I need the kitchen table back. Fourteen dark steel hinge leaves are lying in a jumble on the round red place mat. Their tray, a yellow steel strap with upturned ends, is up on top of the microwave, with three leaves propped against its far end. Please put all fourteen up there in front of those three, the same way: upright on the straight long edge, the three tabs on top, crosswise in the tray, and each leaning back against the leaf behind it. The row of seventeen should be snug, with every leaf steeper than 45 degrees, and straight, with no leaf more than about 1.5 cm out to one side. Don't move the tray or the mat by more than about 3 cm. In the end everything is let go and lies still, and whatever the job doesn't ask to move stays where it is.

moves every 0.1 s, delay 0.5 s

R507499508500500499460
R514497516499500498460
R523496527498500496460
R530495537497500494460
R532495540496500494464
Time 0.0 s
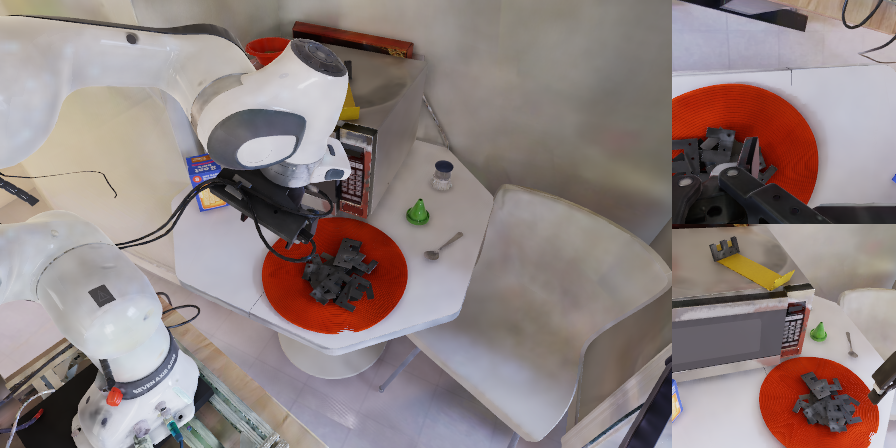C545 R472632372470595512414468539088e397540295

R532497543495501494473
R533499544495501493482
R534501545495502493491
R528501537496501495500
R527505537496501495500
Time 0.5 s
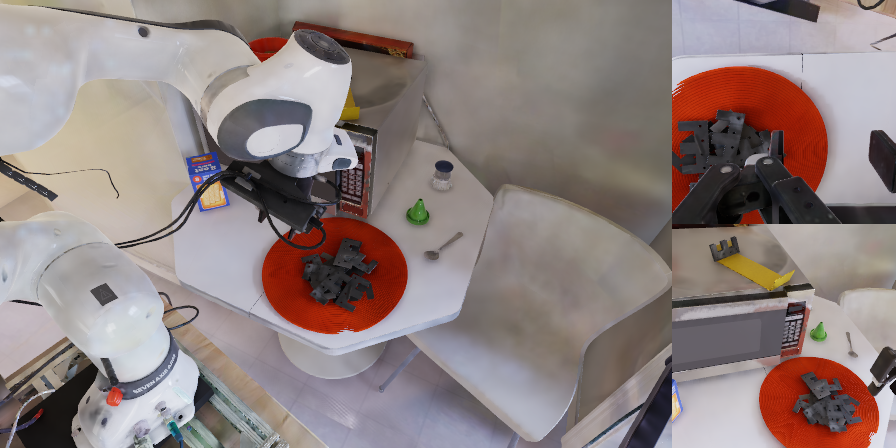C545 R477631378475596512412472539053e401537298

R528508538496502494500
R530510542496502492500
R525509535496502494500
R523512534496501494500
R522514530496501493500
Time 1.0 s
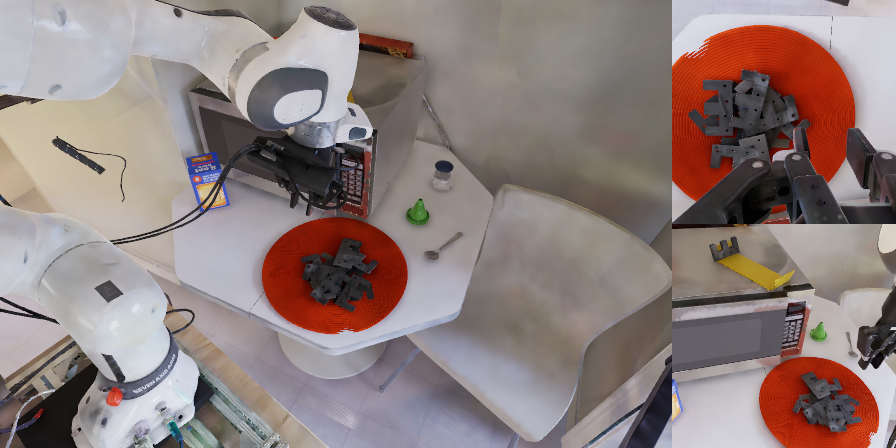C545 R487632391484598507410483539030e411531310

R521515528496501493500
R519514525496501494500
R516510521497501495500
R514508518497501496500
R512507515498501496500
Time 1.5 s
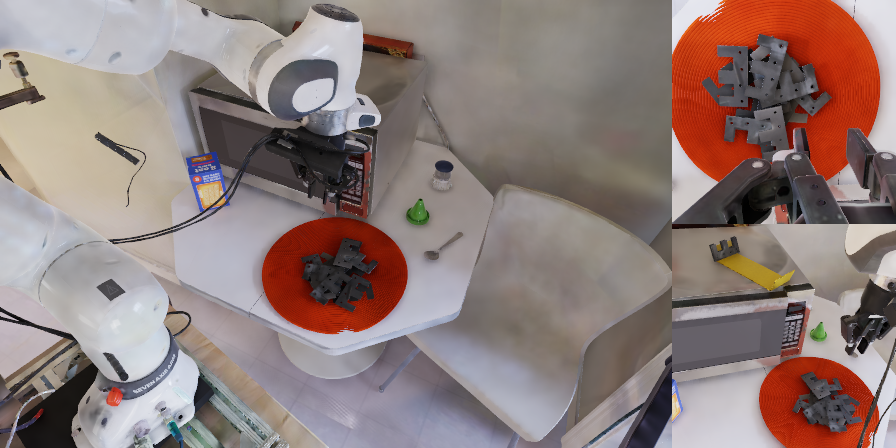C545 R494636403491600504409490541030e419529322

R510506513498501497500
R508505512499501497500
R508504511499501497500
R508504511499501497500
R507504511499501497500
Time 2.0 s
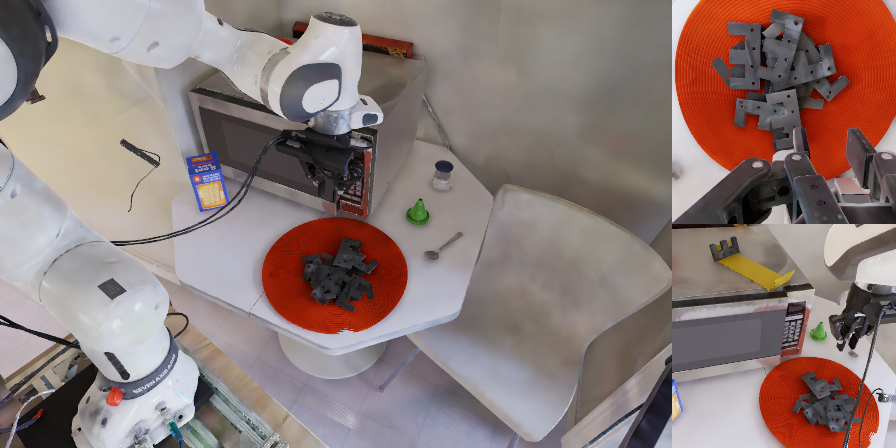C545 R499642410496600501409496541030e424528330

R507502509
R506500507
R505499505
R505498505
R504497504
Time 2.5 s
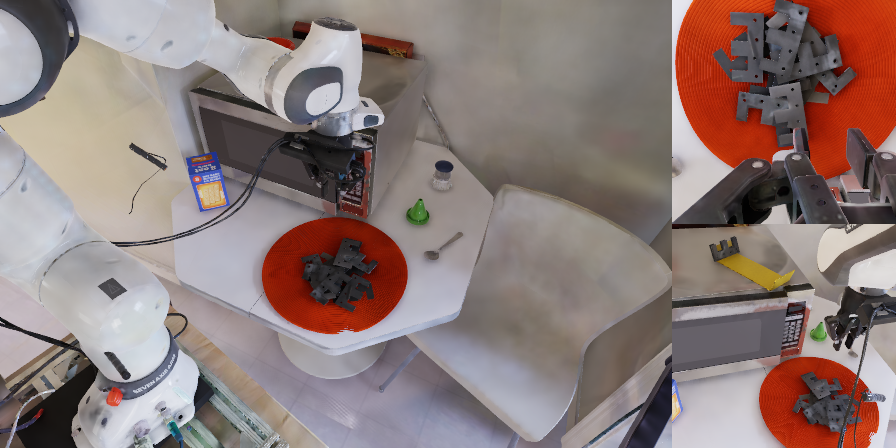C545 R500645413498600501409498541030e426528334

R503498504
R502499503
hold
hold
hold
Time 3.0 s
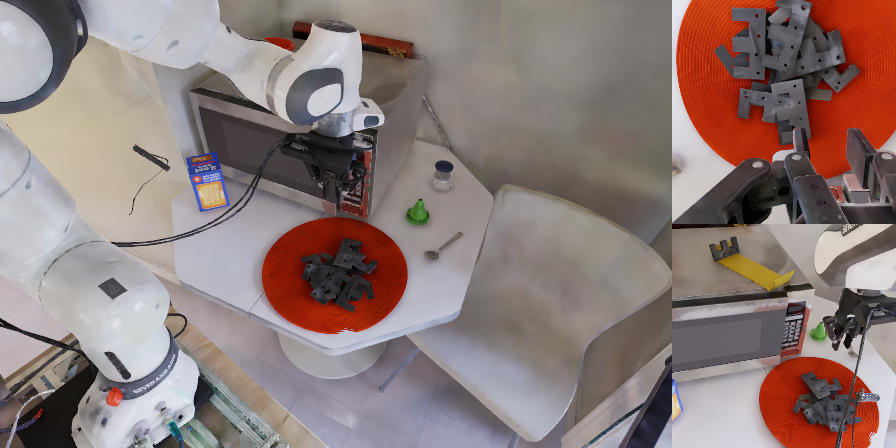C545 R501646414499600500409499541030e427529335

hold
hold
hold
R504507502500503500500
R507514504500506501500
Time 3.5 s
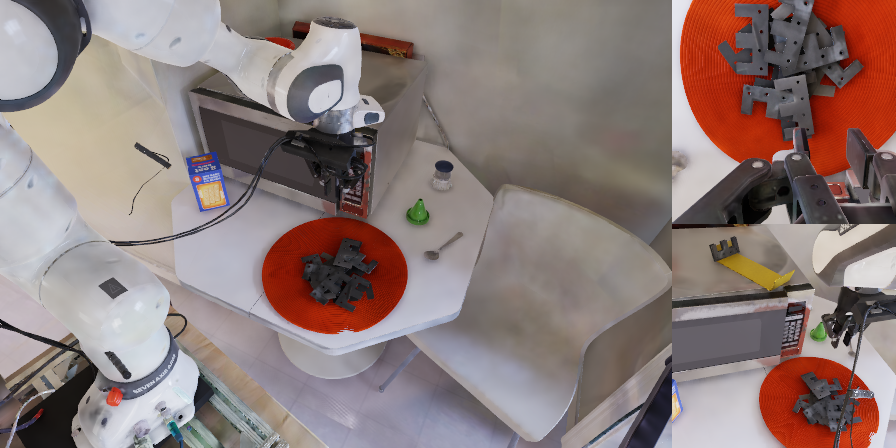C545 R502645415500600500409500542030e427529336

R510521506500512501500
R513525507500517502500
R514528508500522503500
R515529508501525504500
R516529509501527505500
R516530509501528506500
R516530509501528507500
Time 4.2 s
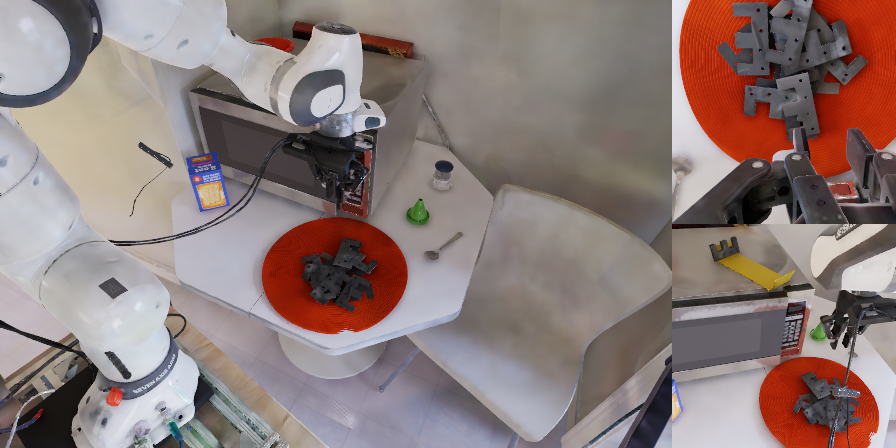C545 R503649416501600500412501548030e429529339

R516530509501528508500
R515530509501528508500
R515530509500528509500
R514530509500528509500
R513530509499528510500
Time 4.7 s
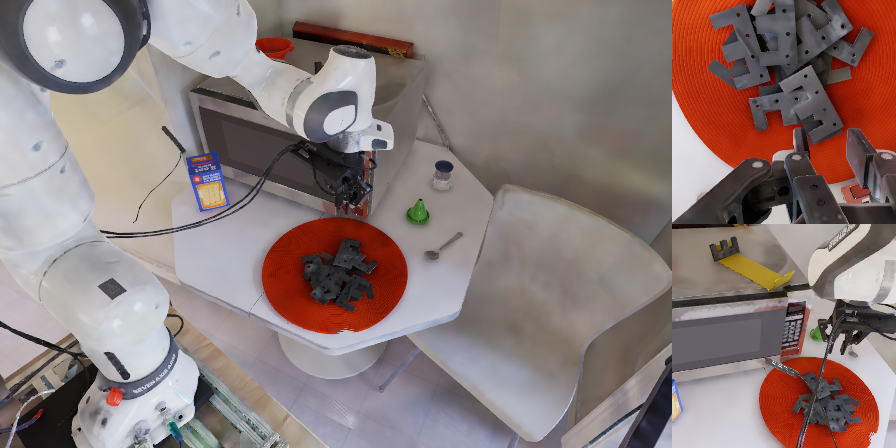C545 R507659419497600499431498572030e435532348

R512530508498527511500
R511529507498527513500
R510529506497526514500
R509528506497526515500
R508528506496526515500
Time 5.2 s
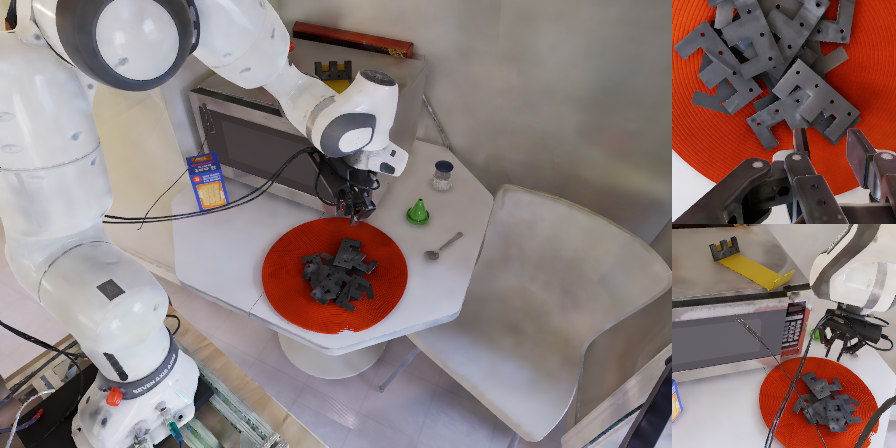C545 R511670421488599502459494591030e443537358

R507527506496525516500
R505519505498518512500
R504516505498516512500
R502513504498515511500
R501511505498514511500
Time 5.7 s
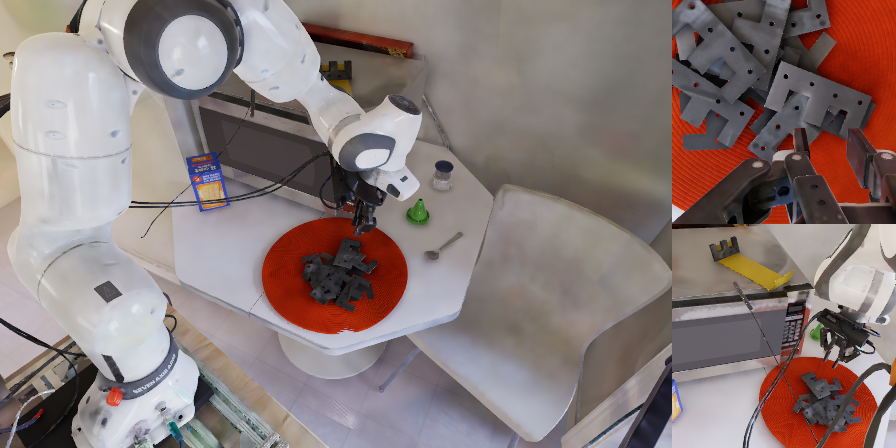C545 R514681423477597503491495599030e452544367

R501510504499511509500
R501509503500508508500
R500508503500507507500
R500507503501506506500
R499506503501505506500
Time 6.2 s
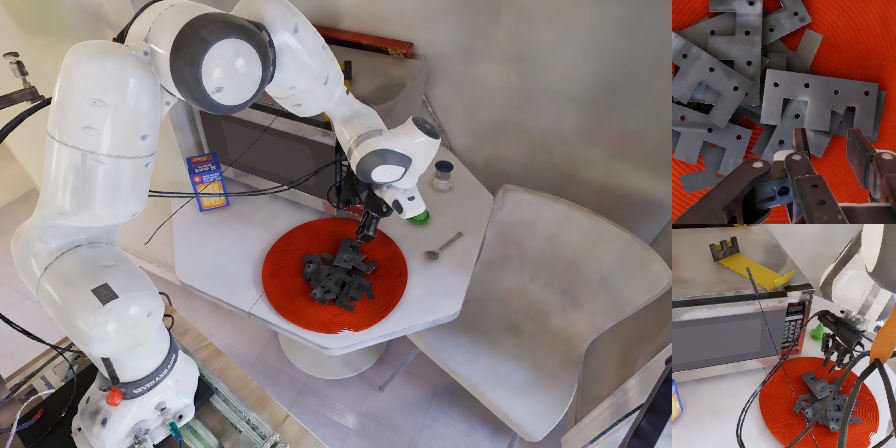C545 R516690424466594505514500599030e459552372

R499504503501505505500
R498501503501504505500
R498499503502503504500
R498497503502503504500
R498496502502503504500
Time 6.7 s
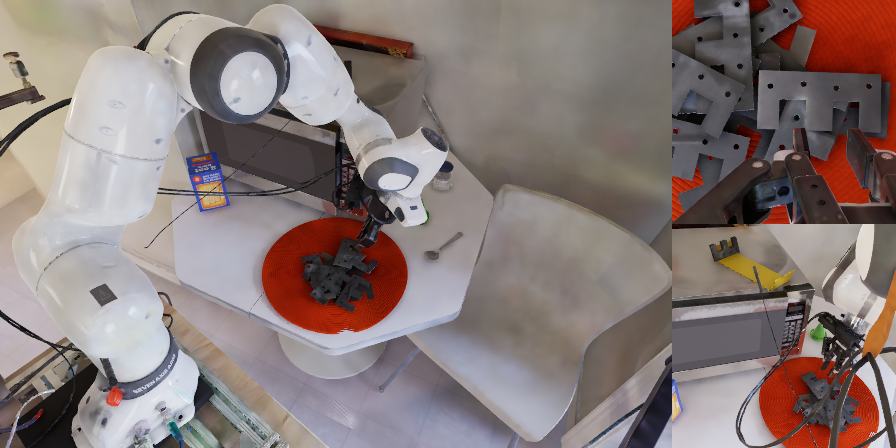C545 R517694424461592505521504598030e462556375

R498495502502502504500
R498495502502502504500
R499496502502502503500
R499498501
hold
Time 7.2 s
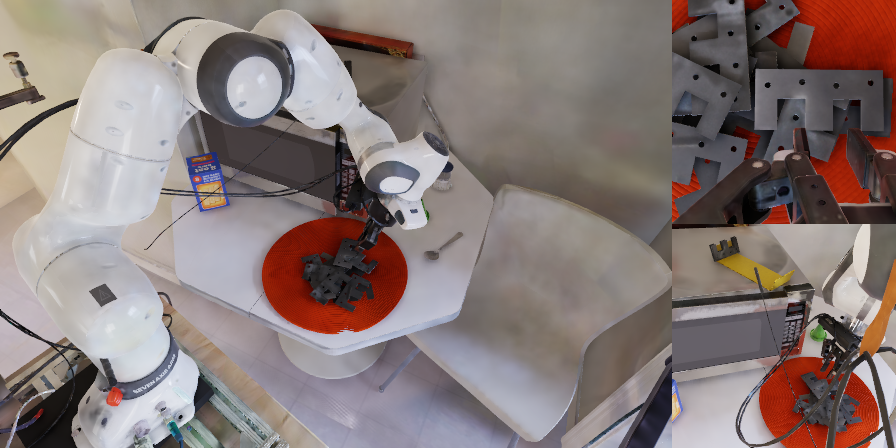C545 R517696425461592505523505597030e464558376

hold
hold
hold
hold
hold
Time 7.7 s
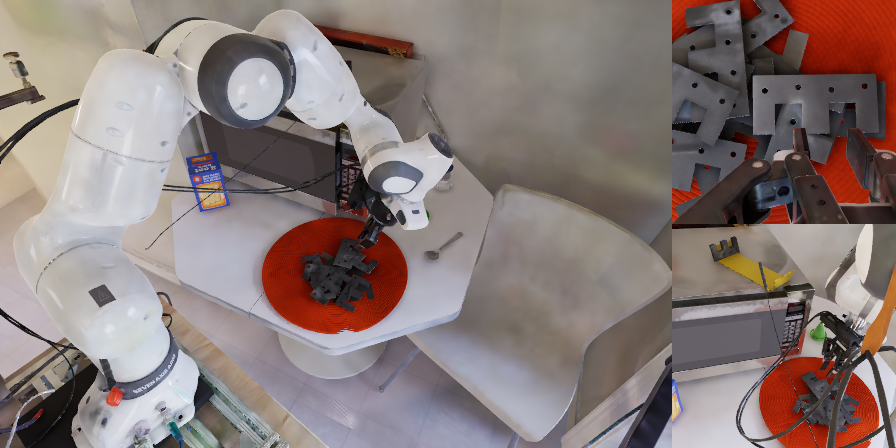C545 R516695425458590507526504596030e464558375

hold
hold
R494506501
R488512502
R486514502
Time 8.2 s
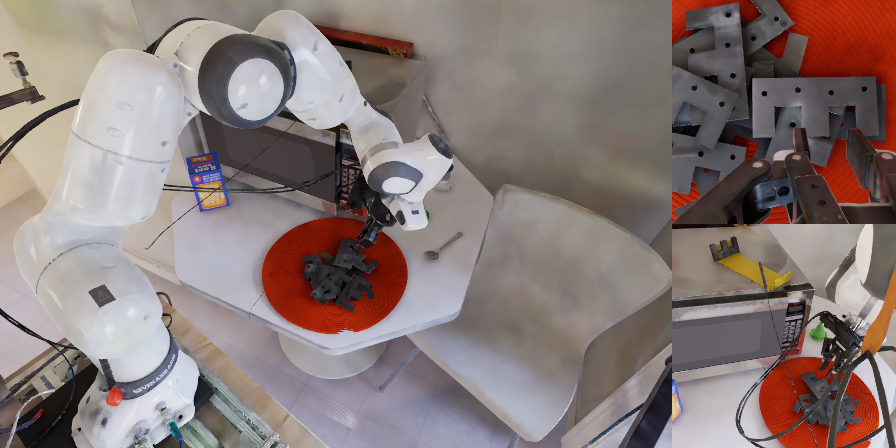C545 R516695425457590508526504597030e464558375

R487516501500500500500
R489516500
R492514499
R494513499
R494512499
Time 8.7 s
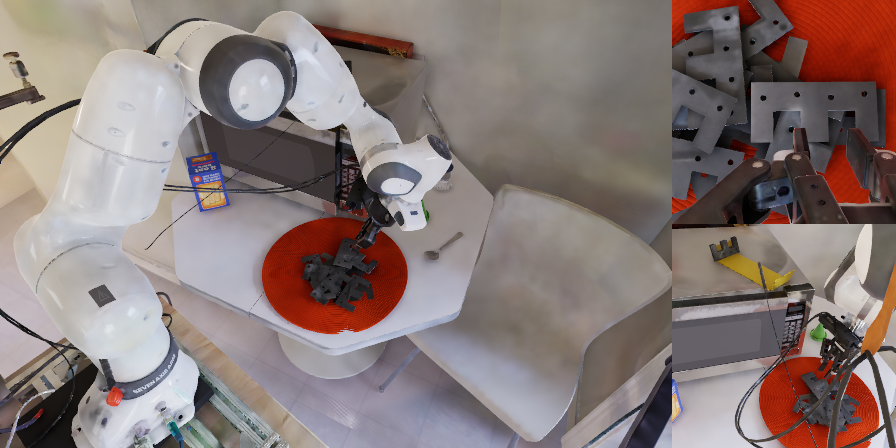C545 R514696426456590508525504597030e464558376

R495509499
R497509499
R498510498
R499509498
R499507498
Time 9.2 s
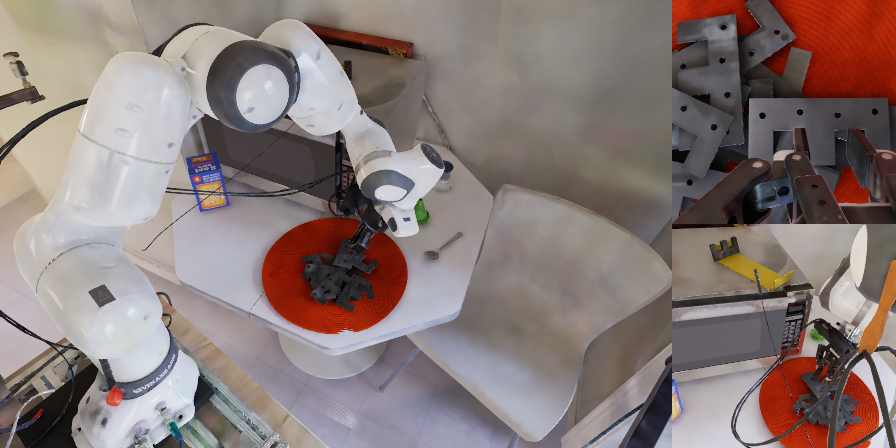C545 R511701427455589508525504597030e465560377

R499505498
R499503499
R500502499
R499501499
R498501499
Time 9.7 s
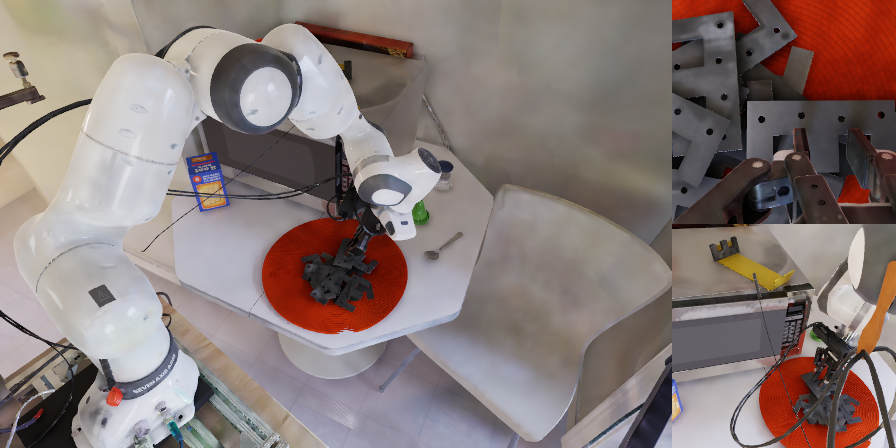C545 R510704427455589508525504597030e466561378

R498500499
R498500499
R498500499
R498500499
R498500499500500501469
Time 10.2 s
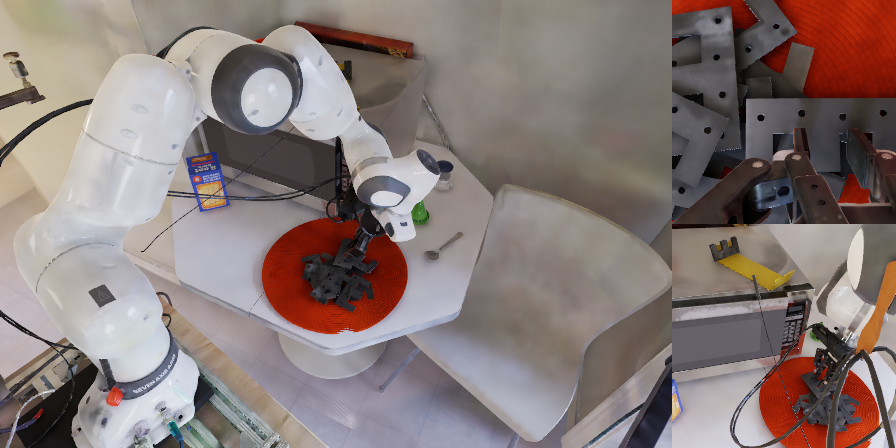C545 R510704427456589508525504597030e466561378

R498500499500500501469
R499500499500500501471
R499500501500500501479
R499500501500500501479
R499500501500500501479
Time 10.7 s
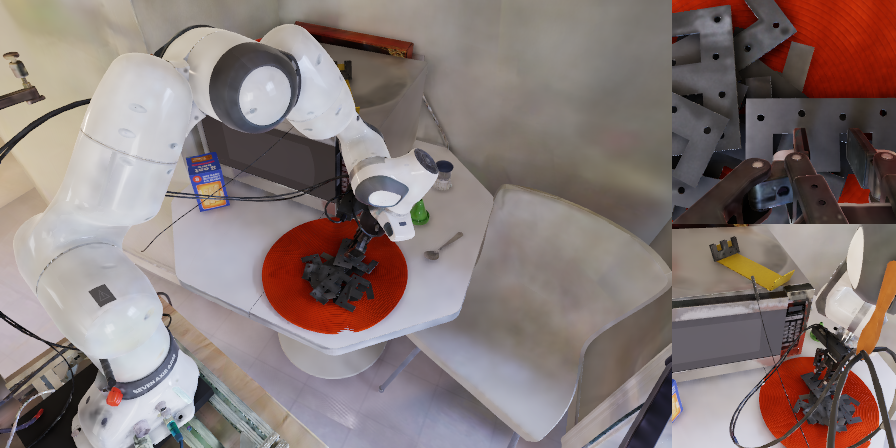C545 R510704426457590508525503597030e465561378

R499498501
R499496501
R499487500
R499478500
R499461500501496499490
R498446498501493498490
R498435494502487494490
R497431490503481491490
R495430487503477489490
R493432485502476489490
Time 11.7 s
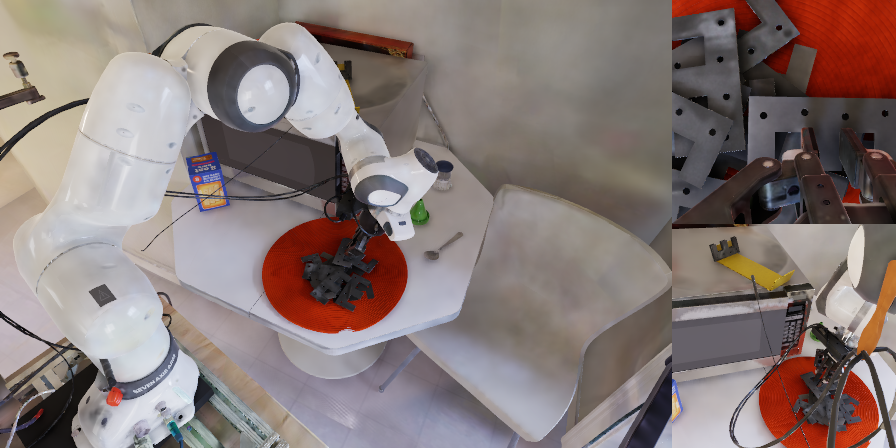C545 R510703427457590508525503597021e464559377

R493434484501475489490
R494435483501475489490
R494436483500474489490
R495436482500474489490
R496436483499474489490
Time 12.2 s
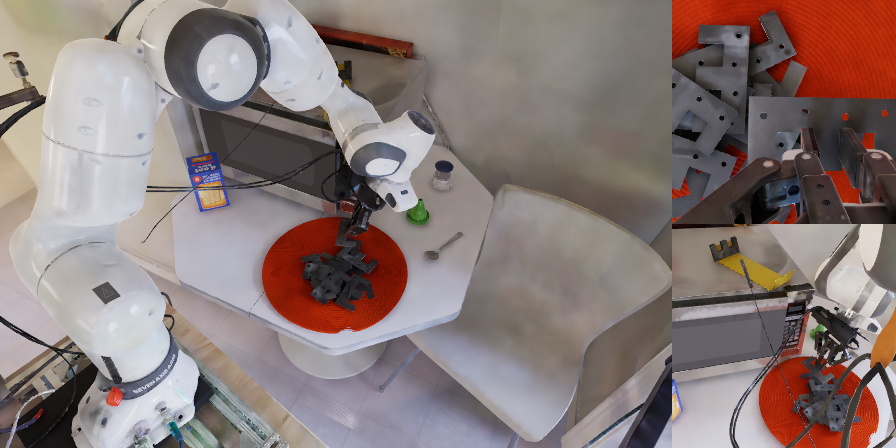C545 R510684429464593506507496600021e456549371

R497437483498474490490
R497439483498478491490
R498441484498482492490
R500457485498488495490
R502472486498493496490
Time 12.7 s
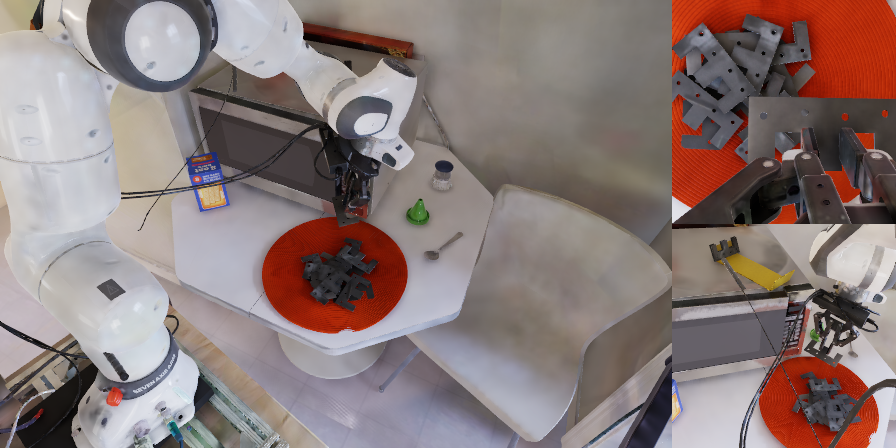C545 R508663427476597499475494597021e445538360

R503485487497496498490
R504493488497498498490
R505494490497499498490
R506494491497499498490
R505493492498500498490
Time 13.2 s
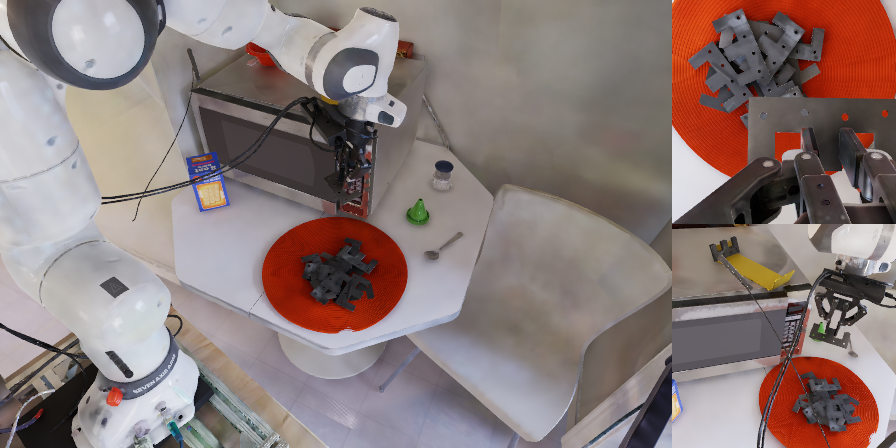C545 R506645426485599496453496588021e437532351

R504493495
R503494497
R502497498
hold
hold
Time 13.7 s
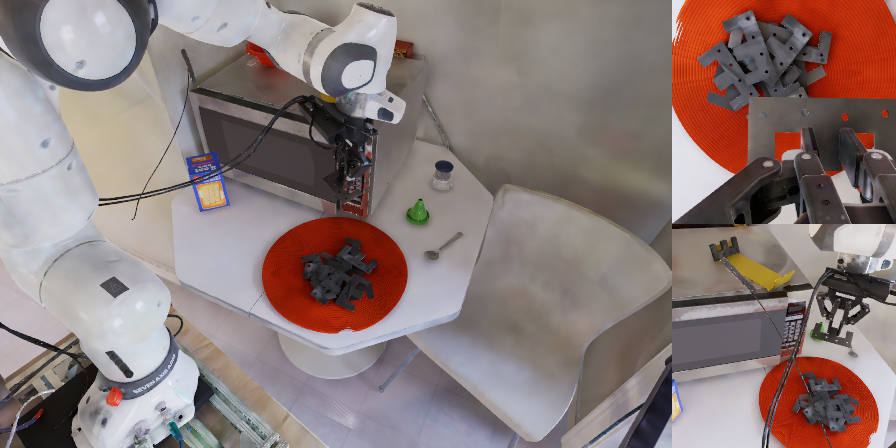C545 R506644424487599494450498587021e436532349

hold
R500501501
R500501501
R500501502
R500501502
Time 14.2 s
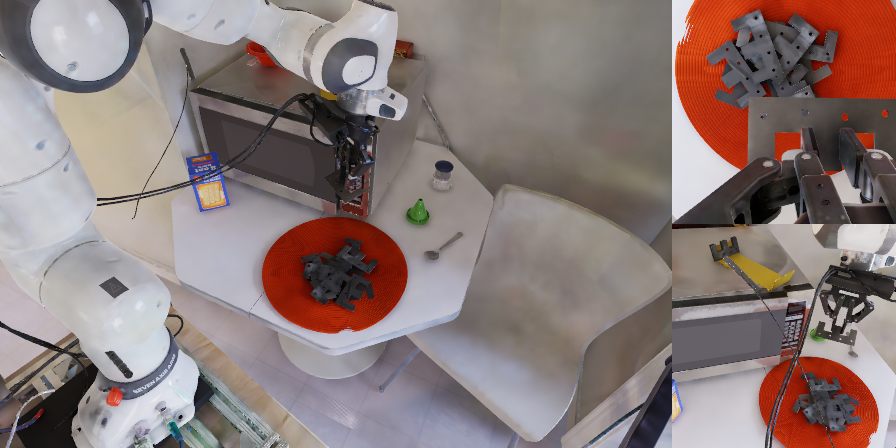C545 R507642422488599494450499587021e435531348

R500501501
R500501501
R500501501
R500501501
R500501501
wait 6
R502490504501498500490
R503481507502497500490
R503469514507492500490
R503461519511487501490
R500456526515483501490
R497452532518480501490
R495454538520479501490
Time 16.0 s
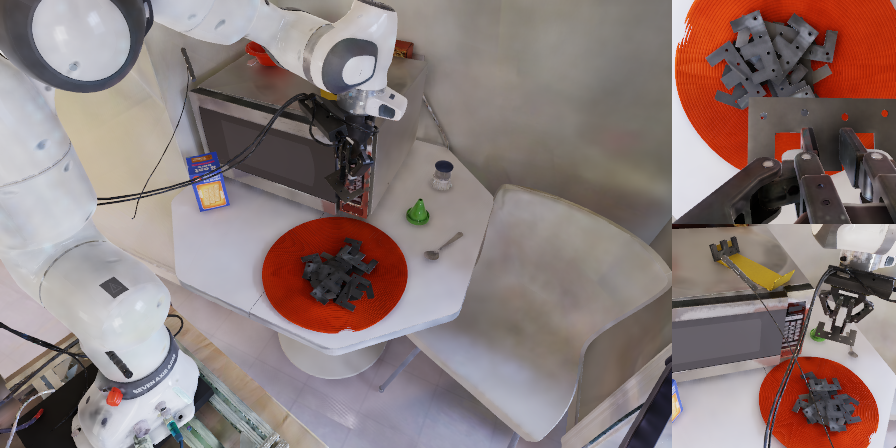C545 R507641423488599494451499587021e435531348

R494456542520478500490
R493460546520477499490
R494464549521477497490
R495468551521479496490
R497472551520480495490
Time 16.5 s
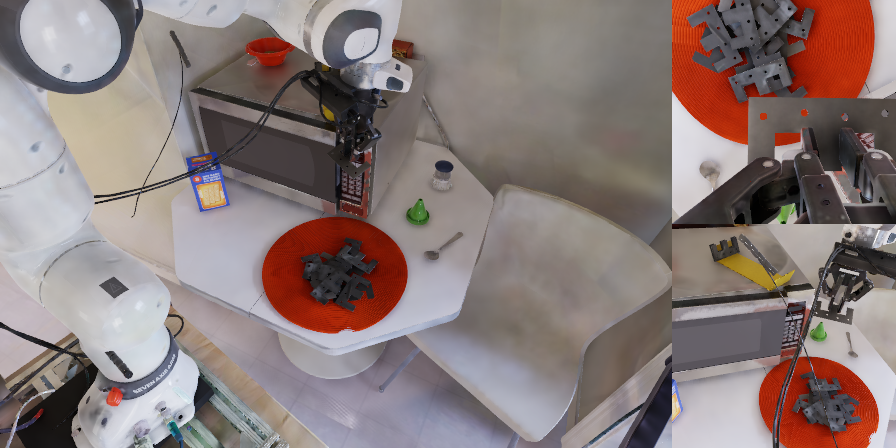C545 R509629431489599505438490578021e434531346

R499479540516484496490
R500482541516485495490
R501483545517484494490
R502486540515486495490
R502486543515486494490
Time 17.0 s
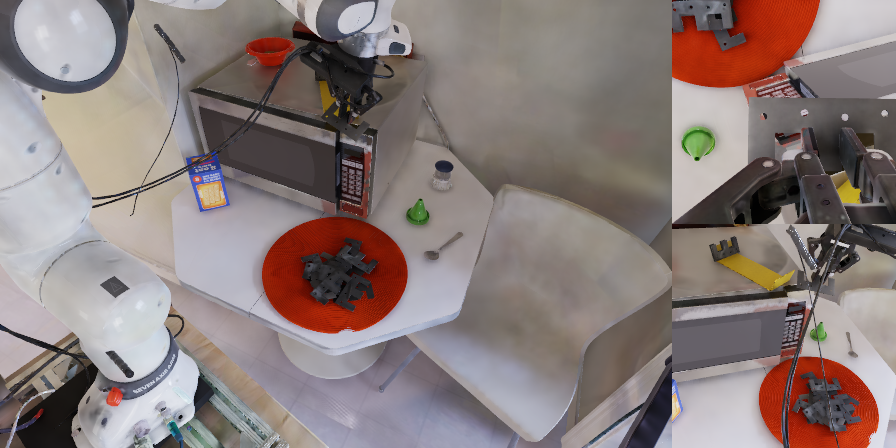C545 R507615447488596524420476556021e433531346

R502485547516486493490
R503487542515488493490
R502488544516487492490
R503488547517486491490
R503489541515488492490
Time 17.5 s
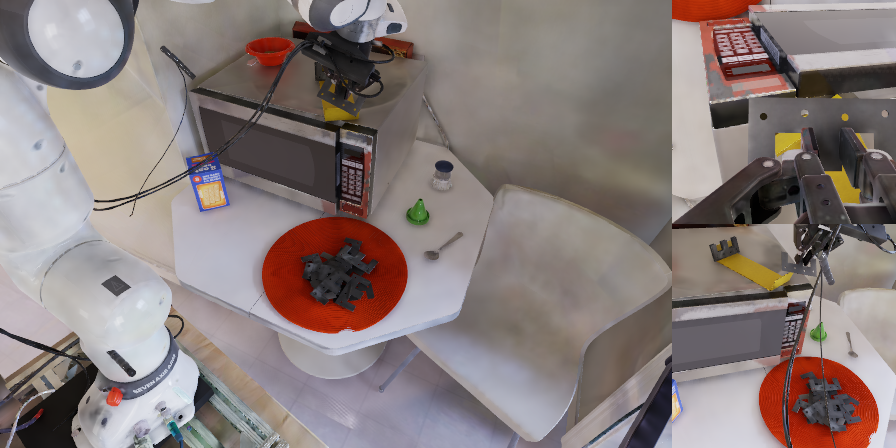C545 R505609461487592537411473536021e433531348

R504490544515488491490
R504490547516487490490
R504492542514489491490
R504493545515489490490
R504494547516489488490
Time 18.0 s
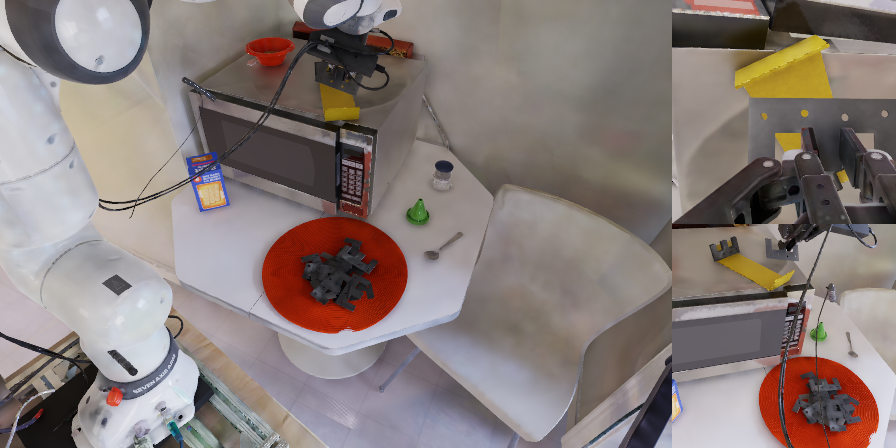C545 R503604475487586550405475518021e434532352

R505495542515490489490
R505497540514491490490
R506499536513493490490
R507499533512494491490
R507499528510495491490
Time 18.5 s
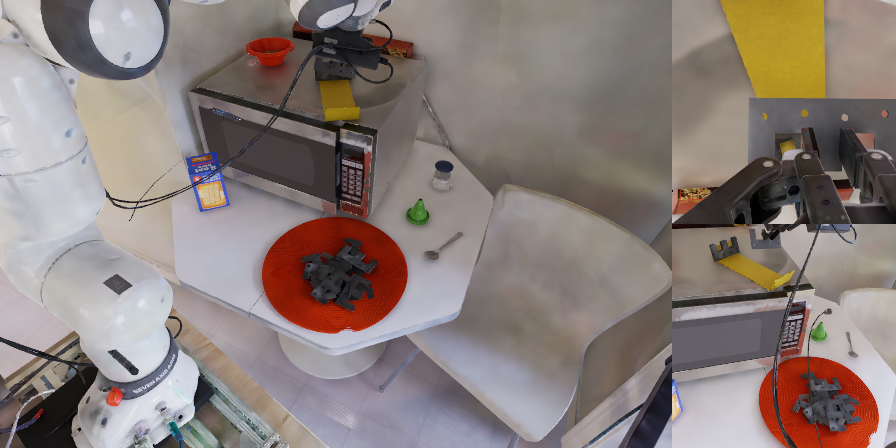C545 R502602489486579560402483500021e436534357

R508499523508496493490
R508499519507498494490
R509499517506499495490
R508499516506499496490
R508500515505499496490
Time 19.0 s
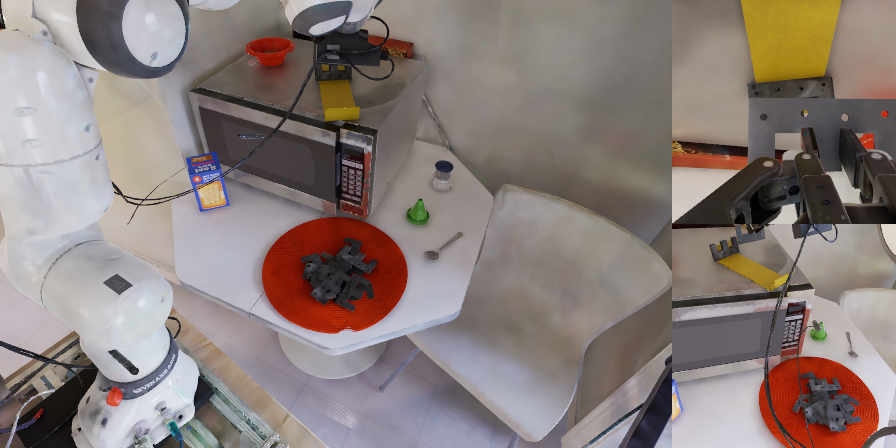C545 R500602502486571569401492488021e438537363

R508500515505499496490
R508500514505500496490
R508499511505500497490
R508498508504501497490
R509497506504501497490
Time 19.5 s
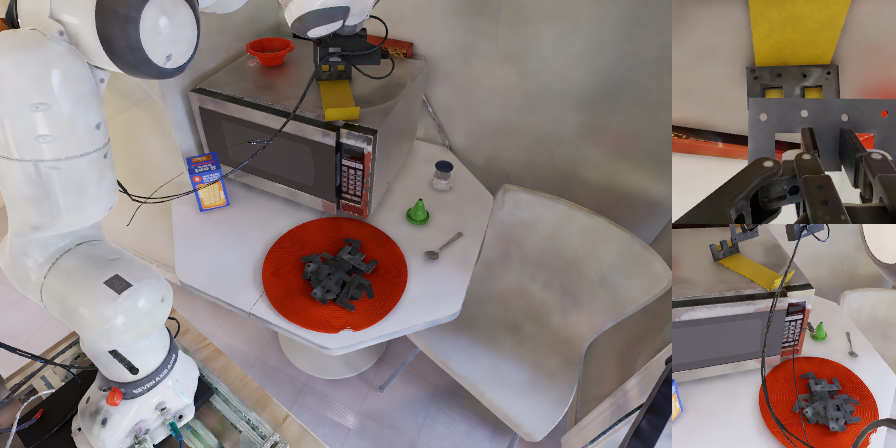C545 R499603507486569571401496484021e439539366

R509497505504501497490
R508497504504501497490
R508497504503501497490
R507499503503500498490
R504499502
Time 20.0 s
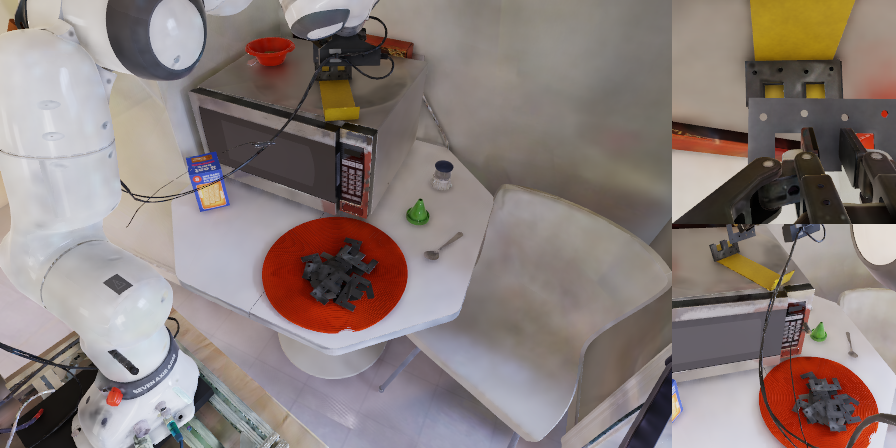C545 R499604510486568572401497483021e440540368

R503500502
hold
hold
hold
hold
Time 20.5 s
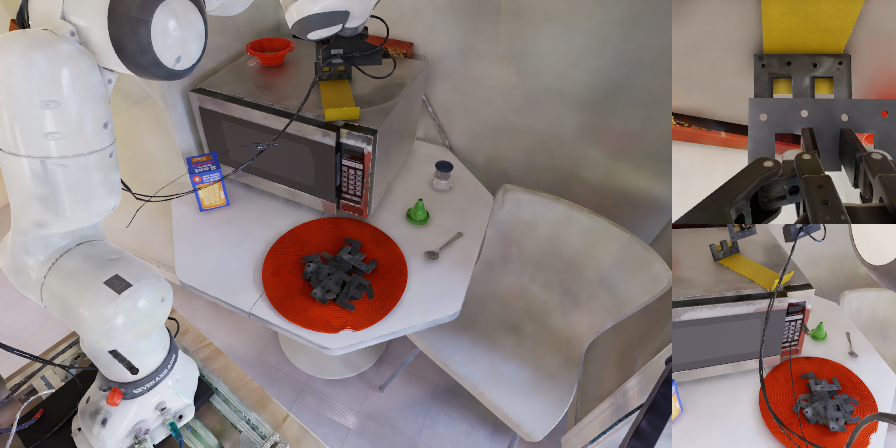C545 R501603511488566574401500484021e440540368

hold
hold
hold
hold
hold
R498510507
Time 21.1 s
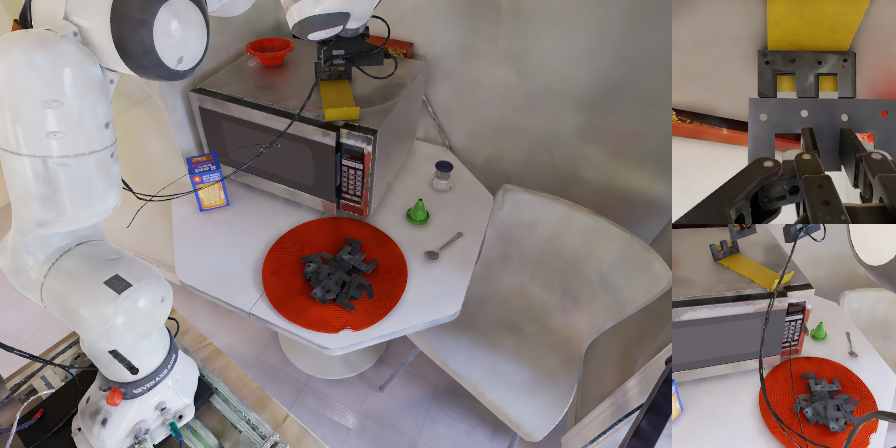C545 R502603511488565575401500484021e441541369

R497520514
R496530523
R497536530
R498535531
R499530530
R500524526
R501517523
R501512519
R501508516
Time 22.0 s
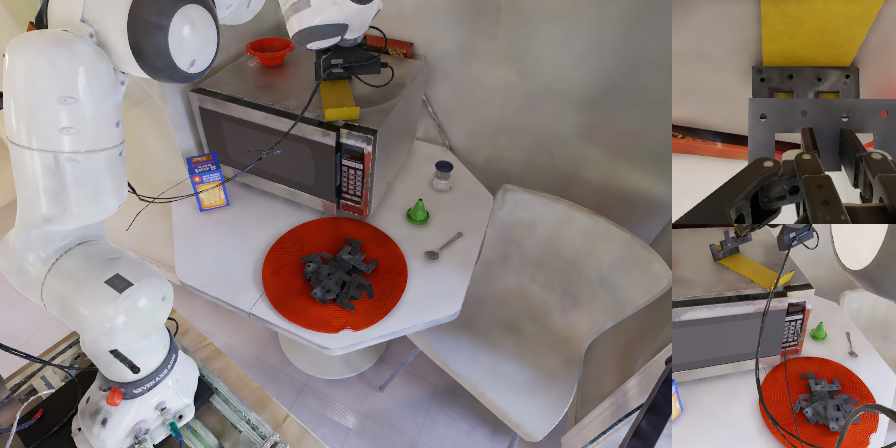C545 R500611516487566574401499483021e442544373

R501506514
R500505512
R500505511
R500505511
R500505511
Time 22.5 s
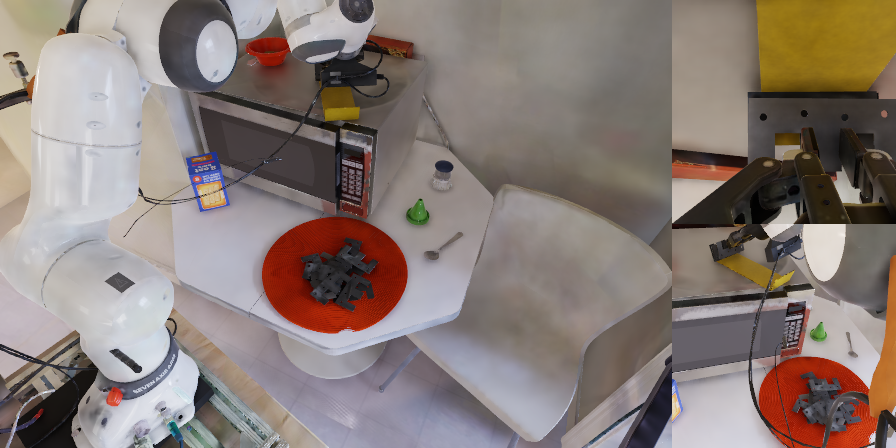C545 R499621523487566574401499483021e444550381

R500504510
R500502508
R500500506
R500499504
R500499503
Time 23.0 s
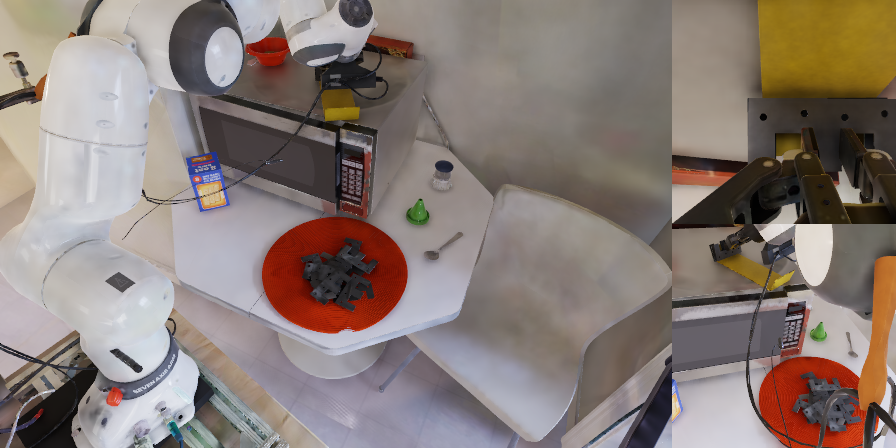C545 R499624526487566574401500483021e445552383

R500499502
hold
hold
hold
R500500501500500500514
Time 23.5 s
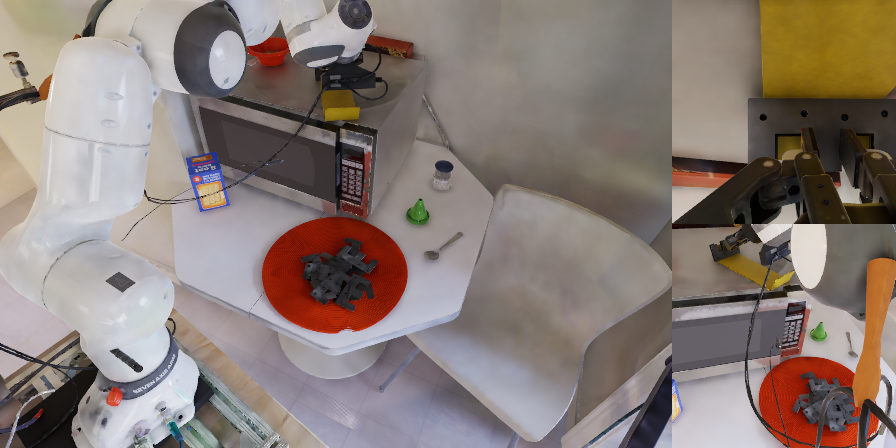C545 R499625528487566574401500483021e446554384

R500500500500500500510
R500500500500500500510
hold
hold
R501501498
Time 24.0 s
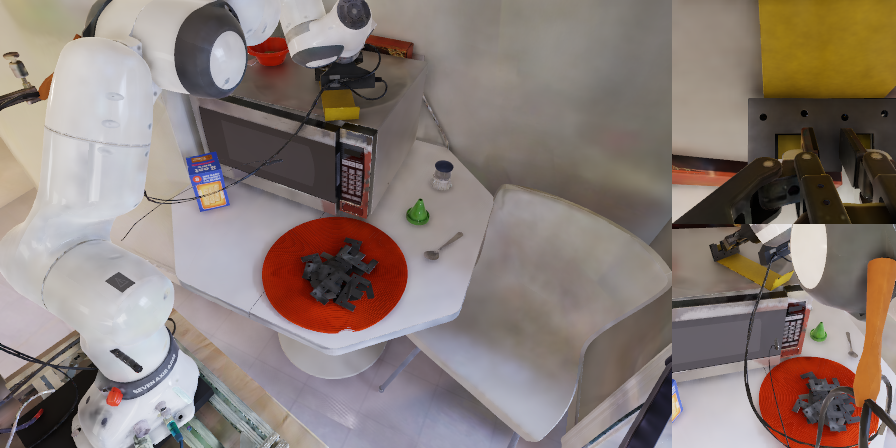C545 R499625528488566574401500483021e446554384

R501501498
hold
hold
hold
hold
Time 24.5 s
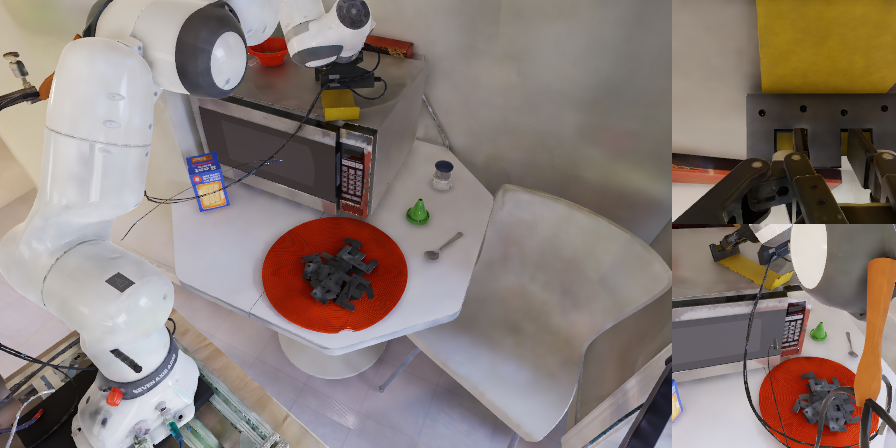C545 R499624529488565575401501484031e446554385

R500496493
R500492487
R501485474499501502500
R501478462498502503500
R498479462498502504500
R494478454496505508500
R492479448494508513500
R491483449493509514500
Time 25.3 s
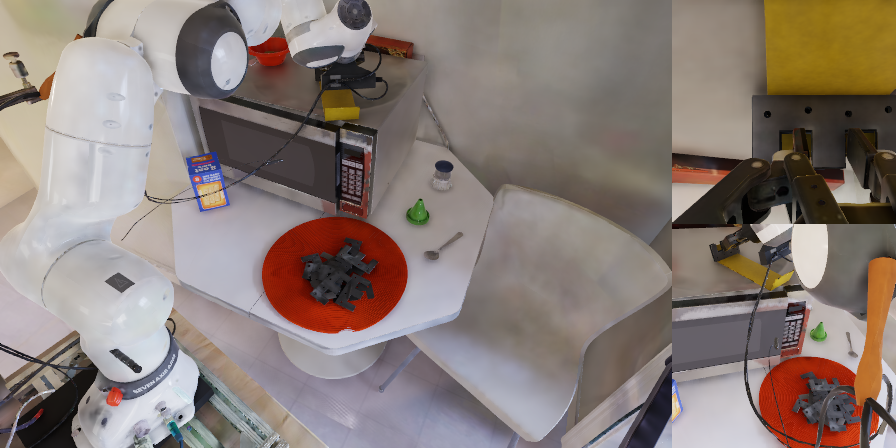C545 R500624528488565575401501484031e446553384

R492483444492510515500
R492485441491511516500
R492487443491510515500
R492488441490511515500
R491489439490511516500
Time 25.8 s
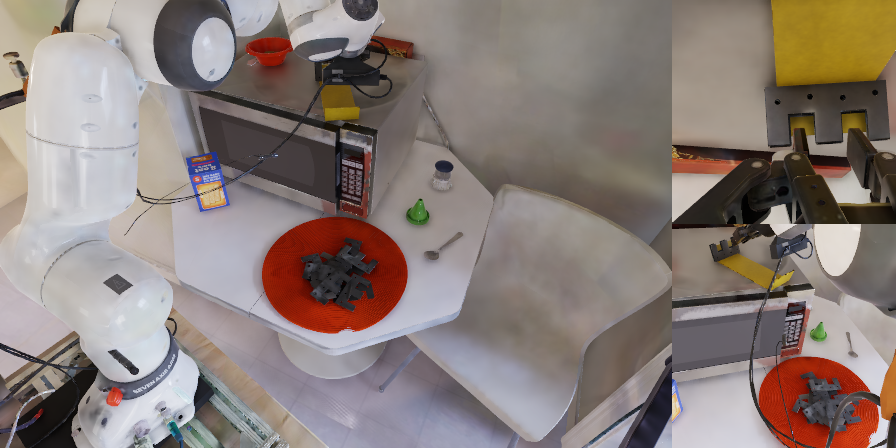C545 R503617519489566575401495490031e444547377

R491491442491511515500
R491492440491512515500
R491493438490512515500
R491495442491511514500
R491496441491512515500
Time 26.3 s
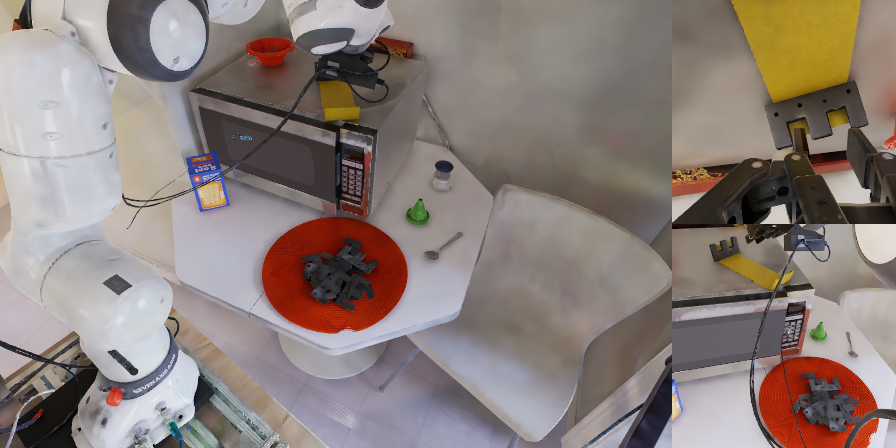C545 R504611504487569571403477504031e441540367

R491497439490513515500
R491498442491512514500
R491499441491513514500
R490501440491513515500
R490502443491513514500
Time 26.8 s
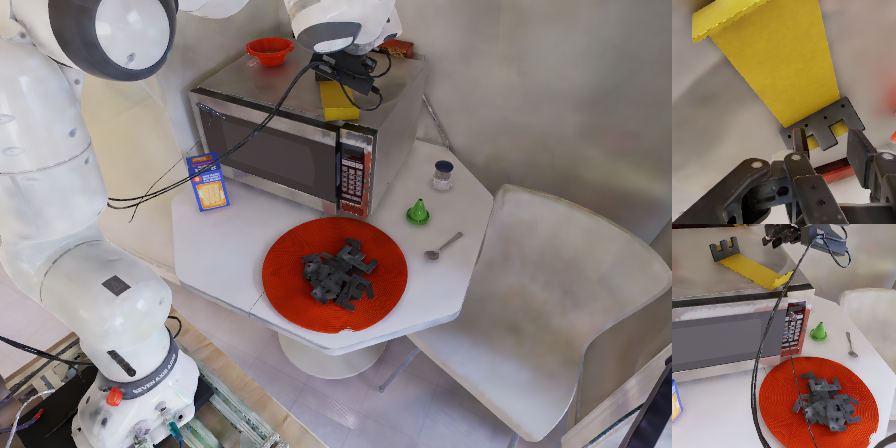C545 R504608487485572568409463519031e437534356

R490504442490513514500
R490506441490514514500
R490506445491513513500
R490509444491513514500
R490511442491514514500
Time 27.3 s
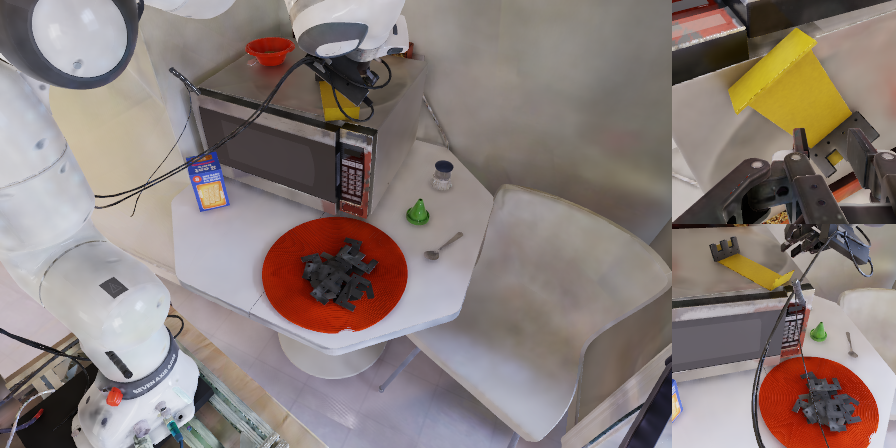C545 R505607470483575564420452536031e433531347

R490512446491513513500
R490514446491514513500
R489516446490515513500
R489516450491514513500
R489520450491514513500
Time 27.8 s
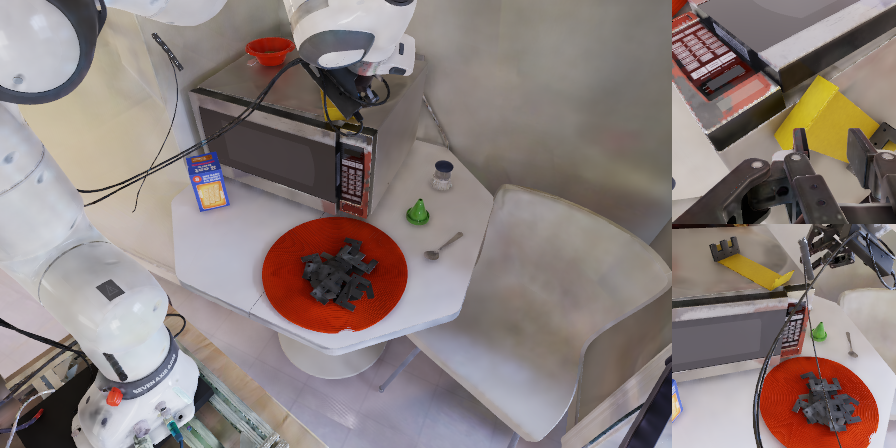C545 R506609454482578559435445552031e429529339

R489523450490515513500
R489522453491514512500
R489525454490514512500
R488527455490515513500
R488526458491514512500
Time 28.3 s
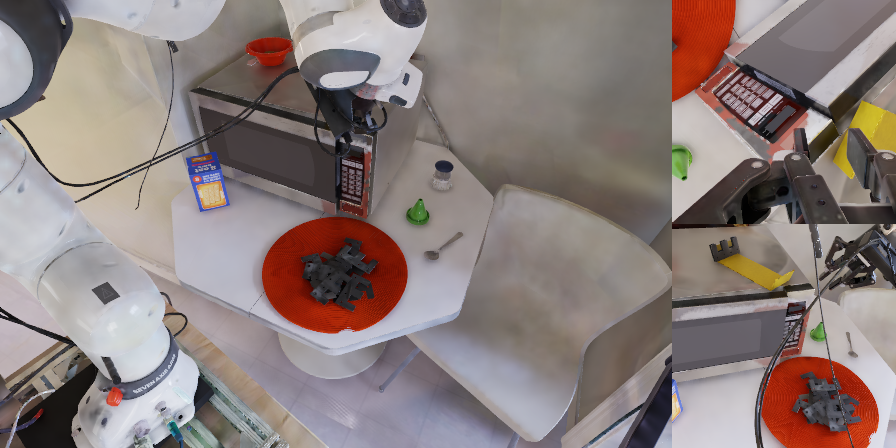C545 R506615438480581555453443567031e426528333

R489529459491515512500
R489532460490516512500
R490530464491515511500
R491534466490515511500
R493538467490516511500
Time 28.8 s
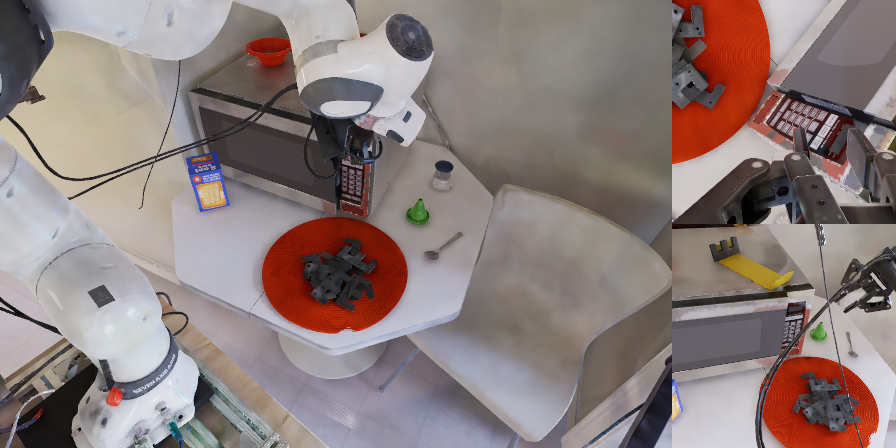C545 R507624424478584551473445579031e425528330

R495537470490515510500
R496542472489516510500
R497545473489517510500
R497542476489516509500
R497544477489516509500
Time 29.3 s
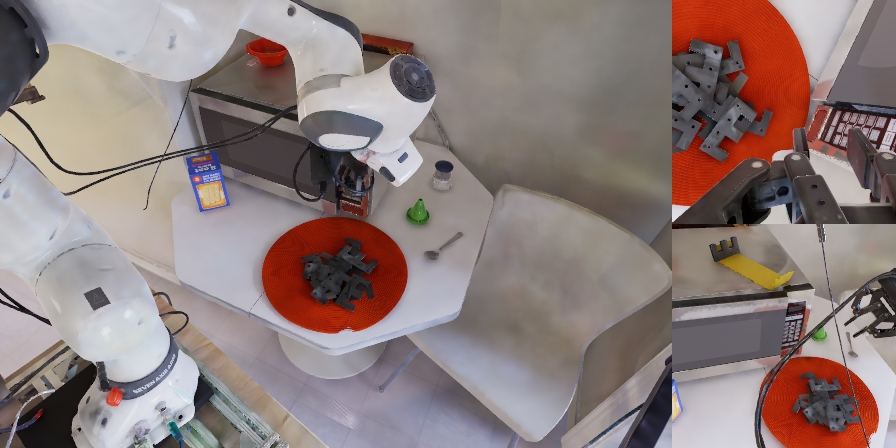C545 R505635413476585547494450587031e426528330

R497546479489517509500
R497542481490516509500
R497545483490517509500
R497546485490518509500
R497543487491517509500
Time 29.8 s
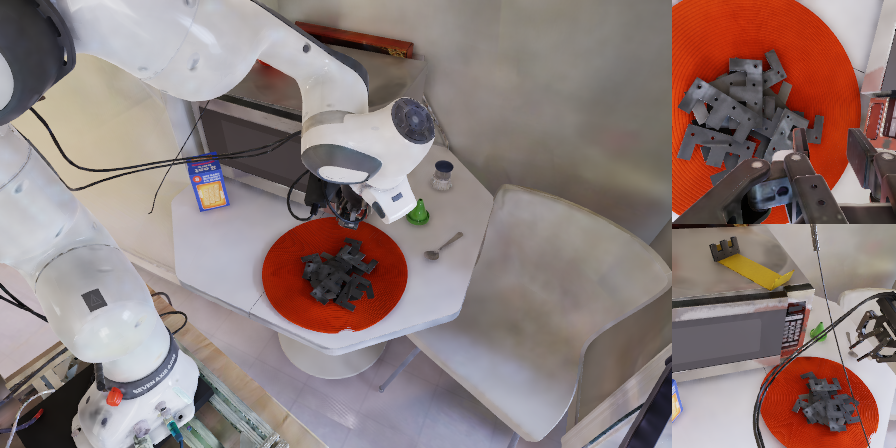C545 R505650404474587542515460591031e430529333

R497545489490517509500
R497547490490518509500
R498544492490517508500
R499542495491516507500
R500537498491515507500
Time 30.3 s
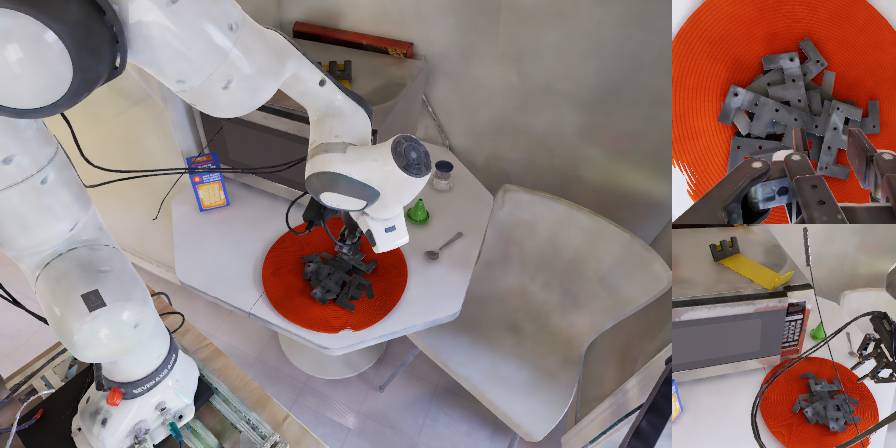C545 R505665399473589536534473590031e437531340

R500532501492514506500
R500527502493512505500
R500519503495509503500
R500515503497507502500
R500513502497506502500
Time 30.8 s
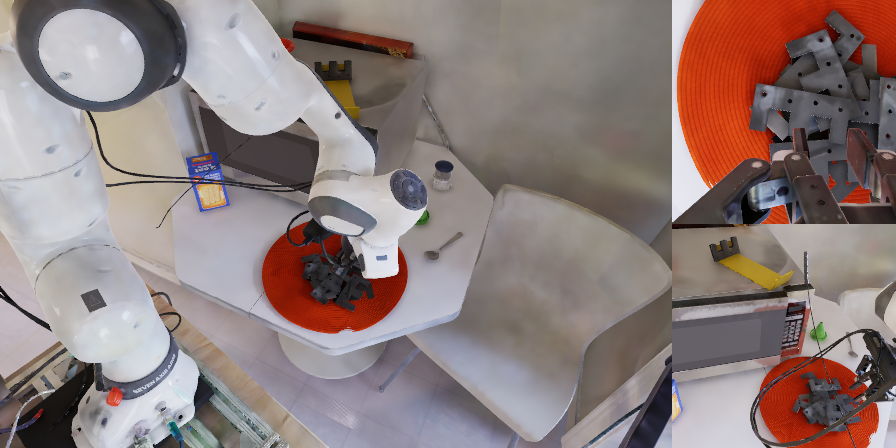C545 R504681394471590532551487585031e446535348

R500512502498505502500
R500511502498504502500
R499511502498504501500
R499512502498504501500
R499511501498504501500
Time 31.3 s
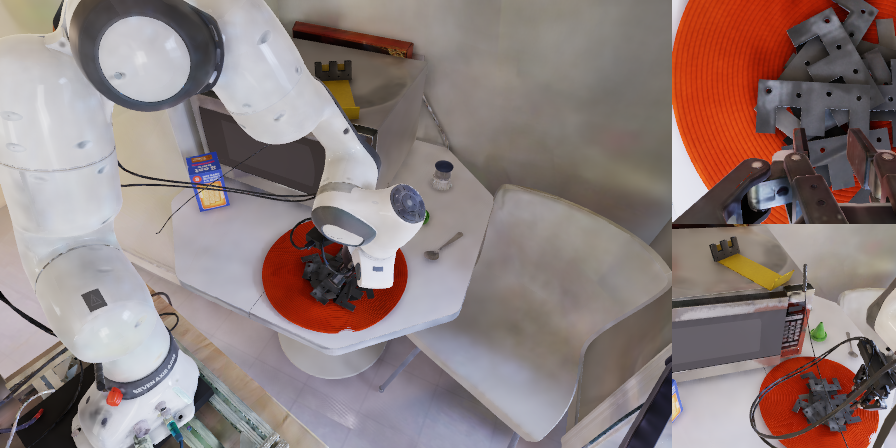C545 R504689394470591530560494580031e452538354

R499508501498503501500
R499505501499503501500
R500502501499503501500
R499501501
hold
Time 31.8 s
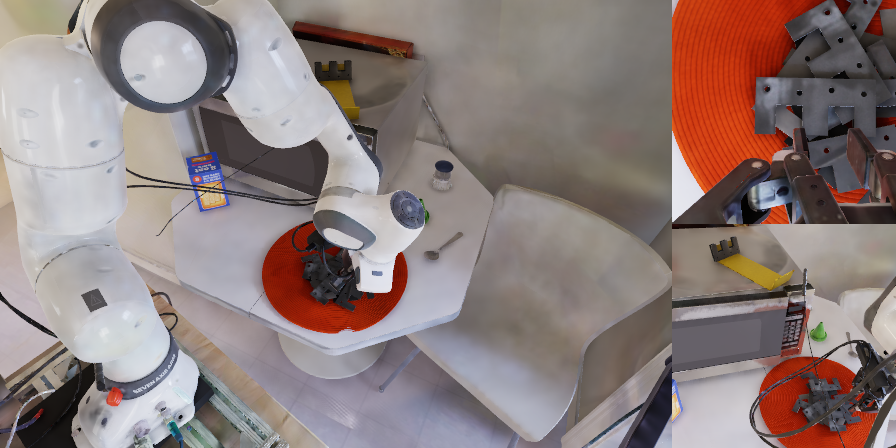C545 R504693394469591529562496579031e454540356

hold
hold
hold
hold
hold
hold
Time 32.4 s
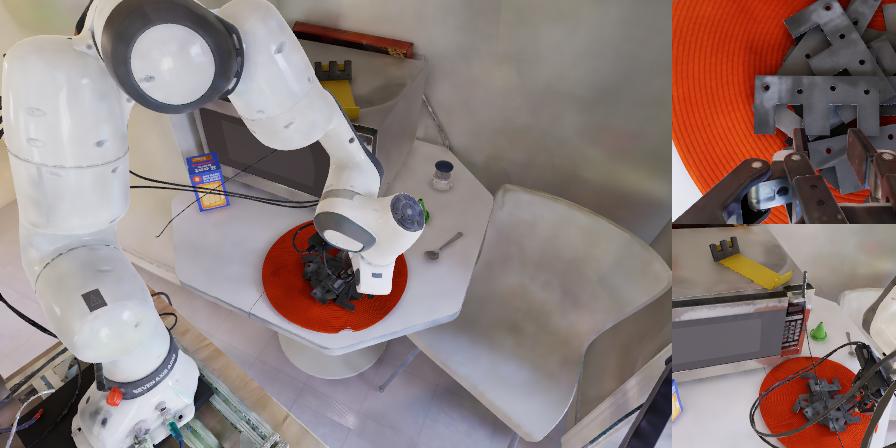C545 R504694394469591529563496578031e455541357

hold
hold
hold
hold
R495507503502500500500
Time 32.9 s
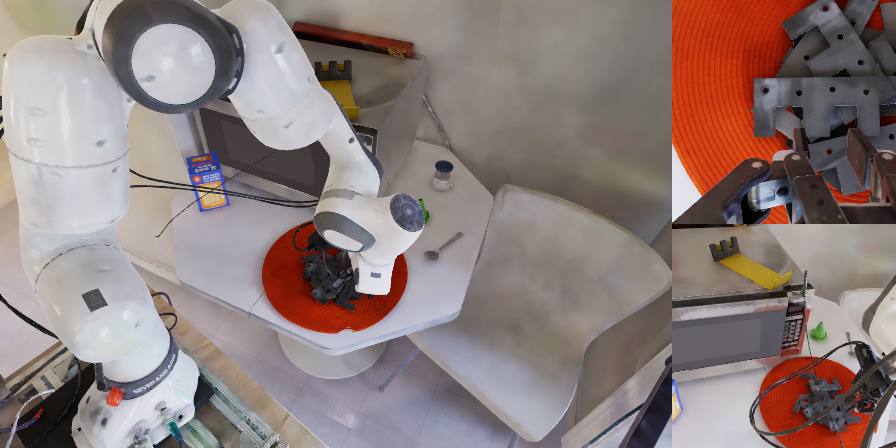C545 R504695395469591529564497577031e455541357

R491512507
R489514507503499500500
R490516507504498500500
R492515505504498499500
R494514504504498499500
R496512503504497499500
R497510502504497499500
R499507502503497499500
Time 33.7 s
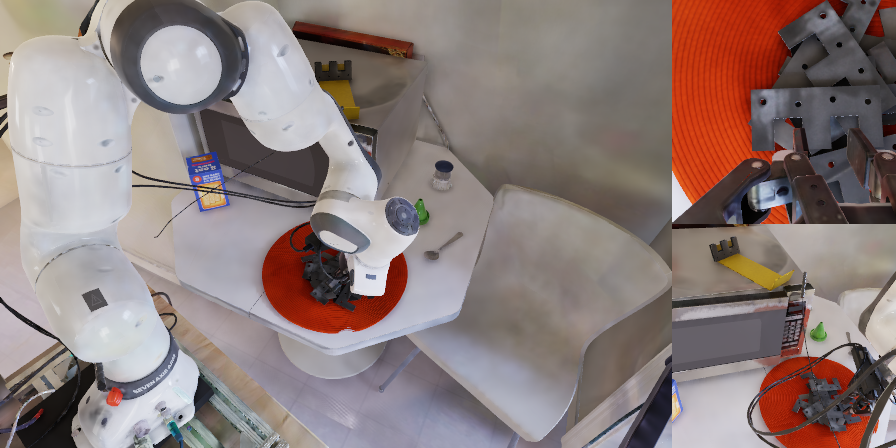C545 R502697397469590531566497575031e456542359

R501507501503498499500
R502507501503498499500
R503507502502498499500
R503505501502498499500
R504503502502498499500
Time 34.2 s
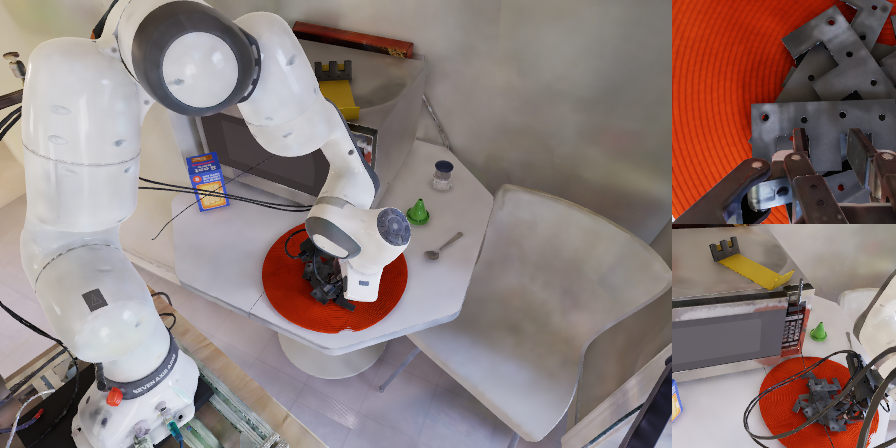C545 R499702398469589533566495575031e458545362

R504501502503498499500
R504501502503497500500
R504500502503497500500
R504500502
R502500502
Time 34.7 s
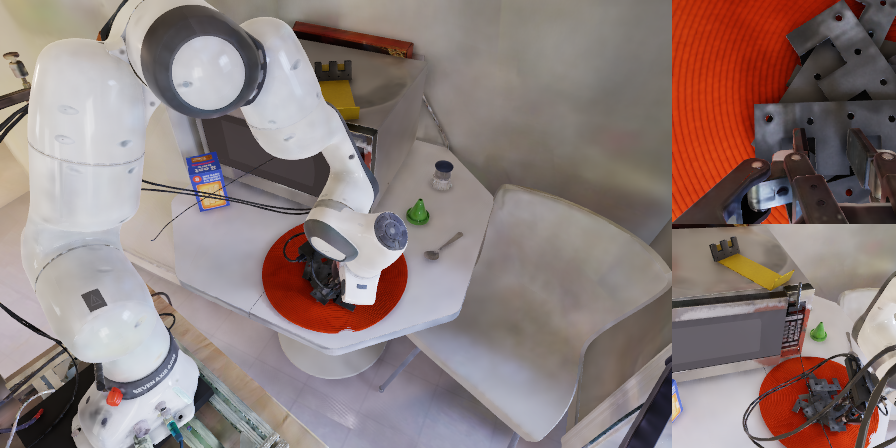C545 R498704398469589533566495575031e459546362

hold
R498499502
R497499501
R498499500
hold
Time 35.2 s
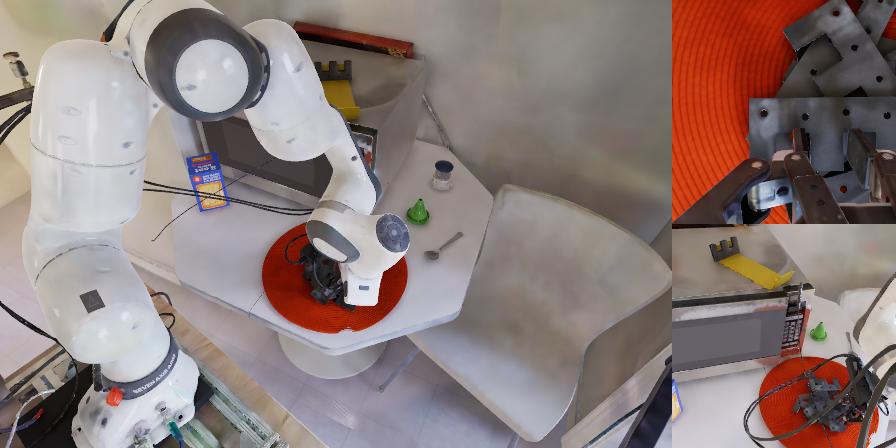C545 R500704398470589534565493576031e460546362

hold
hold
hold
R500500499499500500468
R500500499499500500468
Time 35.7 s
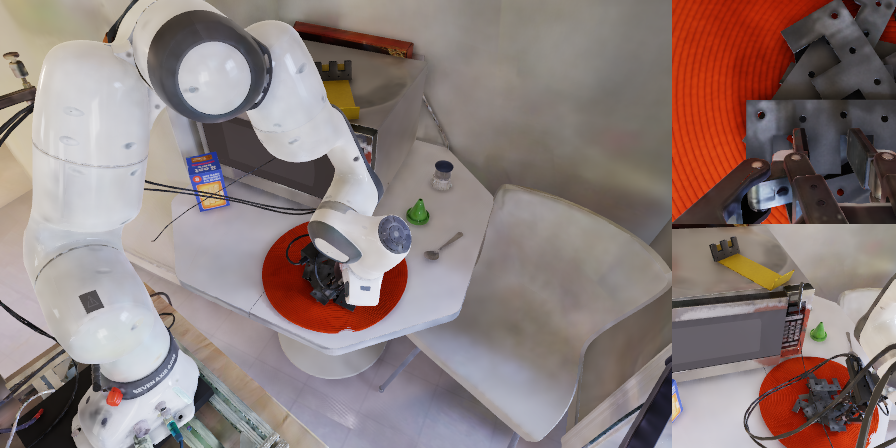C545 R499705399469588535564493576031e460546362

R500499499499500500471
R500500499499500500479
R500500499499500500479
R500500499499500500479
hold
hold
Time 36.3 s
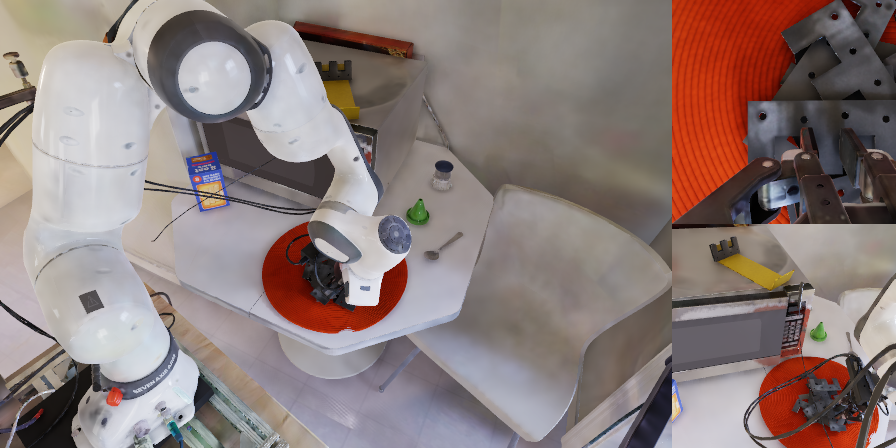C545 R499704399468588535564493576021e460546362

hold
hold
hold
hold
R500497500
R500495500
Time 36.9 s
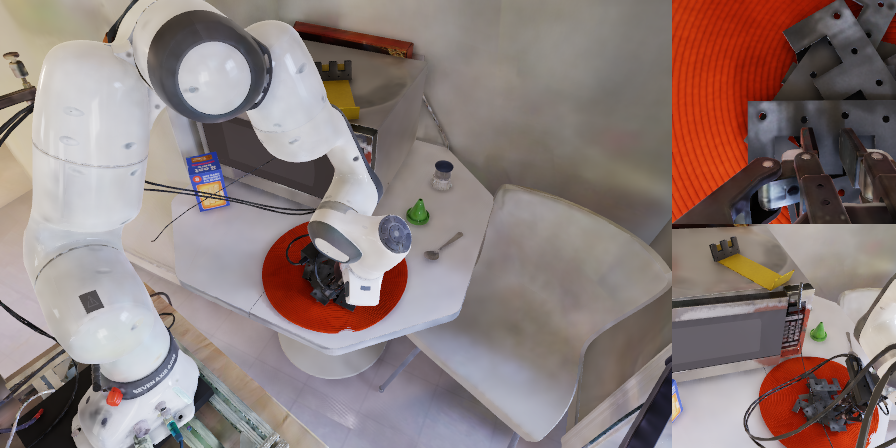C545 R499705399468588534564493577021e460546362

R500486501
R500476502
R500460504501498496490
R498447507501495493490
R495441508500490488490
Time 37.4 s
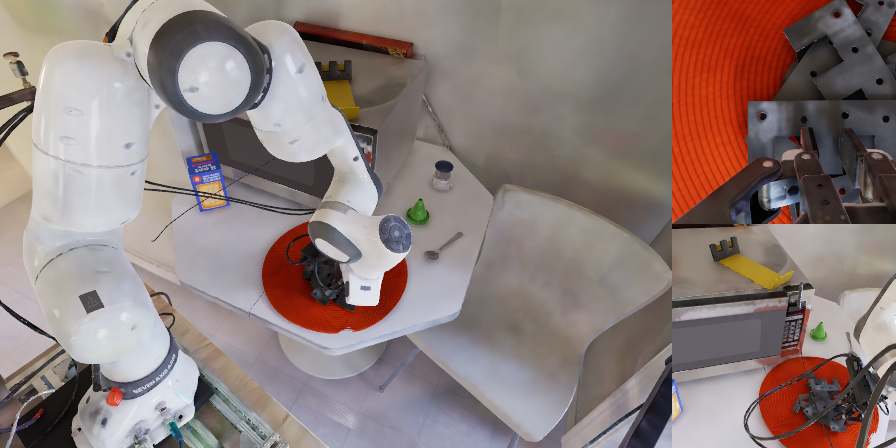C545 R499705398468589534564494577021e460546362

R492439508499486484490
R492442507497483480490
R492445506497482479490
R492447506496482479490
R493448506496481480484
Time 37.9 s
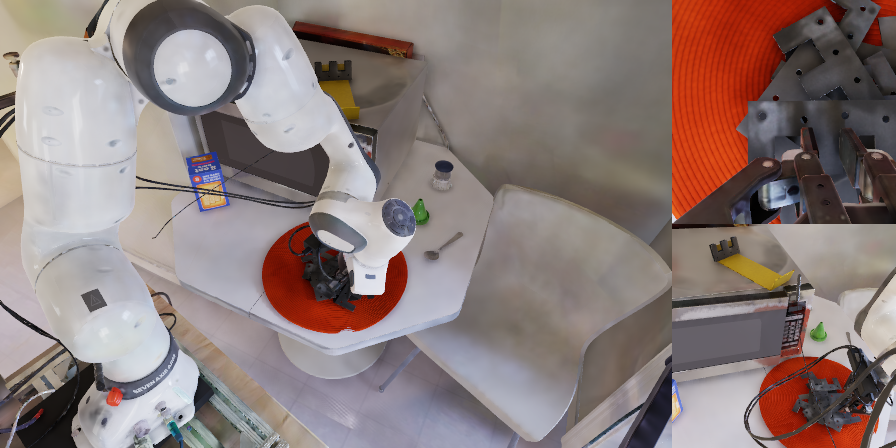C545 R502697399471590531561492579021e455542359

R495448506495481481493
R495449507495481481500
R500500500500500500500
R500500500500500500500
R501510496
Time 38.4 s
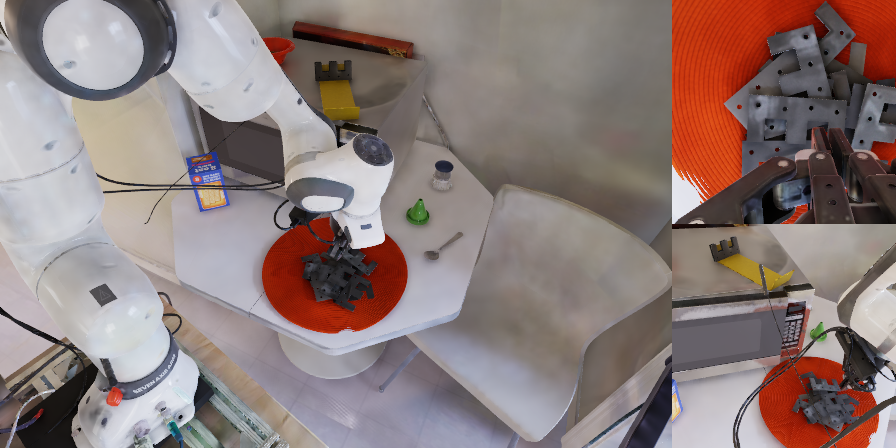C545 R503677403486597521539486591003e440533348

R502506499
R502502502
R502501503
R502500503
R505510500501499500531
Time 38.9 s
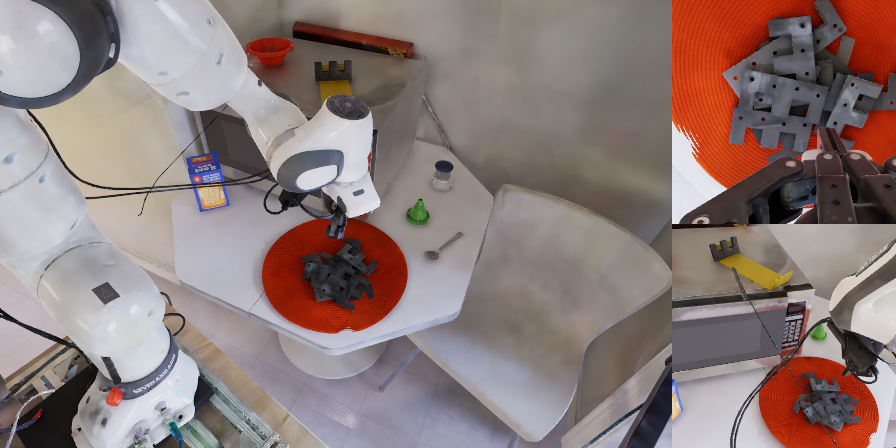C545 R503667404496599515527487595000e432530340

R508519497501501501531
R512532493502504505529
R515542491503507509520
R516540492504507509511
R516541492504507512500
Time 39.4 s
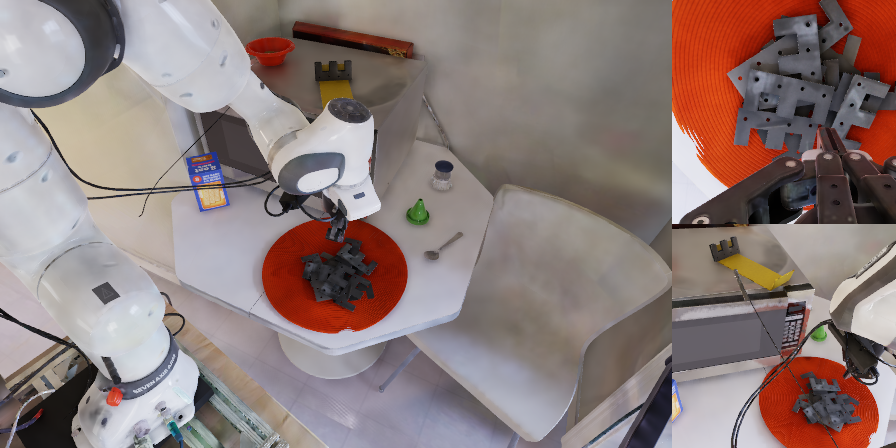C545 R503668404495599514527487595001e433530341

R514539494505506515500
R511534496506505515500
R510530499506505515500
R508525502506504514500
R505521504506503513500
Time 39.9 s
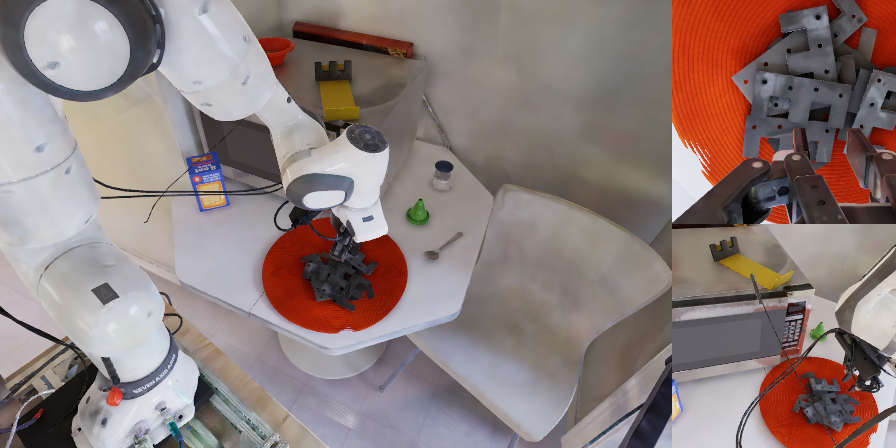C545 R506678400489598517535488593031e440533348

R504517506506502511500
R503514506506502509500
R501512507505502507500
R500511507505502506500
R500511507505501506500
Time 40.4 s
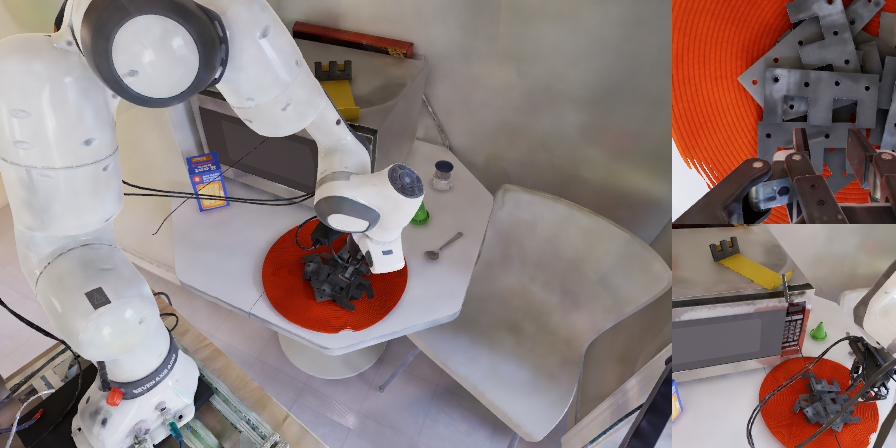C545 R509690397473594522543491590030e452539356

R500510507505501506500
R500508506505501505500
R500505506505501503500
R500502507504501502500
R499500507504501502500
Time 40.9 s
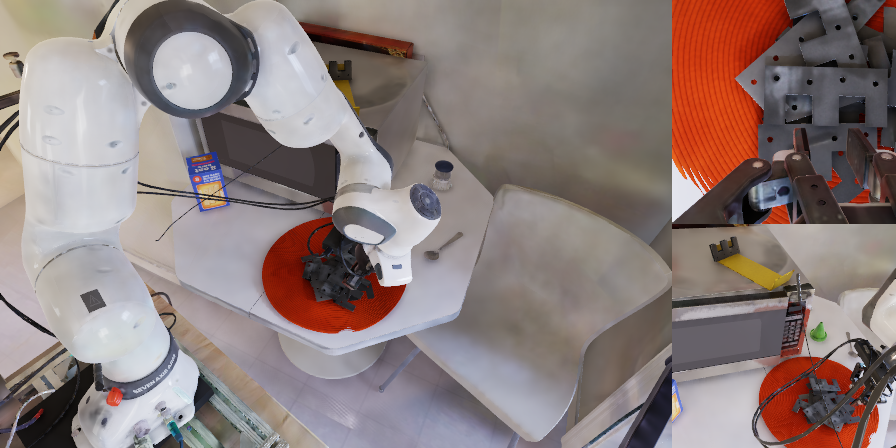C545 R510695397465591524546493589030e458544360

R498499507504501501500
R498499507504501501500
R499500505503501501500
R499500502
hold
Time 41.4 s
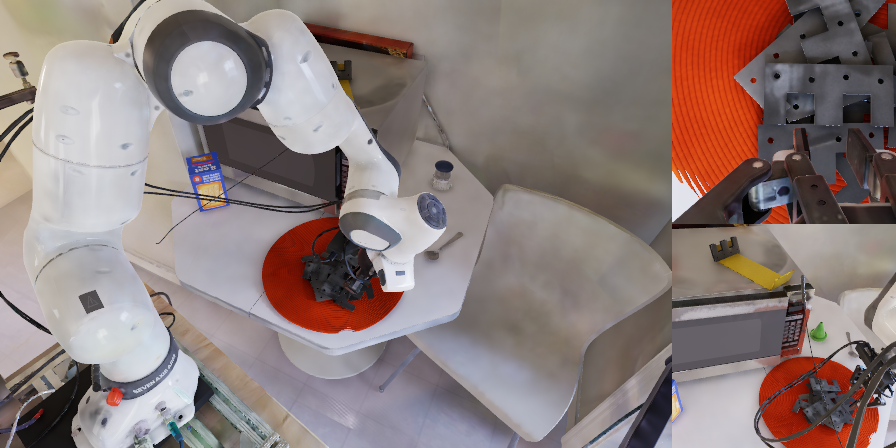C545 R510697397463589525546494589030e461546361

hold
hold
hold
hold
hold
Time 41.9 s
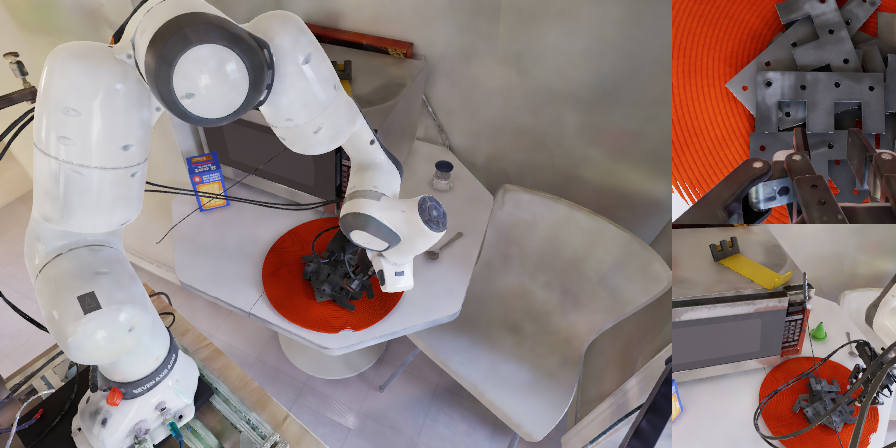C545 R509697398462588528547492588030e462547360

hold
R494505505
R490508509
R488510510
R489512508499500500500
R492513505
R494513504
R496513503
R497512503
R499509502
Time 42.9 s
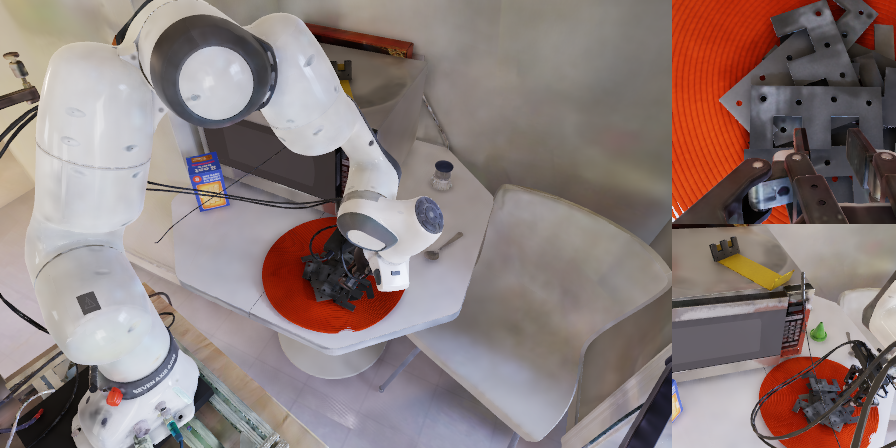C545 R507698401460587530547492588030e462547361

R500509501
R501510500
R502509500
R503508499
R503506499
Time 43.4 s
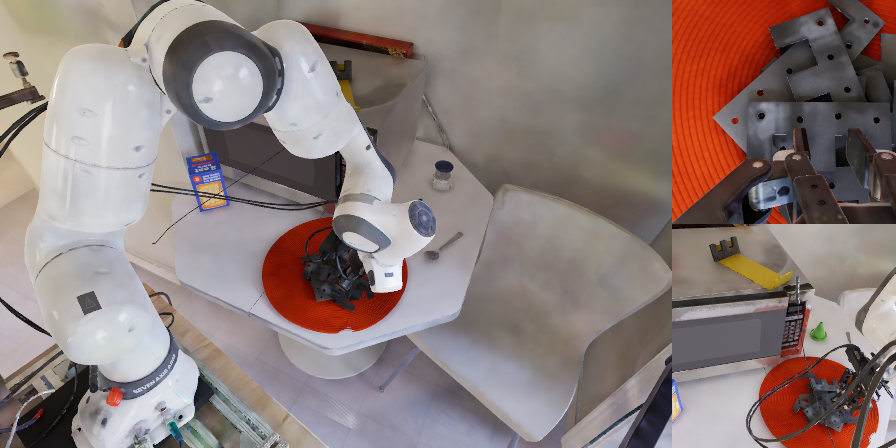C545 R504702403459586530548492588030e464549363

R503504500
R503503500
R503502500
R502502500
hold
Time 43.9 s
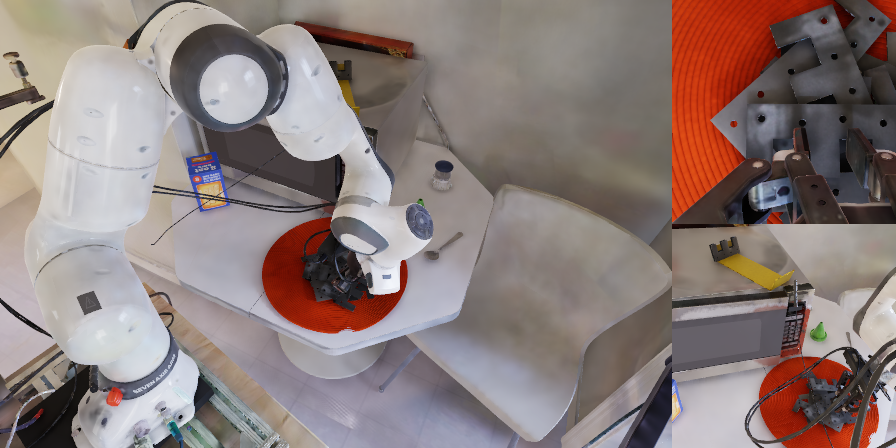C545 R503704403459586530548493588030e464550364

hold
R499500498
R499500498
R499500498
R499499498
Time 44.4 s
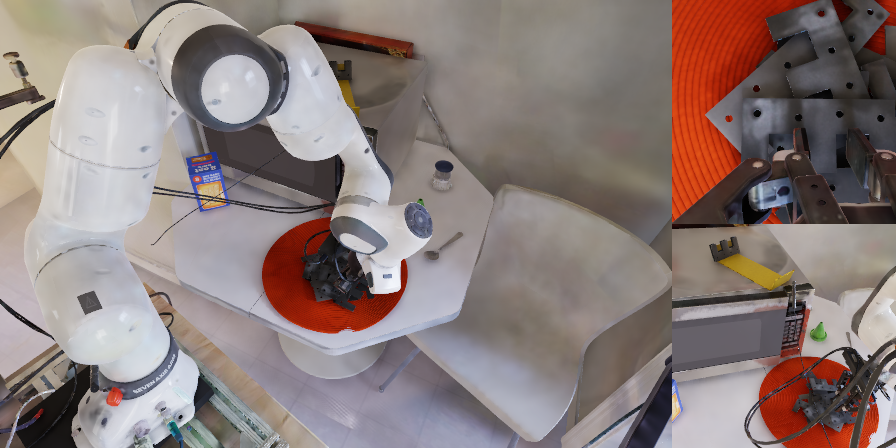C545 R504705404461587529547492588030e464550364

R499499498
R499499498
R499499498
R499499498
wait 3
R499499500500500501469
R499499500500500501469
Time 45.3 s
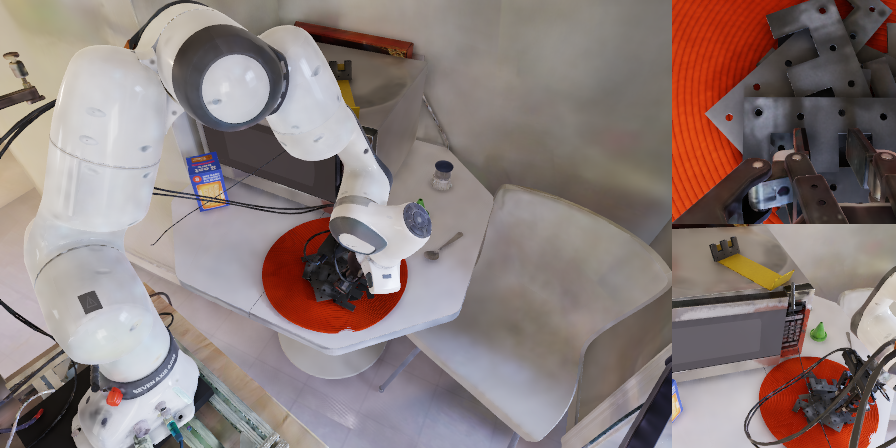C545 R504705403461588529547492588030e464551365

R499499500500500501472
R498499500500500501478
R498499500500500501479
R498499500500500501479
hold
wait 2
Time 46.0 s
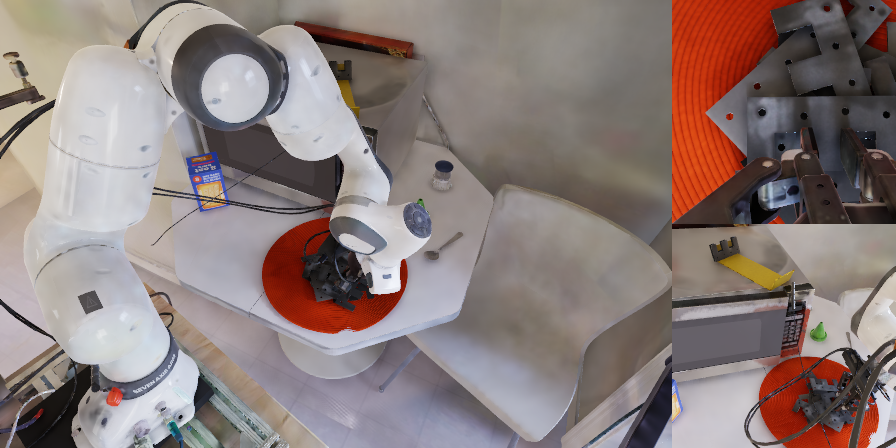C545 R504705403461588529547492588021e464550365

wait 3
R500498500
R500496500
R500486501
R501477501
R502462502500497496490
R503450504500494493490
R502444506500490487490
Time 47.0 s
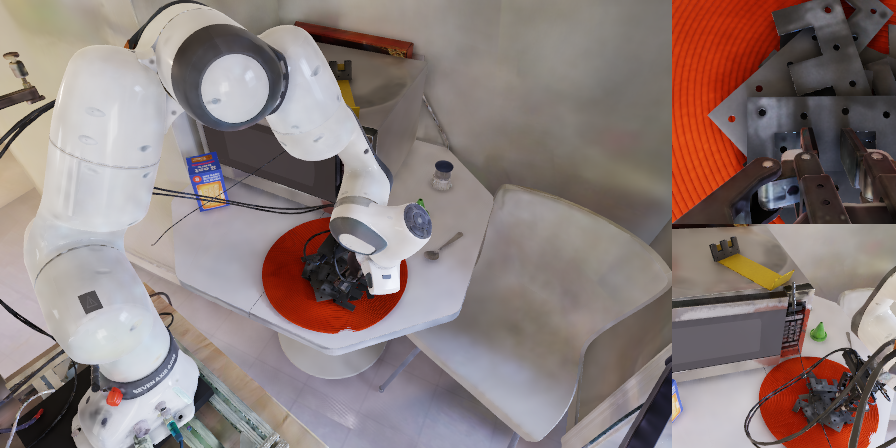C545 R504705403460587529547493588021e464550364

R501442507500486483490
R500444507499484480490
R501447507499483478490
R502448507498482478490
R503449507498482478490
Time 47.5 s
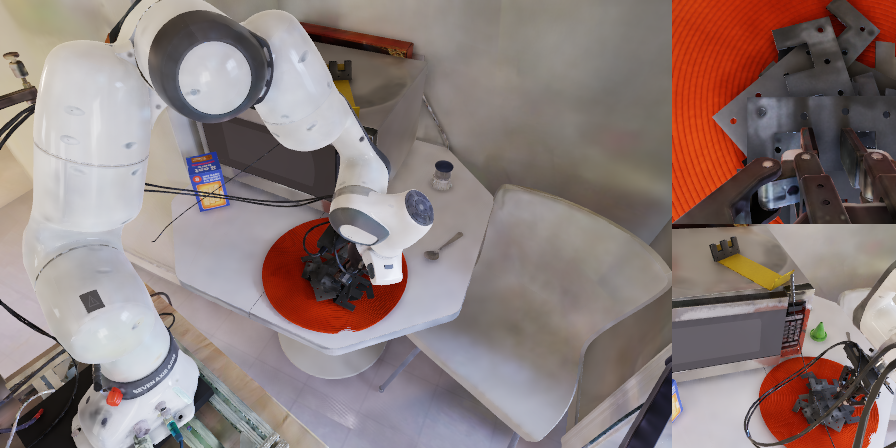C545 R504696404461588527543491590021e459546361

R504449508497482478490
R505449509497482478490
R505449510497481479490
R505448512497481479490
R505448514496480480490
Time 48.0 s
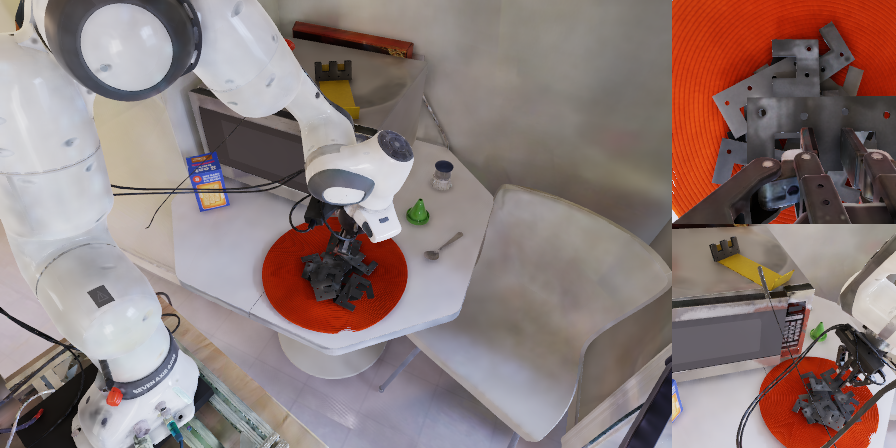C545 R504678407476595519519486597021e444535352

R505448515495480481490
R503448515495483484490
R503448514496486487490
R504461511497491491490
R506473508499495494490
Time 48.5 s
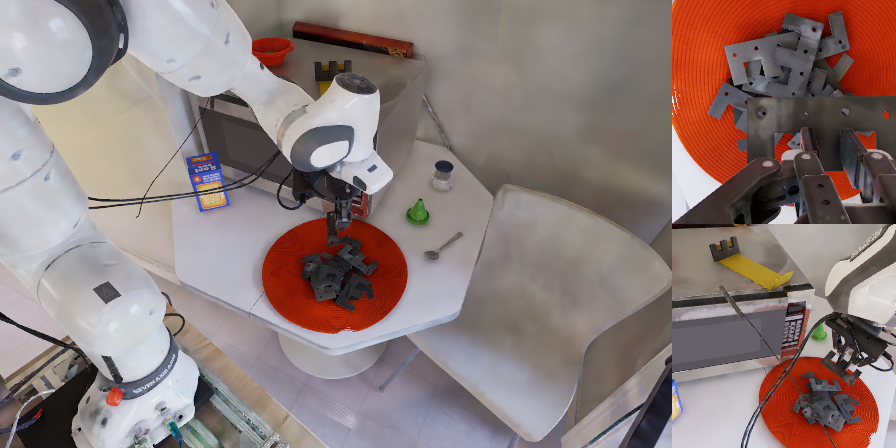C545 R504661410495599509490491599021e432530341

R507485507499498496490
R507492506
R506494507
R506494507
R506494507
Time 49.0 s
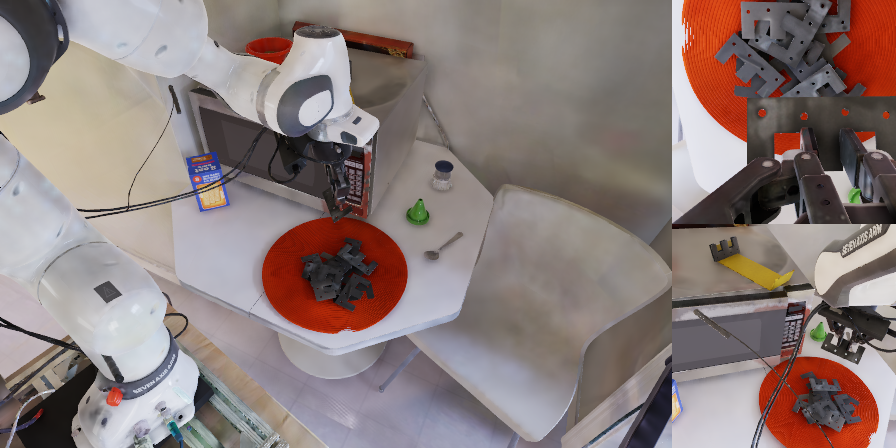C545 R504645413510599504470499596021e424528333

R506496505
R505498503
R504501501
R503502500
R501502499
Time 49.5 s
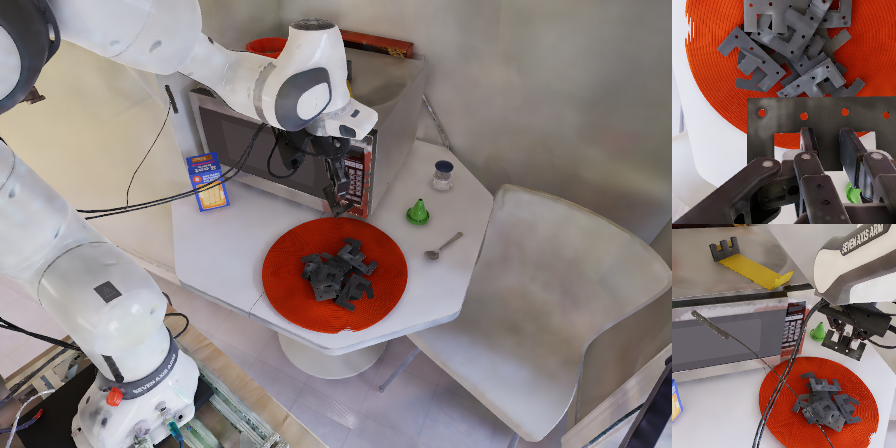C545 R504643414512599504469500595021e423528332

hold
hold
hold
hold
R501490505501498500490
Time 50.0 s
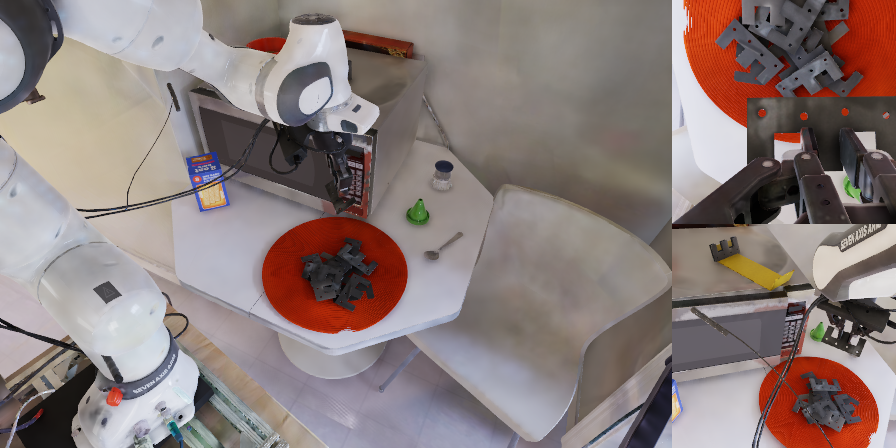C545 R505642415513599504469500595021e423528332

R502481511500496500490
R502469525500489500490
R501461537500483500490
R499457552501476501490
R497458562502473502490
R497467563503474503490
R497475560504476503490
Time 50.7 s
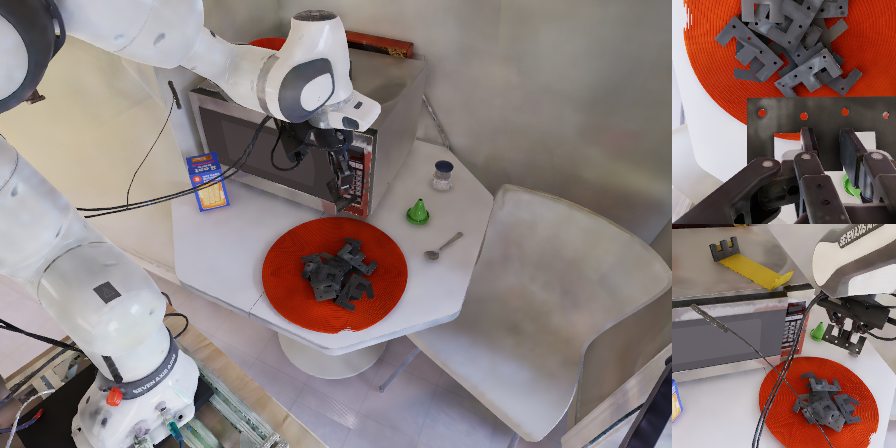C545 R506640416513599503468501595021e423528333

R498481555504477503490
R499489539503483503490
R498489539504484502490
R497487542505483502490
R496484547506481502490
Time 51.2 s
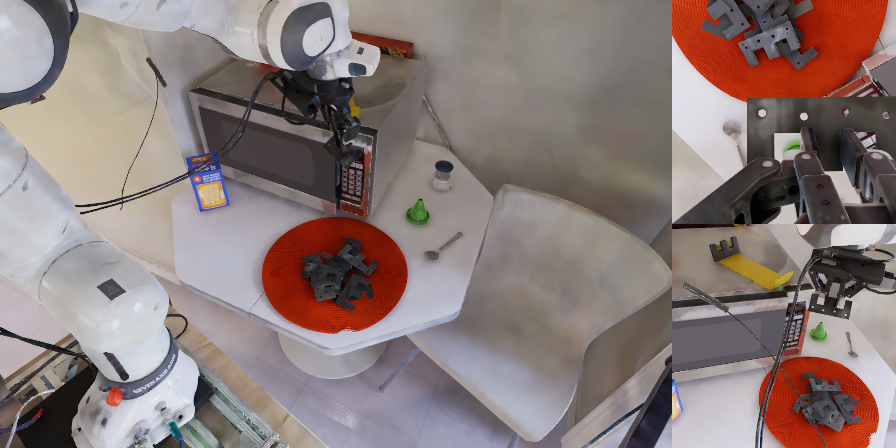C545 R506624433514599508445501584021e425528336

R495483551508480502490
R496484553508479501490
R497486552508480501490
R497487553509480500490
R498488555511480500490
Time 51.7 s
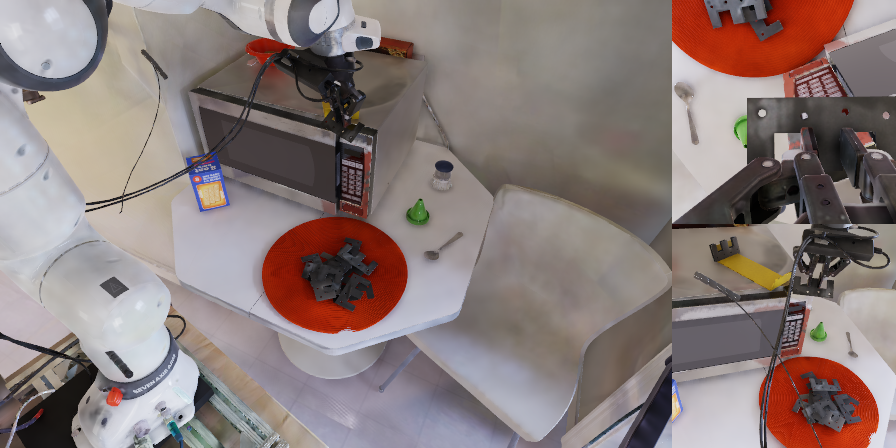C545 R505618448511598514429498571021e429530343

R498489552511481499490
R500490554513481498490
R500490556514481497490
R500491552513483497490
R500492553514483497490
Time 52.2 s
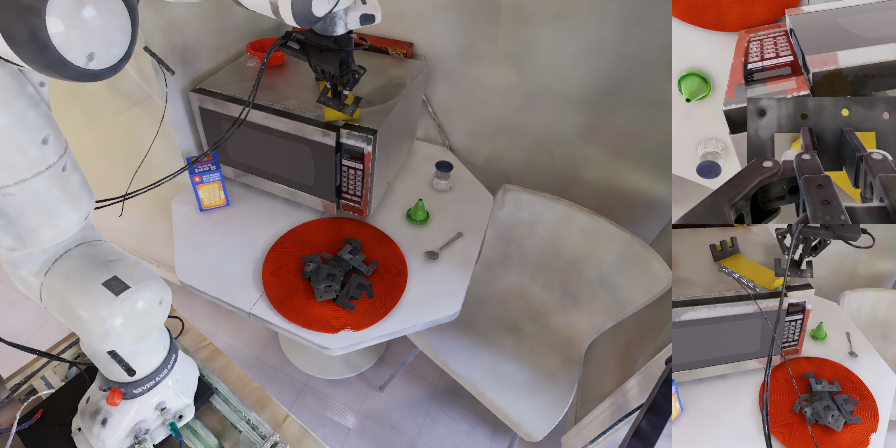C545 R503612465507597524415492553021e432531350

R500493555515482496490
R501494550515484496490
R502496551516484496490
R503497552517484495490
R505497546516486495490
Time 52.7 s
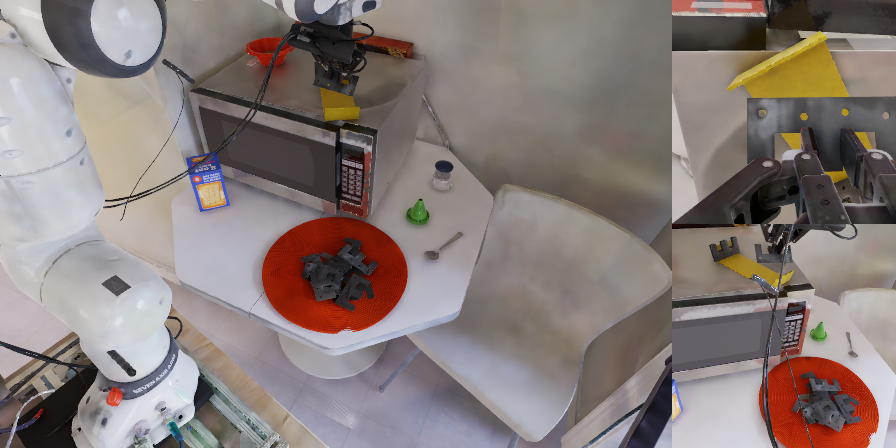C545 R501609481501593537406488532021e435534357

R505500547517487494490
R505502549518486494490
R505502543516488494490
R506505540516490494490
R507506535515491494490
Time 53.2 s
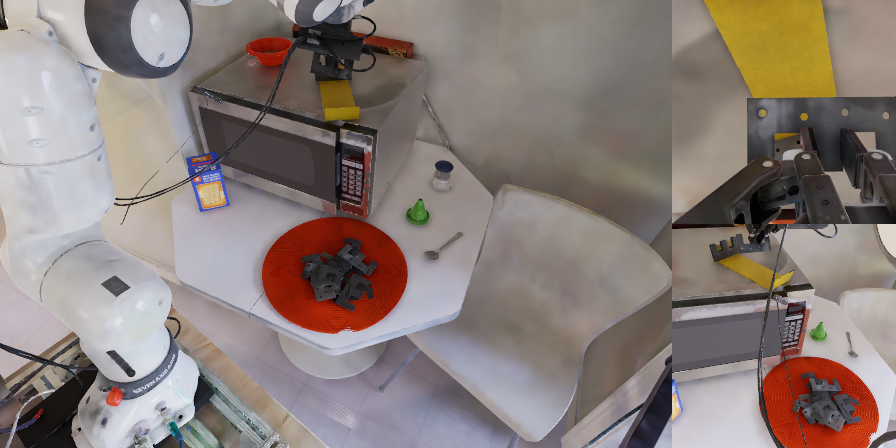C545 R499608498495586551401488511021e438538364

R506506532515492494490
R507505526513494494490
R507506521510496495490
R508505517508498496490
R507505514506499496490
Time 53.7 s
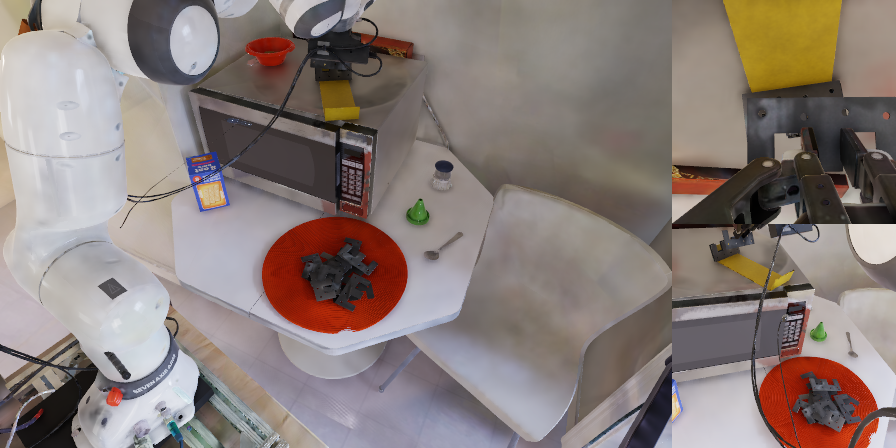C545 R497609513490576564401491494021e443542370

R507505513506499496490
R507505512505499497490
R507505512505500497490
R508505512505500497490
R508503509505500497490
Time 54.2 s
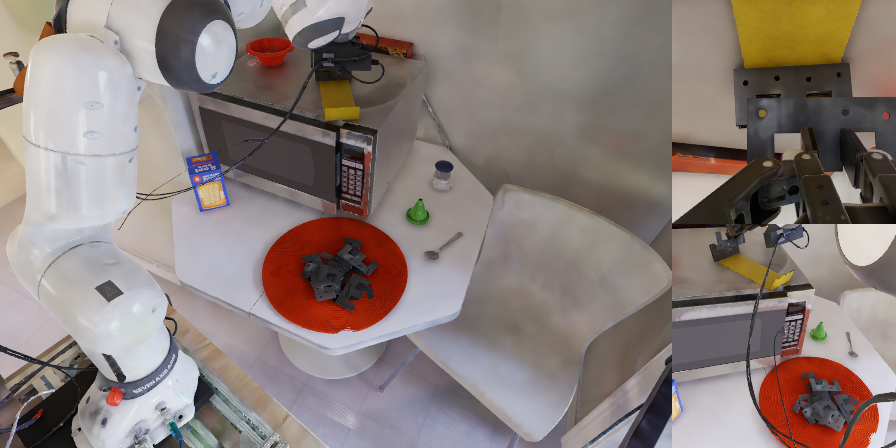C545 R497612520487570571401495486021e446546374

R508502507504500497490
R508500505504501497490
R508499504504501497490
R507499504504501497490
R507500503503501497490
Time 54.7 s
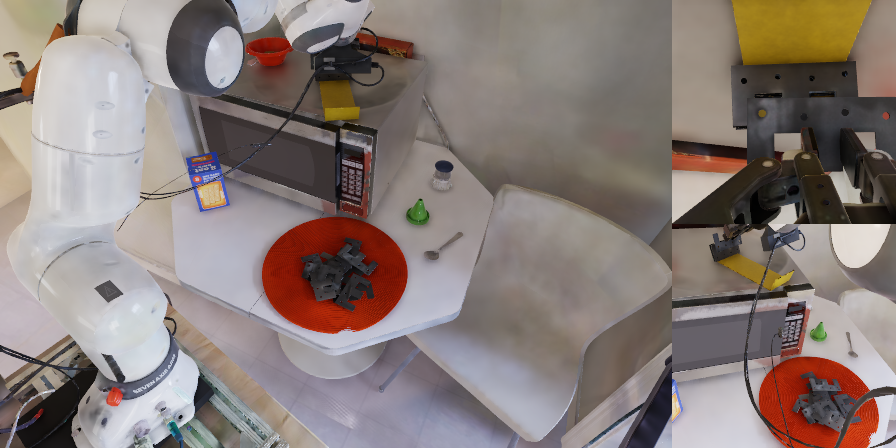C545 R496614523486568572401496485021e447548376

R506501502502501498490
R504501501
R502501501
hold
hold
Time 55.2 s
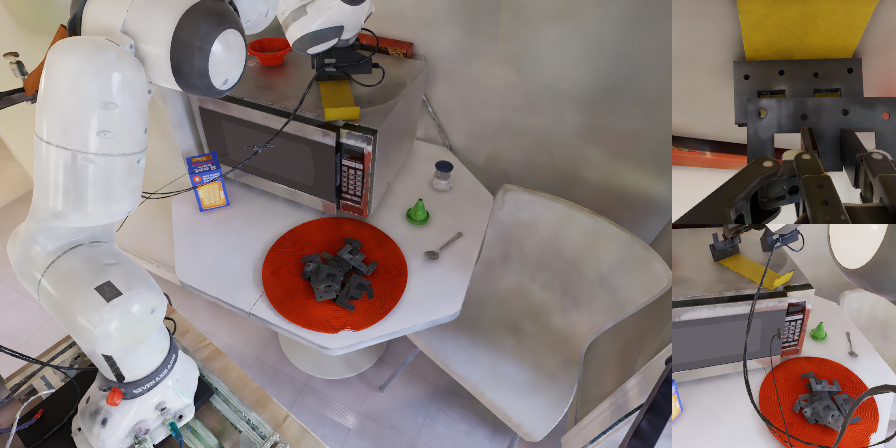C545 R497614524487567573401498484021e448548377

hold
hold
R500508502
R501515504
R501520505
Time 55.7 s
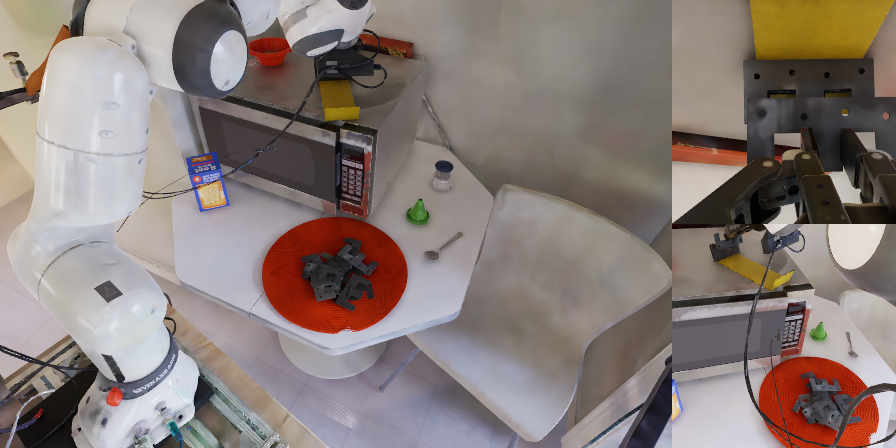C545 R498615525488566574401499485021e448549377

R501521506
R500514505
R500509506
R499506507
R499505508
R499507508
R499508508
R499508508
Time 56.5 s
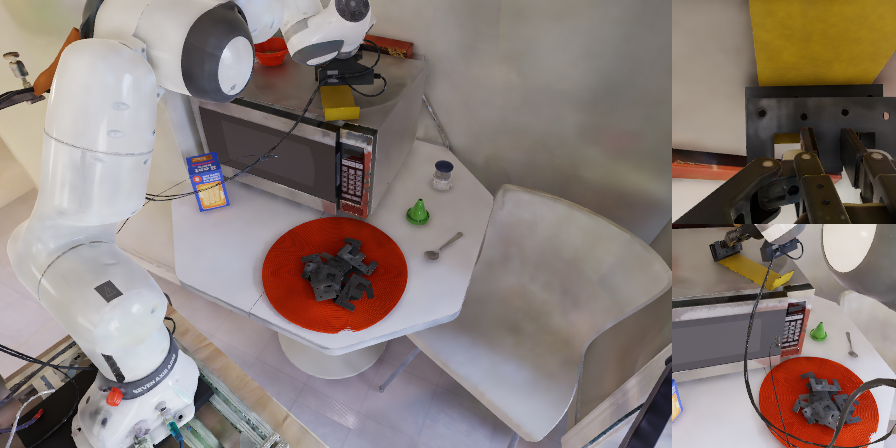C545 R499621525488566574401499485021e449551379

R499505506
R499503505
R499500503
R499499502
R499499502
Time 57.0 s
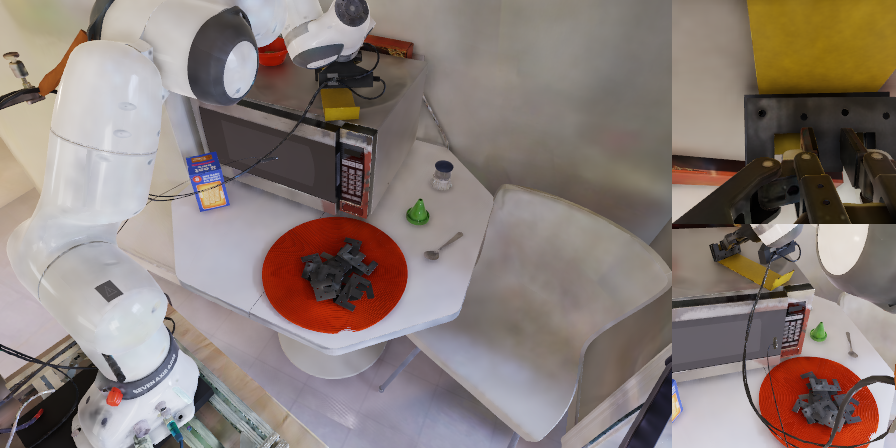C545 R499624527488566574401499485021e450553381

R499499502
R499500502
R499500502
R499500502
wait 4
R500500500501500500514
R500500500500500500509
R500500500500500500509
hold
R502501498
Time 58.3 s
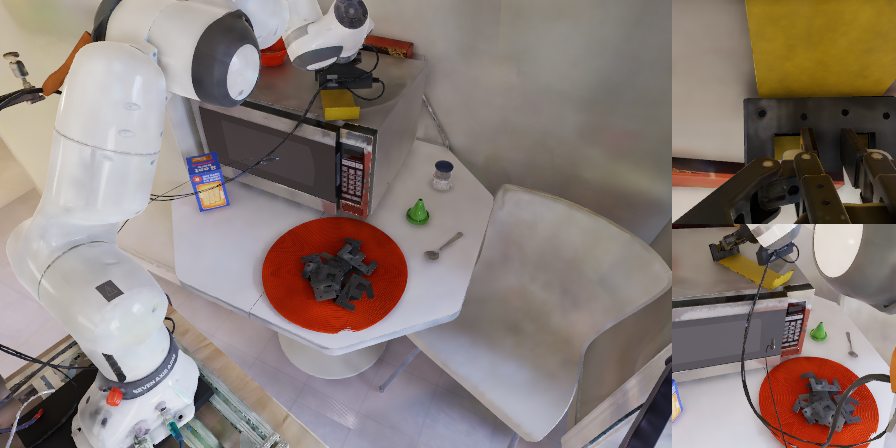C545 R498625529488566574401499485021e450554382

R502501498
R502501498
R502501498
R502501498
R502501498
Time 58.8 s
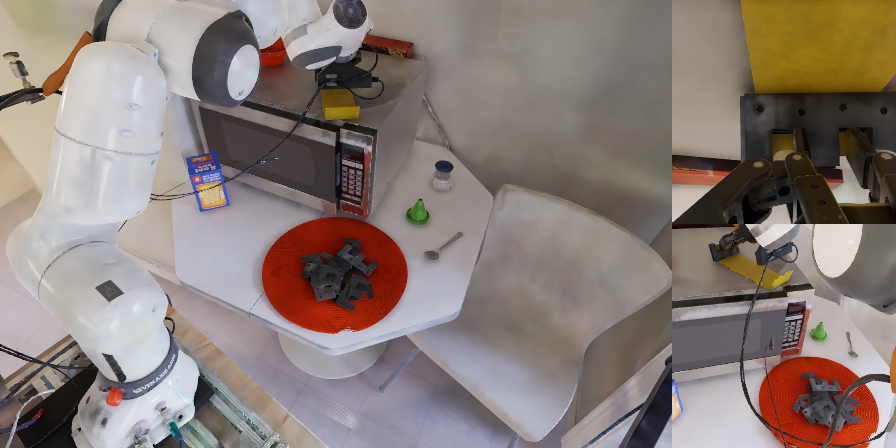C545 R498624529488565575401500485030e450554382

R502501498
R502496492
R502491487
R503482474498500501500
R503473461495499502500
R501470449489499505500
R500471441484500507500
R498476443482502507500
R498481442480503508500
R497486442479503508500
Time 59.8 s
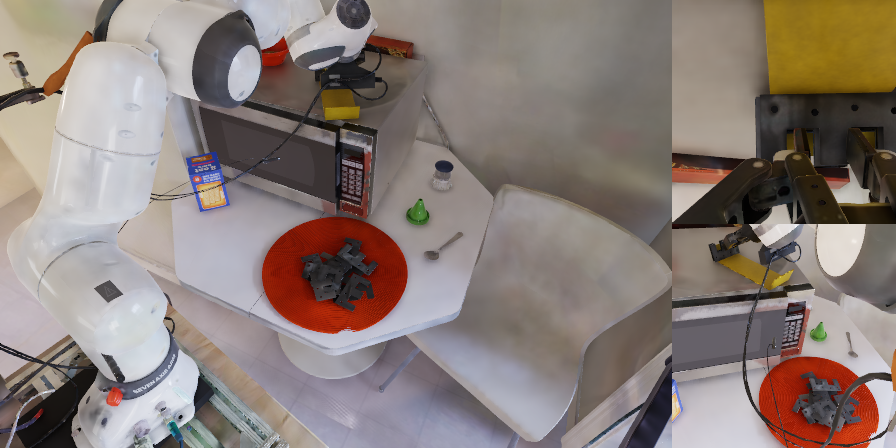C545 R501623527489565575401500486030e450553381

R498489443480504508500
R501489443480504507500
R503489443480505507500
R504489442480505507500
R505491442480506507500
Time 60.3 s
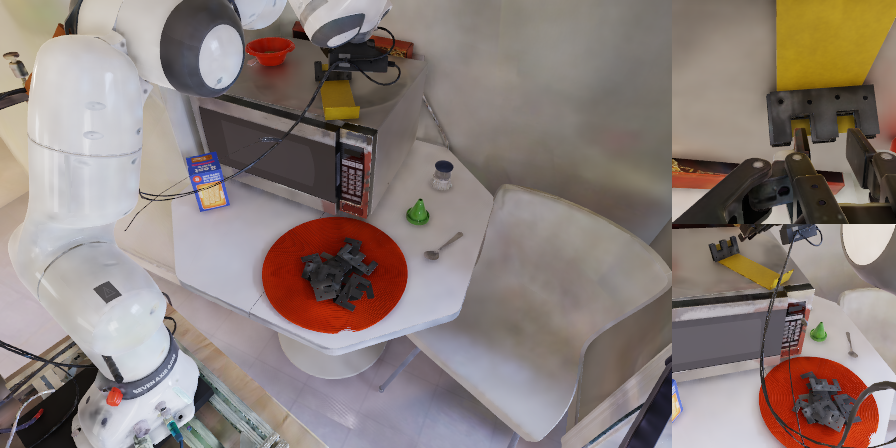C545 R505613513485575564401492486030e448546373

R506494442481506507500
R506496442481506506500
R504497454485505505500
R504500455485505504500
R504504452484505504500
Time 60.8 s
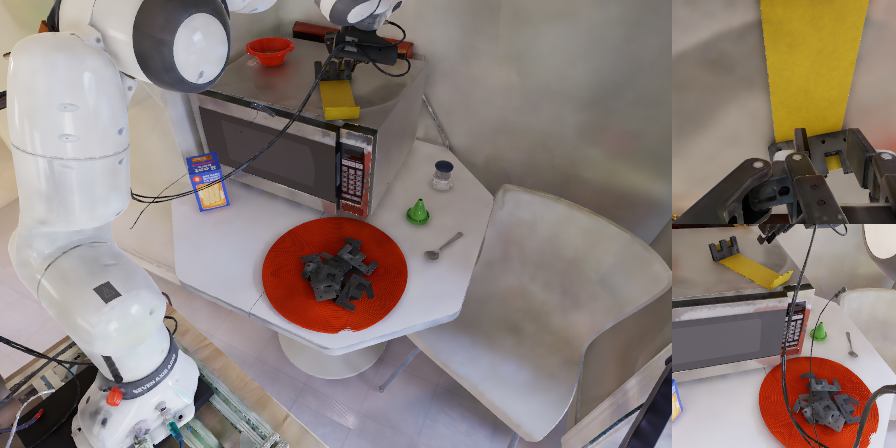C545 R507610494480586547402481492030e447542368

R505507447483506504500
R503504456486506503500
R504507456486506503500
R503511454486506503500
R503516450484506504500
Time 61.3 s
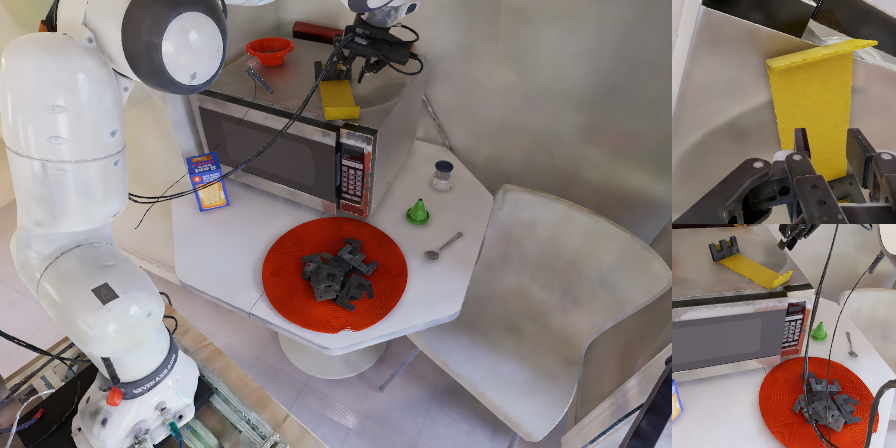C545 R511609478476592532403475500030e448541365

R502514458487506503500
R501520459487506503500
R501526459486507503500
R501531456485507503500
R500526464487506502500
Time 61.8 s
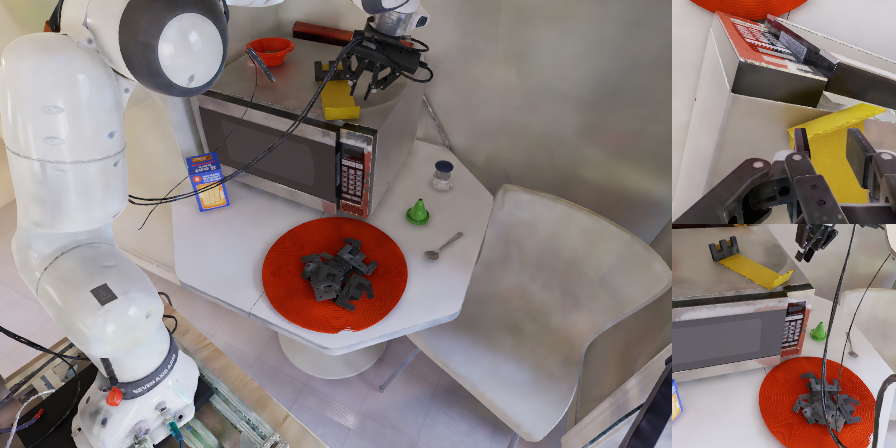C545 R514614465474595519404472508030e449541364

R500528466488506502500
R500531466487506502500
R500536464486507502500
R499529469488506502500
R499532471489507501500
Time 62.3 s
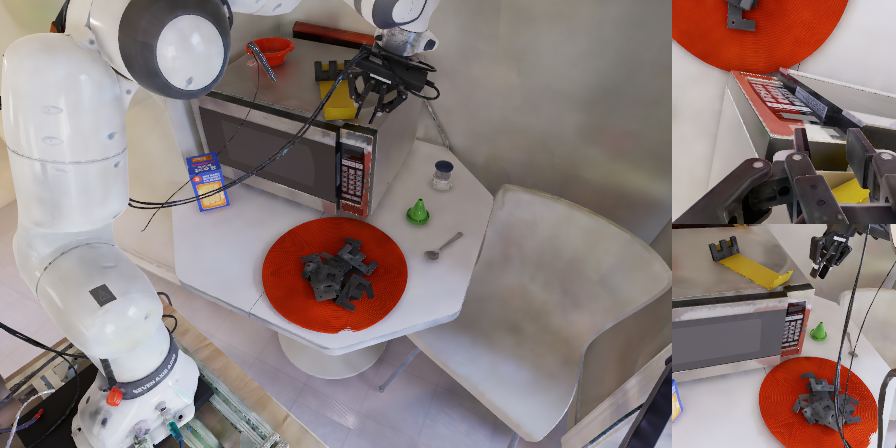C545 R517622452472596508406471517030e450542364

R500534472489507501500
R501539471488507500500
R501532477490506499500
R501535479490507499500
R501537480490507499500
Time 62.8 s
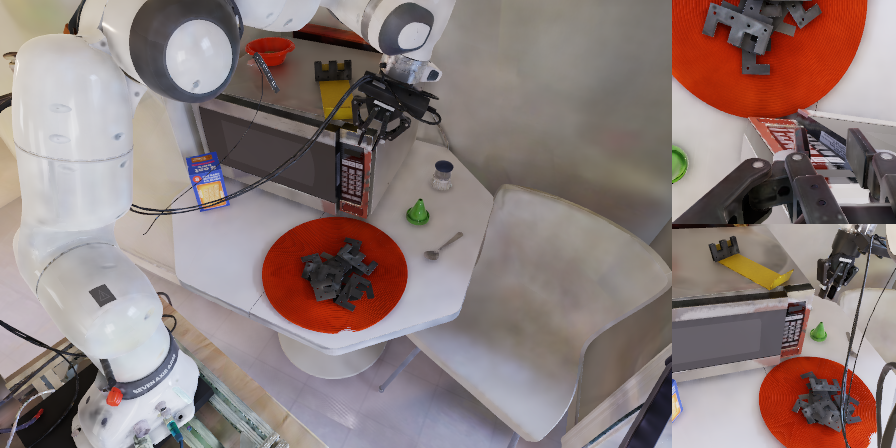C545 R519634443469595498408471524030e452543365

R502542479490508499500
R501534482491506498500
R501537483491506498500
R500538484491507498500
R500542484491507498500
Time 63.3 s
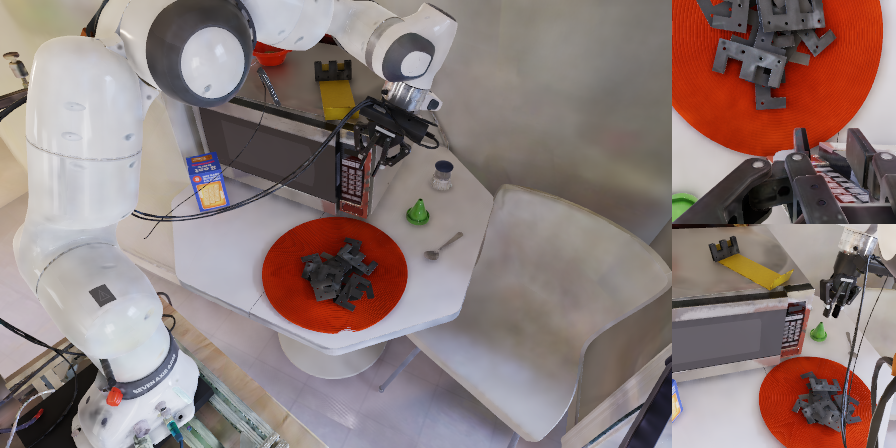C545 R520647437467594491410472532030e455546368

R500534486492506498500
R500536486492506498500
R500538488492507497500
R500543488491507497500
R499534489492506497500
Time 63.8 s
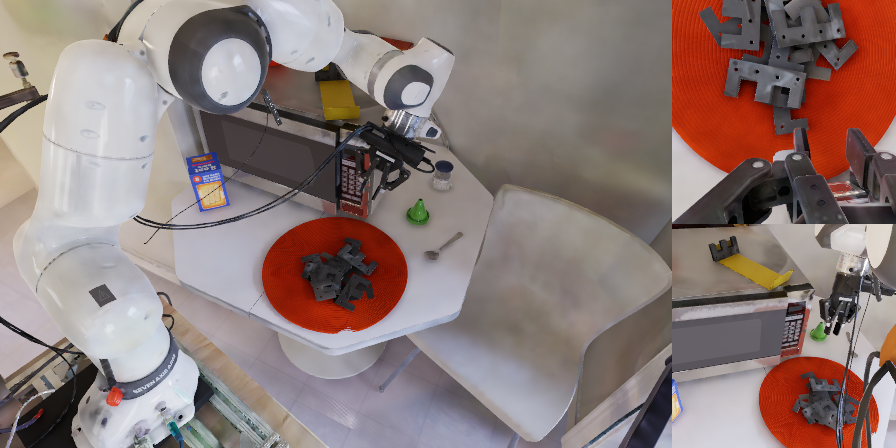C545 R521661432466593485412474539030e458550371

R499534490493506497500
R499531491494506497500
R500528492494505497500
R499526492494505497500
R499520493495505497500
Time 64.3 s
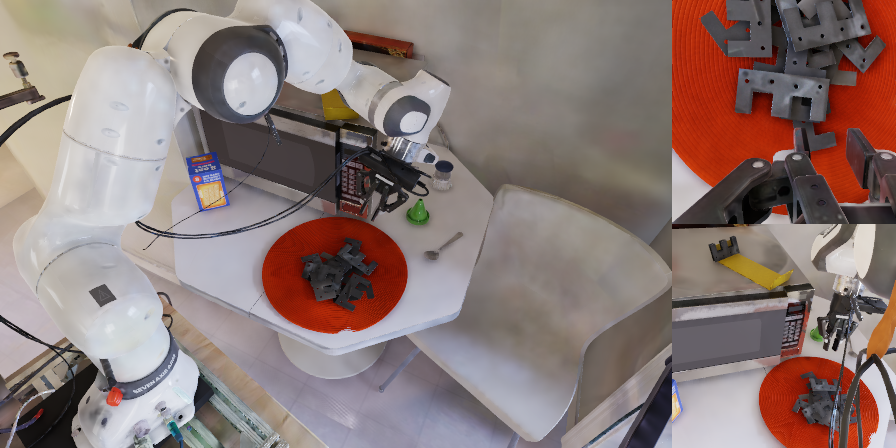C545 R521676430465592482414477546030e462556375

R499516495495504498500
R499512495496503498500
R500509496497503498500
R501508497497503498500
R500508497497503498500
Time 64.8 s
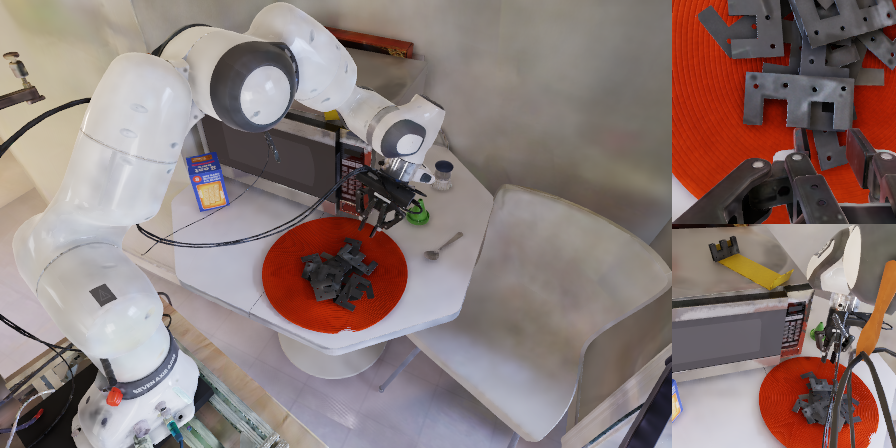C545 R521688428465592479416480551030e464561379

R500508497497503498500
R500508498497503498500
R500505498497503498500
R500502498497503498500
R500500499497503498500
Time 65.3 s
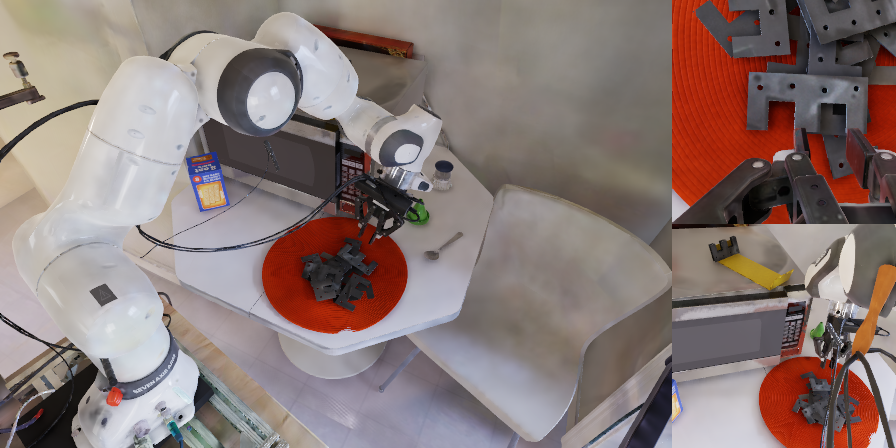C545 R521693428466591479417481552030e465564380

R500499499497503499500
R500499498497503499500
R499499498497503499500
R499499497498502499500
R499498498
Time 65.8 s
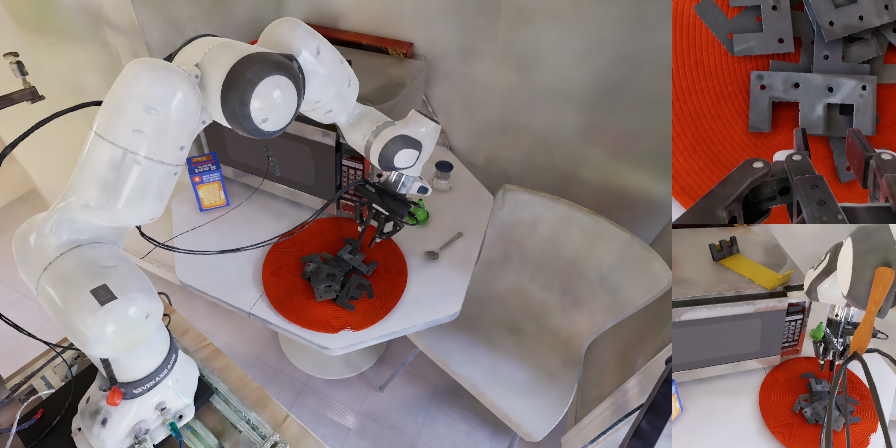C545 R521696427466591478417481552030e466565381

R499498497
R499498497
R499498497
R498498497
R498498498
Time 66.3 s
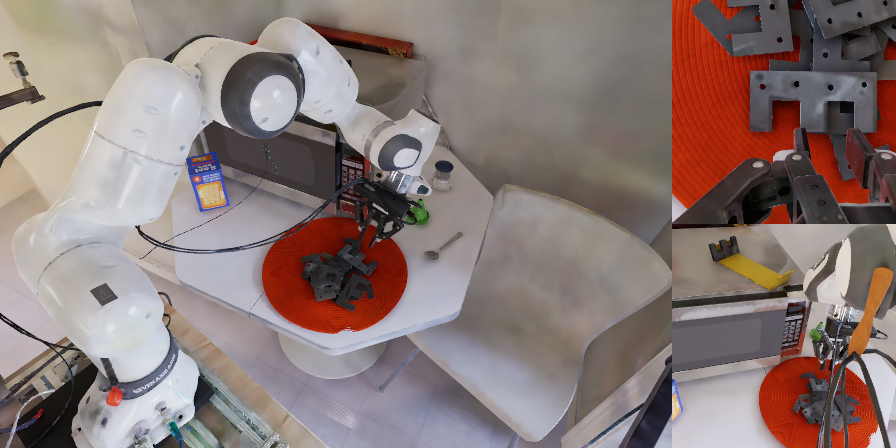C545 R521696428466592478418483555030e466565381

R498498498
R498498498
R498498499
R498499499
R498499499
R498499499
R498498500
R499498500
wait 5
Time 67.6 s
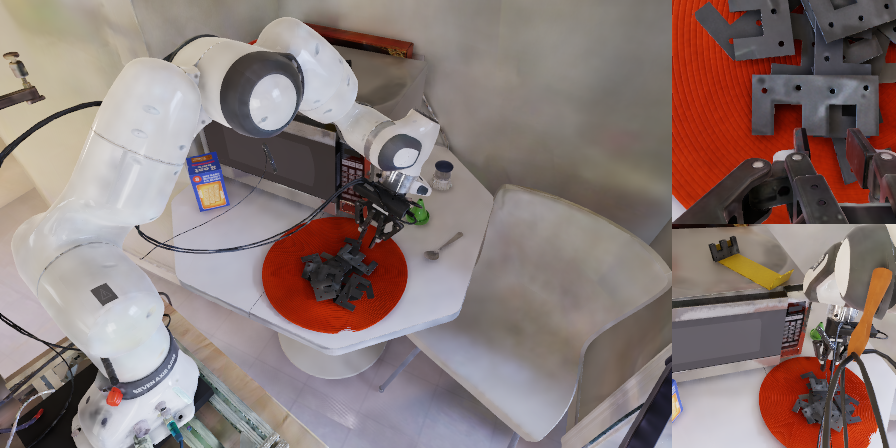C545 R521696427466591477418484555030e466565381

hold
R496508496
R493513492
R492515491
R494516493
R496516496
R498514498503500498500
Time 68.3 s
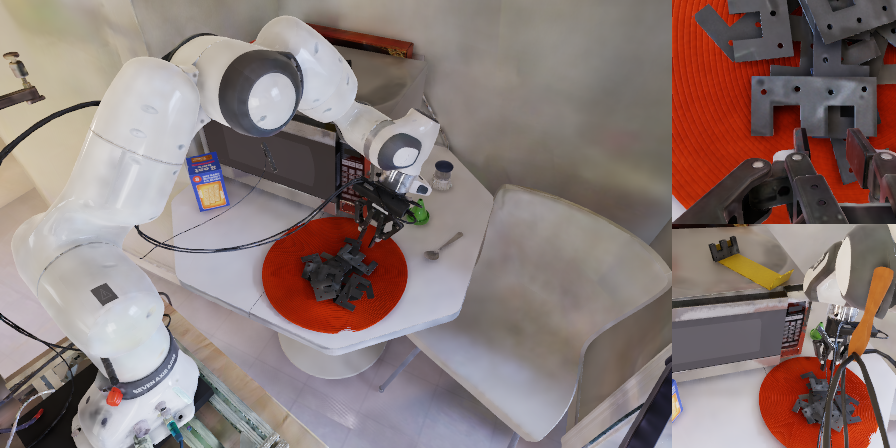C545 R521696427466591477418484555030e465565381

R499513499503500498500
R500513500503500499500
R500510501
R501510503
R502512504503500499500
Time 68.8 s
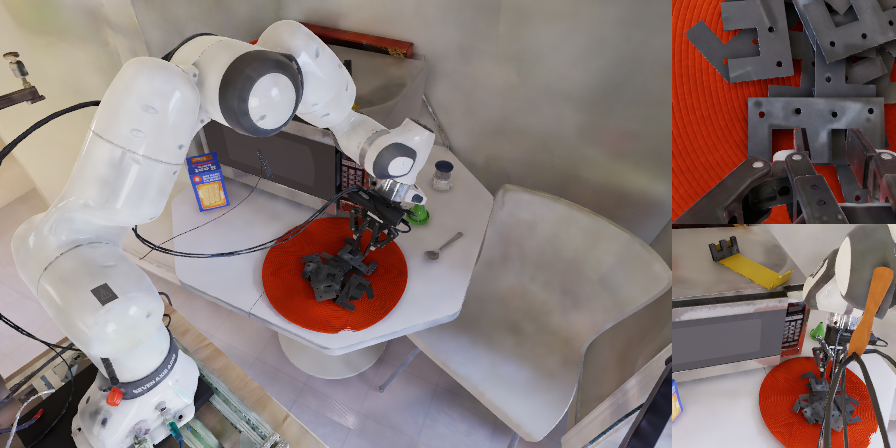C545 R518700423465591476418483555030e465565381

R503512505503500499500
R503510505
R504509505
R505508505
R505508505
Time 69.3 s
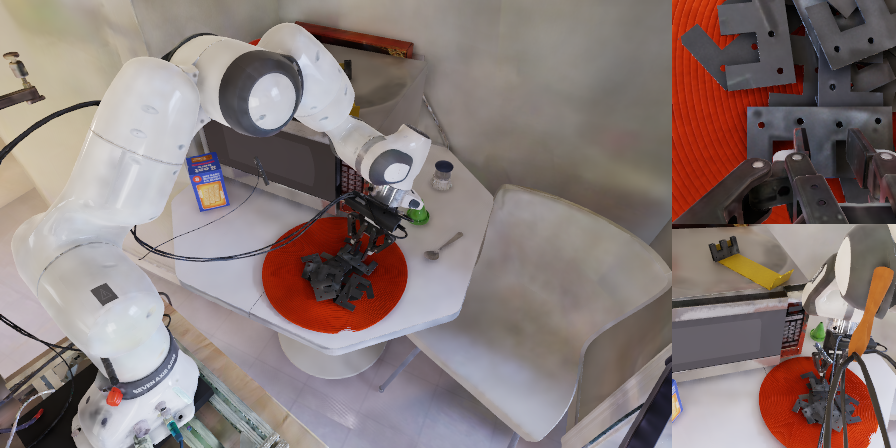C545 R516703422466591476418484556030e465565381

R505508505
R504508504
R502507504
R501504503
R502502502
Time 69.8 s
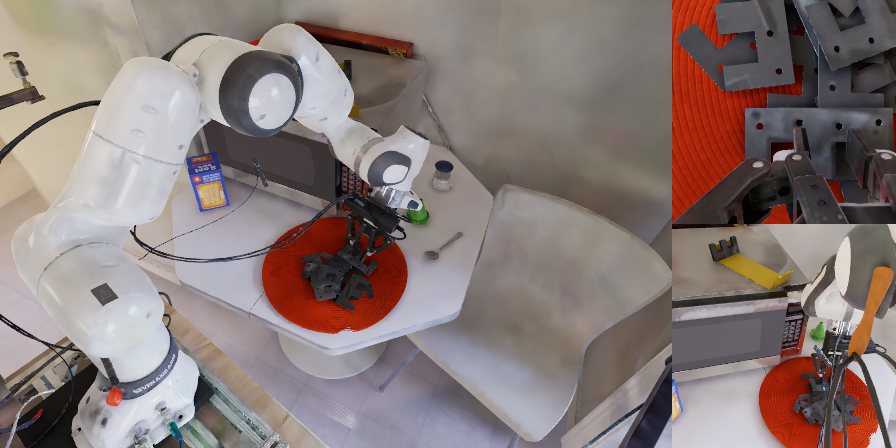C545 R516703422466591476418484555030e465565381

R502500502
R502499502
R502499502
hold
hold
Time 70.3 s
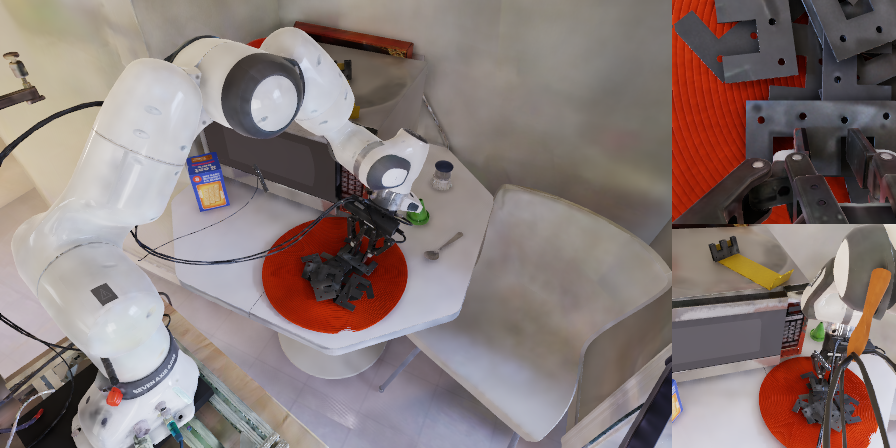C545 R517706423467592478418484555030e466566382

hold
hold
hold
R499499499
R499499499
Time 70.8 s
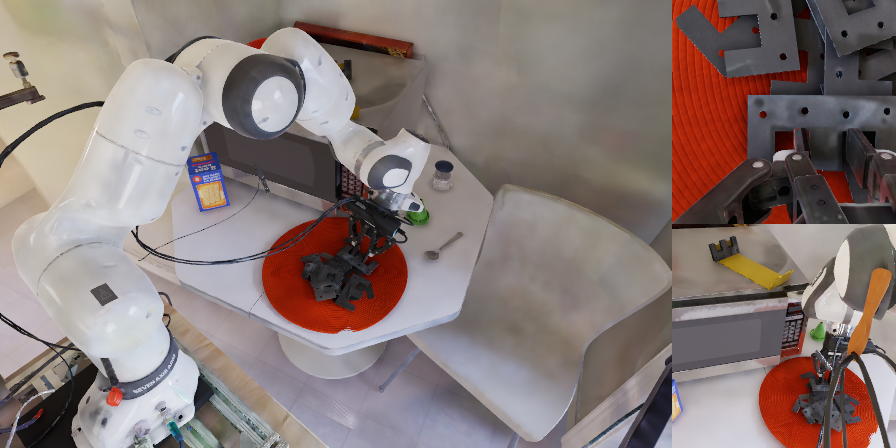C545 R517705423467592479418483555030e466566382

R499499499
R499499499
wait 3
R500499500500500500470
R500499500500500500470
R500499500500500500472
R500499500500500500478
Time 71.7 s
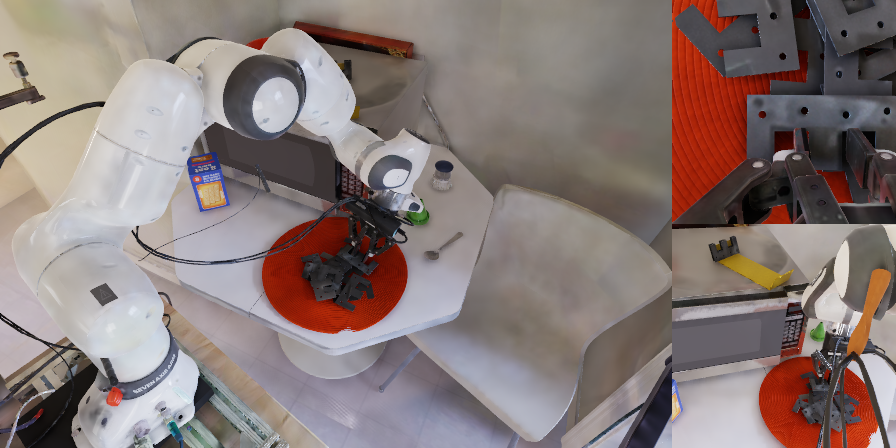C545 R517706423466592479418483555030e466566382

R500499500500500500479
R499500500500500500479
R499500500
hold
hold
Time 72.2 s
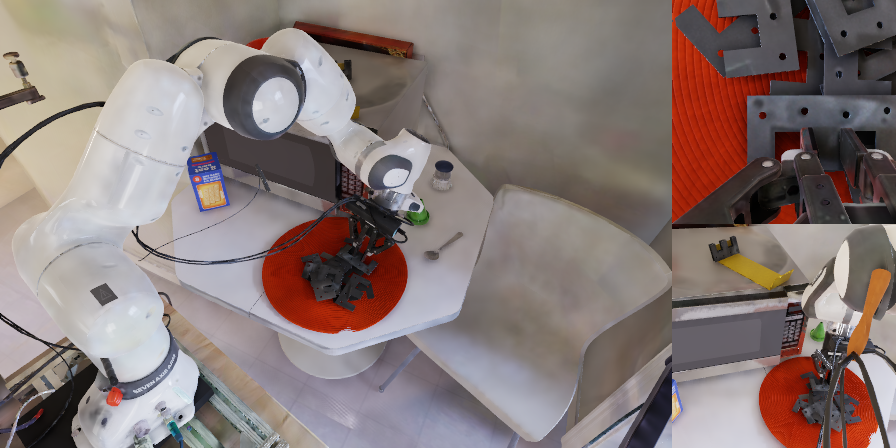C545 R517705423466592479418483555021e466566382

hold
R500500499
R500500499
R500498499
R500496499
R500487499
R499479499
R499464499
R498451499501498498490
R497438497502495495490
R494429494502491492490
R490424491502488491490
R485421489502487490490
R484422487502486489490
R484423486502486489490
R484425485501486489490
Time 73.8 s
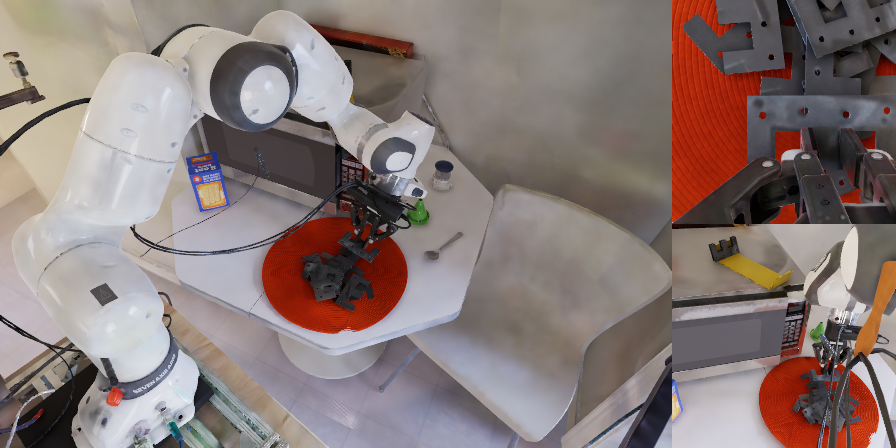C545 R518693426468593480417483553021e463560378

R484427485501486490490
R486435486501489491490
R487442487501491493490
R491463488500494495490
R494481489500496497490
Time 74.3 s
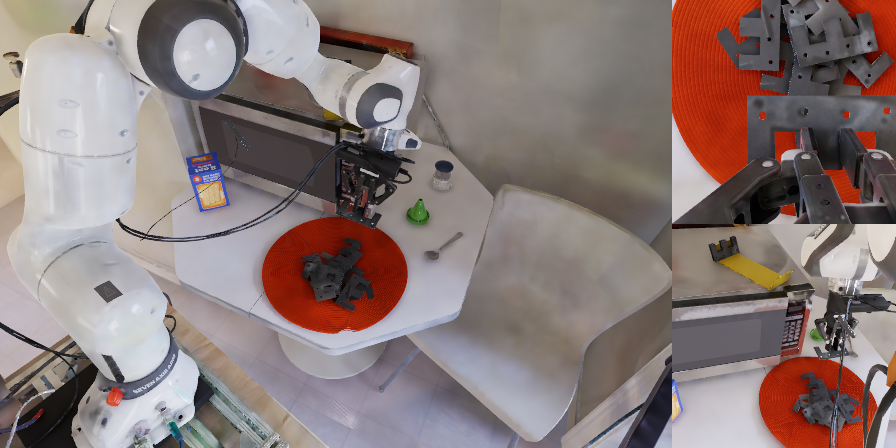C545 R516665427481596480409491540021e450544367

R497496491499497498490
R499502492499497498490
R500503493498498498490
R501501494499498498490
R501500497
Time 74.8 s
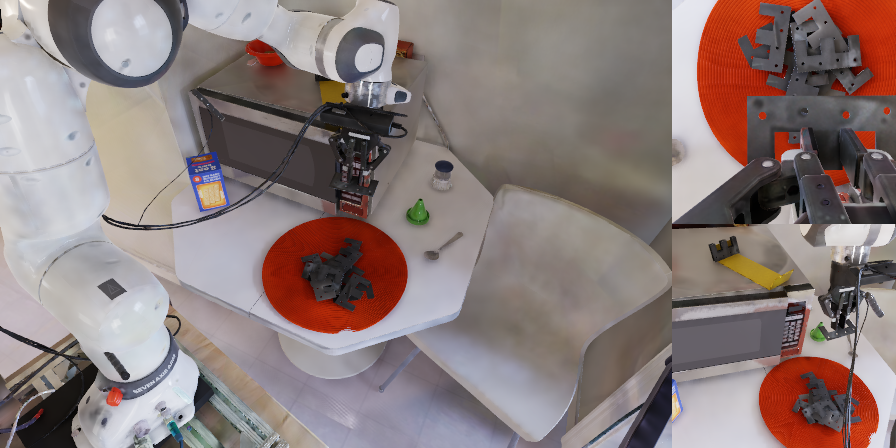C545 R512643425491598481405497530021e440535356

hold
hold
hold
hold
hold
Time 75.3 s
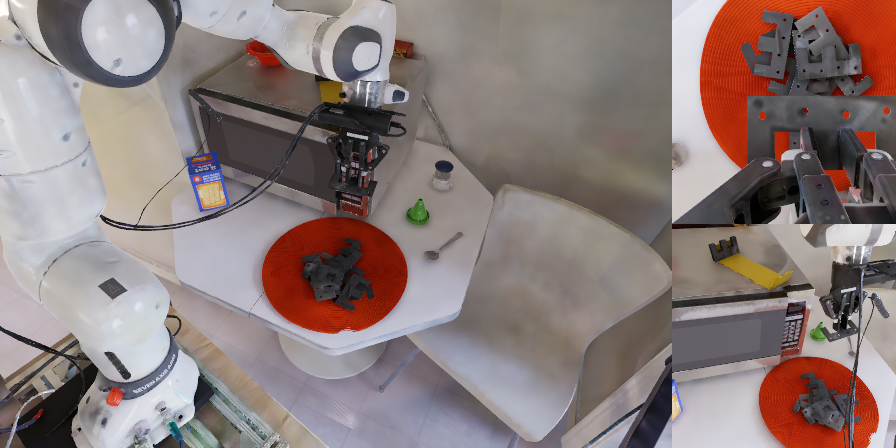C545 R512643423492598479404498529021e439534355

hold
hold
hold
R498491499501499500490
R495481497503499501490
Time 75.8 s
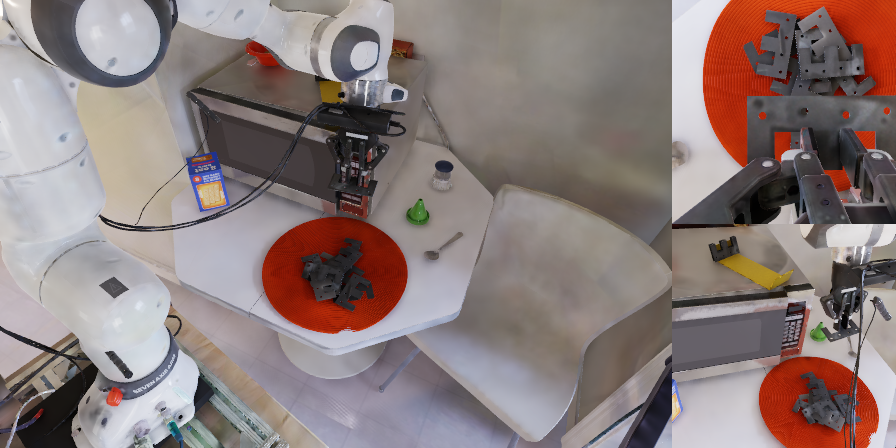C545 R512642423493598480404499528021e438534354

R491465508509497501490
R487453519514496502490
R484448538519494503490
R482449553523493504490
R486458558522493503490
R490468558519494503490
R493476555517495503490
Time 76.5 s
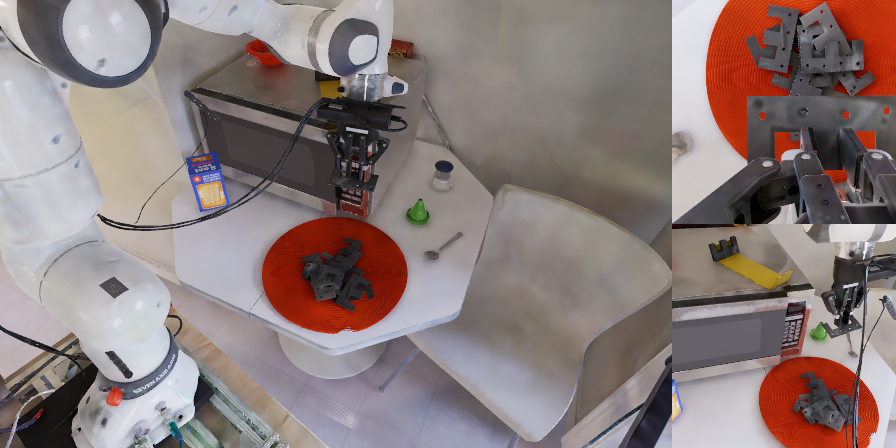C545 R512637424495599484403499526021e437533352

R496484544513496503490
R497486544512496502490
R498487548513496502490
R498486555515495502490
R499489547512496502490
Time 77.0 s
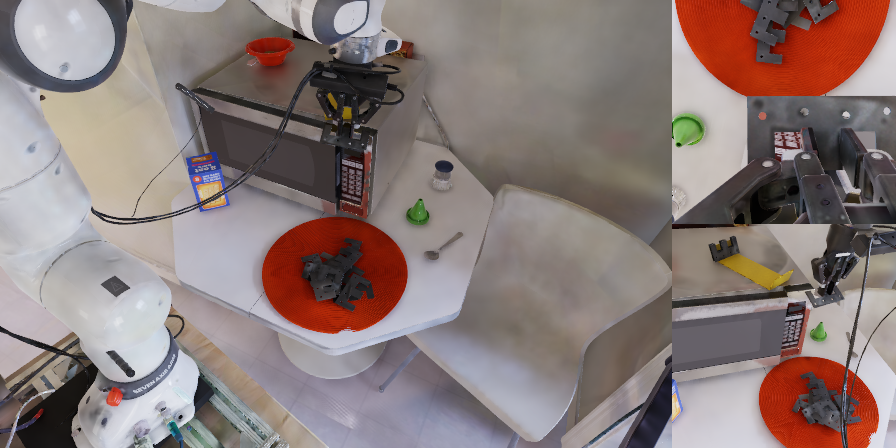C545 R507620440493599509402492516021e432530346

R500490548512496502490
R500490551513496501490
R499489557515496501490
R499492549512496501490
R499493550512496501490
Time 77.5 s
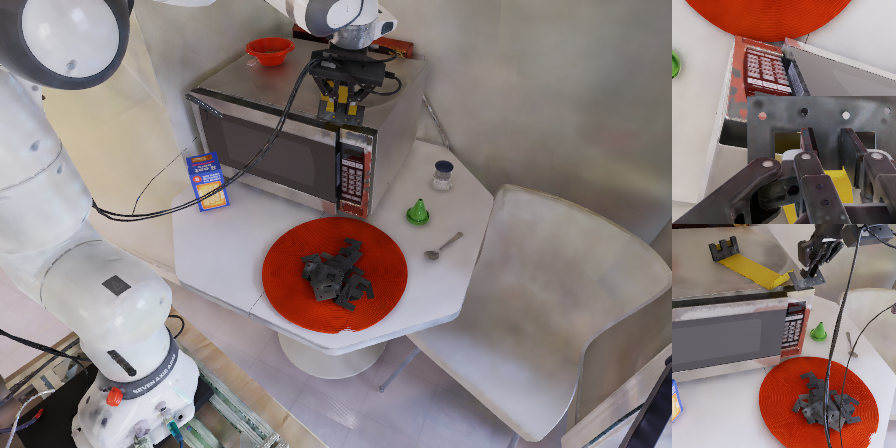C545 R504614454492597525401490509021e432531347

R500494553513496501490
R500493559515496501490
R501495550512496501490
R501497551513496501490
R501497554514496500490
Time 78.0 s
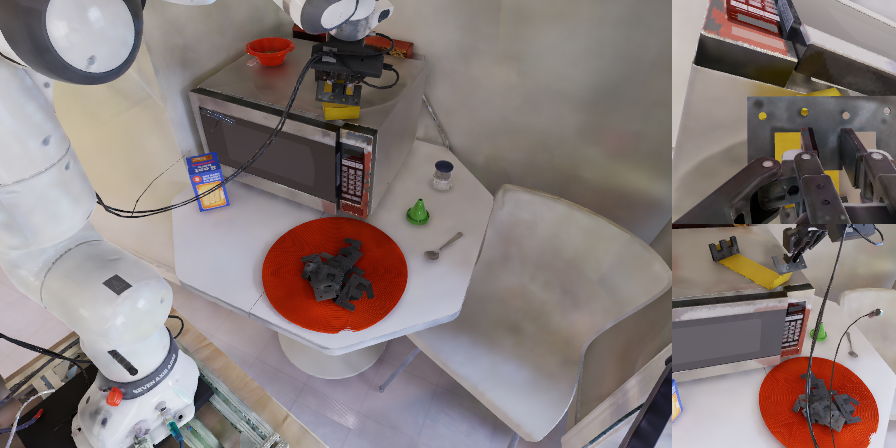C545 R503610468491592539401490503021e433532350

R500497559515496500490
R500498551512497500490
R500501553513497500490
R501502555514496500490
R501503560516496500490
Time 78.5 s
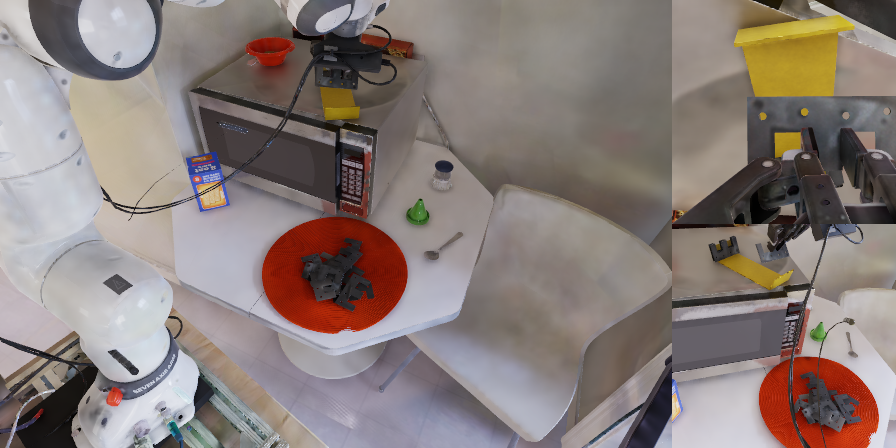C545 R502607483490585553400491496021e435533355

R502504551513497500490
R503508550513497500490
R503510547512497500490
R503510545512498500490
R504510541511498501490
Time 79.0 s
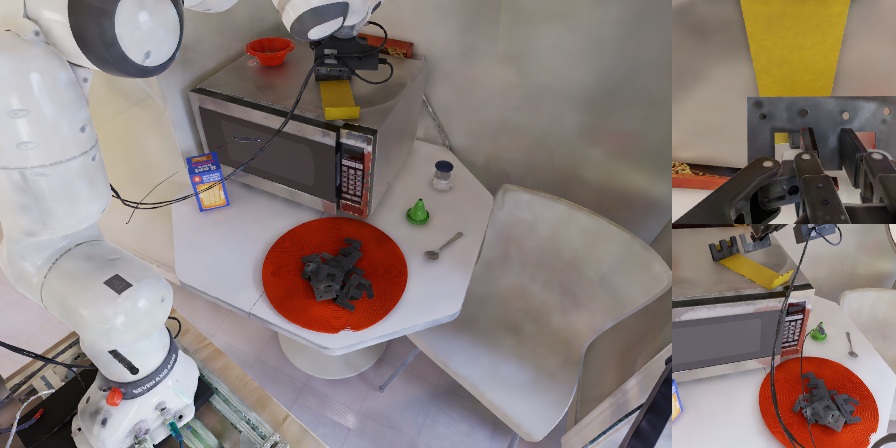C545 R500606499490575565401495491021e437536362

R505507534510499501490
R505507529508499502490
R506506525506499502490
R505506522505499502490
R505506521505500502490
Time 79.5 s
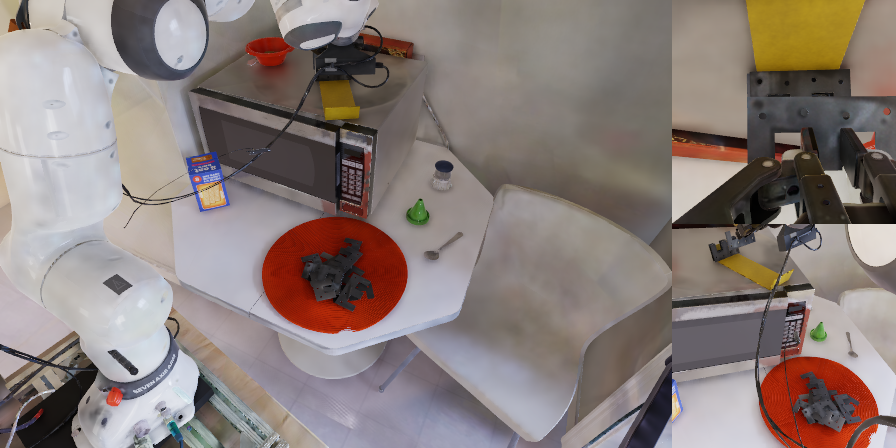C545 R499609512489566574401499486021e440541369

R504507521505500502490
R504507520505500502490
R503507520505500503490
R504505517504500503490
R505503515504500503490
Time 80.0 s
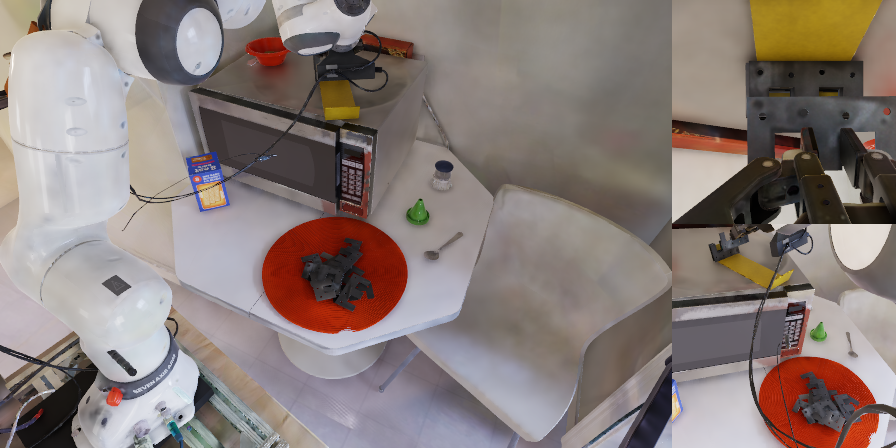C545 R498612518489562577401501485021e442544373

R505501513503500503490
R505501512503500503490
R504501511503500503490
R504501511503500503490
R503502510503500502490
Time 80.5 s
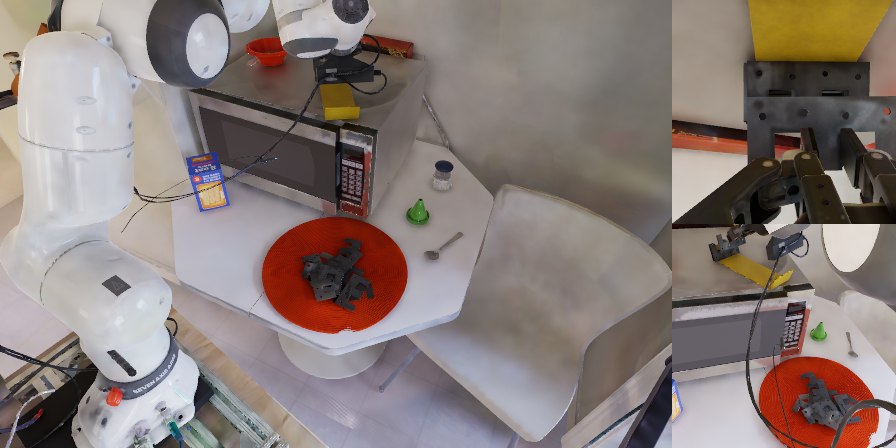C545 R498614521489561578401502484021e443546376

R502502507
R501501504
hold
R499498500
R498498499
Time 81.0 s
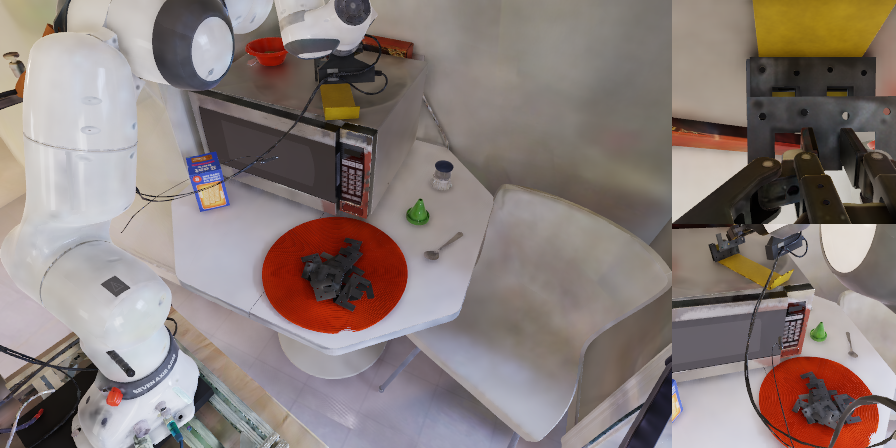C545 R499614523488560579401501485021e444547377

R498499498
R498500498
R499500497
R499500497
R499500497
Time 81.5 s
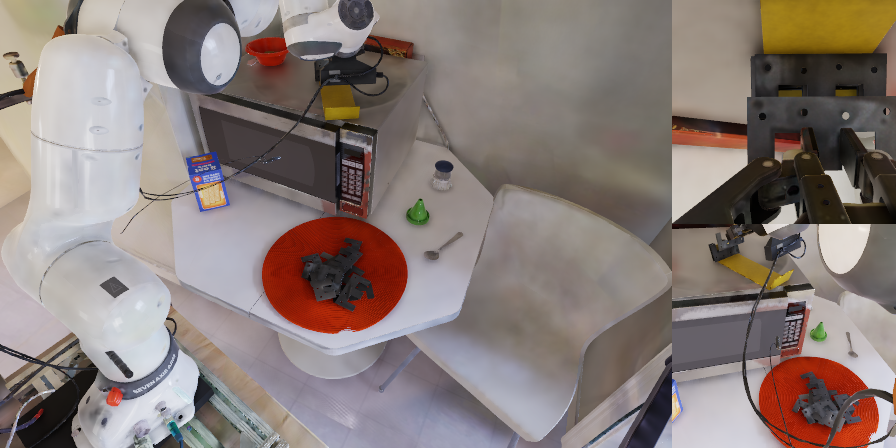C545 R500614524488558580401500485021e446548378

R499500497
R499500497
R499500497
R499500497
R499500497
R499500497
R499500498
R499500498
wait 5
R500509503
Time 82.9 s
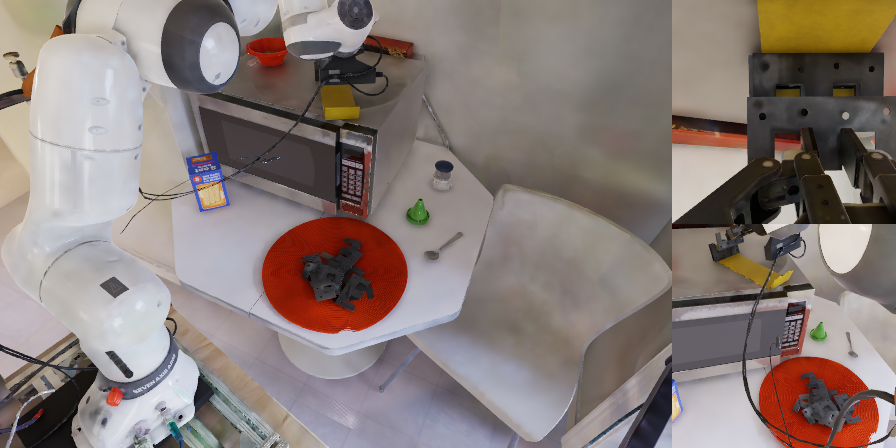C545 R499614524487558580401500485021e446548378

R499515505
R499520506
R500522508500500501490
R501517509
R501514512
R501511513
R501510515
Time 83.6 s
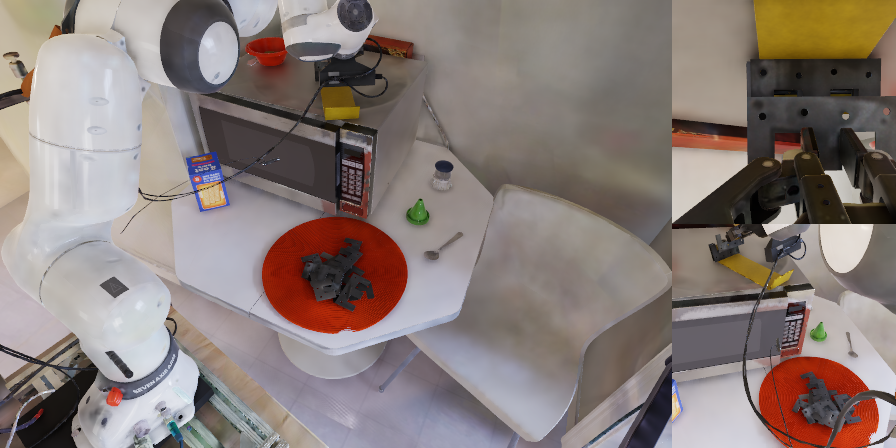C545 R499616523487558580401500484021e446548377

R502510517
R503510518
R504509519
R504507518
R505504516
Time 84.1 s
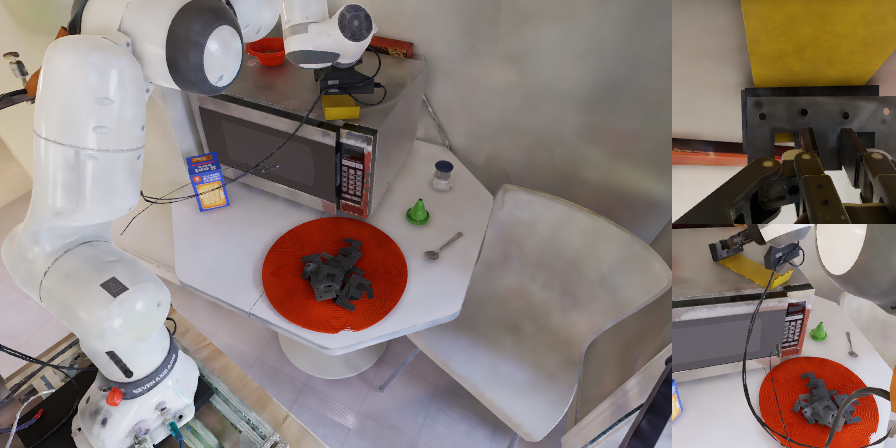C545 R498621523486559579401498484021e446549379

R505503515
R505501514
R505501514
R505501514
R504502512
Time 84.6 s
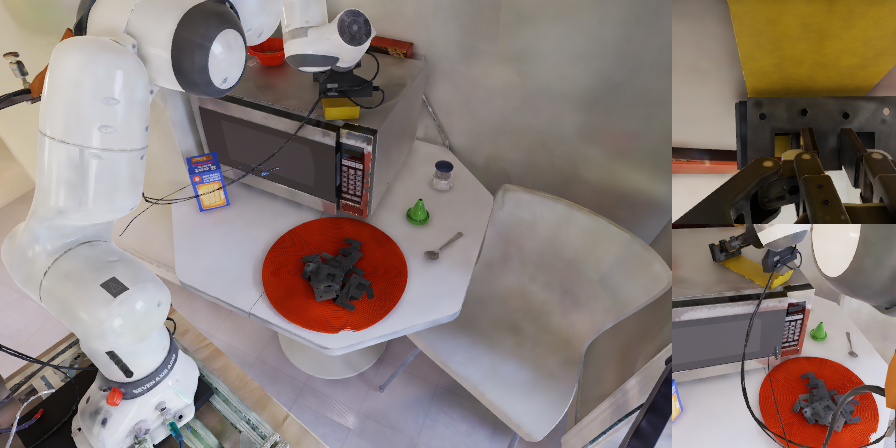C545 R497624525485559579401498483021e447550380

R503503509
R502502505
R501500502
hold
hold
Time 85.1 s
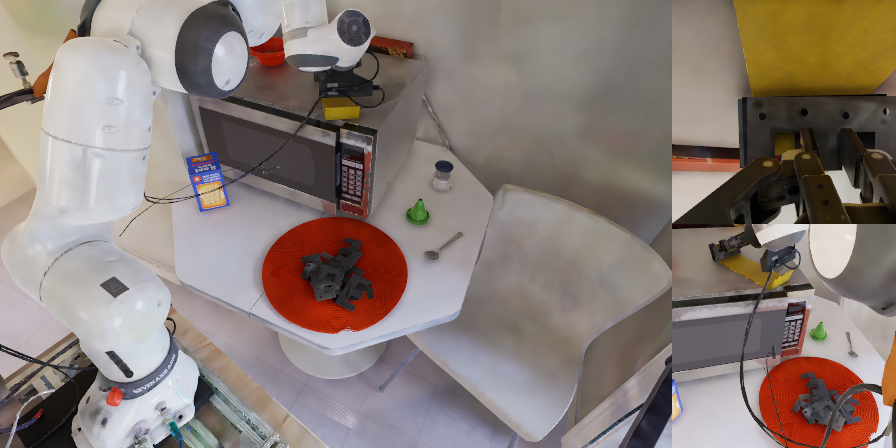C545 R498624526486559580401499484021e447551381

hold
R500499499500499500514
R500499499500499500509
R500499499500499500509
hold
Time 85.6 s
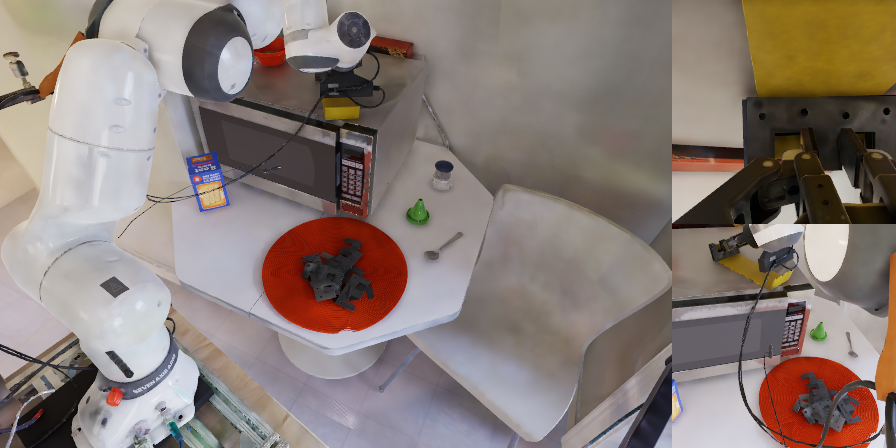C545 R499625528487558580401499484021e448553383

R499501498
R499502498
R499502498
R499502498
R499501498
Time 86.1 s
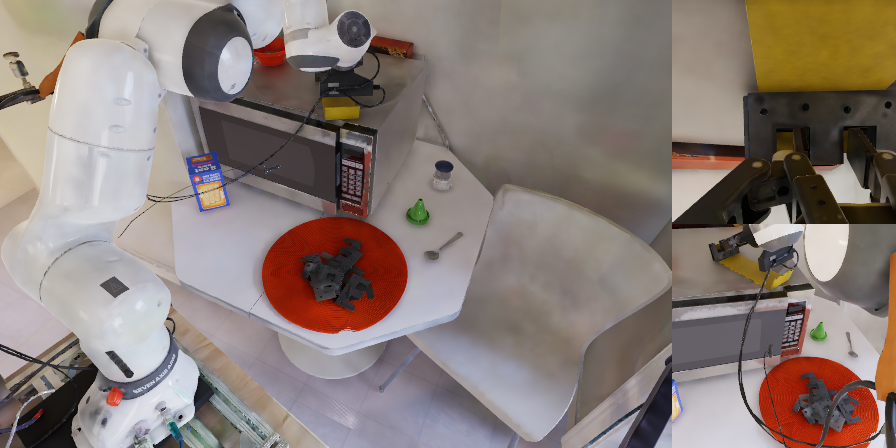C545 R499624529487558580401499484031e448553383

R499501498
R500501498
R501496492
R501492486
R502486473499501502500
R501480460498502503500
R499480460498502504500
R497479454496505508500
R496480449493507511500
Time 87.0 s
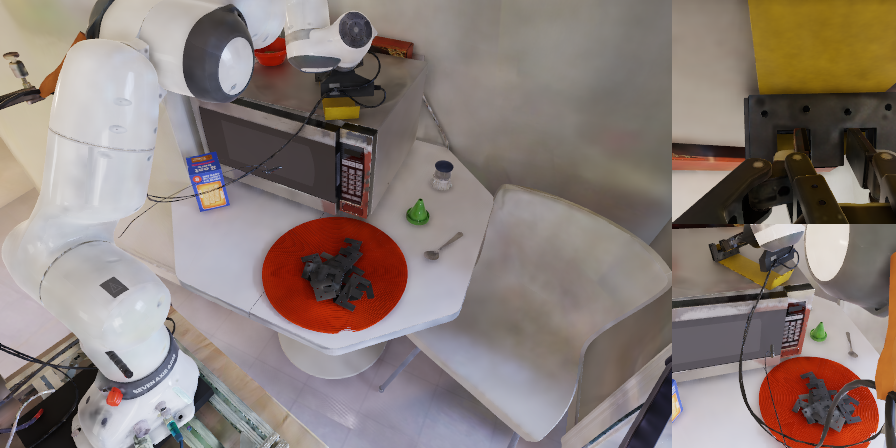C545 R499624528486558580401499484030e448553382

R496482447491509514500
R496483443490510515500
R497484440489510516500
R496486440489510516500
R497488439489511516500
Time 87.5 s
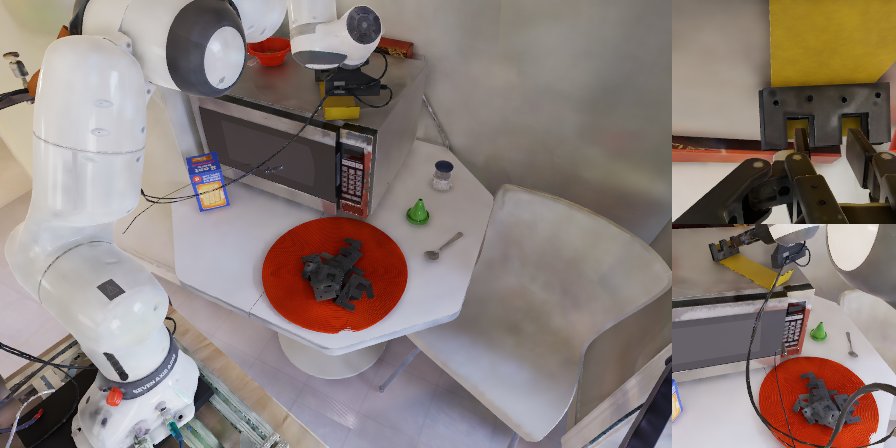C545 R502619519486558580401495485030e447548376

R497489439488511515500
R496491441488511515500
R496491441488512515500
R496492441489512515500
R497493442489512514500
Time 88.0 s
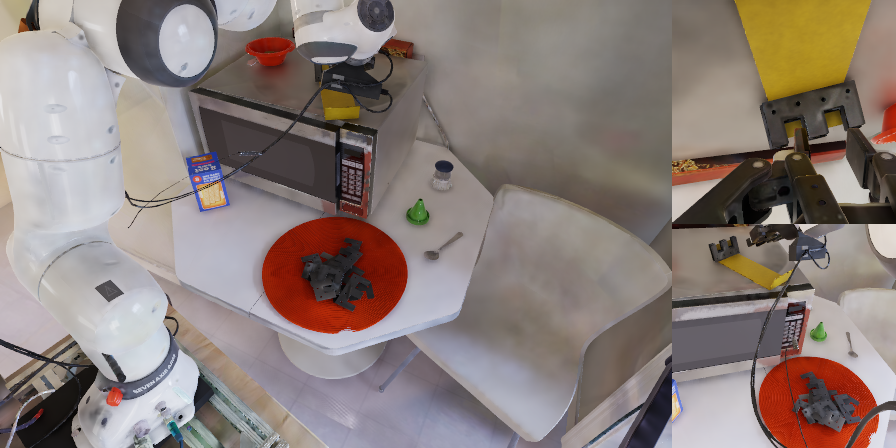C545 R504613503483563576403477496030e443540366

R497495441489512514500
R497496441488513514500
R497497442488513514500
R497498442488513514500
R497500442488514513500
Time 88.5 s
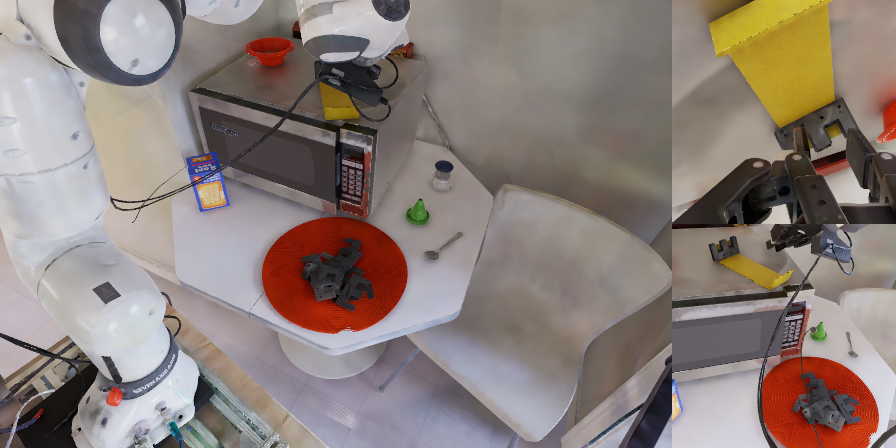C545 R506610485480568571409461511030e439534356

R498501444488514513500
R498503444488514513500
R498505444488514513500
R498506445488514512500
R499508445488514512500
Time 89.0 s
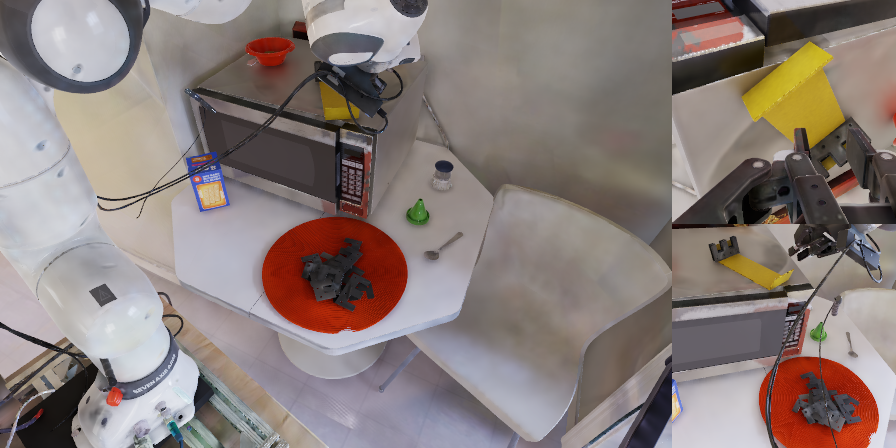C545 R508608466477572565418449527030e435531347

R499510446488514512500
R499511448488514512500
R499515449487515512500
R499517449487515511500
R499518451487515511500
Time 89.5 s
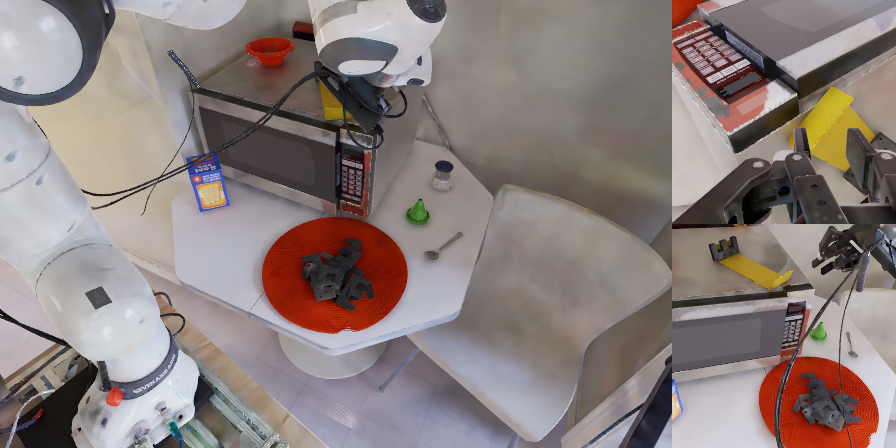C545 R510610447474576559432442545030e432530340

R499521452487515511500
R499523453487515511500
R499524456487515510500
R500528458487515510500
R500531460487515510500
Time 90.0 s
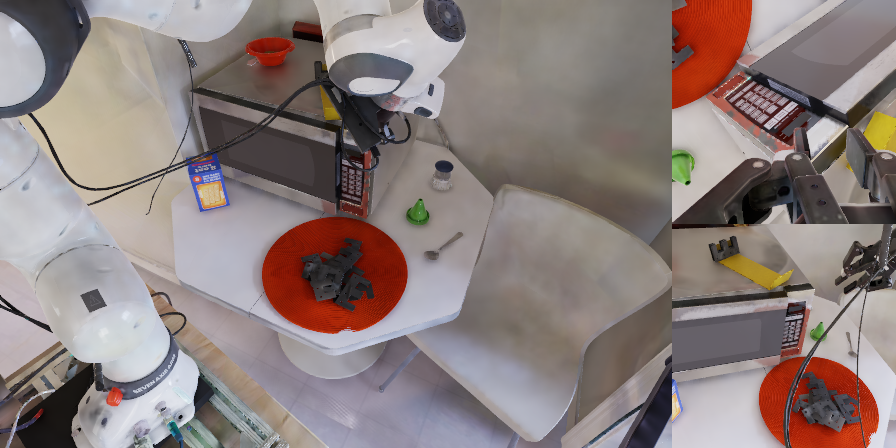C545 R512616430471580553448441561030e430529336

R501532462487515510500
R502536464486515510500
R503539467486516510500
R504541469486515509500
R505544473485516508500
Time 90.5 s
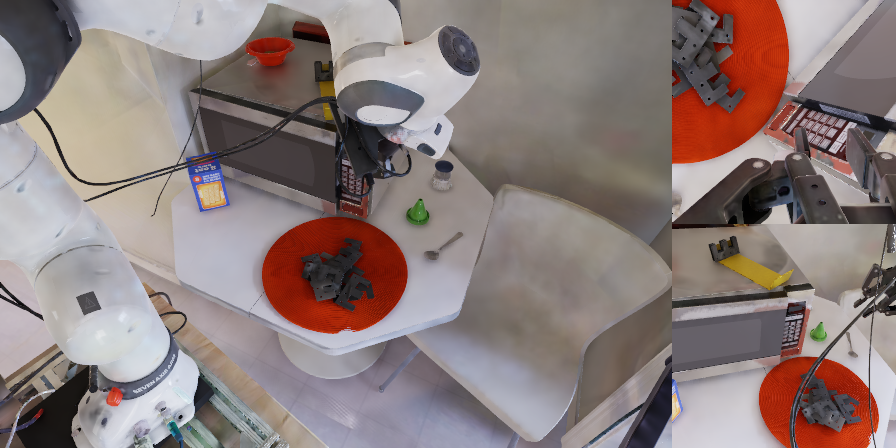C545 R513625414469583547465444575030e431529335

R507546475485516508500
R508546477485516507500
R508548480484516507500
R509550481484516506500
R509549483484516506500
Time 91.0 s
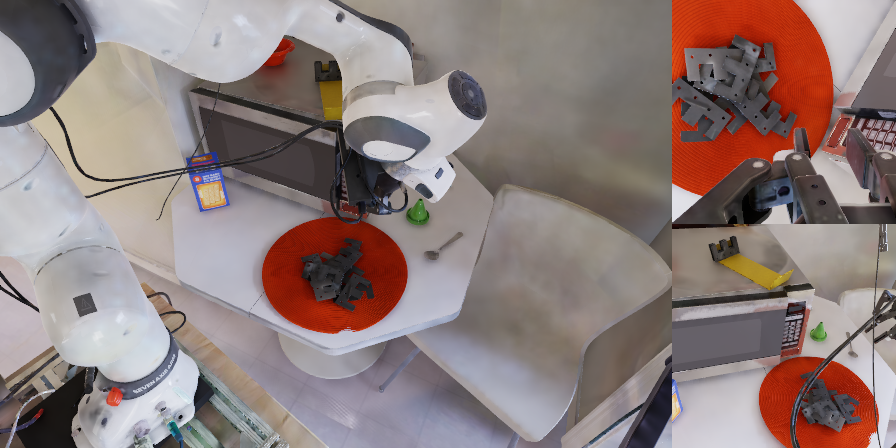C545 R513638402465584541484452586030e434530336

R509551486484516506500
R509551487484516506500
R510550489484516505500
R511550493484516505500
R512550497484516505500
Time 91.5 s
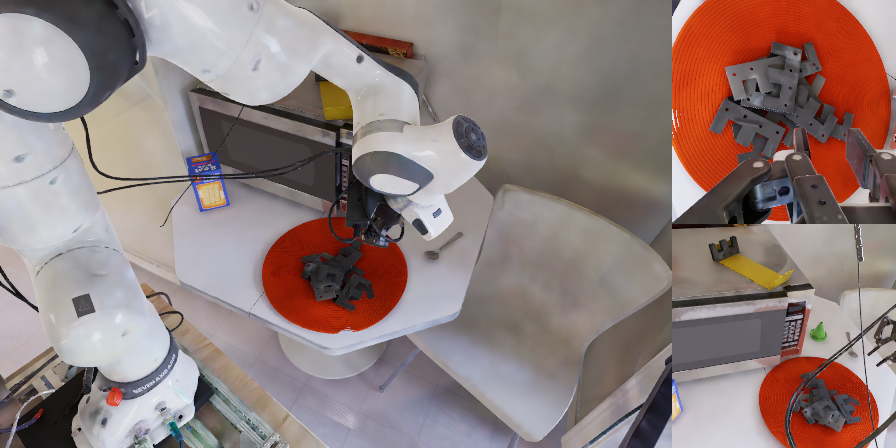C545 R514654395463586534504464593030e442532341

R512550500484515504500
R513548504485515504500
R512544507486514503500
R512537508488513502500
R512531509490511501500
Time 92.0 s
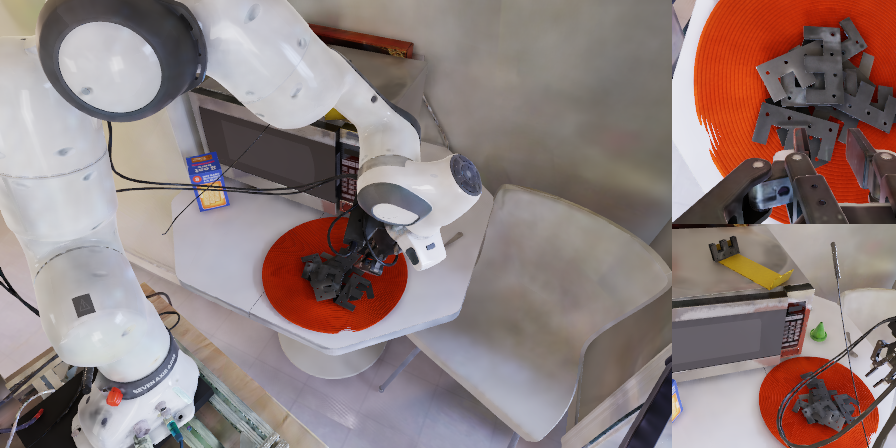C545 R515672391460588527522480596030e452537348

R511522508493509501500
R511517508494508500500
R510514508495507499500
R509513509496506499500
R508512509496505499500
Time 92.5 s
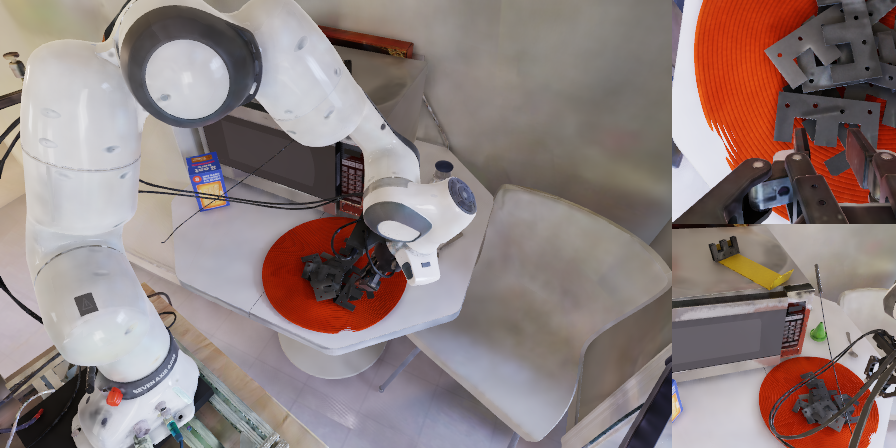C545 R516687390458589519535496593030e461544356

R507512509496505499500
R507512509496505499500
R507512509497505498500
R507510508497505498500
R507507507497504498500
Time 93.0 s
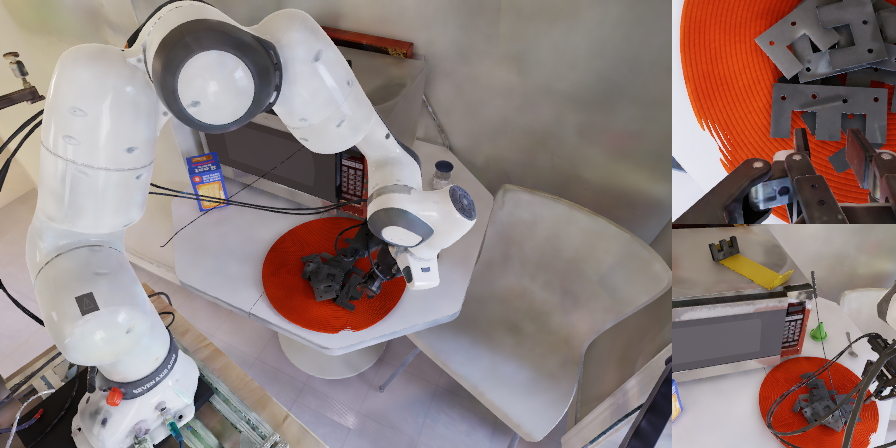C545 R517693391457589518540501592030e465548360

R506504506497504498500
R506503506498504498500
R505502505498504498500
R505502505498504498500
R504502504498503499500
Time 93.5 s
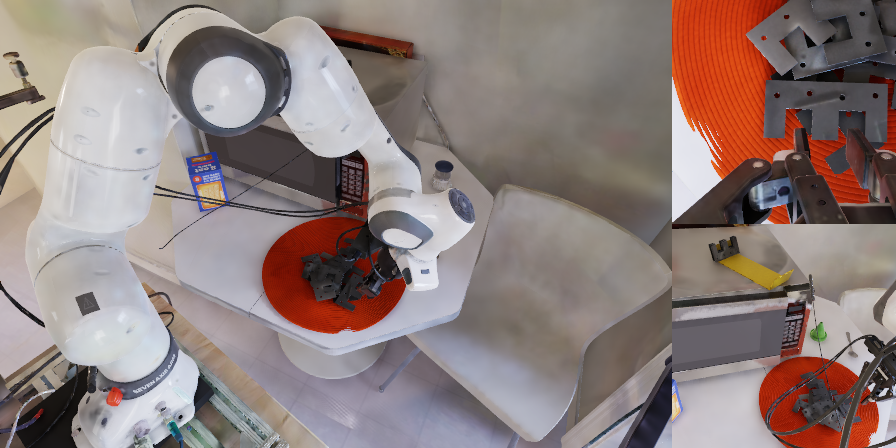C545 R518696392457589517541502591030e466550362

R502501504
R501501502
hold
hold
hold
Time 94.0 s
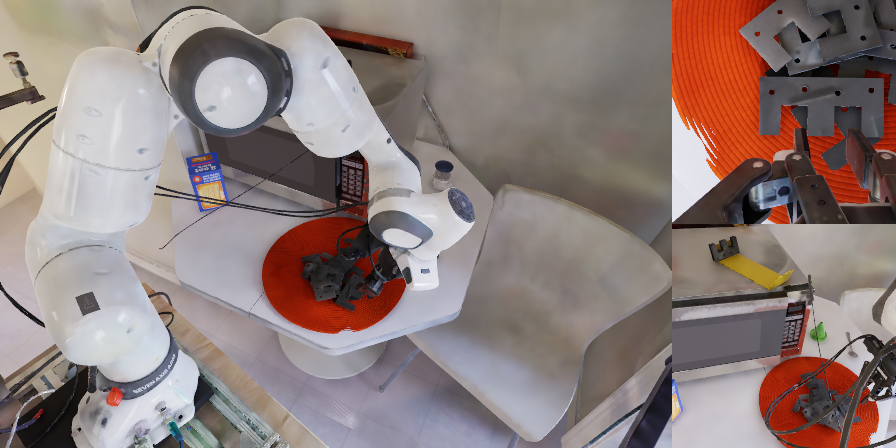C545 R519697393458589517543503590030e467551362

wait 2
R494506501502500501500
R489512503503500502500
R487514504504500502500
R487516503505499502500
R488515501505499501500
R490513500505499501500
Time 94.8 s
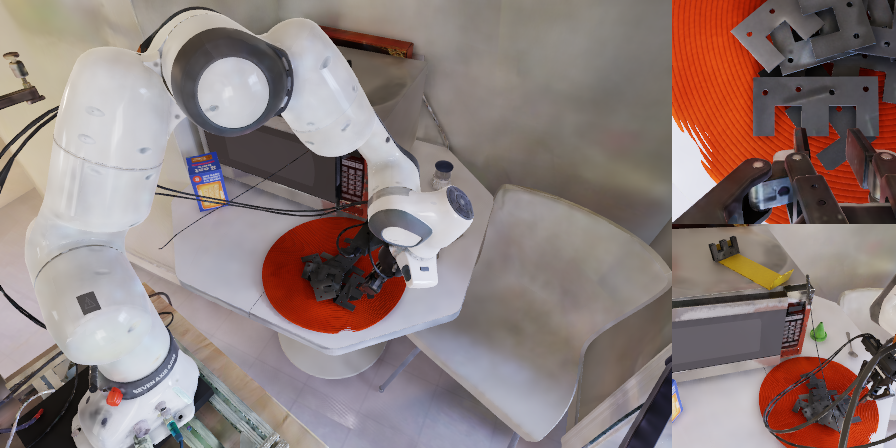C545 R519697394459590517544504590030e467551363

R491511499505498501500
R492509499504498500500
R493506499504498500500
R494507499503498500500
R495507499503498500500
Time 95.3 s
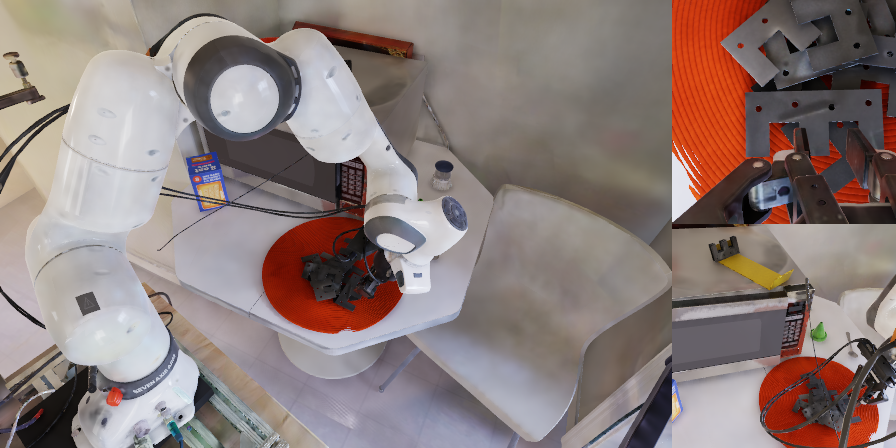C545 R516702396457588520546503589030e468554364

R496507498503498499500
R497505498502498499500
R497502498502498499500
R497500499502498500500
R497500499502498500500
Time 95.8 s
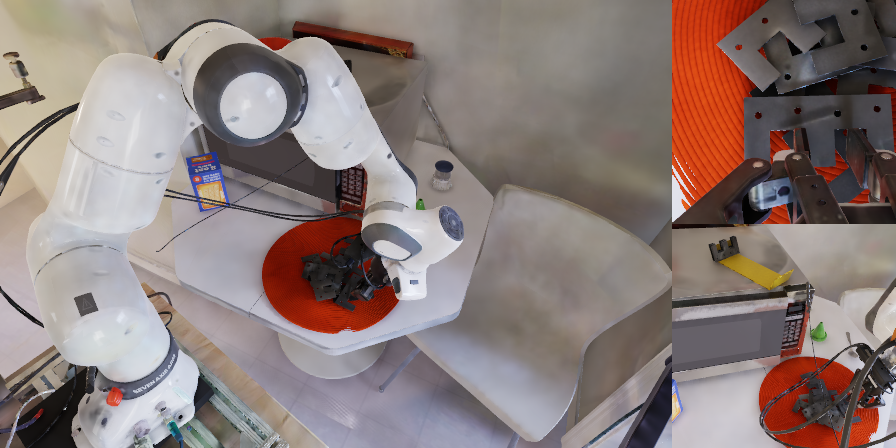C545 R515706397456587522546501589030e470555365

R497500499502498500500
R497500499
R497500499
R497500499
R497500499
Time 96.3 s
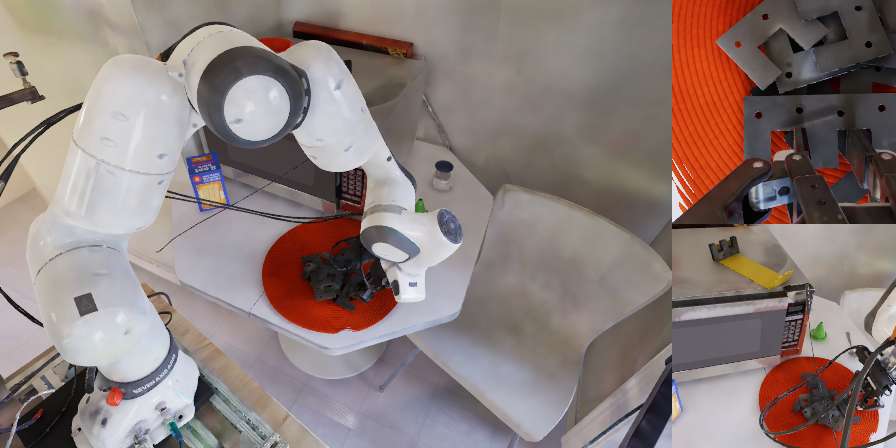C545 R514707397456587522546501589030e471556365

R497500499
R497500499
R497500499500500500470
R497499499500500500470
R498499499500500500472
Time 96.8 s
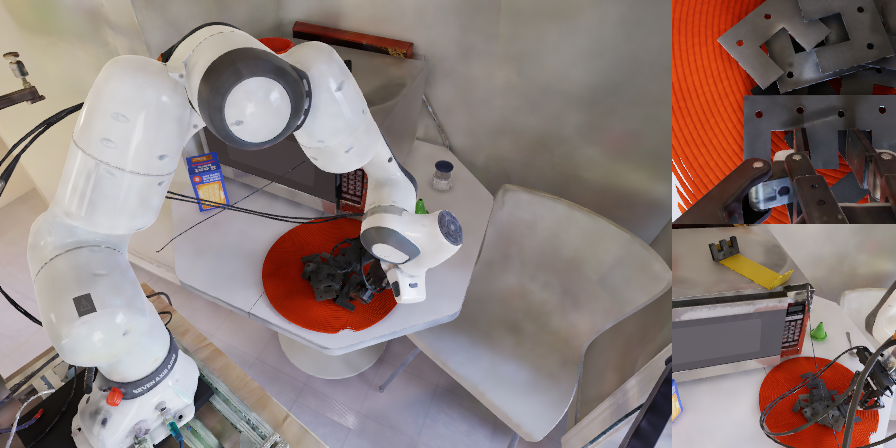C545 R514707397456587523545499589030e471556364

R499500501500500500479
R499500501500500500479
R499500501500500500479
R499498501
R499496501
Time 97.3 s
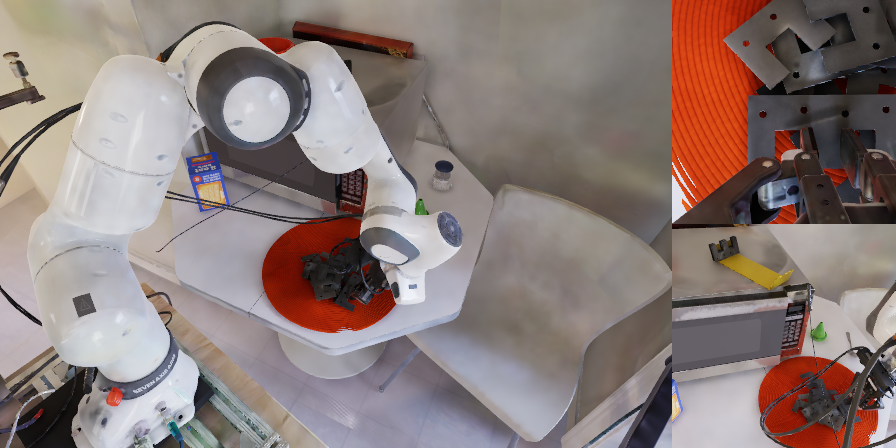C545 R514707396455586523545499589021e471556364

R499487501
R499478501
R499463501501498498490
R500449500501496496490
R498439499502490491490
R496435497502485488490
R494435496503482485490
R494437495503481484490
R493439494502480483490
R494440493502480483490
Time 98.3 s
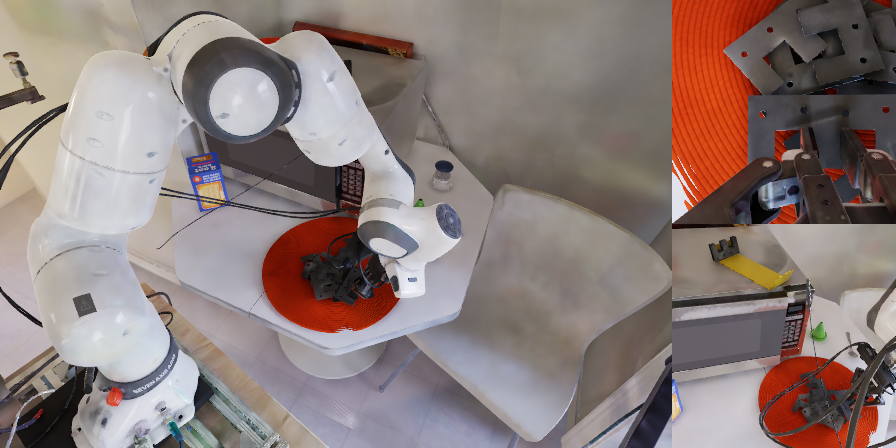C545 R514701397457587524543496590021e467551362

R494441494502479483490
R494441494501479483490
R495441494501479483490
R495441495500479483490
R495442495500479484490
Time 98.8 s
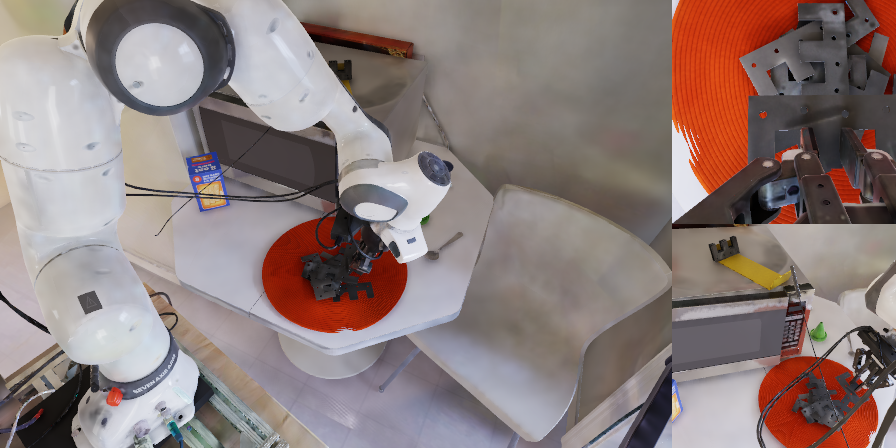C545 R513681399468593520520486597021e452539353

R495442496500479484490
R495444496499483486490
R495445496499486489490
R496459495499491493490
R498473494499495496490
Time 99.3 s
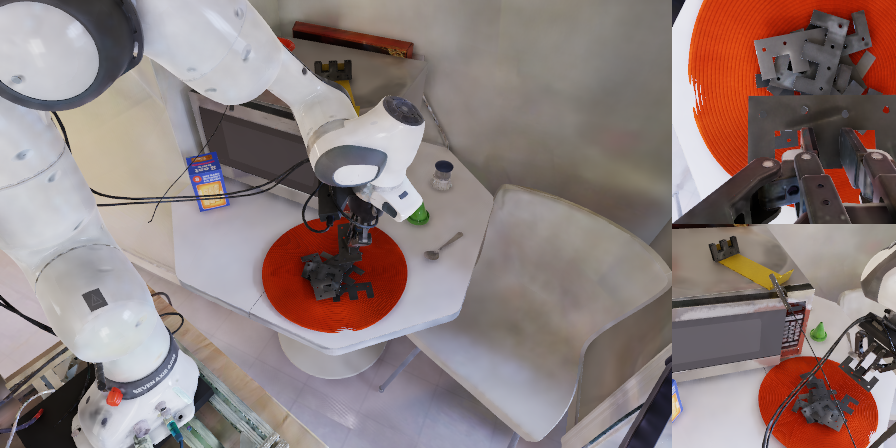C545 R511662399483597515491484598021e436531341

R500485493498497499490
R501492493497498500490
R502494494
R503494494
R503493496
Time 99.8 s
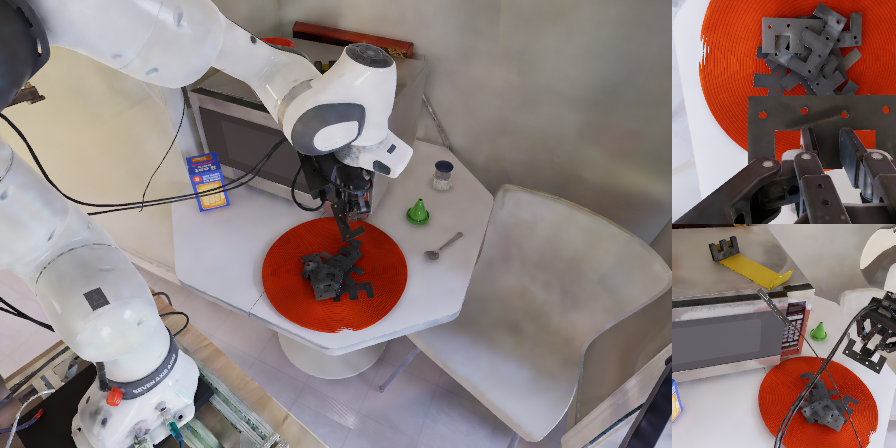C545 R509645400495599514470486594021e424528330

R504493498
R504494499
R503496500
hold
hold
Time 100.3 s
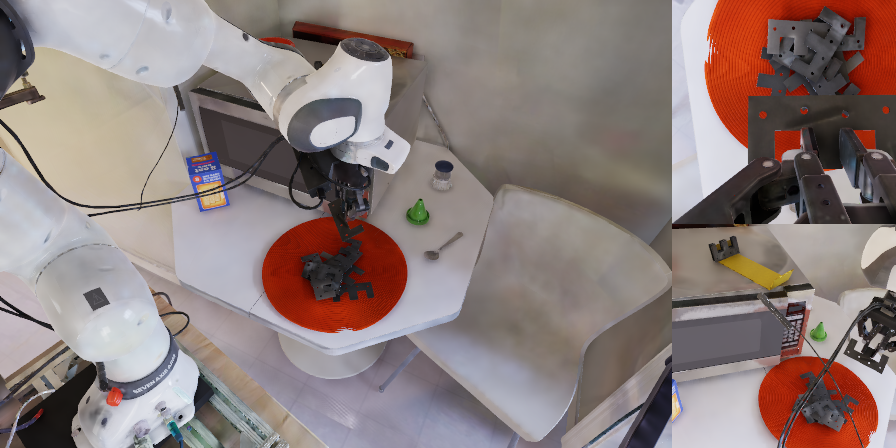C545 R508644399495599512467487594021e422528329

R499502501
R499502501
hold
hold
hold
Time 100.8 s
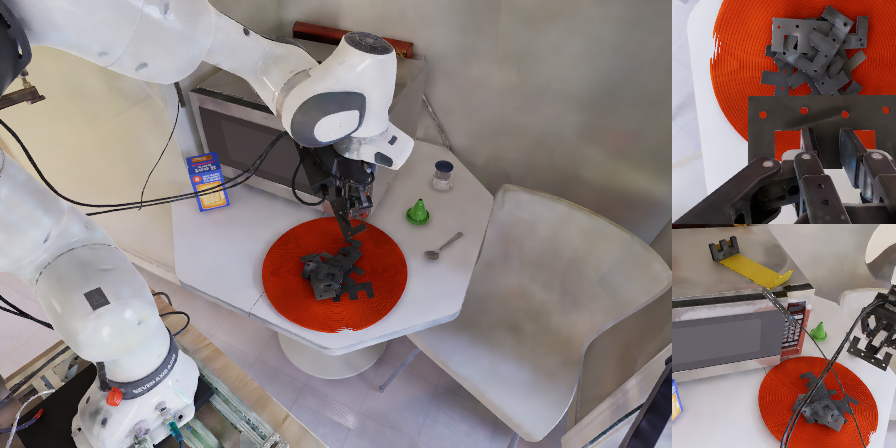C545 R509642398495599511467488594021e422528328

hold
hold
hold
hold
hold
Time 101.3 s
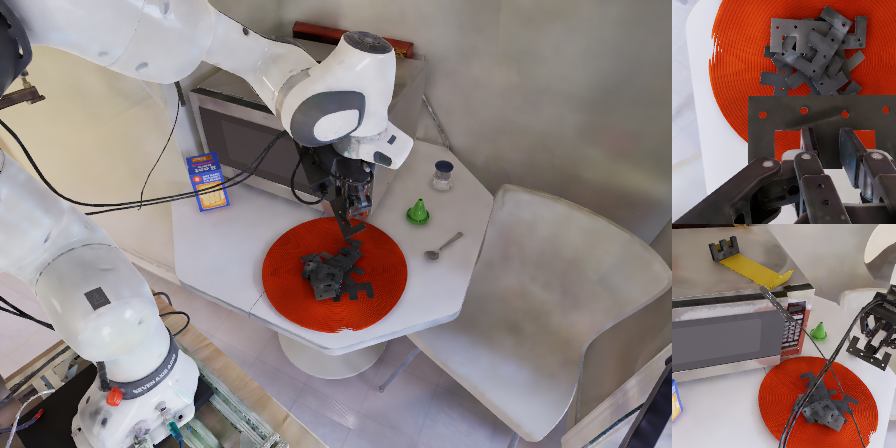C545 R509642398495599511468488594021e422528328

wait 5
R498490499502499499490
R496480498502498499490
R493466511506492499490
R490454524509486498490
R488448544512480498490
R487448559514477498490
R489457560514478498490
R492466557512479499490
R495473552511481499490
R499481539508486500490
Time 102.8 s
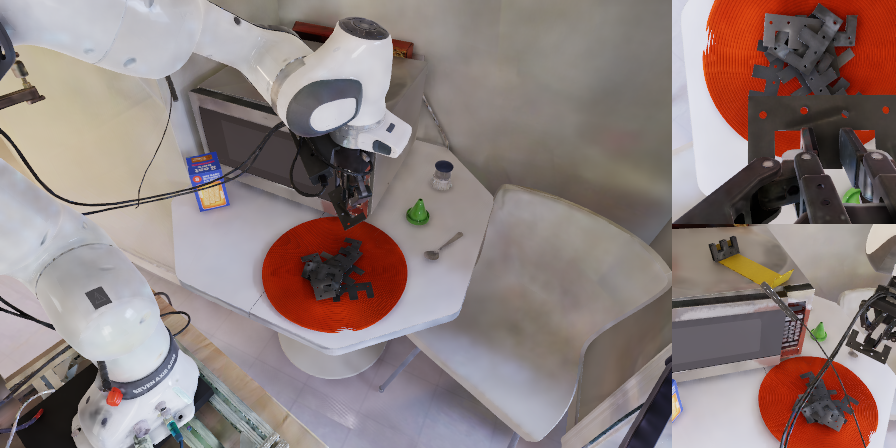C545 R508635402497599515462485591021e420528326

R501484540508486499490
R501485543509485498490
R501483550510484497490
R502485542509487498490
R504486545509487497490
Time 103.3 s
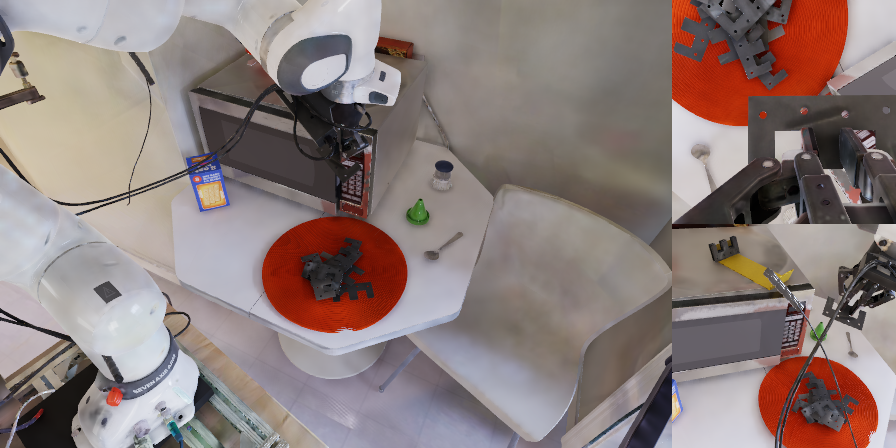C545 R504622421496596528441476577021e420528325

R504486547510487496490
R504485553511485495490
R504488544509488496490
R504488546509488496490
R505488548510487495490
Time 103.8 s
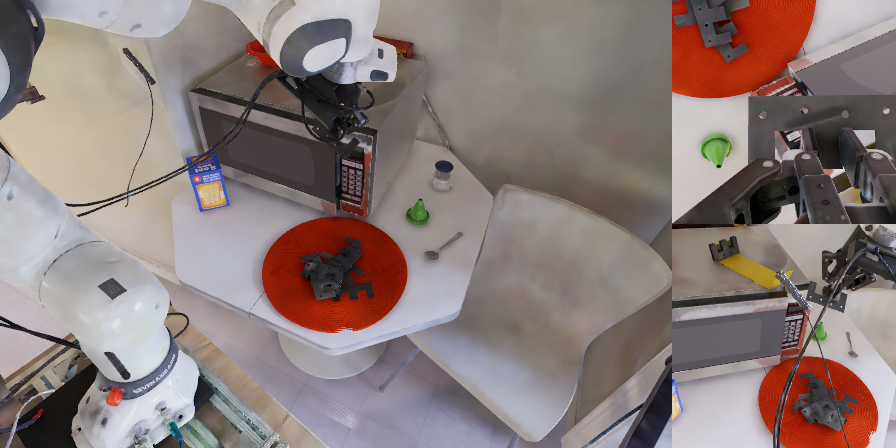C545 R502617434494594534430472565021e423528329

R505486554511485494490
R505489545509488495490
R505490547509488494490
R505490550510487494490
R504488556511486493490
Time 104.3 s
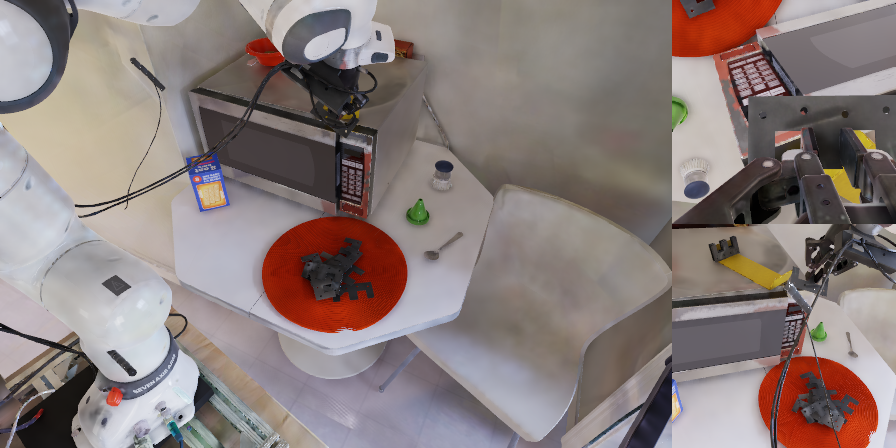C545 R502613448493591542420470552021e426528335

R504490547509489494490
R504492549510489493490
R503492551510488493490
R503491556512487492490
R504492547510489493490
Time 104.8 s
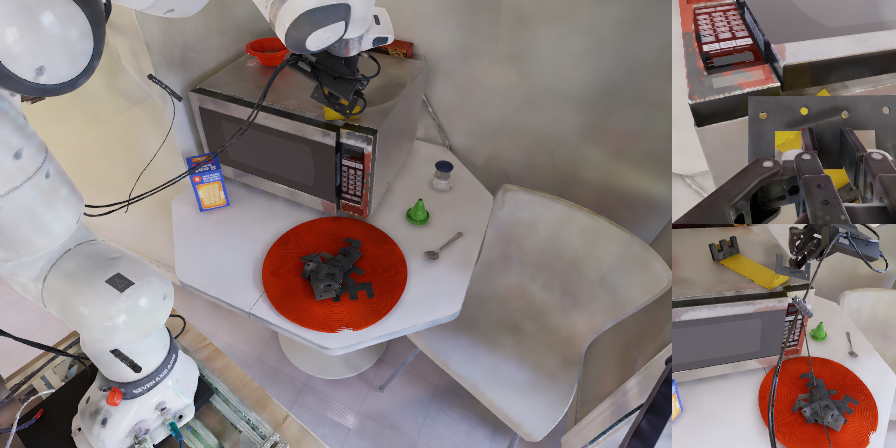C545 R501610463492587549412471537021e429529342

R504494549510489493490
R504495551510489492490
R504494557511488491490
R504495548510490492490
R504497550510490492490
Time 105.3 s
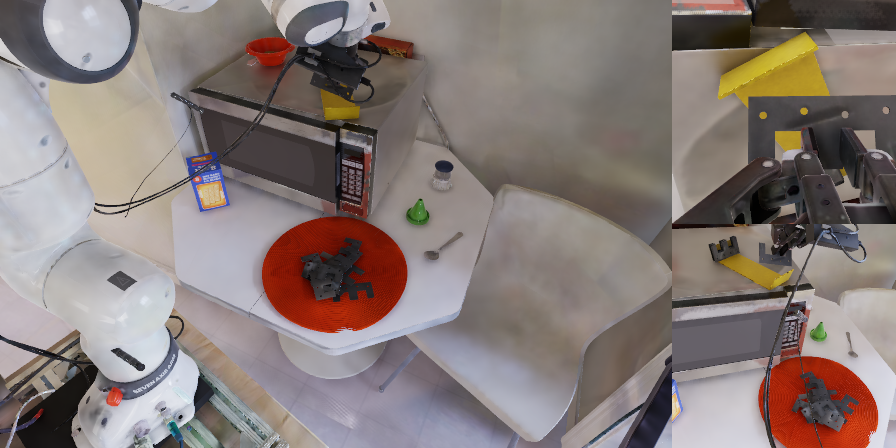C545 R500608478491582556406475523021e432531350

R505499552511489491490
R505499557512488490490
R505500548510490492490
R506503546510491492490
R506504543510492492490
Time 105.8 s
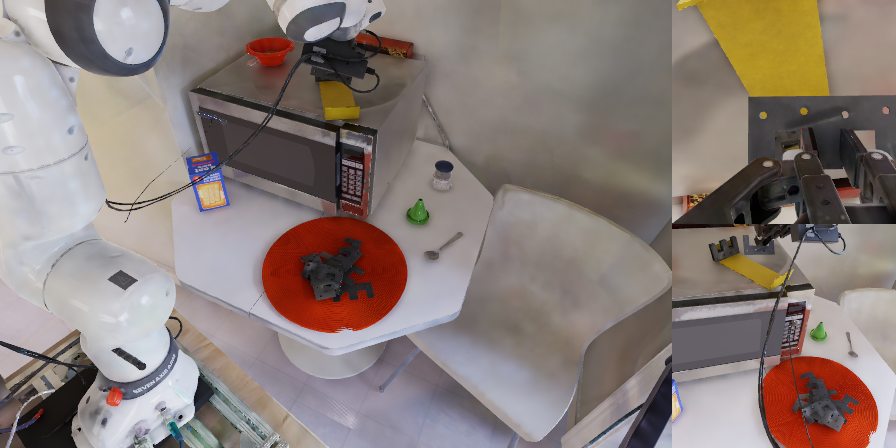C545 R499607493491578562402481509021e435535359

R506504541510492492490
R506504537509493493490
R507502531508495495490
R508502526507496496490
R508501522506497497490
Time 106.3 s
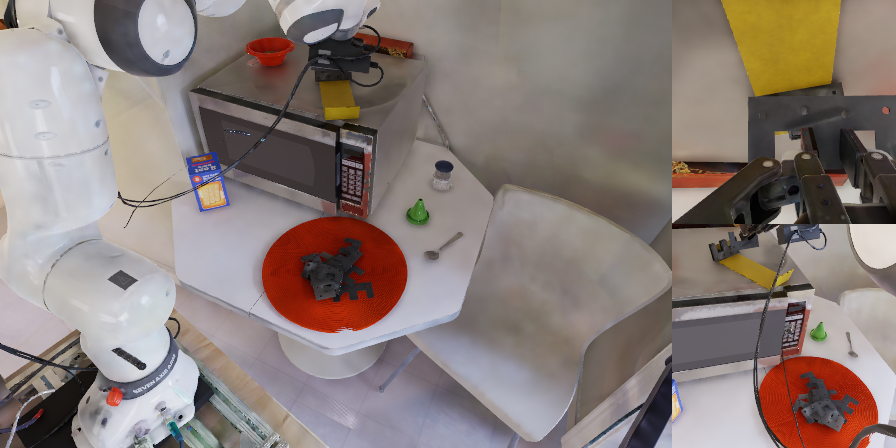C545 R498609509490572568401491495021e438540369

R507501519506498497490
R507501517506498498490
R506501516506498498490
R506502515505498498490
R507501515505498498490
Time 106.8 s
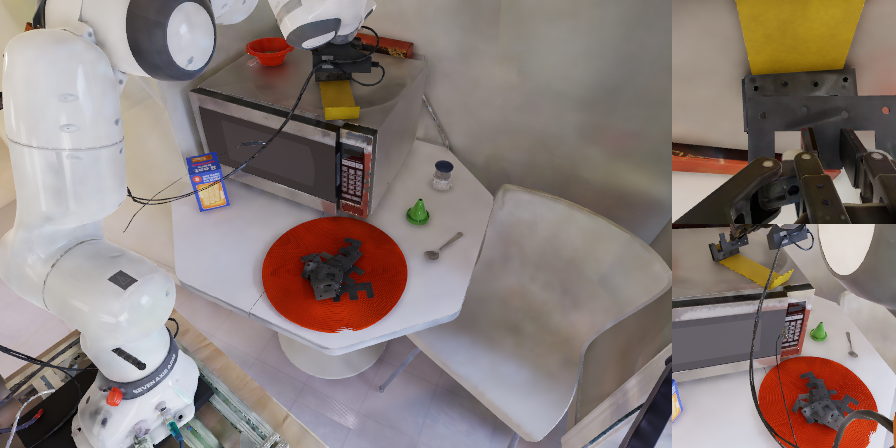C545 R498612517490570571401496489021e440544374

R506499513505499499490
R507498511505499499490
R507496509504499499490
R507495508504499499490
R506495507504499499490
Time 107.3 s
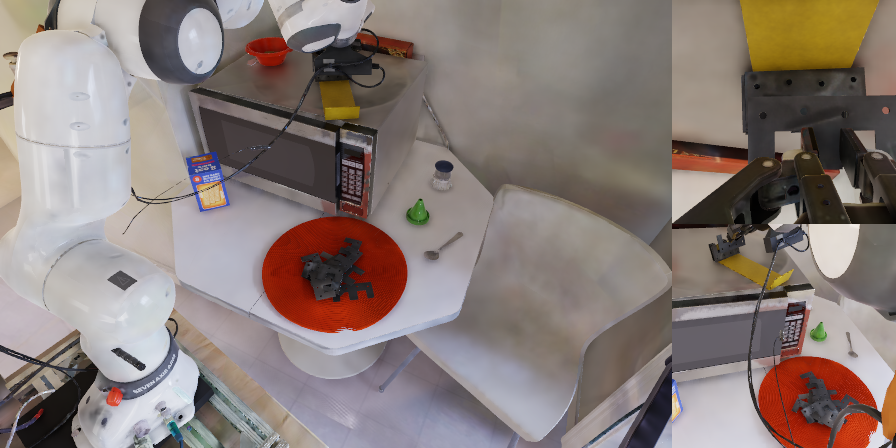C545 R498614520490569572401498487021e441546377

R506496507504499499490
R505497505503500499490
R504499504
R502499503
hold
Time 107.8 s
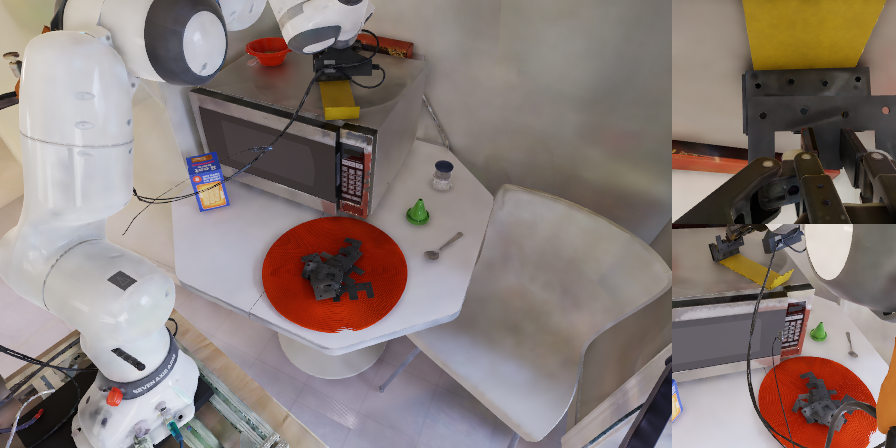C545 R498615522489568572401499487021e442547378

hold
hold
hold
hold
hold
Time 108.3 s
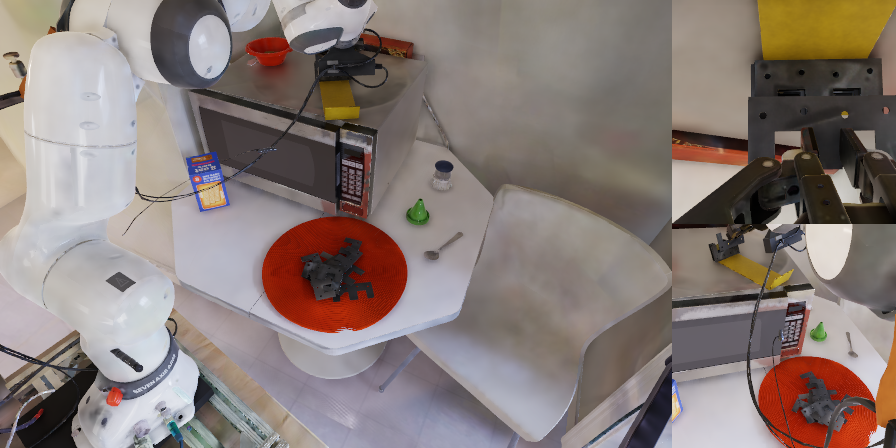C545 R500614523490566574401500486021e443548379

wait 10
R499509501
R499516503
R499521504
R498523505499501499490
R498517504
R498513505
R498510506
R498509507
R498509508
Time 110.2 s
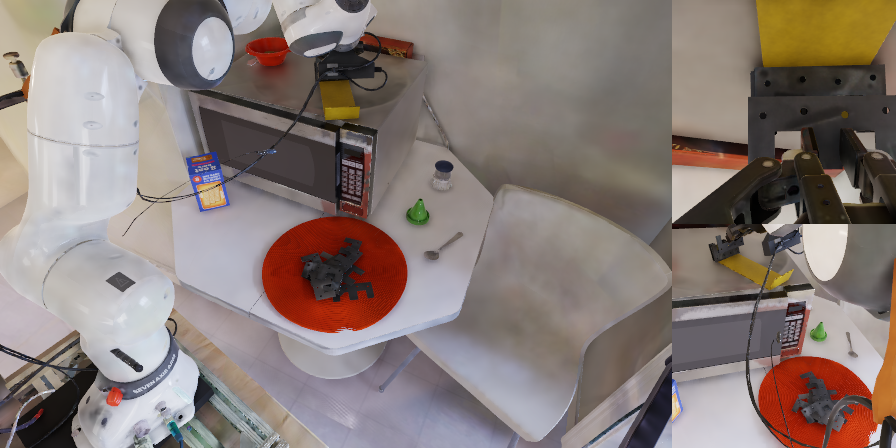C545 R500617524490566574401500487021e443549380

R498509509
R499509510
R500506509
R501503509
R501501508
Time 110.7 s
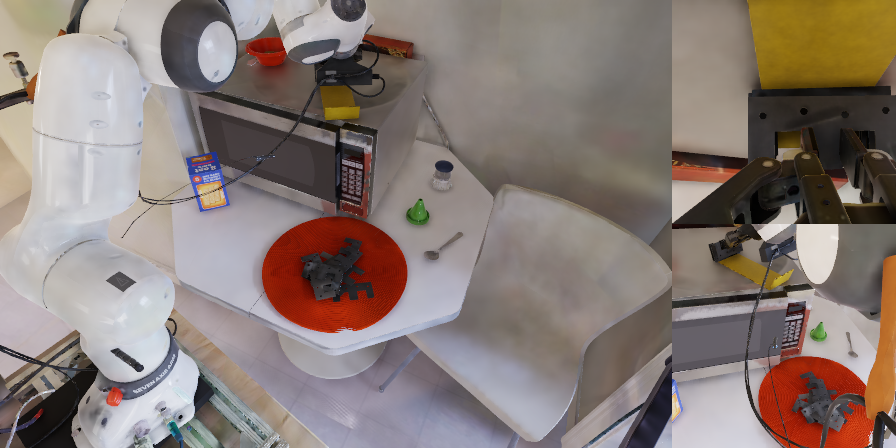C545 R499622525491567574401500488021e444550382

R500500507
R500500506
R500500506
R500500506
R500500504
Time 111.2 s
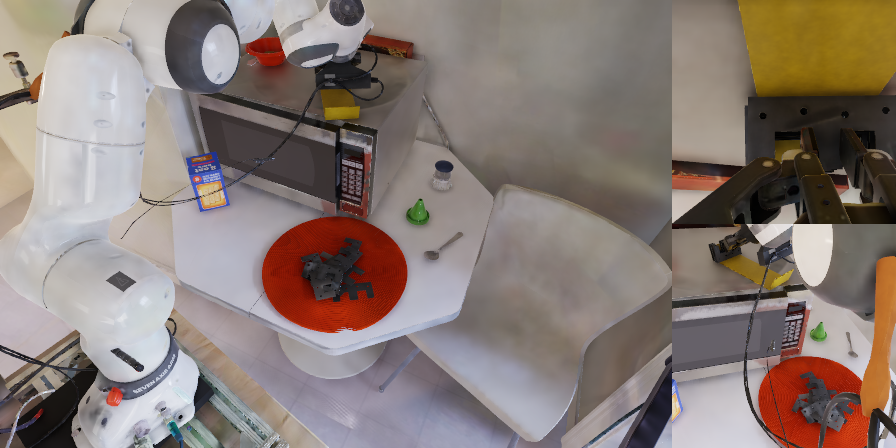C545 R499624526491567573401500488021e444552383

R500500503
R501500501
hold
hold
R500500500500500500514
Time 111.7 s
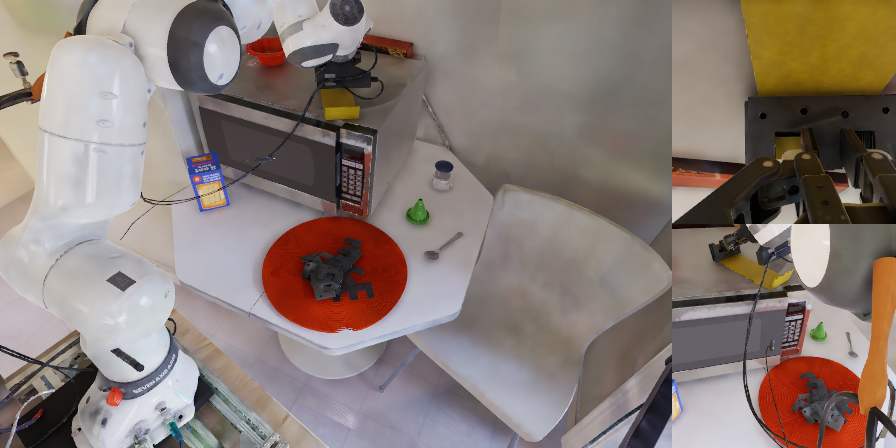C545 R499624527491567574401500488021e444552383

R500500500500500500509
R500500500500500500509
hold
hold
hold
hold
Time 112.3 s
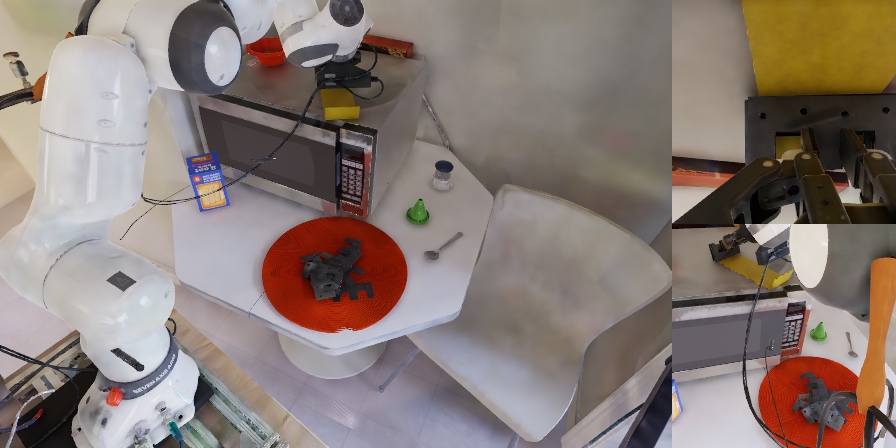C545 R499624528491567574401501488024e444552384

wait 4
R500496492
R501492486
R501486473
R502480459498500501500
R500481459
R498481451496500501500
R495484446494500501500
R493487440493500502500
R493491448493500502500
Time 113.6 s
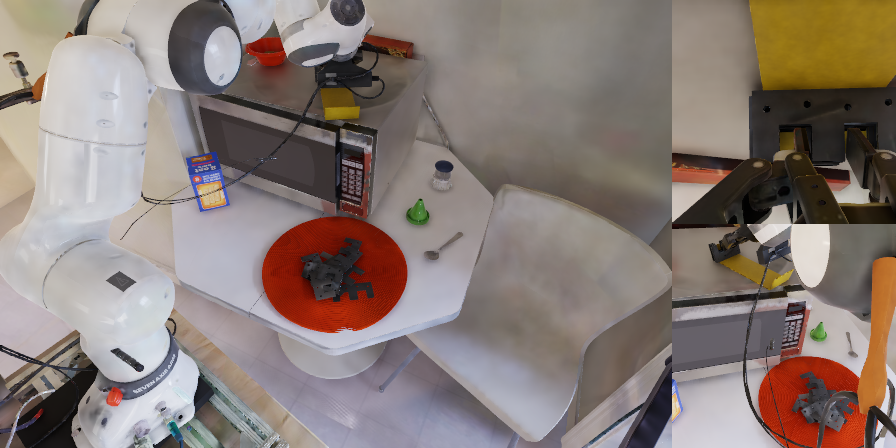C545 R500623526492566574401501488030e444551383

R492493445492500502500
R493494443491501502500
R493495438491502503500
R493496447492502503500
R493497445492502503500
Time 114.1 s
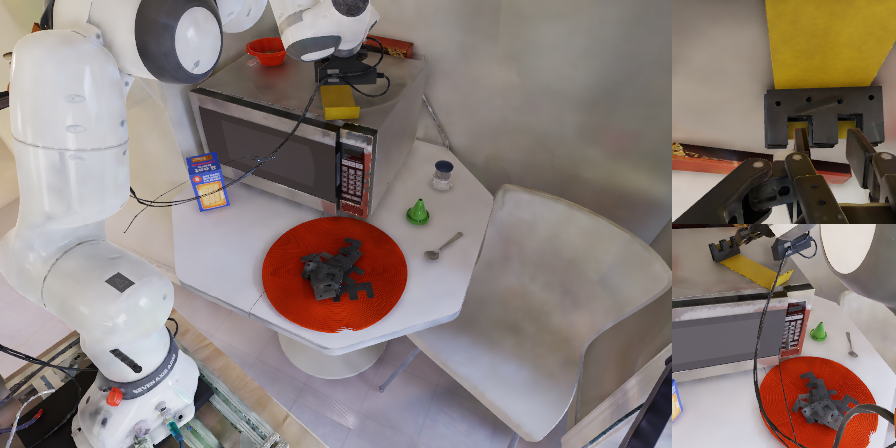C545 R502616514494568573400501490030e441544374

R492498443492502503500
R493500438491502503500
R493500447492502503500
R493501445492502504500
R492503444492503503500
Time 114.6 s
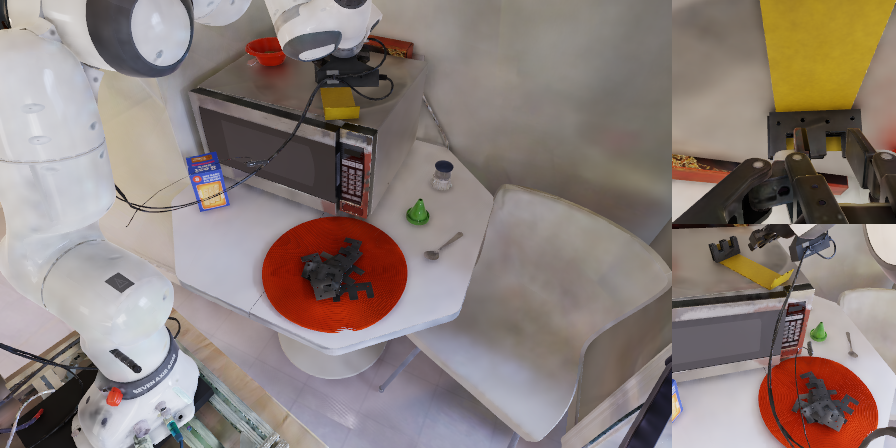C545 R503614499495572569400501492030e437537364

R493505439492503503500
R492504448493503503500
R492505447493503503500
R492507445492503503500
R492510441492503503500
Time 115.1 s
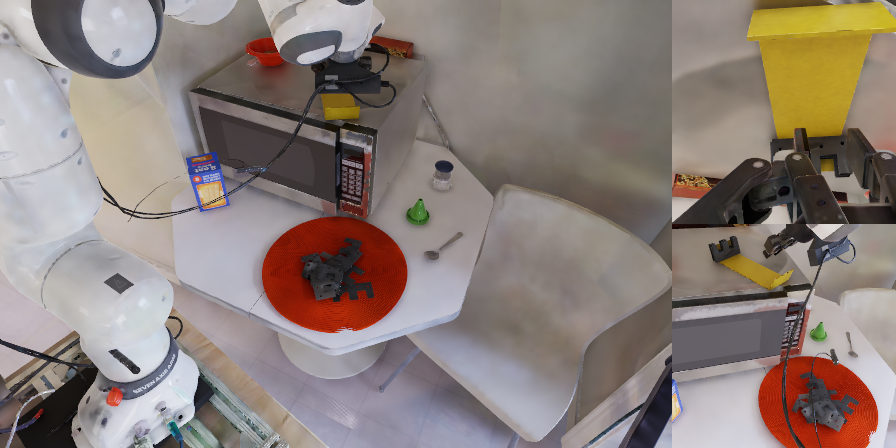C545 R503613485496576565400500494030e434533354

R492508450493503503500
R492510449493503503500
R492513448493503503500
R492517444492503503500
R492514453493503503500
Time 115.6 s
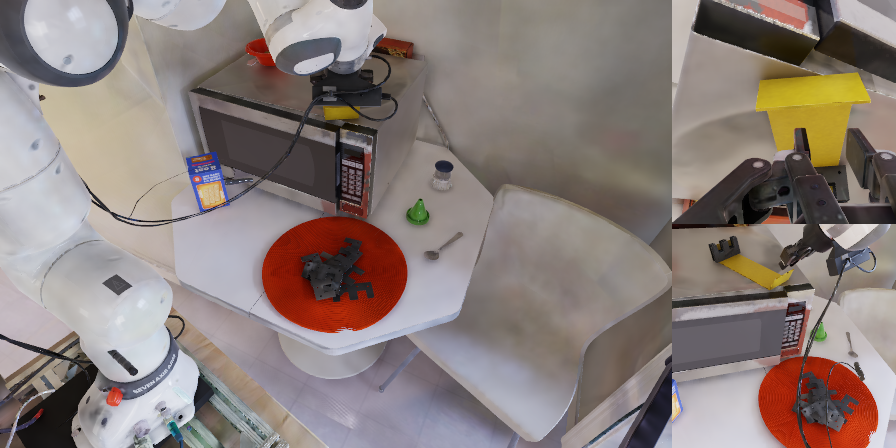C545 R504616469498580560400500497030e430530346

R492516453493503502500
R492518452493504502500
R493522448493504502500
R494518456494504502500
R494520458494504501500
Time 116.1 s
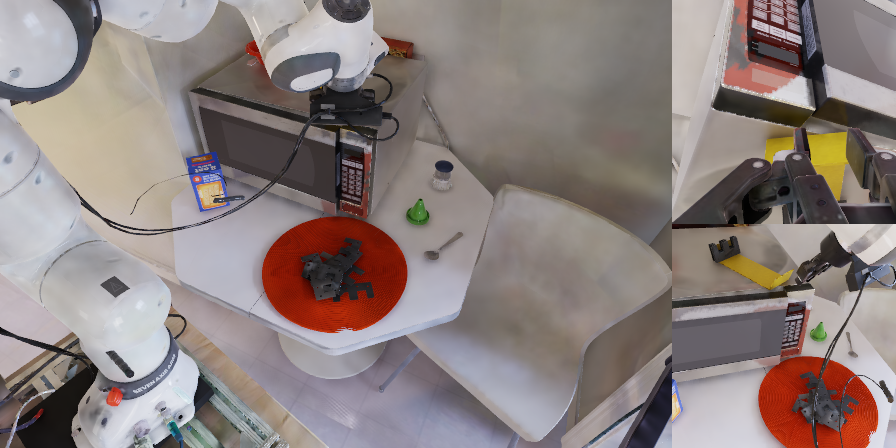C545 R505621455499583555400499500030e427529338

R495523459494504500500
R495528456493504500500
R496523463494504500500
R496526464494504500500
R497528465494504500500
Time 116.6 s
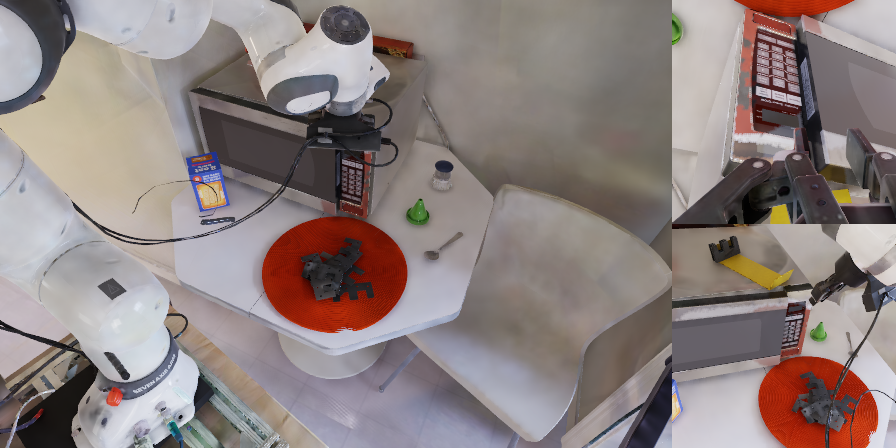C545 R504628441499587550400497503030e425528333

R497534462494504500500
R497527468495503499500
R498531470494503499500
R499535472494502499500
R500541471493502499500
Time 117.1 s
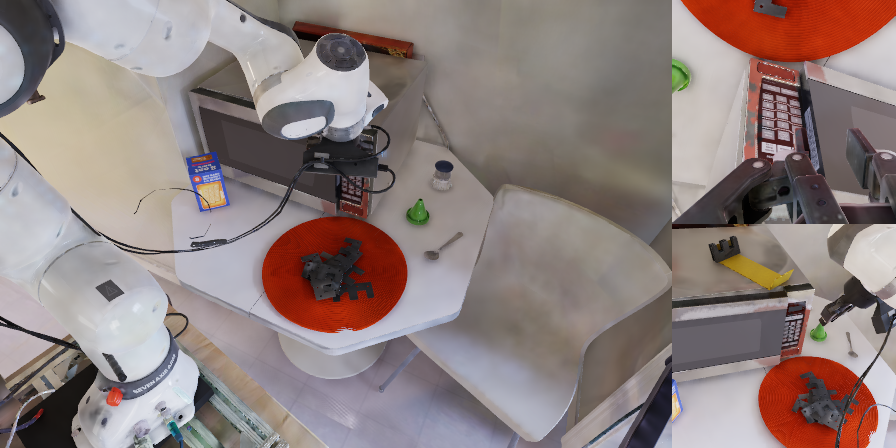C545 R504638430500590544400497506030e424528331

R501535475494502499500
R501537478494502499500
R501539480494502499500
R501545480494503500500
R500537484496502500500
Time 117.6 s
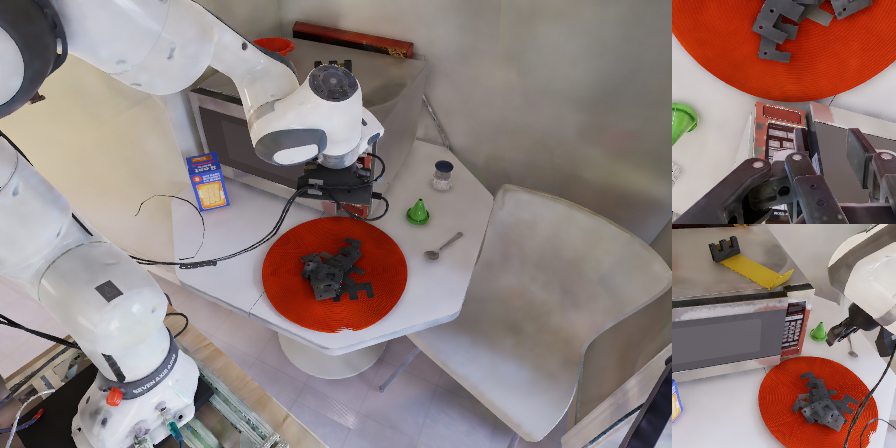C545 R503649421502592540401498511030e425528332

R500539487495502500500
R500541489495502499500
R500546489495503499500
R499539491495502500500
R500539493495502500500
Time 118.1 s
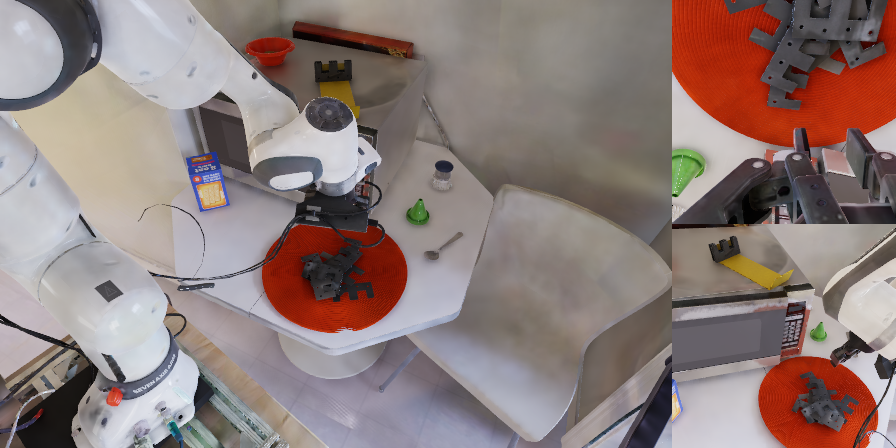C545 R504663414505594533401500514030e429529338

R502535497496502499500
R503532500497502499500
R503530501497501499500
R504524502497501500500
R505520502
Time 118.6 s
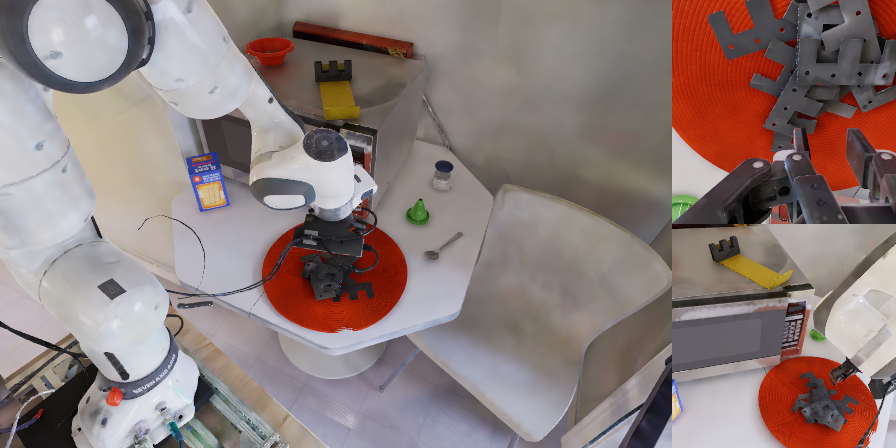C545 R503677409506596527401501517030e436532349

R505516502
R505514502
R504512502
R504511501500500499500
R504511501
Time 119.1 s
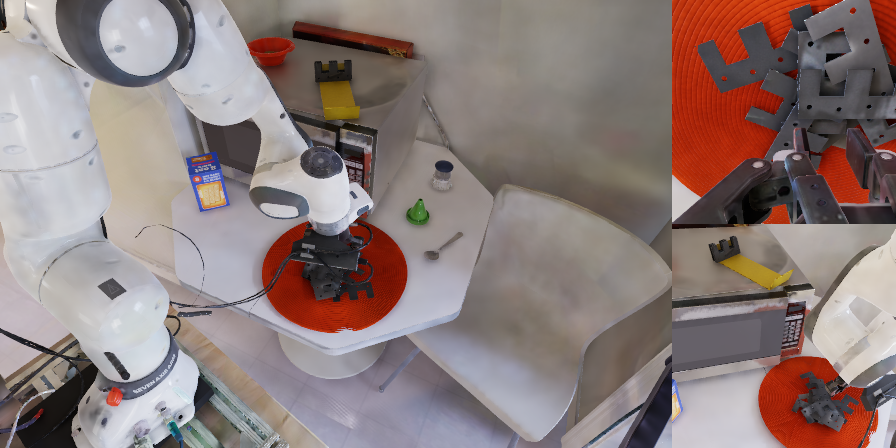C545 R503688408507597523402503519030e441536358

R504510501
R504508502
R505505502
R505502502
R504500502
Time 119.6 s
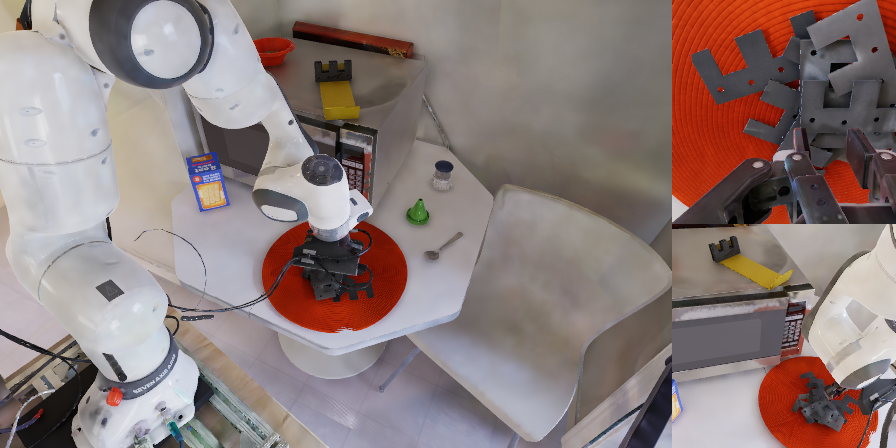C545 R503693408507597522402503519030e444538362

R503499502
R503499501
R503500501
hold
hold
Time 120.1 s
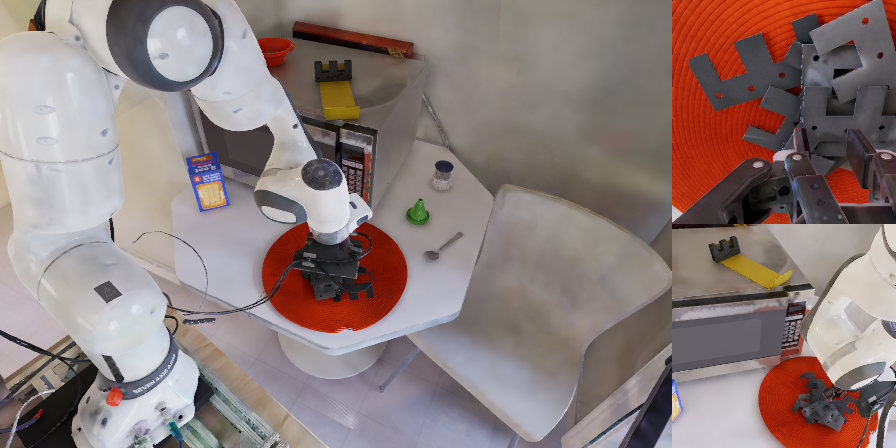C545 R503695408508597522402503519030e446540364

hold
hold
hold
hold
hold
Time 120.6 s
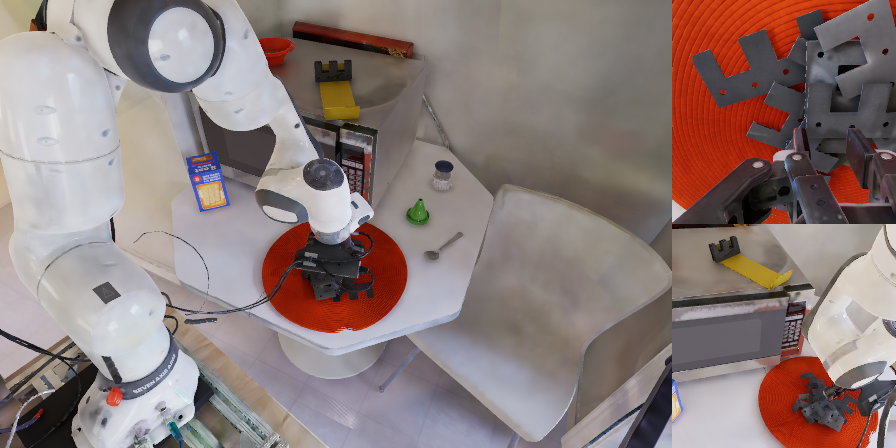C545 R504695408508597523402503519030e446540364

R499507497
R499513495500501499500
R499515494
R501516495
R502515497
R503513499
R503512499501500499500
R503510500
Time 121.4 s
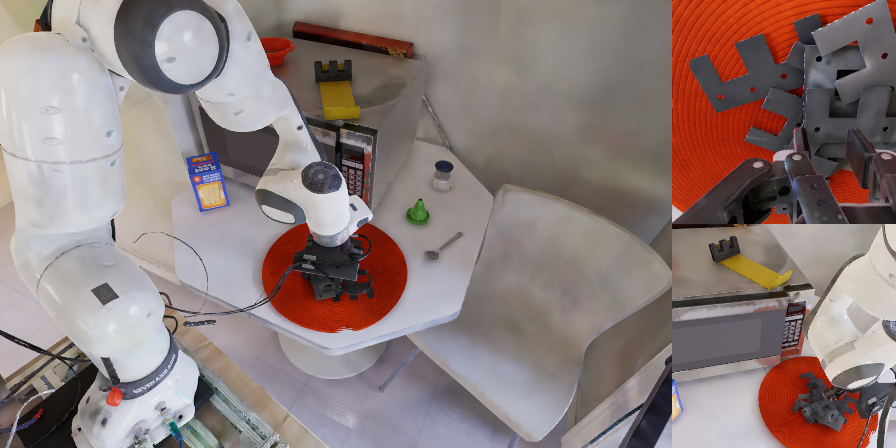C545 R503696408508597523402504520030e447541365

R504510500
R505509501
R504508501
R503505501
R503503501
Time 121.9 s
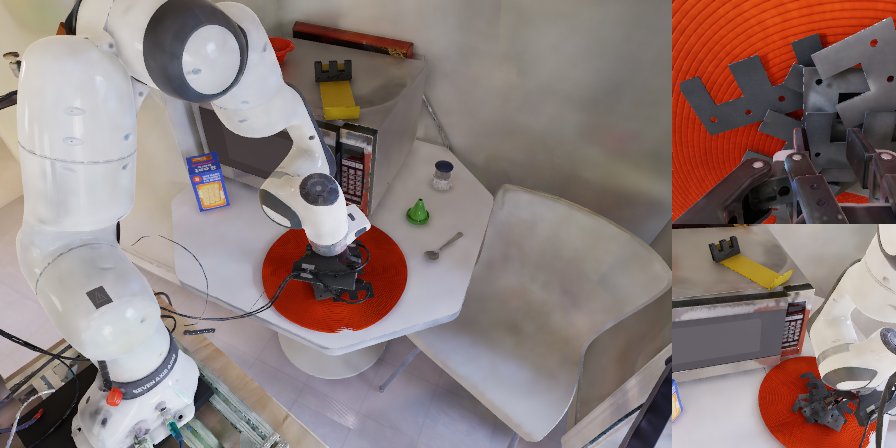C545 R503702406509597523402504520030e452544367

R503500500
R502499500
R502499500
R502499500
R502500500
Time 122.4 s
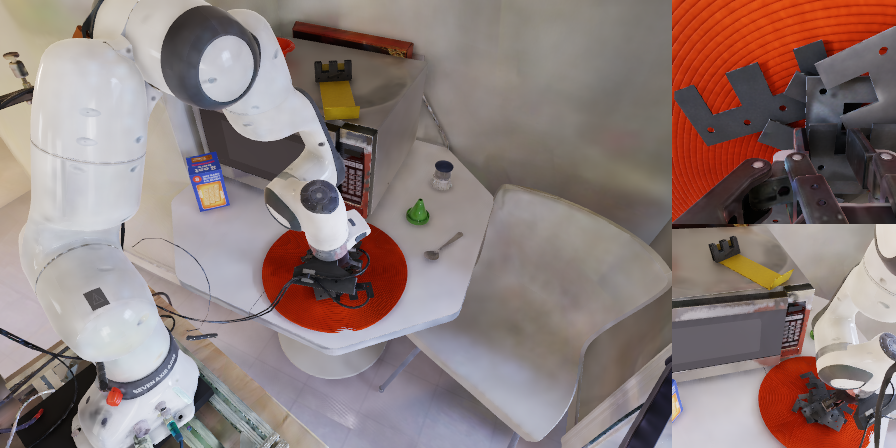C545 R503705406509597524402504520030e455546369

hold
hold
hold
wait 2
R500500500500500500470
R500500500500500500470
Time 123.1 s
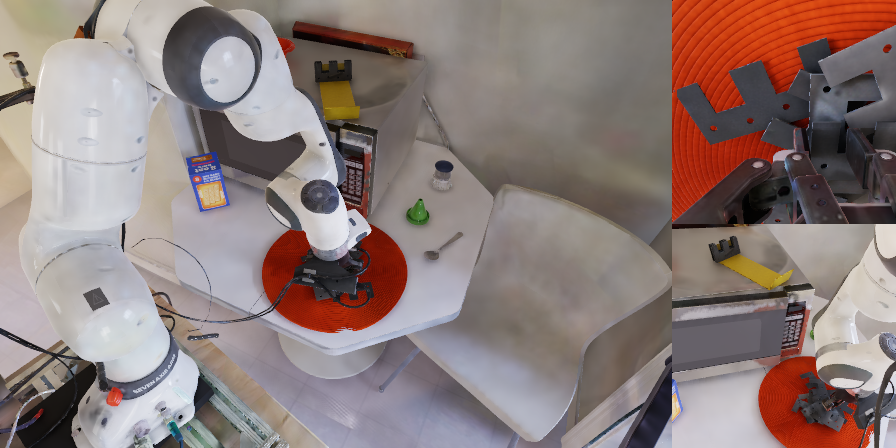C545 R504705406509597523402504520030e455547369

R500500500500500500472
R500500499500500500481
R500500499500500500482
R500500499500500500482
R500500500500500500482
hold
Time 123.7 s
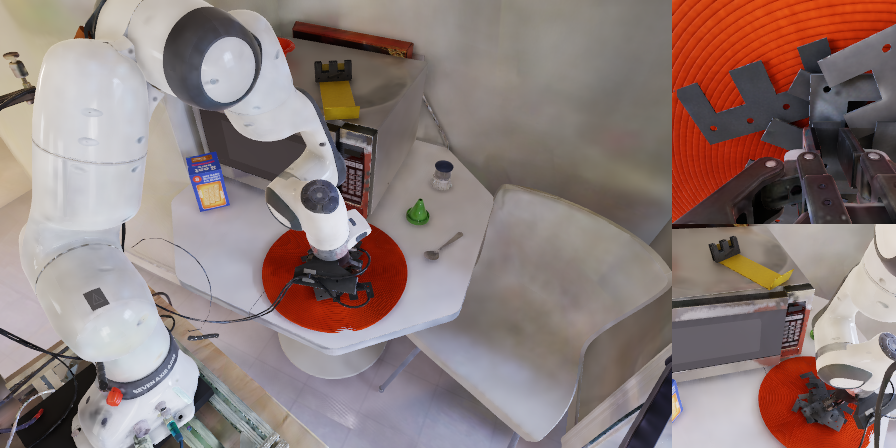C545 R504705406509597523402505520018e455547369

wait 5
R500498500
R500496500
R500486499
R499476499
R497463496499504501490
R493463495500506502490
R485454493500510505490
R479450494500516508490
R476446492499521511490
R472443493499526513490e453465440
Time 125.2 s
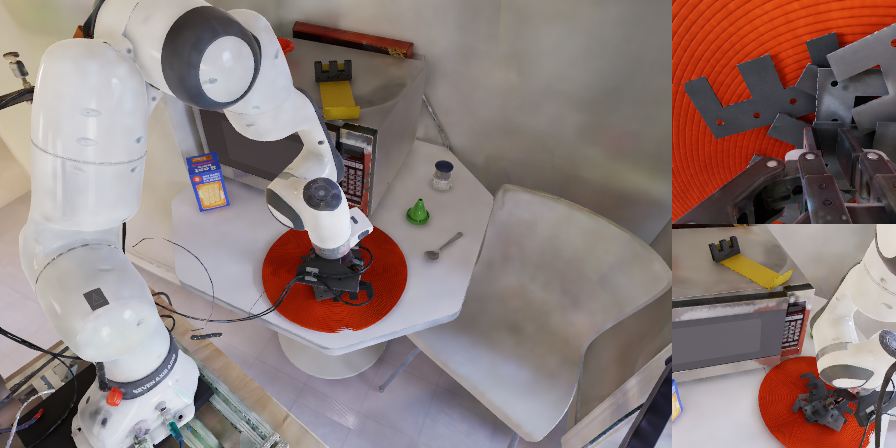C545 R506703407510597523402505520017e454546368

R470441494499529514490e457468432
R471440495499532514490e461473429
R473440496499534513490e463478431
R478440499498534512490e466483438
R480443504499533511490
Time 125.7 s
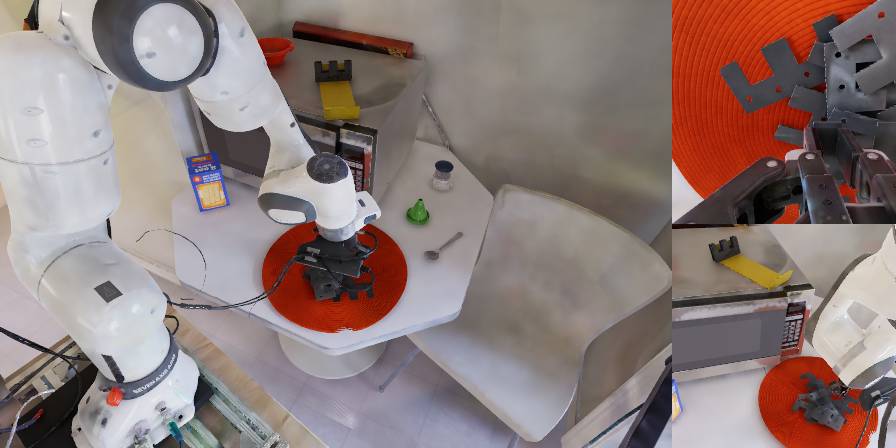C545 R508690406510598519405504532017e444538360

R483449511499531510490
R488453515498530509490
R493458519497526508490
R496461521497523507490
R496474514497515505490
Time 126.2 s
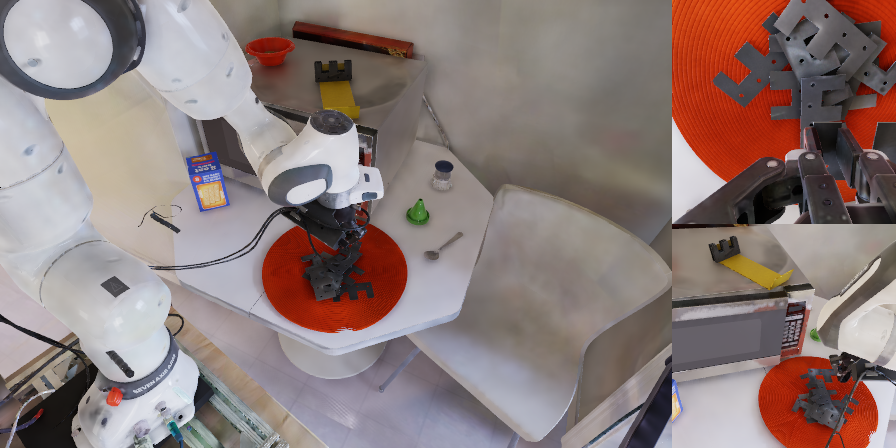C545 R505671407504599516423493563017e434531344

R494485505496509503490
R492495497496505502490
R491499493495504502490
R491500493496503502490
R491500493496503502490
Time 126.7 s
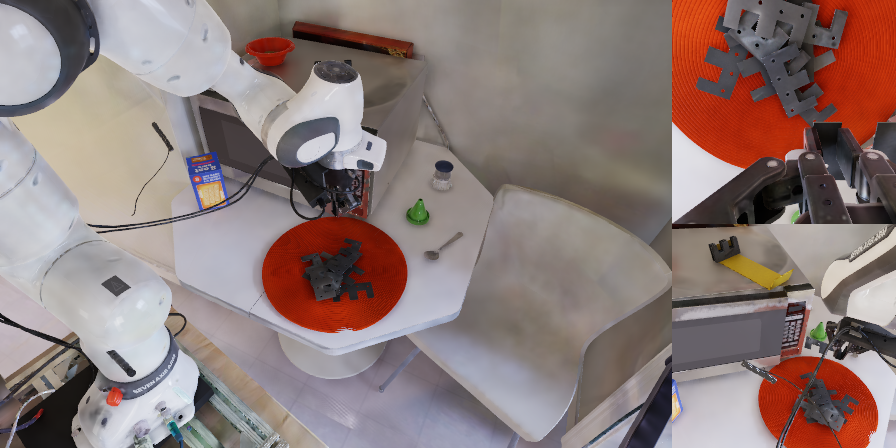C545 R504655415501598518447486584017e429529335

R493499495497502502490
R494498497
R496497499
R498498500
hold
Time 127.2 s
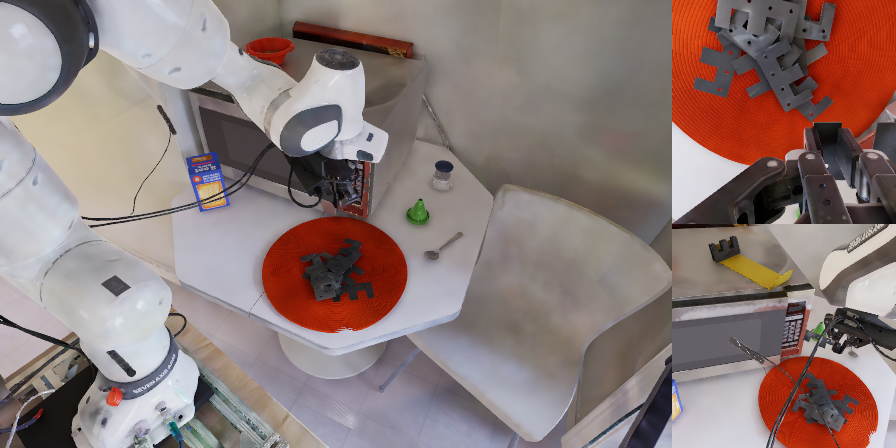C545 R504653417501599516452486587017e429529335

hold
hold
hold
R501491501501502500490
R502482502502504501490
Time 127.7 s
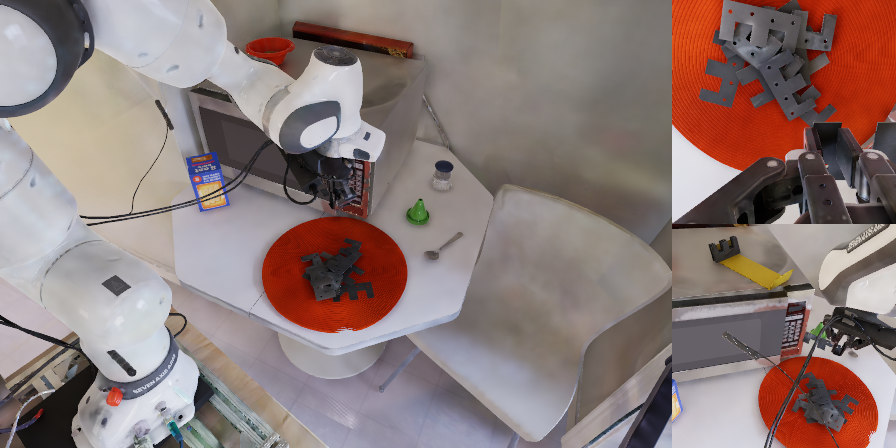C545 R502652416500599514453488588017e428529335

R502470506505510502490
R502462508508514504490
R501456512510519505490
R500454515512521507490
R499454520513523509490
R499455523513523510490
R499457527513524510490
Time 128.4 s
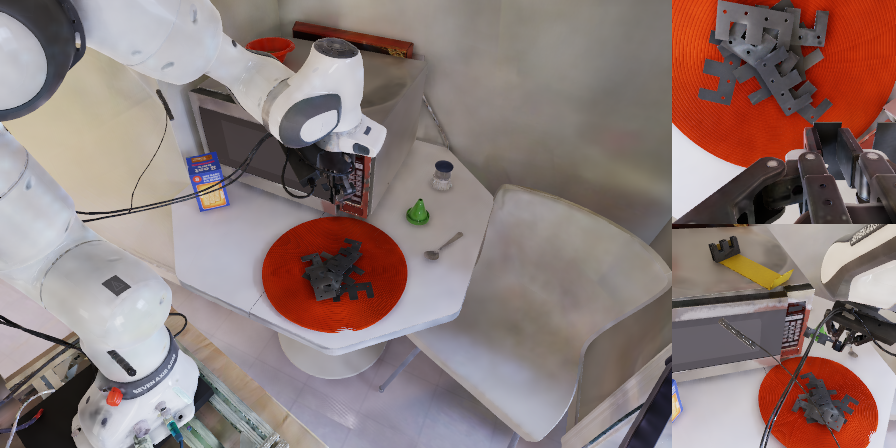C545 R503648417500599516458486590017e427528332

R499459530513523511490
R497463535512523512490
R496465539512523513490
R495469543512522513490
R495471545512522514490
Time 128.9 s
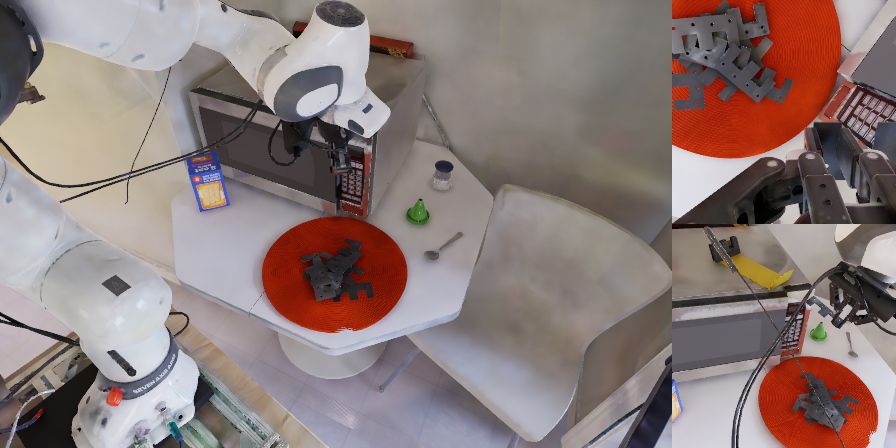C545 R502631422498596529485471594017e423528325

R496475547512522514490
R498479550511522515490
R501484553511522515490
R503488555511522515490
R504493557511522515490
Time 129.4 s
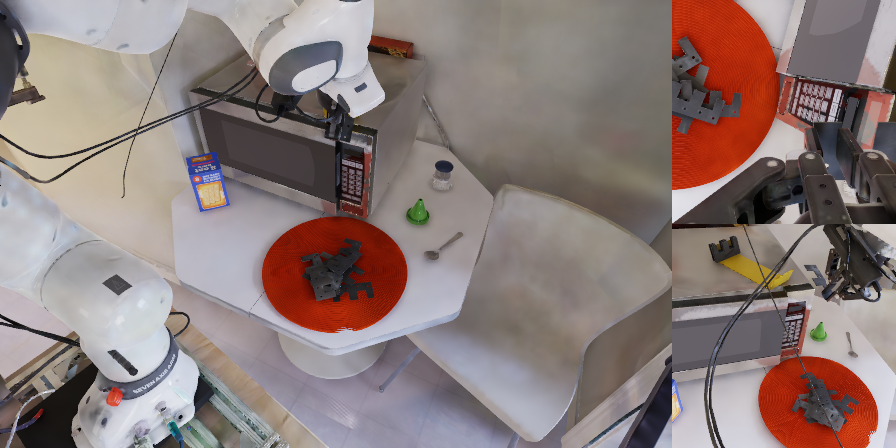C545 R501617434496590544517457589017e422528324

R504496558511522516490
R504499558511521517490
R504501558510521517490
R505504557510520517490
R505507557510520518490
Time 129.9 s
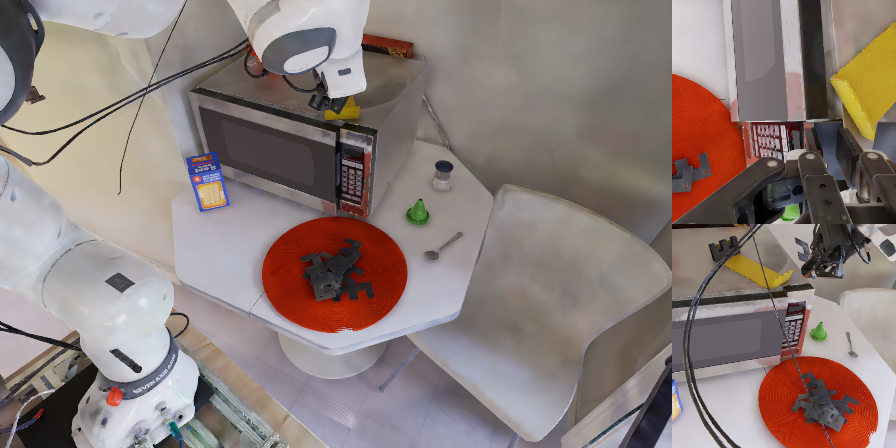C545 R496608450492581558547452574017e423528327

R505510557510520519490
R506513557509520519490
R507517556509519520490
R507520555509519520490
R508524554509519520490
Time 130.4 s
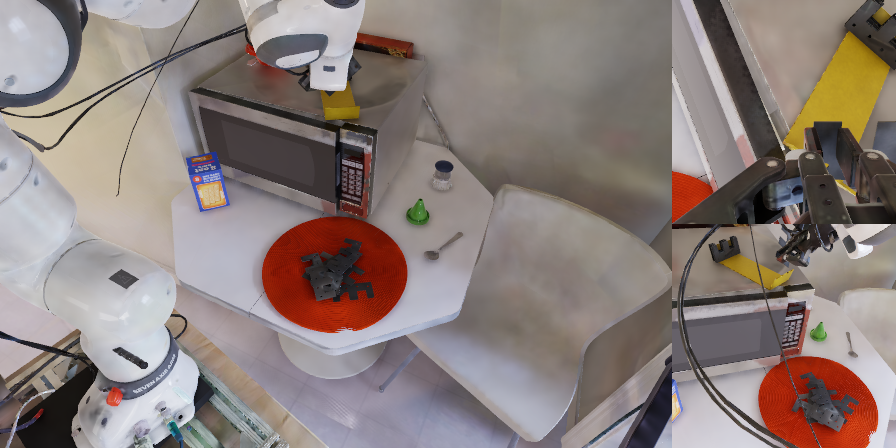C545 R493606468489571570572458555017e426529337

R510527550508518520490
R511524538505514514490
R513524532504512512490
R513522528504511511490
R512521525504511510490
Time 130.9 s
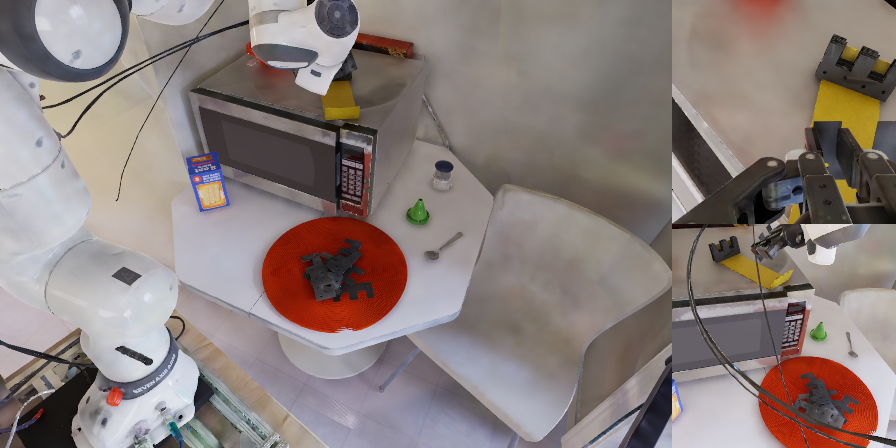C545 R489608487486558580590474534017e430531349

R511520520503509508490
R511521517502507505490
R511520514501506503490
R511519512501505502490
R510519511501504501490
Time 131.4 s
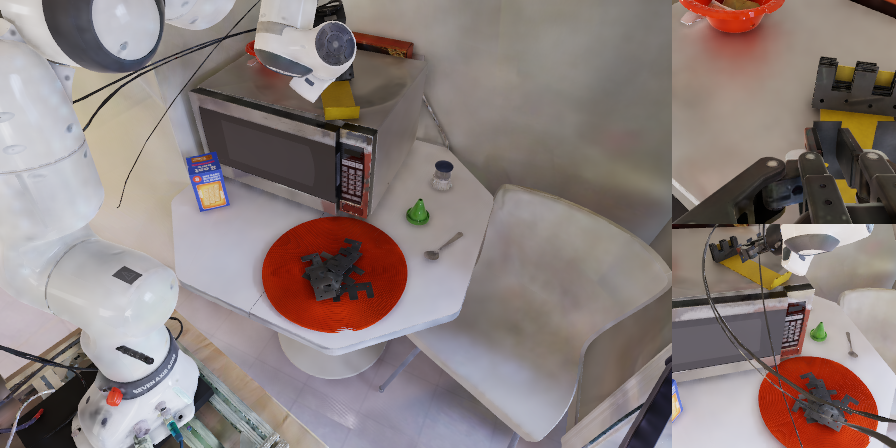C545 R488613499486550586597491521017e433534359

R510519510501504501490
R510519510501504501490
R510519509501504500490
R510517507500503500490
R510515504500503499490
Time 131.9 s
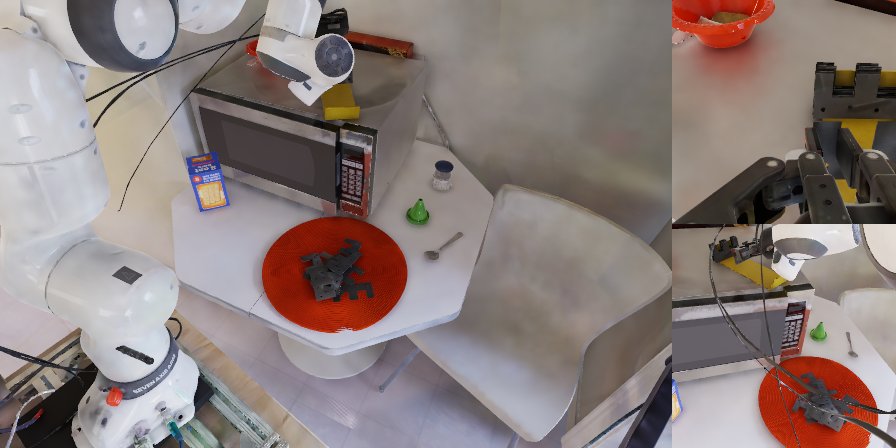C545 R487616504486546587599499517017e434536364

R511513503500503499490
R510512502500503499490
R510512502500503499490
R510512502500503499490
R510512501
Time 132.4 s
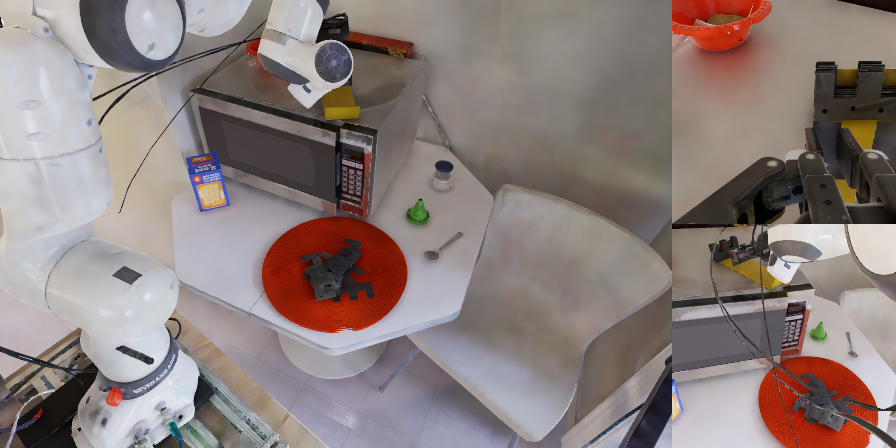C545 R487618506486545588599501515017e435538366

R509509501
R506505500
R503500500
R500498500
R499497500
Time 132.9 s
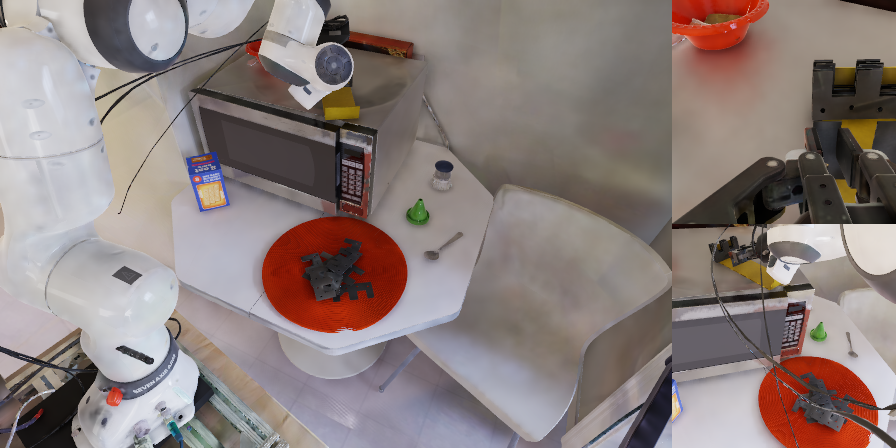C545 R488620507487545588599501514017e435538367

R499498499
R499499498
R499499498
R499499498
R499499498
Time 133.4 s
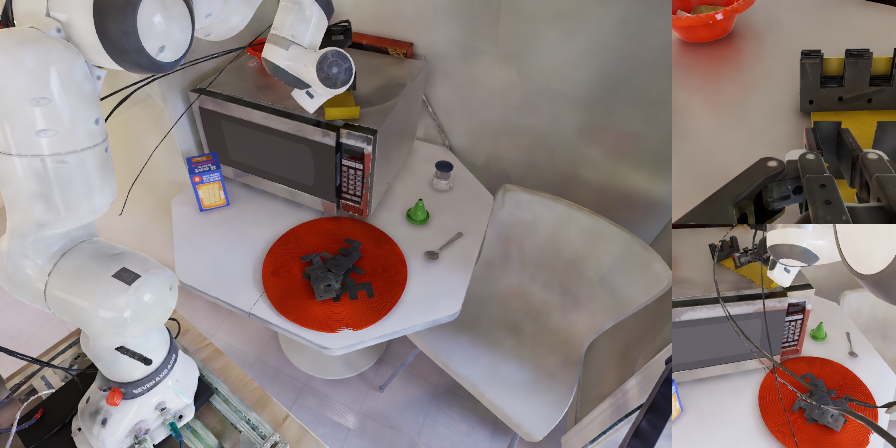C545 R490622507489545588599500513017e436539369

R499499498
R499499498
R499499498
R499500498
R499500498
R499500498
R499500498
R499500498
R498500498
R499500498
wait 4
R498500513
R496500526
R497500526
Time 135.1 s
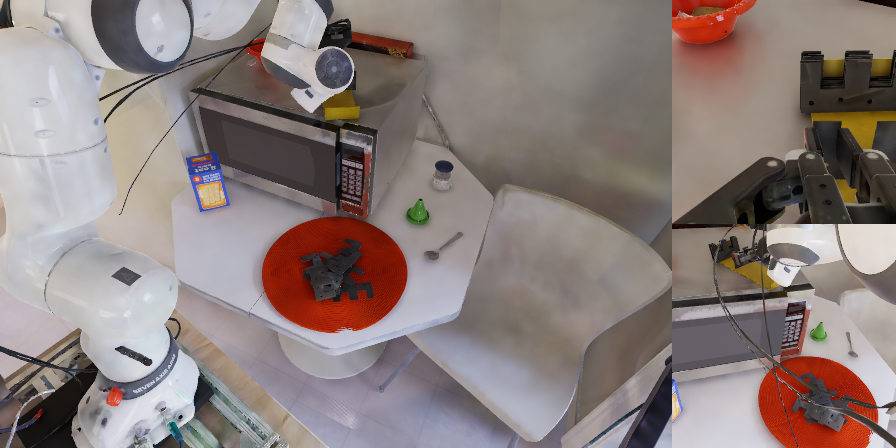C545 R490621507489545588599499513017e436539368

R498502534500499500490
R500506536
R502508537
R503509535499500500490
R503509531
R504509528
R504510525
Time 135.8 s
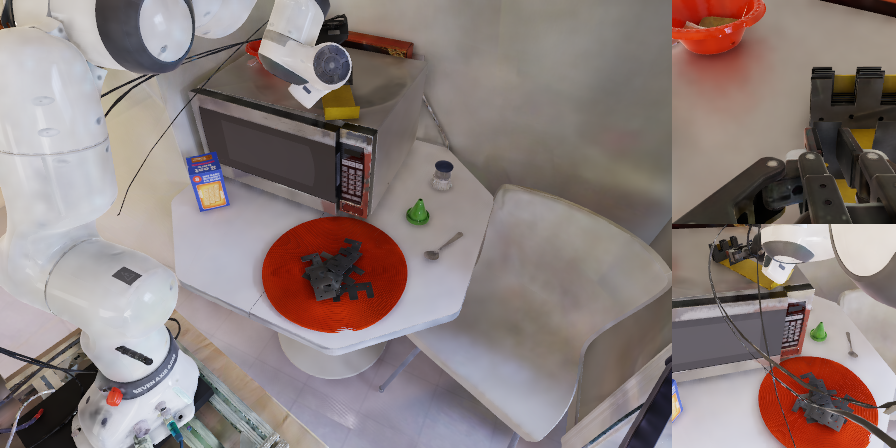C545 R488620511488544589599499514017e436540370

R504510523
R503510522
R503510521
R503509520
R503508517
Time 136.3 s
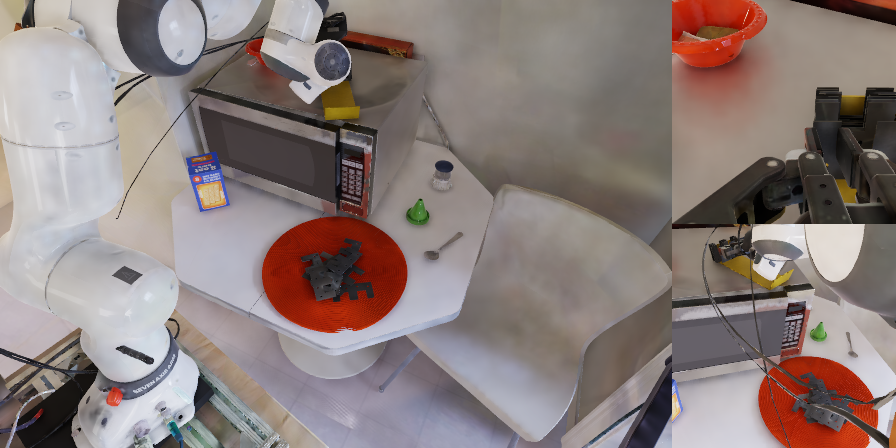C545 R487621518486543589599499515017e437543375

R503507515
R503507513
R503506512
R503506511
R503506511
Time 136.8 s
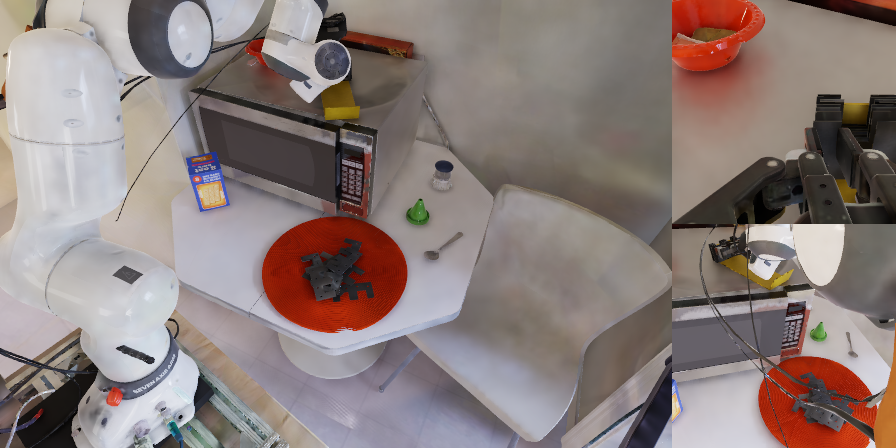C545 R487622522486543589599499516017e438545378

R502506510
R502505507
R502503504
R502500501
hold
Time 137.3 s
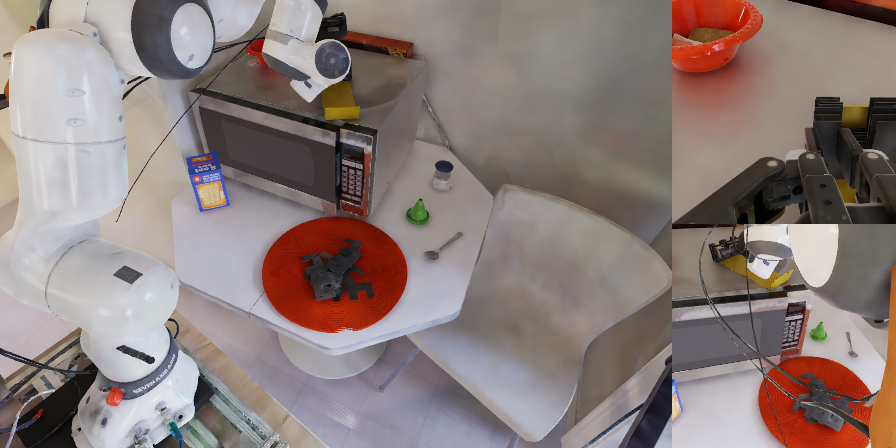C545 R487622523487544589599499515017e438546379

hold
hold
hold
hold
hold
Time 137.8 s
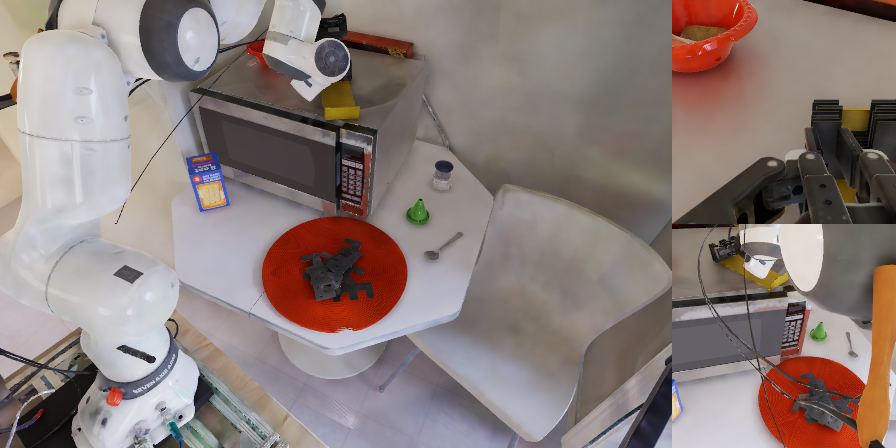C545 R487624526487545589599499514017e438548381

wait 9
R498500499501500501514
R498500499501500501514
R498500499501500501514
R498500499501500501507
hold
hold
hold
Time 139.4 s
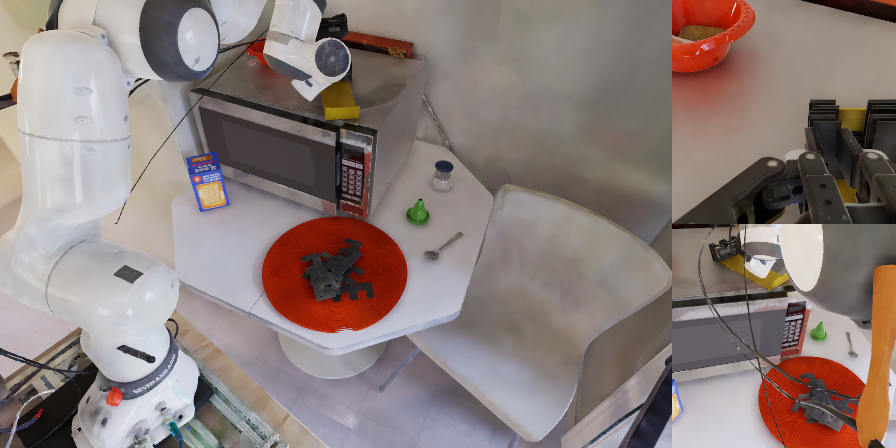C545 R488624526488545589599499514020e438548381

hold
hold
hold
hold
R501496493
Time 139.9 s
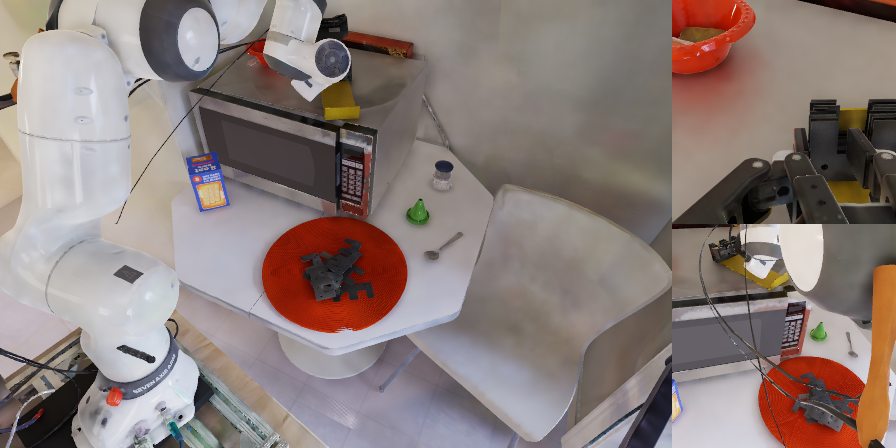C545 R488624526487544589599500514031e438548381

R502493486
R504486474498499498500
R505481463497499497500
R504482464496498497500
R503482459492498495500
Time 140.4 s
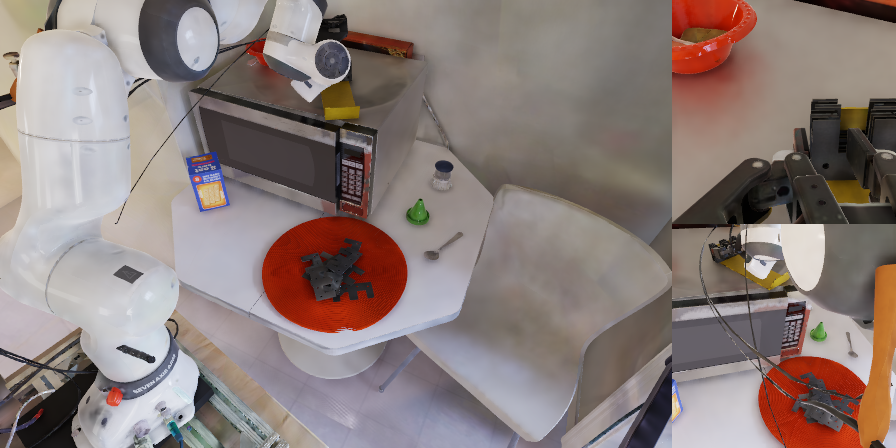C545 R487624525487544589599500514031e438547380

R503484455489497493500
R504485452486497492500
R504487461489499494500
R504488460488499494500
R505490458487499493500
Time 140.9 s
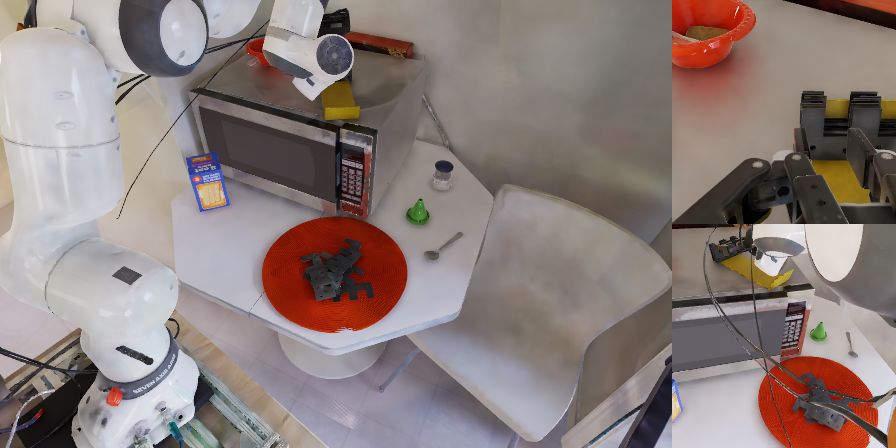C545 R490619517488545588599497515031e437543374

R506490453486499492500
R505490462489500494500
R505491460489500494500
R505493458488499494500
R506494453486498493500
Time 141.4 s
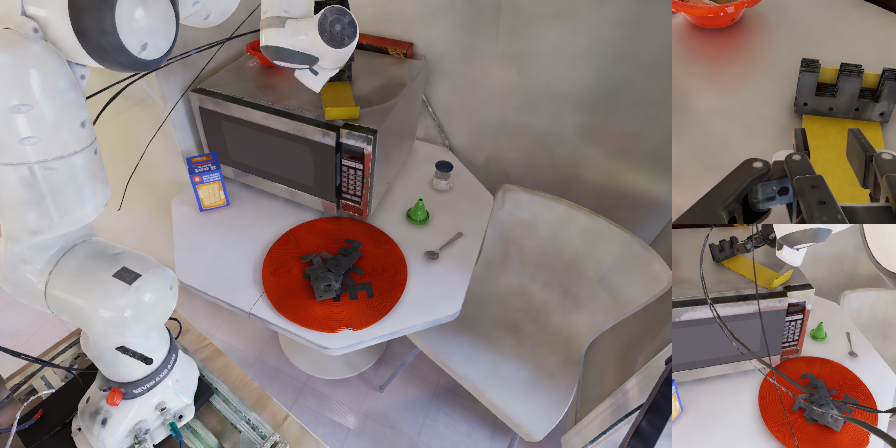C545 R492613502489557582597488521031e434536363

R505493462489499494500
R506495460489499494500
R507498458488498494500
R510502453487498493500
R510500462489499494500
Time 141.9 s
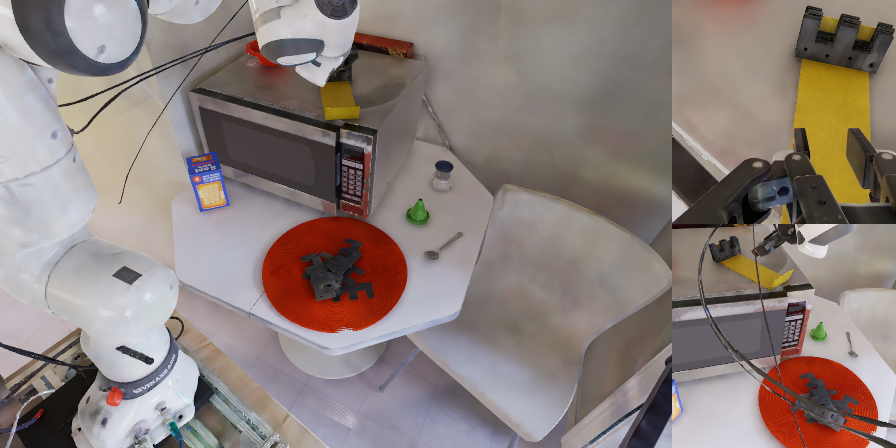C545 R494611487493569572595482527031e431532352

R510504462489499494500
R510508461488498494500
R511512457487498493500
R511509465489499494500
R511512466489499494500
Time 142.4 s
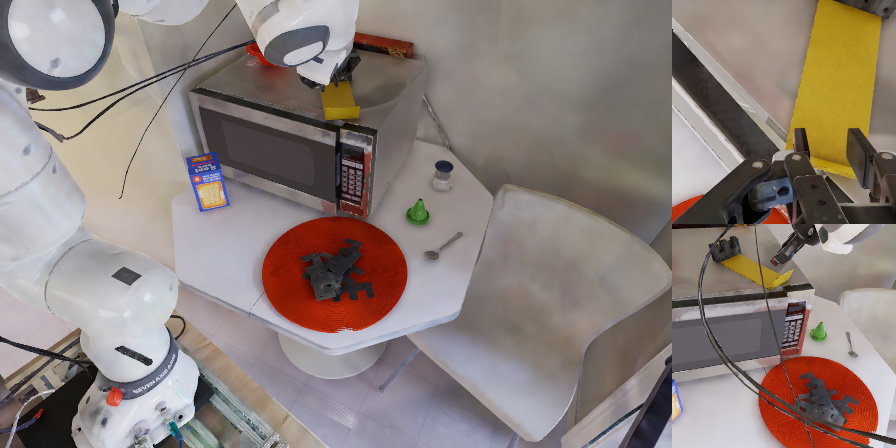C545 R496611471496579561591477535031e428529342

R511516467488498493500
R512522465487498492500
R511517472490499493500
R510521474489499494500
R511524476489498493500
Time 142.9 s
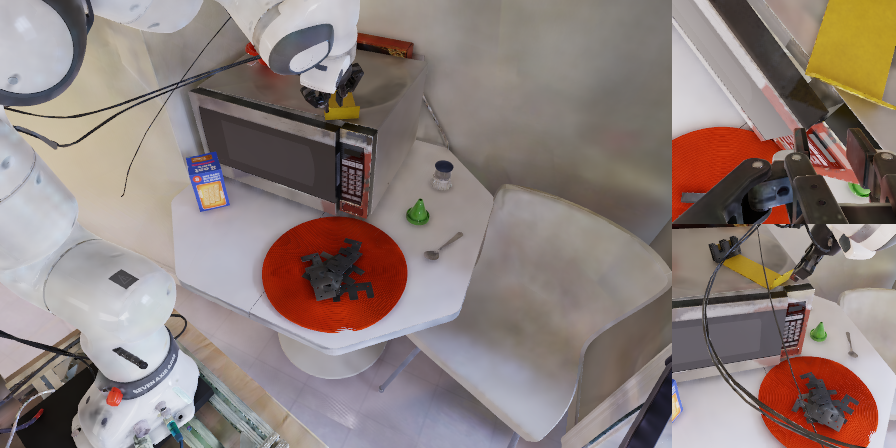C545 R499616456499587549587476544031e427529336

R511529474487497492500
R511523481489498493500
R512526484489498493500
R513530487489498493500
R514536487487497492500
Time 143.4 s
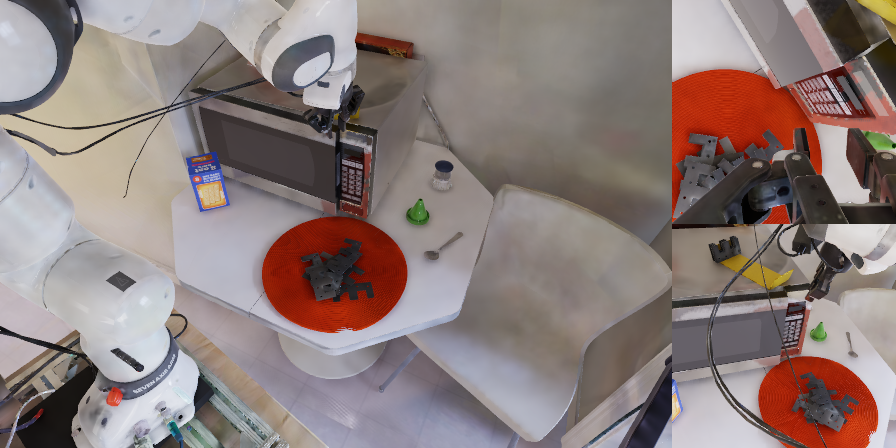C545 R501625444503593537582477552031e426528334

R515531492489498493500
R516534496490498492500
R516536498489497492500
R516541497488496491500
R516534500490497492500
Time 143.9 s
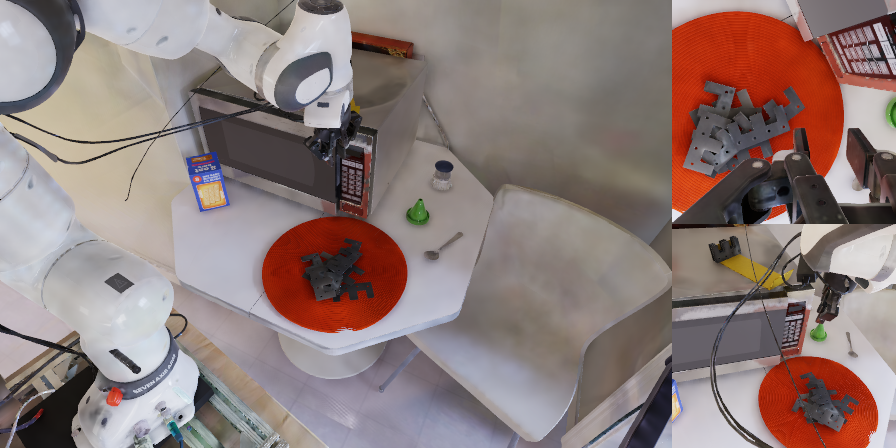C545 R501637433506597522577481561031e426528335

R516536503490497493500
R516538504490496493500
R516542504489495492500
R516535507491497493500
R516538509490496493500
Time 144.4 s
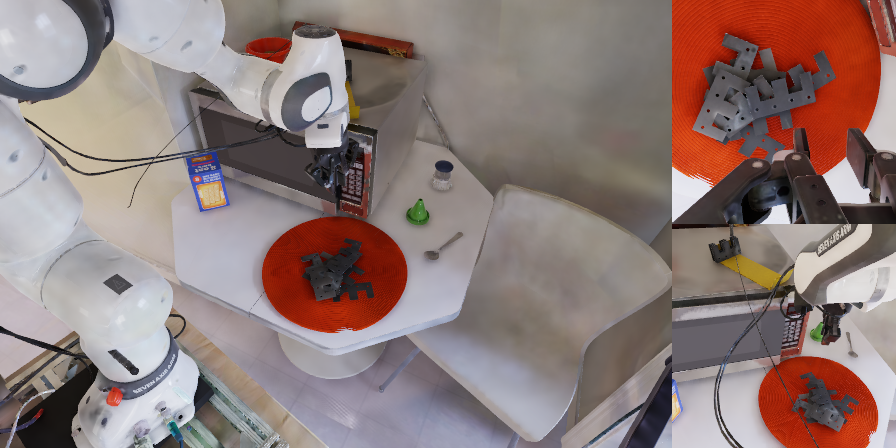C545 R502651426511599507571488569031e429529341

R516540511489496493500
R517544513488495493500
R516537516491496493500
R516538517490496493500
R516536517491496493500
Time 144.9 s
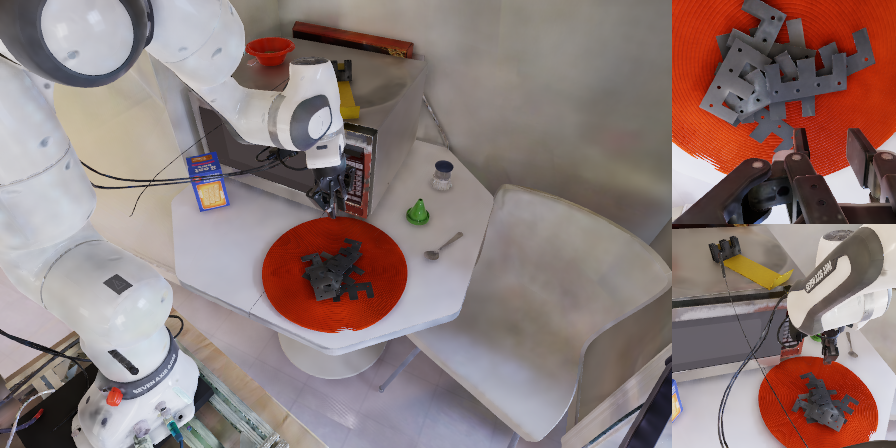C545 R502666421514599493566496575031e434532350

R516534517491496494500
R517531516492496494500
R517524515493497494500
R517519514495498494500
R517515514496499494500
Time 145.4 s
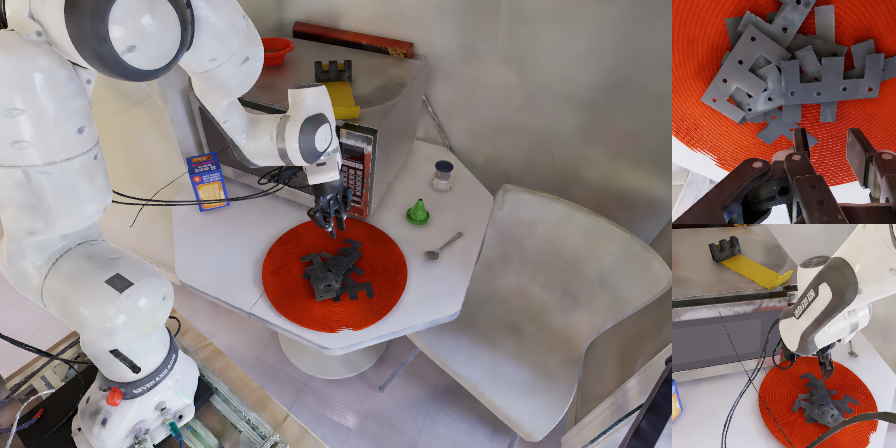C545 R502680419518596480561505579031e439537362

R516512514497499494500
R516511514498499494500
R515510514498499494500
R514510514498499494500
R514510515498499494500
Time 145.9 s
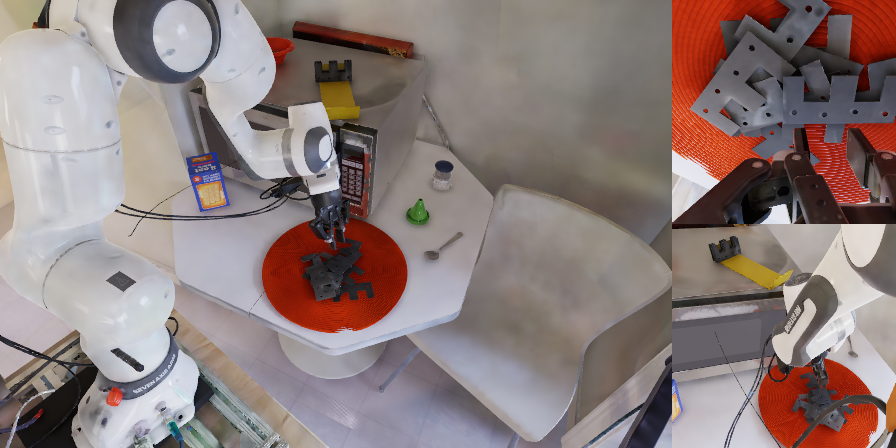C545 R503690419520594473557511581031e443542371

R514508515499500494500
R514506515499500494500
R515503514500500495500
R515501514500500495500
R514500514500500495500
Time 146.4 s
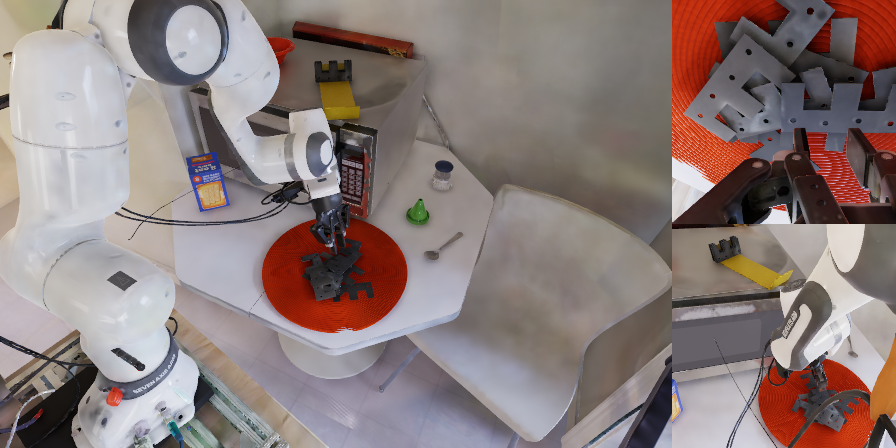C545 R503694419521593470556513581031e444545374

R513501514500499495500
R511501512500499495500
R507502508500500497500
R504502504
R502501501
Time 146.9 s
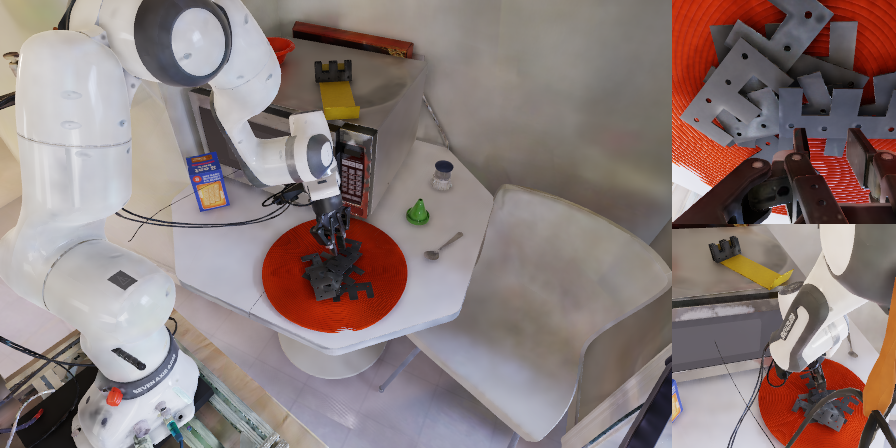C545 R504695419521593470557514581031e444546376

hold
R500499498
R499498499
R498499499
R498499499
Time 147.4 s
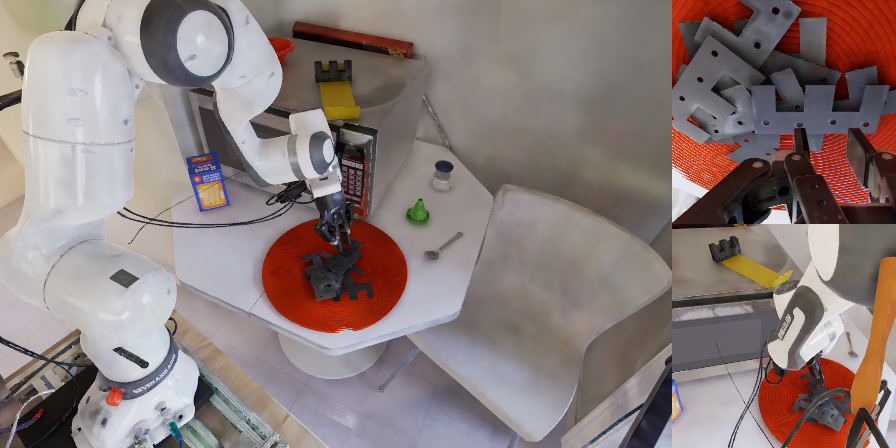C545 R507696423525592470557511581031e444548378

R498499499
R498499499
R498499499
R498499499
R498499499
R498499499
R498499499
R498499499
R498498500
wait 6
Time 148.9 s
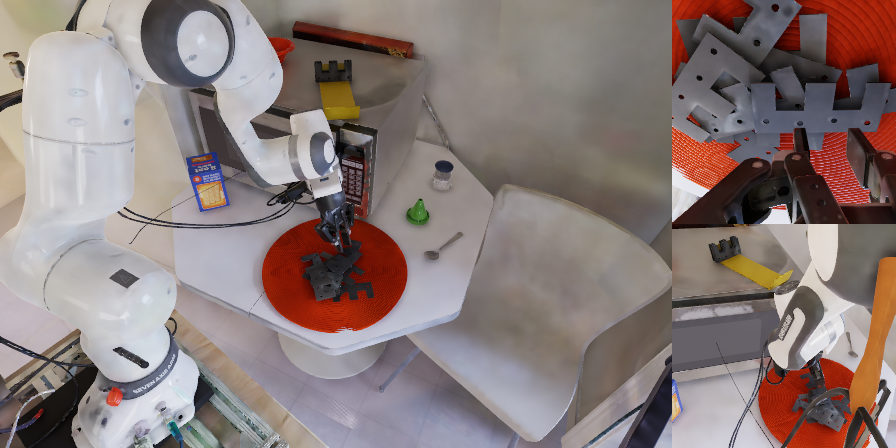C545 R507696422525592470557511581031e444548378

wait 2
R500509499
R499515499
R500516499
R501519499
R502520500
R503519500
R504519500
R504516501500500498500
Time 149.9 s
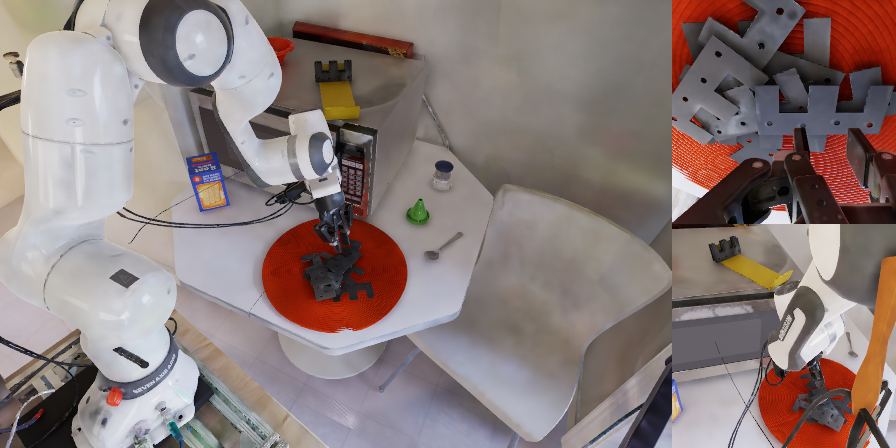C545 R506696422525592470557511581031e444548378

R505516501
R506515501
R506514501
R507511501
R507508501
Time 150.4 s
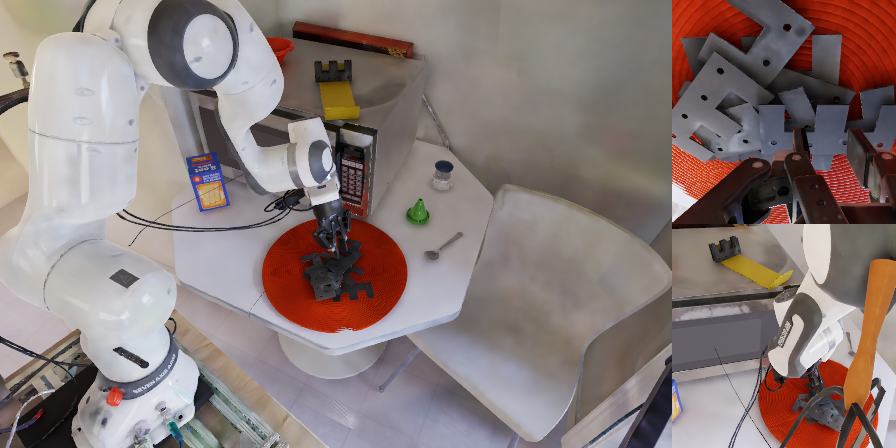C545 R505700421524592470557512582031e445550380

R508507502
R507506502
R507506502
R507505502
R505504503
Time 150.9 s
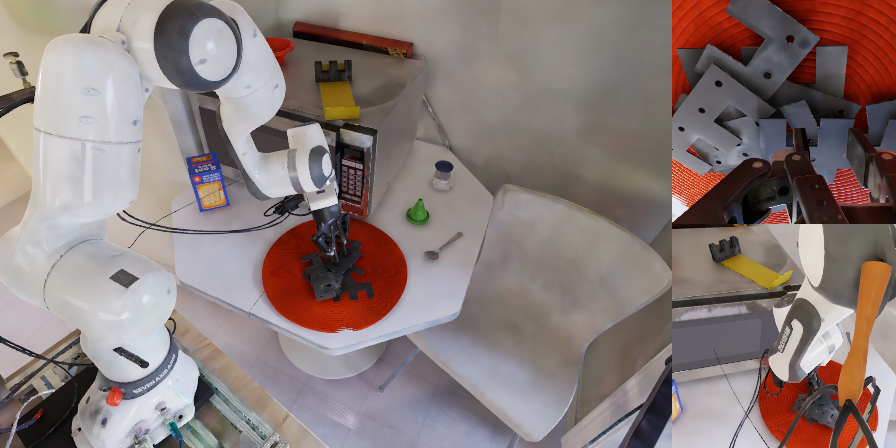C545 R504703421524592470556512582031e446551382

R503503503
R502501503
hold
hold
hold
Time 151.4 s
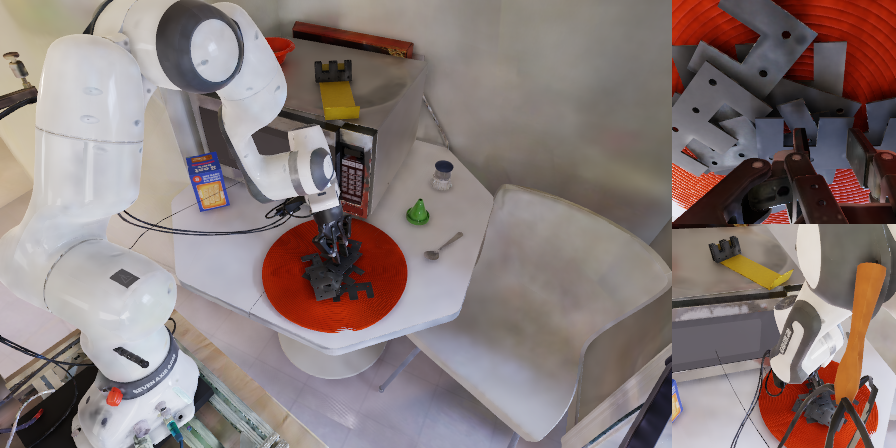C545 R505704421525592470557511582031e446552382

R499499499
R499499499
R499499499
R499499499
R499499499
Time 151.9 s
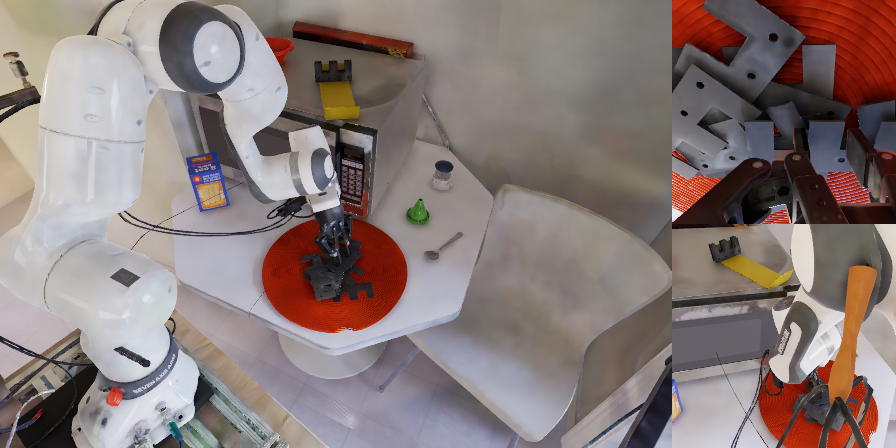C545 R506705422526592470557511582031e446553384

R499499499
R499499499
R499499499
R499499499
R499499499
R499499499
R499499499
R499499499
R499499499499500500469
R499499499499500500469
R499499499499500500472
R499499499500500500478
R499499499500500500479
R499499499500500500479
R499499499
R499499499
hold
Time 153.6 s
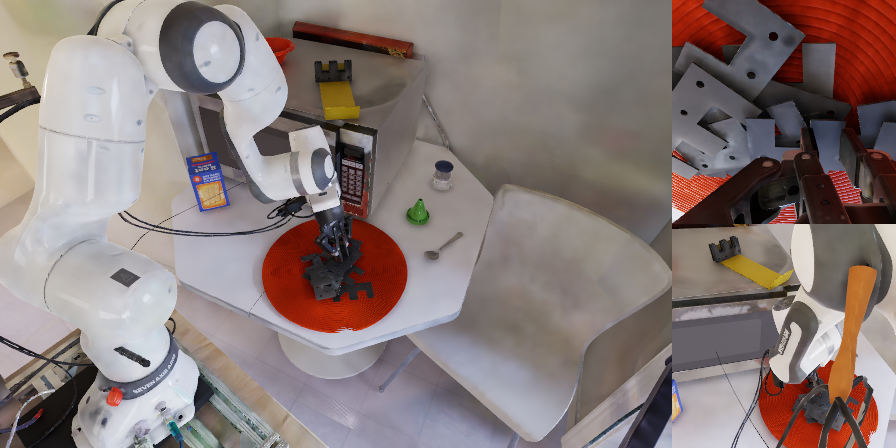C545 R506705422526592470557511582021e446553384

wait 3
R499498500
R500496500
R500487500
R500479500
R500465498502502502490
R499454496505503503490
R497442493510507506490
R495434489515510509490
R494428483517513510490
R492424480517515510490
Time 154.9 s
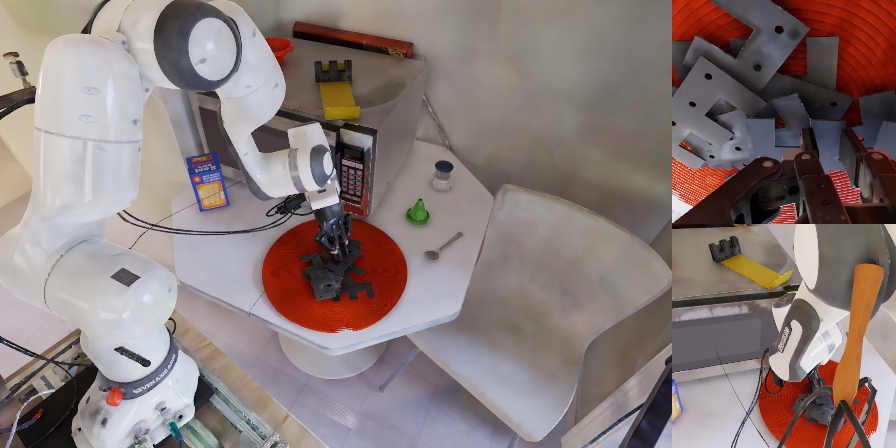C545 R506702421526592469557511581021e445551381

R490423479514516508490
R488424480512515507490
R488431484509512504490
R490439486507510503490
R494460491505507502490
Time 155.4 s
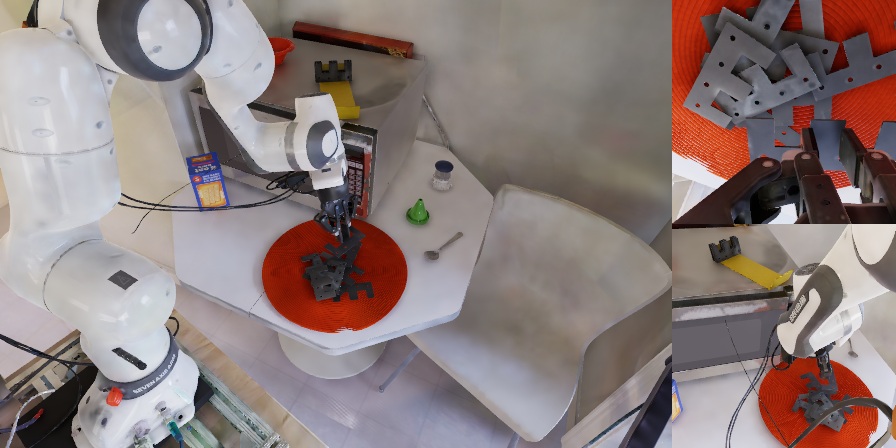C545 R506682419518596478567505574021e440539366

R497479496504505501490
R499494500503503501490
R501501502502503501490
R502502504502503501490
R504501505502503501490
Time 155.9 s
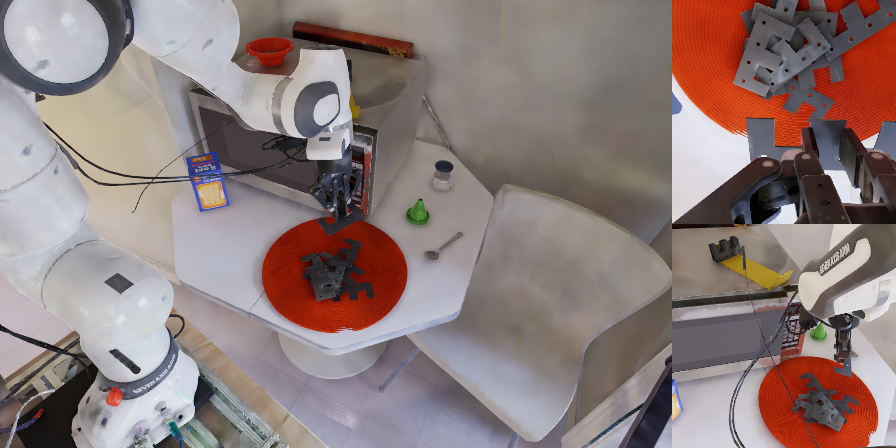C545 R503656412509599486578501563021e431530343

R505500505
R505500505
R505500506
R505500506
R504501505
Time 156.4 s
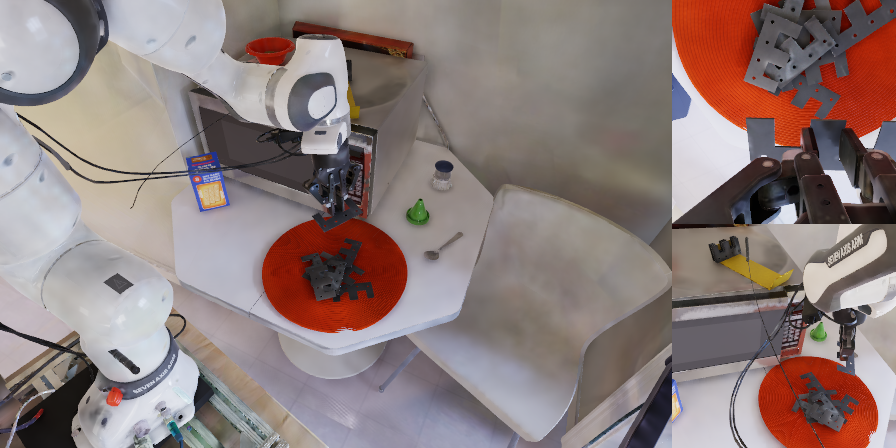C545 R501652410508599488579501561021e429529338

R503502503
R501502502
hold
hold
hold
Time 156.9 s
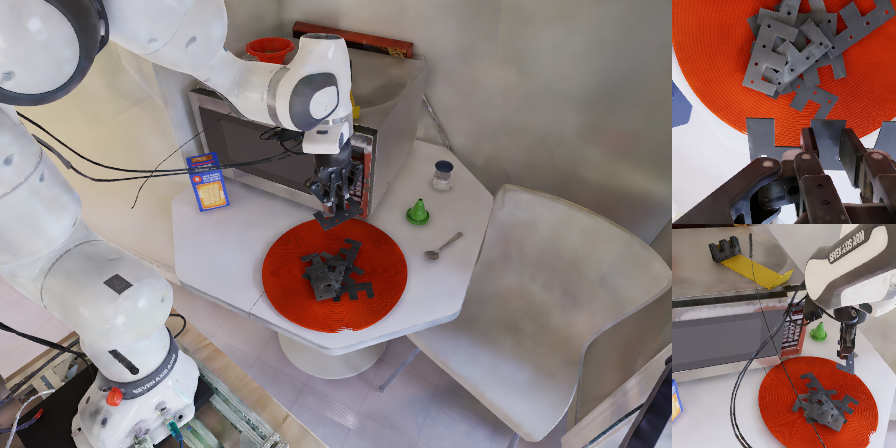C545 R502652411508599489580500559021e429529339

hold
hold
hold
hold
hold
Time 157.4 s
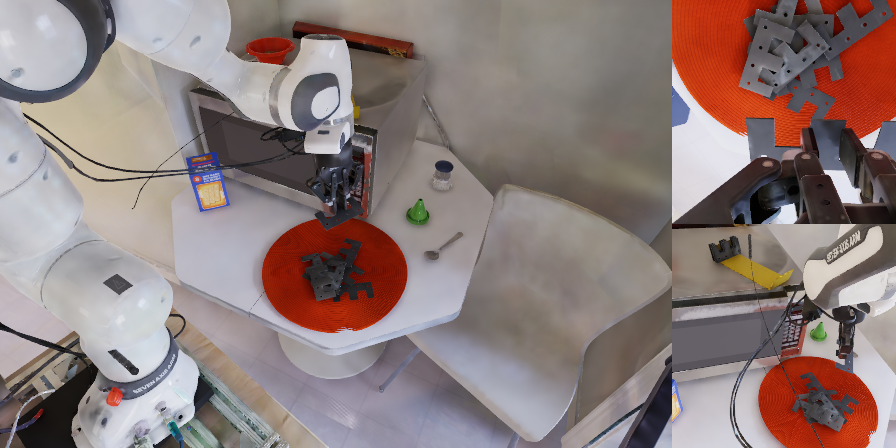C545 R503652411508599489580500560021e429529339

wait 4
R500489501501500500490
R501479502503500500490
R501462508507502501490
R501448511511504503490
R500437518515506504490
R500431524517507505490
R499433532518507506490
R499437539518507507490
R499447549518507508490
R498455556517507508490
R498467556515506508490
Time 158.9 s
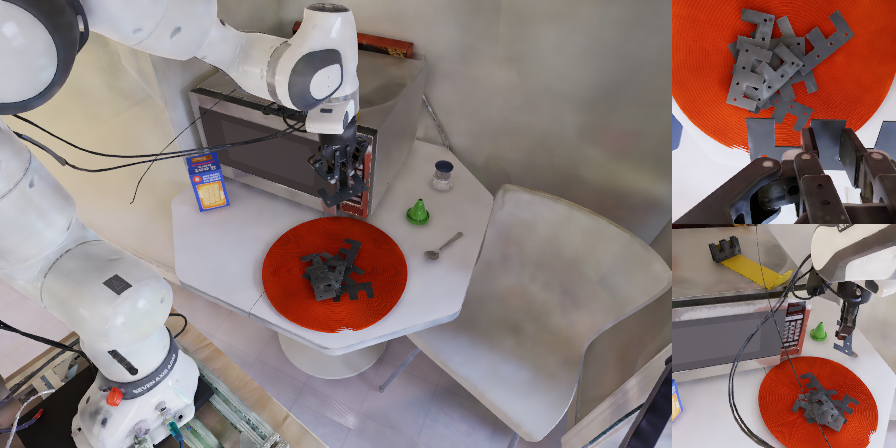C545 R504638418506600502583493555021e427528334

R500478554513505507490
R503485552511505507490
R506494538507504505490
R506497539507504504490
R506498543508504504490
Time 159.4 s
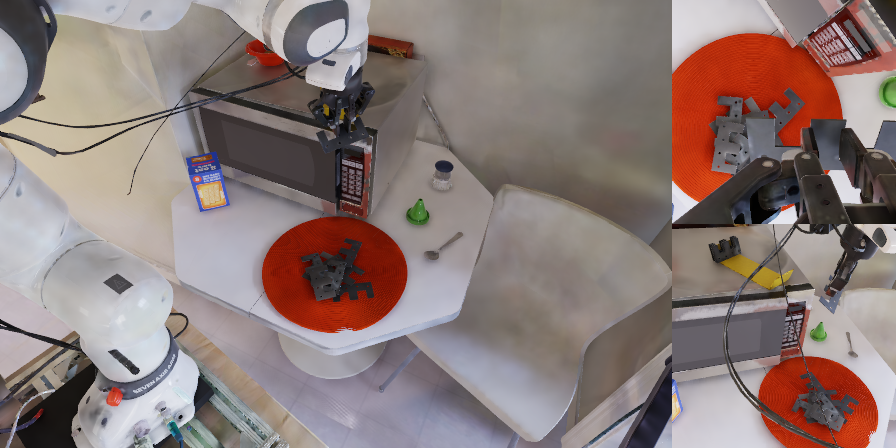C545 R503615435501596528589487544021e424528330

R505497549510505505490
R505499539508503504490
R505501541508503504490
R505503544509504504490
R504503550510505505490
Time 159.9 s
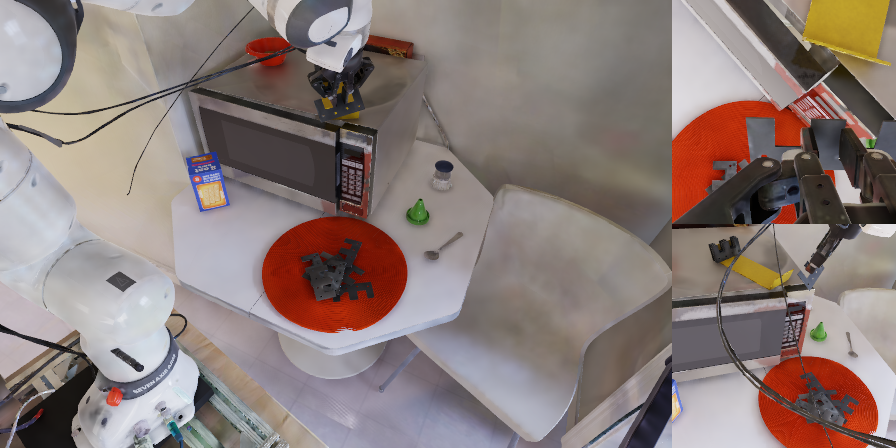C545 R502608451495591542592488537021e427529335

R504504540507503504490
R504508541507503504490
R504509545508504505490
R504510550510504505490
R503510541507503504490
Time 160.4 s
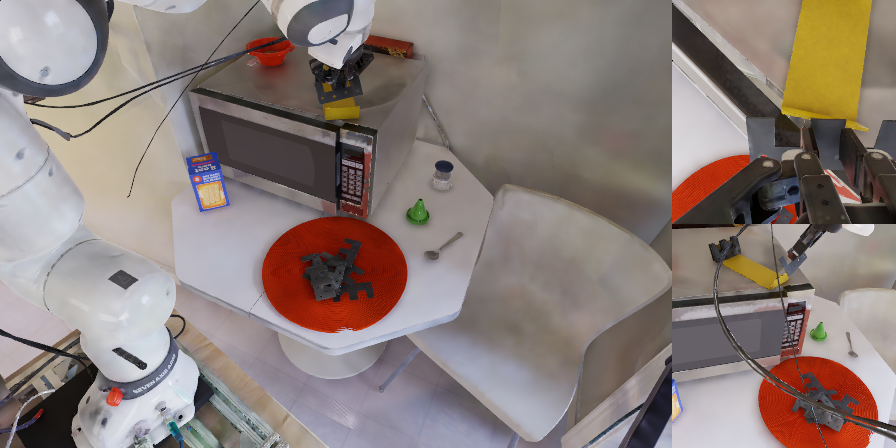C545 R502606465492584554594489531021e430530342

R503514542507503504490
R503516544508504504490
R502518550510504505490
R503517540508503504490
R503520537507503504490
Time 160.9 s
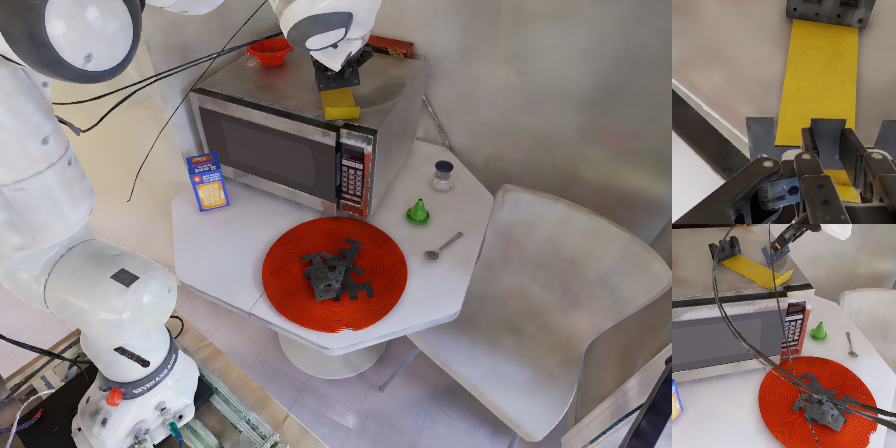C545 R501607480489576564596492526021e433532351

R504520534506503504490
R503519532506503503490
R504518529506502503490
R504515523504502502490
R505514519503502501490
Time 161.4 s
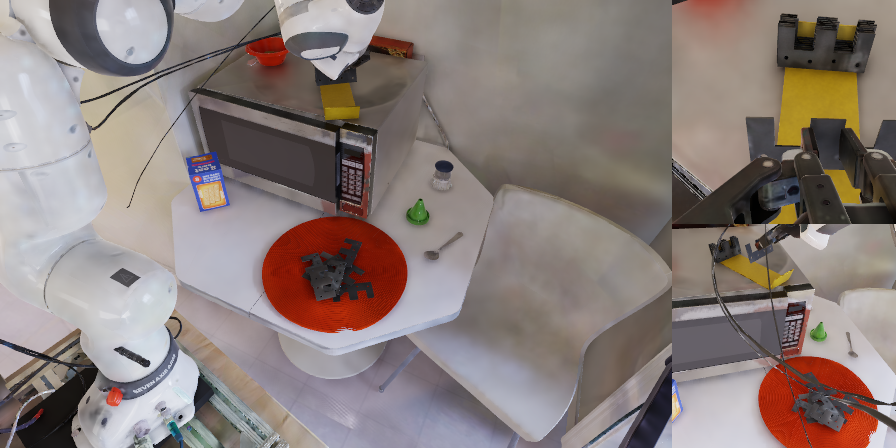C545 R500611494487567573598496521021e436535360

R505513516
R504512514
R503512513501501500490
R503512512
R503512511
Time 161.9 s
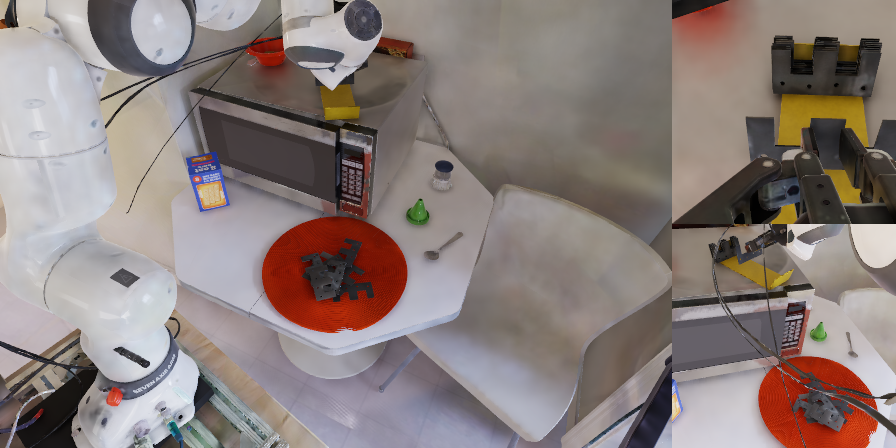C545 R499616503485561578598499519021e438539367

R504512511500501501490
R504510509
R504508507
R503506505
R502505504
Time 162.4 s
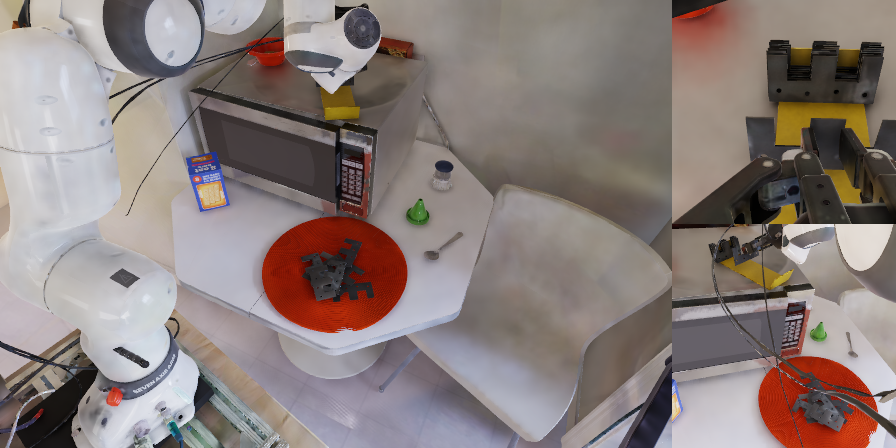C545 R499619506485559579598500518021e439541370

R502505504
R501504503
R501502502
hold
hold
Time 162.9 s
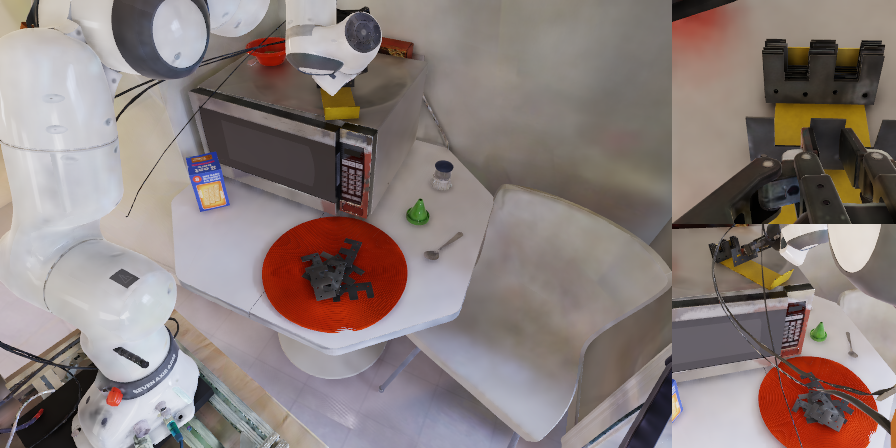C545 R500620508485559580598500518021e440542372

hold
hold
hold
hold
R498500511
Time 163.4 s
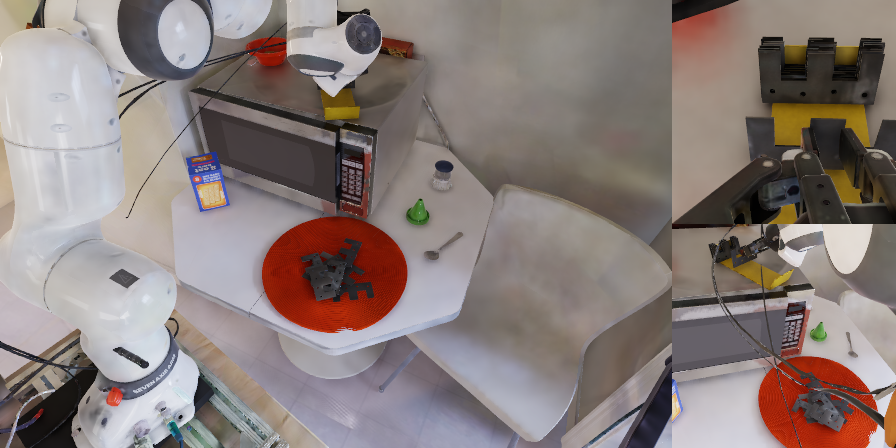C545 R500622509485559580598500518021e440543373

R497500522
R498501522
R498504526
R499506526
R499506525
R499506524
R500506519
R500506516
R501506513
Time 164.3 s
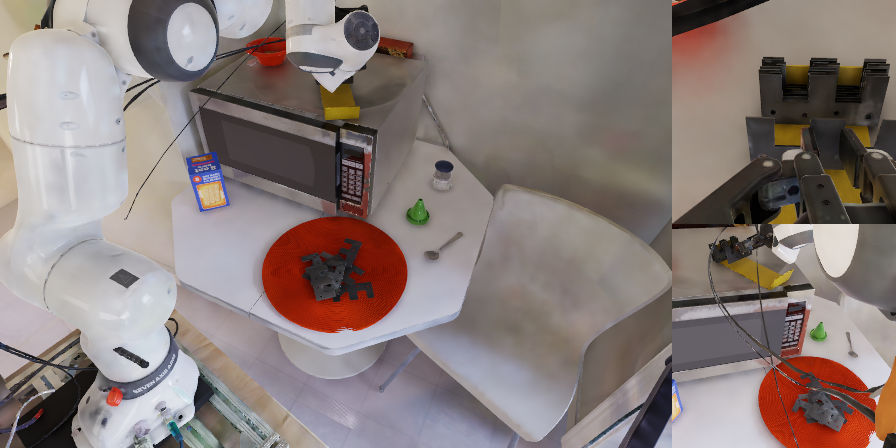C545 R499621515485558580598500518021e441545376

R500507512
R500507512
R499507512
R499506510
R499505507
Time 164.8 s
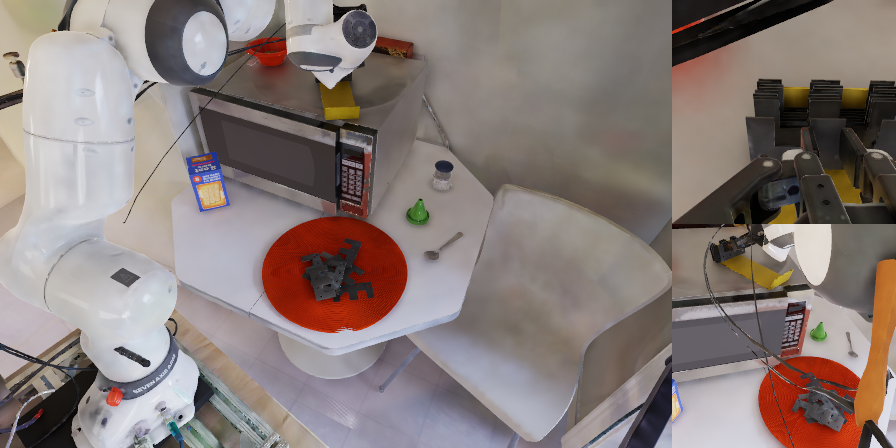C545 R498622521485557581598501518021e442549381

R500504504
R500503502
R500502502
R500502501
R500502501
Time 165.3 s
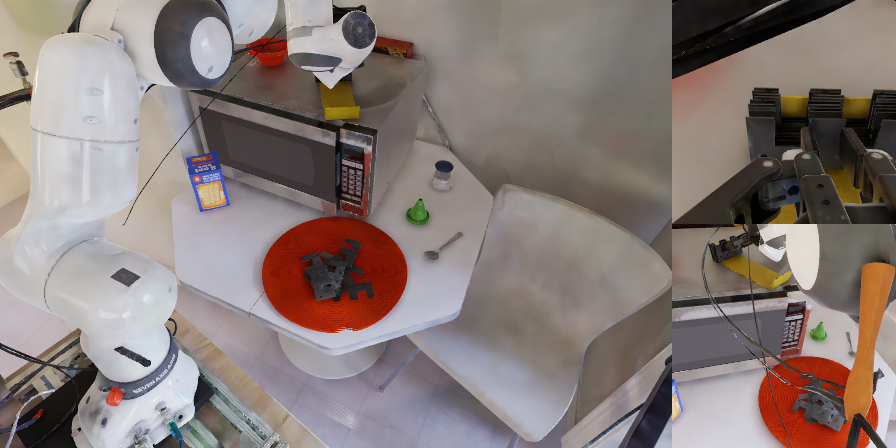C545 R498624525485557581598501518021e442551383

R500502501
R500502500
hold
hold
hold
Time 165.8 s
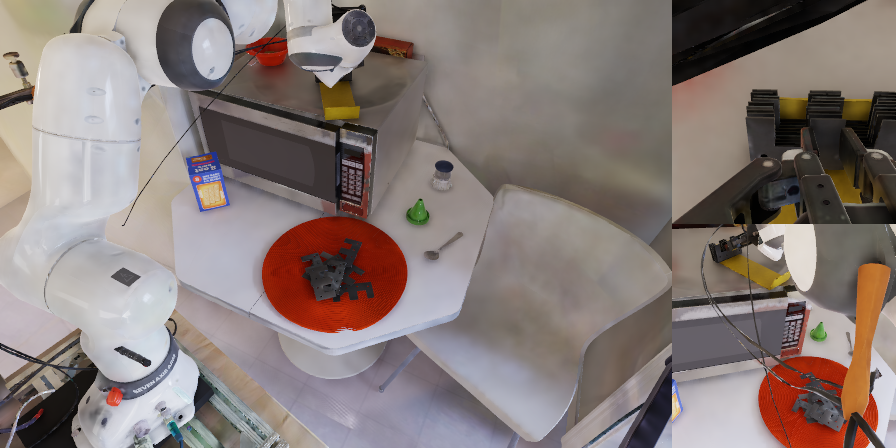C545 R498624525485558580598501518021e443552384

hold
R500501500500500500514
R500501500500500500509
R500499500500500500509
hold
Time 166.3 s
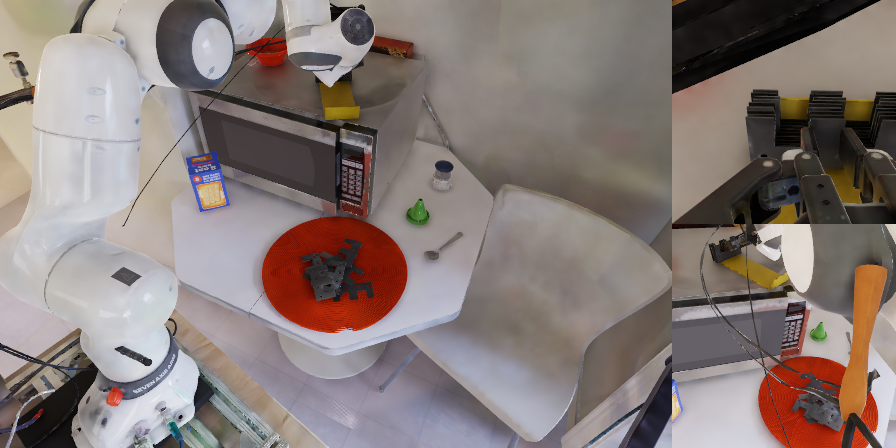C545 R498624526486559580598500517021e442552384

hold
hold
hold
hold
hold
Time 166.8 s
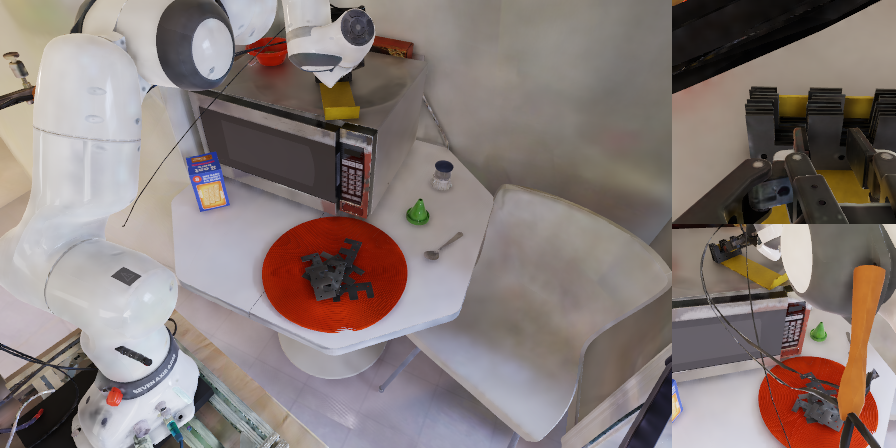C545 R498625526486559579598500517030e442552384

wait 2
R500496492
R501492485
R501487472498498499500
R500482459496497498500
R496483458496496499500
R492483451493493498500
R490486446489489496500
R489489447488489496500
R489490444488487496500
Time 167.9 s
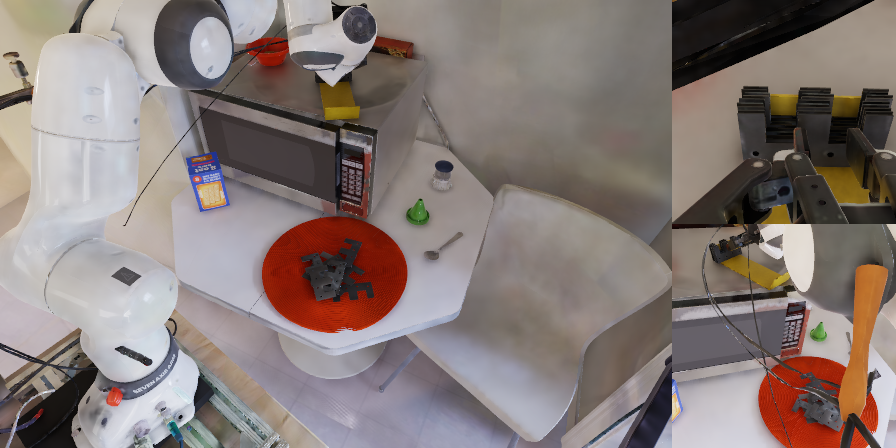C545 R501623524487560579599499517030e442551383

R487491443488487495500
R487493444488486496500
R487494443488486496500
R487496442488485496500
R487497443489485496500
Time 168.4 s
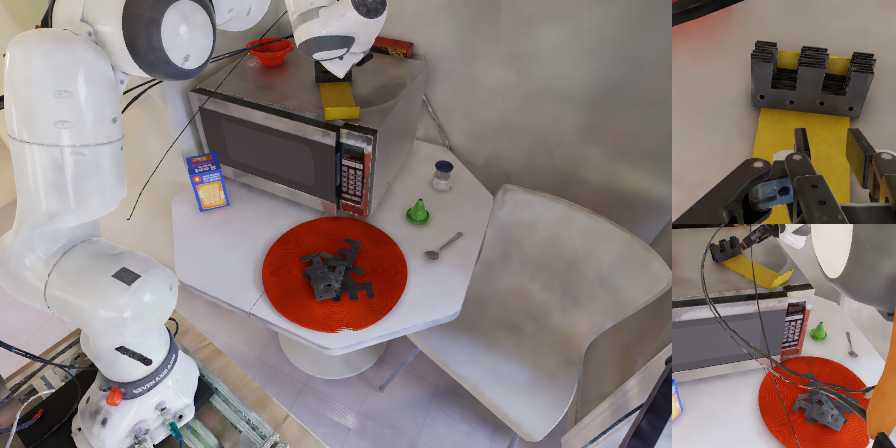C545 R503617509485569571596494526030e440544375

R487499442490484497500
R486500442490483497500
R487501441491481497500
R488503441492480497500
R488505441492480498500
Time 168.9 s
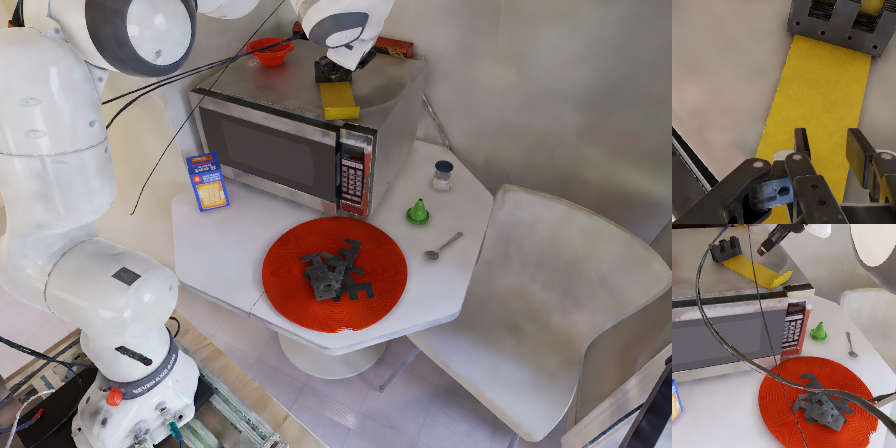C545 R503615492482581556591491541030e439539366

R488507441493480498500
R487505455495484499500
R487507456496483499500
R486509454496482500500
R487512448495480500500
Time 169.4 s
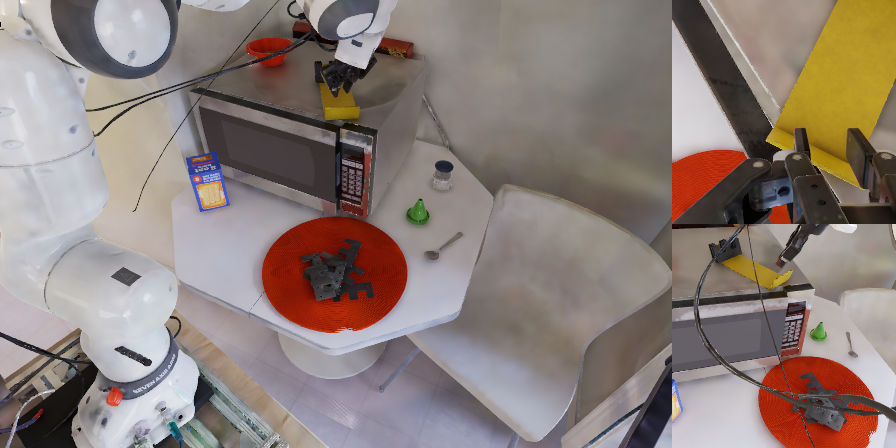C545 R503616473478589540582494557030e437535359

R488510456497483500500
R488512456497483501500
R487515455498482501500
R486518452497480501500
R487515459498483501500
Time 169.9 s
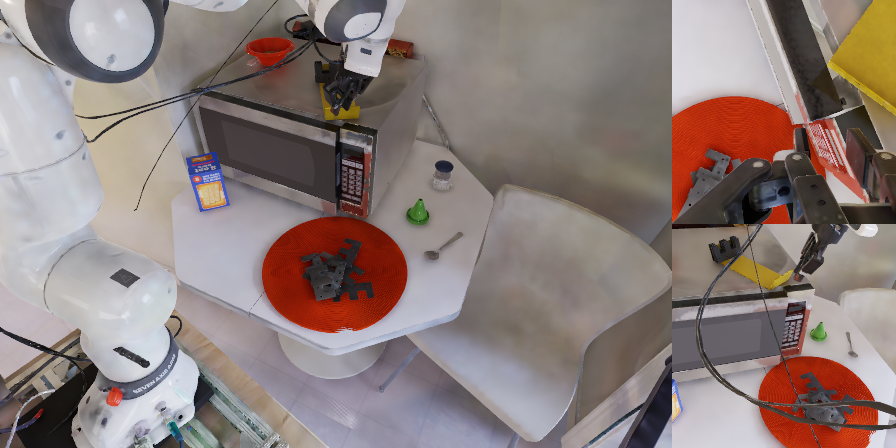C545 R503619457476593528571498571030e437534355

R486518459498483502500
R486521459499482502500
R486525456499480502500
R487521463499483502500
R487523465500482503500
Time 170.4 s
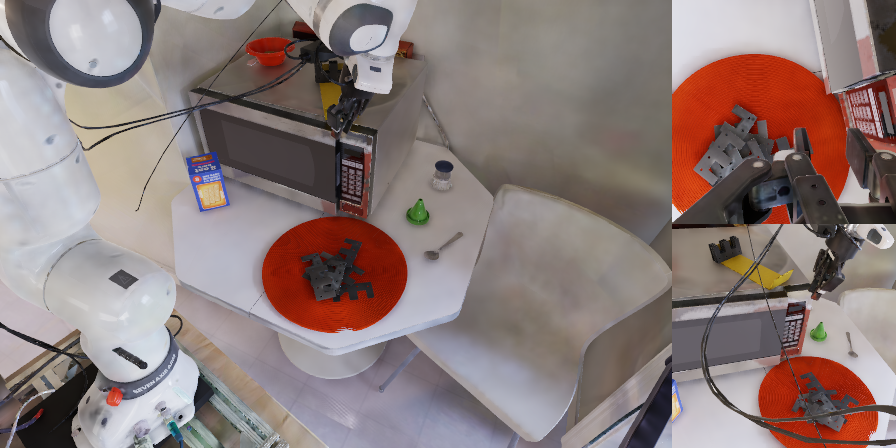C545 R503626442473595517558502581030e436532351

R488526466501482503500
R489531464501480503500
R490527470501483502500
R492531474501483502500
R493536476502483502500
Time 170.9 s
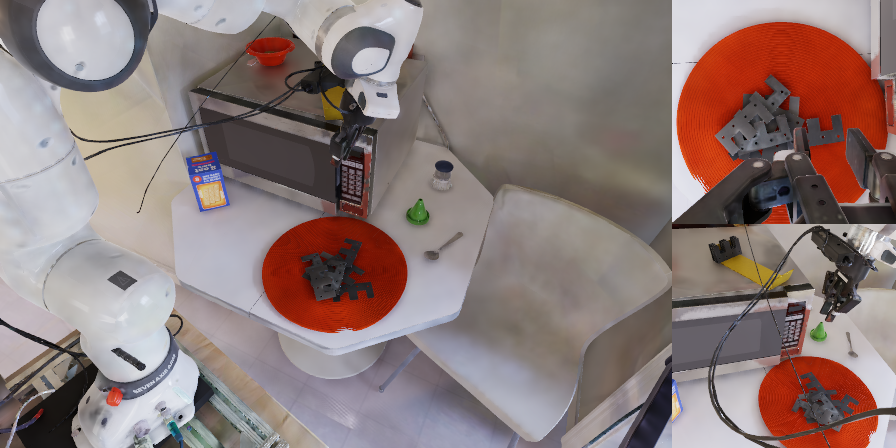C545 R502635429471595507544506590030e436532349

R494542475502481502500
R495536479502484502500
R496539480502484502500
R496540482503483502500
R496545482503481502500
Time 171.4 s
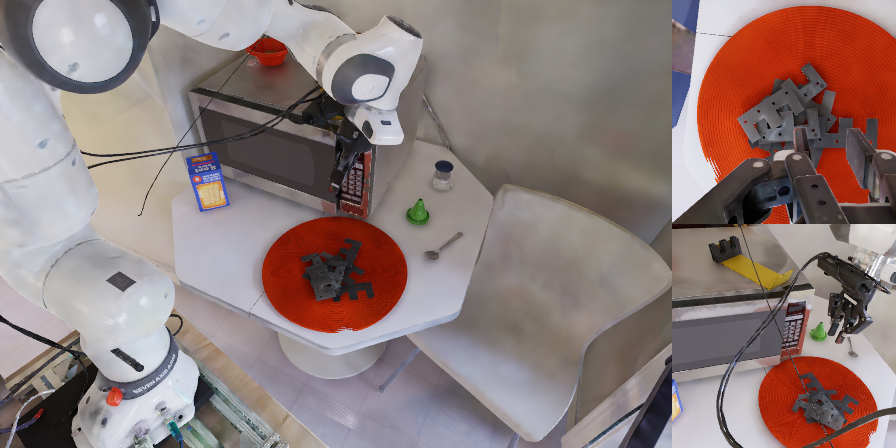C545 R501645419468595500528509596030e437532349

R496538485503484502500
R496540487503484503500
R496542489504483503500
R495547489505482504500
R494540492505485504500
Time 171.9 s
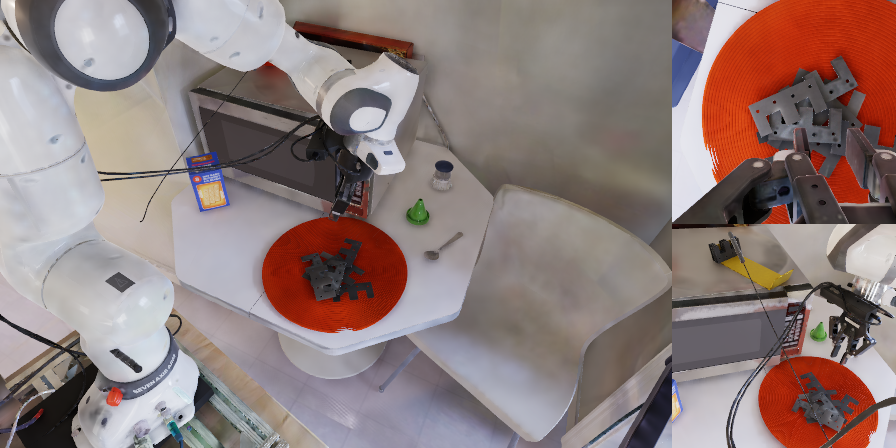C545 R500658412468594494511510599030e440534353

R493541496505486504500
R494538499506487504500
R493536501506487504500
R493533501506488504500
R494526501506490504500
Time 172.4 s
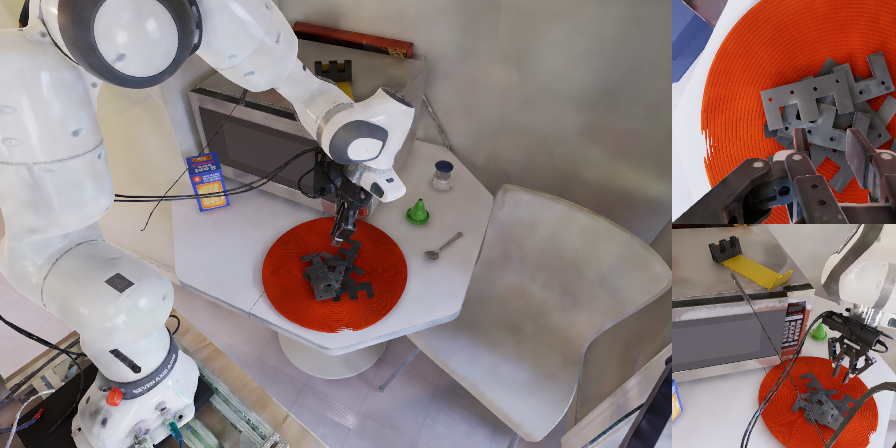C545 R501673406468594489494510599030e443537360

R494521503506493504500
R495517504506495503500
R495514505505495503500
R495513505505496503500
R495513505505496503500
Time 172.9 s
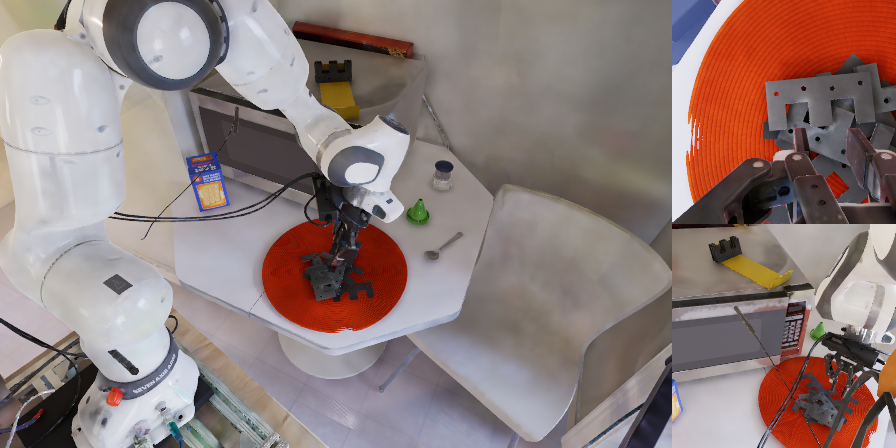C545 R501686404468594486480508598030e448542367

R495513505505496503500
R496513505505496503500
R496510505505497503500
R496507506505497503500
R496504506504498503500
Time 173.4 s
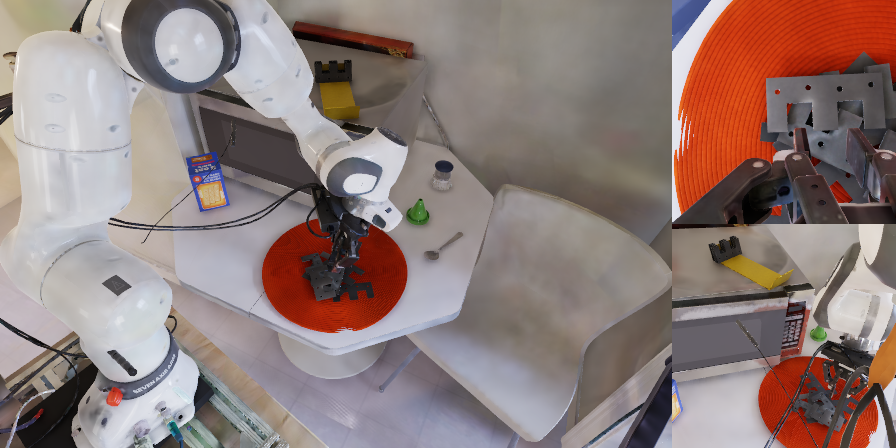C545 R501692403468594485476507597030e450544370

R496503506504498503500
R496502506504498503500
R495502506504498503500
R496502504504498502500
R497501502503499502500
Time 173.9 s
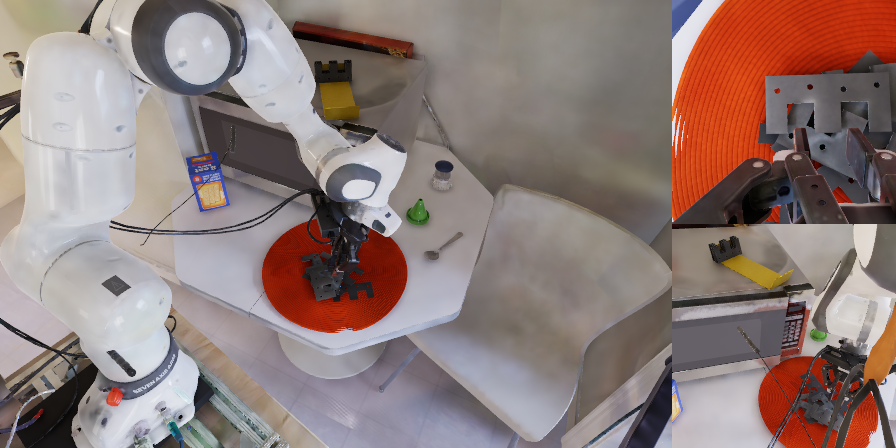C545 R501695403468594485475506597030e451546371

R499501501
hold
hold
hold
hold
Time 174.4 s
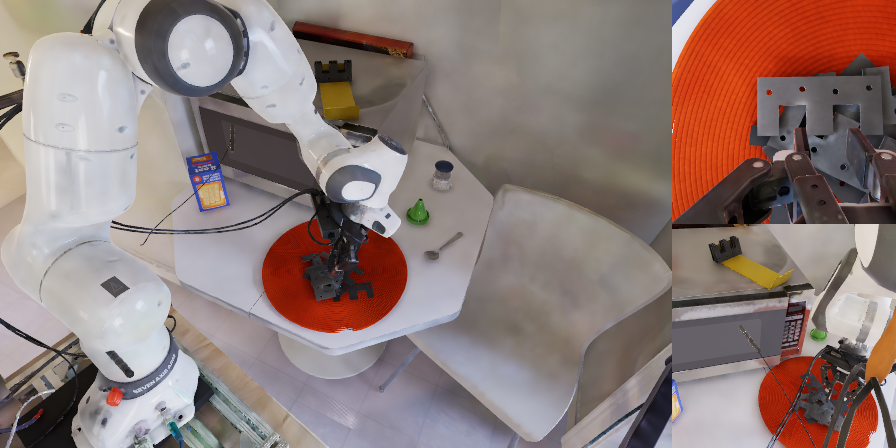C545 R500695404466593488473503596030e451546371

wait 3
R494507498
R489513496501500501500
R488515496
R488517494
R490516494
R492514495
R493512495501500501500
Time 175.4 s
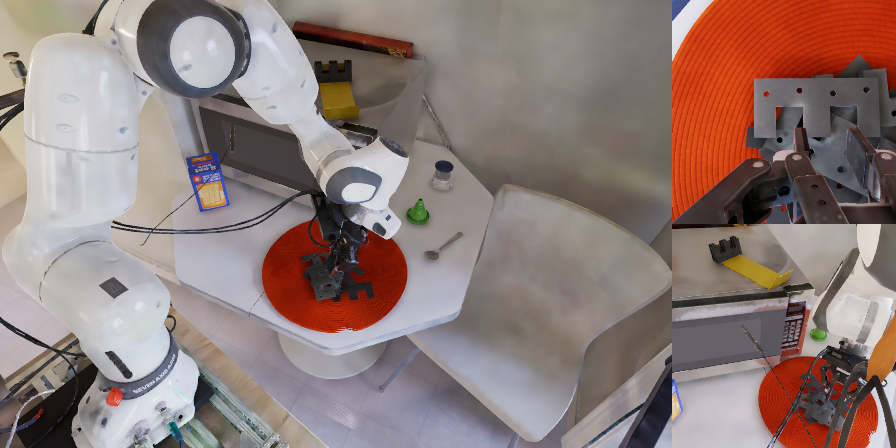C545 R499696405465593489473501596030e452546371

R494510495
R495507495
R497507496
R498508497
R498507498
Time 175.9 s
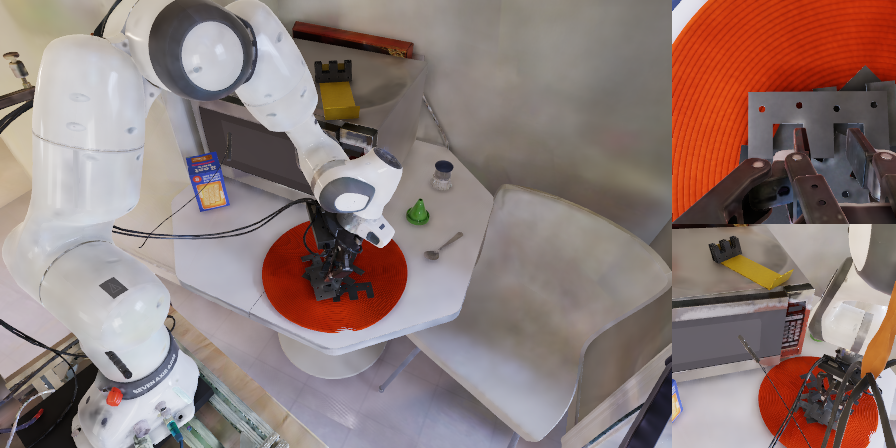C545 R496702404464593489473501596030e453548373

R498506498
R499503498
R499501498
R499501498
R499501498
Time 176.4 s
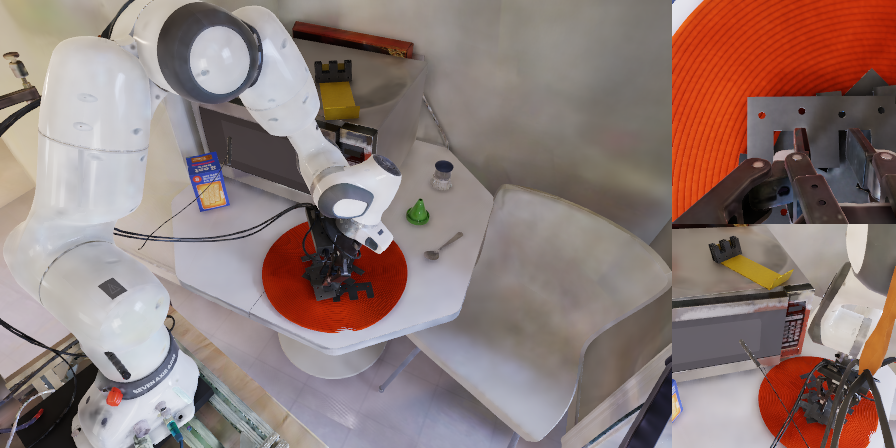C545 R495705403463592490473500596030e454550374

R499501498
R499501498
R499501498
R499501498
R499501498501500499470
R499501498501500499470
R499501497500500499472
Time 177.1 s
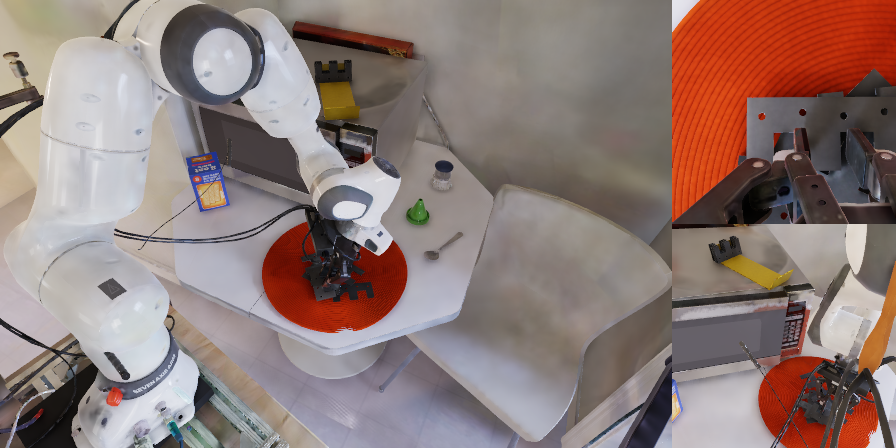C545 R495705403463592490473500596030e455550375

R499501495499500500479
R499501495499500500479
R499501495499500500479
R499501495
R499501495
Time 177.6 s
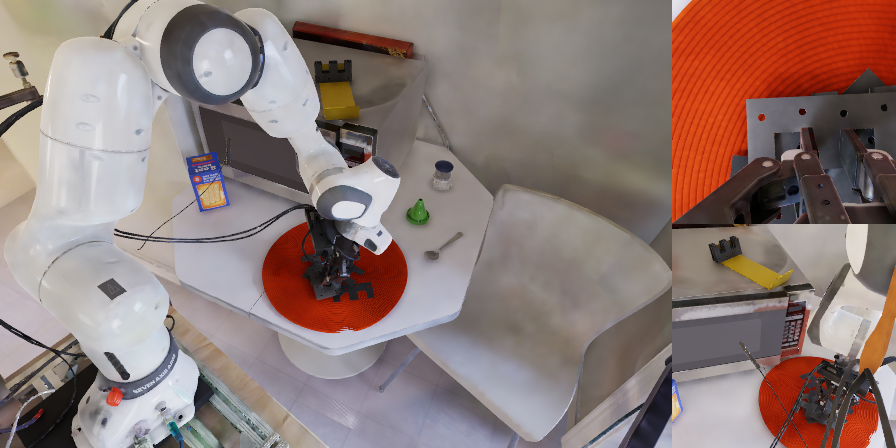C545 R495705404463593491473499596021e455550374

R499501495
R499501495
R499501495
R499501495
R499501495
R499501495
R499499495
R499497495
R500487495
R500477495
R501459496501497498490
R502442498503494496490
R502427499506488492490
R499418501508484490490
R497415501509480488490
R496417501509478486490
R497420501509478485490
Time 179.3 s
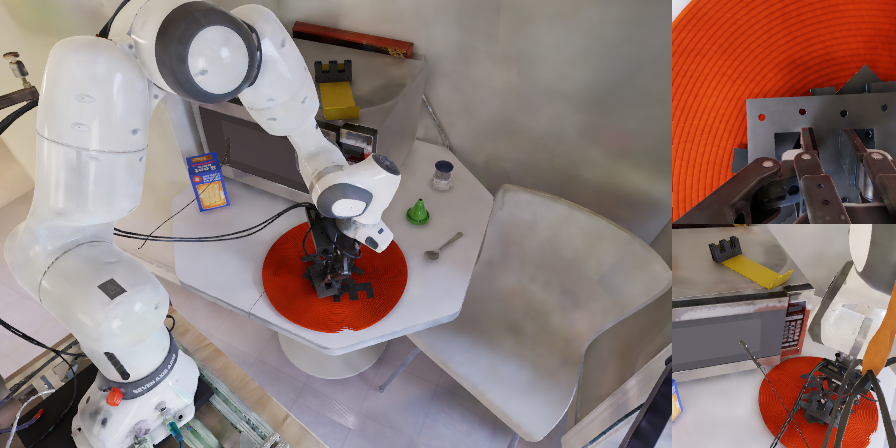C545 R496702405465593492472498596021e453548372

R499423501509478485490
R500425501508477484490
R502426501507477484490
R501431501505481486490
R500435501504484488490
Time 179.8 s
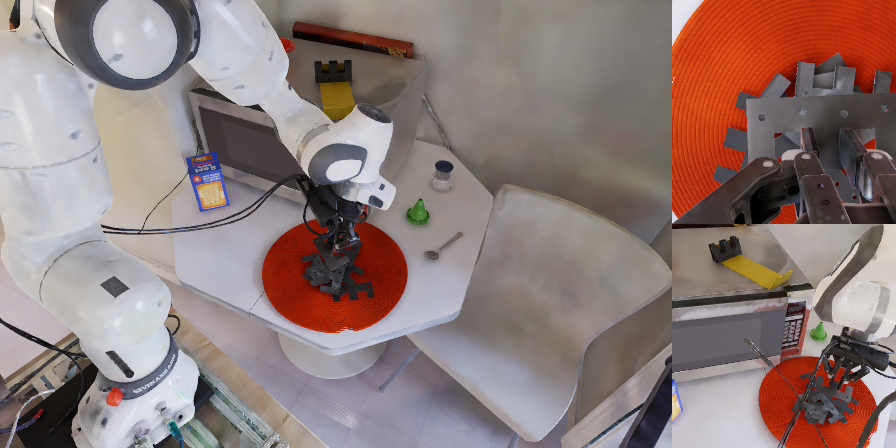C545 R500677408480598496452494588021e441535355

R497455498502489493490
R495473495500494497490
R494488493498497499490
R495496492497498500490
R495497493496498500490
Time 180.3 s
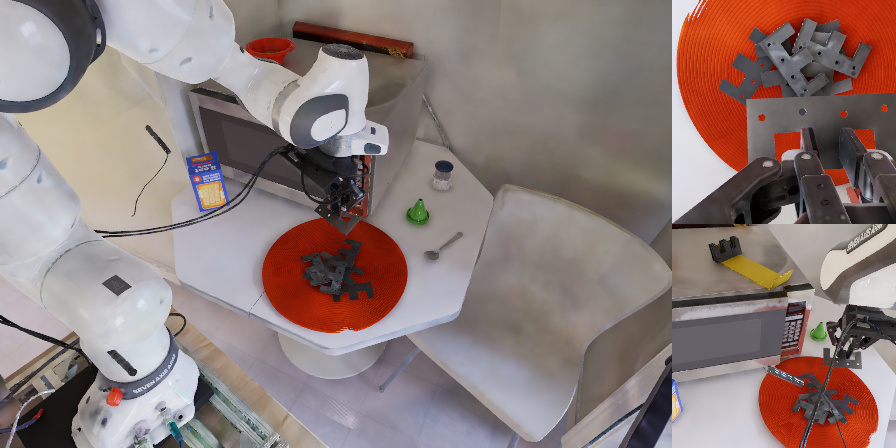C545 R504651412500600504430497572021e429529336

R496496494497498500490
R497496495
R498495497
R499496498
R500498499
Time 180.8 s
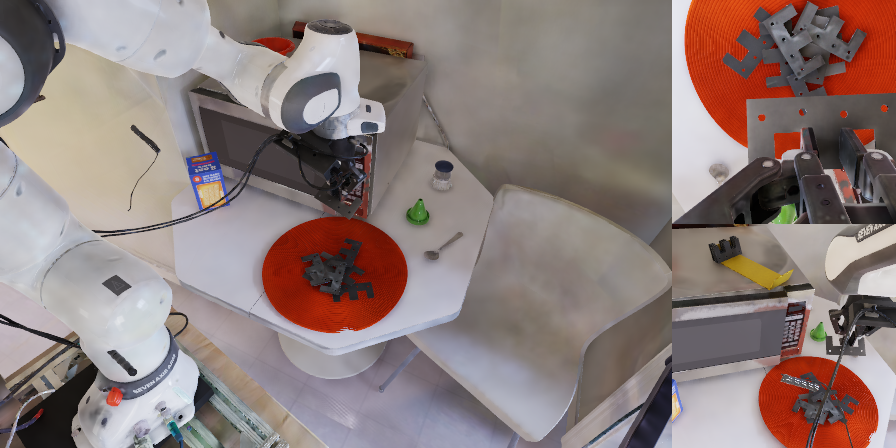C545 R504643412504600507426498567021e425528329

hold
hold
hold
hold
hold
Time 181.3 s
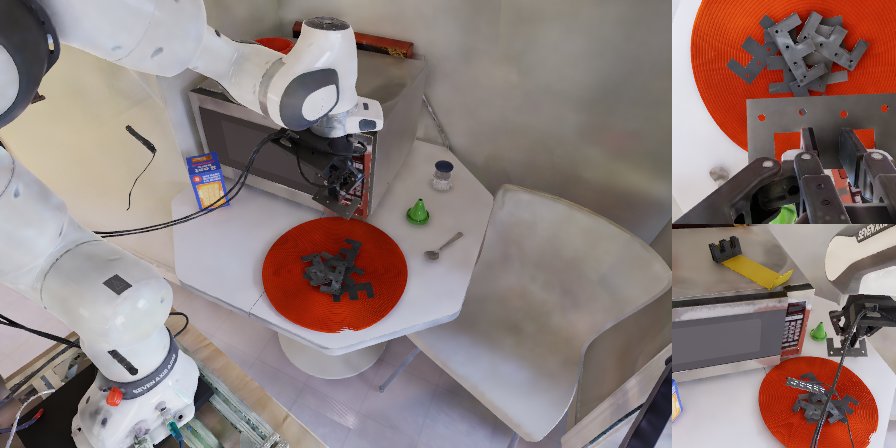C545 R503642411504600505424500565021e424528328

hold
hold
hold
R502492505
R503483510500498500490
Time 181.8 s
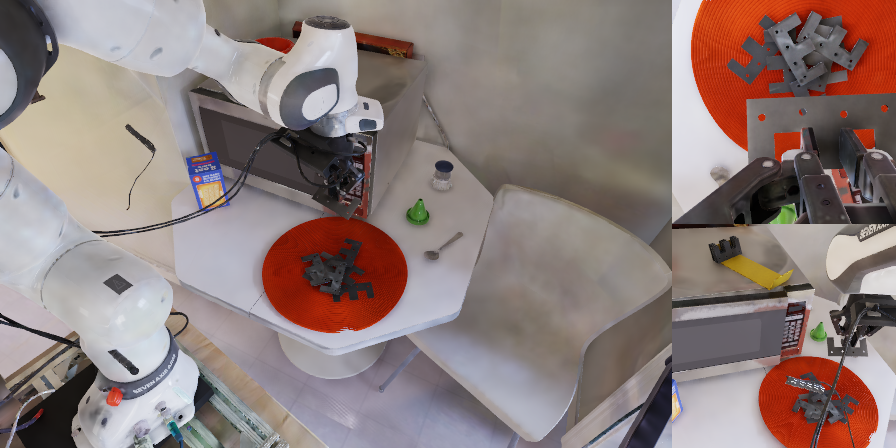C545 R503642411504600505425500566021e424528328

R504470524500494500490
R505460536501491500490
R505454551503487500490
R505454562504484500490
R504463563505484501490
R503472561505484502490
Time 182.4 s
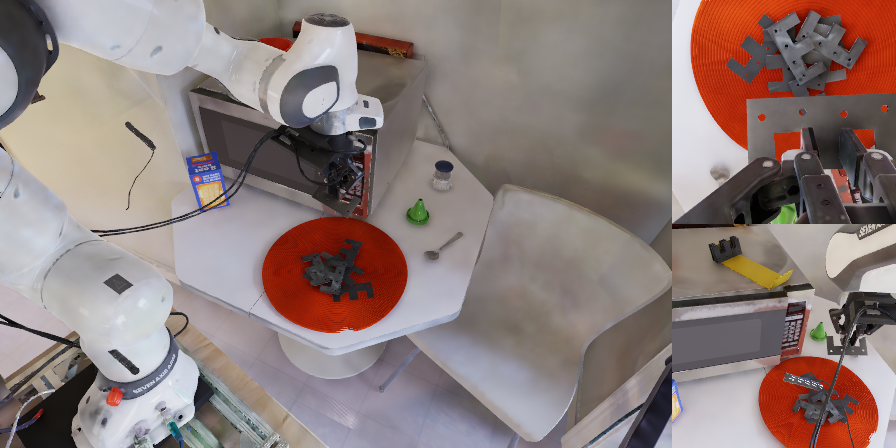C545 R503640412504600505425500566021e424528328

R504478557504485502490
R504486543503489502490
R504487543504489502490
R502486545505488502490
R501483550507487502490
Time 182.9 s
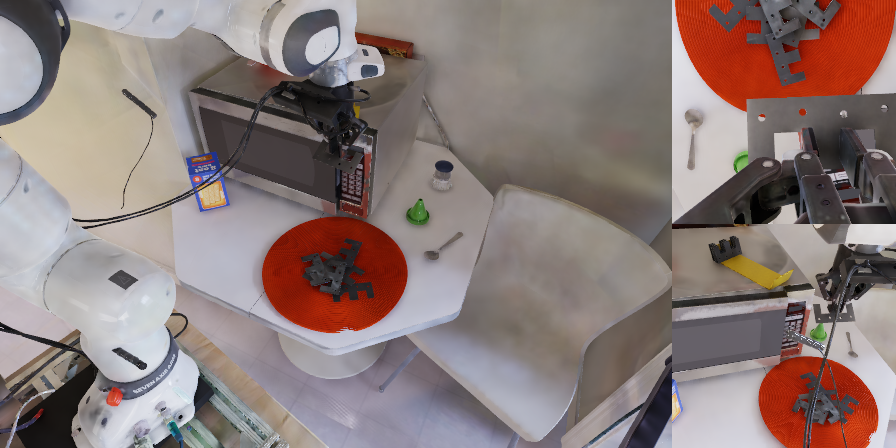C545 R503624428506599511417499555021e426528331

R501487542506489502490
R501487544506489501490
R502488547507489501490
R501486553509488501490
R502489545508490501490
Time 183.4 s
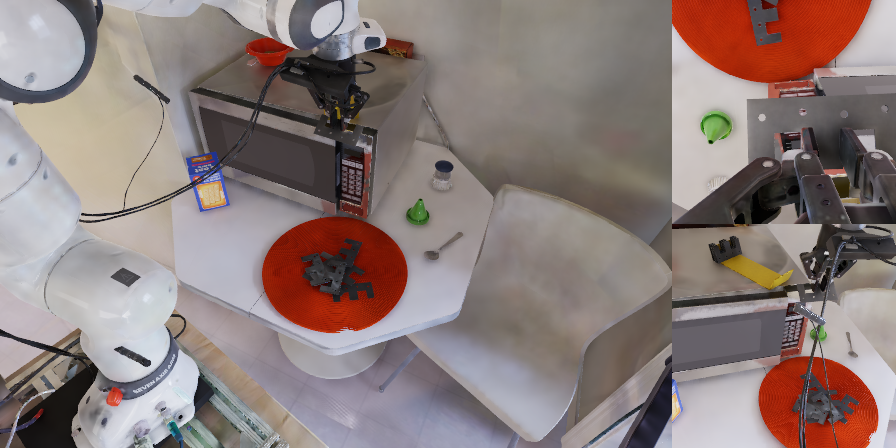C545 R503618443504599516411496545021e428529339

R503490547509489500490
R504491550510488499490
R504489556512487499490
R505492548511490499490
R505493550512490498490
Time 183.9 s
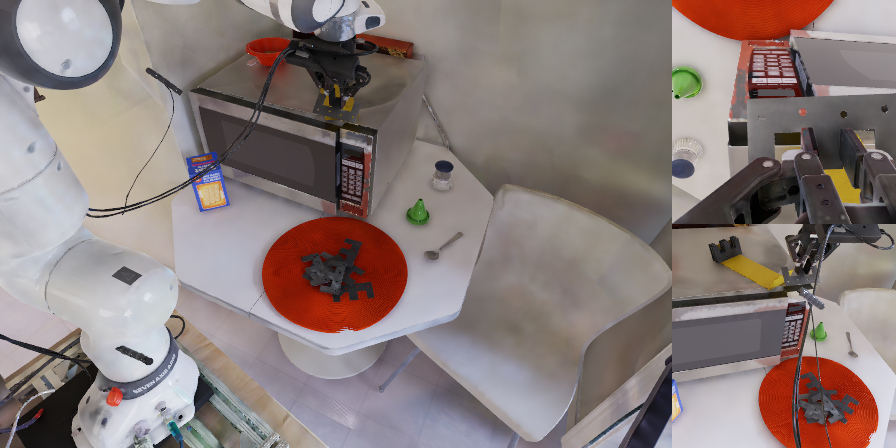C545 R502613457502597524406493534021e430530345

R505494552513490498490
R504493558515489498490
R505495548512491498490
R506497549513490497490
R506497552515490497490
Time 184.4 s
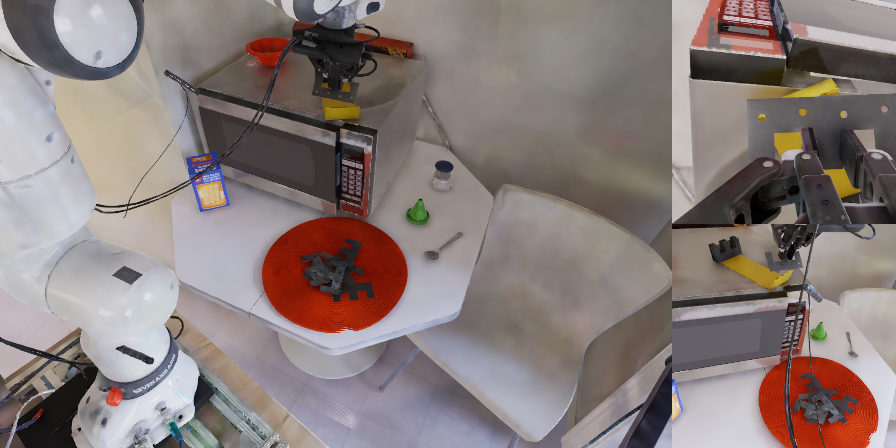C545 R501609471499594533403491523021e432532352

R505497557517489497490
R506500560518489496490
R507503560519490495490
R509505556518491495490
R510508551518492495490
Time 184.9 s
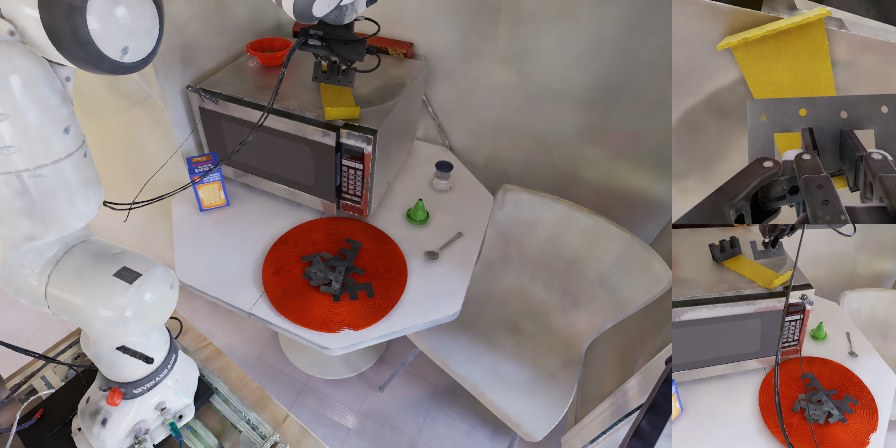C545 R500607486496589545401490512021e434534359

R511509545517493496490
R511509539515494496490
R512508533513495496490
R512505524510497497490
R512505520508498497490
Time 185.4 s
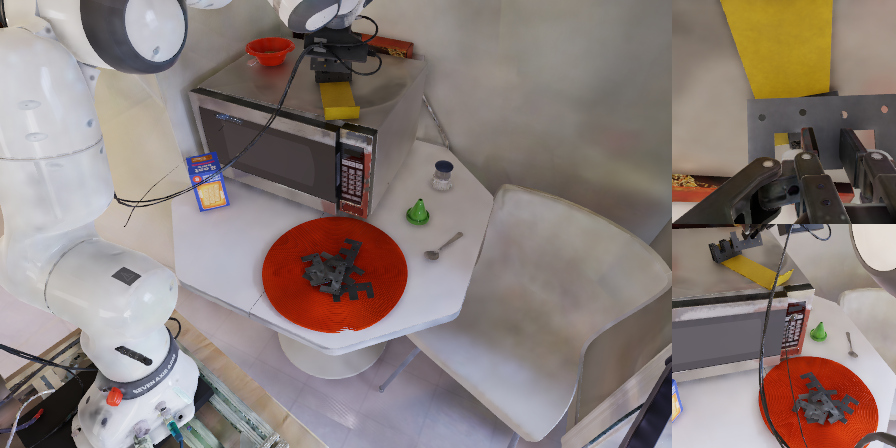C545 R498607504493579561400492499021e436538367

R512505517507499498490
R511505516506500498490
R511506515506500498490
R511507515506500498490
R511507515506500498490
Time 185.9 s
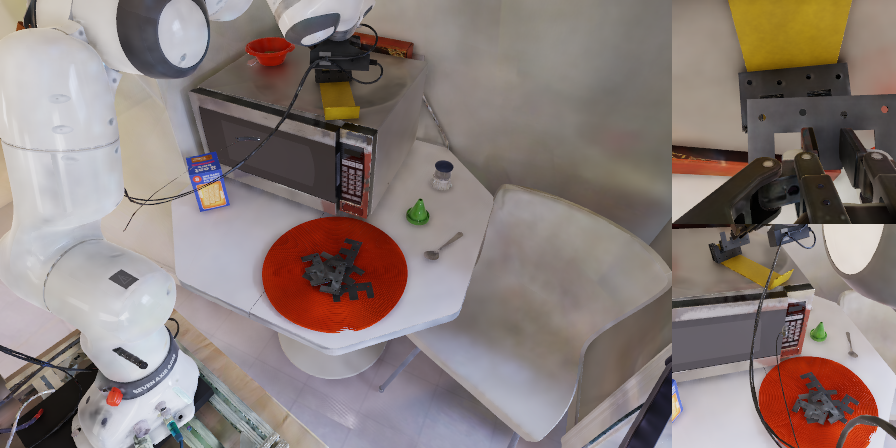C545 R497610515490571570401495491021e439542373

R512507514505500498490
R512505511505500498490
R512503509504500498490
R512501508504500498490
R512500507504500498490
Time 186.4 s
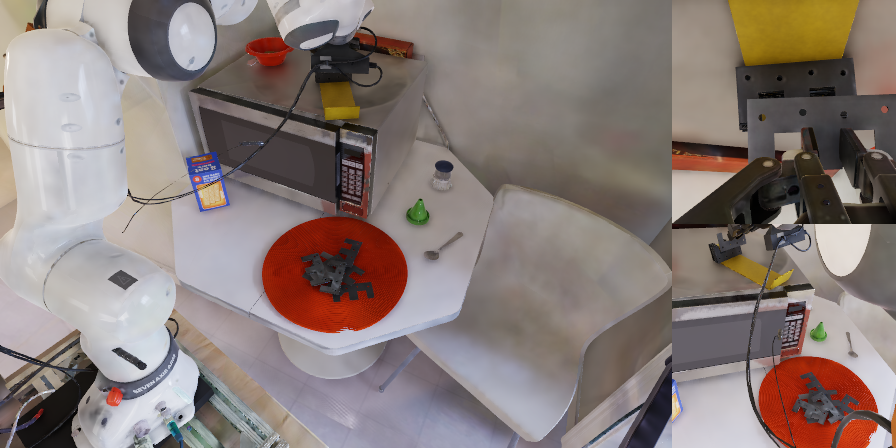C545 R497612518489569572401495490021e440544375

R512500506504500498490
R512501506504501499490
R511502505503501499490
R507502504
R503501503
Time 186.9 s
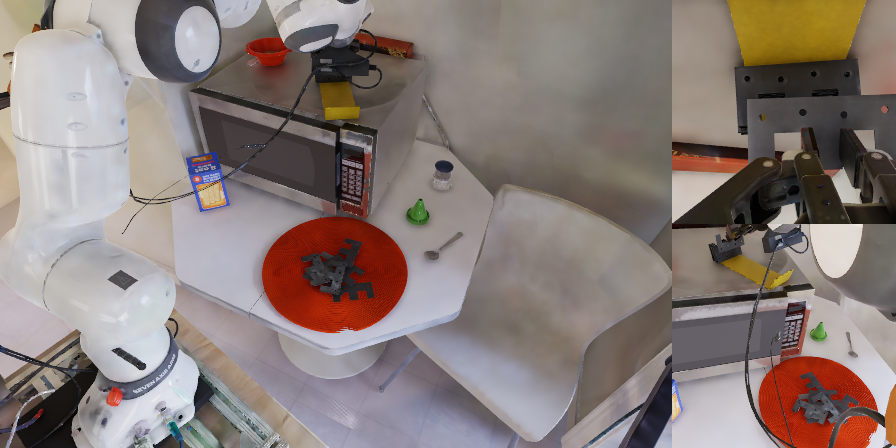C545 R497614520489568572401496489021e441545376

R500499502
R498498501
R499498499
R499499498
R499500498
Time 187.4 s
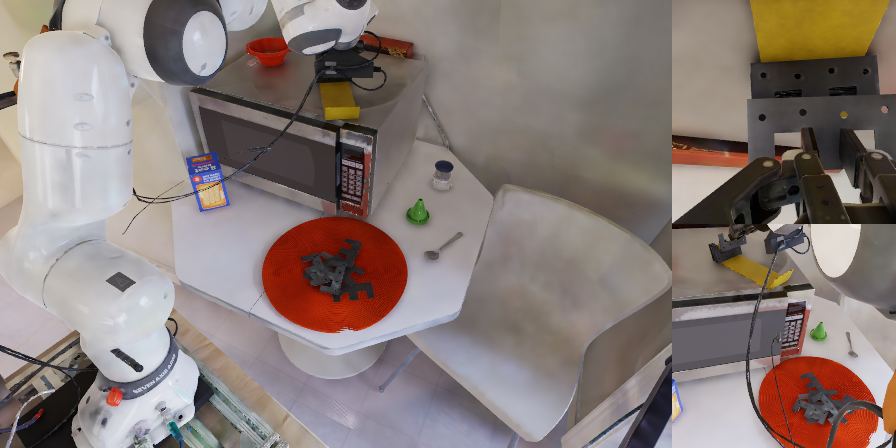C545 R500614521491566575401497490021e442546377

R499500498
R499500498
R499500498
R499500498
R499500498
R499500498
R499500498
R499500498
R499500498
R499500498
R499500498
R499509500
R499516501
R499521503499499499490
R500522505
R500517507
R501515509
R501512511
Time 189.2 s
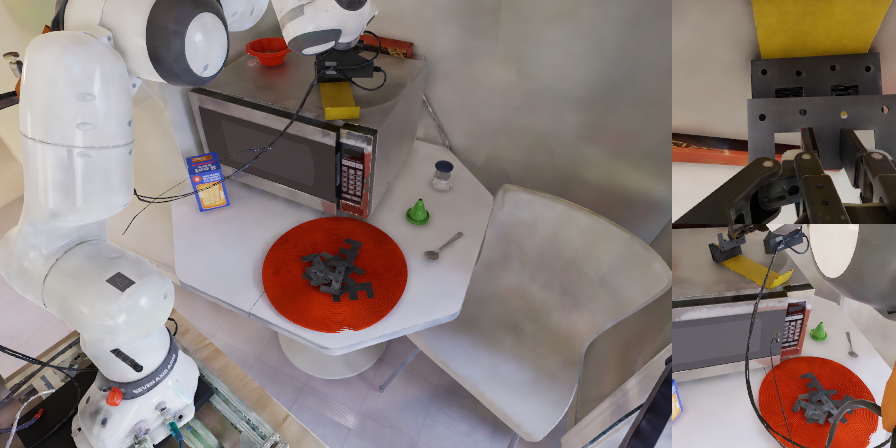C545 R500614522491566575401497490021e443547378

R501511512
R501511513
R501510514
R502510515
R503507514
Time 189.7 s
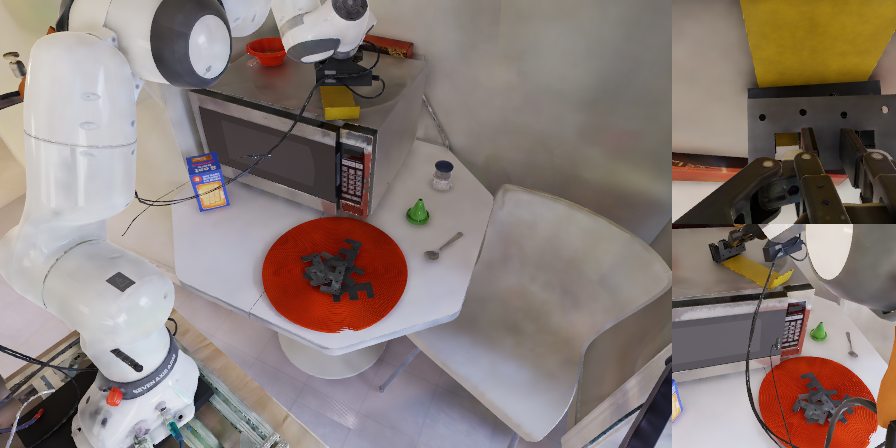C545 R499620521490567574401497489021e443548379

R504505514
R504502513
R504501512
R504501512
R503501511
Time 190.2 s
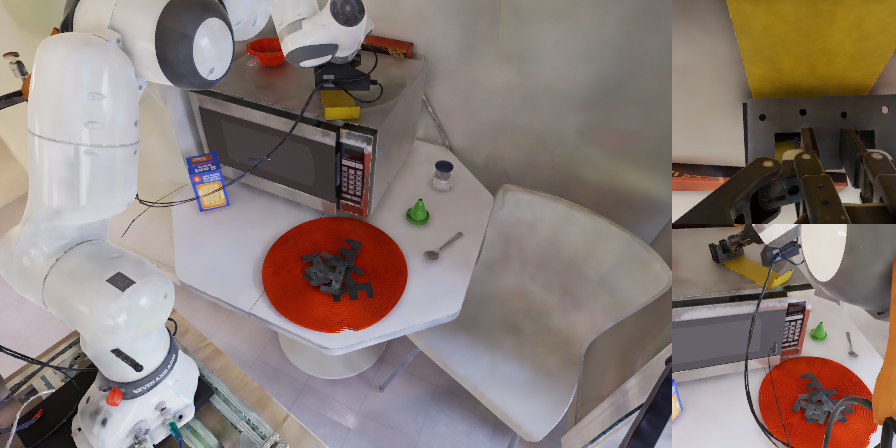C545 R498623522490567573401497489021e443549380

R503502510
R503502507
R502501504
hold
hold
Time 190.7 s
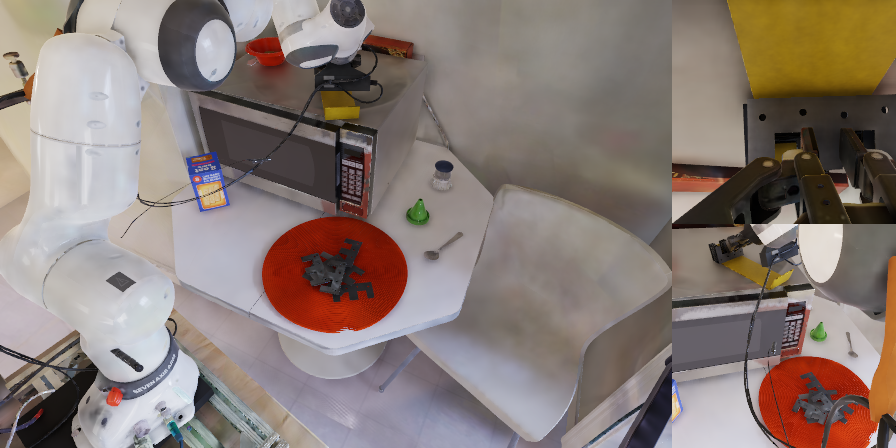C545 R498624523490567574401498489021e444550381

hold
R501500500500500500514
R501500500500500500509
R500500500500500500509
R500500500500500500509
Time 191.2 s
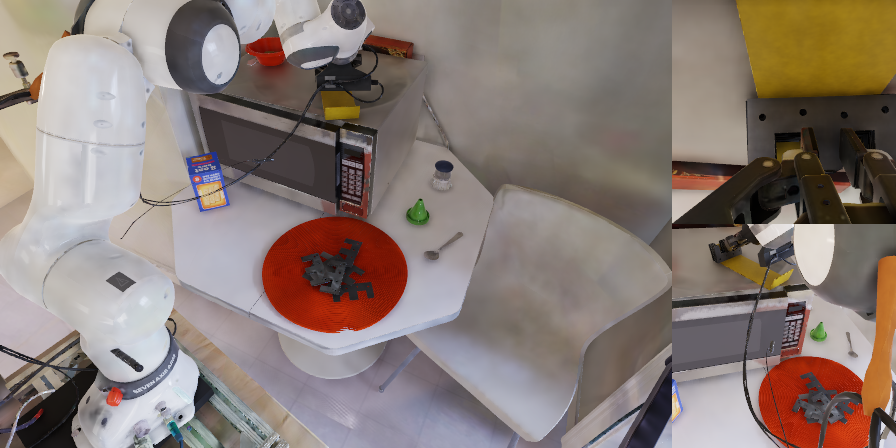C545 R499624525491566574401498489021e444551383

R500500499
R500501498
R499501498
R499501498
R499500498
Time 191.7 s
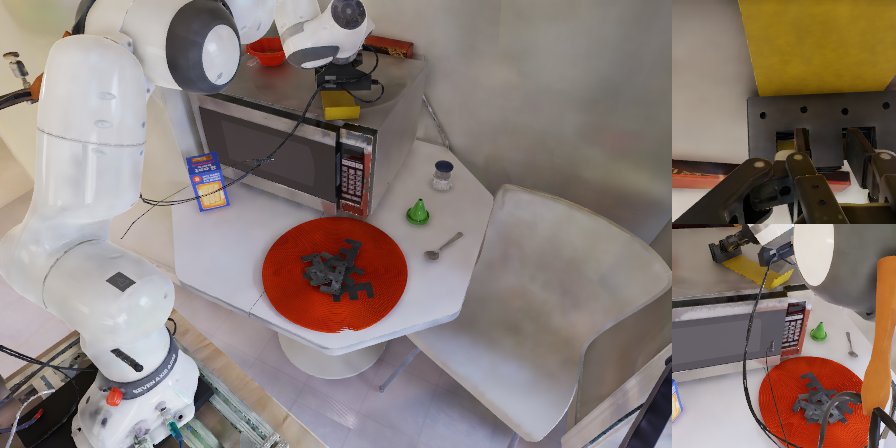C545 R499624526491566574401499489030e444551383

R499500498
R499500498
R500496491
R500491485
R500485471499501501500
R498480458497503503500
R496480457497503504500
R493481450494506507500
R492484445492509510500
R491486439489511512500
R491491449490509509500
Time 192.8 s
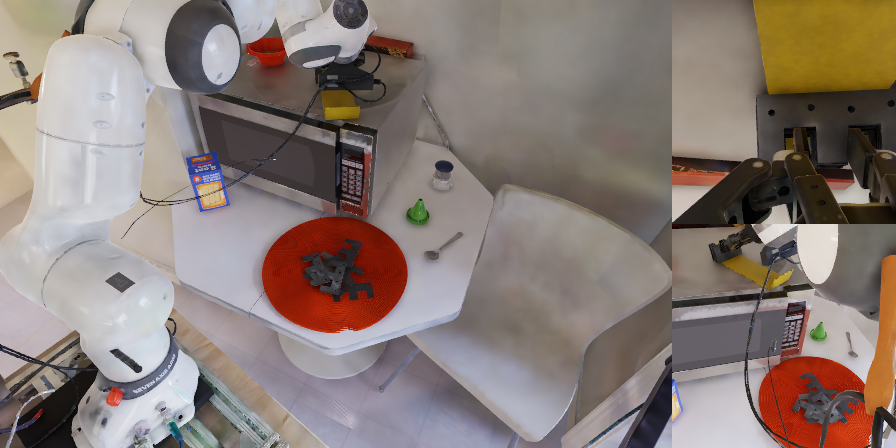C545 R501623524492566575401499490030e444550381

R490492448490510509500
R489495446490511510500
R489496440489513512500
R489497450491510510500
R490497448491511510500
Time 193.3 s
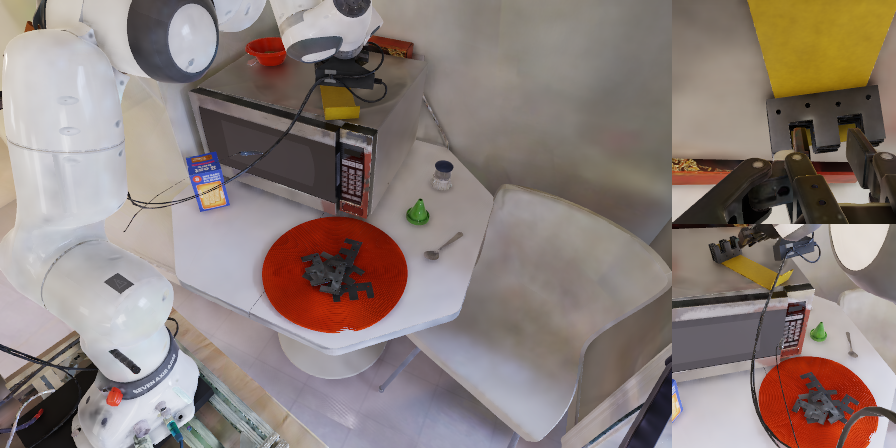C545 R503616510494569572400492499030e441542372

R489498445490512510500
R490500440489514510500
R489500450491511509500
R489501449492512509500
R489503447491513509500
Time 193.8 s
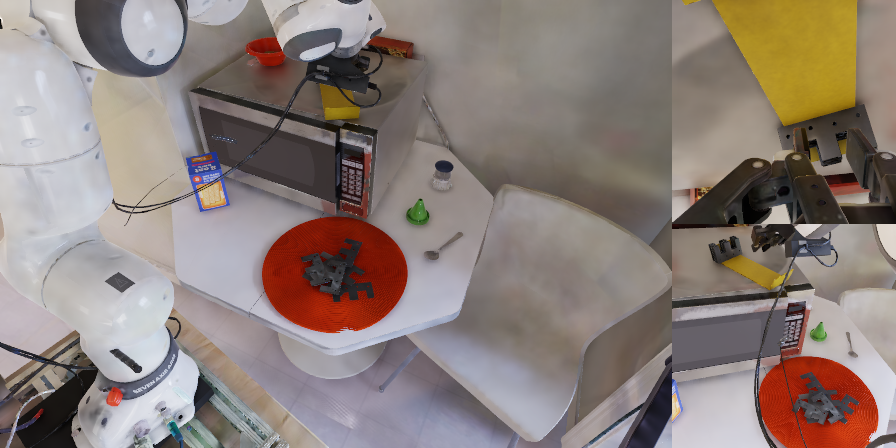C545 R503614496496574567402484512030e437536362

R490506441490515510500
R490504451492512508500
R490506449492512508500
R490508447492514508500
R491512442491516509500
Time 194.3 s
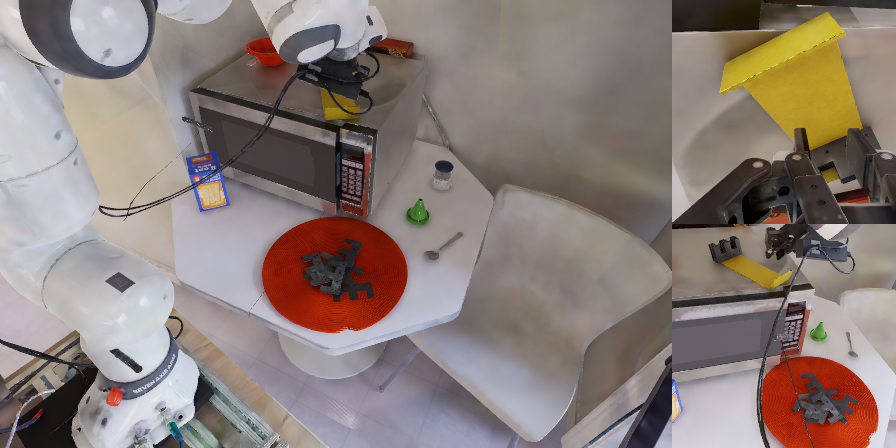C545 R503614481498580560406477527030e433532353

R492509451493513508500
R492511450493513508500
R492514449492514508500
R492518445491516508500
R492514454492513506500
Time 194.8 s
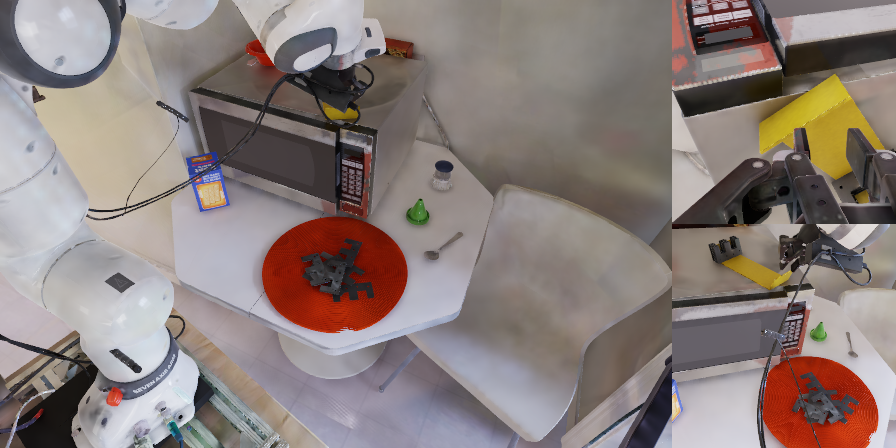C545 R503617467501584554413474542030e429530344

R491516455493514506500
R491519454493516506500
R491524450492518507500
R492519459493514505500
R492521461494515504500
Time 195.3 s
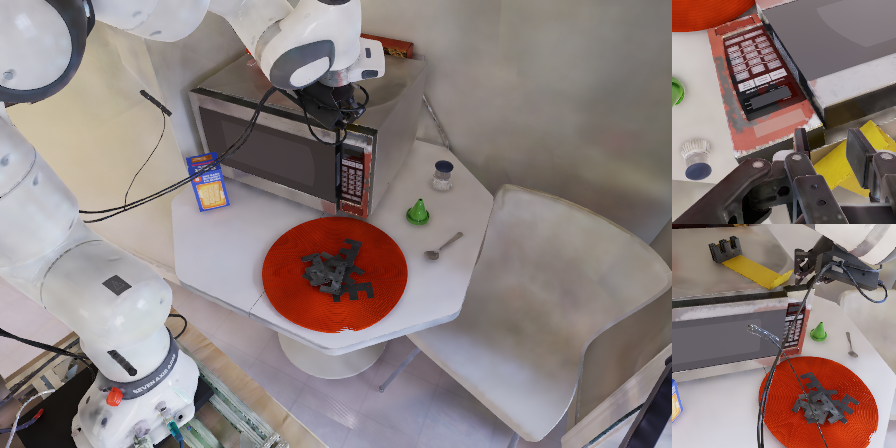C545 R503622452503588547423472557030e426529337

R493524462494516504500
R493530458493518504500
R494523466494515503500
R495526467494515502500
R495528468494517502500
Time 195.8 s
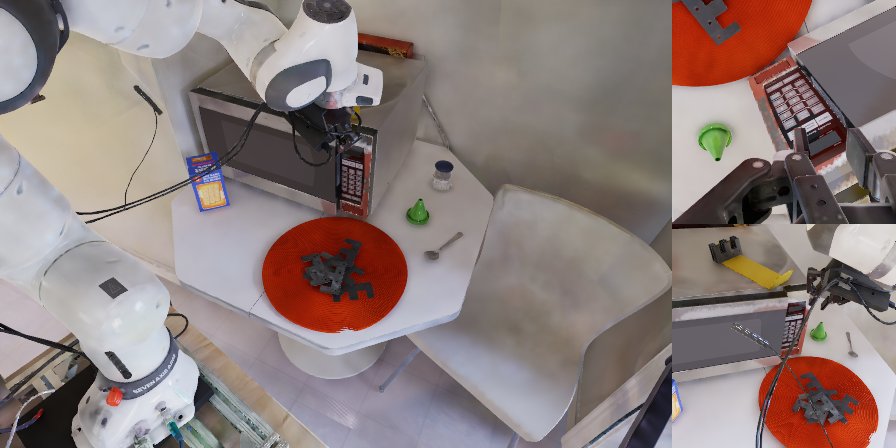C545 R502630439504592539435473571030e423528332

R495534466494519502500
R495527472495515501500
R496531474495515501500
R497535476494517501500
R498542474493519502500
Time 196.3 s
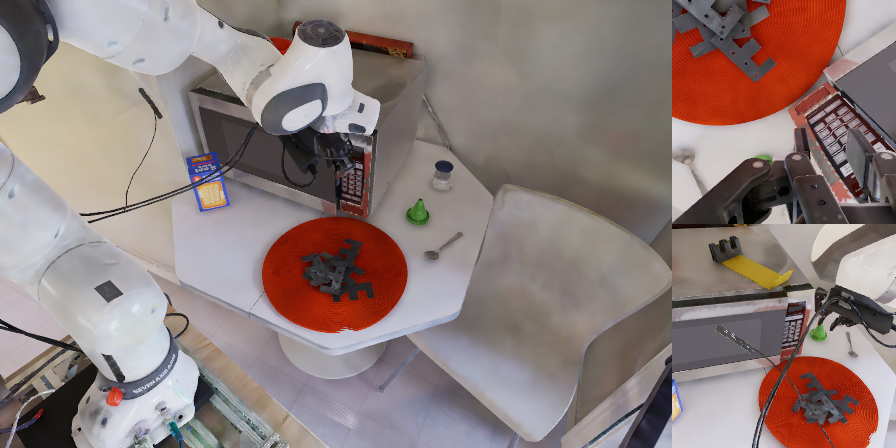C545 R502639428506595532448475582030e422528331

R498535480494515501500
R499537482495516501500
R499539483495517501500
R499545481494519501500
R499536485495515501500
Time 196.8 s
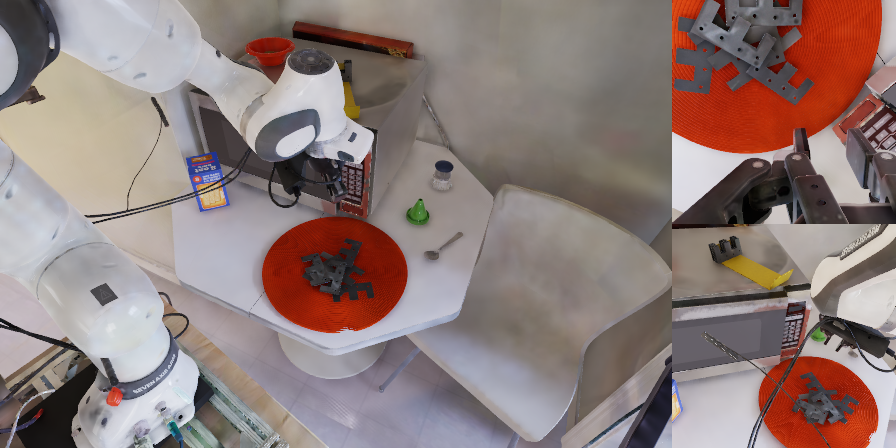C545 R501651419509596525464480591030e422528333

R499539487495516500500
R499541488495517500500
R499547488495519499500
R498538490496515500500
R498538492496515500500
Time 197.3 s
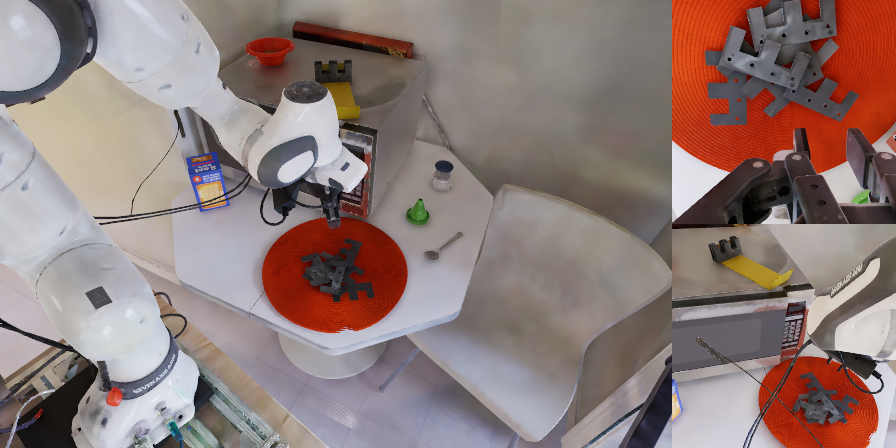C545 R501664413512598517481485597030e428529339

R499535494497515500500
R502533495497515499500
R503531496497514499500
R503525498497511499500
R503521500498509499500
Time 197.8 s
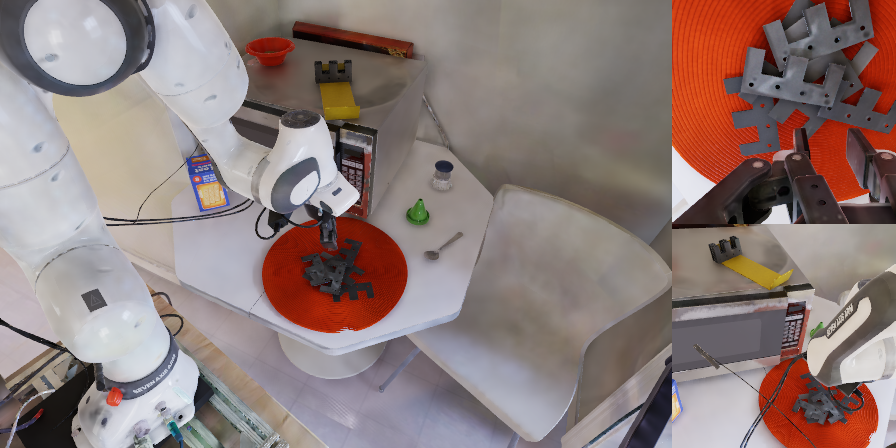C545 R500678409515598509498491600030e436532347

R504517500498507499500
R504514500498505499500
R503513499498505499500
R503512499499504499500
R502512498499504499500
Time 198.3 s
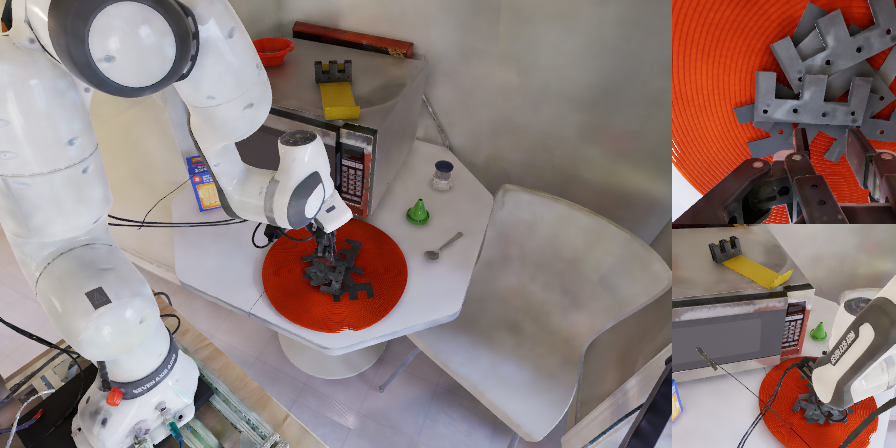C545 R499689407516599504511494599030e444535354

R502512498499504499500
R502509498499504499500
R502506498499504499500
R503503499499503499500
R503502498499503499500
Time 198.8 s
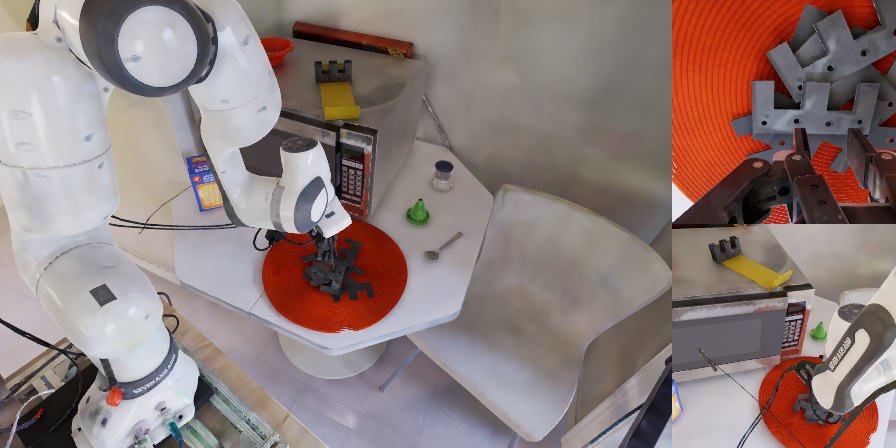C545 R500694408516599503514495599030e447538359

R502501498499503498500
R502501498499503499500
R501501498
hold
hold
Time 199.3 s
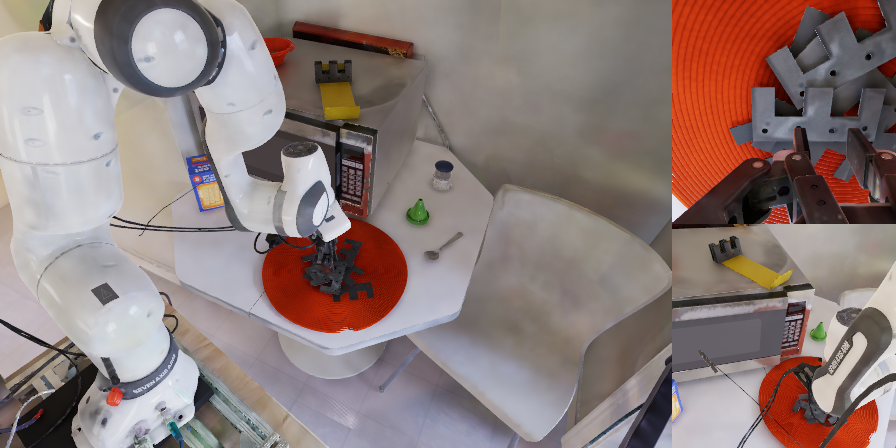C545 R500696408516599502516495599030e448539361

hold
hold
hold
hold
R497507501
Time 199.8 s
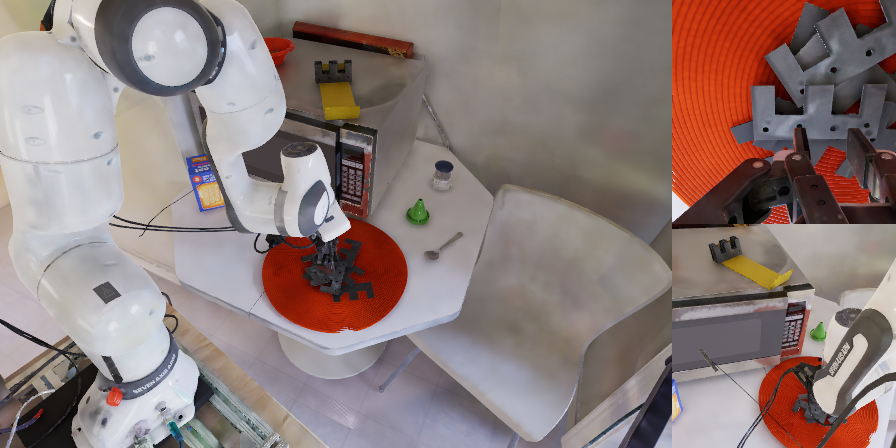C545 R500696407517599502518495598030e448540361

R495514501
R495515502
R496517503500500499500
R497516504
R498515504
R498513504
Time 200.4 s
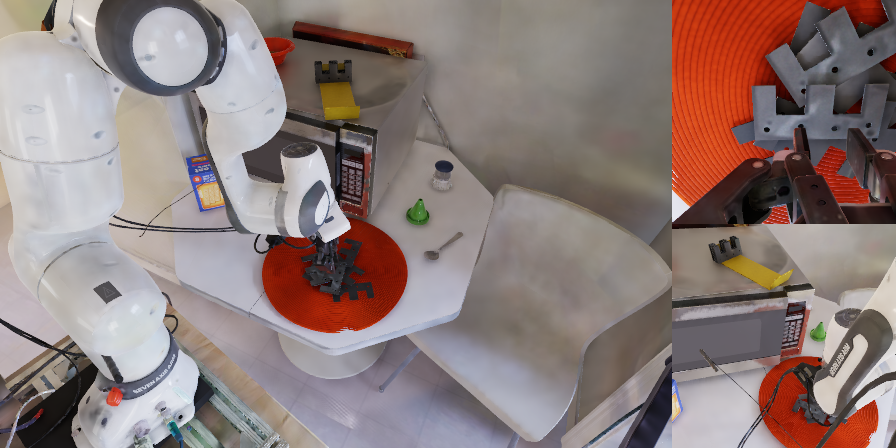C545 R500697407517599501518496598030e448540362

R499512503
R500511503
R501511503
R501509503
R501506503
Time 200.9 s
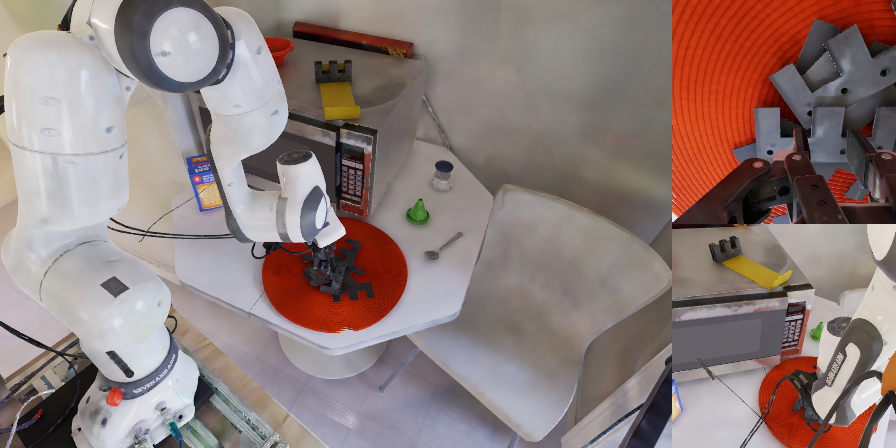C545 R498702407518598499518497598030e448543368

R500503502
R500501502
R500501502
R499501502
hold
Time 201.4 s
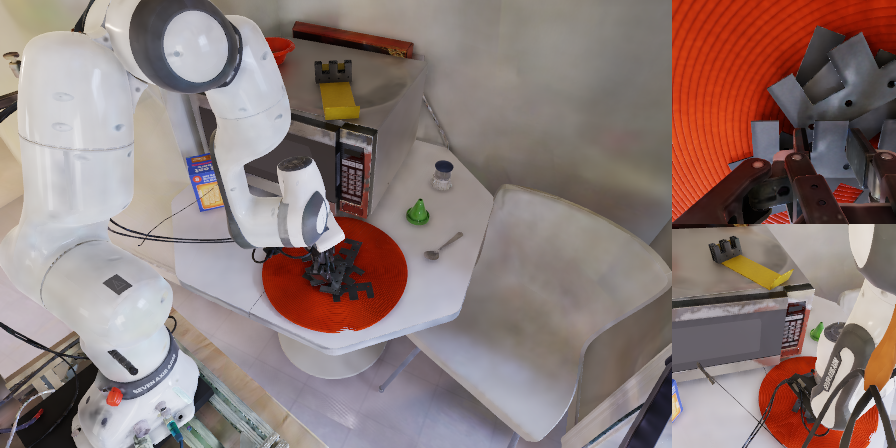C545 R498706407518598499518497598030e449546372

hold
hold
hold
R499500500500500500470
R499500500500500500470
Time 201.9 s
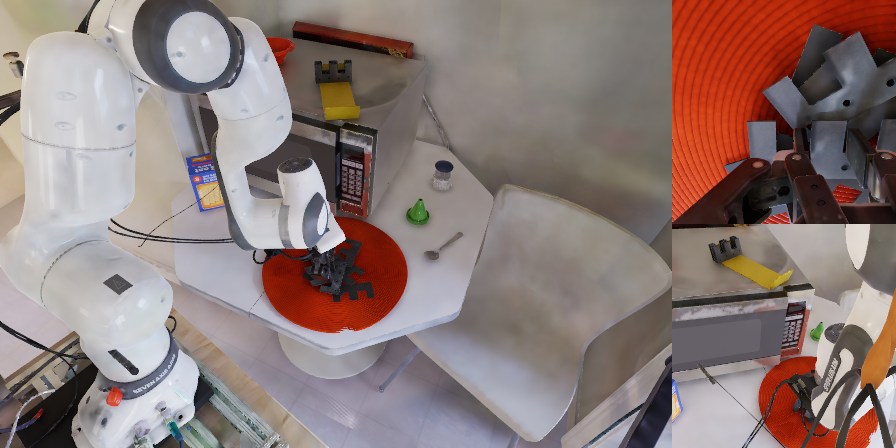C545 R498706408518598500518496598030e450546372

R499500500499500500472
R499500499499500500479
R499500499499500500479
R499500499499500500479
hold
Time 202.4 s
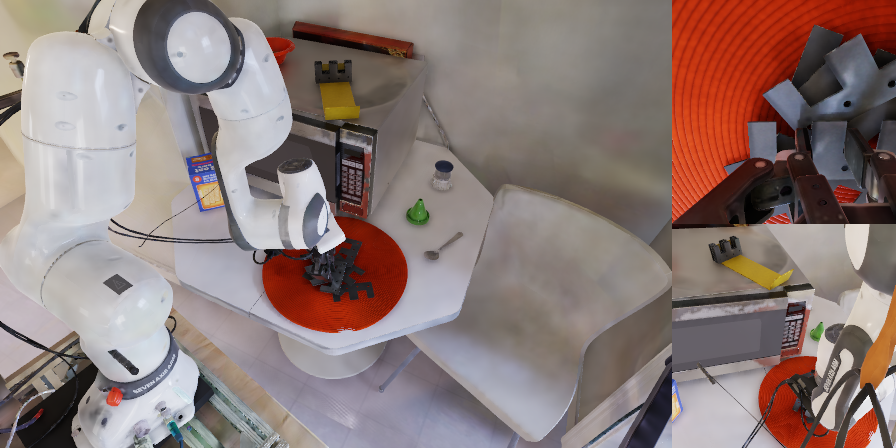C545 R498706408518598501518496598025e450546372

hold
hold
hold
hold
hold
R500498498
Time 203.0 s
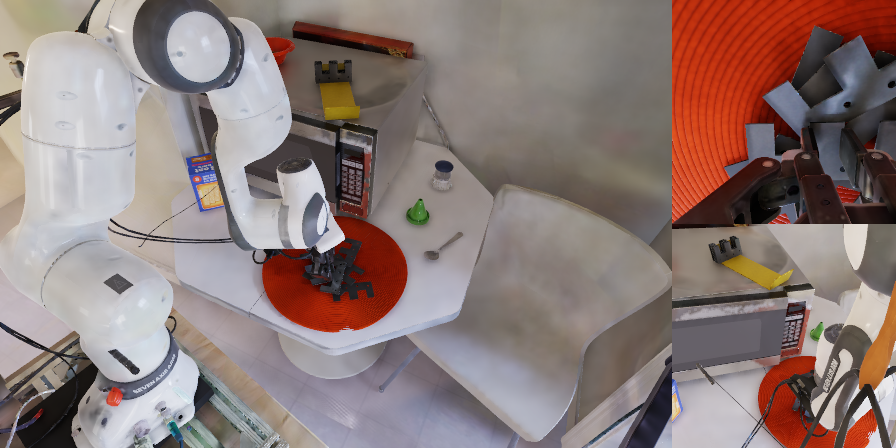C545 R498706408518598501518496598021e449546373

R500496498
R500487499
R500479499
R500462501500503501490
R501447503501506501490
R501430506502512502490
R500419506502517503490
R498413507502520503490
R497411509502522504490
R498413511502523503490
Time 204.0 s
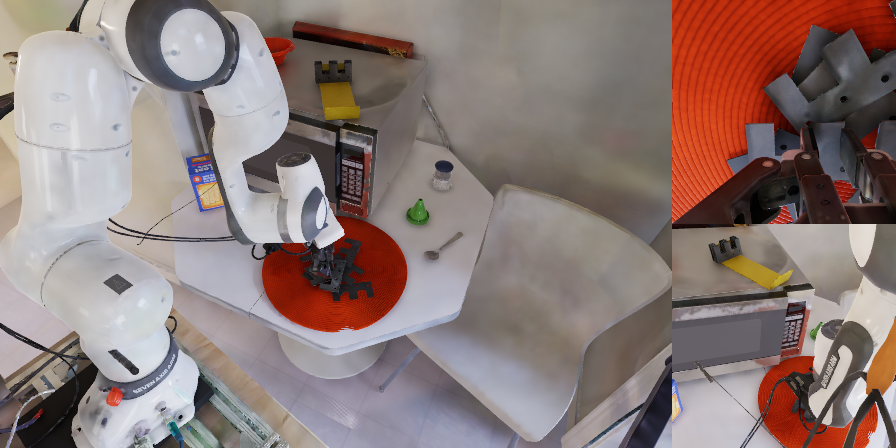C545 R498703409518598498520498598021e447544369

R500415513501525503490
R500425513501521502490
R499433514501517502490
R498456510502511502490
R498474507502506502490
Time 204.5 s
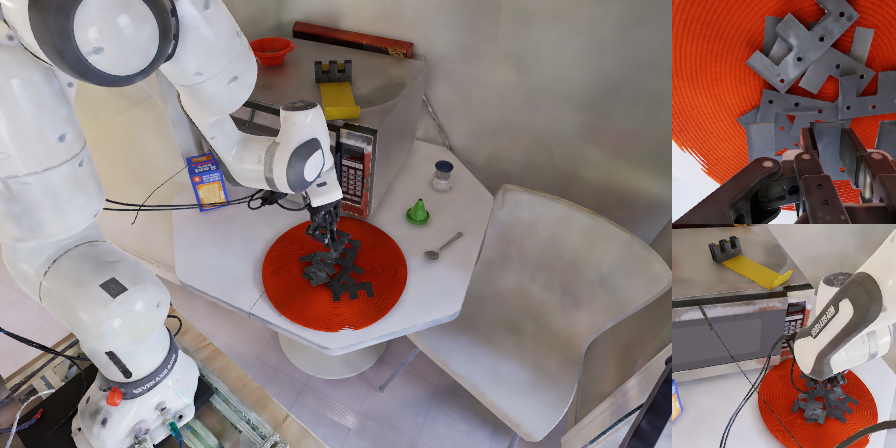C545 R498678413515599493543500590021e437533353

R499488504502503502490
R499495502
R499495503
R499495503
R500495503
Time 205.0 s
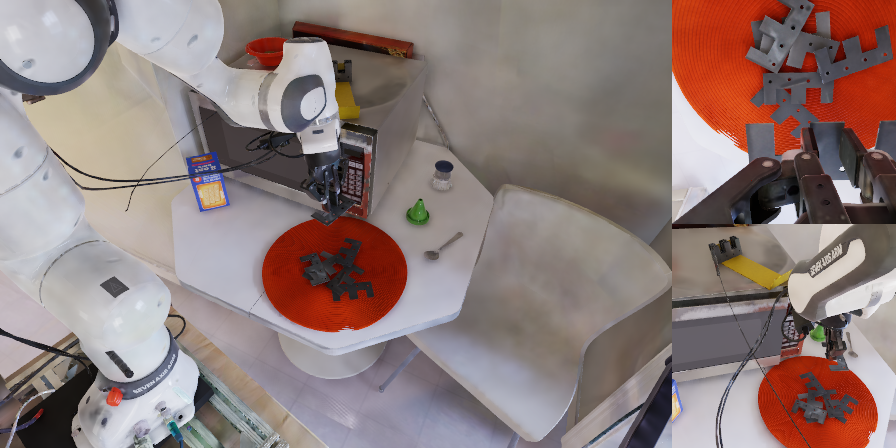C545 R498654417512599490562501579021e429529342

R501495502
R501496500
R501498499
R501499498
R501500498
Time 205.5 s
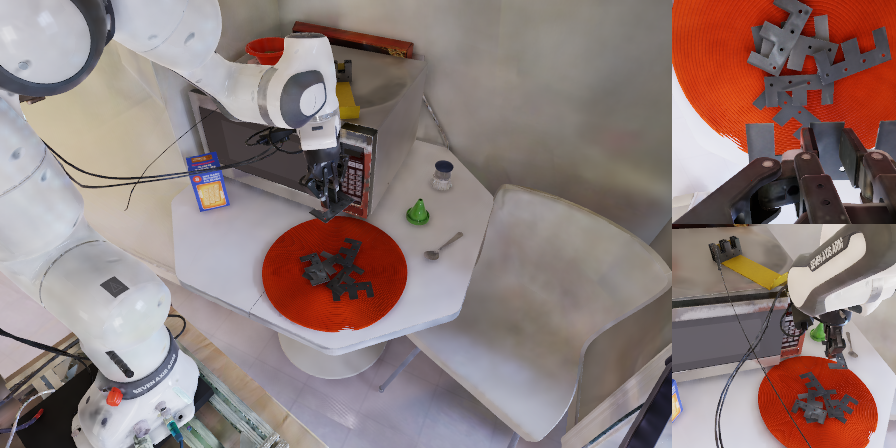C545 R498653417510599490564501577021e428529341

hold
hold
hold
hold
hold
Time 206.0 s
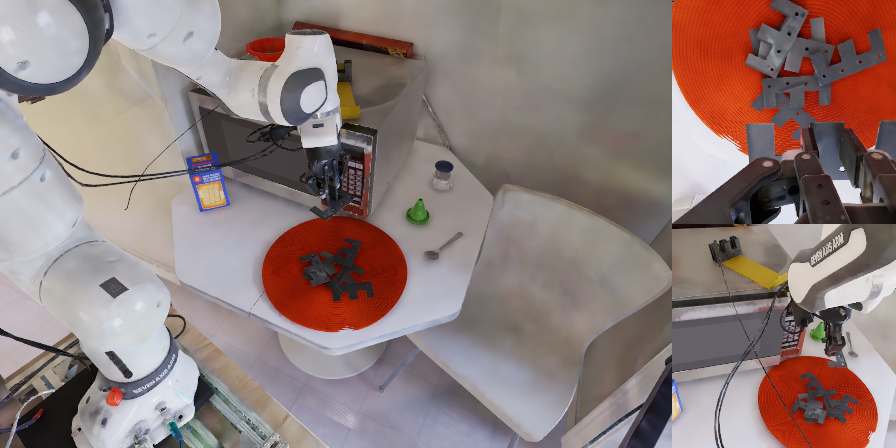C545 R498652418510599491564500577021e428529341

R500490501502501500490
R500480503503502500490
R502464508509505501490
R503451512513508501490
R505441519518510503490
R506436524521512504490
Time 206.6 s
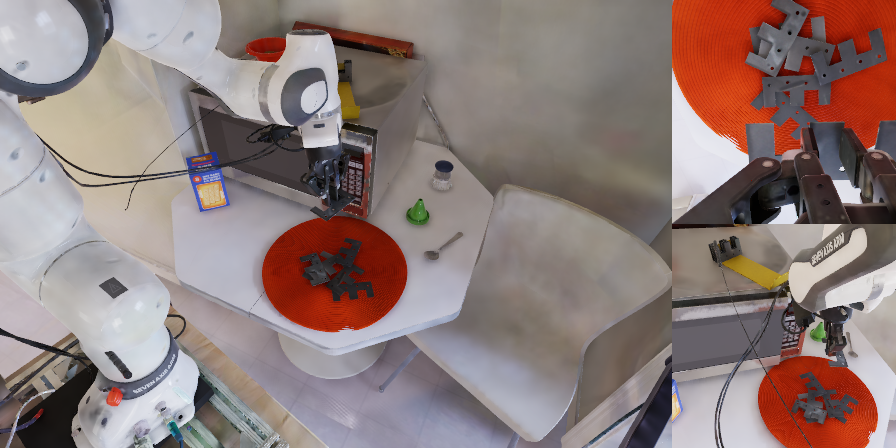C545 R498652418510599491563500577021e428529340

R507437531522513505490
R507440537522513506490
R507448546521513507490
R507454553521513508490
R508466555519512508490
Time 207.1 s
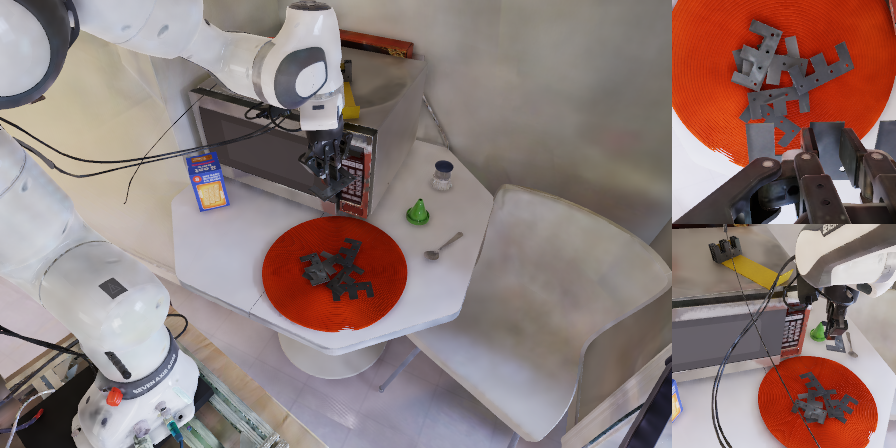C545 R498638423507600505570491571021e424528334

R510475555518512507490
R513484552515511506490
R514491553514511507490
R515494555514511507490
R515496554514511507490
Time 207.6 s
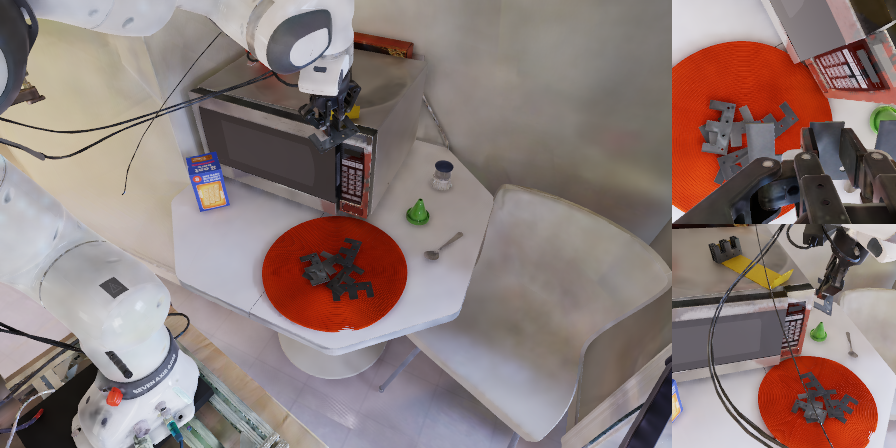C545 R498616437502594533581479555021e421528328

R516499555513510507490
R516502556513510507490
R516504555513509507490
R516509556513509507490
R516512556513509508490
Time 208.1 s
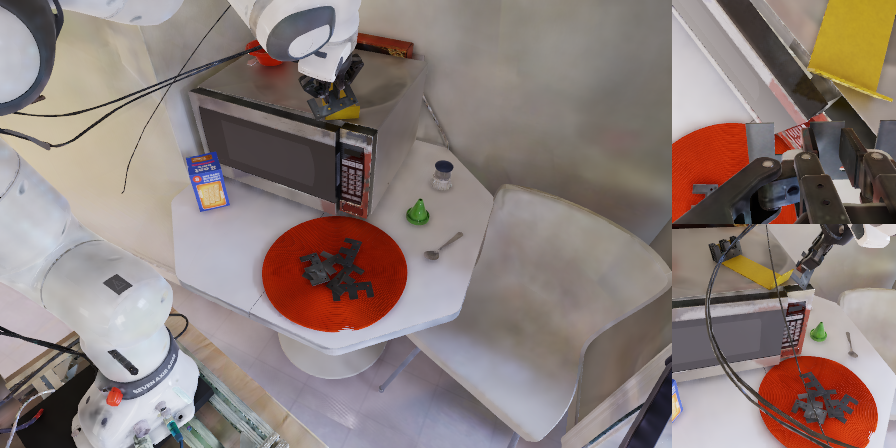C545 R498608455497585552589478541021e424528333

R516514554512509508490
R516518554512509508490
R516522554512509508490
R515524552512509507490
R515528548511508507490
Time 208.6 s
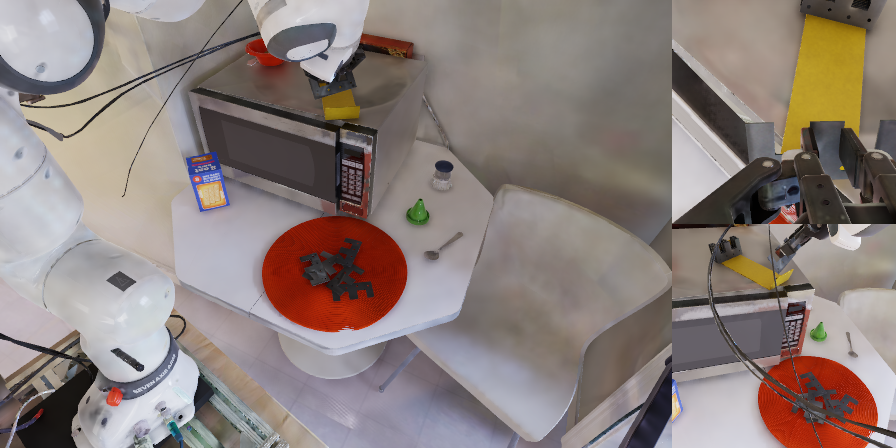C545 R498606473493573568594483529021e429529342

R514529542509508506490
R514528536507507506490
R514526529505506505490
R514521521503505503490
R513520517501504502490
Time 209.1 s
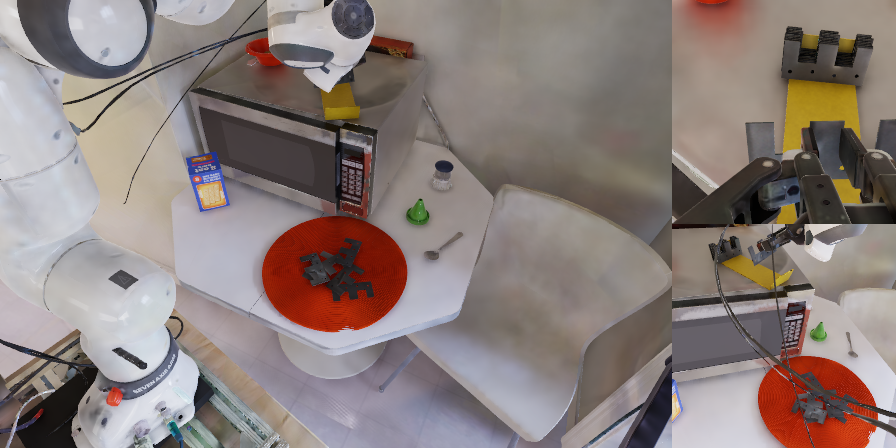C545 R498609490489558581598491520021e433533355

R512519513500504501490
R511519512500503501490
R510519511499503501490
R510520510499503501490
R510520509499503501490
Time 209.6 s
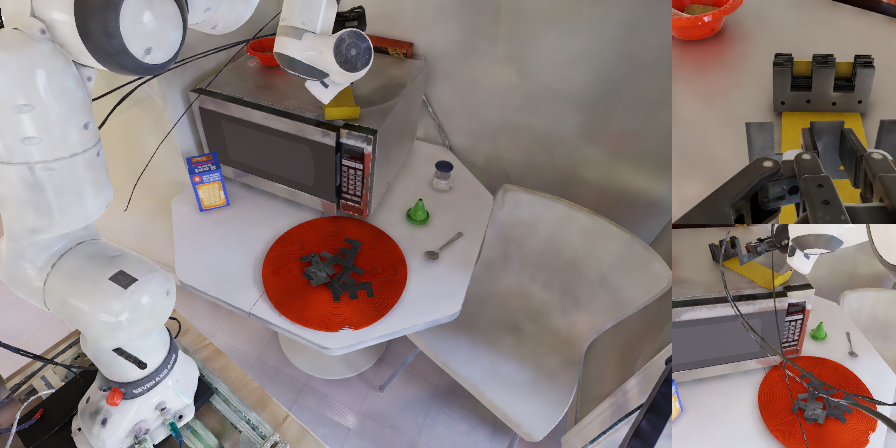C545 R498615501489548587599497515021e437537364

R510520509499503501490
R510519507498503501490
R510517505498503501490
R510515503498503500490
R510514502498502500490
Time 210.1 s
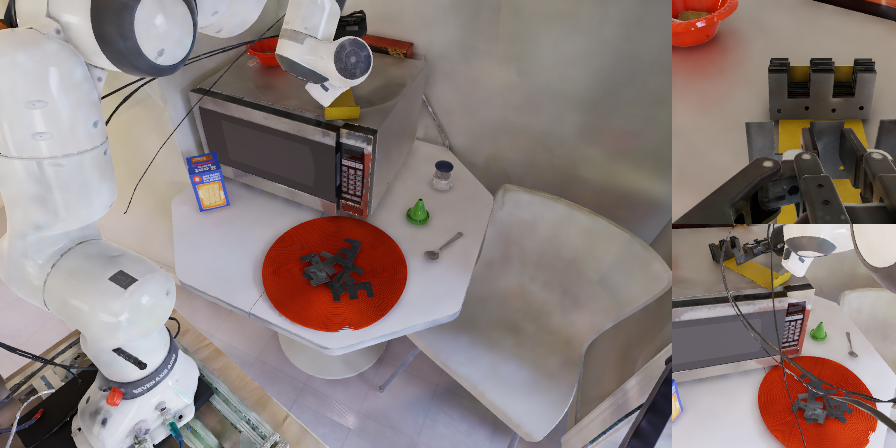C545 R498617505489546588599498514021e438539367

R509513501498502500490
R509514501498502500490
R508513501498502500490
R506510502
R504505502
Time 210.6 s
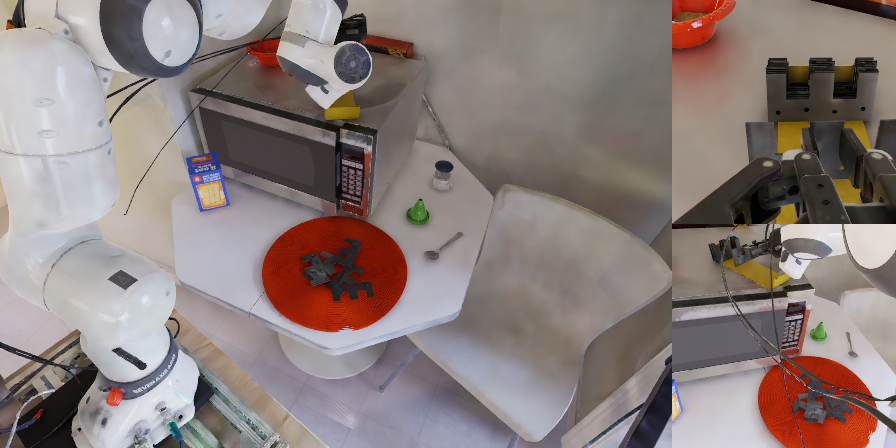C545 R498618506489545589599499513021e439540369

R502500501
R500498500
R499497499
R499498499
R498499498
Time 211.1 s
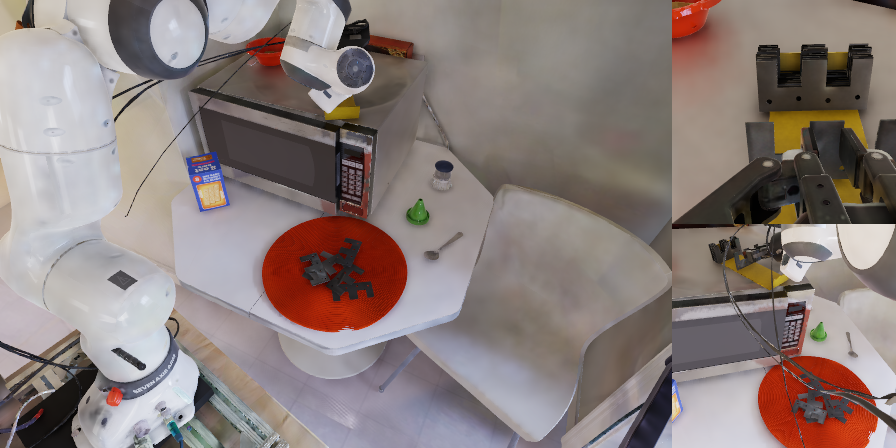C545 R500622506490546588599499512021e440541370

R498499498
R498499498
R498499498
R498499498
R498499498
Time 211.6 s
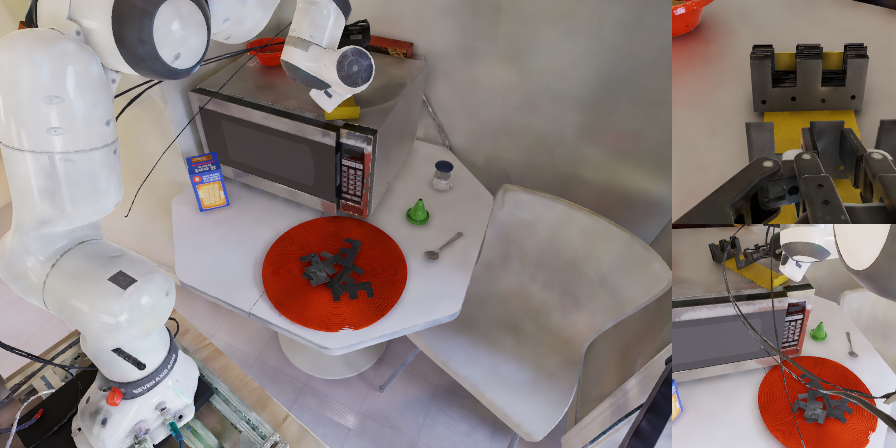C545 R501622507491547588599498511021e440541371

R498499498
R498499498
R498499498
R498500498
R499501498
R499501498
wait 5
R499500513499500500490
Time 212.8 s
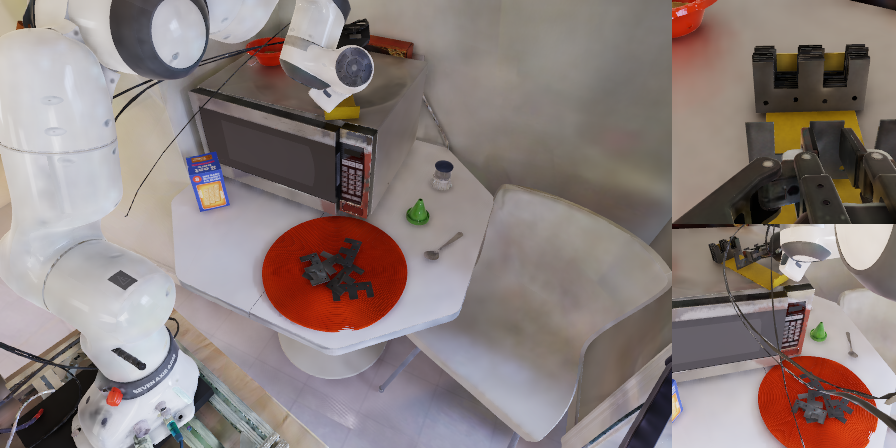C545 R501622507491547588599499511021e440541371

R497500526
R498500526
R500503533498499500490
R503508534497499499490
R505510535497499499490
R506510533
R506510530
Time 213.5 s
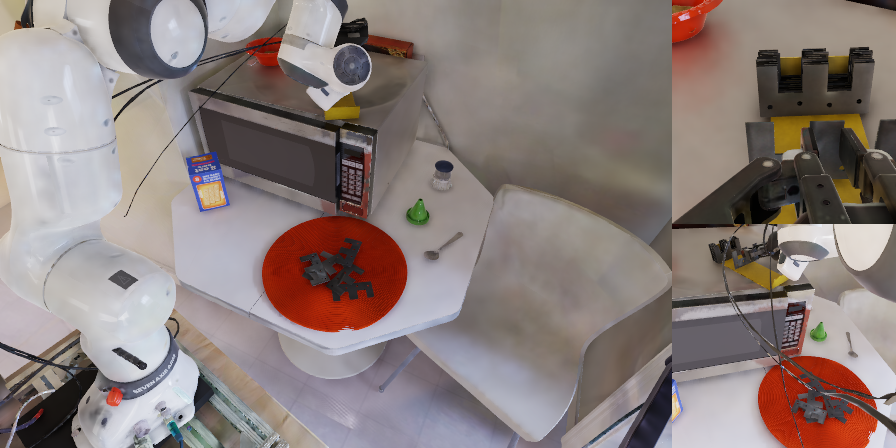C545 R499621508491546588599500511021e439541371

R506509526
R506509523
R506509521
R506510520
R506510519
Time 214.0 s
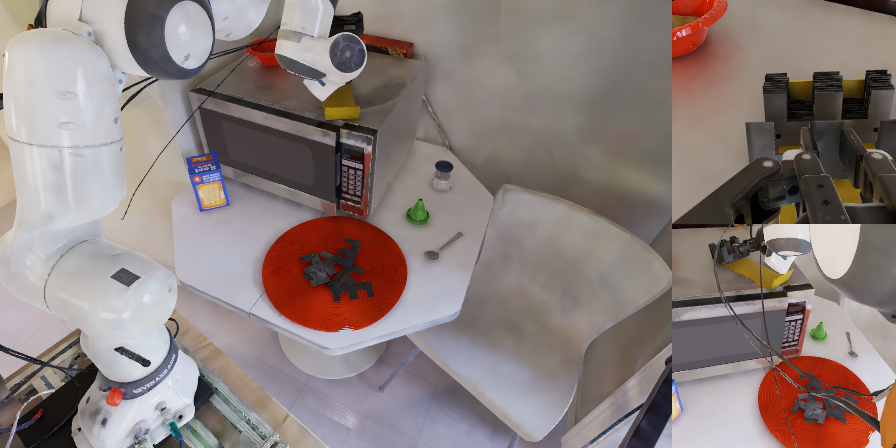C545 R497621516490548587599500511021e440544376

R506510518
R506509516
R506507513
R505506511
R505506510
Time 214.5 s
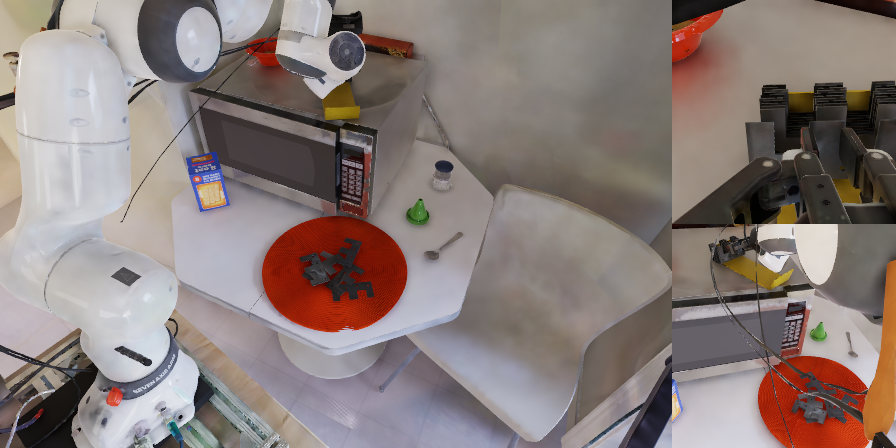C545 R497622521490548587599501511021e440547379

R505506510
R505506509
R505506508
R504504506
R503502504
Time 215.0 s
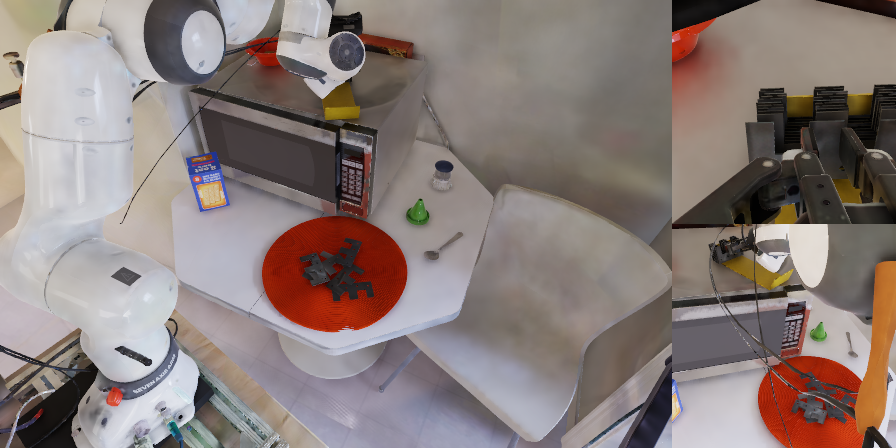C545 R497623523490548587599500511021e441549381

R502500501
hold
hold
hold
R500500499499500500514
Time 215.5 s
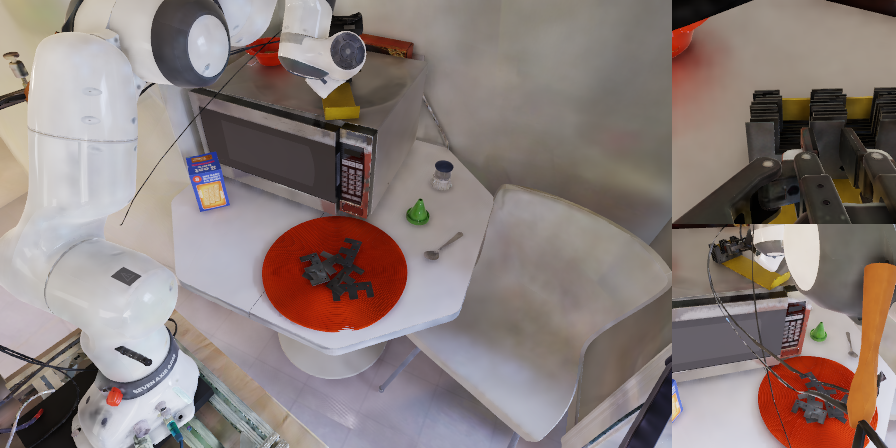C545 R498624525490549587599499512021e441550383

R500500499499500500509
R500500499499500500509
hold
hold
hold
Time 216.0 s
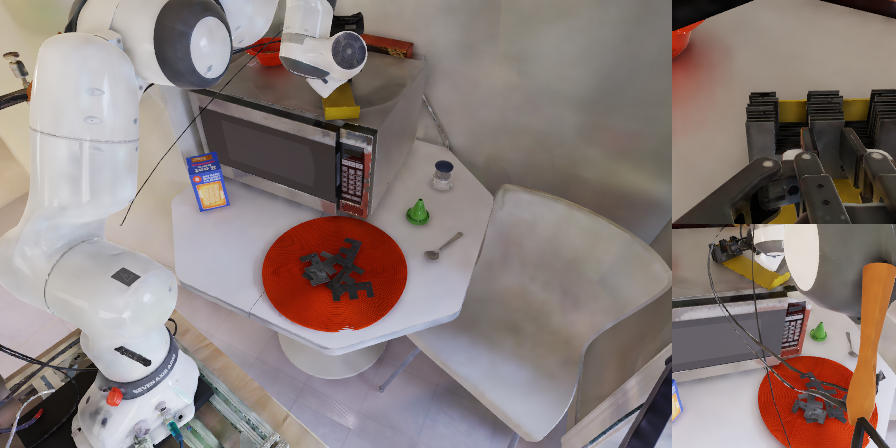C545 R498624526490549587599499512021e442551383

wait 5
R500496492
R501492485
R501485472499499499500
R499479460497498497500
R496479457497498497500
R493478451495497495500
R490480446492495493500
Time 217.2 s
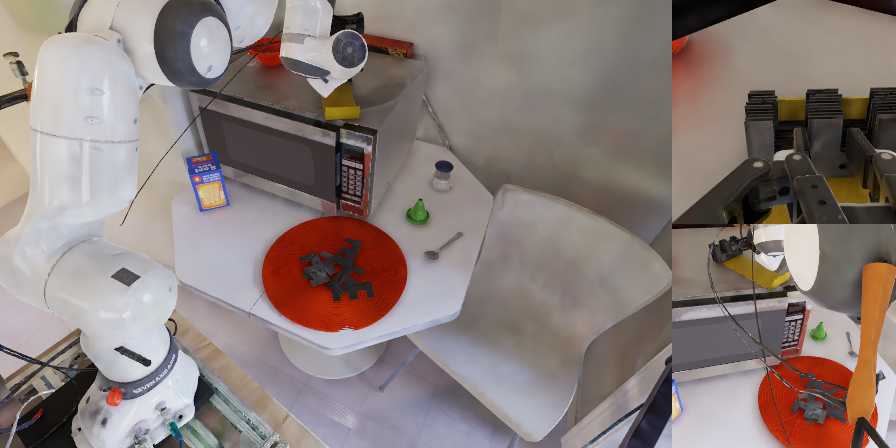C545 R499625525490550586599499511030e442550383

R490482442490494491500
R489486450492495493500
R487487449492495493500
R487490447491495493500
R488490443489494491500
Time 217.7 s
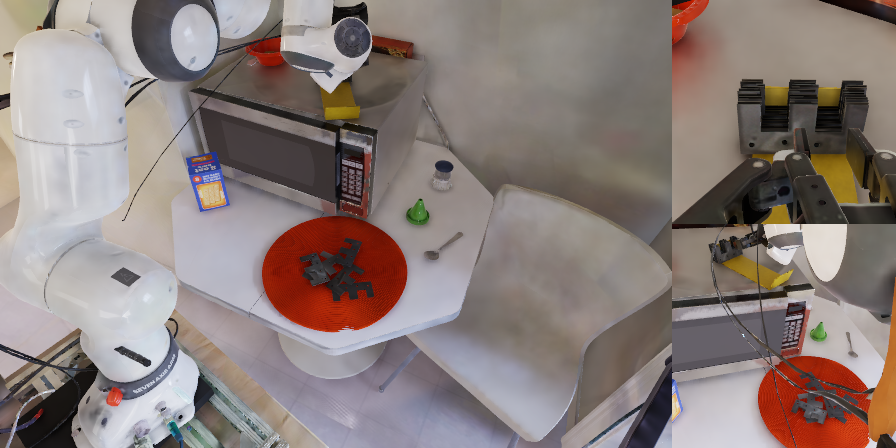C545 R502618516493553584599493512030e440545376

R488492450491495493500
R487493448491494493500
R487495446491494493500
R487497442489493492500
R486497450491494494500
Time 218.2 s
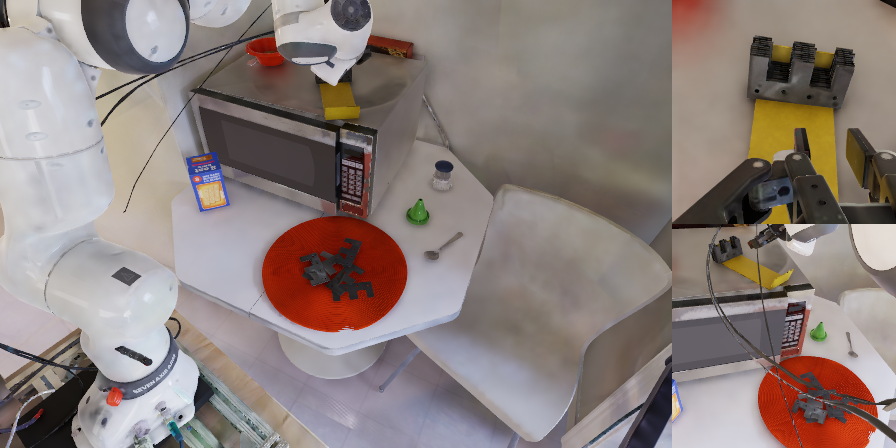C545 R503613501496563577597483519030e436537365

R485500448491493495500
R485503446490492495500
R486507441489491494500
R487506449491492496500
R487510448491492496500
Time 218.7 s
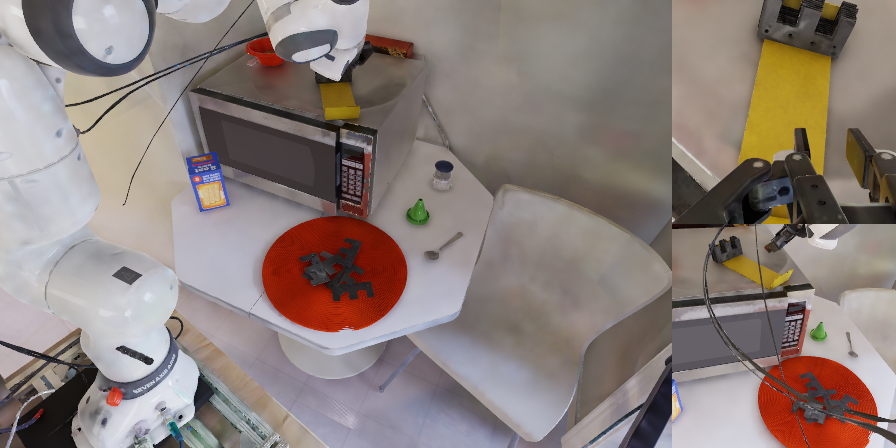C545 R504609485501572569593473527030e432532354

R487514447490492495500
R488519443488491494500
R487517451490492496500
R487521453490492496500
R488525454489491496500
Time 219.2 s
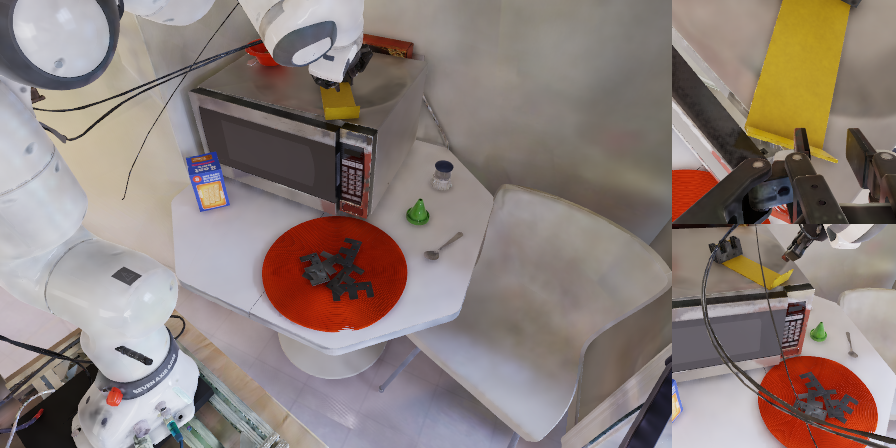C545 R505610470505580560587467536030e429530343

R488530452488490494500
R488526459490491496500
R489530462490490496500
R490533464489489495500
R491539463488488494500
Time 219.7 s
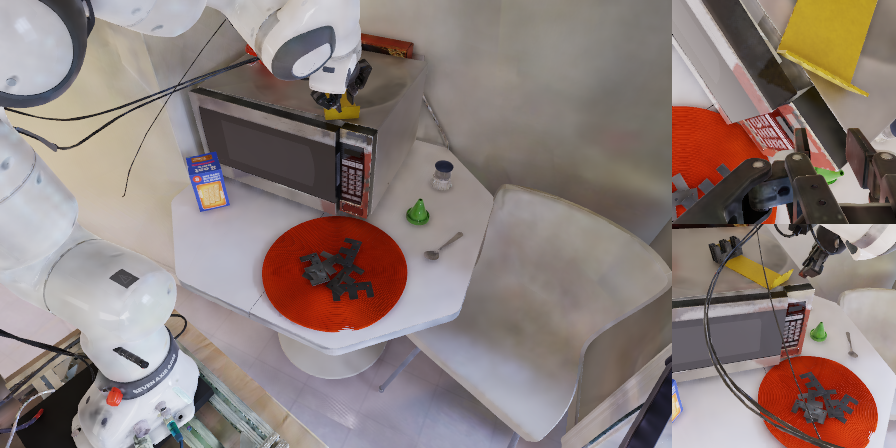C545 R505615455509586551581464547030e427529336

R491533469490490495500
R493536473490489494500
R495540476489489494500
R496546476488488494500
R497541480490489495500
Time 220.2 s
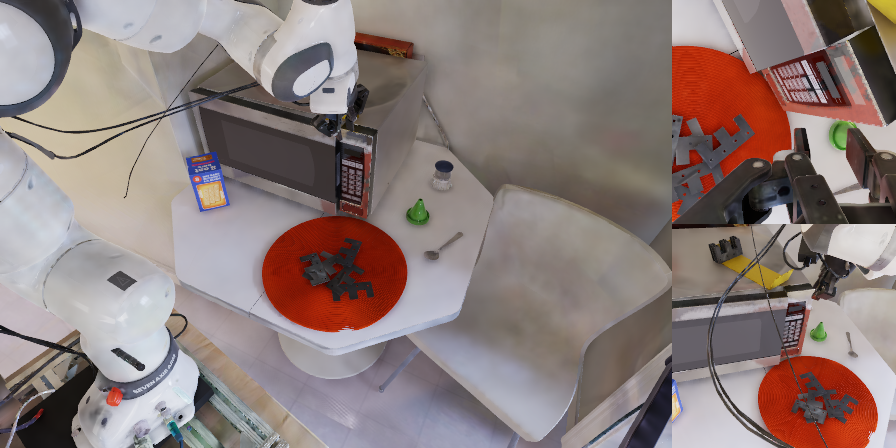C545 R506626443512591539574466558030e426528333

R498544483489489495500
R499546485488489495500
R499550485487488495500
R498543487489491496500
R499545489489491497500
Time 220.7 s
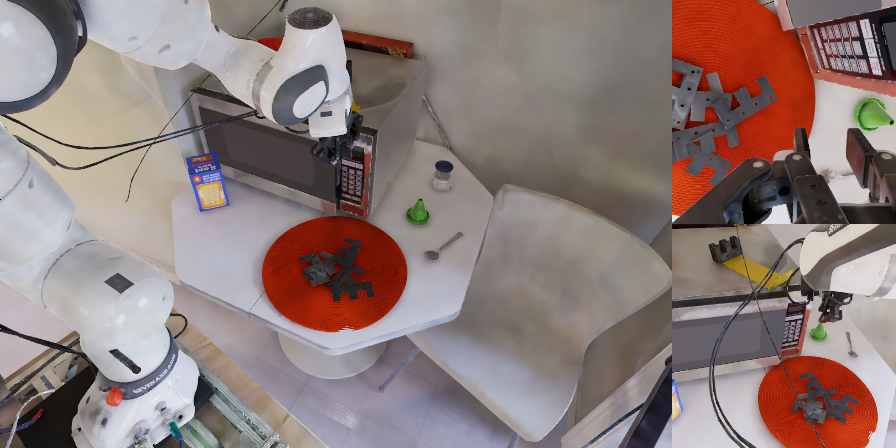C545 R505639434516595528566469569030e426529335

R499546491488491497500
R500550491487490497500
R500542494489492497500
R502544497489492498500
R503545500488492498500
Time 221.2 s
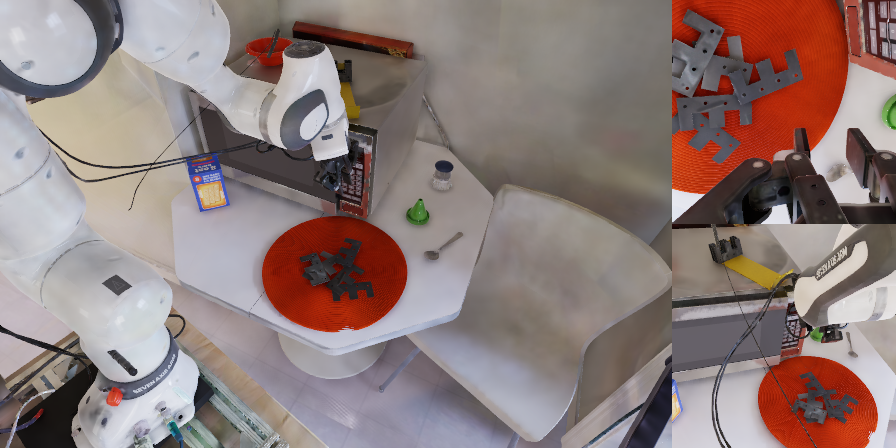C545 R506655430520597515554476580030e431530344

R504549501486491497500
R503542502488492498500
R503543504488493498500
R505540504488493498500
R506537503488493498500
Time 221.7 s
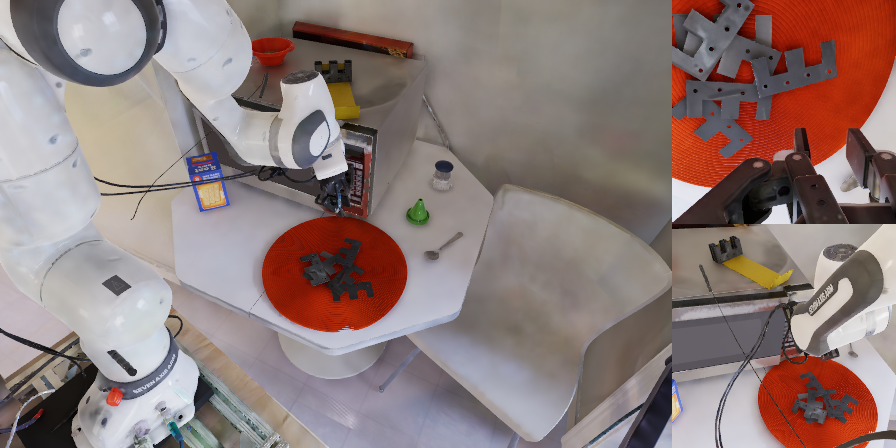C545 R506669427524597505546484588030e436533353

R506533502489494498500
R505526500490495499500
R505521499492497499500
R504516499493498499500
R504513498494498499500
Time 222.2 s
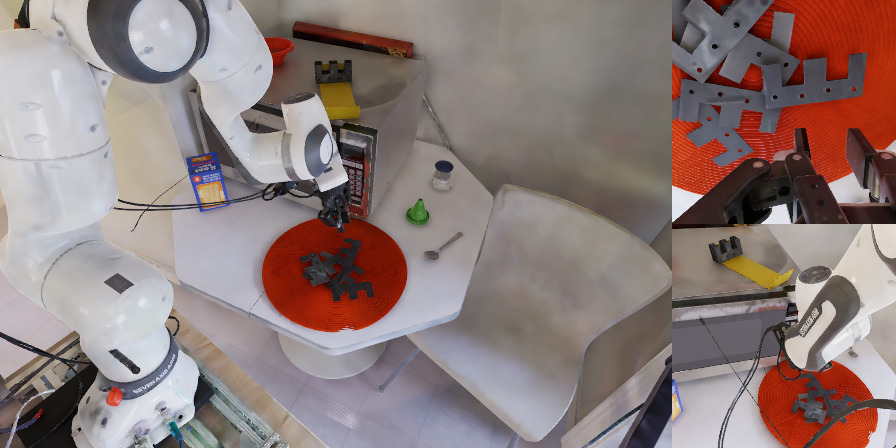C545 R507684428527596495537494593030e442539365

R503511497494498499500
R503511497495498500500
R502511497495499500500
R502511497495499500500
R501508496495499500500
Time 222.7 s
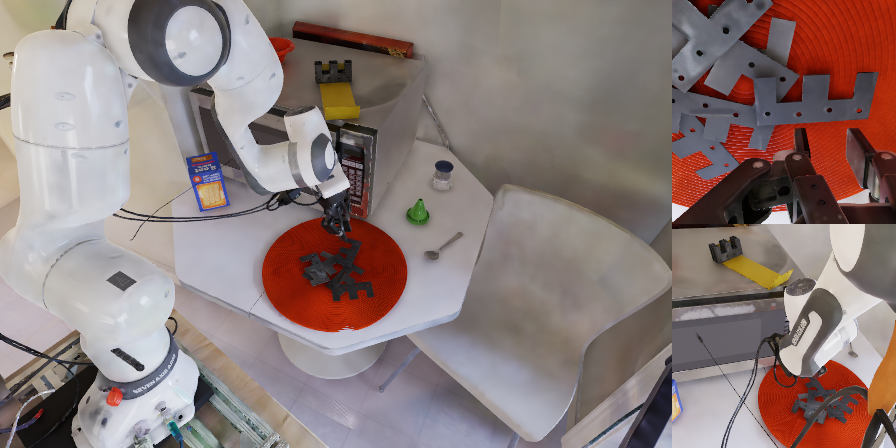C545 R508693431529595490533500595030e445545374

R500505495496499500500
R500503494496499500500
R500501494496499500500
R500500494496499500500
R500500494496499500500
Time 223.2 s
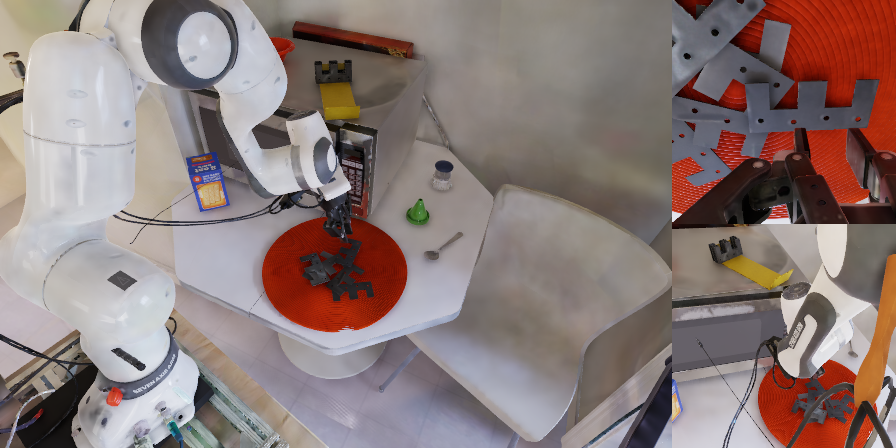C545 R509696432529595489532502595030e446548377

R499501494497499500500
R499501496
R500501497
hold
hold
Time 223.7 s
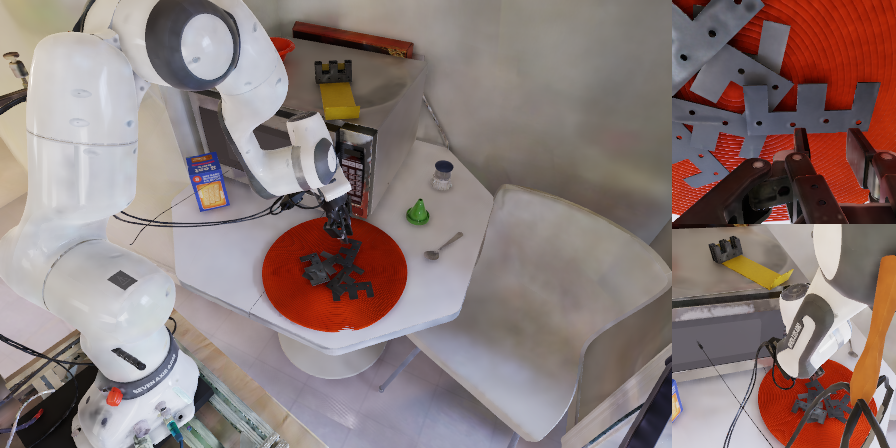C545 R509697432529595487531503595030e446549378

hold
hold
hold
hold
R499507500
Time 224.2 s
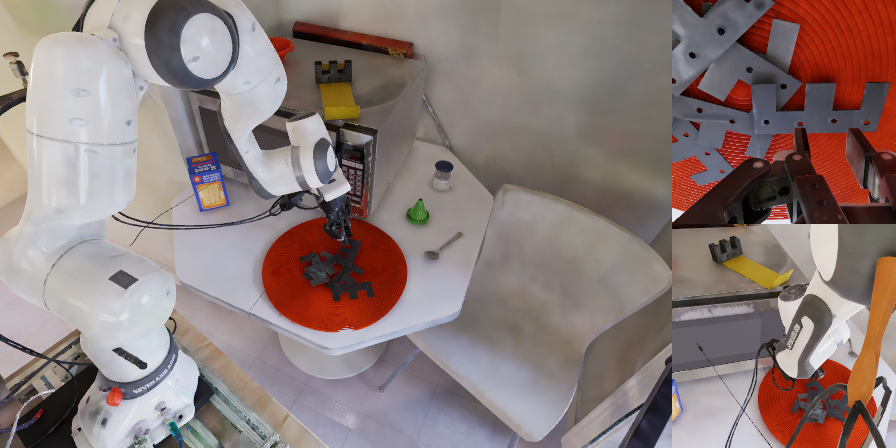C545 R509697430530594485531505595030e446549379

R498514500499500500500
R498515500
R499517501
R500516503
R501515504
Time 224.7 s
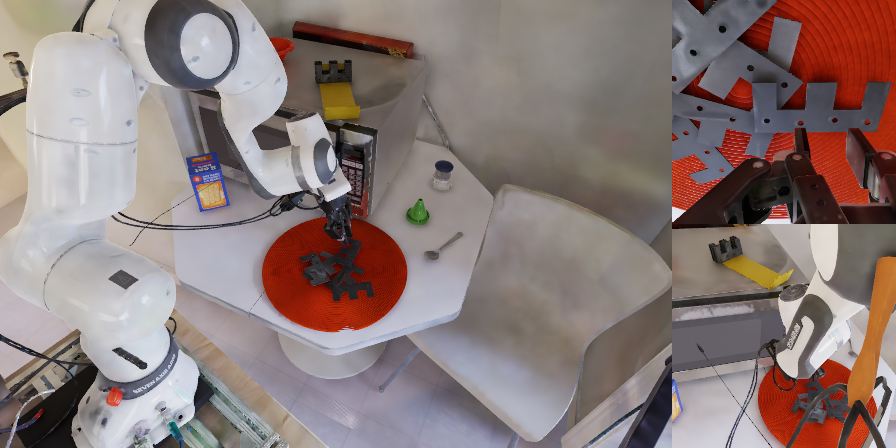C545 R509697430530594485530505595030e446549379

R501514505
R501512505502502498500
R501511505502502498500
R500511506503502498500
R500510506503502499500
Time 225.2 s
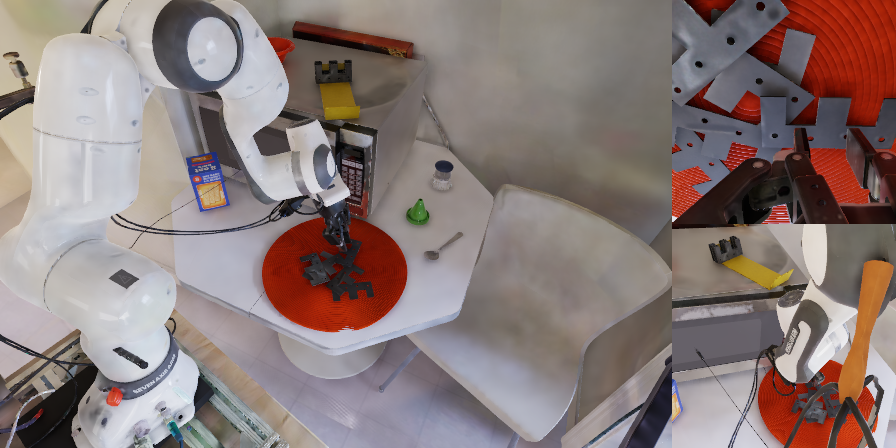C545 R508702429529594483530508595030e446551381

R500508505503502499500
R501505505503502499500
R501504505503502499500
R501503505503502499500
R500503505503502499500
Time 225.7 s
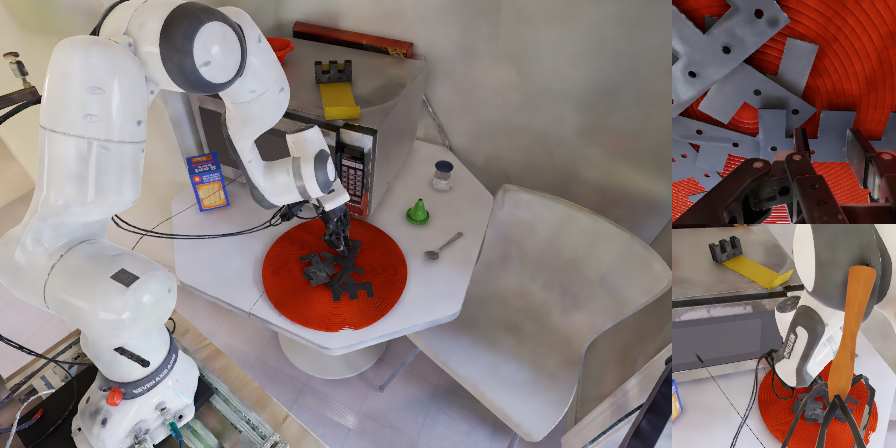C545 R508706429530594482529509595030e447553384

R500503504503502499500
R500503503
R500502502
hold
hold
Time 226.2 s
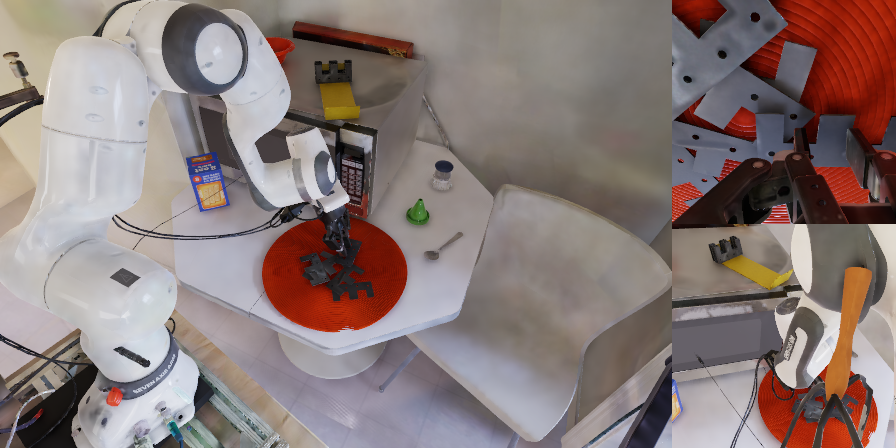C545 R509706429530594483530508595030e447554384

hold
R499501501500500500470
R499501501500500500470
R499501501500500500472
R499501500499500500479
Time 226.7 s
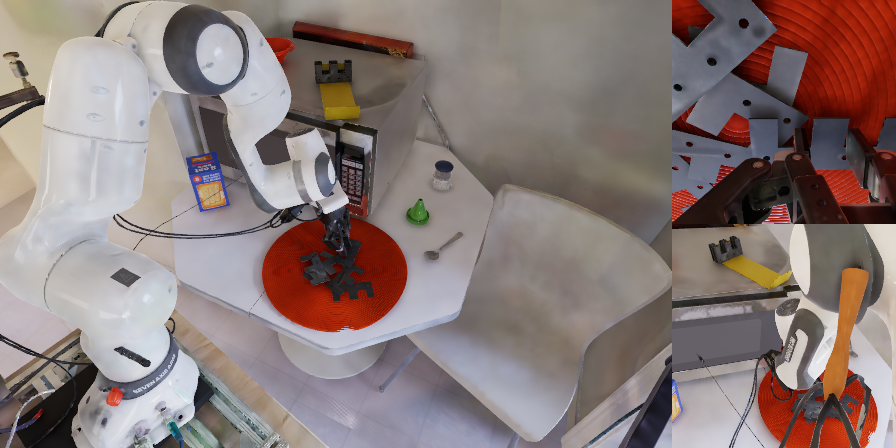C545 R509707430530594484531506595030e447555385

R499501500499500500479
R499501500499500500479
R499501499
hold
hold
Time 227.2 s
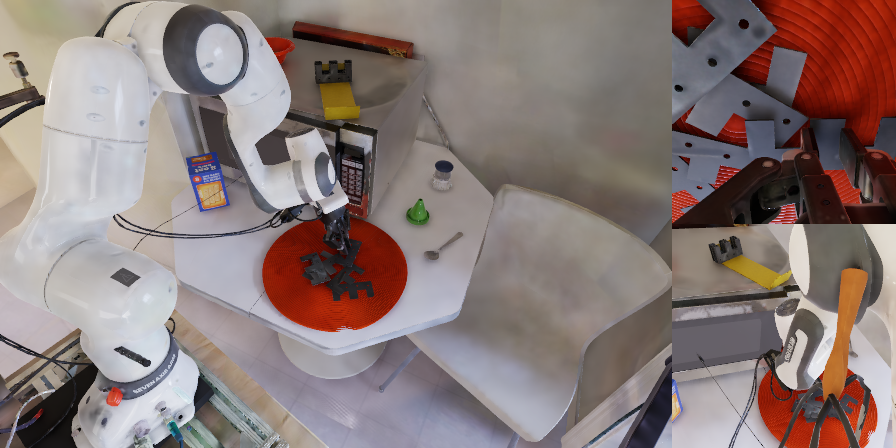C545 R509707430531594484531506595021e447555385

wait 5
R499498499
R499496499
R499488499
R499479499
R498462498500502501490
R497446495500505503490
R493428492500512506490
R488416489501517509490
R486432488501513508490
R485431486501514509490
R482431483500516510490
R480426482500519512490
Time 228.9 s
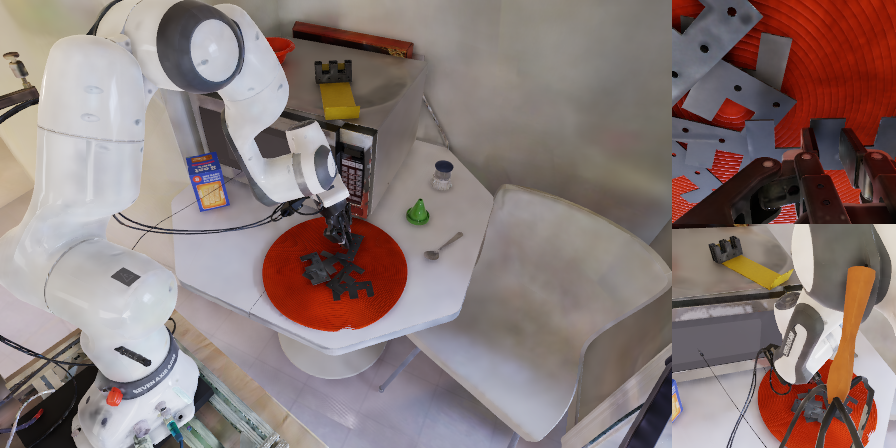C545 R510701432531594484534504594021e445552382

R480418484500521512490
R481421487501518510490
R482427488501514509490
R485449491501509507490
R486470491500506506490
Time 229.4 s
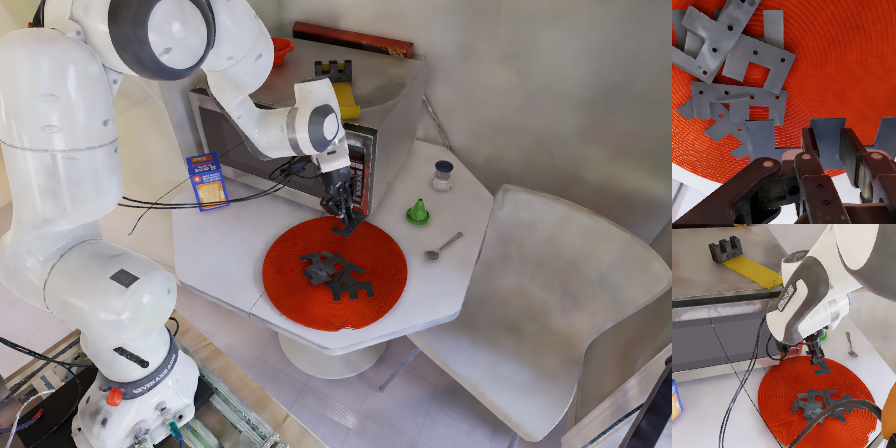C545 R508678431521596480554506584021e441541370

R488486492500503505490
R489493492500502504490
R490494493500502504490
R490494493500502504490
R491494494500501504490
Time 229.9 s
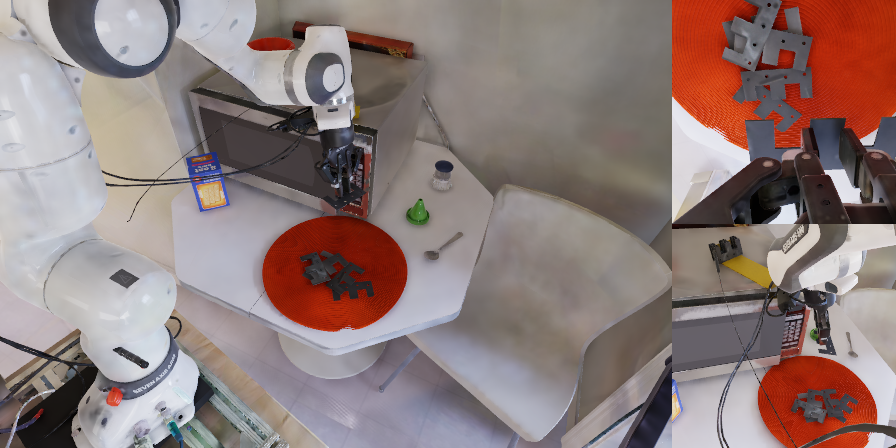C545 R505655429511597477568510573021e436535359

R494493496
R496494497
R498496498
hold
R500502499
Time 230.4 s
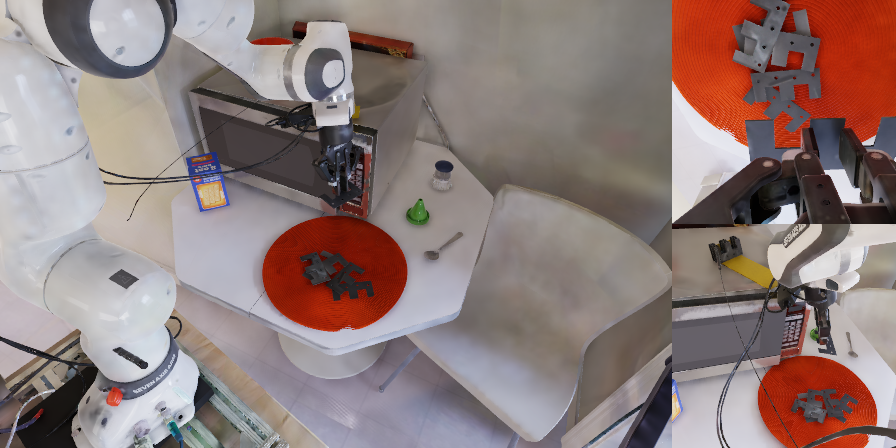C545 R504654428508597476569512571021e436534358

R500503499
R500503499
hold
hold
R501501502
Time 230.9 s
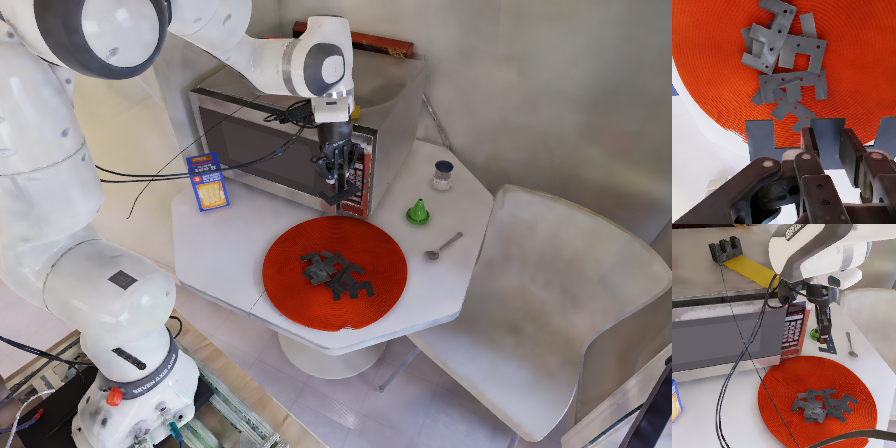C545 R503651427506597477570513571021e435534356

R501500502
R501500502
R501500502
R501500502
R501500502
R501500502
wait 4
R501491502502501500490
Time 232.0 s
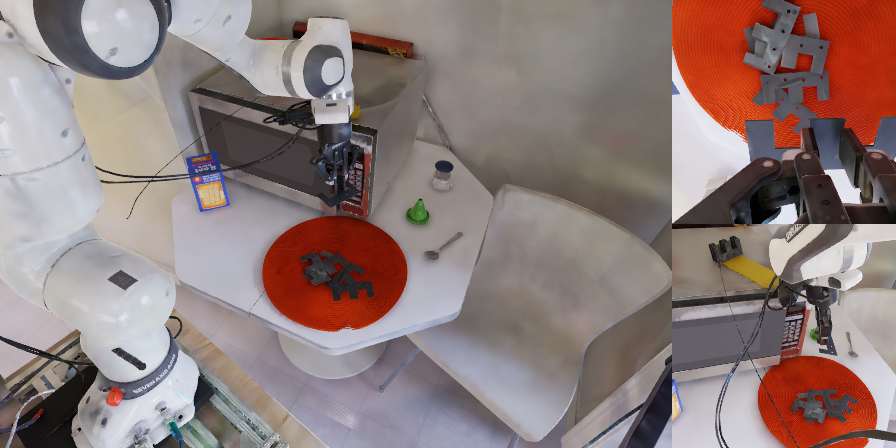C545 R502652427506597477569513571021e435534356

R502481504503502500490
R503466507509505500490
R503453509513508500490
R504442513518510501490
R504437517521512501490
R503437523522513502490
R502440528522513503490
R502446536522514504490
R502451542521514505490
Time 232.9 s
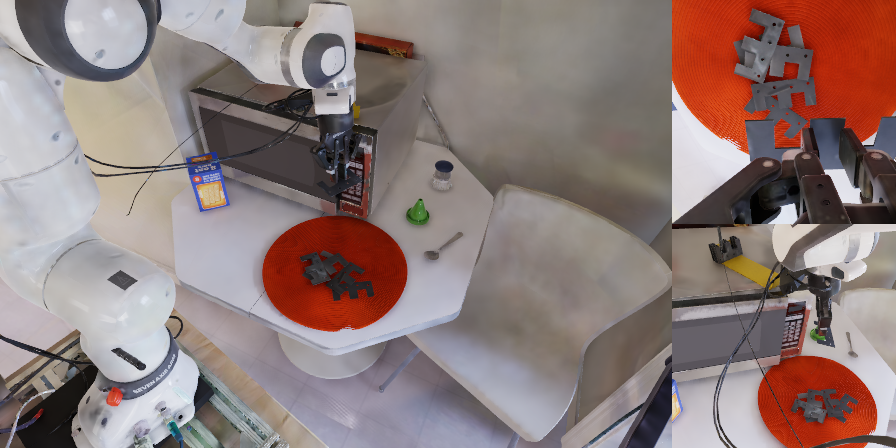C545 R503644431505599485572507569021e434532352

R503461544519514505490
R503470545517513506490
R503478540514512505490
R502484544514511506490
R502488548514511506490
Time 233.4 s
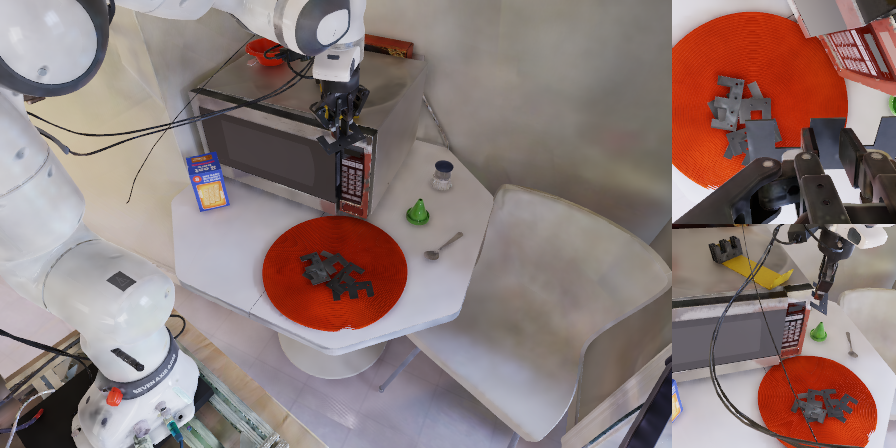C545 R503621442501599515581491557021e429529341

R501492547512510506490
R502497550512510507490
R502499553513510508490
R502501550512510507490
R502505551513509507490
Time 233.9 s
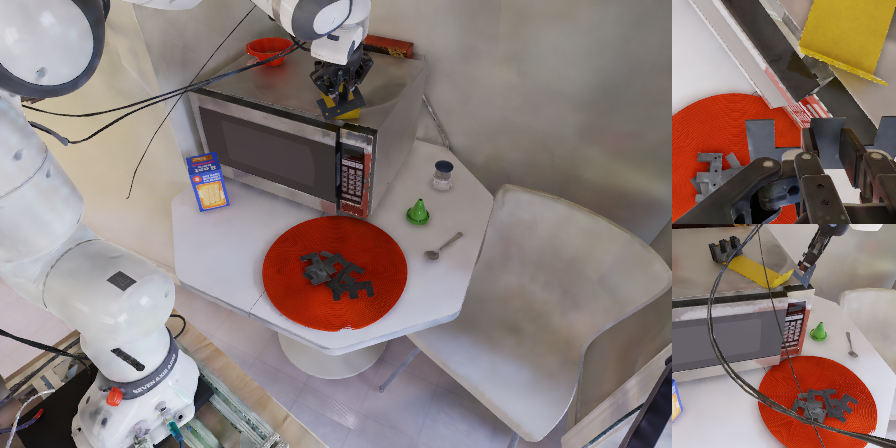C545 R503610456497593538589485544021e429529341

R501509553514508508490
R501510550513507507490
R502515550513506507490
R502518551513506508490
R502518548513506507490
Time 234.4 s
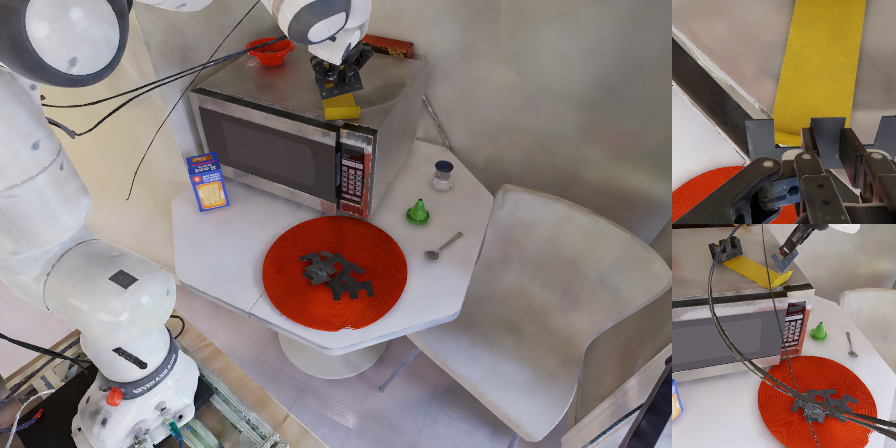C545 R502607473495584555594486530021e431531347

R503520544512505507490
R503520539510505506490
R503518534509504505490
R504516529508503504490
R504511522506502503490
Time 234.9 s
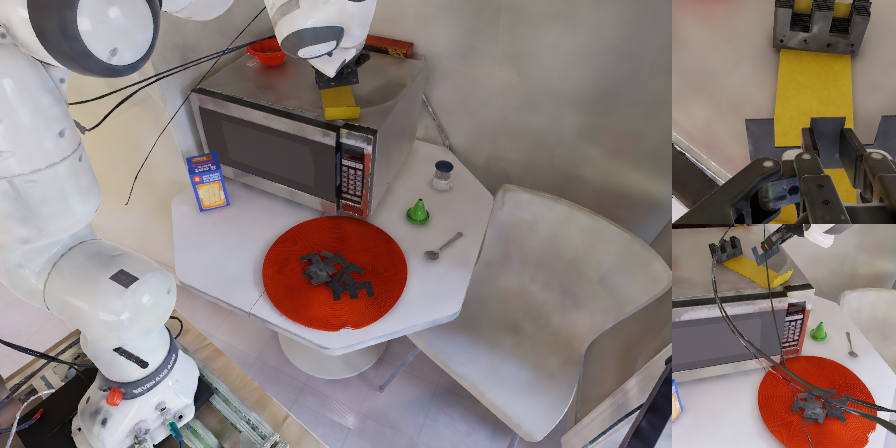C545 R501611489492571570598492519021e434533356

R505509518504501502490
R504508515503501501490
R503508515
R503509514502501501490
R502510514
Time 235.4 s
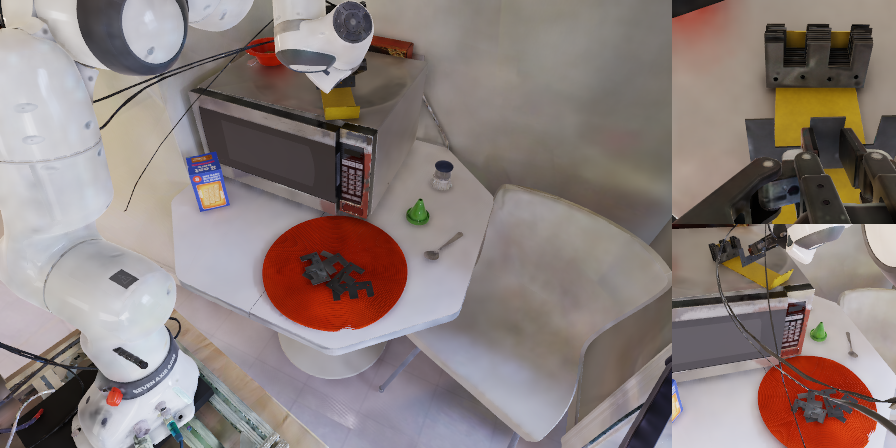C545 R500617500491561578599498513021e437537365

R503510514
R503509513501501501490
R503507512
R503505510
R503504508
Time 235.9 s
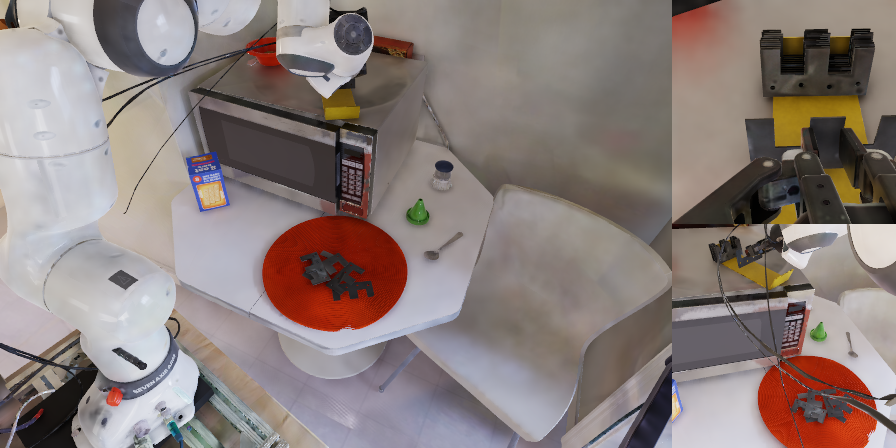C545 R500620503491559581599499512021e438539368

R503503507
R503502506
R503502505
R502502504
R501502503
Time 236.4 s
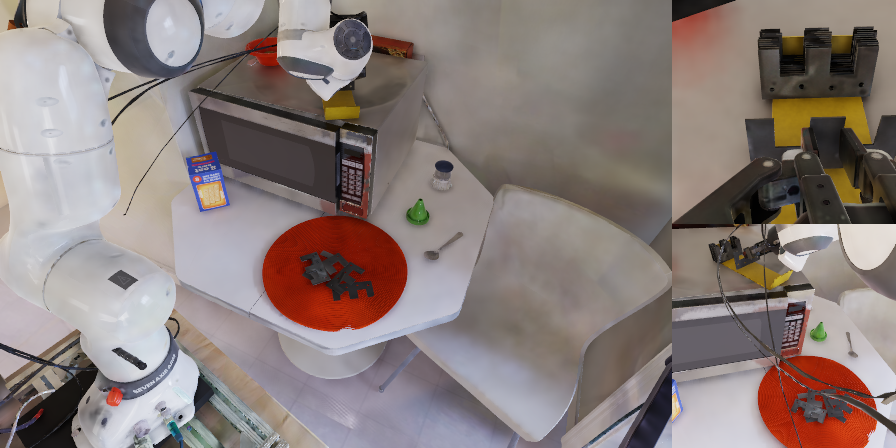C545 R500622505491558581599500512021e439540370

hold
hold
hold
hold
hold
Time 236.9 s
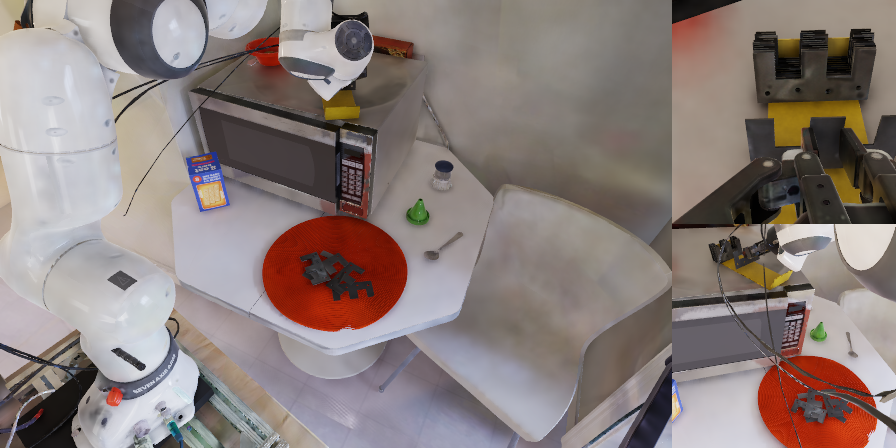C545 R500622507491558581599500511021e440541371

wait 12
R498499510
R497499522
R497499522
R498503528
R500507530
R501508530
R502509529
R502508525
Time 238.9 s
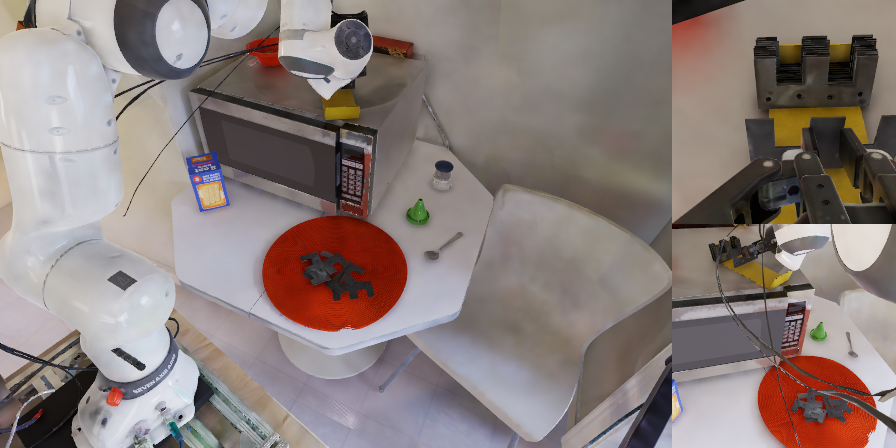C545 R500621509491557582599499512021e440542372

R502508522
R502508519
R502508517
R502509517
R502509517
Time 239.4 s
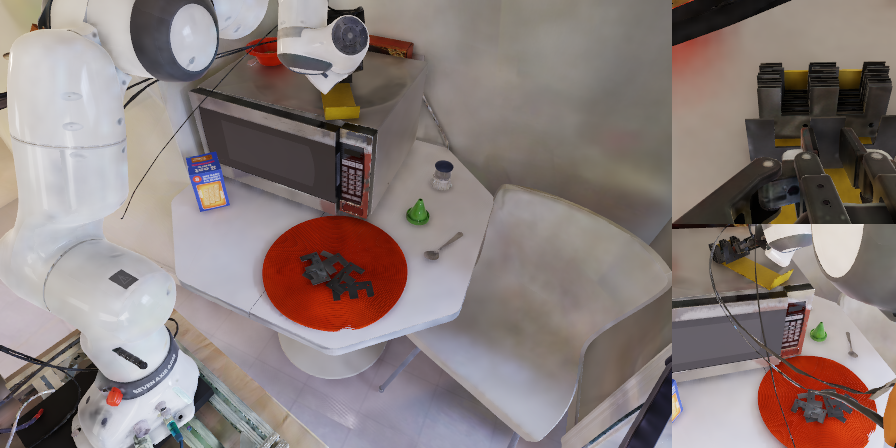C545 R498622516490556582599499512021e441545376

R502508515
R502507512
R502506509
R501505507
R501505507
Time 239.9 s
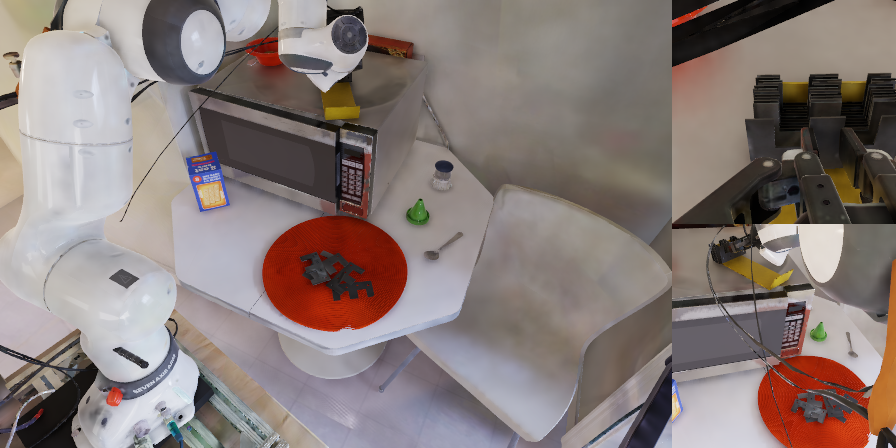C545 R498623520490556582599499512021e441547379

R501505506
R501504505
R501503502
hold
hold
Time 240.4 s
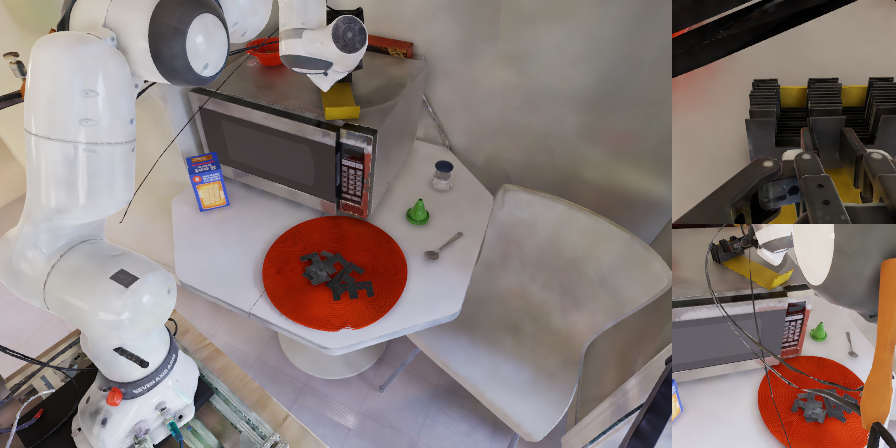C545 R498624522490557582599499512021e442549381

hold
R501500499500500500514
R501500500500500500510
R501500500500500500510
hold
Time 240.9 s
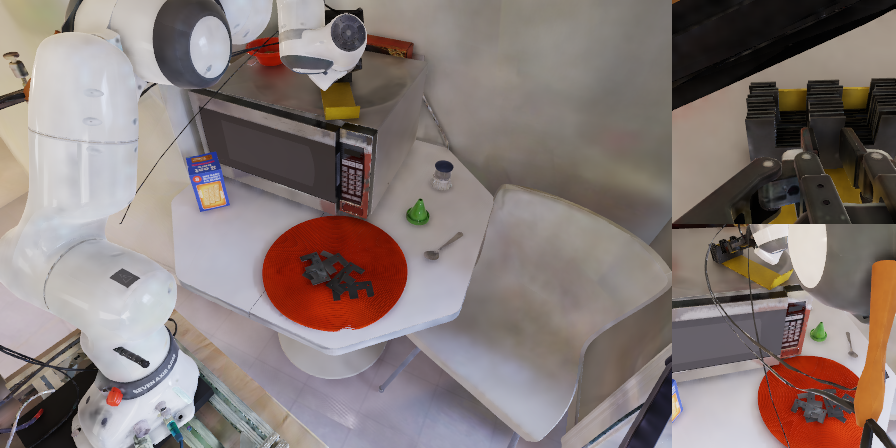C545 R498625524491558581599500511021e442550382

hold
hold
R498499499
R498499499
R498499499
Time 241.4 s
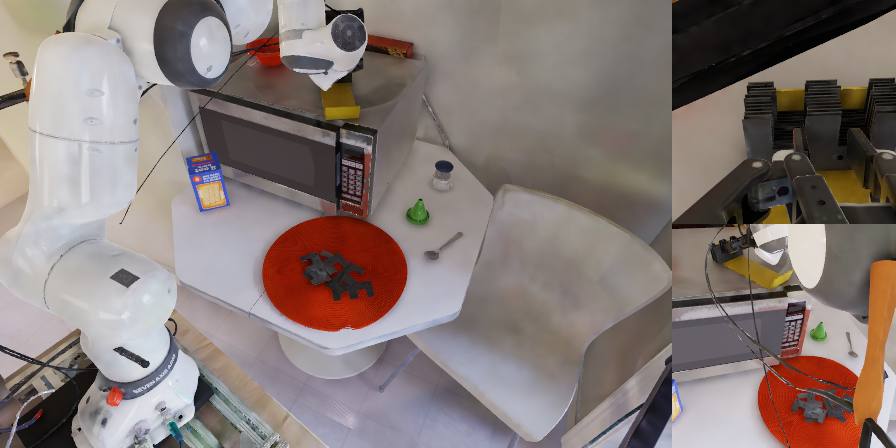C545 R499625524491558581599500511031e442550382

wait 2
R500495492
R500491485
R499484473499499499500
R496478460497497497500
R493480461497497497500
R489480455493494493500
R487481450489492490500
R486487455489492491500
R484486452489491490500
R484487448488490489500
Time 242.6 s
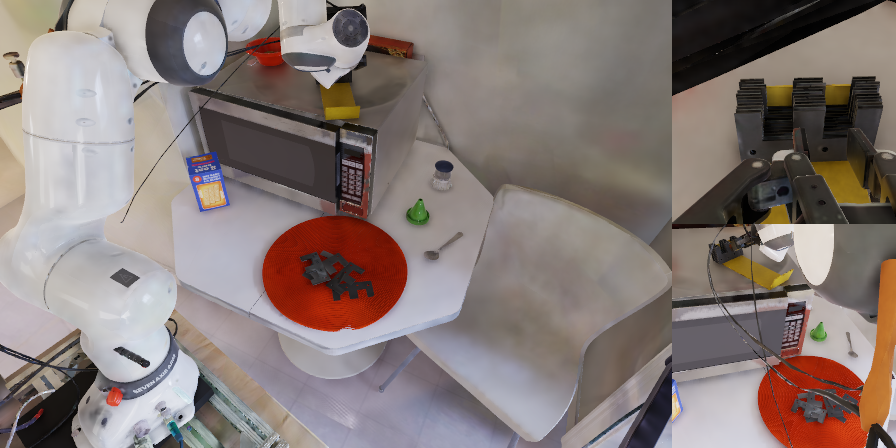C545 R501621520493558581599497511031e441548379

R485491453489491491500
R484490449489490490500
R484491446488489490500
R484493451489489491500
R483494448489488491500
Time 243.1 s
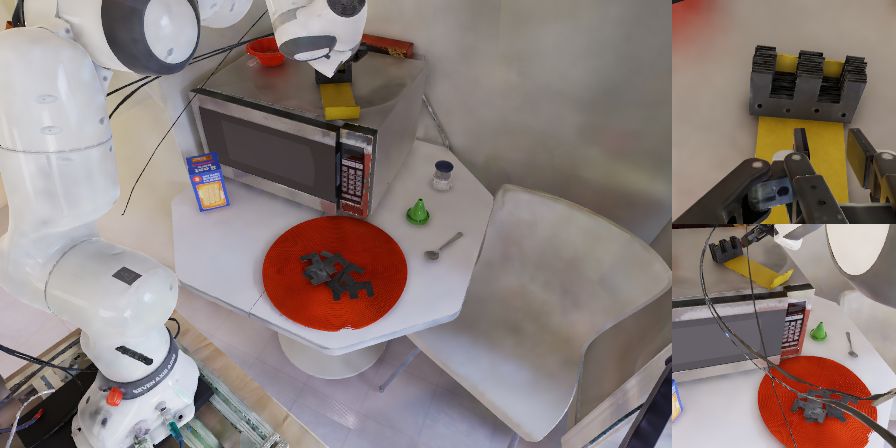C545 R501614507496568574597485519031e437540370

R483495445488487490500
R483497449489489491500
R482498447489488491500
R482500445489487491500
R482501449489487492500
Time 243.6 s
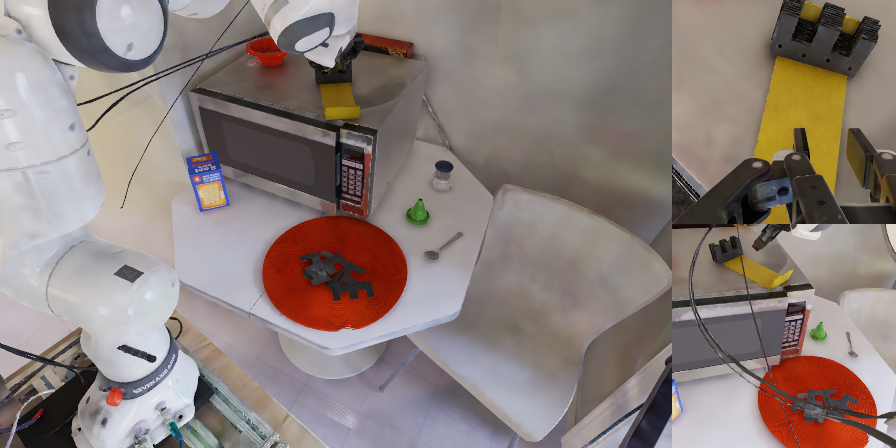C545 R500610493500577563591473532031e433534359

R483504447489486492500
R483507445489485492500
R484508448490485492500
R485512446490484492500
R485515445489482491500
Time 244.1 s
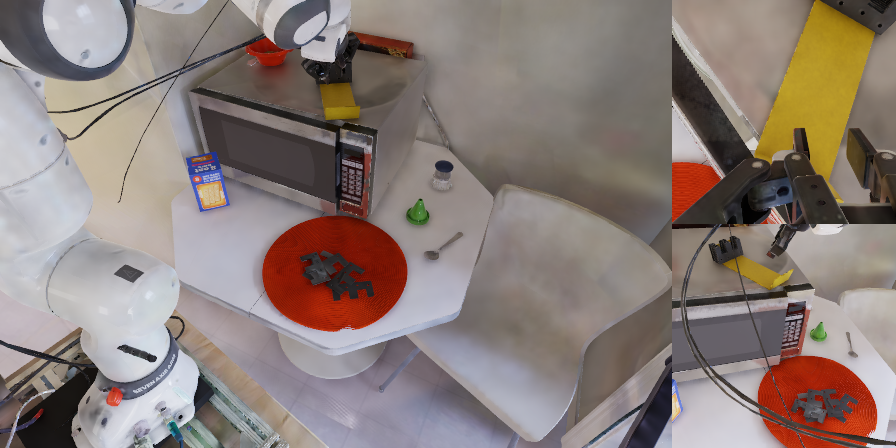C545 R498609477504585552581467548031e430531348

R486517447490482492500
R486521448490482492500
R485524449489481492500
R486525452490482492500
R486528454490481493500
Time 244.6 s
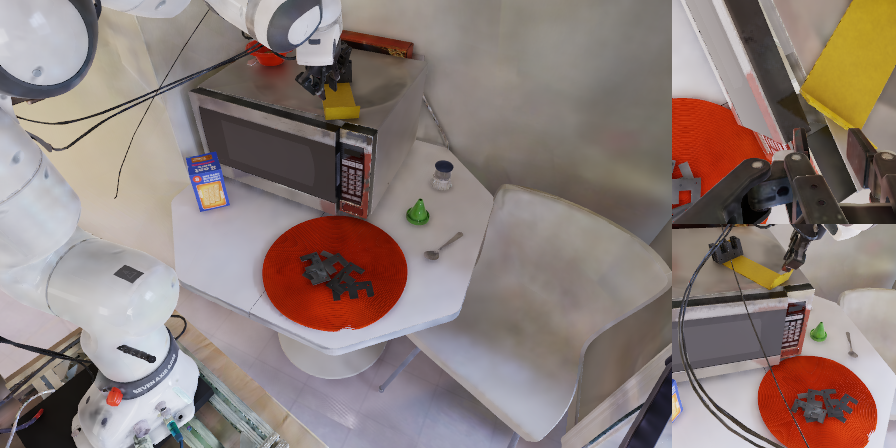C545 R496611462507591542570466562031e427529338

R486531455490480493500
R488532458490480493500
R489535461491480493500
R490537464491480493500
R491538467492480493500
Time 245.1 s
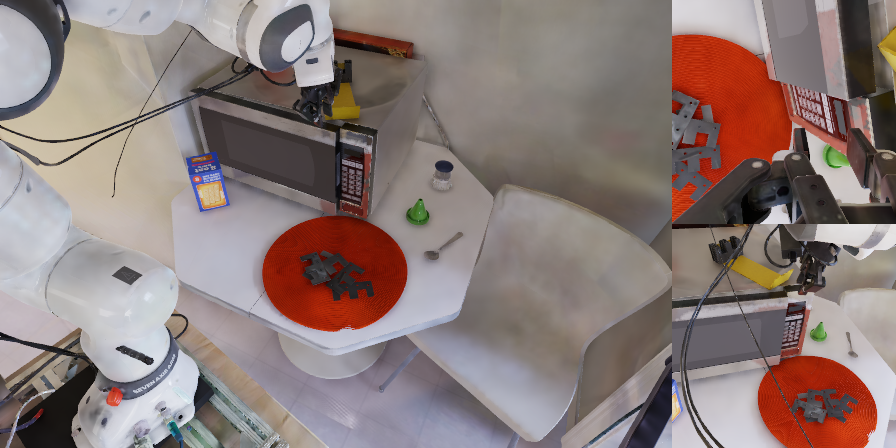C545 R494619446510594532555469577031e424528330

R492540469492480494500
R492542471493479494500
R494543473493479494500
R496546476493479495500
R497549479492479495500
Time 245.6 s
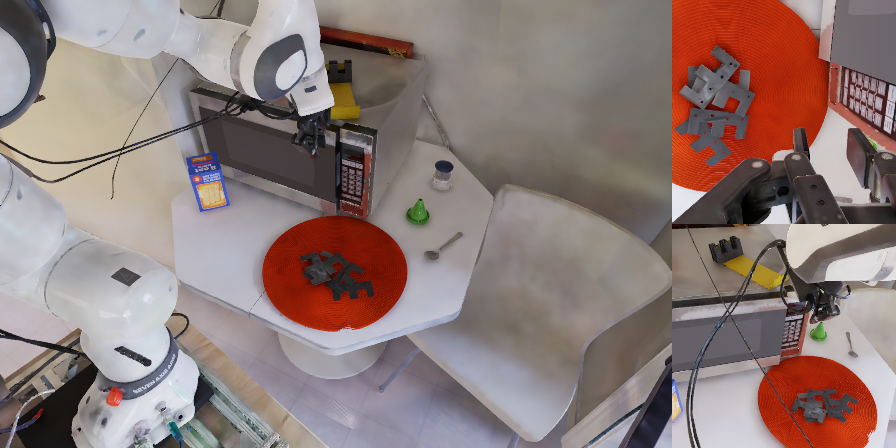C545 R492632433511597521537476590031e423528326

R498550481492479496500
R499537486494484497500
R500538488494484497500
R500539488494482497500
R500546487494480497500
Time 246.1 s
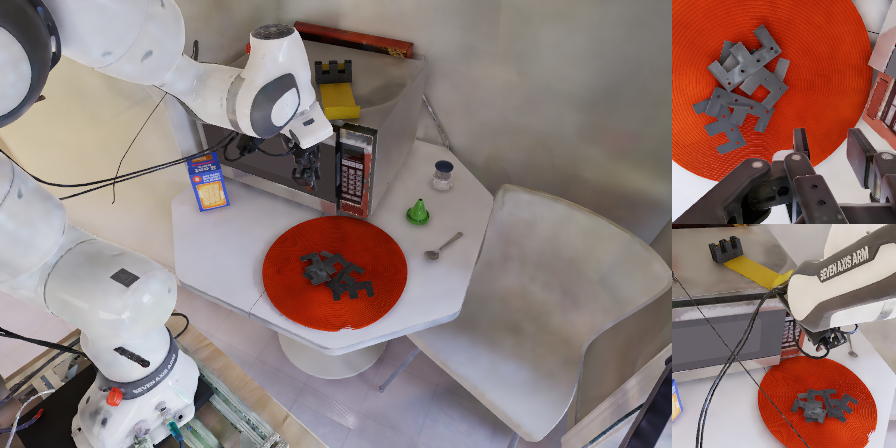C545 R489647424514598515516483597031e424528328

R500537489495484498500
R500540490495483498500
R501542491495482498500
R500547491494480498500
R500539491495484498500
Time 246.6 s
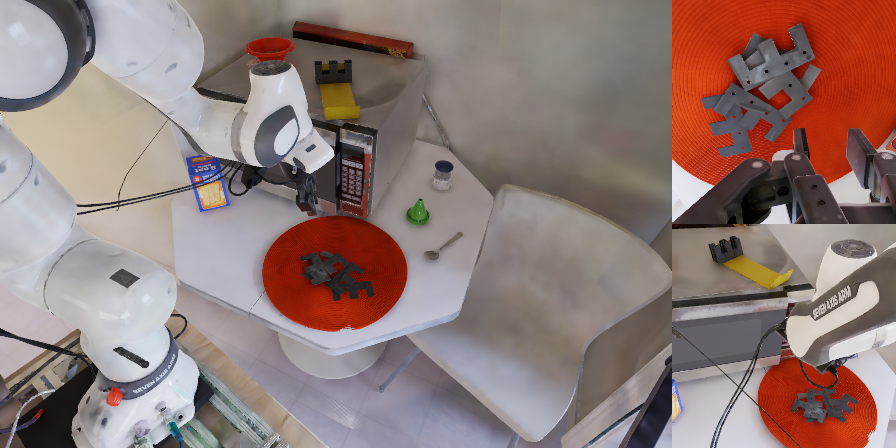C545 R489662420515598510498490600031e427529336

R501540493495484499500
R501537495496484499500
R502535496497484499500
R503531497497485499500
R504525498497488499500
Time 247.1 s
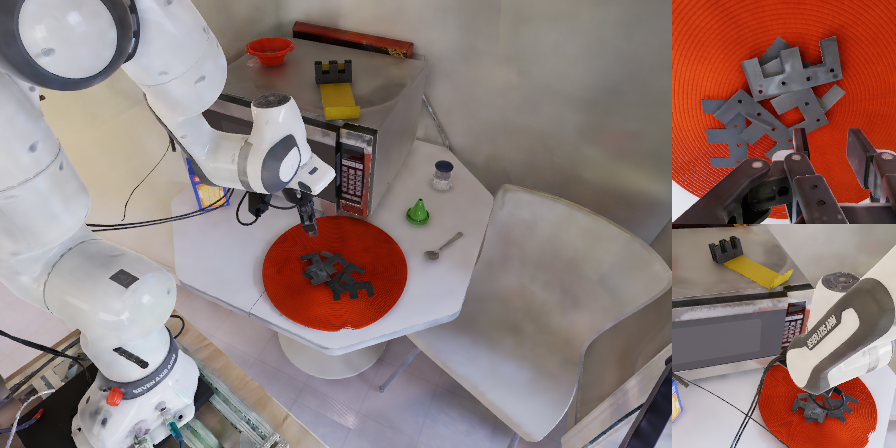C545 R488676417516598507481496598031e432531347

R504520499498490499500
R504517500498492499500
R503515500499493499500
R502513501499493500500
R500513501499494500500
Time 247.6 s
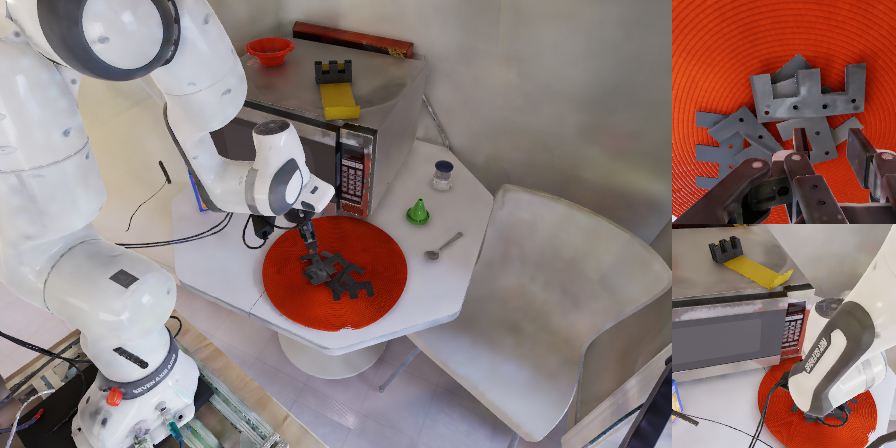C545 R488688416517598505468500595031e437535358

R500512501499494500500
R500512502499494500500
R500509502499494500500
R500506501499494500500
R500504501499494500500
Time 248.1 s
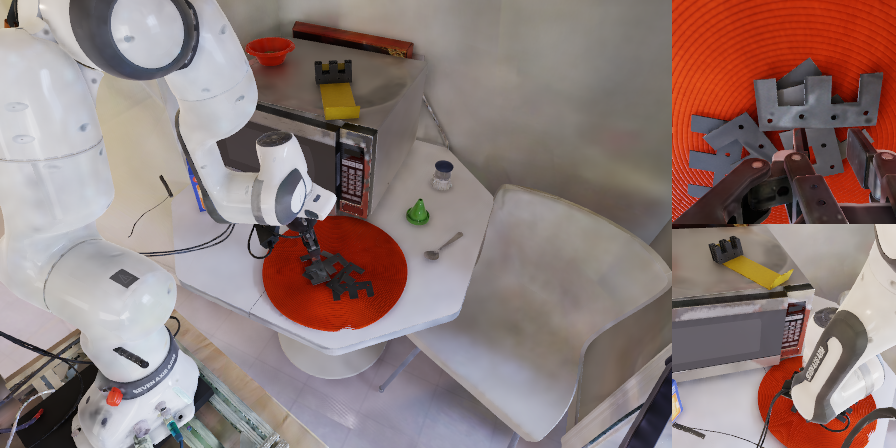C545 R489694415517598505464502593031e440538363

R499502501500495500500
R499501501500495500500
R499501501500495500500
R499501500499496500500
hold
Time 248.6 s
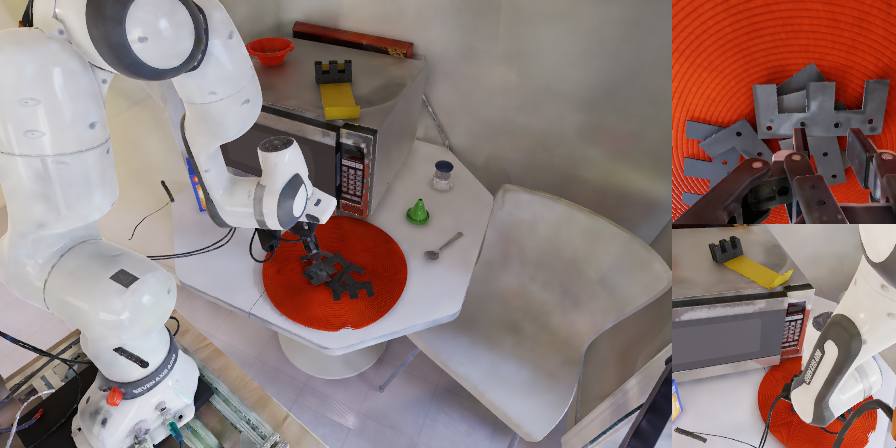C545 R489697415517598504463502593031e441539366

hold
hold
hold
hold
R497508499501500500500
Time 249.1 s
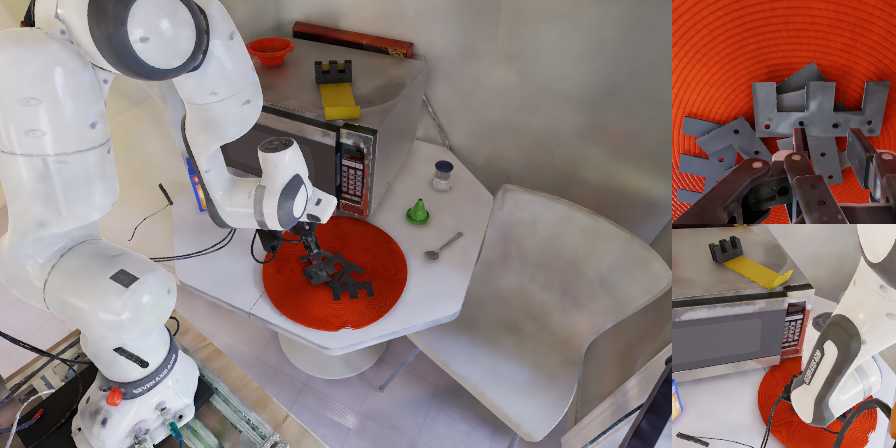C545 R489697415517598504460503591031e441540367

R495514498
R494516497
R494517496
R495515496501501499500
R497513497
R497512497
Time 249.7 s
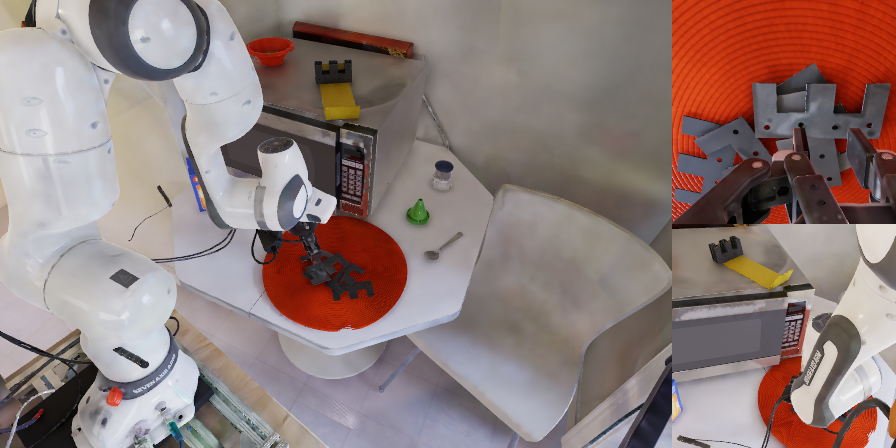C545 R489698416517598505458503591031e441540367

R497510497501503500500
R498510498501503500500
R500509498501503500500
R501507499501503499500
R501505500501503499500
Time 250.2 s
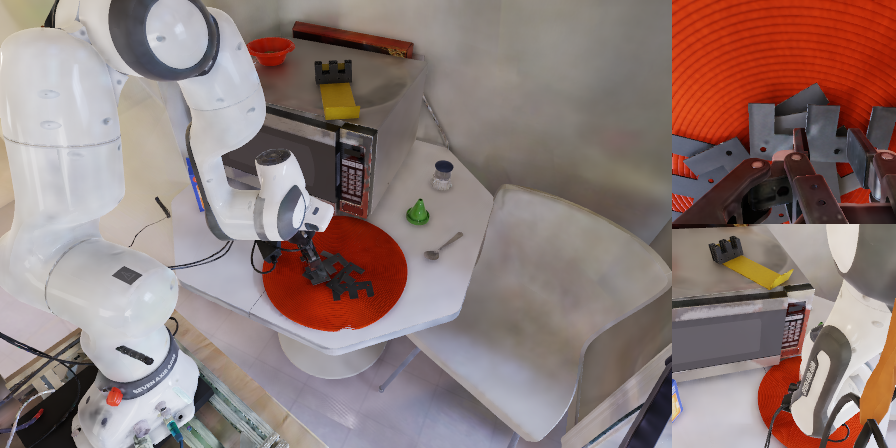C545 R487703415517598506456502590031e442543373

R502502500501504499500
R501501501501504499500
R501501501501504500500
R501501501501503500500
hold
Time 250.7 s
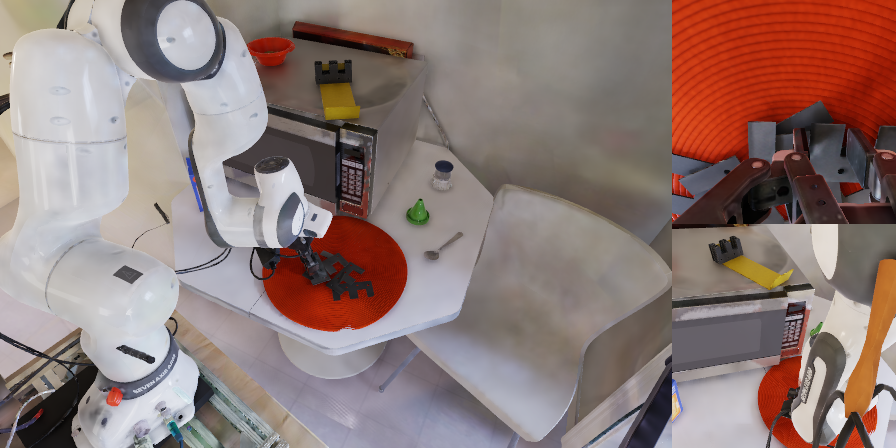C545 R486707414517598506455502589031e443546376

hold
hold
hold
R501501500500500500469
R501501500500500500469
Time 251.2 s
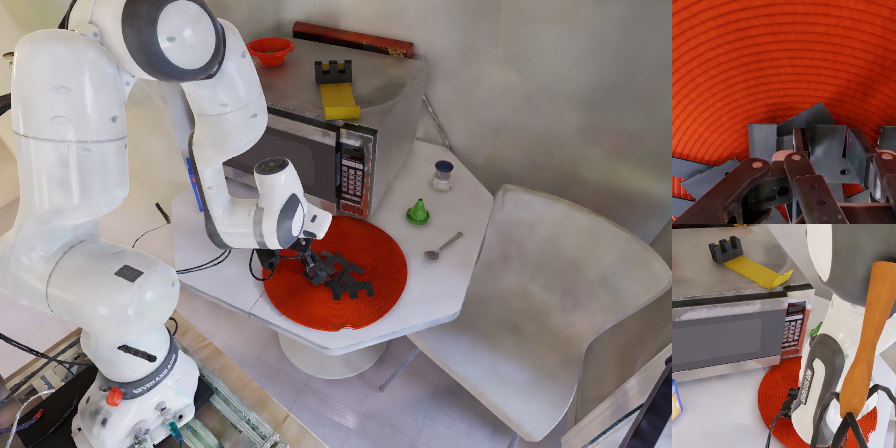C545 R486707414517598506457502590031e442546377

R500501500500500500471
R498501501500500500479
R498501501500500500479
R498501501500499500479
R498501501
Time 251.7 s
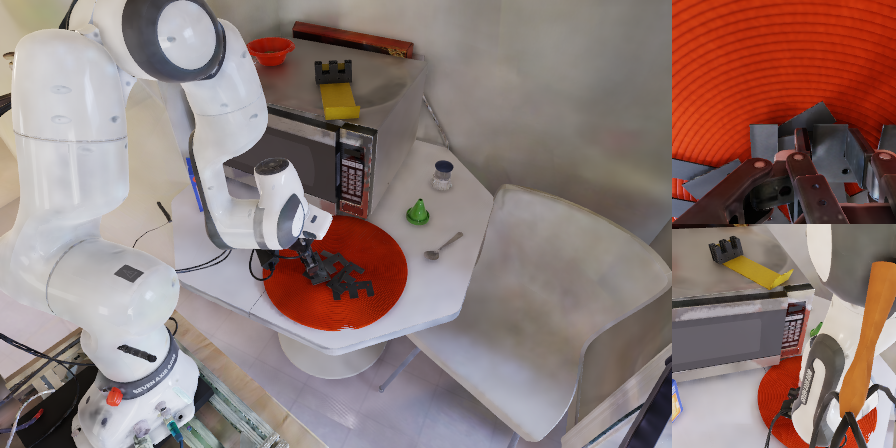C545 R487707414517598507458501591025e442546377

R498501500
R498501500
R498501500
R498501500
R498501500
R498499500
R498497500
R498489500
R499481500
R501466499499502501490
R503452498499505502490
R505441495498512504490
R507435493499518506490
R508433490499521507490
R508434489499521508490
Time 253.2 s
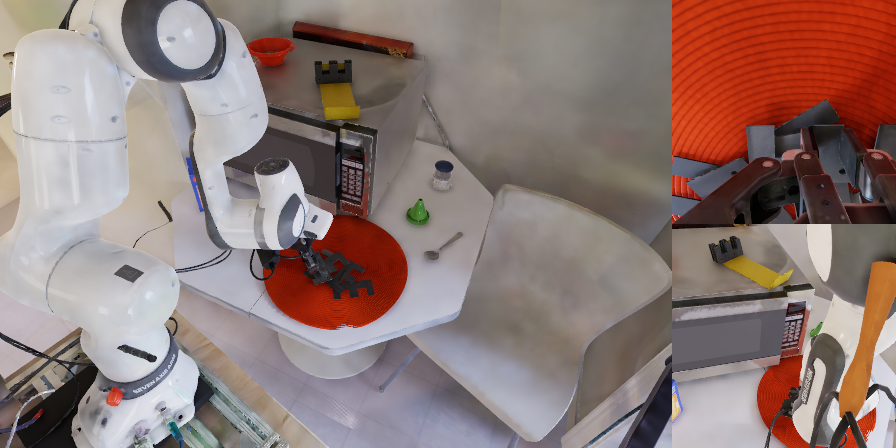C545 R487706414518598507458501591021e442545376

R508437488499521507490
R508439488499521507490
R508441488499523506490
R507441489500524506490
R508442489500525505490
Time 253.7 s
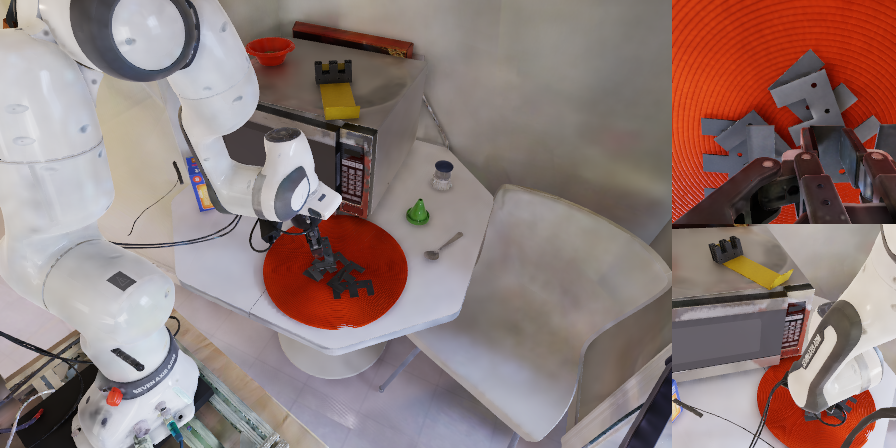C545 R492690415515599503478500597021e439537361

R508443489501525504490
R507445489501521503490
R506447489501518503490
R501461490501511503490
R496474492500506503490
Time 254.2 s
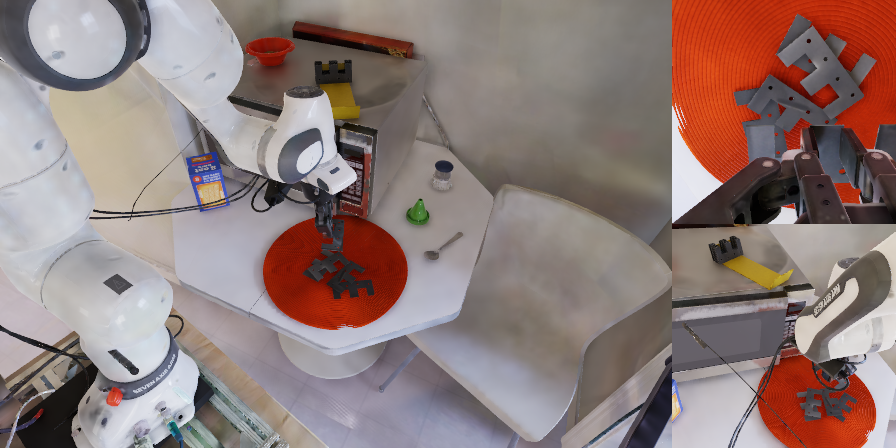C545 R498671413510600499506500600021e433531347

R492486493500503504490
R490492493500502504490
R490494494500501504490
R491494494500501503490
R493493495
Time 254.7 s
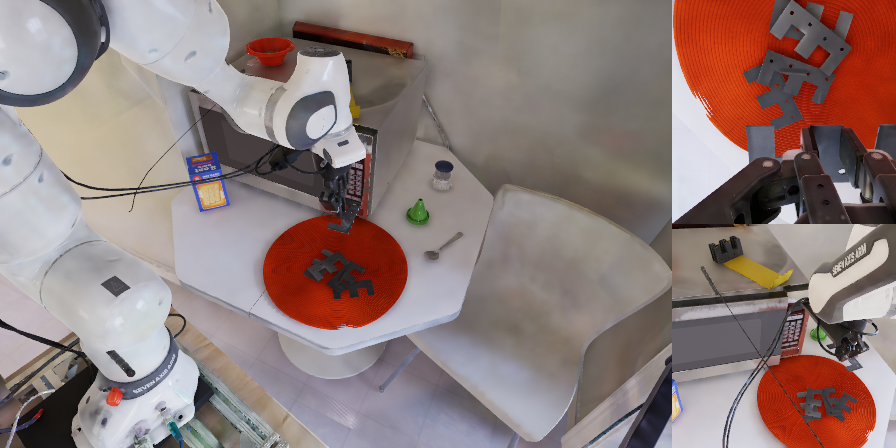C545 R504655412510600498529499596021e429529338

R495494496
R496495497
R497498498
R497501499
R498503499
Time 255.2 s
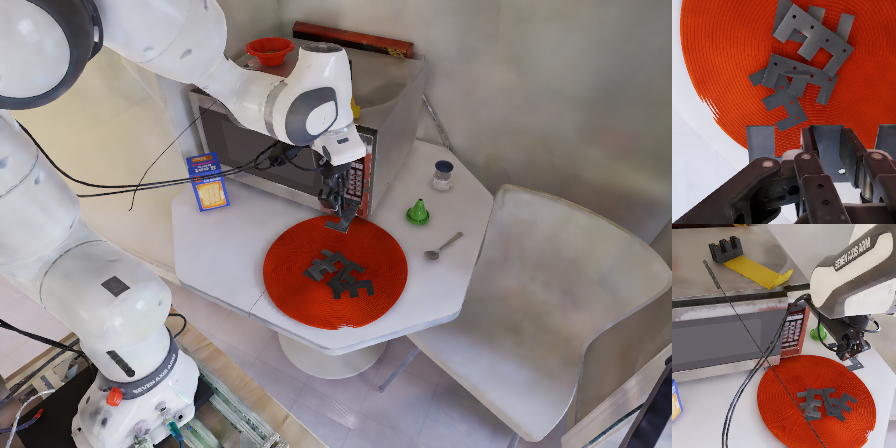C545 R503654411507600498532500595021e428529337

R499503499
R500502500
hold
R501500501
R501500502
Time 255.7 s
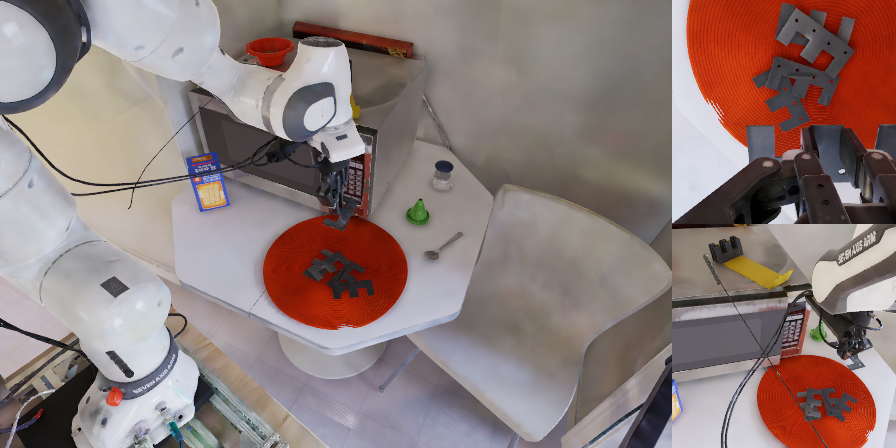C545 R502652410507600498532500595021e427529335

R501500502
R501500502
R501500501
R501501501
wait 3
R501490502501501501490
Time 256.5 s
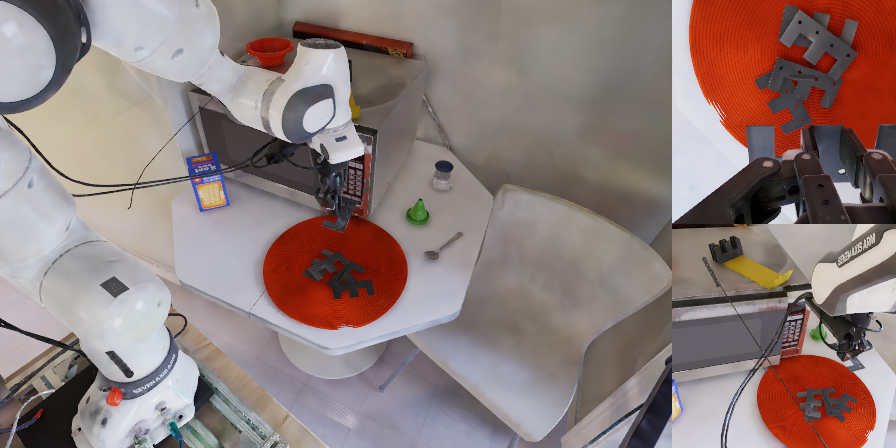C545 R501652410506600498531500595021e427529335

R502480504503503501490
R503463508507507502490
R504450511511511502490
R503440517514514504490
R502435521516517505490
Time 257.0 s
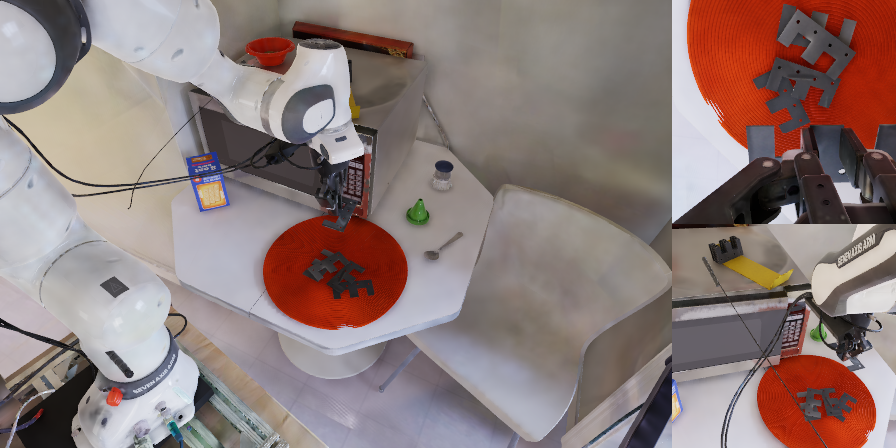C545 R501652410507600498531499595021e427529334

R502436528517519507490
R501440534517520509490
R501447542517520510490
R500452548516520512490
R500462551515518512490
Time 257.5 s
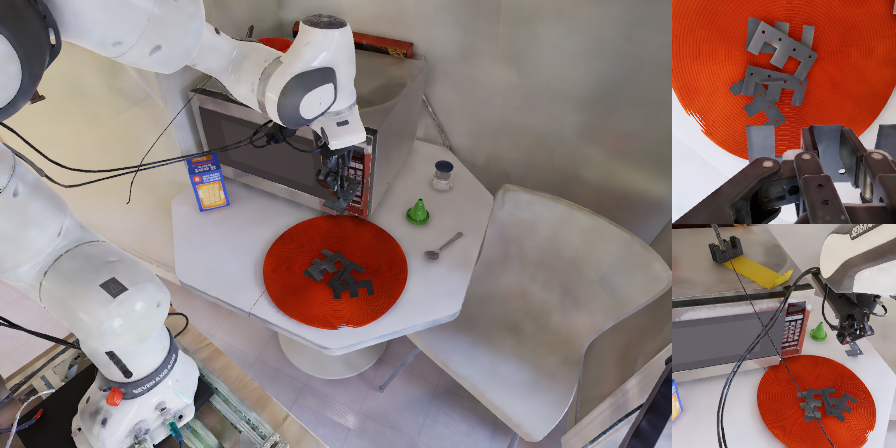C545 R503639416505599512541487591021e423528329

R501469551513516512490
R503478547511514511490
R505485549510514510490
R507488552510514511490
R506491551510513510490
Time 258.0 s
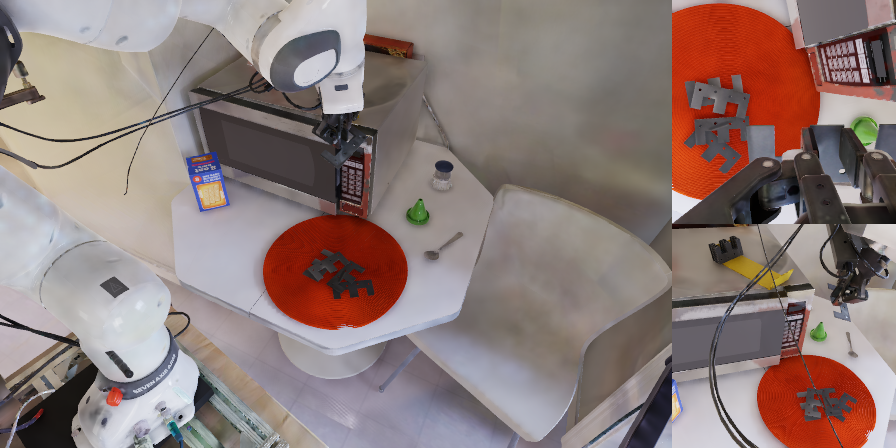C545 R503618429502593536561471574021e420528324

R507493553510513511490
R507495554510513512490
R506496553510513511490
R506499555510512512490
R505501556510512512490
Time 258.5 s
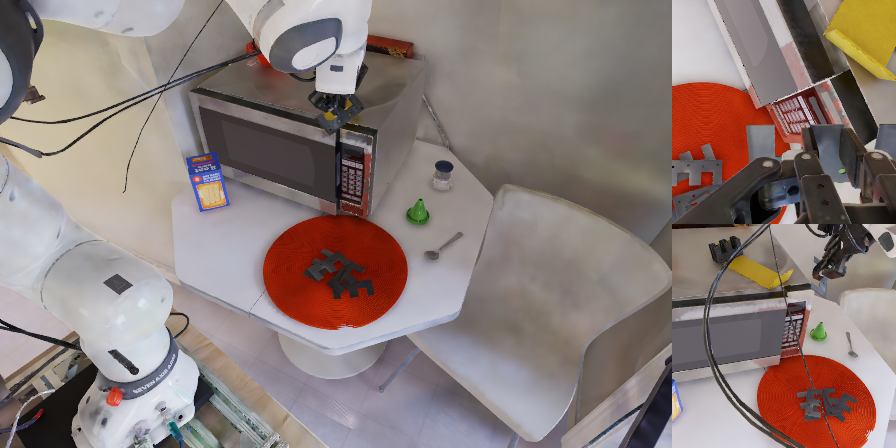C545 R502609445498586551575468558021e423528328

R505502554510511512490
R506505555510511512490
R506508557510510512490
R505510555510508511490
R505514556510508512490
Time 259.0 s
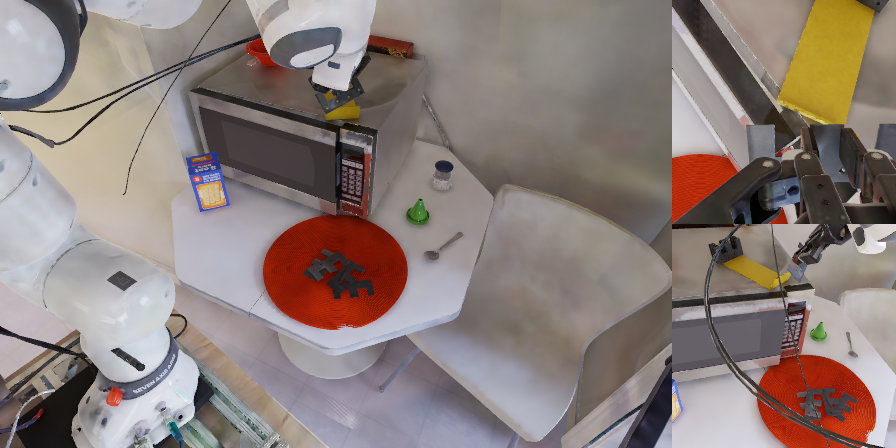C545 R501606462495576565586470542021e427529336

R504516557511508512490
R504517555510507511490
R504519552509506510490
R503519547508505510490
R503518541508505509490
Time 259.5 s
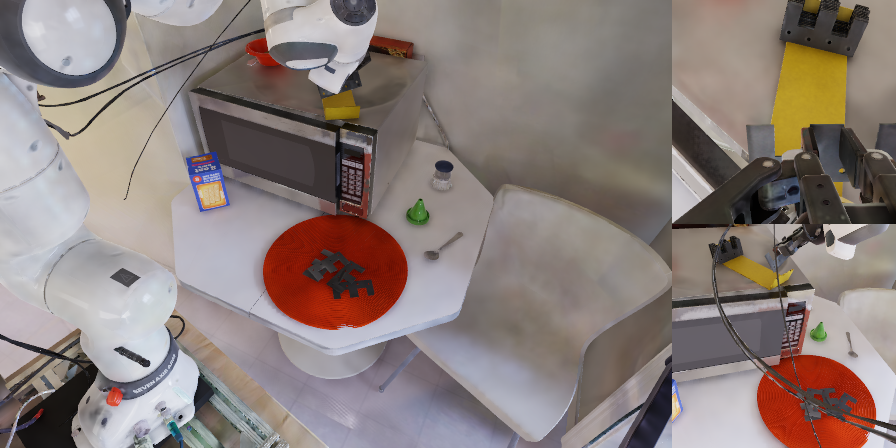C545 R501608479493565576595480526021e431531347

R503516536507504507490
R502511528504502505490
R502509524503501503490
R501507521502500502490
R501507519502500502490
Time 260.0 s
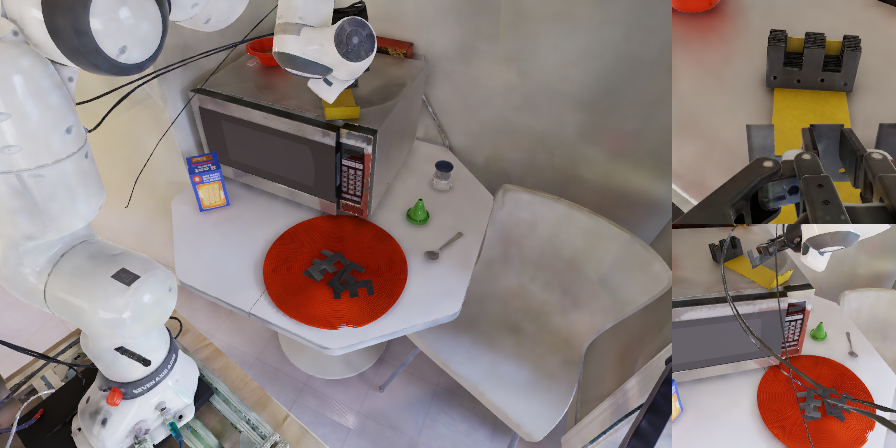C545 R501613493491553584598492515021e435535359

R500508518
R500509518502499502490
R500509518
R500509518502499502490
R500507516
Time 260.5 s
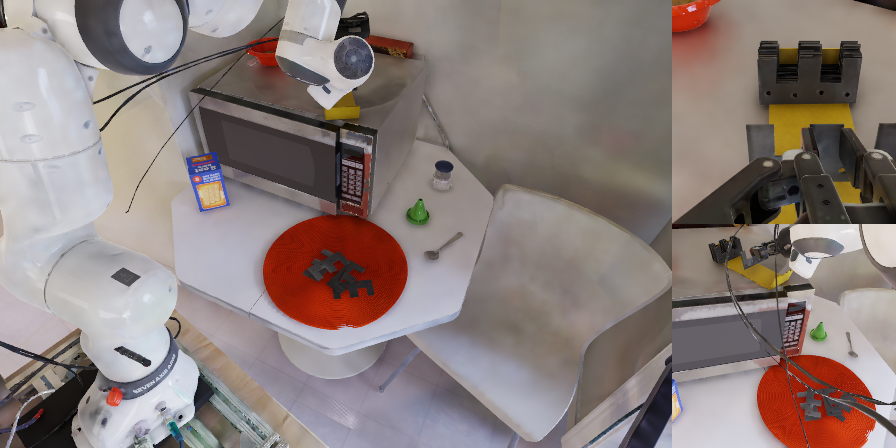C545 R501617500492549587599497511021e437537365

R500505514
R500503512
R500501510
R500501509
R500501506
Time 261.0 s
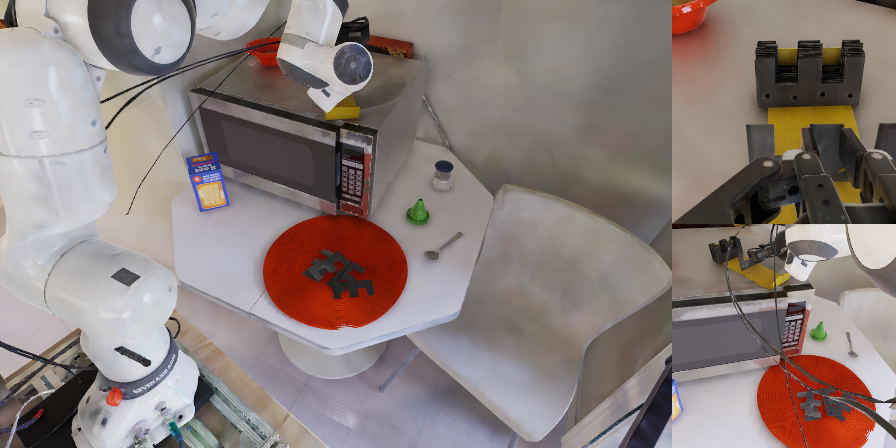C545 R501620502492547588599498510021e438539367

R500501503
hold
hold
hold
hold
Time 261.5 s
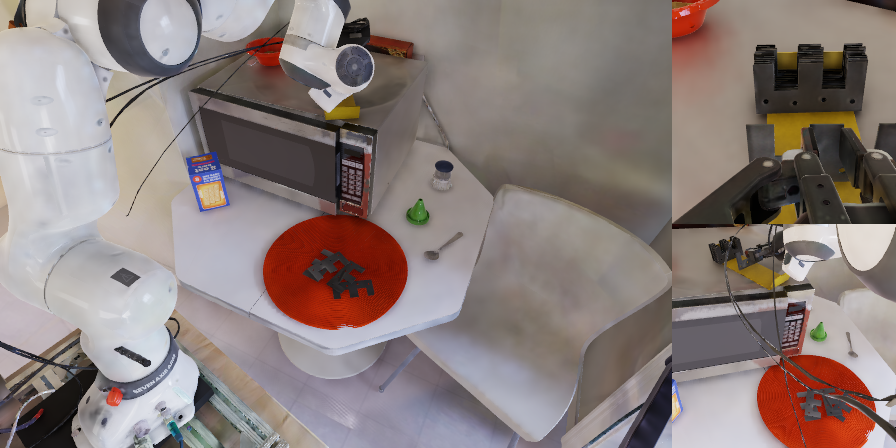C545 R501621505491547588599498511021e438540369

hold
hold
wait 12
R499501499
R499501499
R497501512
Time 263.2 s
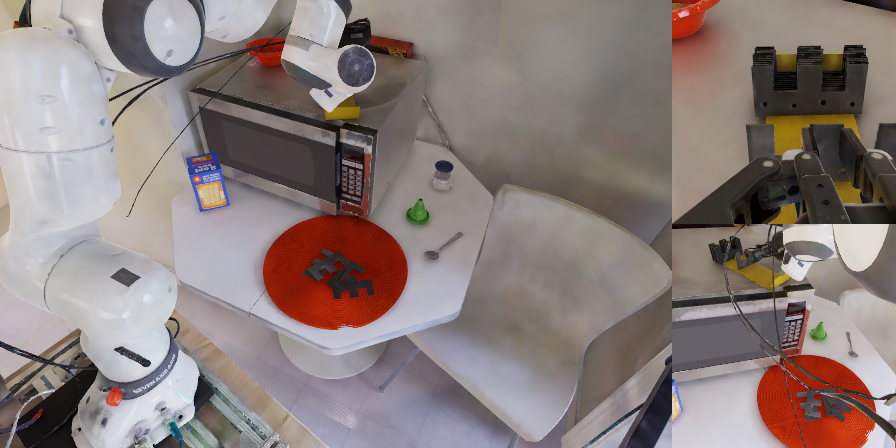C545 R501621506490546588599499512021e439541370

R496501525
R497501525
R500503532
R503507534499500499490
R505510535
R506511534
R507511530
R507511527499501497490
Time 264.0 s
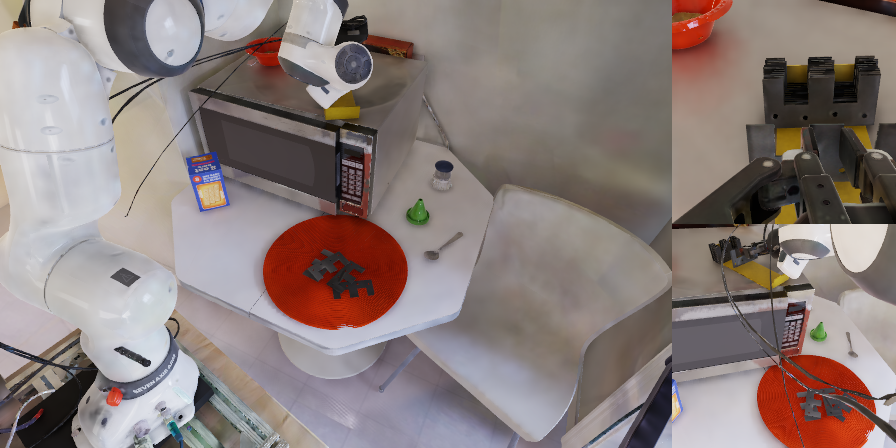C545 R498619509489545588599500513021e439541371

R507510524499501497490
R507510522499501497490
R507510521498501497490
R507510521498501497490
R506510519498501498490
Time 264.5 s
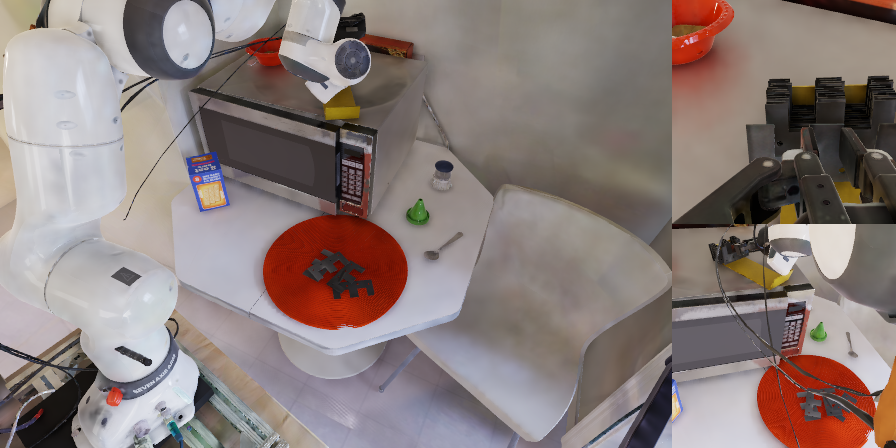C545 R497620516487544589599502514021e440545376

R506510516498501497490
R507509514498501497490
R507508512498501497490
R506507511498501497490
R506507510498501497490
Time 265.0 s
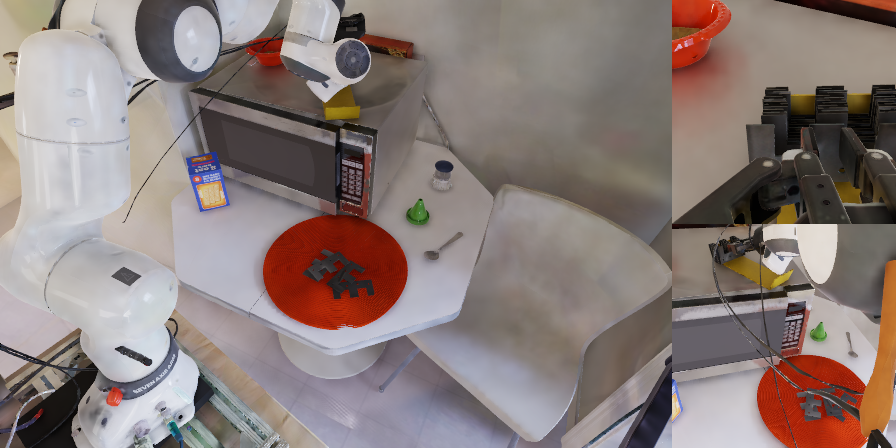C545 R497621520487544589599501514021e441547379

R506507510498501497490
R505507509
R503505507
R502503504
R502501501
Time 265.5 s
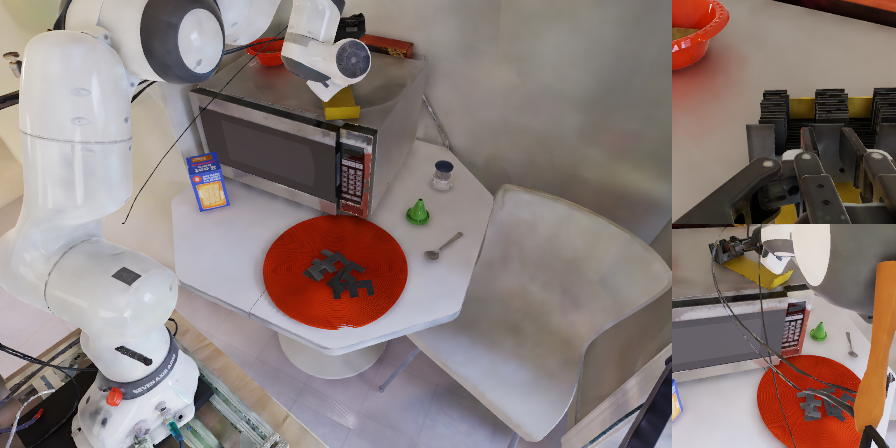C545 R497622522487544589599501514021e441548380

hold
hold
hold
hold
hold
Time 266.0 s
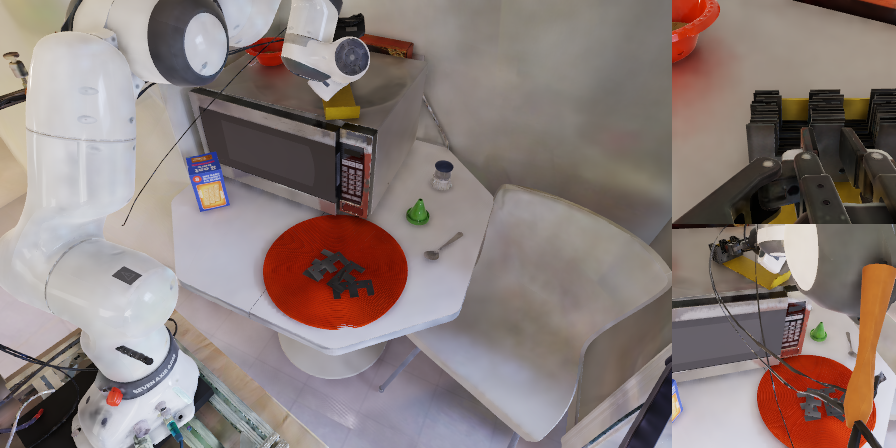C545 R498624524488546588599499514021e441550382

R501500499500500500514
R501500499500500500509
R500500499500500500509
hold
R498499499
R498498499
R498498499
R498498499
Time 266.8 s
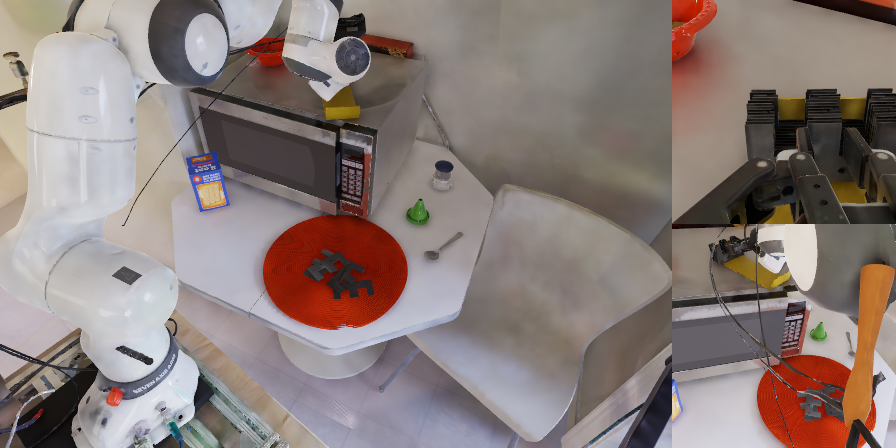C545 R499624524489546588599499513028e441550383

R499498499
R499499498
R499499498
R500495491
R500491485
R500485471
R499481459499499500500
R496483459
R494482453497497499500
R492483449495495499500
R491483445494495499500
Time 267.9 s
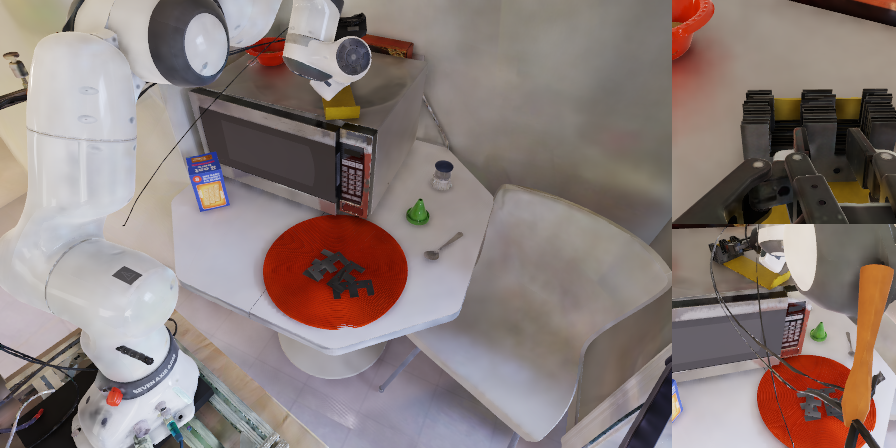C545 R500623524489546588599499513030e441550382

R490487454495495500500
R489488452495495500500
R489490450495495500500
R489490446494495499500
R490491454495496500500
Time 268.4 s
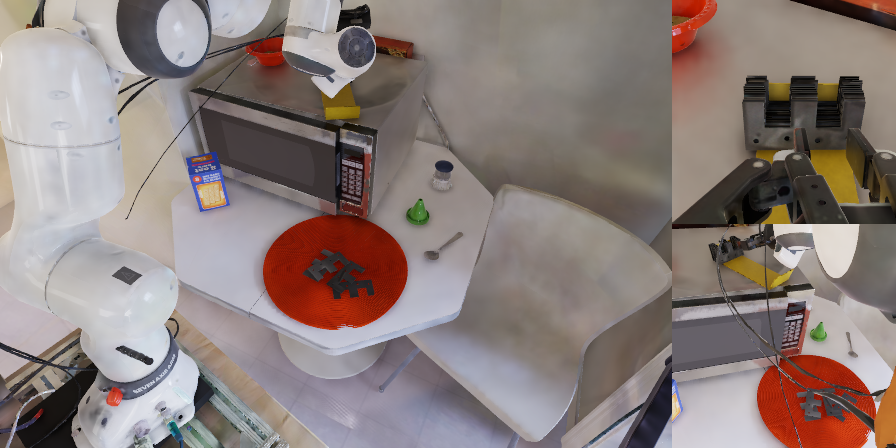C545 R502617512491549587599496513030e439543373

R489491452495496500500
R488493449495495500500
R489494445494495500500
R489495453495495500500
R489496451495495500500
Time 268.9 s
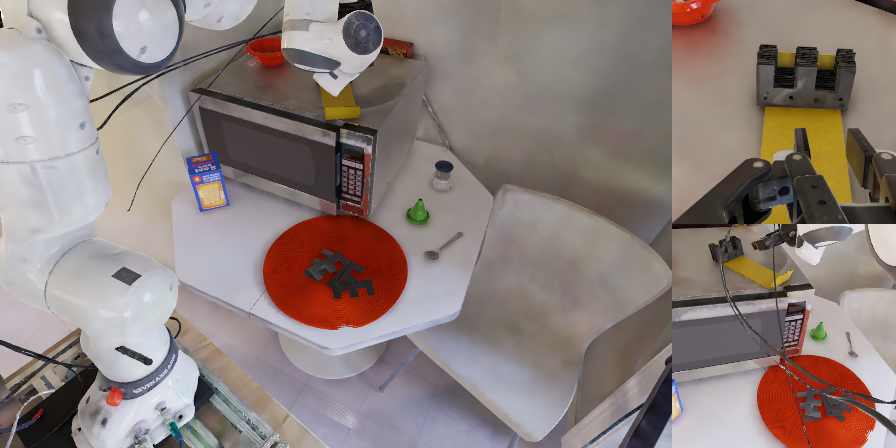C545 R503612497490555583598493517030e436536362

R488499450495495500500
R488501445494495500500
R489501454495495500500
R489503453495495500500
R489506452495495499500
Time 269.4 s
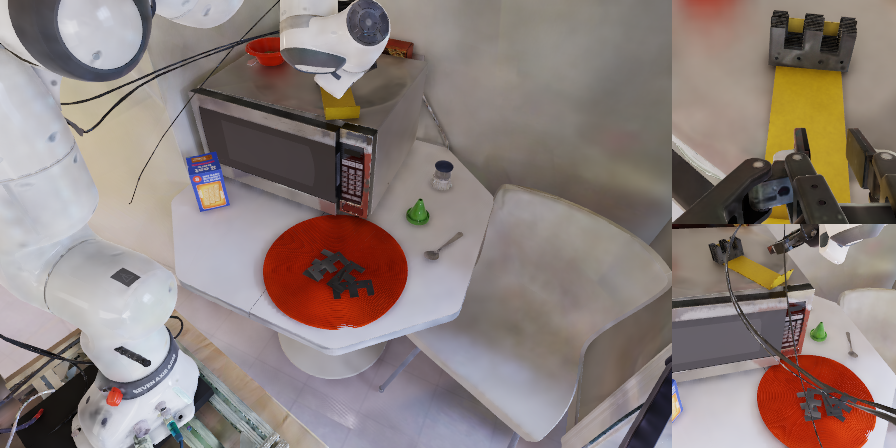C545 R503609482489560579597491521030e433532351

R489510448494495499500
R489508456496495500500
R488511456496495500500
R488514455495494499500
R489519452494494498500
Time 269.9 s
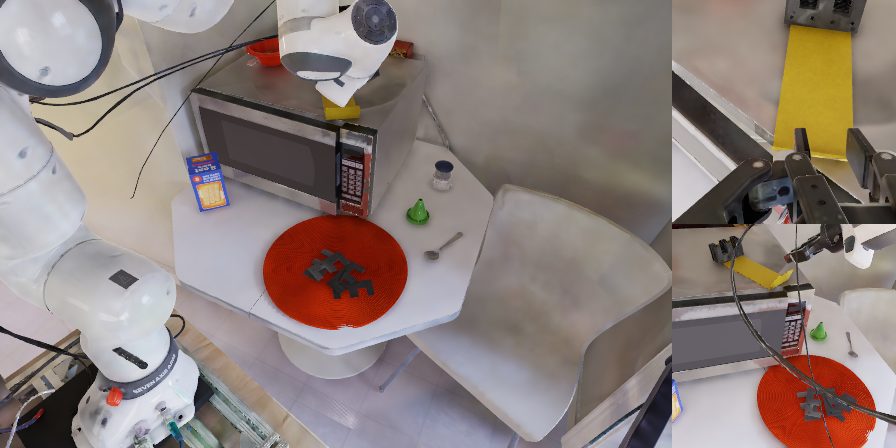C545 R503609467487565575596490525030e431530341

R490516460496494498500
R490519461496494498500
R490523462496493498500
R490529459496492498500
R491524466497493498500
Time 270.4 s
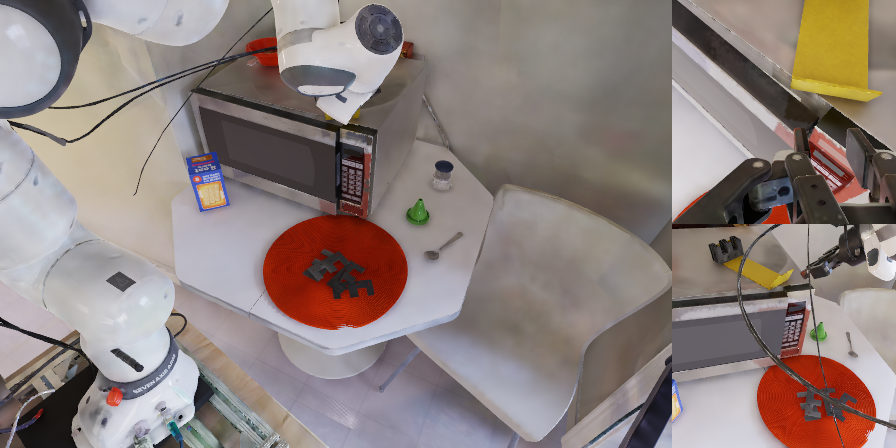C545 R503614452486571569595491529030e428529334

R491526467497493498500
R491529468496492498500
R491534467495492497500
R492528473496493498500
R494532475496493498500
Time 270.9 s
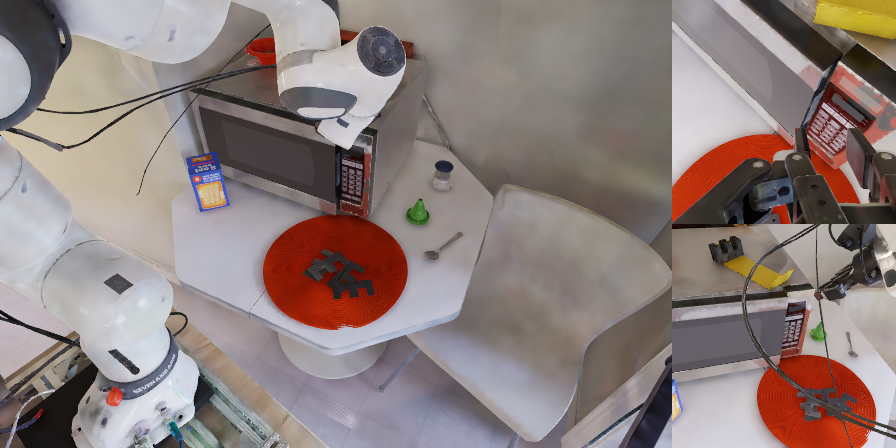C545 R503623439485575564594491533030e427528330

R496536476496493497500
R498543475495492497500
R499537479495493497500
R500540481495493497500
R501542483495493496500
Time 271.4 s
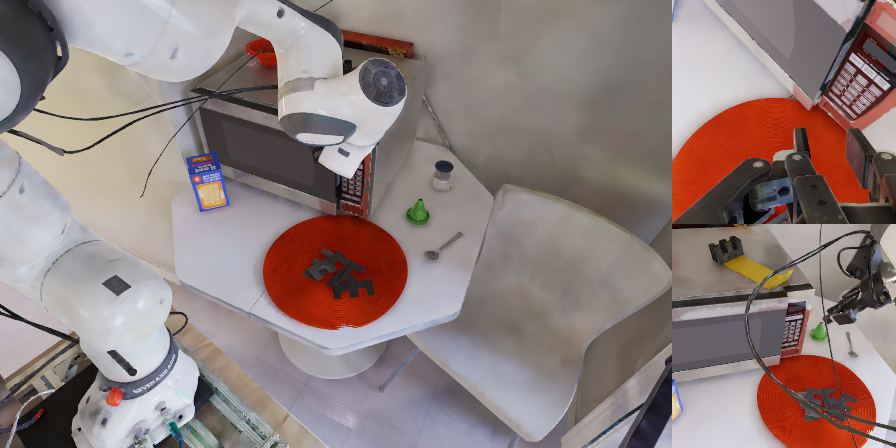C545 R502634429483579559592492538030e427529329

R501547482495493496500
R501540486496494497500
R501542488496494497500
R501543490496494497500
R501548490496494497500
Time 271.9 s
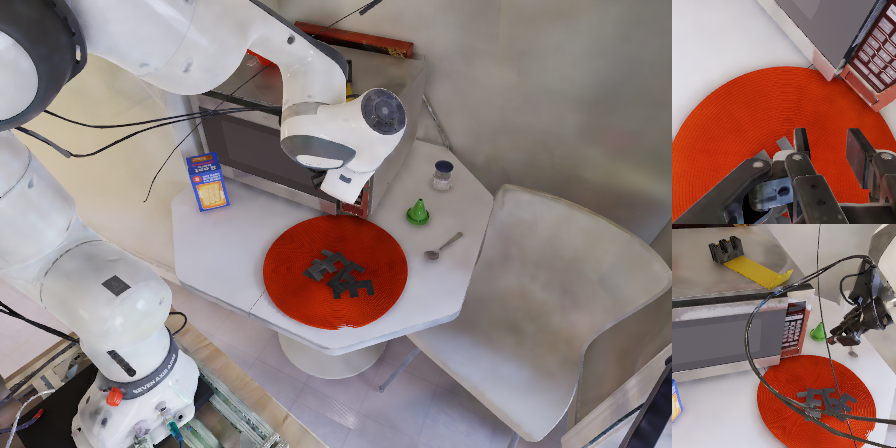C545 R501646422480582553590493544030e430529333

R500540493497495498500
R500543494497494498500
R501545496496494498500
R502549498496493497500
R503541500497494497500
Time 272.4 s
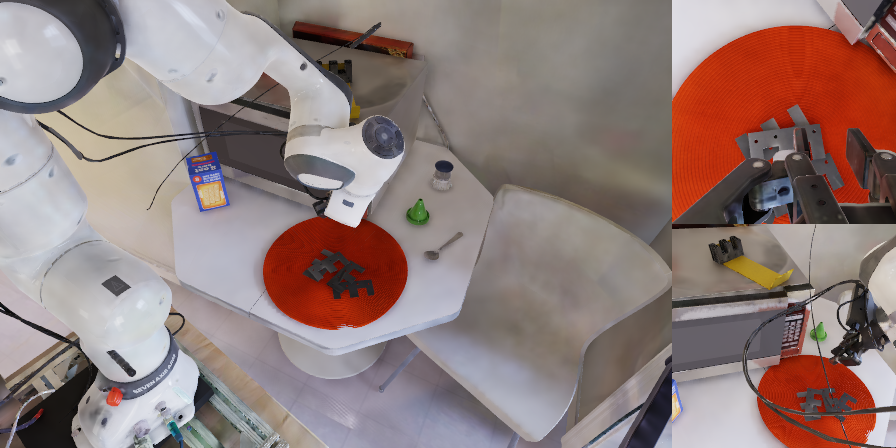C545 R501661416480586546587494549030e434530340

R503542502497494498500
R503539503497494498500
R503537504497495498500
R503534504498495498500
R503528504499495498500
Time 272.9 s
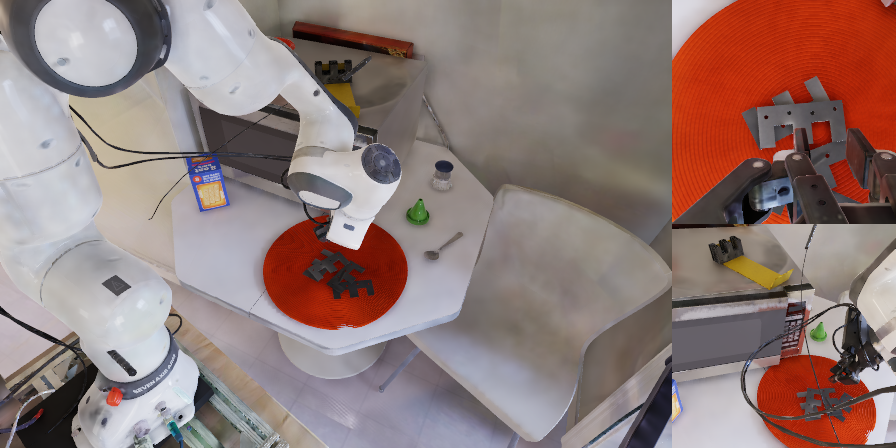C545 R500676412478589540584496554030e440533350

R503524504500496498500
R503519504500497499500
R503517504
R502515504
R502514504501498499500
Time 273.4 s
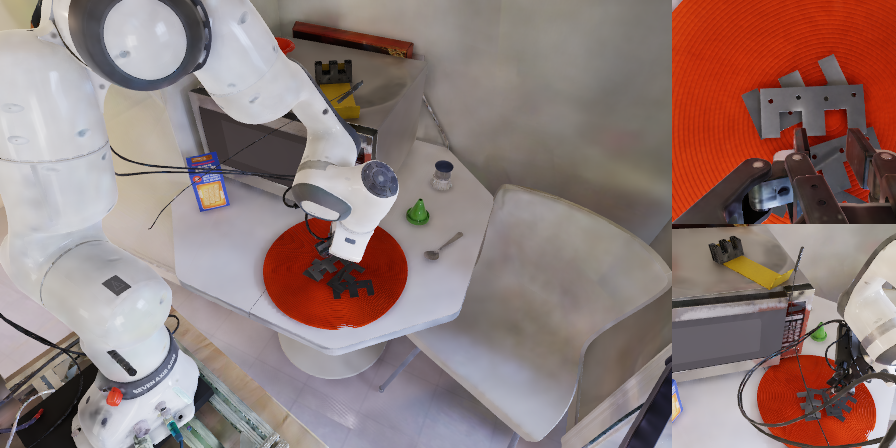C545 R500688412478591535582498558030e445538360

R502514504501497499500
R502514503501497499500
R502511503502498499500
R501509503502498499500
R501506503502498499500
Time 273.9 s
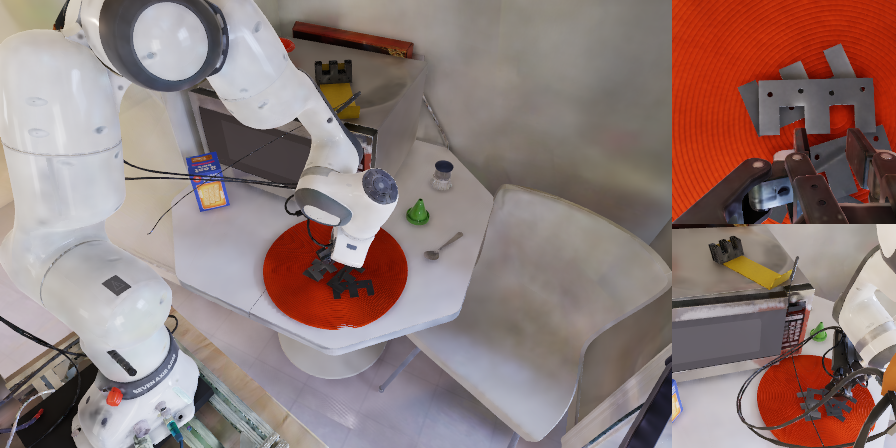C545 R500694412477592533581499559030e448541365

R501504503502498499500
R502504503502498499500
R501504503
R501504502
R501503501
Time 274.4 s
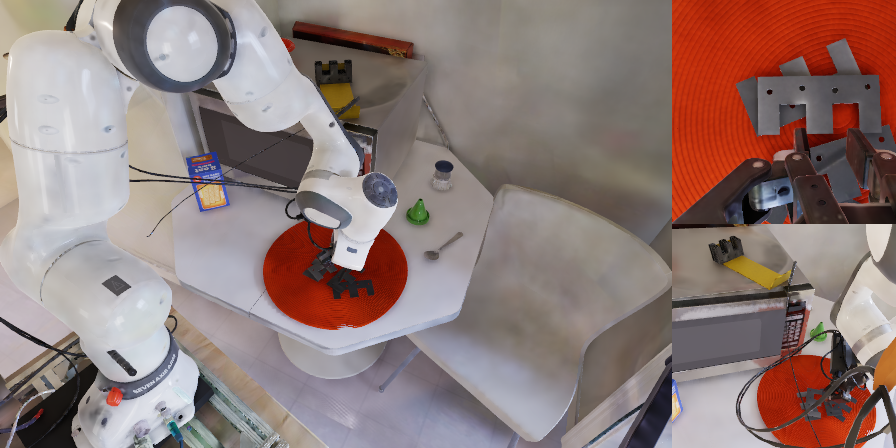C545 R500696412477592532580500559030e449543368

hold
hold
hold
hold
hold
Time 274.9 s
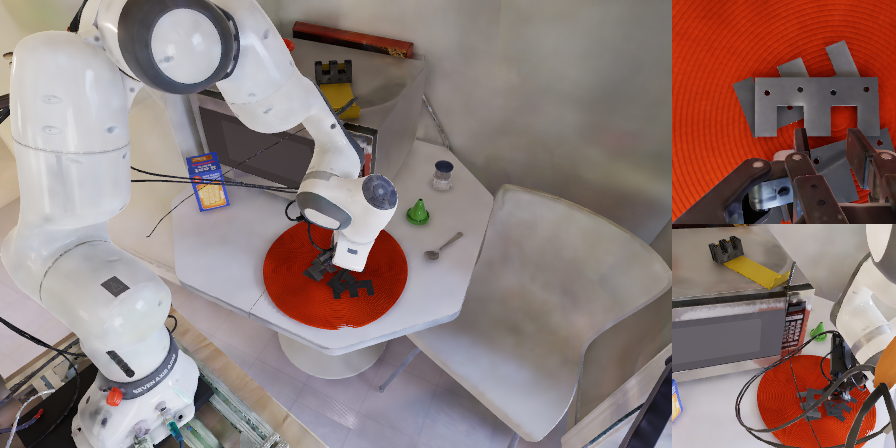C545 R501697412477592533580498561030e450544368

hold
R496506505
R492512509501501501500
R492514510
R493517508
R496516506
R498515505501500501500
R499513504
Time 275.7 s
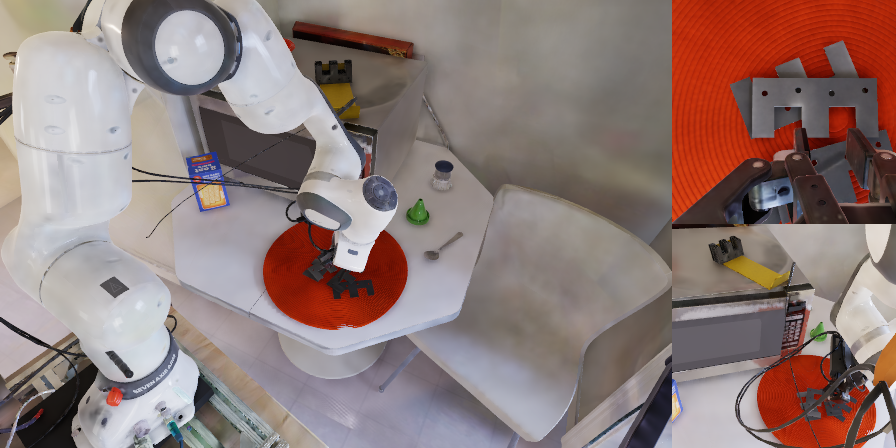C545 R500698413477591533579498561030e450544369

R500511504
R501508503
R501508502
R501508501
R501508501
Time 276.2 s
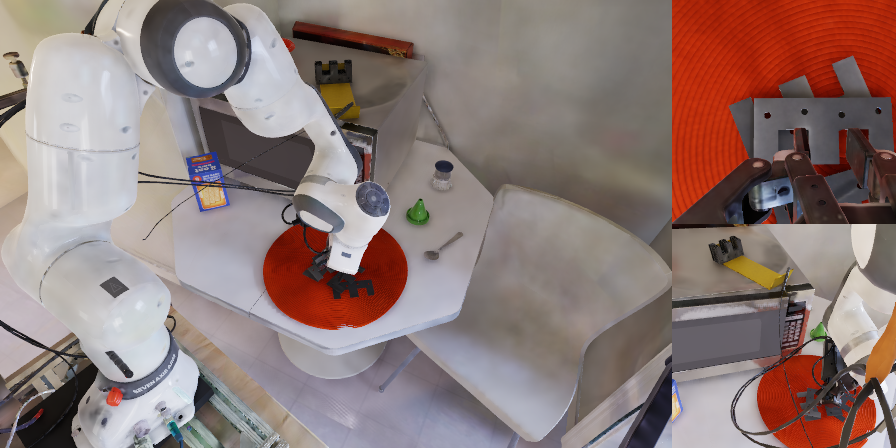C545 R497703416476591534580498560030e452547372

R501506500
R501504500
R501502500
hold
hold
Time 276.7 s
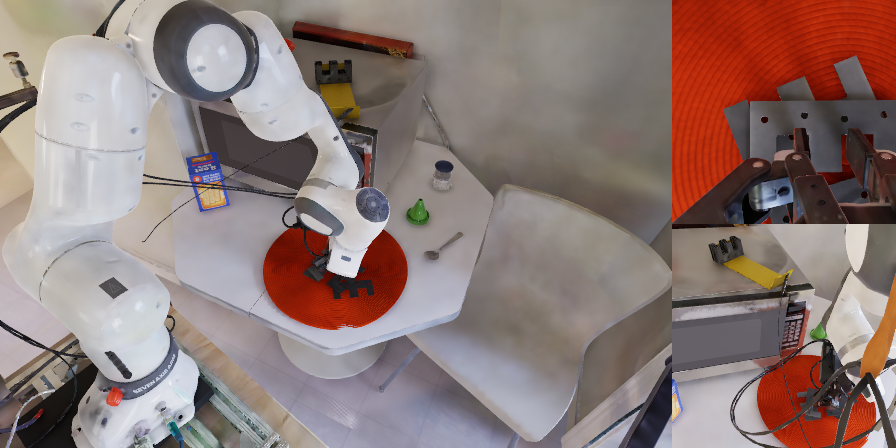C545 R497706417476591535580498560030e453549374

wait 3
R501501500500500500470
R501501500500500500470
R501501500500500500472
R500501499500500500479
R500501499499500500479
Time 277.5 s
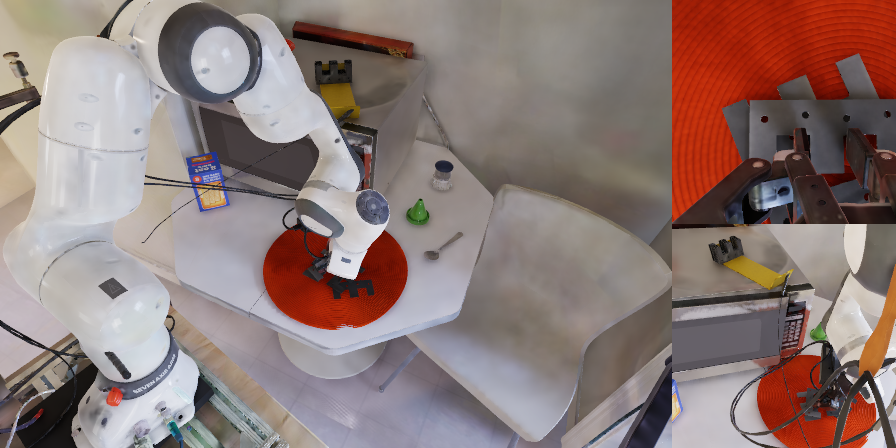C545 R497707417476590535580498560030e454550375

R500501499499500500479
hold
hold
hold
hold
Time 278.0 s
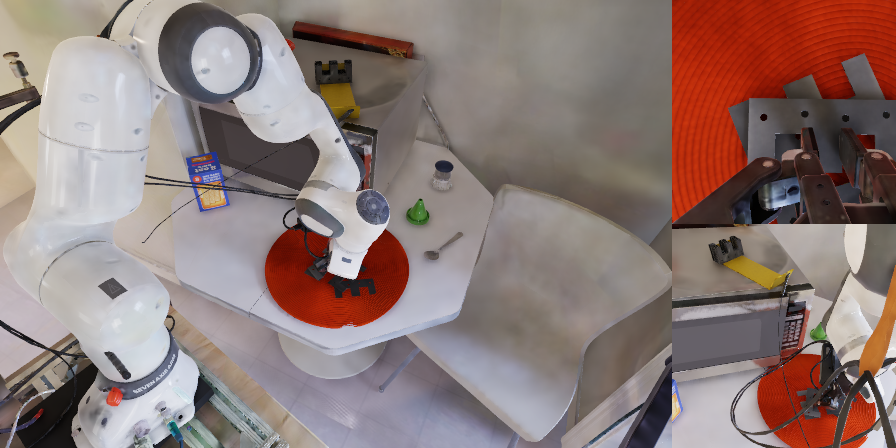C545 R497707417476590535580498560021e454550374

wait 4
R500499499
R500497499
R500488499
R500478498
R499462494499497497490
R497446491499495495490
R493435489499491490490
R487430487499487487490
R483430486498485485490
R480431484497483484490
R481433485496483484490
R481435486496482484490
R483436488496482485490
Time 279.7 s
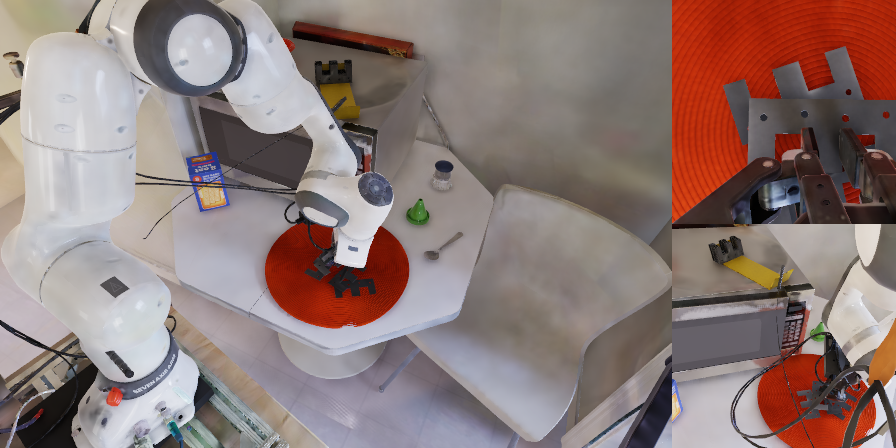C545 R502698416481593531574493567021e450544369

R485438490496482486490
R488440493496483486490
R491441494494483486490
R493444496492483487490
R495445497490483487490
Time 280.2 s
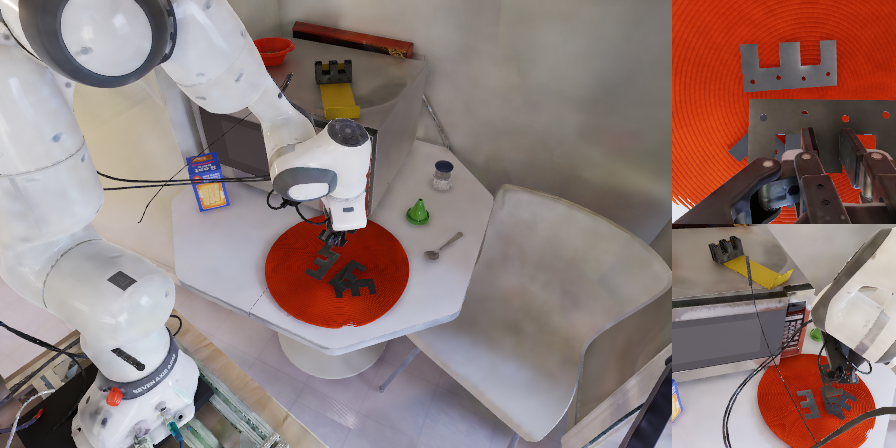C545 R503677413498598521553484584021e437533352

R499447501491485489490
R504449503491488491490
R503463499493494495490
R501477494495498497490
R498489490496500499490
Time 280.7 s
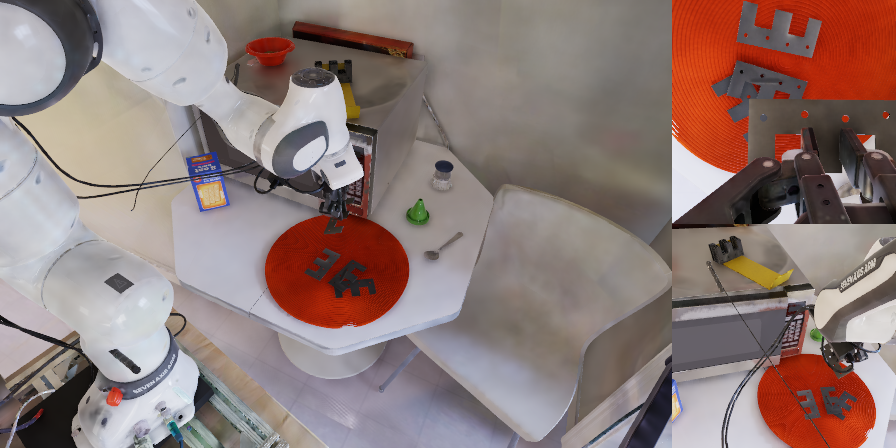C545 R504657415514598515526482595021e429529335

R497495488496501500490
R496496488497501500490
R496495488497501500490
R496495490
R496495493
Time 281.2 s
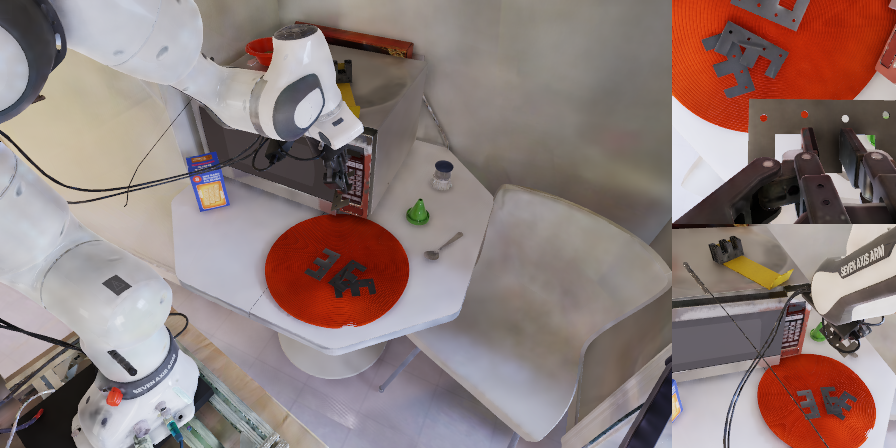C545 R506643419522597512511485598021e424528330

R496497496
R497499498
R497502499
R498503499
R499503500
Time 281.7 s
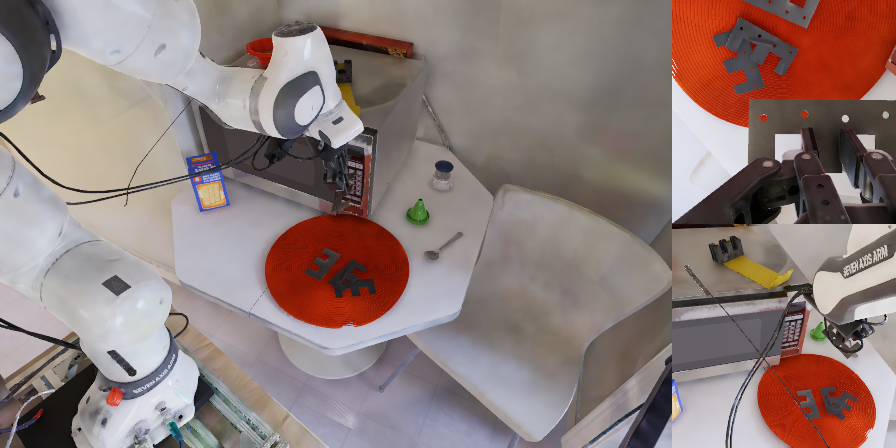C545 R506643417522597509512488599021e424528329

hold
hold
hold
hold
hold
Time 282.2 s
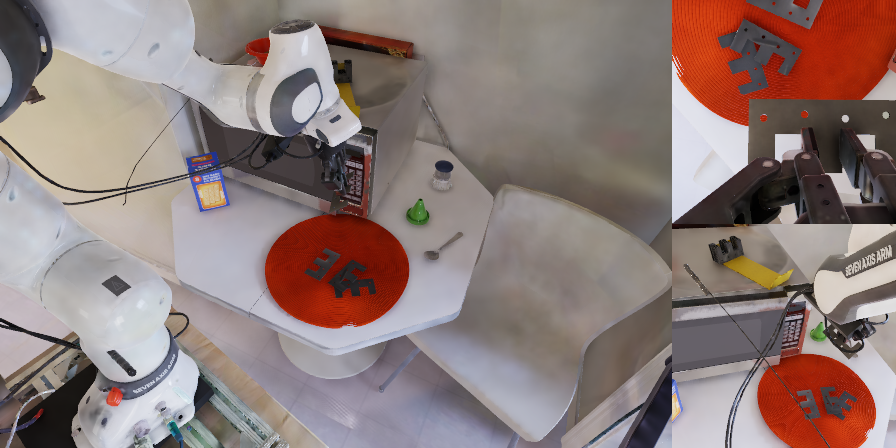C545 R505642416522597509512488599021e423528327

hold
hold
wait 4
R501491503499497500490
R502480506499495500490
R502467514498488500490
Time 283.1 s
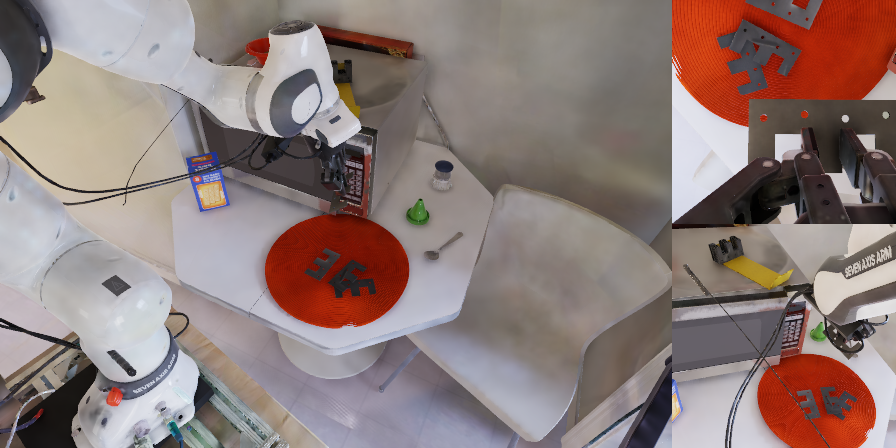C545 R505642416522597509512488599021e423528327

R502457519497482500490
R500451528496476500490
R498450535496473501490
R497454543496471502490
R497458547497470502490
R498466549497470502490
R499473549498472502490
R500481541498477502490
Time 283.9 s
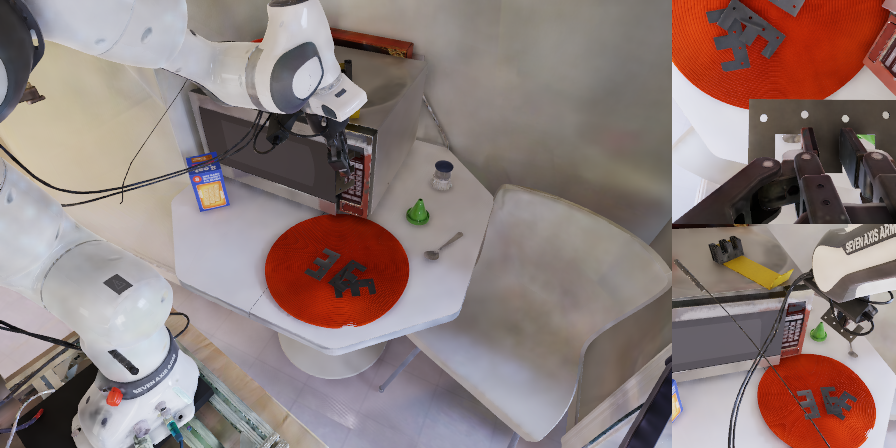C545 R507631422524596512496489599021e422528326

R501484542498477502490
R500484544499476501490
R500486539499479502490
R499487543500479501490
R499487546501477501490
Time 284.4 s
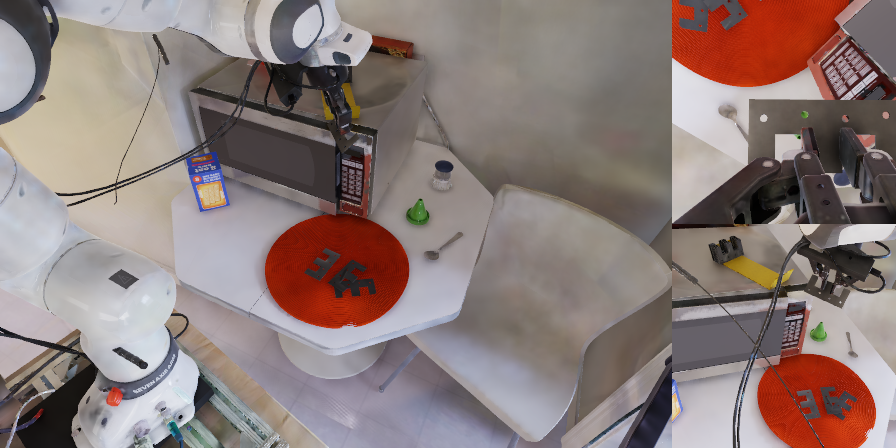C545 R506616437522596519463491592021e424528329

R499489541501480501490
R499489544503479500490
R499490548504477499490
R499491542504480500490
R500492547505479498490
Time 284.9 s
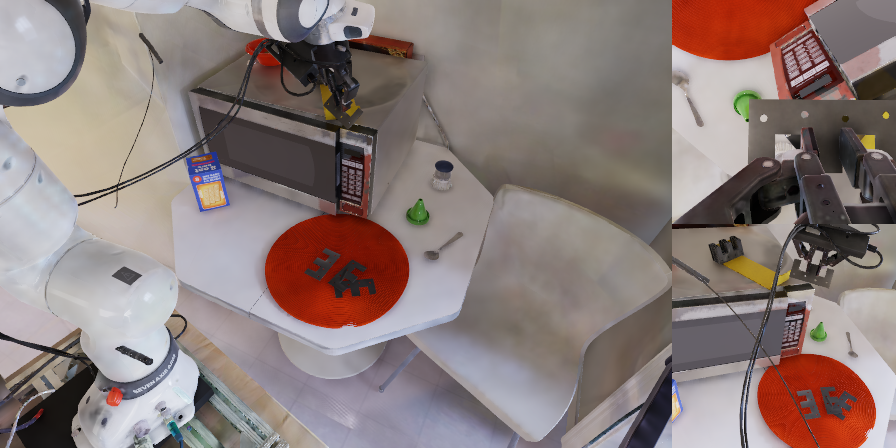C545 R505610451518595525441490580021e427529336

R501493551506477497490
R501494545506480498490
R501495548507480497490
R501496552508478496490
R500497545507481497490
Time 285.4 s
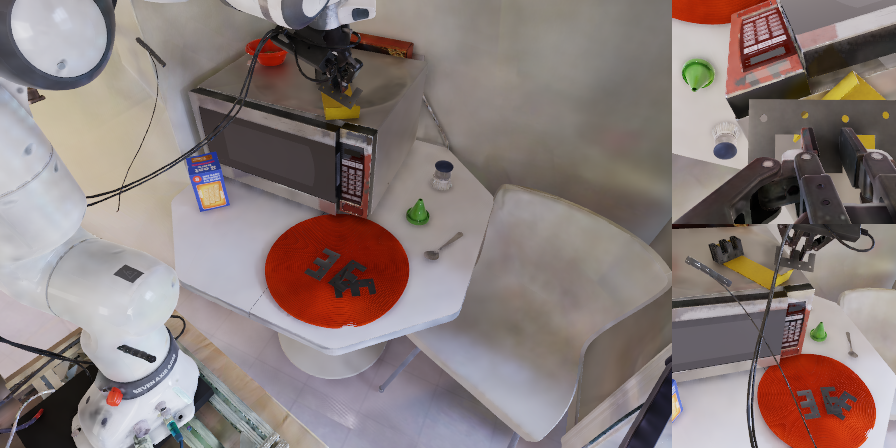C545 R504606464513594532424488564021e429530344

R499498549509480496490
R498499553511479495490
R499499545509482495490
R499502548510481494490
R500503551512480494490
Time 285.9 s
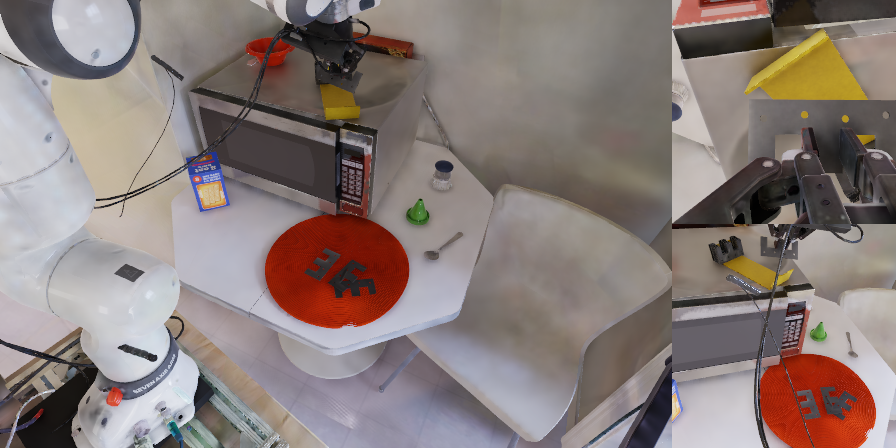C545 R503605478507590542411487543021e431532352

R501502543511483495490
R502506545512483494490
R501508546513482493490
R501506541512485494490
R501508539512486494490
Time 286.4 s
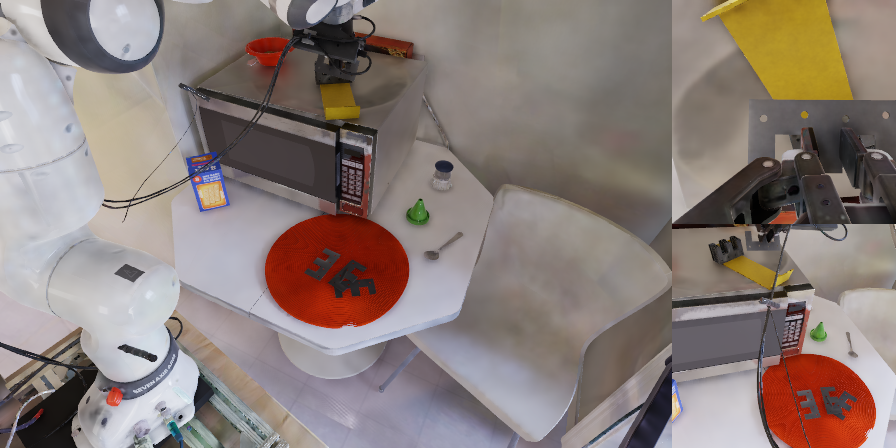C545 R502605492502585553403488522021e434535360

R501508536512487494490
R501508534512487494490
R501506528509490495490
R502506525507492496490
R501505522506494497490
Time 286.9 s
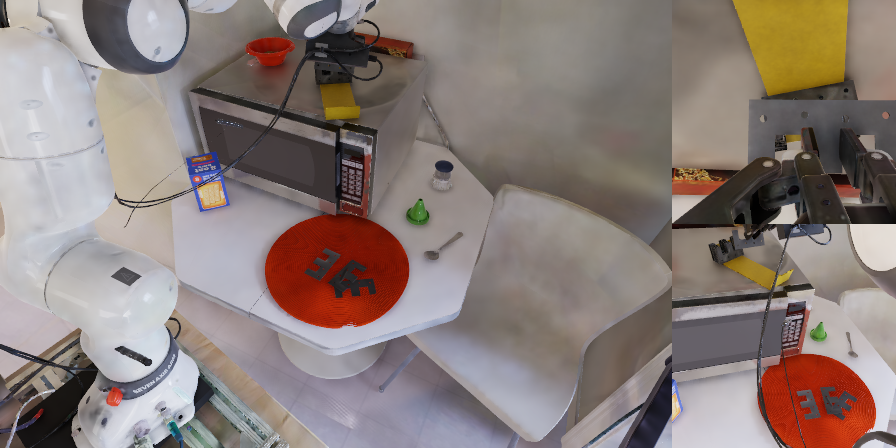C545 R501608505496577563400493502021e437538367

R501504521506495497490
R501504519505496497490
R501505518505496498490
R500505518505496498490
R501504518505496498490
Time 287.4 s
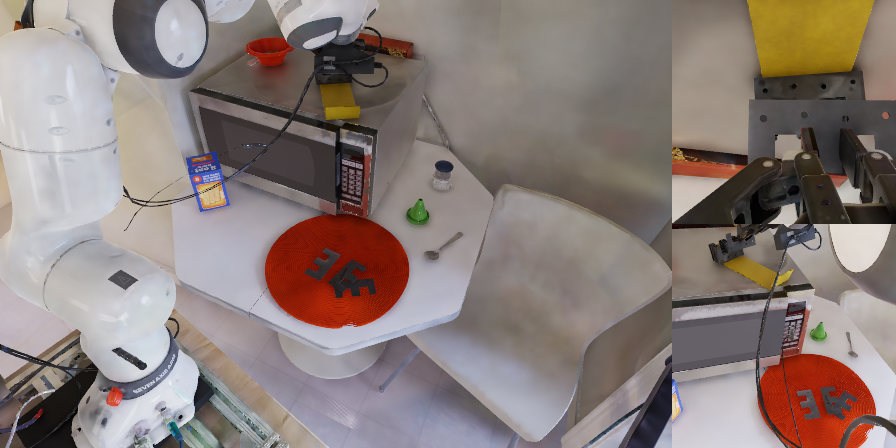C545 R500612512492571570400498491021e439542372

R501502515504497498490
R502500513503497499490
R501499512503498499490
R501498511503498499490
R501498510503498499490
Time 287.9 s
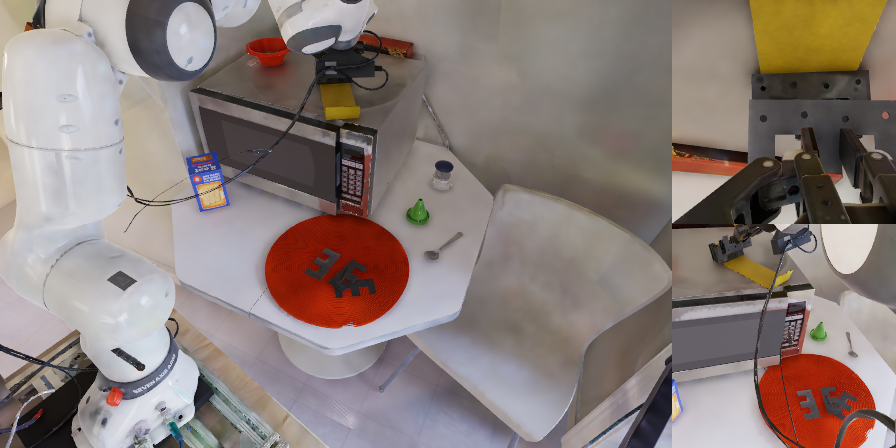C545 R500614515491569571401500488021e440543374

R501498510503498499490
R501499509502498499490
R501500506
R500500504
hold
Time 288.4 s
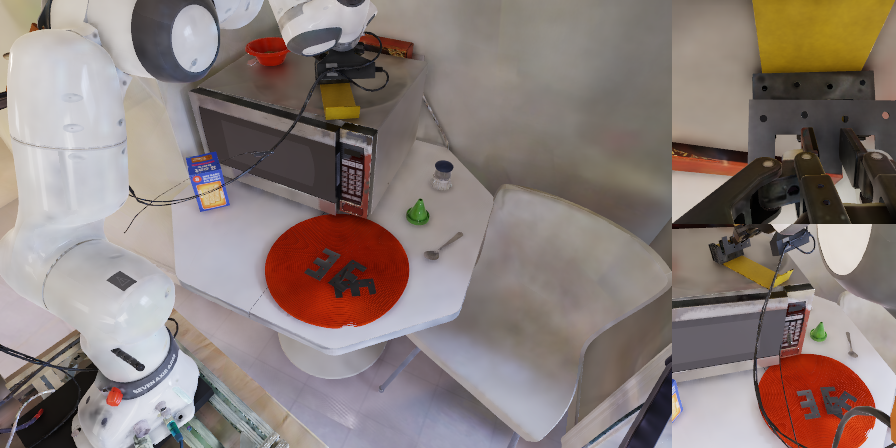C545 R500615516491569572401501487021e441544375

hold
hold
R499500498
R499500498
R499500498
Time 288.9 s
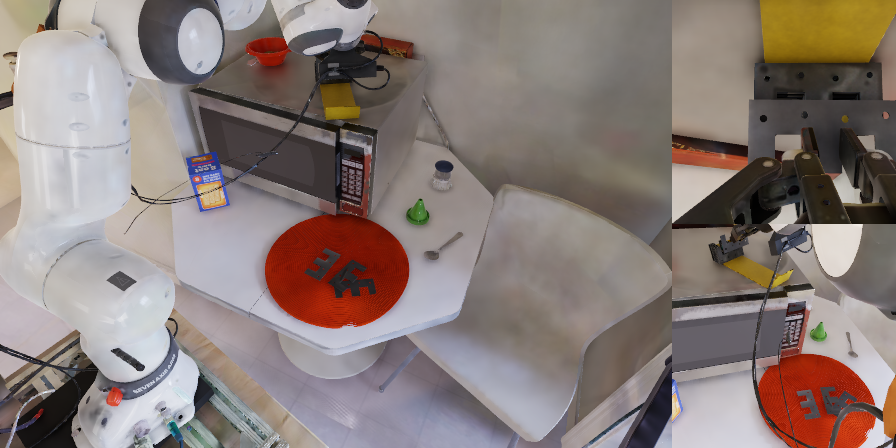C545 R500615519491567573401502486021e442546376

R499500498
R499500498
R499500498
R499500498
R499500498
R499500498
R499500498
R498500498
R498500498
R499500498
R499509500
R499516502
R500521504
R501522506
R503517506
R504514508
R504510510
R504509511
R505509513
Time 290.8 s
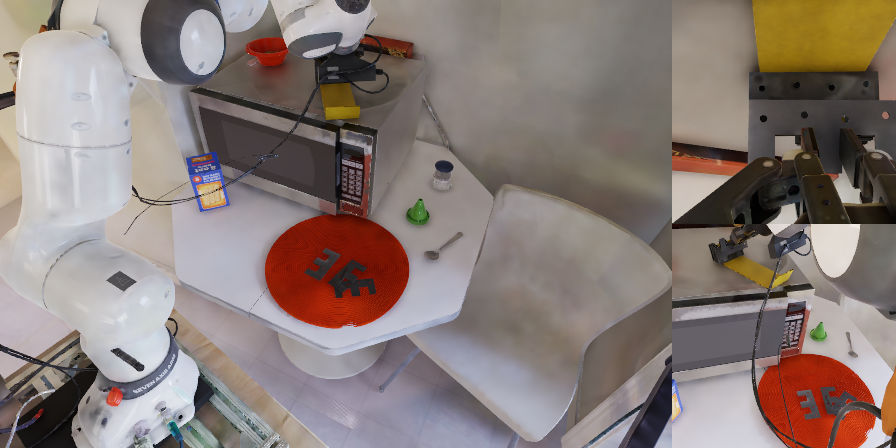C545 R499618519489568573401501485021e442546377

R506510514
R507510515
R507508514
R507505513
R507502511
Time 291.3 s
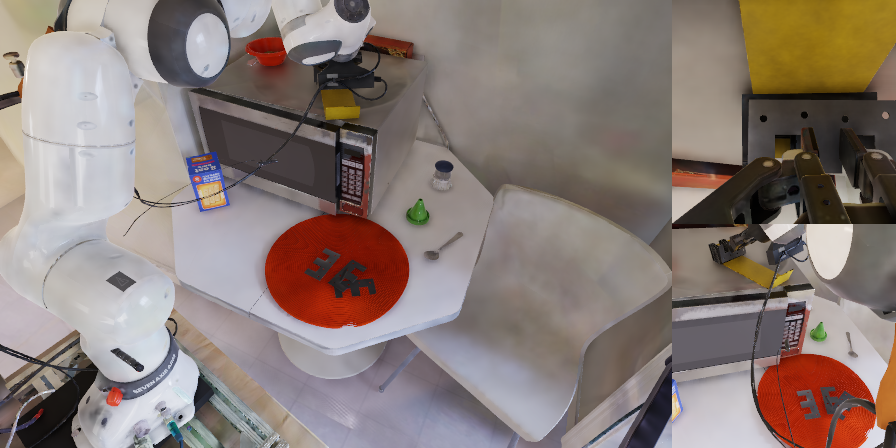C545 R498622519488568572401500484021e443547379

R507501510
R507500510
R507501510
R506502509
R504502506
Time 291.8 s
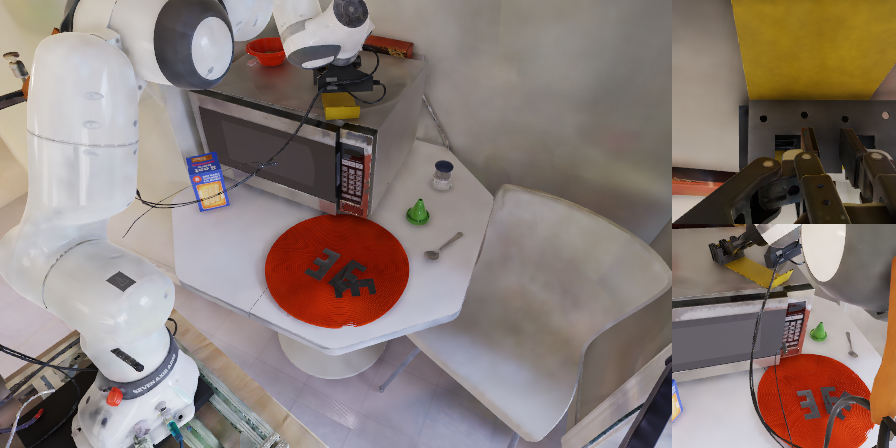C545 R498625521488569572401500484021e443549380

R502501504
hold
hold
hold
R501500501500500500514
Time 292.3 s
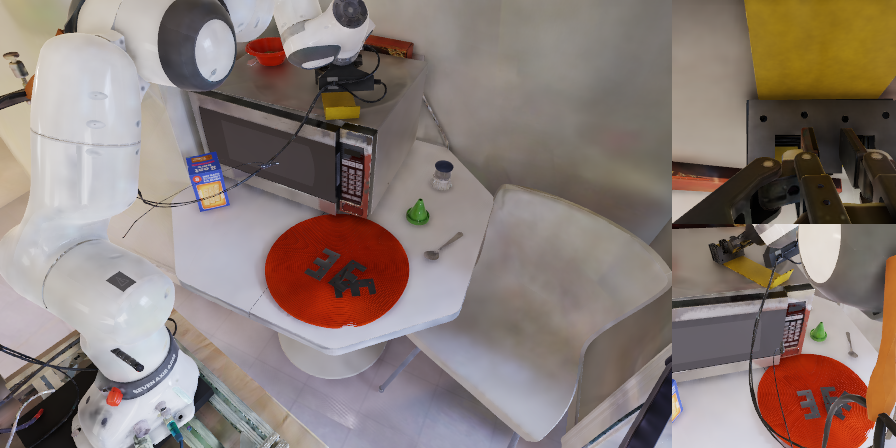C545 R499625522490568573401501485021e444550381

R501500501500500500510
R501500501500500500510
hold
R499501498
R498501497
R498500497
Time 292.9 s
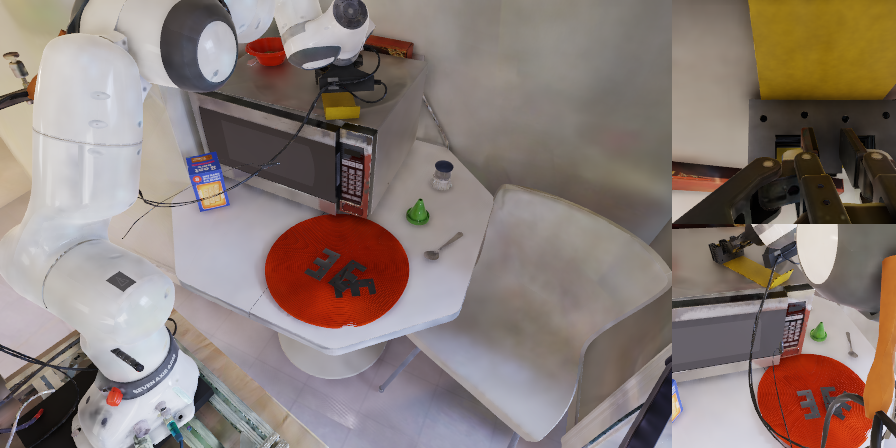C545 R500625523490568573401501486024e444550382

R498500497
R498500497
R498500497
R498500497
R499496491
R499491484
R500483471498501503500
R501477459497502505500
R500478459497503505500
R498478453495506509500
R496481449493509513500
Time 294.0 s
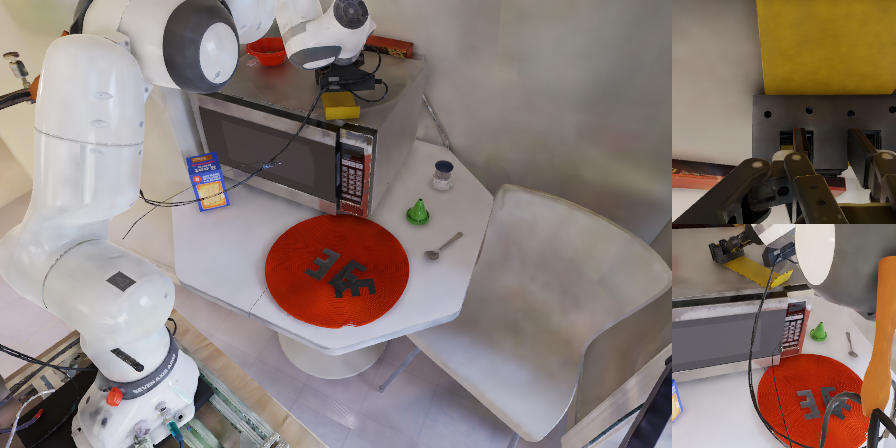C545 R500625524491567573401502486031e444550381

R495484450492510514500
R496485446491511515500
R496486444491512516500
R496488446491511515500
R496489444491512516500
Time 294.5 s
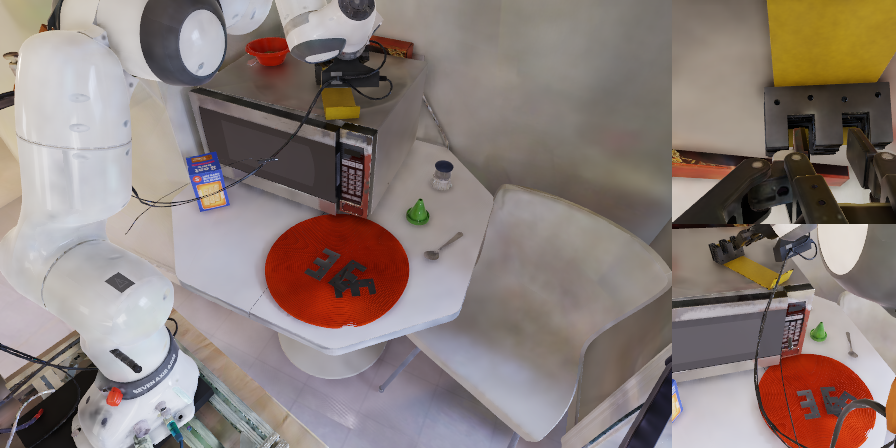C545 R503618515491568573401497490031e442545375

R496489443491513516500
R496491446491512515500
R496492444491513515500
R496493442490514515500
R496495445491513514500
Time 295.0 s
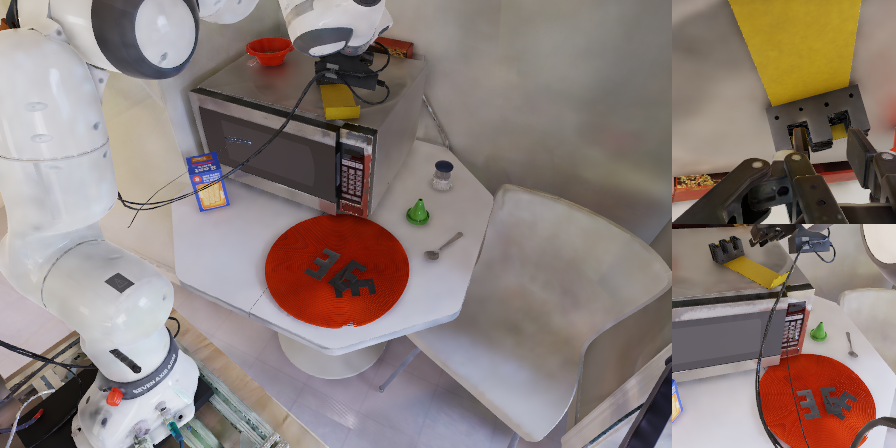C545 R504612499488571569402480504031e439538365

R496496444491513514500
R496498443490514515500
R496499446490513514500
R497501445490514514500
R497502444490515514500
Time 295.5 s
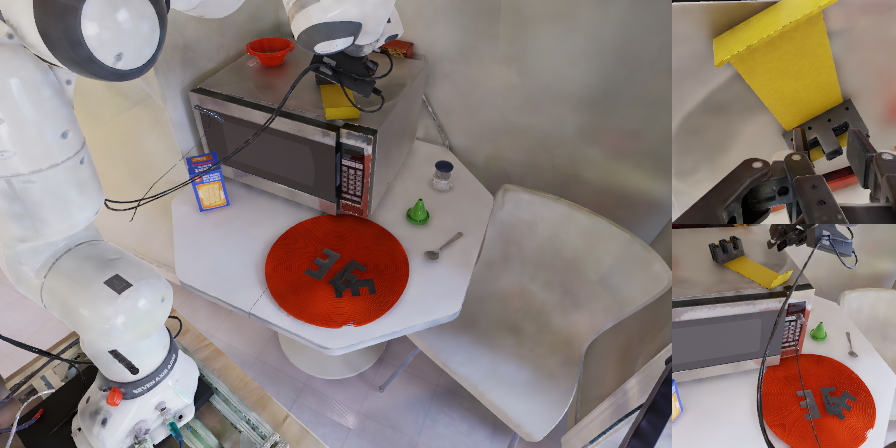C545 R505608483486575565409465521031e436533354

R497503447491514513500
R496506446491514513500
R496508445490515514500
R496509448490514513500
R497512448490515513500
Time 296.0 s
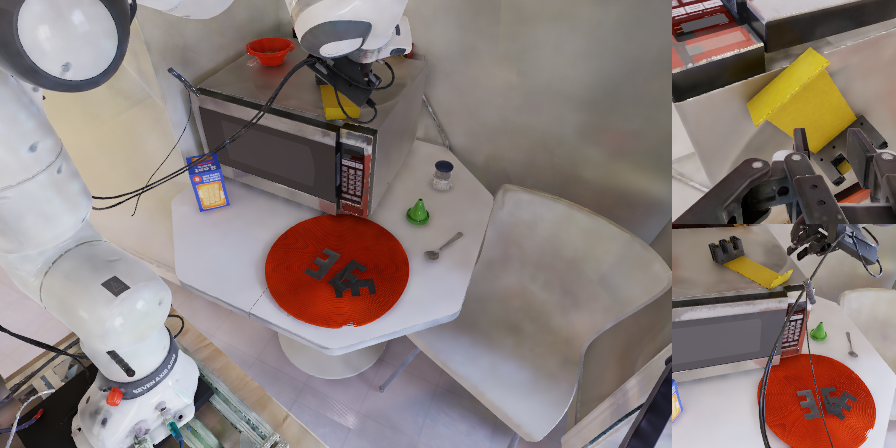C545 R506608466484578561420454538031e432530345

R498515448490515513500
R497515451490515512500
R497519451490515512500
R497521452489516512500
R497521456490515512500
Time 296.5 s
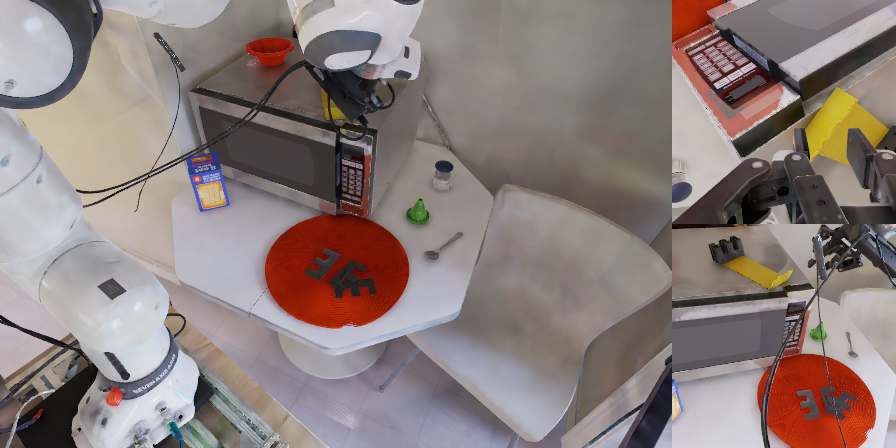C545 R508611449481581556435447555031e430529338

R498525457490516512500
R498528457489516512500
R498528460490515511500
R498531462489516511500
R499533464489516512500
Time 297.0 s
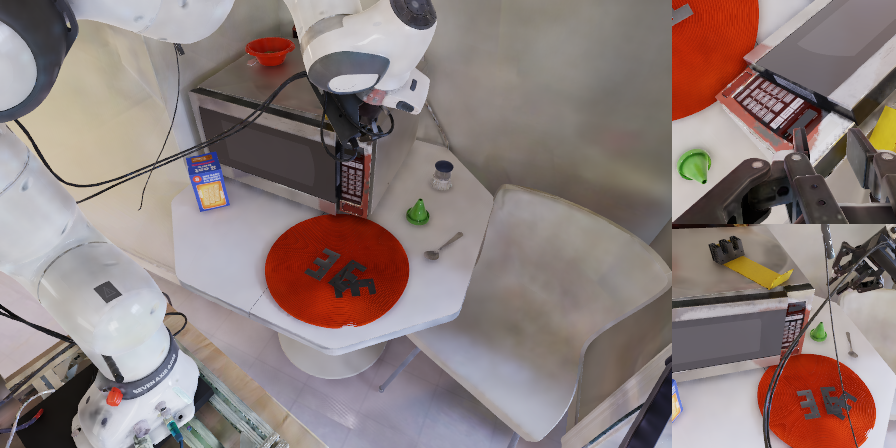C545 R509618433479583551454446570031e428529333

R500533468489516511500
R502538470489516511500
R503542472488517511500
R504541475488516509500
R506544478488517509500
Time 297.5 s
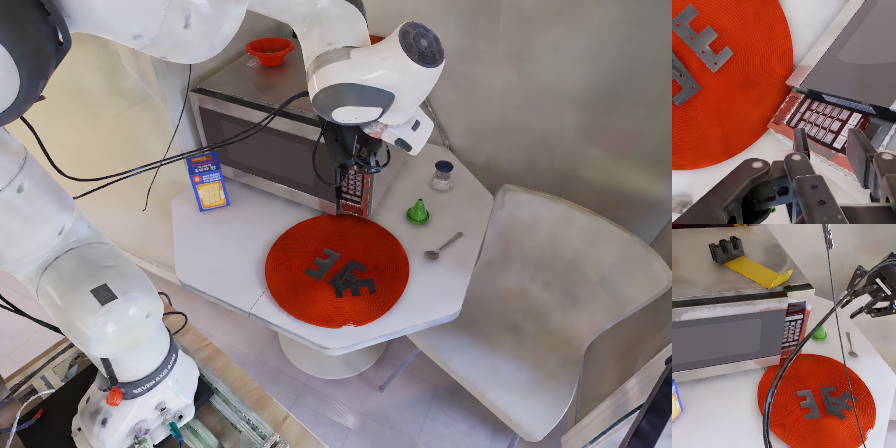C545 R510628421477585547474448582031e428529332

R507546479487517509500
R507544481488517508500
R507546484488517508500
R507548486488518509500
R507544489489517508500
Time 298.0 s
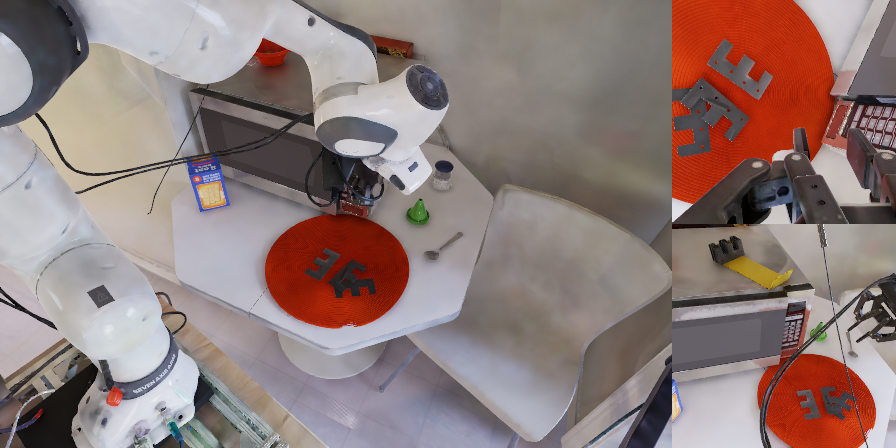C545 R509641411474587542496455589031e431529335

R508546491489518508500
R509548493489519508500
R509545495489518508500
R510546499489518508500
R511548502488519508500
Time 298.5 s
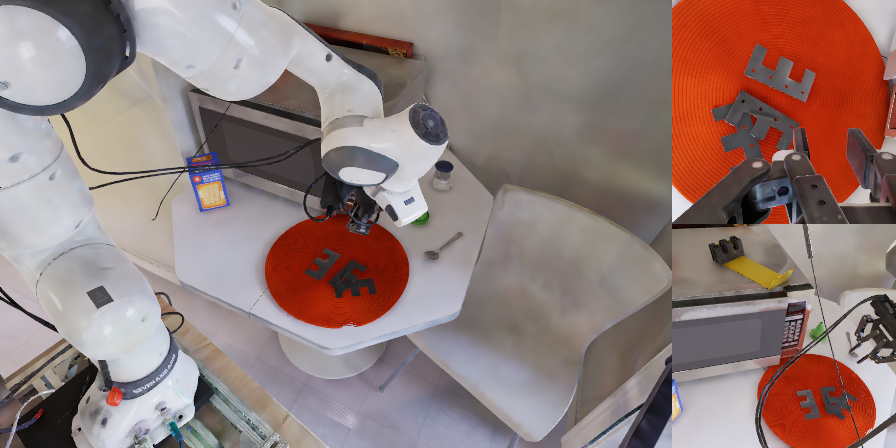C545 R510657406472589536516468593031e438531341

R511545505489518507500
R511544507489517506500
R510540509490515505500
R510535509491514505500
R510530509492512504500
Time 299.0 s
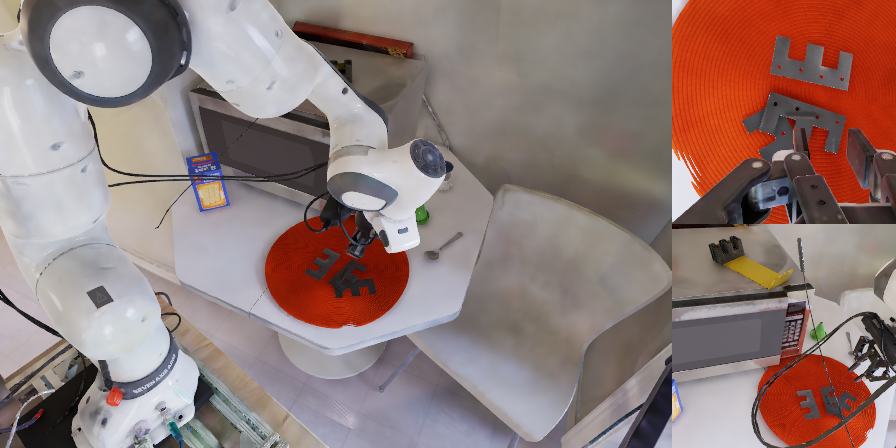C545 R511673402470590530536482591031e446535350

R509521507494509503500
R508517507496508501500
R508514508497506501500
R507513507497506501500
R506512507497505501500
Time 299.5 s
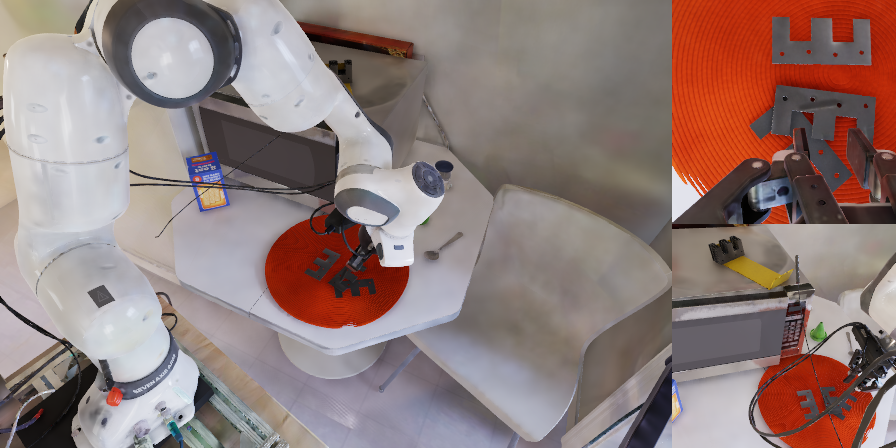C545 R512687403468591526552494585031e454542360

R506512507497505501500
R506513507497505500500
R506513507497505500500
R505510506498504500500
R505507505498504500500
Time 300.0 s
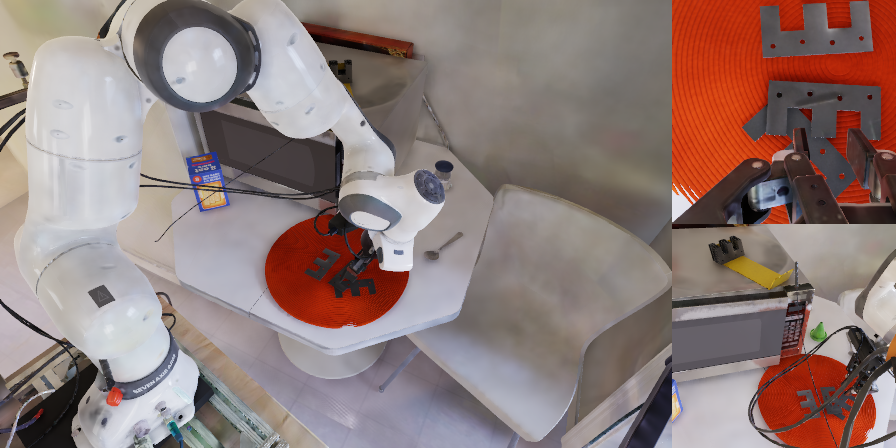C545 R513693404467591524557498582031e457546364

R505504504498503500500
R504503504498503500500
R504502504498503500500
R503502503498503500500
R503502503498503500500
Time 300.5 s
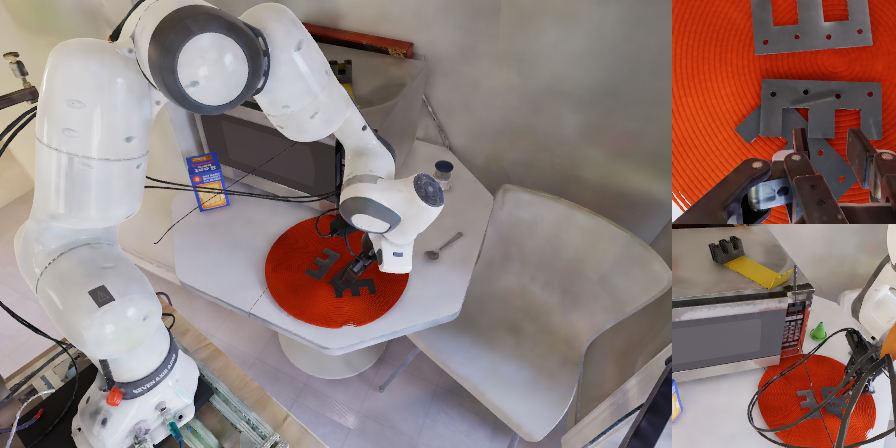C545 R514696405467592524558500581031e459548366

R502502501
R501502500
hold
hold
hold
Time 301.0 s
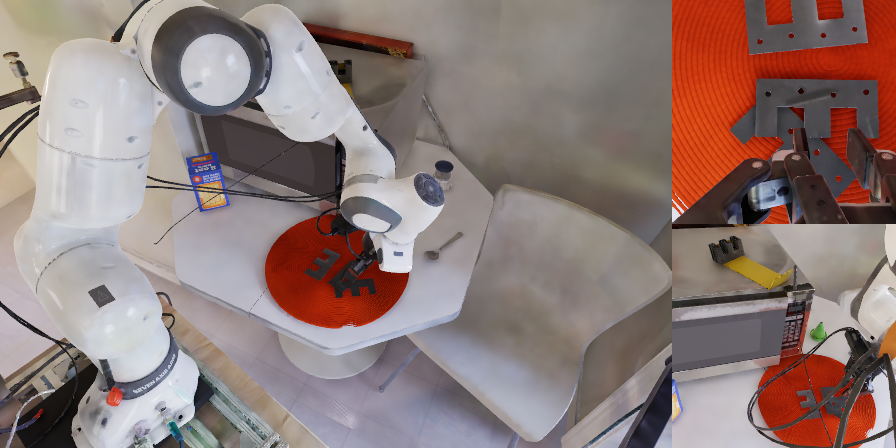C545 R514697406468592524560500580031e459548367

hold
hold
R495506503501499501500
R491512505
R489514506
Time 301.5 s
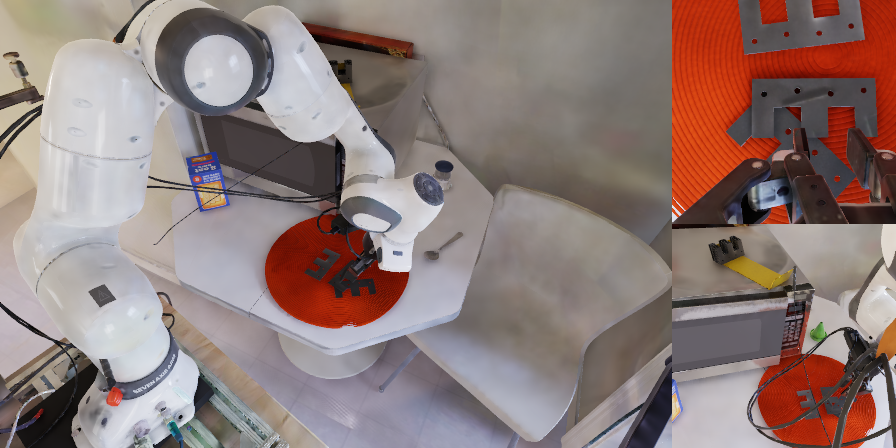C545 R515698407468592523561501579031e460549368

R489517507
R491517506501500501500
R493515505
R495513505
R496511505
R497509505503498500500
R498509504503498500500
R500509503503498500500
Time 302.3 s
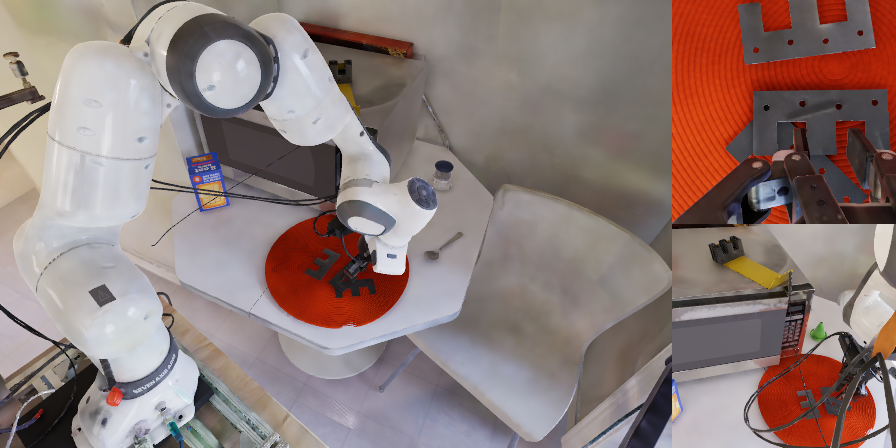C545 R512702408467592522561503579031e461551370

R501508503503498500500
R501506503503498499500
R501504503503498499500
R500502502503498500500
R500501502503499500500
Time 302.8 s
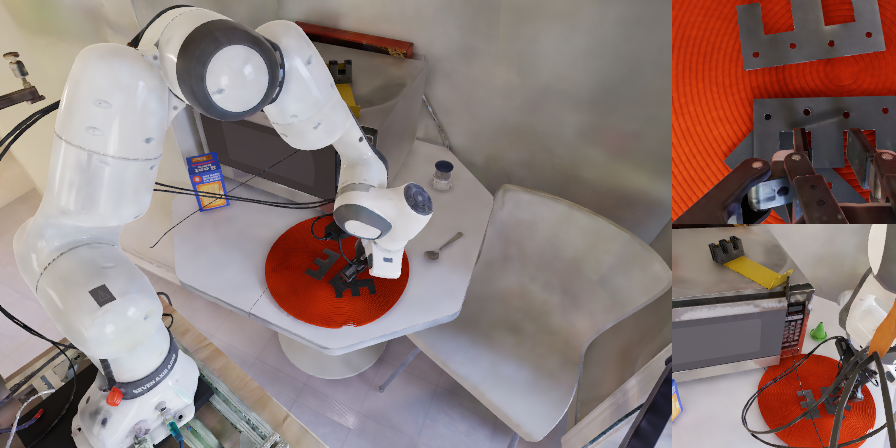C545 R510706409466592522562504578031e462553371

R500501502503499500500
hold
hold
hold
hold
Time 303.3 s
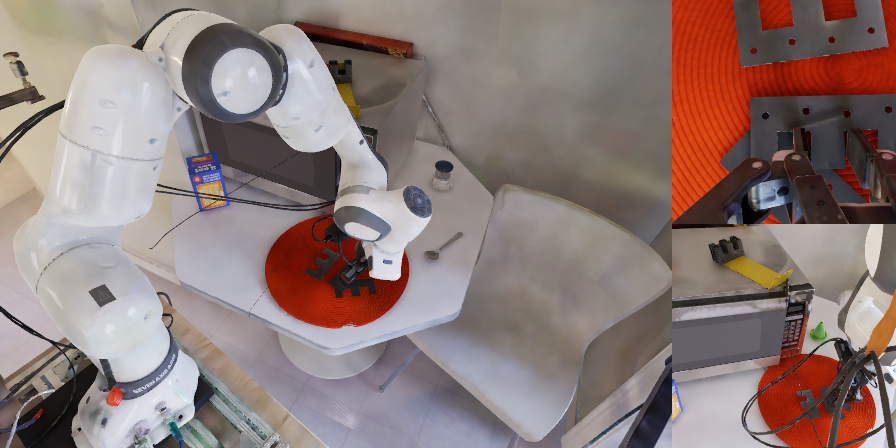C545 R510707409466592522562504579031e463554372

R500501500500499500469
R500501500500500500469
R500501500500500500471
R499501500500500500479
R499501500500500500479
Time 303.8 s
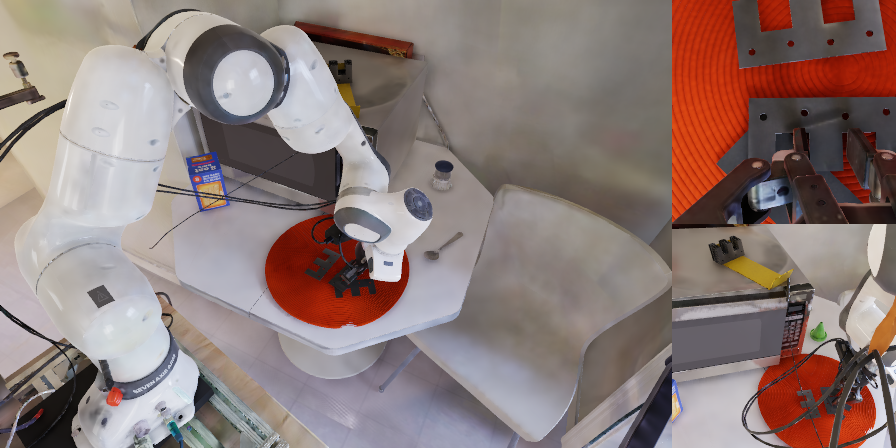C545 R510707409466591524561502579031e463554372

R499501500500500500479
hold
hold
hold
hold
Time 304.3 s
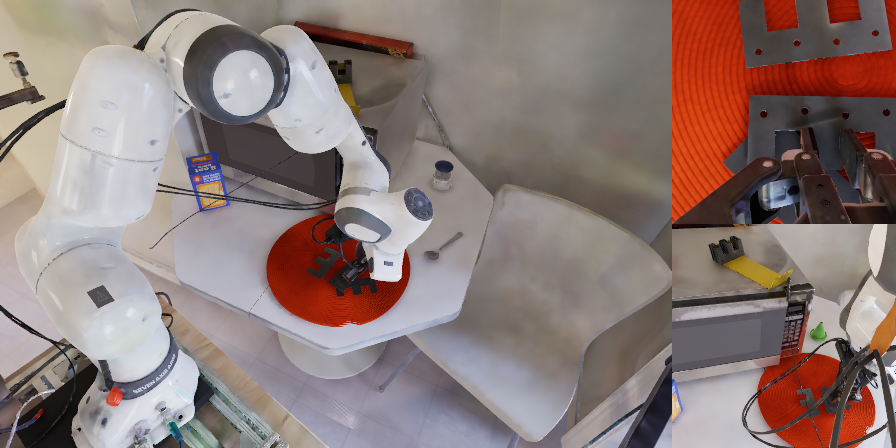C545 R510707409466591524561501579021e462553371

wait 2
R499499500
R499497500
R499488499
R498478499
R496461497500496498490
R494444495499493496490
R490430492499487492490
R485422490498482490490
R481419490498480489490
R479420491497479489490
R480423493497478489490
R481425495496478490490
R484428499496477490490
R487430503495477491490
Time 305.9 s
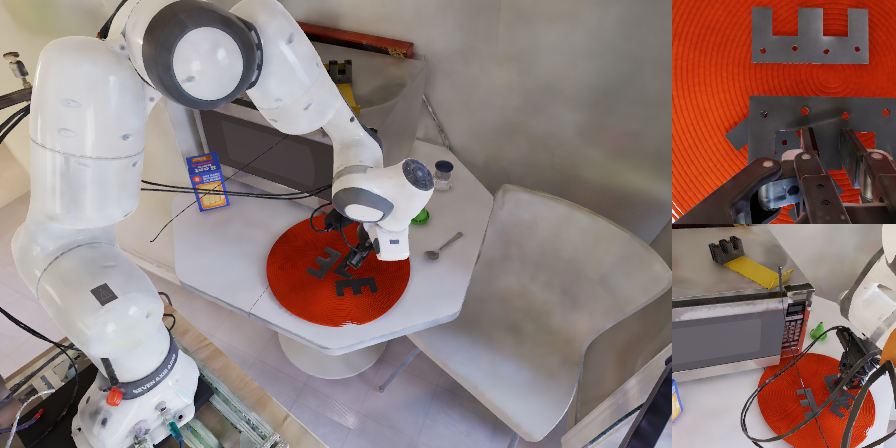C545 R513692410472594520548496588021e455545365

R490433507494477491490
R494435510493478491490
R499439515493482492490
R502443517494485494490
R502460509495491496490
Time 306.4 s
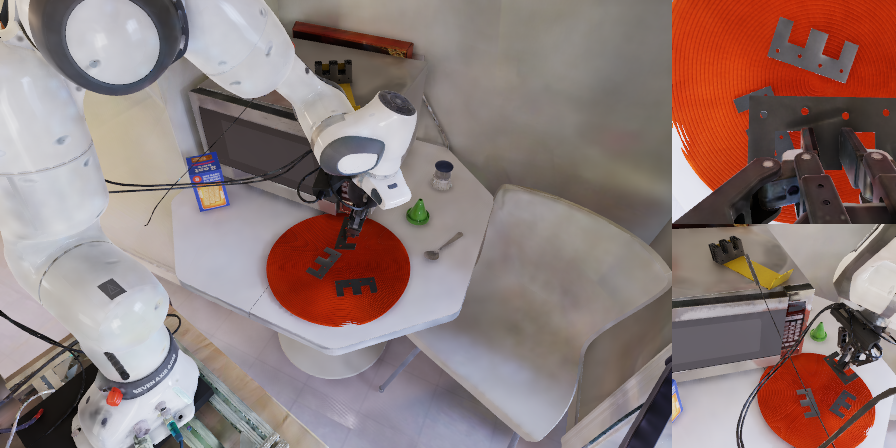C545 R511667412483598510517493598021e441534352

R502475501495496498490
R501487493496499499490
R500492490496500500490
R500493490496500500490
R500493490496500500490
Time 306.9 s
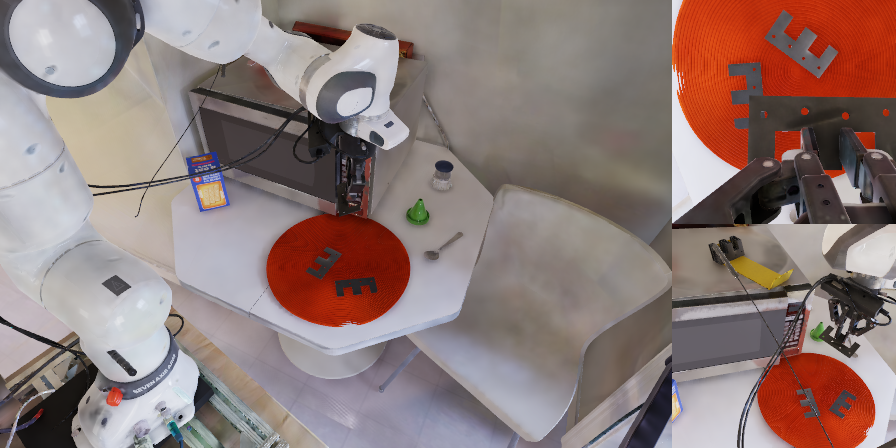C545 R510647420491600503490496599021e435531345

R500493492497501499490
R500494494
R499495497
R497497499
R497499500
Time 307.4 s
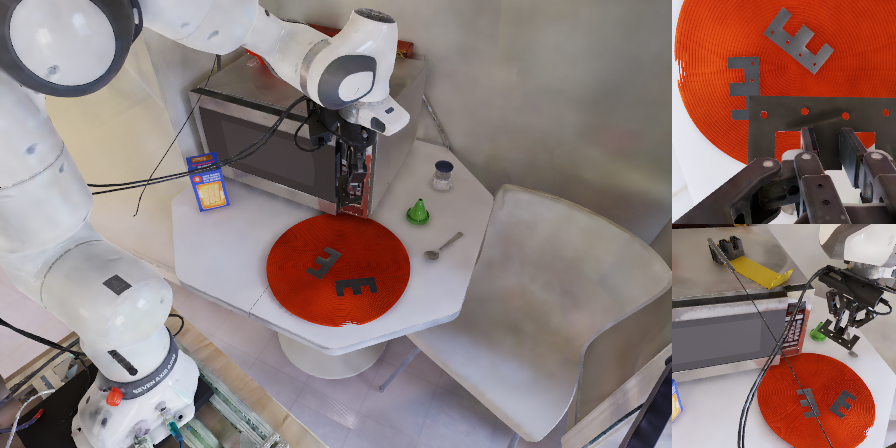C545 R510644421492600501486498599021e434531345

R498500500
R499502499
R499502499
R499502499
R499502499
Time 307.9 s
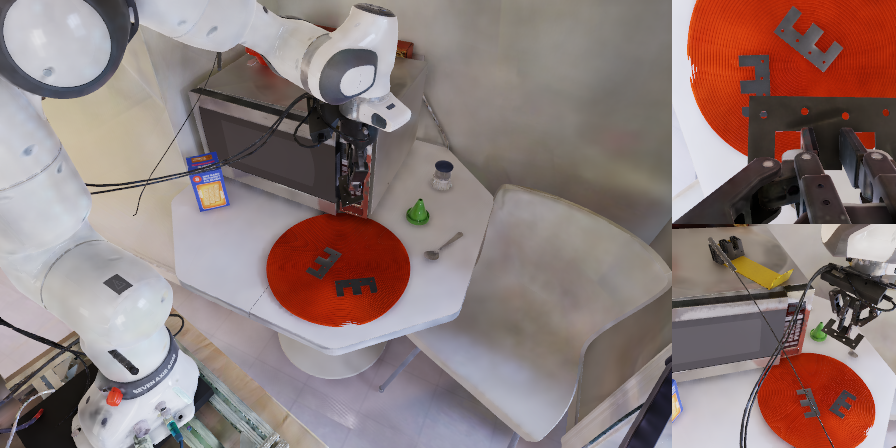C545 R511642419493600499487500599021e434530344

hold
hold
hold
hold
hold
R502490504502498500490
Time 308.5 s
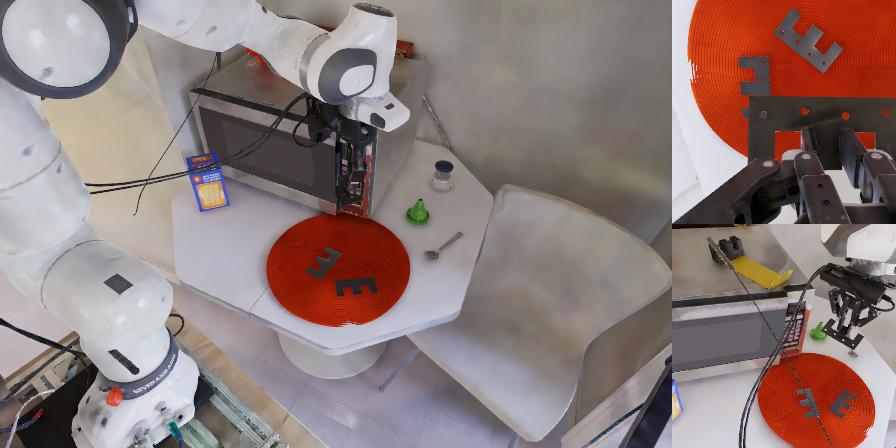C545 R510642419493600499488500599021e434530344

R502481506503496500490
R503470513506490500490
R503461518508485500490
R501456526511480501490
R499454533513478501490
R497456540514476501490
R497459544514475500490
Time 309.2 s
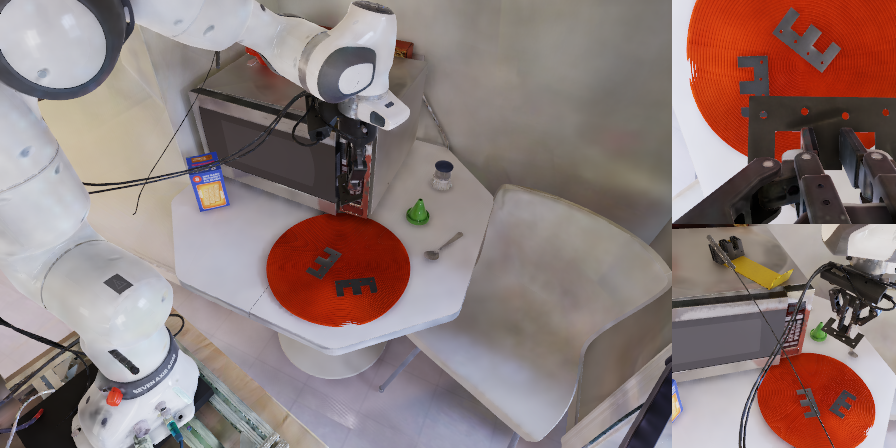C545 R510640420494600500487499599021e433530343

R496464548514474499490
R496467550513474499490
R497472552513475498490
R498475553513476497490
R501484544510482498490
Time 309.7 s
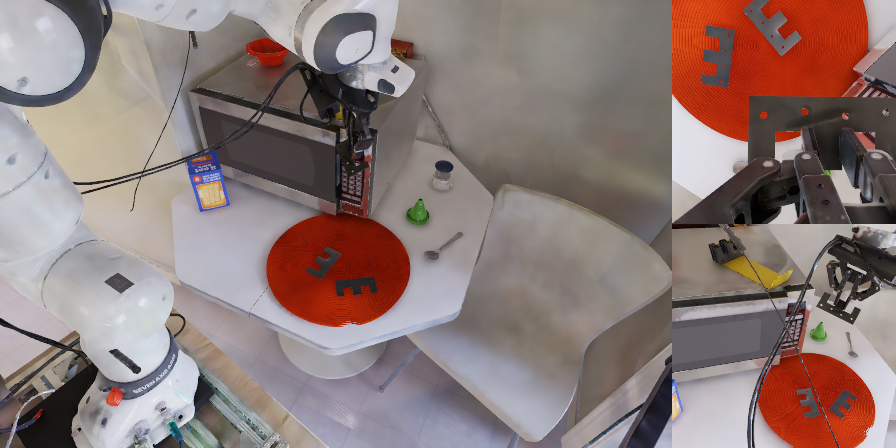C545 R511625429495599513465486593021e431529339

R502487546510482496490
R503489550511481495490
R504491545510484496490
R503491549510483495490
R503491552511482494490
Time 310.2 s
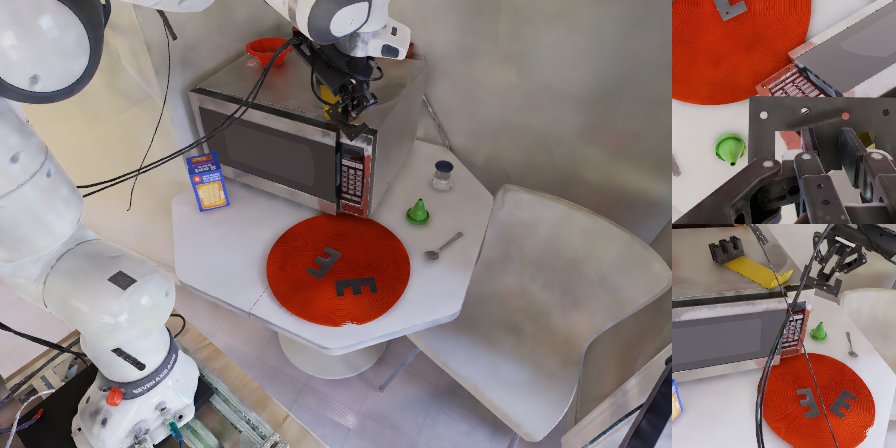C545 R508613444493596527440474576021e430529340

R504493547510485494490
R503494550511484493490
R503495553512483492490
R504496547510485494490
R503497550511484493490
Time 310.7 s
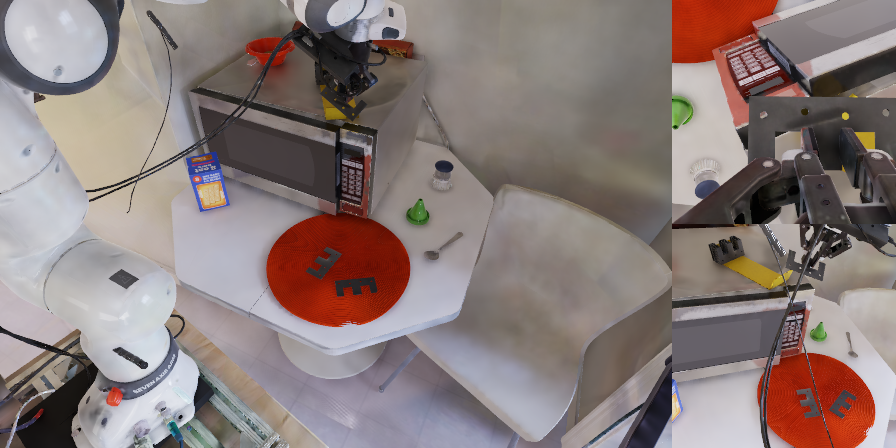C545 R506608457492593536425470559021e432530344

R503498554512483491490
R504499548511486492490
R503501551511485491490
R503502554512484490490
R504502548510486492490
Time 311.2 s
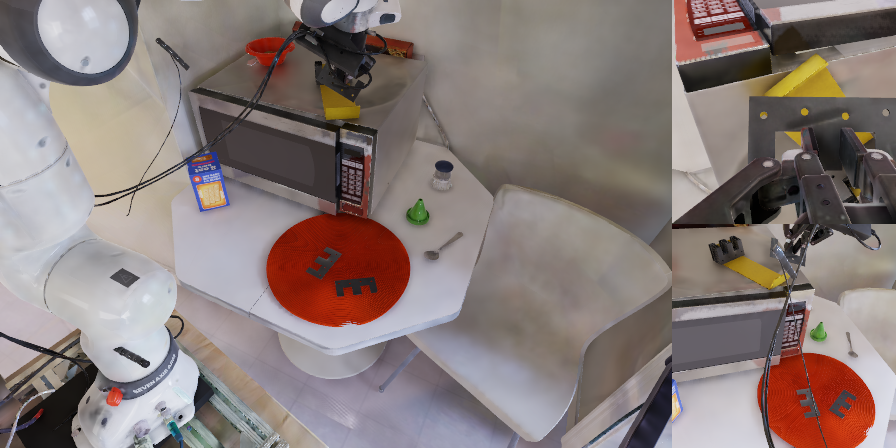C545 R504604470491589545414470541021e433531349

R503505551511486491490
R503507554512485489490
R504507548511487491490
R504511550512487490490
R505513552512486489490
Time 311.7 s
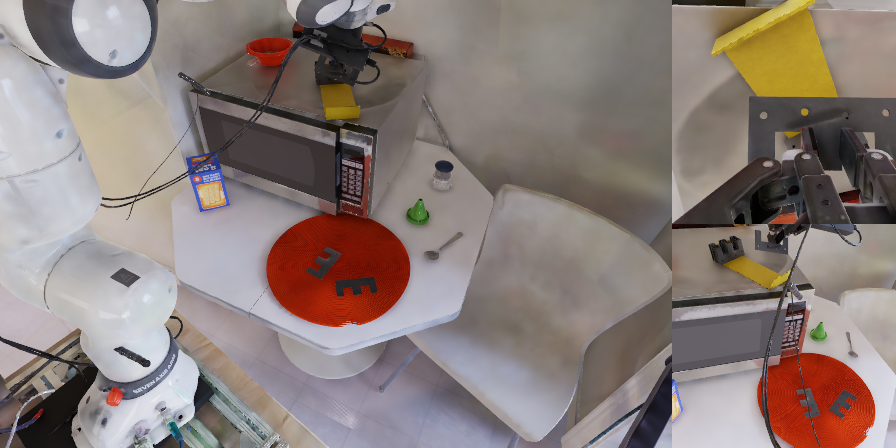C545 R502603484491583555406476522021e434533355

R506512546511488490490
R506515543510489490490
R507515539510490491490
R508515536510491491490
R509513531508492493490
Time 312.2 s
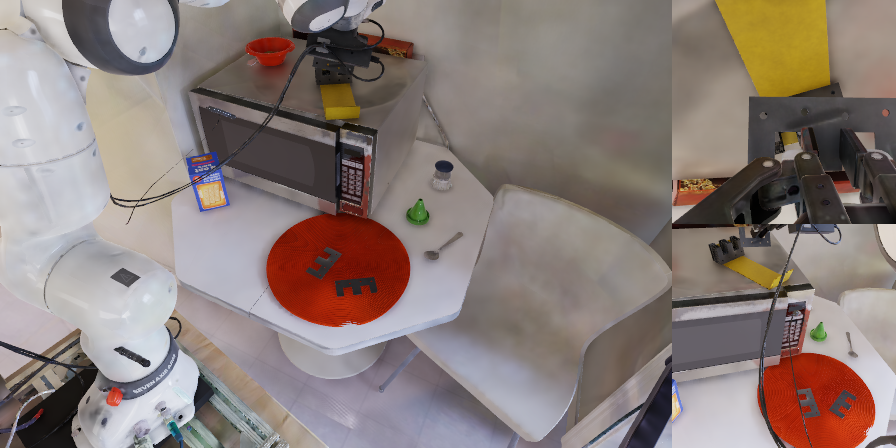C545 R500604498491577563401485504021e436536363

R509513526507494495490
R510511523506496496490
R510511521505497497490
R509511520504498497490
R508511519504498498490
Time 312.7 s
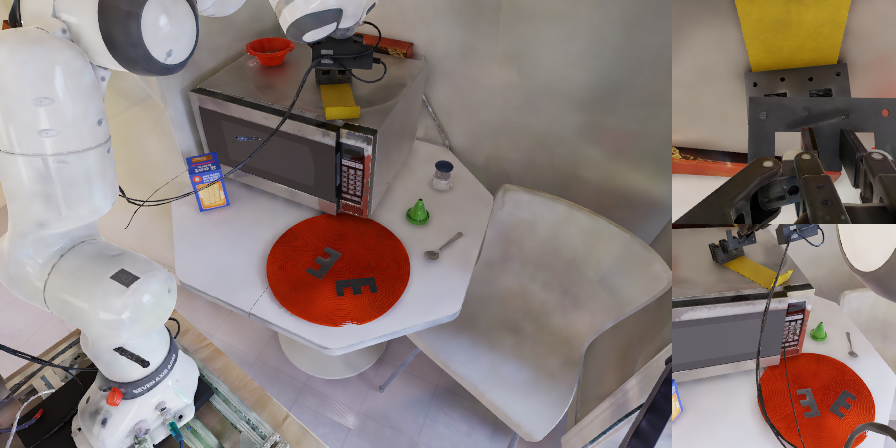C545 R498608510490572569401496491021e438540369

R508511519504498498490
R508510518504498498490
R509508515504499499490
R510506513504499499490
R510505512504499499490
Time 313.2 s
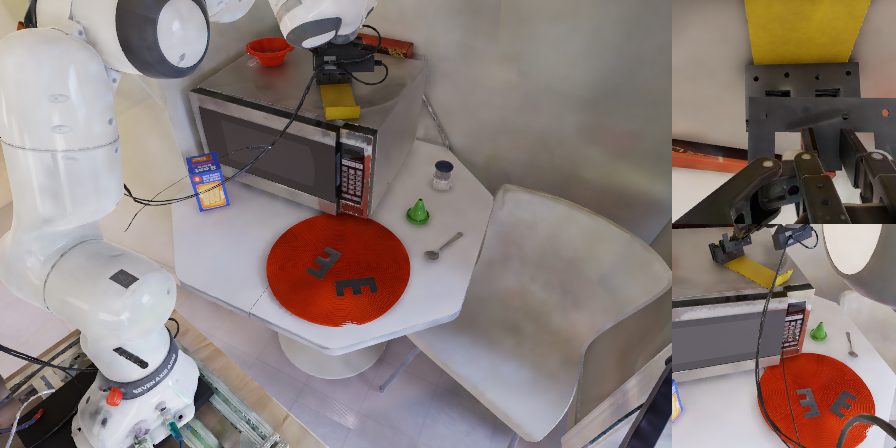C545 R498611514490570570401500486021e439542373

R509505511504499499490
R509505511503500499490
R508505509
R506504507
R503501504
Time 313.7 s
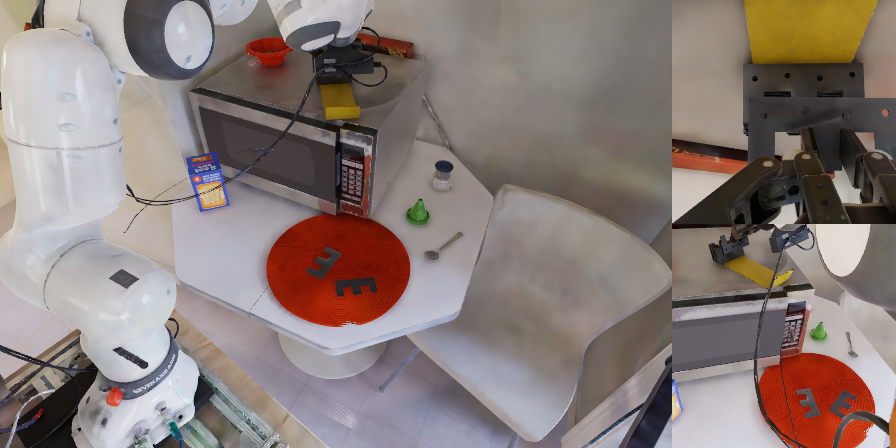C545 R498613516490570571401501485021e440544375

R500499502
R499498500
R498498499
R498499498
R499500497
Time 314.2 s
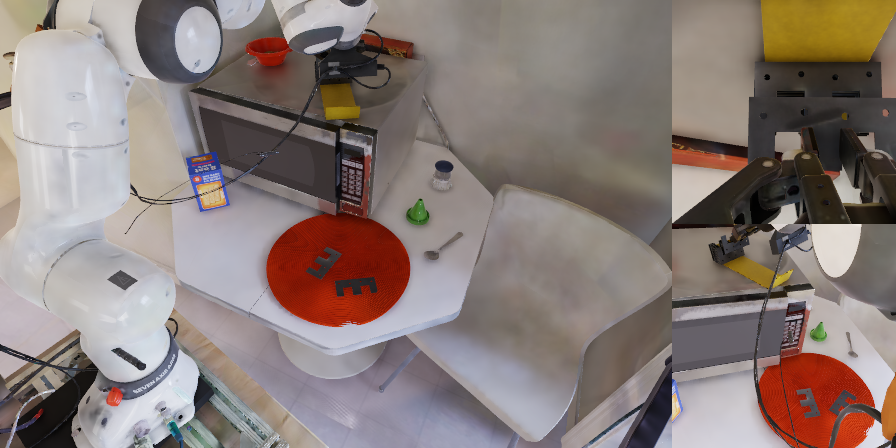C545 R500614518491568573401502485021e441545376

R499500497
R499500497
R499500497
R499500497
R499500497
R499500497
R499500497
R499500497
R499500497
R499500498
R499500498
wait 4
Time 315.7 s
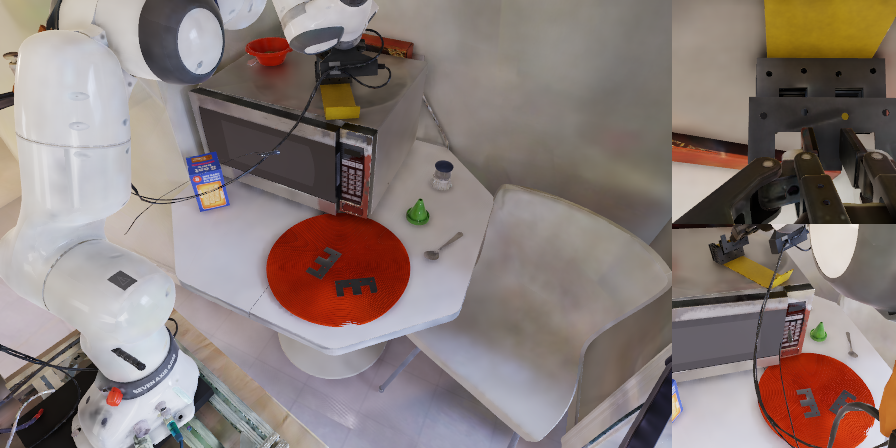C545 R500614519491568573401502485021e442546377

hold
R500509502
R500516504500500501490
R500521505
R500521507
R501516508
R501514510
R501511512
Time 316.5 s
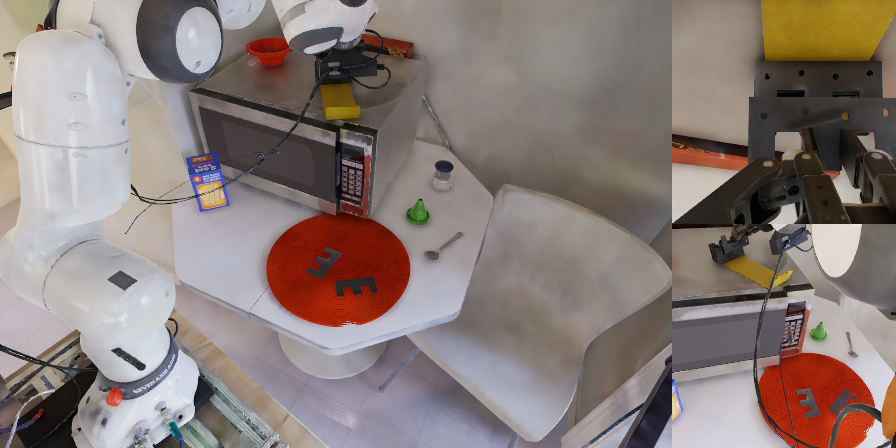C545 R500615518491568573401502485021e441546376

R501510513
R501511514
R501511515
R502510516
R503507515
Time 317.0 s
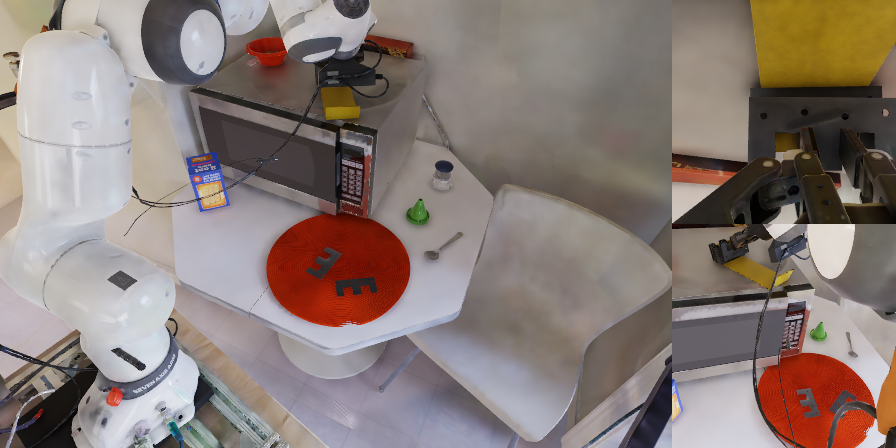C545 R500620518490569572401501486021e442547378

R504504514503499499490
R504502514503499499490
R504501513503499500490
R504501512
R504501512
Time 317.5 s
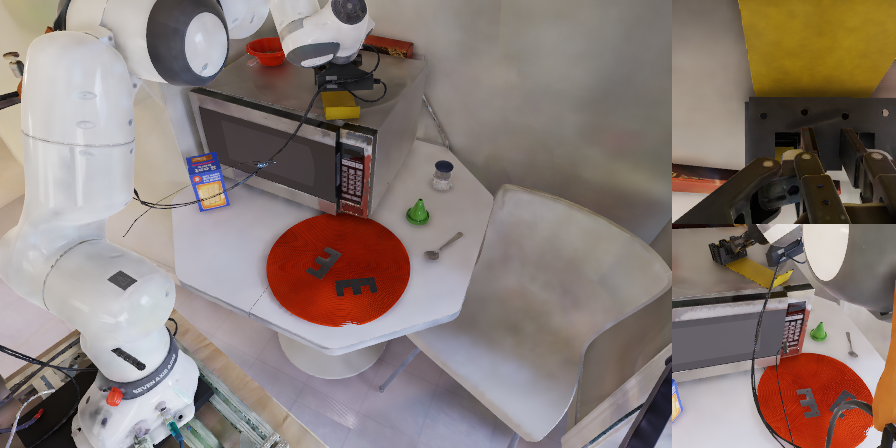C545 R499624519490569572401500486021e442547379

R504501511
R504502508
R503501505
R501500502
hold
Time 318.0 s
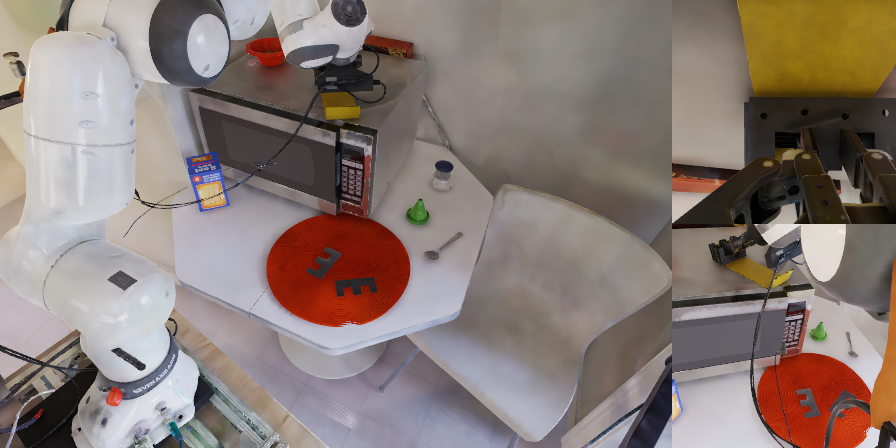C545 R499624520490568572401501486021e442548380

hold
hold
hold
hold
hold
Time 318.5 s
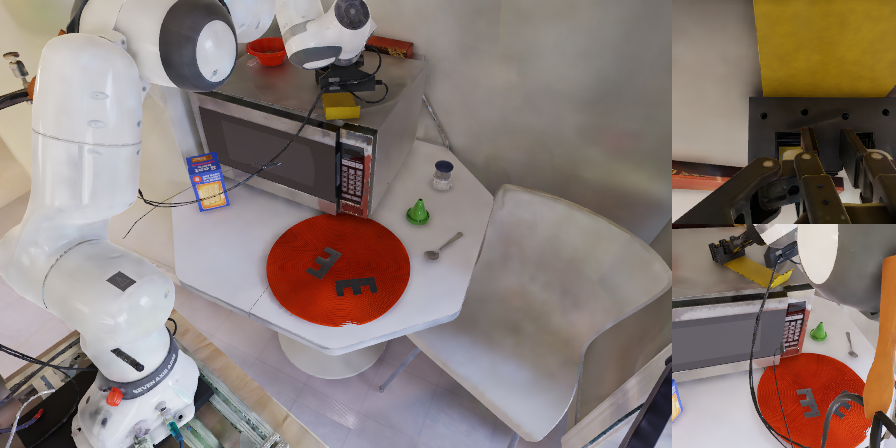C545 R500624522490567573401501485021e444550381

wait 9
R499499500500500500514
R499499500500500500510
R499499499500500500510
hold
R501502497
R502503496
R501503496
R501503496
R501503497
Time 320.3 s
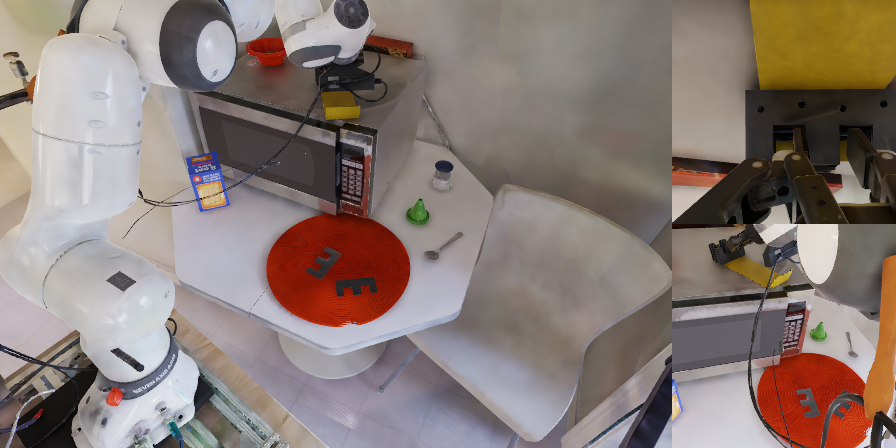C545 R499624523490567574401501485031e444550381

R501503497
R501502497
R501496492
R500490486
R499479472498499498500
R496470459497498497500
R493467450494496494500
R490469445492495492500
R488473443490495491500
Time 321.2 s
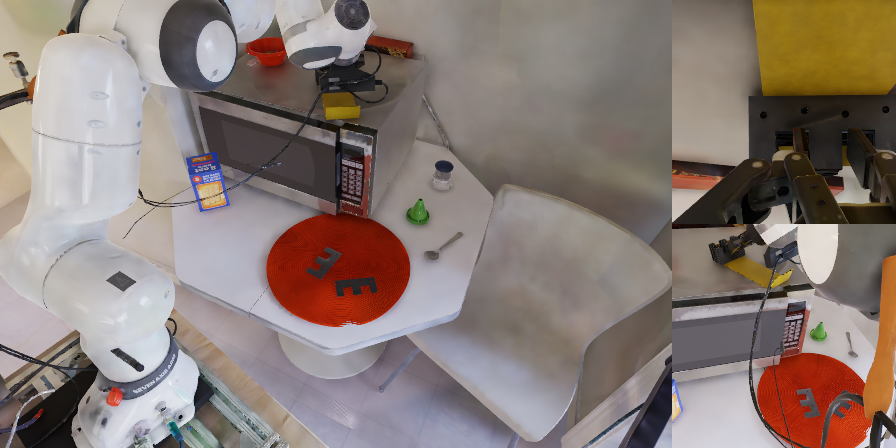C545 R500624522490567573401501486031e444549380

R487481454491497493500
R486485454490497493500
R486488452490497493500
R487488448489496492500
R489489456491498494500
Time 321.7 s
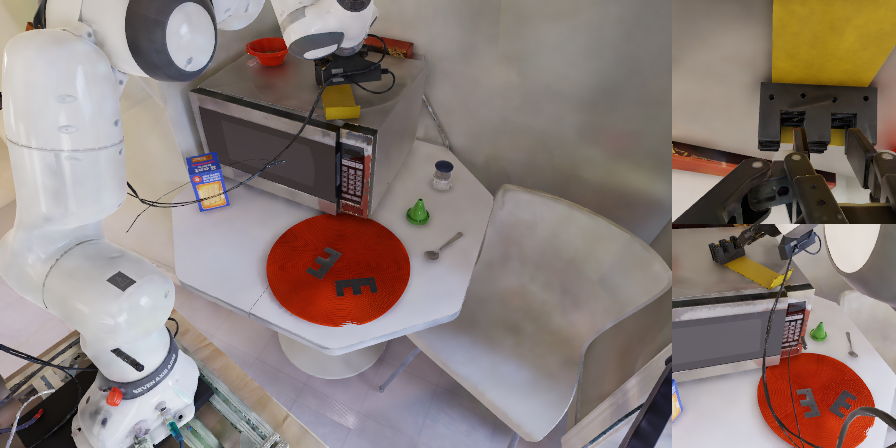C545 R502615511492570571402507482031e440542372

R488490454491498494500
R487492452490497493500
R486494447489496492500
R488495456491497494500
R487498455491498494500
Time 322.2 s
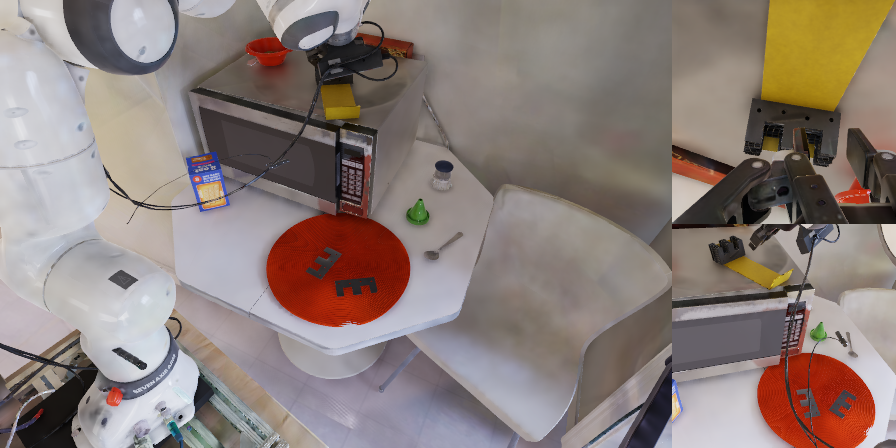C545 R500610495496578563404516475031e435535360

R488502453491497493500
R488505449490497492500
R489503457492498493500
R489507457492498493500
R490511456491497493500
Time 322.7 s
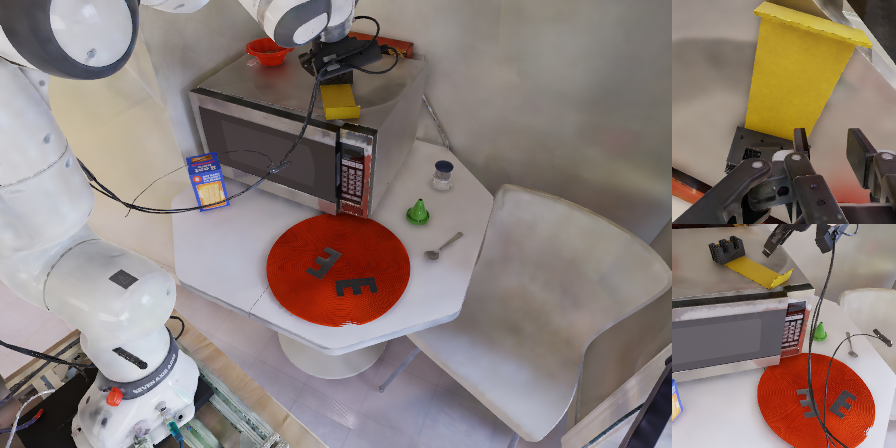C545 R497608480500584554408521467031e430531349

R491516453490496492500
R493513461491497493500
R493516463491497493500
R493520464491497492500
R493525463490496492500
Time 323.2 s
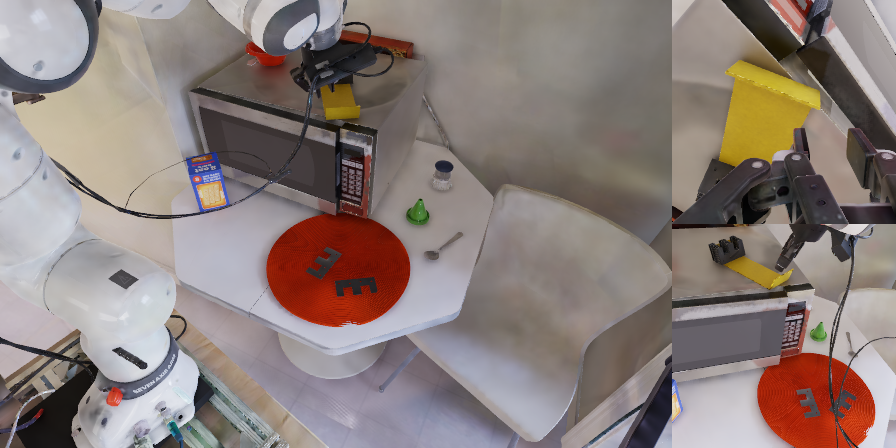C545 R494611465505589545412525459031e426529339

R494520470492497493500
R495522473492497492500
R496524475492497491500
R497530475492496490500
R498524481494497491500
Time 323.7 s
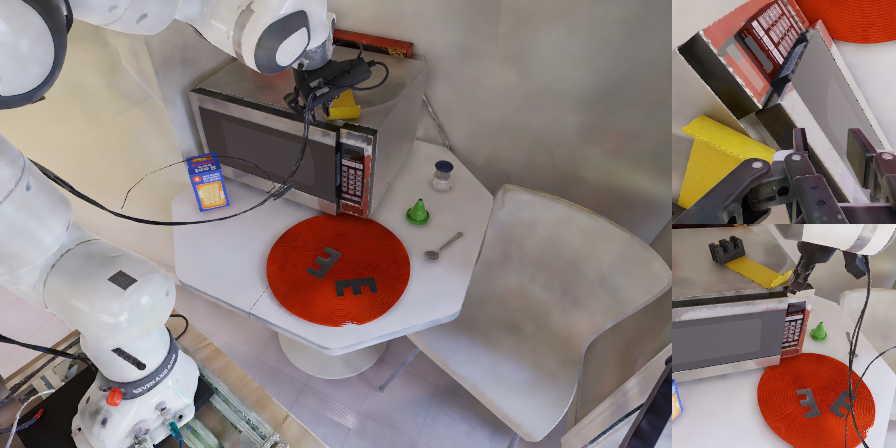C545 R492620451508594534417526450031e423528333

R498526483494497492500
R499529485493497491500
R500534485492496491500
R501529490494497492500
R502532493493496492500
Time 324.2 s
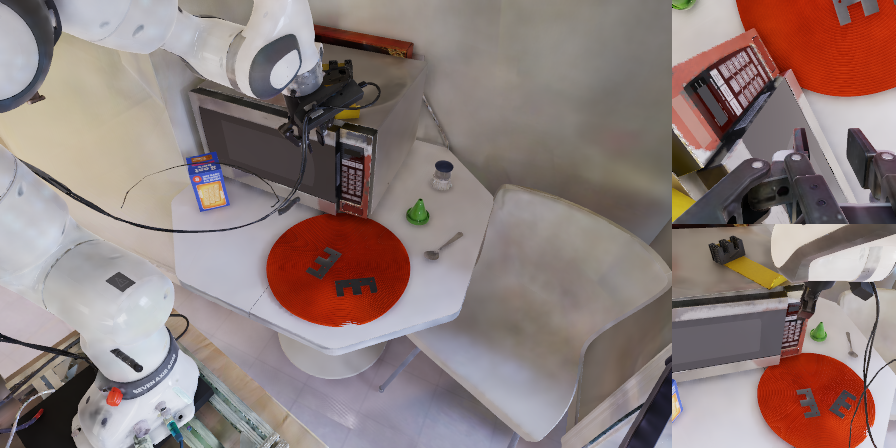C545 R490632440513597523423524441031e422528331

R503535495492496492500
R503540495491495492500
R503534499494497493500
R503536501494496494500
R503538501493496494500
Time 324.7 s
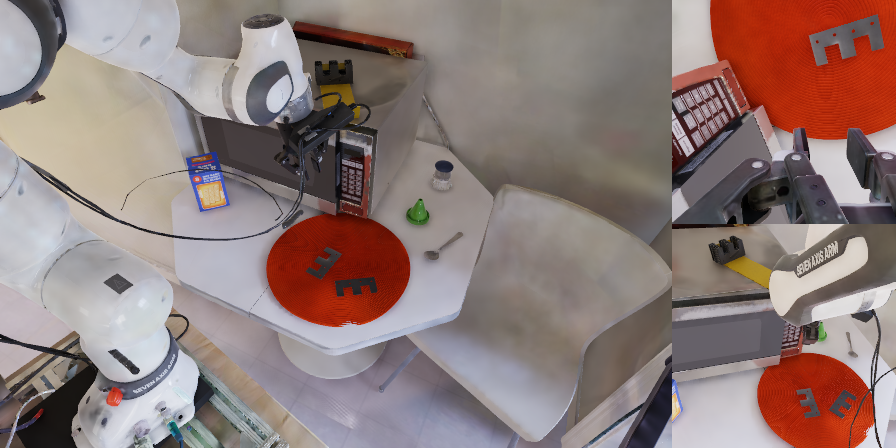C545 R488645432518598513429522433031e422528333

R503543501492495493500
R502536504494496494500
R502538506494496495500
R503540507493495495500
R504543509492495494500
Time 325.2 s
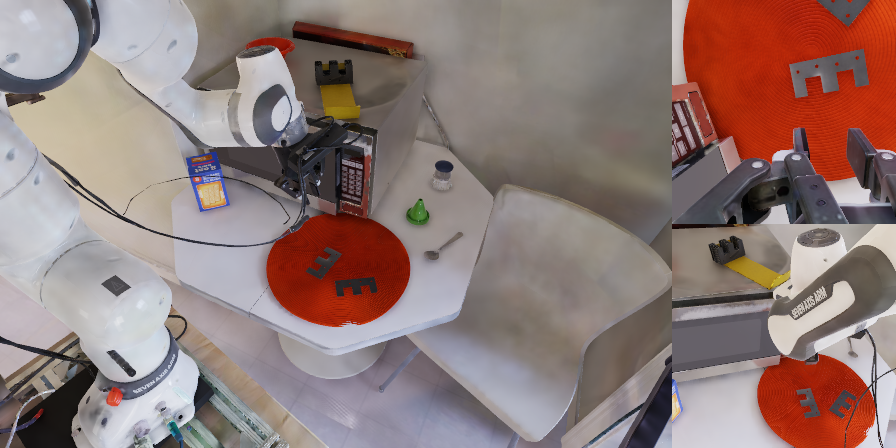C545 R488659427524597502435517426031e426529340

R505537512494496495500
R504538514494496495500
R504536516494496495500
R503534516494496495500
R504530515495497496500
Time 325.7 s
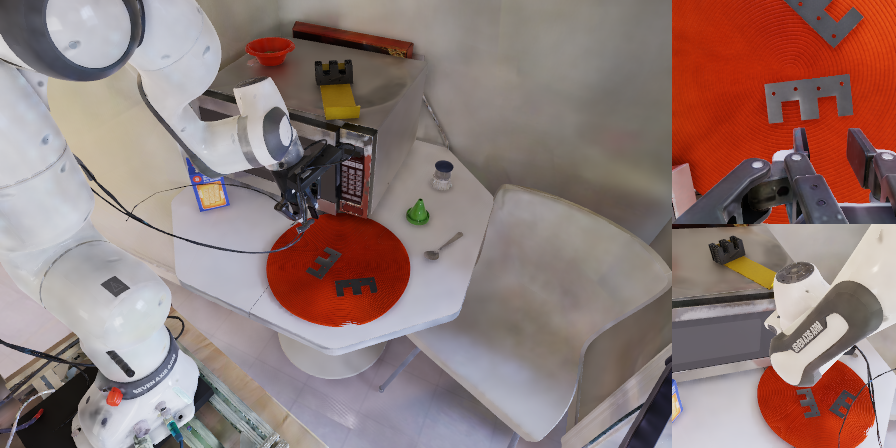C545 R487674423529595491441511420031e431532351

R505523514496498496500
R506518513498499496500
R506514513499499495500
R506512512500499496500
R505511512500500496500
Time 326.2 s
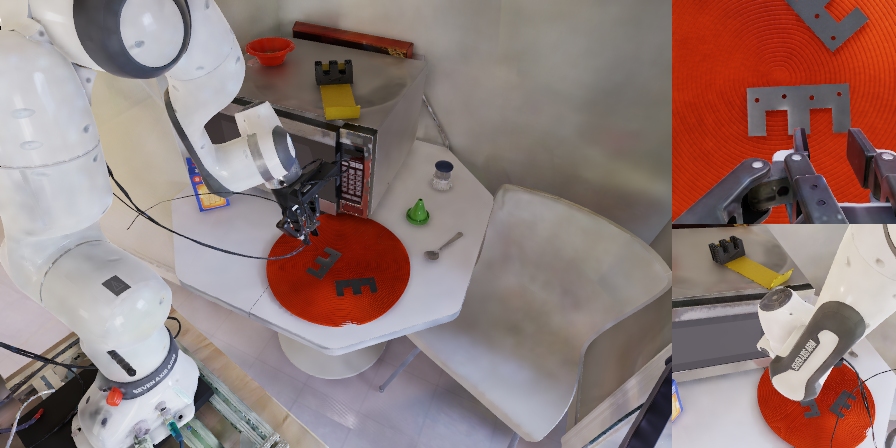C545 R487687422532593484447504416031e438537362

R505510512500500496500
R505510513500500496500
R504510513501500496500
R504507512501500496500
R504504512501500497500
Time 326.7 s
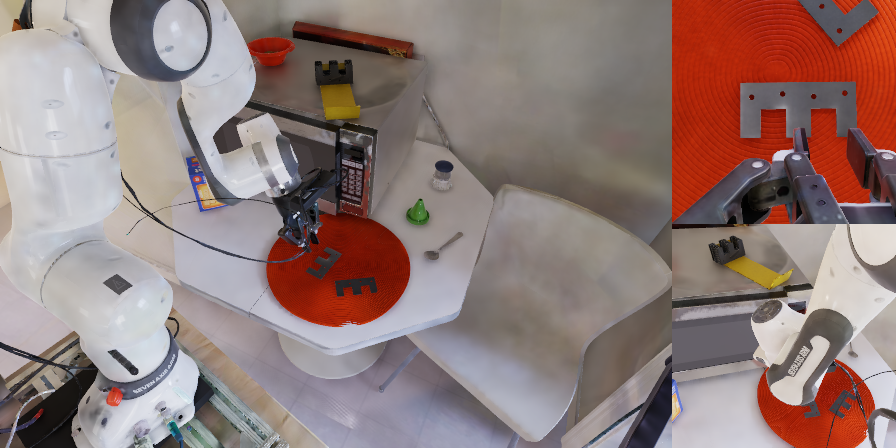C545 R487694422534592480449500414031e441541369

R504502512502500497500
R504500512502500497500
R504500512502500497500
R503500512502500497500
R502500510502500497500
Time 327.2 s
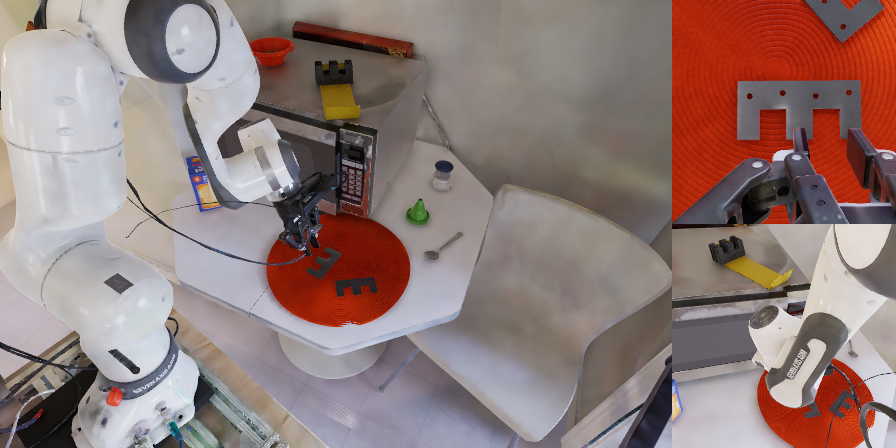C545 R487698422534591479449499414031e442543372

R501501507
R501501503
hold
hold
hold
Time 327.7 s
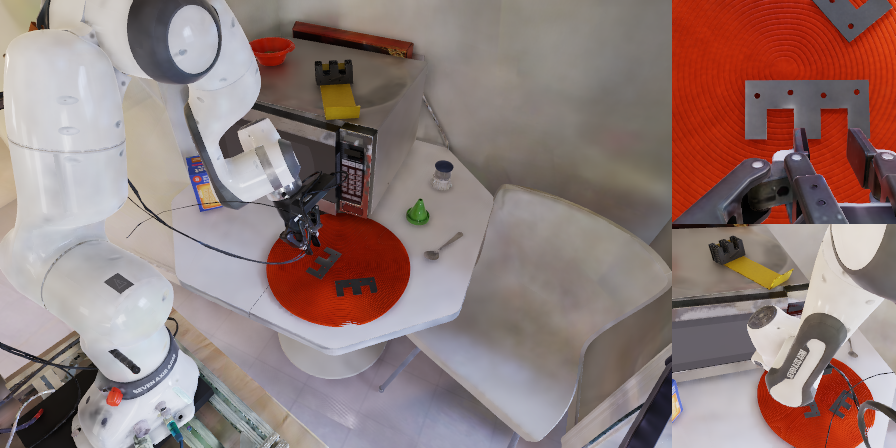C545 R488698424536591480449501414031e442543373

hold
hold
hold
R505506497499500501500
R510511494
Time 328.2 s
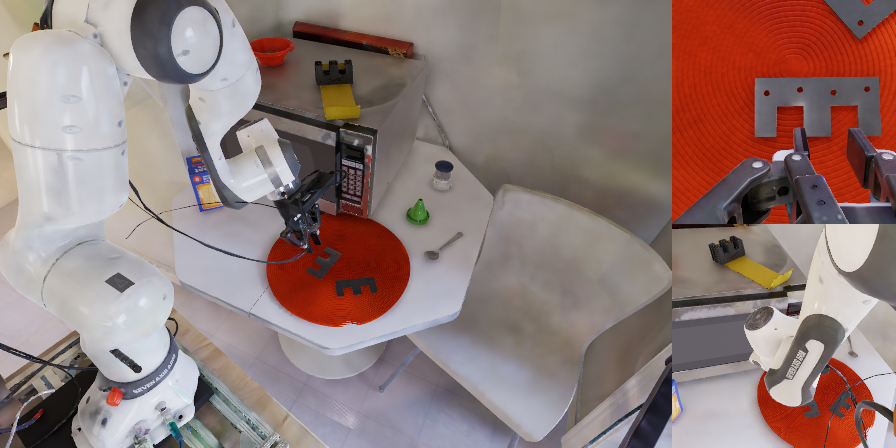C545 R488698425537591480449502414031e442544374

R512513493
R511516495498500501500
R509517498
R507517500
R506515500
R505514500500499502500
R504511501
R503511502
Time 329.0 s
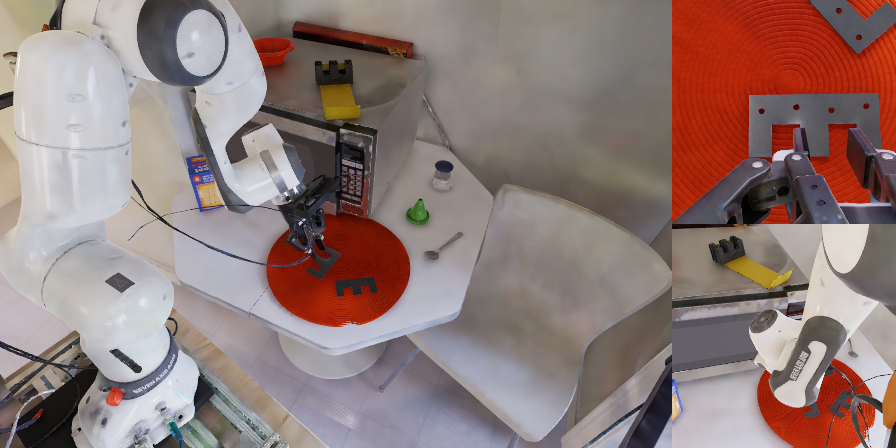C545 R491701423538590478448501414031e444546375

R502511503
R501510502
R501508502
R501506502
R501504503
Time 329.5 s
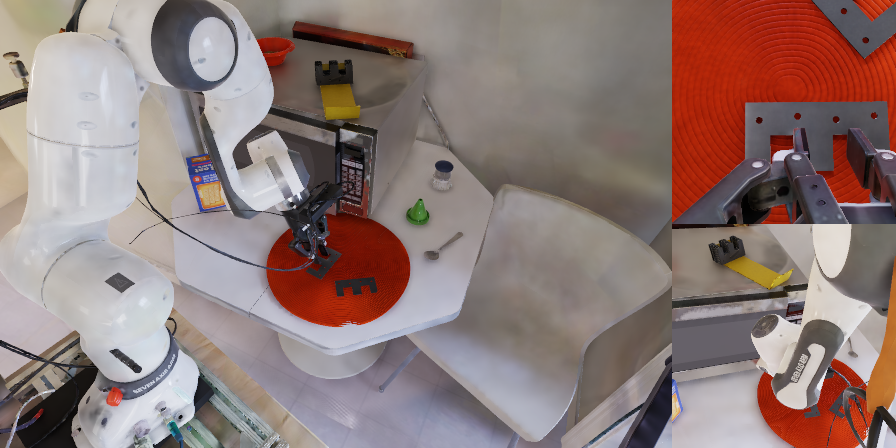C545 R493705422537590476449499414031e445548378

R500503503
R500503502
R500502501
hold
hold
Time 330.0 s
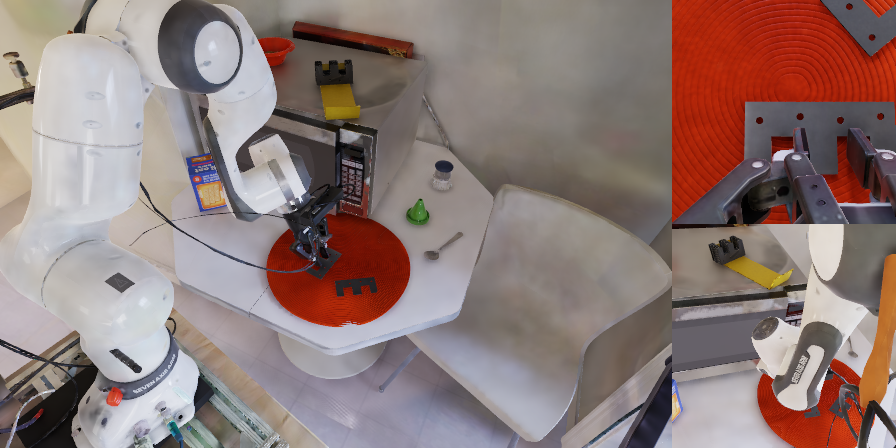C545 R493707422537590476449498414031e446550380

hold
hold
hold
hold
R499500501500500500469
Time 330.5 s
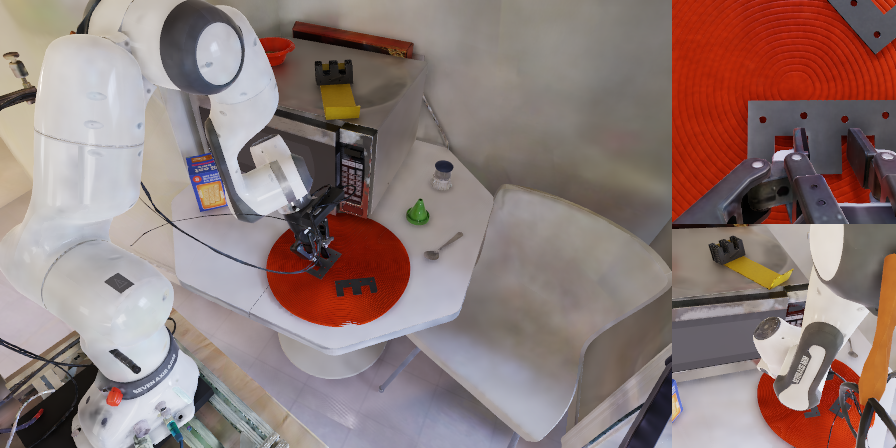C545 R493708422536590477449499414031e447550380

R499500500500500500469
R499500500500500500471
R499500499500500500479
R499500499500500500479
R499500499500500500479
hold
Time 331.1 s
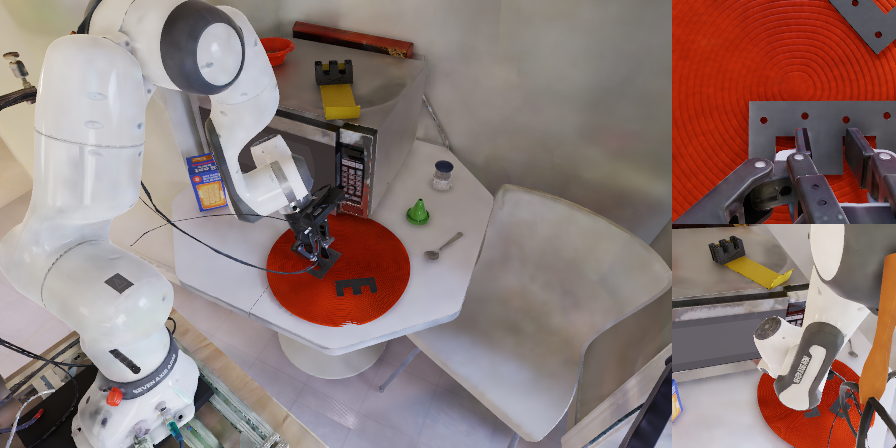C545 R494708422536590478449499414025e447550380

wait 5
R499498499
R499496499
R499487498
R499478497
R499461492501502501490
R500445487502504502490
R502428480503507505490
R503417474505509507490
R501433477504506505490
R501432475505507506490
R499432475505509508490
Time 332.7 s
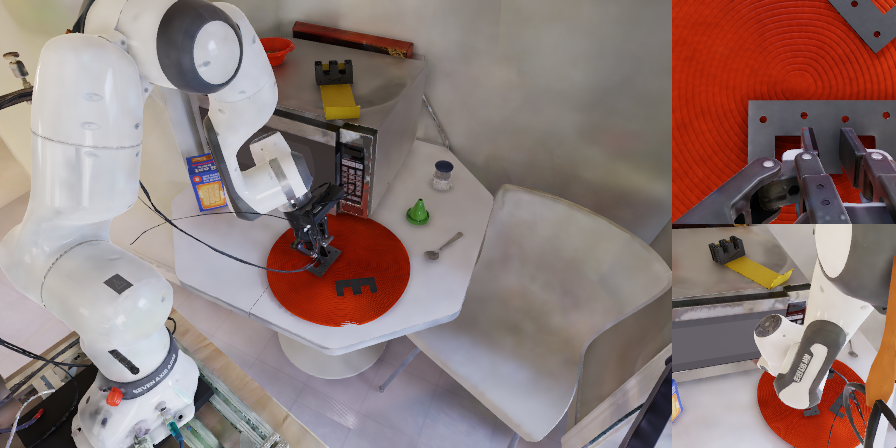C545 R493705423536591479448501415021e446548377

R502425479506511510490
R507417484507511510490
R511415492507511510490
R513416499507511510490
R515426507506509510490
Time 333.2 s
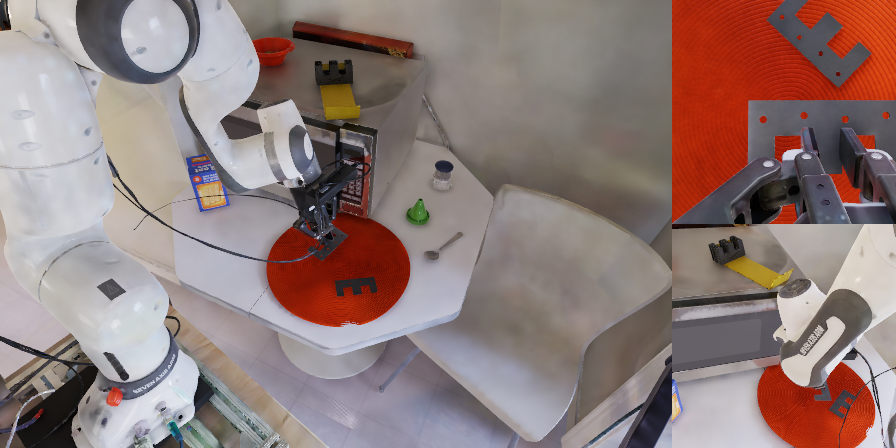C545 R497683418528594482438503422021e439536359

R516435512505507509490
R510458511503503507490
R504477508502500506490
R498490505501498505490
R496495503501498505490
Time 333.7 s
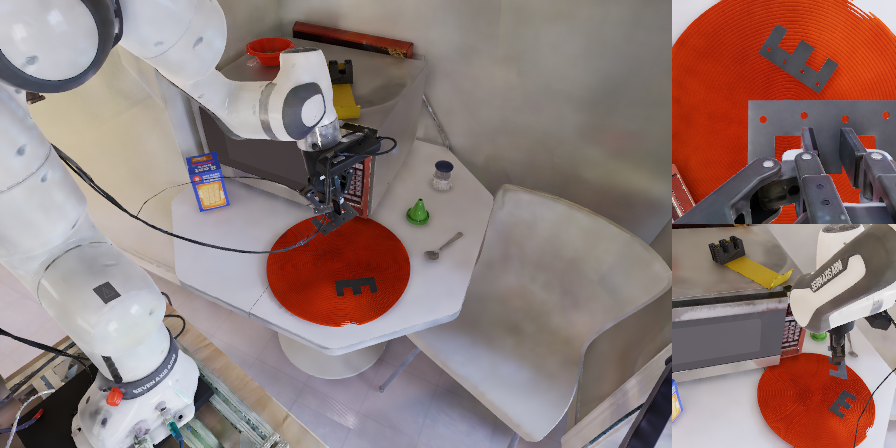C545 R502655414516598486425503434021e429530343

R497496503501498504490
R497496503501498504490
R498496503500498503490
R499496503
R499498503
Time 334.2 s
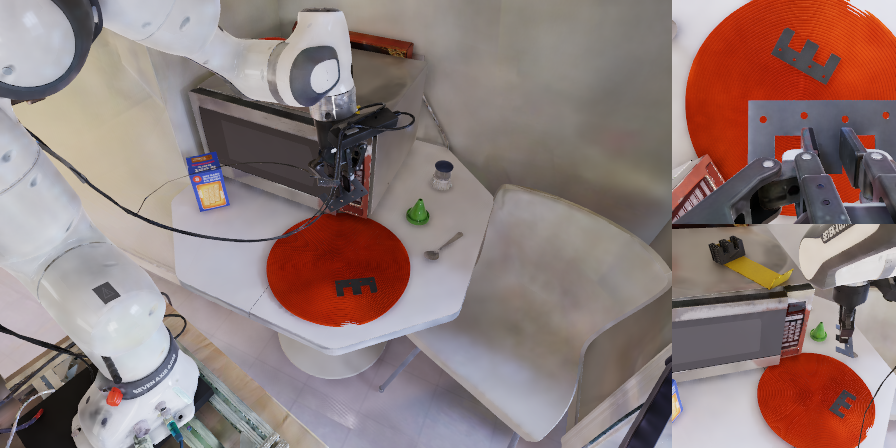C545 R506643416512599488421502439021e427529340

R499500503
hold
hold
hold
hold
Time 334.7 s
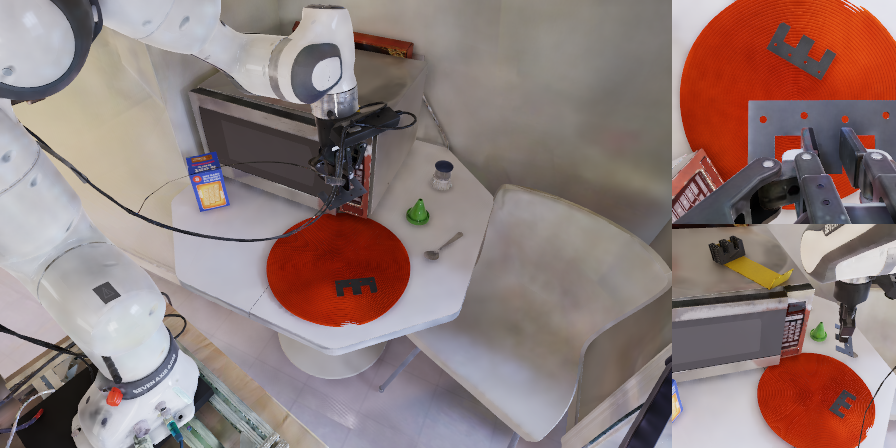C545 R505642417509599489422500438021e427529340

hold
hold
R502491504502501500490
R503482509503501500490
R503470523508504501490
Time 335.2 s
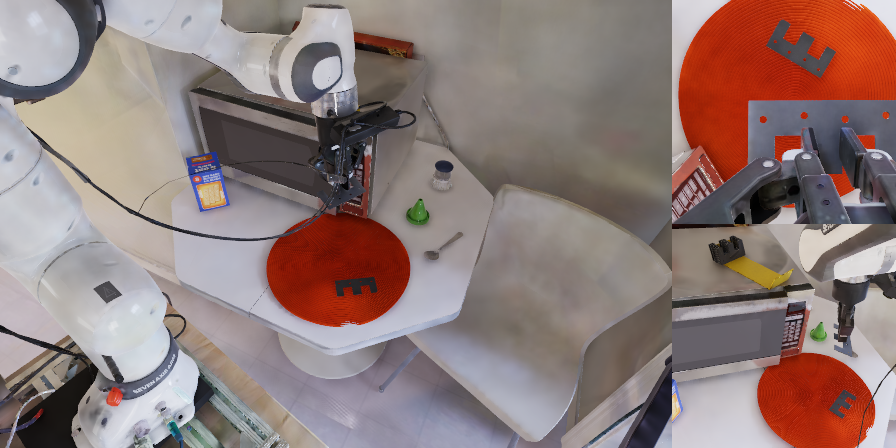C545 R505642417508599488422499437021e428529340

R502461533512506502490
R501456546516508503490
R500453554518509504490
R499459553517508504490
R499467549515508504490
R500475546514508504490
R502486533510507503490
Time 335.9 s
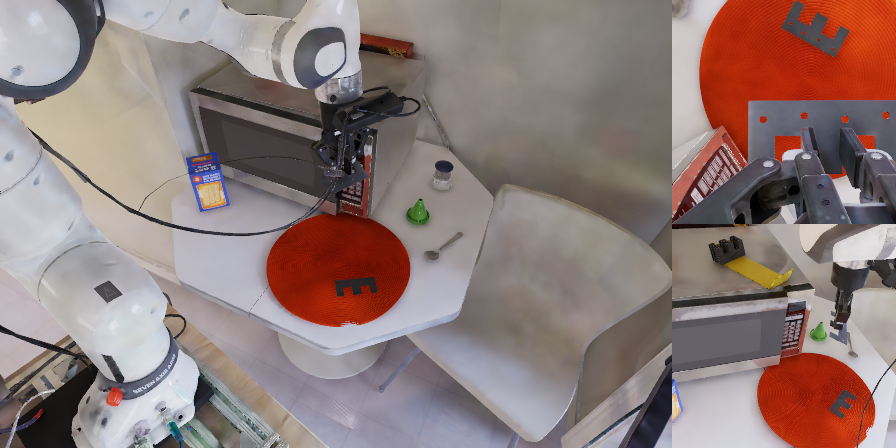C545 R506635425507600497419504441021e428529340

R504488535510508502490
R504488539510508502490
R504485546512509503490
R504488537510508502490
R504489539510508503490
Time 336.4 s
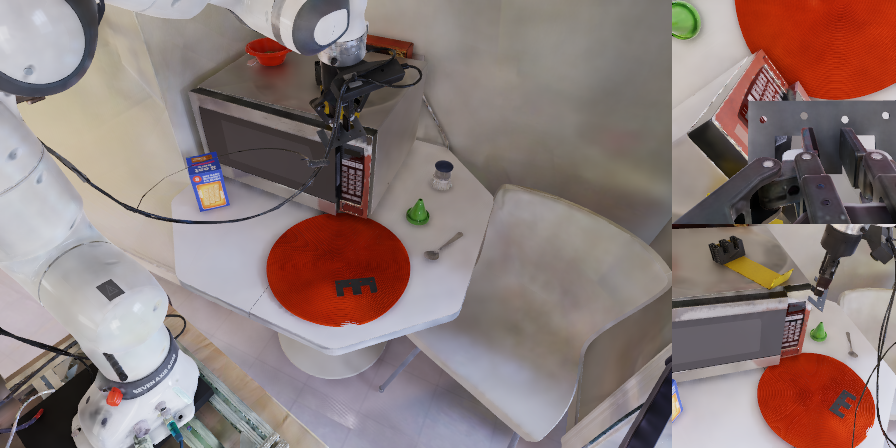C545 R504620443501599517415510449021e428529341

R504489541511509503490
R504487547512509504490
R504491538509508503490
R504492540510508503490
R504492543511508504490
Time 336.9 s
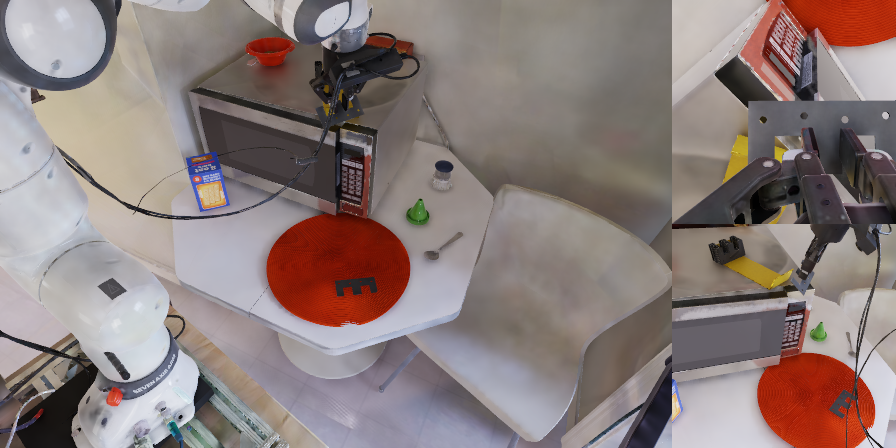C545 R504615456498596529411512456021e430530345

R503490549512509504490
R504493539509508503490
R504495541510508504490
R504496544511508505490
R504495549512509506490
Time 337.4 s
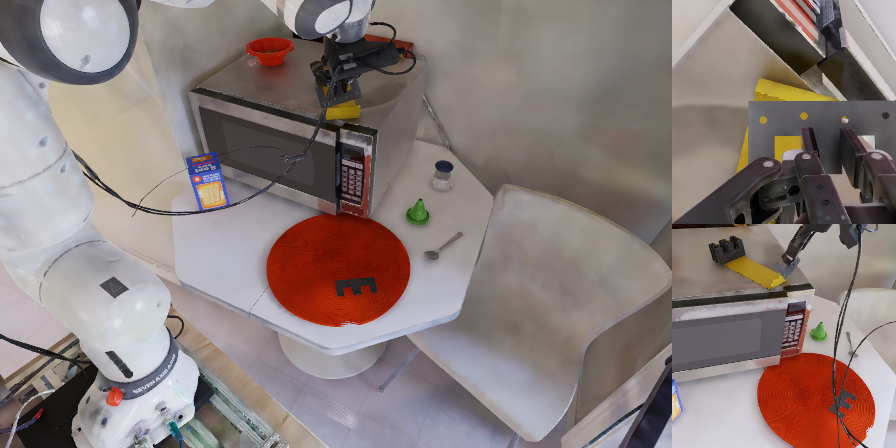C545 R503610470495591541408512463021e432531349

R504497539509507504490
R504500541509507504490
R504502544511507504490
R504502550512508505490
R505503539510506504490
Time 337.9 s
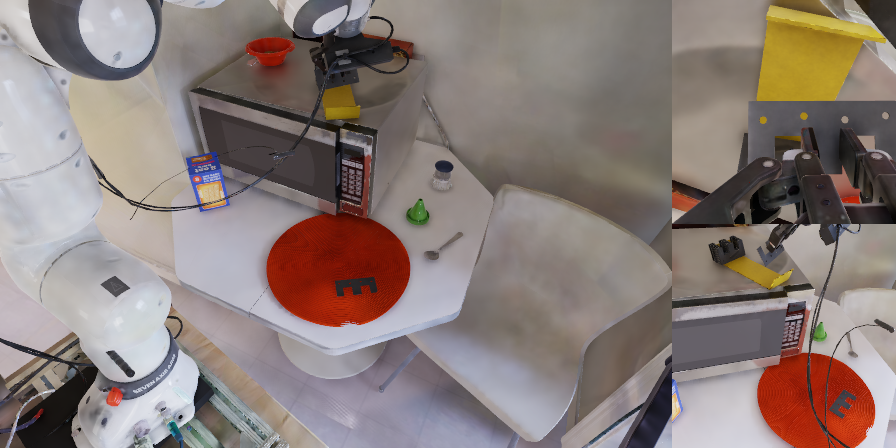C545 R502607484492584553405510471021e435533355

R506507537509505503490
R507509534509505503490
R507510532509505503490
R507510529508504502490
R508509523506504501490
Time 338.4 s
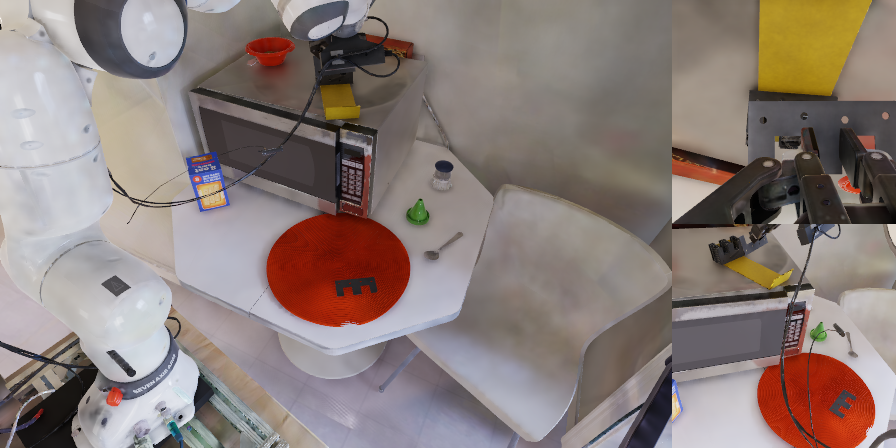C545 R500607499490576564402505479021e438537362

R508508518505503500490
R509507513504503500490
R508506511503502500490
R509506509503502499490
R509506509503502499490
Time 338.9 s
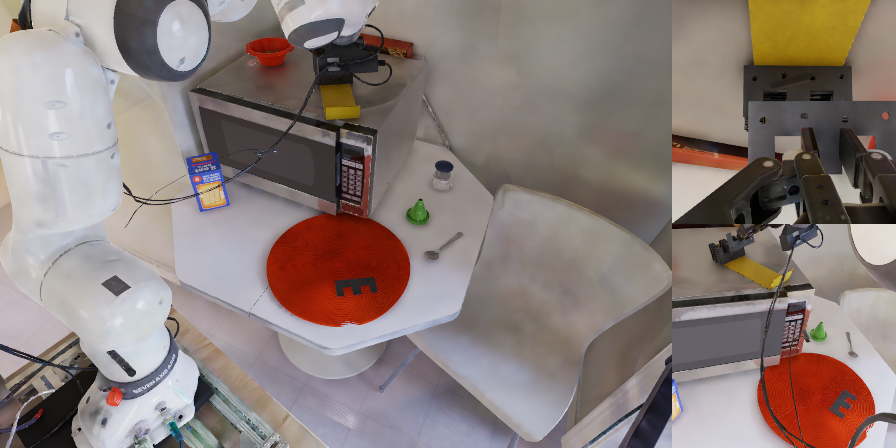C545 R499610511488569571401501483021e441541369

R508507509503503499490
R508507508502503499490
R509505505502502499490
R509503503
R509501501
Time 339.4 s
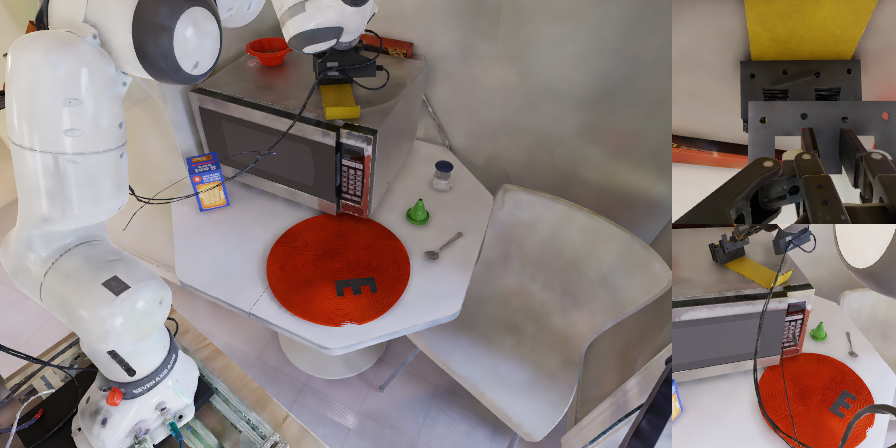C545 R498613515488567573401500484021e442543373

R509500500
R508500500
R507501500
R505501500
R502501500
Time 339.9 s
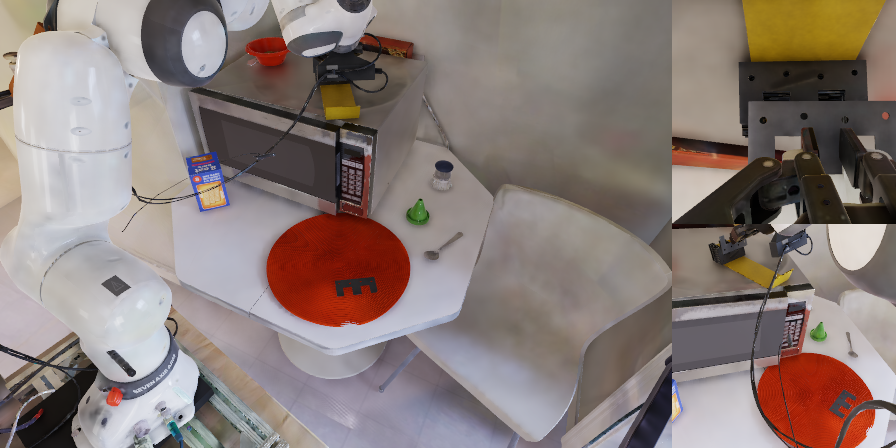C545 R498615518488566574401499484021e443545374

hold
hold
hold
hold
hold
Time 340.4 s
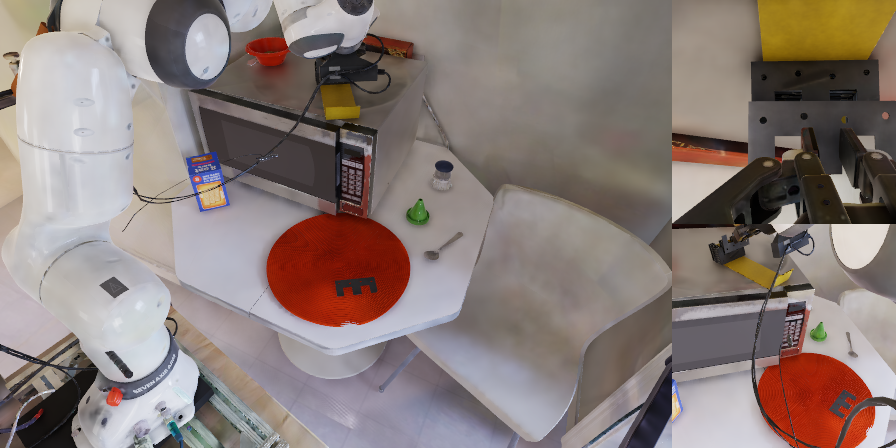C545 R500615517489565575401500486021e444545374

hold
R500509502
R500516504499500500490
R500521505
R500522505
R500515505
R500510506499501500490
R500507507
R500506508
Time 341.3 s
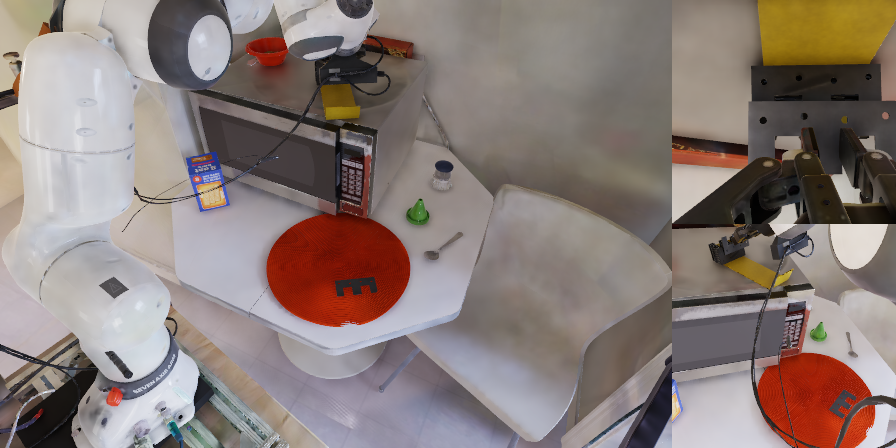C545 R500617518489566575401500486021e444545375

R499507508
R499509509
R499509509
R499507507
R499504505
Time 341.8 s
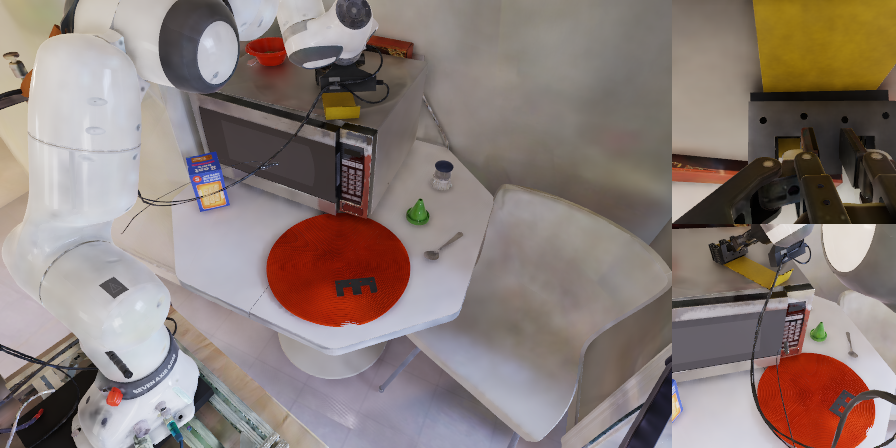C545 R500622519490566574401500486021e446548377

R499501504
R499500503
R499500502
R499501502
R499501502
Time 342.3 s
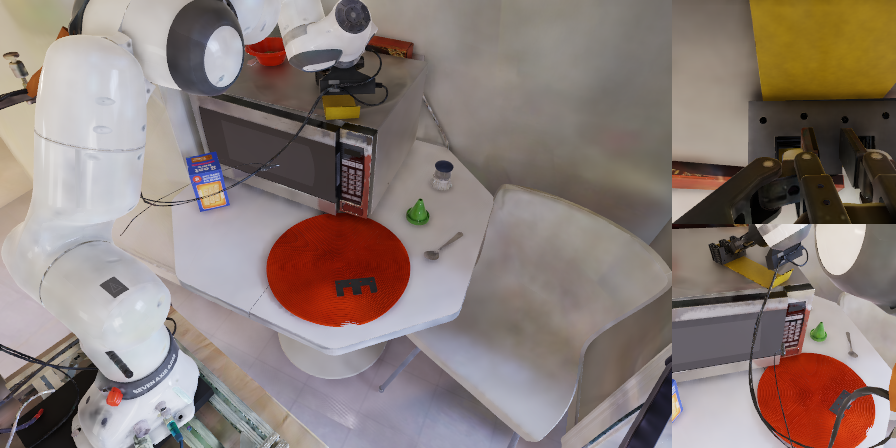C545 R500625521490566574401500486021e446549379

R499501502
hold
hold
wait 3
R499501501499499500514
R499501501500499500510
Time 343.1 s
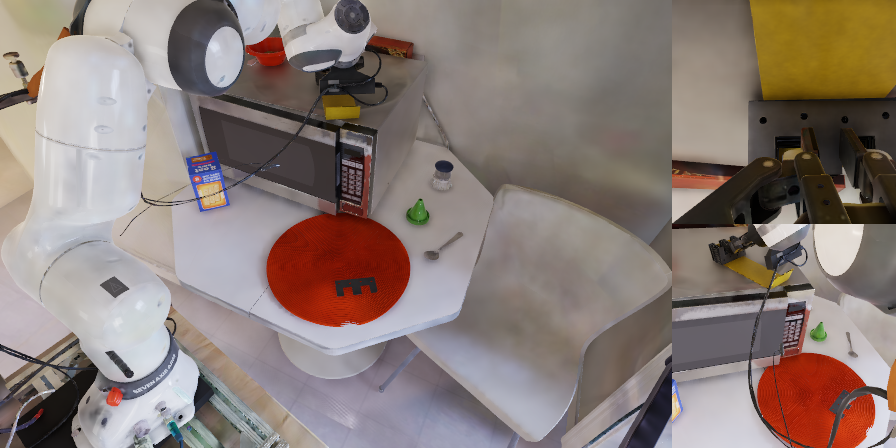C545 R500625522490566574401500486021e446550379

R499501500500499500510
hold
R503500497
R503499496
R503499496
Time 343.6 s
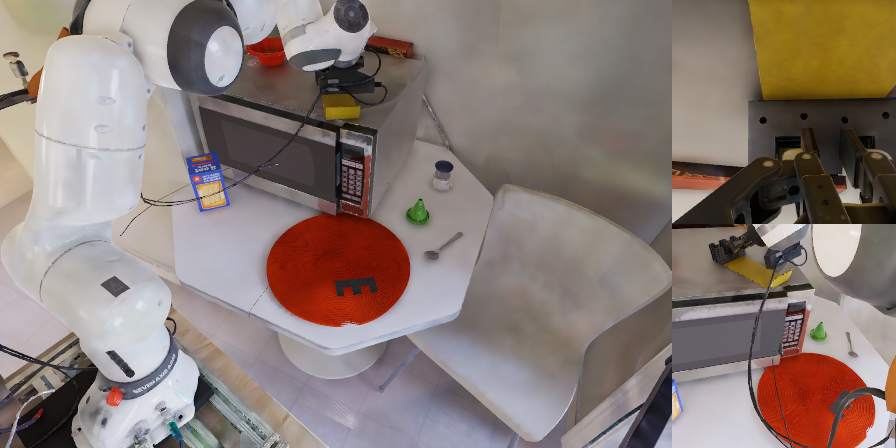C545 R500625522490567574401500487024e446550379

R502500496
R501500497
R500500497
R498500498
R498495492
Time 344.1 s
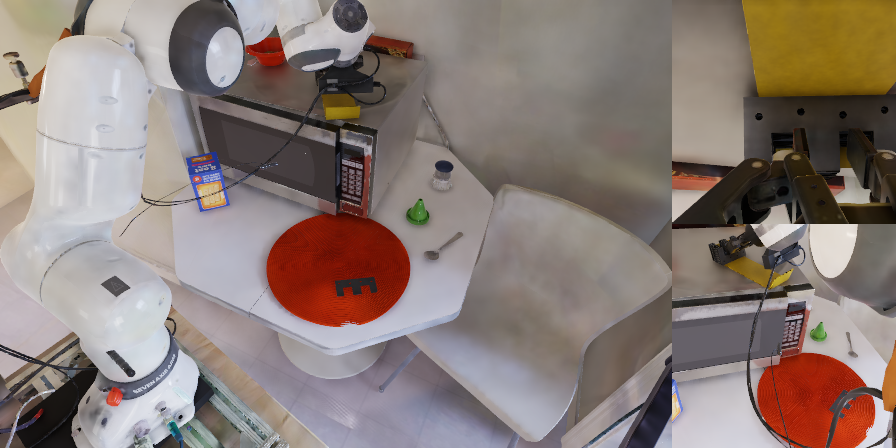C545 R500625523490567574401500486031e446550380

R499490486
R500484473
R501479460499499500500
R498481459
R497483453497499499500
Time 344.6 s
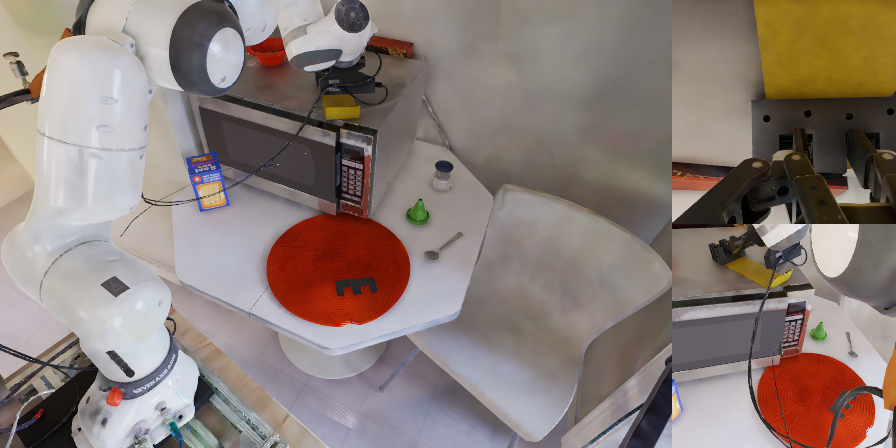C545 R501625522490567574401500487031e446550379

R496485449496499499500
R496487444495499499500
R495491452495499499500
R496492449495499499500
R496494447495500499500
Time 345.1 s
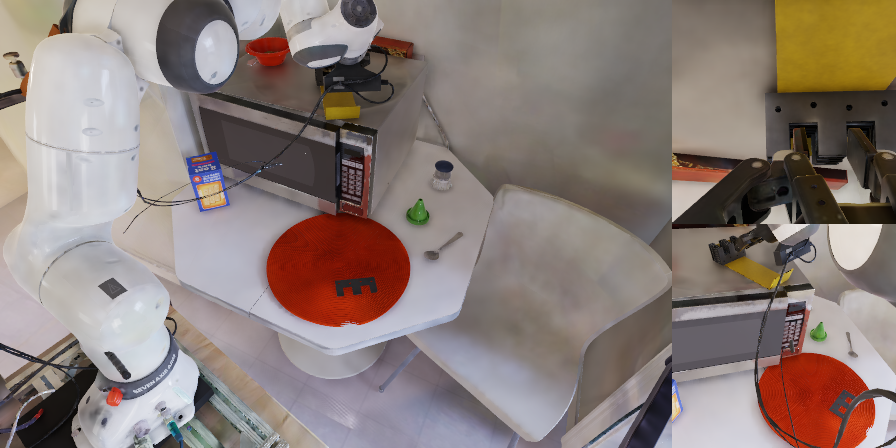C545 R503620515490567574401500487031e446546375

R497495443494500499500
R497496451495500499500
R497496450495499499500
R497498448495500499500
R497499443495500499500
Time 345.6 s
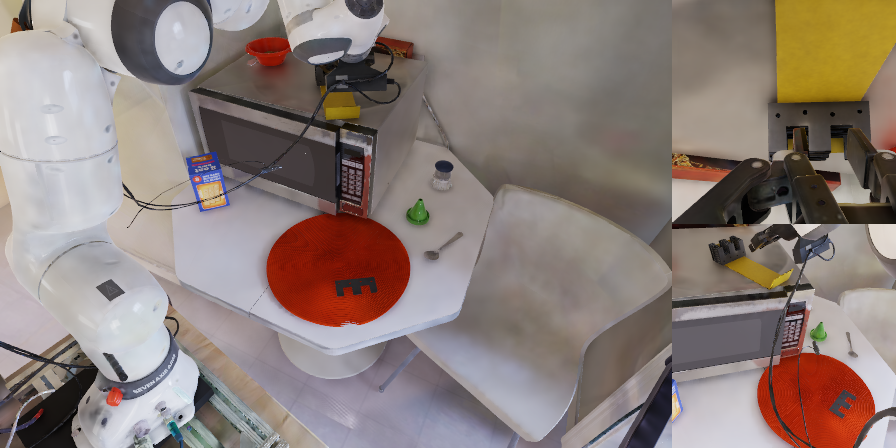C545 R505616501490570571401500486031e442539365

R496499452496500499500
R496501451496499499500
R496502449495499499500
R498505445495499499500
R497503454496499499500
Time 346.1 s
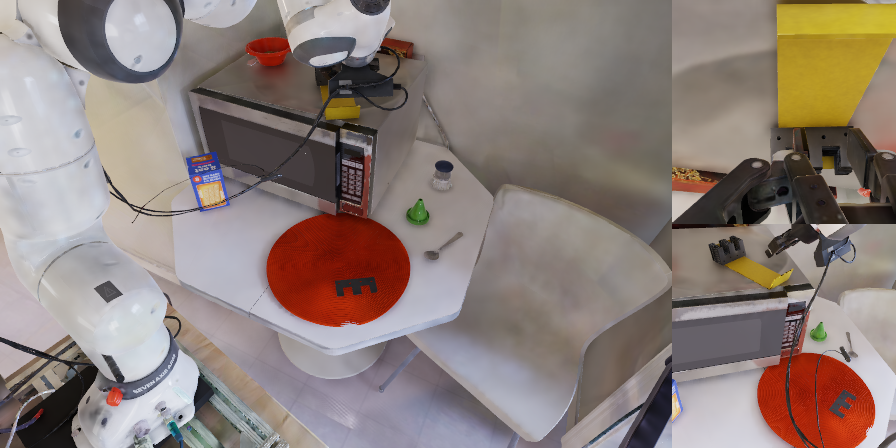C545 R507614486491574567401500487031e438534357

R497505453496499499500
R497507452496499498500
R498510447495499498500
R497508456496499498500
R497510455497499499500
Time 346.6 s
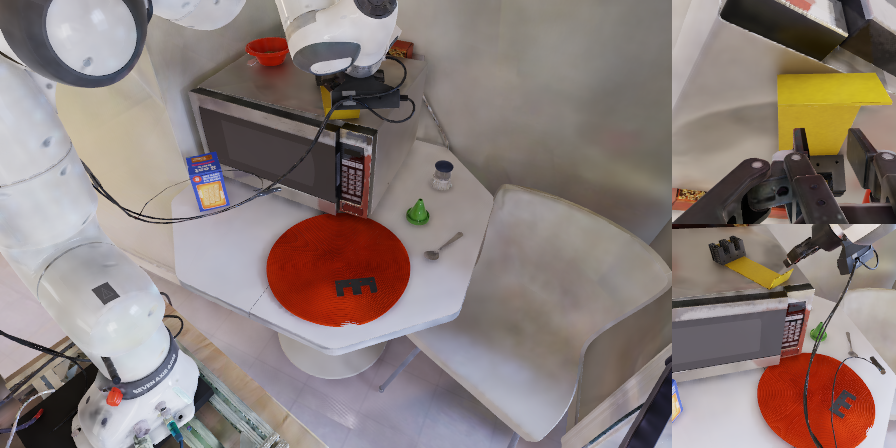C545 R509615470491577563401500487031e434531349

R496512455497499499500
R497516450496499499500
R497513458496499498500
R497515459496499498500
R496517459496499498500
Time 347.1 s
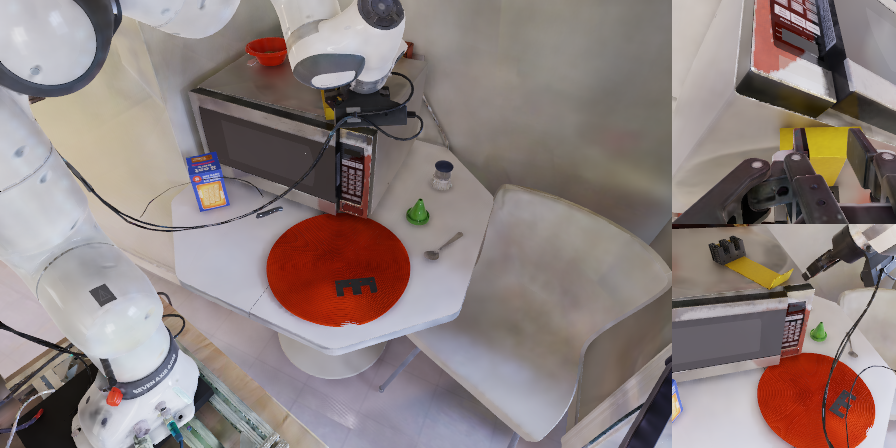C545 R511619455492580559401500487031e430530342

R497521456496499499500
R497517463497499499500
R498520463497499498500
R498523464497499498500
R498528461496499498500
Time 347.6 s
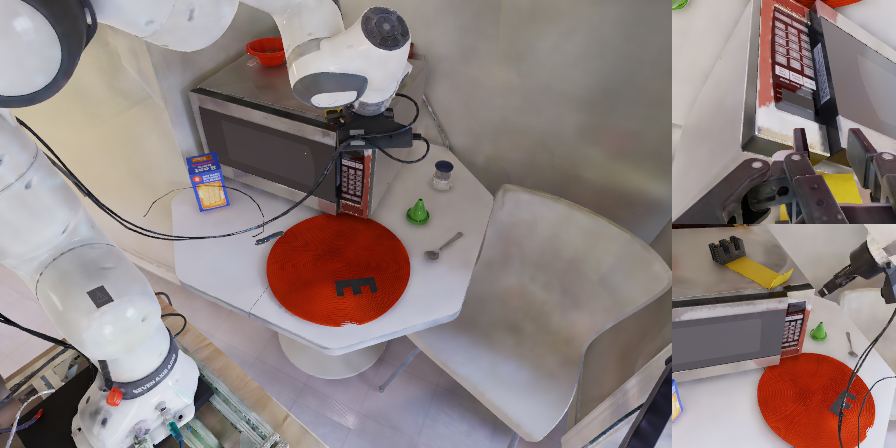C545 R512625441492583555401500487031e428529338

R499522468497499498500
R501525469497500497500
R502529470497500496500
R503535468496500496500
R503530474496500497500
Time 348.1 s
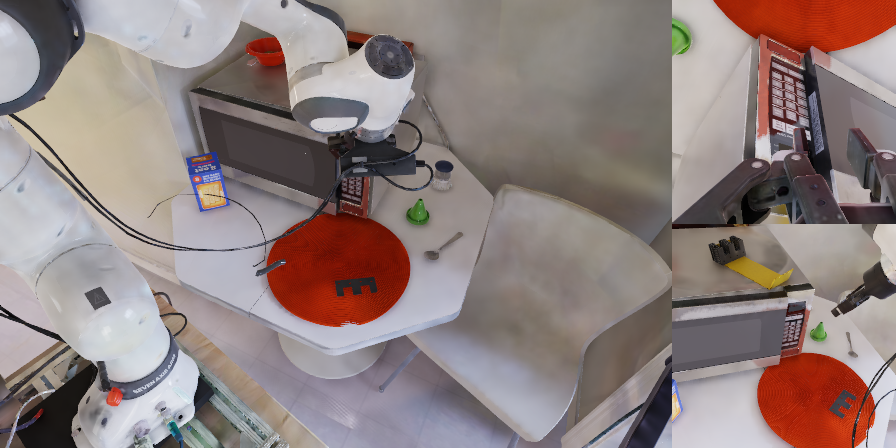C545 R513634429492586551401498486031e427529335

R504533476496500497500
R505537478496500497500
R506542476495500496500
R505536481496500497500
R505538483497500497500
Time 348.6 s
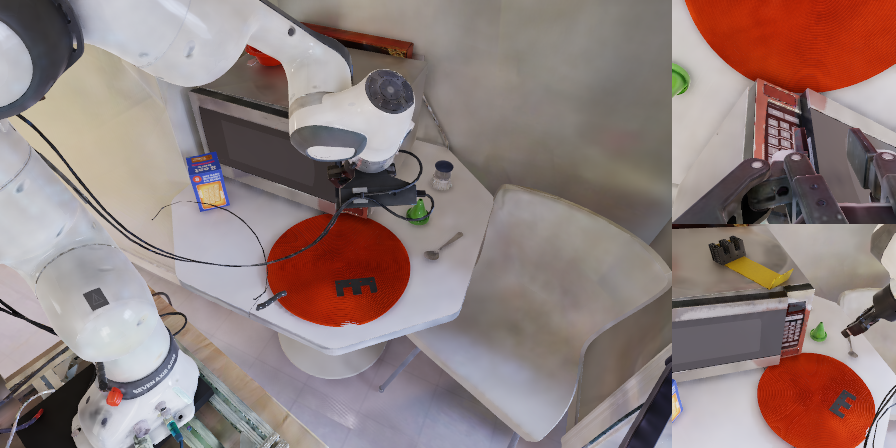C545 R513644418491588547401498485031e428529335

R505540485497501497500
R506545484497501497500
R505537487497501497500
R505540488497501497500
R505542490497501497500
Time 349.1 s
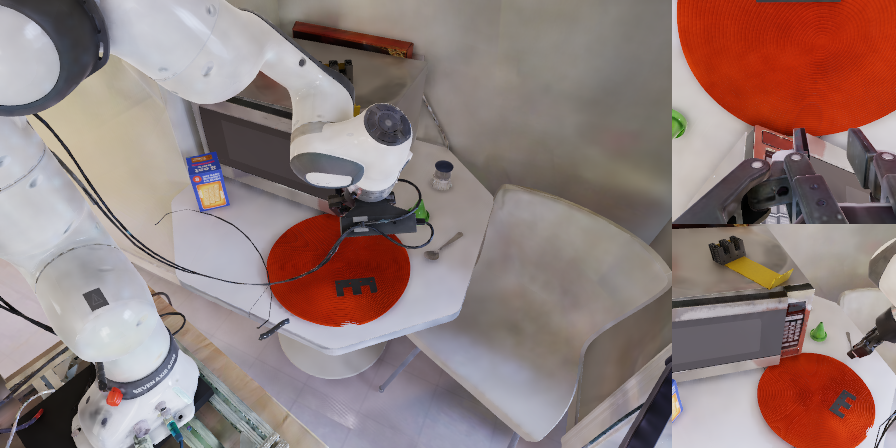C545 R513657410492591541401498485031e433530338

R505546490496501497500
R504539493496500497500
R505539496496500497500
R506536500496500497500
R507534501497500497500
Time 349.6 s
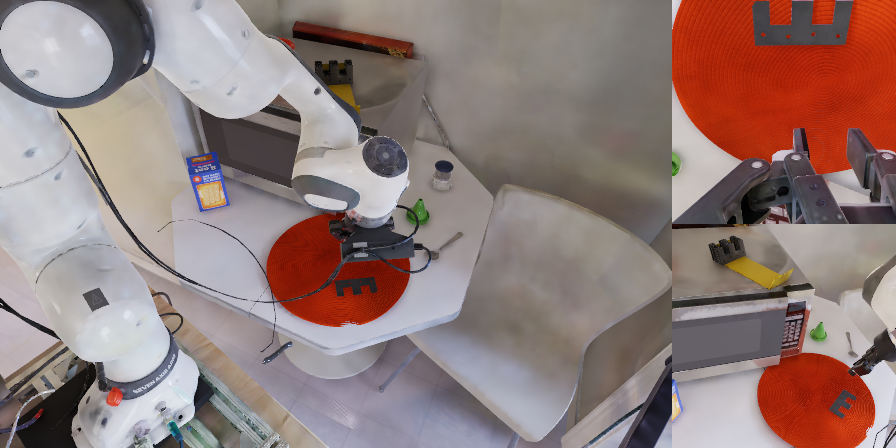C545 R514671405493592538401498485031e439532345

R508532501497501497500
R508526501498501497500
R508521501498501497500
R508517501499501497500
R507514501499501496500
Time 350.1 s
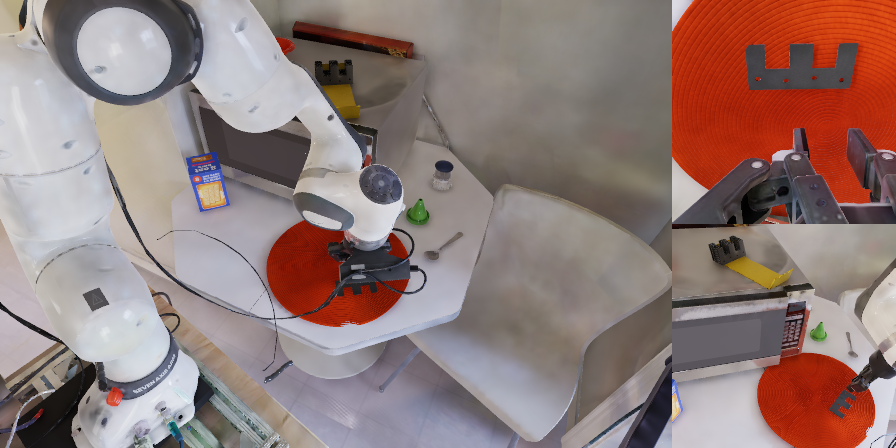C545 R513684402493594534401498485031e447536352

R507513500499501496500
R506512500499500497500
R506512500
R507511499
R507509499500501497500
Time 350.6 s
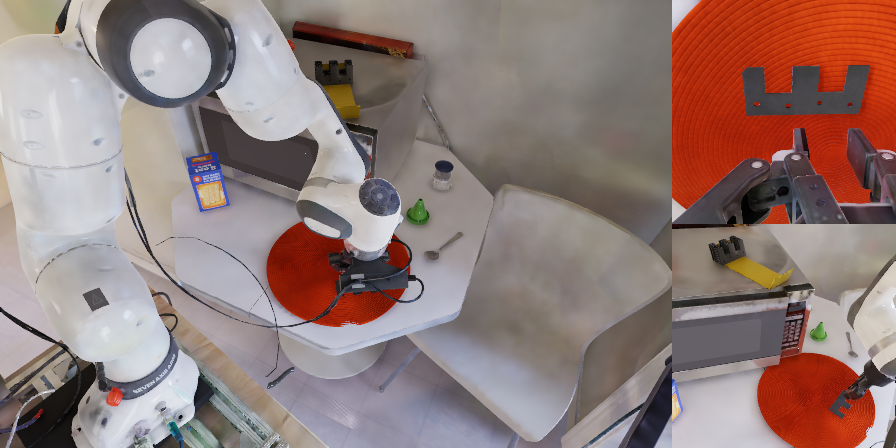C545 R513693402493595531401497485031e452540358

R507506499500501497500
R507503499500501497500
R506502499500501497500
R506501500500501497500
R505501499499501497500
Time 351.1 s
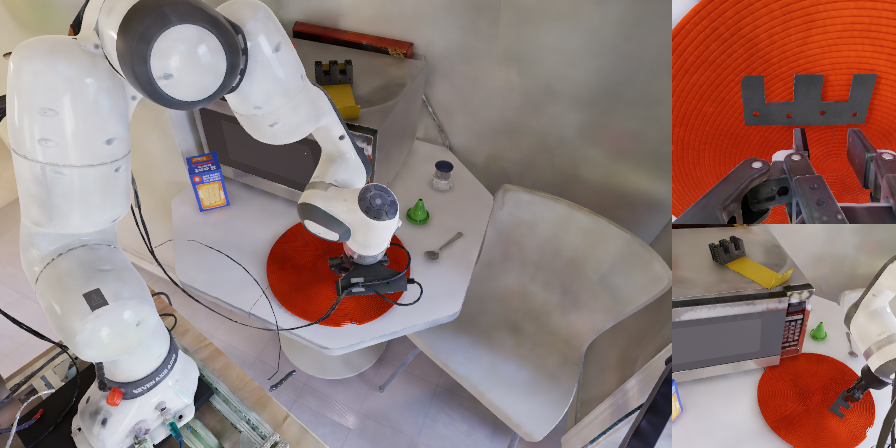C545 R513697402493595531401498484031e454542360

R504501499
R503501499
hold
hold
hold
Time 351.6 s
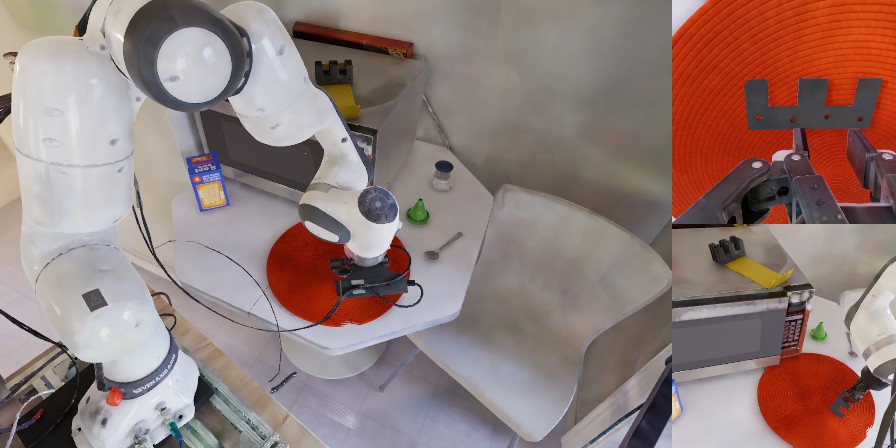C545 R514698402494595531401499484031e455543361

hold
hold
R500508499502500500500
R501514498
R501516497502500501500
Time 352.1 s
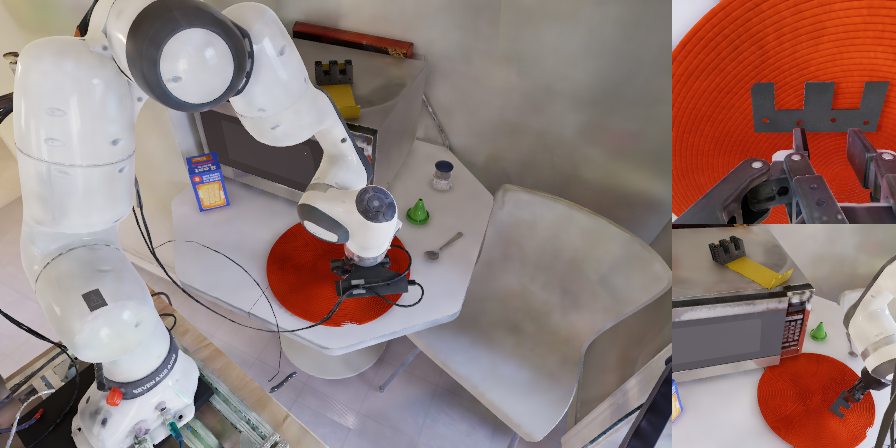C545 R515698402496595530401500485031e455543361

R502517497502500501500
R502516499
R502514501
R501512501502500501500
R501510501
R501509501
R501509502
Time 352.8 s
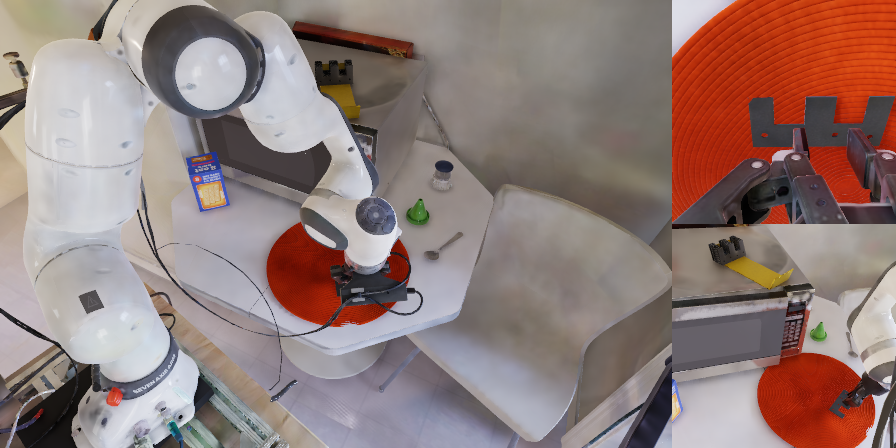C545 R515702401495595532401500485031e458545362

R500507502
R500505502
R500503502
hold
hold
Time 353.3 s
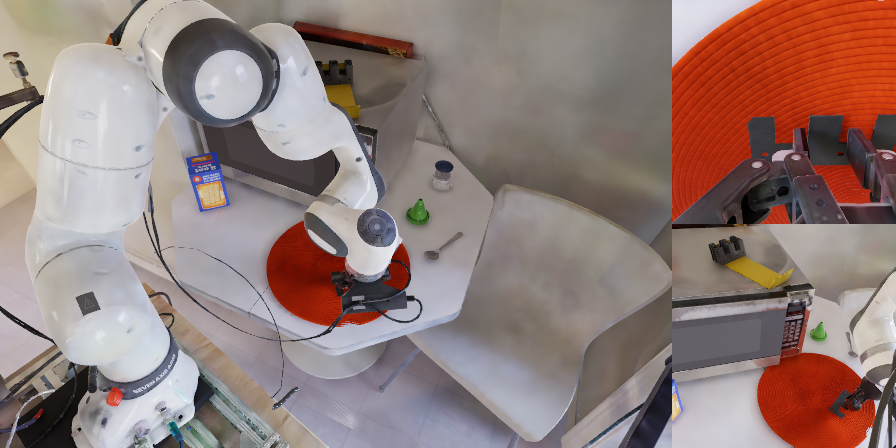C545 R516706400495594534401500485031e462548363

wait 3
R499500500501499500468
R499500500500499500468
R499500500500500500471
R498501500500500500479
R498501500500500500479
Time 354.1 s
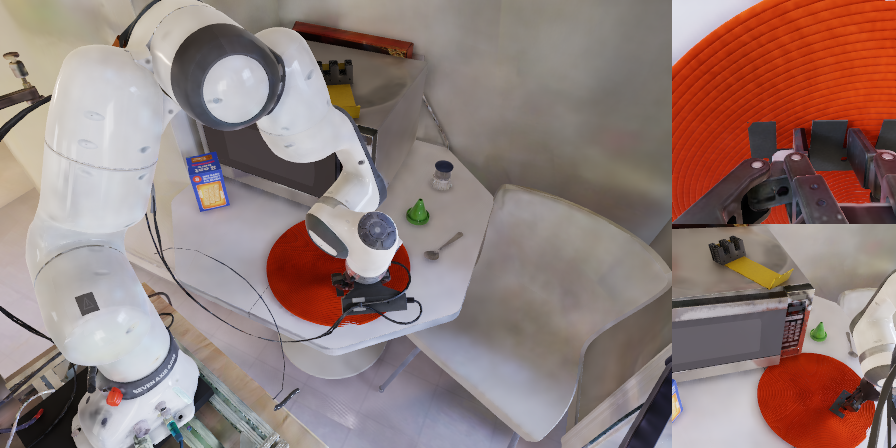C545 R516708401495594534401500485031e463549364

R498501499500500500479
R498499499
R498497499
R498488499
R497479499
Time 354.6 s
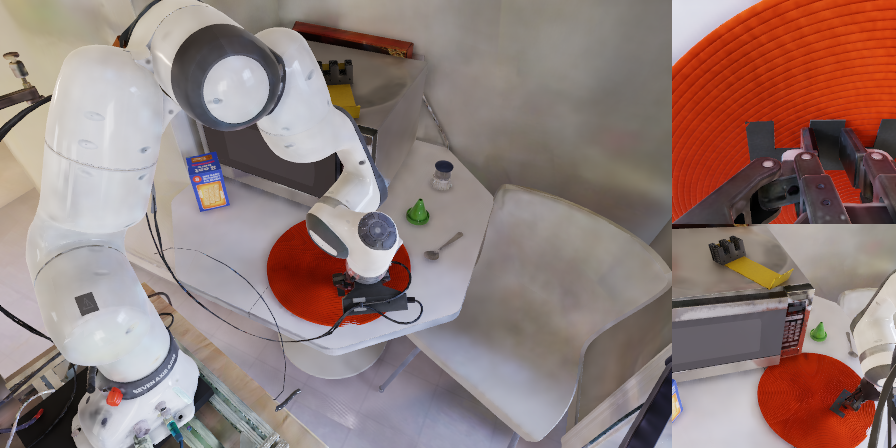C545 R516708401495594535401500485021e463549364

R495464497499503502490
R492451496498508503490
R488444495497515505490
R484443496497520507490
R480446497496524508490
R479449497495526508490
R479452497495526508490
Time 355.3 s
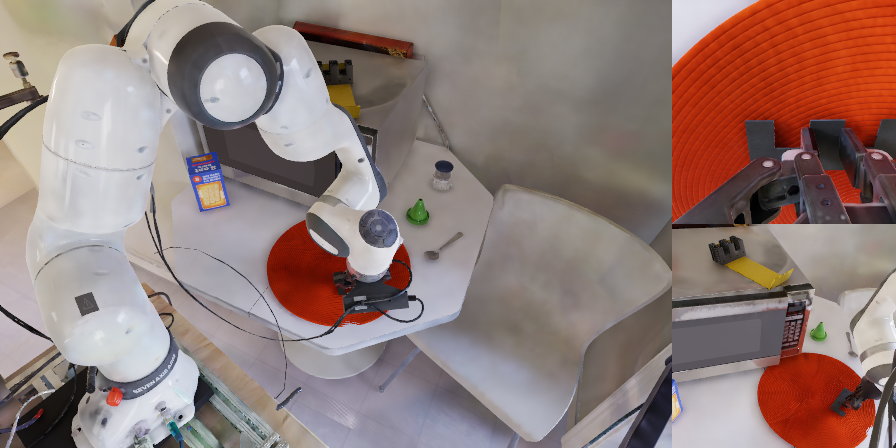C545 R517706401495594534401500486021e462548363

R479453498496527508490
R480454500496527508490
R481454501496528508490
R482455503496528507490
R482456505496528507490
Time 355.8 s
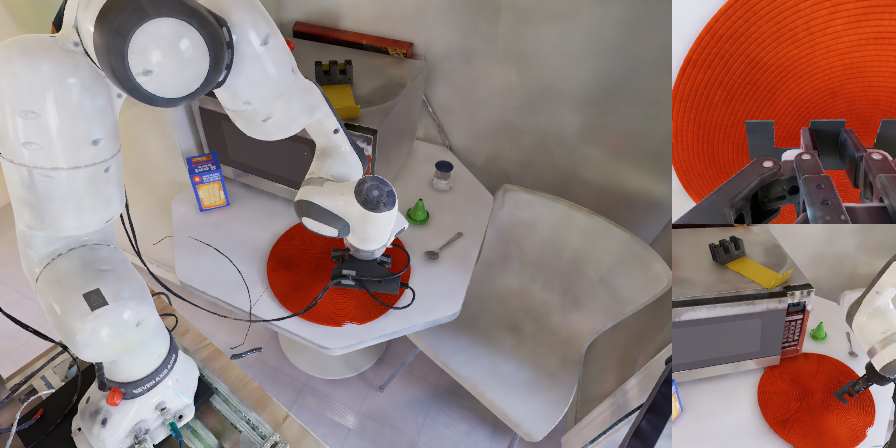C545 R515691400497596529401494510021e450539357

R483457507496528506490
R484458508496528506490
R486459509496528506490
R488460511496529505490
R490461514496529505490
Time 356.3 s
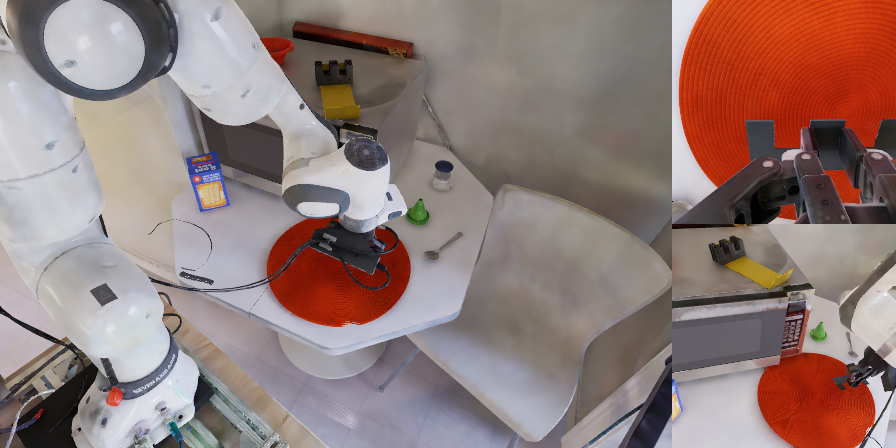C545 R512677402498597523410488542021e440533348

R493462516495528504490
R496462518495525504490
R499462519495522503490
R500471512496515502490
R500480505497509501490
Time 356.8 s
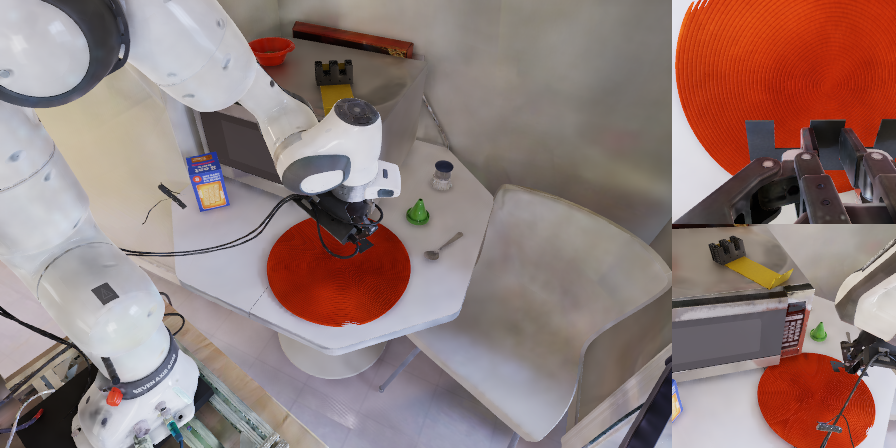C545 R509665406499598519430486570021e433530341

R499489497498506501490
R499493494498504501490
R498493493498503501490
R498493494498503500490
R499493495498502500490
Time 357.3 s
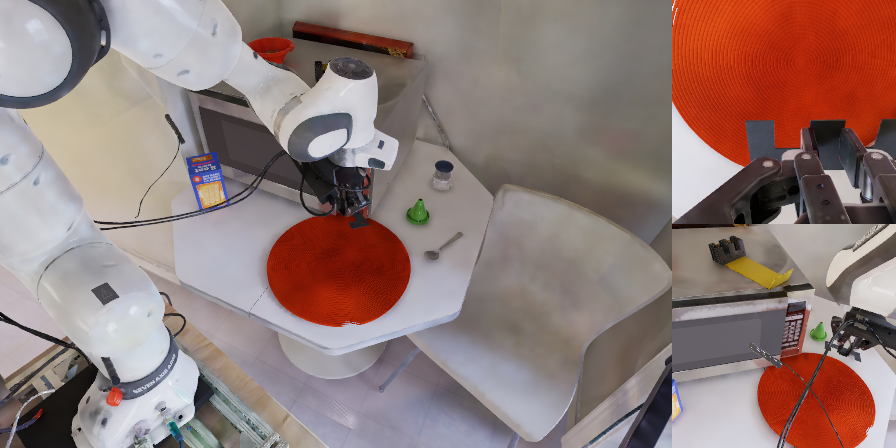C545 R508655414500599516449486585021e430529339

R499494496
R499496497
R500498498
hold
hold
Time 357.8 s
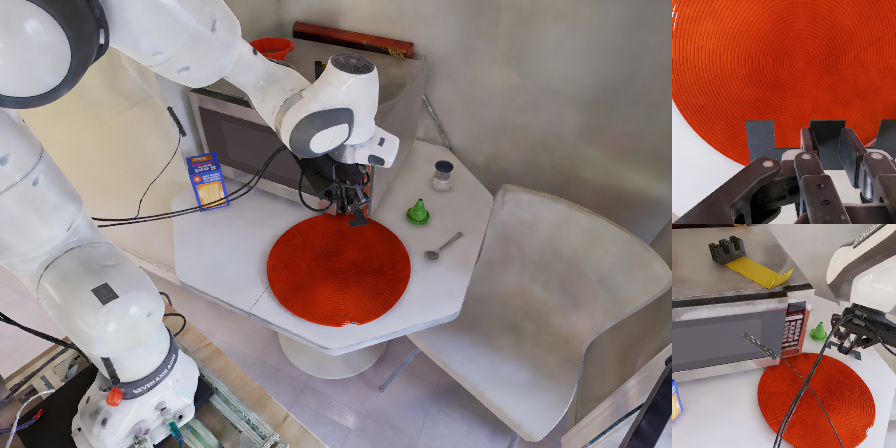C545 R508654414500599515452487587021e430529338

R499502501
R499502501
R499502501
R499502501
R499502501
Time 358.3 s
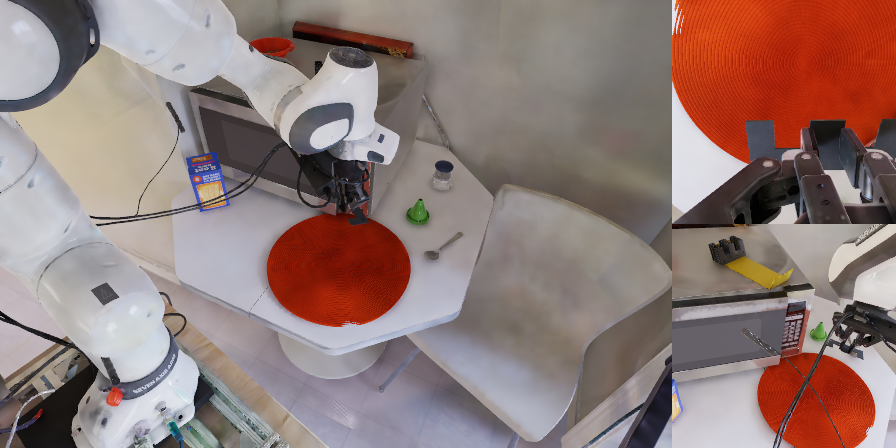C545 R508652413500599514453488587021e429529337

R499502501
R499502501
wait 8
R502490502500503500490
R502480504501505500490
R503468507501511501490
R502457509501516503490
R500449513502521504490
R499445517502524505490
R497445521503525505490
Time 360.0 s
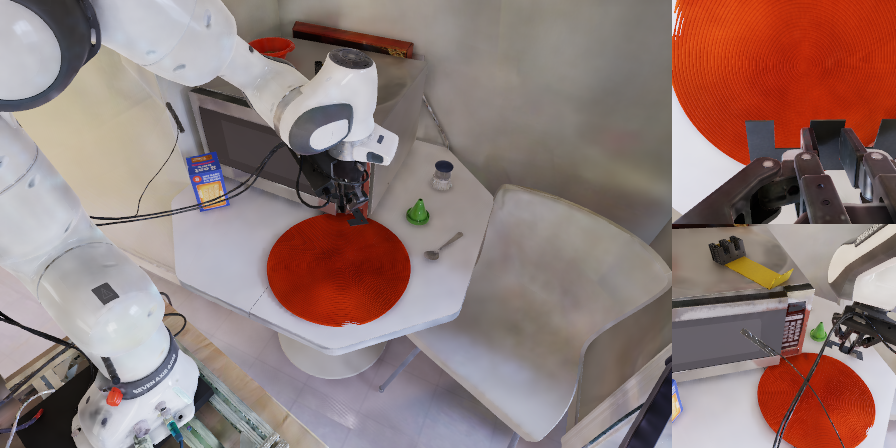C545 R508652413500599514454488588021e429529337

R496447525504526506490
R496451529505526507490
R495454533505526508490
R495458538506526509490
R494461542507526509490
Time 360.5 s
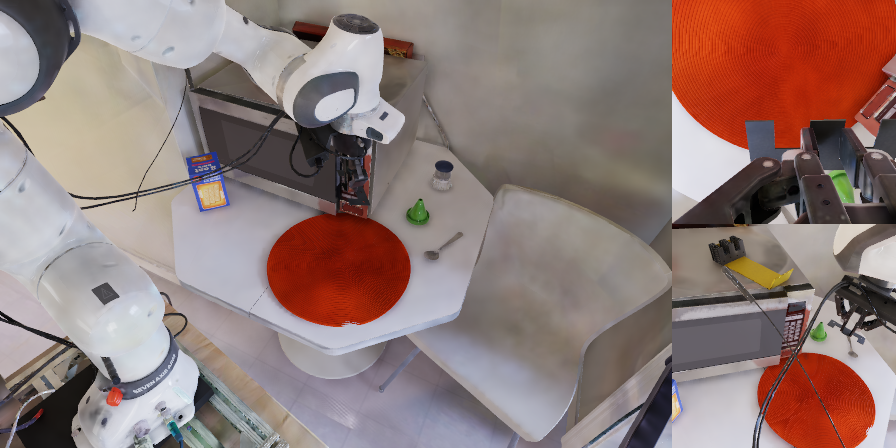C545 R510638418500599517475484595021e426528334

R494466545508526510490
R494471548508525511490
R496481536506518509490
R496484538506517510490
R496485542507519511490
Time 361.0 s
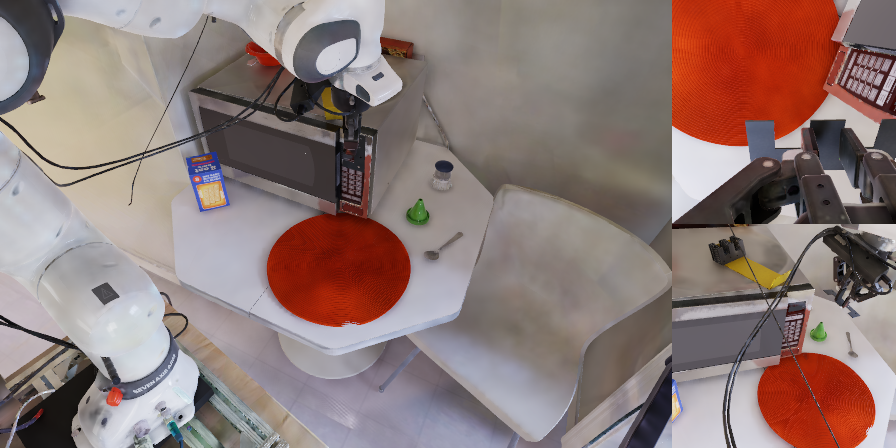C545 R510622428501597523507477597021e424528333

R496485549509522513490
R496485554510523513490
R497488557511523513490
R497491558512523513490
R497494558512522514490
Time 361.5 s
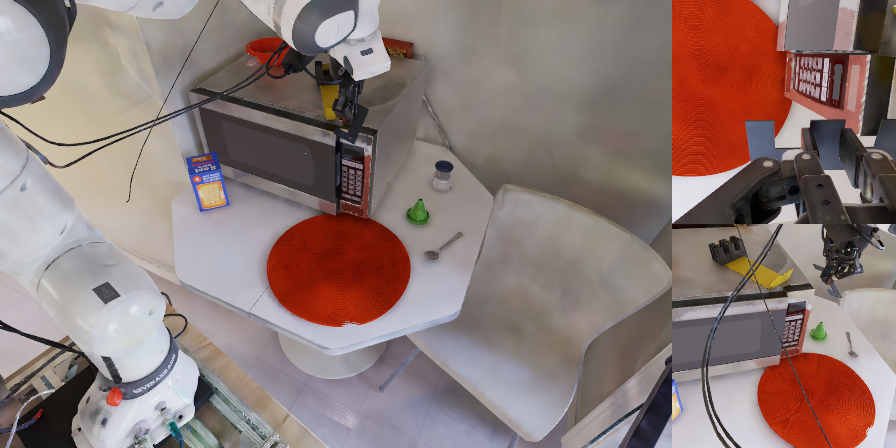C545 R508613441500595531535471589021e426529336

R498497557512522515490
R498499556513521515490
R499501556513521516490
R498503555514521516490
R498505554514520517490
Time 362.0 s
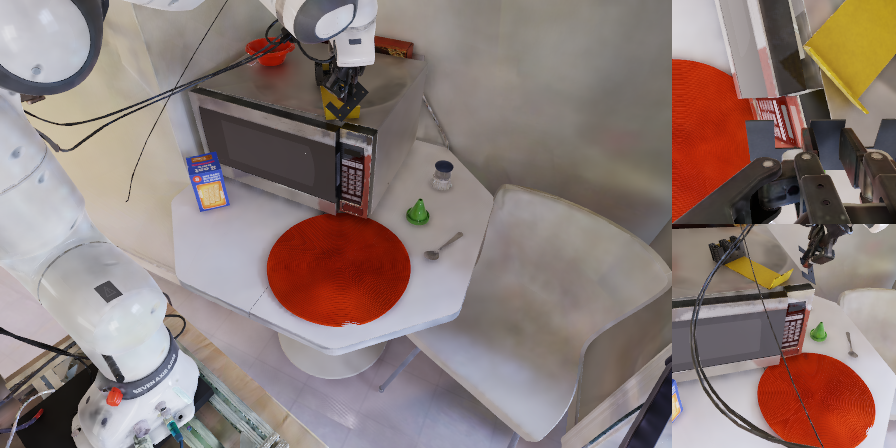C545 R506609458497591542562468572021e429530343

R498507552515519517490
R499509551515519518490
R500511549515518519490
R500513547514517518490
R502509536511513514490
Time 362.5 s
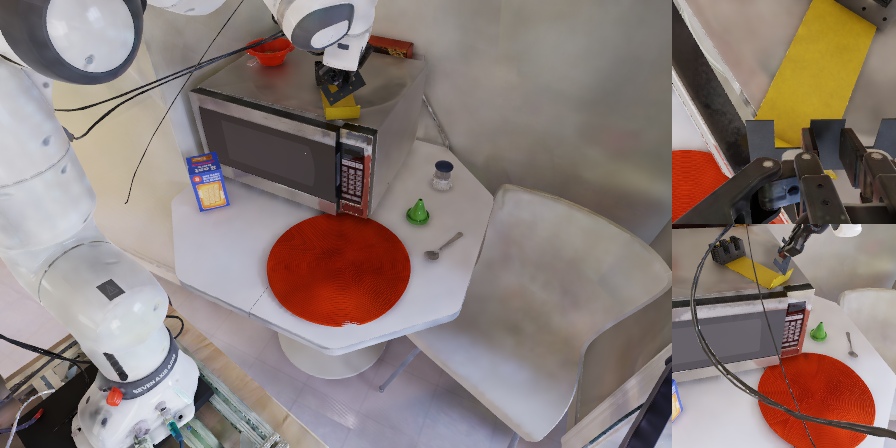C545 R504610476494582556583472549021e433532350

R502508532510510512490
R502506528510509511490
R503505526510508510490
R503504520508506507490
R504504517506504504490
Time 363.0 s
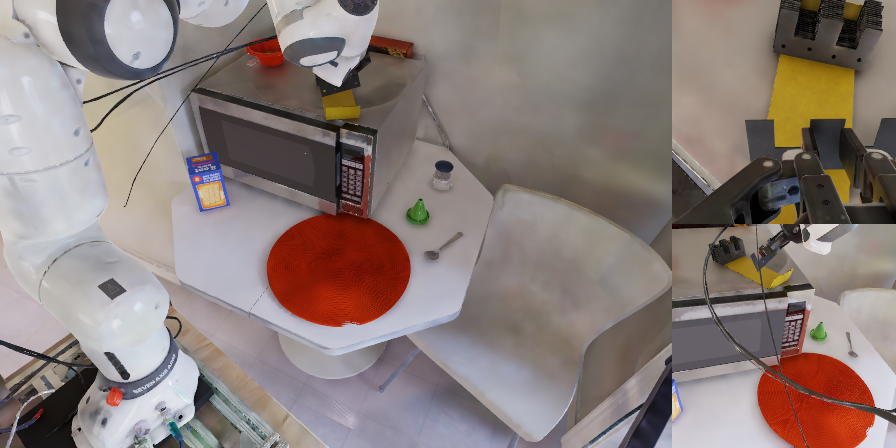C545 R502615492492571570595485526021e437535359

R504503515505503503490
R504502515505502502490
R504502514505502502490
R505503514505502502490
R505503514505502502490
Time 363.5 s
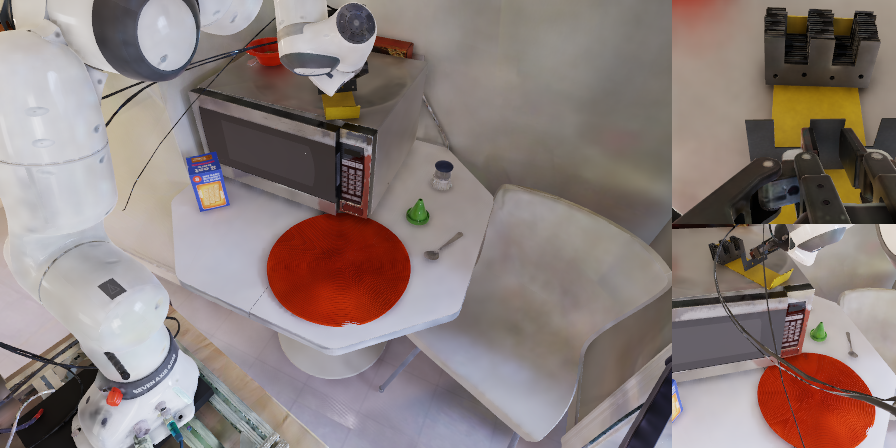C545 R501620499490564576599496516021e440538364

R505502512504502501490
R505500510504502501490
R505498508503502500490
R505496507503501500490
R505495506503501500490
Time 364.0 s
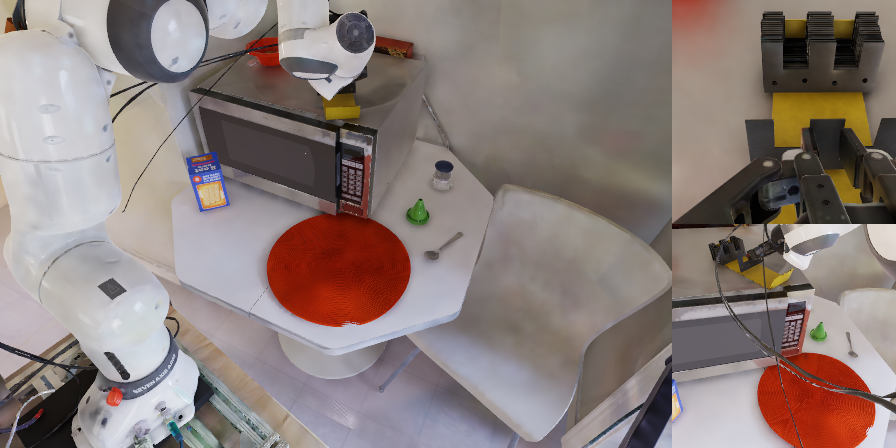C545 R500622502490562578599498514021e441539366

R504495505503501500490
R504497504503501500490
R503499503
R502500502
hold
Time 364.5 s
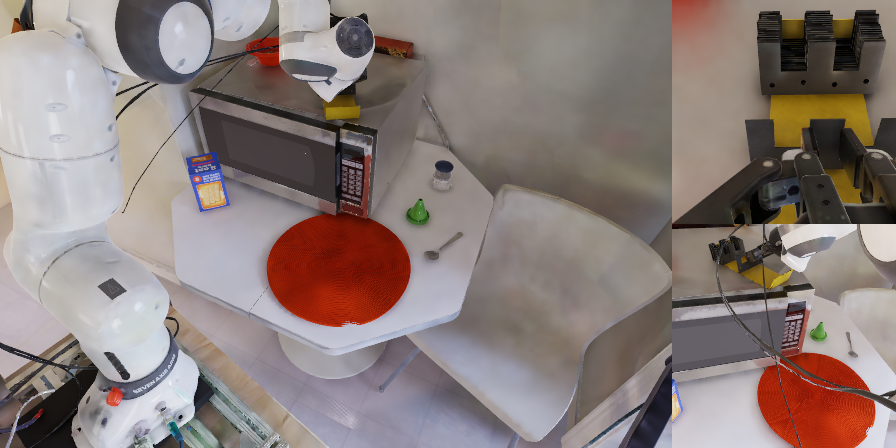C545 R500623503490561579599499513021e442540368

hold
hold
hold
hold
hold
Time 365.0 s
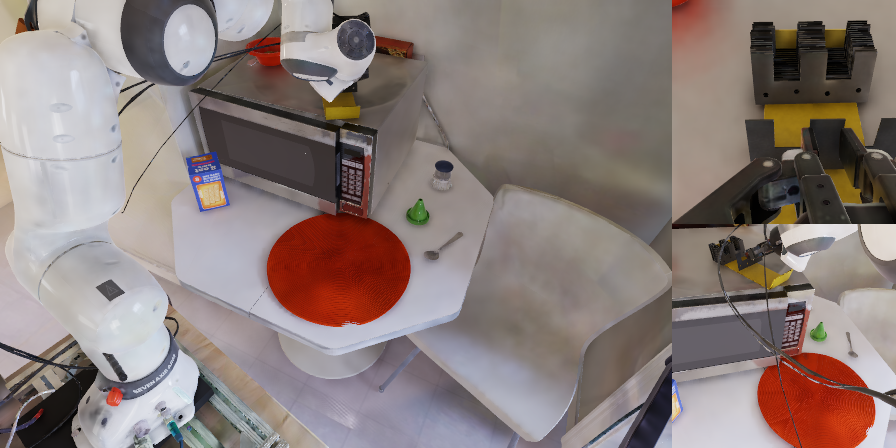C545 R501622505491559580599499512021e443541368

R498499511
R496499522500500501490
R497500521
R497503525
R498505525
R498505525
R498504523498500501490
R499504519
R500504515
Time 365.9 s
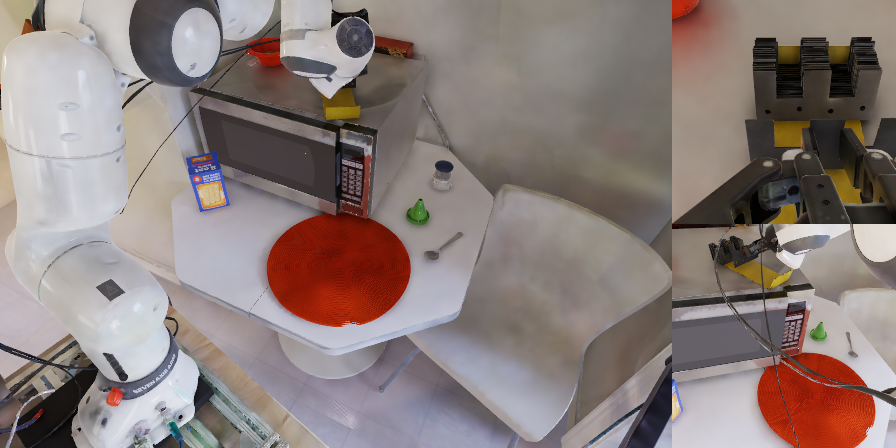C545 R500621509490558581599498513021e443542370

R500505513497501501490
R499506511497501501490
R499506511497501501490
R498506511
R499505509
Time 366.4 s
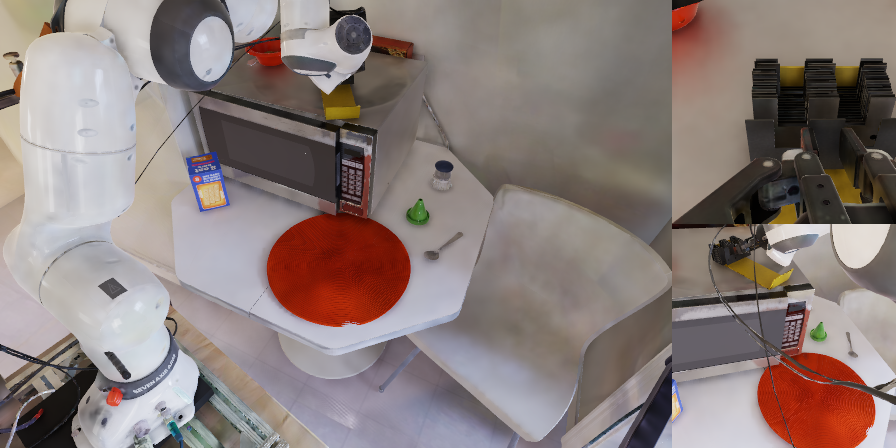C545 R499622516490557581599498514021e445546375

R500504506
R500503504
R500502502
R500502501
hold
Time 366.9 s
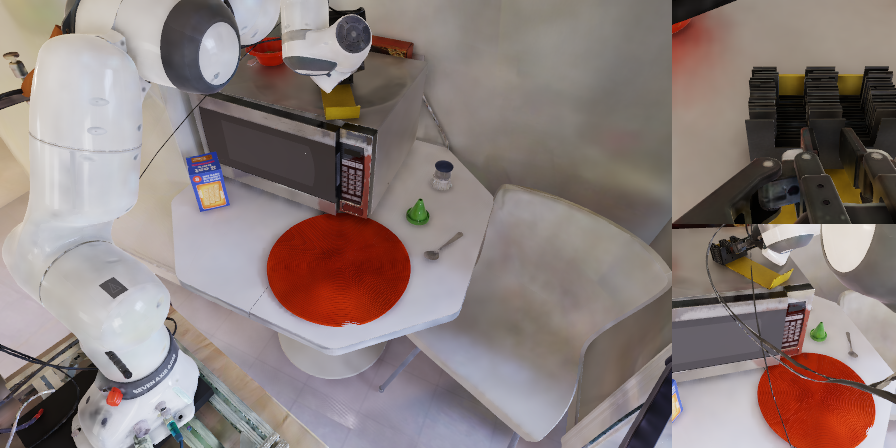C545 R499624520489557581599499514021e446548377

hold
hold
hold
R500501500500500501514
R500501500500500501510
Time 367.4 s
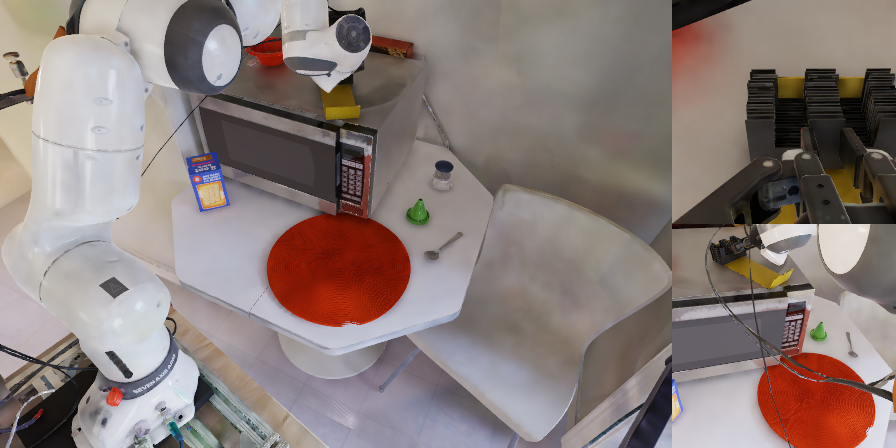C545 R499624521489558581599499514021e446549378

R500501500500500500510
hold
hold
hold
hold
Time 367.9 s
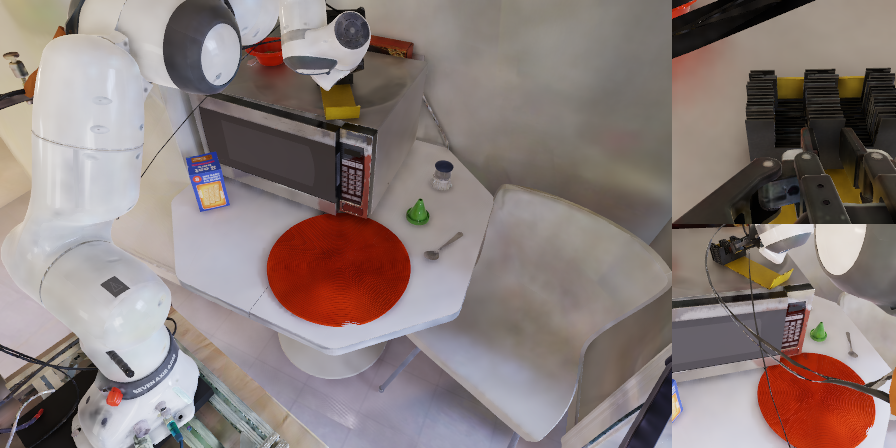C545 R499624521490559580599500513024e446549378

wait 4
R500496494
R500492489
R501483480
R501474470
R499465461
R497459455
R494461456499498502500
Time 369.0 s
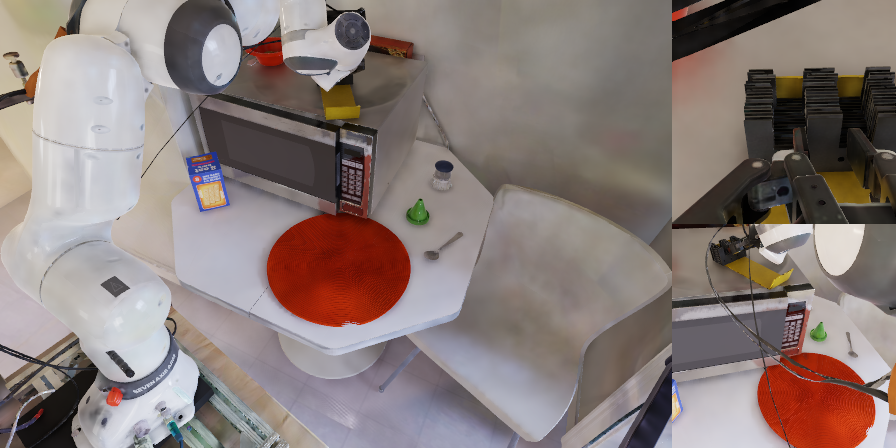C545 R499625521490559580599500513031e446548378

R492465460498498503500
R490480469498498503500
R489492478498498502500
R490501484498498502500
R491505487498498502500
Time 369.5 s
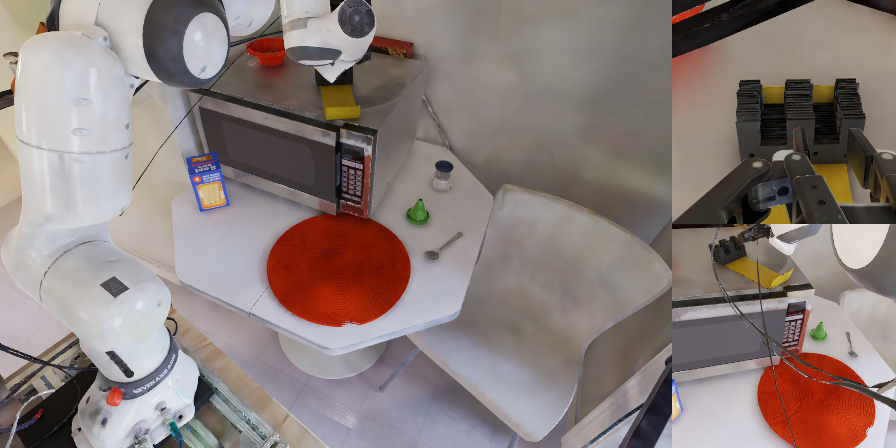C545 R503614515492558581599498511031e444544373

R492505489498499502500
R492503489498499502500
R493501491
R495498493
R497498496
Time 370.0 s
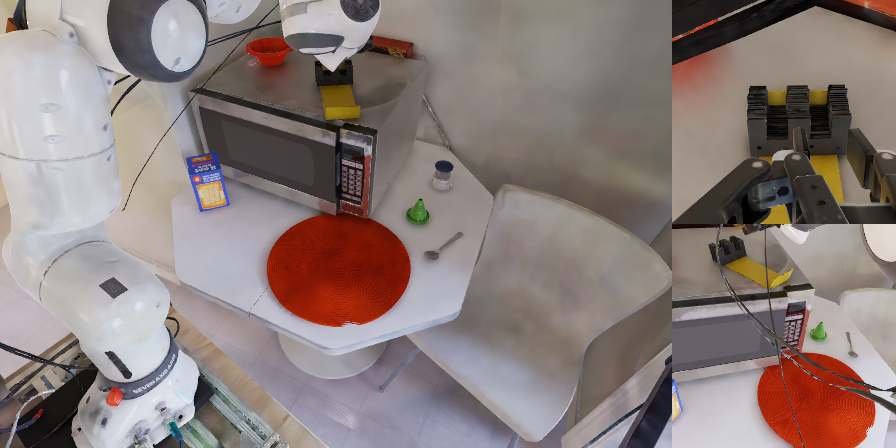C545 R503606509491557581599498512031e441539366

R498499498
hold
R500501502
R501501502
R502500502
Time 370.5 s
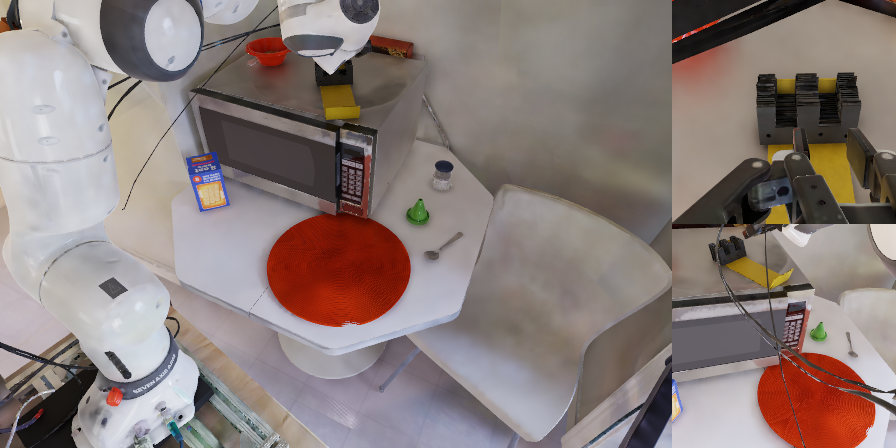C545 R501607506490559580599500513031e440538365

R502500502
R502500502
R502500502
R502500502
R502500502
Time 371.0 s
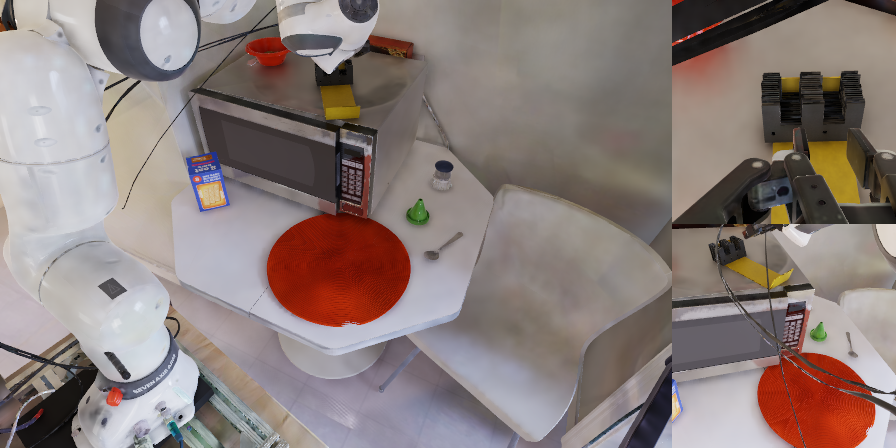C545 R501607505489559580599500513031e440538364

R502500502
R501500503
R501500503
R501500503
R502500502
R502500502
R502500502
R501501502
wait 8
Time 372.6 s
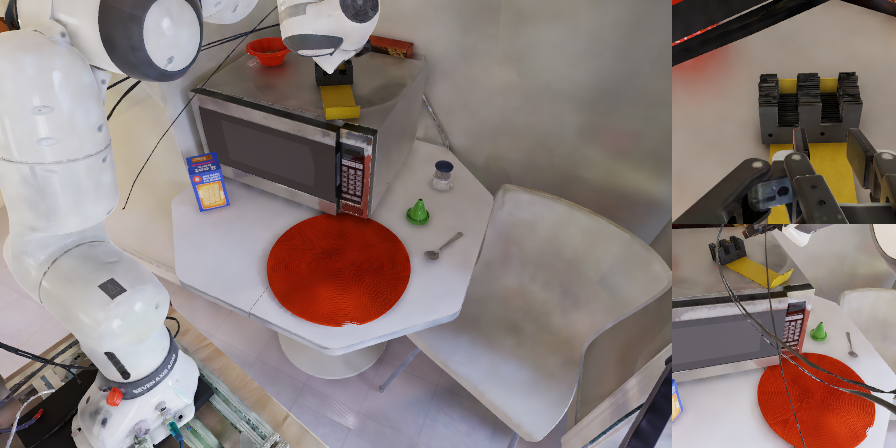C545 R501607506490559580599500513031e440538365

done
